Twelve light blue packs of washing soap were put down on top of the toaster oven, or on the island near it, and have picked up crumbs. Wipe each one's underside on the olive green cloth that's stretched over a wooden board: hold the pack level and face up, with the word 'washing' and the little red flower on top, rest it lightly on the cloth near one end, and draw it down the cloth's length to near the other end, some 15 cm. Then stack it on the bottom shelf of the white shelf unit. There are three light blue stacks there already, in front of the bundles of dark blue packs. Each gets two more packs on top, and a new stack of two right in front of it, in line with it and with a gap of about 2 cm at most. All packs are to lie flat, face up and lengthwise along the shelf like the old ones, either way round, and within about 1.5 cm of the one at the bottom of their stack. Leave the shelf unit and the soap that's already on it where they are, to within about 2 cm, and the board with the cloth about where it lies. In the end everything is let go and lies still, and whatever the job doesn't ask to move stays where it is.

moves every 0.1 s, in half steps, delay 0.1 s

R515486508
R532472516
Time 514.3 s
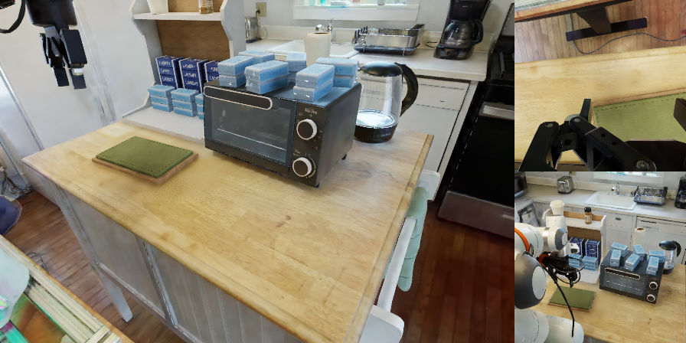C534 R402544397498598482424510564088e362444301

R556460528
R576452534
R583452537
R588456539497496503500
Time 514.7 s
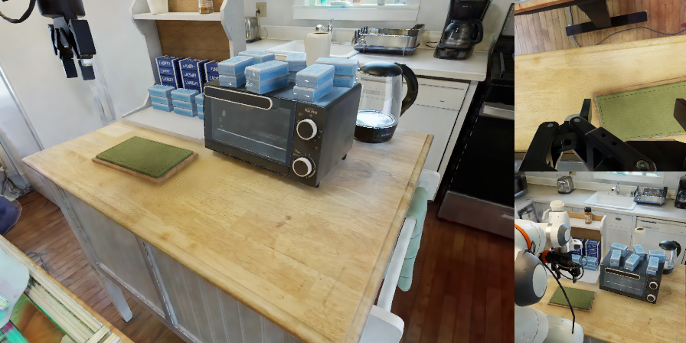C534 R409539401499599484425509565088e364443304

R591460543499494502500
R594462544499492502500
R572470534498492501500
R574472535498492501500
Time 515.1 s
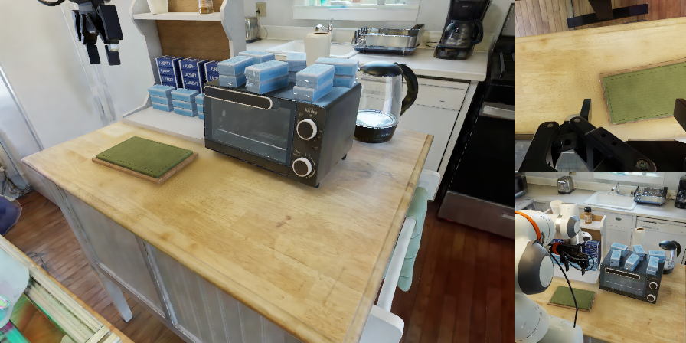C534 R421534407498599486423508564088e369441311

R577472536500492500500
R588468539502490499500
R573474531502492499500
R578476534502492499500
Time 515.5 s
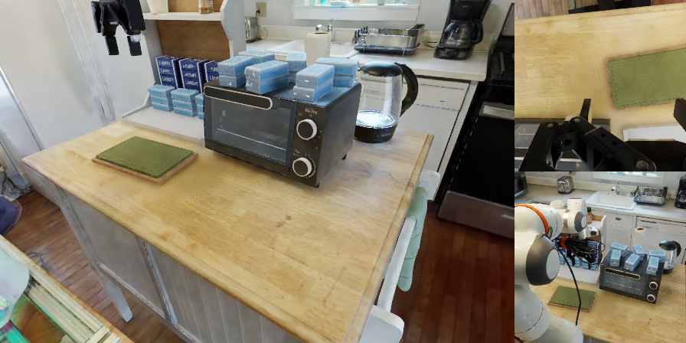C534 R430531412499599488422507562088e373440317

R582476539502490499500
R592474545504490499500
R577478538502492499500
R582480539504492499500
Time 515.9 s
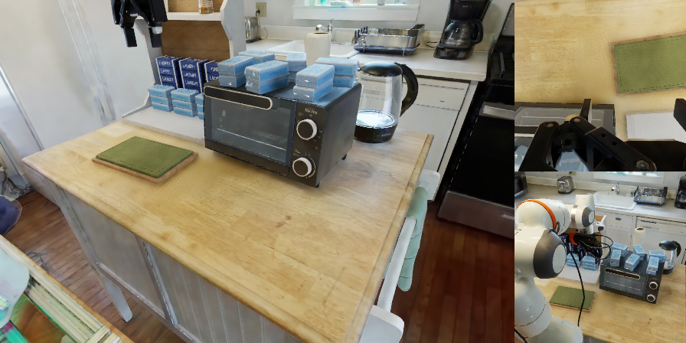C534 R440528416499599490420505559088e378439323

R587480542504490499500
R597476547506488498500
R579480538504490499500
R584482540504492499500
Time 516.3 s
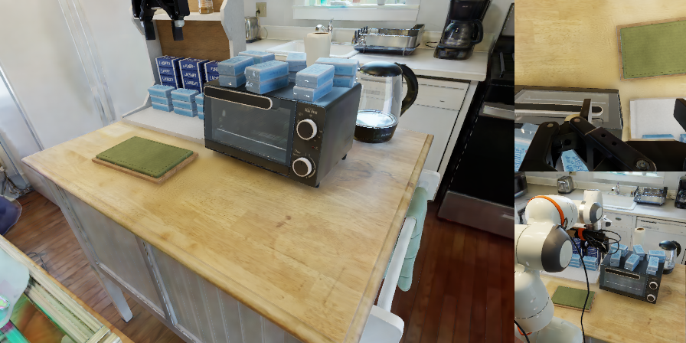C534 R450526421499600492418503557088e383440329

R587484542504492499500
R597482547506490498500
R579484538504492499500
R582488541504492499500
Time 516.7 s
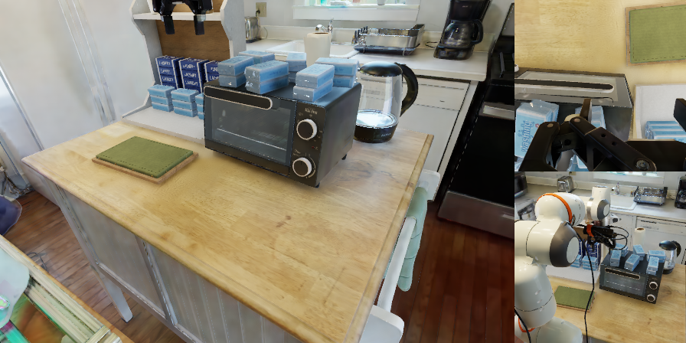C534 R459524426499600494416502555088e388441334

R585490544504490501500
R588490548506490500500
R578492540504492501500
R569500537505494503500
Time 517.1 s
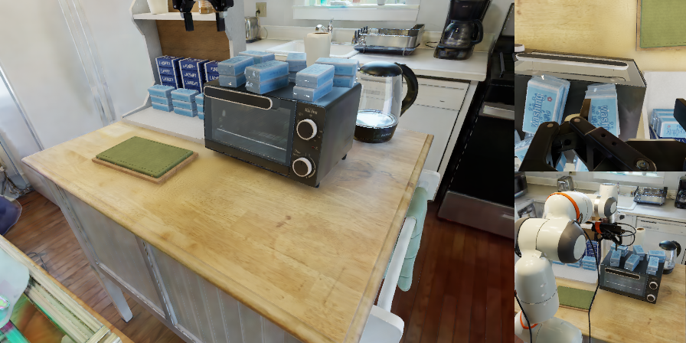C534 R472524431501600497414502552088e395443341

R557502534505494503500
R549504532505494503500
R544502529505494503500
R538500524505496503500
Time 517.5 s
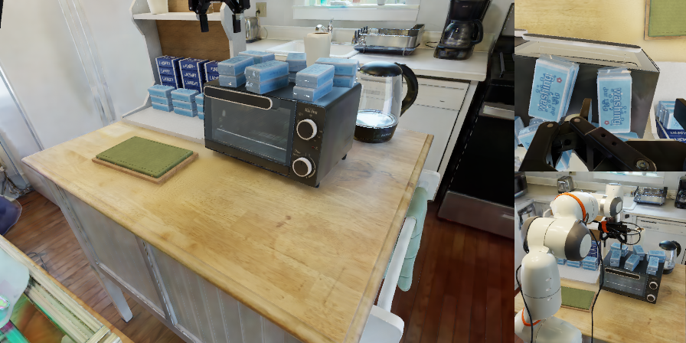C534 R478526435500600498413501550088e400446345

R533498522
R530498518
R528496517504496501500
R527496515
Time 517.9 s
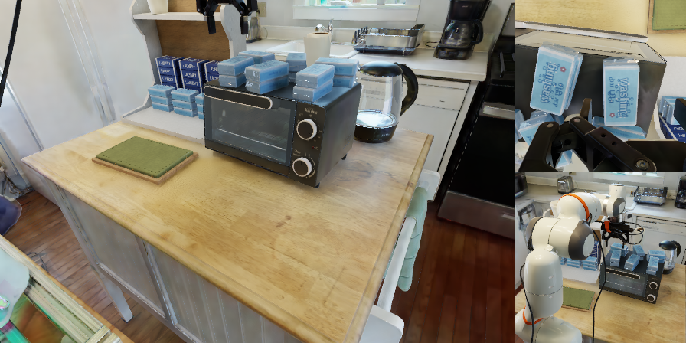C534 R482527437500600498413501549088e402447348

R525496516
R522496512
R517494510
R513494509
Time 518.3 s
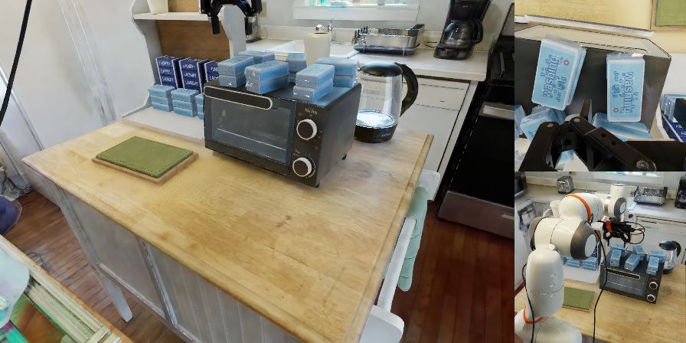C534 R484527438500600499413501549088e404448349

R510492507
R508492506
R508492506
R507494504
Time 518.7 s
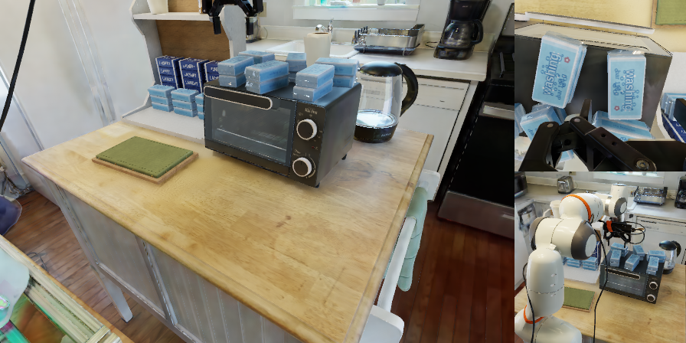C534 R484527438500600499413500549088e404449350

R505496503
hold
hold
hold
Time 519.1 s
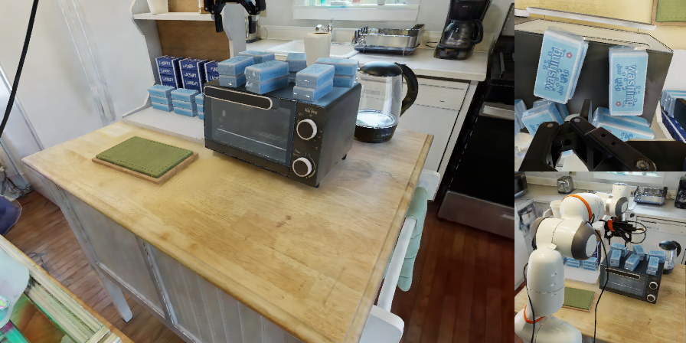C534 R485526439500600500412500548088e405449350

R497500497
R497500497
R497500497
R498498499
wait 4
R496526501500498500494
R492548502500498500494
R490564503
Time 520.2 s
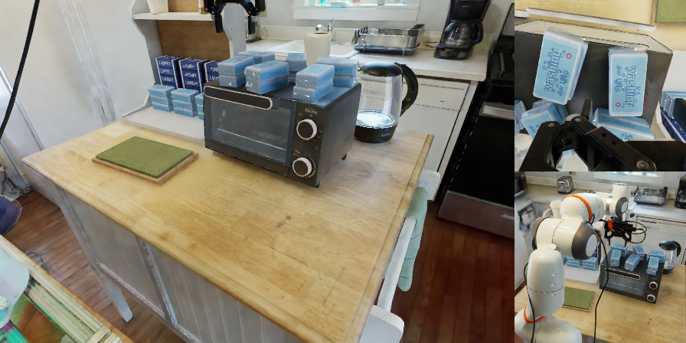C534 R485527438499600499412499548082e405449350

R493556506
R497552505
R499544504
R499540502
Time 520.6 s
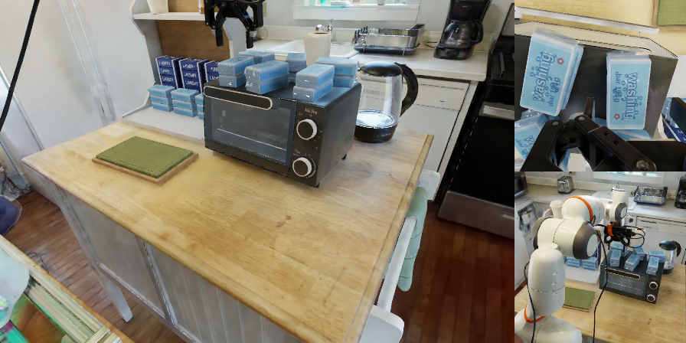C534 R484534439498600498412499547082e406450351

R499536502
R499532502
R499530502
R499530502
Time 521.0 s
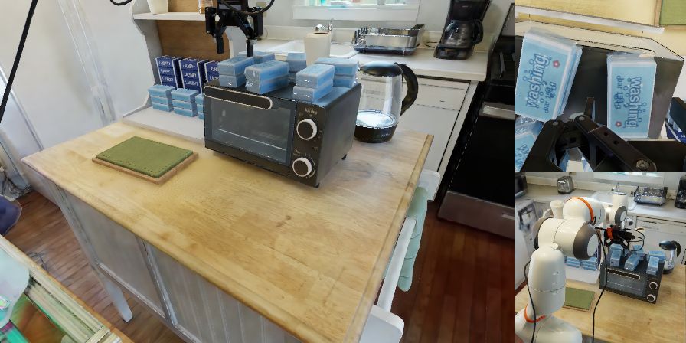C534 R484539439498600499412499547082e406450352

R499530502
R499526502
R499520502
R499514502
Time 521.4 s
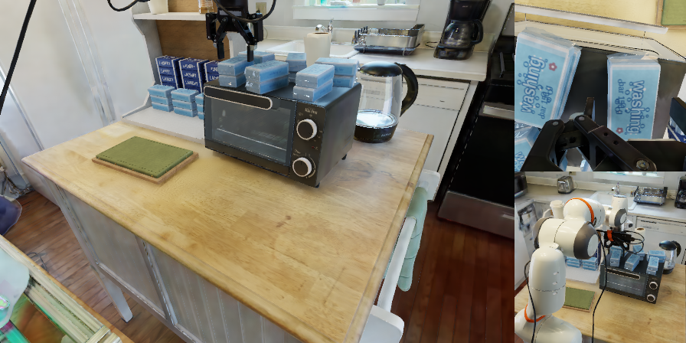C534 R484542439498600498412499547082e406450352

R499510502
R499508504
R497508503
R496504499
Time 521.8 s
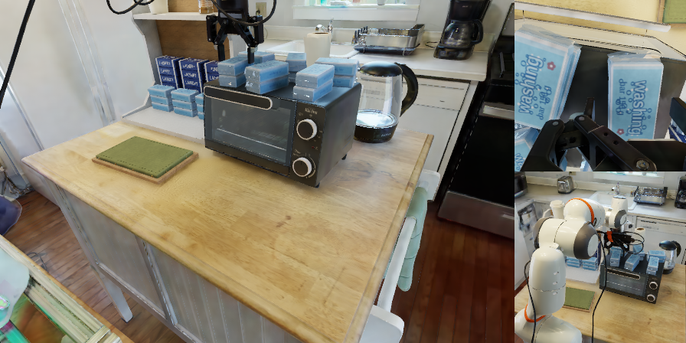C534 R484543439499600500412499547082e406450352

R496500499
R495496497
R495494497
R497494497
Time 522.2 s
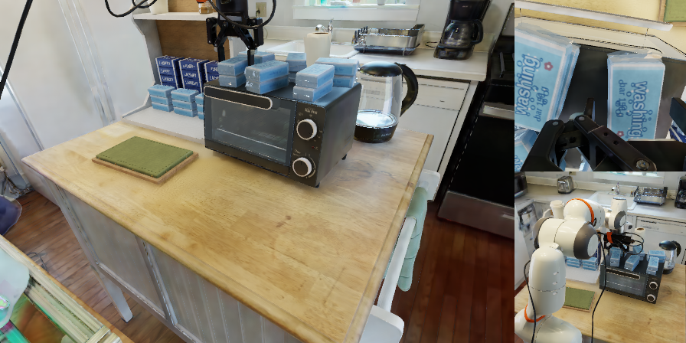C534 R484543439499600500412499547082e406450352

R498496499
hold
hold
hold
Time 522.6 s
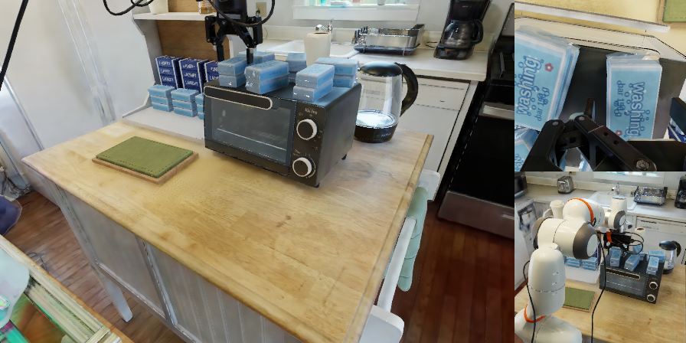C534 R484543439499600500412499547082e406450351

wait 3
R502500499500500500460
R502500499500500500460
R502500499500500500460
R502500499500500500460
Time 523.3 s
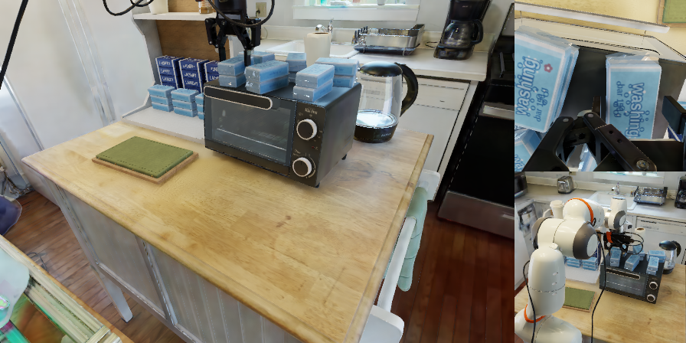C534 R484543439499600500412499547059e406450351

R502500499500500500460
R502502501500500500460
R502502501500500500460
R502502501500500500460
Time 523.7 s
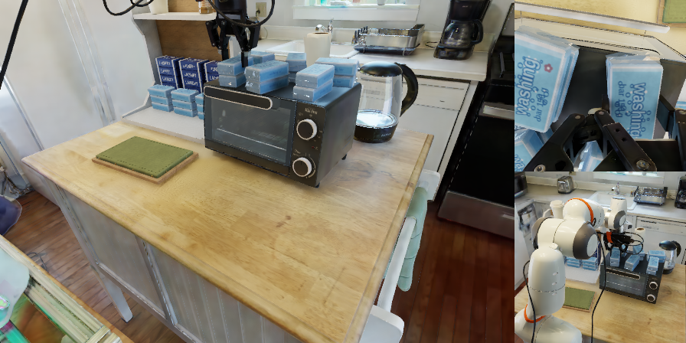C534 R484543439499600500412499547052e406450351

R502502501
R502502501
R502502501
R502502501
R494480502
R487460504
R460446507
R436434508
R429438506
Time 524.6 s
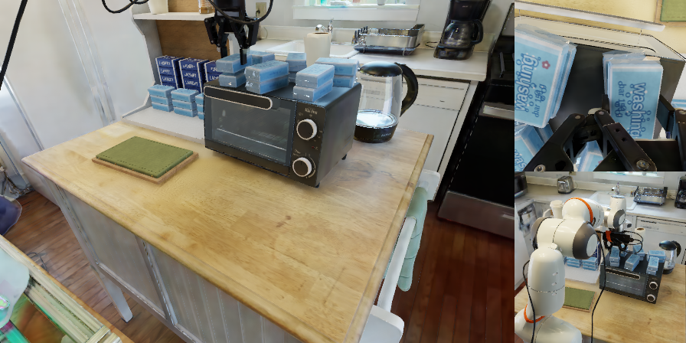C534 R481539441500600501412499547052e404449350

R413452502
R402472499
R393484495
R412490492
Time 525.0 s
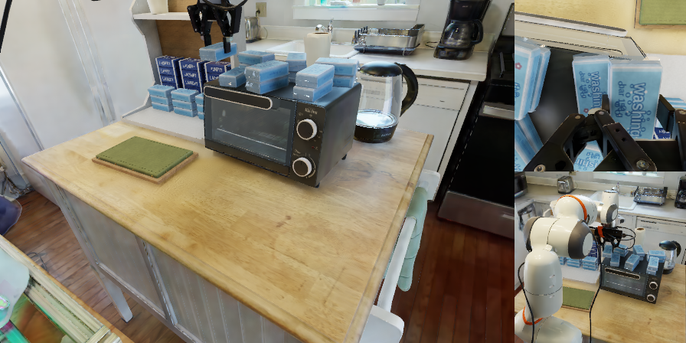C534 R469535444499600501412498547052e400446348

R416498489
R416508491
R410516492
R426512494
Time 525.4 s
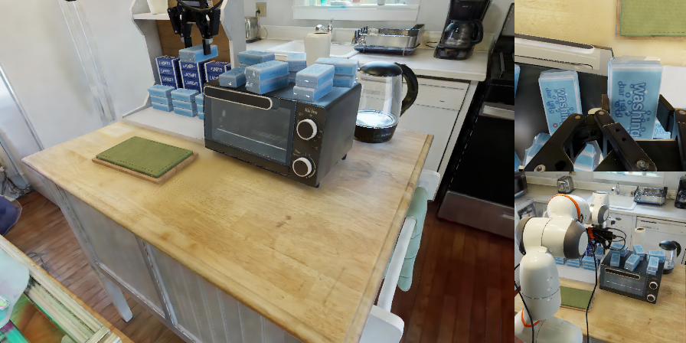C534 R457537444498600500412498547052e395445345

R426520494
R426526494
R419534494
R433526492
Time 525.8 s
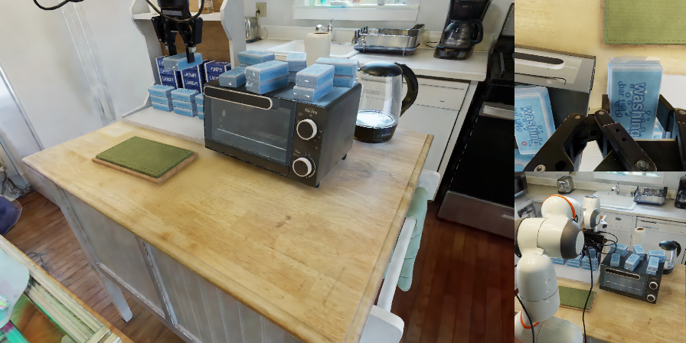C534 R446542445498600500412498547052e392443344

R435530491
R435536490
R429544491
R441534490
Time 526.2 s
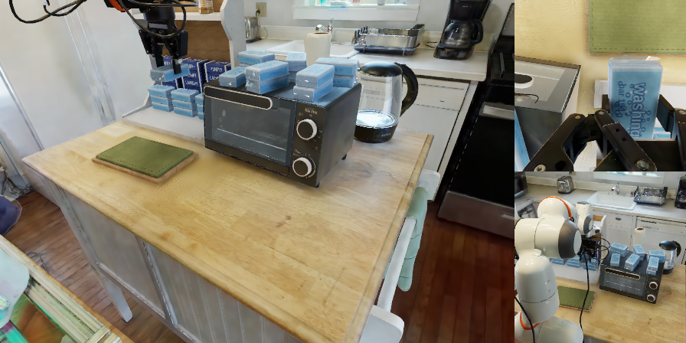C534 R438548445498600500412498547052e390443343

R439538490
R441540490
R435548490
R445536489
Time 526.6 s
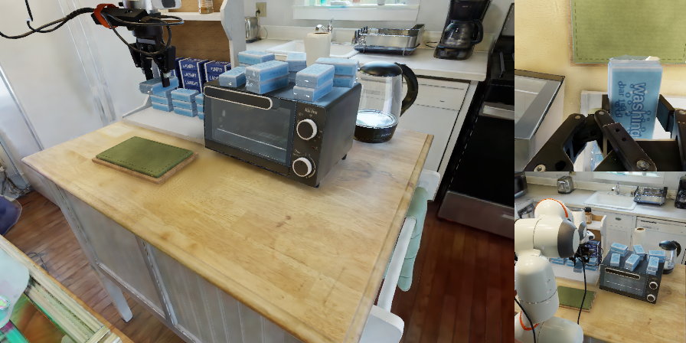C534 R428557445498600500412498547052e388443343

R443540489
R443542489
R437550489
R449540490
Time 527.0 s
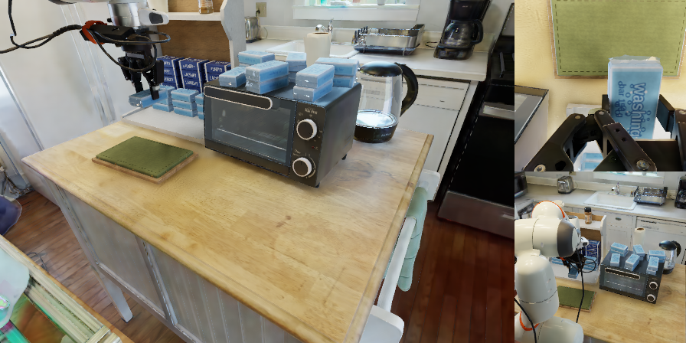C534 R419565444498600500412498547052e387443344

R447546490499502496490
R447550490
R441560490
R452550493
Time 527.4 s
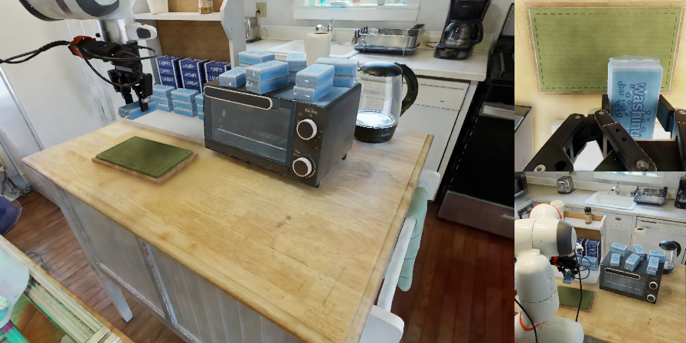C534 R410573442498600500412498548052e387443345

R452554493
R452556493
R452558493
R457552494
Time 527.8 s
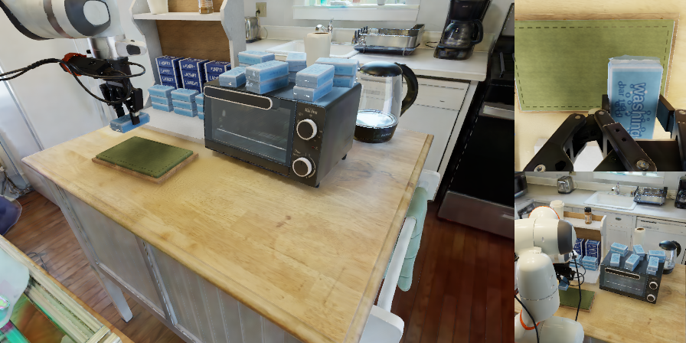C534 R403581440498600499412499548052e387444348

R465548495
R477542498
R483536499
R487532499
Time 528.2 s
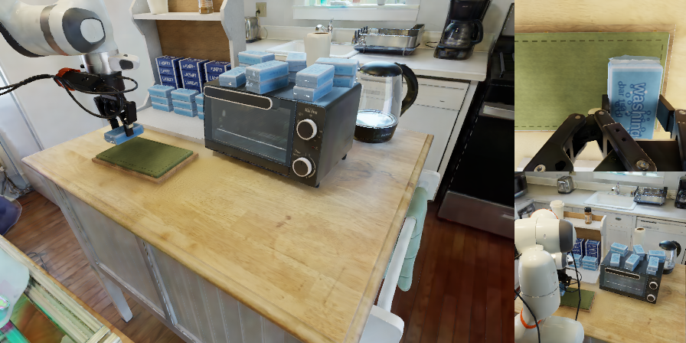C534 R398589439498600499412499548052e388446352

R490526501
R490520503
R490518503
R490516503
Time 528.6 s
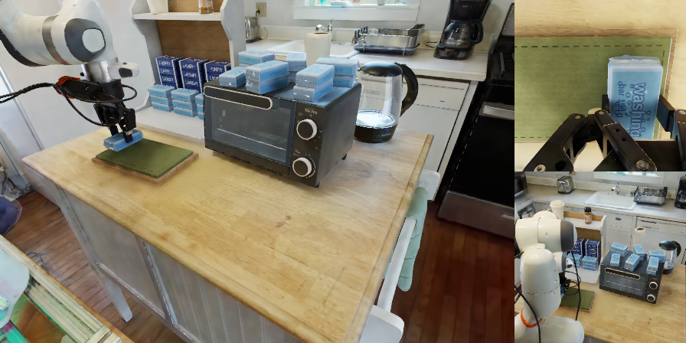C534 R397592439498600499412499548052e388447355

R492516500
R494514502
R496508501
R499504502
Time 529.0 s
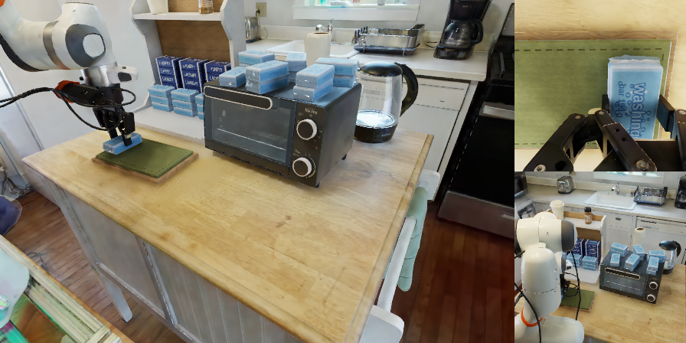C534 R396595439498600499412499548052e389448356

hold
hold
hold
hold
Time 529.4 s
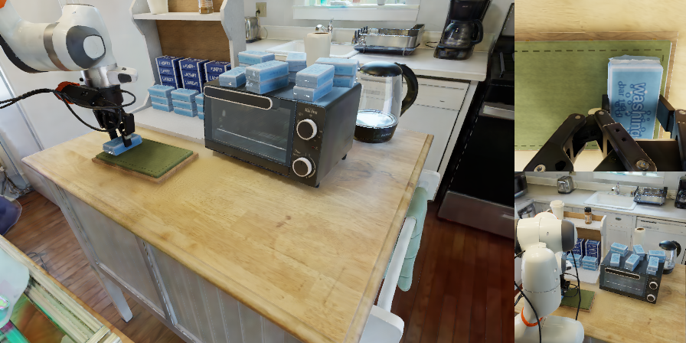C534 R395595439498600499412499548052e389448356

hold
hold
R504498501
R504498501
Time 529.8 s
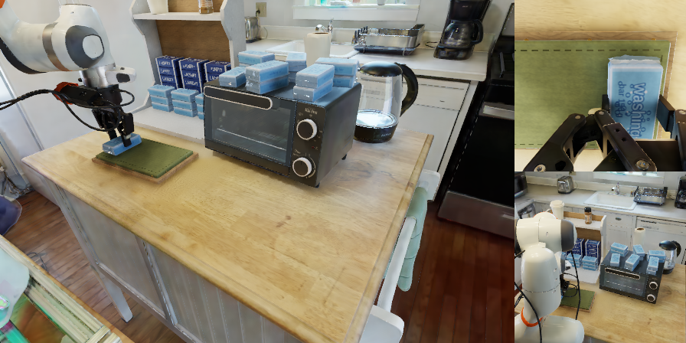C534 R395595439499600499412500548052e389448357

R502498501
R502498499
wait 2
R500500500
R500506500502502499490
R500510500
R500514500
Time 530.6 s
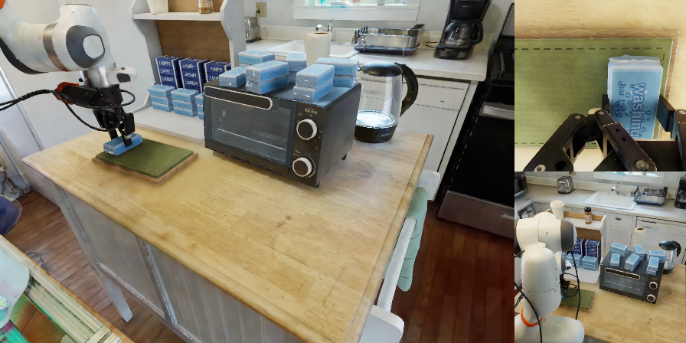C534 R396595439500600500412500548052e389448357

R499518496
R497520497
R504520493
R513518488
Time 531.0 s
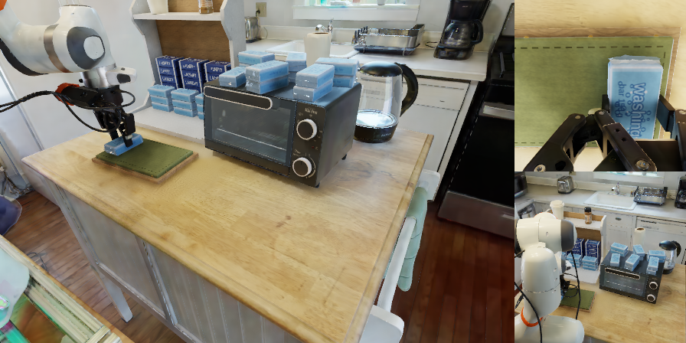C534 R396595440500600500413500548052e389448357

R531516477
R551516467
R570516453
R583516441
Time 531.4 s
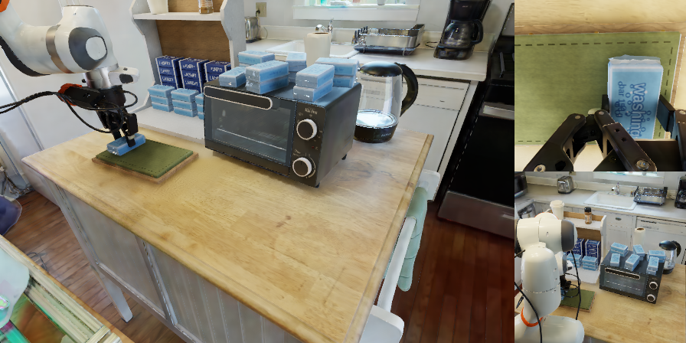C534 R399596439501600502413500550052e389448357

R587514434
R586518430497498503490
R582516429497498503490
R578516430497498505490
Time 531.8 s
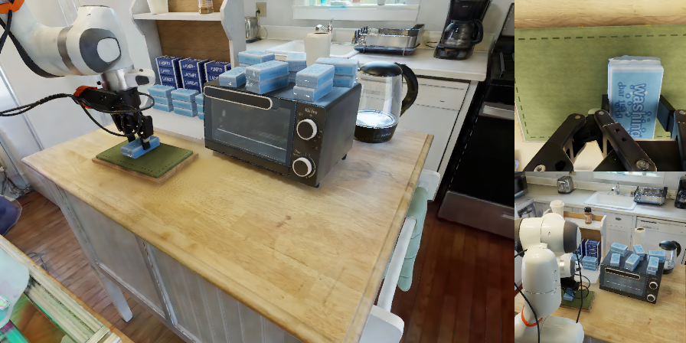C534 R414596433502600502413501550052e392447354

R572514432495498505490
R563512438497498505490
R549510446497498505490
R537510454497498505490
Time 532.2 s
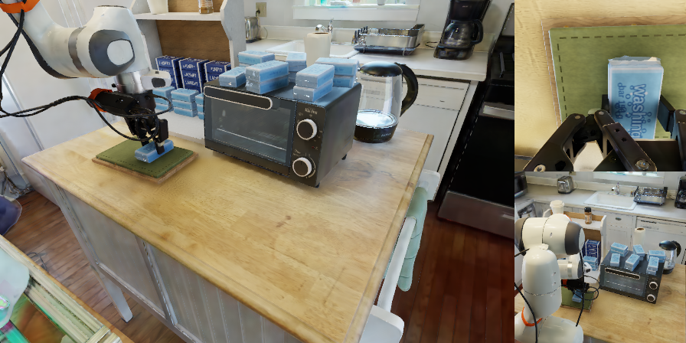C534 R425596427502600501413501550052e395447352

R530504458497498505490
R524506462497498505490
R521506465497498505490
R518506468
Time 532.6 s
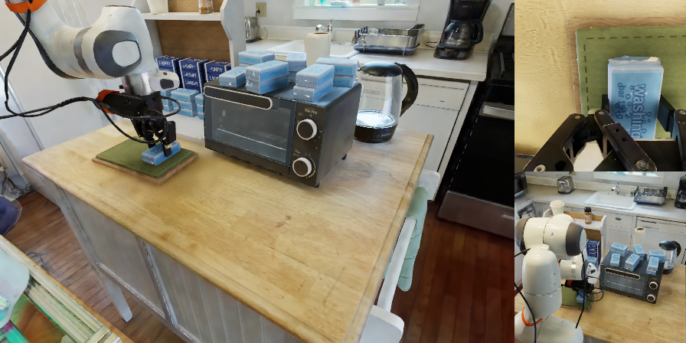C534 R429596424502600501413501549052e396447351

R514506469
R515508471
R515506471
R511510472
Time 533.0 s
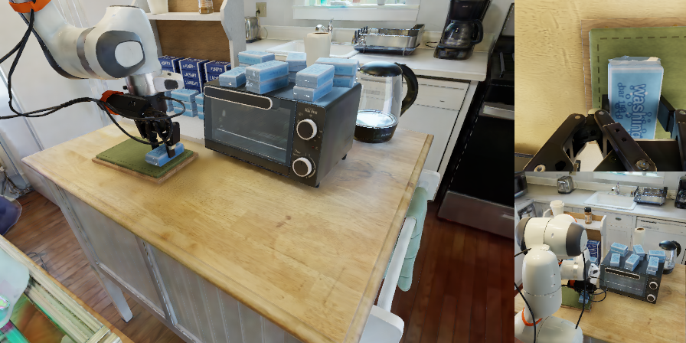C534 R432596422502600500413501549052e396447350

R507510475
R502508479
R498506480
R498510480
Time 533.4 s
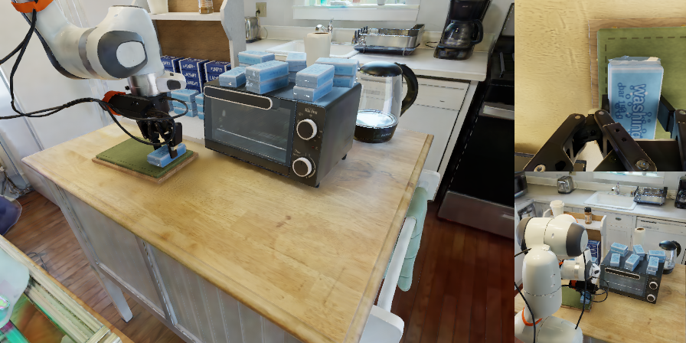C534 R433596421502600500413501549052e396446350

R500500500500500500490
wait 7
R500478506
R499454511
R497430526501514504490
R491414536502528508490
R485412548503540512490
R479416556506548513490
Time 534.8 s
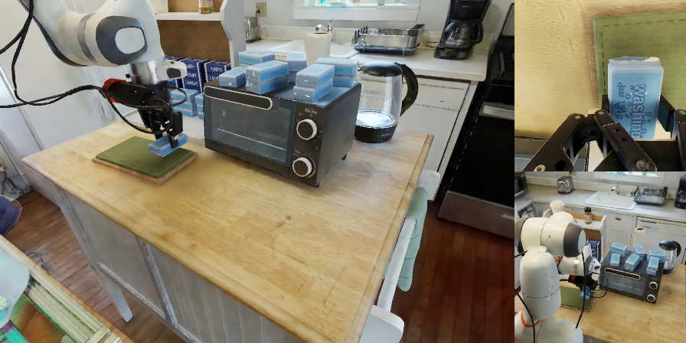C534 R435586426502600503418500558052e394445346

R474426563506552515490
R475434565506554515490
R476440569508554514490
R477444573508554514490
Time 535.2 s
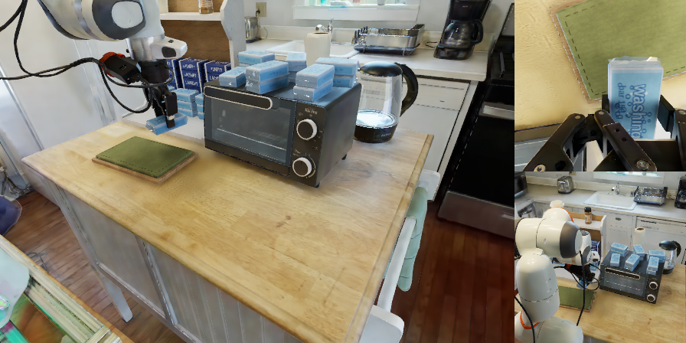C534 R433577435499600507434494575052e391443344

R476446576508554514490
R476448576508556514490
R477452579510556514490
R477456581510556514490
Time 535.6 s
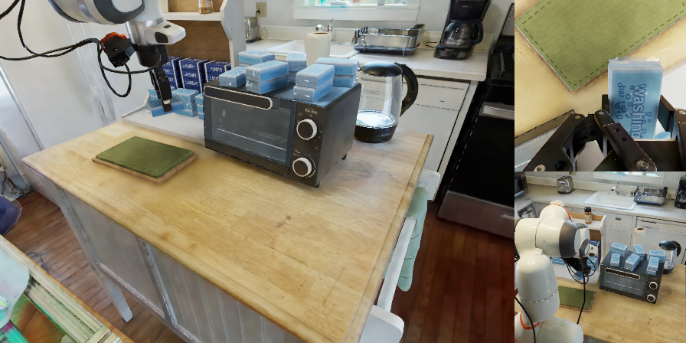C534 R432568447499599515460486591052e390443345

R480462585512554513490
R484468590512554513490
R490474595512554511490
R493480600513556509490
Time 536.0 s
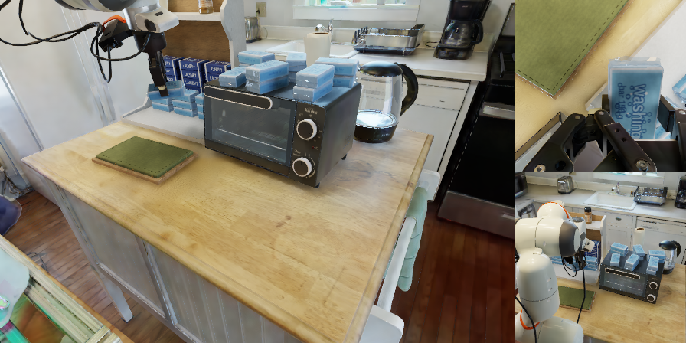C534 R430560458500598521487479597052e390444346

R501484604514554506490
R508486602514554504490
R516490601513554502490
R525492601513554502490
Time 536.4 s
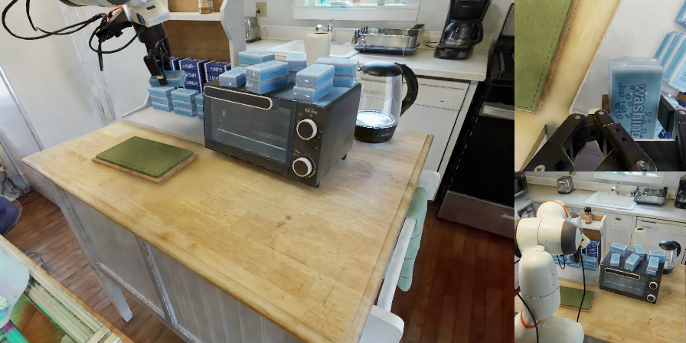C534 R430556471506596528514471595052e391446351

R534498596511552501490
R535504588510548499490
R534510576508540500490
R533514563506532500490
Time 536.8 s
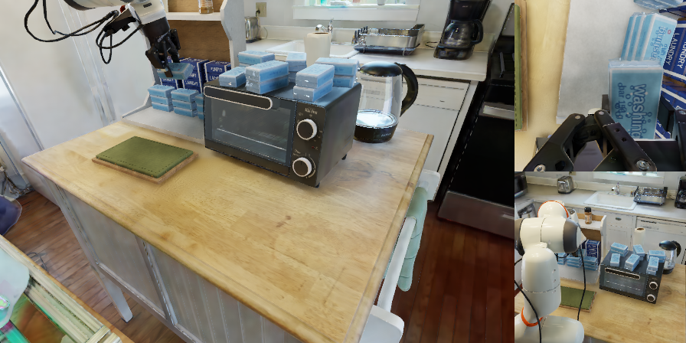C534 R434554482514594531536466587052e393449357

R531516551504524501490
R531514543504518499490
R527514536502514499490
R523514531502512499490
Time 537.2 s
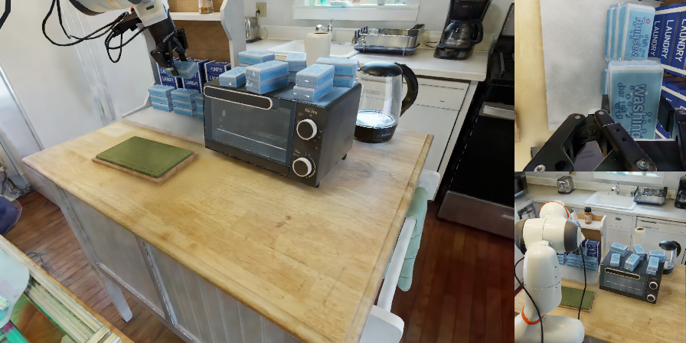C534 R438555487518593532545463582052e394452362

R519514530502510499490
R518514528502510499490
R518514526500508500490
R515512525501506502490
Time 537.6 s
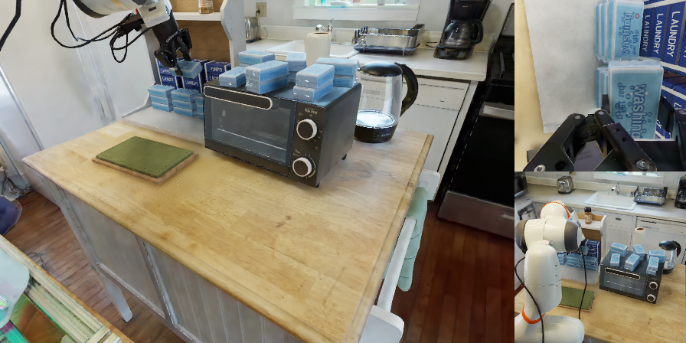C534 R440555490520593532548462579052e394453364

R512512520
R508512514
R507512509
R504512507
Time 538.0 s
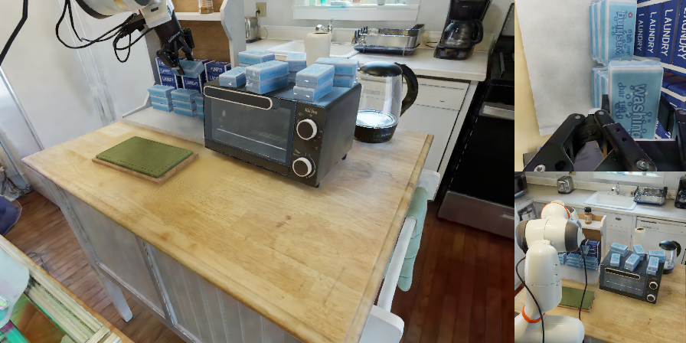C534 R441555492521592532549462578052e395454366

R504510505
R501508504
R501504502
hold
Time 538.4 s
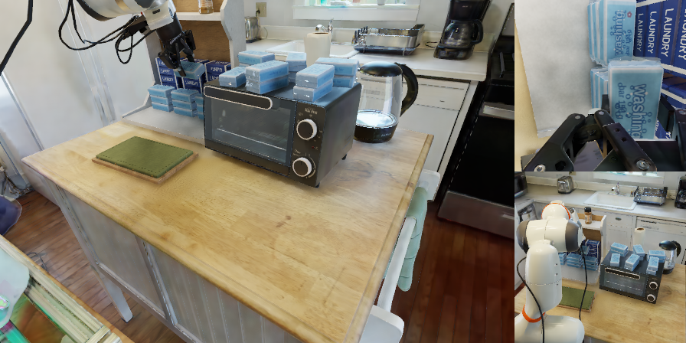C534 R441557493521593532550462578052e395455367

hold
R499498496
R499498496
R499498496
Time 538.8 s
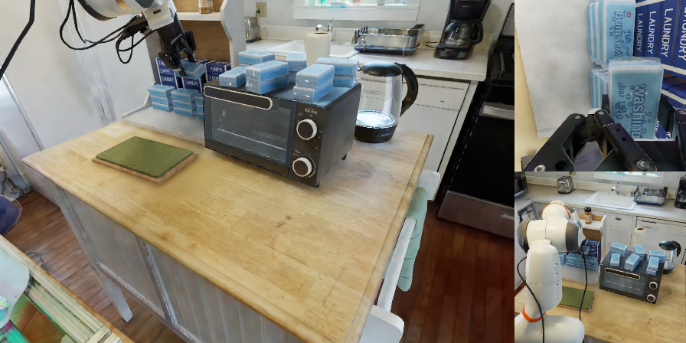C534 R442557493520593532550463578052e395455367

R499498496
hold
hold
hold
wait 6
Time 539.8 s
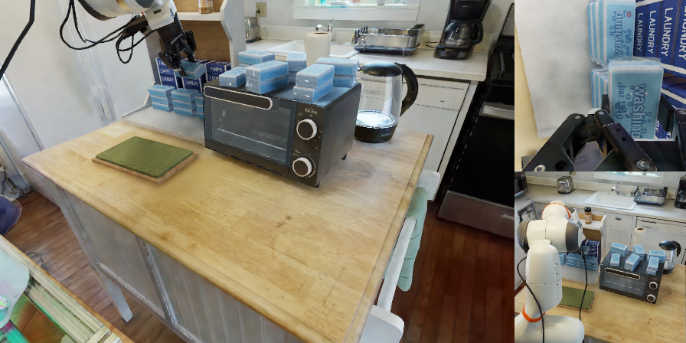C534 R442557493520593532550463578052e395455367

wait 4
R512510492
R527516486
R548534484
R558544485
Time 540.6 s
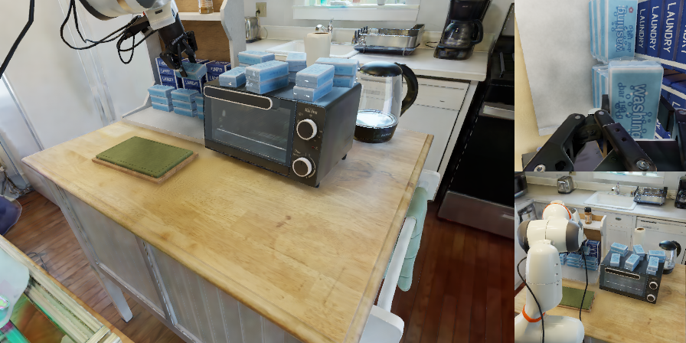C534 R444558490520593530550464578052e396455367

R553544495
R544550508
R532550518
R526548524
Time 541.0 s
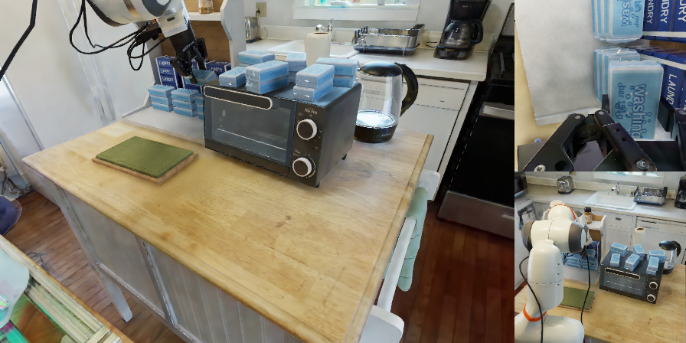C534 R452563487519594529551465579052e399457368

R522542525
R520532527
R519526530505500496490
R517524530505500496490
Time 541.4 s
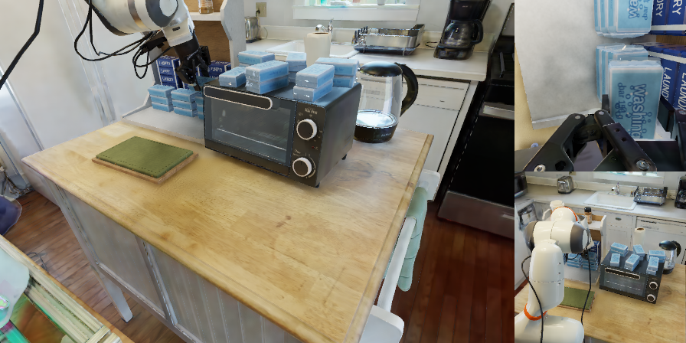C534 R453568487519594529551465579052e400458369

R516524533505500496490
R518526532
R520526532
R519522530
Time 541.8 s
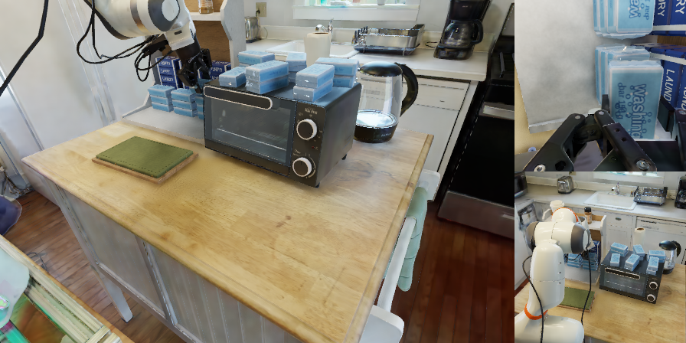C534 R453571488519594530551465579052e401460371

R518518528
R515512525
R515508525
R515508523
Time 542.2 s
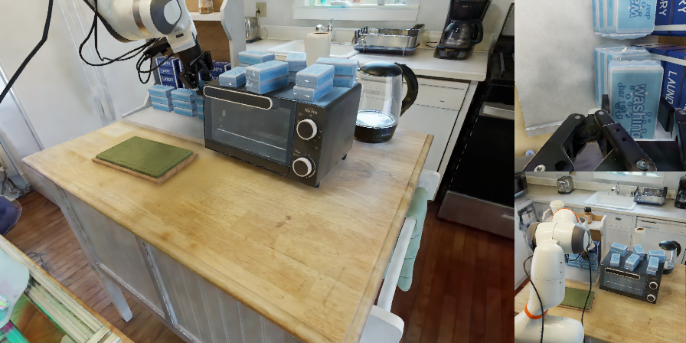C534 R454572489519594530551465579052e402461372

R515508523
R512508520
R510508514
R507504509
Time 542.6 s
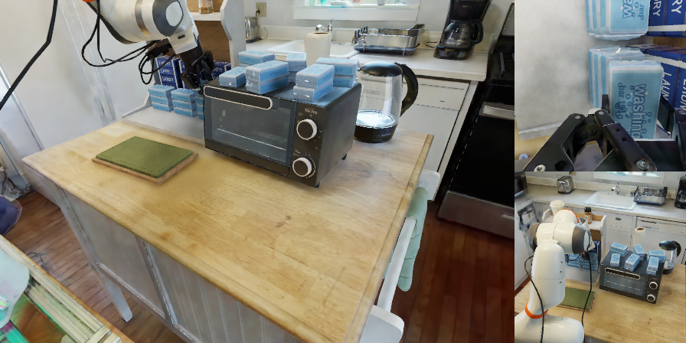C534 R455573491520593532551463578052e402462373

R501500504
hold
R497498497
R497498497
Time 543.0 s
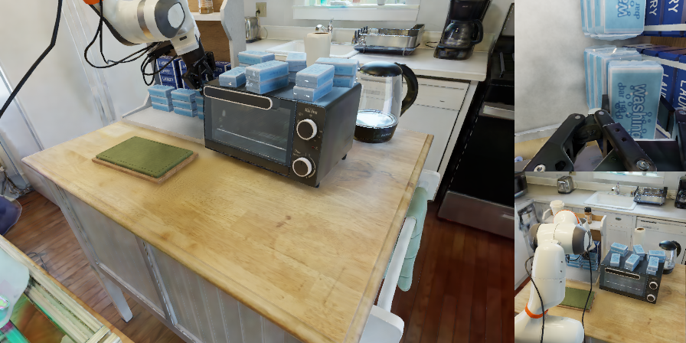C534 R456573492520593532550462578052e402463374

R499498496
R501498496
R501498496
R499498496
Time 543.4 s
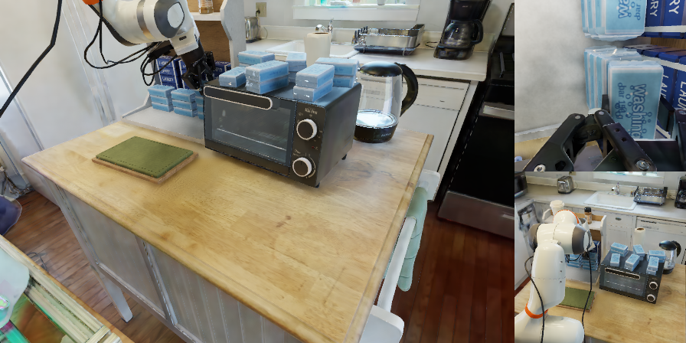C534 R456573492521593532550462578052e402463374

R499498496
R497498497
R497498497
R497498497
R497498497
R497498497
R497498497
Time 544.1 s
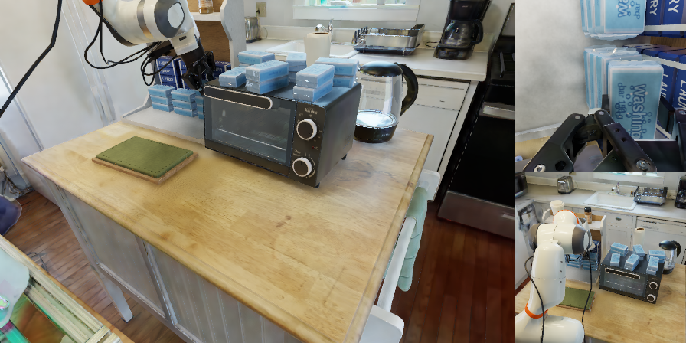C534 R456573492521593532550462578052e402463374

R497498497
R497498497
R499500496500500500514
R499500496500500500508
R499500496500500500508
R499502496
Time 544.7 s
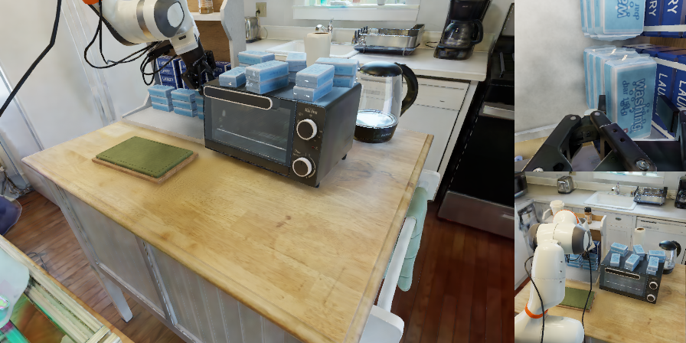C534 R456572492521592532550462578060e402463374

R499504496
R499506496
R500506500
hold
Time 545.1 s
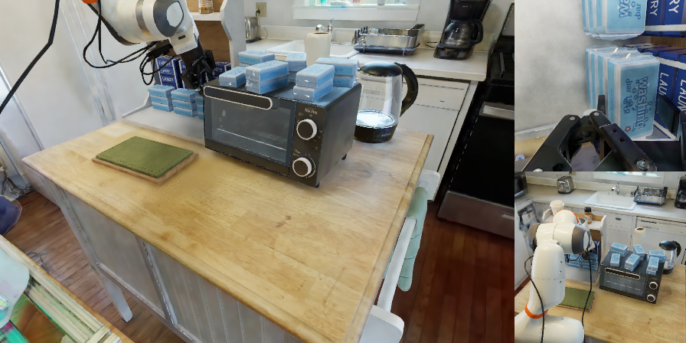C534 R455573491521593531550462578060e402462373

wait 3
R496480495
R492460486
R484440471497486503500
R475426455493474504500
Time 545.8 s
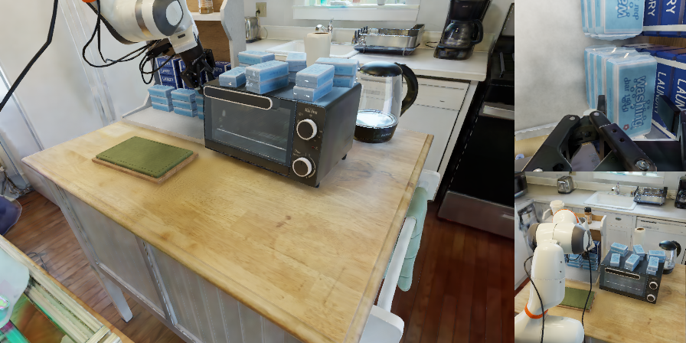C534 R455570491521592532550461578060e402461372

R469426442490460507500
R469428434488452508500
R469434428486446508500
R469438428486444508500
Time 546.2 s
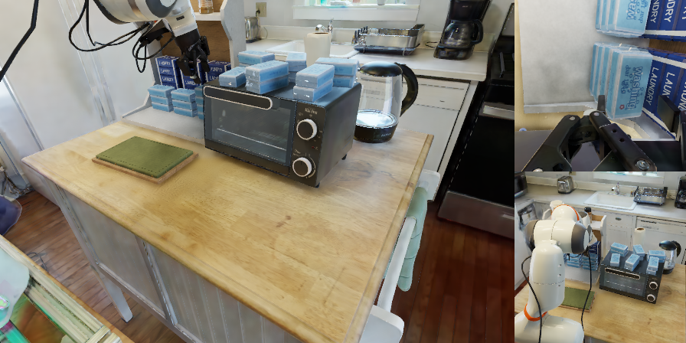C534 R453559485514594532533465588060e400455364

R471442427486442508500
R474442430486442508500
R483440432488442508500
R490440434487442506500
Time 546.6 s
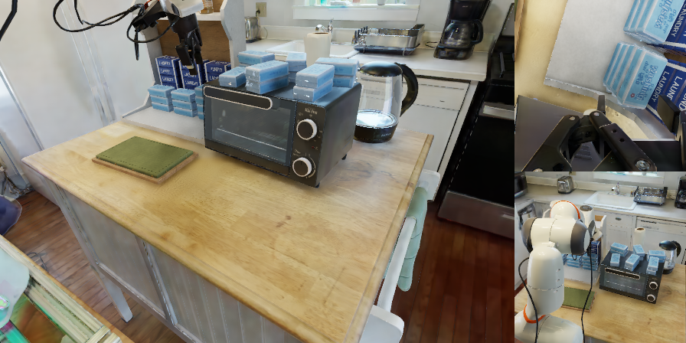C534 R451552476506596528513472595060e399450357

R499440438487442506500
R506440442487442506500
R515440450489442505500
R523438458489440505500
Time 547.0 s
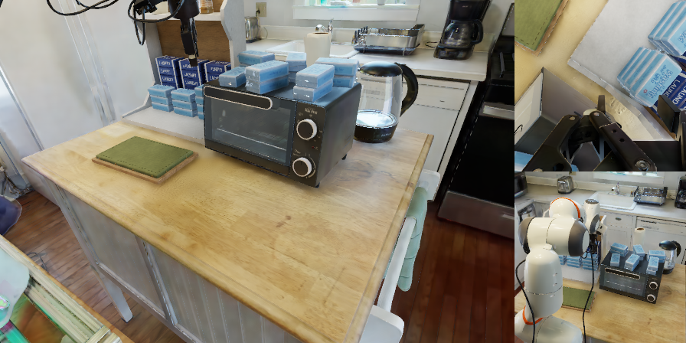C534 R454543465500598520484480597060e398447351

R531442462491440505500
R536444467491440505500
R543450469490440503500
R549456469490440503500
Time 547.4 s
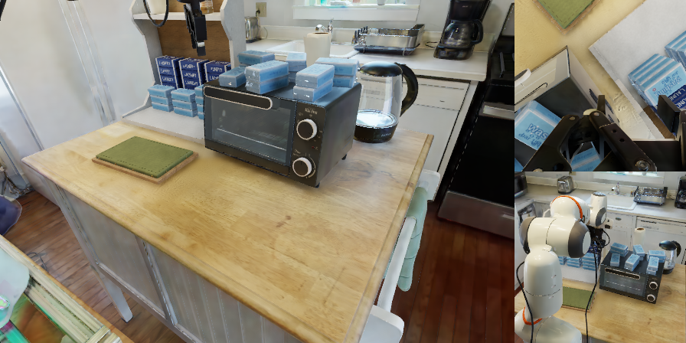C534 R460535457496599513458486590060e399447349

R558464471490440501500
R565472471489440499500
R571482471491440496500
R573490473491440496500
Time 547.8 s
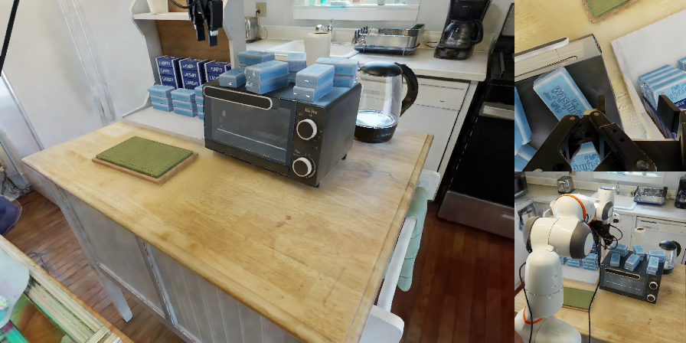C534 R468530451496600507436492576060e402447348

R571498471491442496500
R563502474491446498500
R552502479493454498500
R541504482496464499500
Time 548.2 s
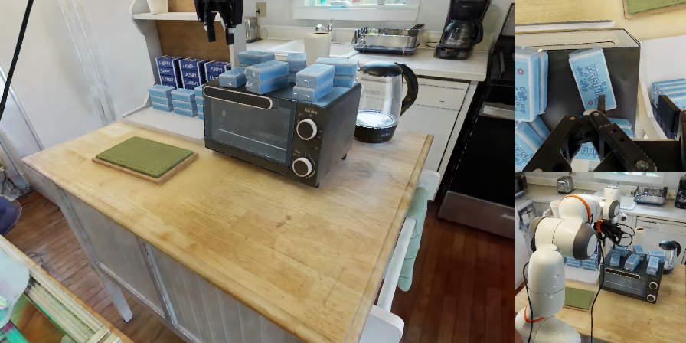C534 R476531445498600503421497561060e404448349

R532506487496470501500
R526506488498476501500
R522506490498480501500
R520506490498482501500
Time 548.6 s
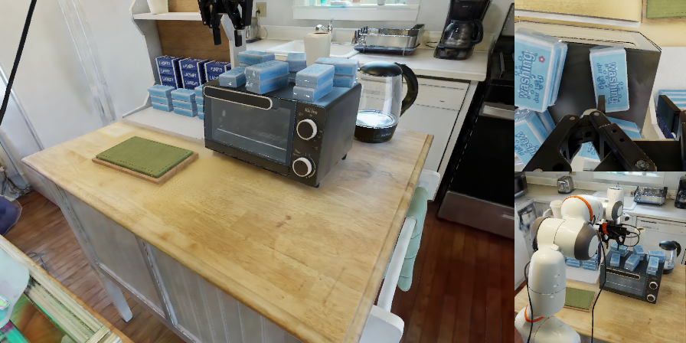C534 R480532442500600501414499550060e405449349

R520508490498484501500
R518510491499484502500
R518510491501484502500
R513508494501486502500
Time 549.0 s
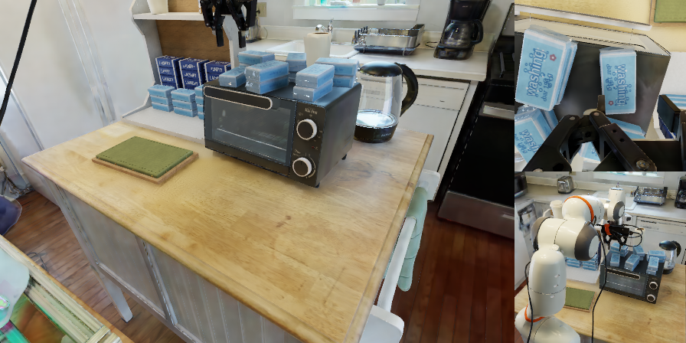C534 R482532440500600500411500546060e406449349

R510506499501490502500
R507504504501492502500
R505504505501492502500
R505504505501492502500
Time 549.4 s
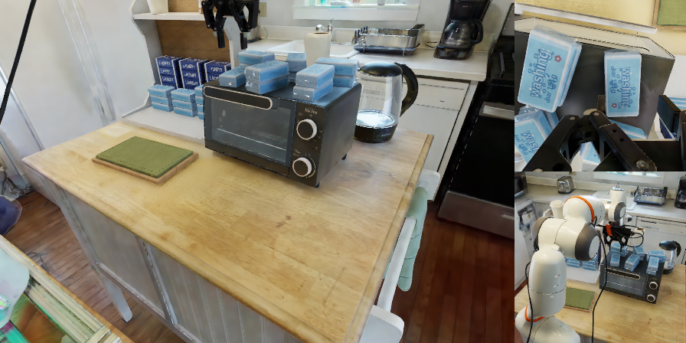C534 R483533439500600499411500545060e406449349

R505504505501492502500
R505502505502494501500
R506500507
R506498507
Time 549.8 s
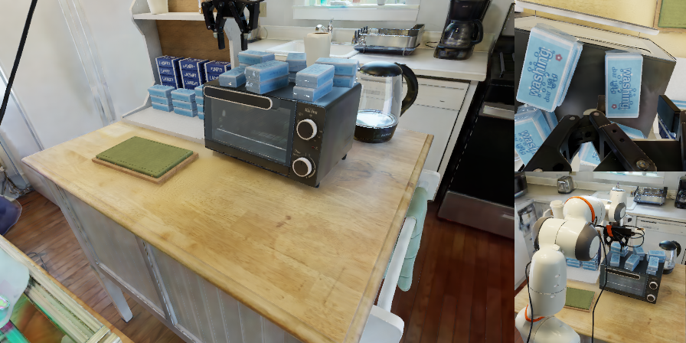C534 R483534439500600499409500542060e407449349

R504498507
R500498508
R500498508
R498498507
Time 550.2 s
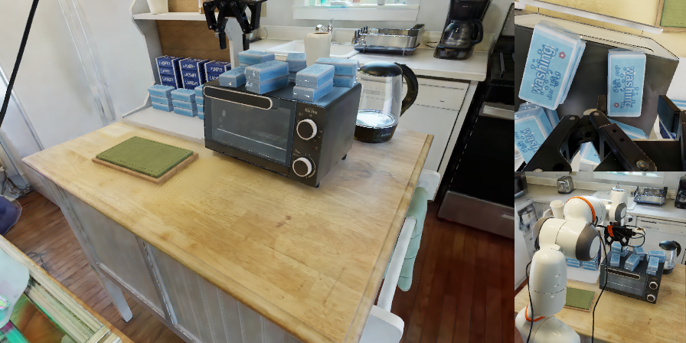C534 R484533439500600500409500542060e407449349

R497498505
R495500504
R496500501
hold
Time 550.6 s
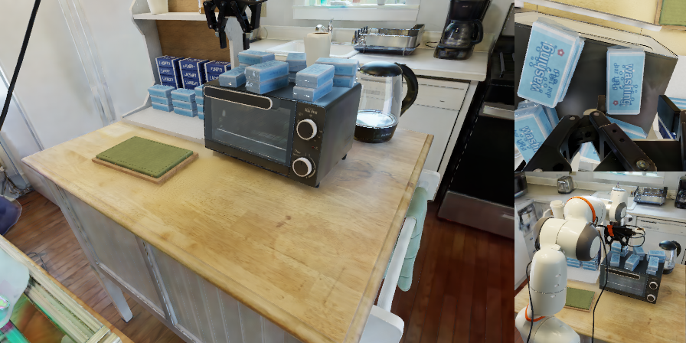C534 R484533440500600500409499542060e407449349

hold
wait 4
R499528498498500501509
R499548498498500501509
R499564498499500498506
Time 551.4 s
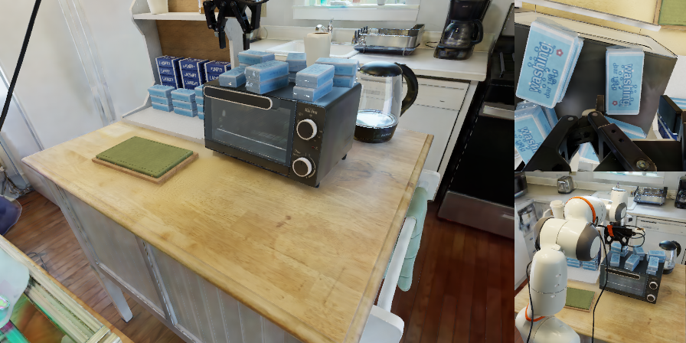C534 R484535440499600500409499542069e408450349

R499554496
R498548494
R498538492
R500532492
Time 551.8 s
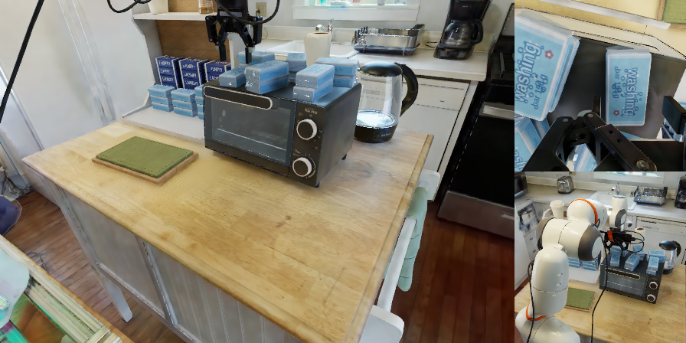C534 R484543441498600501409498542069e409451351

R500530492
R500526492
R500526492
R502524491
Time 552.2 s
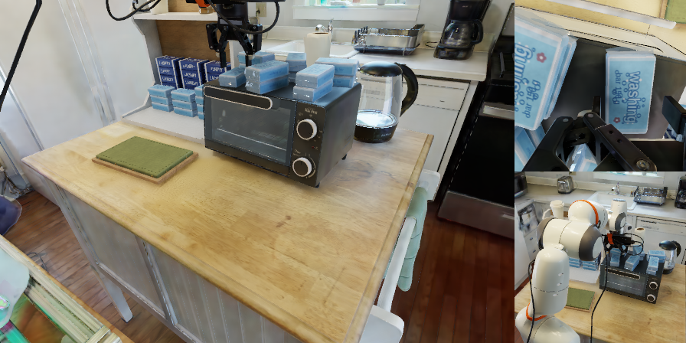C534 R484547441498600501409498542069e410451351

R501524489
R501520489
R501514489
R502510491
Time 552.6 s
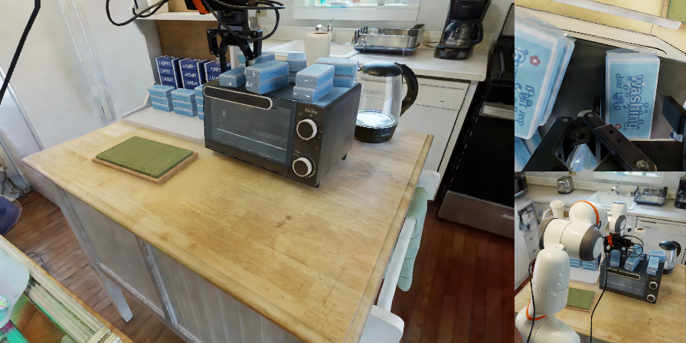C534 R484549441498600501409498542069e410452351

R502506491
R502504491
R502504491
R502504491
R502504491
R502500491
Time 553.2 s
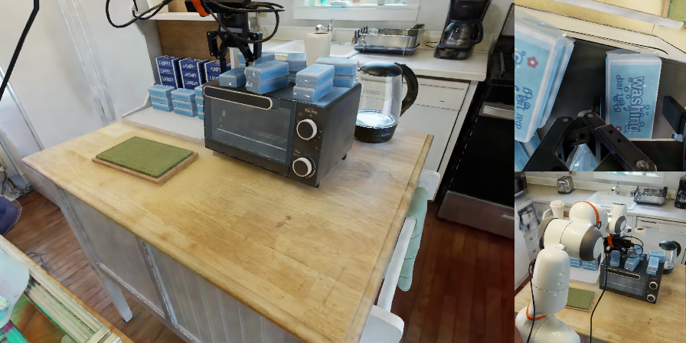C534 R484550441498600501409498542069e410452351

R500498492
R500496494
R498494494
R499494496
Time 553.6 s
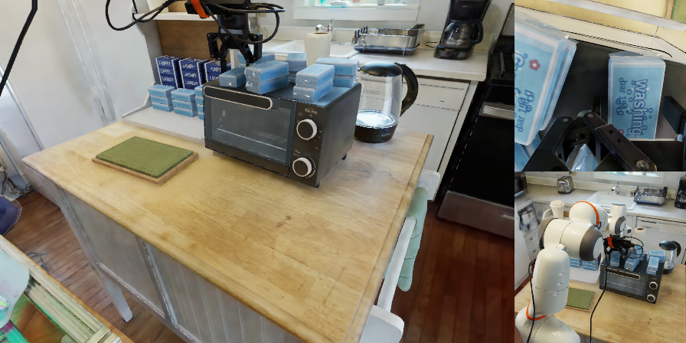C534 R484551440500600500409500542069e410451351

R497496497
hold
hold
hold
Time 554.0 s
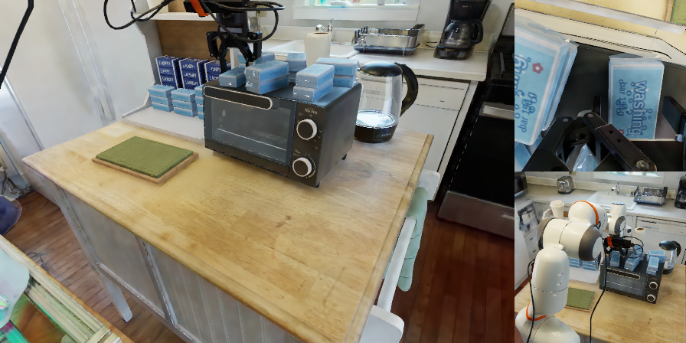C534 R484550439500600500409500542069e409451351

hold
hold
hold
hold
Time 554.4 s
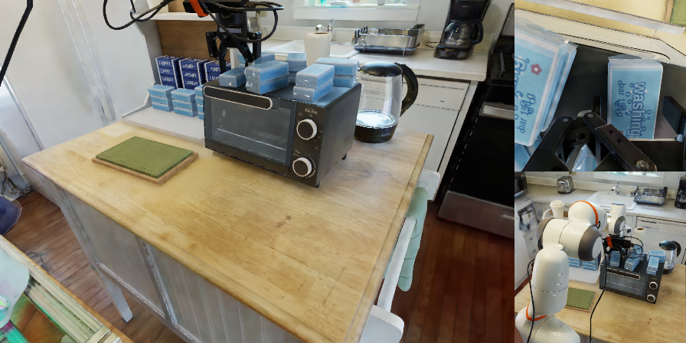C534 R484550439500600500409500542069e409451351

hold
R502500501501500502460
R502500501501500502460
R501500502501500502460
R501500504501500502460
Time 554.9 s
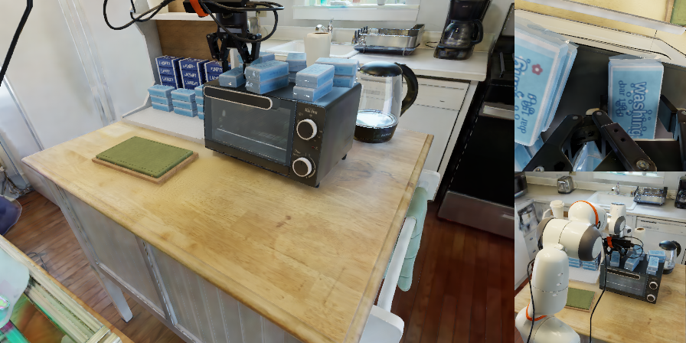C534 R484550439500600500409500542052e409451351

R501502504501500502460
R501500504501500502460
R501500504501500502460
hold
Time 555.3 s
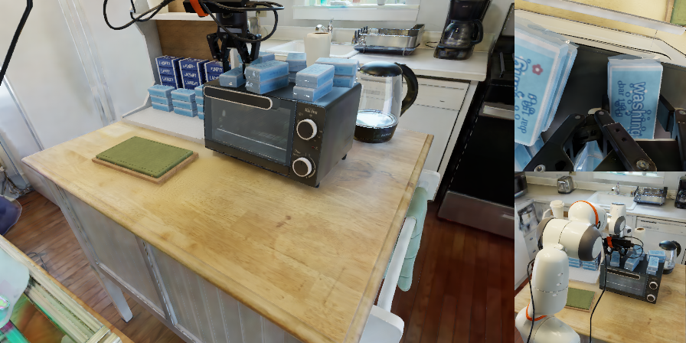C534 R484550439500600500409500542052e409451351

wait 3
R495480504
R488460501
R456442500
R427428500
R400438499
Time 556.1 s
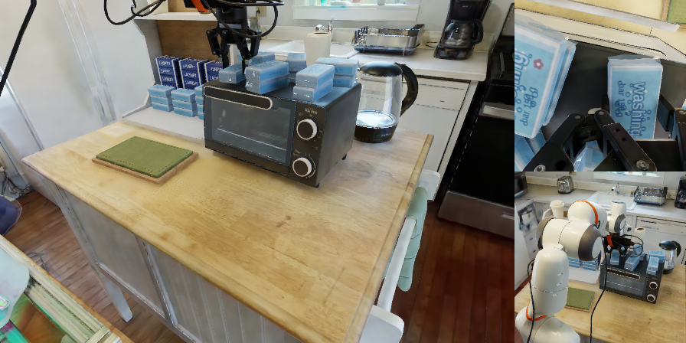C534 R482546441499600501409499542052e407450350

R384452496498502499490
R378472489
R407486481
R412502482
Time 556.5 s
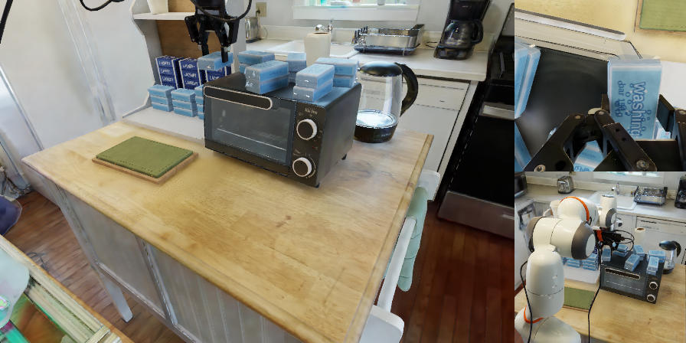C534 R467540444499600500409499542052e401447348

R413512485499504498490
R404520492
R423516493501504498490
R424524495503504495490
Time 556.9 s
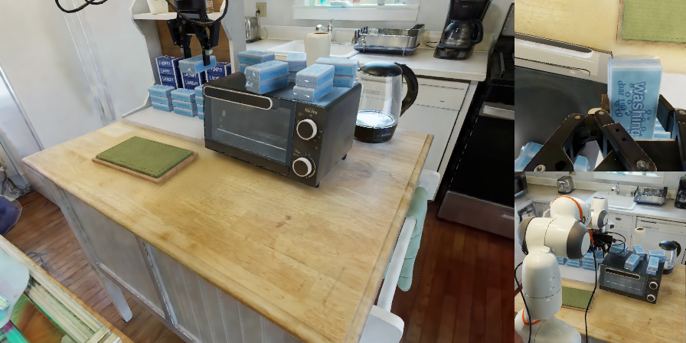C534 R456543444497600499409498542052e397445346

R424532497503504495490
R416542499503506495490
R432532496503504495490
R432536494503504495490
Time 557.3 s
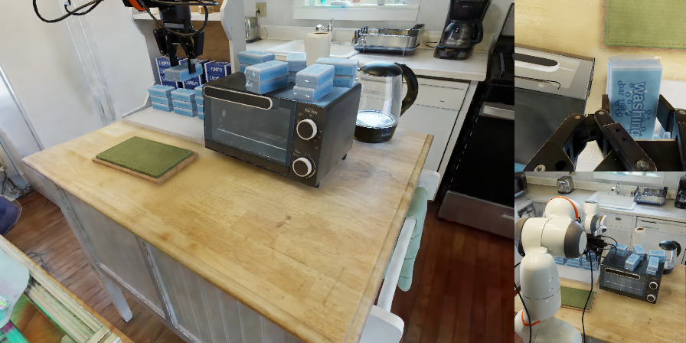C534 R446549446497600499410498544052e395445346

R433540492503504495490
R427548492503504495490
R439538490
R437540489
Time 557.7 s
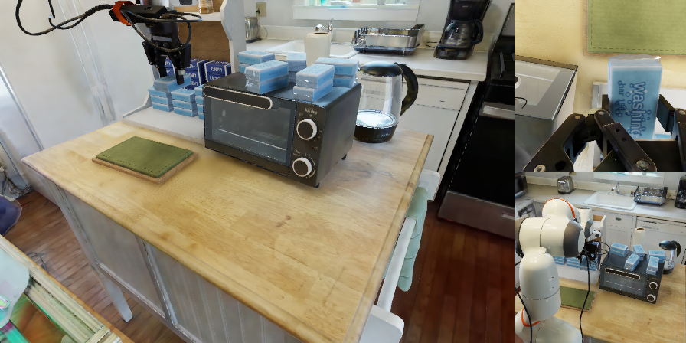C534 R437556447497600499411498545052e393444346

R435542485503502495490
R427550485503504495490
R441538484503502495490
R439540482503502495490
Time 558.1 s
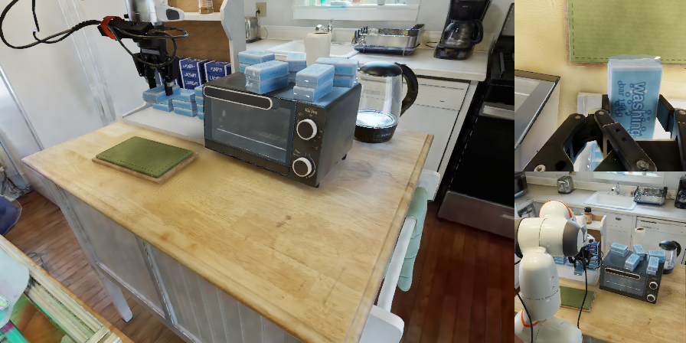C534 R428563447497600499411498546052e392444347

R436544481503502495490
R427550479502504493490
R443540481500502494490
R440542480500502494490
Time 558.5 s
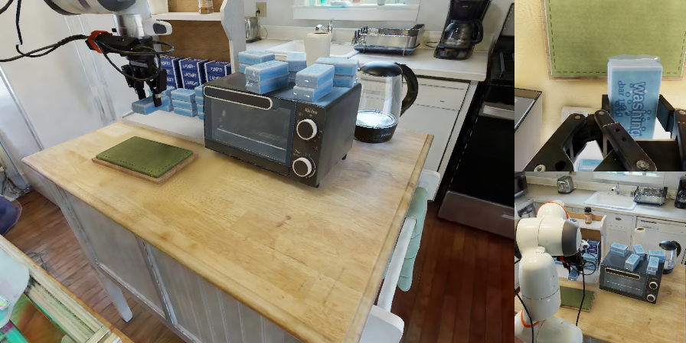C534 R418570445497600499412498547052e391444347

R442548479502502493490
R436556479502502493490
R449546481502500493490
R446550480502500493490
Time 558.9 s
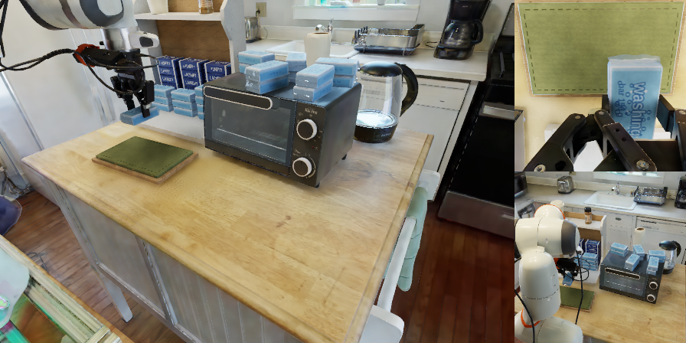C534 R411576444497600499412498548052e390445348

R449552481502500493490
R446554480
R449550481
R458546485
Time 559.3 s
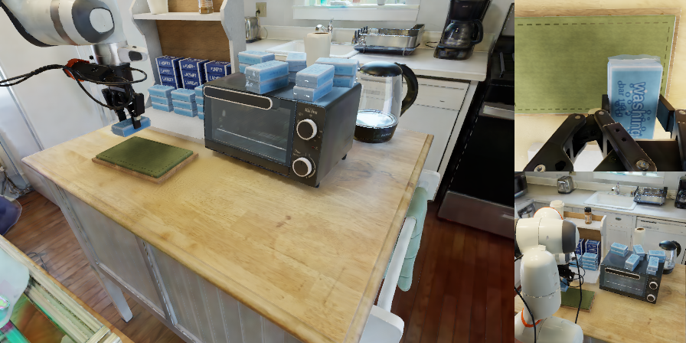C534 R402585442498600499413499549052e390446351

R470540488
R478534490
R483528490
R485524490
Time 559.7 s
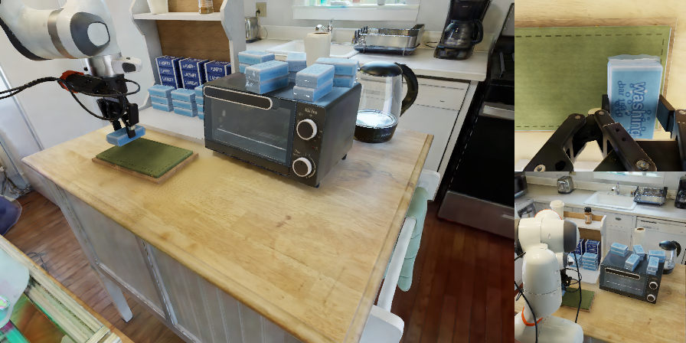C534 R399590441498600499413499549052e391447354

R487520489
R487518489
R487516489
R487516491
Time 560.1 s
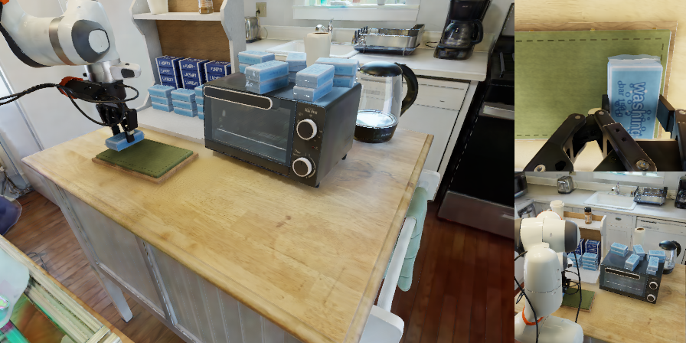C534 R397593441498600499413499549052e391448356

R491512490
R493506491
R497502490
R500500492
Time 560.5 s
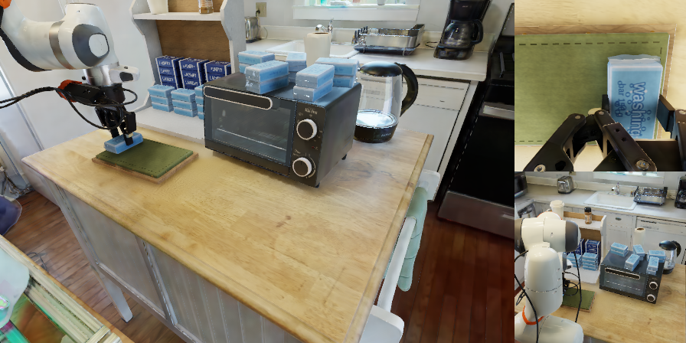C534 R396595441498600499413499549052e392449357

R500500492
R500500492
R500498492
R500496492
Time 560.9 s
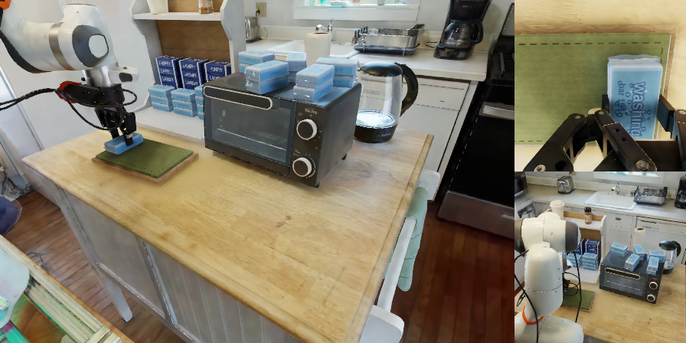C534 R396595441499600500412499548052e392449357

R500496494
R500494494
R501494496
R501494498
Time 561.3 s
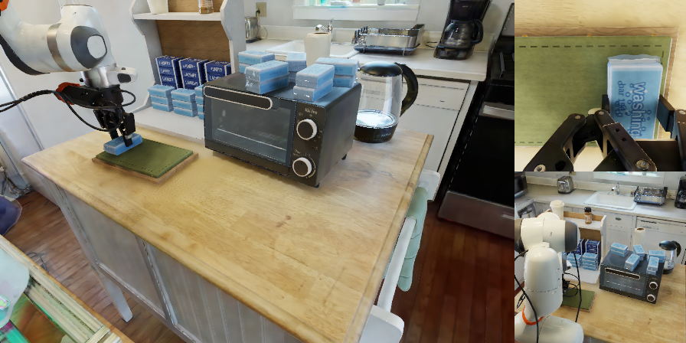C534 R396595440500600500412500548052e391448357

R502496499
hold
hold
hold
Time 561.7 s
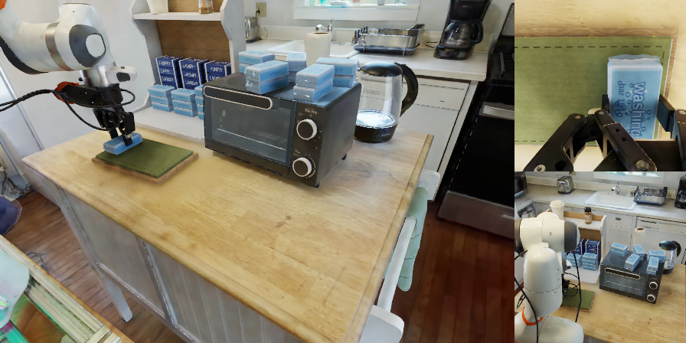C534 R396595439500600500412500548052e391448356

hold
R498504501
R500510500
R500514500
R501516502
R506518500
R512520497
R530522487
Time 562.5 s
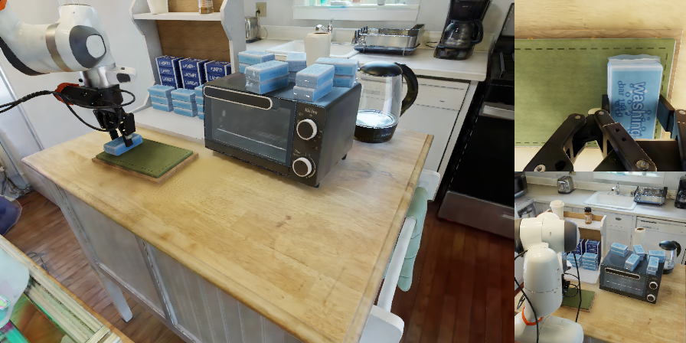C534 R397595439501600500413501548052e391448356

R544524479
R563524465
R577522451
R587522442
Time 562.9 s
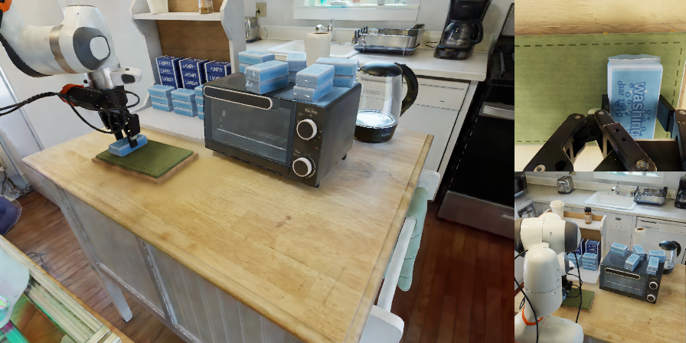C534 R403596437501600501413500550052e392448355

R588522435
R583522435497498505490
R579522436497498505490
R572522438497498505490
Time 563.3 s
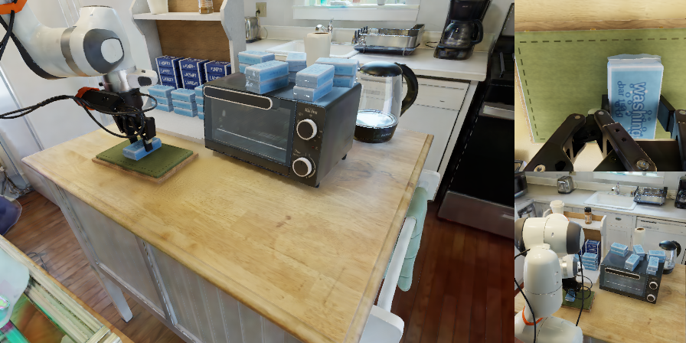C534 R416596431502600501413501550052e395447352

R565520442497498505490
R549518453497498505490
R540518457498498507490
R531518464498496507490
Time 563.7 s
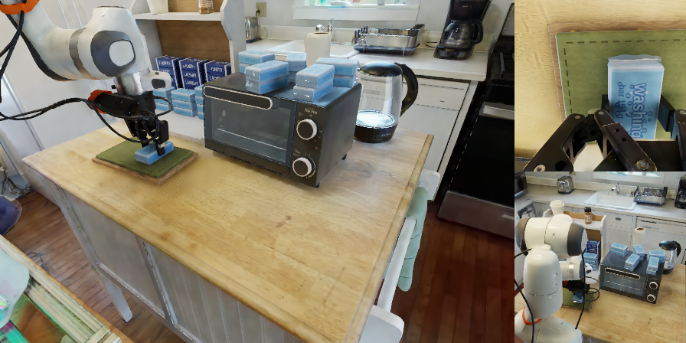C534 R425596425502600501413502550053e396447350

R528516467498496507490
R525514470497498505490
R521514471497498505490
R520512474497498505490
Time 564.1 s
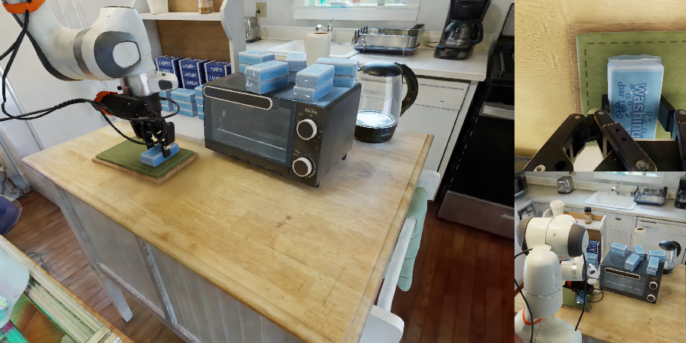C534 R429596423502600501413501549052e397446349

R518514474497498505490
R520516474497498505490
R516516477497498505490
R510516478498498507490
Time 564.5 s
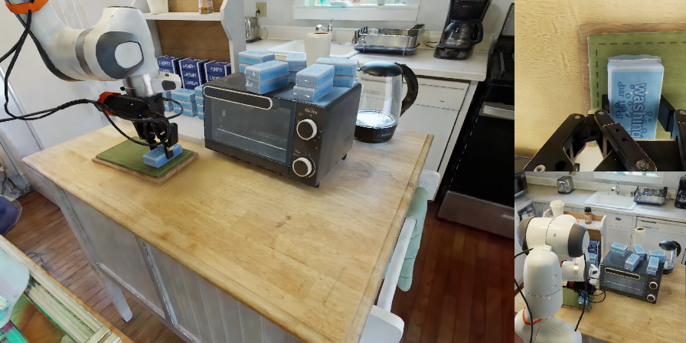C534 R431596421502600501413502549052e398446349

R505516482498498507490
R503518482498498507490
R502518485497498505490
R500500500500500500490
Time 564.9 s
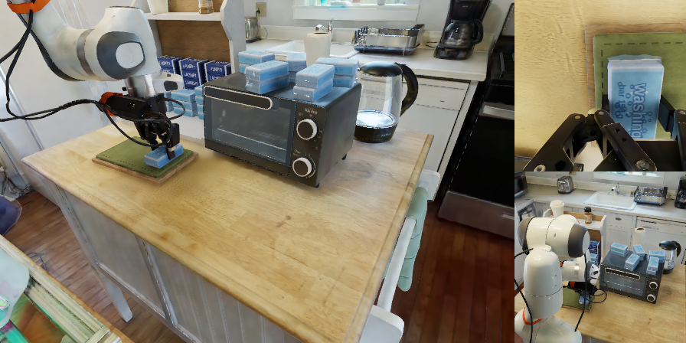C534 R432596421502600501413501549052e398446349

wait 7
R501476504
R502454508
R504428522501514504490
R505408534504528507490
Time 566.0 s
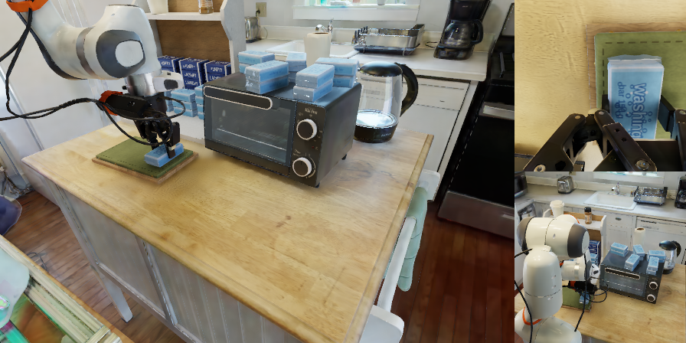C534 R432595421502600501414501550052e397446348

R508402550505538509490
R509404560507546510490
R509414566508550512490
R506422573508554514490
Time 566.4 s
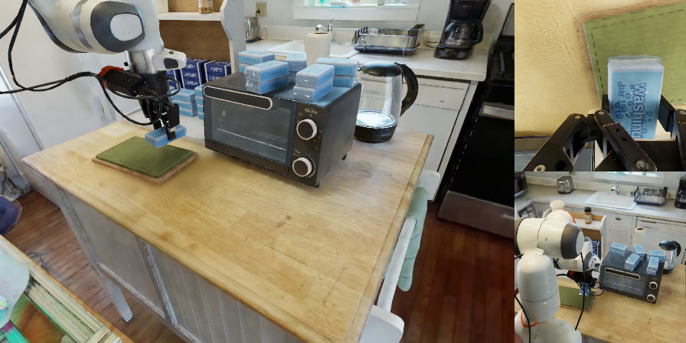C534 R435581427499600504427497568052e392443343

R507430577510554514490
R509432581510554514490
R507436583510554514490
R508436585510554514490
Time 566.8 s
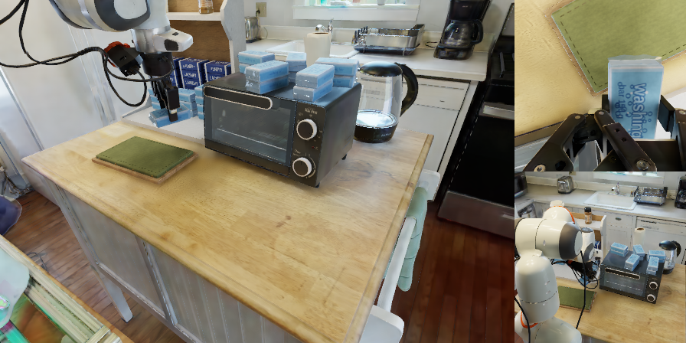C534 R437572435498599510445491583052e391443342

R507442591512554511490
R509450595512554511490
R512460599513554511490
R515468604514554513490
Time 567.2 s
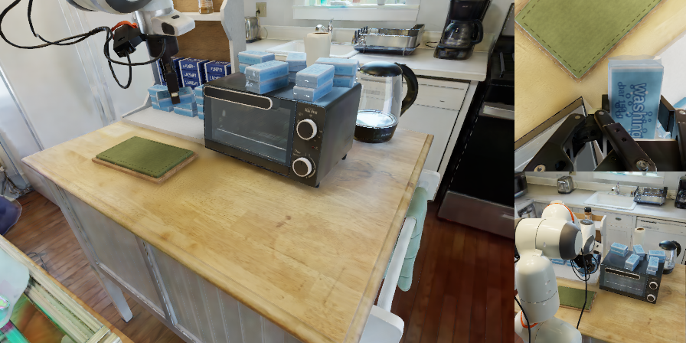C534 R440562447499598517474483595052e392443343

R520476607513554511490
R526482611515554508490
R529486615516554506490
R534490613516554504490
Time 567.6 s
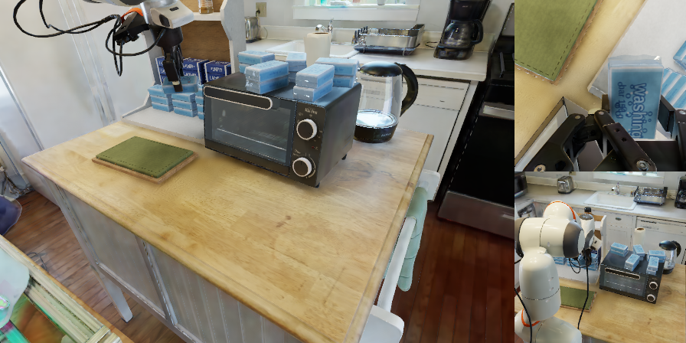C534 R443558459502597524501476597052e394445347

R538496612515554502490
R540498611515554500490
R543506613514554498490
R542512611514554498490
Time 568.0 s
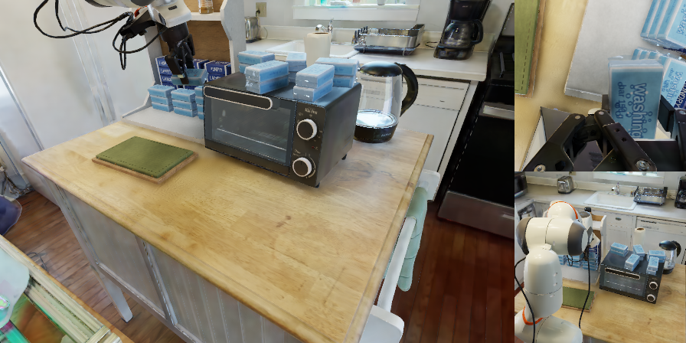C534 R448557472510595529528469591052e397448353

R532514589510540499490
R531520579508532498490
R530524570508526498490
R530524568508524498490
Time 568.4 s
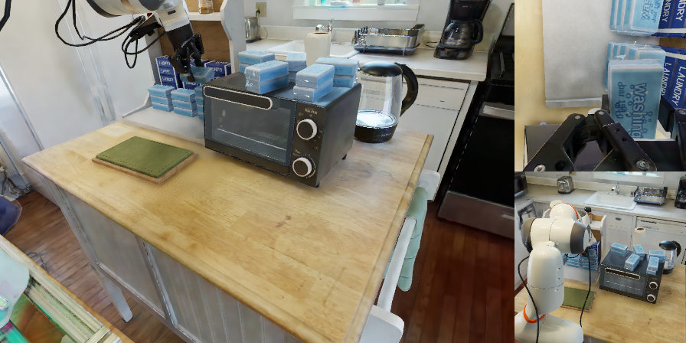C534 R451558481517594531544465583052e399452360

R526524561506520498490
R522524554504512499490
R520524546503506497490
R518522541
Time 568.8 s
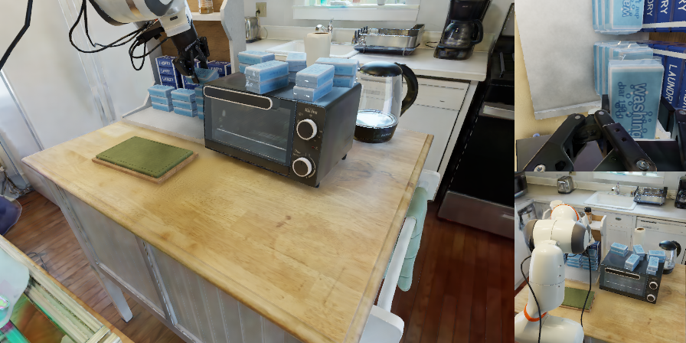C534 R453561486519593531550463578052e401455365

R516522535
R514520534
R513520532
R513518532
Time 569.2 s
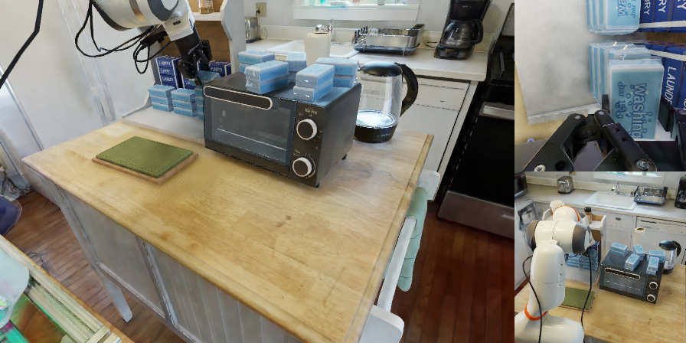C534 R454564488520593531550463578052e402457367

R510514528
R509510524
R509506523
R508504521
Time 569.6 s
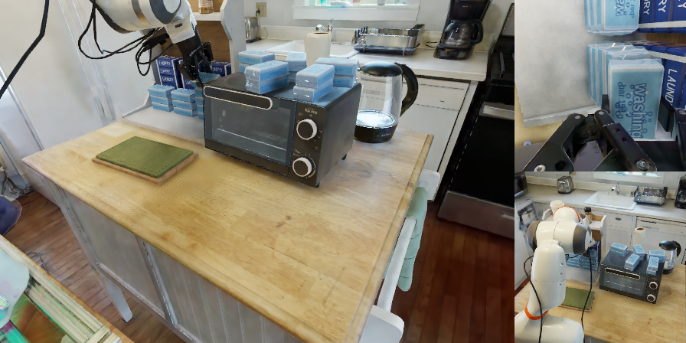C534 R455565489520593531550463578052e402459369

R508504521
R505506519
R505506517
R504506513
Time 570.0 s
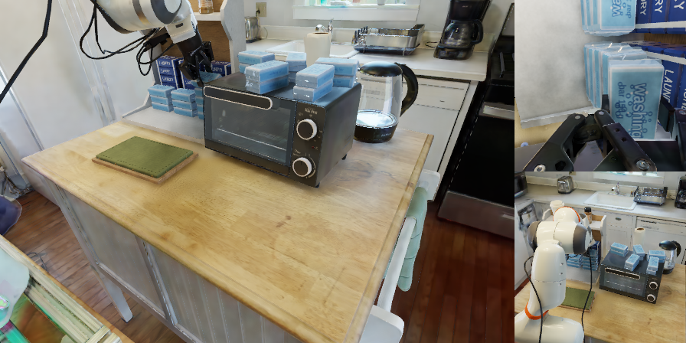C534 R455565491520593532550462578052e402459370

R502504508
hold
hold
hold
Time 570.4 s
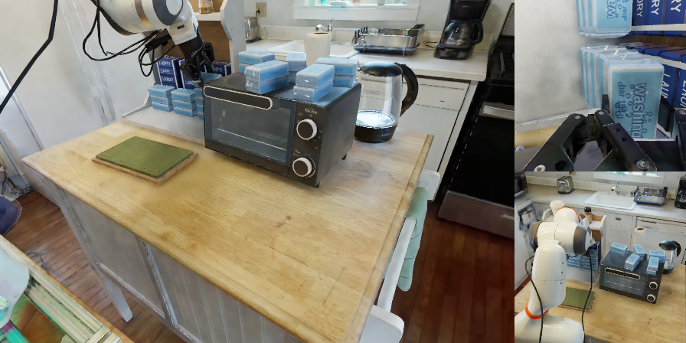C534 R456566492521592532550462578052e403460371

hold
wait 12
R499498496499500502514
R499498496499500502508
R499498496499500502508
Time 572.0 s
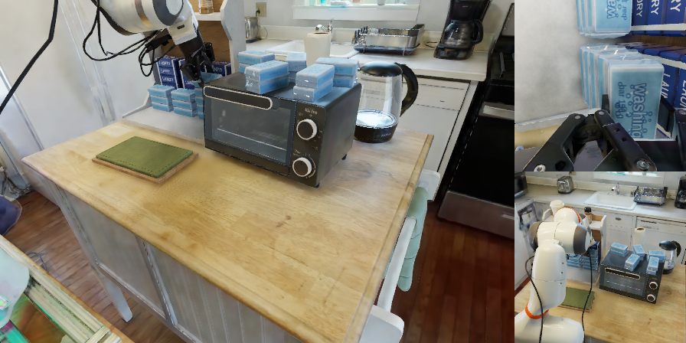C534 R456566492521592532550462578059e403460371

hold
R499502496
R499504496
R499504496
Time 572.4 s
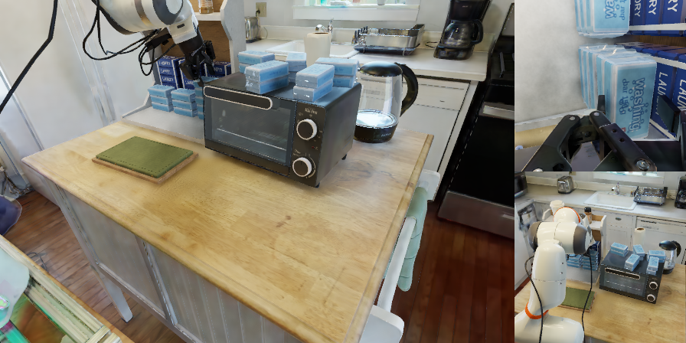C534 R456565492521592532550462578060e403460371

R497504497
R496502499
R496500501
R497500503
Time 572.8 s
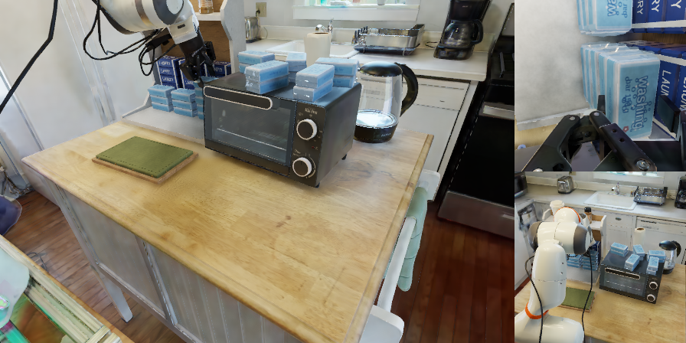C534 R456566491520593531551463577060e403460370

R495480489
R491460477
R488448449498490501500
R485444425496480501500
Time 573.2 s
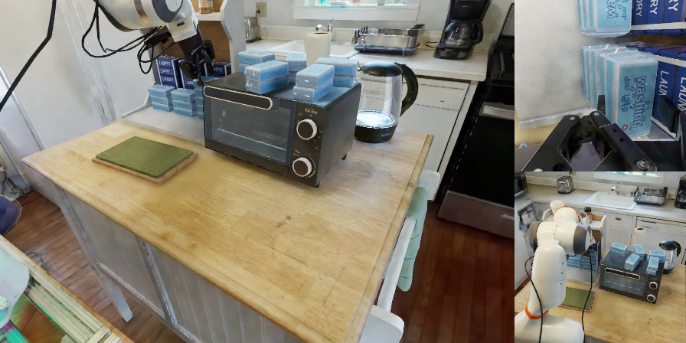C534 R456564491520593531551463578060e402459369

R484450415494476502500
R489458403492470502500
R490464399490466503500
R491472403490466503500
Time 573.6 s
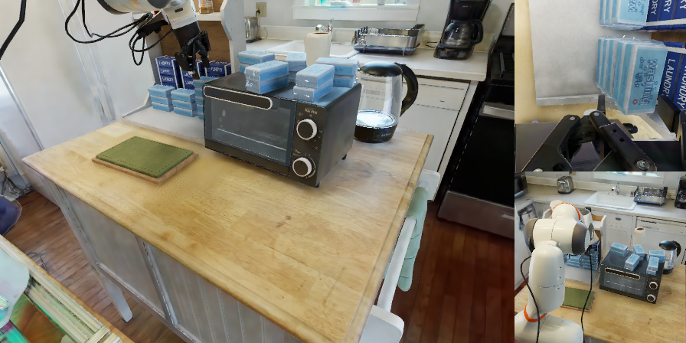C534 R454556479513594531540467586060e400452359

R499470402490464501500
R503470401490462501500
R507470409492464500500
R519462413492464500500
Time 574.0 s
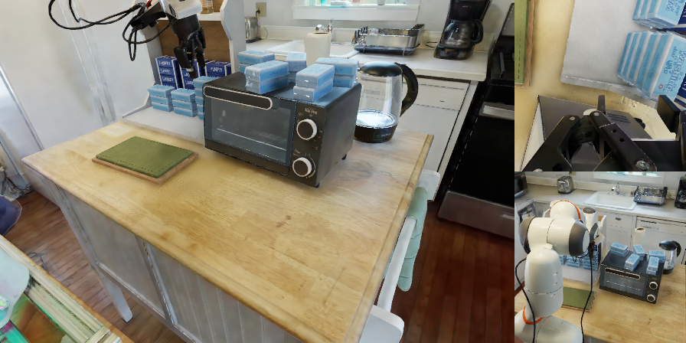C534 R454551465506596527523472593060e398447350

R528456417492464500500
R531456427492466500500
R548446428489460499500
R565438429489456497500
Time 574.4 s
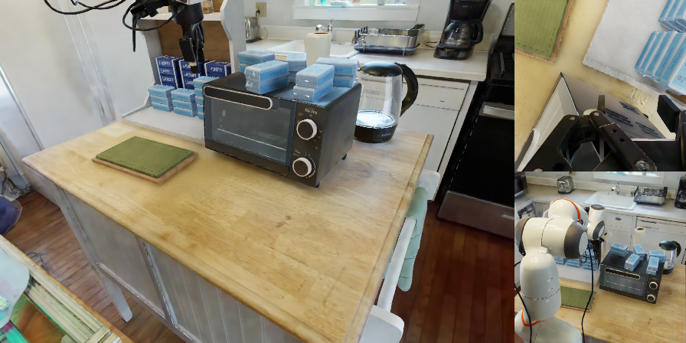C534 R458546455501597523508477597060e396444345

R586428438487450498500
R603420446487448498500
R606428457489452497500
R605440466488456495500
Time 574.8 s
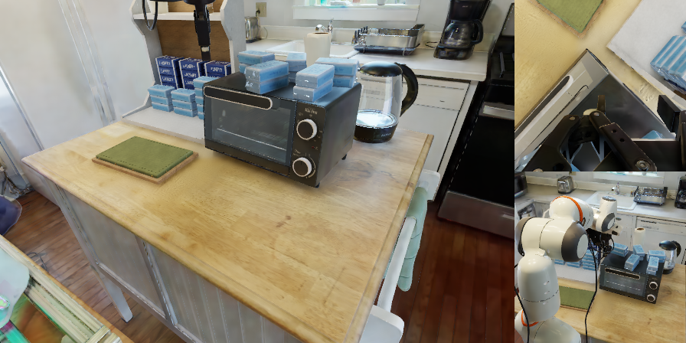C534 R467535444496599517483483597060e396444341

R597458476488462495500
R599470476488464493500
R607476474487462491500
R604480472487466491500
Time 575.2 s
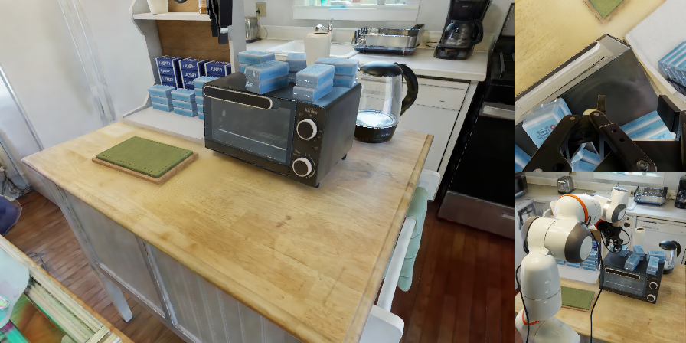C534 R477527438493599512463486592060e400445342

R608484463487466489500
R607490459487466489500
R602494458487468489500
R584498472489476491500
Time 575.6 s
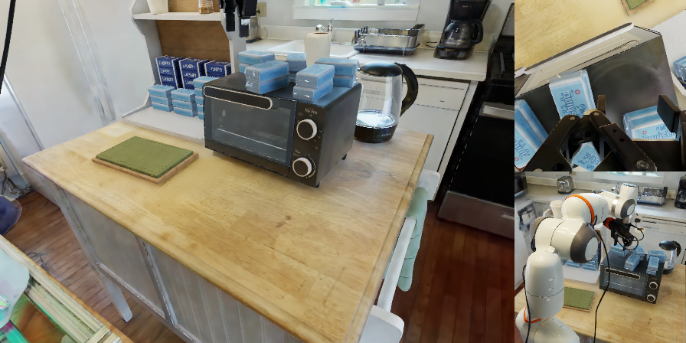C534 R489524431494600506445492583060e405447344

R572504475491482492500
R564510477491486492500
R559512475491488492500
R557514475491490492500
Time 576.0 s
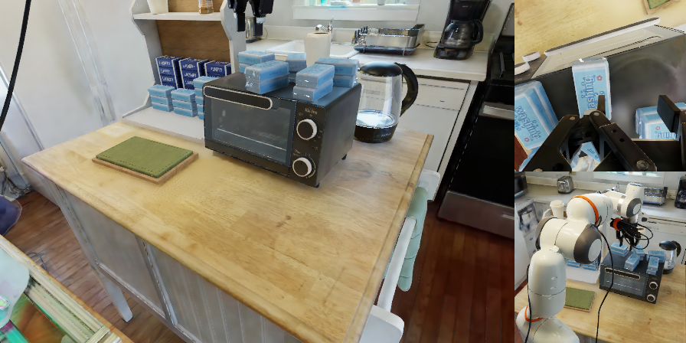C534 R495524427495600504438494578060e408448345

R554512476493492491500
R550510479493492491500
R547510482493494491500
R548510484493494491500
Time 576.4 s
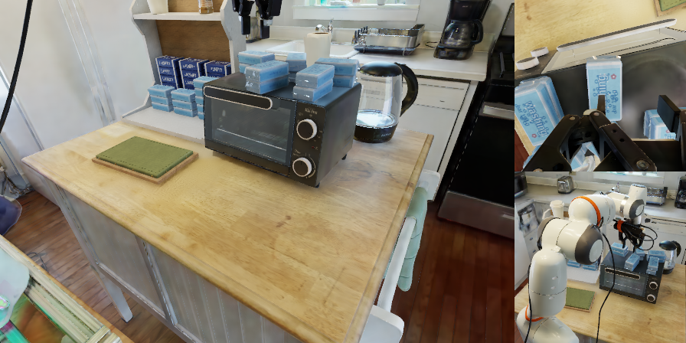C534 R497525424495600503434495575060e409449345

R548510484493494491500
R546510487493496491500
R543508490495498491500
R538506495495500491500
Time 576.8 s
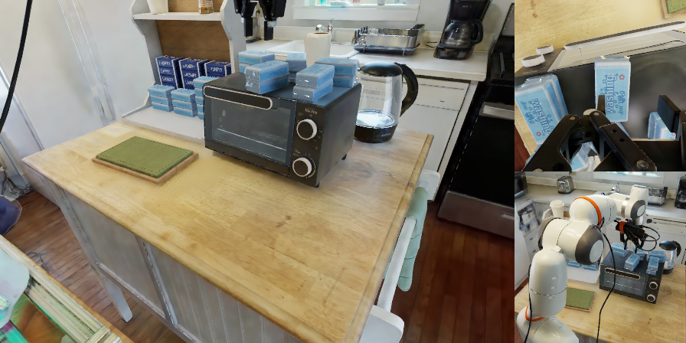C534 R499525422496600502432496573060e409449345

R537506498495500491500
R537506498495502491500
R537506498495502491500
R532506501498502492500
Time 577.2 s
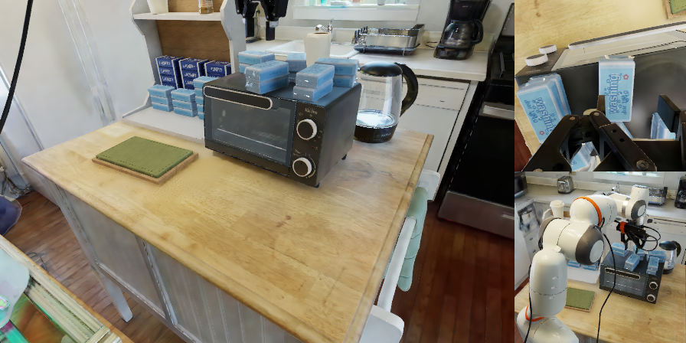C534 R500525421497600501432497573060e410449345

R523504506
R512504507
R504500505
hold
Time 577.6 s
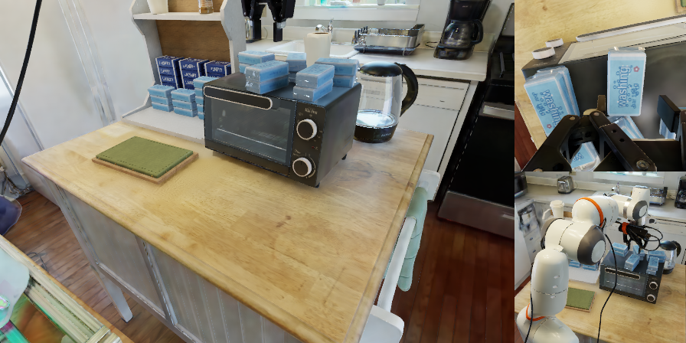C534 R504526422500600500431500573060e411450346

R498498501
hold
hold
R497500497
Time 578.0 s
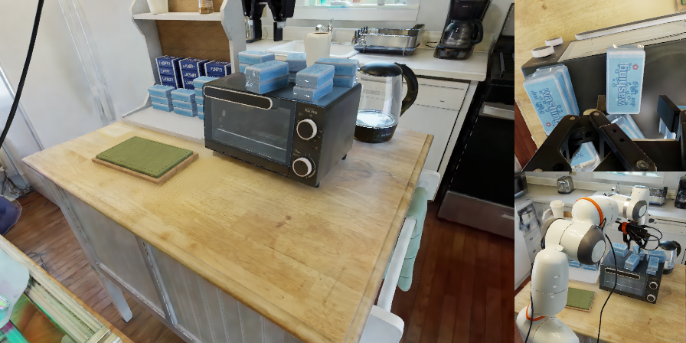C534 R504526422500600500432500573060e411450346

R497500497
R497500497
R498500499
R498500499
R498500499
R498500499
R498500499
R498500499
R498500499
R498500499
R498500499
R498526499500500500523
R498548499500500500523
R498562499500500500520
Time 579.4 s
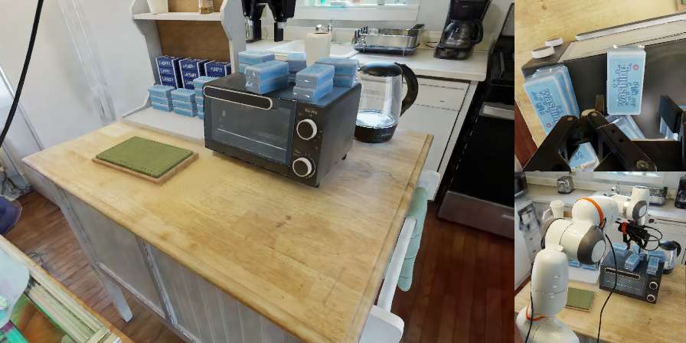C534 R504528422500600500432500573073e411450346

R498550499500500500510
R500546500
R502538501
R504536501
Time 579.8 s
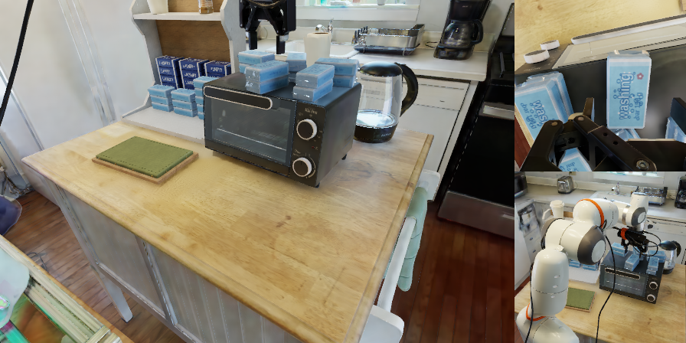C534 R503535422500600500432500573083e411450346

R505534503
R505532503
R507530502
R507528502
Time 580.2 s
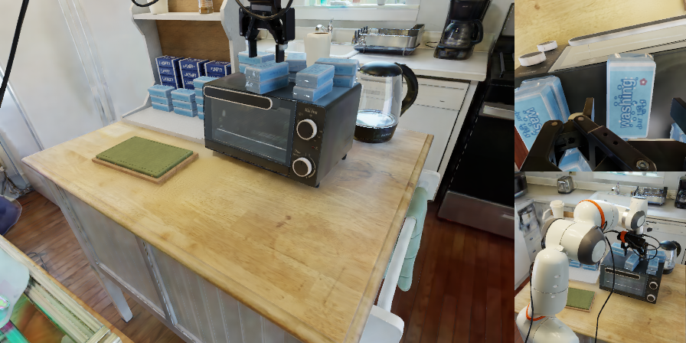C534 R503539422500600500432500573083e411450346

R507526502
R507524502
R507518502
R507512502
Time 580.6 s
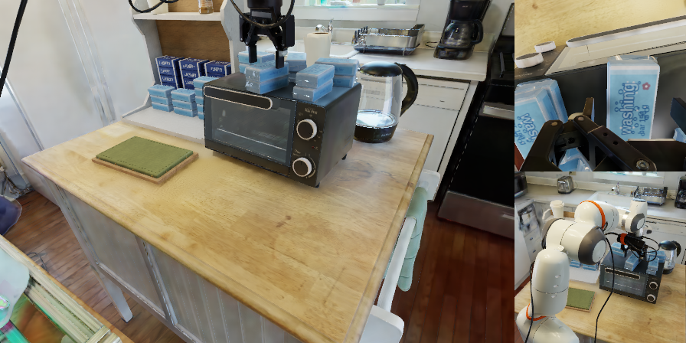C534 R503542421500600500432499573083e412450346

R507508504
R507508504
R507506502
R507506502
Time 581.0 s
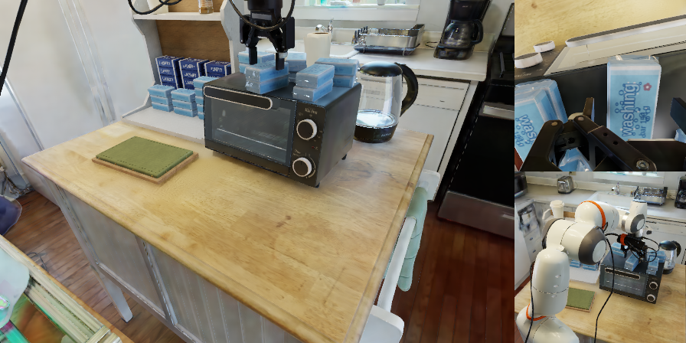C534 R503543422500600500432499573083e412451347

R504502501
hold
R502498501
R503496503
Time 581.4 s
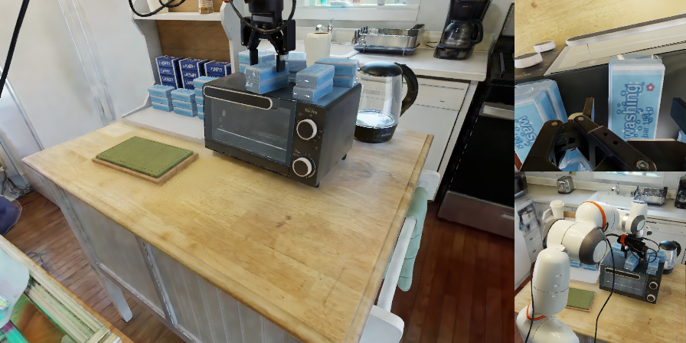C534 R503543422500600500432500573083e413451347

R503496503
R501498502
R501498502
hold
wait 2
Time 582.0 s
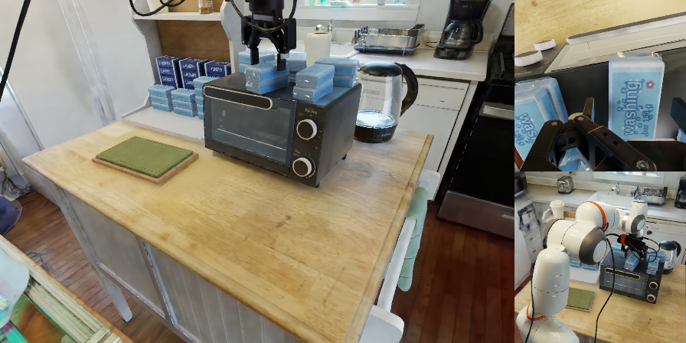C534 R504543422500600501432500573083e413451347

hold
hold
R498500499499500502460
R498500499499500502460
R498500499499500502460
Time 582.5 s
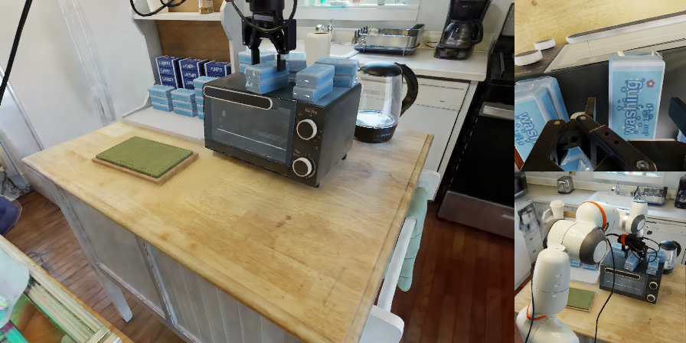C534 R504543422500600500432500574070e413451347

R498500499501500502460
R498500499500500500460
R498500499500500500460
R498500499500500500460
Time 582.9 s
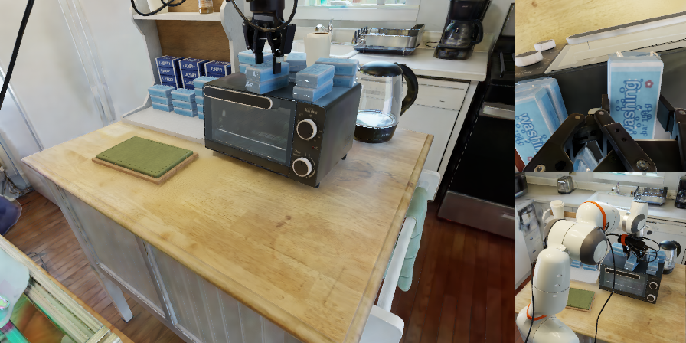C534 R504543422500600500432500574052e413451347

R498500499500500500460
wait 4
R490480501
R482462503
R457448510
R435438514
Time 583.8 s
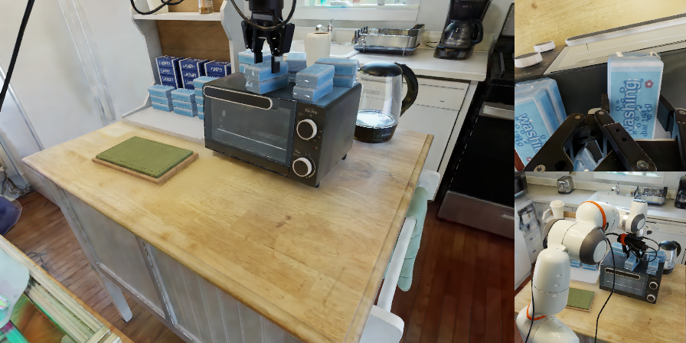C534 R502541422499600499432500574052e412451347

R428440516
R413452516
R404468513
R398478513
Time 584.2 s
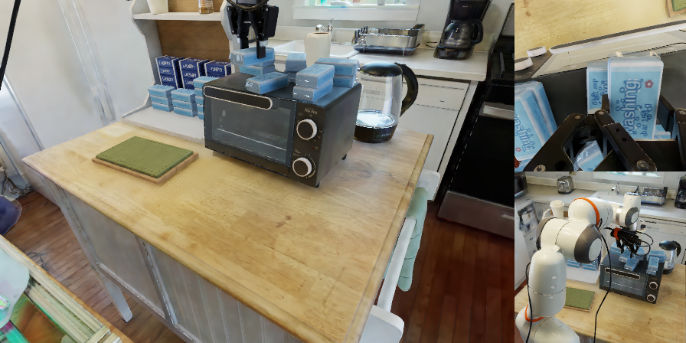C534 R492534427499600499432500573052e406448345

R420486504
R419492507
R417496507502498499490
R406500512
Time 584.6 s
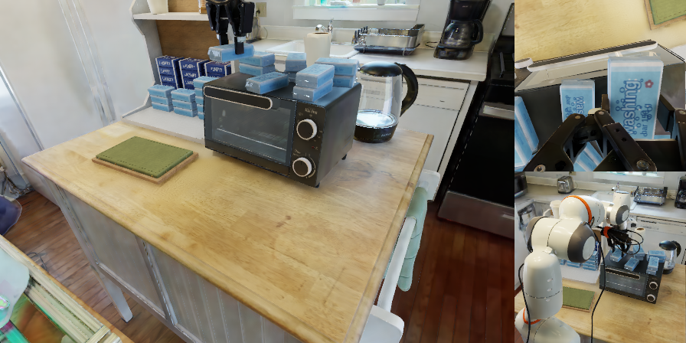C534 R480533429499600498432500573052e401445343

R426500511
R425506515505494496490
R424512518507492496490
R415518522507488496490
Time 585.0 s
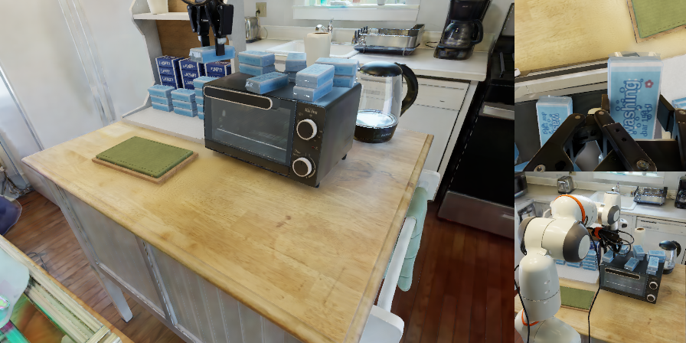C534 R469534431498600497430501571052e396444342

R430514518506492498490
R430520518506492498490
R431526520508490498490
R422534524508490498490
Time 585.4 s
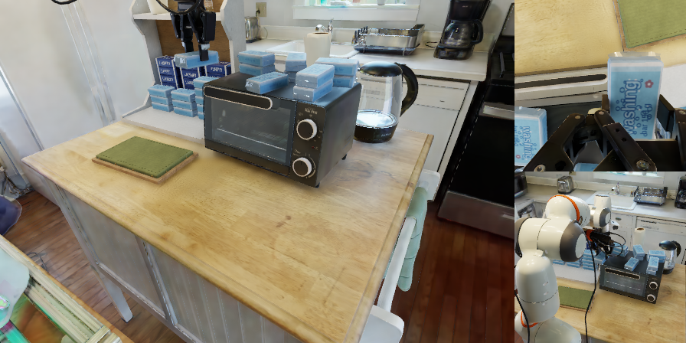C534 R460538434498600497426501568052e394443341

R437526518508492498490
R434532517508492498490
R434536517508490498490
R426544517508490498490
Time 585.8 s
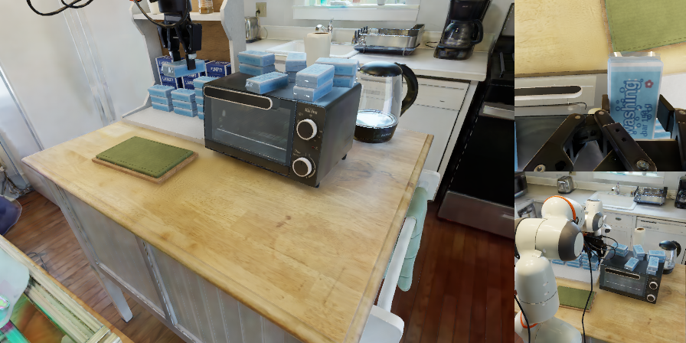C534 R450544438499600497422501563052e391443341

R441534513508492498490
R439536511506492498490
R438540509506492498490
R430548512508490498490
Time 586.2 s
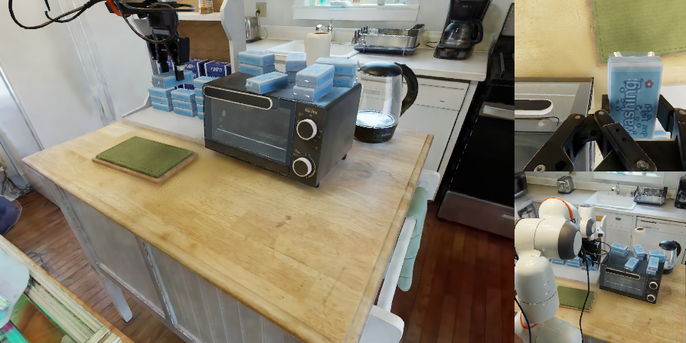C534 R441551440499600497419501559052e390443342

R446538509508492498490
R444542508506492498490
R441544506506490498490
R433552507506490498490
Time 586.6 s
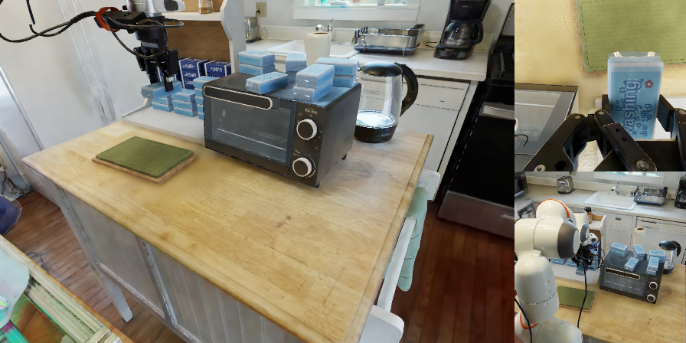C534 R432558441499600497416501555052e389443342

R446542507506492498490
R445546505506492498490
R443550506506492498490
R437558505506492498490
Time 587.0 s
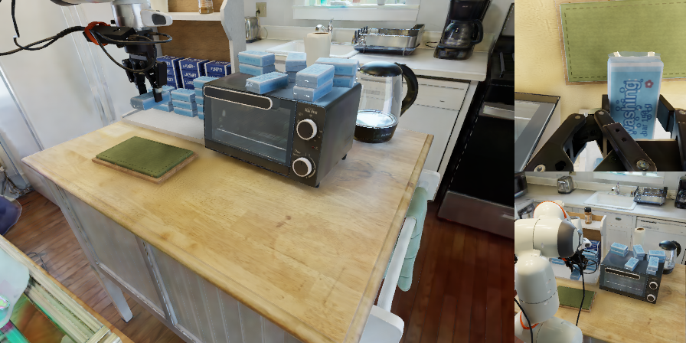C534 R423565441499600497414500551052e388443343

R450546506506494498490
R447548505506496498490
R447550503505498496490
R438558503505500496490
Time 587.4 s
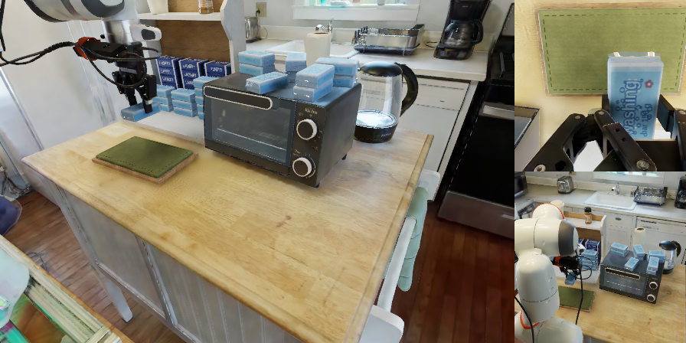C534 R414573441498600498413500549052e388443346

R453546503
R451550502
R453552503
R451554502
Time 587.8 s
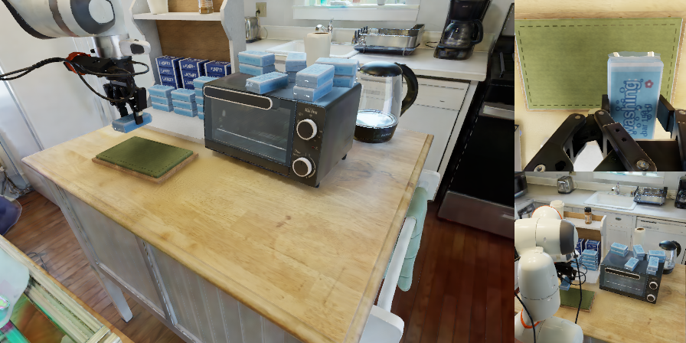C534 R406580440499600498413500549052e388445349

R453550503
R461546503
R472540504
R481534505
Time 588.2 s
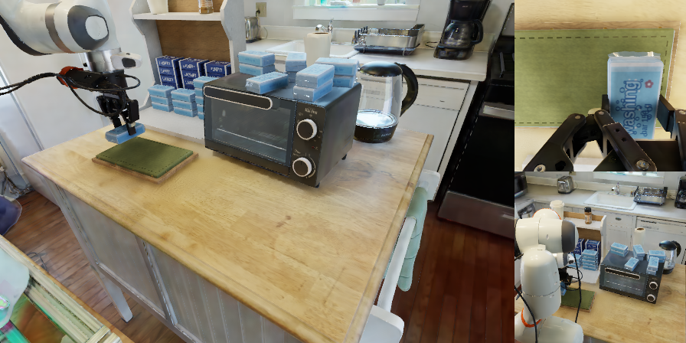C534 R400587440499600497413500549052e389446352

R485528506
R487522506
R489520505
R489518505
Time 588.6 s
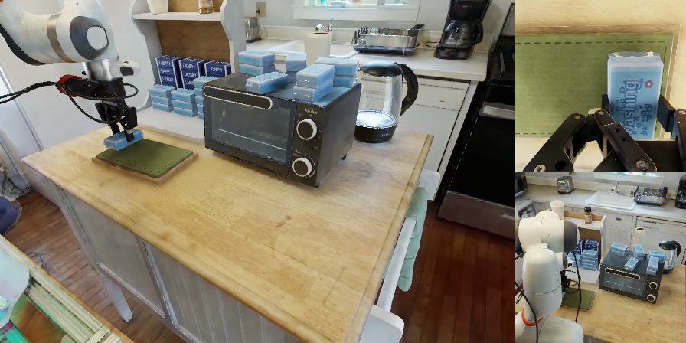C534 R398592440499600497413500549052e390447355

R491516505
R491516505
R493512504
R497506505
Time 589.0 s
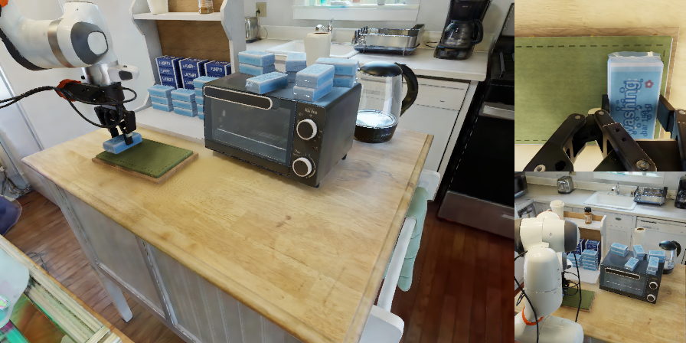C534 R396595440499600497413500549052e391448357

R499502504
R502500506
R502498506
R502498506
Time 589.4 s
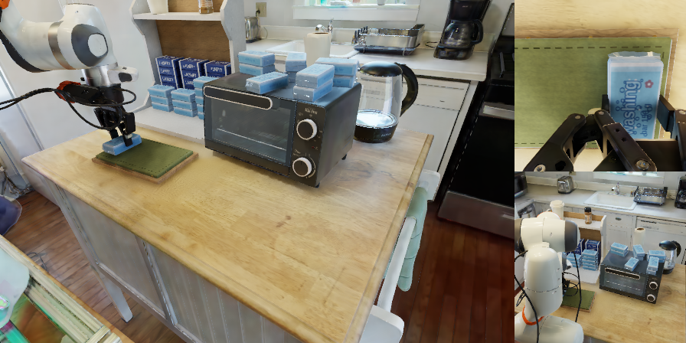C534 R396595440499600498413500549052e391449357

hold
hold
hold
hold
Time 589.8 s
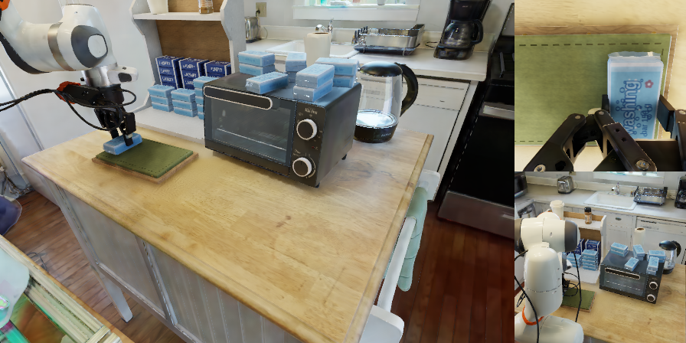C534 R396595440499600500413500549052e391449357

R501496498
R501496498
R501496498
R501496498
R501496498
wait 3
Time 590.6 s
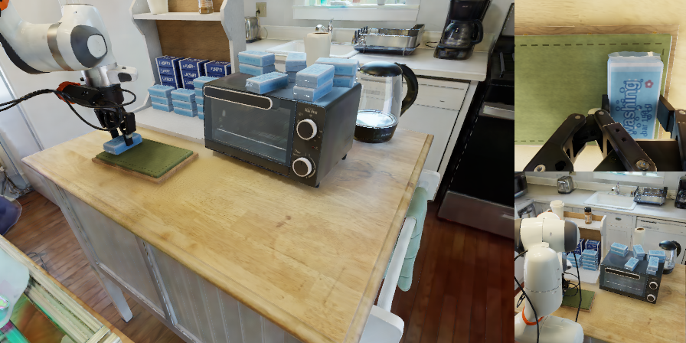C534 R396595440500600500413500549052e391448357

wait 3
R500504500
R500512500
R500514500
R499516502
R504518501
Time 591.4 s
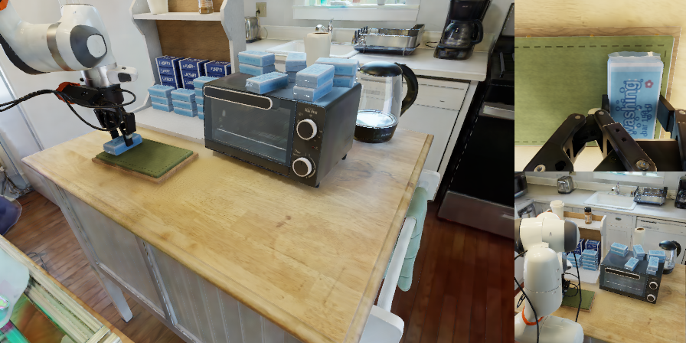C534 R396595439500600500413500549052e391448356

R512520499
R530522487
R544522479
R562520468
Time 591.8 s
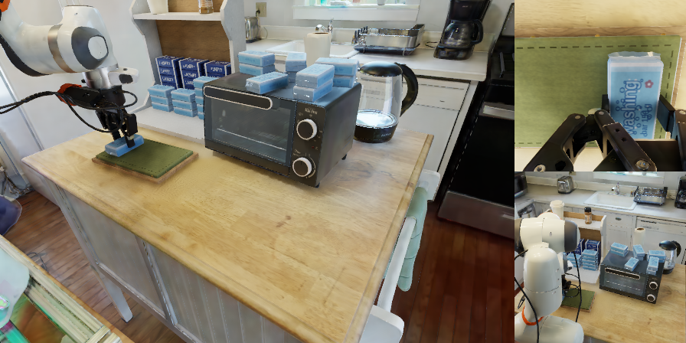C534 R398596439500600500413500549052e391448356

R577518455
R588522446e528500488
R606524434
R600522434
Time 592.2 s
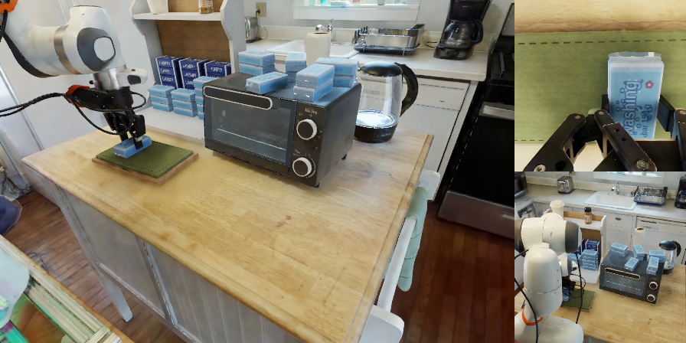C534 R409596435501600501413501550052e393448355

R584522437
R574524439497496505490e528502490
R583528435497496505490
R570522440497496505490e526502490
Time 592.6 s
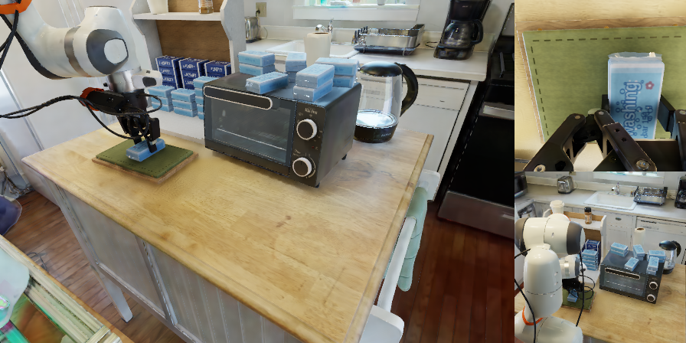C534 R417596430502600501413501550052e395447352

R574522439498496507490
R558520448498498507490
R547524453498496507490e526506497
R553526452498496507490
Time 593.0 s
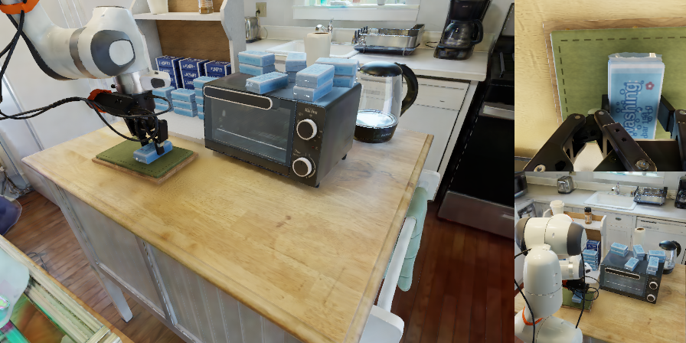C534 R425596426502600501413501549052e396447351

R541526461497498505490
R523522471497498505490
R514524475497498505490
R516524475498498507490
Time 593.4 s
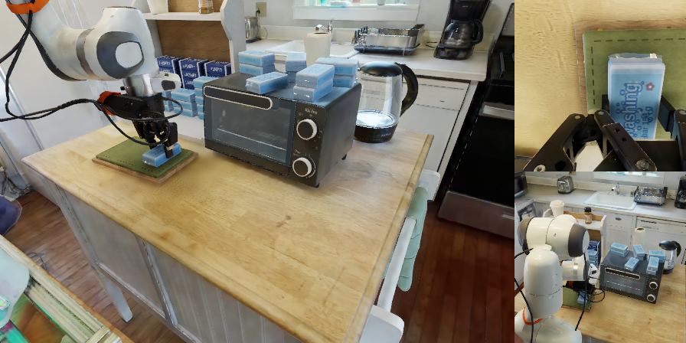C534 R430596423502600501413501550052e398447349

R516520477498498507490
R512520478498498507490
R507518481497498505490
R502520485497498505490
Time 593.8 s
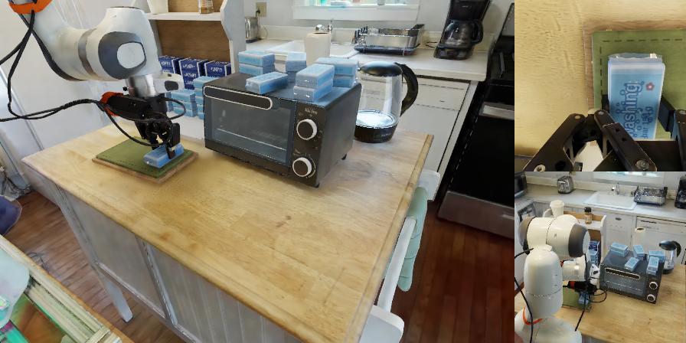C534 R432596421502600501413501549052e398446349

R500514485497498505490
R500500500500500500490
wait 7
R499476504
R498454509
R495424524501514504490
R487404541502526508490
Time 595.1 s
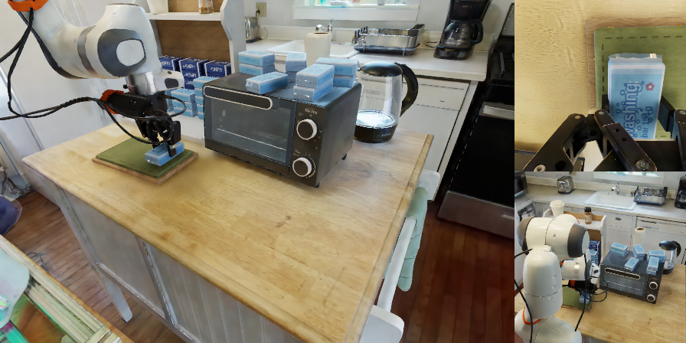C534 R433594422502600501414501550052e397446348

R479396564505538511490
R475400580506546513490
R471410589506550513490
R471422596506552515490
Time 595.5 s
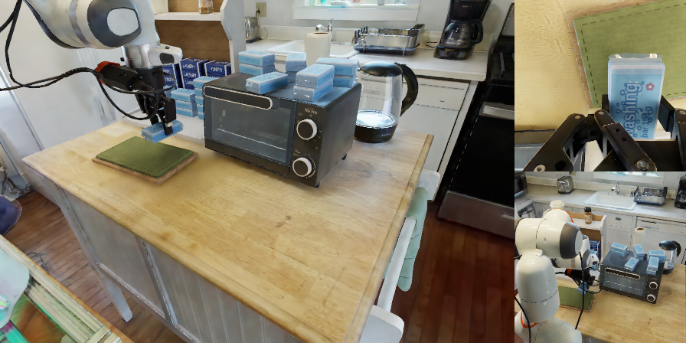C534 R431578431500600505426497568052e391443343

R472428599508554514490
R473430603509554516490
R473432603509556516490
R474432605509556516490
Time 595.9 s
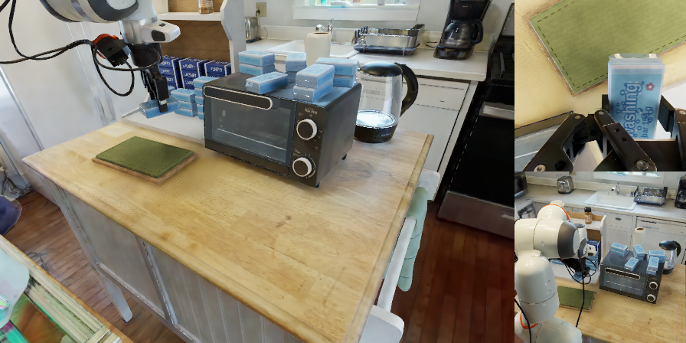C534 R429566444499599511447490584052e389443342

R475436609511554516490
R476440613510554514490
R478452612510552514490
R480460612508550514490
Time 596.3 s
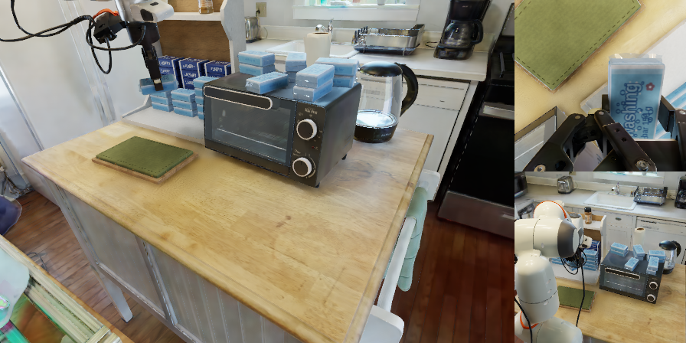C534 R426555458500598519473481594052e389443344

R487476593505538511490
R491484594505538509490
R495488599505538509490
R497494590504534507490
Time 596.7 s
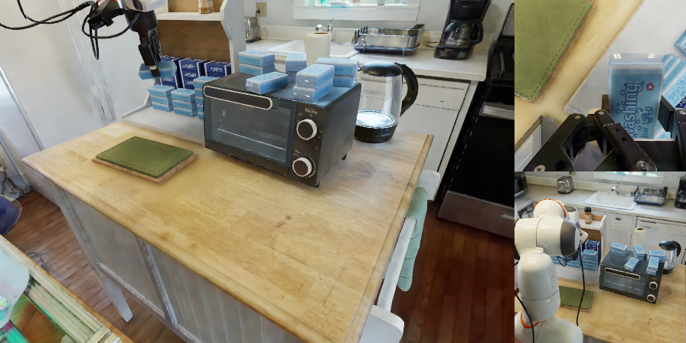C534 R424550470501597524494476597052e390444348

R499502598506536507490
R503510605507538504490
R507514596505534505490
R511528603507536504490
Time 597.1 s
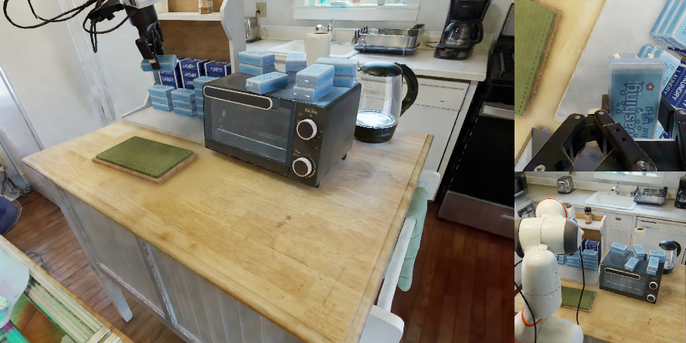C534 R423548479505596527509473596052e392447353

R518542605509540504490
R519544595509534502490
R520558592509536502490
R522568591508540500490
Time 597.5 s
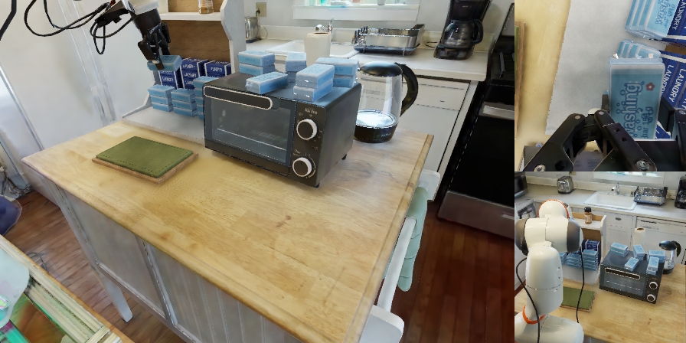C534 R424552491510595530528468591052e394452362

R521564581508534500490
R521570575508532500490
R521570567508530500490
R523568560506528498490
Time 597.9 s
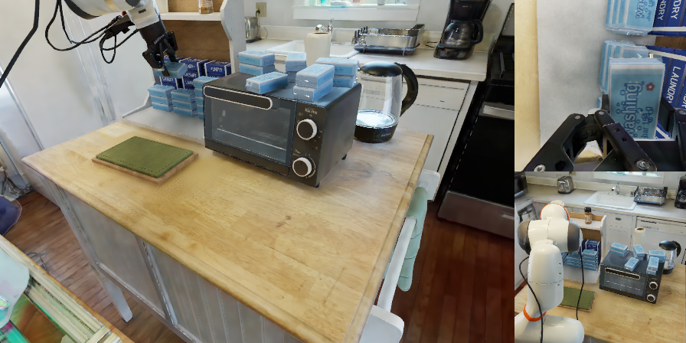C534 R426559499517593531543464583052e395457370

R521560552506524498490
R520554546504516499490
R517548539502510499490
R516542535
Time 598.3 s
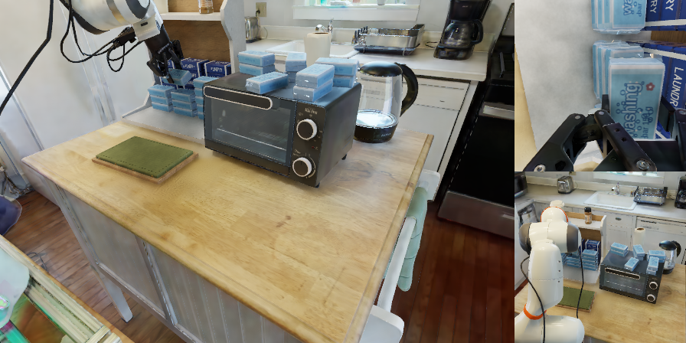C534 R428566503520593531550463578052e395462375

R515538531
R513536530
R512536528
R512538526
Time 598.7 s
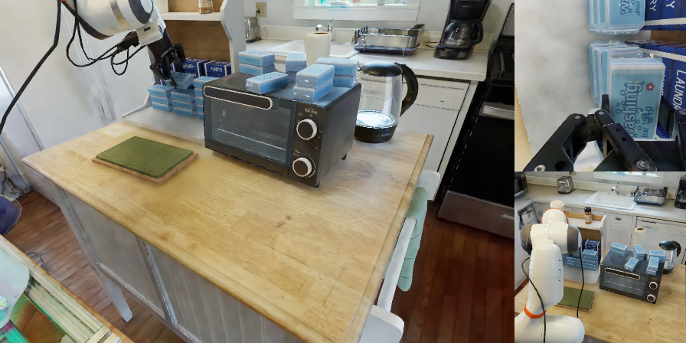C534 R429568505521593531551463578052e396464377

R511536524
R510530522
R508526521
R507522519
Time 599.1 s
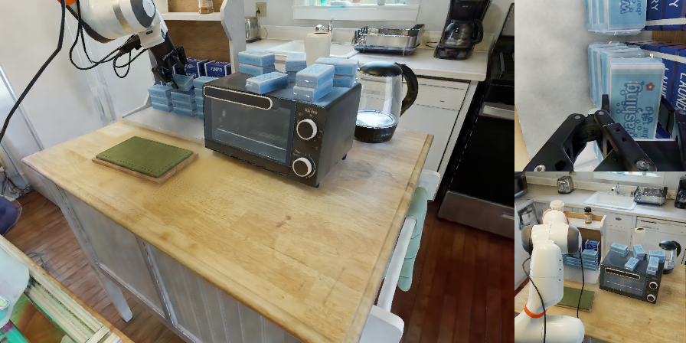C534 R430571506521593531551463578052e396465379

R507520517
R507520517
R507520517
R506518515
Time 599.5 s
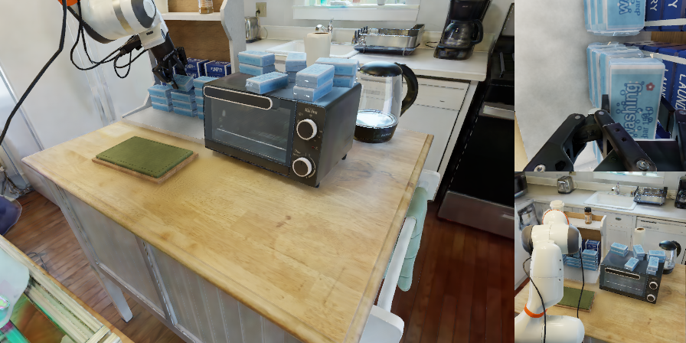C534 R430571506521593531551463578052e396466379

R505514511
R504506507
hold
hold
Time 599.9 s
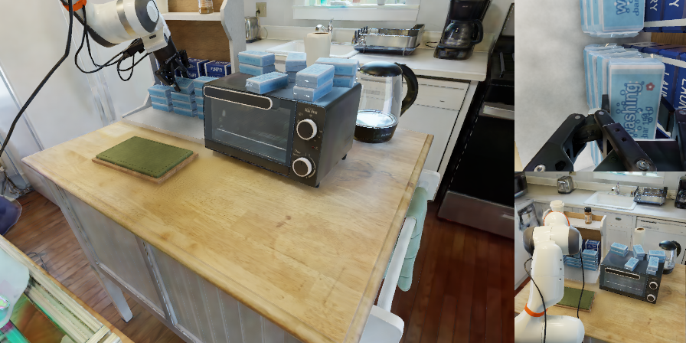C534 R431573508521593531551462577052e397468381

R499498496
R498498494
R498498494
R498498494
R498498494
R498498494
R498498494
R498498494
R498498494
R498498494
R498498494
R498498494
R498498494
R498498494
R499500496
hold
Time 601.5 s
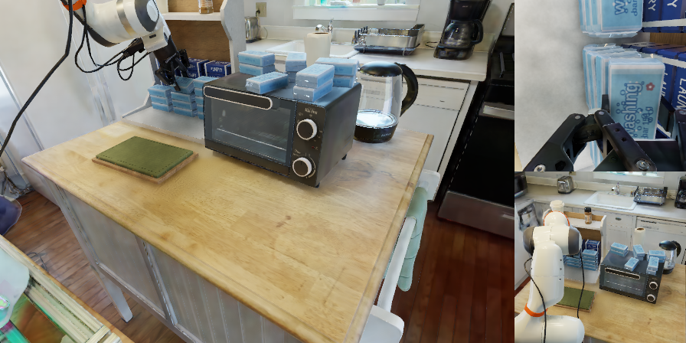C534 R431573508521593531551462577052e397468381

hold
hold
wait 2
R500500500500500500514
R500500500500500500508
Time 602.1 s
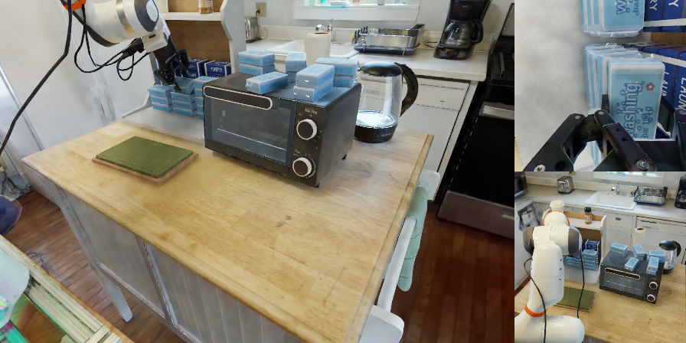C534 R431573508521593531551462577052e397468381

R500500500500500500508
hold
hold
R500506500
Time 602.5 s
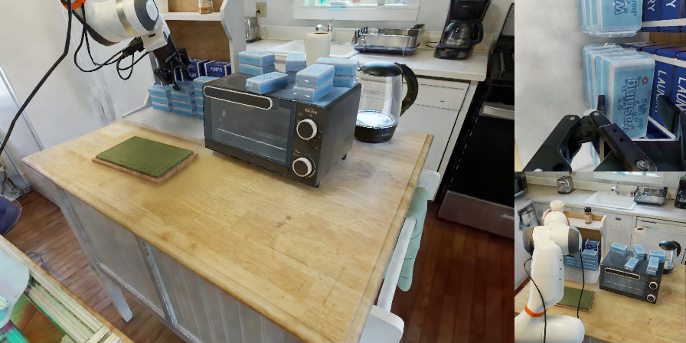C534 R431573508521593531551462577060e397467380

R500506500
R500504500
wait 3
R498482492
R495462483
R497432453497488503500
R498408426495478504500
R505394393491464507500
R511392370488456508500
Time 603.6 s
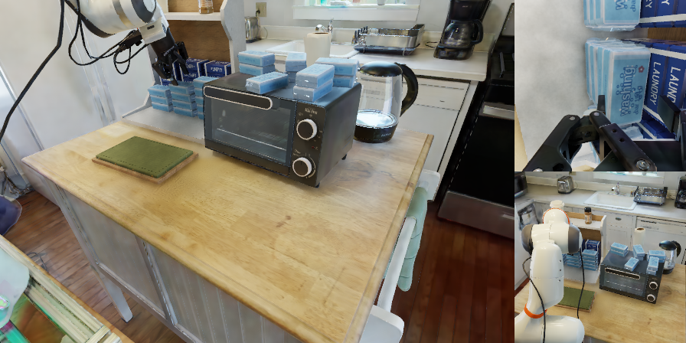C534 R431563502519593531546464581060e397461373

R521398357486450508500
R529408352486448508500
R532424370487450506500
R533440389491456505500
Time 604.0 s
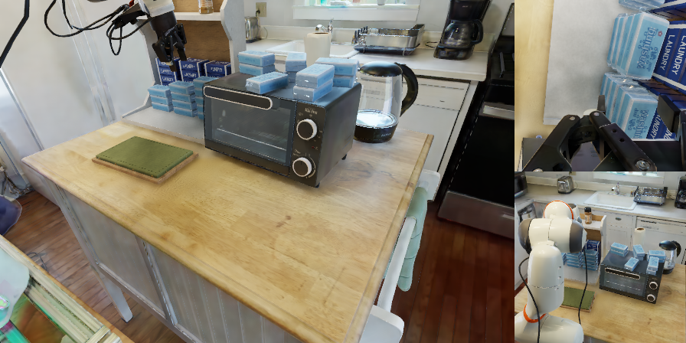C534 R438549483509596527527472592060e397451359

R531450406493460504500
R517468437495470504500
R523470443495470504500
R530468446494468502500
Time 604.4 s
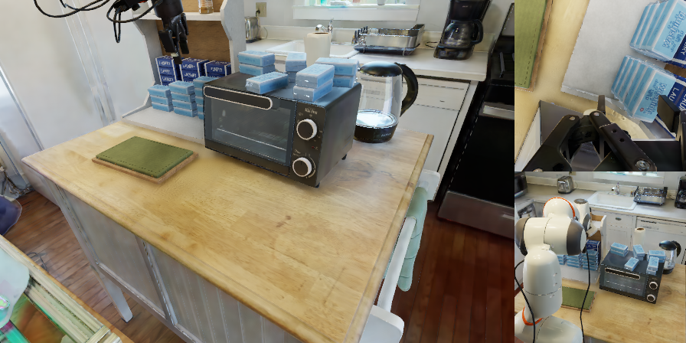C534 R444543471504597523513476596060e395446350

R543464440495464504500
R537468454497472503500
R544466456497472503500
R550466457496470501500
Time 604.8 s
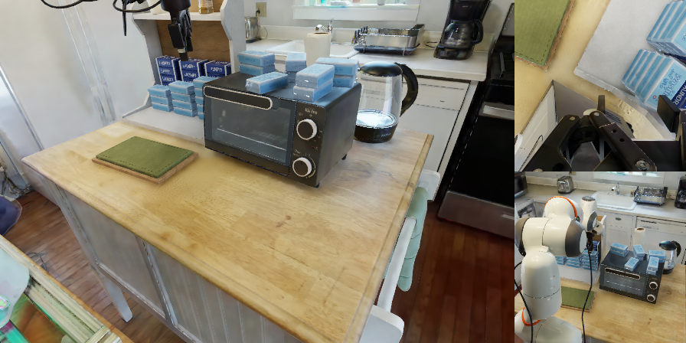C534 R450540462501598520501480598060e395445347

R560464454494466502500
R551468467497472503500
R556468470497472503500
R560470468497470503500
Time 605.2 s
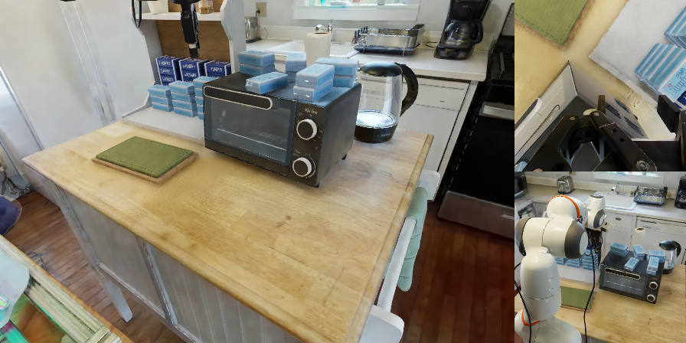C534 R458536455499599515488485598060e396445345

R571470463496466501500
R559476475499472502500
R564478476498472501500
R570482474496470501500
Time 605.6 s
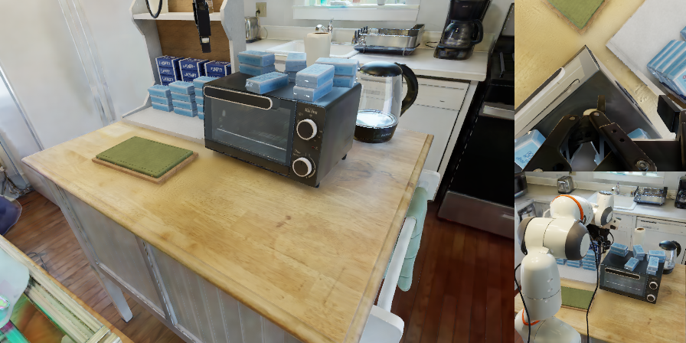C534 R465533448498599512477487597060e398445344

R579482469496466499500
R569488480496472501500
R576490476496470499500
R580492473493468498500
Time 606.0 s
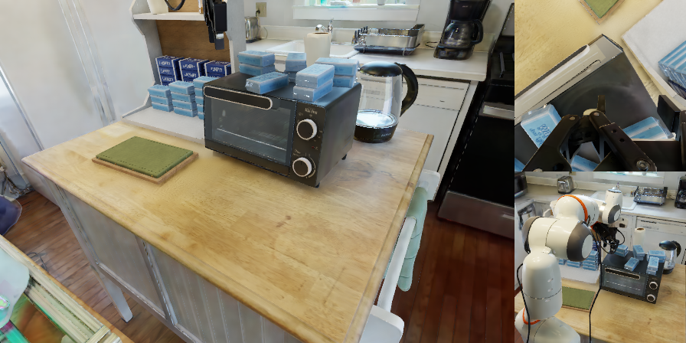C534 R475531441496599510465490593060e401446344

R590492466493464496500
R574492477495472497500
R578496474495472497500
R580498469495468495500
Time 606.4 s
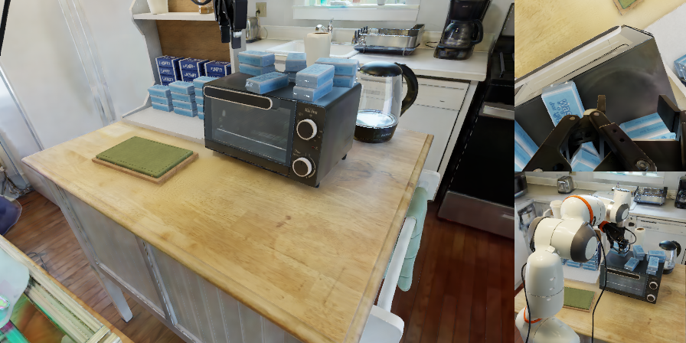C534 R484531435496600506453493588060e404447345

R586498465495466495500
R575500472495472495500
R568504476495476497500
R557506482497480497500
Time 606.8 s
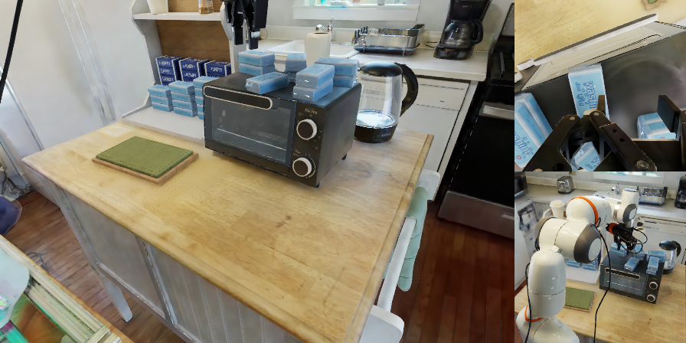C534 R493531429498600502443497582060e408448345

R551508483497480497500
R546506487497482497500
R543504490499486496500
R540504493499488498500
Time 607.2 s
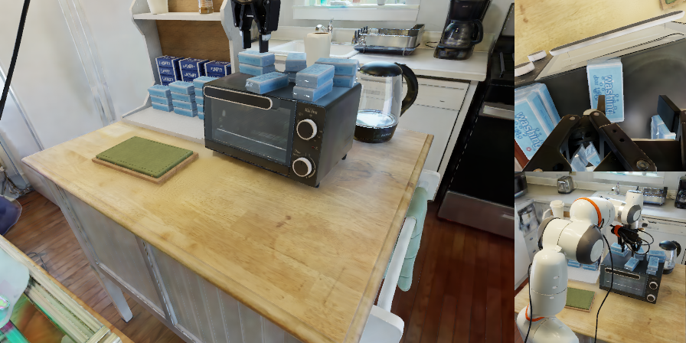C534 R497532425498600501438498579060e410449346

R538502495499488498500
R538502495499488498500
R536502496499488498500
R534502496499488498500
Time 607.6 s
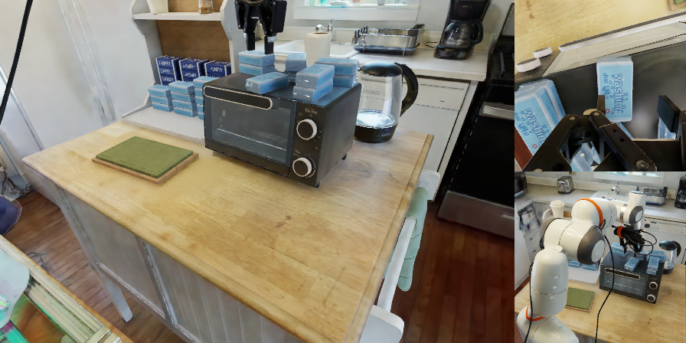C534 R500533424498600500436499577060e410450346

R529502500499490498500
R526500503499492498500
R524498505501494498500
R523498506501494498500
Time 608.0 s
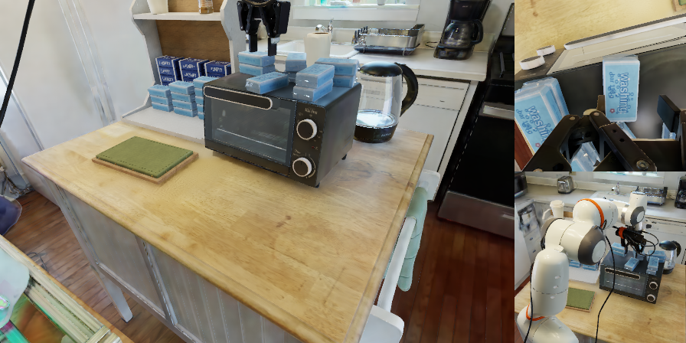C534 R501534423498600500435499576060e411450346

R523498506501494498500
R523498506501494498500
R521498507
R514500506
R507502504
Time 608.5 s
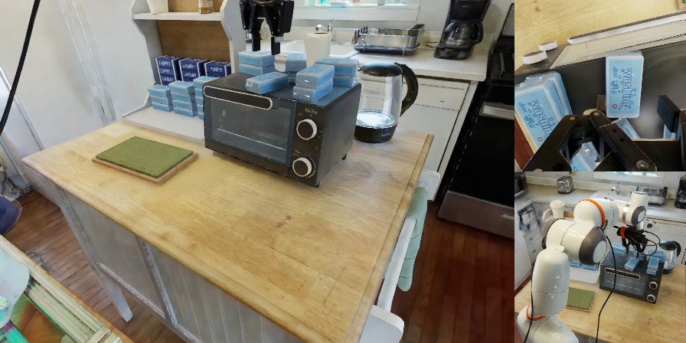C534 R503533423499600500433499574060e412450346

R501502504
hold
hold
R496498501
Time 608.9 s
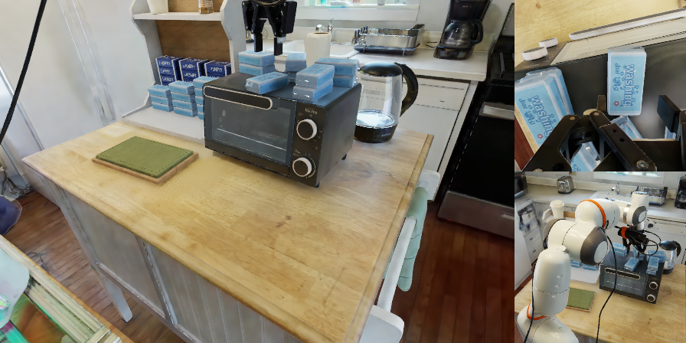C534 R504533423499600500433499574060e413451347

hold
hold
hold
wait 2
R499526498500500500523
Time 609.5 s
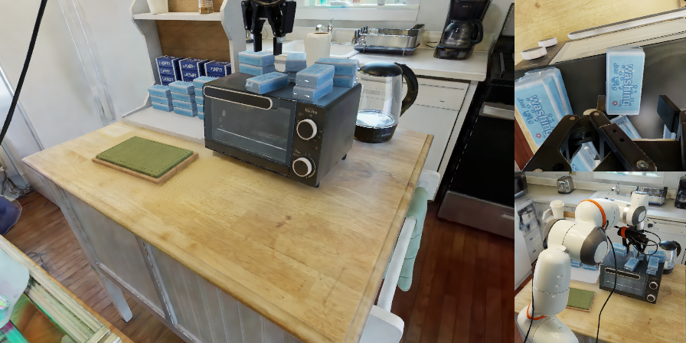C534 R504533424499600500433499574060e413451347

R498546499500502500523
R498562499500502500520
R498556499500502500510
R498552499
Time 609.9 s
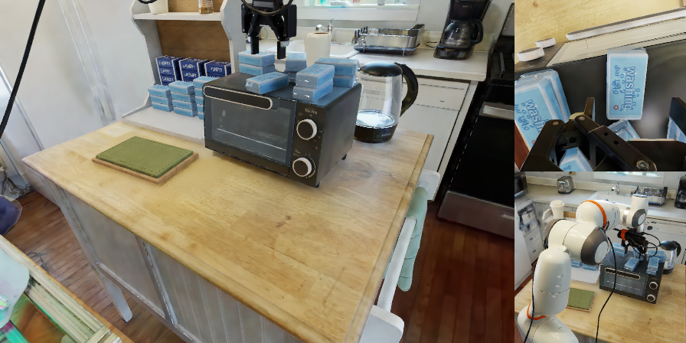C534 R504539424499600500433499574083e414451347

R498544499
R498540499
R498536499
R499532498
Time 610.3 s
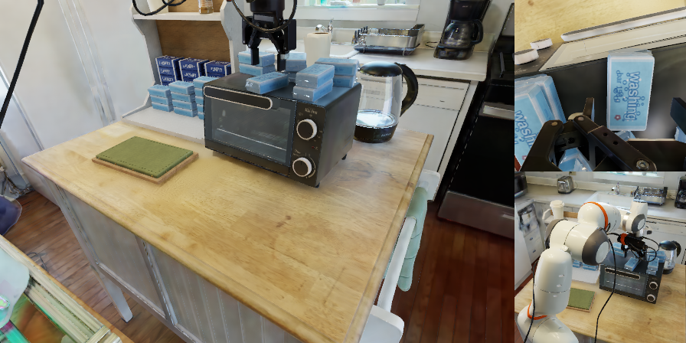C534 R504544424499600500433499574083e415452347

R499530498
R499530498
R498530499
R498526499
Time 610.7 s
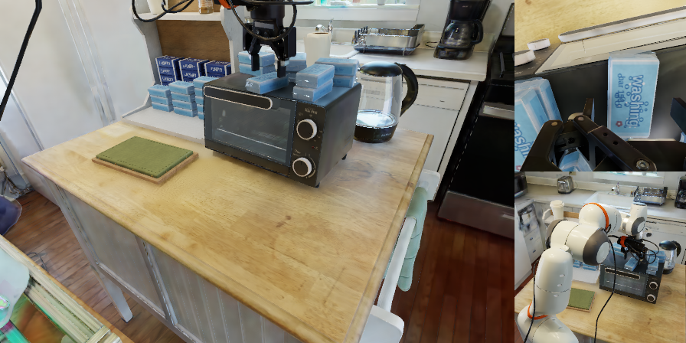C534 R504547424499600500433499574083e415453348

R498520499
R498514499
R498510499
R499510498
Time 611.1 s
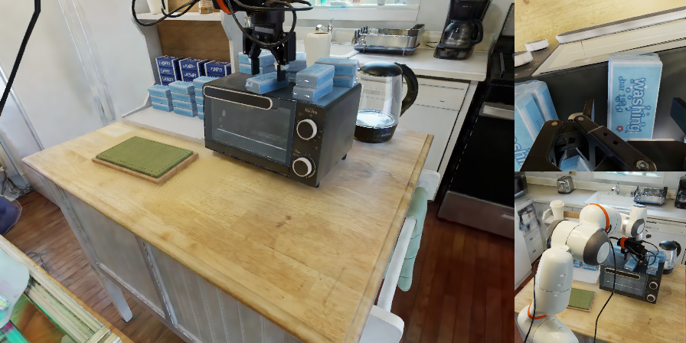C534 R504549424499600500432499574083e415453348

R499508498
R499506498
hold
hold
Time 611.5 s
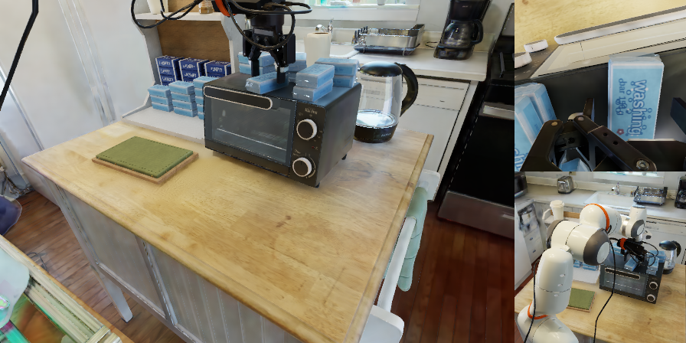C534 R504550423499600500433499574083e415453348

hold
hold
R500498500500500500460
R500498500500500500460
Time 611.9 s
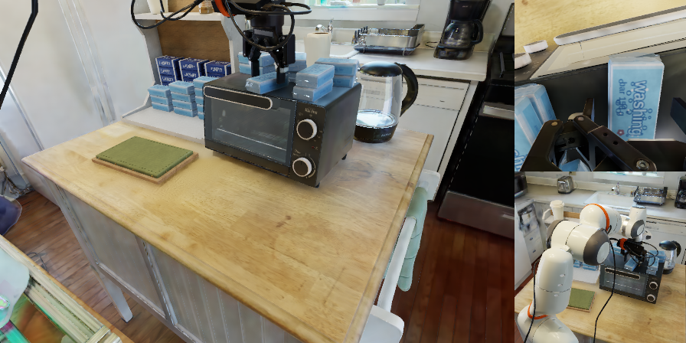C534 R504550423499600500433499575082e415453348

R500498500500500500460
R500498500500500500460
R500498500500500500460
R500498500500500500460
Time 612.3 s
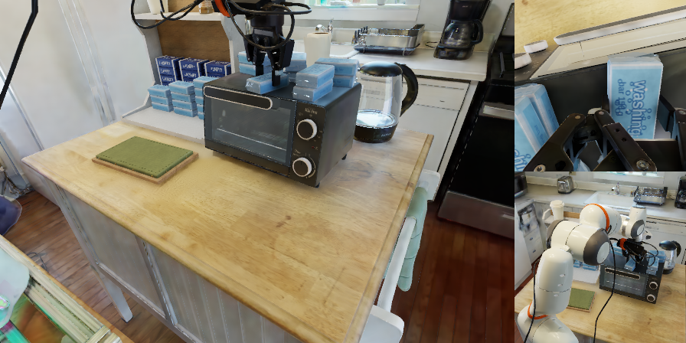C534 R504550423499600500433499575052e415453348

R500498500500500500460
R500498500500500500460
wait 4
R488478501
R478460502
R449448504500498500490
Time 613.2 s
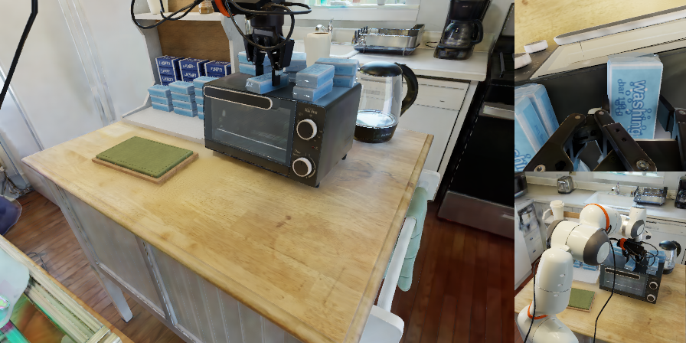C534 R504549424500600501433499575052e414452347

R423444505
R400446506499496502490
R385458504499494502490
R380468503499494502490
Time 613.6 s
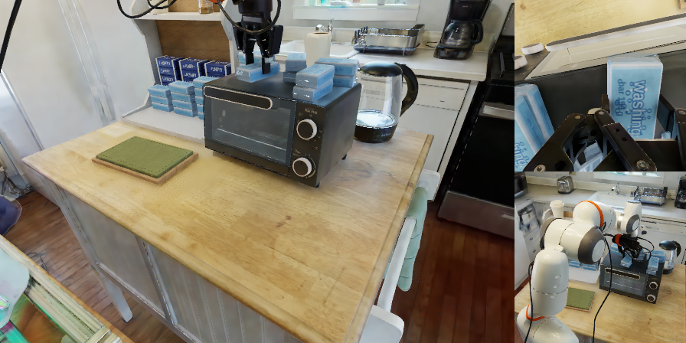C534 R495542426501600501432500573052e408449345

R379476499499492502490
R403484496499494502490
R404490498501494504490
R402494501501494504490
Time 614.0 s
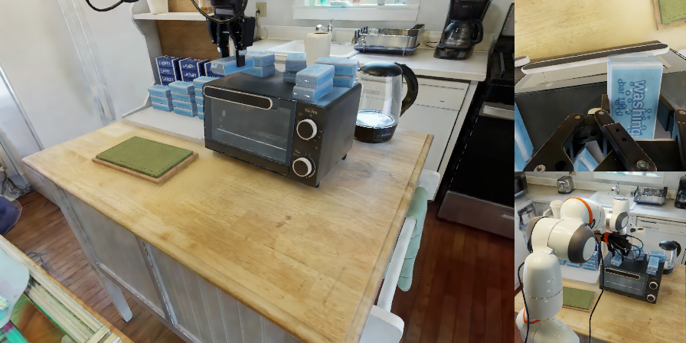C534 R482539427501600500429501571052e401445342

R393496505501494504490
R409496507502494501490
R407498510502494501490
R406502512504494501490
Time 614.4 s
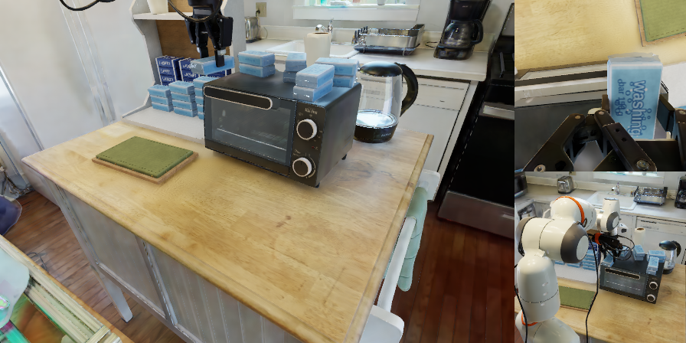C534 R470539428500600498427501568052e395443340

R398506515505494503490
R412506513505496503490
R413512515504496501490
R414518518504494501490
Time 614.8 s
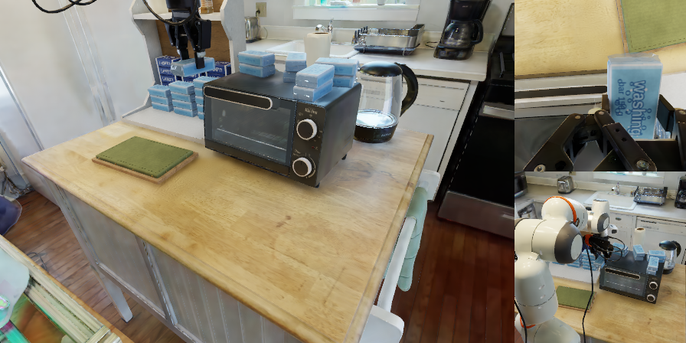C534 R456541431500600498424501565052e390442337

R407526523504494501490
R420522519505494503490
R423530520503494503490
R425536521503494503490
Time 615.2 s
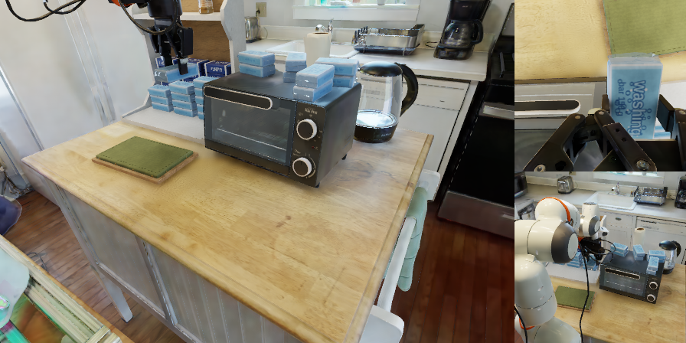C534 R445545434500600498422501562052e387441337

R420546525502494501490
R431540522504496501490
R432546524503496503490
R436554523503494503490
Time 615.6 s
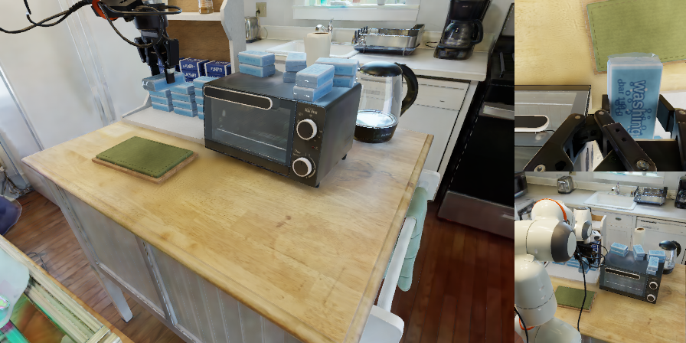C534 R436551436501600499420501560052e386441337

R432564524503494503490
R444556522503494503490
R439558519502494501490
R438560518502494501490
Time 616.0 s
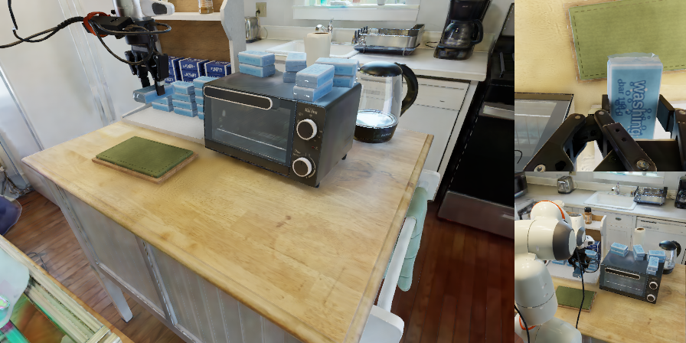C534 R427560439500600499418500557052e386442339

R432566517501494502490
R443554512500494500490
R443556510500494500490
R440558509500492500490
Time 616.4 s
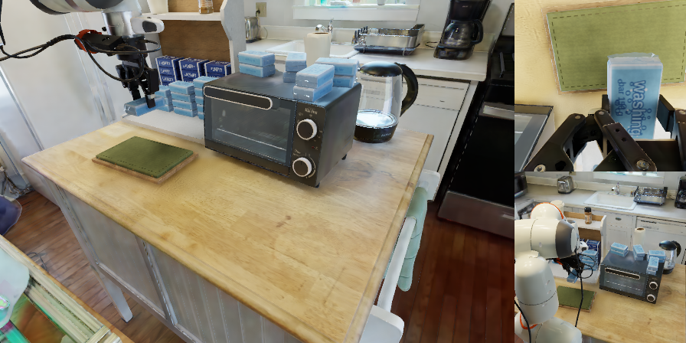C534 R418568440499600500416500554052e387442342

R434564509502492499490
R444554508502494499490
R441558506500494500490
R441560504500494500490
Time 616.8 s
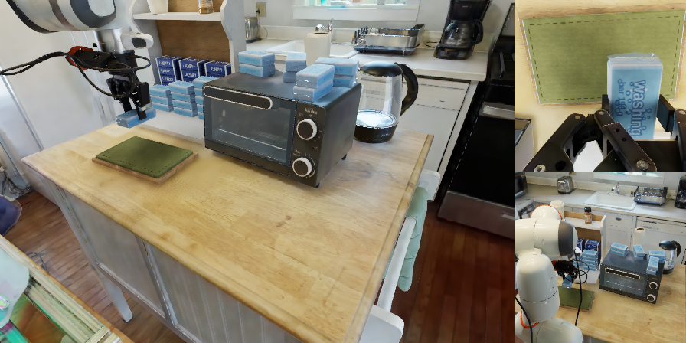C534 R409577440500600500414500551052e388444346

R439562505500494500490
R443558504
R454554505
R466546505
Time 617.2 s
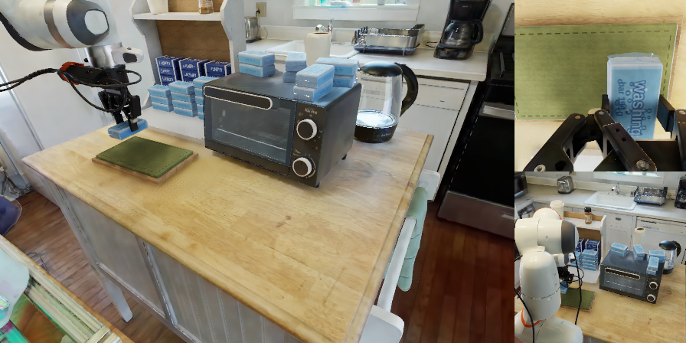C534 R401585440500600499413500549052e389445350

R474540505
R481534505
R483528505
R485524506
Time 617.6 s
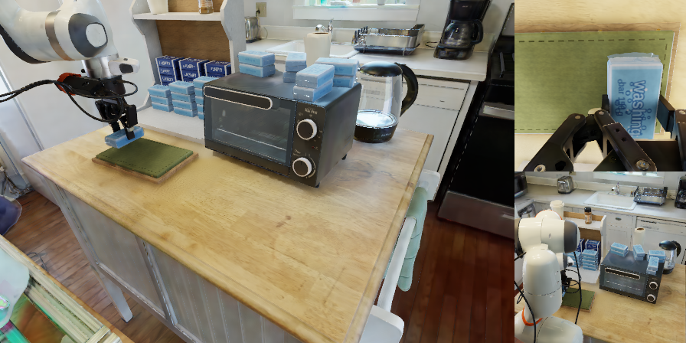C534 R398591440500600499413500549052e391447353

R487522506
R489520505
R489520505
R491518505
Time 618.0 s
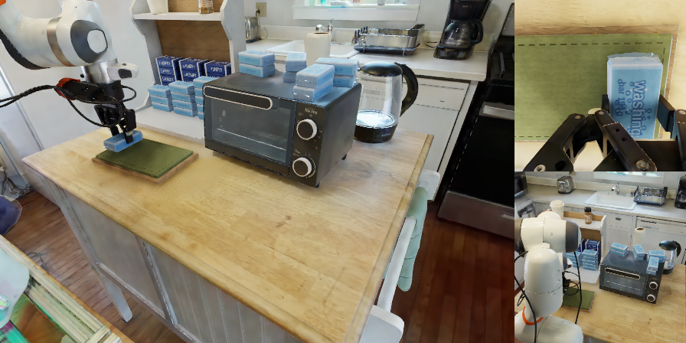C534 R397593440500600499413500549052e392448355

R495512504
R497508503
R499504504
R499502504
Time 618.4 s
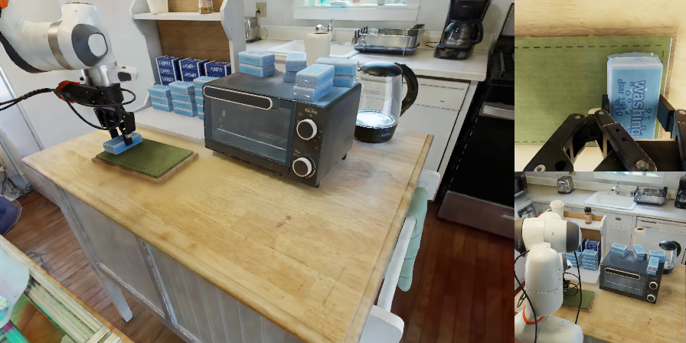C534 R396595440499600499413500549052e392448356

R499502504
R499502502
hold
hold
hold
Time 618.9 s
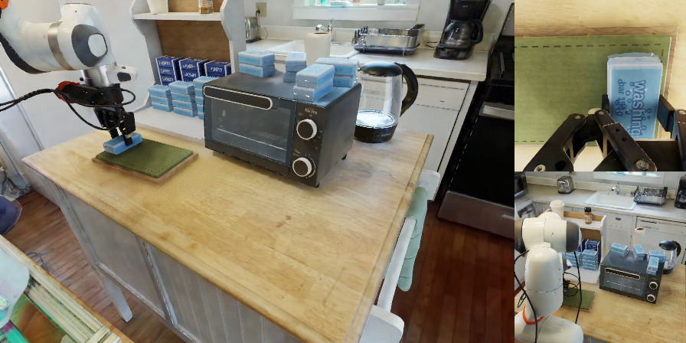C534 R396595440500600500413500549052e392448356

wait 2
R501502502
R501508502
R501512502
R501514502
R508512498
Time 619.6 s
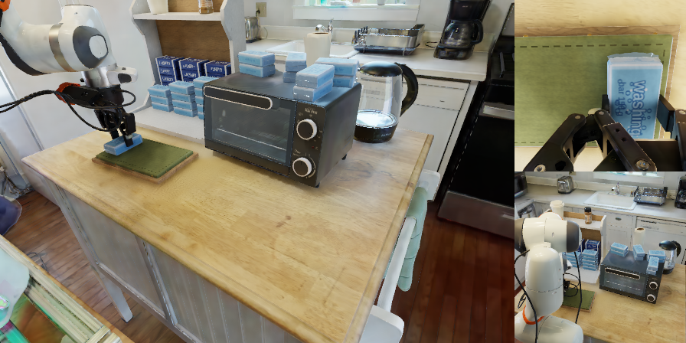C534 R396596440500600500413500549052e393449357

R512508492
R532506480
R548510470
R566510456
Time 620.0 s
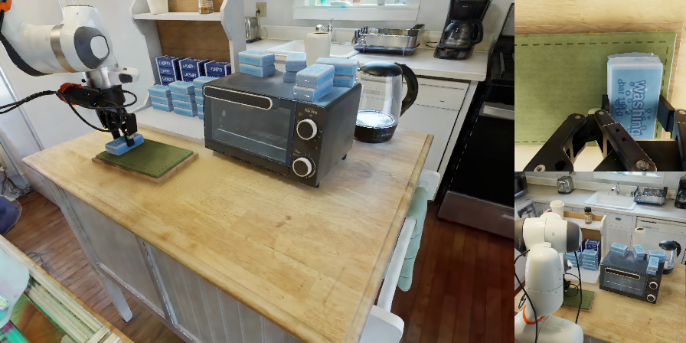C534 R398596440500600501413500550052e393449356

R580506444
R587506434
R585504428
R581506427
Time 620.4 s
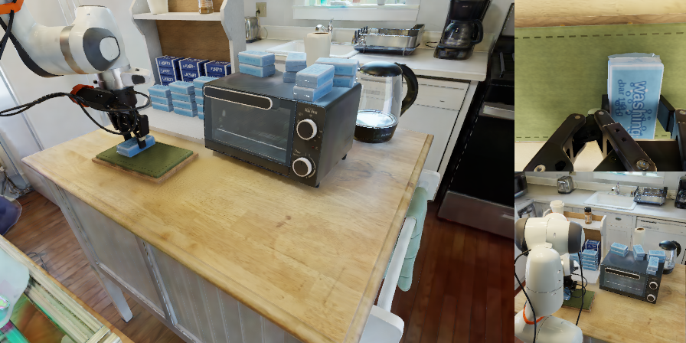C534 R410596435501600501413501550052e395448354

R577506428
R570506432
R563508436
R547506445
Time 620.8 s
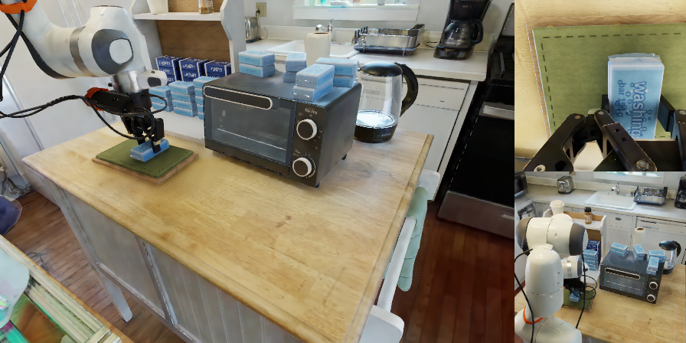C534 R422596429501600501413501550052e397447351

R538506450
R531508456
R528506459
R524508460
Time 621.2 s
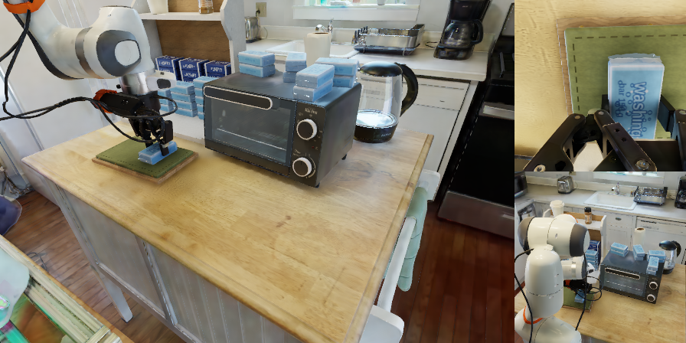C534 R427596425502600501413501550053e398447350

R521506463
R517506464
R517506464
R517506464
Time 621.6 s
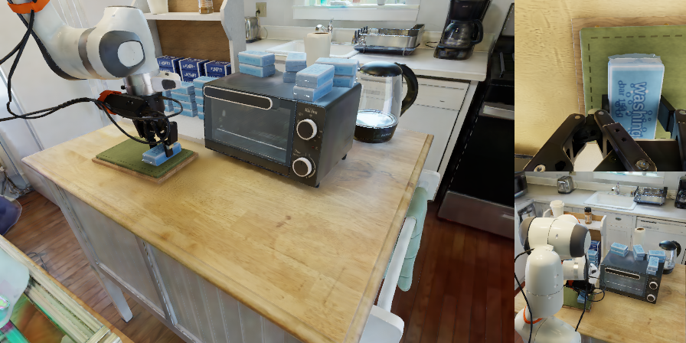C534 R430596423502600501413501550052e399447349

R513506467
R508506471
R505506474
R501504475
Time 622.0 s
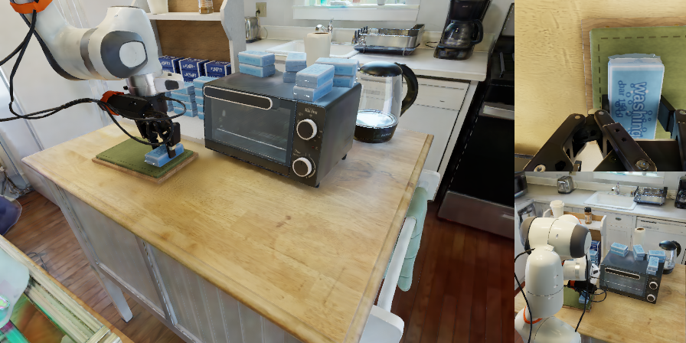C534 R432596422502600501413501550052e399447349

R501504475
R500500500500500500490
R500500500
hold
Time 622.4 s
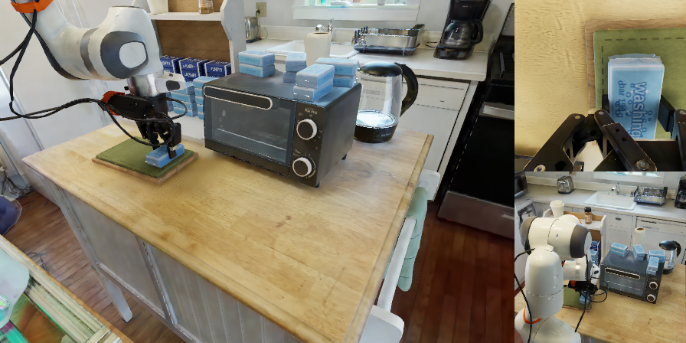C534 R432596422501600501413501550052e399447348

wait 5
R498476507
R498454513
R495428533501514504490
R491404550504526505490
R485396573505538509490
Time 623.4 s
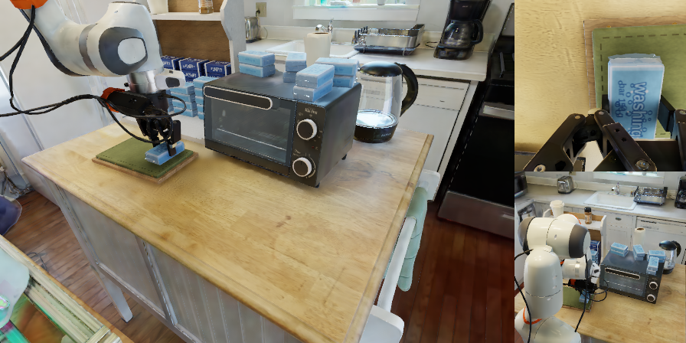C534 R433592424500600501416499554052e397446347

R480398585507548509490
R474408593507552510490
R471418596508554512490
R467428597508554512490
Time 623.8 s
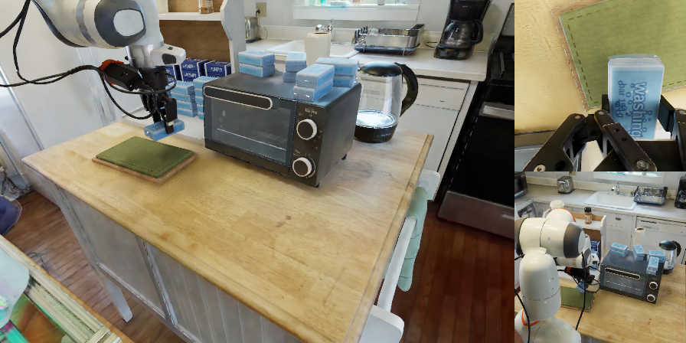C534 R431579435498600506431494572052e393444345

R468432599508554512490
R472448577507540510490
R469454580507540510490
R465456583507544510490
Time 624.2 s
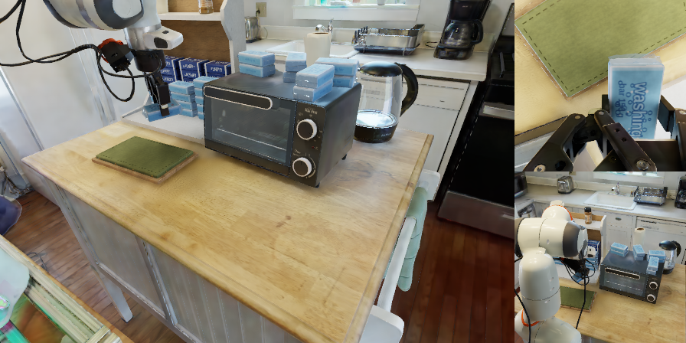C534 R429572446497599512450489586052e392444346

R470464571505536511490
R467460580507538510490
R466458587509542510490
R469464575507534510490
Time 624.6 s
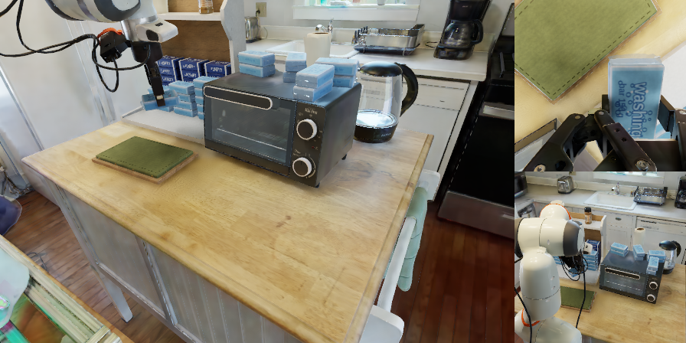C534 R426568454498599516465484593052e392445347

R470464584509536508490
R472464591509542508490
R477470579508534506490
R482468588509536504490
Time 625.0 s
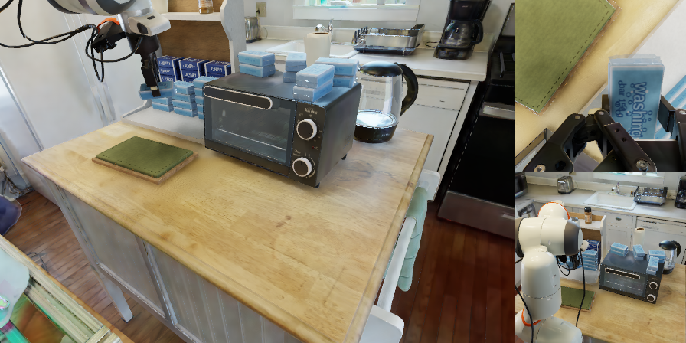C534 R422563464498598521487479597052e392446350

R488468597511542503490
R493474583509534502490
R497474592511538501490
R503474599511542501490
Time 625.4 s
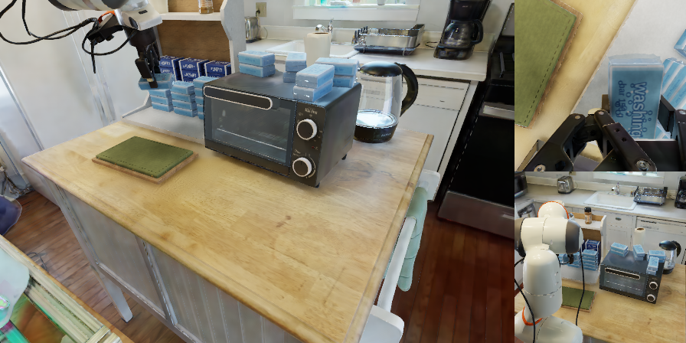C534 R420559474502597525504475597052e393447353

R506478586509534502490
R512480594511538501490
R518482601510542499490
R519486588510534499490
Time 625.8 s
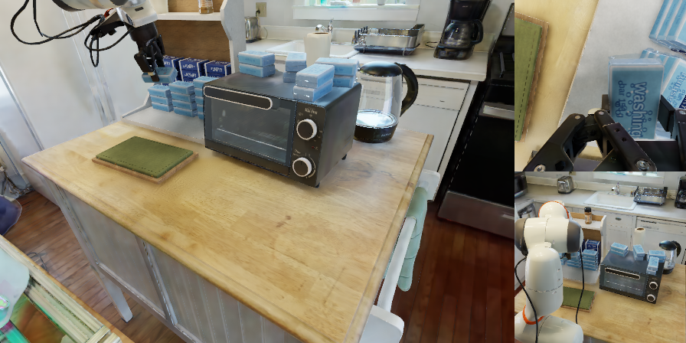C534 R421557484508596528522471593052e394450358

R521494596510538499490
R526500599510542499490
R525500587510536497490
R524512583508530498490
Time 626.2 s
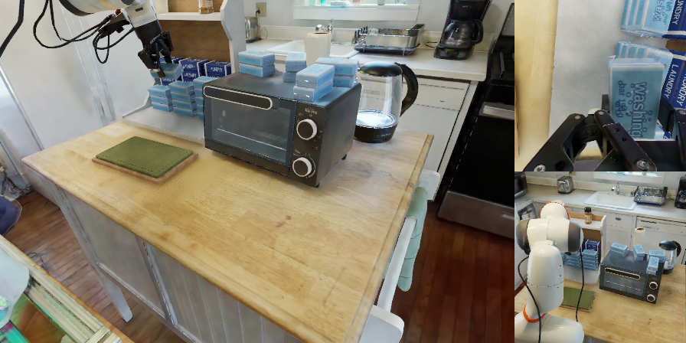C534 R424557493513594531537467587052e395453364

R523518573506526498490
R526520568506524498490
R524518562505522496490
R516508549503516497490
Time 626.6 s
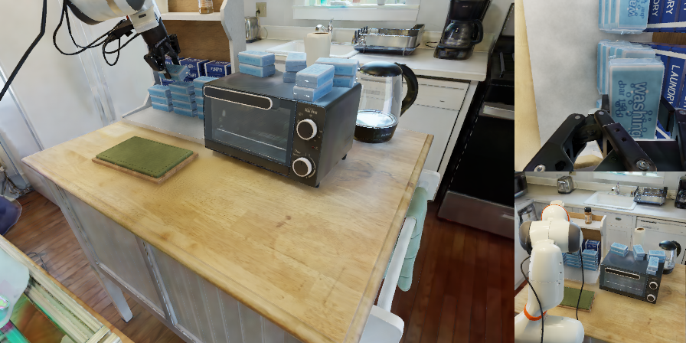C534 R428561501518593531548464580052e396459371

R510508541504510499490
R508506535502506499490
R509506531
R510506528
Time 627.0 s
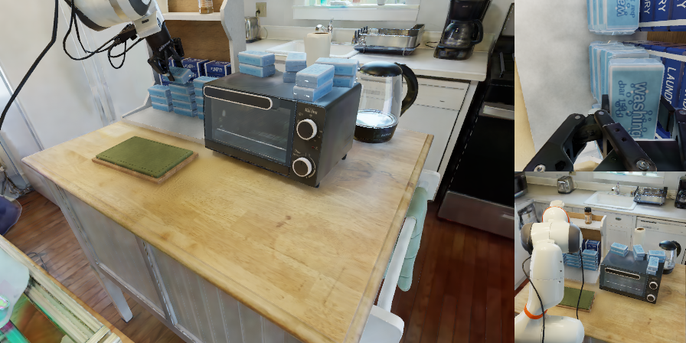C534 R429564504520593531550463578052e397462375

R508508529
R508508529
R506506529
R505500526
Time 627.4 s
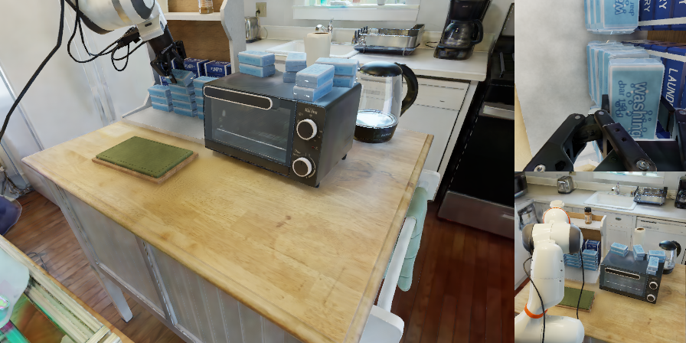C534 R430566505520593530551464578052e397464377

R503496524
R502496520
R501496518
R501496516
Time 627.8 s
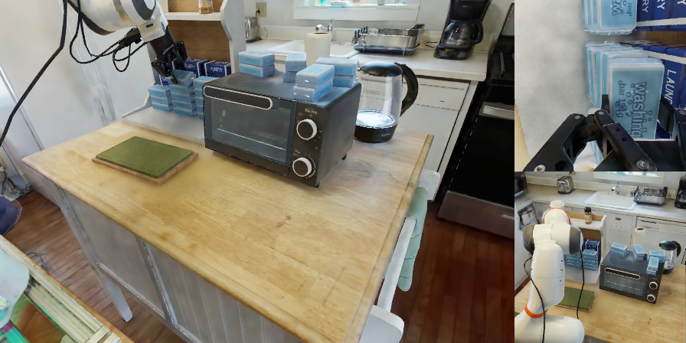C534 R430566506520593531550463578052e397465377

R501496516
R500496515
R501496510
R502498506
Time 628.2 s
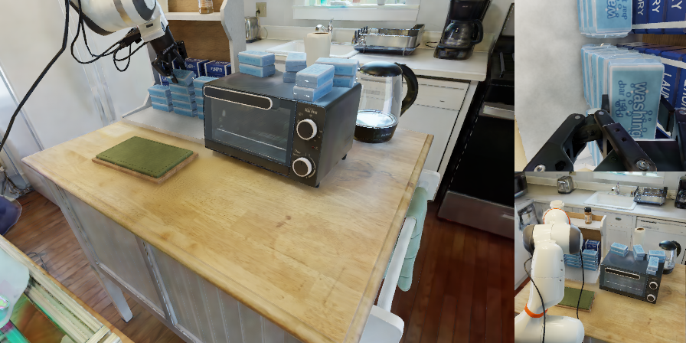C534 R430566508520593532551462577052e397465378

hold
R503498497
R501498496
R500498494
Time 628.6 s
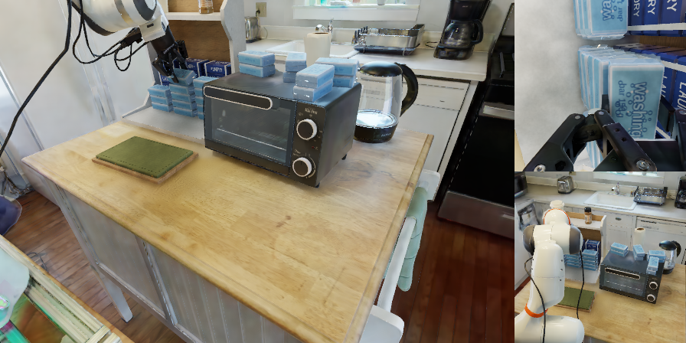C534 R430566509520593532551462577052e397466379

R499498496
R499498496
R499498496
R499498496
R499498496
R499498496
R499498496
R499498496
R499498496
R499498496
R499498496
R499498496
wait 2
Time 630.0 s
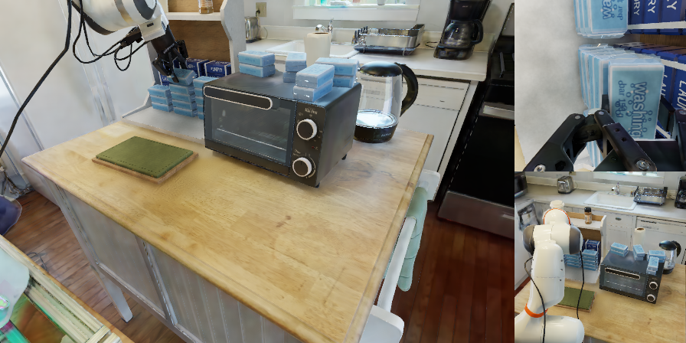C534 R430566509521593531551463577052e397466379

hold
R497502497
hold
hold
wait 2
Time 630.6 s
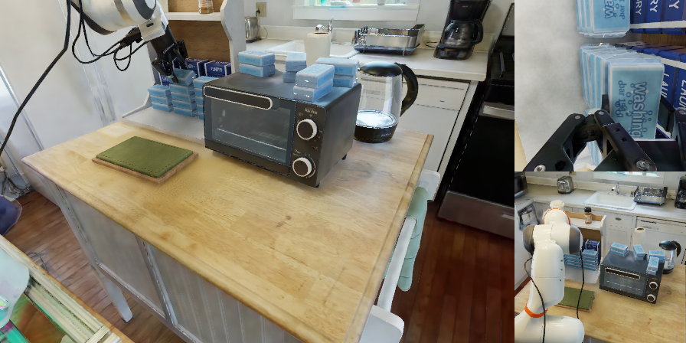C534 R430566508521593531551463577052e397466378

hold
hold
R499500502502500499514
R501500502502500499508
R501500502502500499508
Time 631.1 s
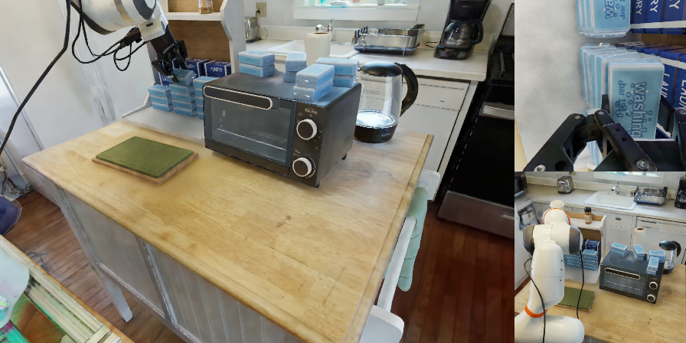C534 R430566508521593531551463577059e397465378

hold
R501504502
R501506502
R501506502
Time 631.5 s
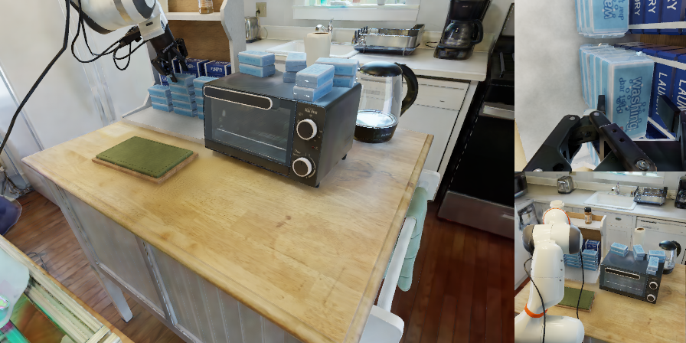C534 R430565508521593531551462577060e397465378

R501504502
hold
hold
hold
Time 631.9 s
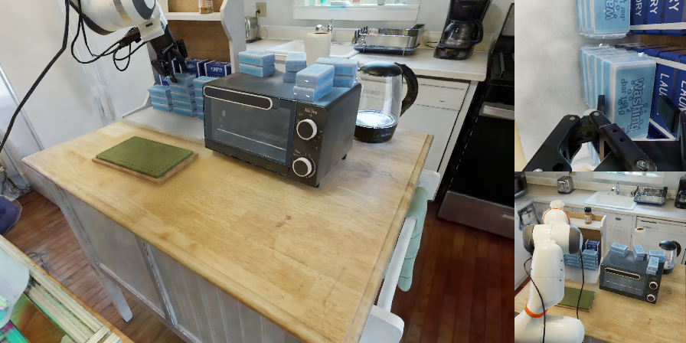C534 R430565508521593532551462577060e397465378

R501484487
R499466475
R502454448498492501500
R505446422497484503500
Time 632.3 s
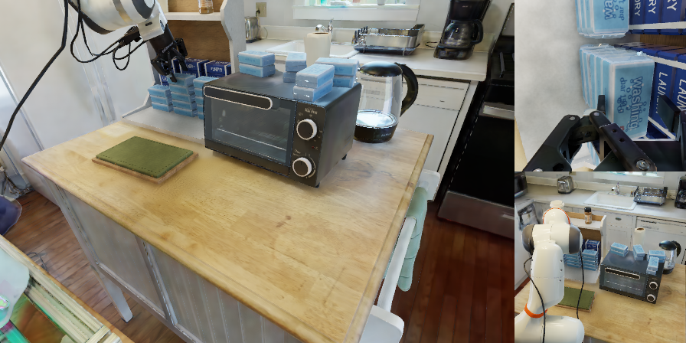C534 R430564508521592532551462577060e397464377

R506448405493478504500
R507454394493472506500
R508462390491468507500
R506468388491466507500
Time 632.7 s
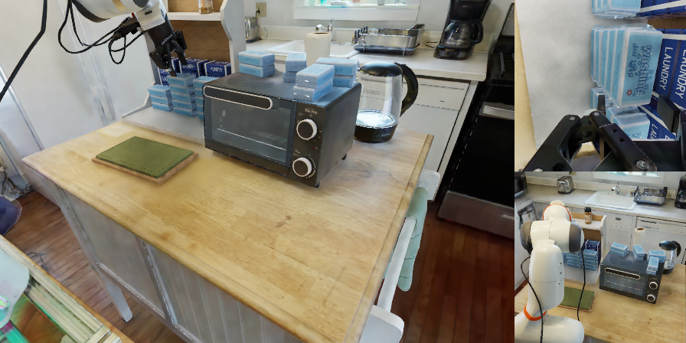C534 R433557495518593531543464583060e397456367

R502476412493472506500
R504478413495472505500
R507478415495470505500
R513476409493466506500
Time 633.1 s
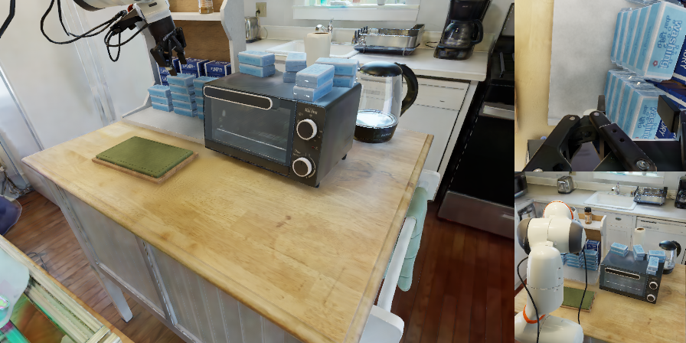C534 R436554483512595530533468589060e396450358

R512476426495472505500
R518474424495472504500
R519472422493470504500
R526470416491466505500
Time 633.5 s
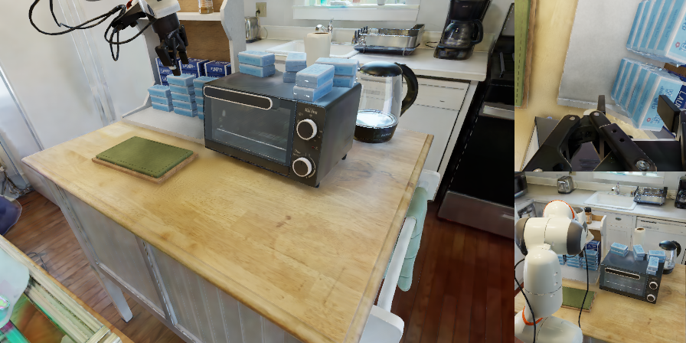C534 R442551472509595529521470593060e395447351

R518472432491472507500
R525468435493470506500
R528466438493468506500
R538464435491464507500
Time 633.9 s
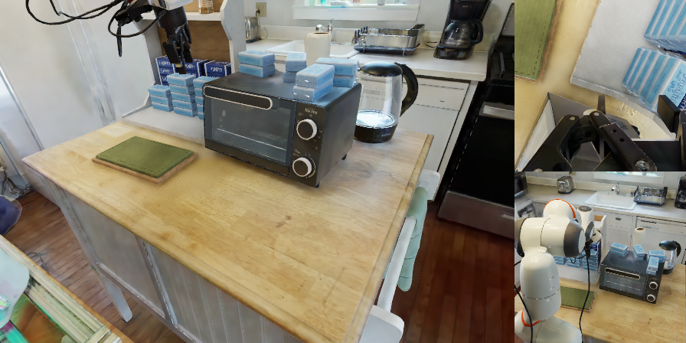C534 R448548462505596526510473596060e394444346

R531470448493472506500
R538466452493470504500
R544462456493468504500
R552456456493464506500
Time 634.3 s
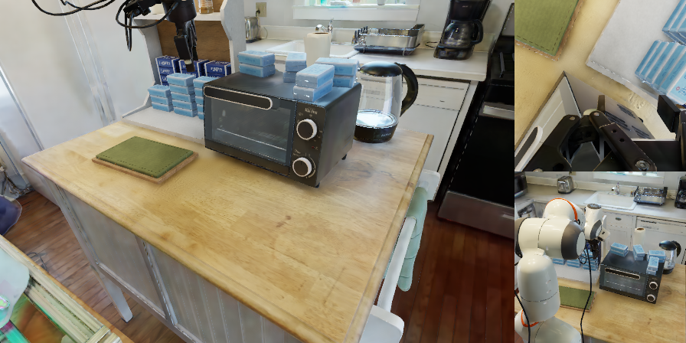C534 R455545453502597522497478597060e394443342

R543460469496472507500
R548460472496470507500
R552460473495468505500
R560456470495464505500
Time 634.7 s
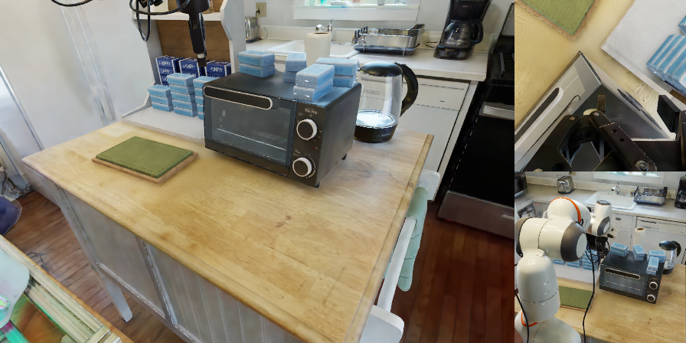C534 R464540446500598519485481597060e395443341

R550464479497470505500
R557466480495470505500
R561468481495468505500
R573466477493464506500
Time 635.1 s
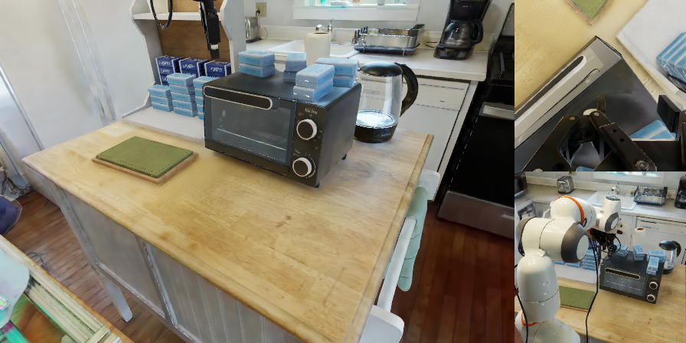C534 R472535440498599516474484595060e397444341

R563474486495470504500
R568474485495468504500
R572474482492466502500
R580472475492462502500
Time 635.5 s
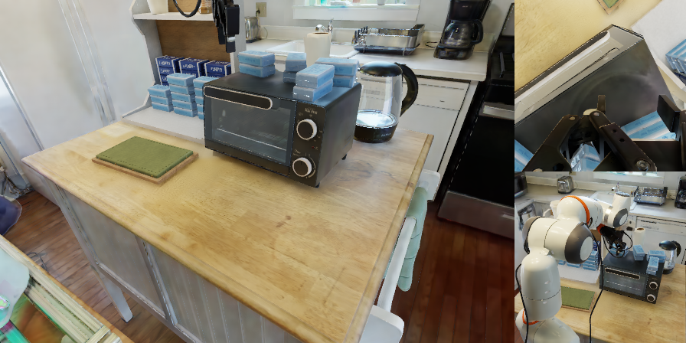C534 R482531435496599514462486591060e401445342

R568476483494470502500
R571478480494468502500
R574478477492466502500
R583476470492464500500
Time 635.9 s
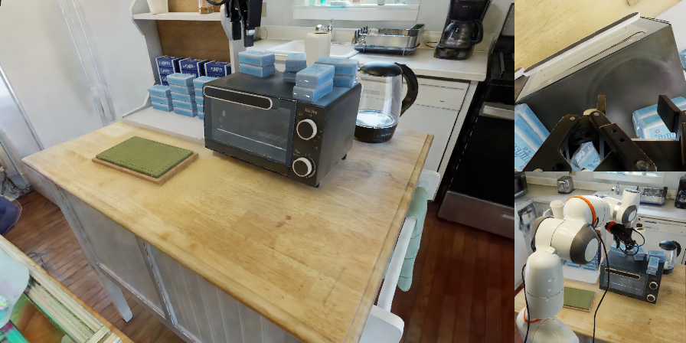C534 R492528430496599510451490586060e406447343

R569480478494470502500
R572482475494468502500
R575484472494466502500
R584482466494464500500
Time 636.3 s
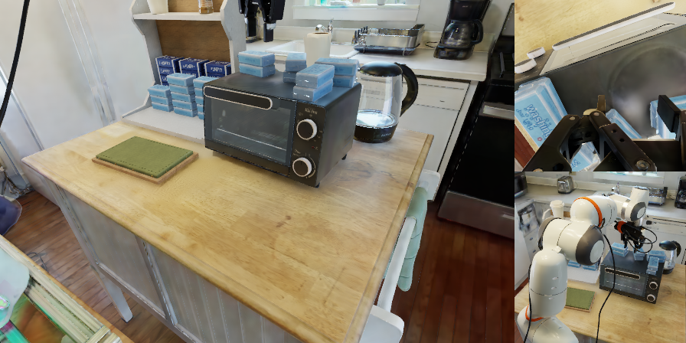C534 R502526424497600506440493580060e411449344

R570486474496470501500
R571490471496468501500
R574492468494466500500
R577494463494464500500
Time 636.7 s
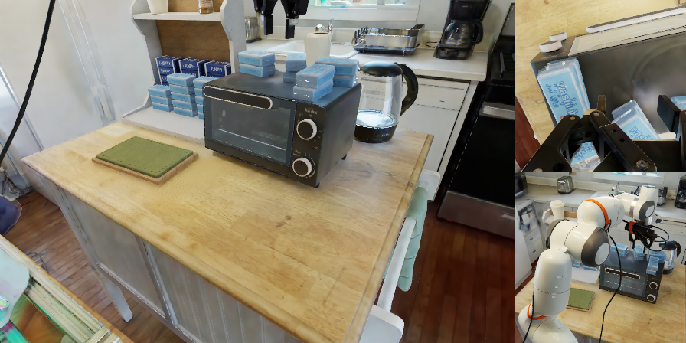C534 R512524418498600504430496572060e416452345

R566494471496470501500
R559500473496474501500
R550504477499478502500
R543504482499480502500
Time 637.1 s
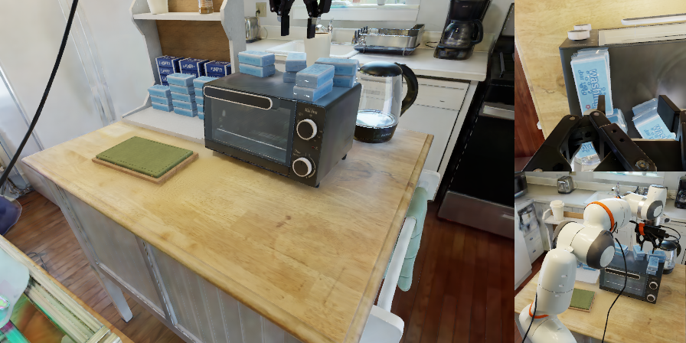C534 R521524412500600501423499564060e420455346

R535504484499482502500
R532502487499484502500
R526502490499484502500
R523500491499486502500
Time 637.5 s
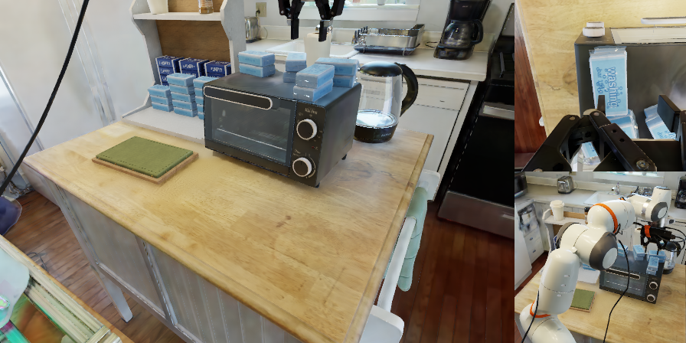C534 R525526409500600501420500560060e422456346

R521500492499486502500
R521500492499486502500
R521502492499488502500
R517500495499490502500
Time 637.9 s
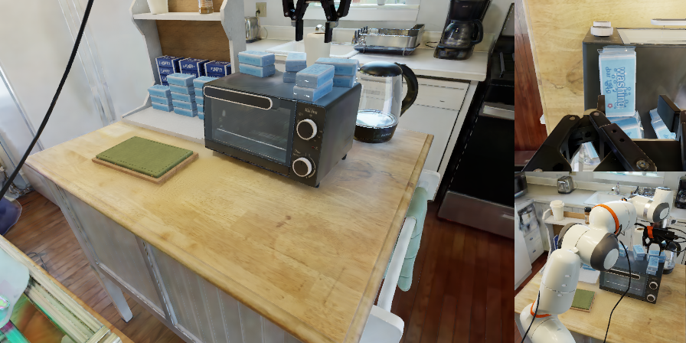C534 R527526408501600500419501558060e423457346

R513500501499490504500
R509498504499490504500
R507498504501492504500
R507496502501492504500
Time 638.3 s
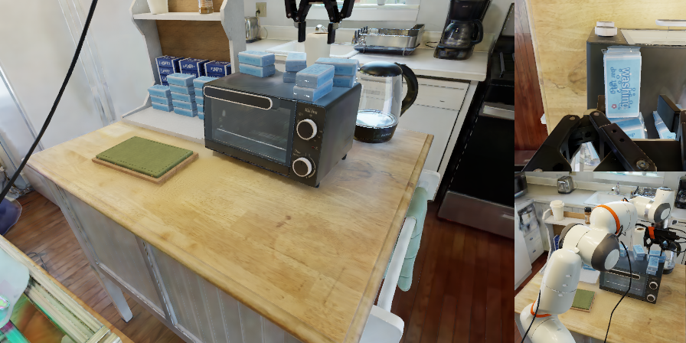C534 R528526407501600500418501558060e424457346

R507496502501492504500
R505498503501494504500
R504498505
R502500506
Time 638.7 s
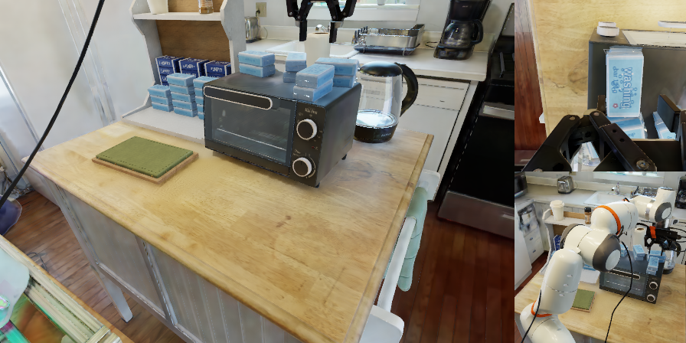C534 R529526407500600499417500555060e425458346

R500500506
R497500505
R495500504
R495498504
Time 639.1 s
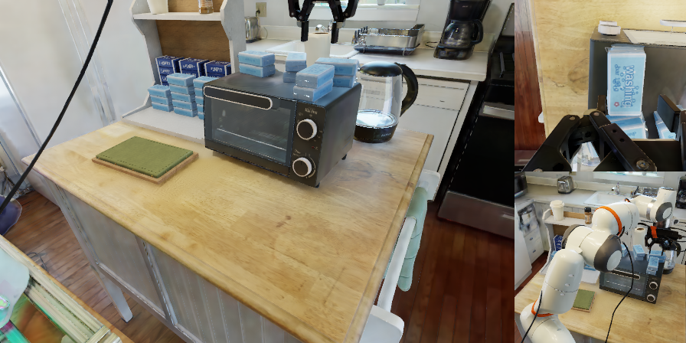C534 R529526407500600500416500555060e426459346

R494498502
R496498501
hold
hold
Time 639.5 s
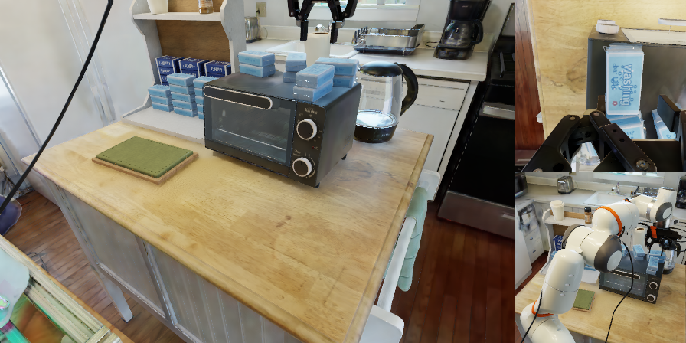C534 R529526408499600500416499555060e426459346

hold
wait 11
R499530498500500500523
R499550498500500500523
R502564499499500498520
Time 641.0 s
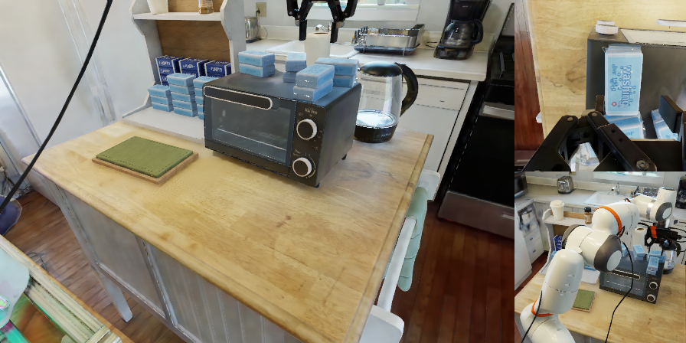C534 R528528407498600500416499555073e426459346

R506552500501500498510
R507546502
R509540502
R511536503
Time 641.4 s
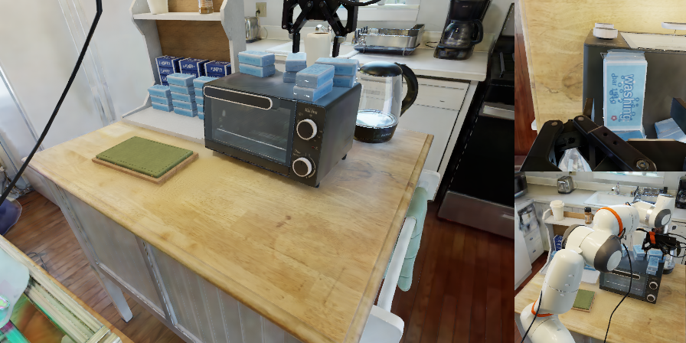C534 R528535407497600500416498555083e426459346

R509534504
R512530505
R512528505
R512526505
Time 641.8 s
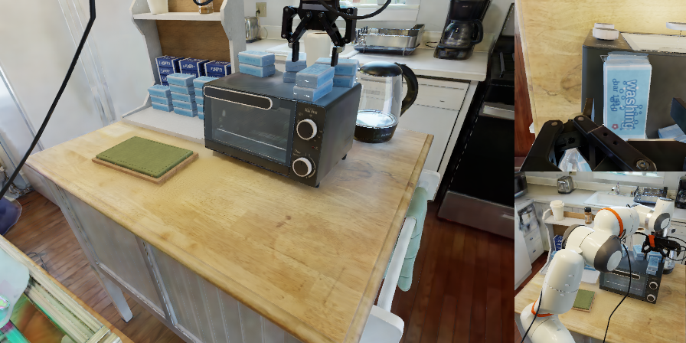C534 R527539407497600500416498555083e426459346

R512528505
R512526505
R514520504
R514514506
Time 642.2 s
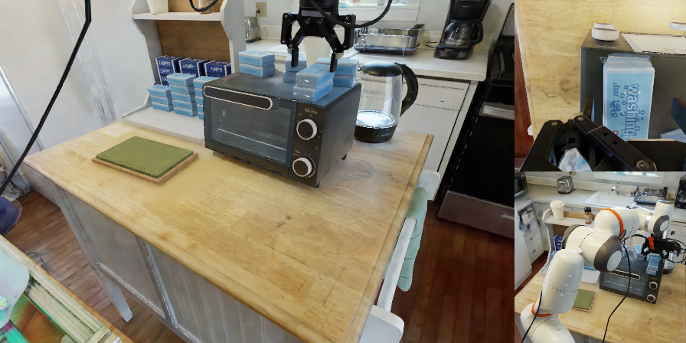C534 R527542407497600500416498555083e426459346

R514510506
R514508506
R514508506
R512508505
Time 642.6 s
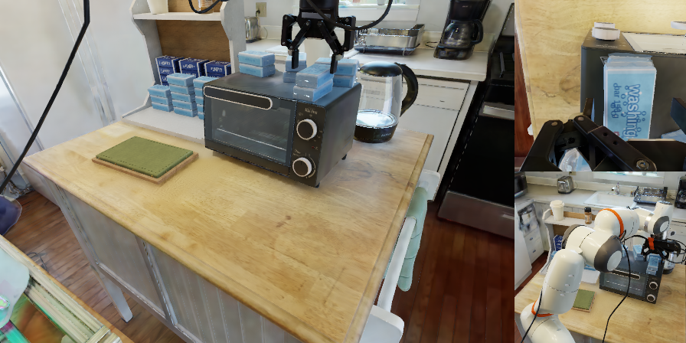C534 R528542407498600500416499555083e426459346

R509506504
R507504502
R504502501
hold
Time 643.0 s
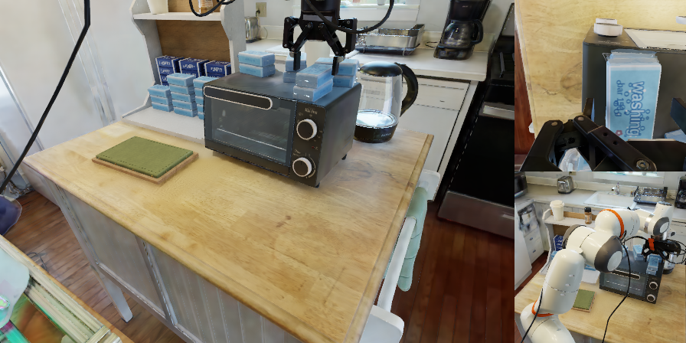C534 R529543407499600501416499555083e427459346

hold
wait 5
R502498499498500499460
R502498499498500501460
R500500500498500501460
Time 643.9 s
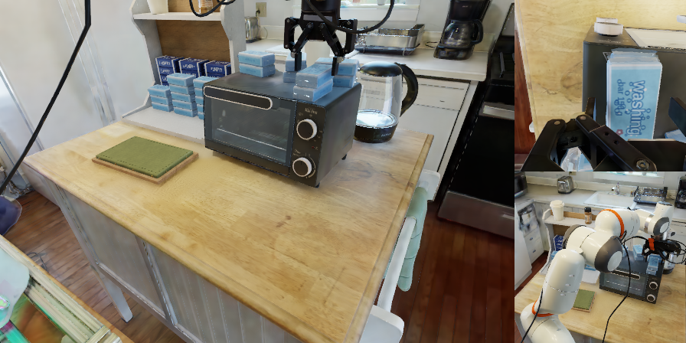C534 R529543408499600501416499555070e427459346

R499500498498500501460
R499502498498500501460
R499502498498500501460
R499502498498500501460
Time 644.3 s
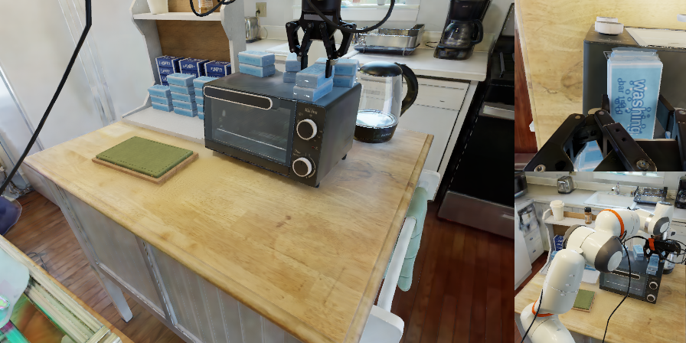C534 R529543408499600501416499555052e427460346

R499502498498500501460
hold
hold
hold
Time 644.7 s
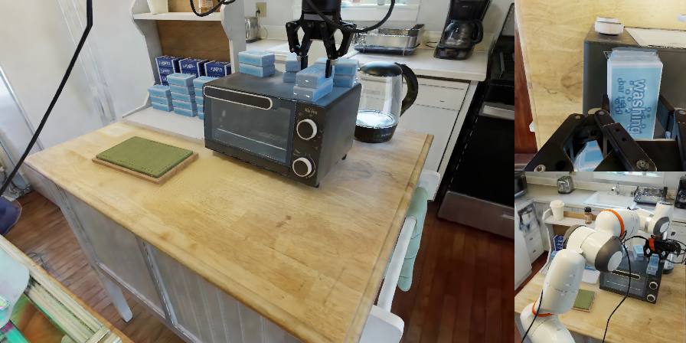C534 R529543408499600501416499555052e427460346

hold
R494480500
R490458503
R465434516
R444412529
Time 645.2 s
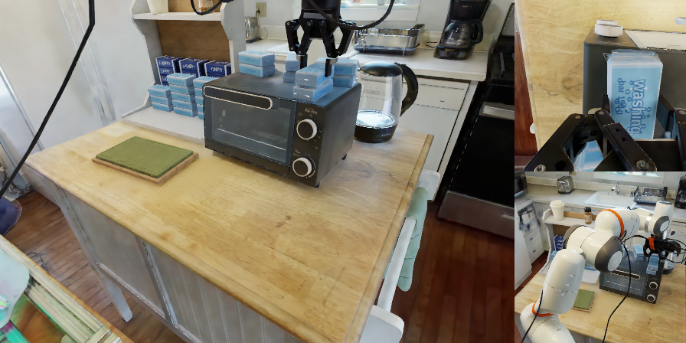C534 R528540408499600499416499555052e426459347

R420416540
R406426543
R397440540501498498490
R419462521
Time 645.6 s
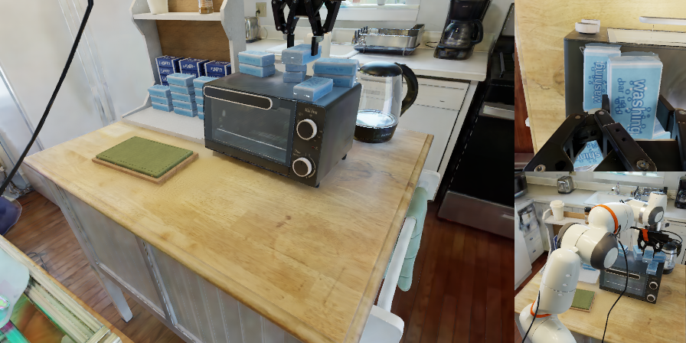C534 R519530415499600499416499555052e421456347

R416476518
R412484519
R403486526502498499490
R420486519
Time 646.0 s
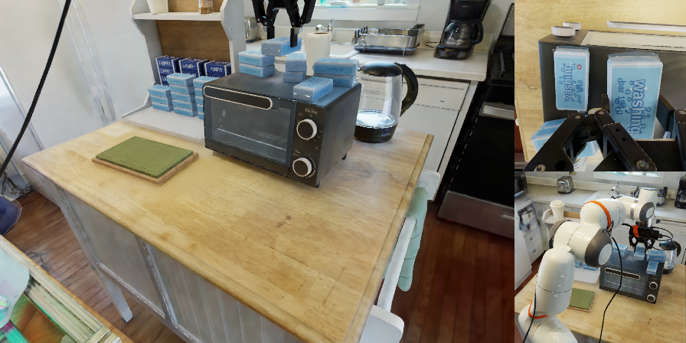C534 R509529420498600498416499554052e416453347

R417490522
R415494524505498496490
R407498531505498496490
R424496524505498496490
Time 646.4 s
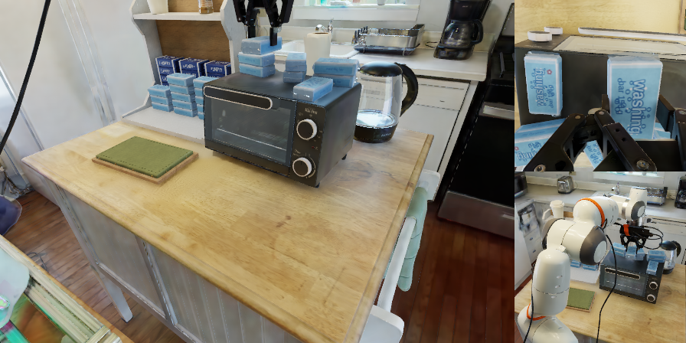C534 R498529425497600498415499553052e411450346

R420500527505498496490
R418504527505500495490
R410508534507500494490
R426506525507500496490
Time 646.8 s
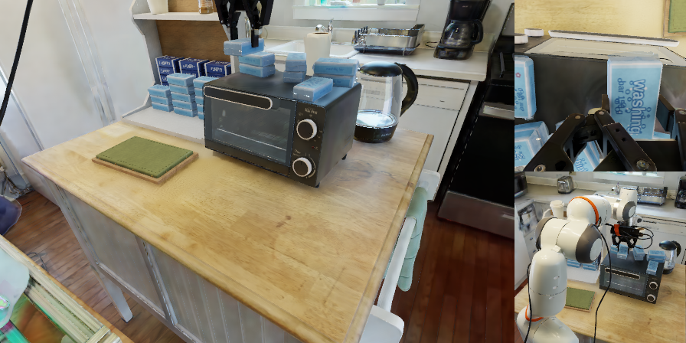C534 R489530429497600497415499553052e407448346

R424508524505498496490
R423512522505498496490
R415518529505500496490
R429512522507500496490
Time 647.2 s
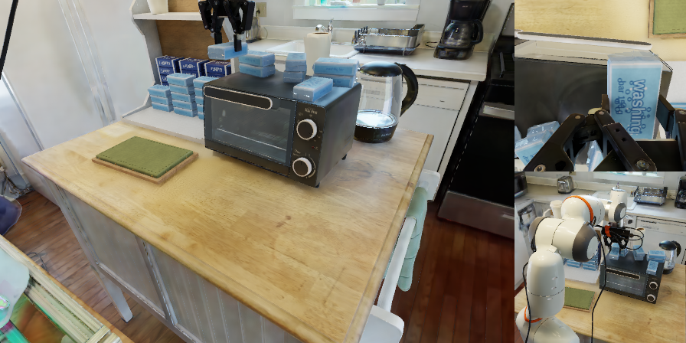C534 R478534435498600497415499552052e404447346

R425516521507500496490
R425520521507500496490
R415526524505500496490
R430518518505500496490
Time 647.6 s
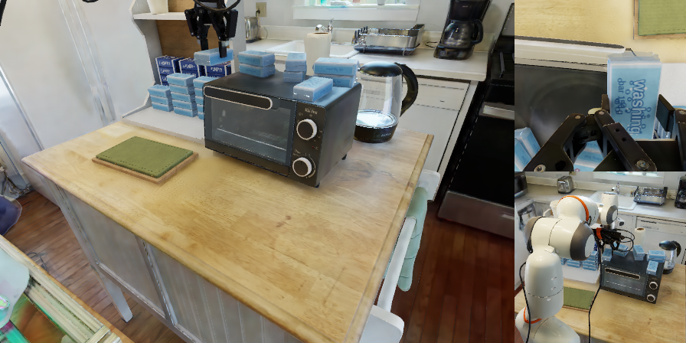C534 R468538440498600497415499552052e401446346

R428522516505498496490
R427524515507498496490
R419532515507500496490
R434522509507500496490
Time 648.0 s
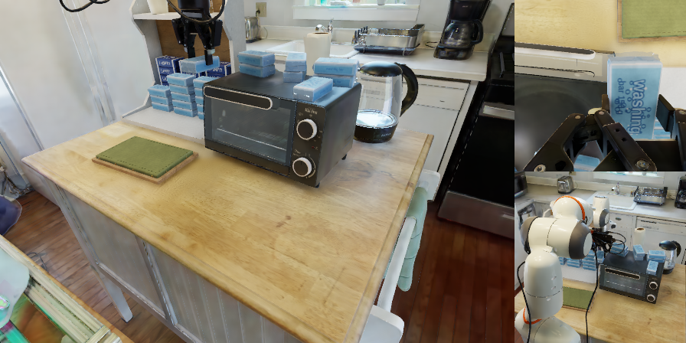C534 R459543444498600498414499551052e399446347

R431526505505500496490
R428528504505500496490
R421536506505500496490
R434526502505500496490
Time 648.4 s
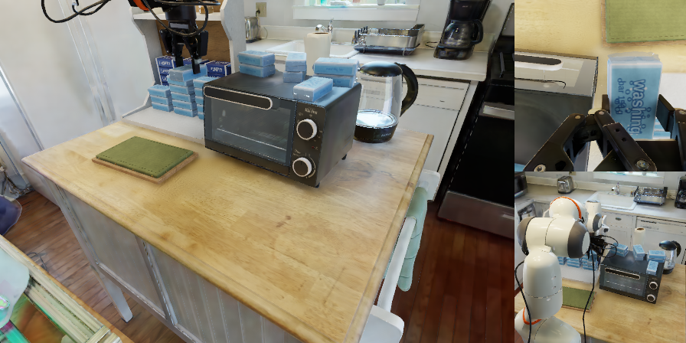C534 R450548447497600497414499551052e397446347

R433530498505500495490
R432532496507500494490
R424540495507500494490
R440528492507500494490
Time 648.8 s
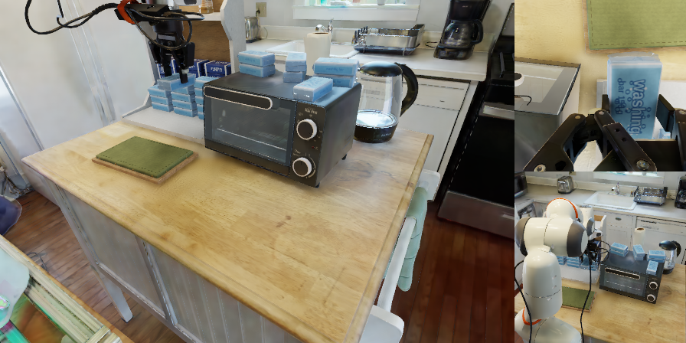C534 R439556449497600498414499551052e396446348

R436530487505500495490
R435532485505500496490
R427540484505500496490
R441530484505500496490
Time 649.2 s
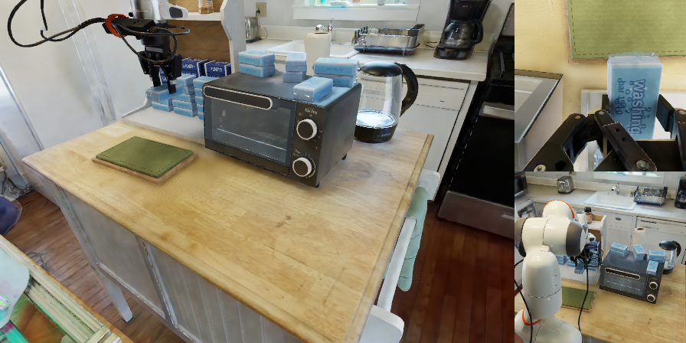C534 R430563449497600497413499550052e394446349

R439532482505500495490
R438536480507500494490
R429544479507500494490
R444532479505500496490
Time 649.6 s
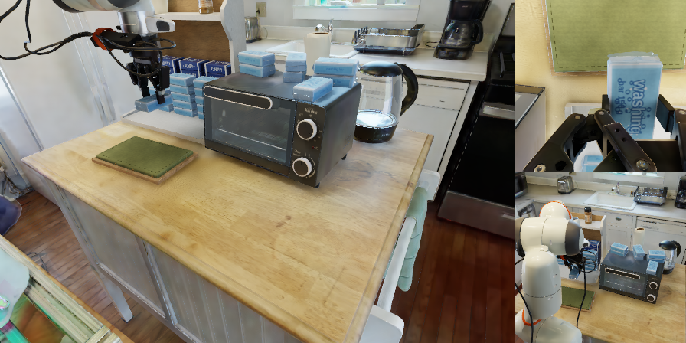C534 R421569448498600498413499550052e393446349

R443536477505500496490
R443540477505500496490
R435550475505500496490
R446538480505500496490
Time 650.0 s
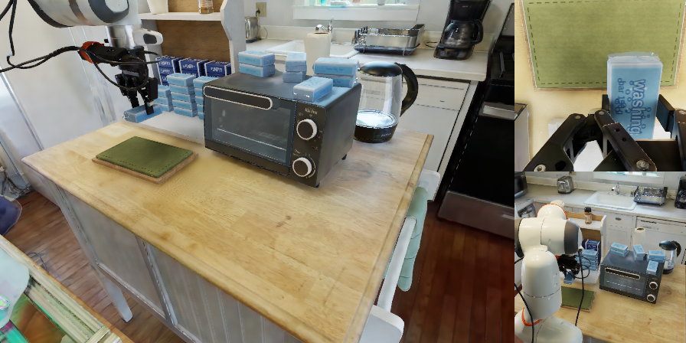C534 R412576446498600497413500549052e392446350

R446544480505500496490
R448546479506500498490
R448550479506500498490
R451546481
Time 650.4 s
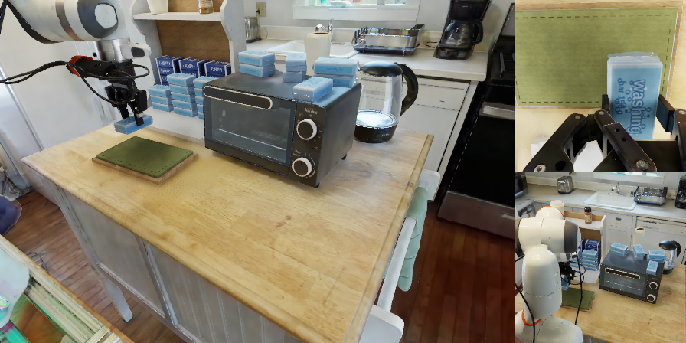C534 R405582444499600497413500549052e391446352

R460542482
R471536485506500498490
R478530488506500498490
R485524490506502498490
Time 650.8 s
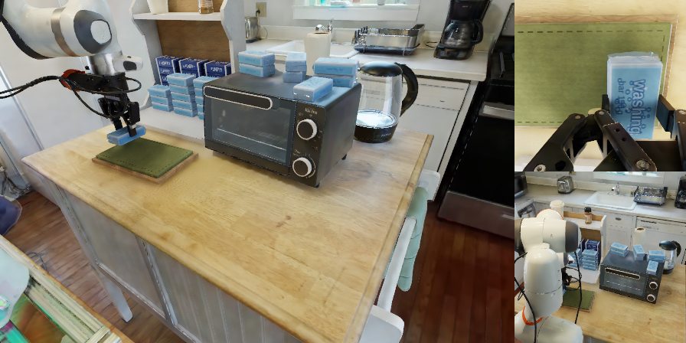C534 R399590442499600498412500548052e392448355

R487518491
R487516491
R489514491
R489514491
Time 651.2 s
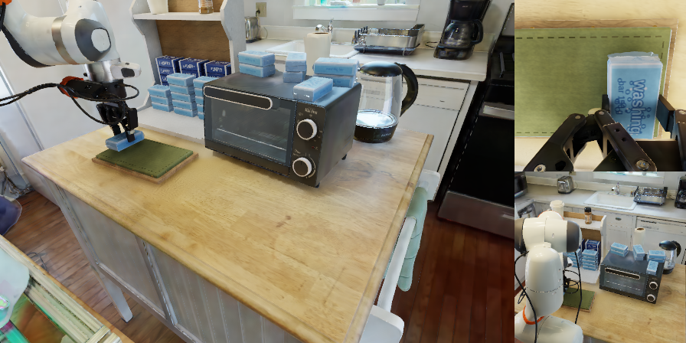C534 R397593441499600498413500549052e393449357

R491512490
R493508491
R498502492
R500500492
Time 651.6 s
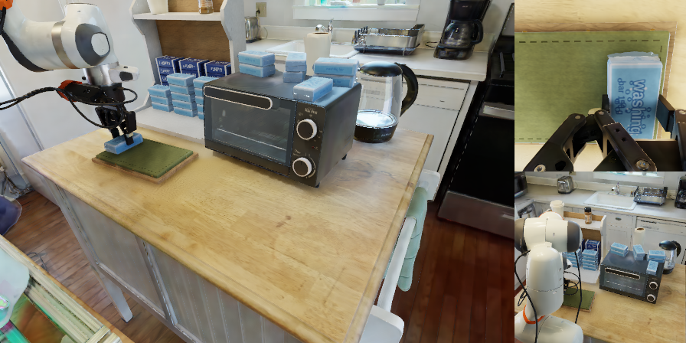C534 R396595441499600498413500549052e393449358

R500500492
R500500492
R500500492
R500500492
R499498490
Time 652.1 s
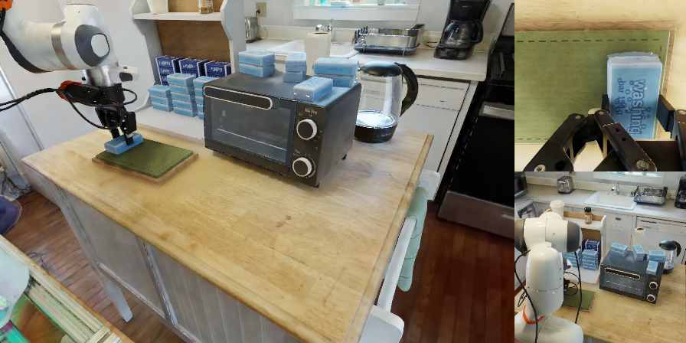C534 R396595442499600499413500549052e393449358

R499498490
R499498490
R499498490
R500498492
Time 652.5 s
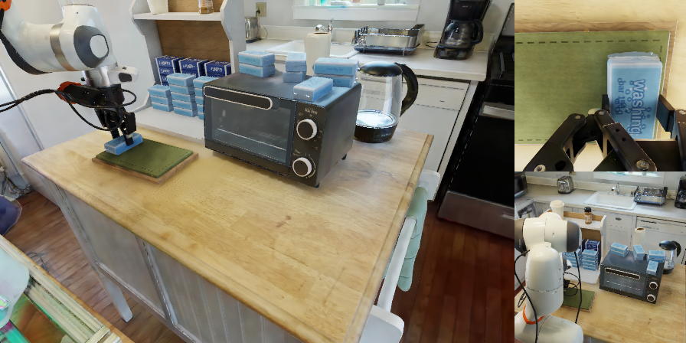C534 R396595441499600500413499549052e393449357

R501498496
hold
hold
hold
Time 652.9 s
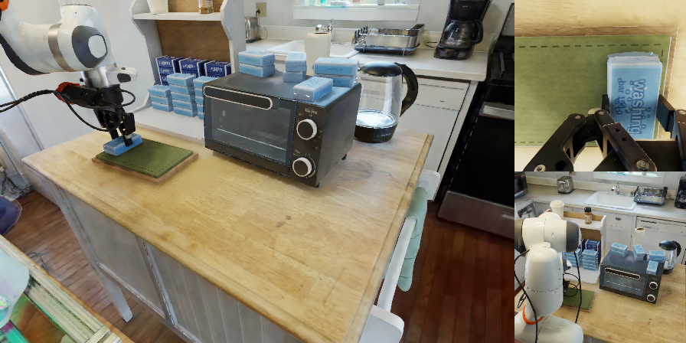C534 R396595440500600500413500549052e392448356

hold
R502500501
R502506501
R502508501
R502510501
R510510497
R517510493
R534510482
R551508473
R568512460
R578516453
R583516449
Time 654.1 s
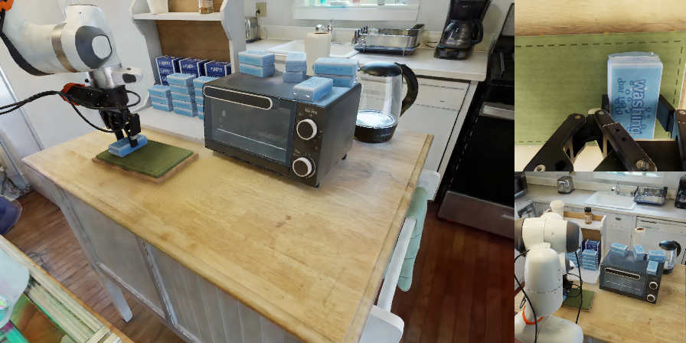C534 R402595438501600500414501550052e393448355

R582518445
R580518444
R577516443
R574516446499496504490
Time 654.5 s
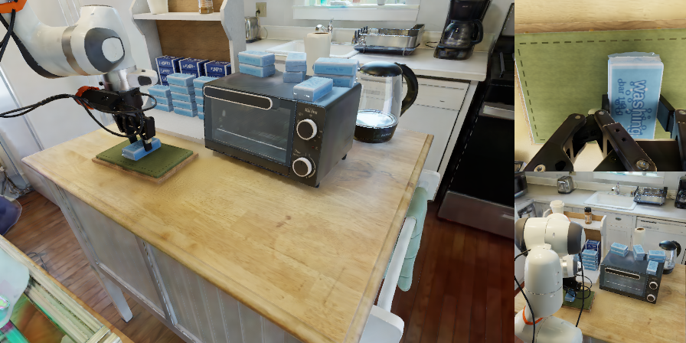C534 R416596431502600500413501550052e395447352

R565516450499496504490
R551516460
R540518466
R533516470
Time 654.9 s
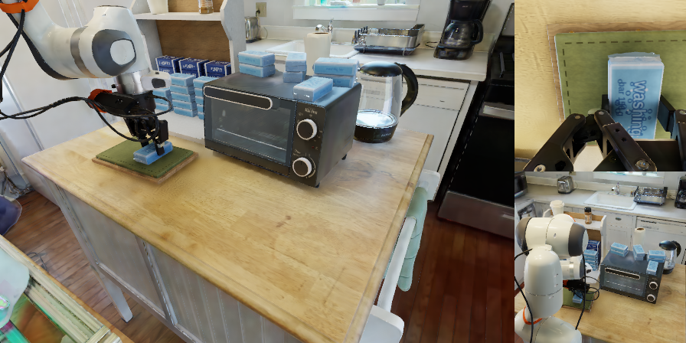C534 R424596425502600500413502550052e397447350

R530514473
R526514474
R524516476
R521514477
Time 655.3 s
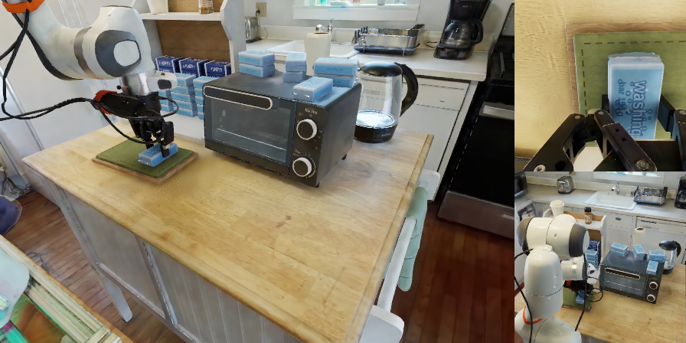C534 R428596423502600500413501549052e398446349

R521512479
R521506479
R518504482
R512504484
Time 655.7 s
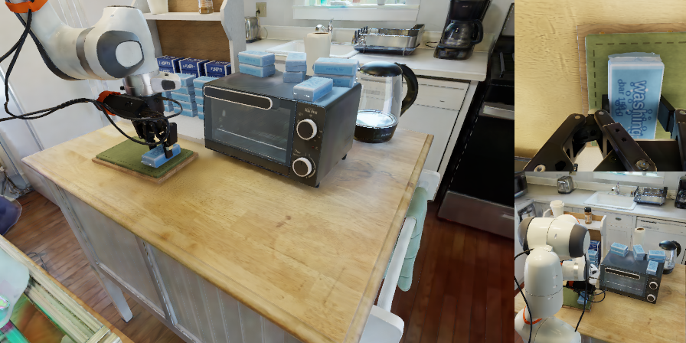C534 R430596421501600500413501550052e398446349

R507504490
R504504493
R502504493
R500500500500500500490
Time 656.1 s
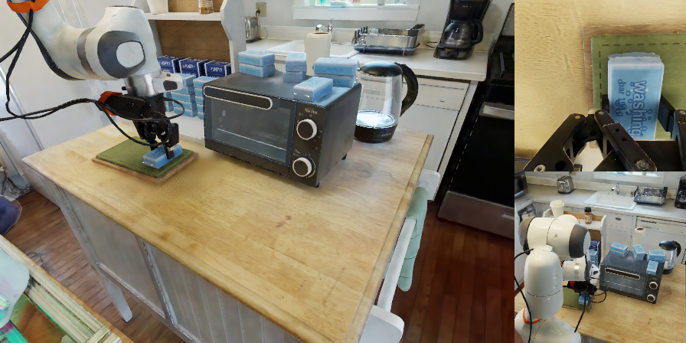C534 R431596421501600500413501549052e398446348

hold
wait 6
R496478507
R494456514
R482426538501514502490
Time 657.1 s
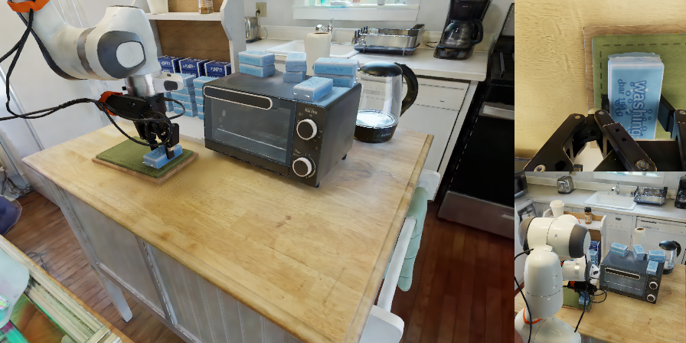C534 R431596421501600500413501549052e398446348

R473400564504526505490
R464388591507540509490
R455388606509546510490
R449398614510550512490
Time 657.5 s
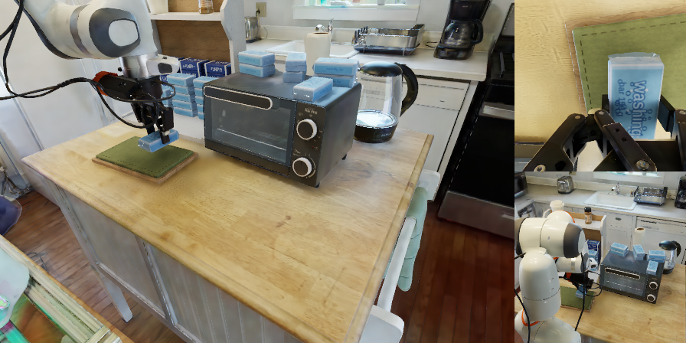C534 R428583430499600502422498563052e392444345

R447408619510552512490
R445414622510554514490
R444418626510554514490
R449426619510550514490
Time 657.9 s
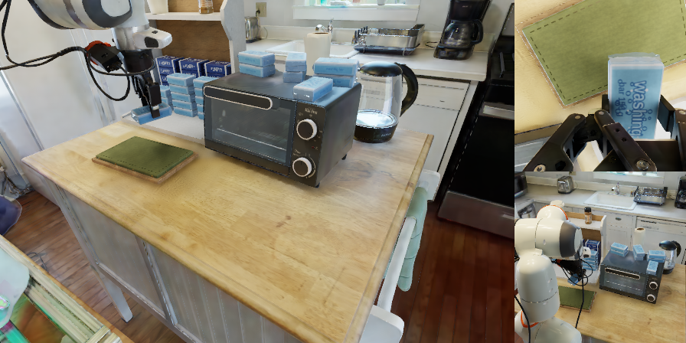C534 R421570445497600508442492581052e389443344

R451436612510546512490
R458448599508540512490
R460454599508538512490
R462456600507538510490
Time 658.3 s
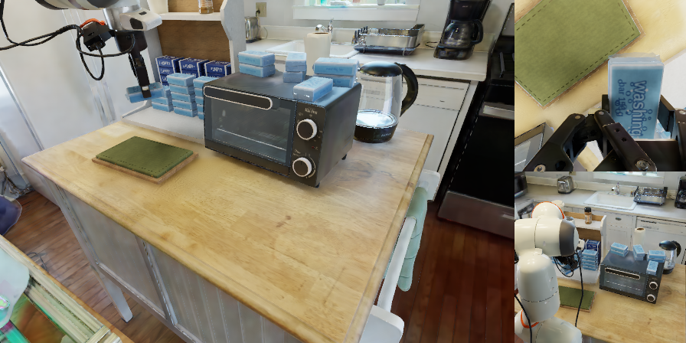C534 R416562456498599514459486590052e388443345

R463458598507536510490
R463458602509536508490
R465460604508536506490
R466462601508534506490
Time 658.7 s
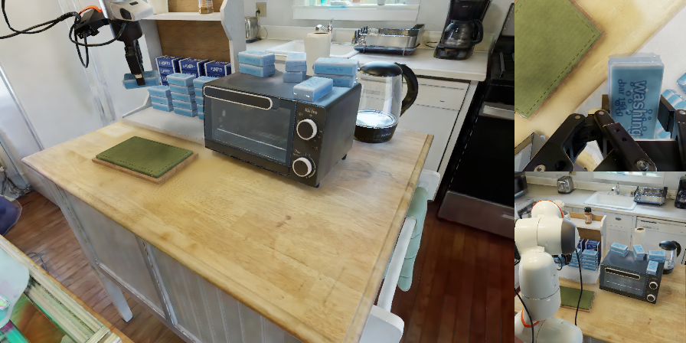C534 R411556468498598519477481595052e389445349

R468468605508534506490
R471472608508536506490
R474476607505536505490
R477484610507536504490
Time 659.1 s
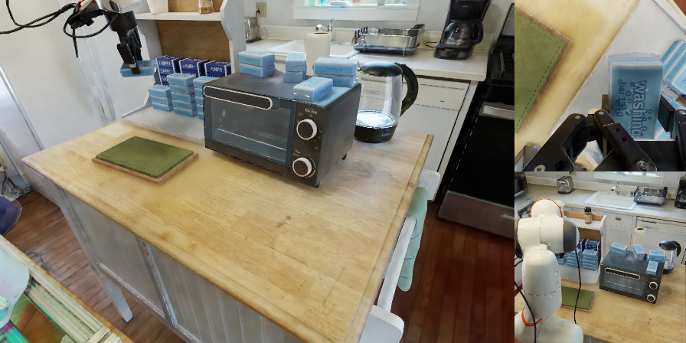C534 R405550481501597525497475597052e390447354

R479490616507536504490
R482496613507536502490
R487508616507536502490
R490520617507538502490
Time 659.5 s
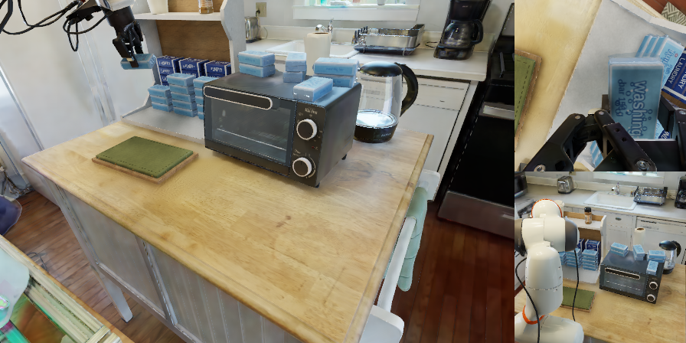C534 R402549494505596529514471595052e391452362

R494526612506536500490
R500542608506536500490
R504554607506538498490
R508558600506536498490
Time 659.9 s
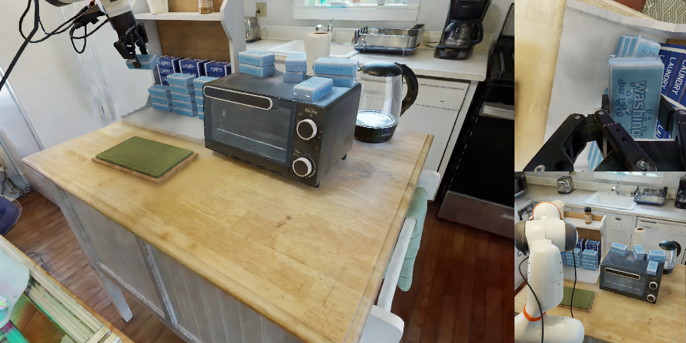C534 R401553507511594531532467589052e391458372

R509564591508534498490
R513564582507532496490
R514560571507528496490
R512550565507522496490
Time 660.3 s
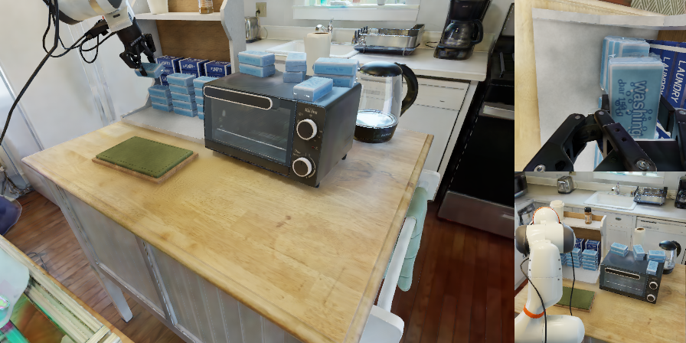C534 R402563515518594530545465582052e390466381

R509534554506516498490
R507526546506508498490
R508522541504504499490
R509522537
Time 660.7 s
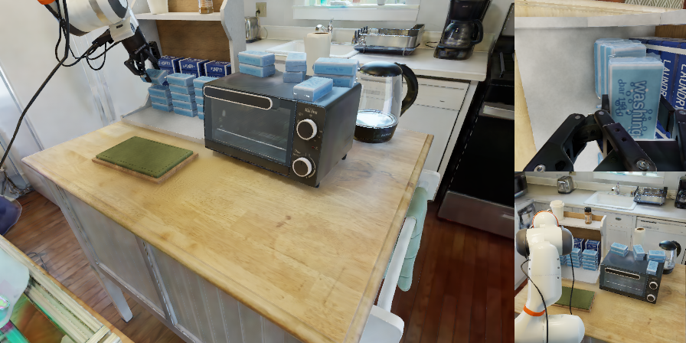C534 R403568519520593530550464579052e390472386

R505522534
R505522532
R503522532
R503522532
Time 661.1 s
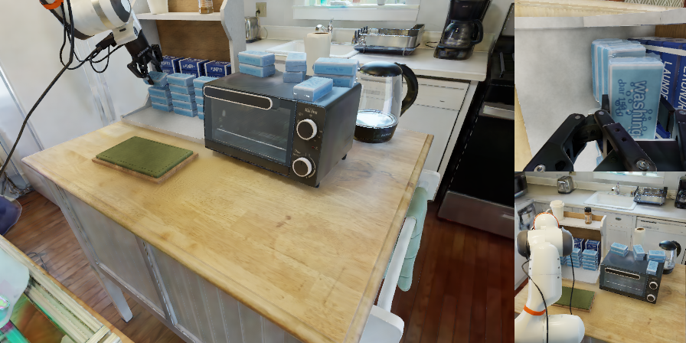C534 R404571521520593530551464578052e390474387

R504518530
R502514529
R501508525
R500504523
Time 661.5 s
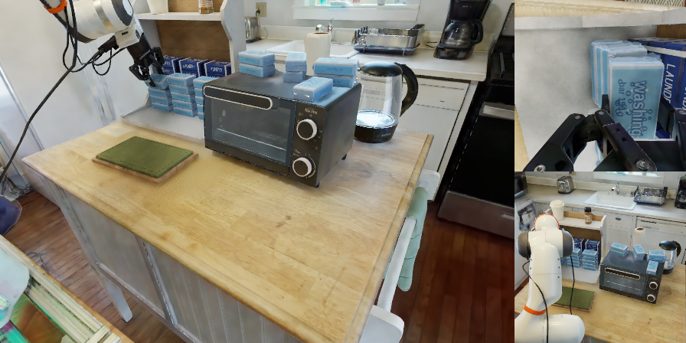C534 R405573522520593530551464578052e390476389

R500502523
R500502523
R499504519
R499506513
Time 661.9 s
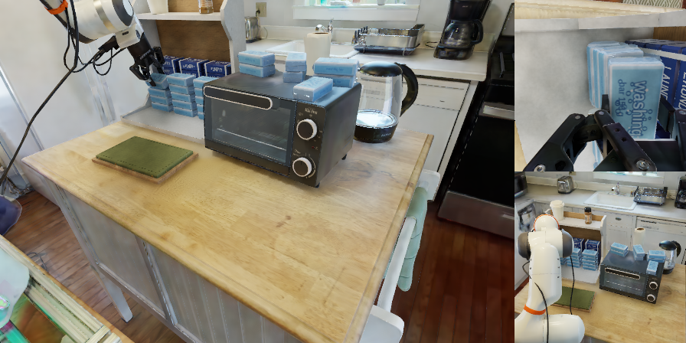C534 R405572523520593531550463578052e390477389

R500504508
hold
hold
hold
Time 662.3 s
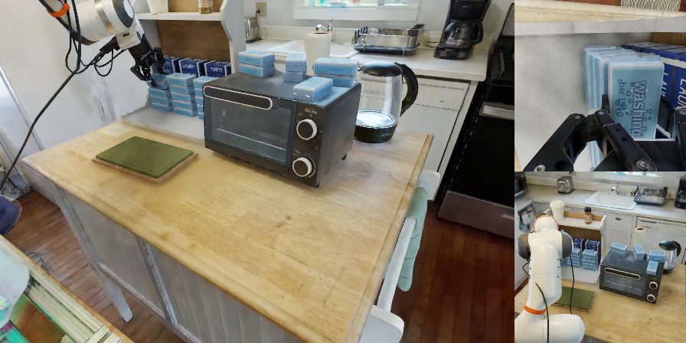C534 R405573525521593532550462578052e389478390

R501498496
R499500496
R499500496
R499500496
R499500496
R499500496
R499500496
R499500496
R499500496
R499500496
R499500496
R499500496
R499500496
R499500496
R499500496500500500514
R499500496500500500508
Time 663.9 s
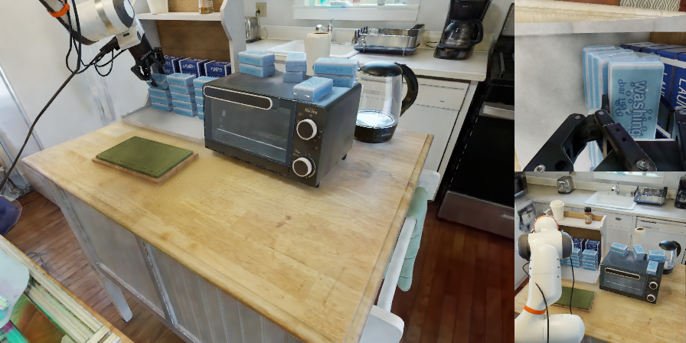C534 R405573525521593532550462578052e389478390

R499498496500500500508
R499498496
R499498496
R499500496
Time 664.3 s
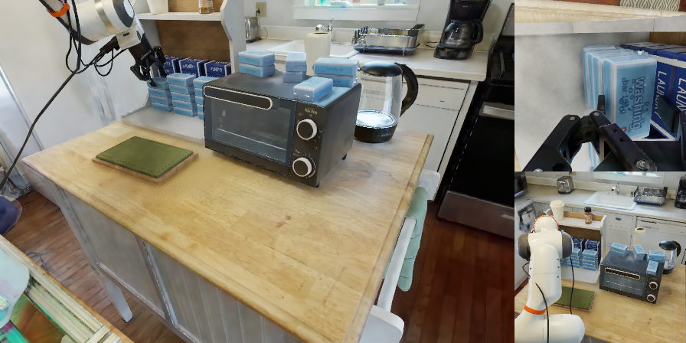C534 R405573525521593532550462578060e389478390

R499502496
hold
hold
hold
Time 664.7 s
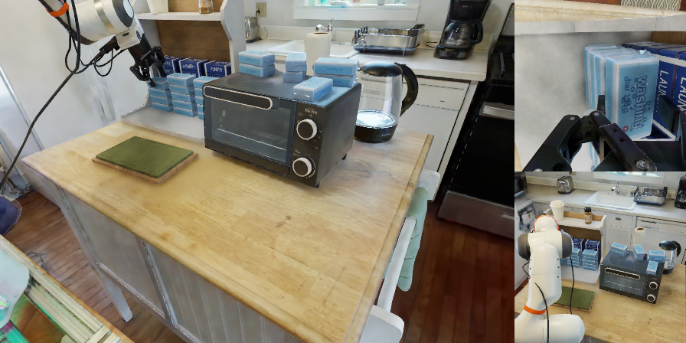C534 R405573524521593531550463578060e389478390

hold
R501478489
R500458479
R510430447499492502500
R520410417497482503500
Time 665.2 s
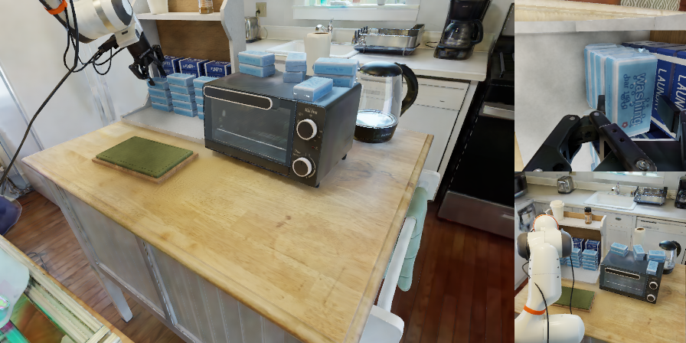C534 R405569523521592532550462578060e390474387

R536404386493470506500
R545404365490462507500
R546422368490462507500
R540438378491466505500
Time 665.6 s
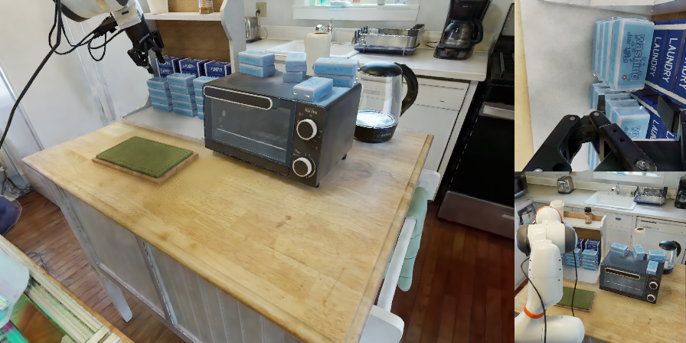C534 R412555508515594531539466585060e393461375

R532452393493468504500
R515470423495474504500
R520472430495474504500
R526470432495474504500
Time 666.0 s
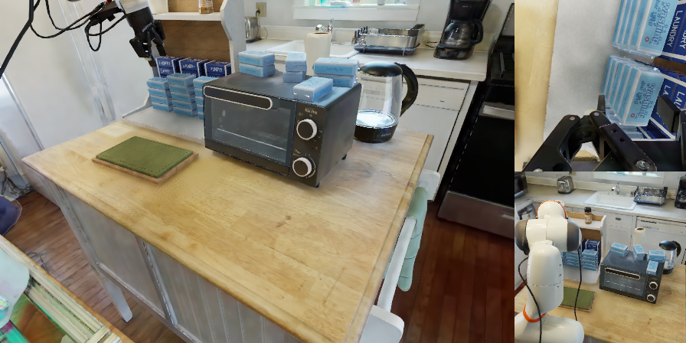C534 R418549495511595529529469591060e394452363

R535464427495472504500
R530468439495476504500
R534466438495476504500
R536466438493474504500
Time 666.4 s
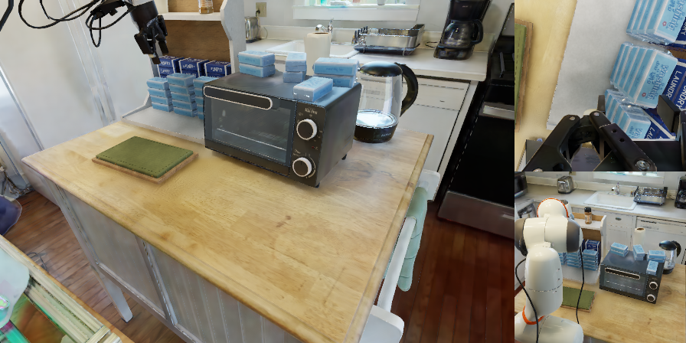C534 R424545485507596528519471594060e393448356

R543466432493472504500
R537470446495476504500
R541470447495476504500
R543472446493474504500
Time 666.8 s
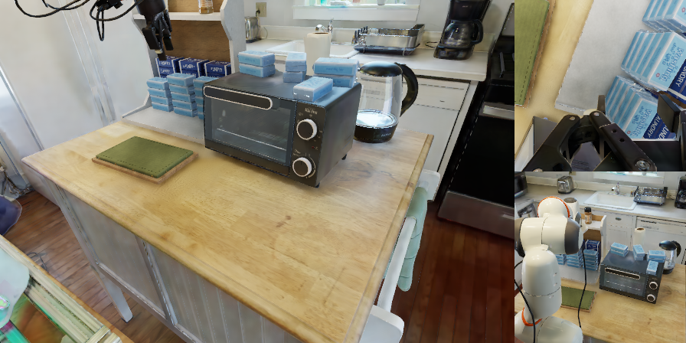C534 R432541476504596526510474596060e393446350

R550470442493472504500
R543474454495476504500
R549474455495476504500
R553476454495474504500
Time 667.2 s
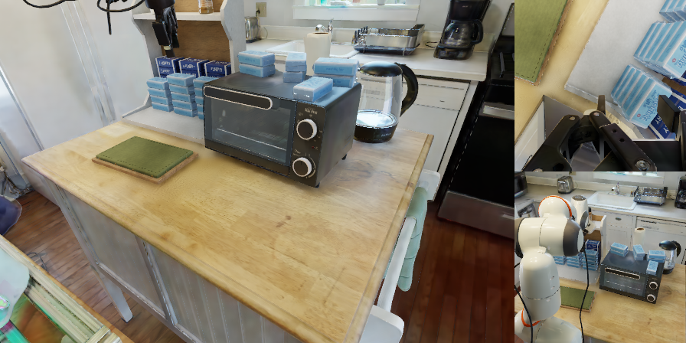C534 R440538468501597523500477597060e393444346

R562476449495472504500
R551478460497476503500
R556476463497474503500
R559476465495472504500
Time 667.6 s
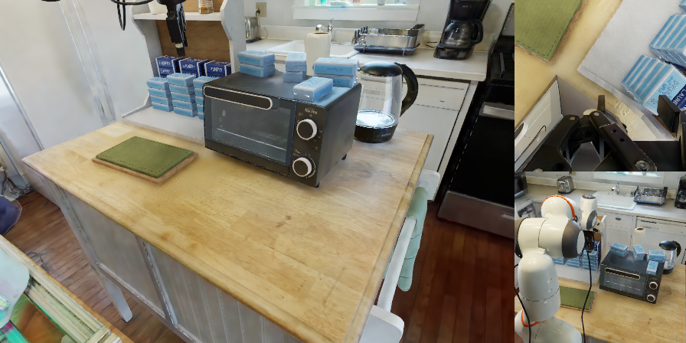C534 R449536459500598520490480597060e393444344

R568474460495470504500
R559474473497476503500
R563476474497476505500
R565476473497474503500
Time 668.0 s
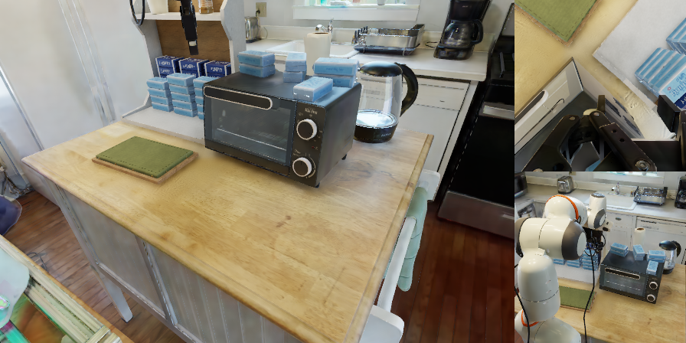C534 R458535452499599517480483597060e395444342

R575478470495470504500
R565480481497474505500
R570484482497474503500
R576488481497474503500
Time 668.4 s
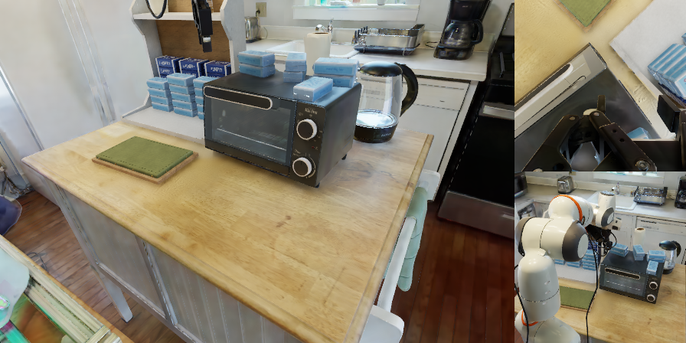C534 R467532444497599514470486594060e397444342

R585490476495470504500
R574490483495474504500
R580490481494474502500
R583492478494472500500
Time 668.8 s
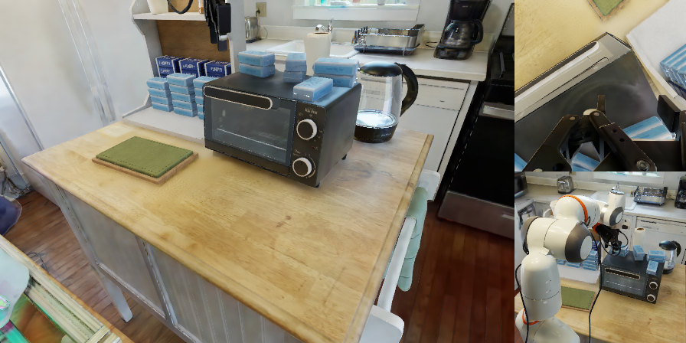C534 R475531439496599512462487591060e400445342

R592492472494470500500
R581492479496474499500
R585494476496474499500
R588494473493472498500
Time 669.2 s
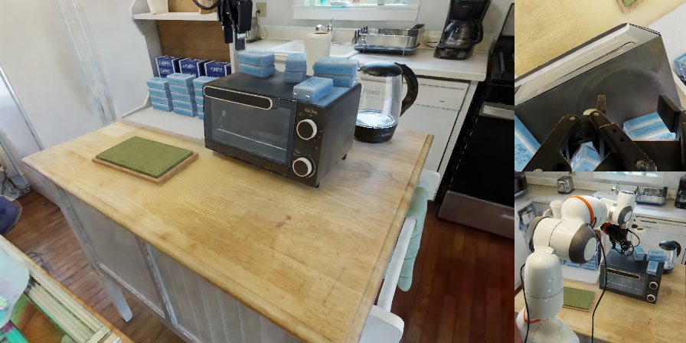C534 R487531432495599510451489587060e404446343

R595494467493470498500
R583494476494476500500
R586496473494474500500
R589498470493472498500
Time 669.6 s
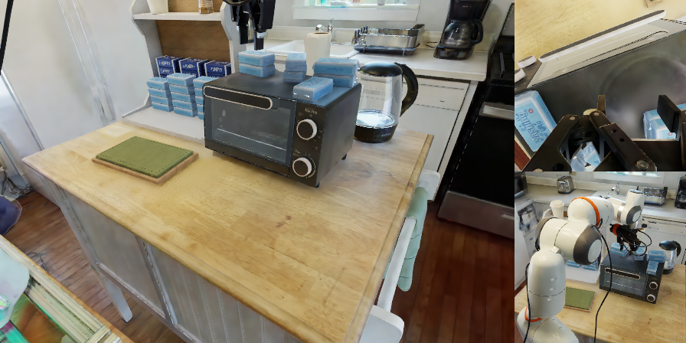C534 R495530427496600507444492582060e408448344

R596498466493470498500
R584498474495476497500
R585500471496474499500
R588502466493472498500
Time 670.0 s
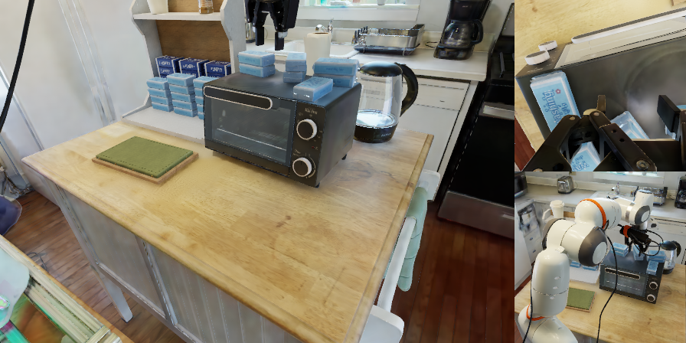C534 R507530420497600505434495575060e413450344

R591502463493472498500
R583502470495476497500
R576506474496478499500
R565508479496480499500
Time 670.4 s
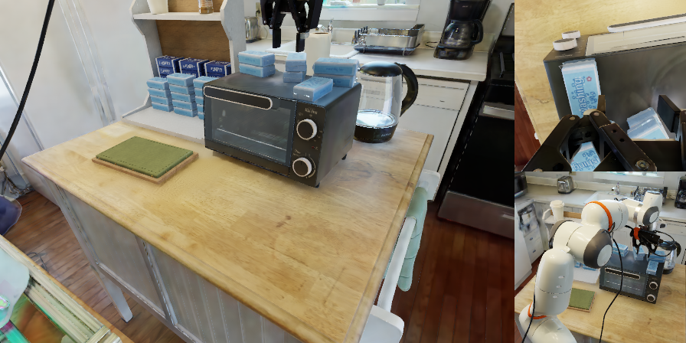C534 R515531414499600503428497569060e417452345

R558508484496482499500
R552508485496484499500
R547506489496486499500
R541506490498488501500
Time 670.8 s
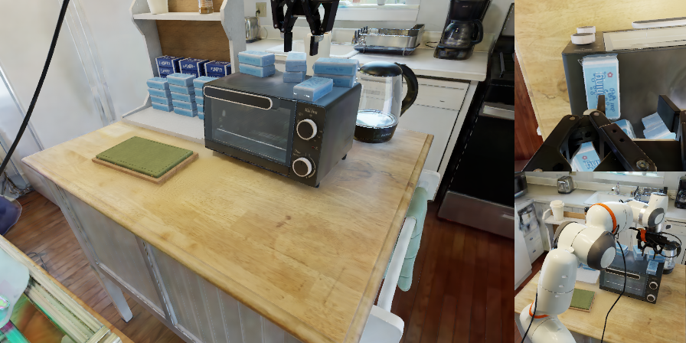C534 R522532410499600502424499565060e421455345

R540504493498490501500
R538504493498490501500
R538504493498490501500
R536504494496490501500
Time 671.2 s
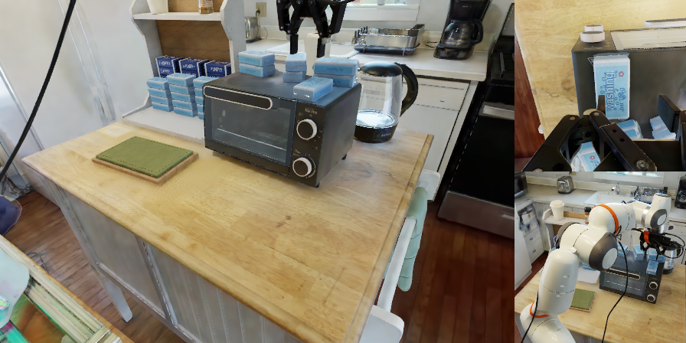C534 R524533408500600502422499563060e422455345

R530504498496492501500
R527502501498492501500
R523502502498492501500
R521500502498492501500
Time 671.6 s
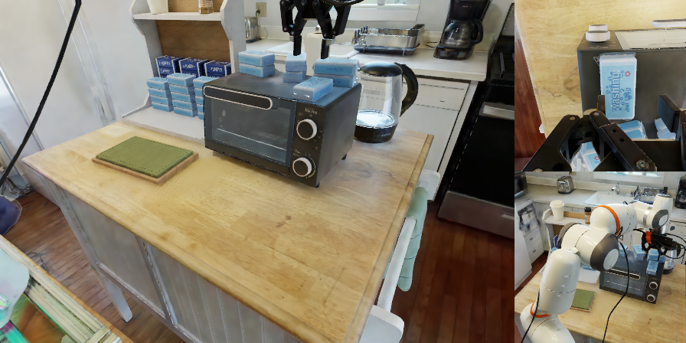C534 R526533407499600501422499562060e423456345

R521500502498494501500
R520500503498494501500
R520498505
R518496505
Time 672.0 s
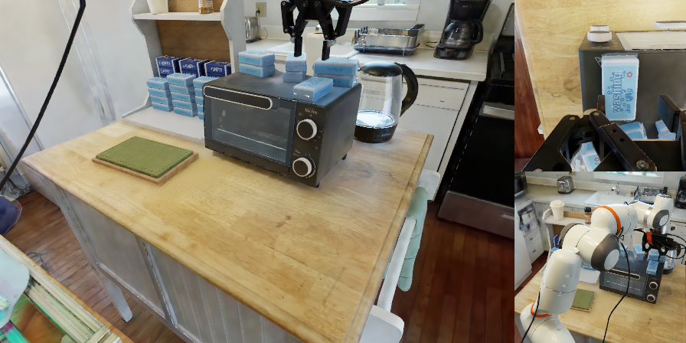C534 R527534407499600500420499561060e424457345

R514492504
R507492502
R501492502
R498496501
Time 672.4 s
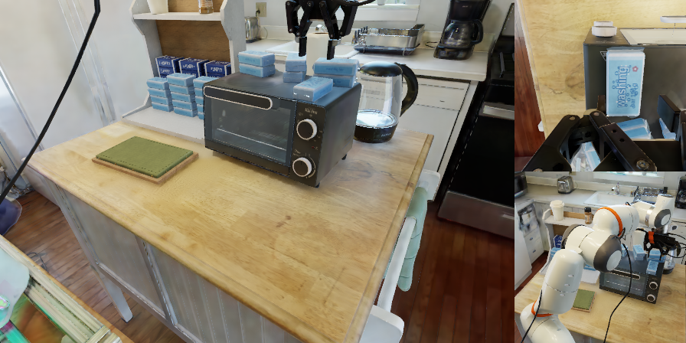C534 R529533408499600500420499560060e426459346

R496498499
R496500499
R496502499
R496502499
R496502499
R496502499
R496502499
R496502499
R496502499
R496500499
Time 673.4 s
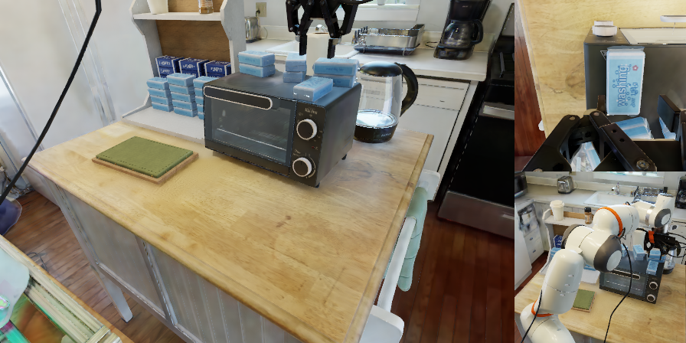C534 R529533407499600500420499560060e426459346

hold
hold
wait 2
R498524501499500498523
R501546502499500498523
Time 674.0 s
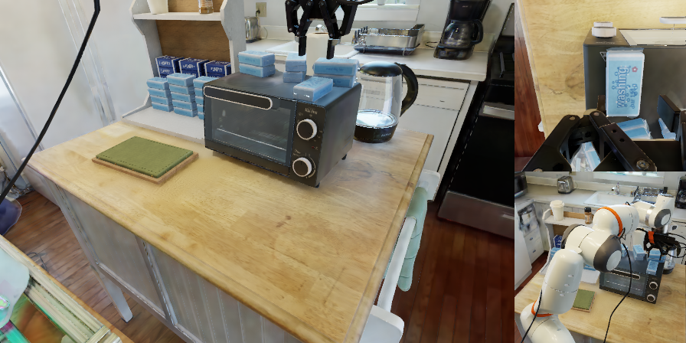C534 R528534407499600500420499560063e426459346

R503562503499500498520
R505552503501500498510
R507546504
R510540505
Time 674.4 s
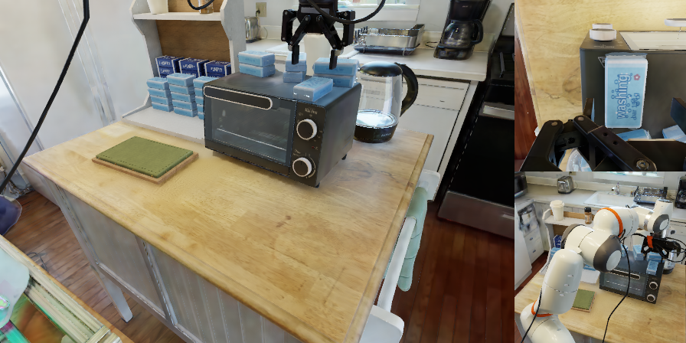C534 R527541407499600500420499559083e426458346

R510538505
R510536505
R512532505
R514530504
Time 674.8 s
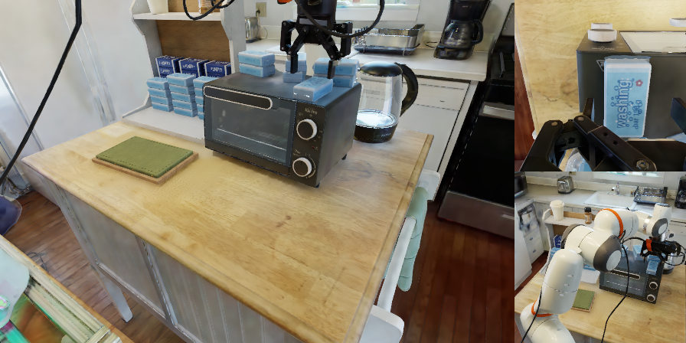C534 R527545407499600500419499559083e426458346

R514528504
R514528506
R516526506
R516522506
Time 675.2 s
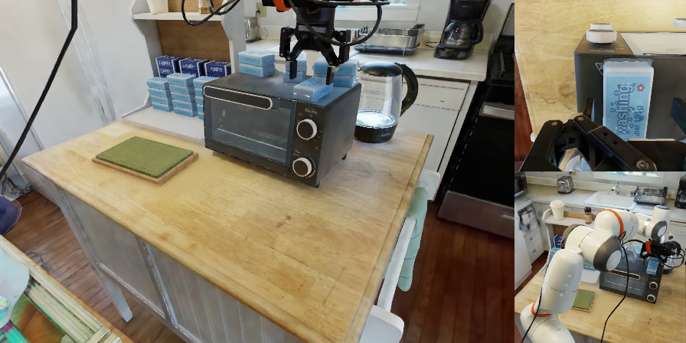C534 R526548407499600500419499559083e426459346

R516516506
R516512506
R516510506
R516508506
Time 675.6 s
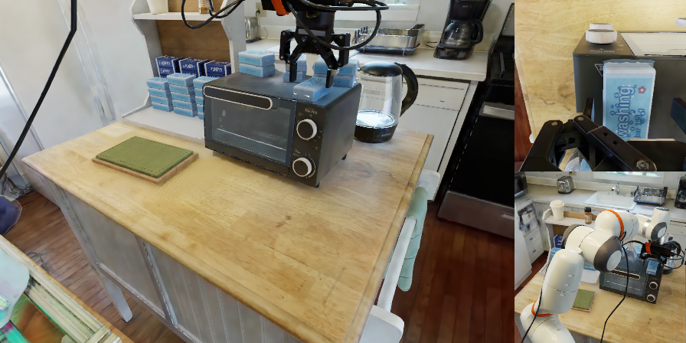C534 R526549407499600500419499559083e426459346

R514508504
R511506503
R511502501
R509498502
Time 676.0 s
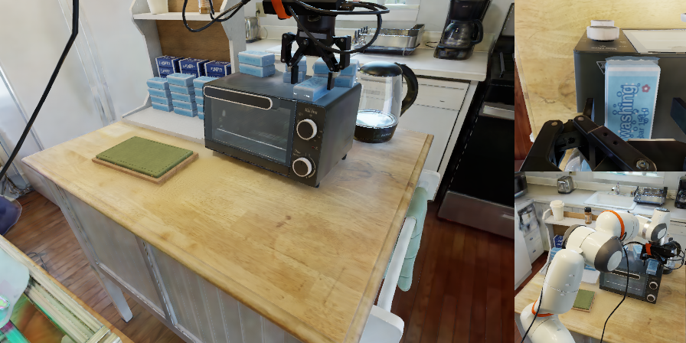C534 R528551407500600500419500559083e427459346

R506496500
R502496501
hold
hold
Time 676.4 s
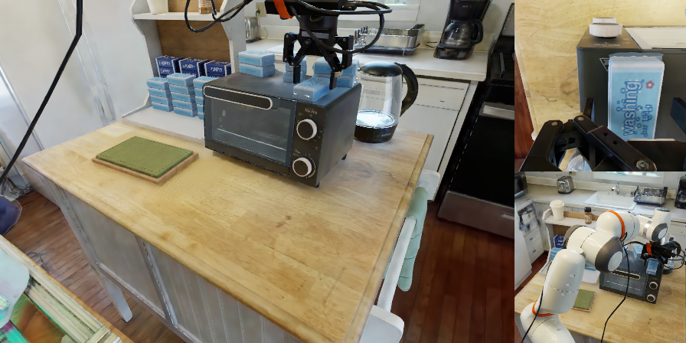C534 R529550408500600501420500560083e427460347

hold
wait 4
R498500499499500502460
R498500499499500502460
R500500500498500501460
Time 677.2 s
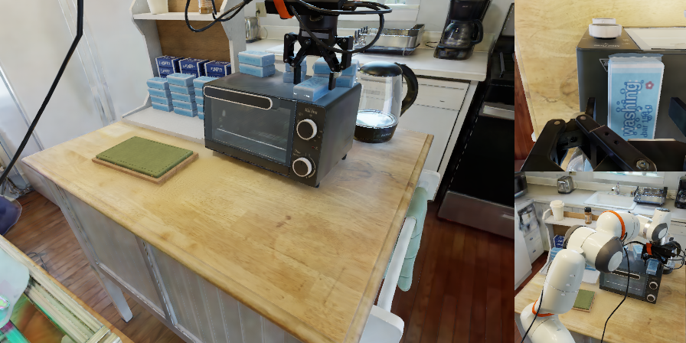C534 R528550407499600500420499560070e427460347

R501500502500500500460
R501500502500500500460
R501500502500500500460
R501500502500500500460
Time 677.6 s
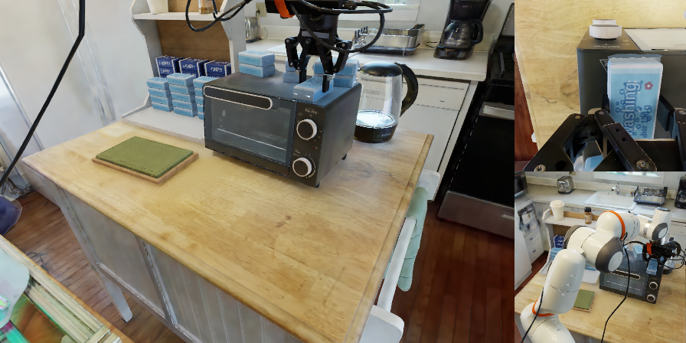C534 R528550407499600500420500560052e427460347

R499500502500500500460
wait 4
R492478500
R485456500
R454428505
R422404510
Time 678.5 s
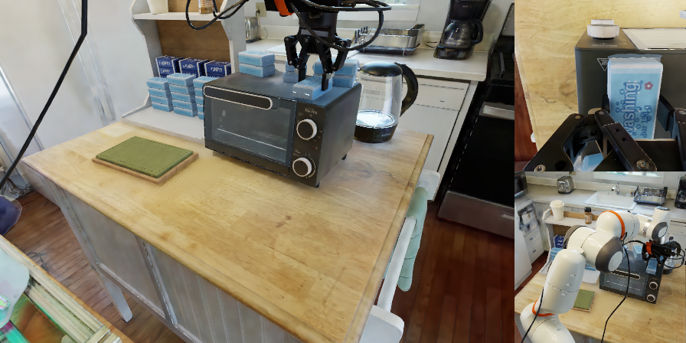C534 R527548408499600500420499560052e426459347

R400406514
R385420514502498499490
R382440509
R404464500
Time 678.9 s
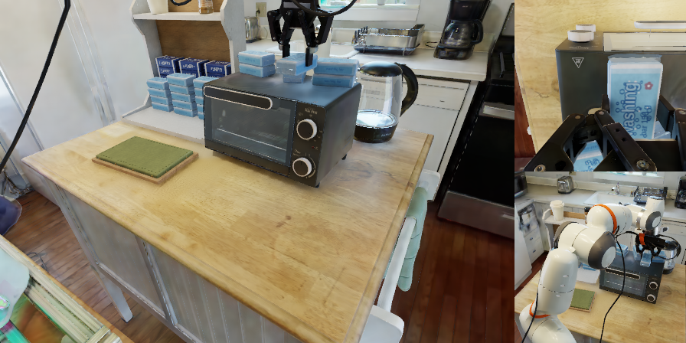C534 R516535413500600499419500559052e419454345

R405476502
R402482507502498499490
R394484514
R410484511
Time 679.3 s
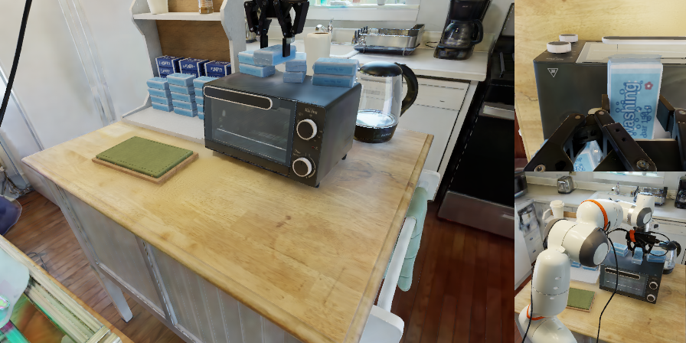C534 R504532416499600498419500558052e411449343

R409488518
R410492521504498499490
R404498529
R420498525506498498490
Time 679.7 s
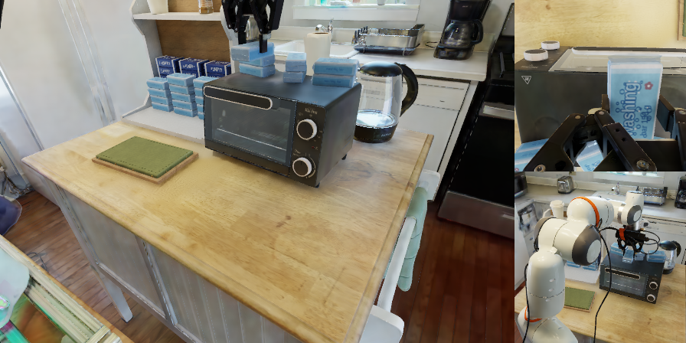C534 R492531420499600497418500557052e405446342

R419504529508498498490
R420508533508498498490
R413512537508500498490
R426510532506500498490
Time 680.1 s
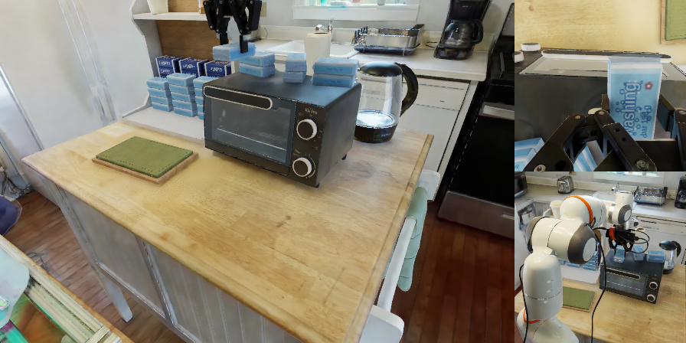C534 R483532425499600497417500556052e402445342

R424514532506500498490
R422518533506500498490
R417522538508498498490
R429518529508498498490
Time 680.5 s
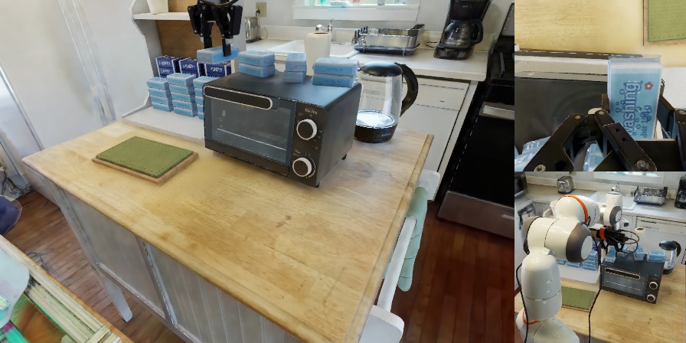C534 R473535432499600497417500555052e399445342

R429522527506498498490
R426526525506500498490
R419532529506500498490
R432526524506500498490
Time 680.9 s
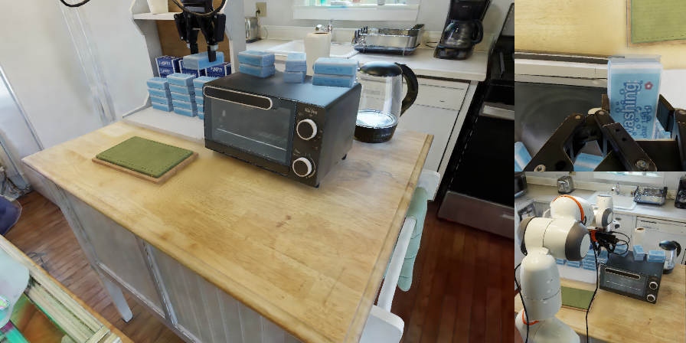C534 R462540438499600497416500554052e397444343

R429530520506500498490
R430534518506500498490
R423540520506498498490
R435532514506500498490
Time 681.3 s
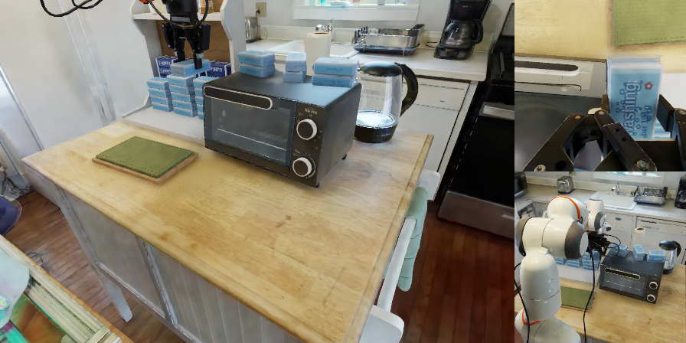C534 R452545443498600498415500553052e395444345

R432536511505500496490
R432542509505500496490
R425548507505498496490
R437540504
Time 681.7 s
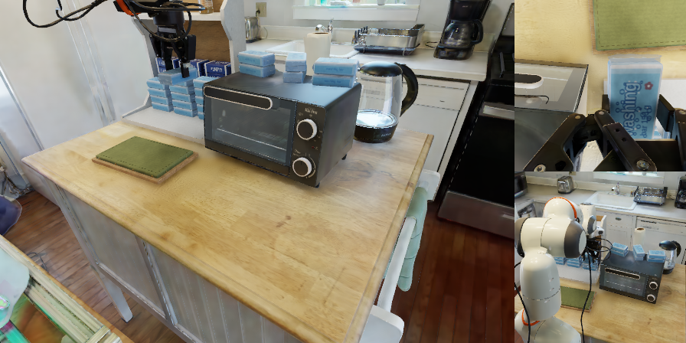C534 R441551446498600498415500553052e394444345

R437544497
R436546495
R431554493505498496490
R443544491
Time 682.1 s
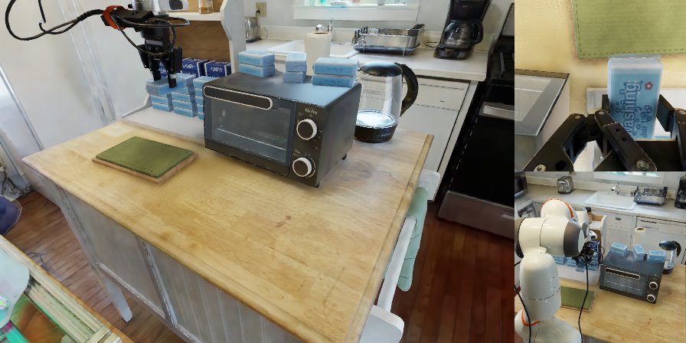C534 R431558448498600498415499552052e393444346

R440548488
R440550486
R433558484503498497490
R446548484
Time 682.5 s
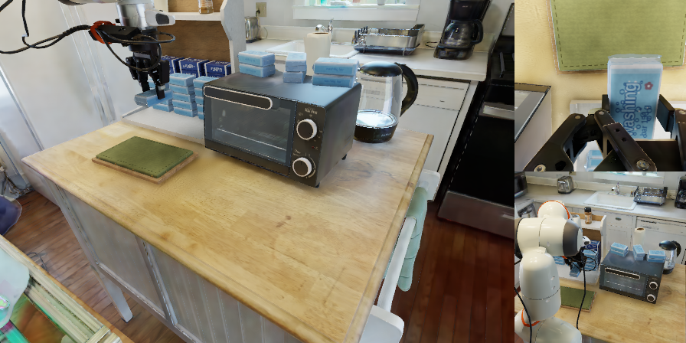C534 R422566447498600499414499551052e391444347

R446552484
R445554482503498495490
R438562480505498495490
R447552482505498496490
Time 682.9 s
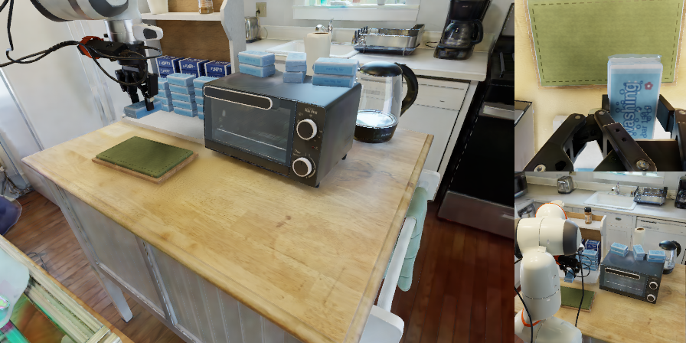C534 R413573446498600498413500550052e391445349

R446554480
R448556479
R448560479503498497490
R452556478
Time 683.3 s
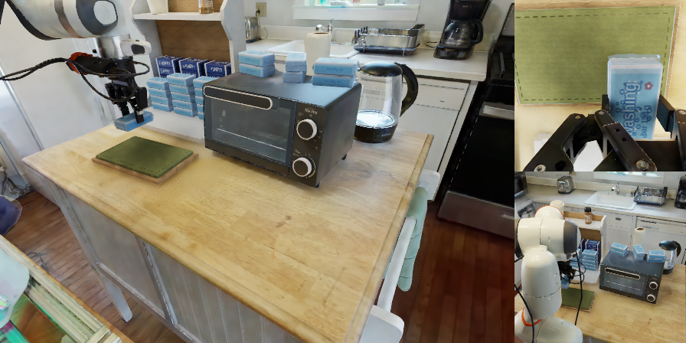C534 R406581444499600499413500549052e391446351

R462550482
R473542485
R480536487
R484530488
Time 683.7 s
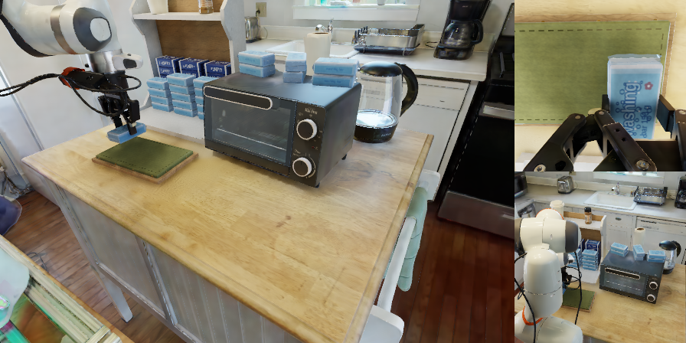C534 R399589442499600498413500549052e392447354

R488526489
R490522488
R493518490
R493518490
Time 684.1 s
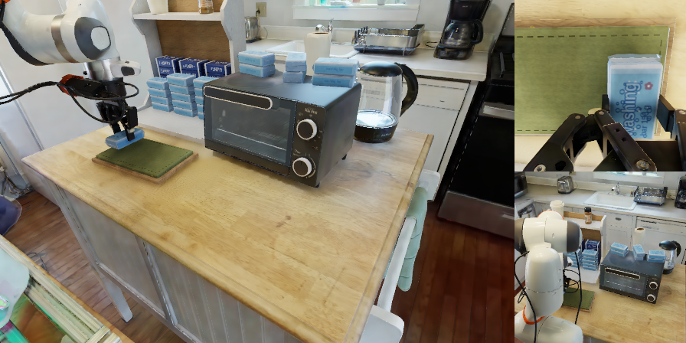C534 R397592442499600498413500549052e393448356

R493518490
R495514489
R499508490
R502504491
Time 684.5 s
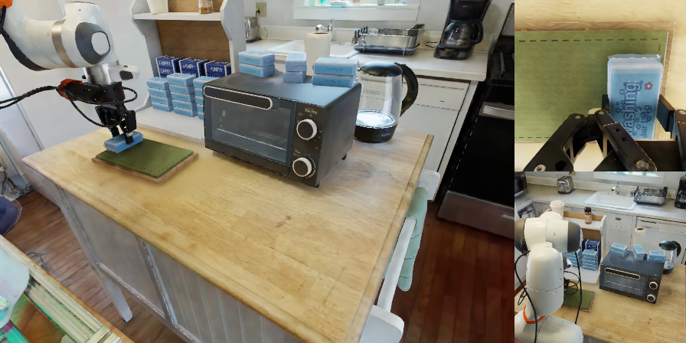C534 R396595442499600498413500549052e394449357

R504500491
R504500491
R504500491
R504498491
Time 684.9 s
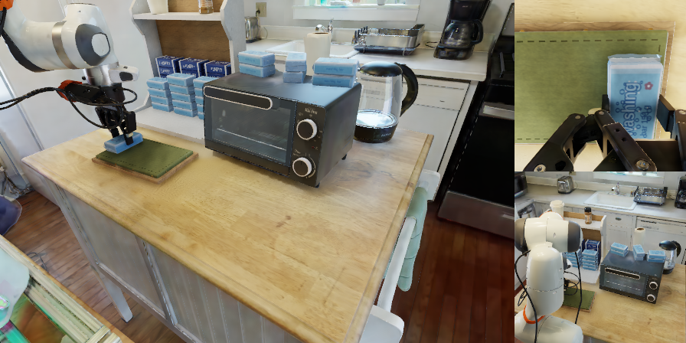C534 R396595442499600499413500549052e394449358

R504496491
R504496493
R502496493
R501496496
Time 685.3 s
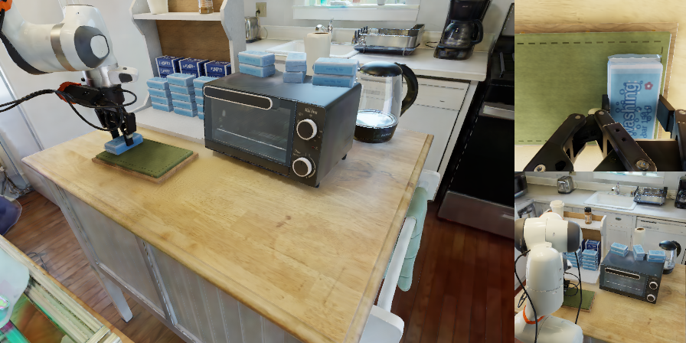C534 R396595441499600500413499549052e393449357

R500494500
R501496502
R501496502
hold
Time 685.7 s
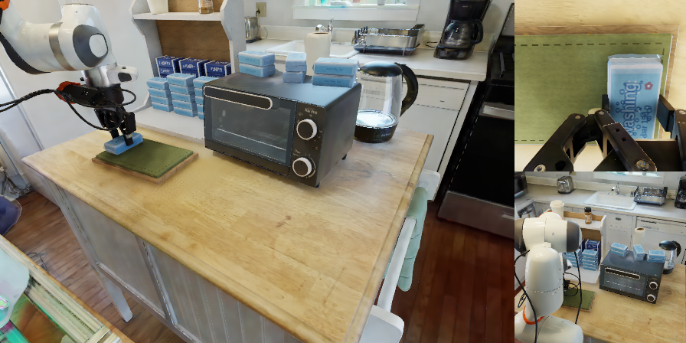C534 R396595440500600500413500549052e393448356

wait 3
R500504500
R500510500
R500514500
R500516500
R506518498
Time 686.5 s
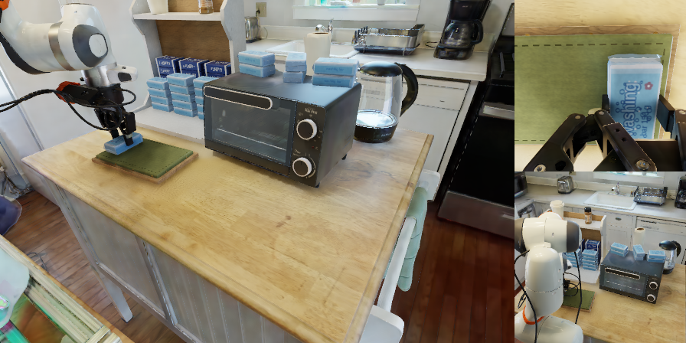C534 R396595440500600500413500549052e393448356

R512520497
R530522487
R544520479
R563520465
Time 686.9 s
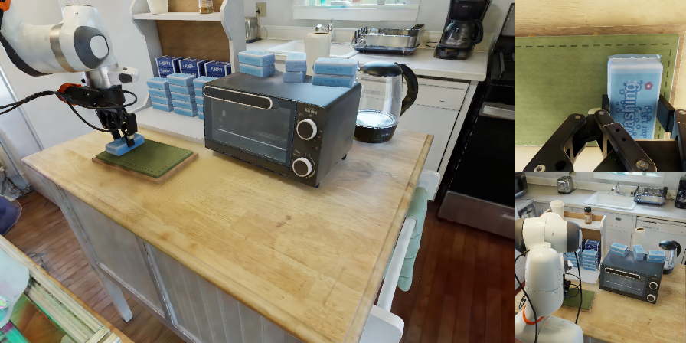C534 R398596439501600501413500550052e393448356

R577516451
R585514442
R586516436
R582510437
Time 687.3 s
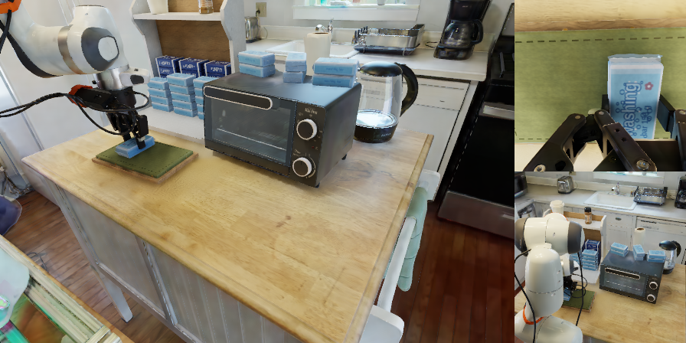C534 R410596434502600501413501550052e395448353

R576512439
R571512442
R562512449
R548512457
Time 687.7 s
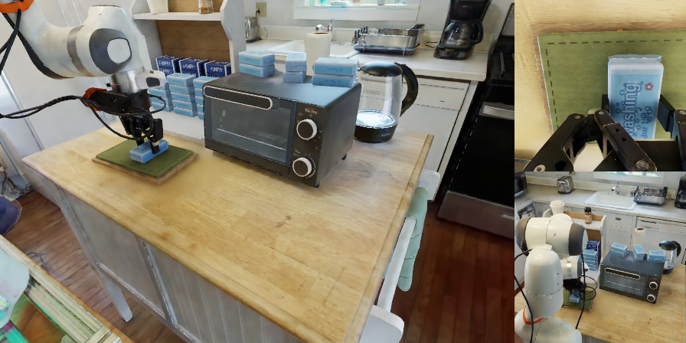C534 R420596428502600500413501550052e396447351

R538512464
R530514468
R530518468499496504490e516504499
R534520467499496504490
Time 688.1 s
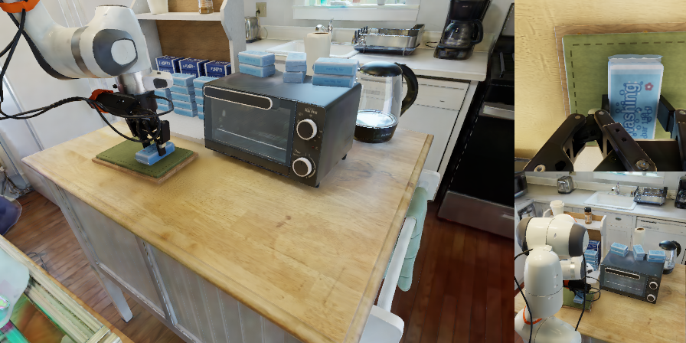C534 R426596424502600500413502550052e397446349

R531516470
R524516474500498506490
R520518476500498506490
R518516476500498506490
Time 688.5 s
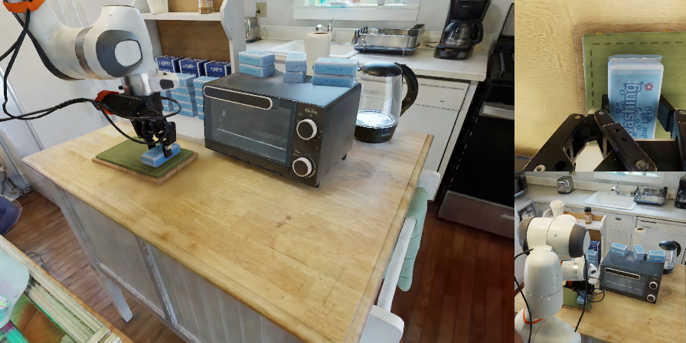C534 R430596422502600500413502549052e398446348

R514516477
R509516481
R506520484
R504518484
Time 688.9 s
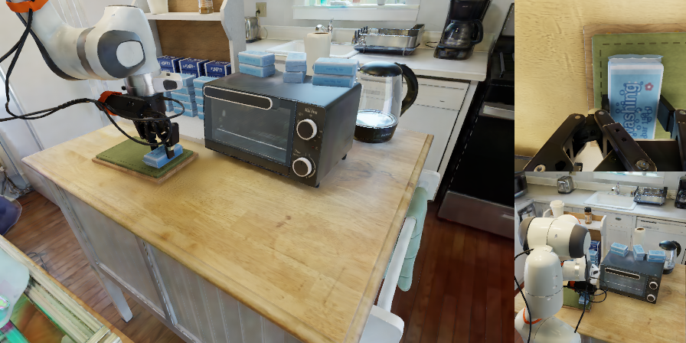C534 R431596421502600500413501549052e398446348

R502518487
R500500500500500500490
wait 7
R498478507
R494456516
R485430542501514504490
R476410567502526506490
R465404595505538509490
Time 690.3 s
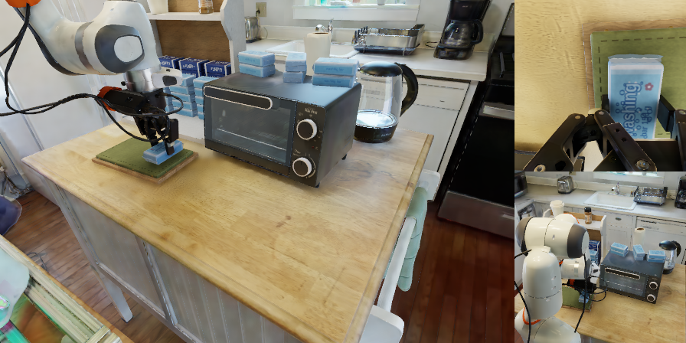C534 R431590424501600501416500554052e396445346

R457408610505546511490
R452424609505548511490
R455440604505546511490
R461454588505540511490
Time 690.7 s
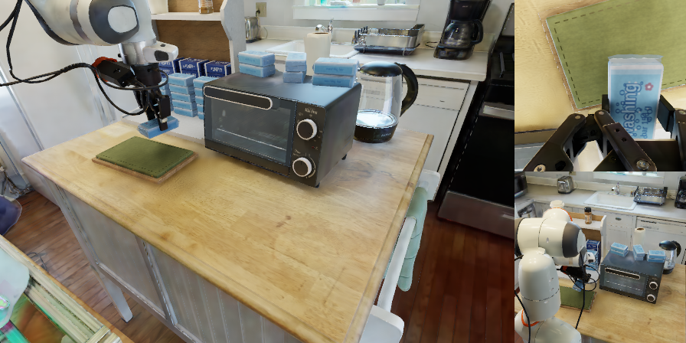C534 R426578438499600506430495571052e392444345

R461462588505540511490
R459466591506540513490
R459472589504538513490
R454472592506538513490
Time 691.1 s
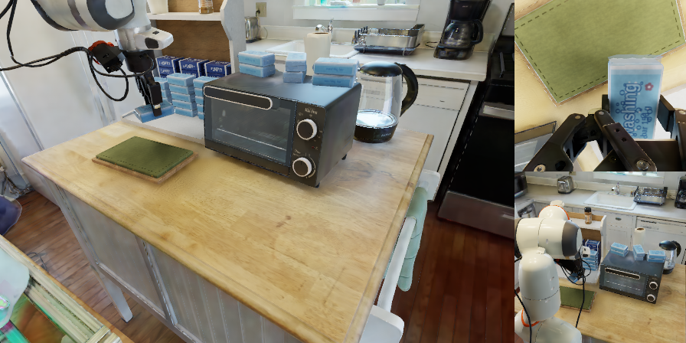C534 R421572448498599511445490583052e391444347

R453472597506540513490
R455474590505536511490
R452474593505538511490
R448474594505540511490
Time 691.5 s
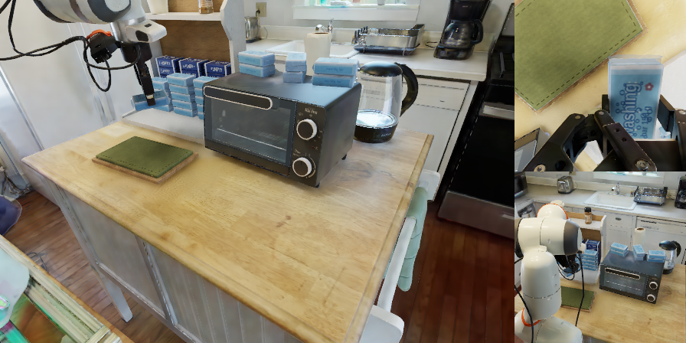C534 R416568459497599516461485591052e391445350

R452476588505536509490
R451476591506538507490
R454476592506538507490
R458480587505536505490
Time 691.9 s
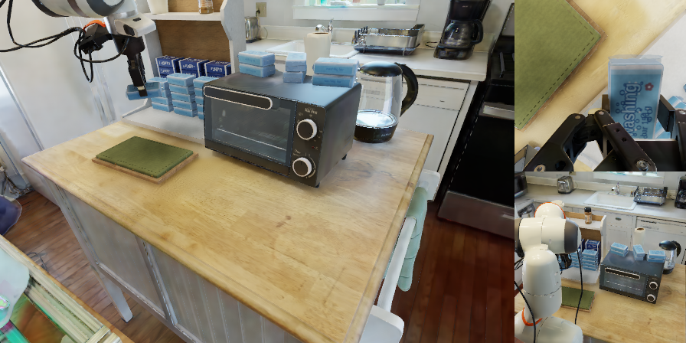C534 R409564470498598520480480596052e391447353

R460480593507538504490
R462482598507540504490
R466484593507536502490
R468484601509538502490
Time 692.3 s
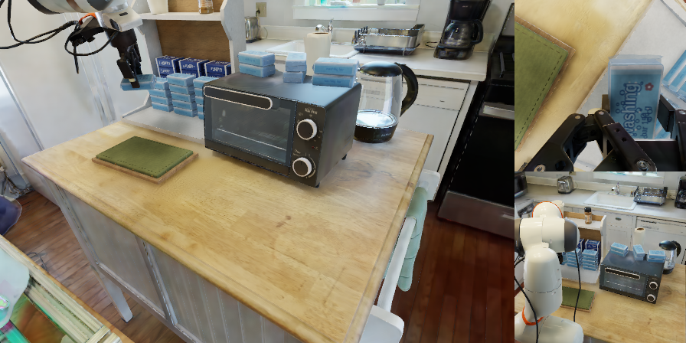C534 R402560480500597524498476597052e391449357

R472486606509540502490
R477488600509538502490
R485488606508538500490
R492490610508540500490
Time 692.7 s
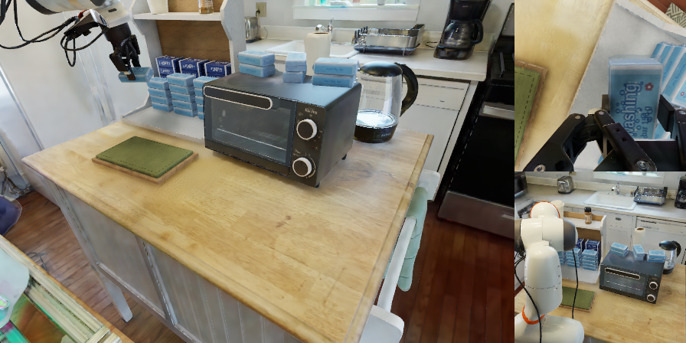C534 R397557492505596529515470594052e390452363

R498492602506538500490
R507498606506540498490
R517504610506540498490
R521506604506538498490
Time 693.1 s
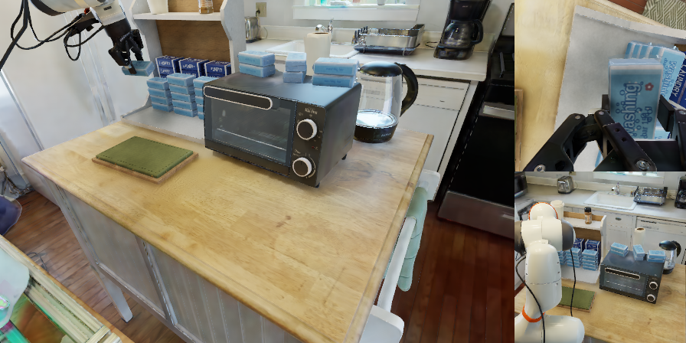C534 R397555504512594532532466588052e389457371

R526520599504534499490
R528530590503530497490
R529534579501526498490
R526534570501524498490
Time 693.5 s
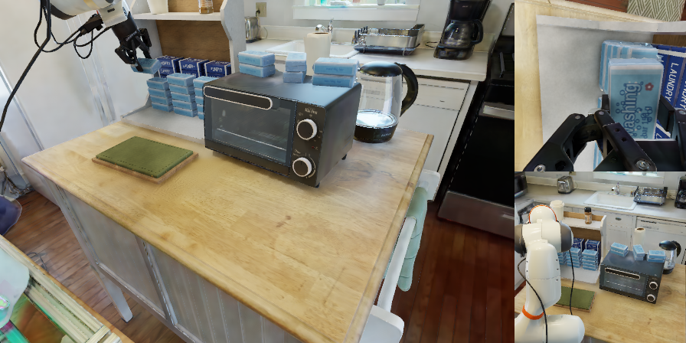C534 R400557515517593533544463582052e388464379

R520528555501518498490
R516524543499512498490
R514524534499508498490
R512522528498506499490
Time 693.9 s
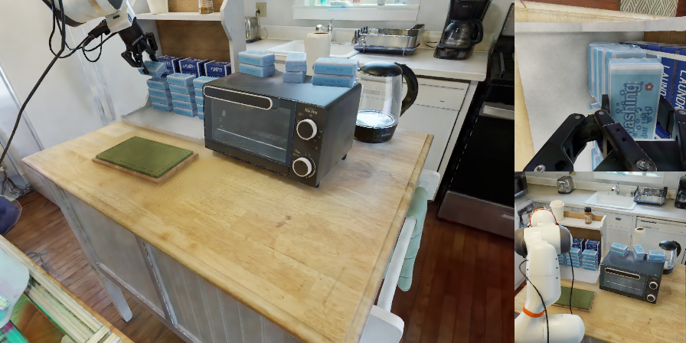C534 R402561520519593533549462579052e388469384

R512522526
R511524524
R511524524
R510522522
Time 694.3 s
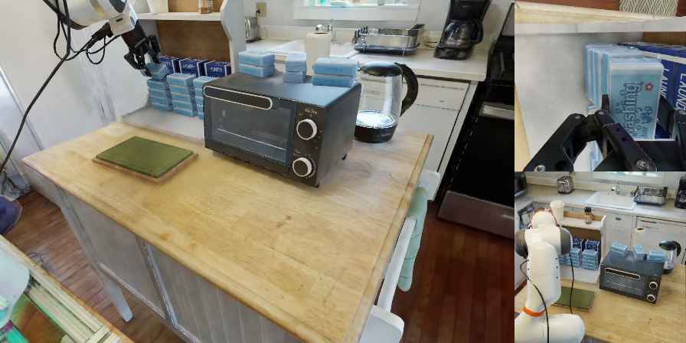C534 R403563522519593532549462578052e388472386

R509518518
R509512516
R508508512
R508506512
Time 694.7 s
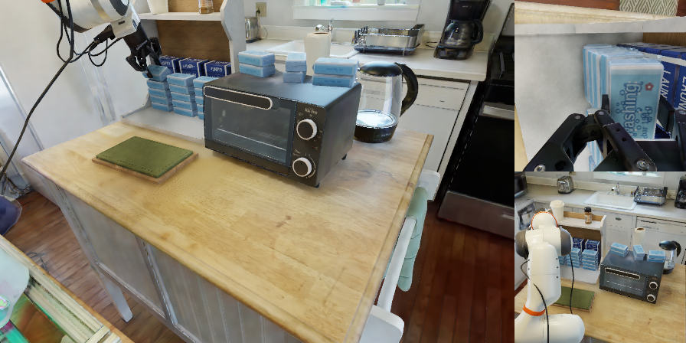C534 R403564523519593532549462578052e388473387

R507506510
R507508510
R505508509
R502508508
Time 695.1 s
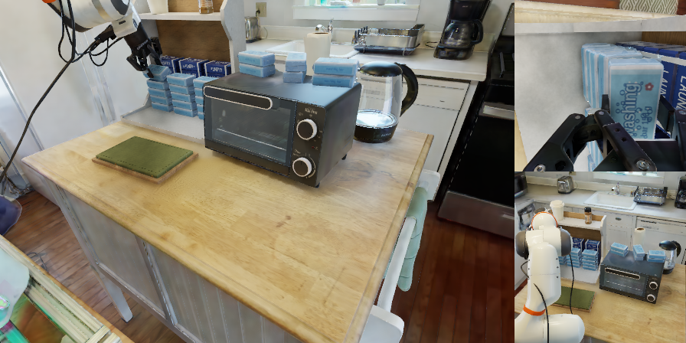C534 R404565524520593532550463578052e389474388

R502504506
R499500502
hold
hold
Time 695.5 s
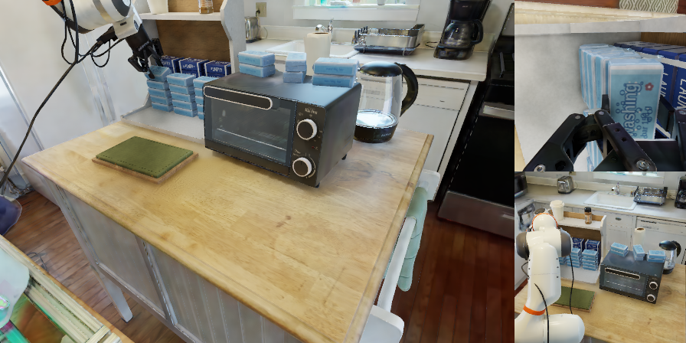C534 R404565525520593531550463578052e389476389

R499498496
R499500496
R499500496
R499500496
R499500496
R499500496
R499500496
R499500496
R499500496
R499500496
R499500496
R499500496
R499500496
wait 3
R499498498500500500514
R499498498502500499508
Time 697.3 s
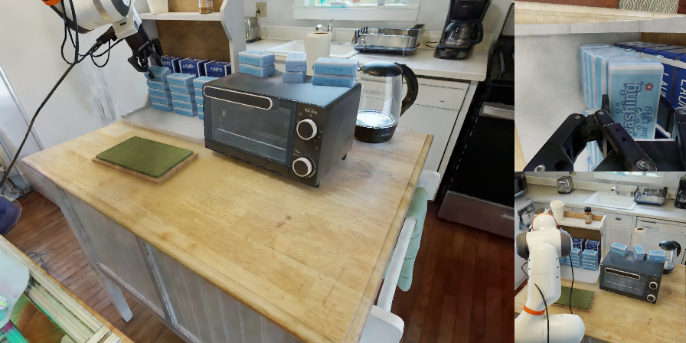C534 R404566525520593531550463578052e388475389

R499498498502500499508
hold
hold
R501504502
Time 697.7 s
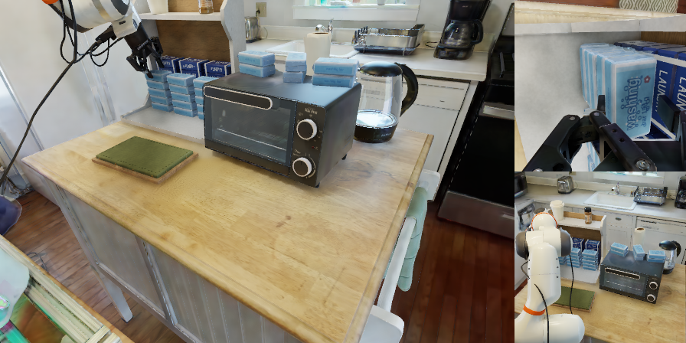C534 R404565524521593531550463578060e388475388

R501506504
R501504504
R503502503
R503500503
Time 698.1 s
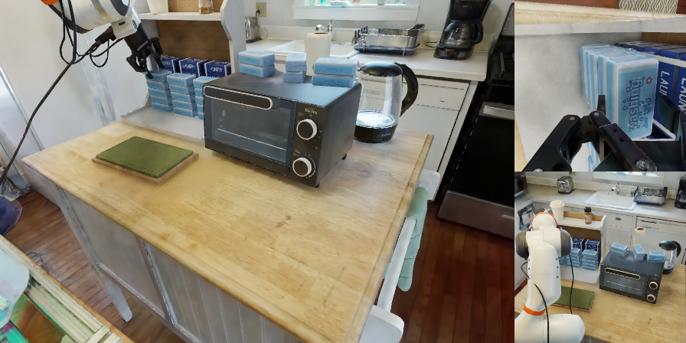C534 R404565524521593532550462578060e388474388

R503500503
R503482489
R502464477
R508456448497502503500
R513454421495504504500
R516458402491504507500
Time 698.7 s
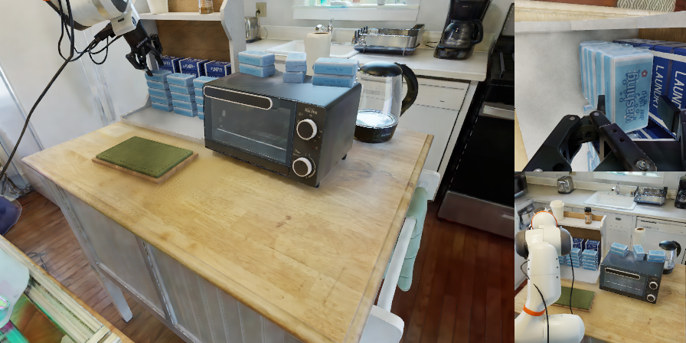C534 R406561521521592532551462577060e389470384

R518466389490506509500
R517474385490506509500
R519480384489504512500
R512486405490502509500
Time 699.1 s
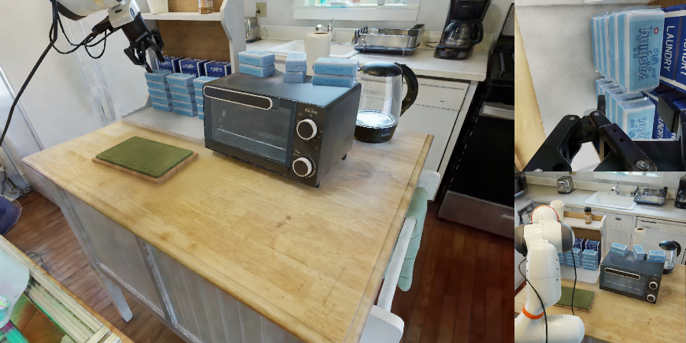C534 R411557507521594527555466576060e390461376

R518484410491502511500
R523482412491502511500
R531478410491502511500
R524478424492500509500
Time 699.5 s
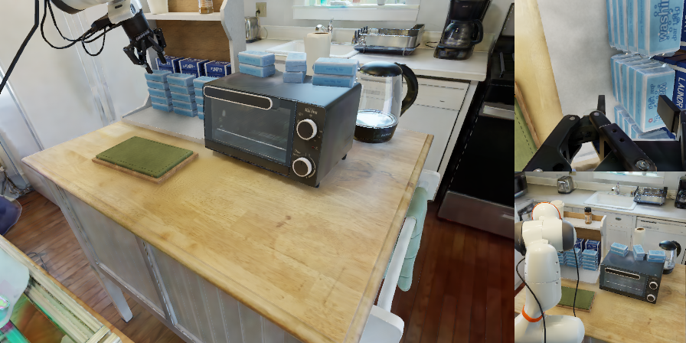C534 R416555496519595523558470575060e390455368

R530470429490500509500
R532464430491500511500
R540458430489500512500
R534462443491500511500
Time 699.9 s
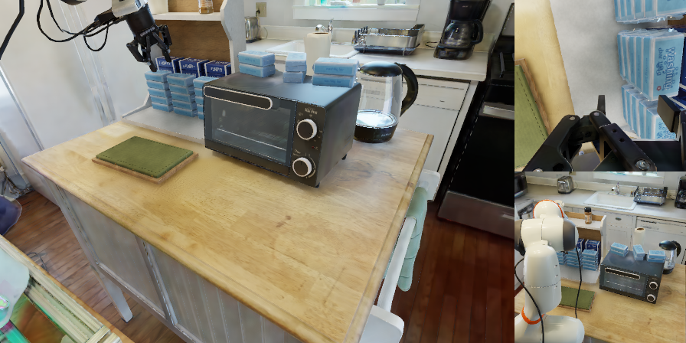C534 R424551487517596520561473575060e391451362

R551448438489502512500
R566434431487502514500
R584420424486504516500
R598408422486504516500
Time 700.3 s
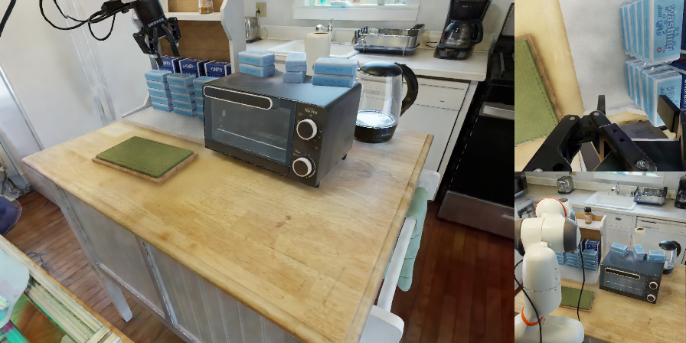C534 R435544477515598514565480573060e392448356

R589414433488504516500
R572426446490502515500
R558440454490500515500
R535456471494498514500
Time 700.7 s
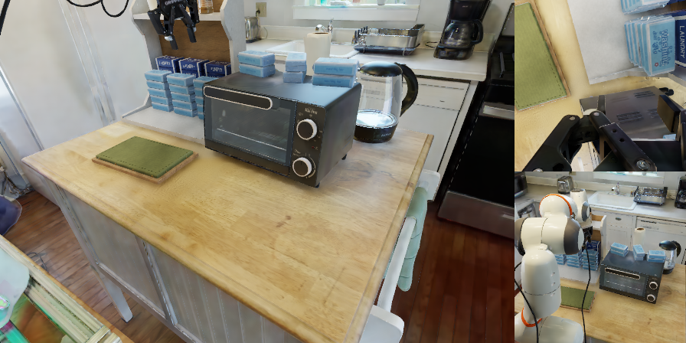C534 R450532465511599508569486571060e394447352

R536458473494498514500
R541456470494500514500
R549452461492500515500
R542456471496498514500
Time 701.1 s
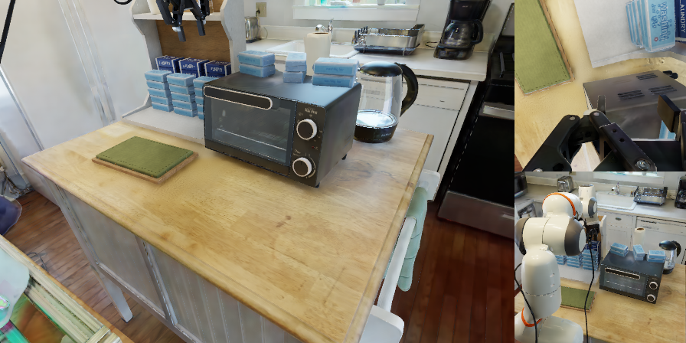C534 R458527459508600504572491569060e396446350

R546458472496498514500
R549460474498496513500
R558460469498496513500
R548468480498496513500
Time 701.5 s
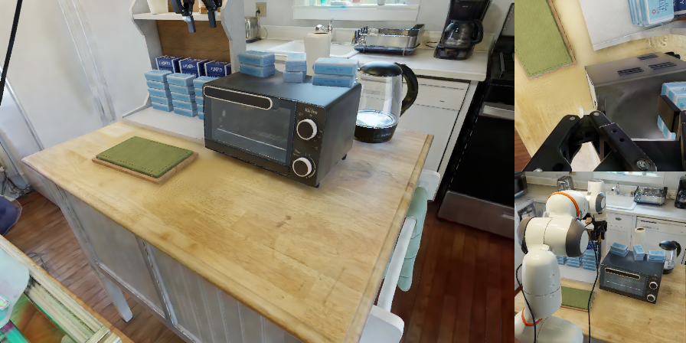C534 R467522452506600502573494568060e398447349

R557474488499494511500
R563480496501494510500
R577484499500494508500
R556488507501494510500
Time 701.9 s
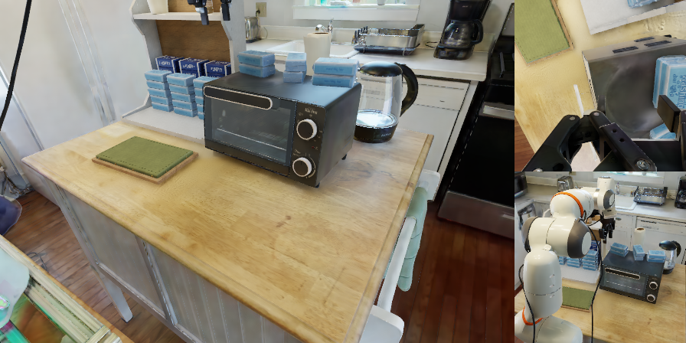C534 R477519447506600502574495567060e401448350

R560500522501492510500
R563510538501492510500
R565516546500492508500
R560524556500492508500
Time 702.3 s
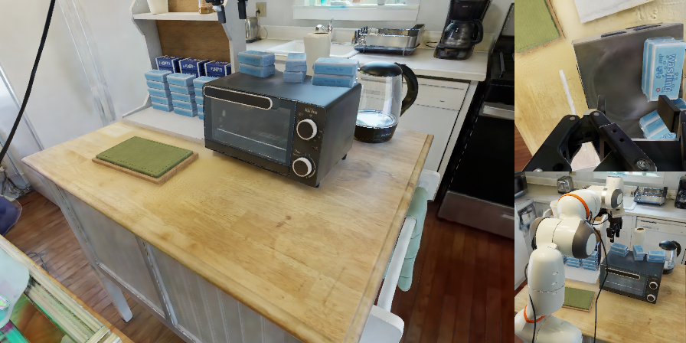C534 R487519447505600501574495567060e406451354

R548526559500492508500
R535522557500492508500
R526518553500492508500
R519512545502492508500
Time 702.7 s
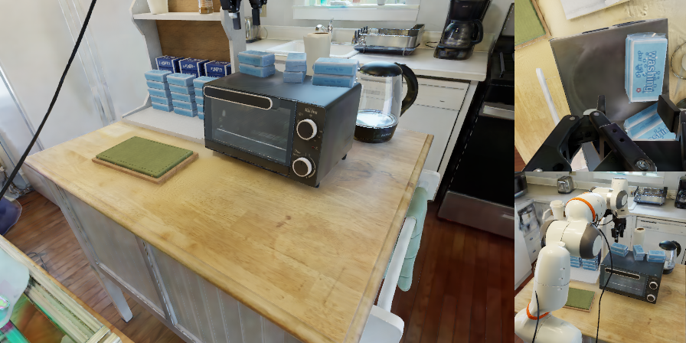C534 R494524453505600501574496567060e412457360

R513508540502492508500
R510506535502494508500
R507506531502494508500
R507506531502494508500
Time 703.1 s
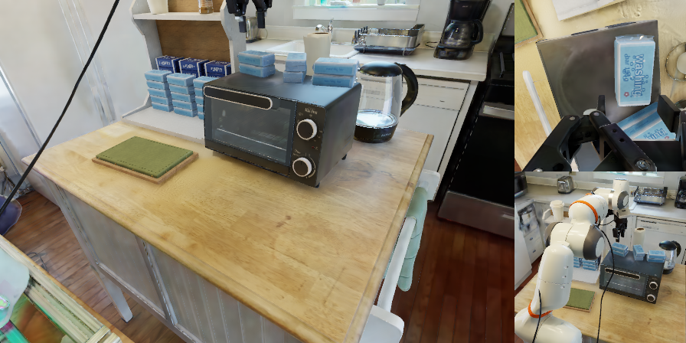C534 R496525456505600501574495567060e415461363

R506506529500494508500
R503506526500494508500
R500504523502494508500
R497502520502494508500
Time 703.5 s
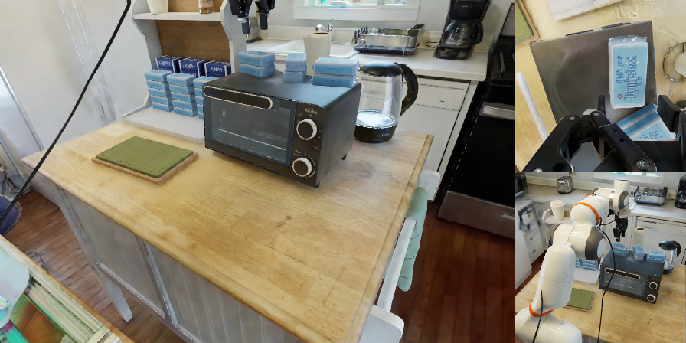C534 R498526458505600501574496567060e417463365

R494500516502494508500
R494498514502494508500
R491498513502494508500
R495496512502494506500
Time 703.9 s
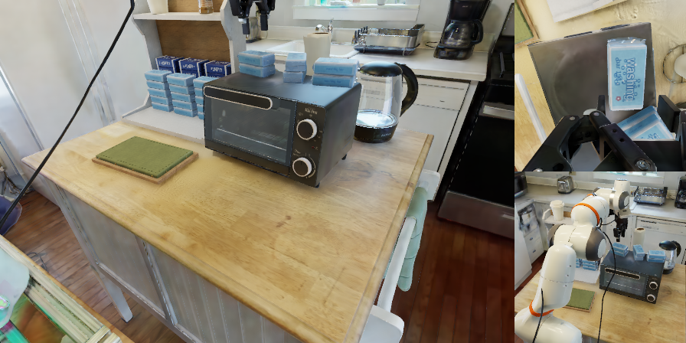C534 R497527458503600501573497568060e417464366

R501496510501494504500
R502496508
R501496504
hold
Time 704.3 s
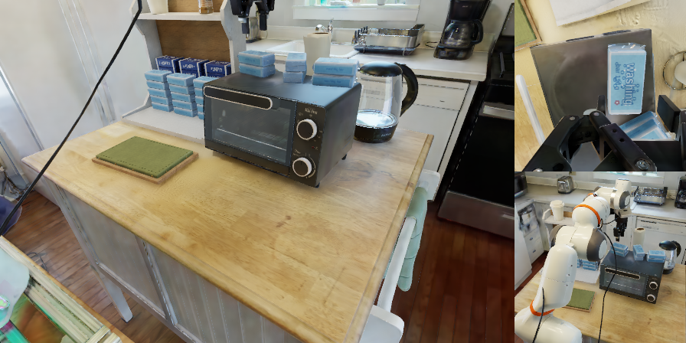C534 R497526460501600502572498570060e418466367

hold
hold
hold
hold
R498526501498500501523
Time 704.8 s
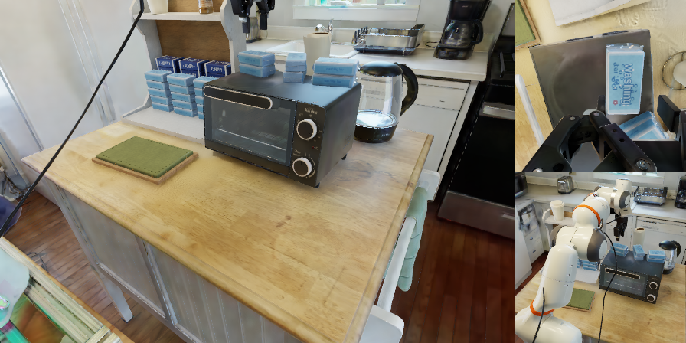C534 R497526460501600502571498570060e419467368

R498548501496500501523
R499564502497500503520
R499556502498500501510
R502550506
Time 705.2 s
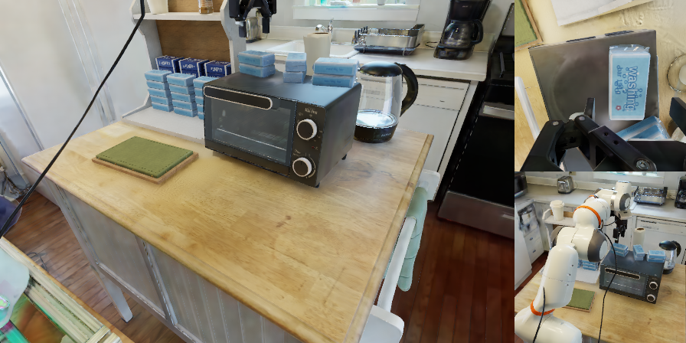C534 R497532460499600500571501570083e419468368

R501540504
R501536502
R501532502
R500530500
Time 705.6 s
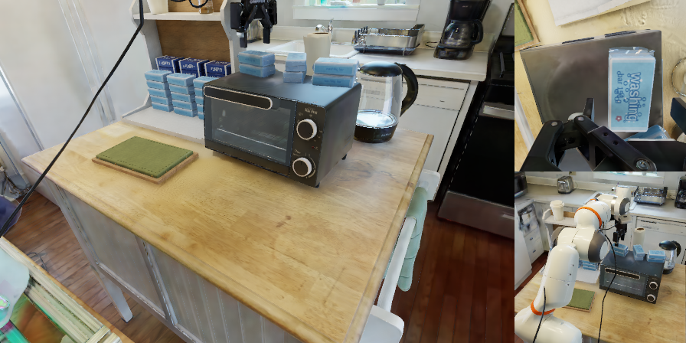C534 R497538460499600500571501570083e420469369

R500528500
R500526500
R500526500
R500522500
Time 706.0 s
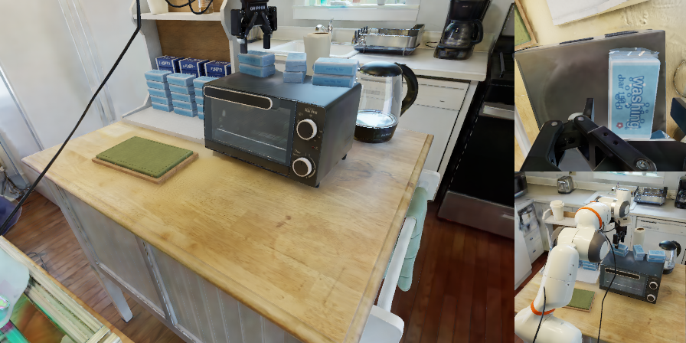C534 R497541460499600500571501570083e420469369

R501516502
R499510502
R501508502
R501506502
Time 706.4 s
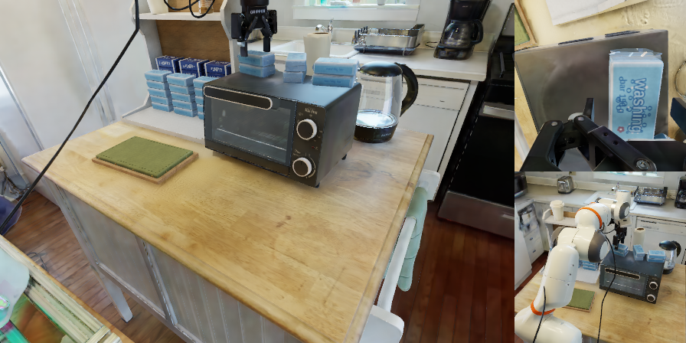C534 R497542460499600499571501570083e420469369

R501506502
R498504501
R497502497
R495498495
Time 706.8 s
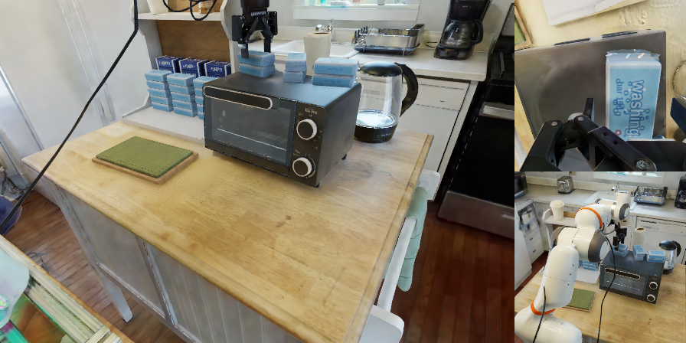C534 R498544461500600501571500570083e420468369

R496494495
R496492495
R499494496
hold
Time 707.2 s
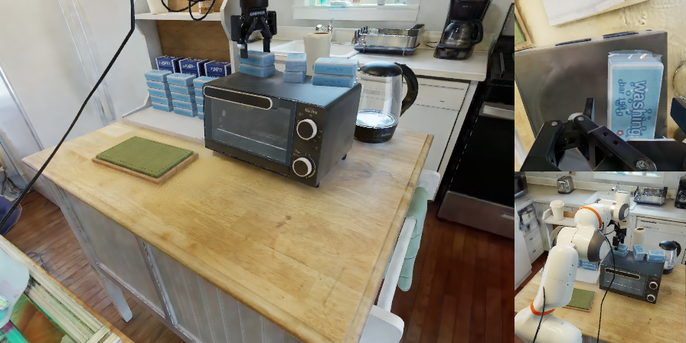C534 R497543460500600501571499570083e419467368

hold
hold
hold
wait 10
R501502504498500501460
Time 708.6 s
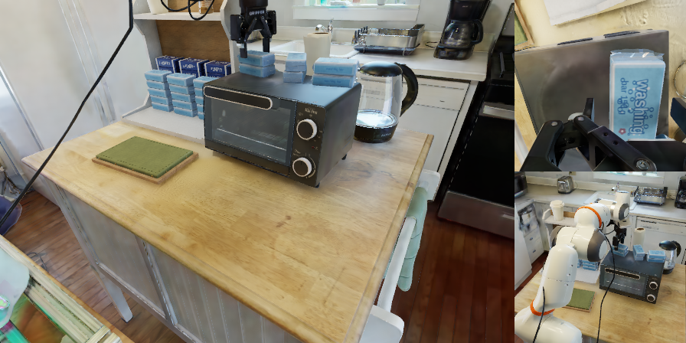C534 R497543460500600501571500570083e419467368

R501502504500500500460
R501502504500500500460
R501500504500500500460
R502498501500500500460
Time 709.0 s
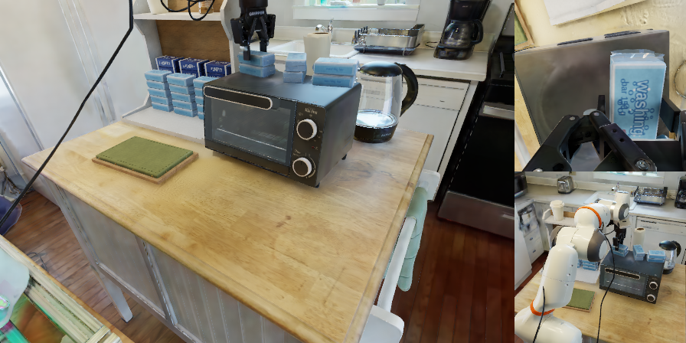C534 R497543460500600500571500570056e419467368

R502500501500500500460
R501500502500500500460
R500500500500500500460
hold
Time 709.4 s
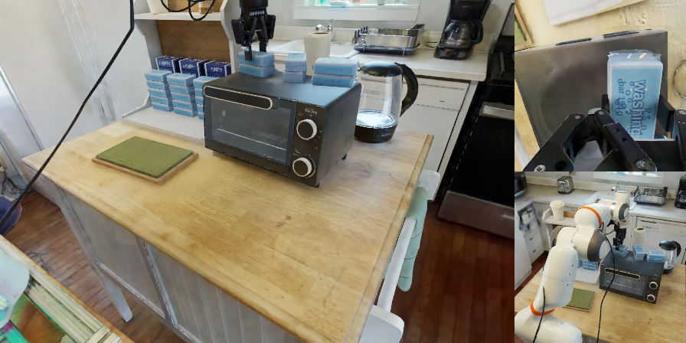C534 R497543460500600501571499570052e419467368

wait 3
R498478492
R496456485
R484432457498488501490
R469412428499474502490
R451416410499462502490
R437430395501458504490
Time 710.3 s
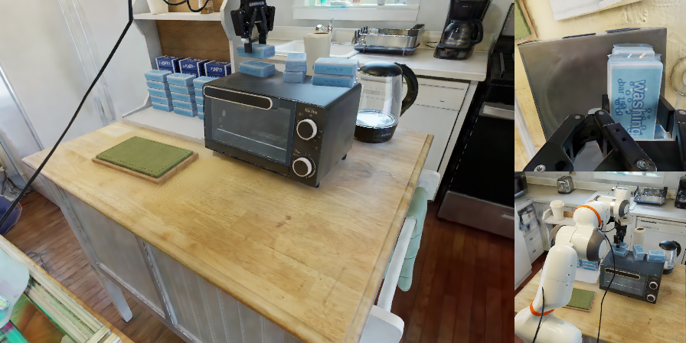C534 R497534456501600500566499575052e417463365

R429450398499458504490
R414472402499458502490
R404486411501456502490
R404496419502458501490
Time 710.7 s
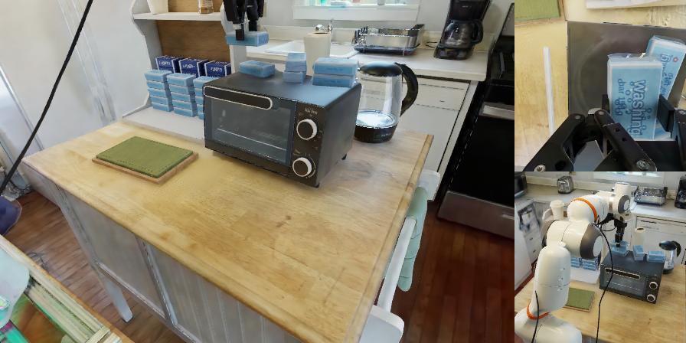C534 R489528445500600499551501586052e410454356

R398506427502456499490
R394512435504456499490
R398516442504458499490
R395522451504458499490
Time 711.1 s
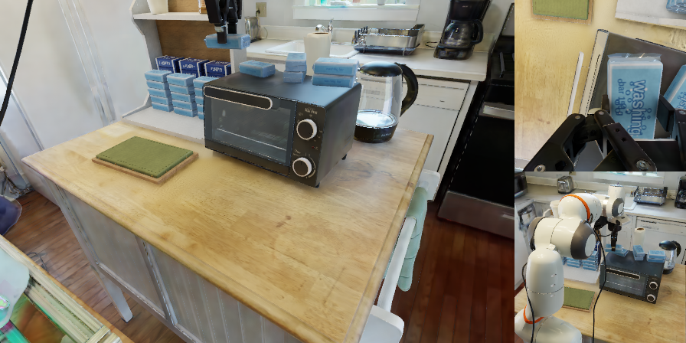C534 R477529439499600499534501594052e402447348

R394528457504456499490
R398528465504458499490
R396534471503458497490
R395536476504456499490
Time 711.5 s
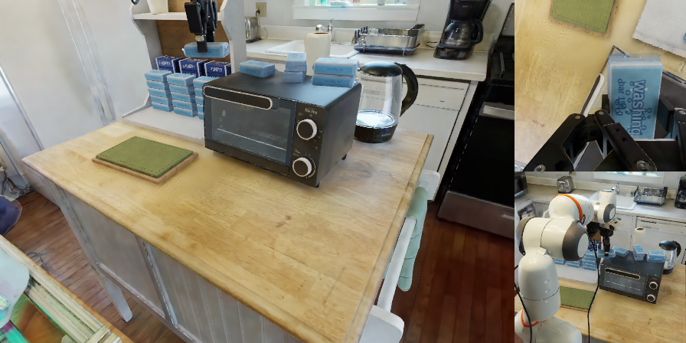C534 R464534436499600499516502599052e395444342

R400534479504458499490
R401536480504458499490
R402538484506458498490
R407538487506460498490
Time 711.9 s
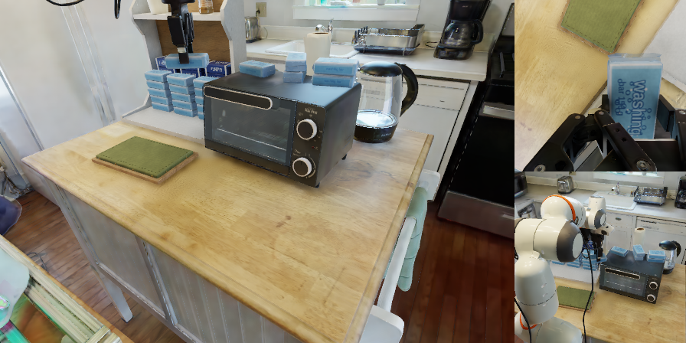C534 R452540436499600498496502600052e390442339

R405542488506458498490
R404544490504458501490
R410542490504460501490
R410544492504460501490
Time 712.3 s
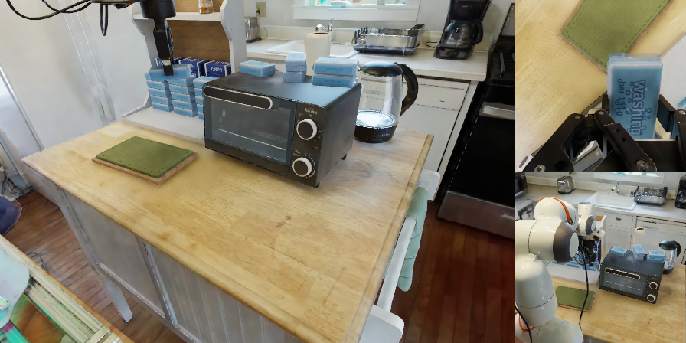C534 R439547436500600498477502597052e387441337

R409546495506458500490
R413544496506460500490
R413546496506460500490
R413548496504460501490
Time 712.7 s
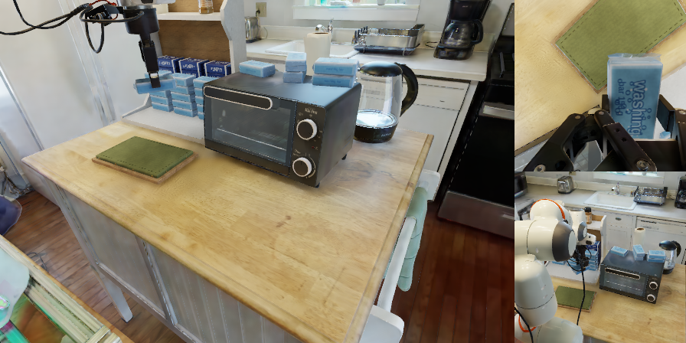C534 R428554438500600498459502591052e385441338

R419548494504460501490
R422554495505460503490
R424560497505458503490
R429562499503460503490
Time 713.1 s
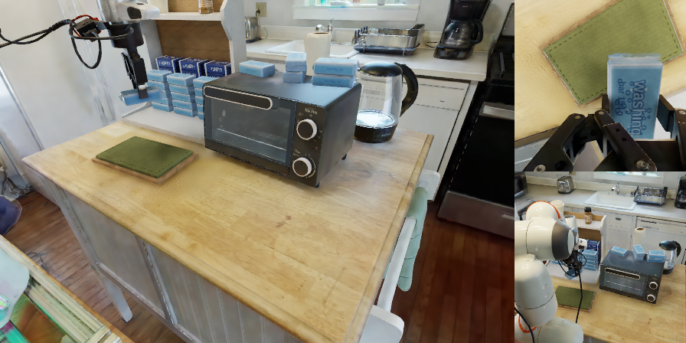C534 R417562439500600499443501582052e384441339

R429568499502460501490
R432572501502460501490
R437570499502460501490
R445576497502458499490
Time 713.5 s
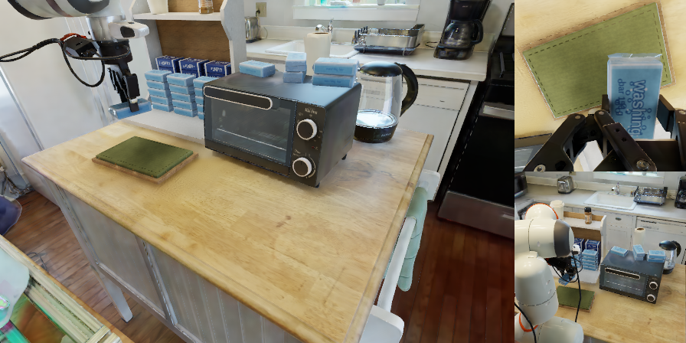C534 R408570440499600499431500572052e385442342

R451578497502458499490
R455578496502460499490
R469556494502470499490
R477550494502478499490
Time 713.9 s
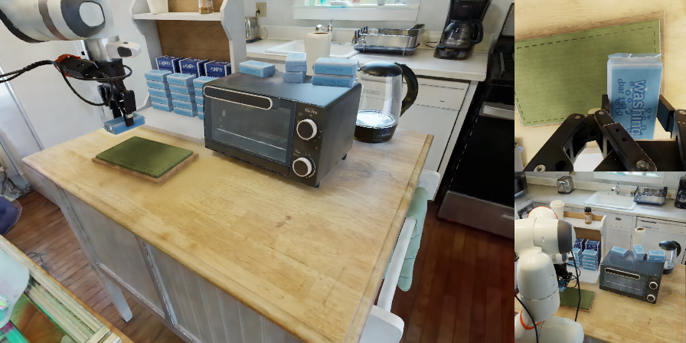C534 R400583441499600498418500557052e387445349

R486542494504484499490
R488540493504488499490
R487536491504488499490
R487532491502490499490
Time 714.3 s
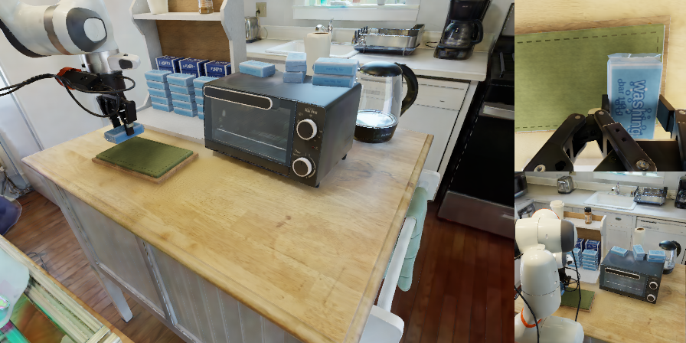C534 R398589441499600499415500553052e389447353

R489526491502492499490
R490520493502494499490
R491518492504494499490
R492518494504494499490
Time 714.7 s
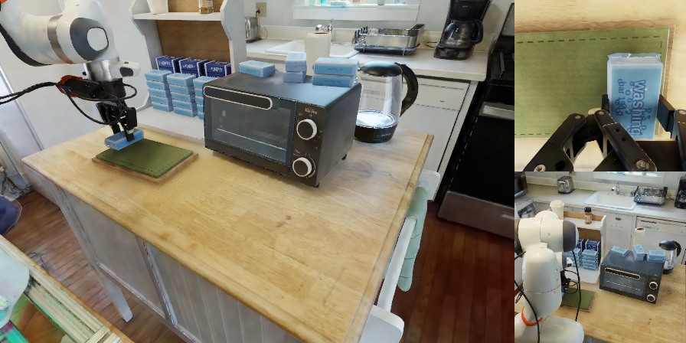C534 R397593441499600499414500551052e390448356

R491516492504494499490
R493512491
R495506491
R495502491
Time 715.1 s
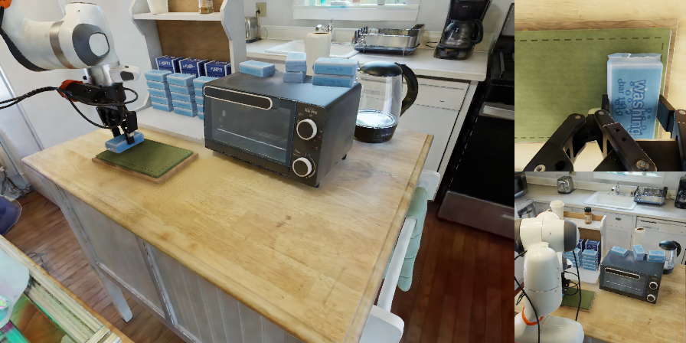C534 R397595442499600499413499549052e391449358

R497498490
R497498490
R497496490
R499496490
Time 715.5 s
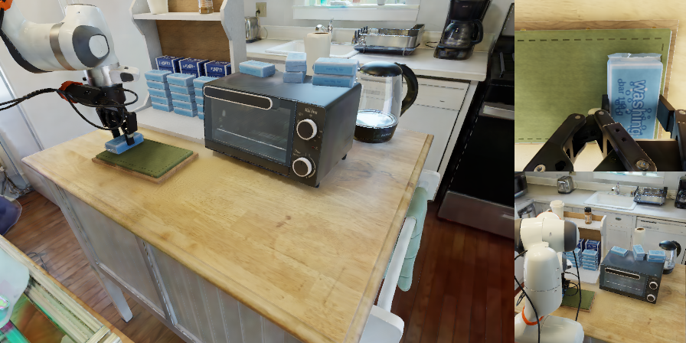C534 R396596441499600500413499549052e391449358

R500494492
R500492494
R501492496
R501494498
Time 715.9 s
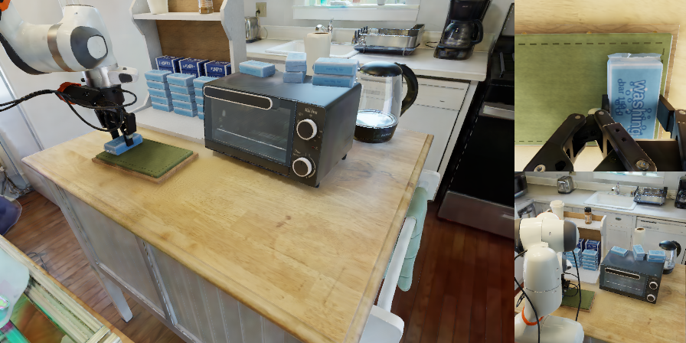C534 R396595440499600500412499548052e391448357

hold
hold
hold
hold
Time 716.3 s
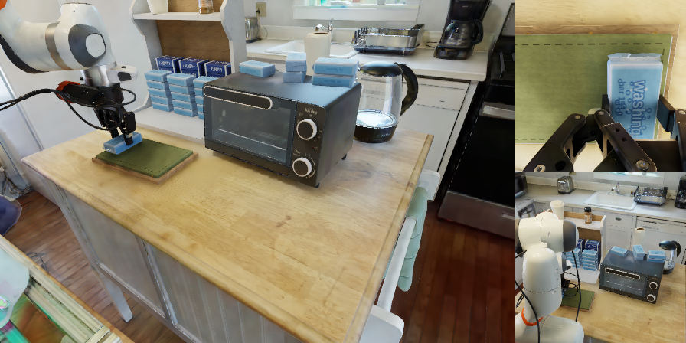C534 R396594440500600501412499548052e390448356

hold
R501506502
R501514502
R501516502
R501520502
R506520500
R514522498
R532522487
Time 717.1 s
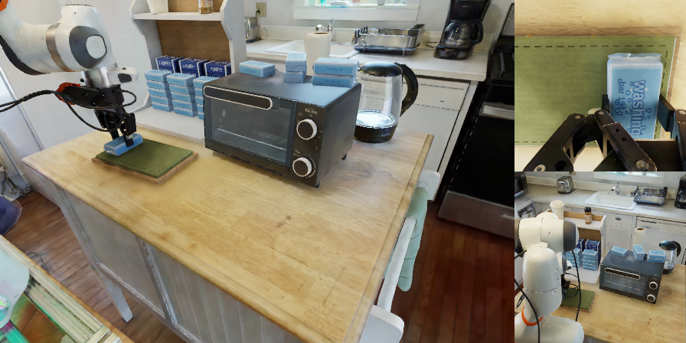C534 R397596439500600500412500548052e390448357

R546522479
R565522465
R579516450
R587516442
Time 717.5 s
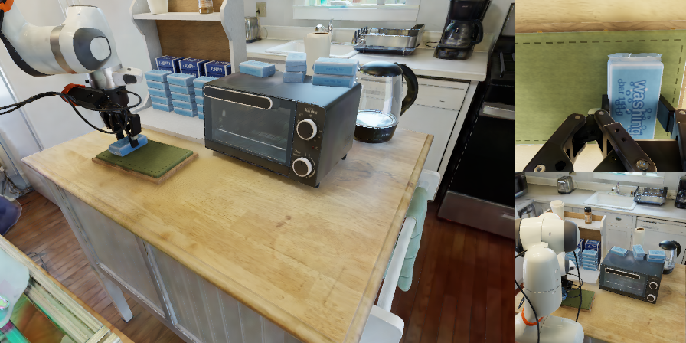C534 R403596438501600501413500549052e392448355

R586514438
R582516437
R578512438
R573514442
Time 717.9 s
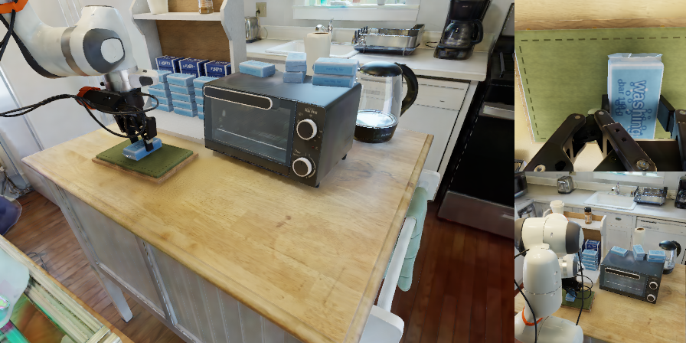C534 R415596431501600501413501549052e394447353

R564512446
R550512457
R540512464
R530510468
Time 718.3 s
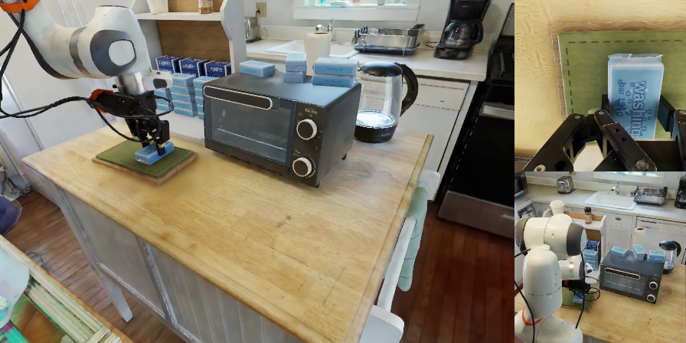C534 R425596425501600501413501549052e396446350

R527510471
R524514474
R523514477
R521514479
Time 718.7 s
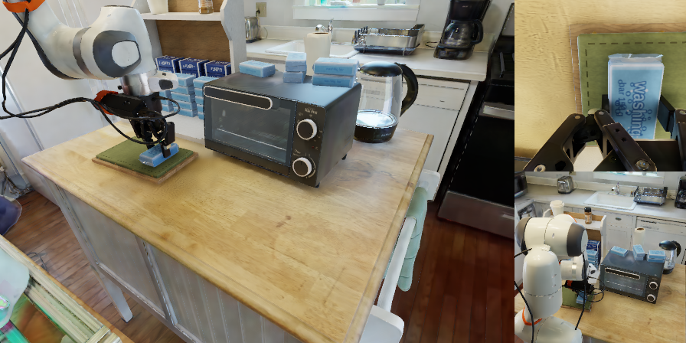C534 R429596422501600500413501549052e397446349

R521516479
R521516479
R517518480
R512518484
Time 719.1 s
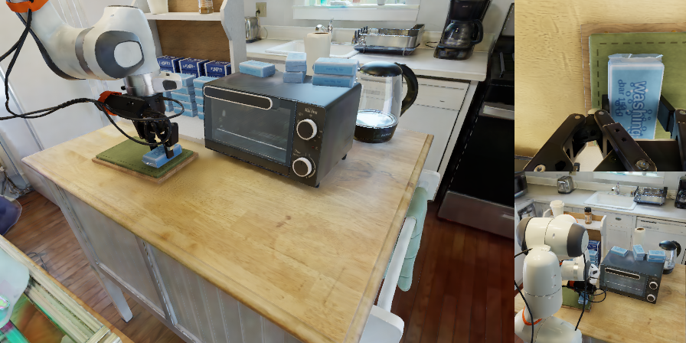C534 R431596421502600501413501549052e397446349

R506522486
R505524488
R505524488
R500500500500500500490
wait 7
R499478504
R500458508
R499440519501512504490
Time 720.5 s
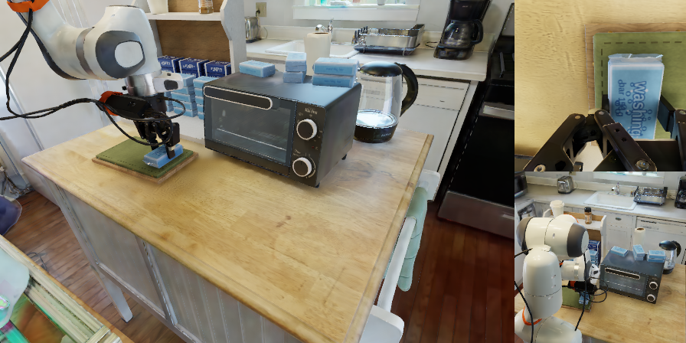C534 R432595421502600501413501549052e396446348

R496428530502524508490
R494432543505536509490
R490442553506544513490
R488456560506548513490
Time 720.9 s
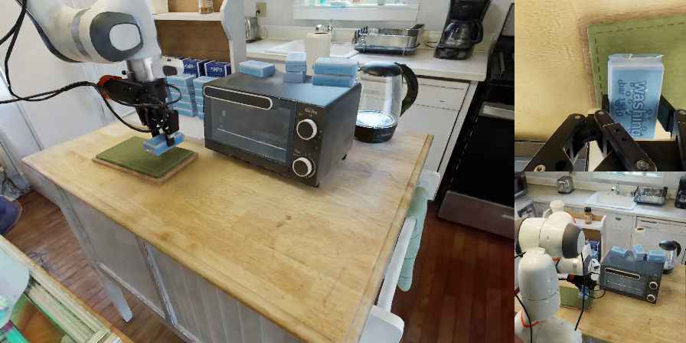C534 R433585425501600504421498561052e393444345

R489468563506550515490
R490476567508550514490
R491480571508552514490
R492488573508552514490
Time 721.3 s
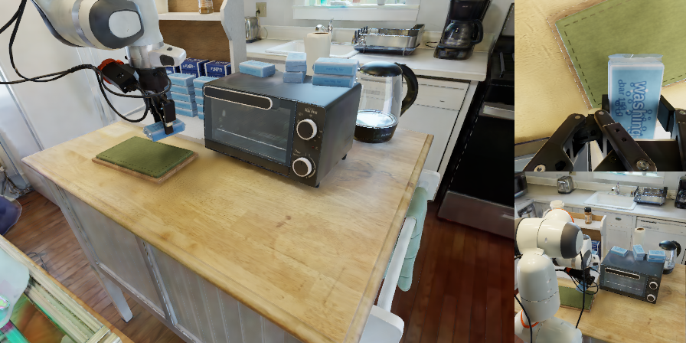C534 R432580433498600509439491579052e392444344

R491494577509552516490
R494500581511552516490
R497504584512552513490
R502508587513552511490
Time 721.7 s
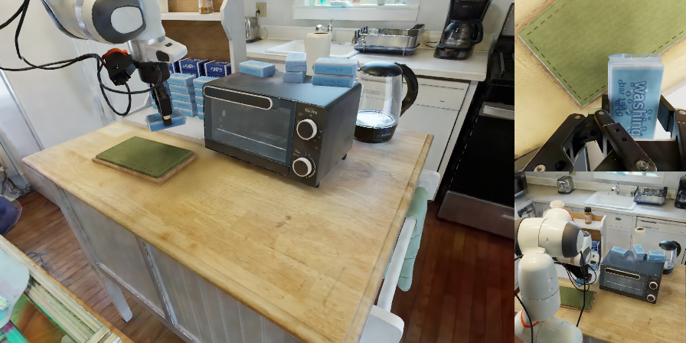C534 R432578441497599515461485591052e393444346

R504510586515552510490
R510514585515554510490
R515516583515554508490
R523518581514554506490
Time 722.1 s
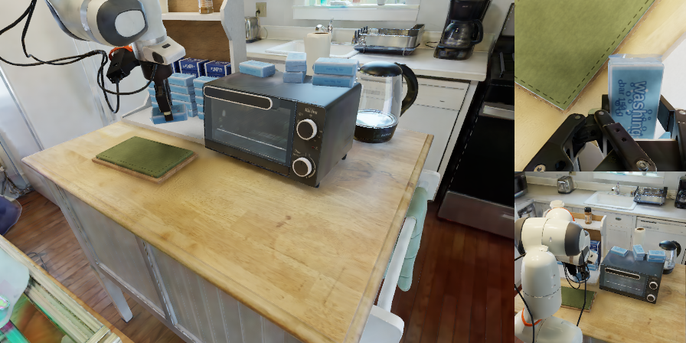C534 R433578451499597523486477596052e395446350

R529520579514552506490
R533522578514552504490
R537524577513552502490
R540530574515552500490
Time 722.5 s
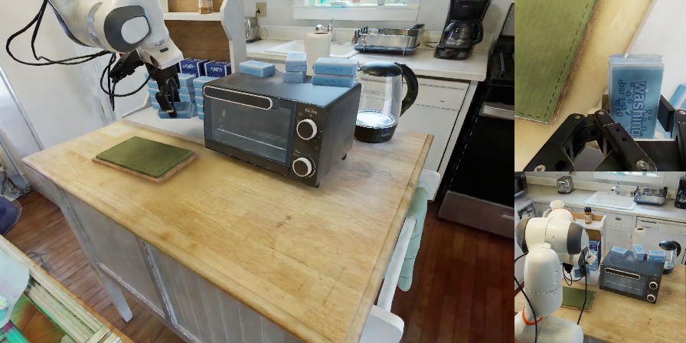C534 R436578460505595530512470595052e396449356

R539534572514552498490
R540540568514552498490
R540544566512552497490
R537550562510544497490
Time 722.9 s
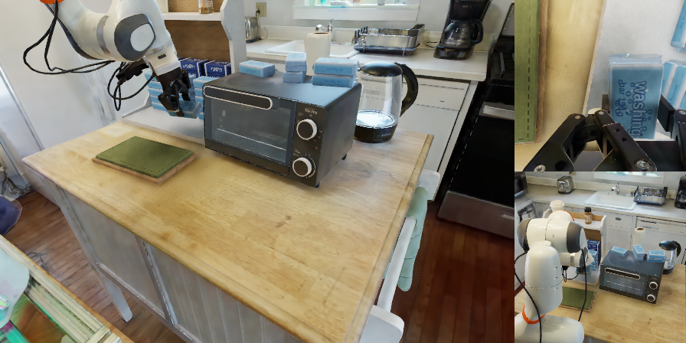C534 R440581467513593534533464587052e396452362

R535552559507534496490
R531550551505526496490
R529544542503518497490
R526540534501510498490
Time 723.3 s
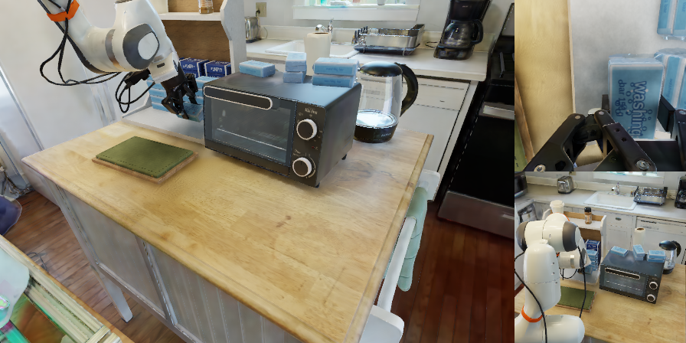C534 R443586473520592534548460578052e394457370

R523536529
R522534525
R519534524
R517536522
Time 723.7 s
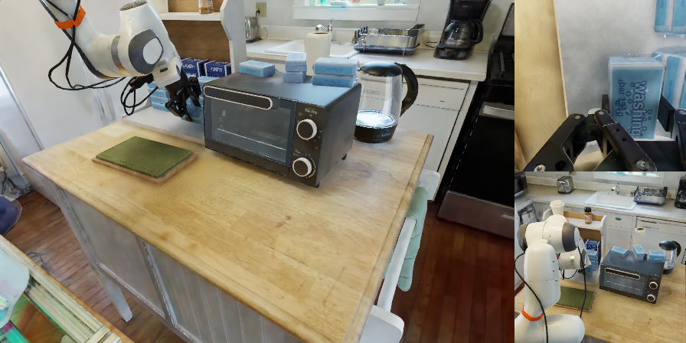C534 R445589475522592534549460577052e394460373

R517536522
R516532520
R515528516
R515522515
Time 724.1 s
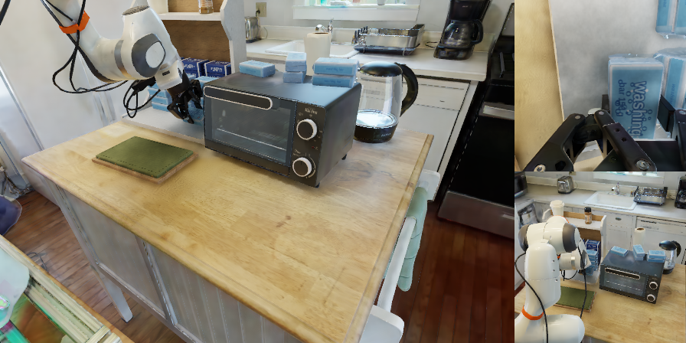C534 R445591476522592534549460577052e394461375

R514520513
R513518511
R513518509
R511516509
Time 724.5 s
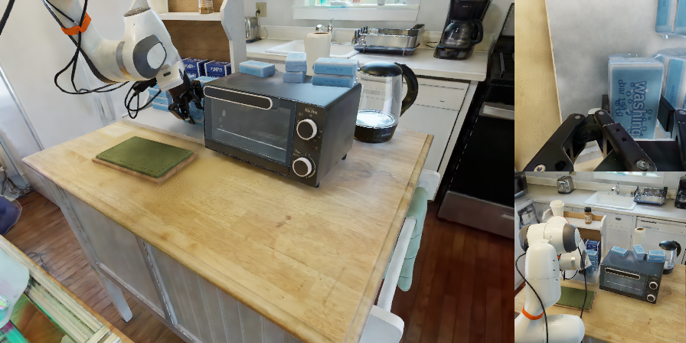C534 R446592477522591534549460577052e395462376

R506514507
R500508506
R495502505
R494498502
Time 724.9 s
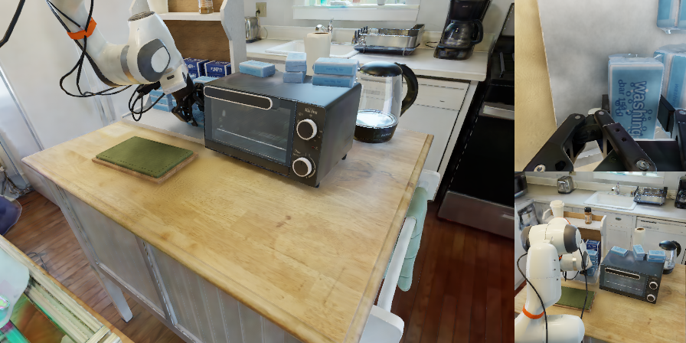C534 R448594478522591534549460577052e396464377

R496496499
R497496497
R499496496
R499496496
R499496496
R497496497
R497496497
R497496497
R497496497
R499496496
R498498494
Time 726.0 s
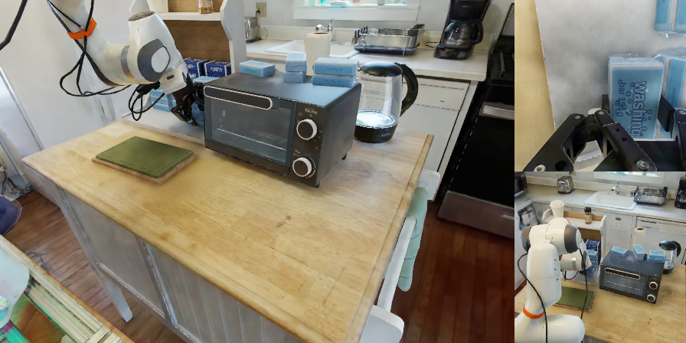C534 R447593479522591534549459577052e396464377

R498500494
R498502494
R498502494
R498500494
hold
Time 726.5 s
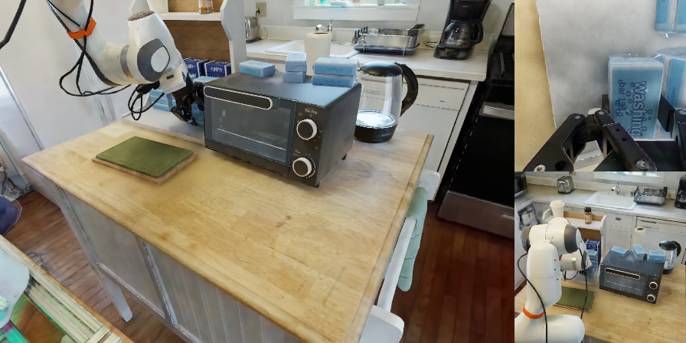C534 R447594478522591534550459577052e396464377

hold
hold
hold
hold
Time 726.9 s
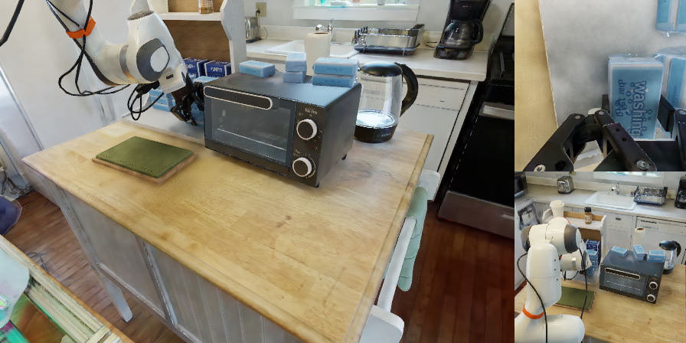C534 R447593478522591534550459577052e396464377

hold
R501502502500500500514
R501502502500500500508
R501502502500500500508
hold
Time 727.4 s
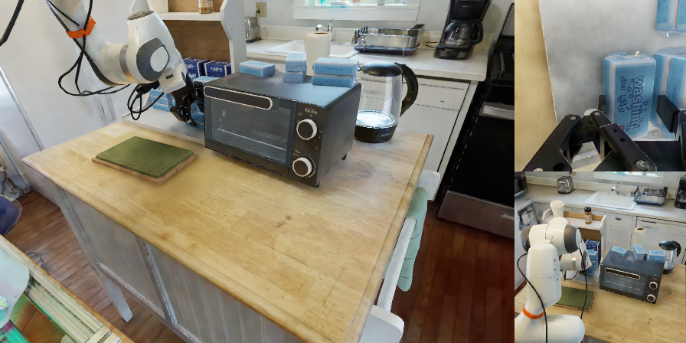C534 R447593478522591534550459577060e396463377

hold
R500504500
R500504500
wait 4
R498484492
R496464485
R498430457497502503500
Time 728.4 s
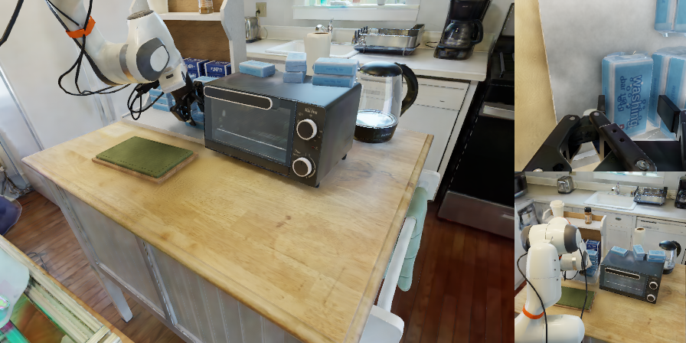C534 R447592478522591534550459577060e395462375

R503402430493504504500
R517380406488506508500
R527368392486508508500
R540360401484508511500
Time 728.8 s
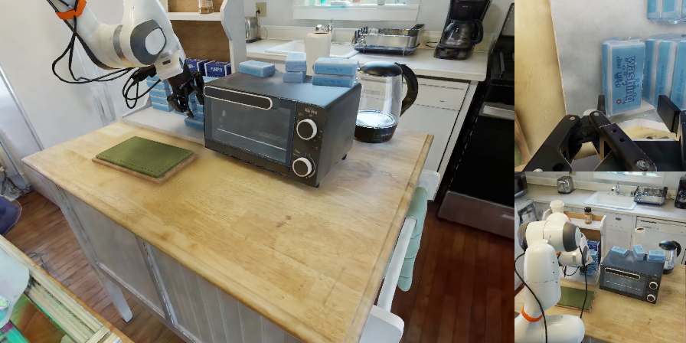C534 R449582471521593530553463577060e394456368

R549358415484508511500
R556358434485508513500
R565360450485508513500
R574366460487508512500
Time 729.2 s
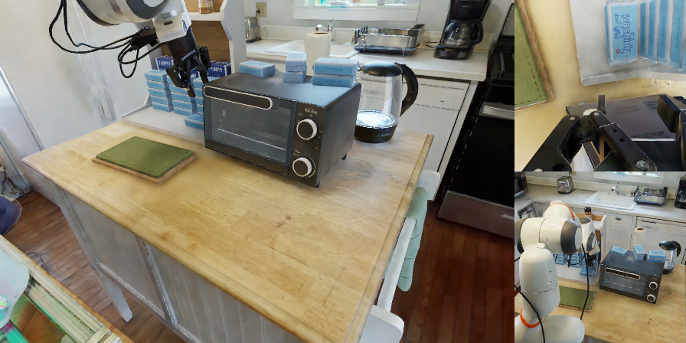C534 R457559458516597520559475577060e393447353

R581372464487508512500
R590380466487510512500
R596384466485510515500
R607396480487508514500
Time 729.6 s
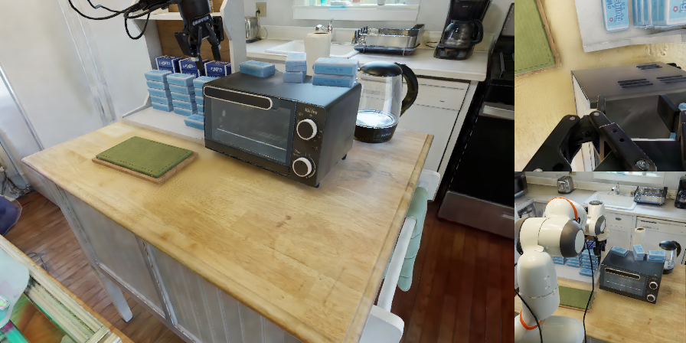C534 R469540450511599512565484575060e395445348

R617410494487508514500
R619446522489506512500
R613478545488506510500
R591502555490504507500
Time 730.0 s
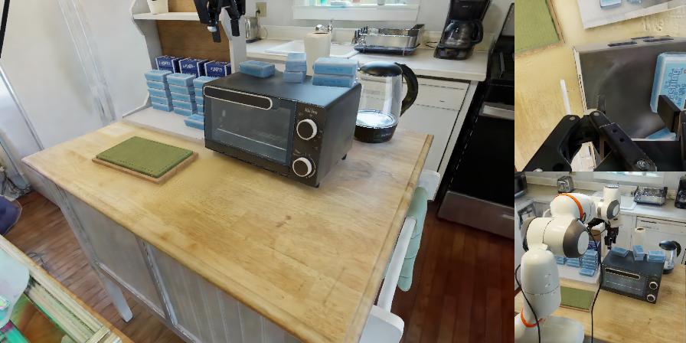C534 R483527446504600506569492572060e400449352

R574520562491502505500
R559524562493502504500
R549522557
R543516550
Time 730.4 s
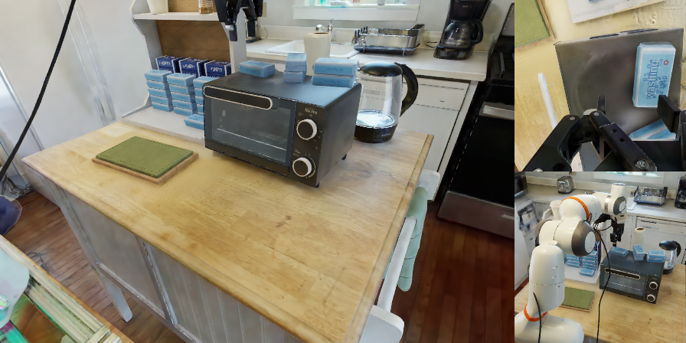C534 R491530452502600502570497571060e408456362

R539512541499500502500
R533508534
R530508531
R527508530498500501500
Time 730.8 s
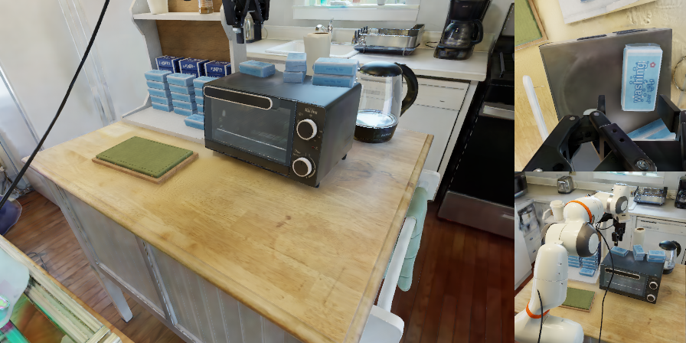C534 R494532456501600501571499571060e411462367

R525510530
R523510531
R520508526
R516506520
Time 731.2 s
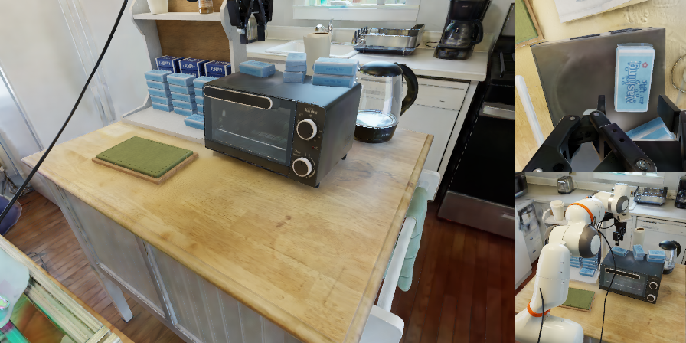C534 R496533458501600499571500571060e414465370

R513502515
R508500514
R508500512
R507502510
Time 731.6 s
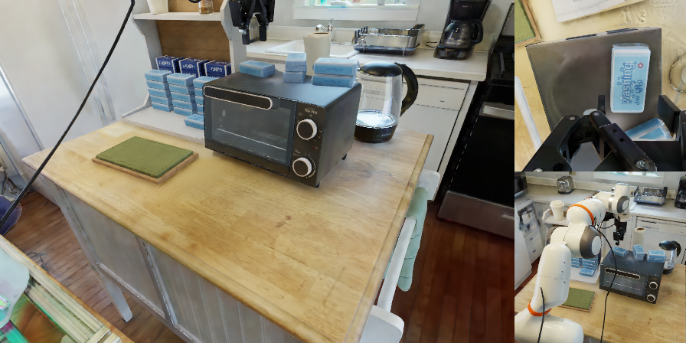C534 R497533459501600500571500571060e415467371

R506504507
R504504505
hold
hold
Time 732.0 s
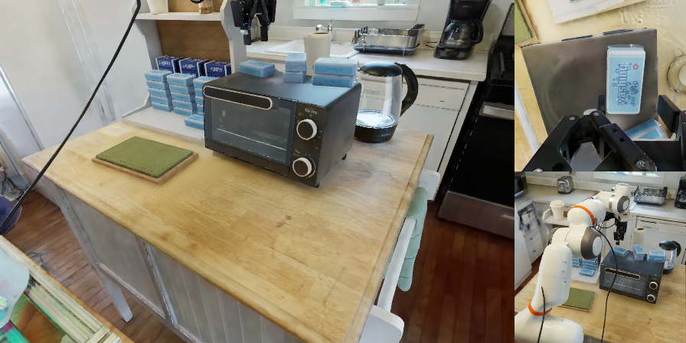C534 R498534460501600500571500571060e416468372

hold
R497498497
R497498497
R497498497
R497498497
R497498497
R497498497
R497498497
R497498497
R497498497
R497498497
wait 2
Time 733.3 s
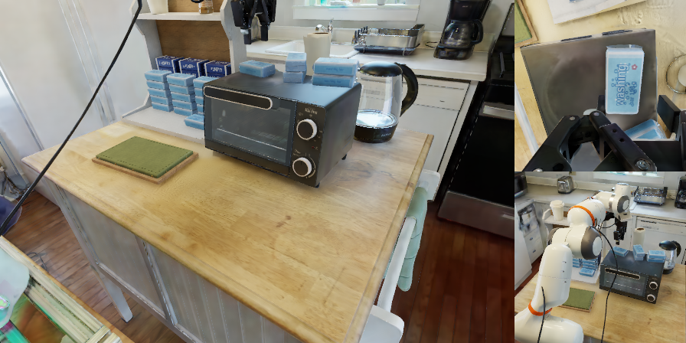C534 R498533460501600500571499571060e416469372

hold
hold
hold
hold
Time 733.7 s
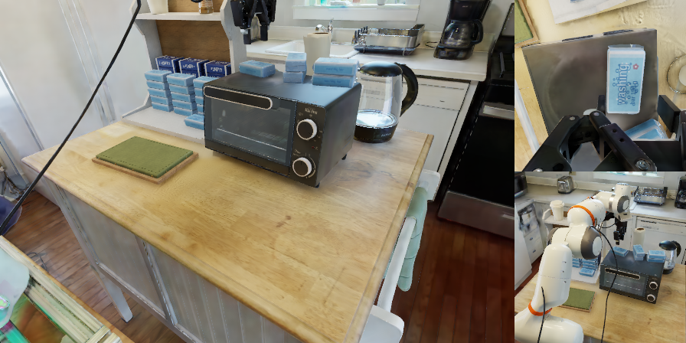C534 R498533460500600500571500571060e416468372

hold
hold
hold
R501528504500502500523
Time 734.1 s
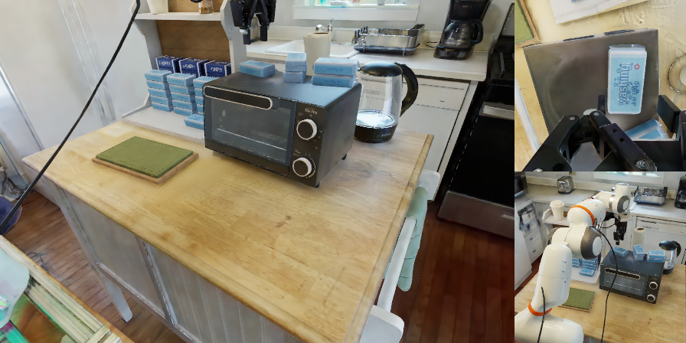C534 R497533460500600500571500571060e415468372

R501550504500502500523
R504564505500502500520
R504552505502502499510
R506546507
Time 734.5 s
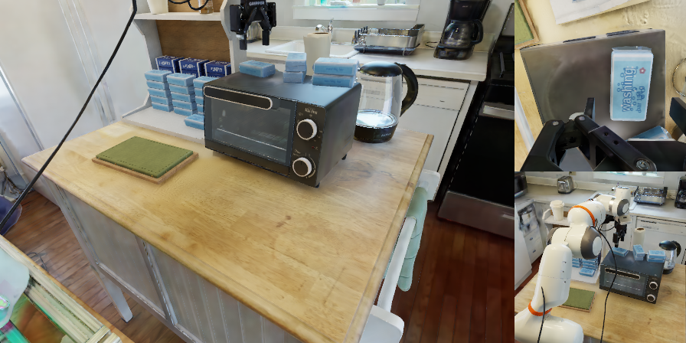C534 R497539459499600499571501571082e415468372

R507540509
R507536509
R507534509
R507530510
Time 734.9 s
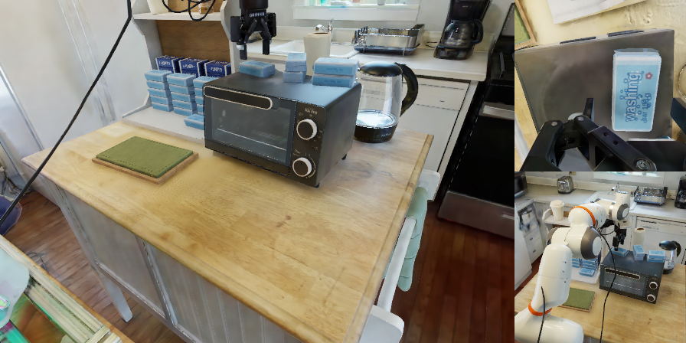C534 R497545459499600499571501571083e415468372

R507526510
R507524510
R507524510
R507524510
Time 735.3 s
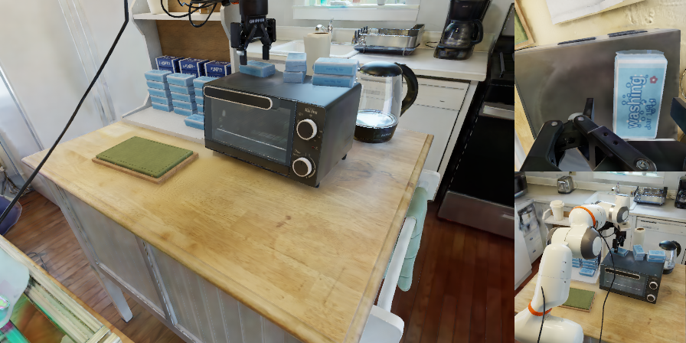C534 R496548459499600499571501570083e415468372

R510518512
R510512512
R510508512
R510508512
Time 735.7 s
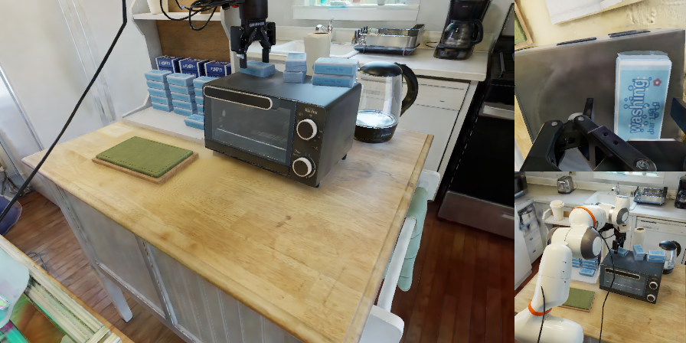C534 R496549459499600499571501570083e415468372

R510508512
R510506512
R509506510
R507506509
R506504507
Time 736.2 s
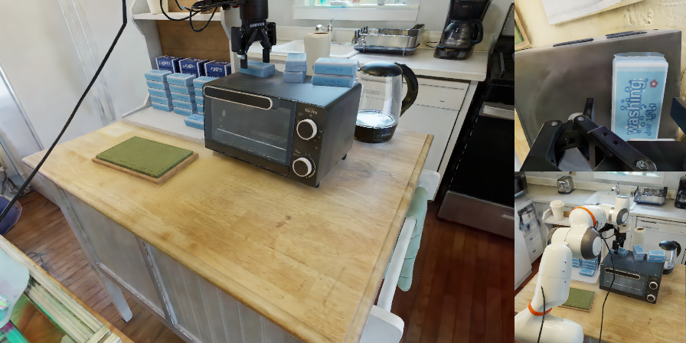C534 R497550460499600500571500570083e415468372

R505502505
R505498503
R505496503
R504496501
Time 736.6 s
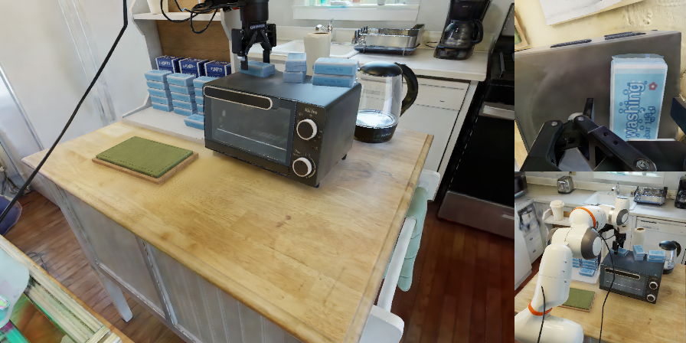C534 R497551460500600501571500570083e415469373

R504498501
hold
hold
hold
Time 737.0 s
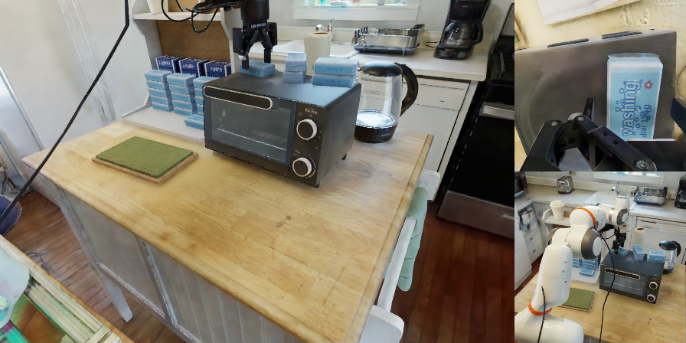C534 R498550461500600501571499570083e416469373

R497500497
R497498497
R495498497
R497498497
R497498497
hold
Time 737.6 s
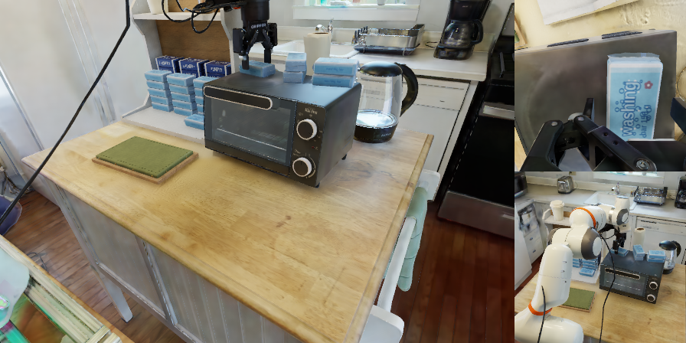C534 R498550461500600500571500570083e416469373

hold
hold
R498498499500502500460
R498498499500502500460
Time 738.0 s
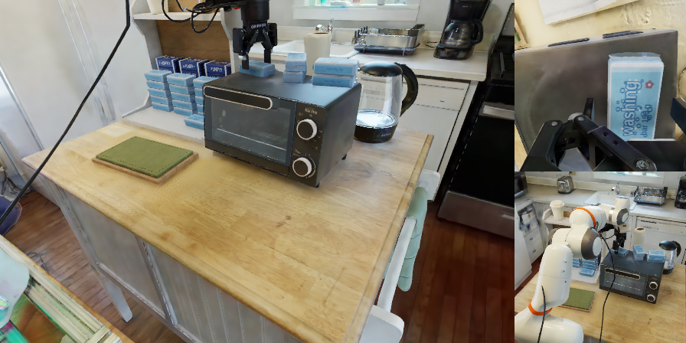C534 R498550460500600500571500570080e416469373

R498498499500502500460
R498498499500500500460
R498498499500500500460
R499498498500500500460
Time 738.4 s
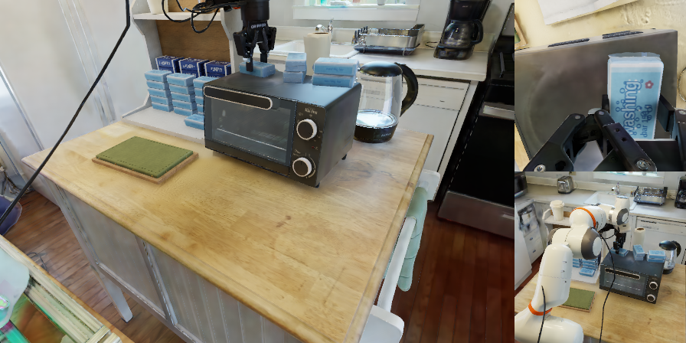C534 R498550460500600500571500570052e416469373

R499498498500500500460
R499498498500500500460
R499498498
R499498498
R499498498
R499498498
R498476492
R497454488
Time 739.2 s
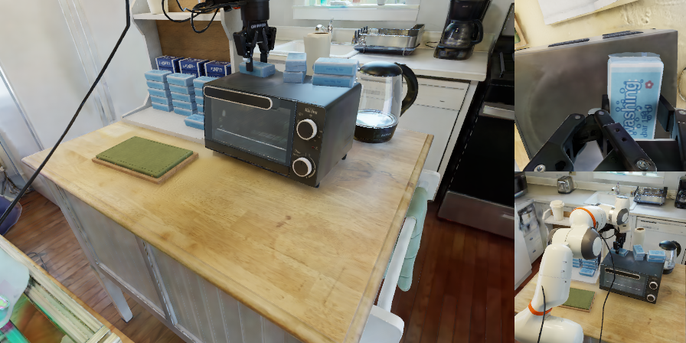C534 R498550460500600500571500570052e415469373

R486430465500488500490
R476412445500474500490
R459422429499462498490
R443440416499454498490
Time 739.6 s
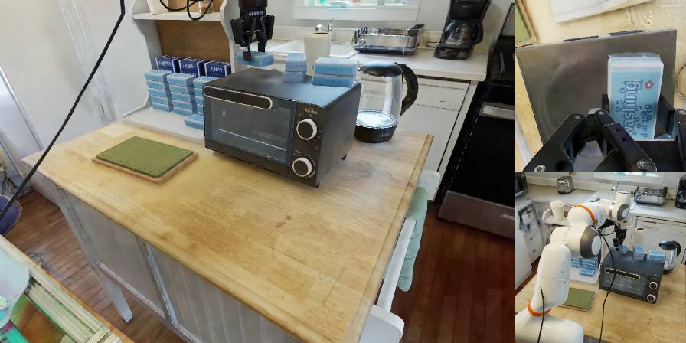C534 R495539456499600501566500575052e413464368

R438464422499458498490
R421484435499456498490
R412498448501454496490
R414504460501456496490
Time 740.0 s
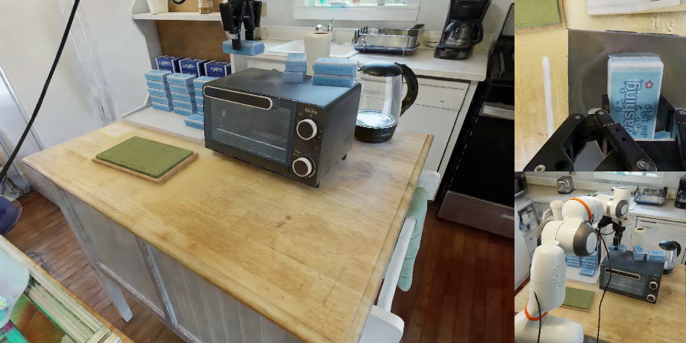C534 R488534447498600500553501584052e407455360

R408512470500456494490
R407514479502454493490
R416514484502456493490
R414518491504454493490
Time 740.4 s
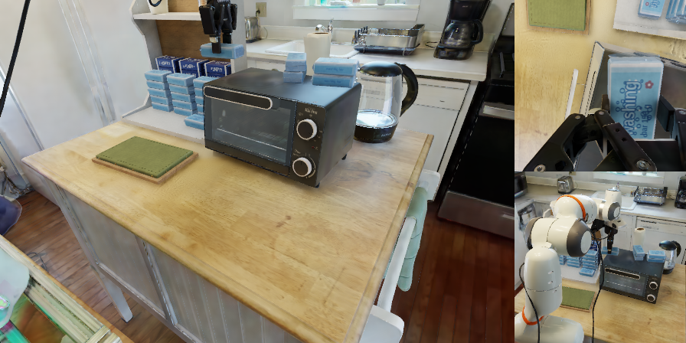C534 R472535443497600499534502594052e400448352

R415520493504454493490
R422522497504456493490
R421524500504456493490
R420526502504454493490
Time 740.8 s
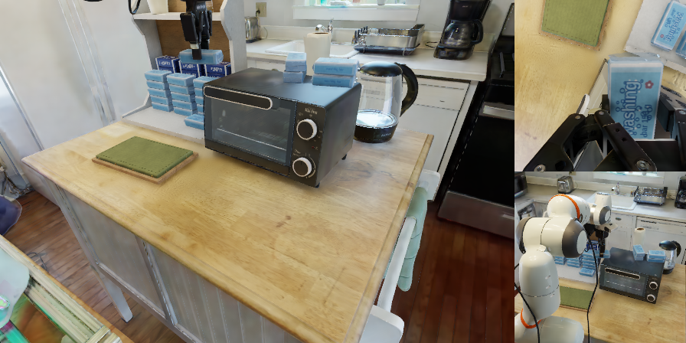C534 R461538443496600499518502598052e395445348

R428526504504456493490
R426528504504456493490
R425530507504454493490
R431528507504456493490
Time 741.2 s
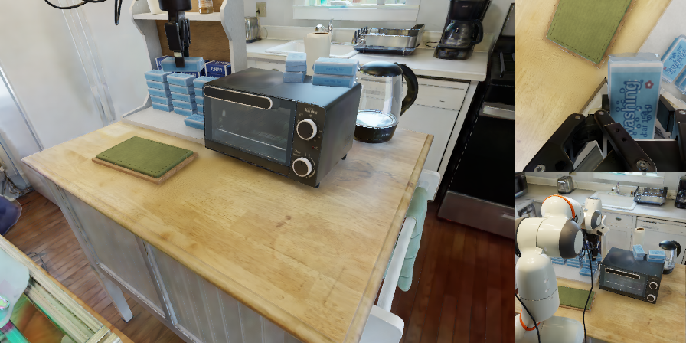C534 R447543444496600499497501600052e392444344

R429532508504454493490
R427536508504454493490
R436536508504456493490
R434540509506456492490
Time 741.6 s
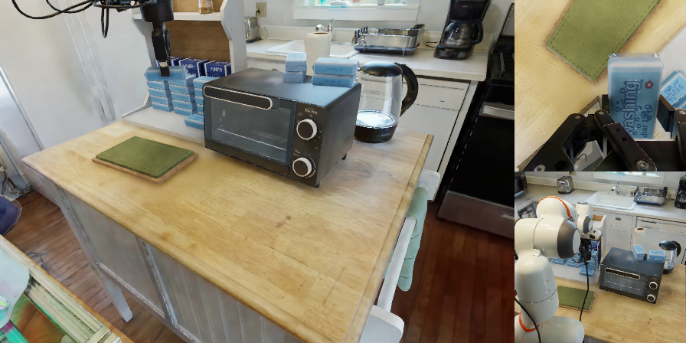C534 R435549444496600498478501598052e389443343

R433542507506454492490
R440540507506456492490
R438544503506454492490
R438548503506454492490
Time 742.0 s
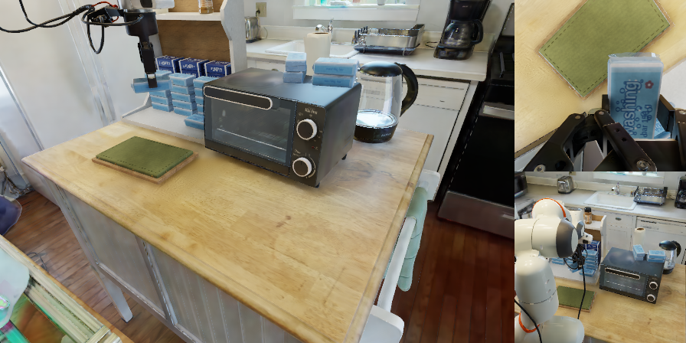C534 R424556445496600498461500592052e387443343

R444546501504456493490
R444552501504454493490
R444558501507454494490
R449556502507456494490
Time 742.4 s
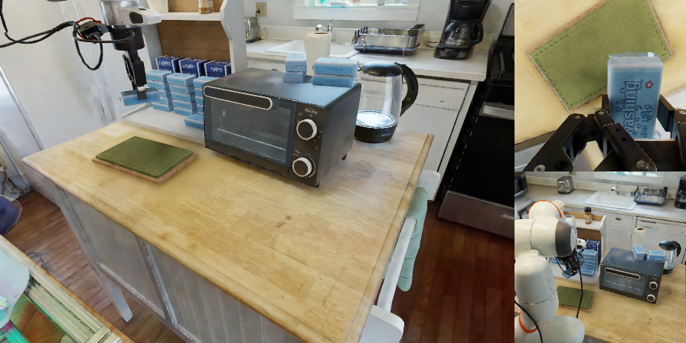C534 R414564444497600498444500583052e386443343

R451564502505454495490
R451570502505452495490
R455568504505456496490
R457574504505454496490
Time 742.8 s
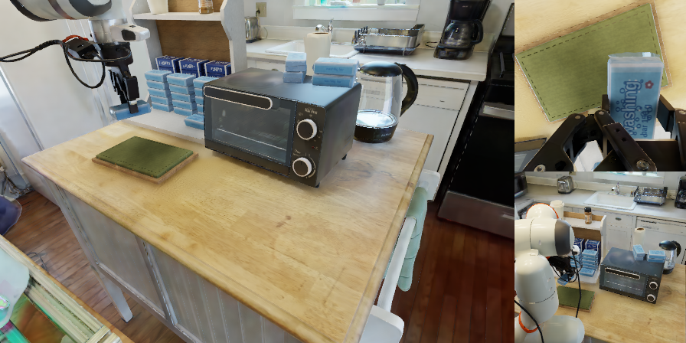C534 R407572442498600498431500573052e385443345

R459576503505454496490
R464574504505456496490
R476554509505466496490
R482546511505474496490
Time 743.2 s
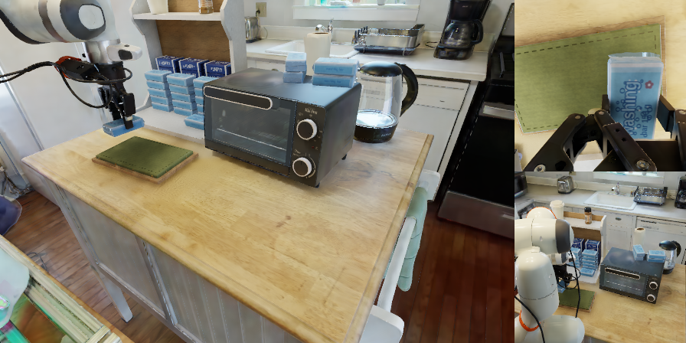C534 R400584439498600497419500558052e385445349

R487540514507480496490
R489538513507484496490
R489538513505486496490
R489534513505486496490
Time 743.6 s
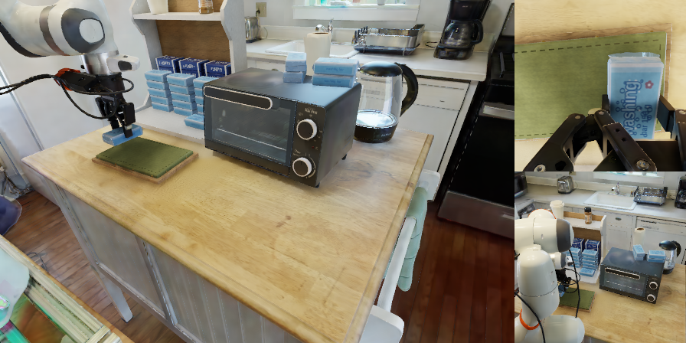C534 R398589439498600497416500554052e386446353

R490528515506488498490
R490524515506488498490
R490522515506488498490
R490522515506488498490
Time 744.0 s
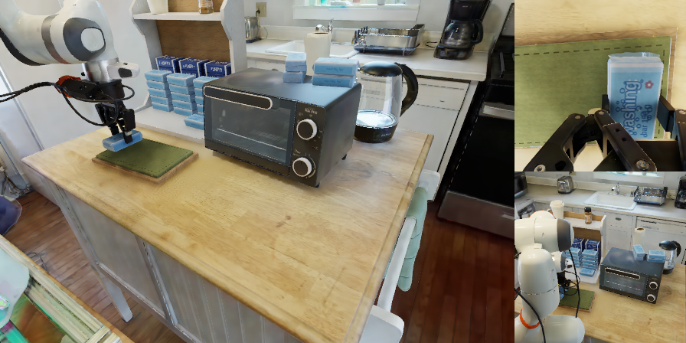C534 R397592438498600497415500553052e386447355

R492520515505488496490
R492516517505488496490
R494510516506490498490
R495506518506492498490
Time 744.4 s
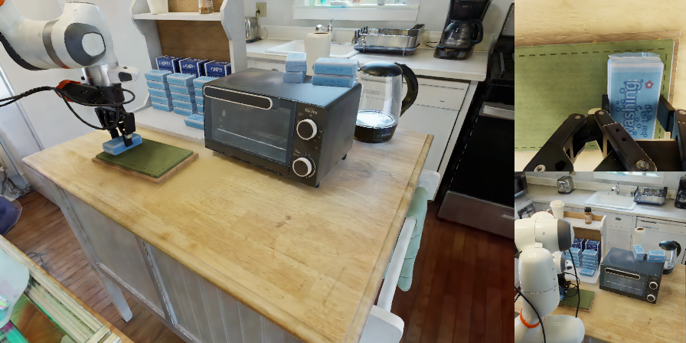C534 R397595438499600497414500552052e387448357

R497504518508492498490
R497502518508492498490
R497502518506492498490
R495504512504492499490
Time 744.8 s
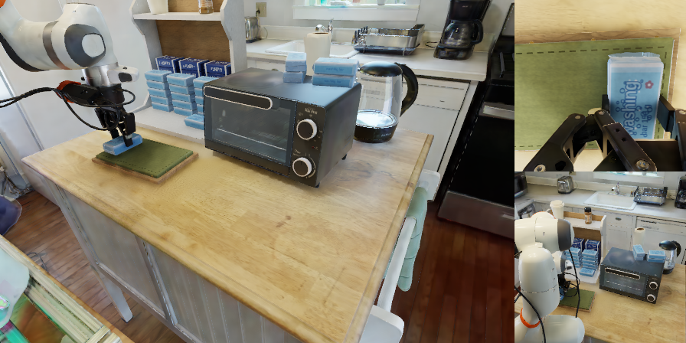C534 R397595439499600499414500551052e387448357

R498502509502494499490
R502502506
R503500503
R505500503
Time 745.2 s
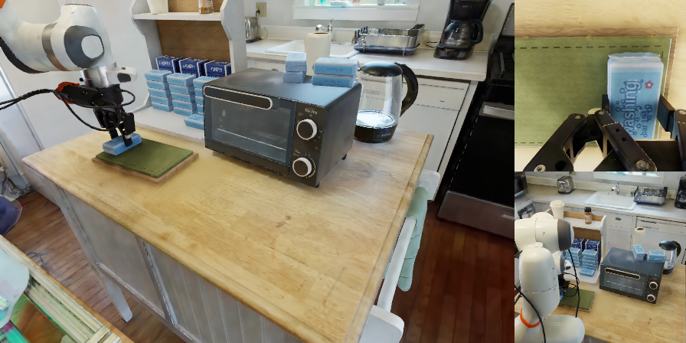C534 R396595440499600500413500548052e387448357

R503498503
R502498501
R501500502
hold
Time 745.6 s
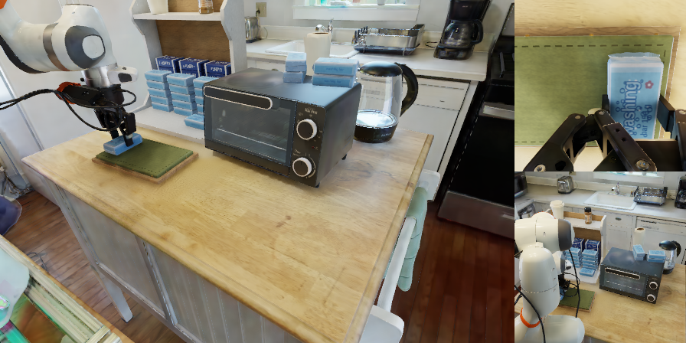C534 R396595440499600500413500548052e387448358

hold
R499502502
R500508500
R500512500
R500514500
R508514498
R514512492
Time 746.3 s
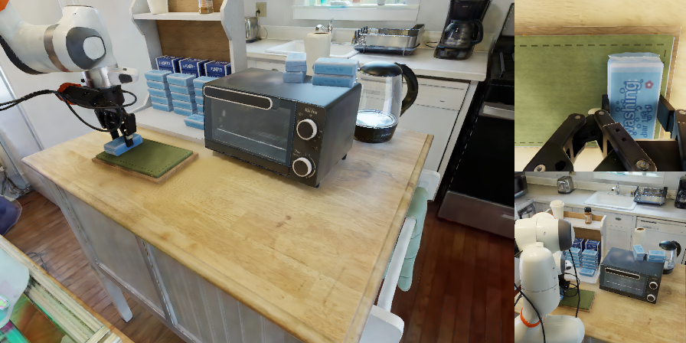C534 R396596440499600500412500548052e387448358

R534512480
R549512469
R566510456
R576510445
R581510433
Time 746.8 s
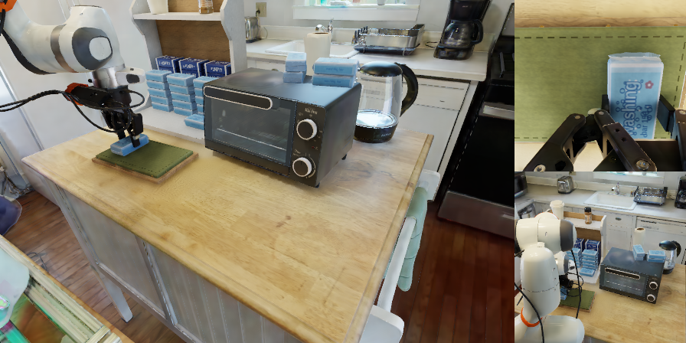C534 R403596439499600500412499548052e389448357

R581510427
R582510423e513490473
R594514413
R586516415
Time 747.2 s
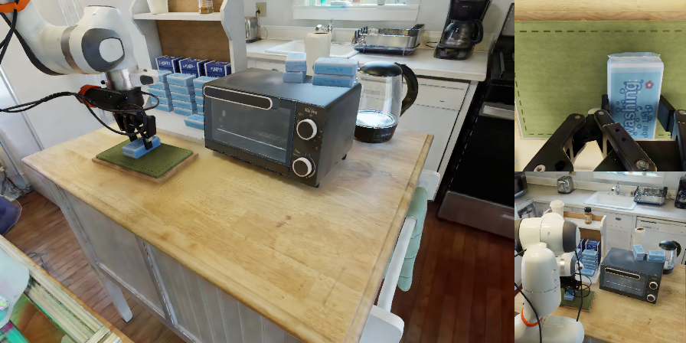C534 R416596433500600500412500548053e392448355

R566518425
R545516437
R534518445
R527518449
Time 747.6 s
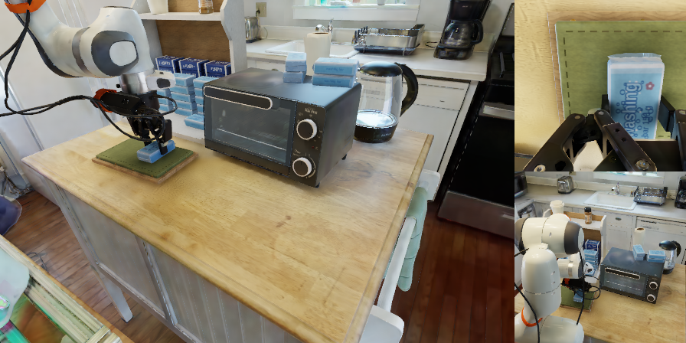C534 R426596427501600501412500547053e394447353

R525512449
R525512449
R521506450
R515506456
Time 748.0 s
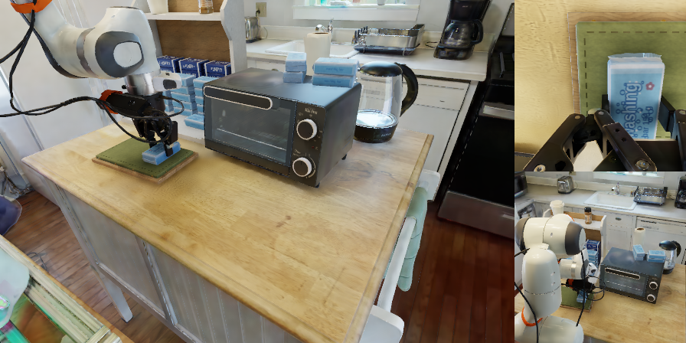C534 R430597425501600500412500548053e396447352

R509510460
R510510462
R506514463
R503514466
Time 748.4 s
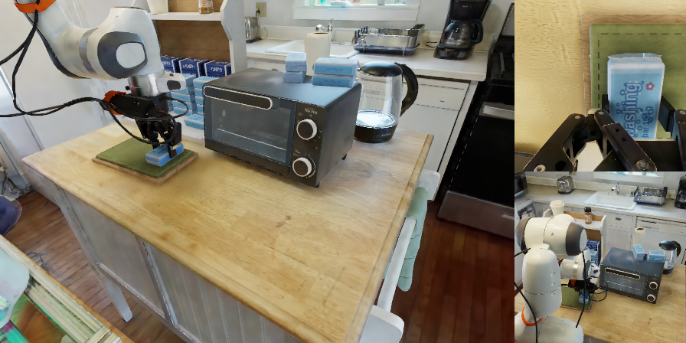C534 R432597423501600500412500547052e396447352

R499516467
R498512470
R498510470
R500500500500500500490
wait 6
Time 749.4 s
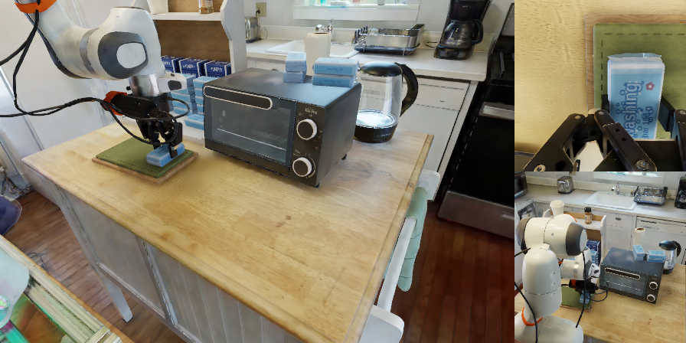C534 R433597423501600500412500547052e396447352

hold
hold
hold
hold
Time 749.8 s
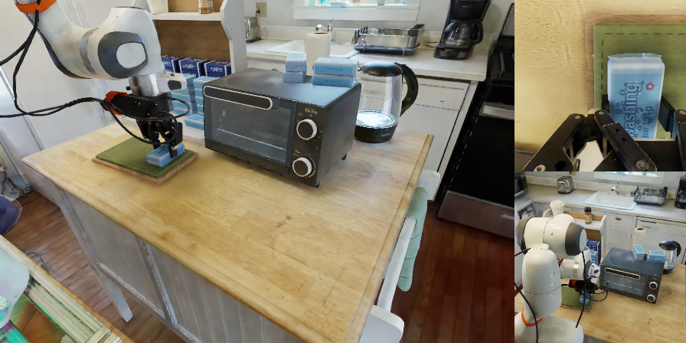C534 R433597423501600500412501547052e396447352

R499478502
R500456506
R500436515501512504490
R497420520502524506490
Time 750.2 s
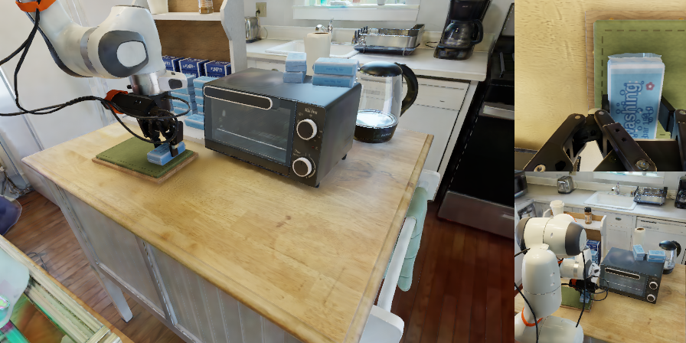C534 R433595424501600501412500548052e396447351

R495418524505536509490
R494424529505546509490
R493434533505552511490
R492442538505554511490
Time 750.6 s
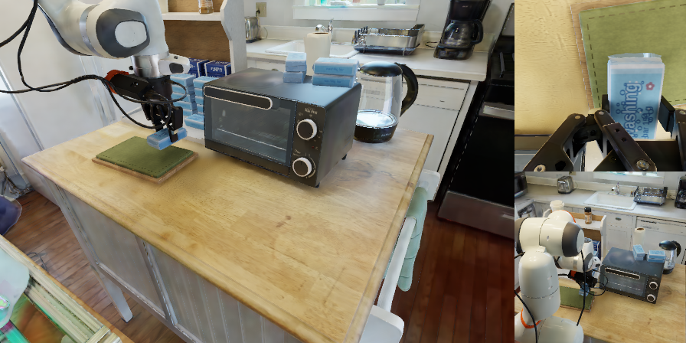C534 R434586429497600504421495561052e393445347

R493450541507556510490
R494454545507556510490
R495458547507556510490
R495460549507556510490
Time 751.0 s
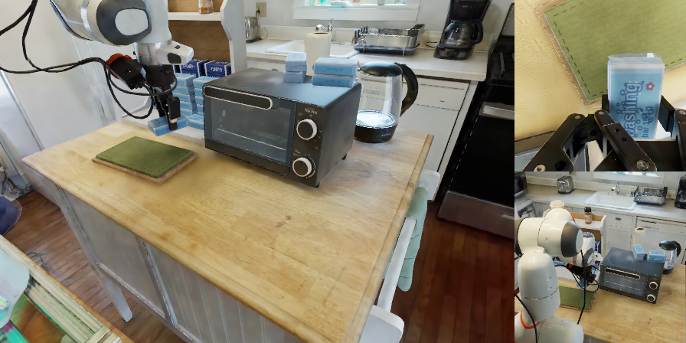C534 R435579437494599512442487581052e392444346

R496464553507556509490
R497470555509556508490
R500478558509556508490
R505486563510556507490
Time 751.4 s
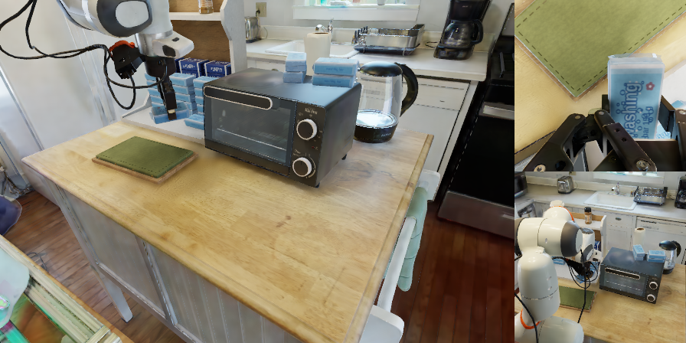C534 R435574445494598518466481592052e392445347

R510494566512556505490
R515500568514556504490
R517504568513558502490
R519506567513558502490
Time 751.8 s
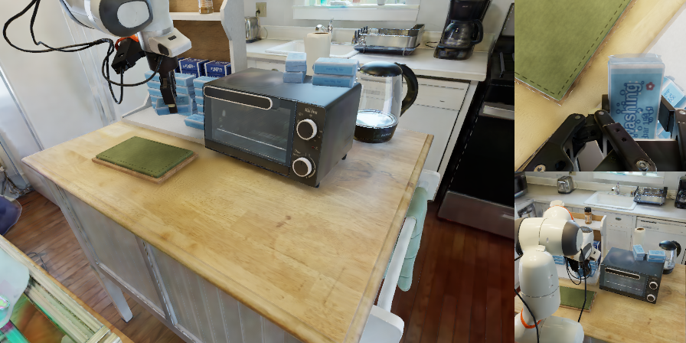C534 R437573454498597525491474596052e393446350

R521510567513558501490
R525512566513556501490
R526516563512556499490
R528520563512554497490
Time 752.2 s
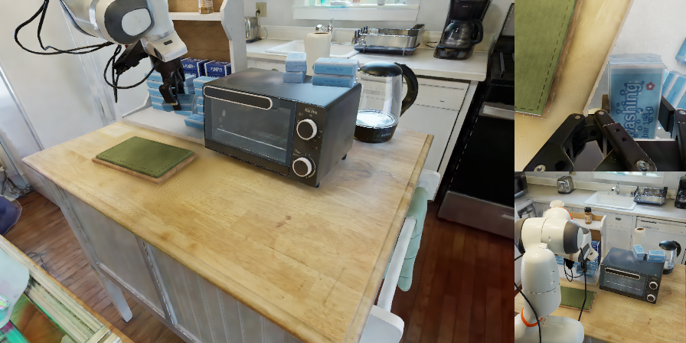C534 R440574462505595532518468593052e394449356

R530526560511554495490
R527530559511556495490
R526536555511548495490
R524538549509538495490
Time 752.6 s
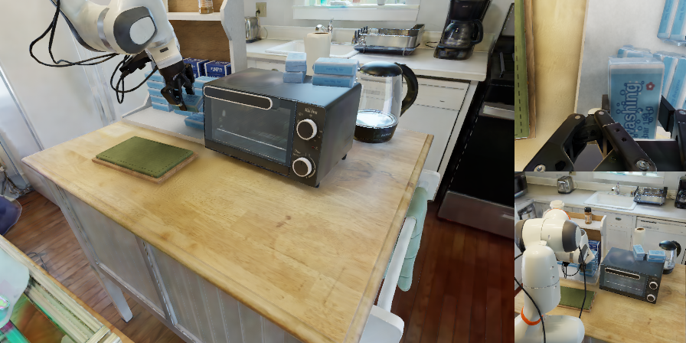C534 R443578470516593534540463584052e393452363

R522538541507528496490
R520530532505520496490
R515524525504514499490
R512520521502508499490
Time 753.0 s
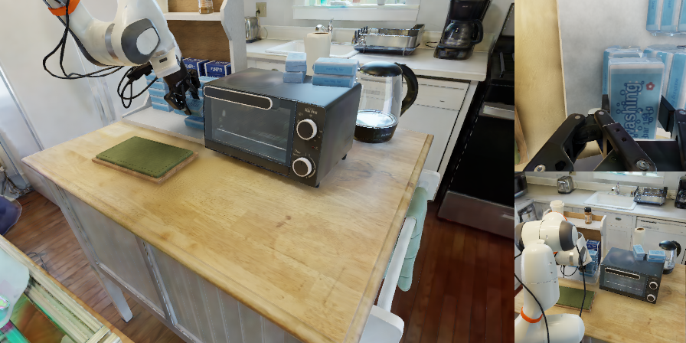C534 R445583474521592534548460578052e392457370

R511516518502506499490
R511516516
R510518514
R508518514
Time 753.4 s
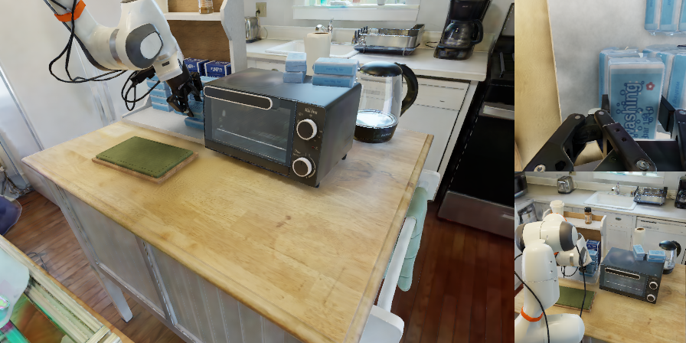C534 R446585476521592534548460578052e392459372

R508516512
R507510510
R504506507
R504502505
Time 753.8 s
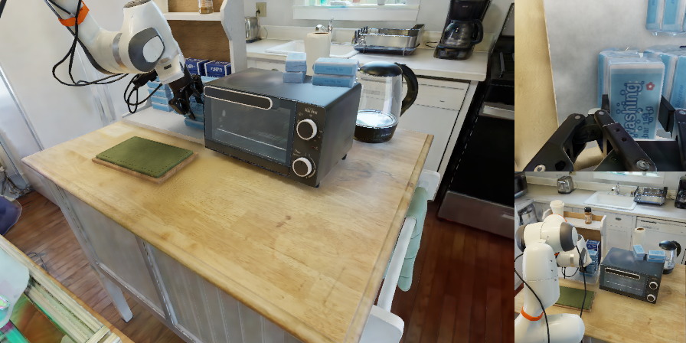C534 R447587477522592534548460578052e392460374

R503500503502506501490
hold
hold
hold
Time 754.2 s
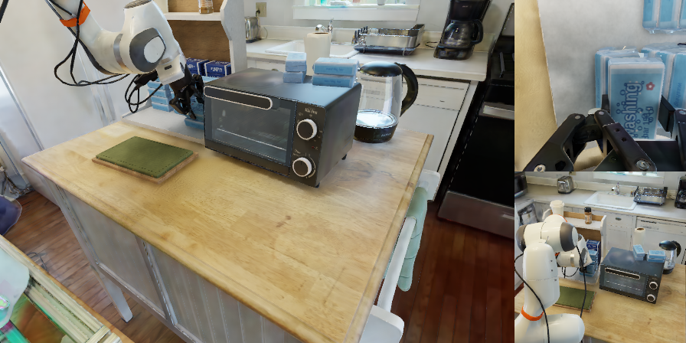C534 R448587477522591534550459576052e393461375

hold
hold
hold
hold
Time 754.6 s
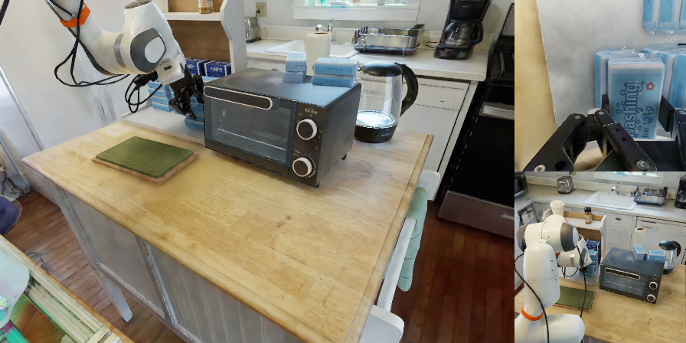C534 R448587477522591534550459576052e393461375

hold
hold
R500500500500498500514
R500500500500498500508
R500500500500498500508
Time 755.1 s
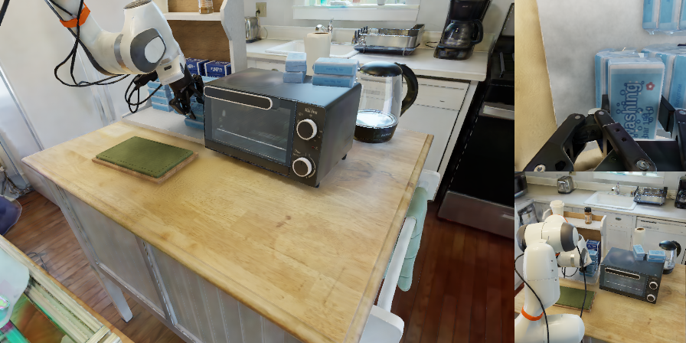C534 R447587478522591535550459576059e393461375

hold
R499502496
R499502496
R499502496
R499502496
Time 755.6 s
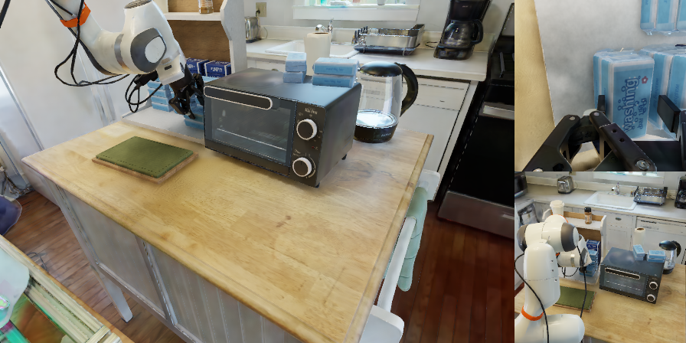C534 R448587478522591535550459576060e393461374

R499502496
R499502496
R499502496
R495480491
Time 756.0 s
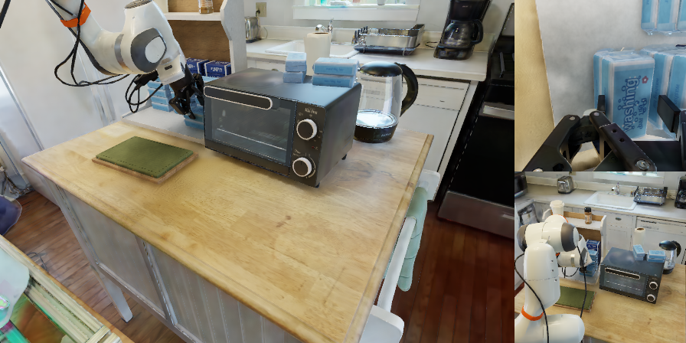C534 R448587478522591535549459577060e393460374

R493456483
R489426470497488503500
R487402456493474504500
R489388441489462505500
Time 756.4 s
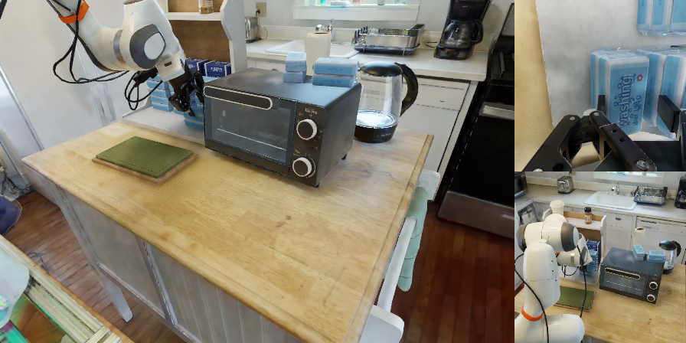C534 R447582478521591535545459579060e394457370

R493384431487456506500
R497390424485452506500
R497398424485450506500
R499406425485448504500
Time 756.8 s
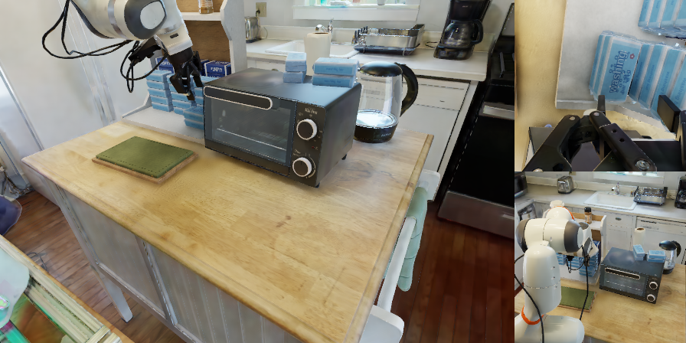C534 R449568471513593533528464589060e395451359

R504412426487448504500
R511416430487448504500
R519418436487450504500
R530418444488450501500
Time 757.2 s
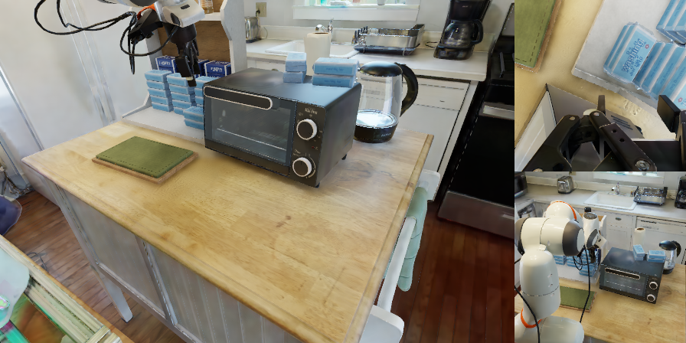C534 R453554459504596527500473596060e394446349

R538420452488448501500
R549424459488448501500
R559428465488448501500
R568432470489448499500
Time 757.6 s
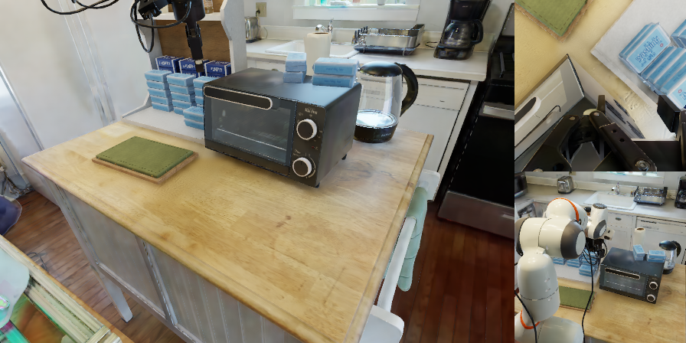C534 R461543452499598521474479594060e395444345

R576438476489448497500
R582446483488450495500
R588452487488450495500
R567470495491464496500
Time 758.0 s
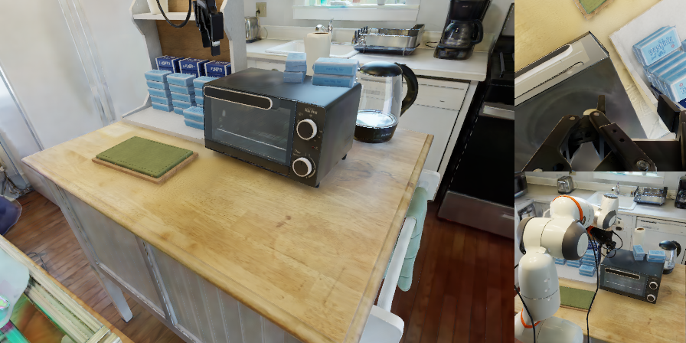C534 R471533447497599517450484585060e398445345

R570474499490464495500
R576474497488460493500
R562478499490468495500
R572474498490466495500
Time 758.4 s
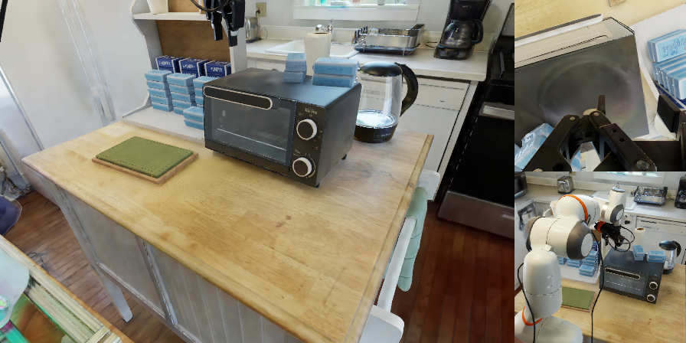C534 R481529445497599513435489575060e402447349

R580472496491460492500
R566478498492468494500
R576478495491466492500
R581478493491462490500
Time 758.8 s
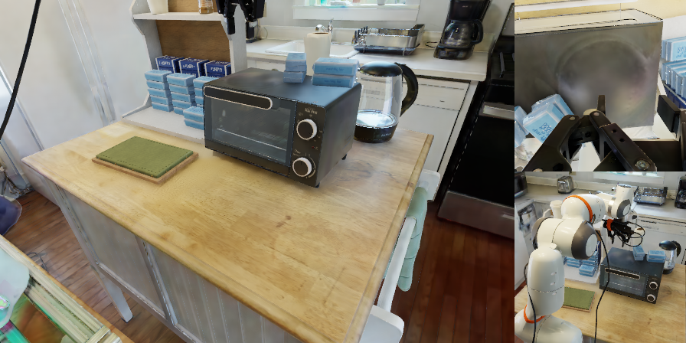C534 R490526444499599510422493563060e407450352

R568482497491468492500
R576484495493466491500
R584486495493460491500
R568490497494468493500
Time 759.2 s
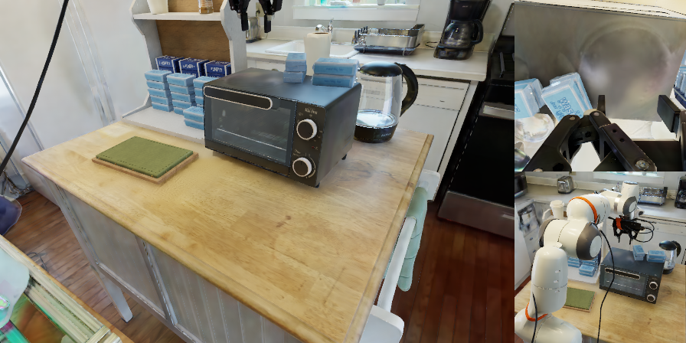C534 R500524442502600508412498547060e411454354

R572496498493468491500
R571500502495468491500
R568500504495468491500
R562504507496472493500
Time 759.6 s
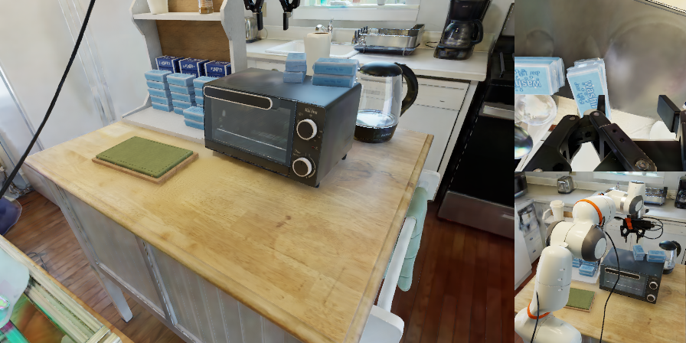C534 R510524441505600508405502532060e416457357

R552508508496478495500
R543508511496484495500
R533508513497486497500
R527506513497488497500
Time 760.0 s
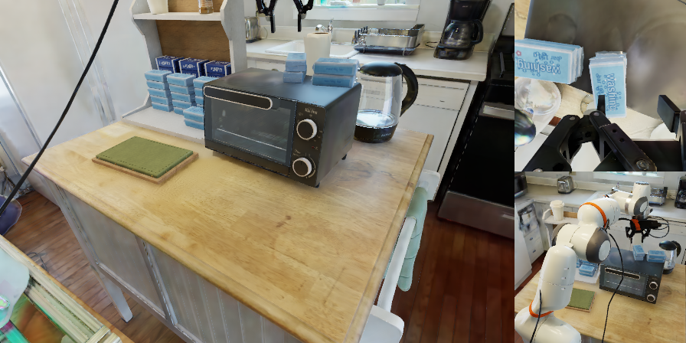C534 R517525441506599508403504523060e420461359

R524504512497490497500
R522502510497492497500
R522502510498492499500
R519502509498492499500
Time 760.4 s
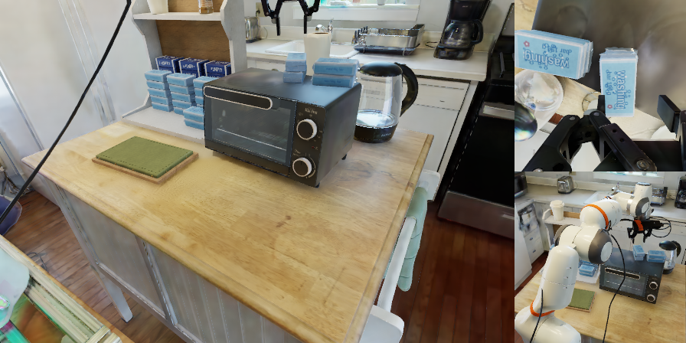C534 R520526441507599508402506519060e422463360

R513500509
R509500508
R503498510
R500496508
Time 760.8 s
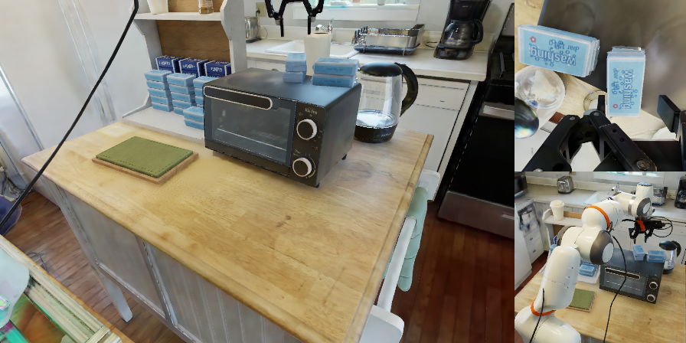C534 R522527442508599508402506517060e423465361

R500496508
R500496506
R500498506
R501500504
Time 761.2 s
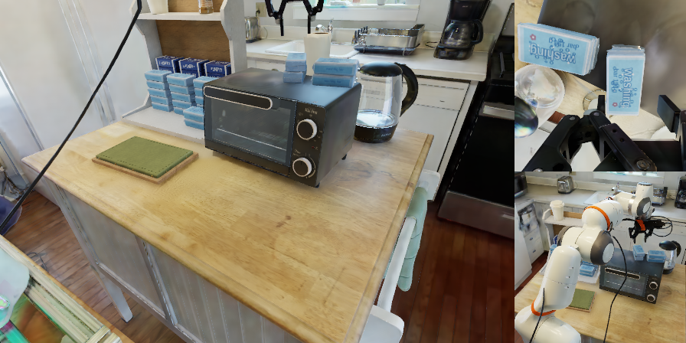C534 R522526442507599508402506516060e424465361

hold
hold
hold
hold
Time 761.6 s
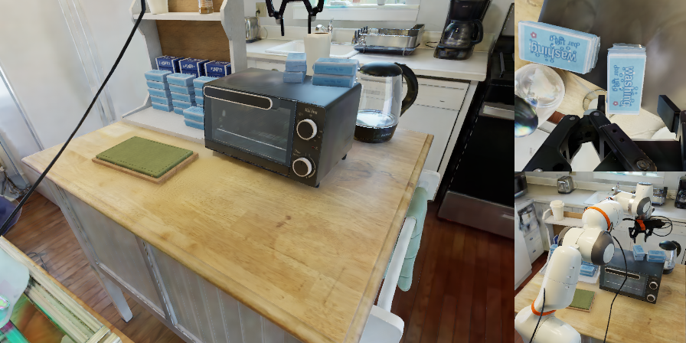C534 R522527443507599507402506516060e424466362

hold
R501524502497502503523
R502546501493502506523
R507560504492502509520
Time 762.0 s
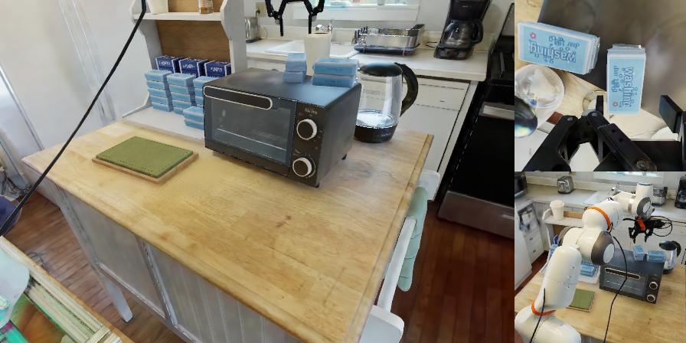C534 R522528442506600506401505516073e425467362

R510550505493502506510
R510544507495502504500
R509534504495502504500
R507528502
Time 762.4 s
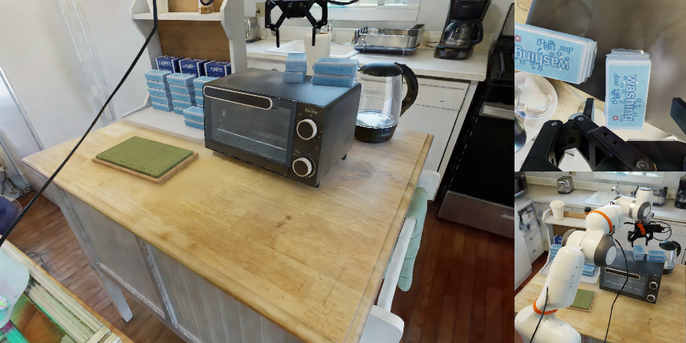C534 R522536443503600503401503516083e428471364

R507524502497502503500
R507522502
R506520500499502502500
R506520500
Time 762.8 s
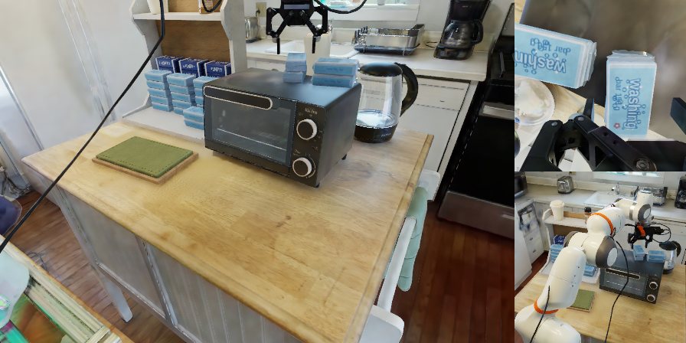C534 R523540443501600501401501515083e429474366

R504520499499502502500
R504516499
R504510499
R504504499
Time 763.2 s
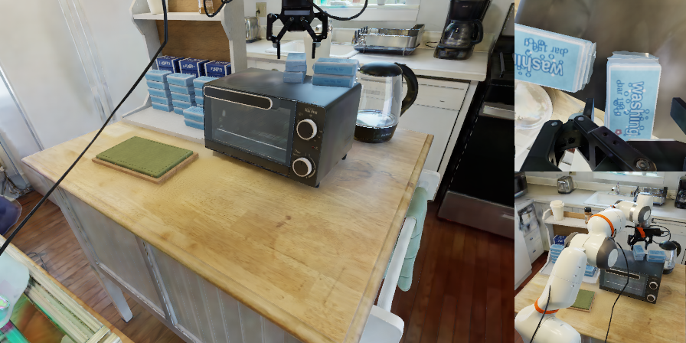C534 R523543443500600500401500515083e430476367

R504500499
R504498499
R504500499
hold
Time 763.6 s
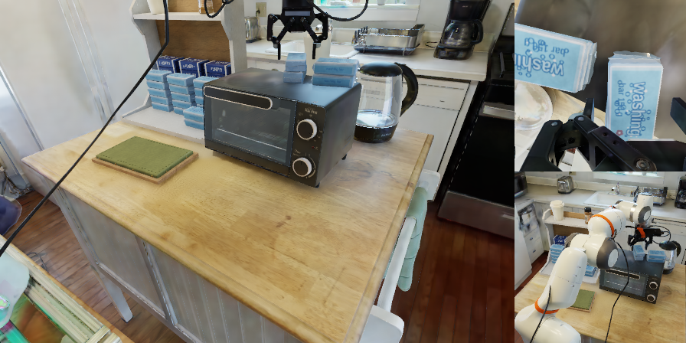C534 R523543443501600500401501516083e430476367

hold
hold
hold
hold
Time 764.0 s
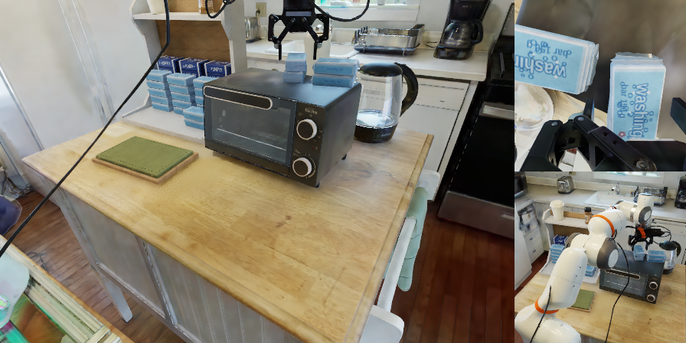C534 R524543443500600500401501516083e431476367

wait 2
R498500501501500502460
R498500501501500502460
R499500502501500502460
R499500502500500500460
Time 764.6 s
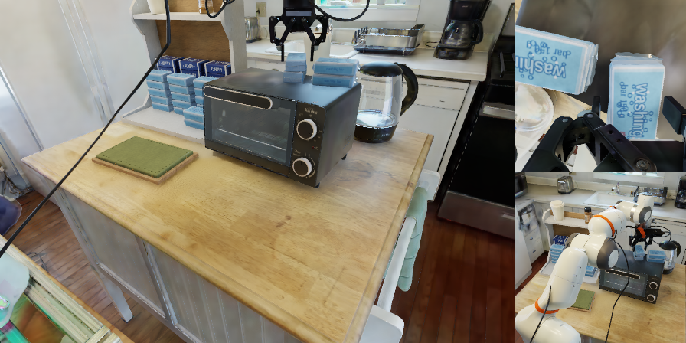C534 R523543443500600500401500516065e431477367

R499500502500500500460
R500500500500500500460
R500500500500500500460
R500500500500500500460
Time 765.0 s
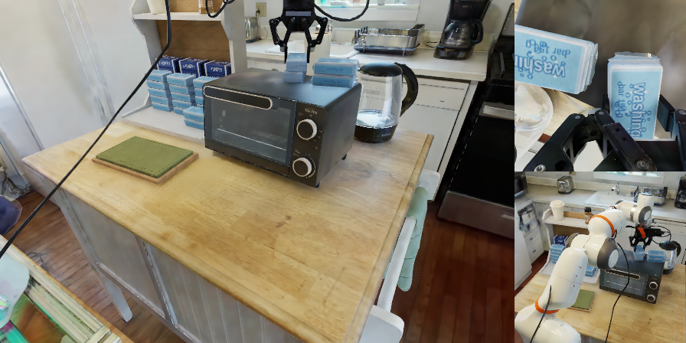C534 R523543443500600500401500516052e431477367

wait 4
R487482499
R476464496
R448450500500502500490
R425440501
R408438499498504501490
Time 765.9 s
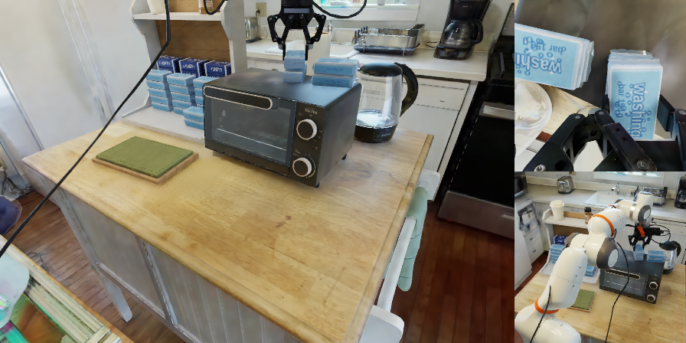C534 R521541444500600500401500517052e429475367

R391450498498506501490
R386462493498508501490
R383474490498508499490
R411484486
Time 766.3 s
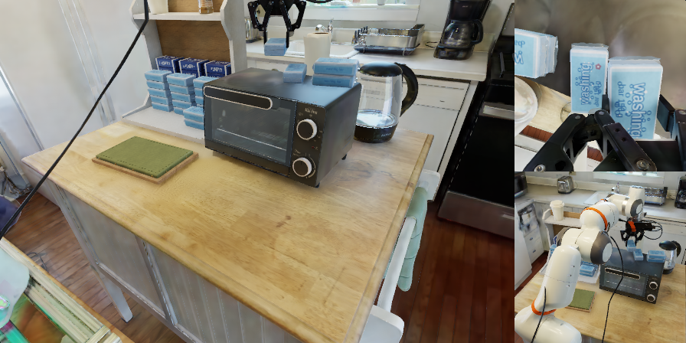C534 R507533448498600500402498520052e422467365

R413492485499504496490
R410498484499504496490
R402502486498506494490
R421500485498504494490
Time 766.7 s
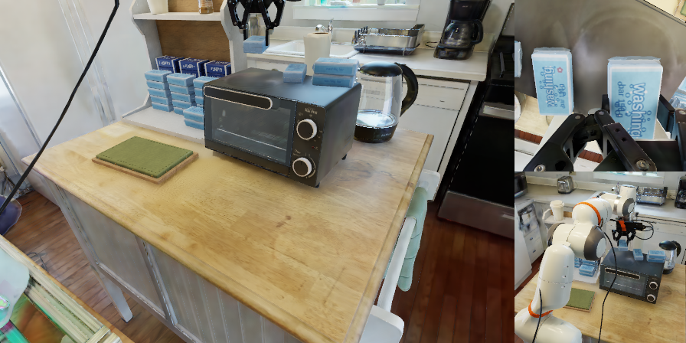C534 R494533450497600500403497523052e415460362

R416502484498504494490
R414506483498506494490
R406512483500506494490
R424510482500504492490
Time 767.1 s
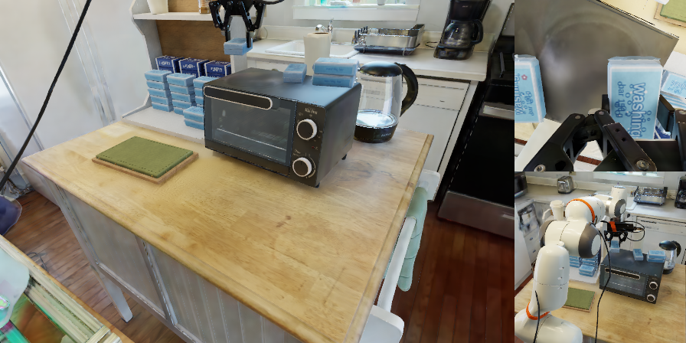C534 R483534452496600500404496526052e409455359

R420514481500504492490
R417518478500506492490
R409524478500506494490
R427520477500504494490
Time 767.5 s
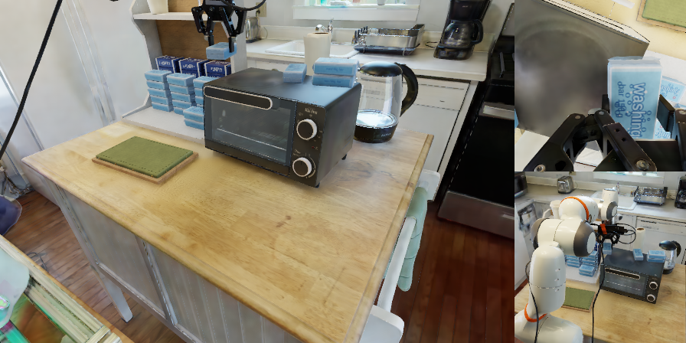C534 R471537453496600499404497529052e404452357

R424522476500504492490
R424526476502504491490
R414532475502506491490
R430526474502504493490
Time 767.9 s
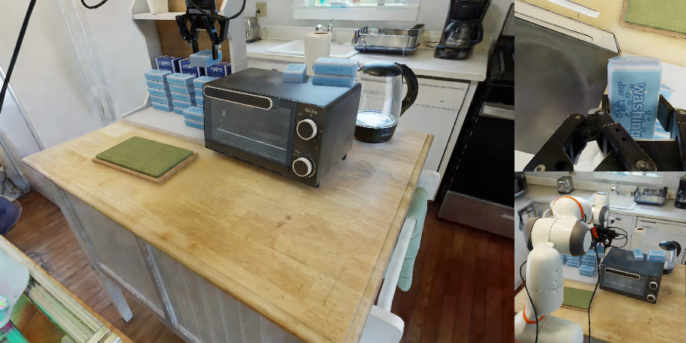C534 R460542453497600499405497532052e400449354

R430528472500504494490
R429532470502504493490
R421538471502506493490
R434530473502504493490
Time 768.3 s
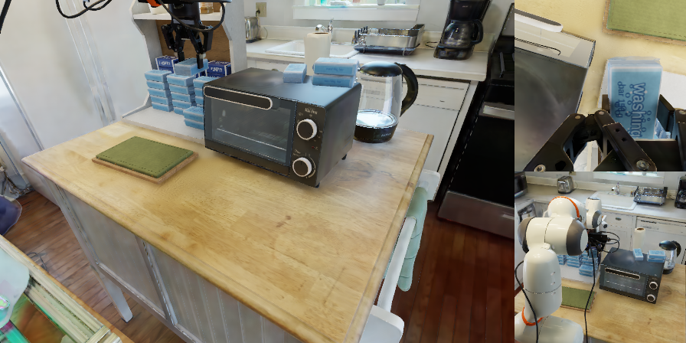C534 R450547453496600499406497535052e397447352

R432532472502504493490
R431536470502504491490
R424542468502506491490
R439534470502504493490
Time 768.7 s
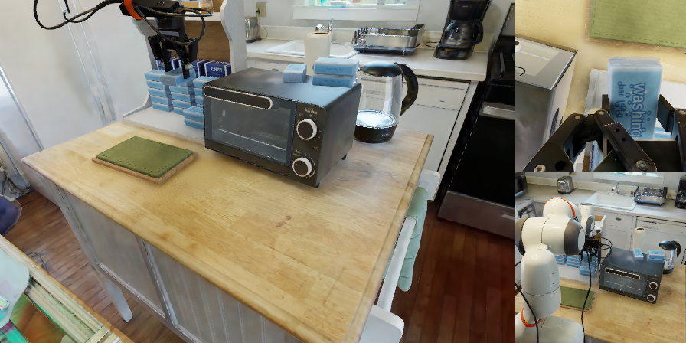C534 R439554452496600499407497538052e394446351

R437536468502504493490
R436538466502504493490
R427544465502504493490
R441534467502502493490
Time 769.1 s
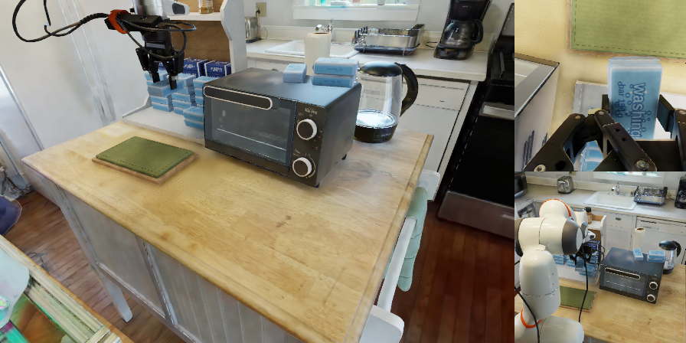C534 R430561451496600498409497540052e392446350

R440536465504504493490
R440538465504504493490
R433546461504504493490
R446536463502502493490
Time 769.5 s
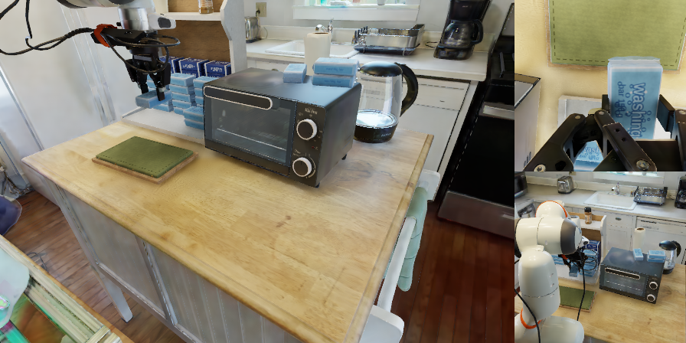C534 R420568449496600499410497543052e390445350

R443538462502504493490
R443542462504504493490
R437550462504504493490
R448540465505502495490
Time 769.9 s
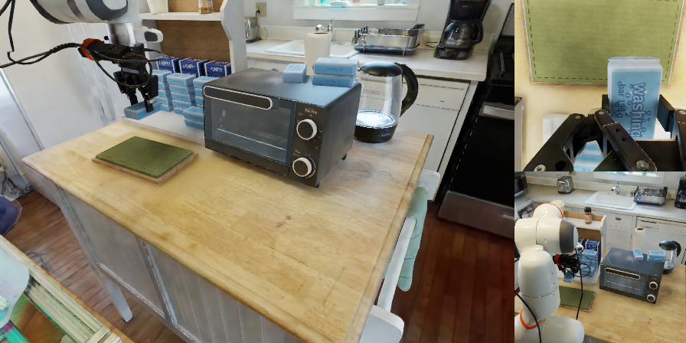C534 R413574447497600498411498545052e389445351

R448544465503504495490
R451550466503504495490
R451556466503504495490
R454552470503502495490
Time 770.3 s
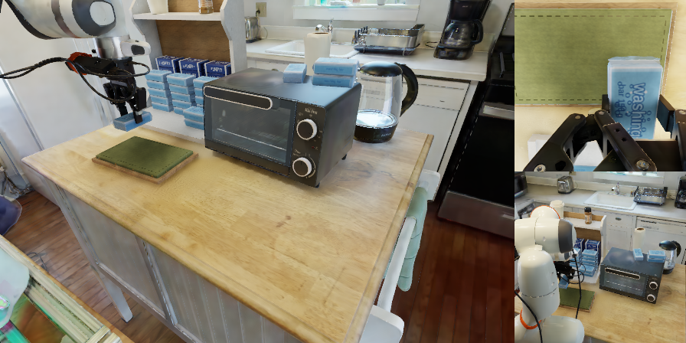C534 R403582444497600499412498548052e387446352

R465550473503500495490
R475544478503500495490
R484538480503500495490
R489532482
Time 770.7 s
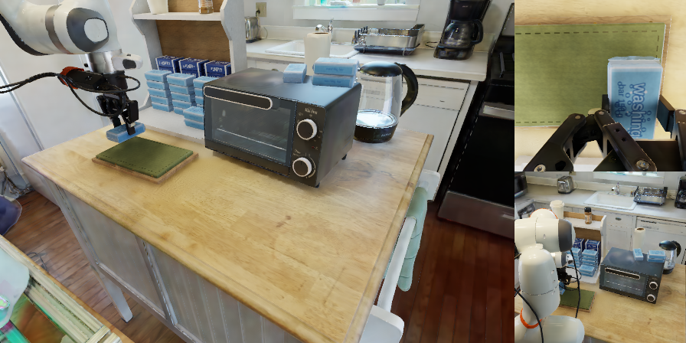C534 R399588442497600498413498549052e387447354

R489526484503498495490
R491522484503498495490
R491520484503498495490
R491520482503498497490
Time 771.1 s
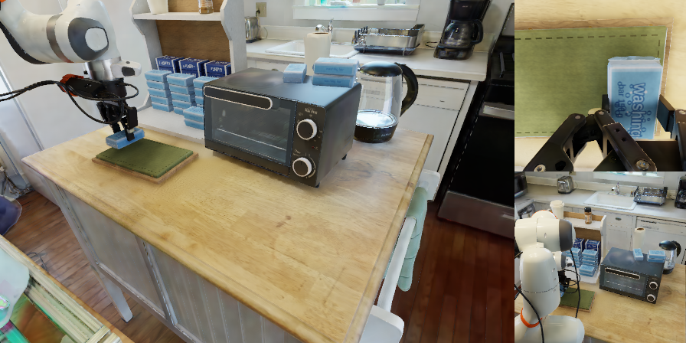C534 R397592442498600498413499550052e388448357

R491518482503496497490
R493514483503496497490
R494508485503496495490
R496504485503498495490
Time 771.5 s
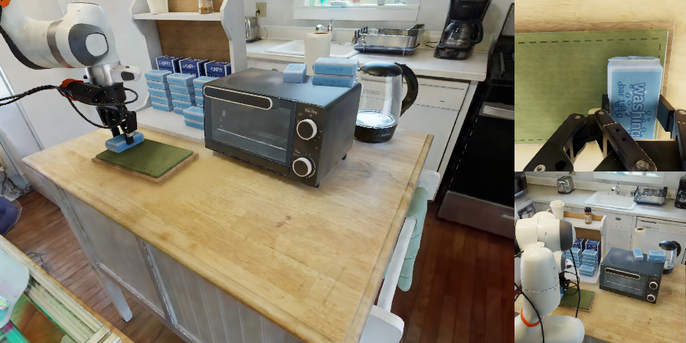C534 R396595442497600498413499550052e388449358

R496502487503498495490
R498500486503498497490
R500500485503496497490
R500500485
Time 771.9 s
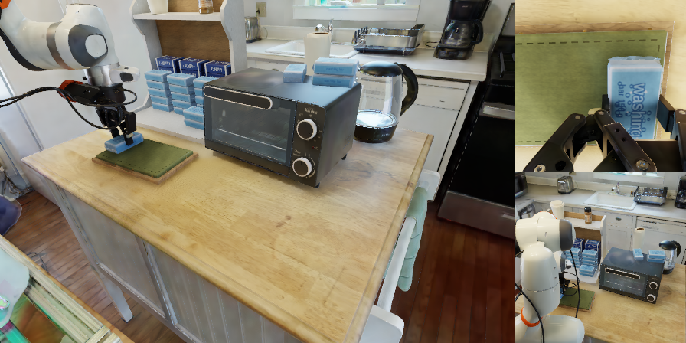C534 R396595442498600499413499550052e388449358

R500498485
R501498487
R501496489
R502496493
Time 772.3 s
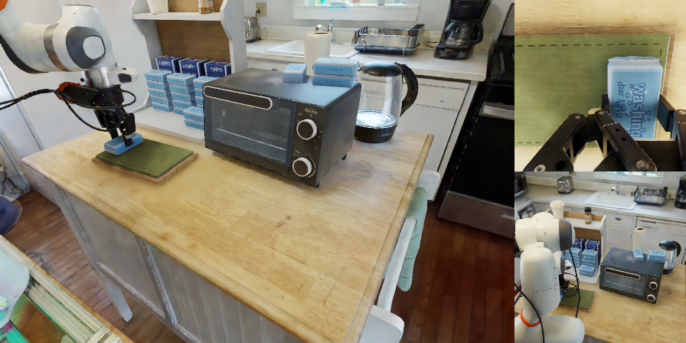C534 R395595440499600500413499549052e387448358

R503496497
R504496501
R503496503
R502496506
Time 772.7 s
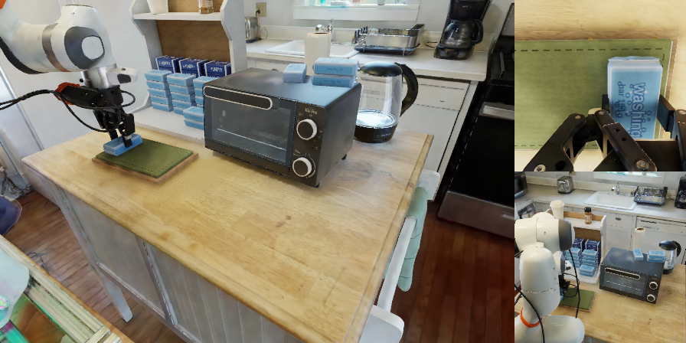C534 R396595439499600499413499549052e387448357

R499496504
R499498504
hold
hold
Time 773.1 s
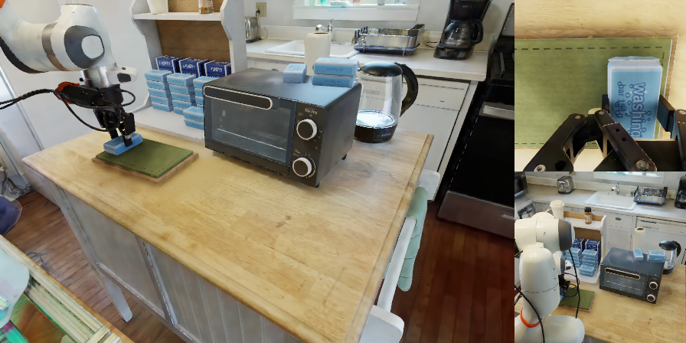C534 R396595439499600500413499549052e387448357

hold
R501504502
R501510502
R501514502
R501516502
R508520498
R515522494
R533524484
R549526476
R566524462
R579524450
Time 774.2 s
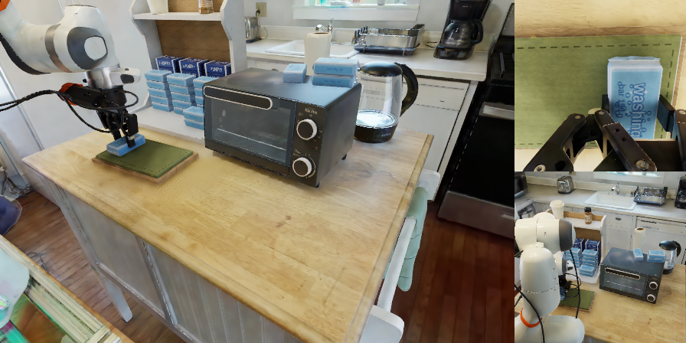C534 R399596439499600500413500550052e388448357

R585524440
R585520434
R582520431
R580522431
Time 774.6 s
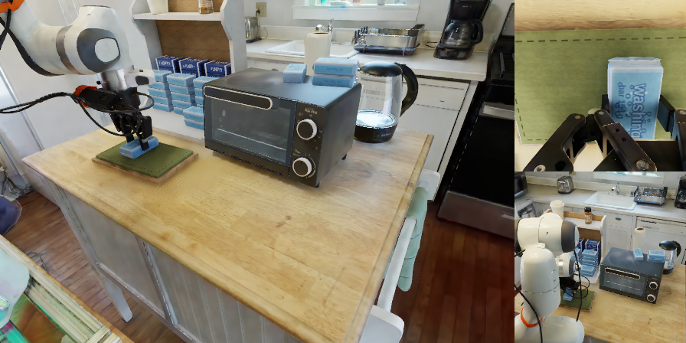C534 R413596433500600500413500549052e391447355

R573522435
R564522440
R550518448
R539518455
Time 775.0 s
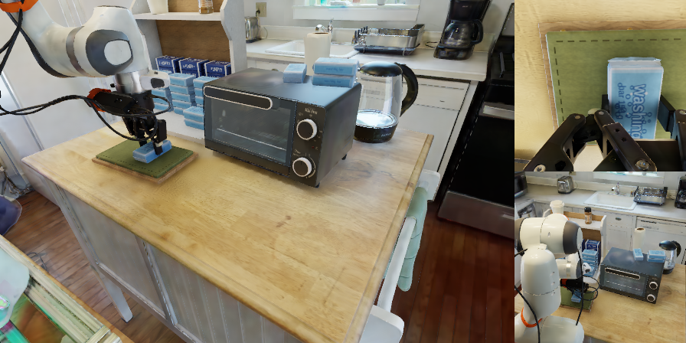C534 R423596426501600500413501549053e393447352

R532516460
R527516463
R529520463e515502500
R535522461
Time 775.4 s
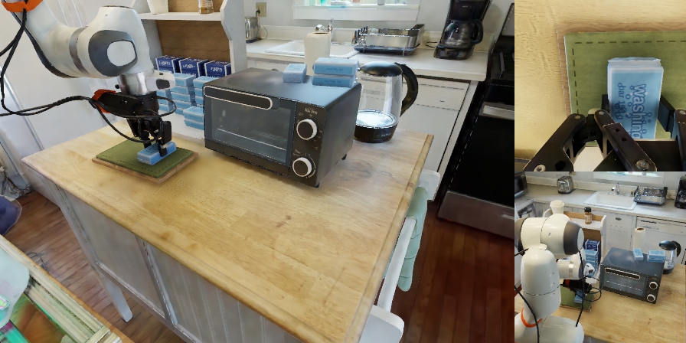C534 R426596424501600500413501549052e394447351

R529520465
R522524469
R518522470
R515520473
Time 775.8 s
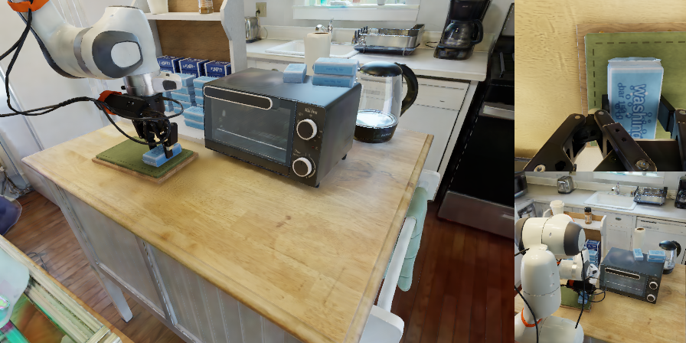C534 R430596422501600500413501549052e395446351

R511520474
R508520477
R505518480
R503516480
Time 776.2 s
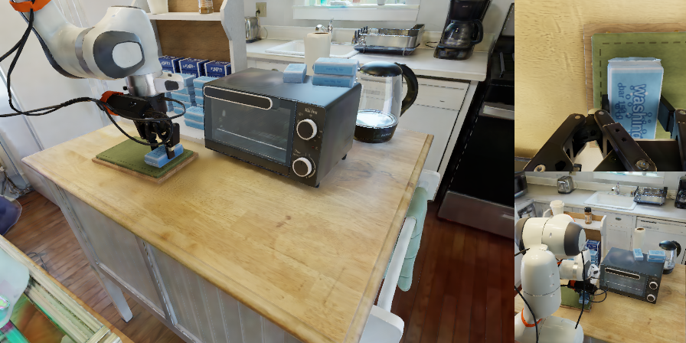C534 R431596421501600500413501549052e394446350

R500500500500500500490
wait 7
R496478501
R490456503
R472436512501512504490
R454422520502526506490
R434426531505538509490
R422434541508546512490
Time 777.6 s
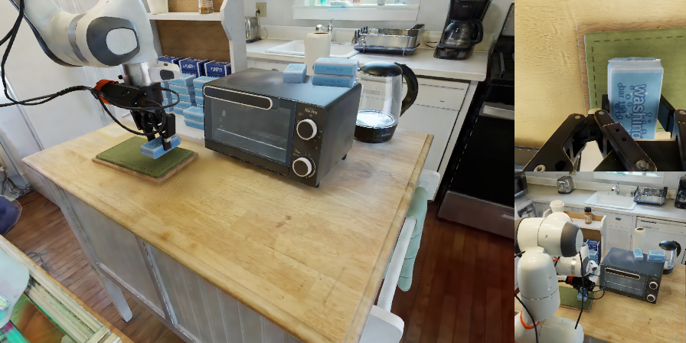C534 R428587424500600501417499556052e391444345

R416452549508550514490
R417464553508554514490
R421476560508554512490
R426482569510554512490
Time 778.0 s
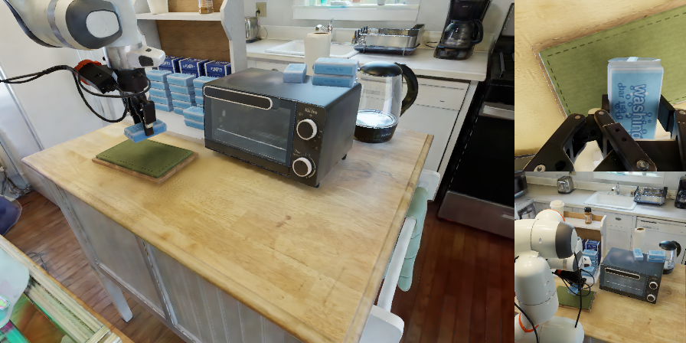C534 R416580431496600507434492575052e386442341

R433488577512554511490
R439492586513556511490
R445498593513556511490
R451504597513556511490
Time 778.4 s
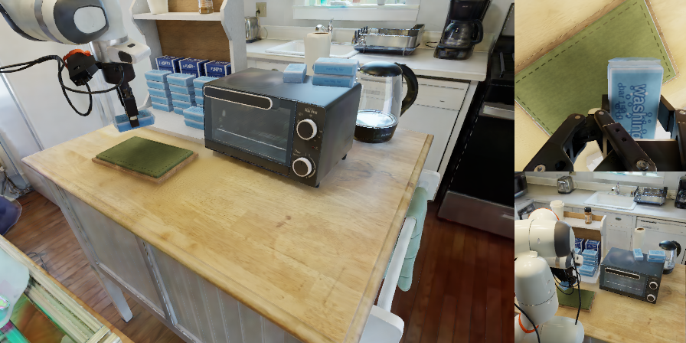C534 R407577441495599514456485589052e385442343

R457510604513556509490
R462516609513556509490
R472518612514554506490
R479522614514554504490
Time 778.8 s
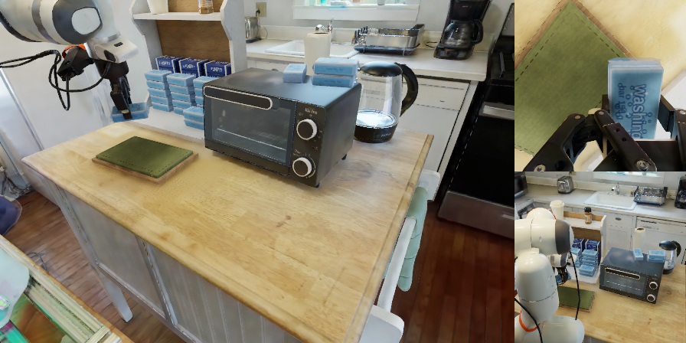C534 R401576453497598521479479595052e385444347

R493524614514554504490
R506526615513554502490
R524526614513554501490
R538528612515554500490
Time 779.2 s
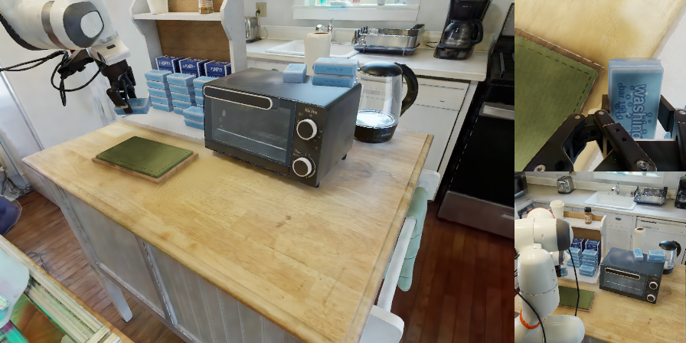C534 R400577469503596529509471595052e385448357

R551532606514554498490
R562536599514554498490
R570542592513554496490
R572546585513552494490
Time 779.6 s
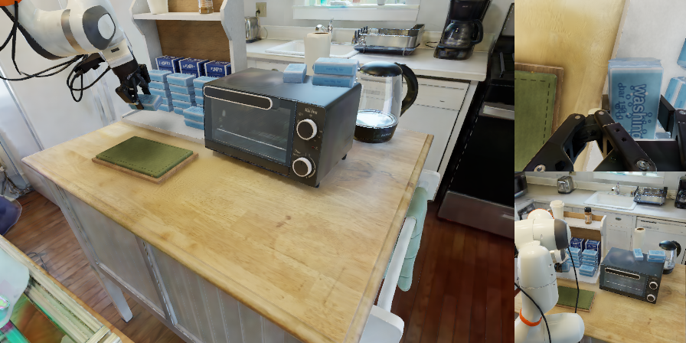C534 R407579481513594533534465587052e384453366

R554542566509538495490
R546548558507526496490
R540548551505516496490
R540548547505512496490
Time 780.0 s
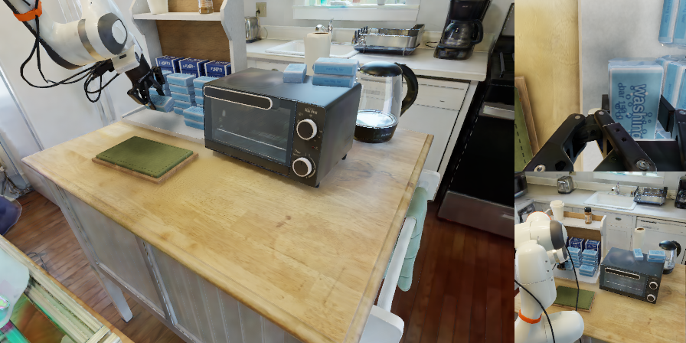C534 R414583488520592534547461579052e382458374

R539546541503508497490
R530540533504506499490
R523540529
R518538526
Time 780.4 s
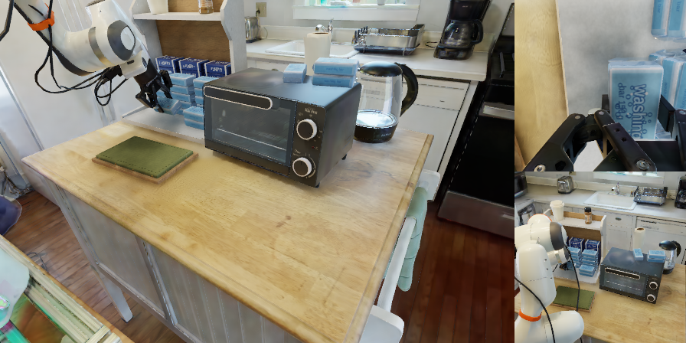C534 R418586491522591534549459577052e383462378

R517536522
R516536520
R516536520
R514538519
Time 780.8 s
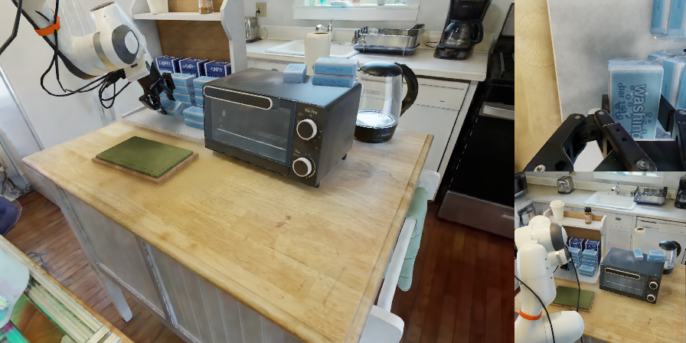C534 R420589493523591534548459577052e383464380

R511536518
R509532516
R506526515
R506522513
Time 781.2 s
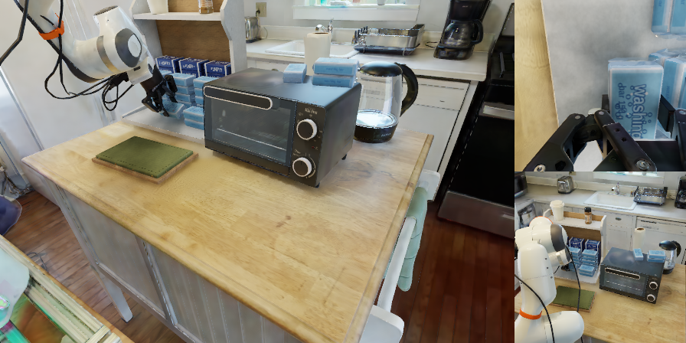C534 R421591494523591534548459577052e383466382

R503520512
R503520510
R502520508
R502520508
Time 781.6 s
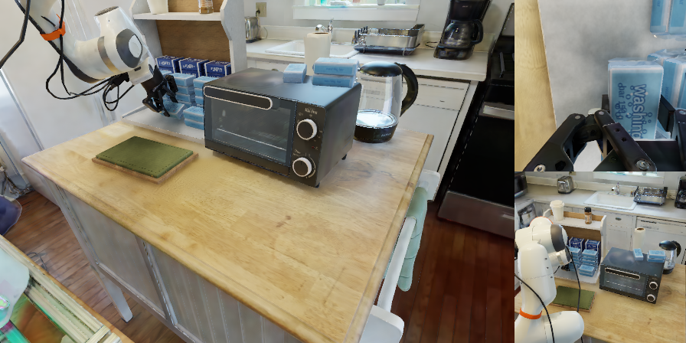C534 R421591494523591534549459577052e383467382

R502514506
R501508504
hold
R498496501
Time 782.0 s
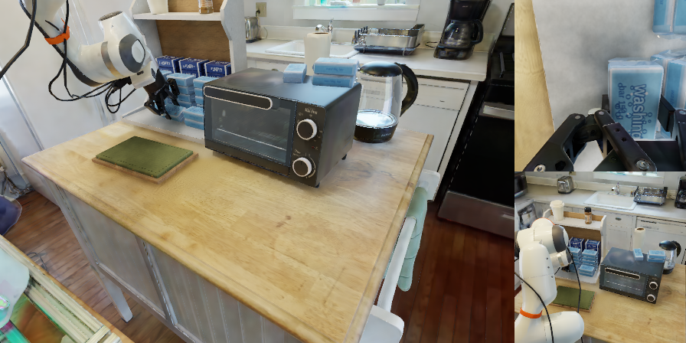C534 R421594495522591535550459576052e384468384

R498494499
R498496499
R499498496
R499498496
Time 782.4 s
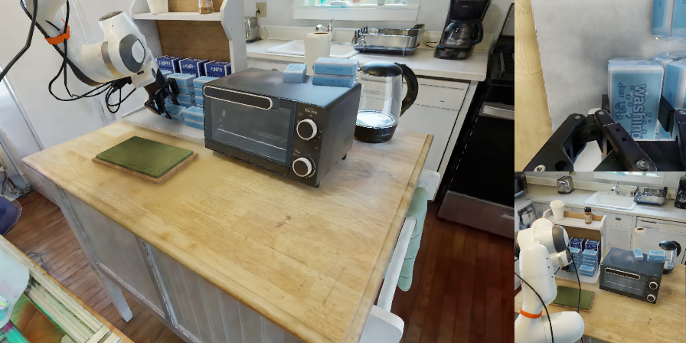C534 R421594496522591535550459576052e384468384

R499498496
R499498496
R499498496
R499498496
R499498496
R499498496
R499498496
R499498496
R499498496
R499498496
R499498496498500501514
R498500494498500501508
R498500494498500499508
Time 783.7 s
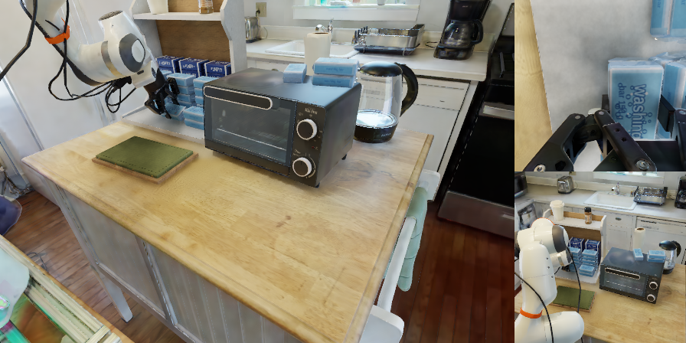C534 R421593496522591535550459576055e384468384

R498502494
R498504494
R501506496
R503504497
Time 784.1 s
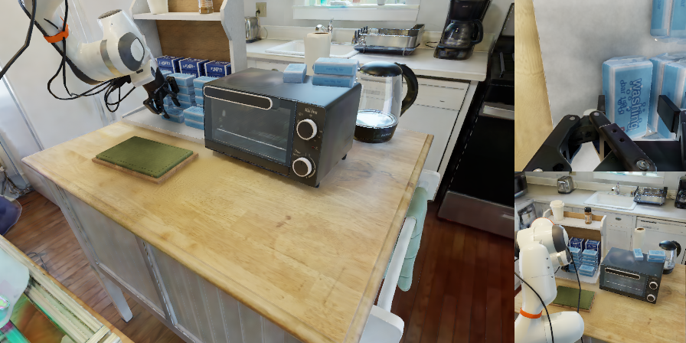C534 R420593495522591535549459577060e384468383

R504502499
R504502499
R504500501
hold
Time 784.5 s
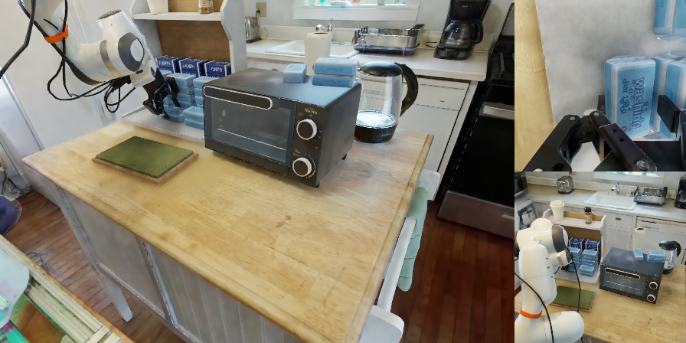C534 R421593495522591534549459577060e384468383

R500478494
R496456485
R497422461497488503500
R497396438493474504500
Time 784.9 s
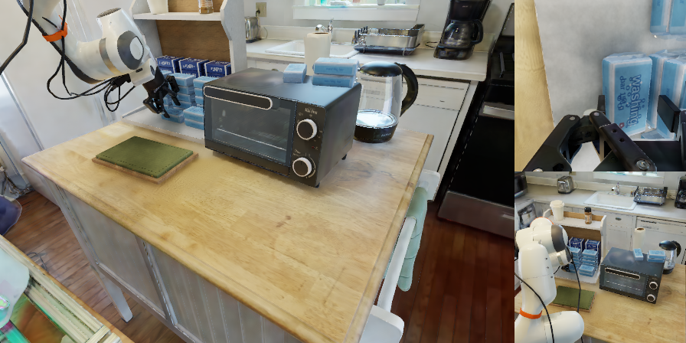C534 R421590494522591534549459577060e385465380

R507384415491460505500
R513380399490452507500
R524384389487448506500
R530392387487446504500
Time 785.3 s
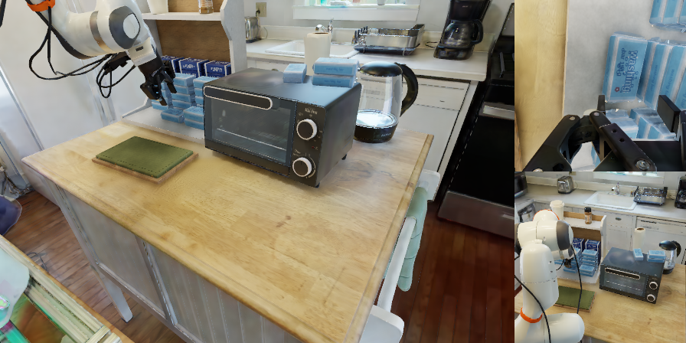C534 R424574483514594532532465588060e388454367

R540398391488444503500
R546404398488444501500
R560410406490444501500
R571412415489444499500
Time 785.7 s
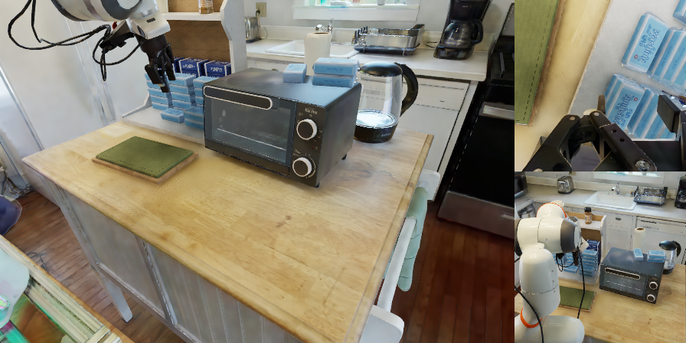C534 R432560468505596527507473596060e390446352

R584418428489444499500
R593420438489444497500
R594428459491450496500
R594438473493456498500
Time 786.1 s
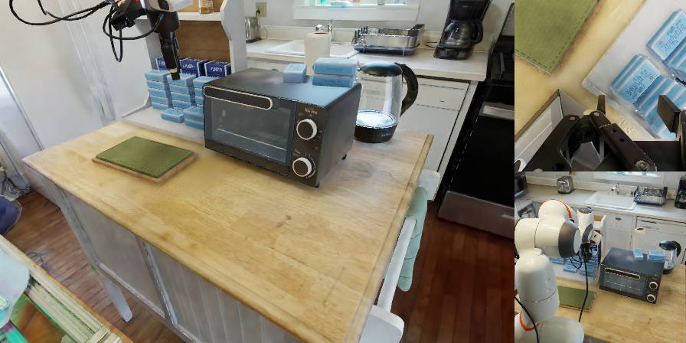C534 R444548455499598521479480596060e391443344

R587448484495460497500
R587454490495462497500
R591458493495462495500
R595462496495464495500
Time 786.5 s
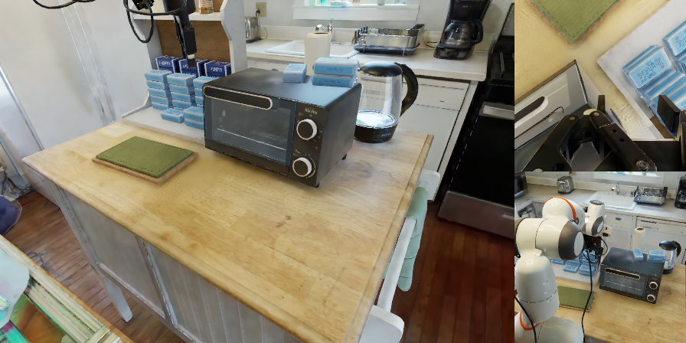C534 R455540449497599517461483590060e393443342

R603466498494464493500
R610470500494464493500
R610472500493464491500
R614474499493464491500
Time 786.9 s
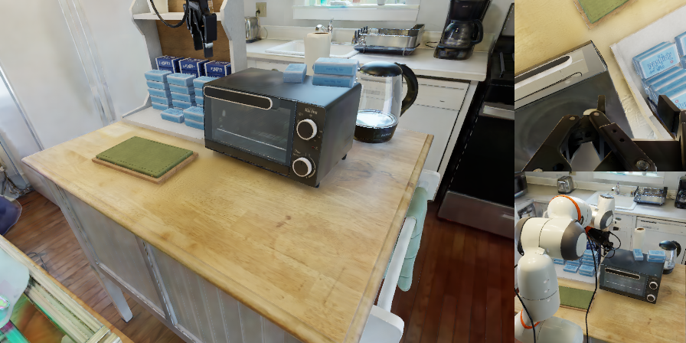C534 R466535446496599514445486582060e396445344

R618476498491462490500
R618478498493464490500
R620480497492464488500
R624484496492462488500
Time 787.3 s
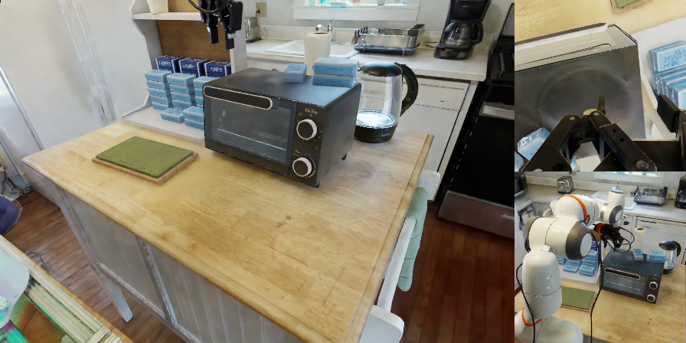C534 R479531443497599511430490571060e401447348

R619486495492464488500
R624490496492464488500
R626492497494462487500
R624494498495464489500
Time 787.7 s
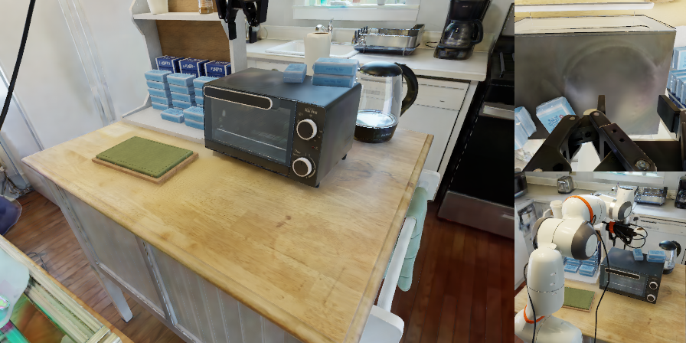C534 R493529440500600508418495557060e407450351

R628502503495464489500
R625508508494464487500
R618512512496468487500
R598512514497474488500
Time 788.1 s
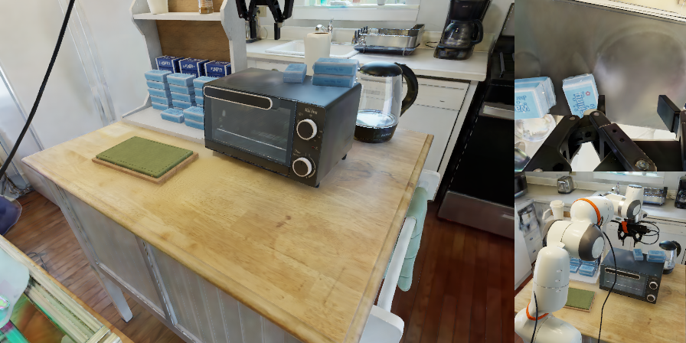C534 R506528439503600507409499541060e414455355

R583516520498480492500
R571516523498484492500
R563516526498488494500
R559516525498490494500
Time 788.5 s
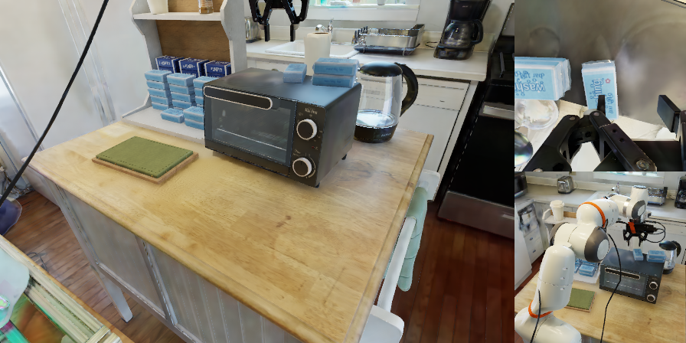C534 R513530441504600507406502533060e419460359

R554514520498492494500
R551512519498492494500
R548512515498494494500
R548512515500494494500
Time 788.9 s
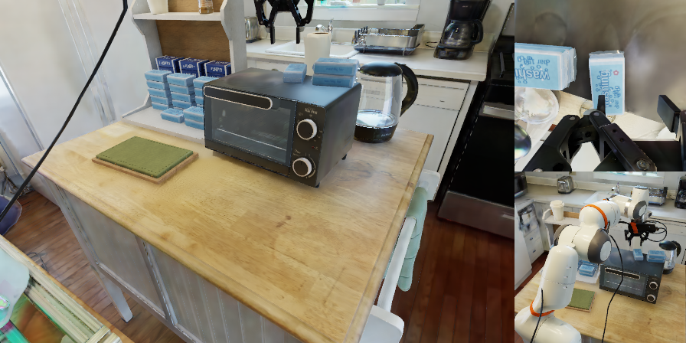C534 R516532444505600506404503529060e422464361

R546512514501494496500
R541510511501496496500
R536508509
R531506506
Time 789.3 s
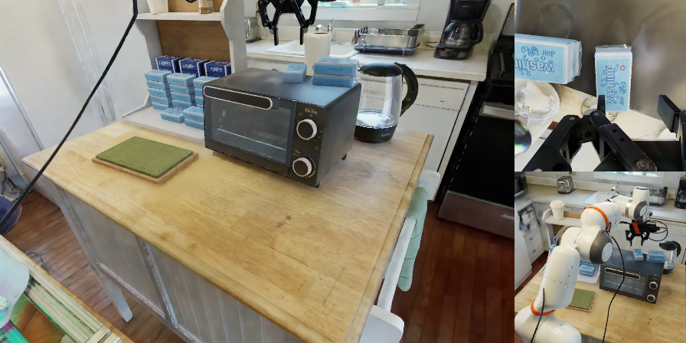C534 R519533445506600506404504527060e423466362

R528504504
R528504502
R526504503
R520502503
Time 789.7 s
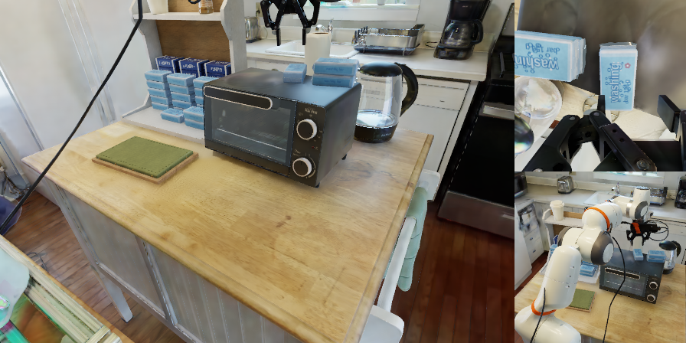C534 R520533445506600506404504527060e424467363

R509500504
R501498504
R497498503
R496498501
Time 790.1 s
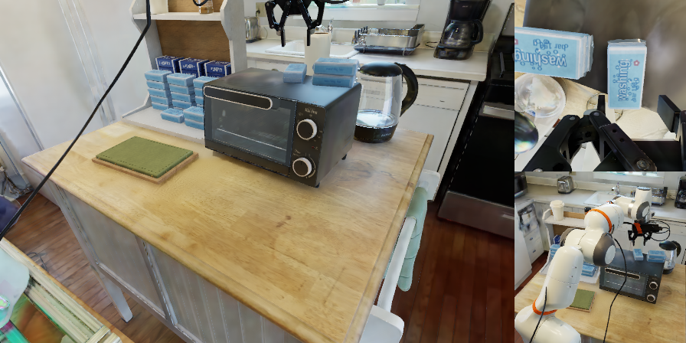C534 R523534445507600507404505527060e426469363

R498498499
R497500497
R497500497
R497500497
R497500497
R497500497
R497500497
R497500497
R497500497
R497500497
R497500497
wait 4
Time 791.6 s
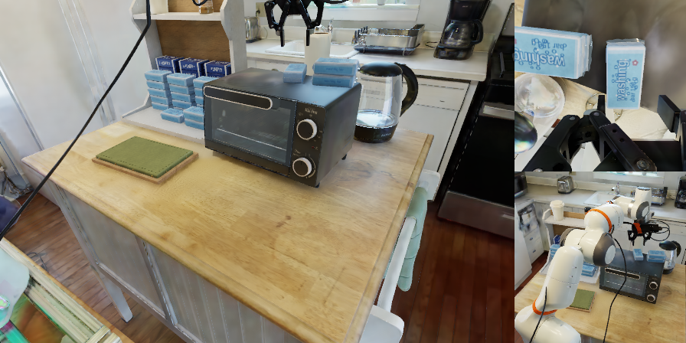C534 R522534445507600507404505527060e426469363

hold
hold
hold
hold
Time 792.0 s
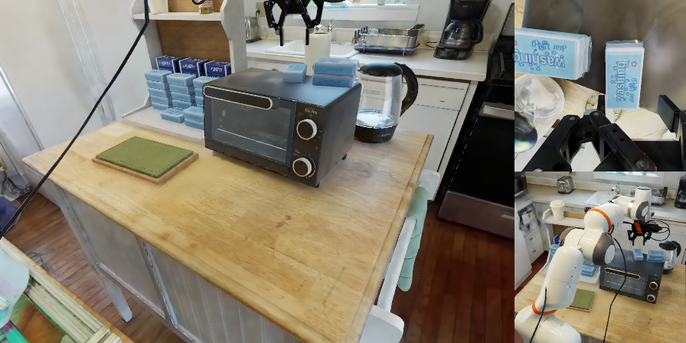C534 R522533445507600507404505527060e426468363

hold
R505528505497500503523
R507548504493500506523
R510562505492500509520
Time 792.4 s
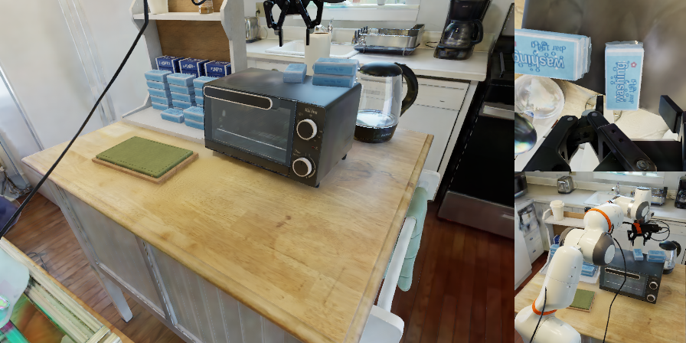C534 R522535445506600506404504527073e426469363

R512554507493500506510
R515548510495500505500
R516538512
R515532510497500503500
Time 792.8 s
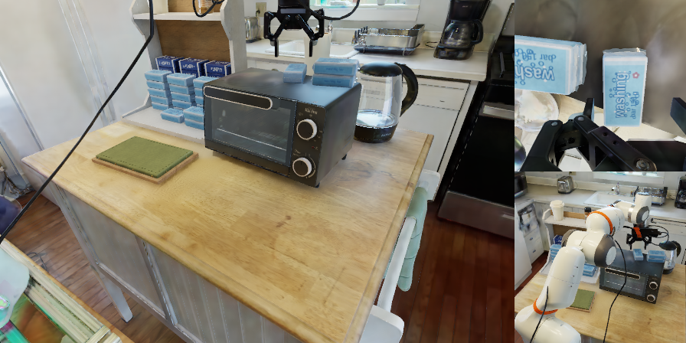C534 R521542444503600503404502527083e428472365

R515530510497500503500
R515526510
R515524510497500503500
R513524509
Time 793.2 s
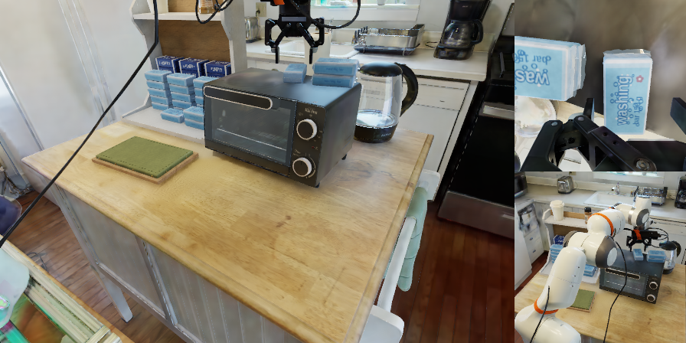C534 R522547445502600501404501527083e429474366

R513524509497500503500
R513522509
R513514509
R513510509
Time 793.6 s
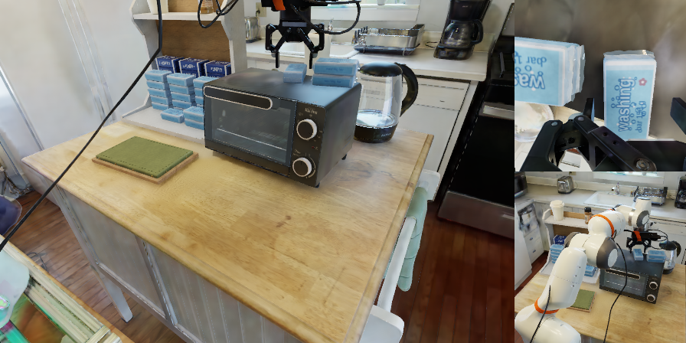C534 R522549445501600500404501526083e430476367

R512504507
R512504507
R512504507
R510504507
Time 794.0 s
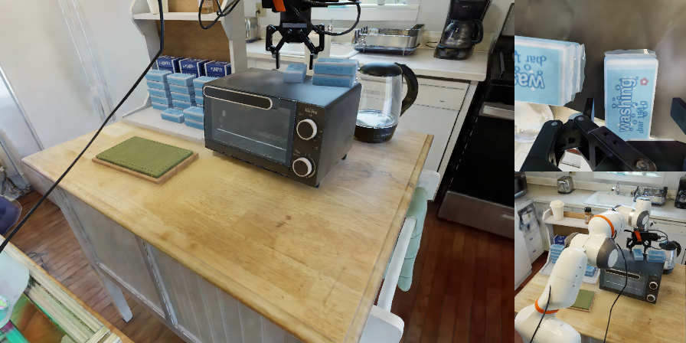C534 R522550445500600500404500526083e430477367

R512502507
R513498509
R510490507
R507488504
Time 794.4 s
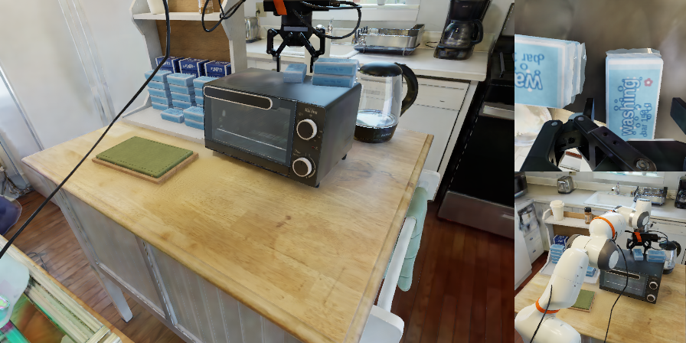C534 R523551446500600499404500526083e431479368

R502490501
R500494500
hold
R496502499
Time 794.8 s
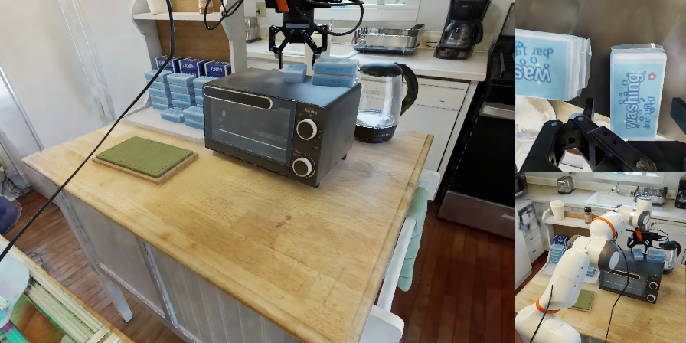C534 R524550446501600500404501527083e432480368

R496502499
R496502499
R496502499
R496502499
R496502499
R496502499
R496500499
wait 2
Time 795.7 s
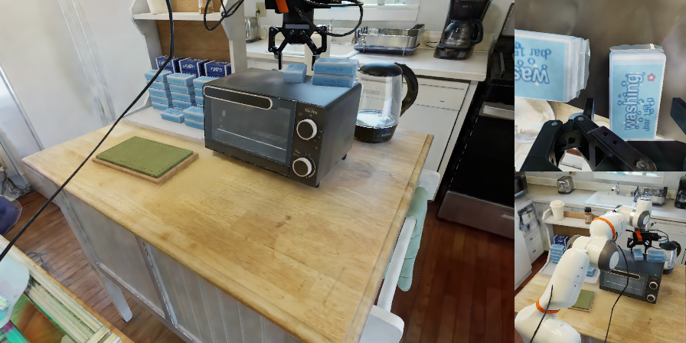C534 R524550446500600500404500527083e432480368

hold
hold
R500498500500500500460
R500498500500498500460
R500498500500498500460
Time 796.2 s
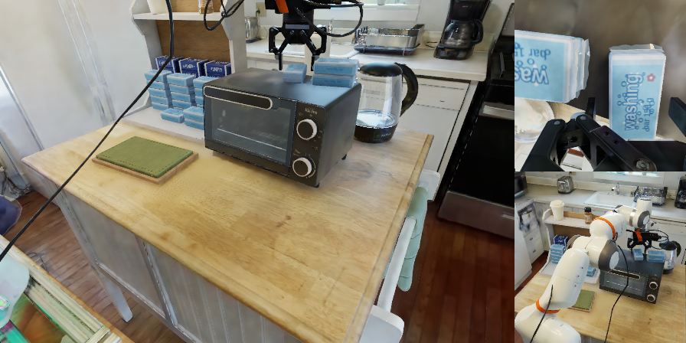C534 R524550446500600500404500527075e432480368

R500498500500500500460
R499498498500500500460
R499498498500500500460
R499498498500500500460
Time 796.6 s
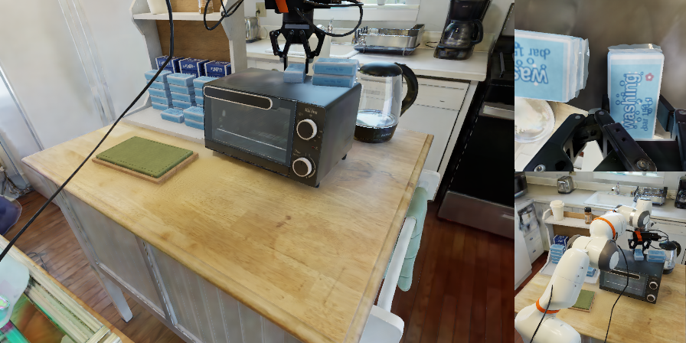C534 R524550446500600500404500527052e432480368

R499498498500500500460
hold
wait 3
R489480499
R477462498
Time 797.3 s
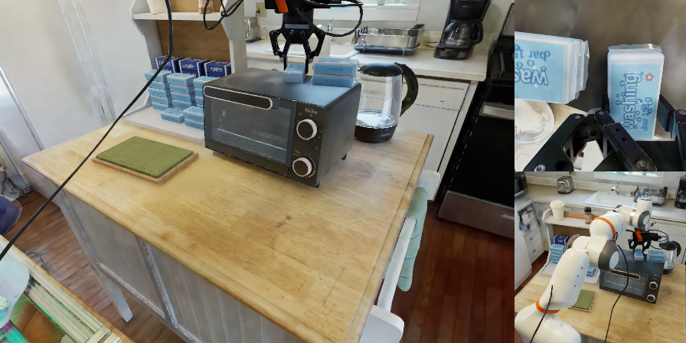C534 R523550446500600500404500527052e431478368

R450452500
R426448502
R414452504498504501490
R404464507
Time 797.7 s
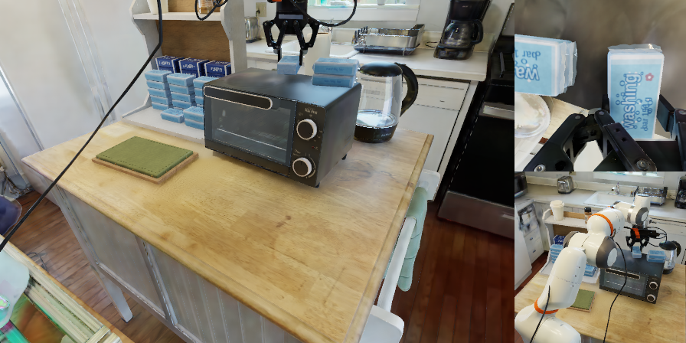C534 R516543446499600501403499526052e427472366

R402474507498506499490
R402482507499506498490
R428490504499506498490
R428494504499506496490
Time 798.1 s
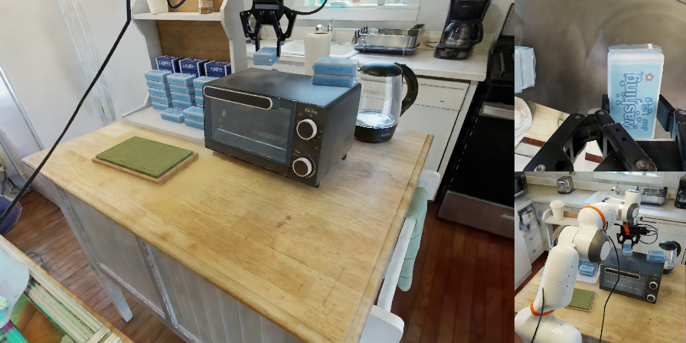C534 R502539449498600500404498528052e419463363

R427496506501508496490
R418498511501508496490
R436498508501506496490
R431498507501506496490
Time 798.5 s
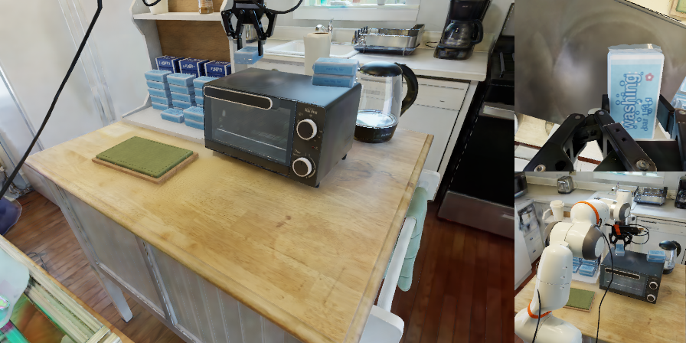C534 R490538450498600499405498530052e413458361

R429500508501506496490
R420502510501508496490
R438502509501506496490
R436504508503506495490
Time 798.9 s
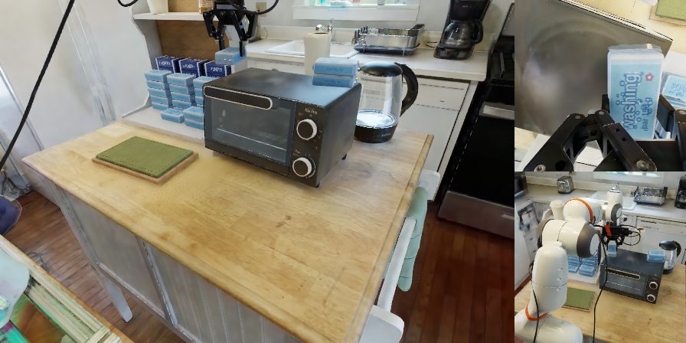C534 R478539451498600498405499532052e407453358

R433508507503506497490
R423512507503508497490
R441508506503506497490
R437512505503508495490
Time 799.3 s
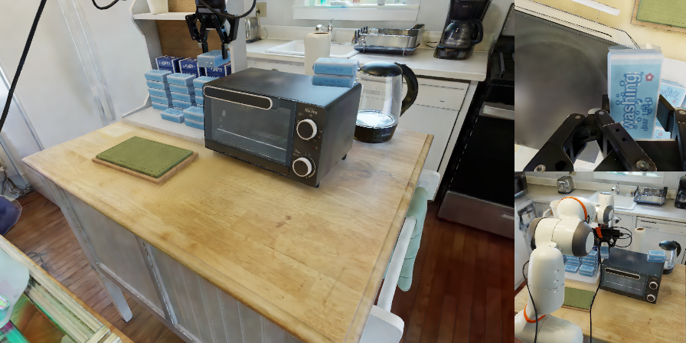C534 R467541452498600499406498534052e402450355

R435516504503508495490
R426522502503508495490
R445516503503506497490
R442520502503506497490
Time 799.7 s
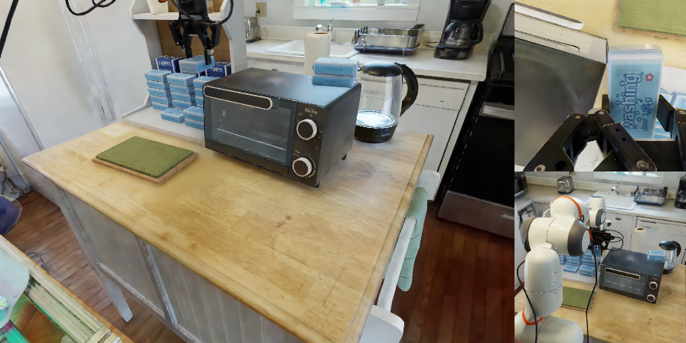C534 R455544452498600498407499536052e398448352

R442524500503508497490
R434532500503508497490
R449524502503506497490
R446528501503506495490
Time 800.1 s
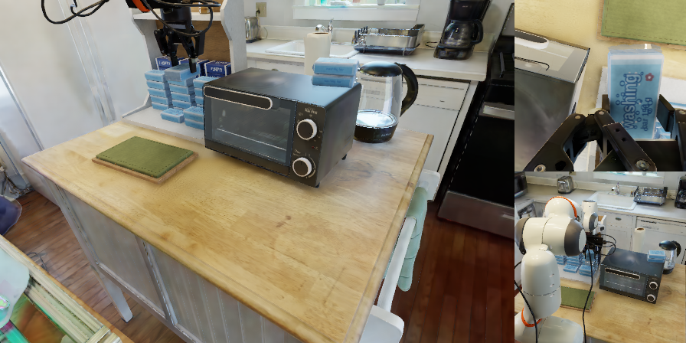C534 R445549451498600498407498537052e395446350

R446532501503508495490
R439540499503508497490
R454528501503508497490
R452532499505508496490
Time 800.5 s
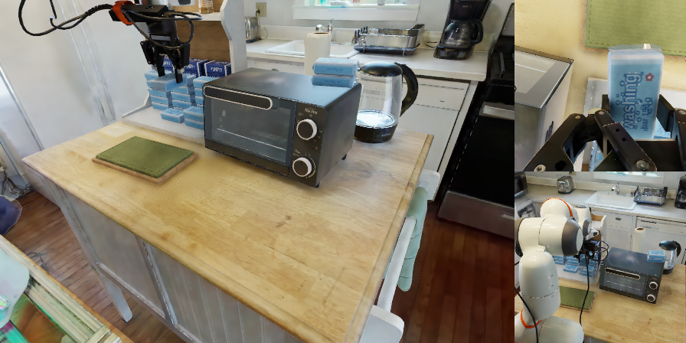C534 R435556449498600498408499539052e392445348

R450534500505508496490
R441542498505508496490
R455530502503506497490
R454534501503506497490
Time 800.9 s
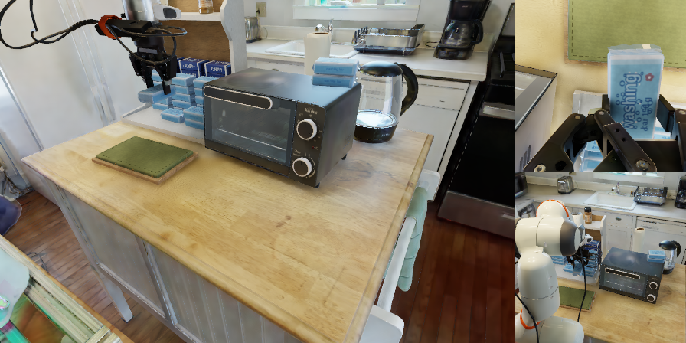C534 R426563447498600498409499541052e390444347

R452536501505508496490
R444544501505508496490
R457532504503508497490
R455536502504508499490
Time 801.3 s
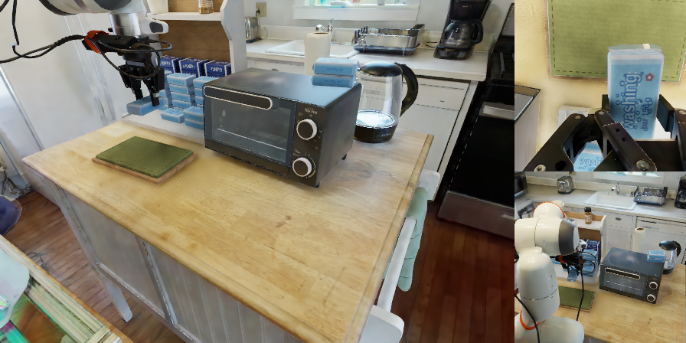C534 R417570445499600498410500543052e388444347

R455538504506508498490
R447548505506508498490
R459538508504508499490
R457544508504508499490
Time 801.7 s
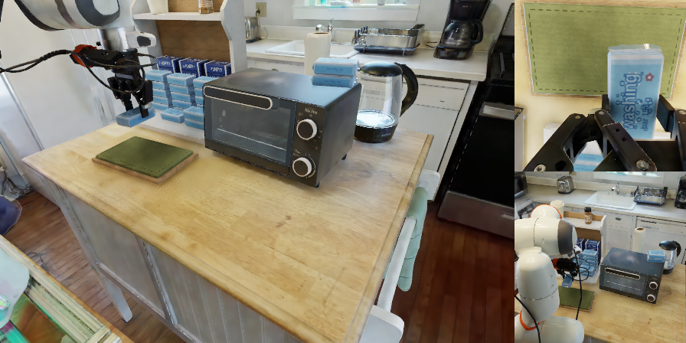C534 R409577442499600498411500545052e387444348

R460550512504508499490
R460556513504508499490
R463552515504506499490
R472550518504506499490
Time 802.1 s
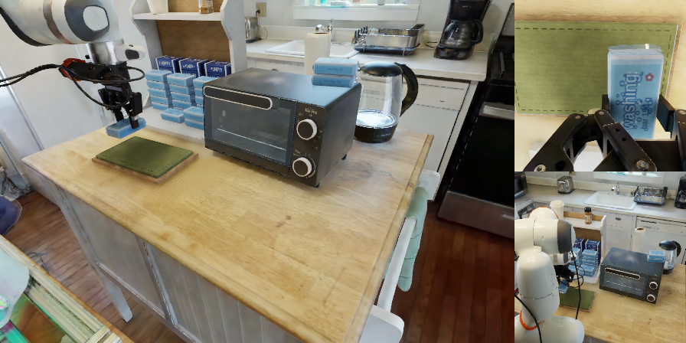C534 R402584440499600499411500546052e386445350

R481542522504506499490
R488538524
R493532525
R495528526
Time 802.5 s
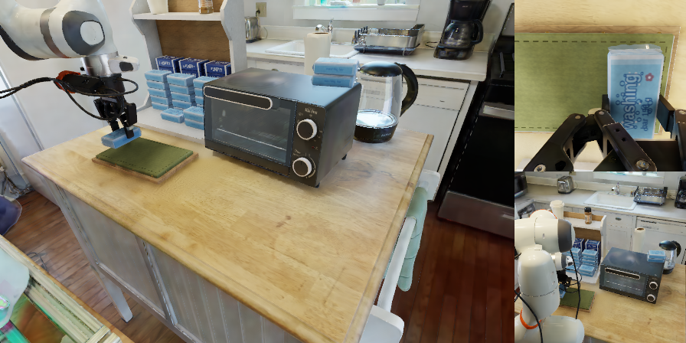C534 R399589439499600499412500547052e387446352

R497524526
R497522526
R497522526
R497522526
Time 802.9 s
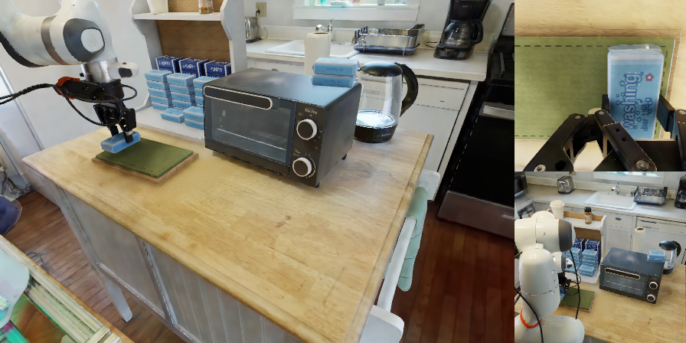C534 R397592438499600499412500547052e387447355

R499518527
R502512529
R504508528
R504504528
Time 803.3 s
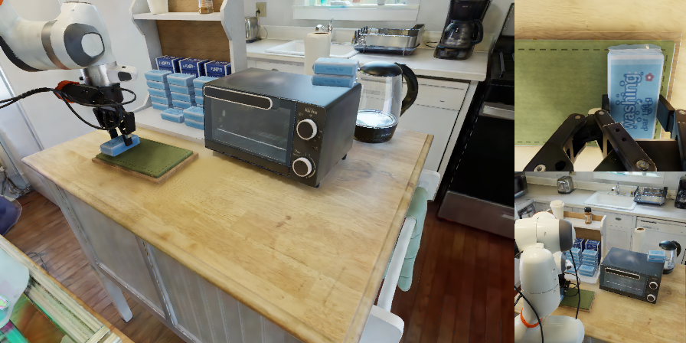C534 R396594438499600499412500547052e387447356

R504504528
R504504528
R505504526
R507504523
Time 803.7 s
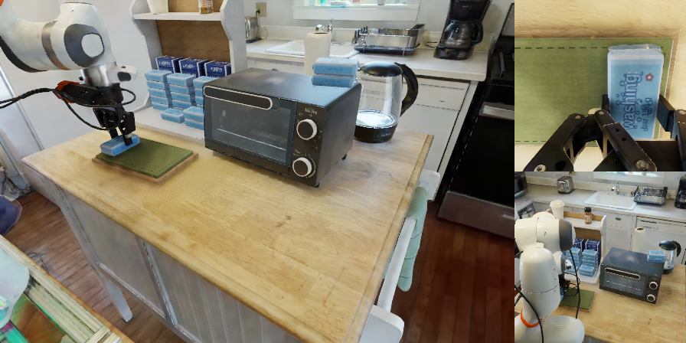C534 R396594440499600500412499548052e388448357

R509504516
R507502509
R503500503
R499498498
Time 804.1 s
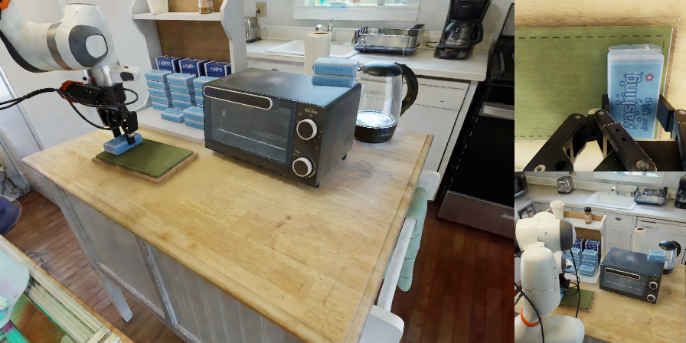C534 R397595442499600501413499549052e388449358

R499498496
R499496496
R501496496
R501498496
R501496496
R501496496
R501496496
R501496496
R501496496
R501498496
R501498496
R501498496
R498498494
R498498494
R499498496
hold
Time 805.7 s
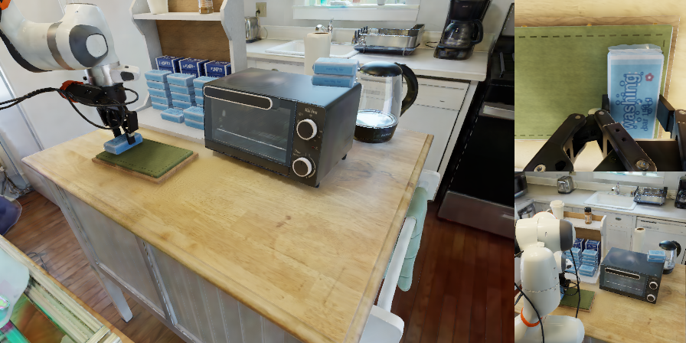C534 R397595442500600500413499549052e388449358

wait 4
R500504500
R500510500
R500514500
R501514502
R506514500
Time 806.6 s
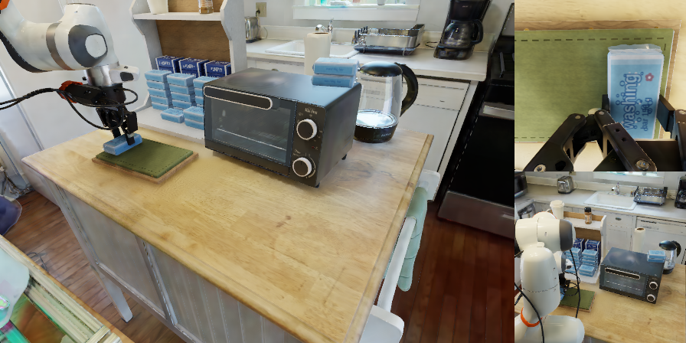C534 R397595441500600500413500549052e388448358

R514514498
R532514489
R551516481
R568518470
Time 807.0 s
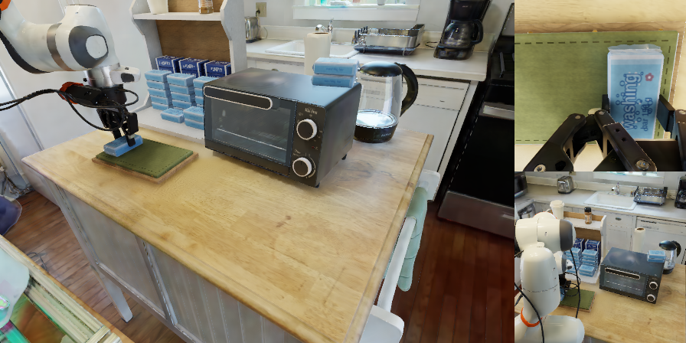C534 R399595440500600499413500549052e389448357

R580516460
R584520453
R583522449
R581522448
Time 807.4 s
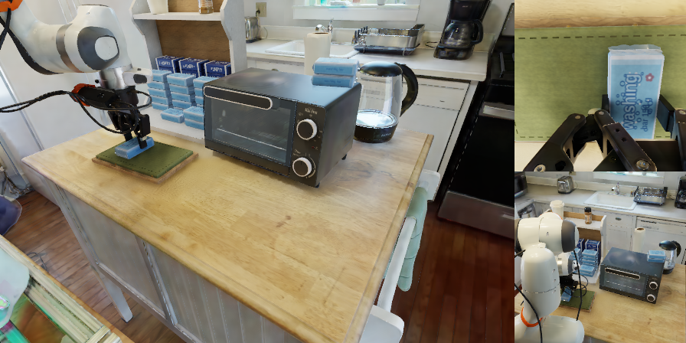C534 R411596435500600500413501549052e391448355

R579516448e524500489
R588520444
R585520447e527502492
R581520448
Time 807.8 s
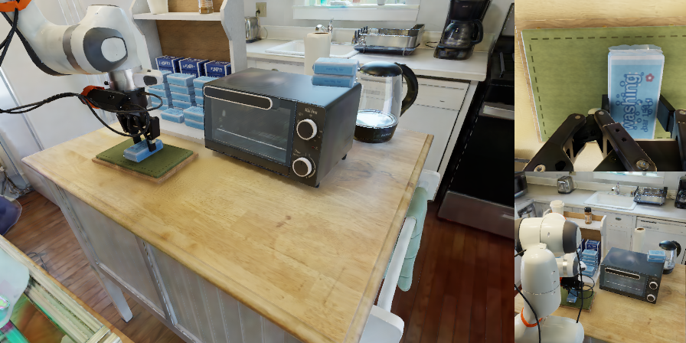C534 R417596431501600499413501549052e392447354

R566520456
R541520470
R529520477
R524522481
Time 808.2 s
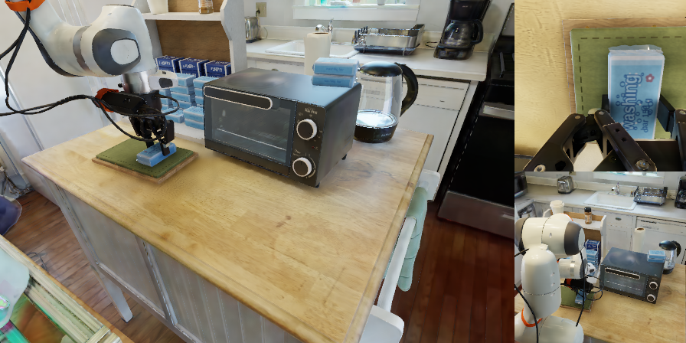C534 R428596425501600499413501549052e395447351

R524524483
R524524483
R524526483
R524524483
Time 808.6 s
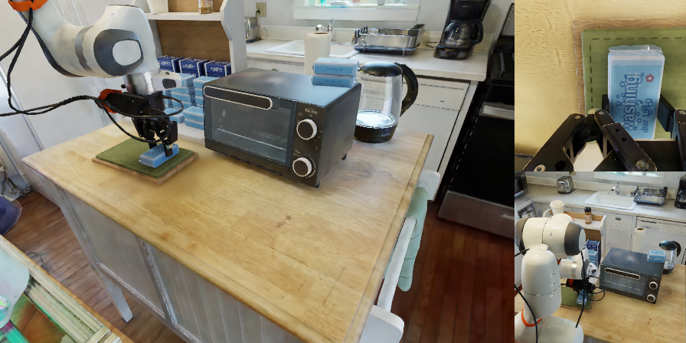C534 R430596423501600500413501549052e395447351

R520520484
R517520487
R512518490
R509516493
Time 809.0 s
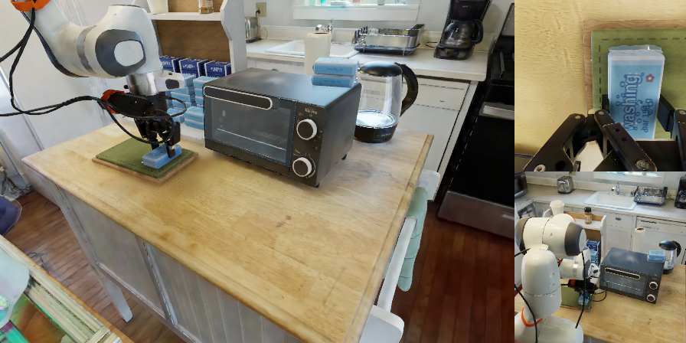C534 R432596422501600500413501549052e396446351

R509516493
R500500500500500500490
hold
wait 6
R497478503
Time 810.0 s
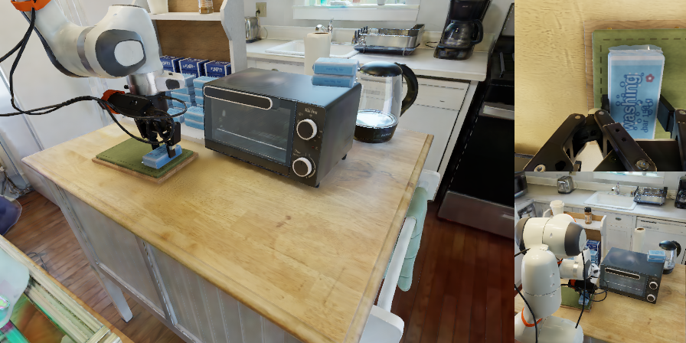C534 R432596422501600500413501548052e395446350

R495456504
R484434515503512503490
R474418526505524505490
R462418540507538509490
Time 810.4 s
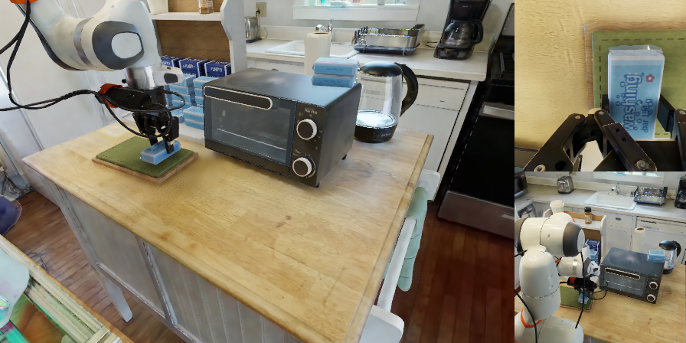C534 R431590422500600499414500551052e392445346

R452424549509546510490
R447436561510552512490
R445448568510554512490
R446458574510554512490
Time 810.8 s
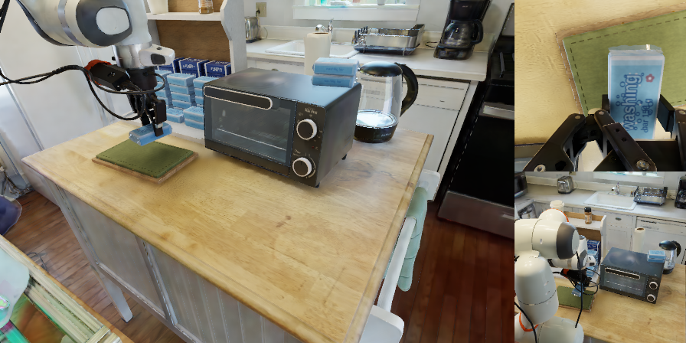C534 R424579429497600504428495570052e388442341

R448466579512554511490
R451472585512554511490
R454476588513556511490
R460482595513556511490
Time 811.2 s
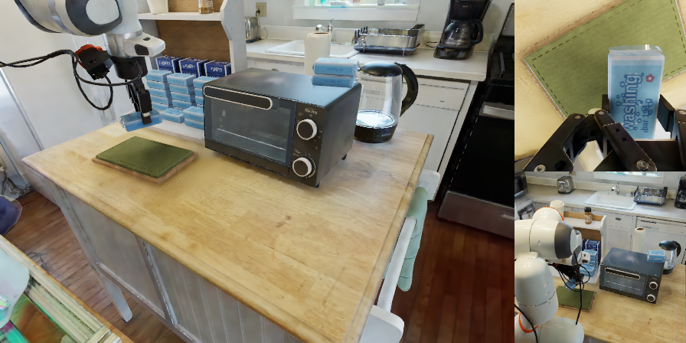C534 R417574438494599510449488585052e386442341

R465488602515556508490
R470496606517556508490
R474504612516556506490
R480510614516556506490
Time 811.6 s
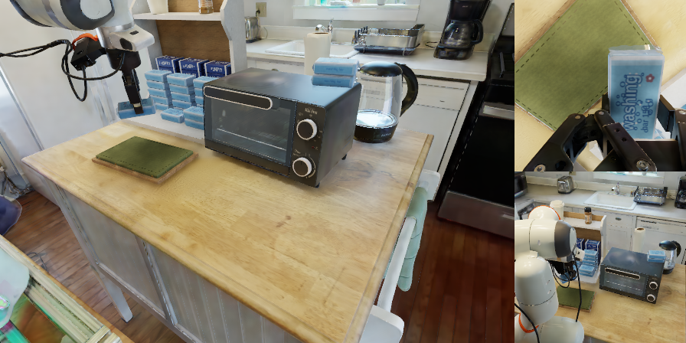C534 R411570449496598518474481595052e385443343

R485512616516556506490
R497516620516554504490
R505516619517554501490
R517520618516554499490
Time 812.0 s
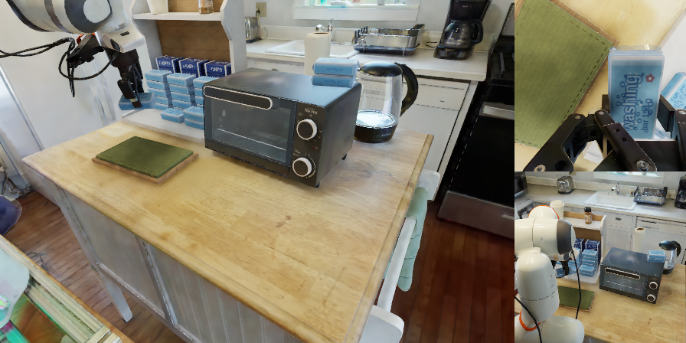C534 R409570462501597526500474597052e386445349

R525522618516554499490
R535526615516554499490
R541530613516554499490
R548540609516554498490
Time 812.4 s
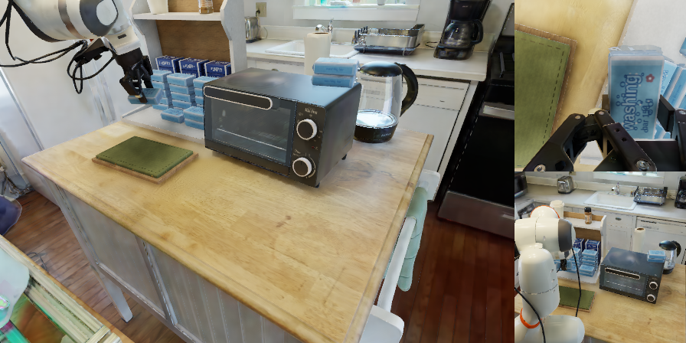C534 R412571474509595531525467591052e387449358

R549546605515554496490
R536542583512538497490
R532548574510528497490
R527550565510522497490
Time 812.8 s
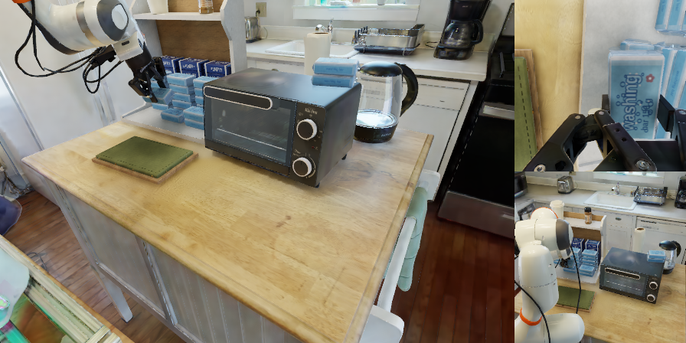C534 R417575483518593532543463582052e386453367

R530550560510518497490
R526548555508514498490
R519538545506510498490
R515536539506506498490
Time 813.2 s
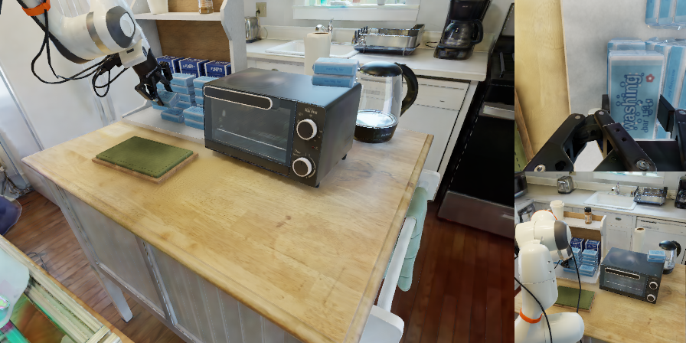C534 R421579488521592533549461578052e386457372

R512534536506504498490
R510534535
R509534533
R509536533
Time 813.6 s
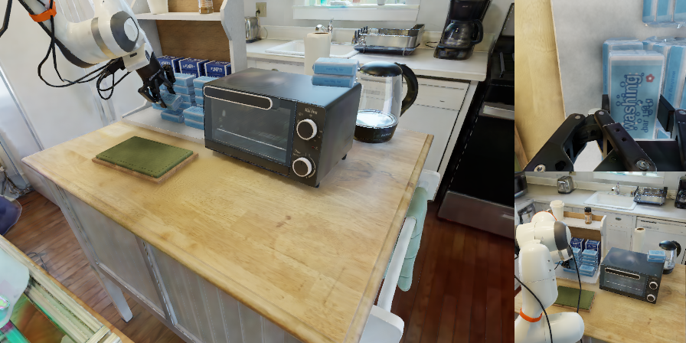C534 R422582490522592533550461577052e386460375

R511536532
R511534530
R510528526
R507524525
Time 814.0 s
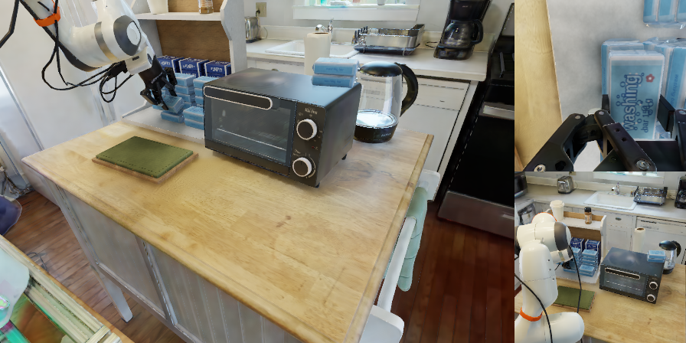C534 R422584491522592533549460577052e386461376

R507520523
R506518521
R506518521
R505518517
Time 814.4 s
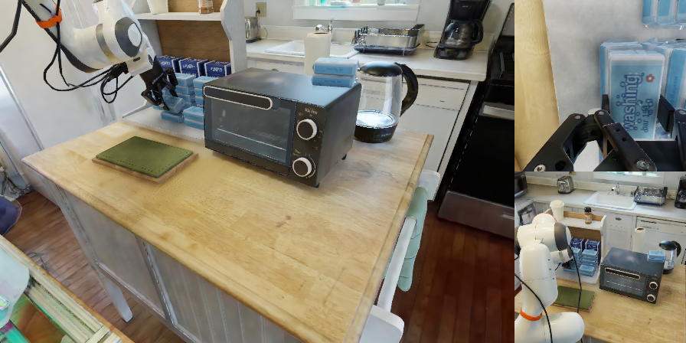C534 R422585492522591534549460577052e386462378

R504514513
R504508507
R503500503
R500496500
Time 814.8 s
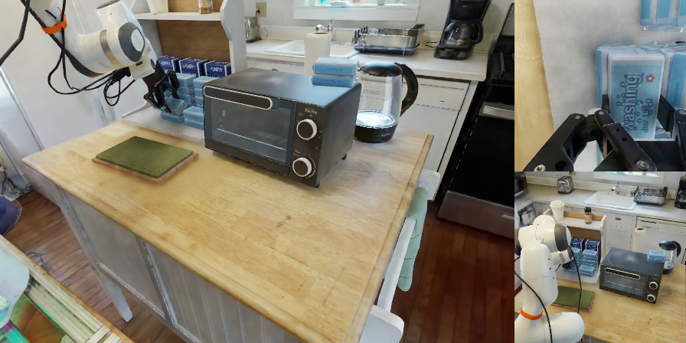C534 R423587494522591535550459576052e386464380

R499496496
R497496497
R497496497
R497496497
R497496497
R497496497
R497496497
R497496497
R497496497
R499496496
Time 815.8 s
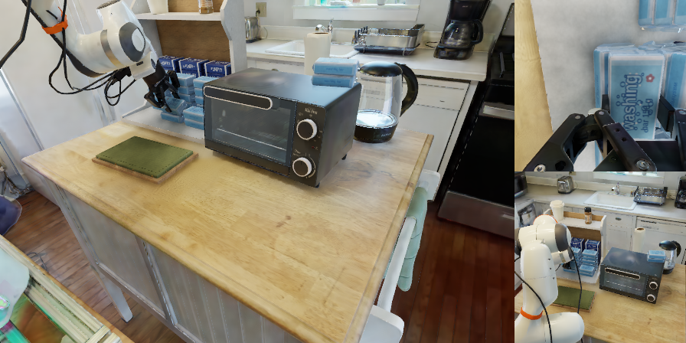C534 R423587494522591535550459576052e387464380

R499498496
R498500494
R498502494
R498502494
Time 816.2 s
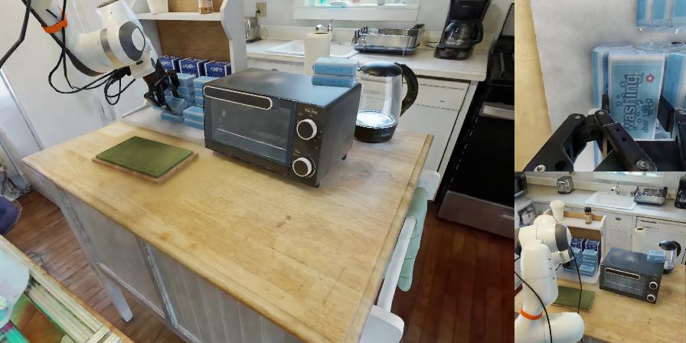C534 R423586494522591535550458576052e387464379

R498502494
R500502494498500501514
R498500494498500501508
R499500496498500501508
hold
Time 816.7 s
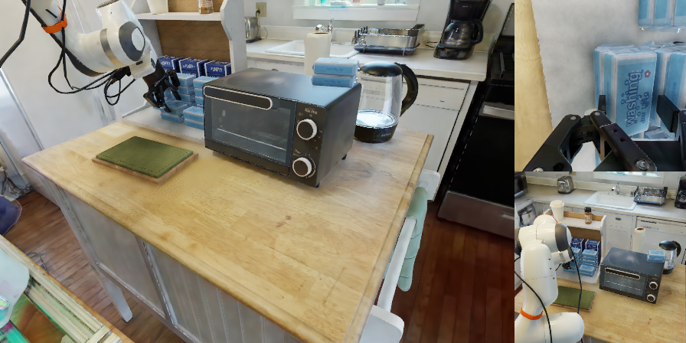C534 R423586494522591535550459576060e387464379

R499502498
R501506498
R501506498
R500504500
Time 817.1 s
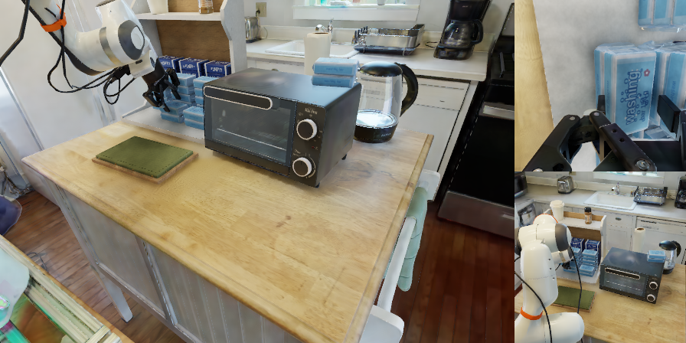C534 R423586494522591534550459576060e387463379

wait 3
R502480491
R501460481
R518434447498498501500
R534416415496496499500
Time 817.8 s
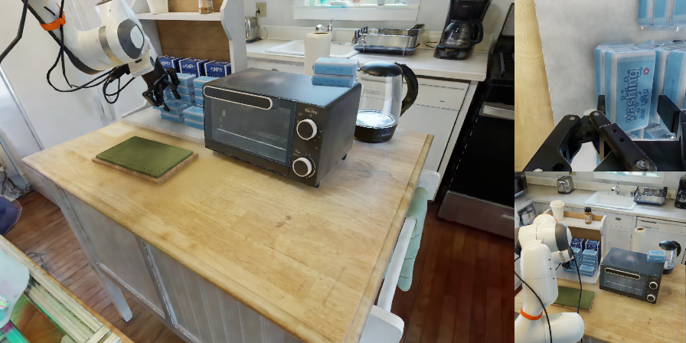C534 R423583493522591534550459576060e387461376

R549416403494496500500
R553424402494496502500
R553436408492494502500
R534458430495496504500
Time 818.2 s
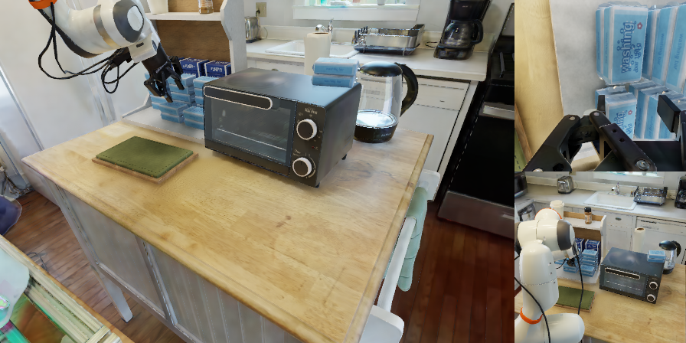C534 R433572480523592532549461578060e389453366

R552452435495496504500
R571442434493494504500
R597424439493494504500
R615410442492494502500
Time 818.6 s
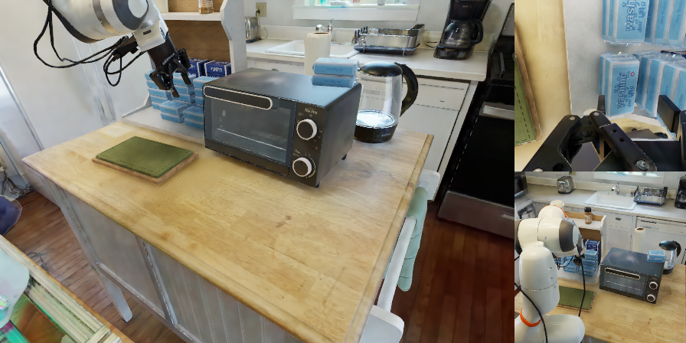C534 R441566472521593529547464580060e391449358

R620404455492494502500
R622404467492494502500
R624408477493492504500
R630414482492492502500
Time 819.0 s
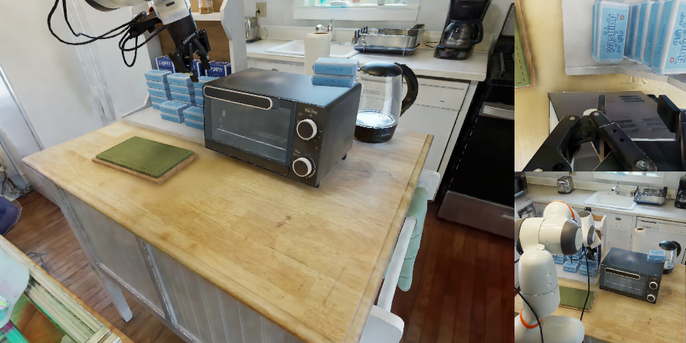C534 R462551462520595525545469583060e394446351

R620428484492494502500
R607442488492494502500
R596454493494496502500
R574472504496496501500
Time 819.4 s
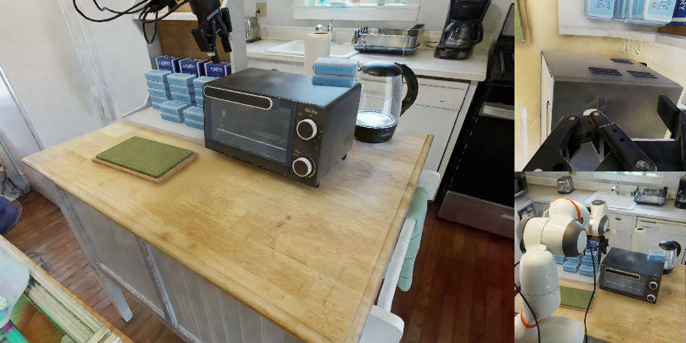C534 R478539456519596521543472586060e397446349

R576478503496496501500
R580478498496496501500
R591472491495496504500
R579476494
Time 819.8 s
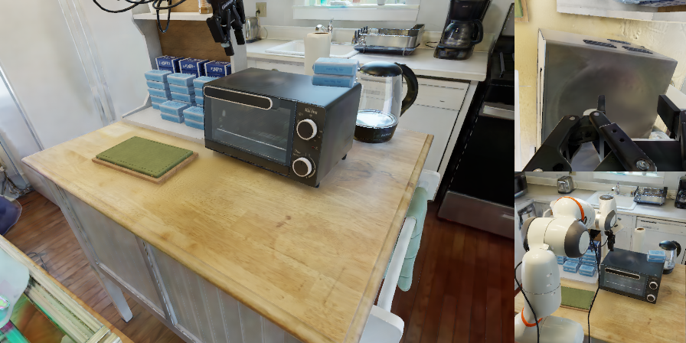C534 R487535453519596519542475587060e400447350

R583478491496496501500
R582480487
R588480481496496501500
R575484487
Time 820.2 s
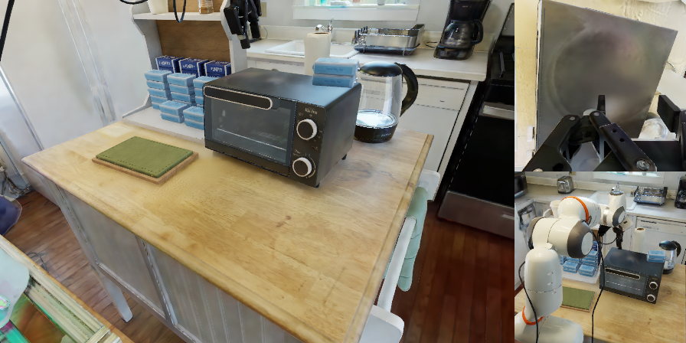C534 R498531448518597517541477588060e403449351

R580484483496496501500
R582484481496496501500
R588484475496494501500
R578488482
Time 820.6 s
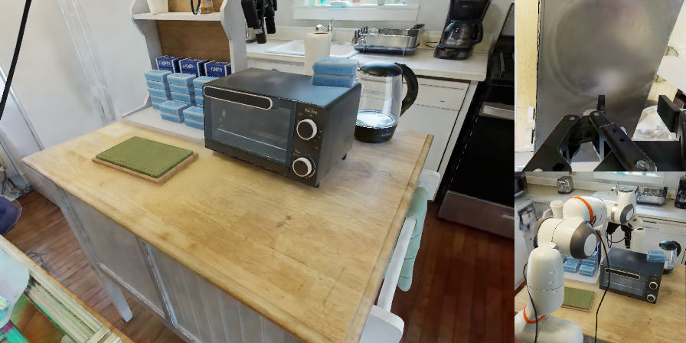C534 R508527442517597515540479589060e407451352

R579490479496496499500
R583492476496496499500
R590492472496496499500
R577494480
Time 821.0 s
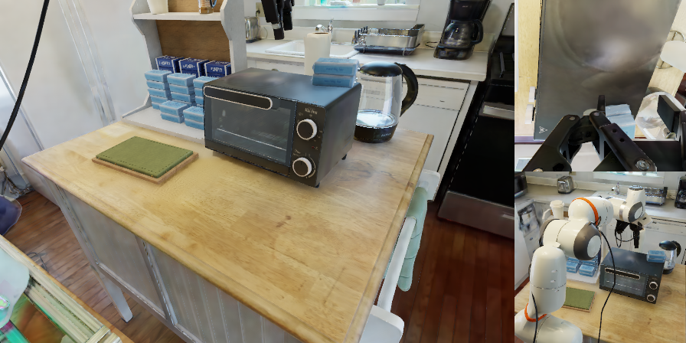C534 R516525436517598513539481590060e410452353

R581498479498496501500
R581500479
R583500478
R579502479498496501500
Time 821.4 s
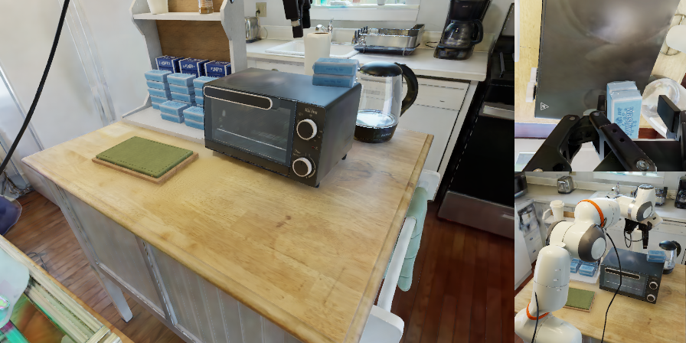C534 R527524429517598512539483591060e416456354

R560502493
R553506504
R548510509
R546510510
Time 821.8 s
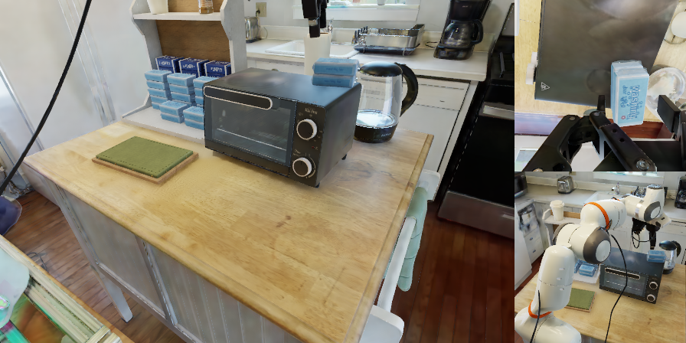C534 R533524425516598511538484591060e420458355

R546512508
R542510509
R538510510
R536508510
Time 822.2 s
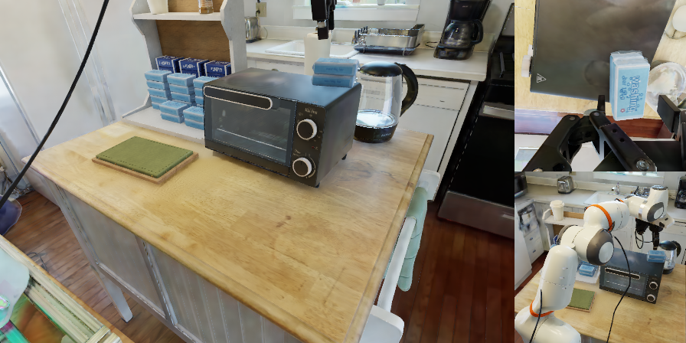C534 R538525424516598511538484591060e423461356

R534508509
R532508510
R526508511
R520508513
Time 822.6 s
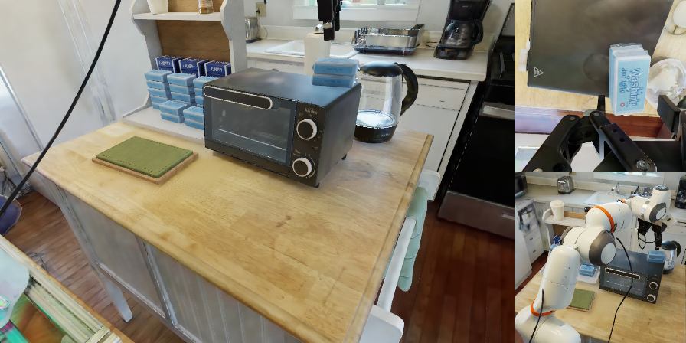C534 R540525423516598511538484591060e425463356

R516506514
R515506515
R515504515
R512504513
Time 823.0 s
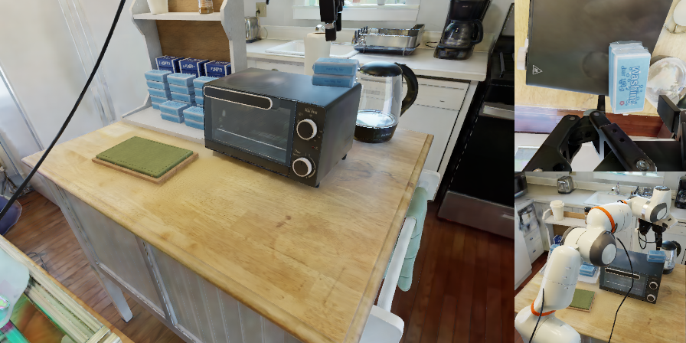C534 R541526424516598511538484591060e426464357

R512506511
R510506507
R505502505
hold
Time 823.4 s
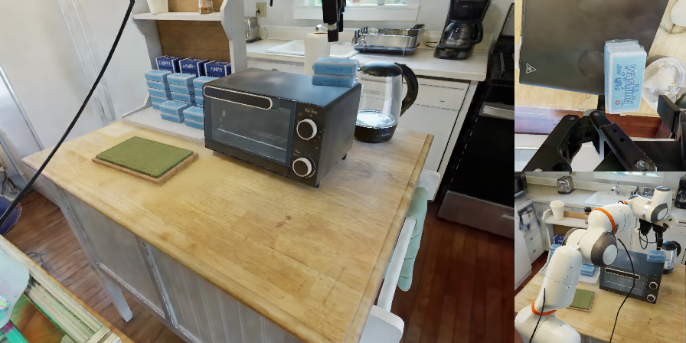C534 R543527425516598511537483591060e427466358

R498498501
R496496499
R496498499
R497500497
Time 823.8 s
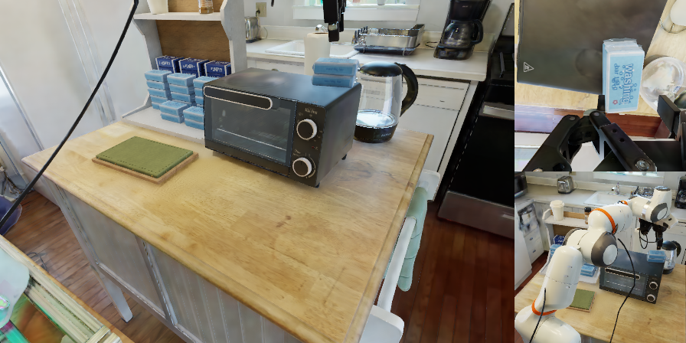C534 R543526425517598511537483591060e427466358

R497500497
R497500497
R497500497
R496500499
R496500499
R496500499
R496500499
R496500499
R496500499
R496500499
R496500499
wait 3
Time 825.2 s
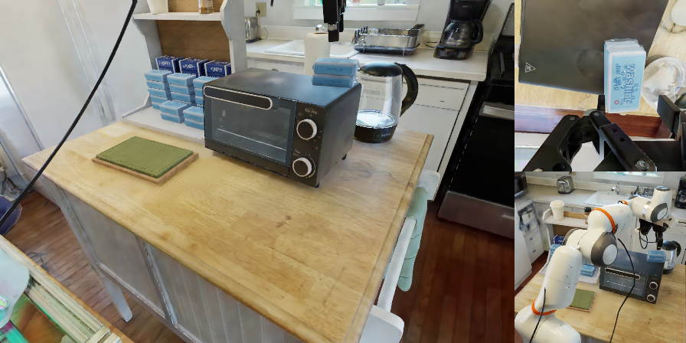C534 R543526425516598511537484591060e427466358

hold
hold
hold
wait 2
R505526505501500504523
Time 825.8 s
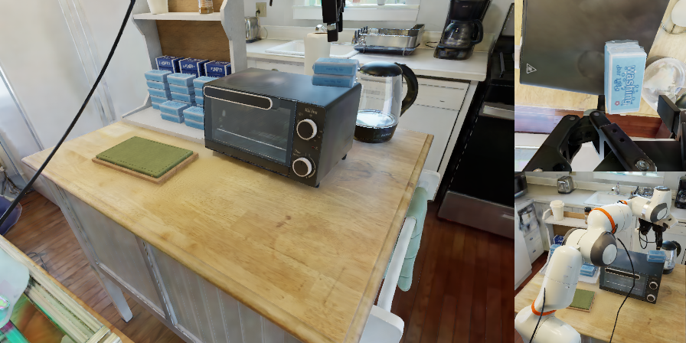C534 R542526425516598511537484591060e427466358

R508548506501500510523
R512564507499500513520
R516554506499498511510
R521548507498498509500
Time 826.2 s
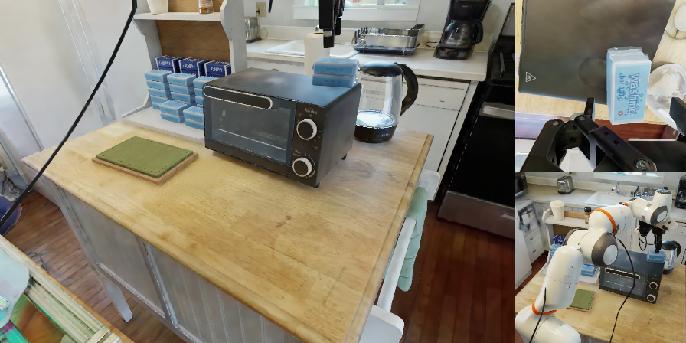C534 R541533425511599511539485591083e428468359

R521538509500496508500
R522534510500496508500
R521530509500496506500
R523528508501496504500
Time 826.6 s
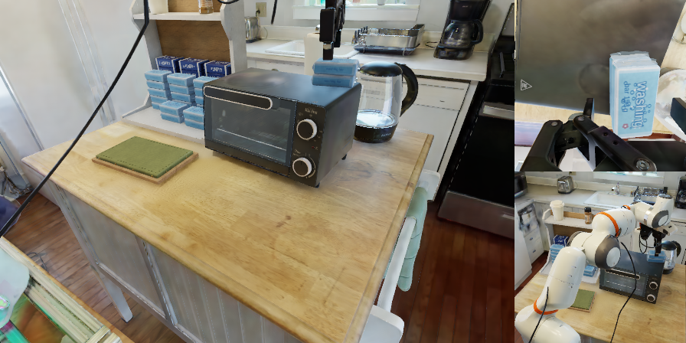C534 R542538426508599511539487591083e431471360

R521526507501494504500
R519524507501494504500
R518522505499494504500
R518520505499496504500
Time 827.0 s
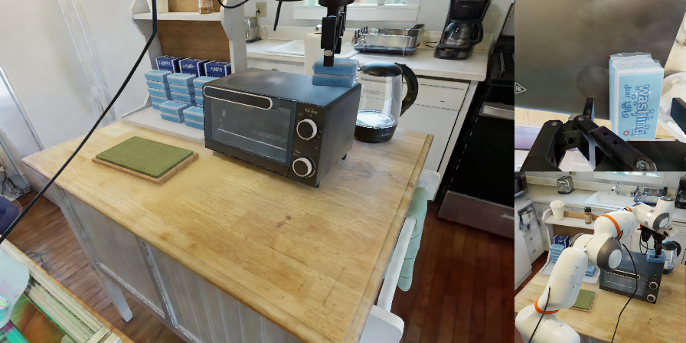C534 R542541426506599511539488591083e433474360

R518514505
R518510505
R518506503
R516504504
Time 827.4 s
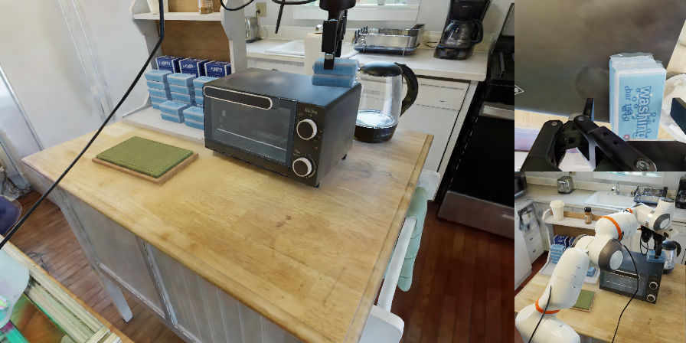C534 R543543427505599511539488591083e435476361

R515504502
R516502504
R514496506
R510490507
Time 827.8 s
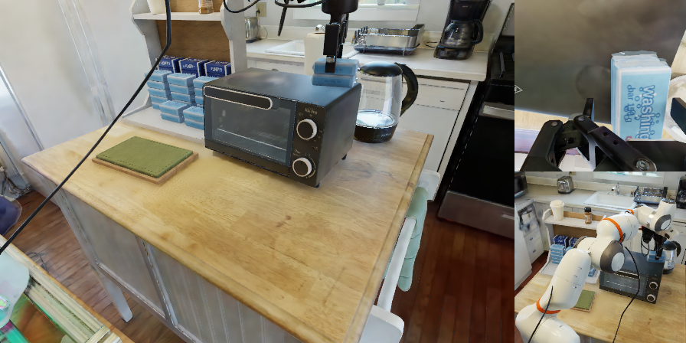C534 R544545426503599510539489592083e436478361

R504488507
R501490504
R498494501
hold
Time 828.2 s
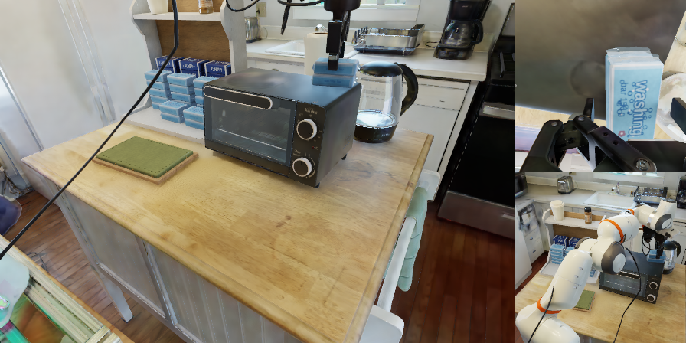C534 R545543427504599511538488592083e437479361

R497502497
R497502497
R497502497
R497502497
R497502497
R497502497
R497502497
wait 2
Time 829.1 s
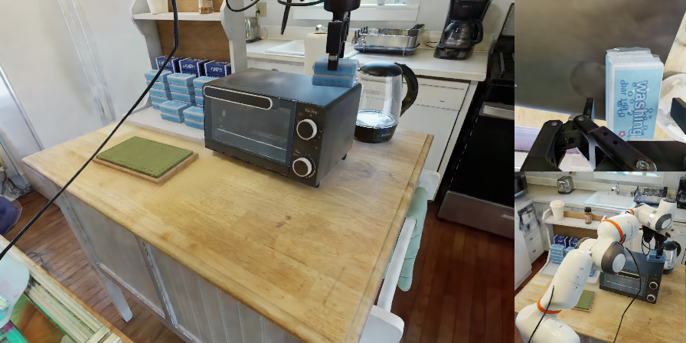C534 R545543427504599511538489592083e437479361

hold
hold
R500496500
hold
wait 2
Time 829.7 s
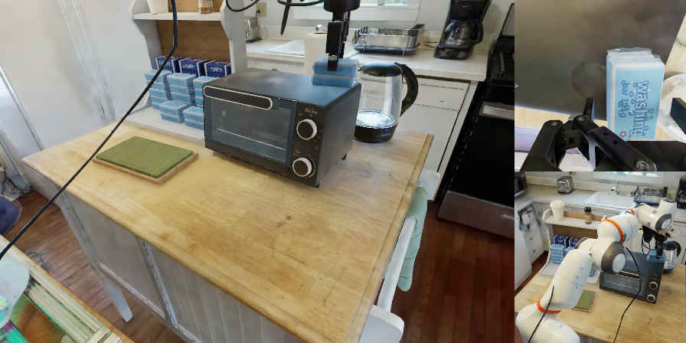C534 R545543427504599511538488592083e437479361

hold
hold
hold
R501500502500500500460
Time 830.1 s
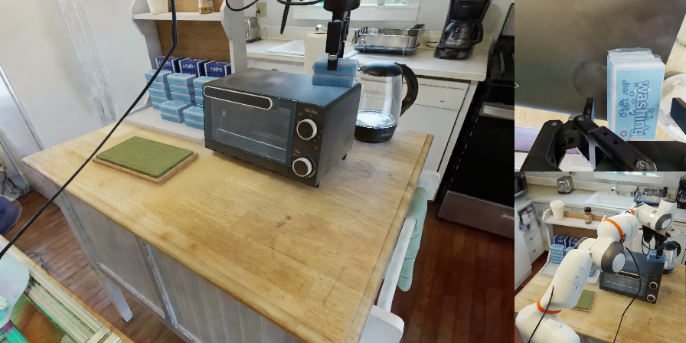C534 R545543427504599511538488592083e437479361

R501500502500498500460
R501500502500498500460
R501500502500500500460
R501500502500500500460
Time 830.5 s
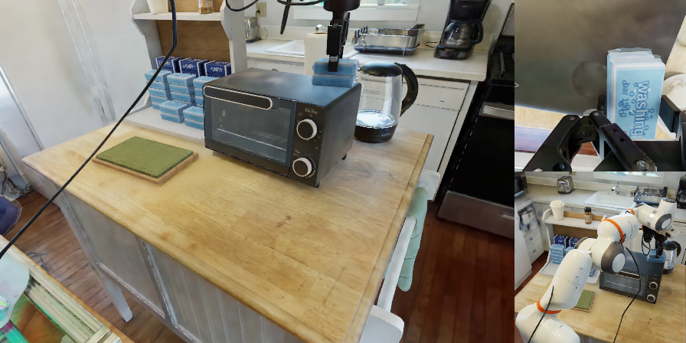C534 R545543427504599511538488592053e437479361

R500500500500500500460
R500500500500500500460
R500500500500500500460
hold
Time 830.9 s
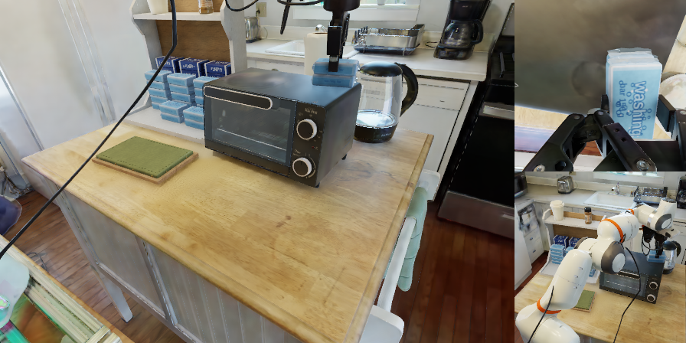C534 R544543427504599511538488592053e436478361

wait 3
R489482499
R477462500
R452448505500494500490
R428438510500488500490
R414438512498484501490
R406448512496480501490
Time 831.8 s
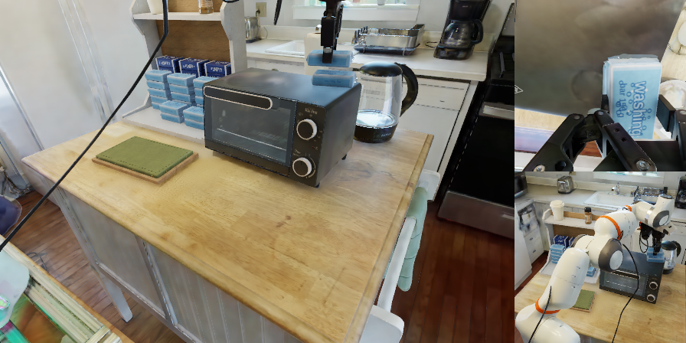C534 R538536430503599513534487593053e432473361

R401460512494476500490
R399470510494474500490
R423482505496480499490
R423486505498480499490
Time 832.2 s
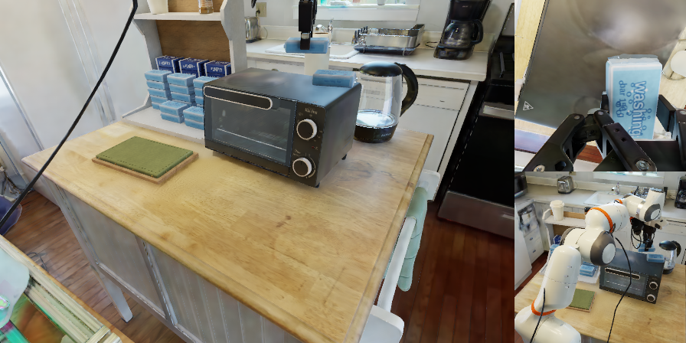C534 R524531434501599511523489597053e424464359

R423488507497480497490
R413488510495476497490
R429488508497480497490
R426490511497480497490
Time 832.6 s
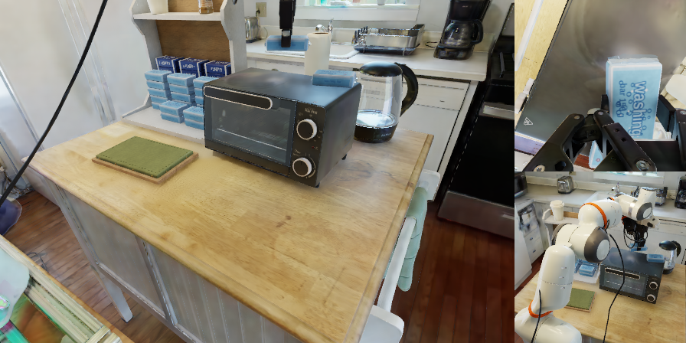C534 R513530437499599511513490599053e418459357

R424492509497478497490
R414496512496476495490
R432494509496482495490
R429496508496480495490
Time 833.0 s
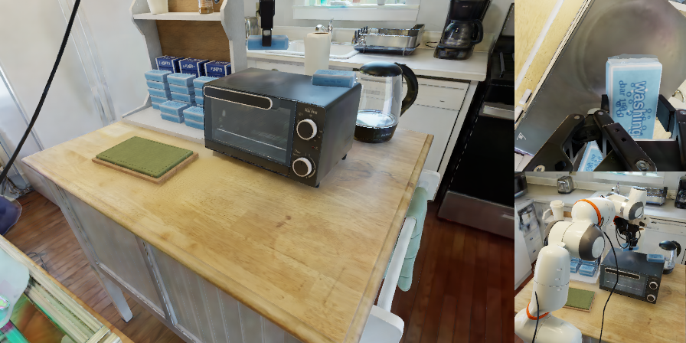C534 R501530441498600510503491600053e412455355

R425498507496478495490
R419502509498476494490
R435500504498482494490
R433504505498480494490
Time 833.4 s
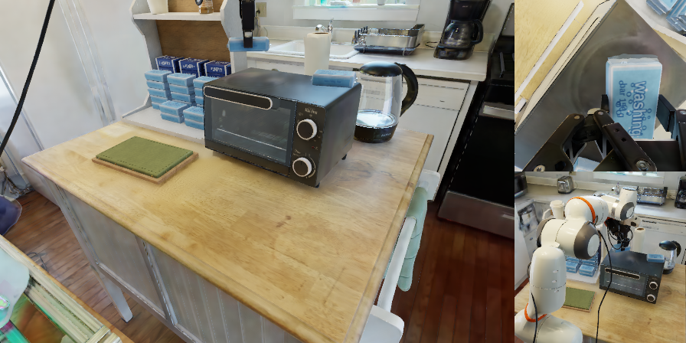C534 R489532443497600508492491599053e407451353

R430506503498478494490
R420510504498476494490
R438506503498482494490
R434508502498480494490
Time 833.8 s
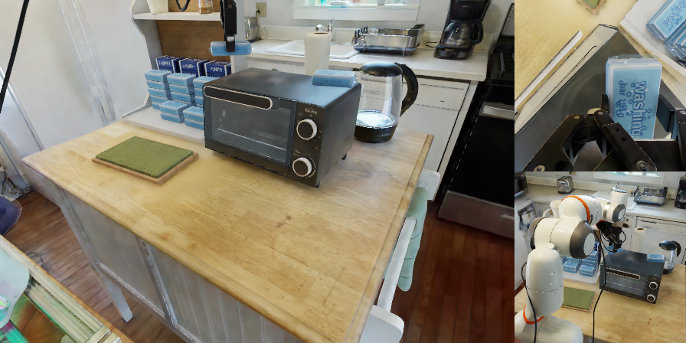C534 R477534445495600507482492598053e402448351

R434512502498478492490
R424516503498476492490
R440512502498480492490
R438514501500480494490
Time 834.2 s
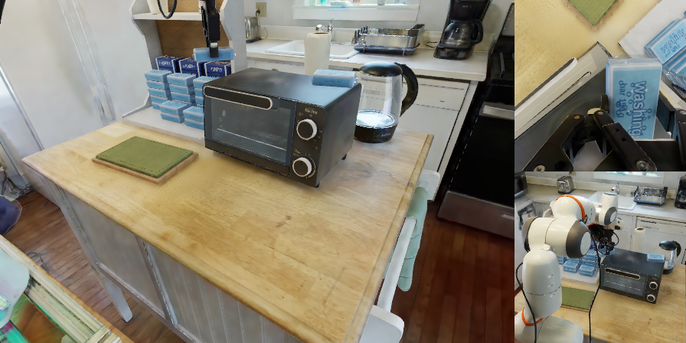C534 R466538447495600506472493596053e398446349

R437516499500478494490
R429522499500476494490
R446514499500482494490
R444518499500480492490
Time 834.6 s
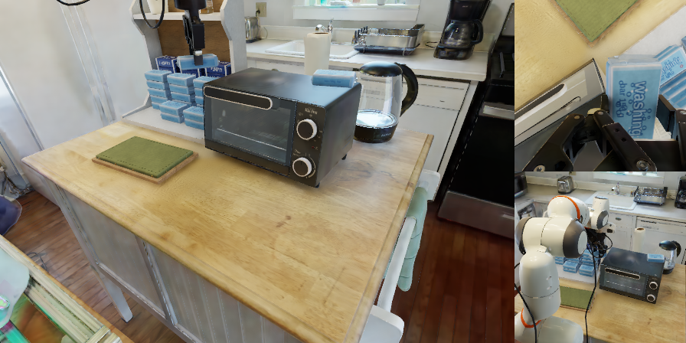C534 R455543447495600505462493592053e395445347

R441522498500478492490
R433528498500476492490
R448520498500480494490
R446522499500480494490
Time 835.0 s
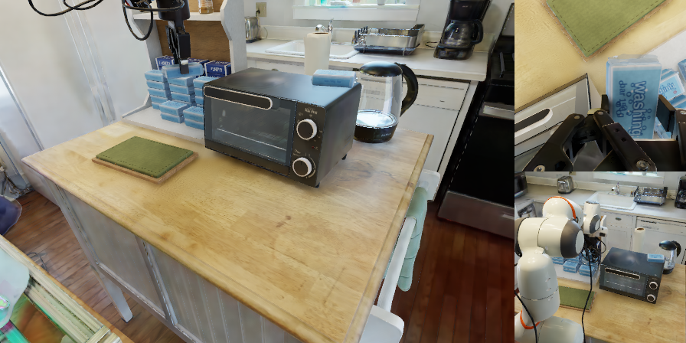C534 R444548447495600504453494588053e392444345

R445526497500478494490
R439532497500476494490
R452524499500480494490
R452528499500480494490
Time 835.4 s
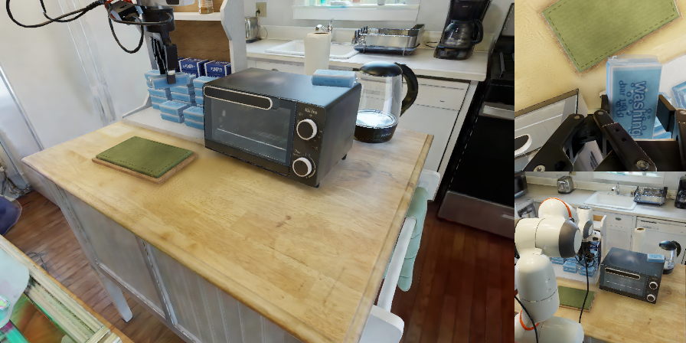C534 R435553447495600502445495584053e390443344

R449530498502478491490
R443538498502476491490
R454528499502480493490
R453530497502480493490
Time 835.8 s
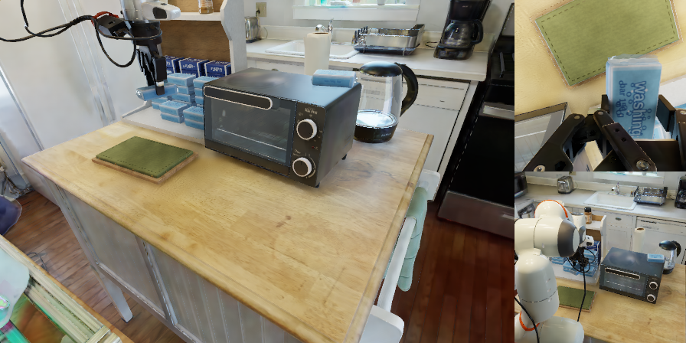C534 R425562445495600501436496577053e389443344

R453534497502478493490
R446542495502474493490
R458532498502480493490
R456536500500478494490
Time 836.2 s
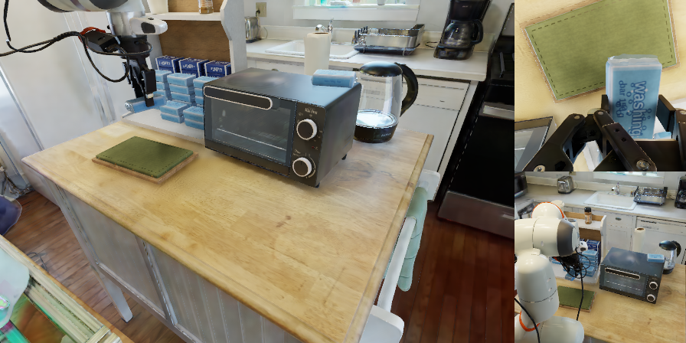C534 R416569443496600500428497570053e387443345

R456540500501478496490
R451550502503474495490
R462542507503480495490
R462550507503480495490
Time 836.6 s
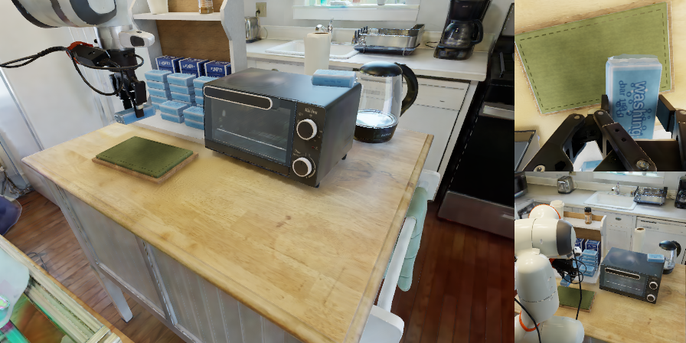C534 R408576441497600500421498562053e386444346

R460556507501478496490
R459560508501476496490
R463552510501480496490
R472548512501484498490
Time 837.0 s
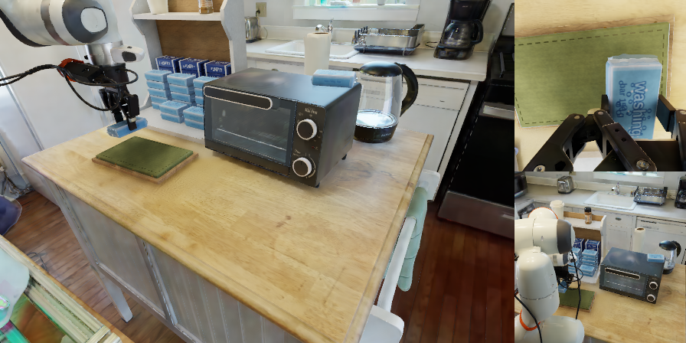C534 R402583439498600499416499555053e386444349

R484540515503490497490
R490534517503492497490
R493530519503494497490
R493524519
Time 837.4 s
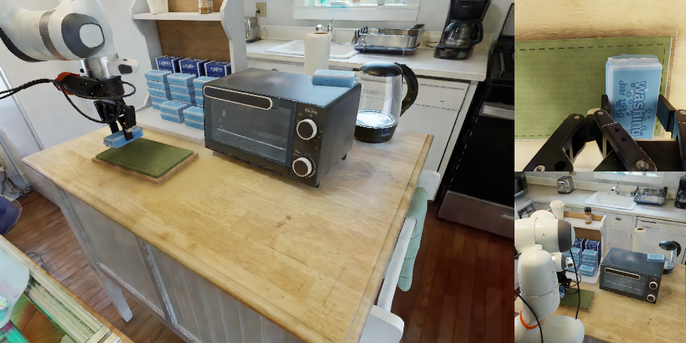C534 R398591438498600499413499550053e387446353

R493520521
R495516520
R495516520
R495516520
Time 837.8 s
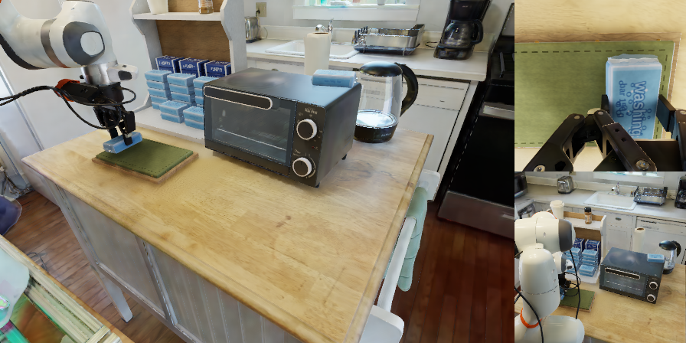C534 R397594438498600499413499549053e387447355

R495514520
R498508521
R500504521
R500504521
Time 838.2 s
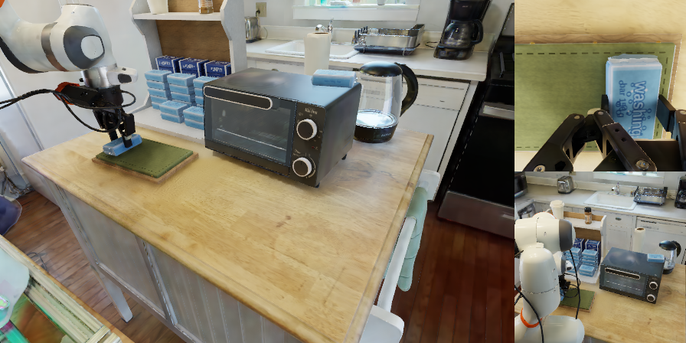C534 R396595438498600499412499548053e387448356

R500504521
R500504521
R501504518
R501504516
R500504515
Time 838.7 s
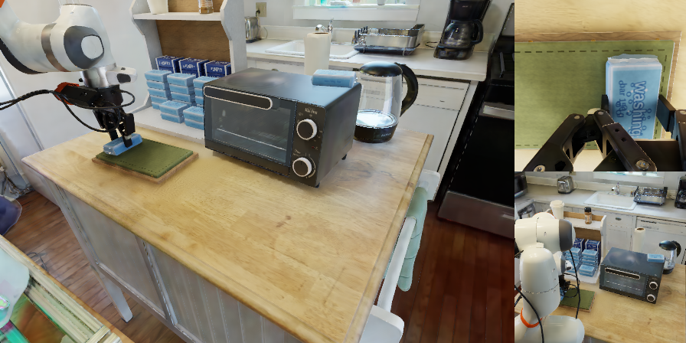C534 R396595439499600500413500549053e387448356

R501504510
R499504504
R500502500
hold
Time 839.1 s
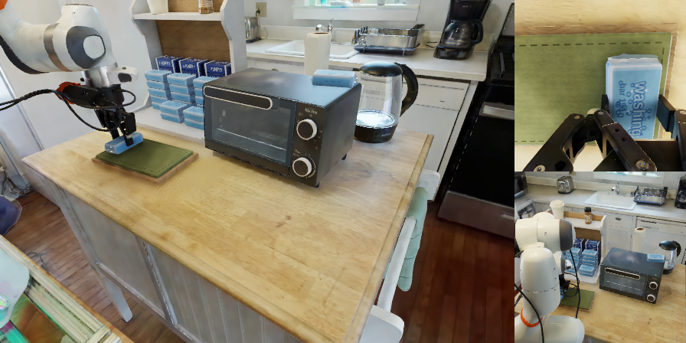C534 R396595441500600501413499549053e388448357

R499502496
R499502496
R499504496505498511490
R498504499511498524490
R499504496511498524490
R504502491509498516490
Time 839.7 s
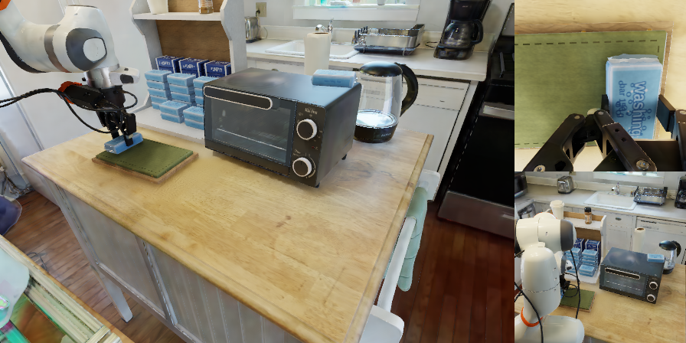C534 R395595442494600503413493550053e389448358

R504500486504496507490
R500500485
R507498481
R514498477
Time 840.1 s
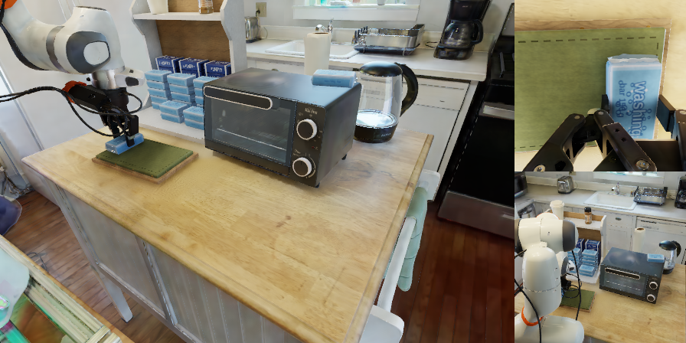C534 R396596442490599505414489549053e390449358

R534494465
R551492454
R570490440
R578490432
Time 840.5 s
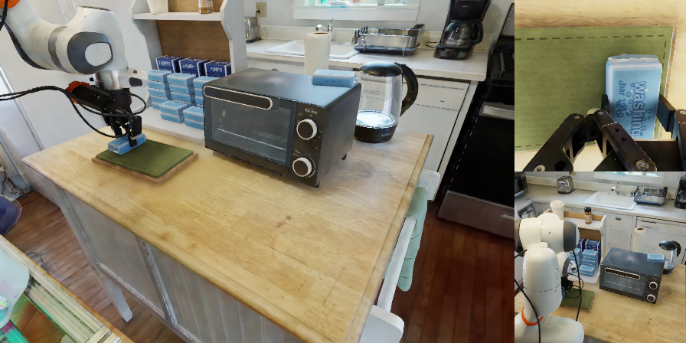C534 R400596440489599506414488549053e391448357

R581486427
R581488427
R579486427
R591484418e501480452
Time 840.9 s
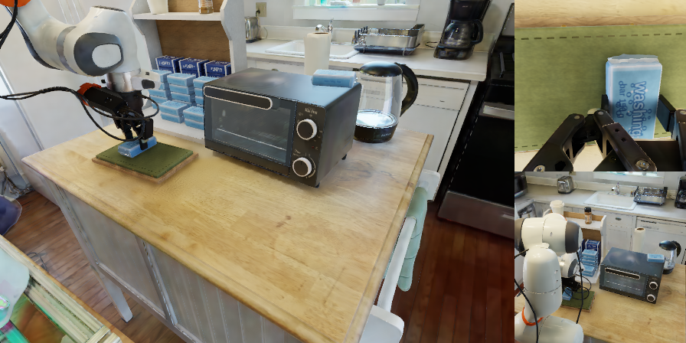C534 R408596436489599506414487549053e394448354

R607484407
R592482415
R557482436
R536480450
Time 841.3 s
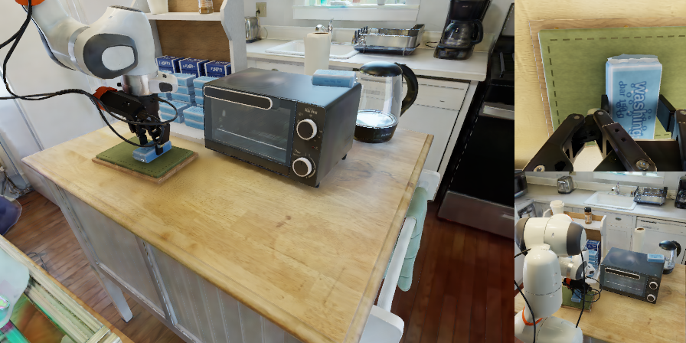C534 R423596427490599506414488549053e396447351

R523484458
R522486460
R520490461
R521490463
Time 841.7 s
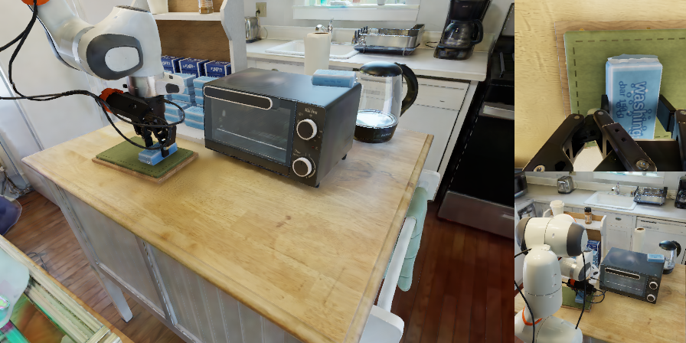C534 R427596424490599506413488549053e397447350

R519492463
R519488463
R519488463
R515492465
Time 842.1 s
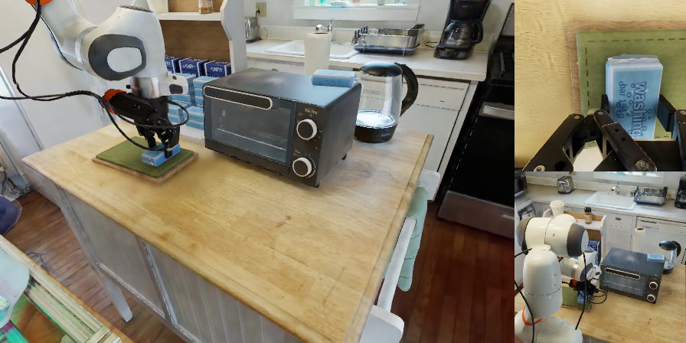C534 R429596423490599506413488549053e397446350

R510492468
R504492472
R501492473
R501492473
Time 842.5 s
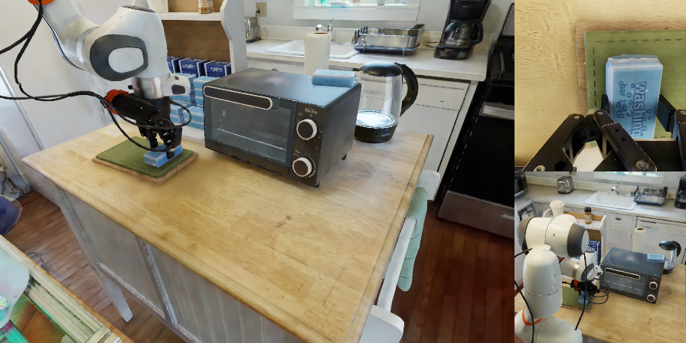C534 R430596422490599507413488548053e397446349

R500500500500500500490
R500500500
hold
hold
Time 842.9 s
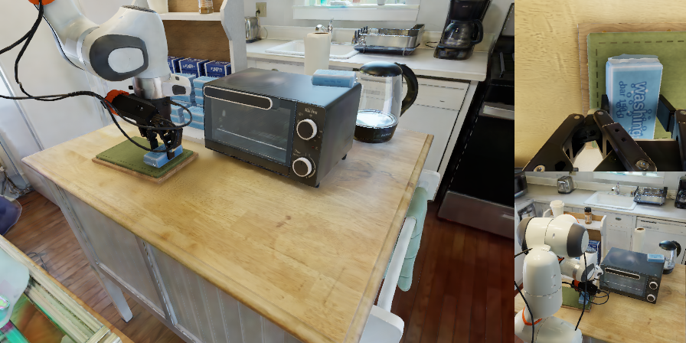C534 R431596422490599506413488548053e397446349

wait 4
R493478504
R488454508
R460432522501514502490
R438410537503526503490
R419410552505538505490
R410420557505542505490
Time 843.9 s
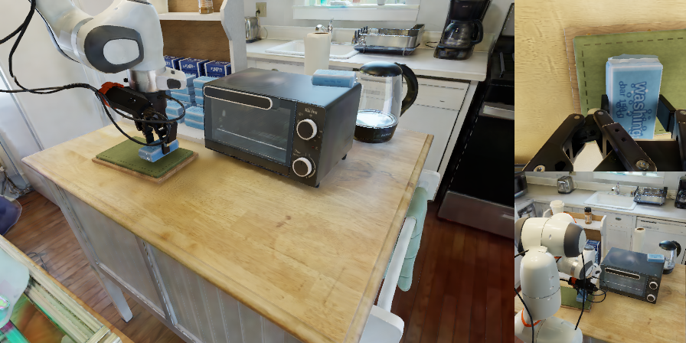C534 R425589425489599508418486556053e393445346

R417438551505538505490
R421452550505540505490
R423462551505540505490
R431468551505538505490
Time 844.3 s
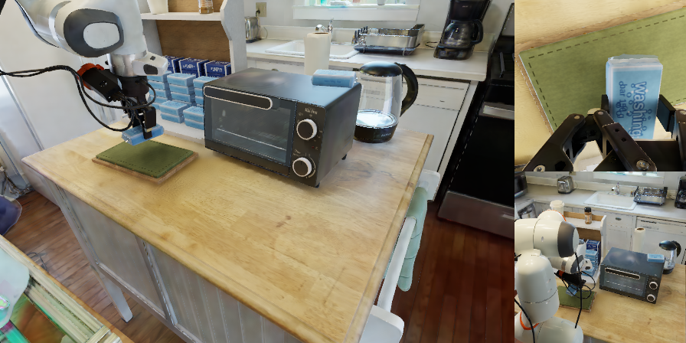C534 R413583433488599512431483570053e388443343

R431470563507540502490
R432470574509542502490
R438472576509540502490
R438476582509540504490
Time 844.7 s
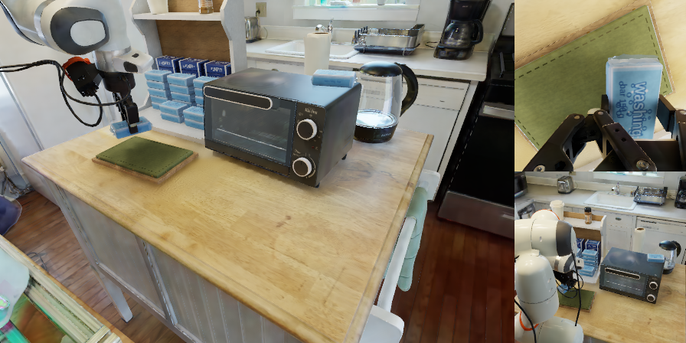C534 R404581440489598516445480581053e386443344

R440480588509540504490
R446486586509538502490
R445490593509538502490
R444492597509540502490
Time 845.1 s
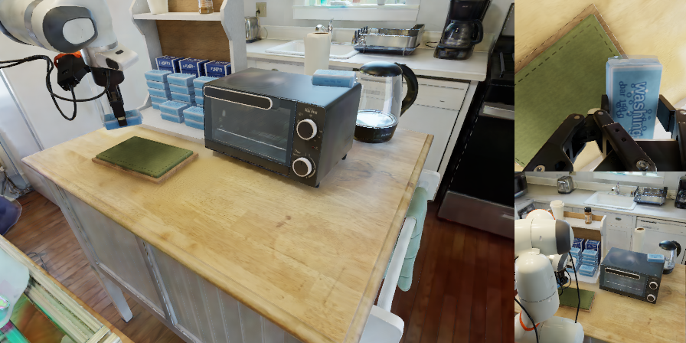C534 R395579449491597521462477590053e385444347

R448492594509538502490
R447492598509538502490
R451492604511540501490
R458492599511538501490
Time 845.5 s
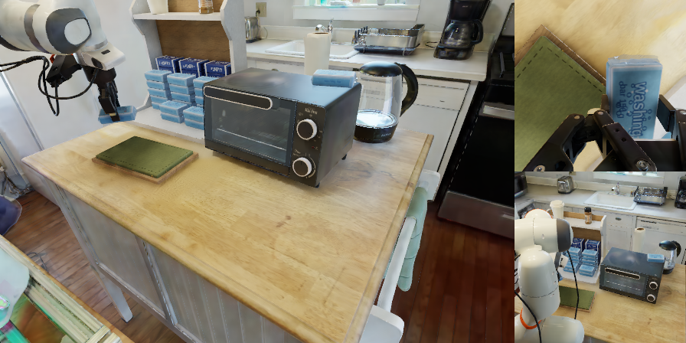C534 R388579459494597525477474594053e385446352

R461494603511540501490
R462496609511540501490
R465496604510538499490
R469498611510538499490
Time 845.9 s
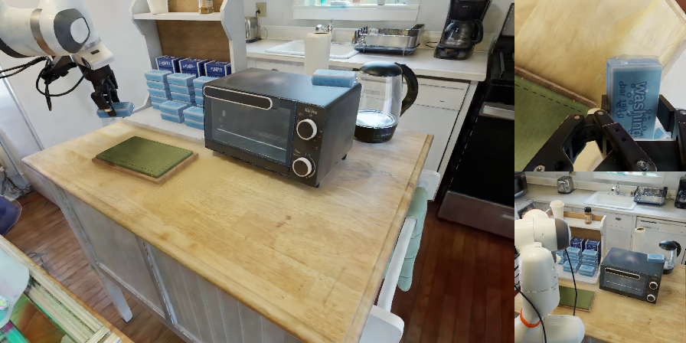C534 R382579471499596529498471596053e383449360

R475498615510540499490
R482498611510538499490
R497500613510540497490
R510502614510540497490
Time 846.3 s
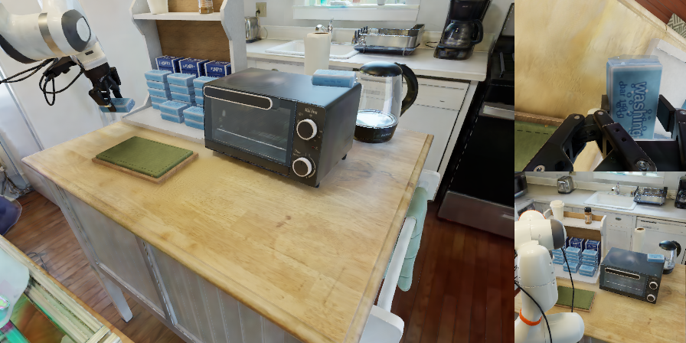C534 R379580484505594533515467593053e380454368

R518502605507538496490
R534508603507538496490
R544514598507540496490
R547514591507538496490
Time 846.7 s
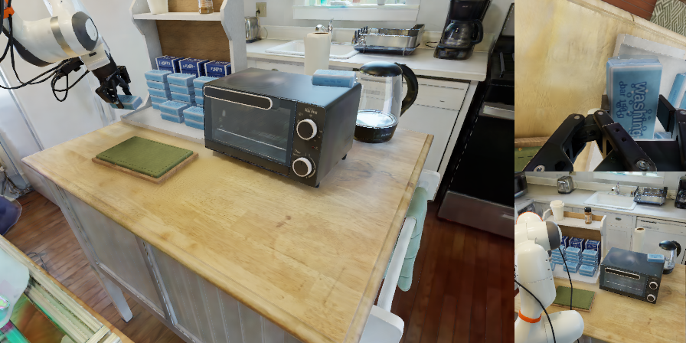C534 R383582496512593534532464587053e377461376

R548522580507534494490
R543526569507530494490
R536526560507526494490
R529522552505522496490
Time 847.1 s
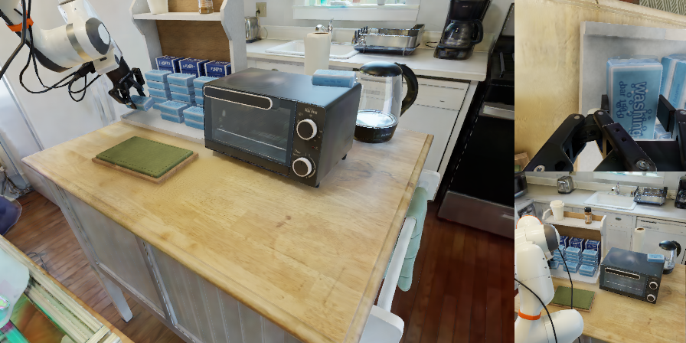C534 R391587504518592534545461581053e376467383

R519512545505516496490
R513508538503510497490
R507506533503508497490
R504506528
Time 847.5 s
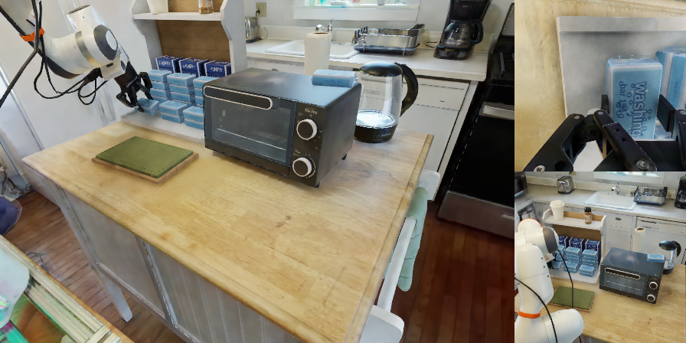C534 R394591508521592534548460578053e375472386

R503506526
R503506524
R503506526
R503504524
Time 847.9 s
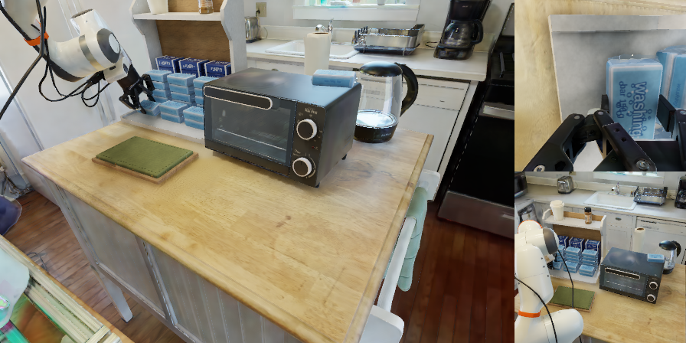C534 R395593509522592534549460577053e375474388

R502500522
R500496521
R499492519
R497490518
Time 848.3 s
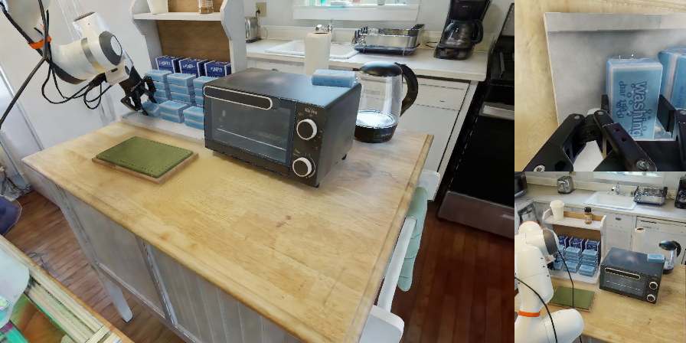C534 R396595509522592534549460578053e375475389

R496488516
R496490516
R498492513
R498496509
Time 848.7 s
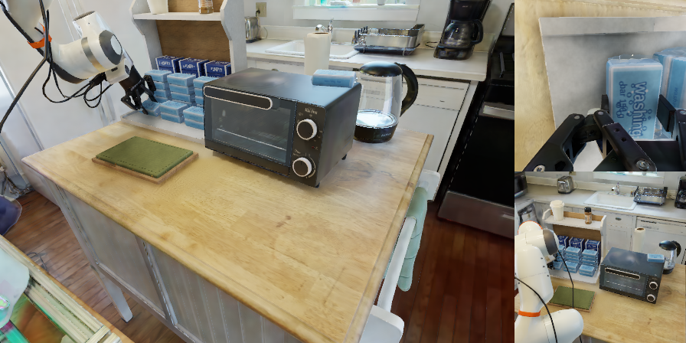C534 R396594511522591535550459576053e375476389

hold
hold
hold
hold
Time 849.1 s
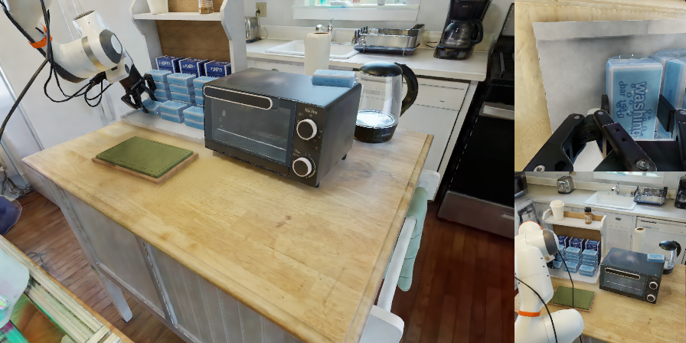C534 R396594512523591535550458576053e375476389

hold
hold
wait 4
R501498498498500501514
R499498498498498501508
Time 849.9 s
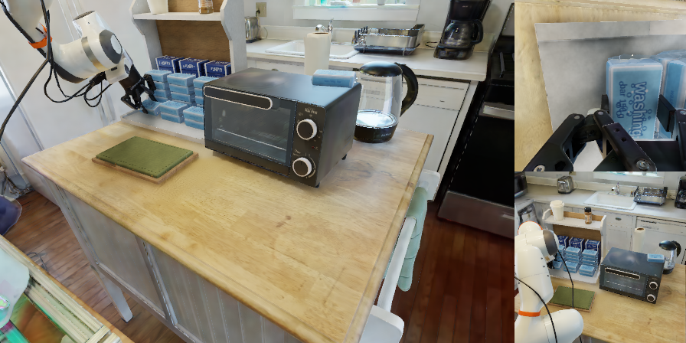C534 R396594512523591534550459576053e375476390

R499498498500498500508
hold
R499500496
R499502496
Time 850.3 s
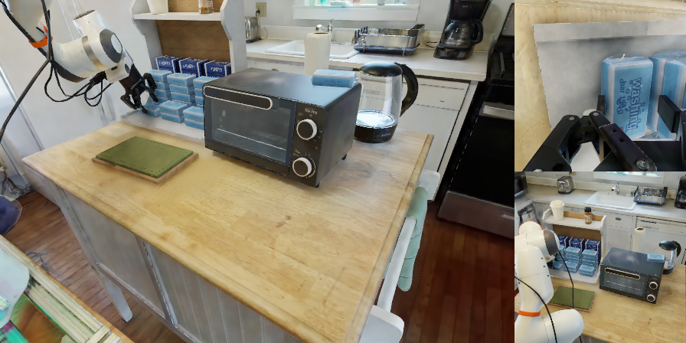C534 R396593512523591535550459576061e375476390

R499502496
R499502496
R499502496
R499500496
R499500496
R500482485
R503460474
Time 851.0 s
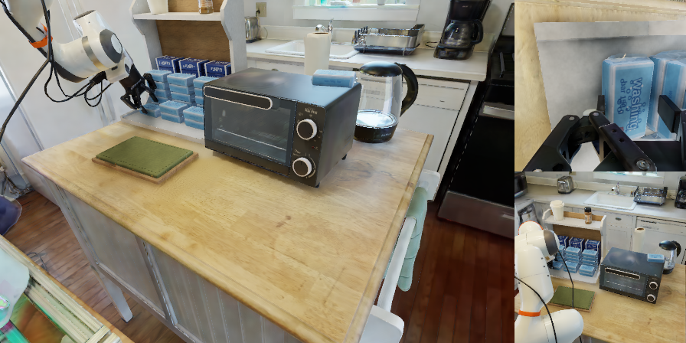C534 R396593512523591534549459577061e376475389

R520436445499500502500
R537416419496498501500
R552418406
R559426400494498502500
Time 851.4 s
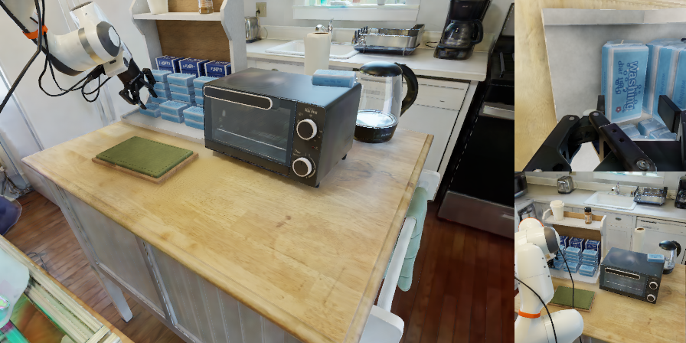C534 R398587507522591534549459577061e377470385

R559438402494498502500
R543458423
R542464430495500504500
R544464435
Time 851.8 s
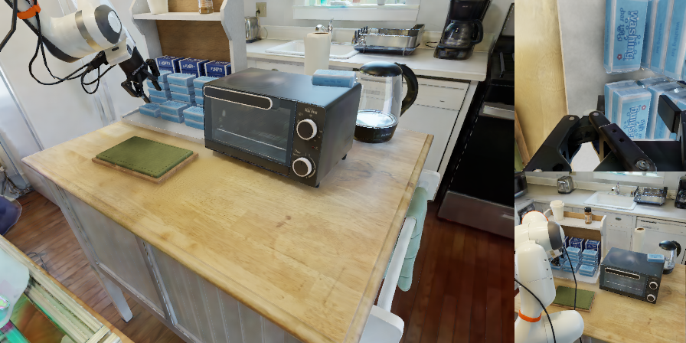C534 R408577494522592532548461579061e381459374

R554462433495500504500
R542466444
R547464445495500504500
R549462445495500505500
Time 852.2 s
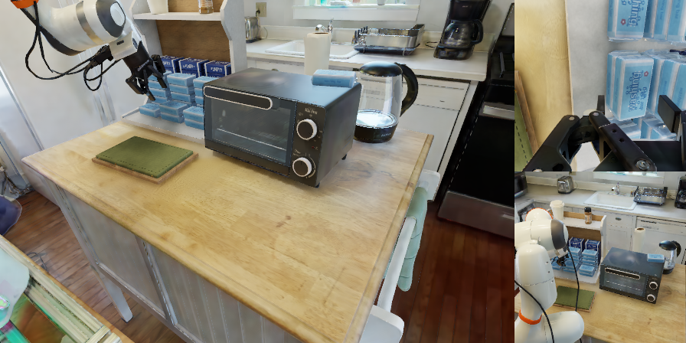C534 R416573487522593531547462580061e384454368

R556460442495500505500
R545466454495500505500
R550464457495500505500
R554462457495500505500
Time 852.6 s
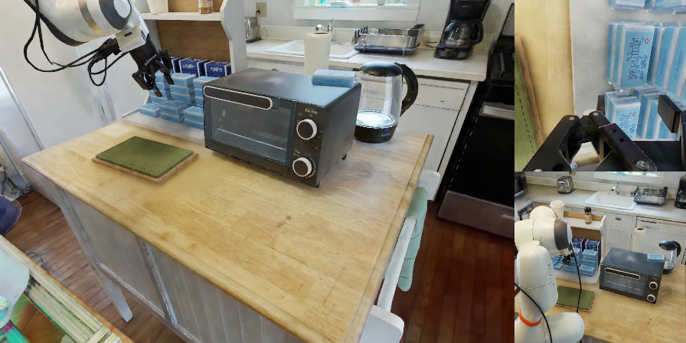C534 R425568480521593529546465581061e386451363

R563458457495500505500
R550466465
R555464466497500505500
R557462467497500505500
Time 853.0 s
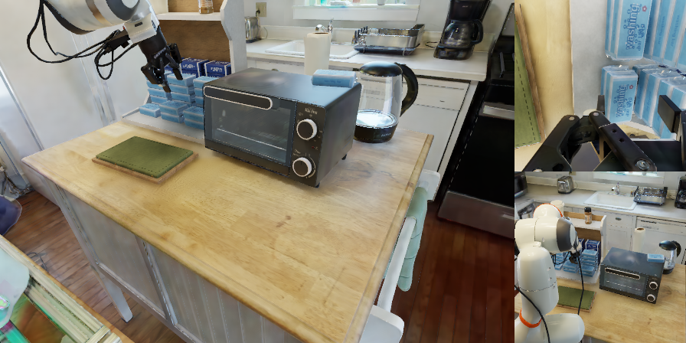C534 R433564475520594527545466582061e388449359

R567460466495498505500
R555466474
R559462479
R563460482497500505500
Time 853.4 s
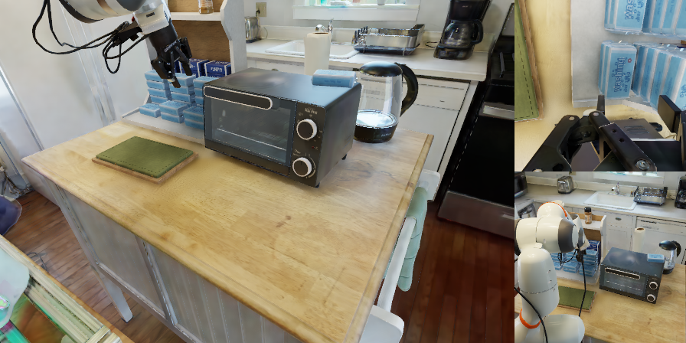C534 R444558469519595525544468584061e390447355

R574456483495500504500
R561464489
R568462489
R572462490497500505500
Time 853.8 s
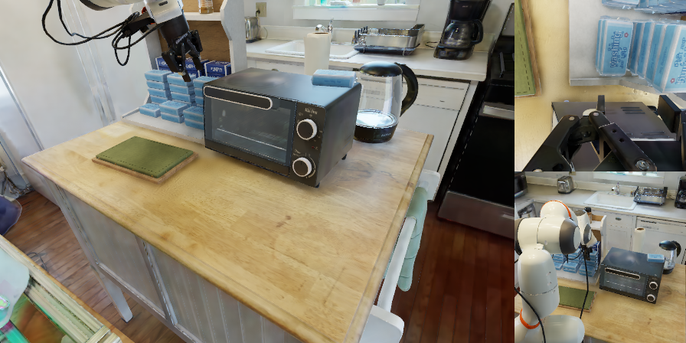C534 R453554466519595523543470585061e392447353

R582458487497500505500
R570464490
R573464492497500503500
R574466491
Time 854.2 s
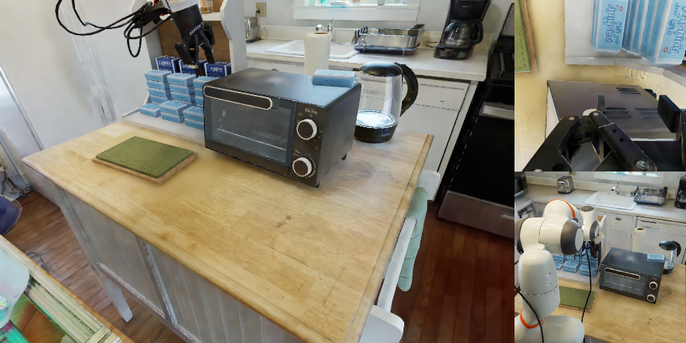C534 R463549462518596522543472586061e394447352

R583462491495500505500
R572470496
R576472497
R580474498497500503500
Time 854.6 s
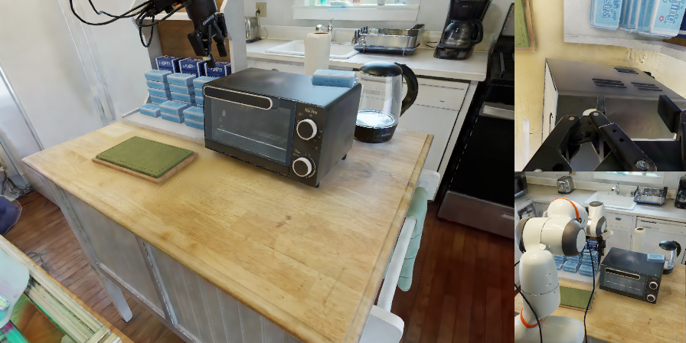C534 R473543458517596520542474587061e396447351

R590474495
R577480499497500503500
R580480496
R582478495497498503500
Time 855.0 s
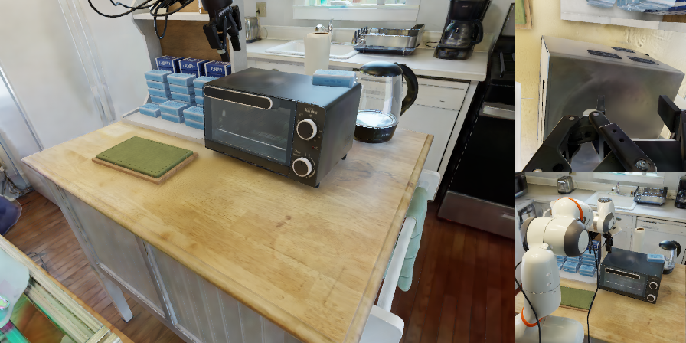C534 R483539455517597519542476588061e399448352

R591476491495498504500
R576480497
R579482492
R582482489497500503500
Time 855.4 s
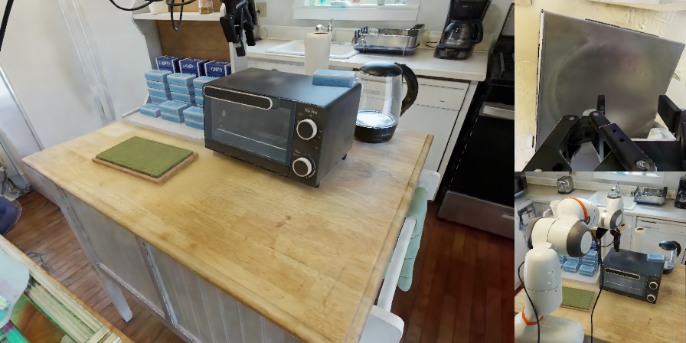C534 R493536451517597517541478589061e402449353

R591480482
R576484489
R577486486497498503500
R578488482
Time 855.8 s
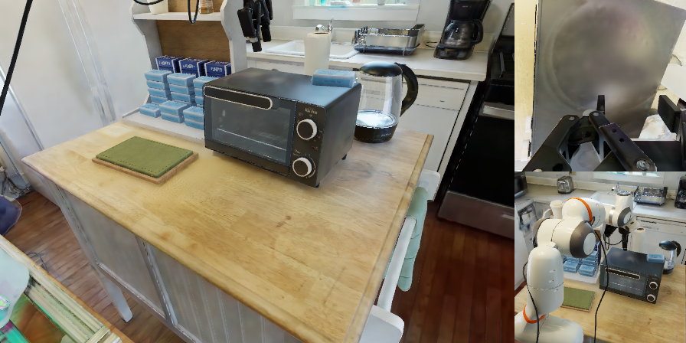C534 R503533446516598515540480589061e406451354

R587488475497498503500
R574490483
R575492479497500503500
R577494478
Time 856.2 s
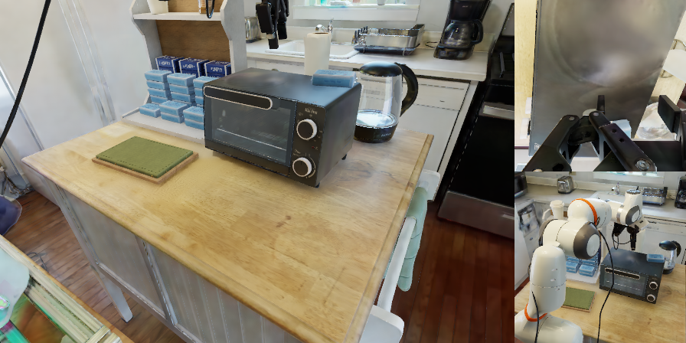C534 R514531439515598513539482590061e411454355

R585494471496498501500
R573496479
R577500478
R575504479499498502500
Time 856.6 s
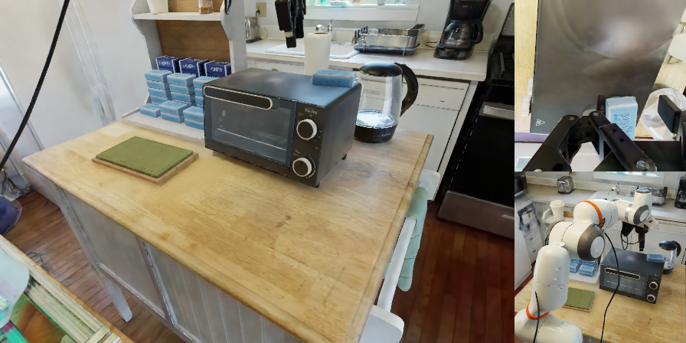C534 R523530432515598511539484591061e415456356

R577504478497498503500
R573504479
R555504495
R547508503
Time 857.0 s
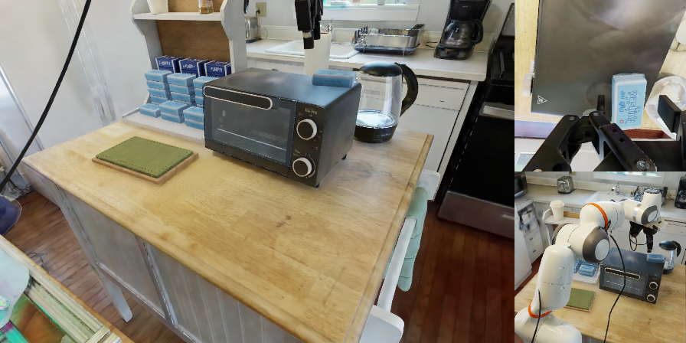C534 R532530426514598510538486591061e420460357

R543510511
R541512511
R540512509
R538510508
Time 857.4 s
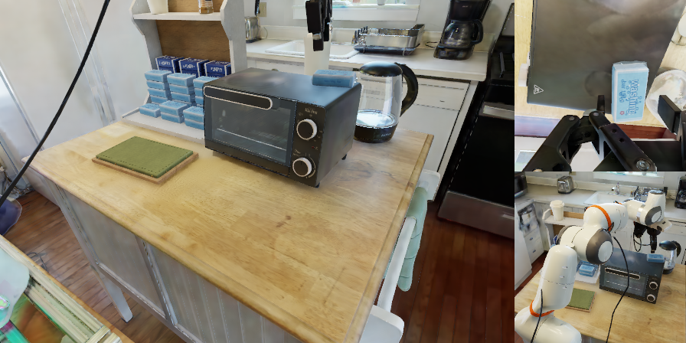C534 R536532426514599509538486591061e423463358

R534508509
R532508510
R530508510
R528508511
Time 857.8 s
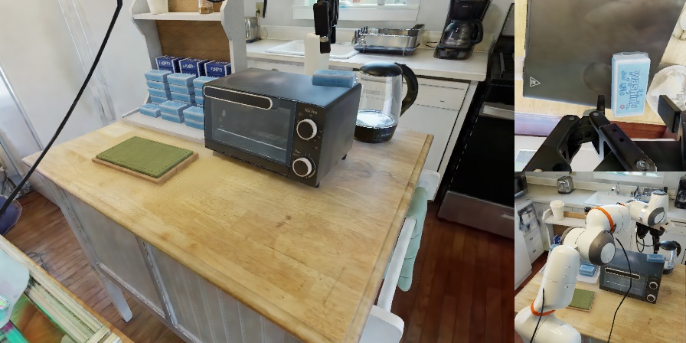C534 R540532425514599509538486591061e426465358

R522506512
R516504514
R513504515
R511502516
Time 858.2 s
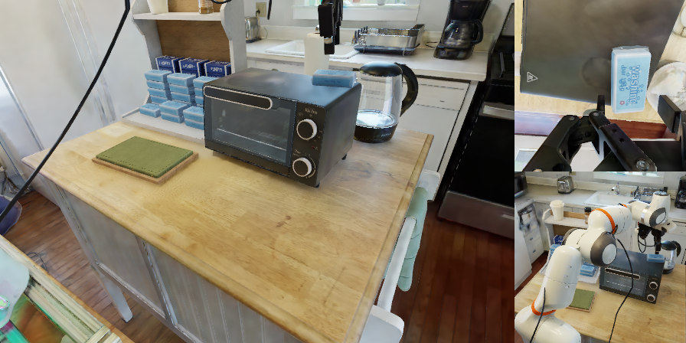C534 R541533425514599509538486591061e427467359

R510502512
R509500508
R505500505
hold
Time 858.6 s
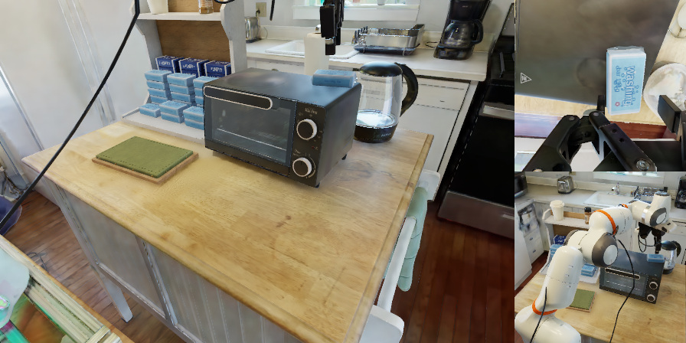C534 R542534426514599510538485591061e428468360

hold
hold
R496498499
R496498499
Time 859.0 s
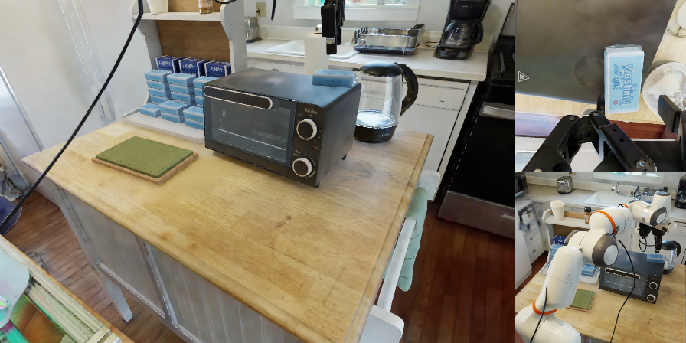C534 R543533427514599510538485591061e429469360

hold
hold
hold
hold
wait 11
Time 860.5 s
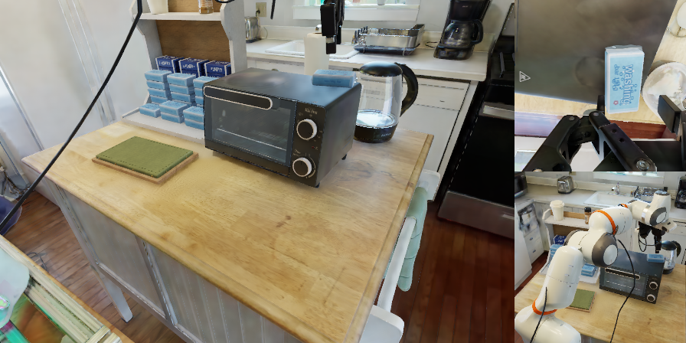C534 R542533426514599510538486591061e428469360

hold
hold
hold
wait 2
R505528503499498504522
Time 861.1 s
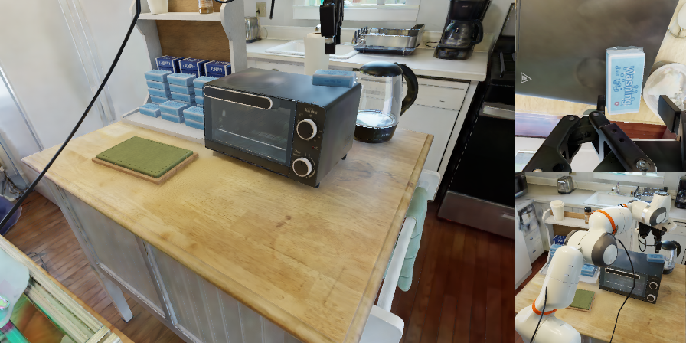C534 R542533426514599510538486591061e428469360

R508550506498498509522
R512564507499498511519
R517556508498498509509
R521550509500496508500
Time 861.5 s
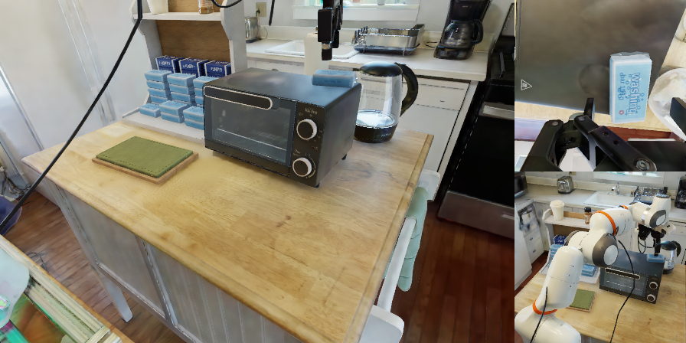C534 R541540426510599508539488591083e430470361

R522540510502496508500
R520536513502496508500
R520532511502496506500
R520528511501496504500
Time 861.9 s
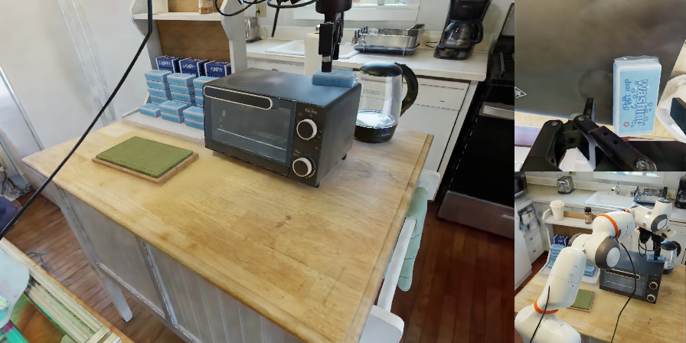C534 R542545426506599508539490591083e432474362

R520526511501496504500
R518524512501496504500
R518524512502496506500
R517524510503496503500
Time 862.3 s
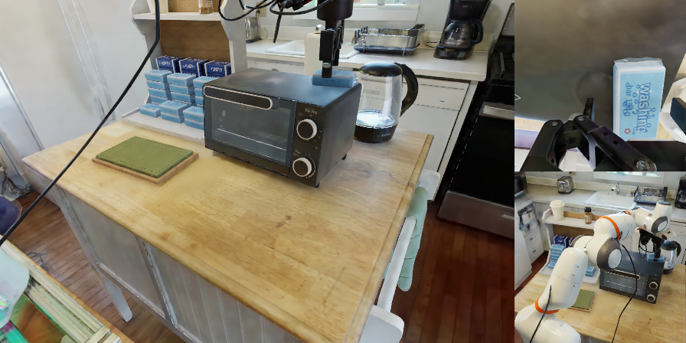C534 R542548427505600508539491591083e434476363

R519518509503496503500
R517512508
R517508508
R515506508
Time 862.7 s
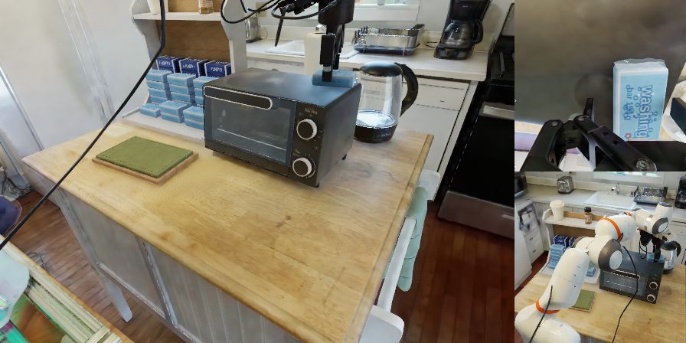C534 R542550427504600508539491592083e435478363

R515506508
R515506508
R516504506
R514498506
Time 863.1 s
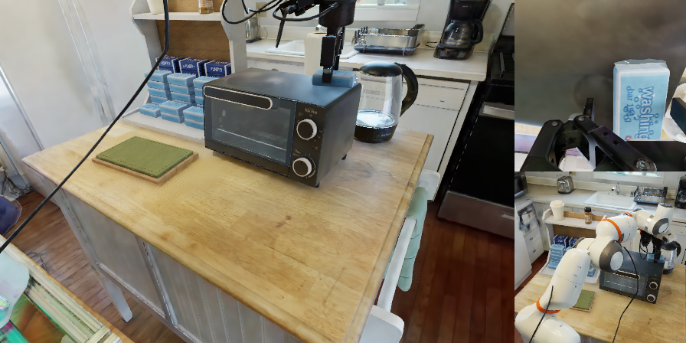C534 R543551427502600508539492592083e436479363

R510490507
R504488507
R500488506
R499494502
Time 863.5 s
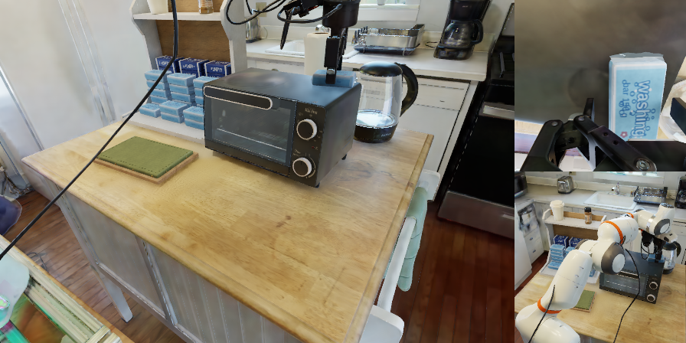C534 R544550428503600509538490592083e437481363

hold
hold
R497502497
R497502497
hold
R497502497
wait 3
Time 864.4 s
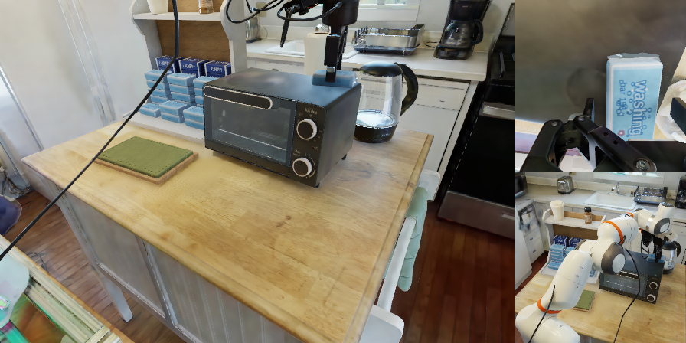C534 R544550428503600509538490592083e437481363

hold
hold
hold
hold
R500496500499500498460
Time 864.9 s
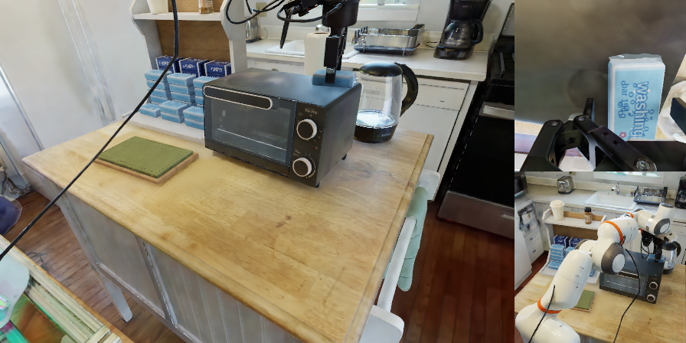C534 R544551428503600509538491592083e437481363

R500496500499500498460
R500496500499500498460
R502498499499500498460
R502500499499500498460
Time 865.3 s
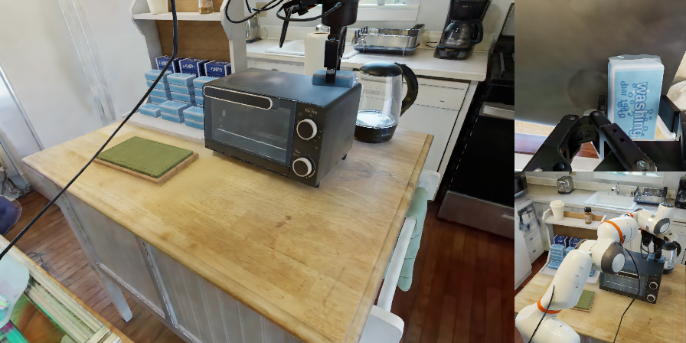C534 R544550428503600509538490592053e437481363

R501502498500500500460
R501502498500500500460
R502502499498500501460
R502502499
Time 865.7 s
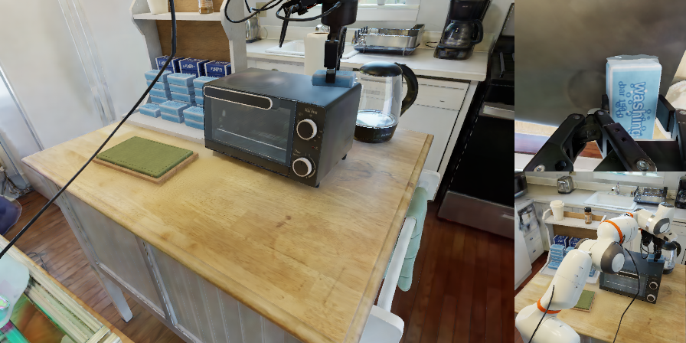C534 R544550428503600509538490592053e436480363

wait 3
R491482498
R479464498
R445442510500490500490
R410422519500482500490
R388426524500476500490
R380436524500472500490
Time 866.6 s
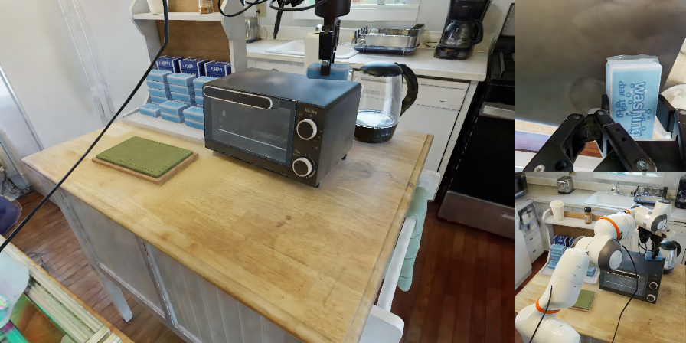C534 R537543431503600509533491594053e432475363

R381452521501470502490
R412472511501476502490
R416482512502476499490
R416486518502476499490
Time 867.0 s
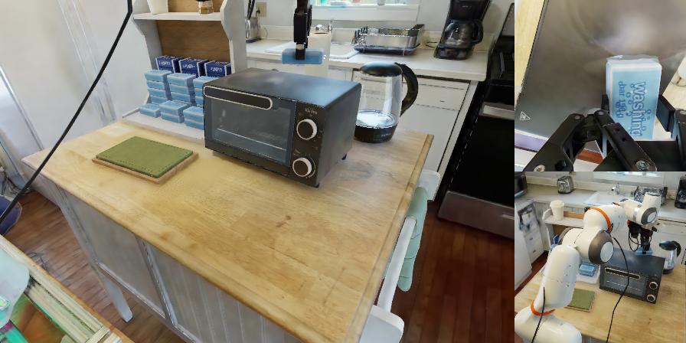C534 R523537435501600508522492597053e423465361

R405484525504472499490
R421482521504476499490
R417482522503476497490
R414484520503474497490
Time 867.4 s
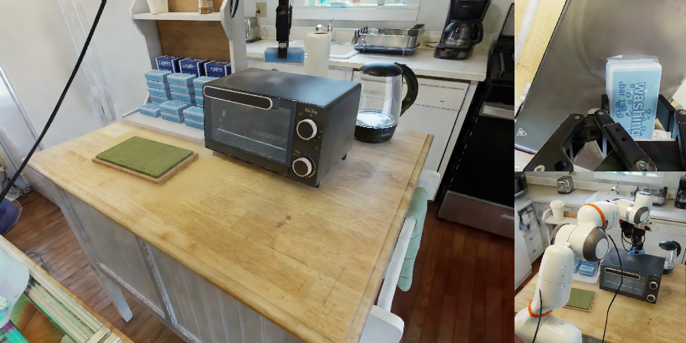C534 R512537438499600508512492599053e417460360

R405486523503472497490
R422486518503476497490
R418488517503476497490
R415488516503474497490
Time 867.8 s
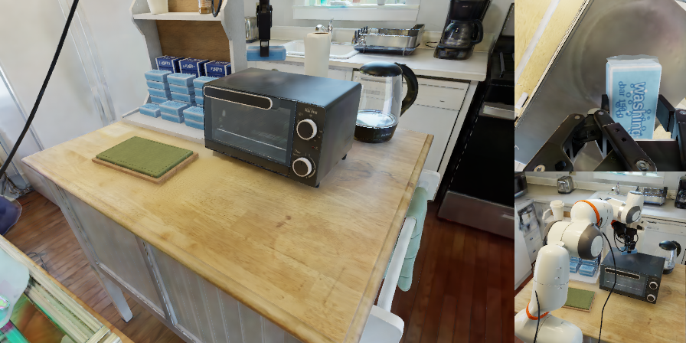C534 R500536442498600508502492600053e412455357

R405492519503472497490
R423490516503478497490
R419492515505476496490
R416494513505474495490
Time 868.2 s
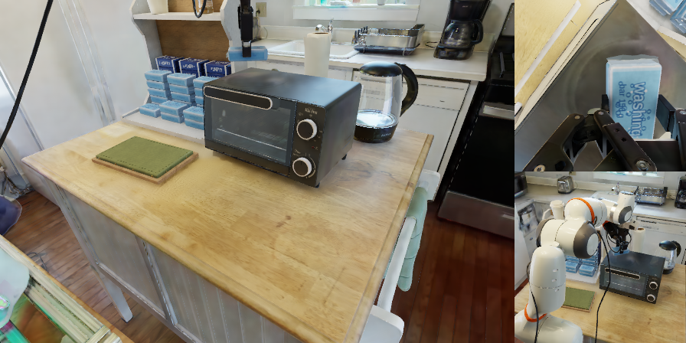C534 R489537444497600508492492599053e407452355

R406498514505472495490
R422496510503478495490
R419498509503476497490
R417500509503474497490
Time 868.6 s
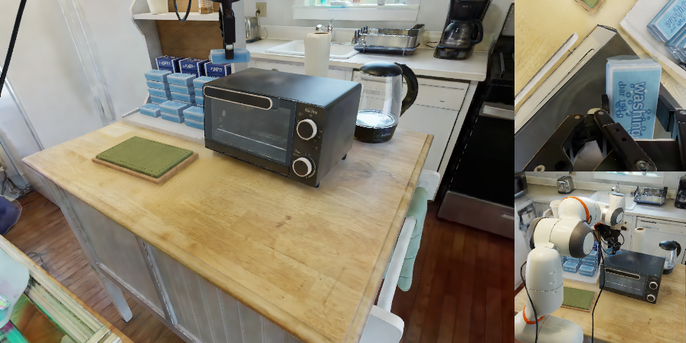C534 R477538446496600507482492598053e402449352

R409504509505472496490
R427500508505476495490
R423504507505476495490
R421506506505474495490
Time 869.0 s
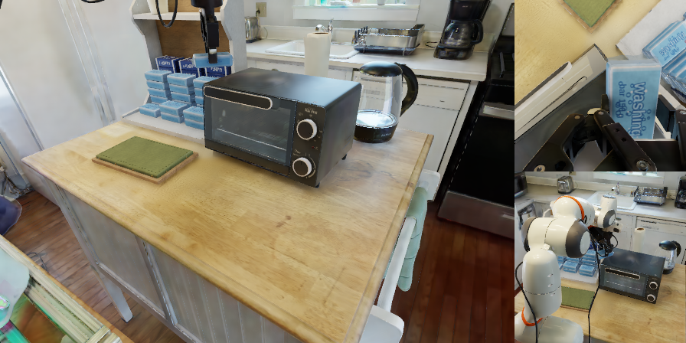C534 R467541447495600507473492596053e399447350

R412512506505472495490
R428506504505478495490
R426510502505476495490
R425514501505474495490
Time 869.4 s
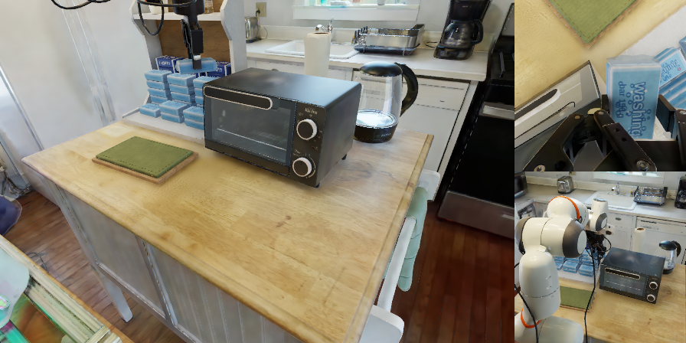C534 R454544448494600507462492592053e395445347

R417520501505472496490
R432512503505478496490
R430516501505476496490
R429520499505474496490
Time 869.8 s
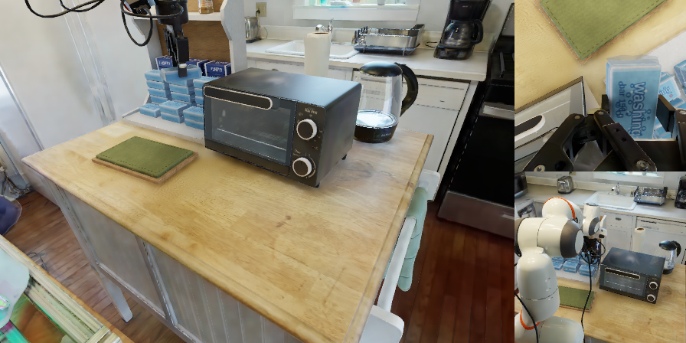C534 R443549448493600506453492588053e392444345

R421526500505472496490
R436518502505478496490
R434522500505478496490
R431526499507476496490
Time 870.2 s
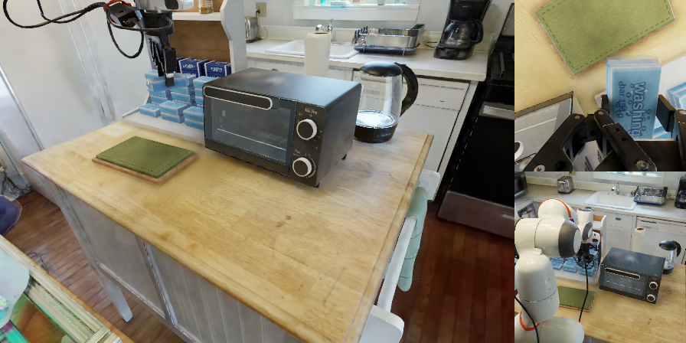C534 R433555447493600505444492582053e390443344

R424534497507472496490
R439524499507476496490
R439528497506476498490
R439532497506476498490
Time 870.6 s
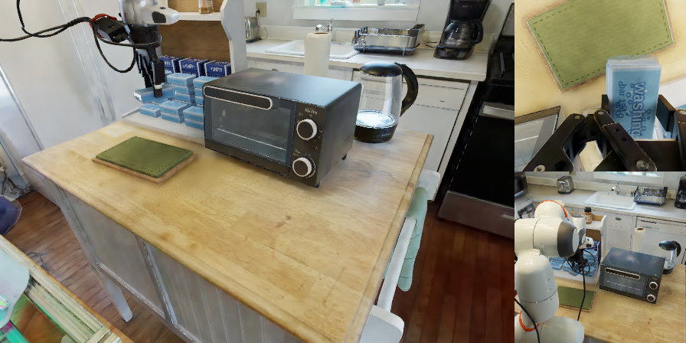C534 R424562446493600504435492576053e388443344

R430540497506474498490
R442528500508478498490
R440534501508478498490
R440540501506476500490
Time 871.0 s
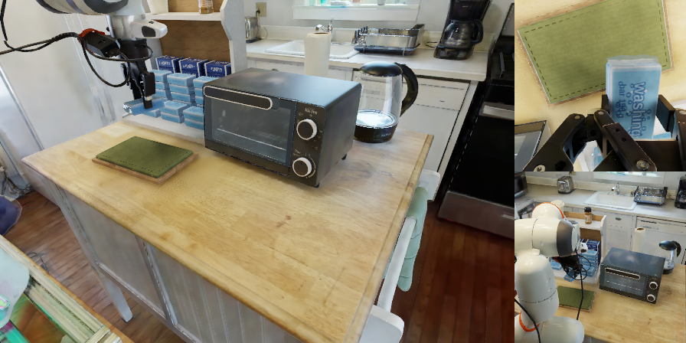C534 R415569444493600504428492569053e387443345

R435550500506474500490
R447540505506478500490
R448546507506478500490
R448552507507476502490
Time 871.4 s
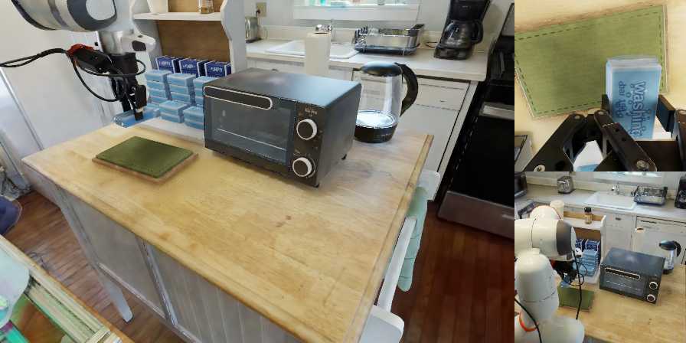C534 R407577441493600503421493561053e386444346

R446556507507476502490
R450550508507478502490
R459546510505484503490
R468538513505490503490
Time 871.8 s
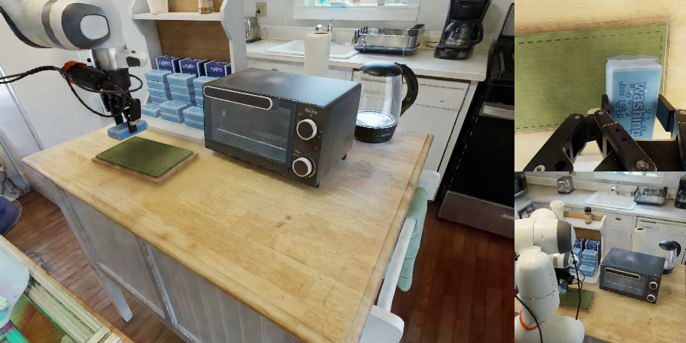C534 R401586439492600502415492552053e387445350

R475532515506492500490
R478526519506494500490
R480520518506494500490
R482516518506494500490
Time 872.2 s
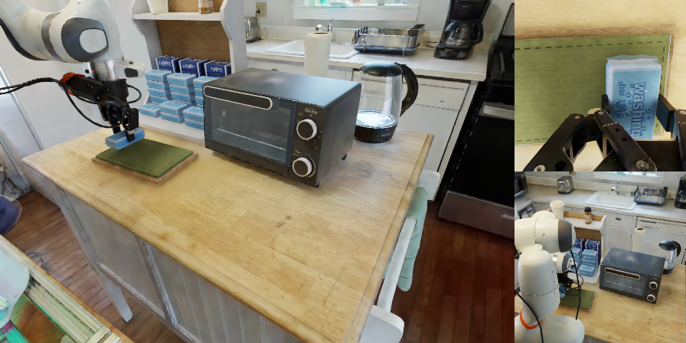C534 R398591438492600502414492551053e387446353

R484514517506496500490
R484512517506496500490
R484512517504496501490
R484510517504496501490
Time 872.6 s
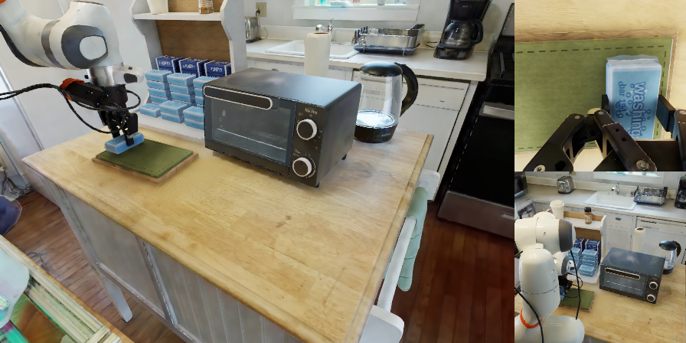C534 R397594438492600502414492550053e387447355

R487504518504496501490
R489500520506496500490
R491496521506496500490
R491496521506496500490
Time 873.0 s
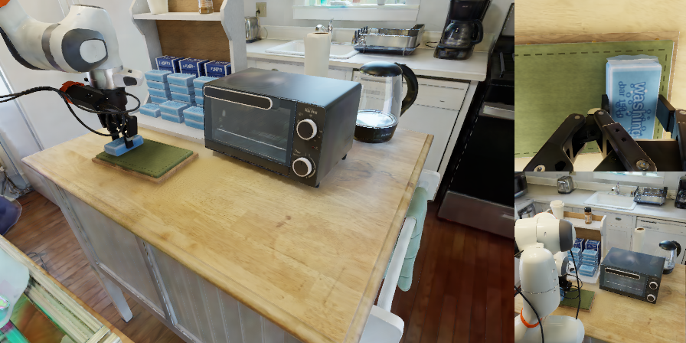C534 R397595438492600502414492550053e388447356

R491494519506496500490
R491494519506496500490
R492496517
R497496511
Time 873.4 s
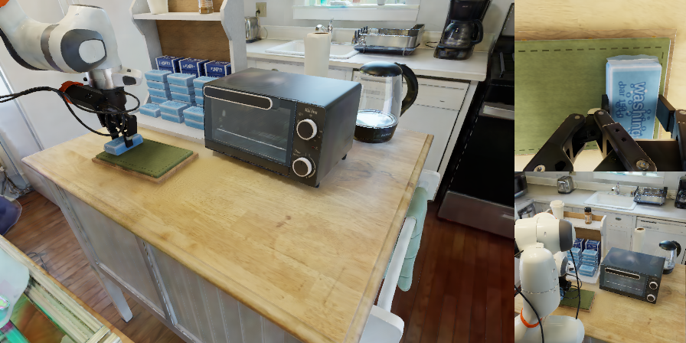C534 R396595440492600504413491549053e388448356

R502498506
R503500503
R503500503
hold
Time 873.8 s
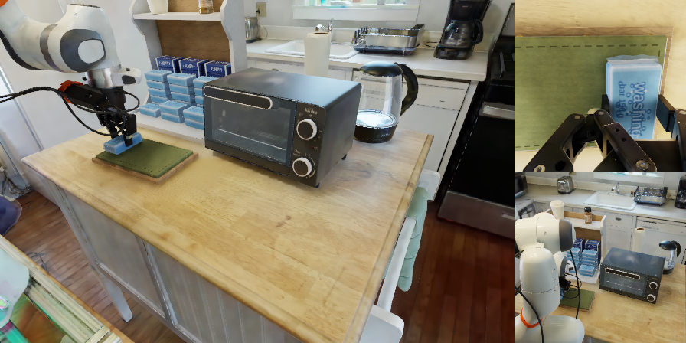C534 R396595440492600505413491548053e388448356

hold
hold
hold
hold
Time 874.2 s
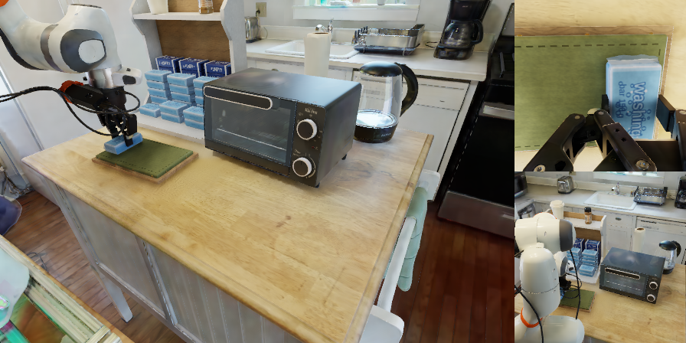C534 R396595440492600505413490548053e388448356

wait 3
R499504498501500504490
R499510498502500506490
R500514500
R502514499
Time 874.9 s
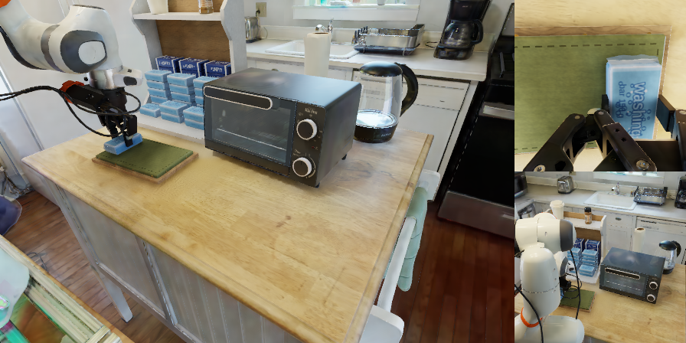C534 R395595440490599505413488548053e388448357

R509508495
R514508490
R532506480
R549508467
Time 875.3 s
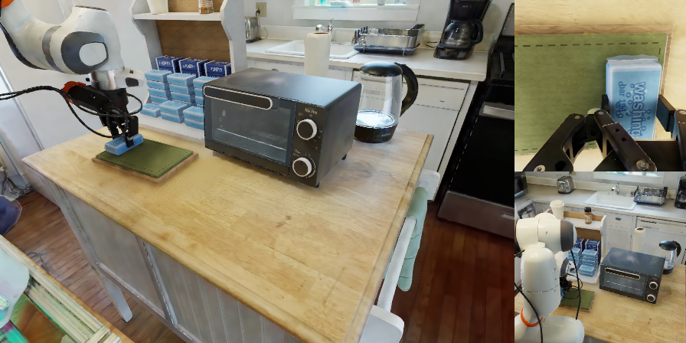C534 R397595441489599506413488548053e389448357

R564512455
R573514444
R577512434
R579512426
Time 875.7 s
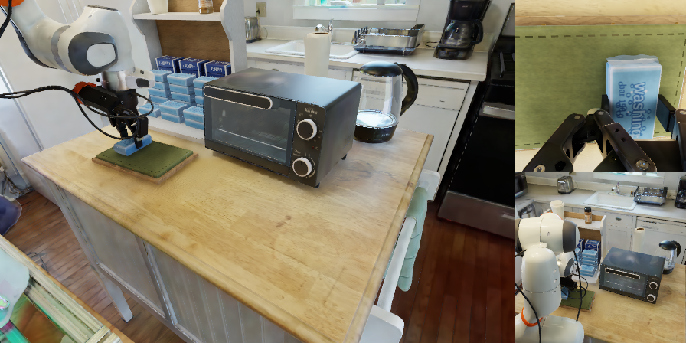C534 R406595438488599507413487548053e391448355

R579512421
R577512420
R574508423
R565510427
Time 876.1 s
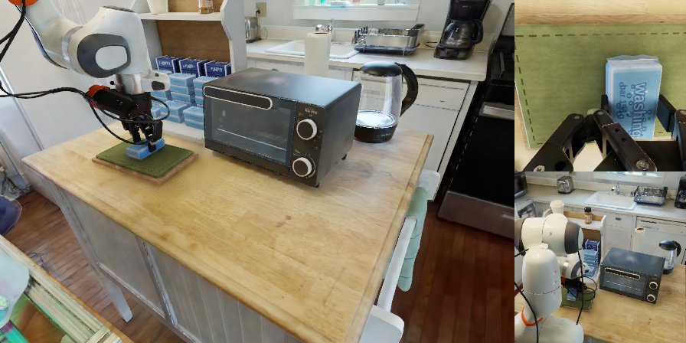C534 R417596431489599507413487548054e394447353

R550508436
R539508441
R530508446
R525506449
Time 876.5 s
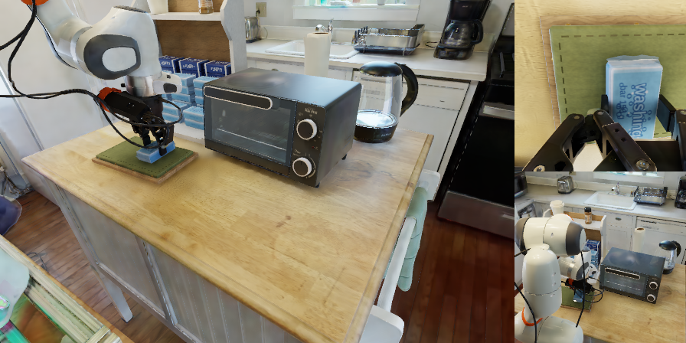C534 R425596427489599508413487548054e396447351

R523504450
R520502453
R518502455
R516504456
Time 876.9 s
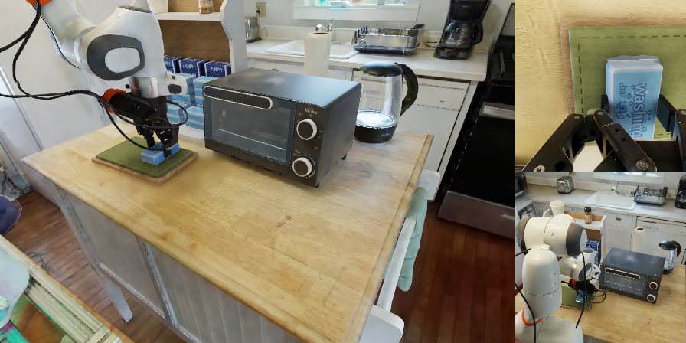C534 R428596425489599508413487548054e396447351

R515506458
R511504459
R506504463
R503500466
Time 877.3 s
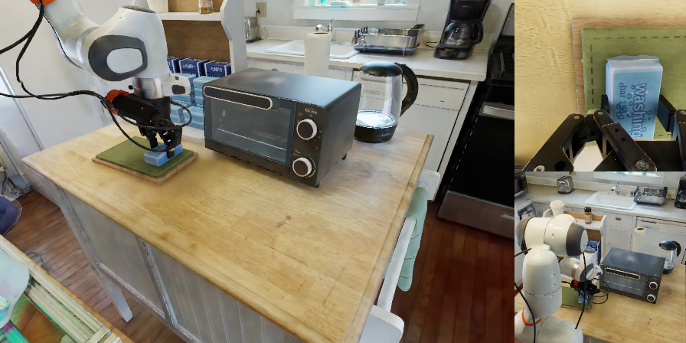C534 R430596423490599508413487548054e397447350

R499500467
R498504470
R500500500500500500490
hold
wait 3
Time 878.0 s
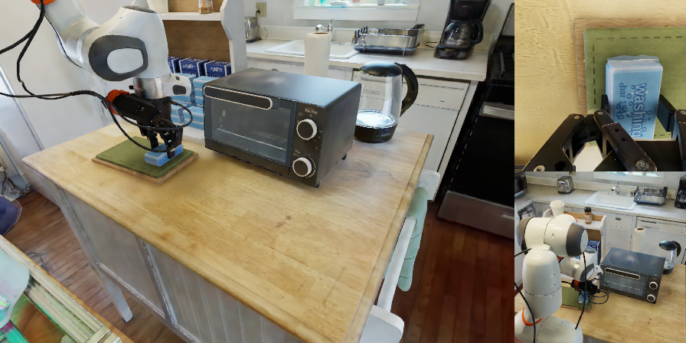C534 R431596423490599508413487548053e397447350

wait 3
R497478503
R491454507
R473428520501514502490
R456406529501528504490
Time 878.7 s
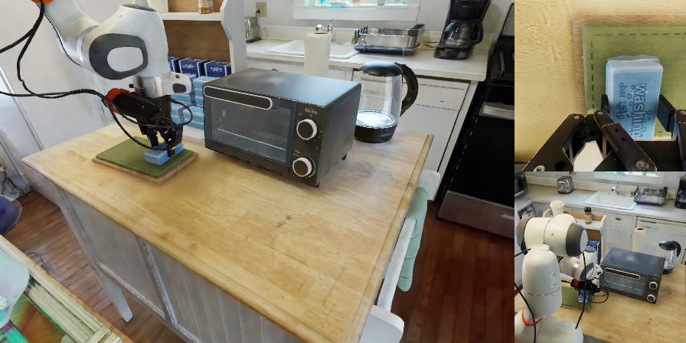C534 R430593425490599508413487548053e395446349

R437402543502542506490
R425406551504550507490
R420424554505552509490
R422440554505552509490
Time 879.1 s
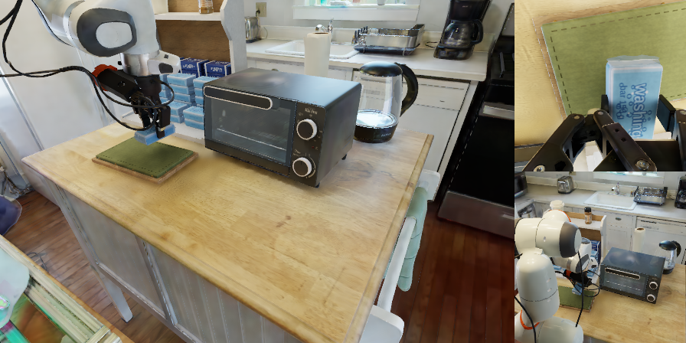C534 R422581434489598514425483564053e390443344

R437458541502544508490
R442466546502544506490
R444470551502546506490
R454474549501540504490
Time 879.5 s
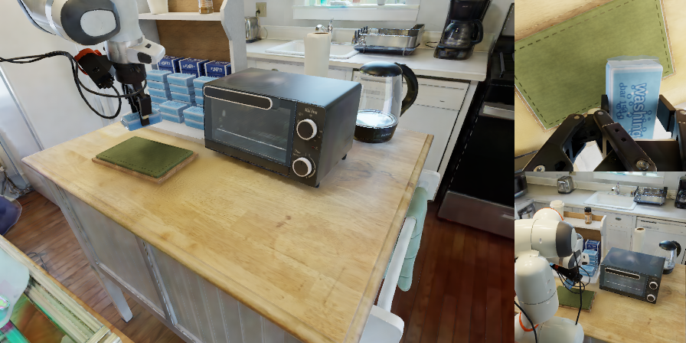C534 R412576442489598518441479578053e386442343

R452478557503540503490
R454482565505544503490
R461488559504538501490
R461494567504540501490
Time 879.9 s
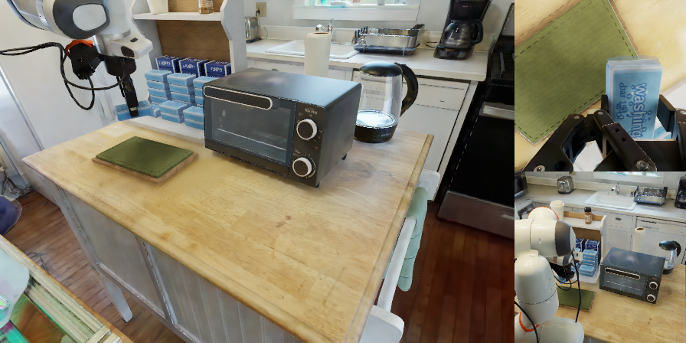C534 R405572450490597522458475587053e385443344

R461498574504542501490
R467500568504538501490
R468502576506540500490
R467502582506542500490
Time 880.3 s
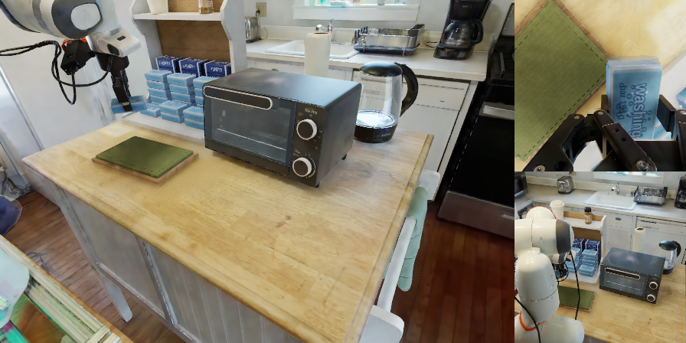C534 R399572460493596526475473593053e385444348

R473502574506538500490
R473504580506540500490
R479504587506544500490
R485502577506538498490
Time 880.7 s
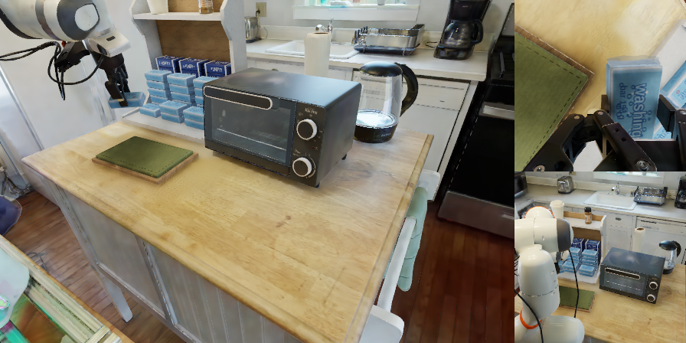C534 R394572470498595530493470595053e385447354

R487502585506540498490
R489502593508544498490
R494502583506538498490
R496506588508540498490
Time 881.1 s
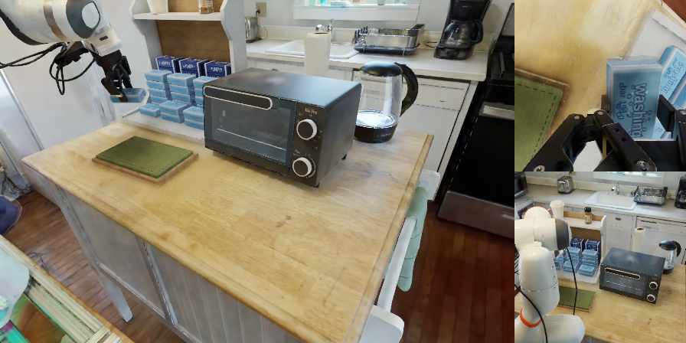C534 R391571482504594533510467594053e384450362

R502508593506544498490
R507508581506540498490
R510518587505540496490
R515526589505544495490
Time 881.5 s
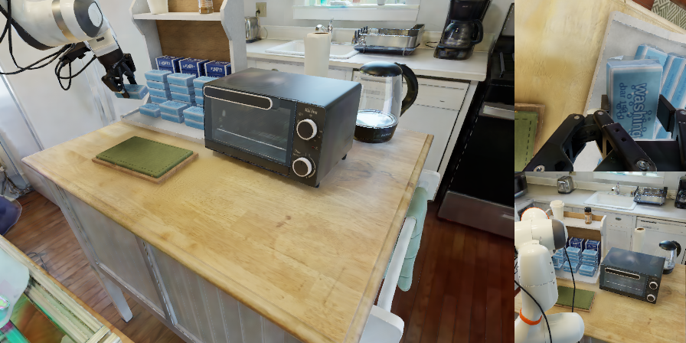C534 R390572493510593536527463589053e382455370

R516526577503538495490
R518536572503536495490
R519542561503532495490
R524542554503528495490
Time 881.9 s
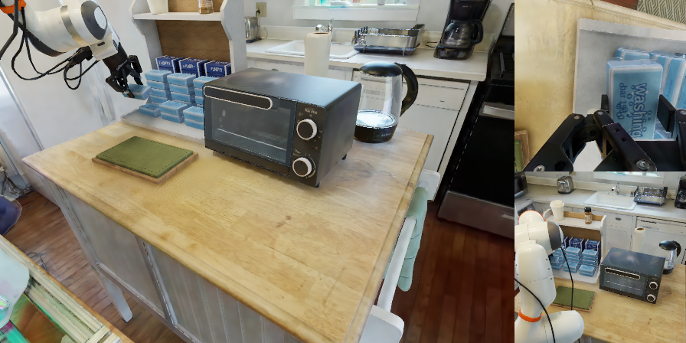C534 R391577503516592535542461582054e378462378

R523538545503524495490
R520526532501518496490
R519522524501514496490
R518518518499510496490
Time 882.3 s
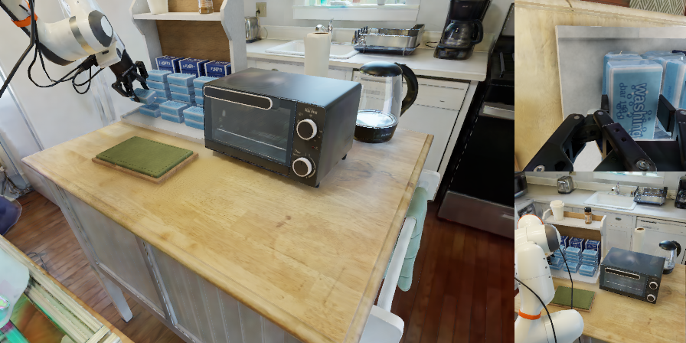C534 R392582509519592535548460578054e377468383

R516516514499508496490
R515516510499506496490
R515518510499506496490
R515518508499506496490
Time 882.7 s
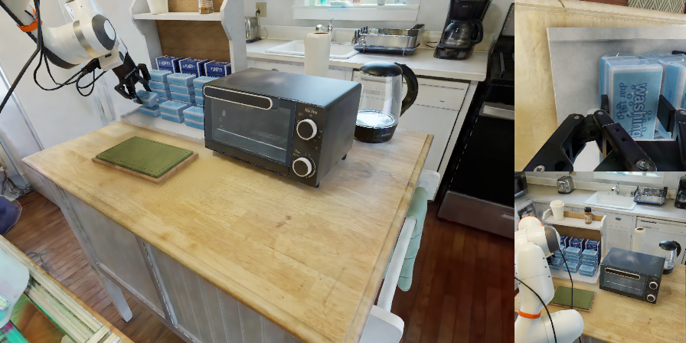C534 R393584510520592535548460578054e376470385

R515518508499506498490
R512512507499506498490
R512506505499506498490
R511502503501506498490
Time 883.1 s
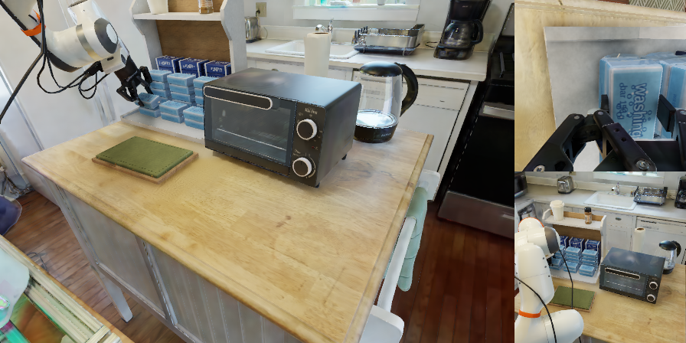C534 R394587511521592534548460578054e376472386

R511500501501506498490
R511500501499506498490
R509500502
R508500500
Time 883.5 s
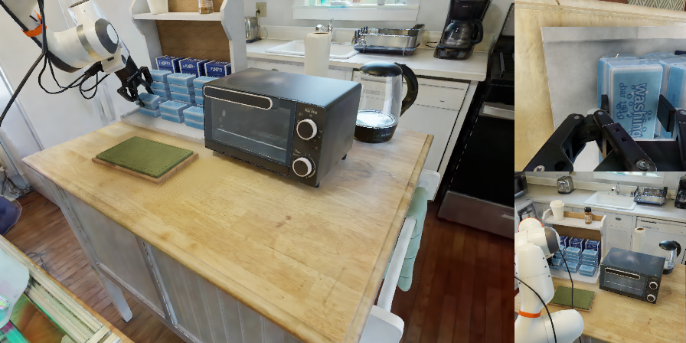C534 R394587512521591535549459577054e376472387

R508500500
R506500498
hold
hold
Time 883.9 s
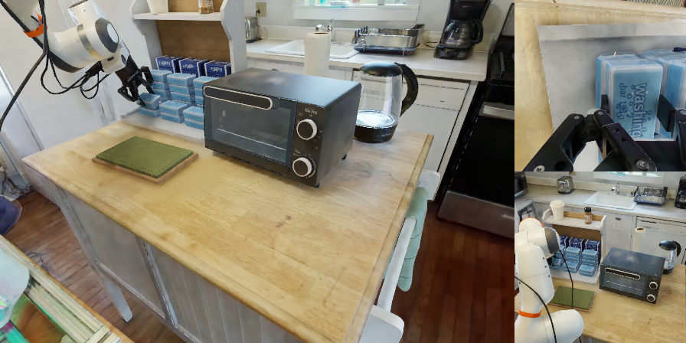C534 R395587511523591534550459577054e377472387

hold
hold
hold
hold
R496500499501498502514
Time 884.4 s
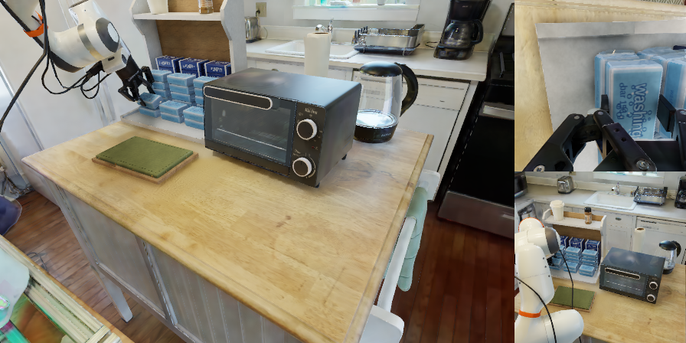C534 R396587511523591534550459577054e377472387

R498500499501498502507
R498500499501498502507
R498500499
hold
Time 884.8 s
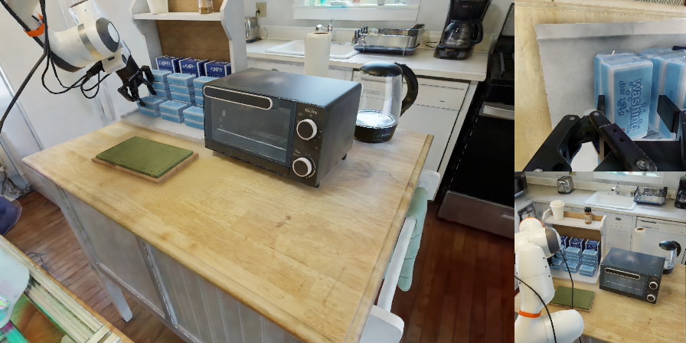C534 R396586512522591534550459577060e377472387

hold
hold
hold
hold
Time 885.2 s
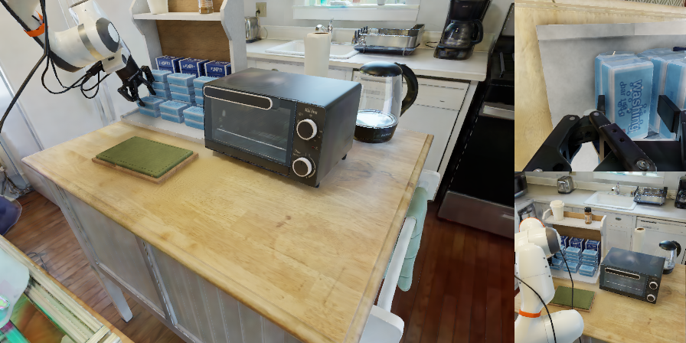C534 R395587512522591534550460577060e377472387

hold
R495480489
R493458481
R490422457
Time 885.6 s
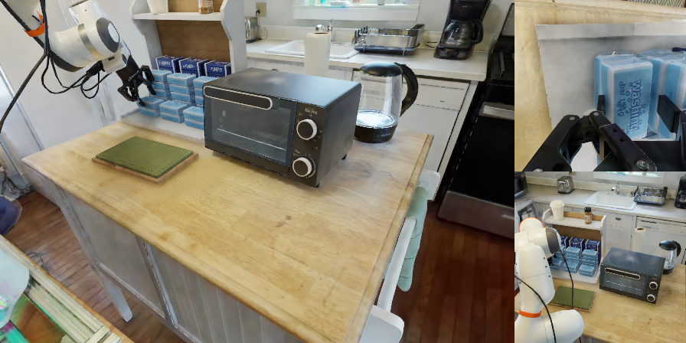C534 R395585512522591535549459577060e377471385

R488392435
R490372407
R492364384
R494402400495502497500
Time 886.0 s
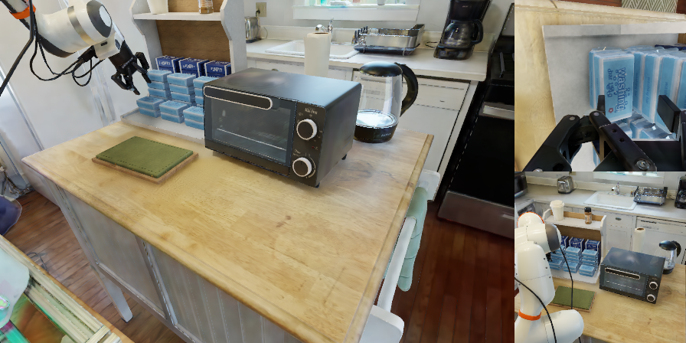C534 R394570507521591537549458576060e377462377

R500406390495502497500
R502410383495504497500
R507400373496504499500
R511388364496504499500
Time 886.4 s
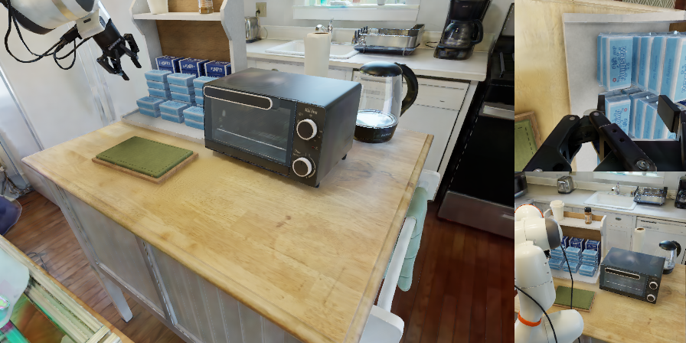C534 R394555494521591536548458577060e378451362

R513382357496504499500
R509416387
R509420385
R506454417
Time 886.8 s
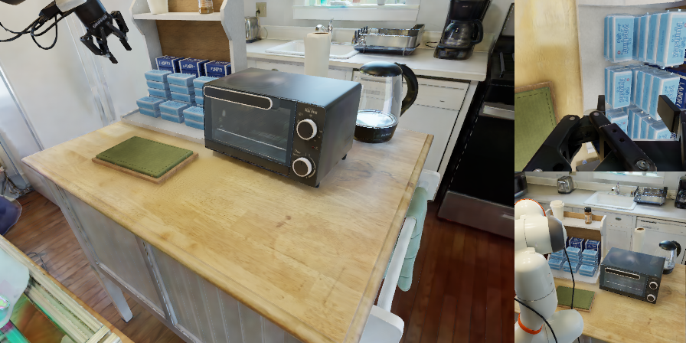C534 R395541481522591536549458576060e380443347

R504476443
R502492464
R502504479
R503504489
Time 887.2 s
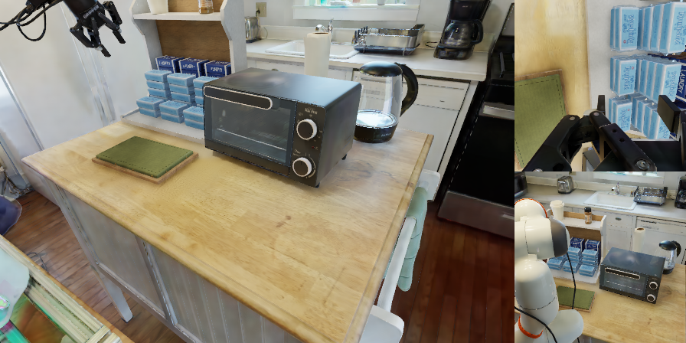C534 R395536473522591535549458577060e381441338

R503502497
R502498501
R501496502
R499496502
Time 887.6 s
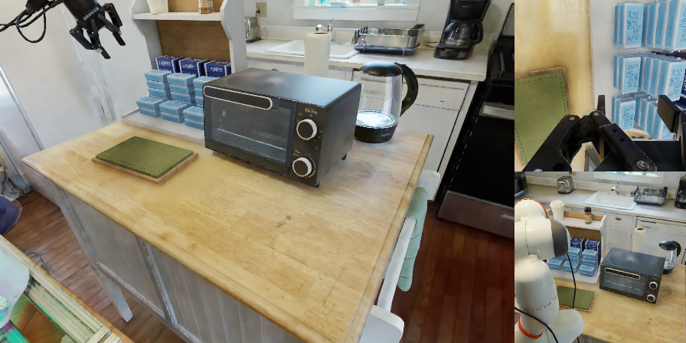C534 R396537472522591534549459577060e381441337

R499496502
R501496502
R501498504
hold
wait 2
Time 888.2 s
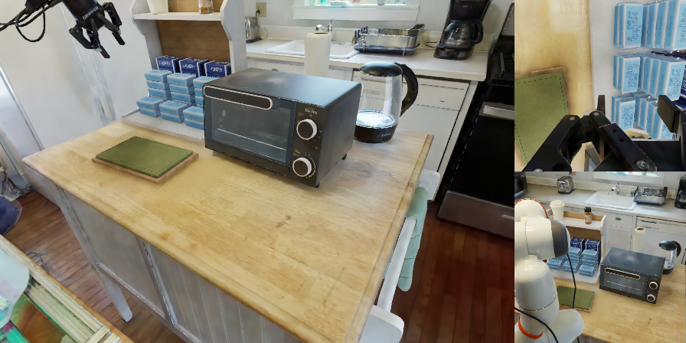C534 R396536472522591534549459577060e381441337

hold
hold
hold
hold
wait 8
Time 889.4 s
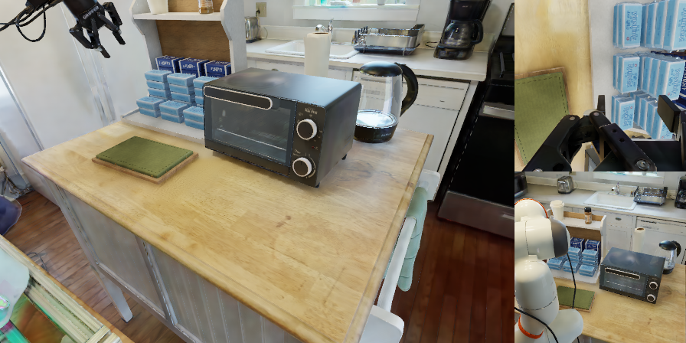C534 R396536472522591534549459577060e381441337

hold
hold
hold
hold
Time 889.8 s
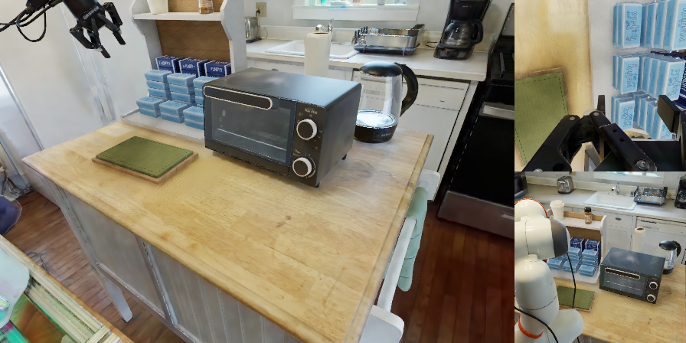C534 R396536473522591534549459577060e381441337

done
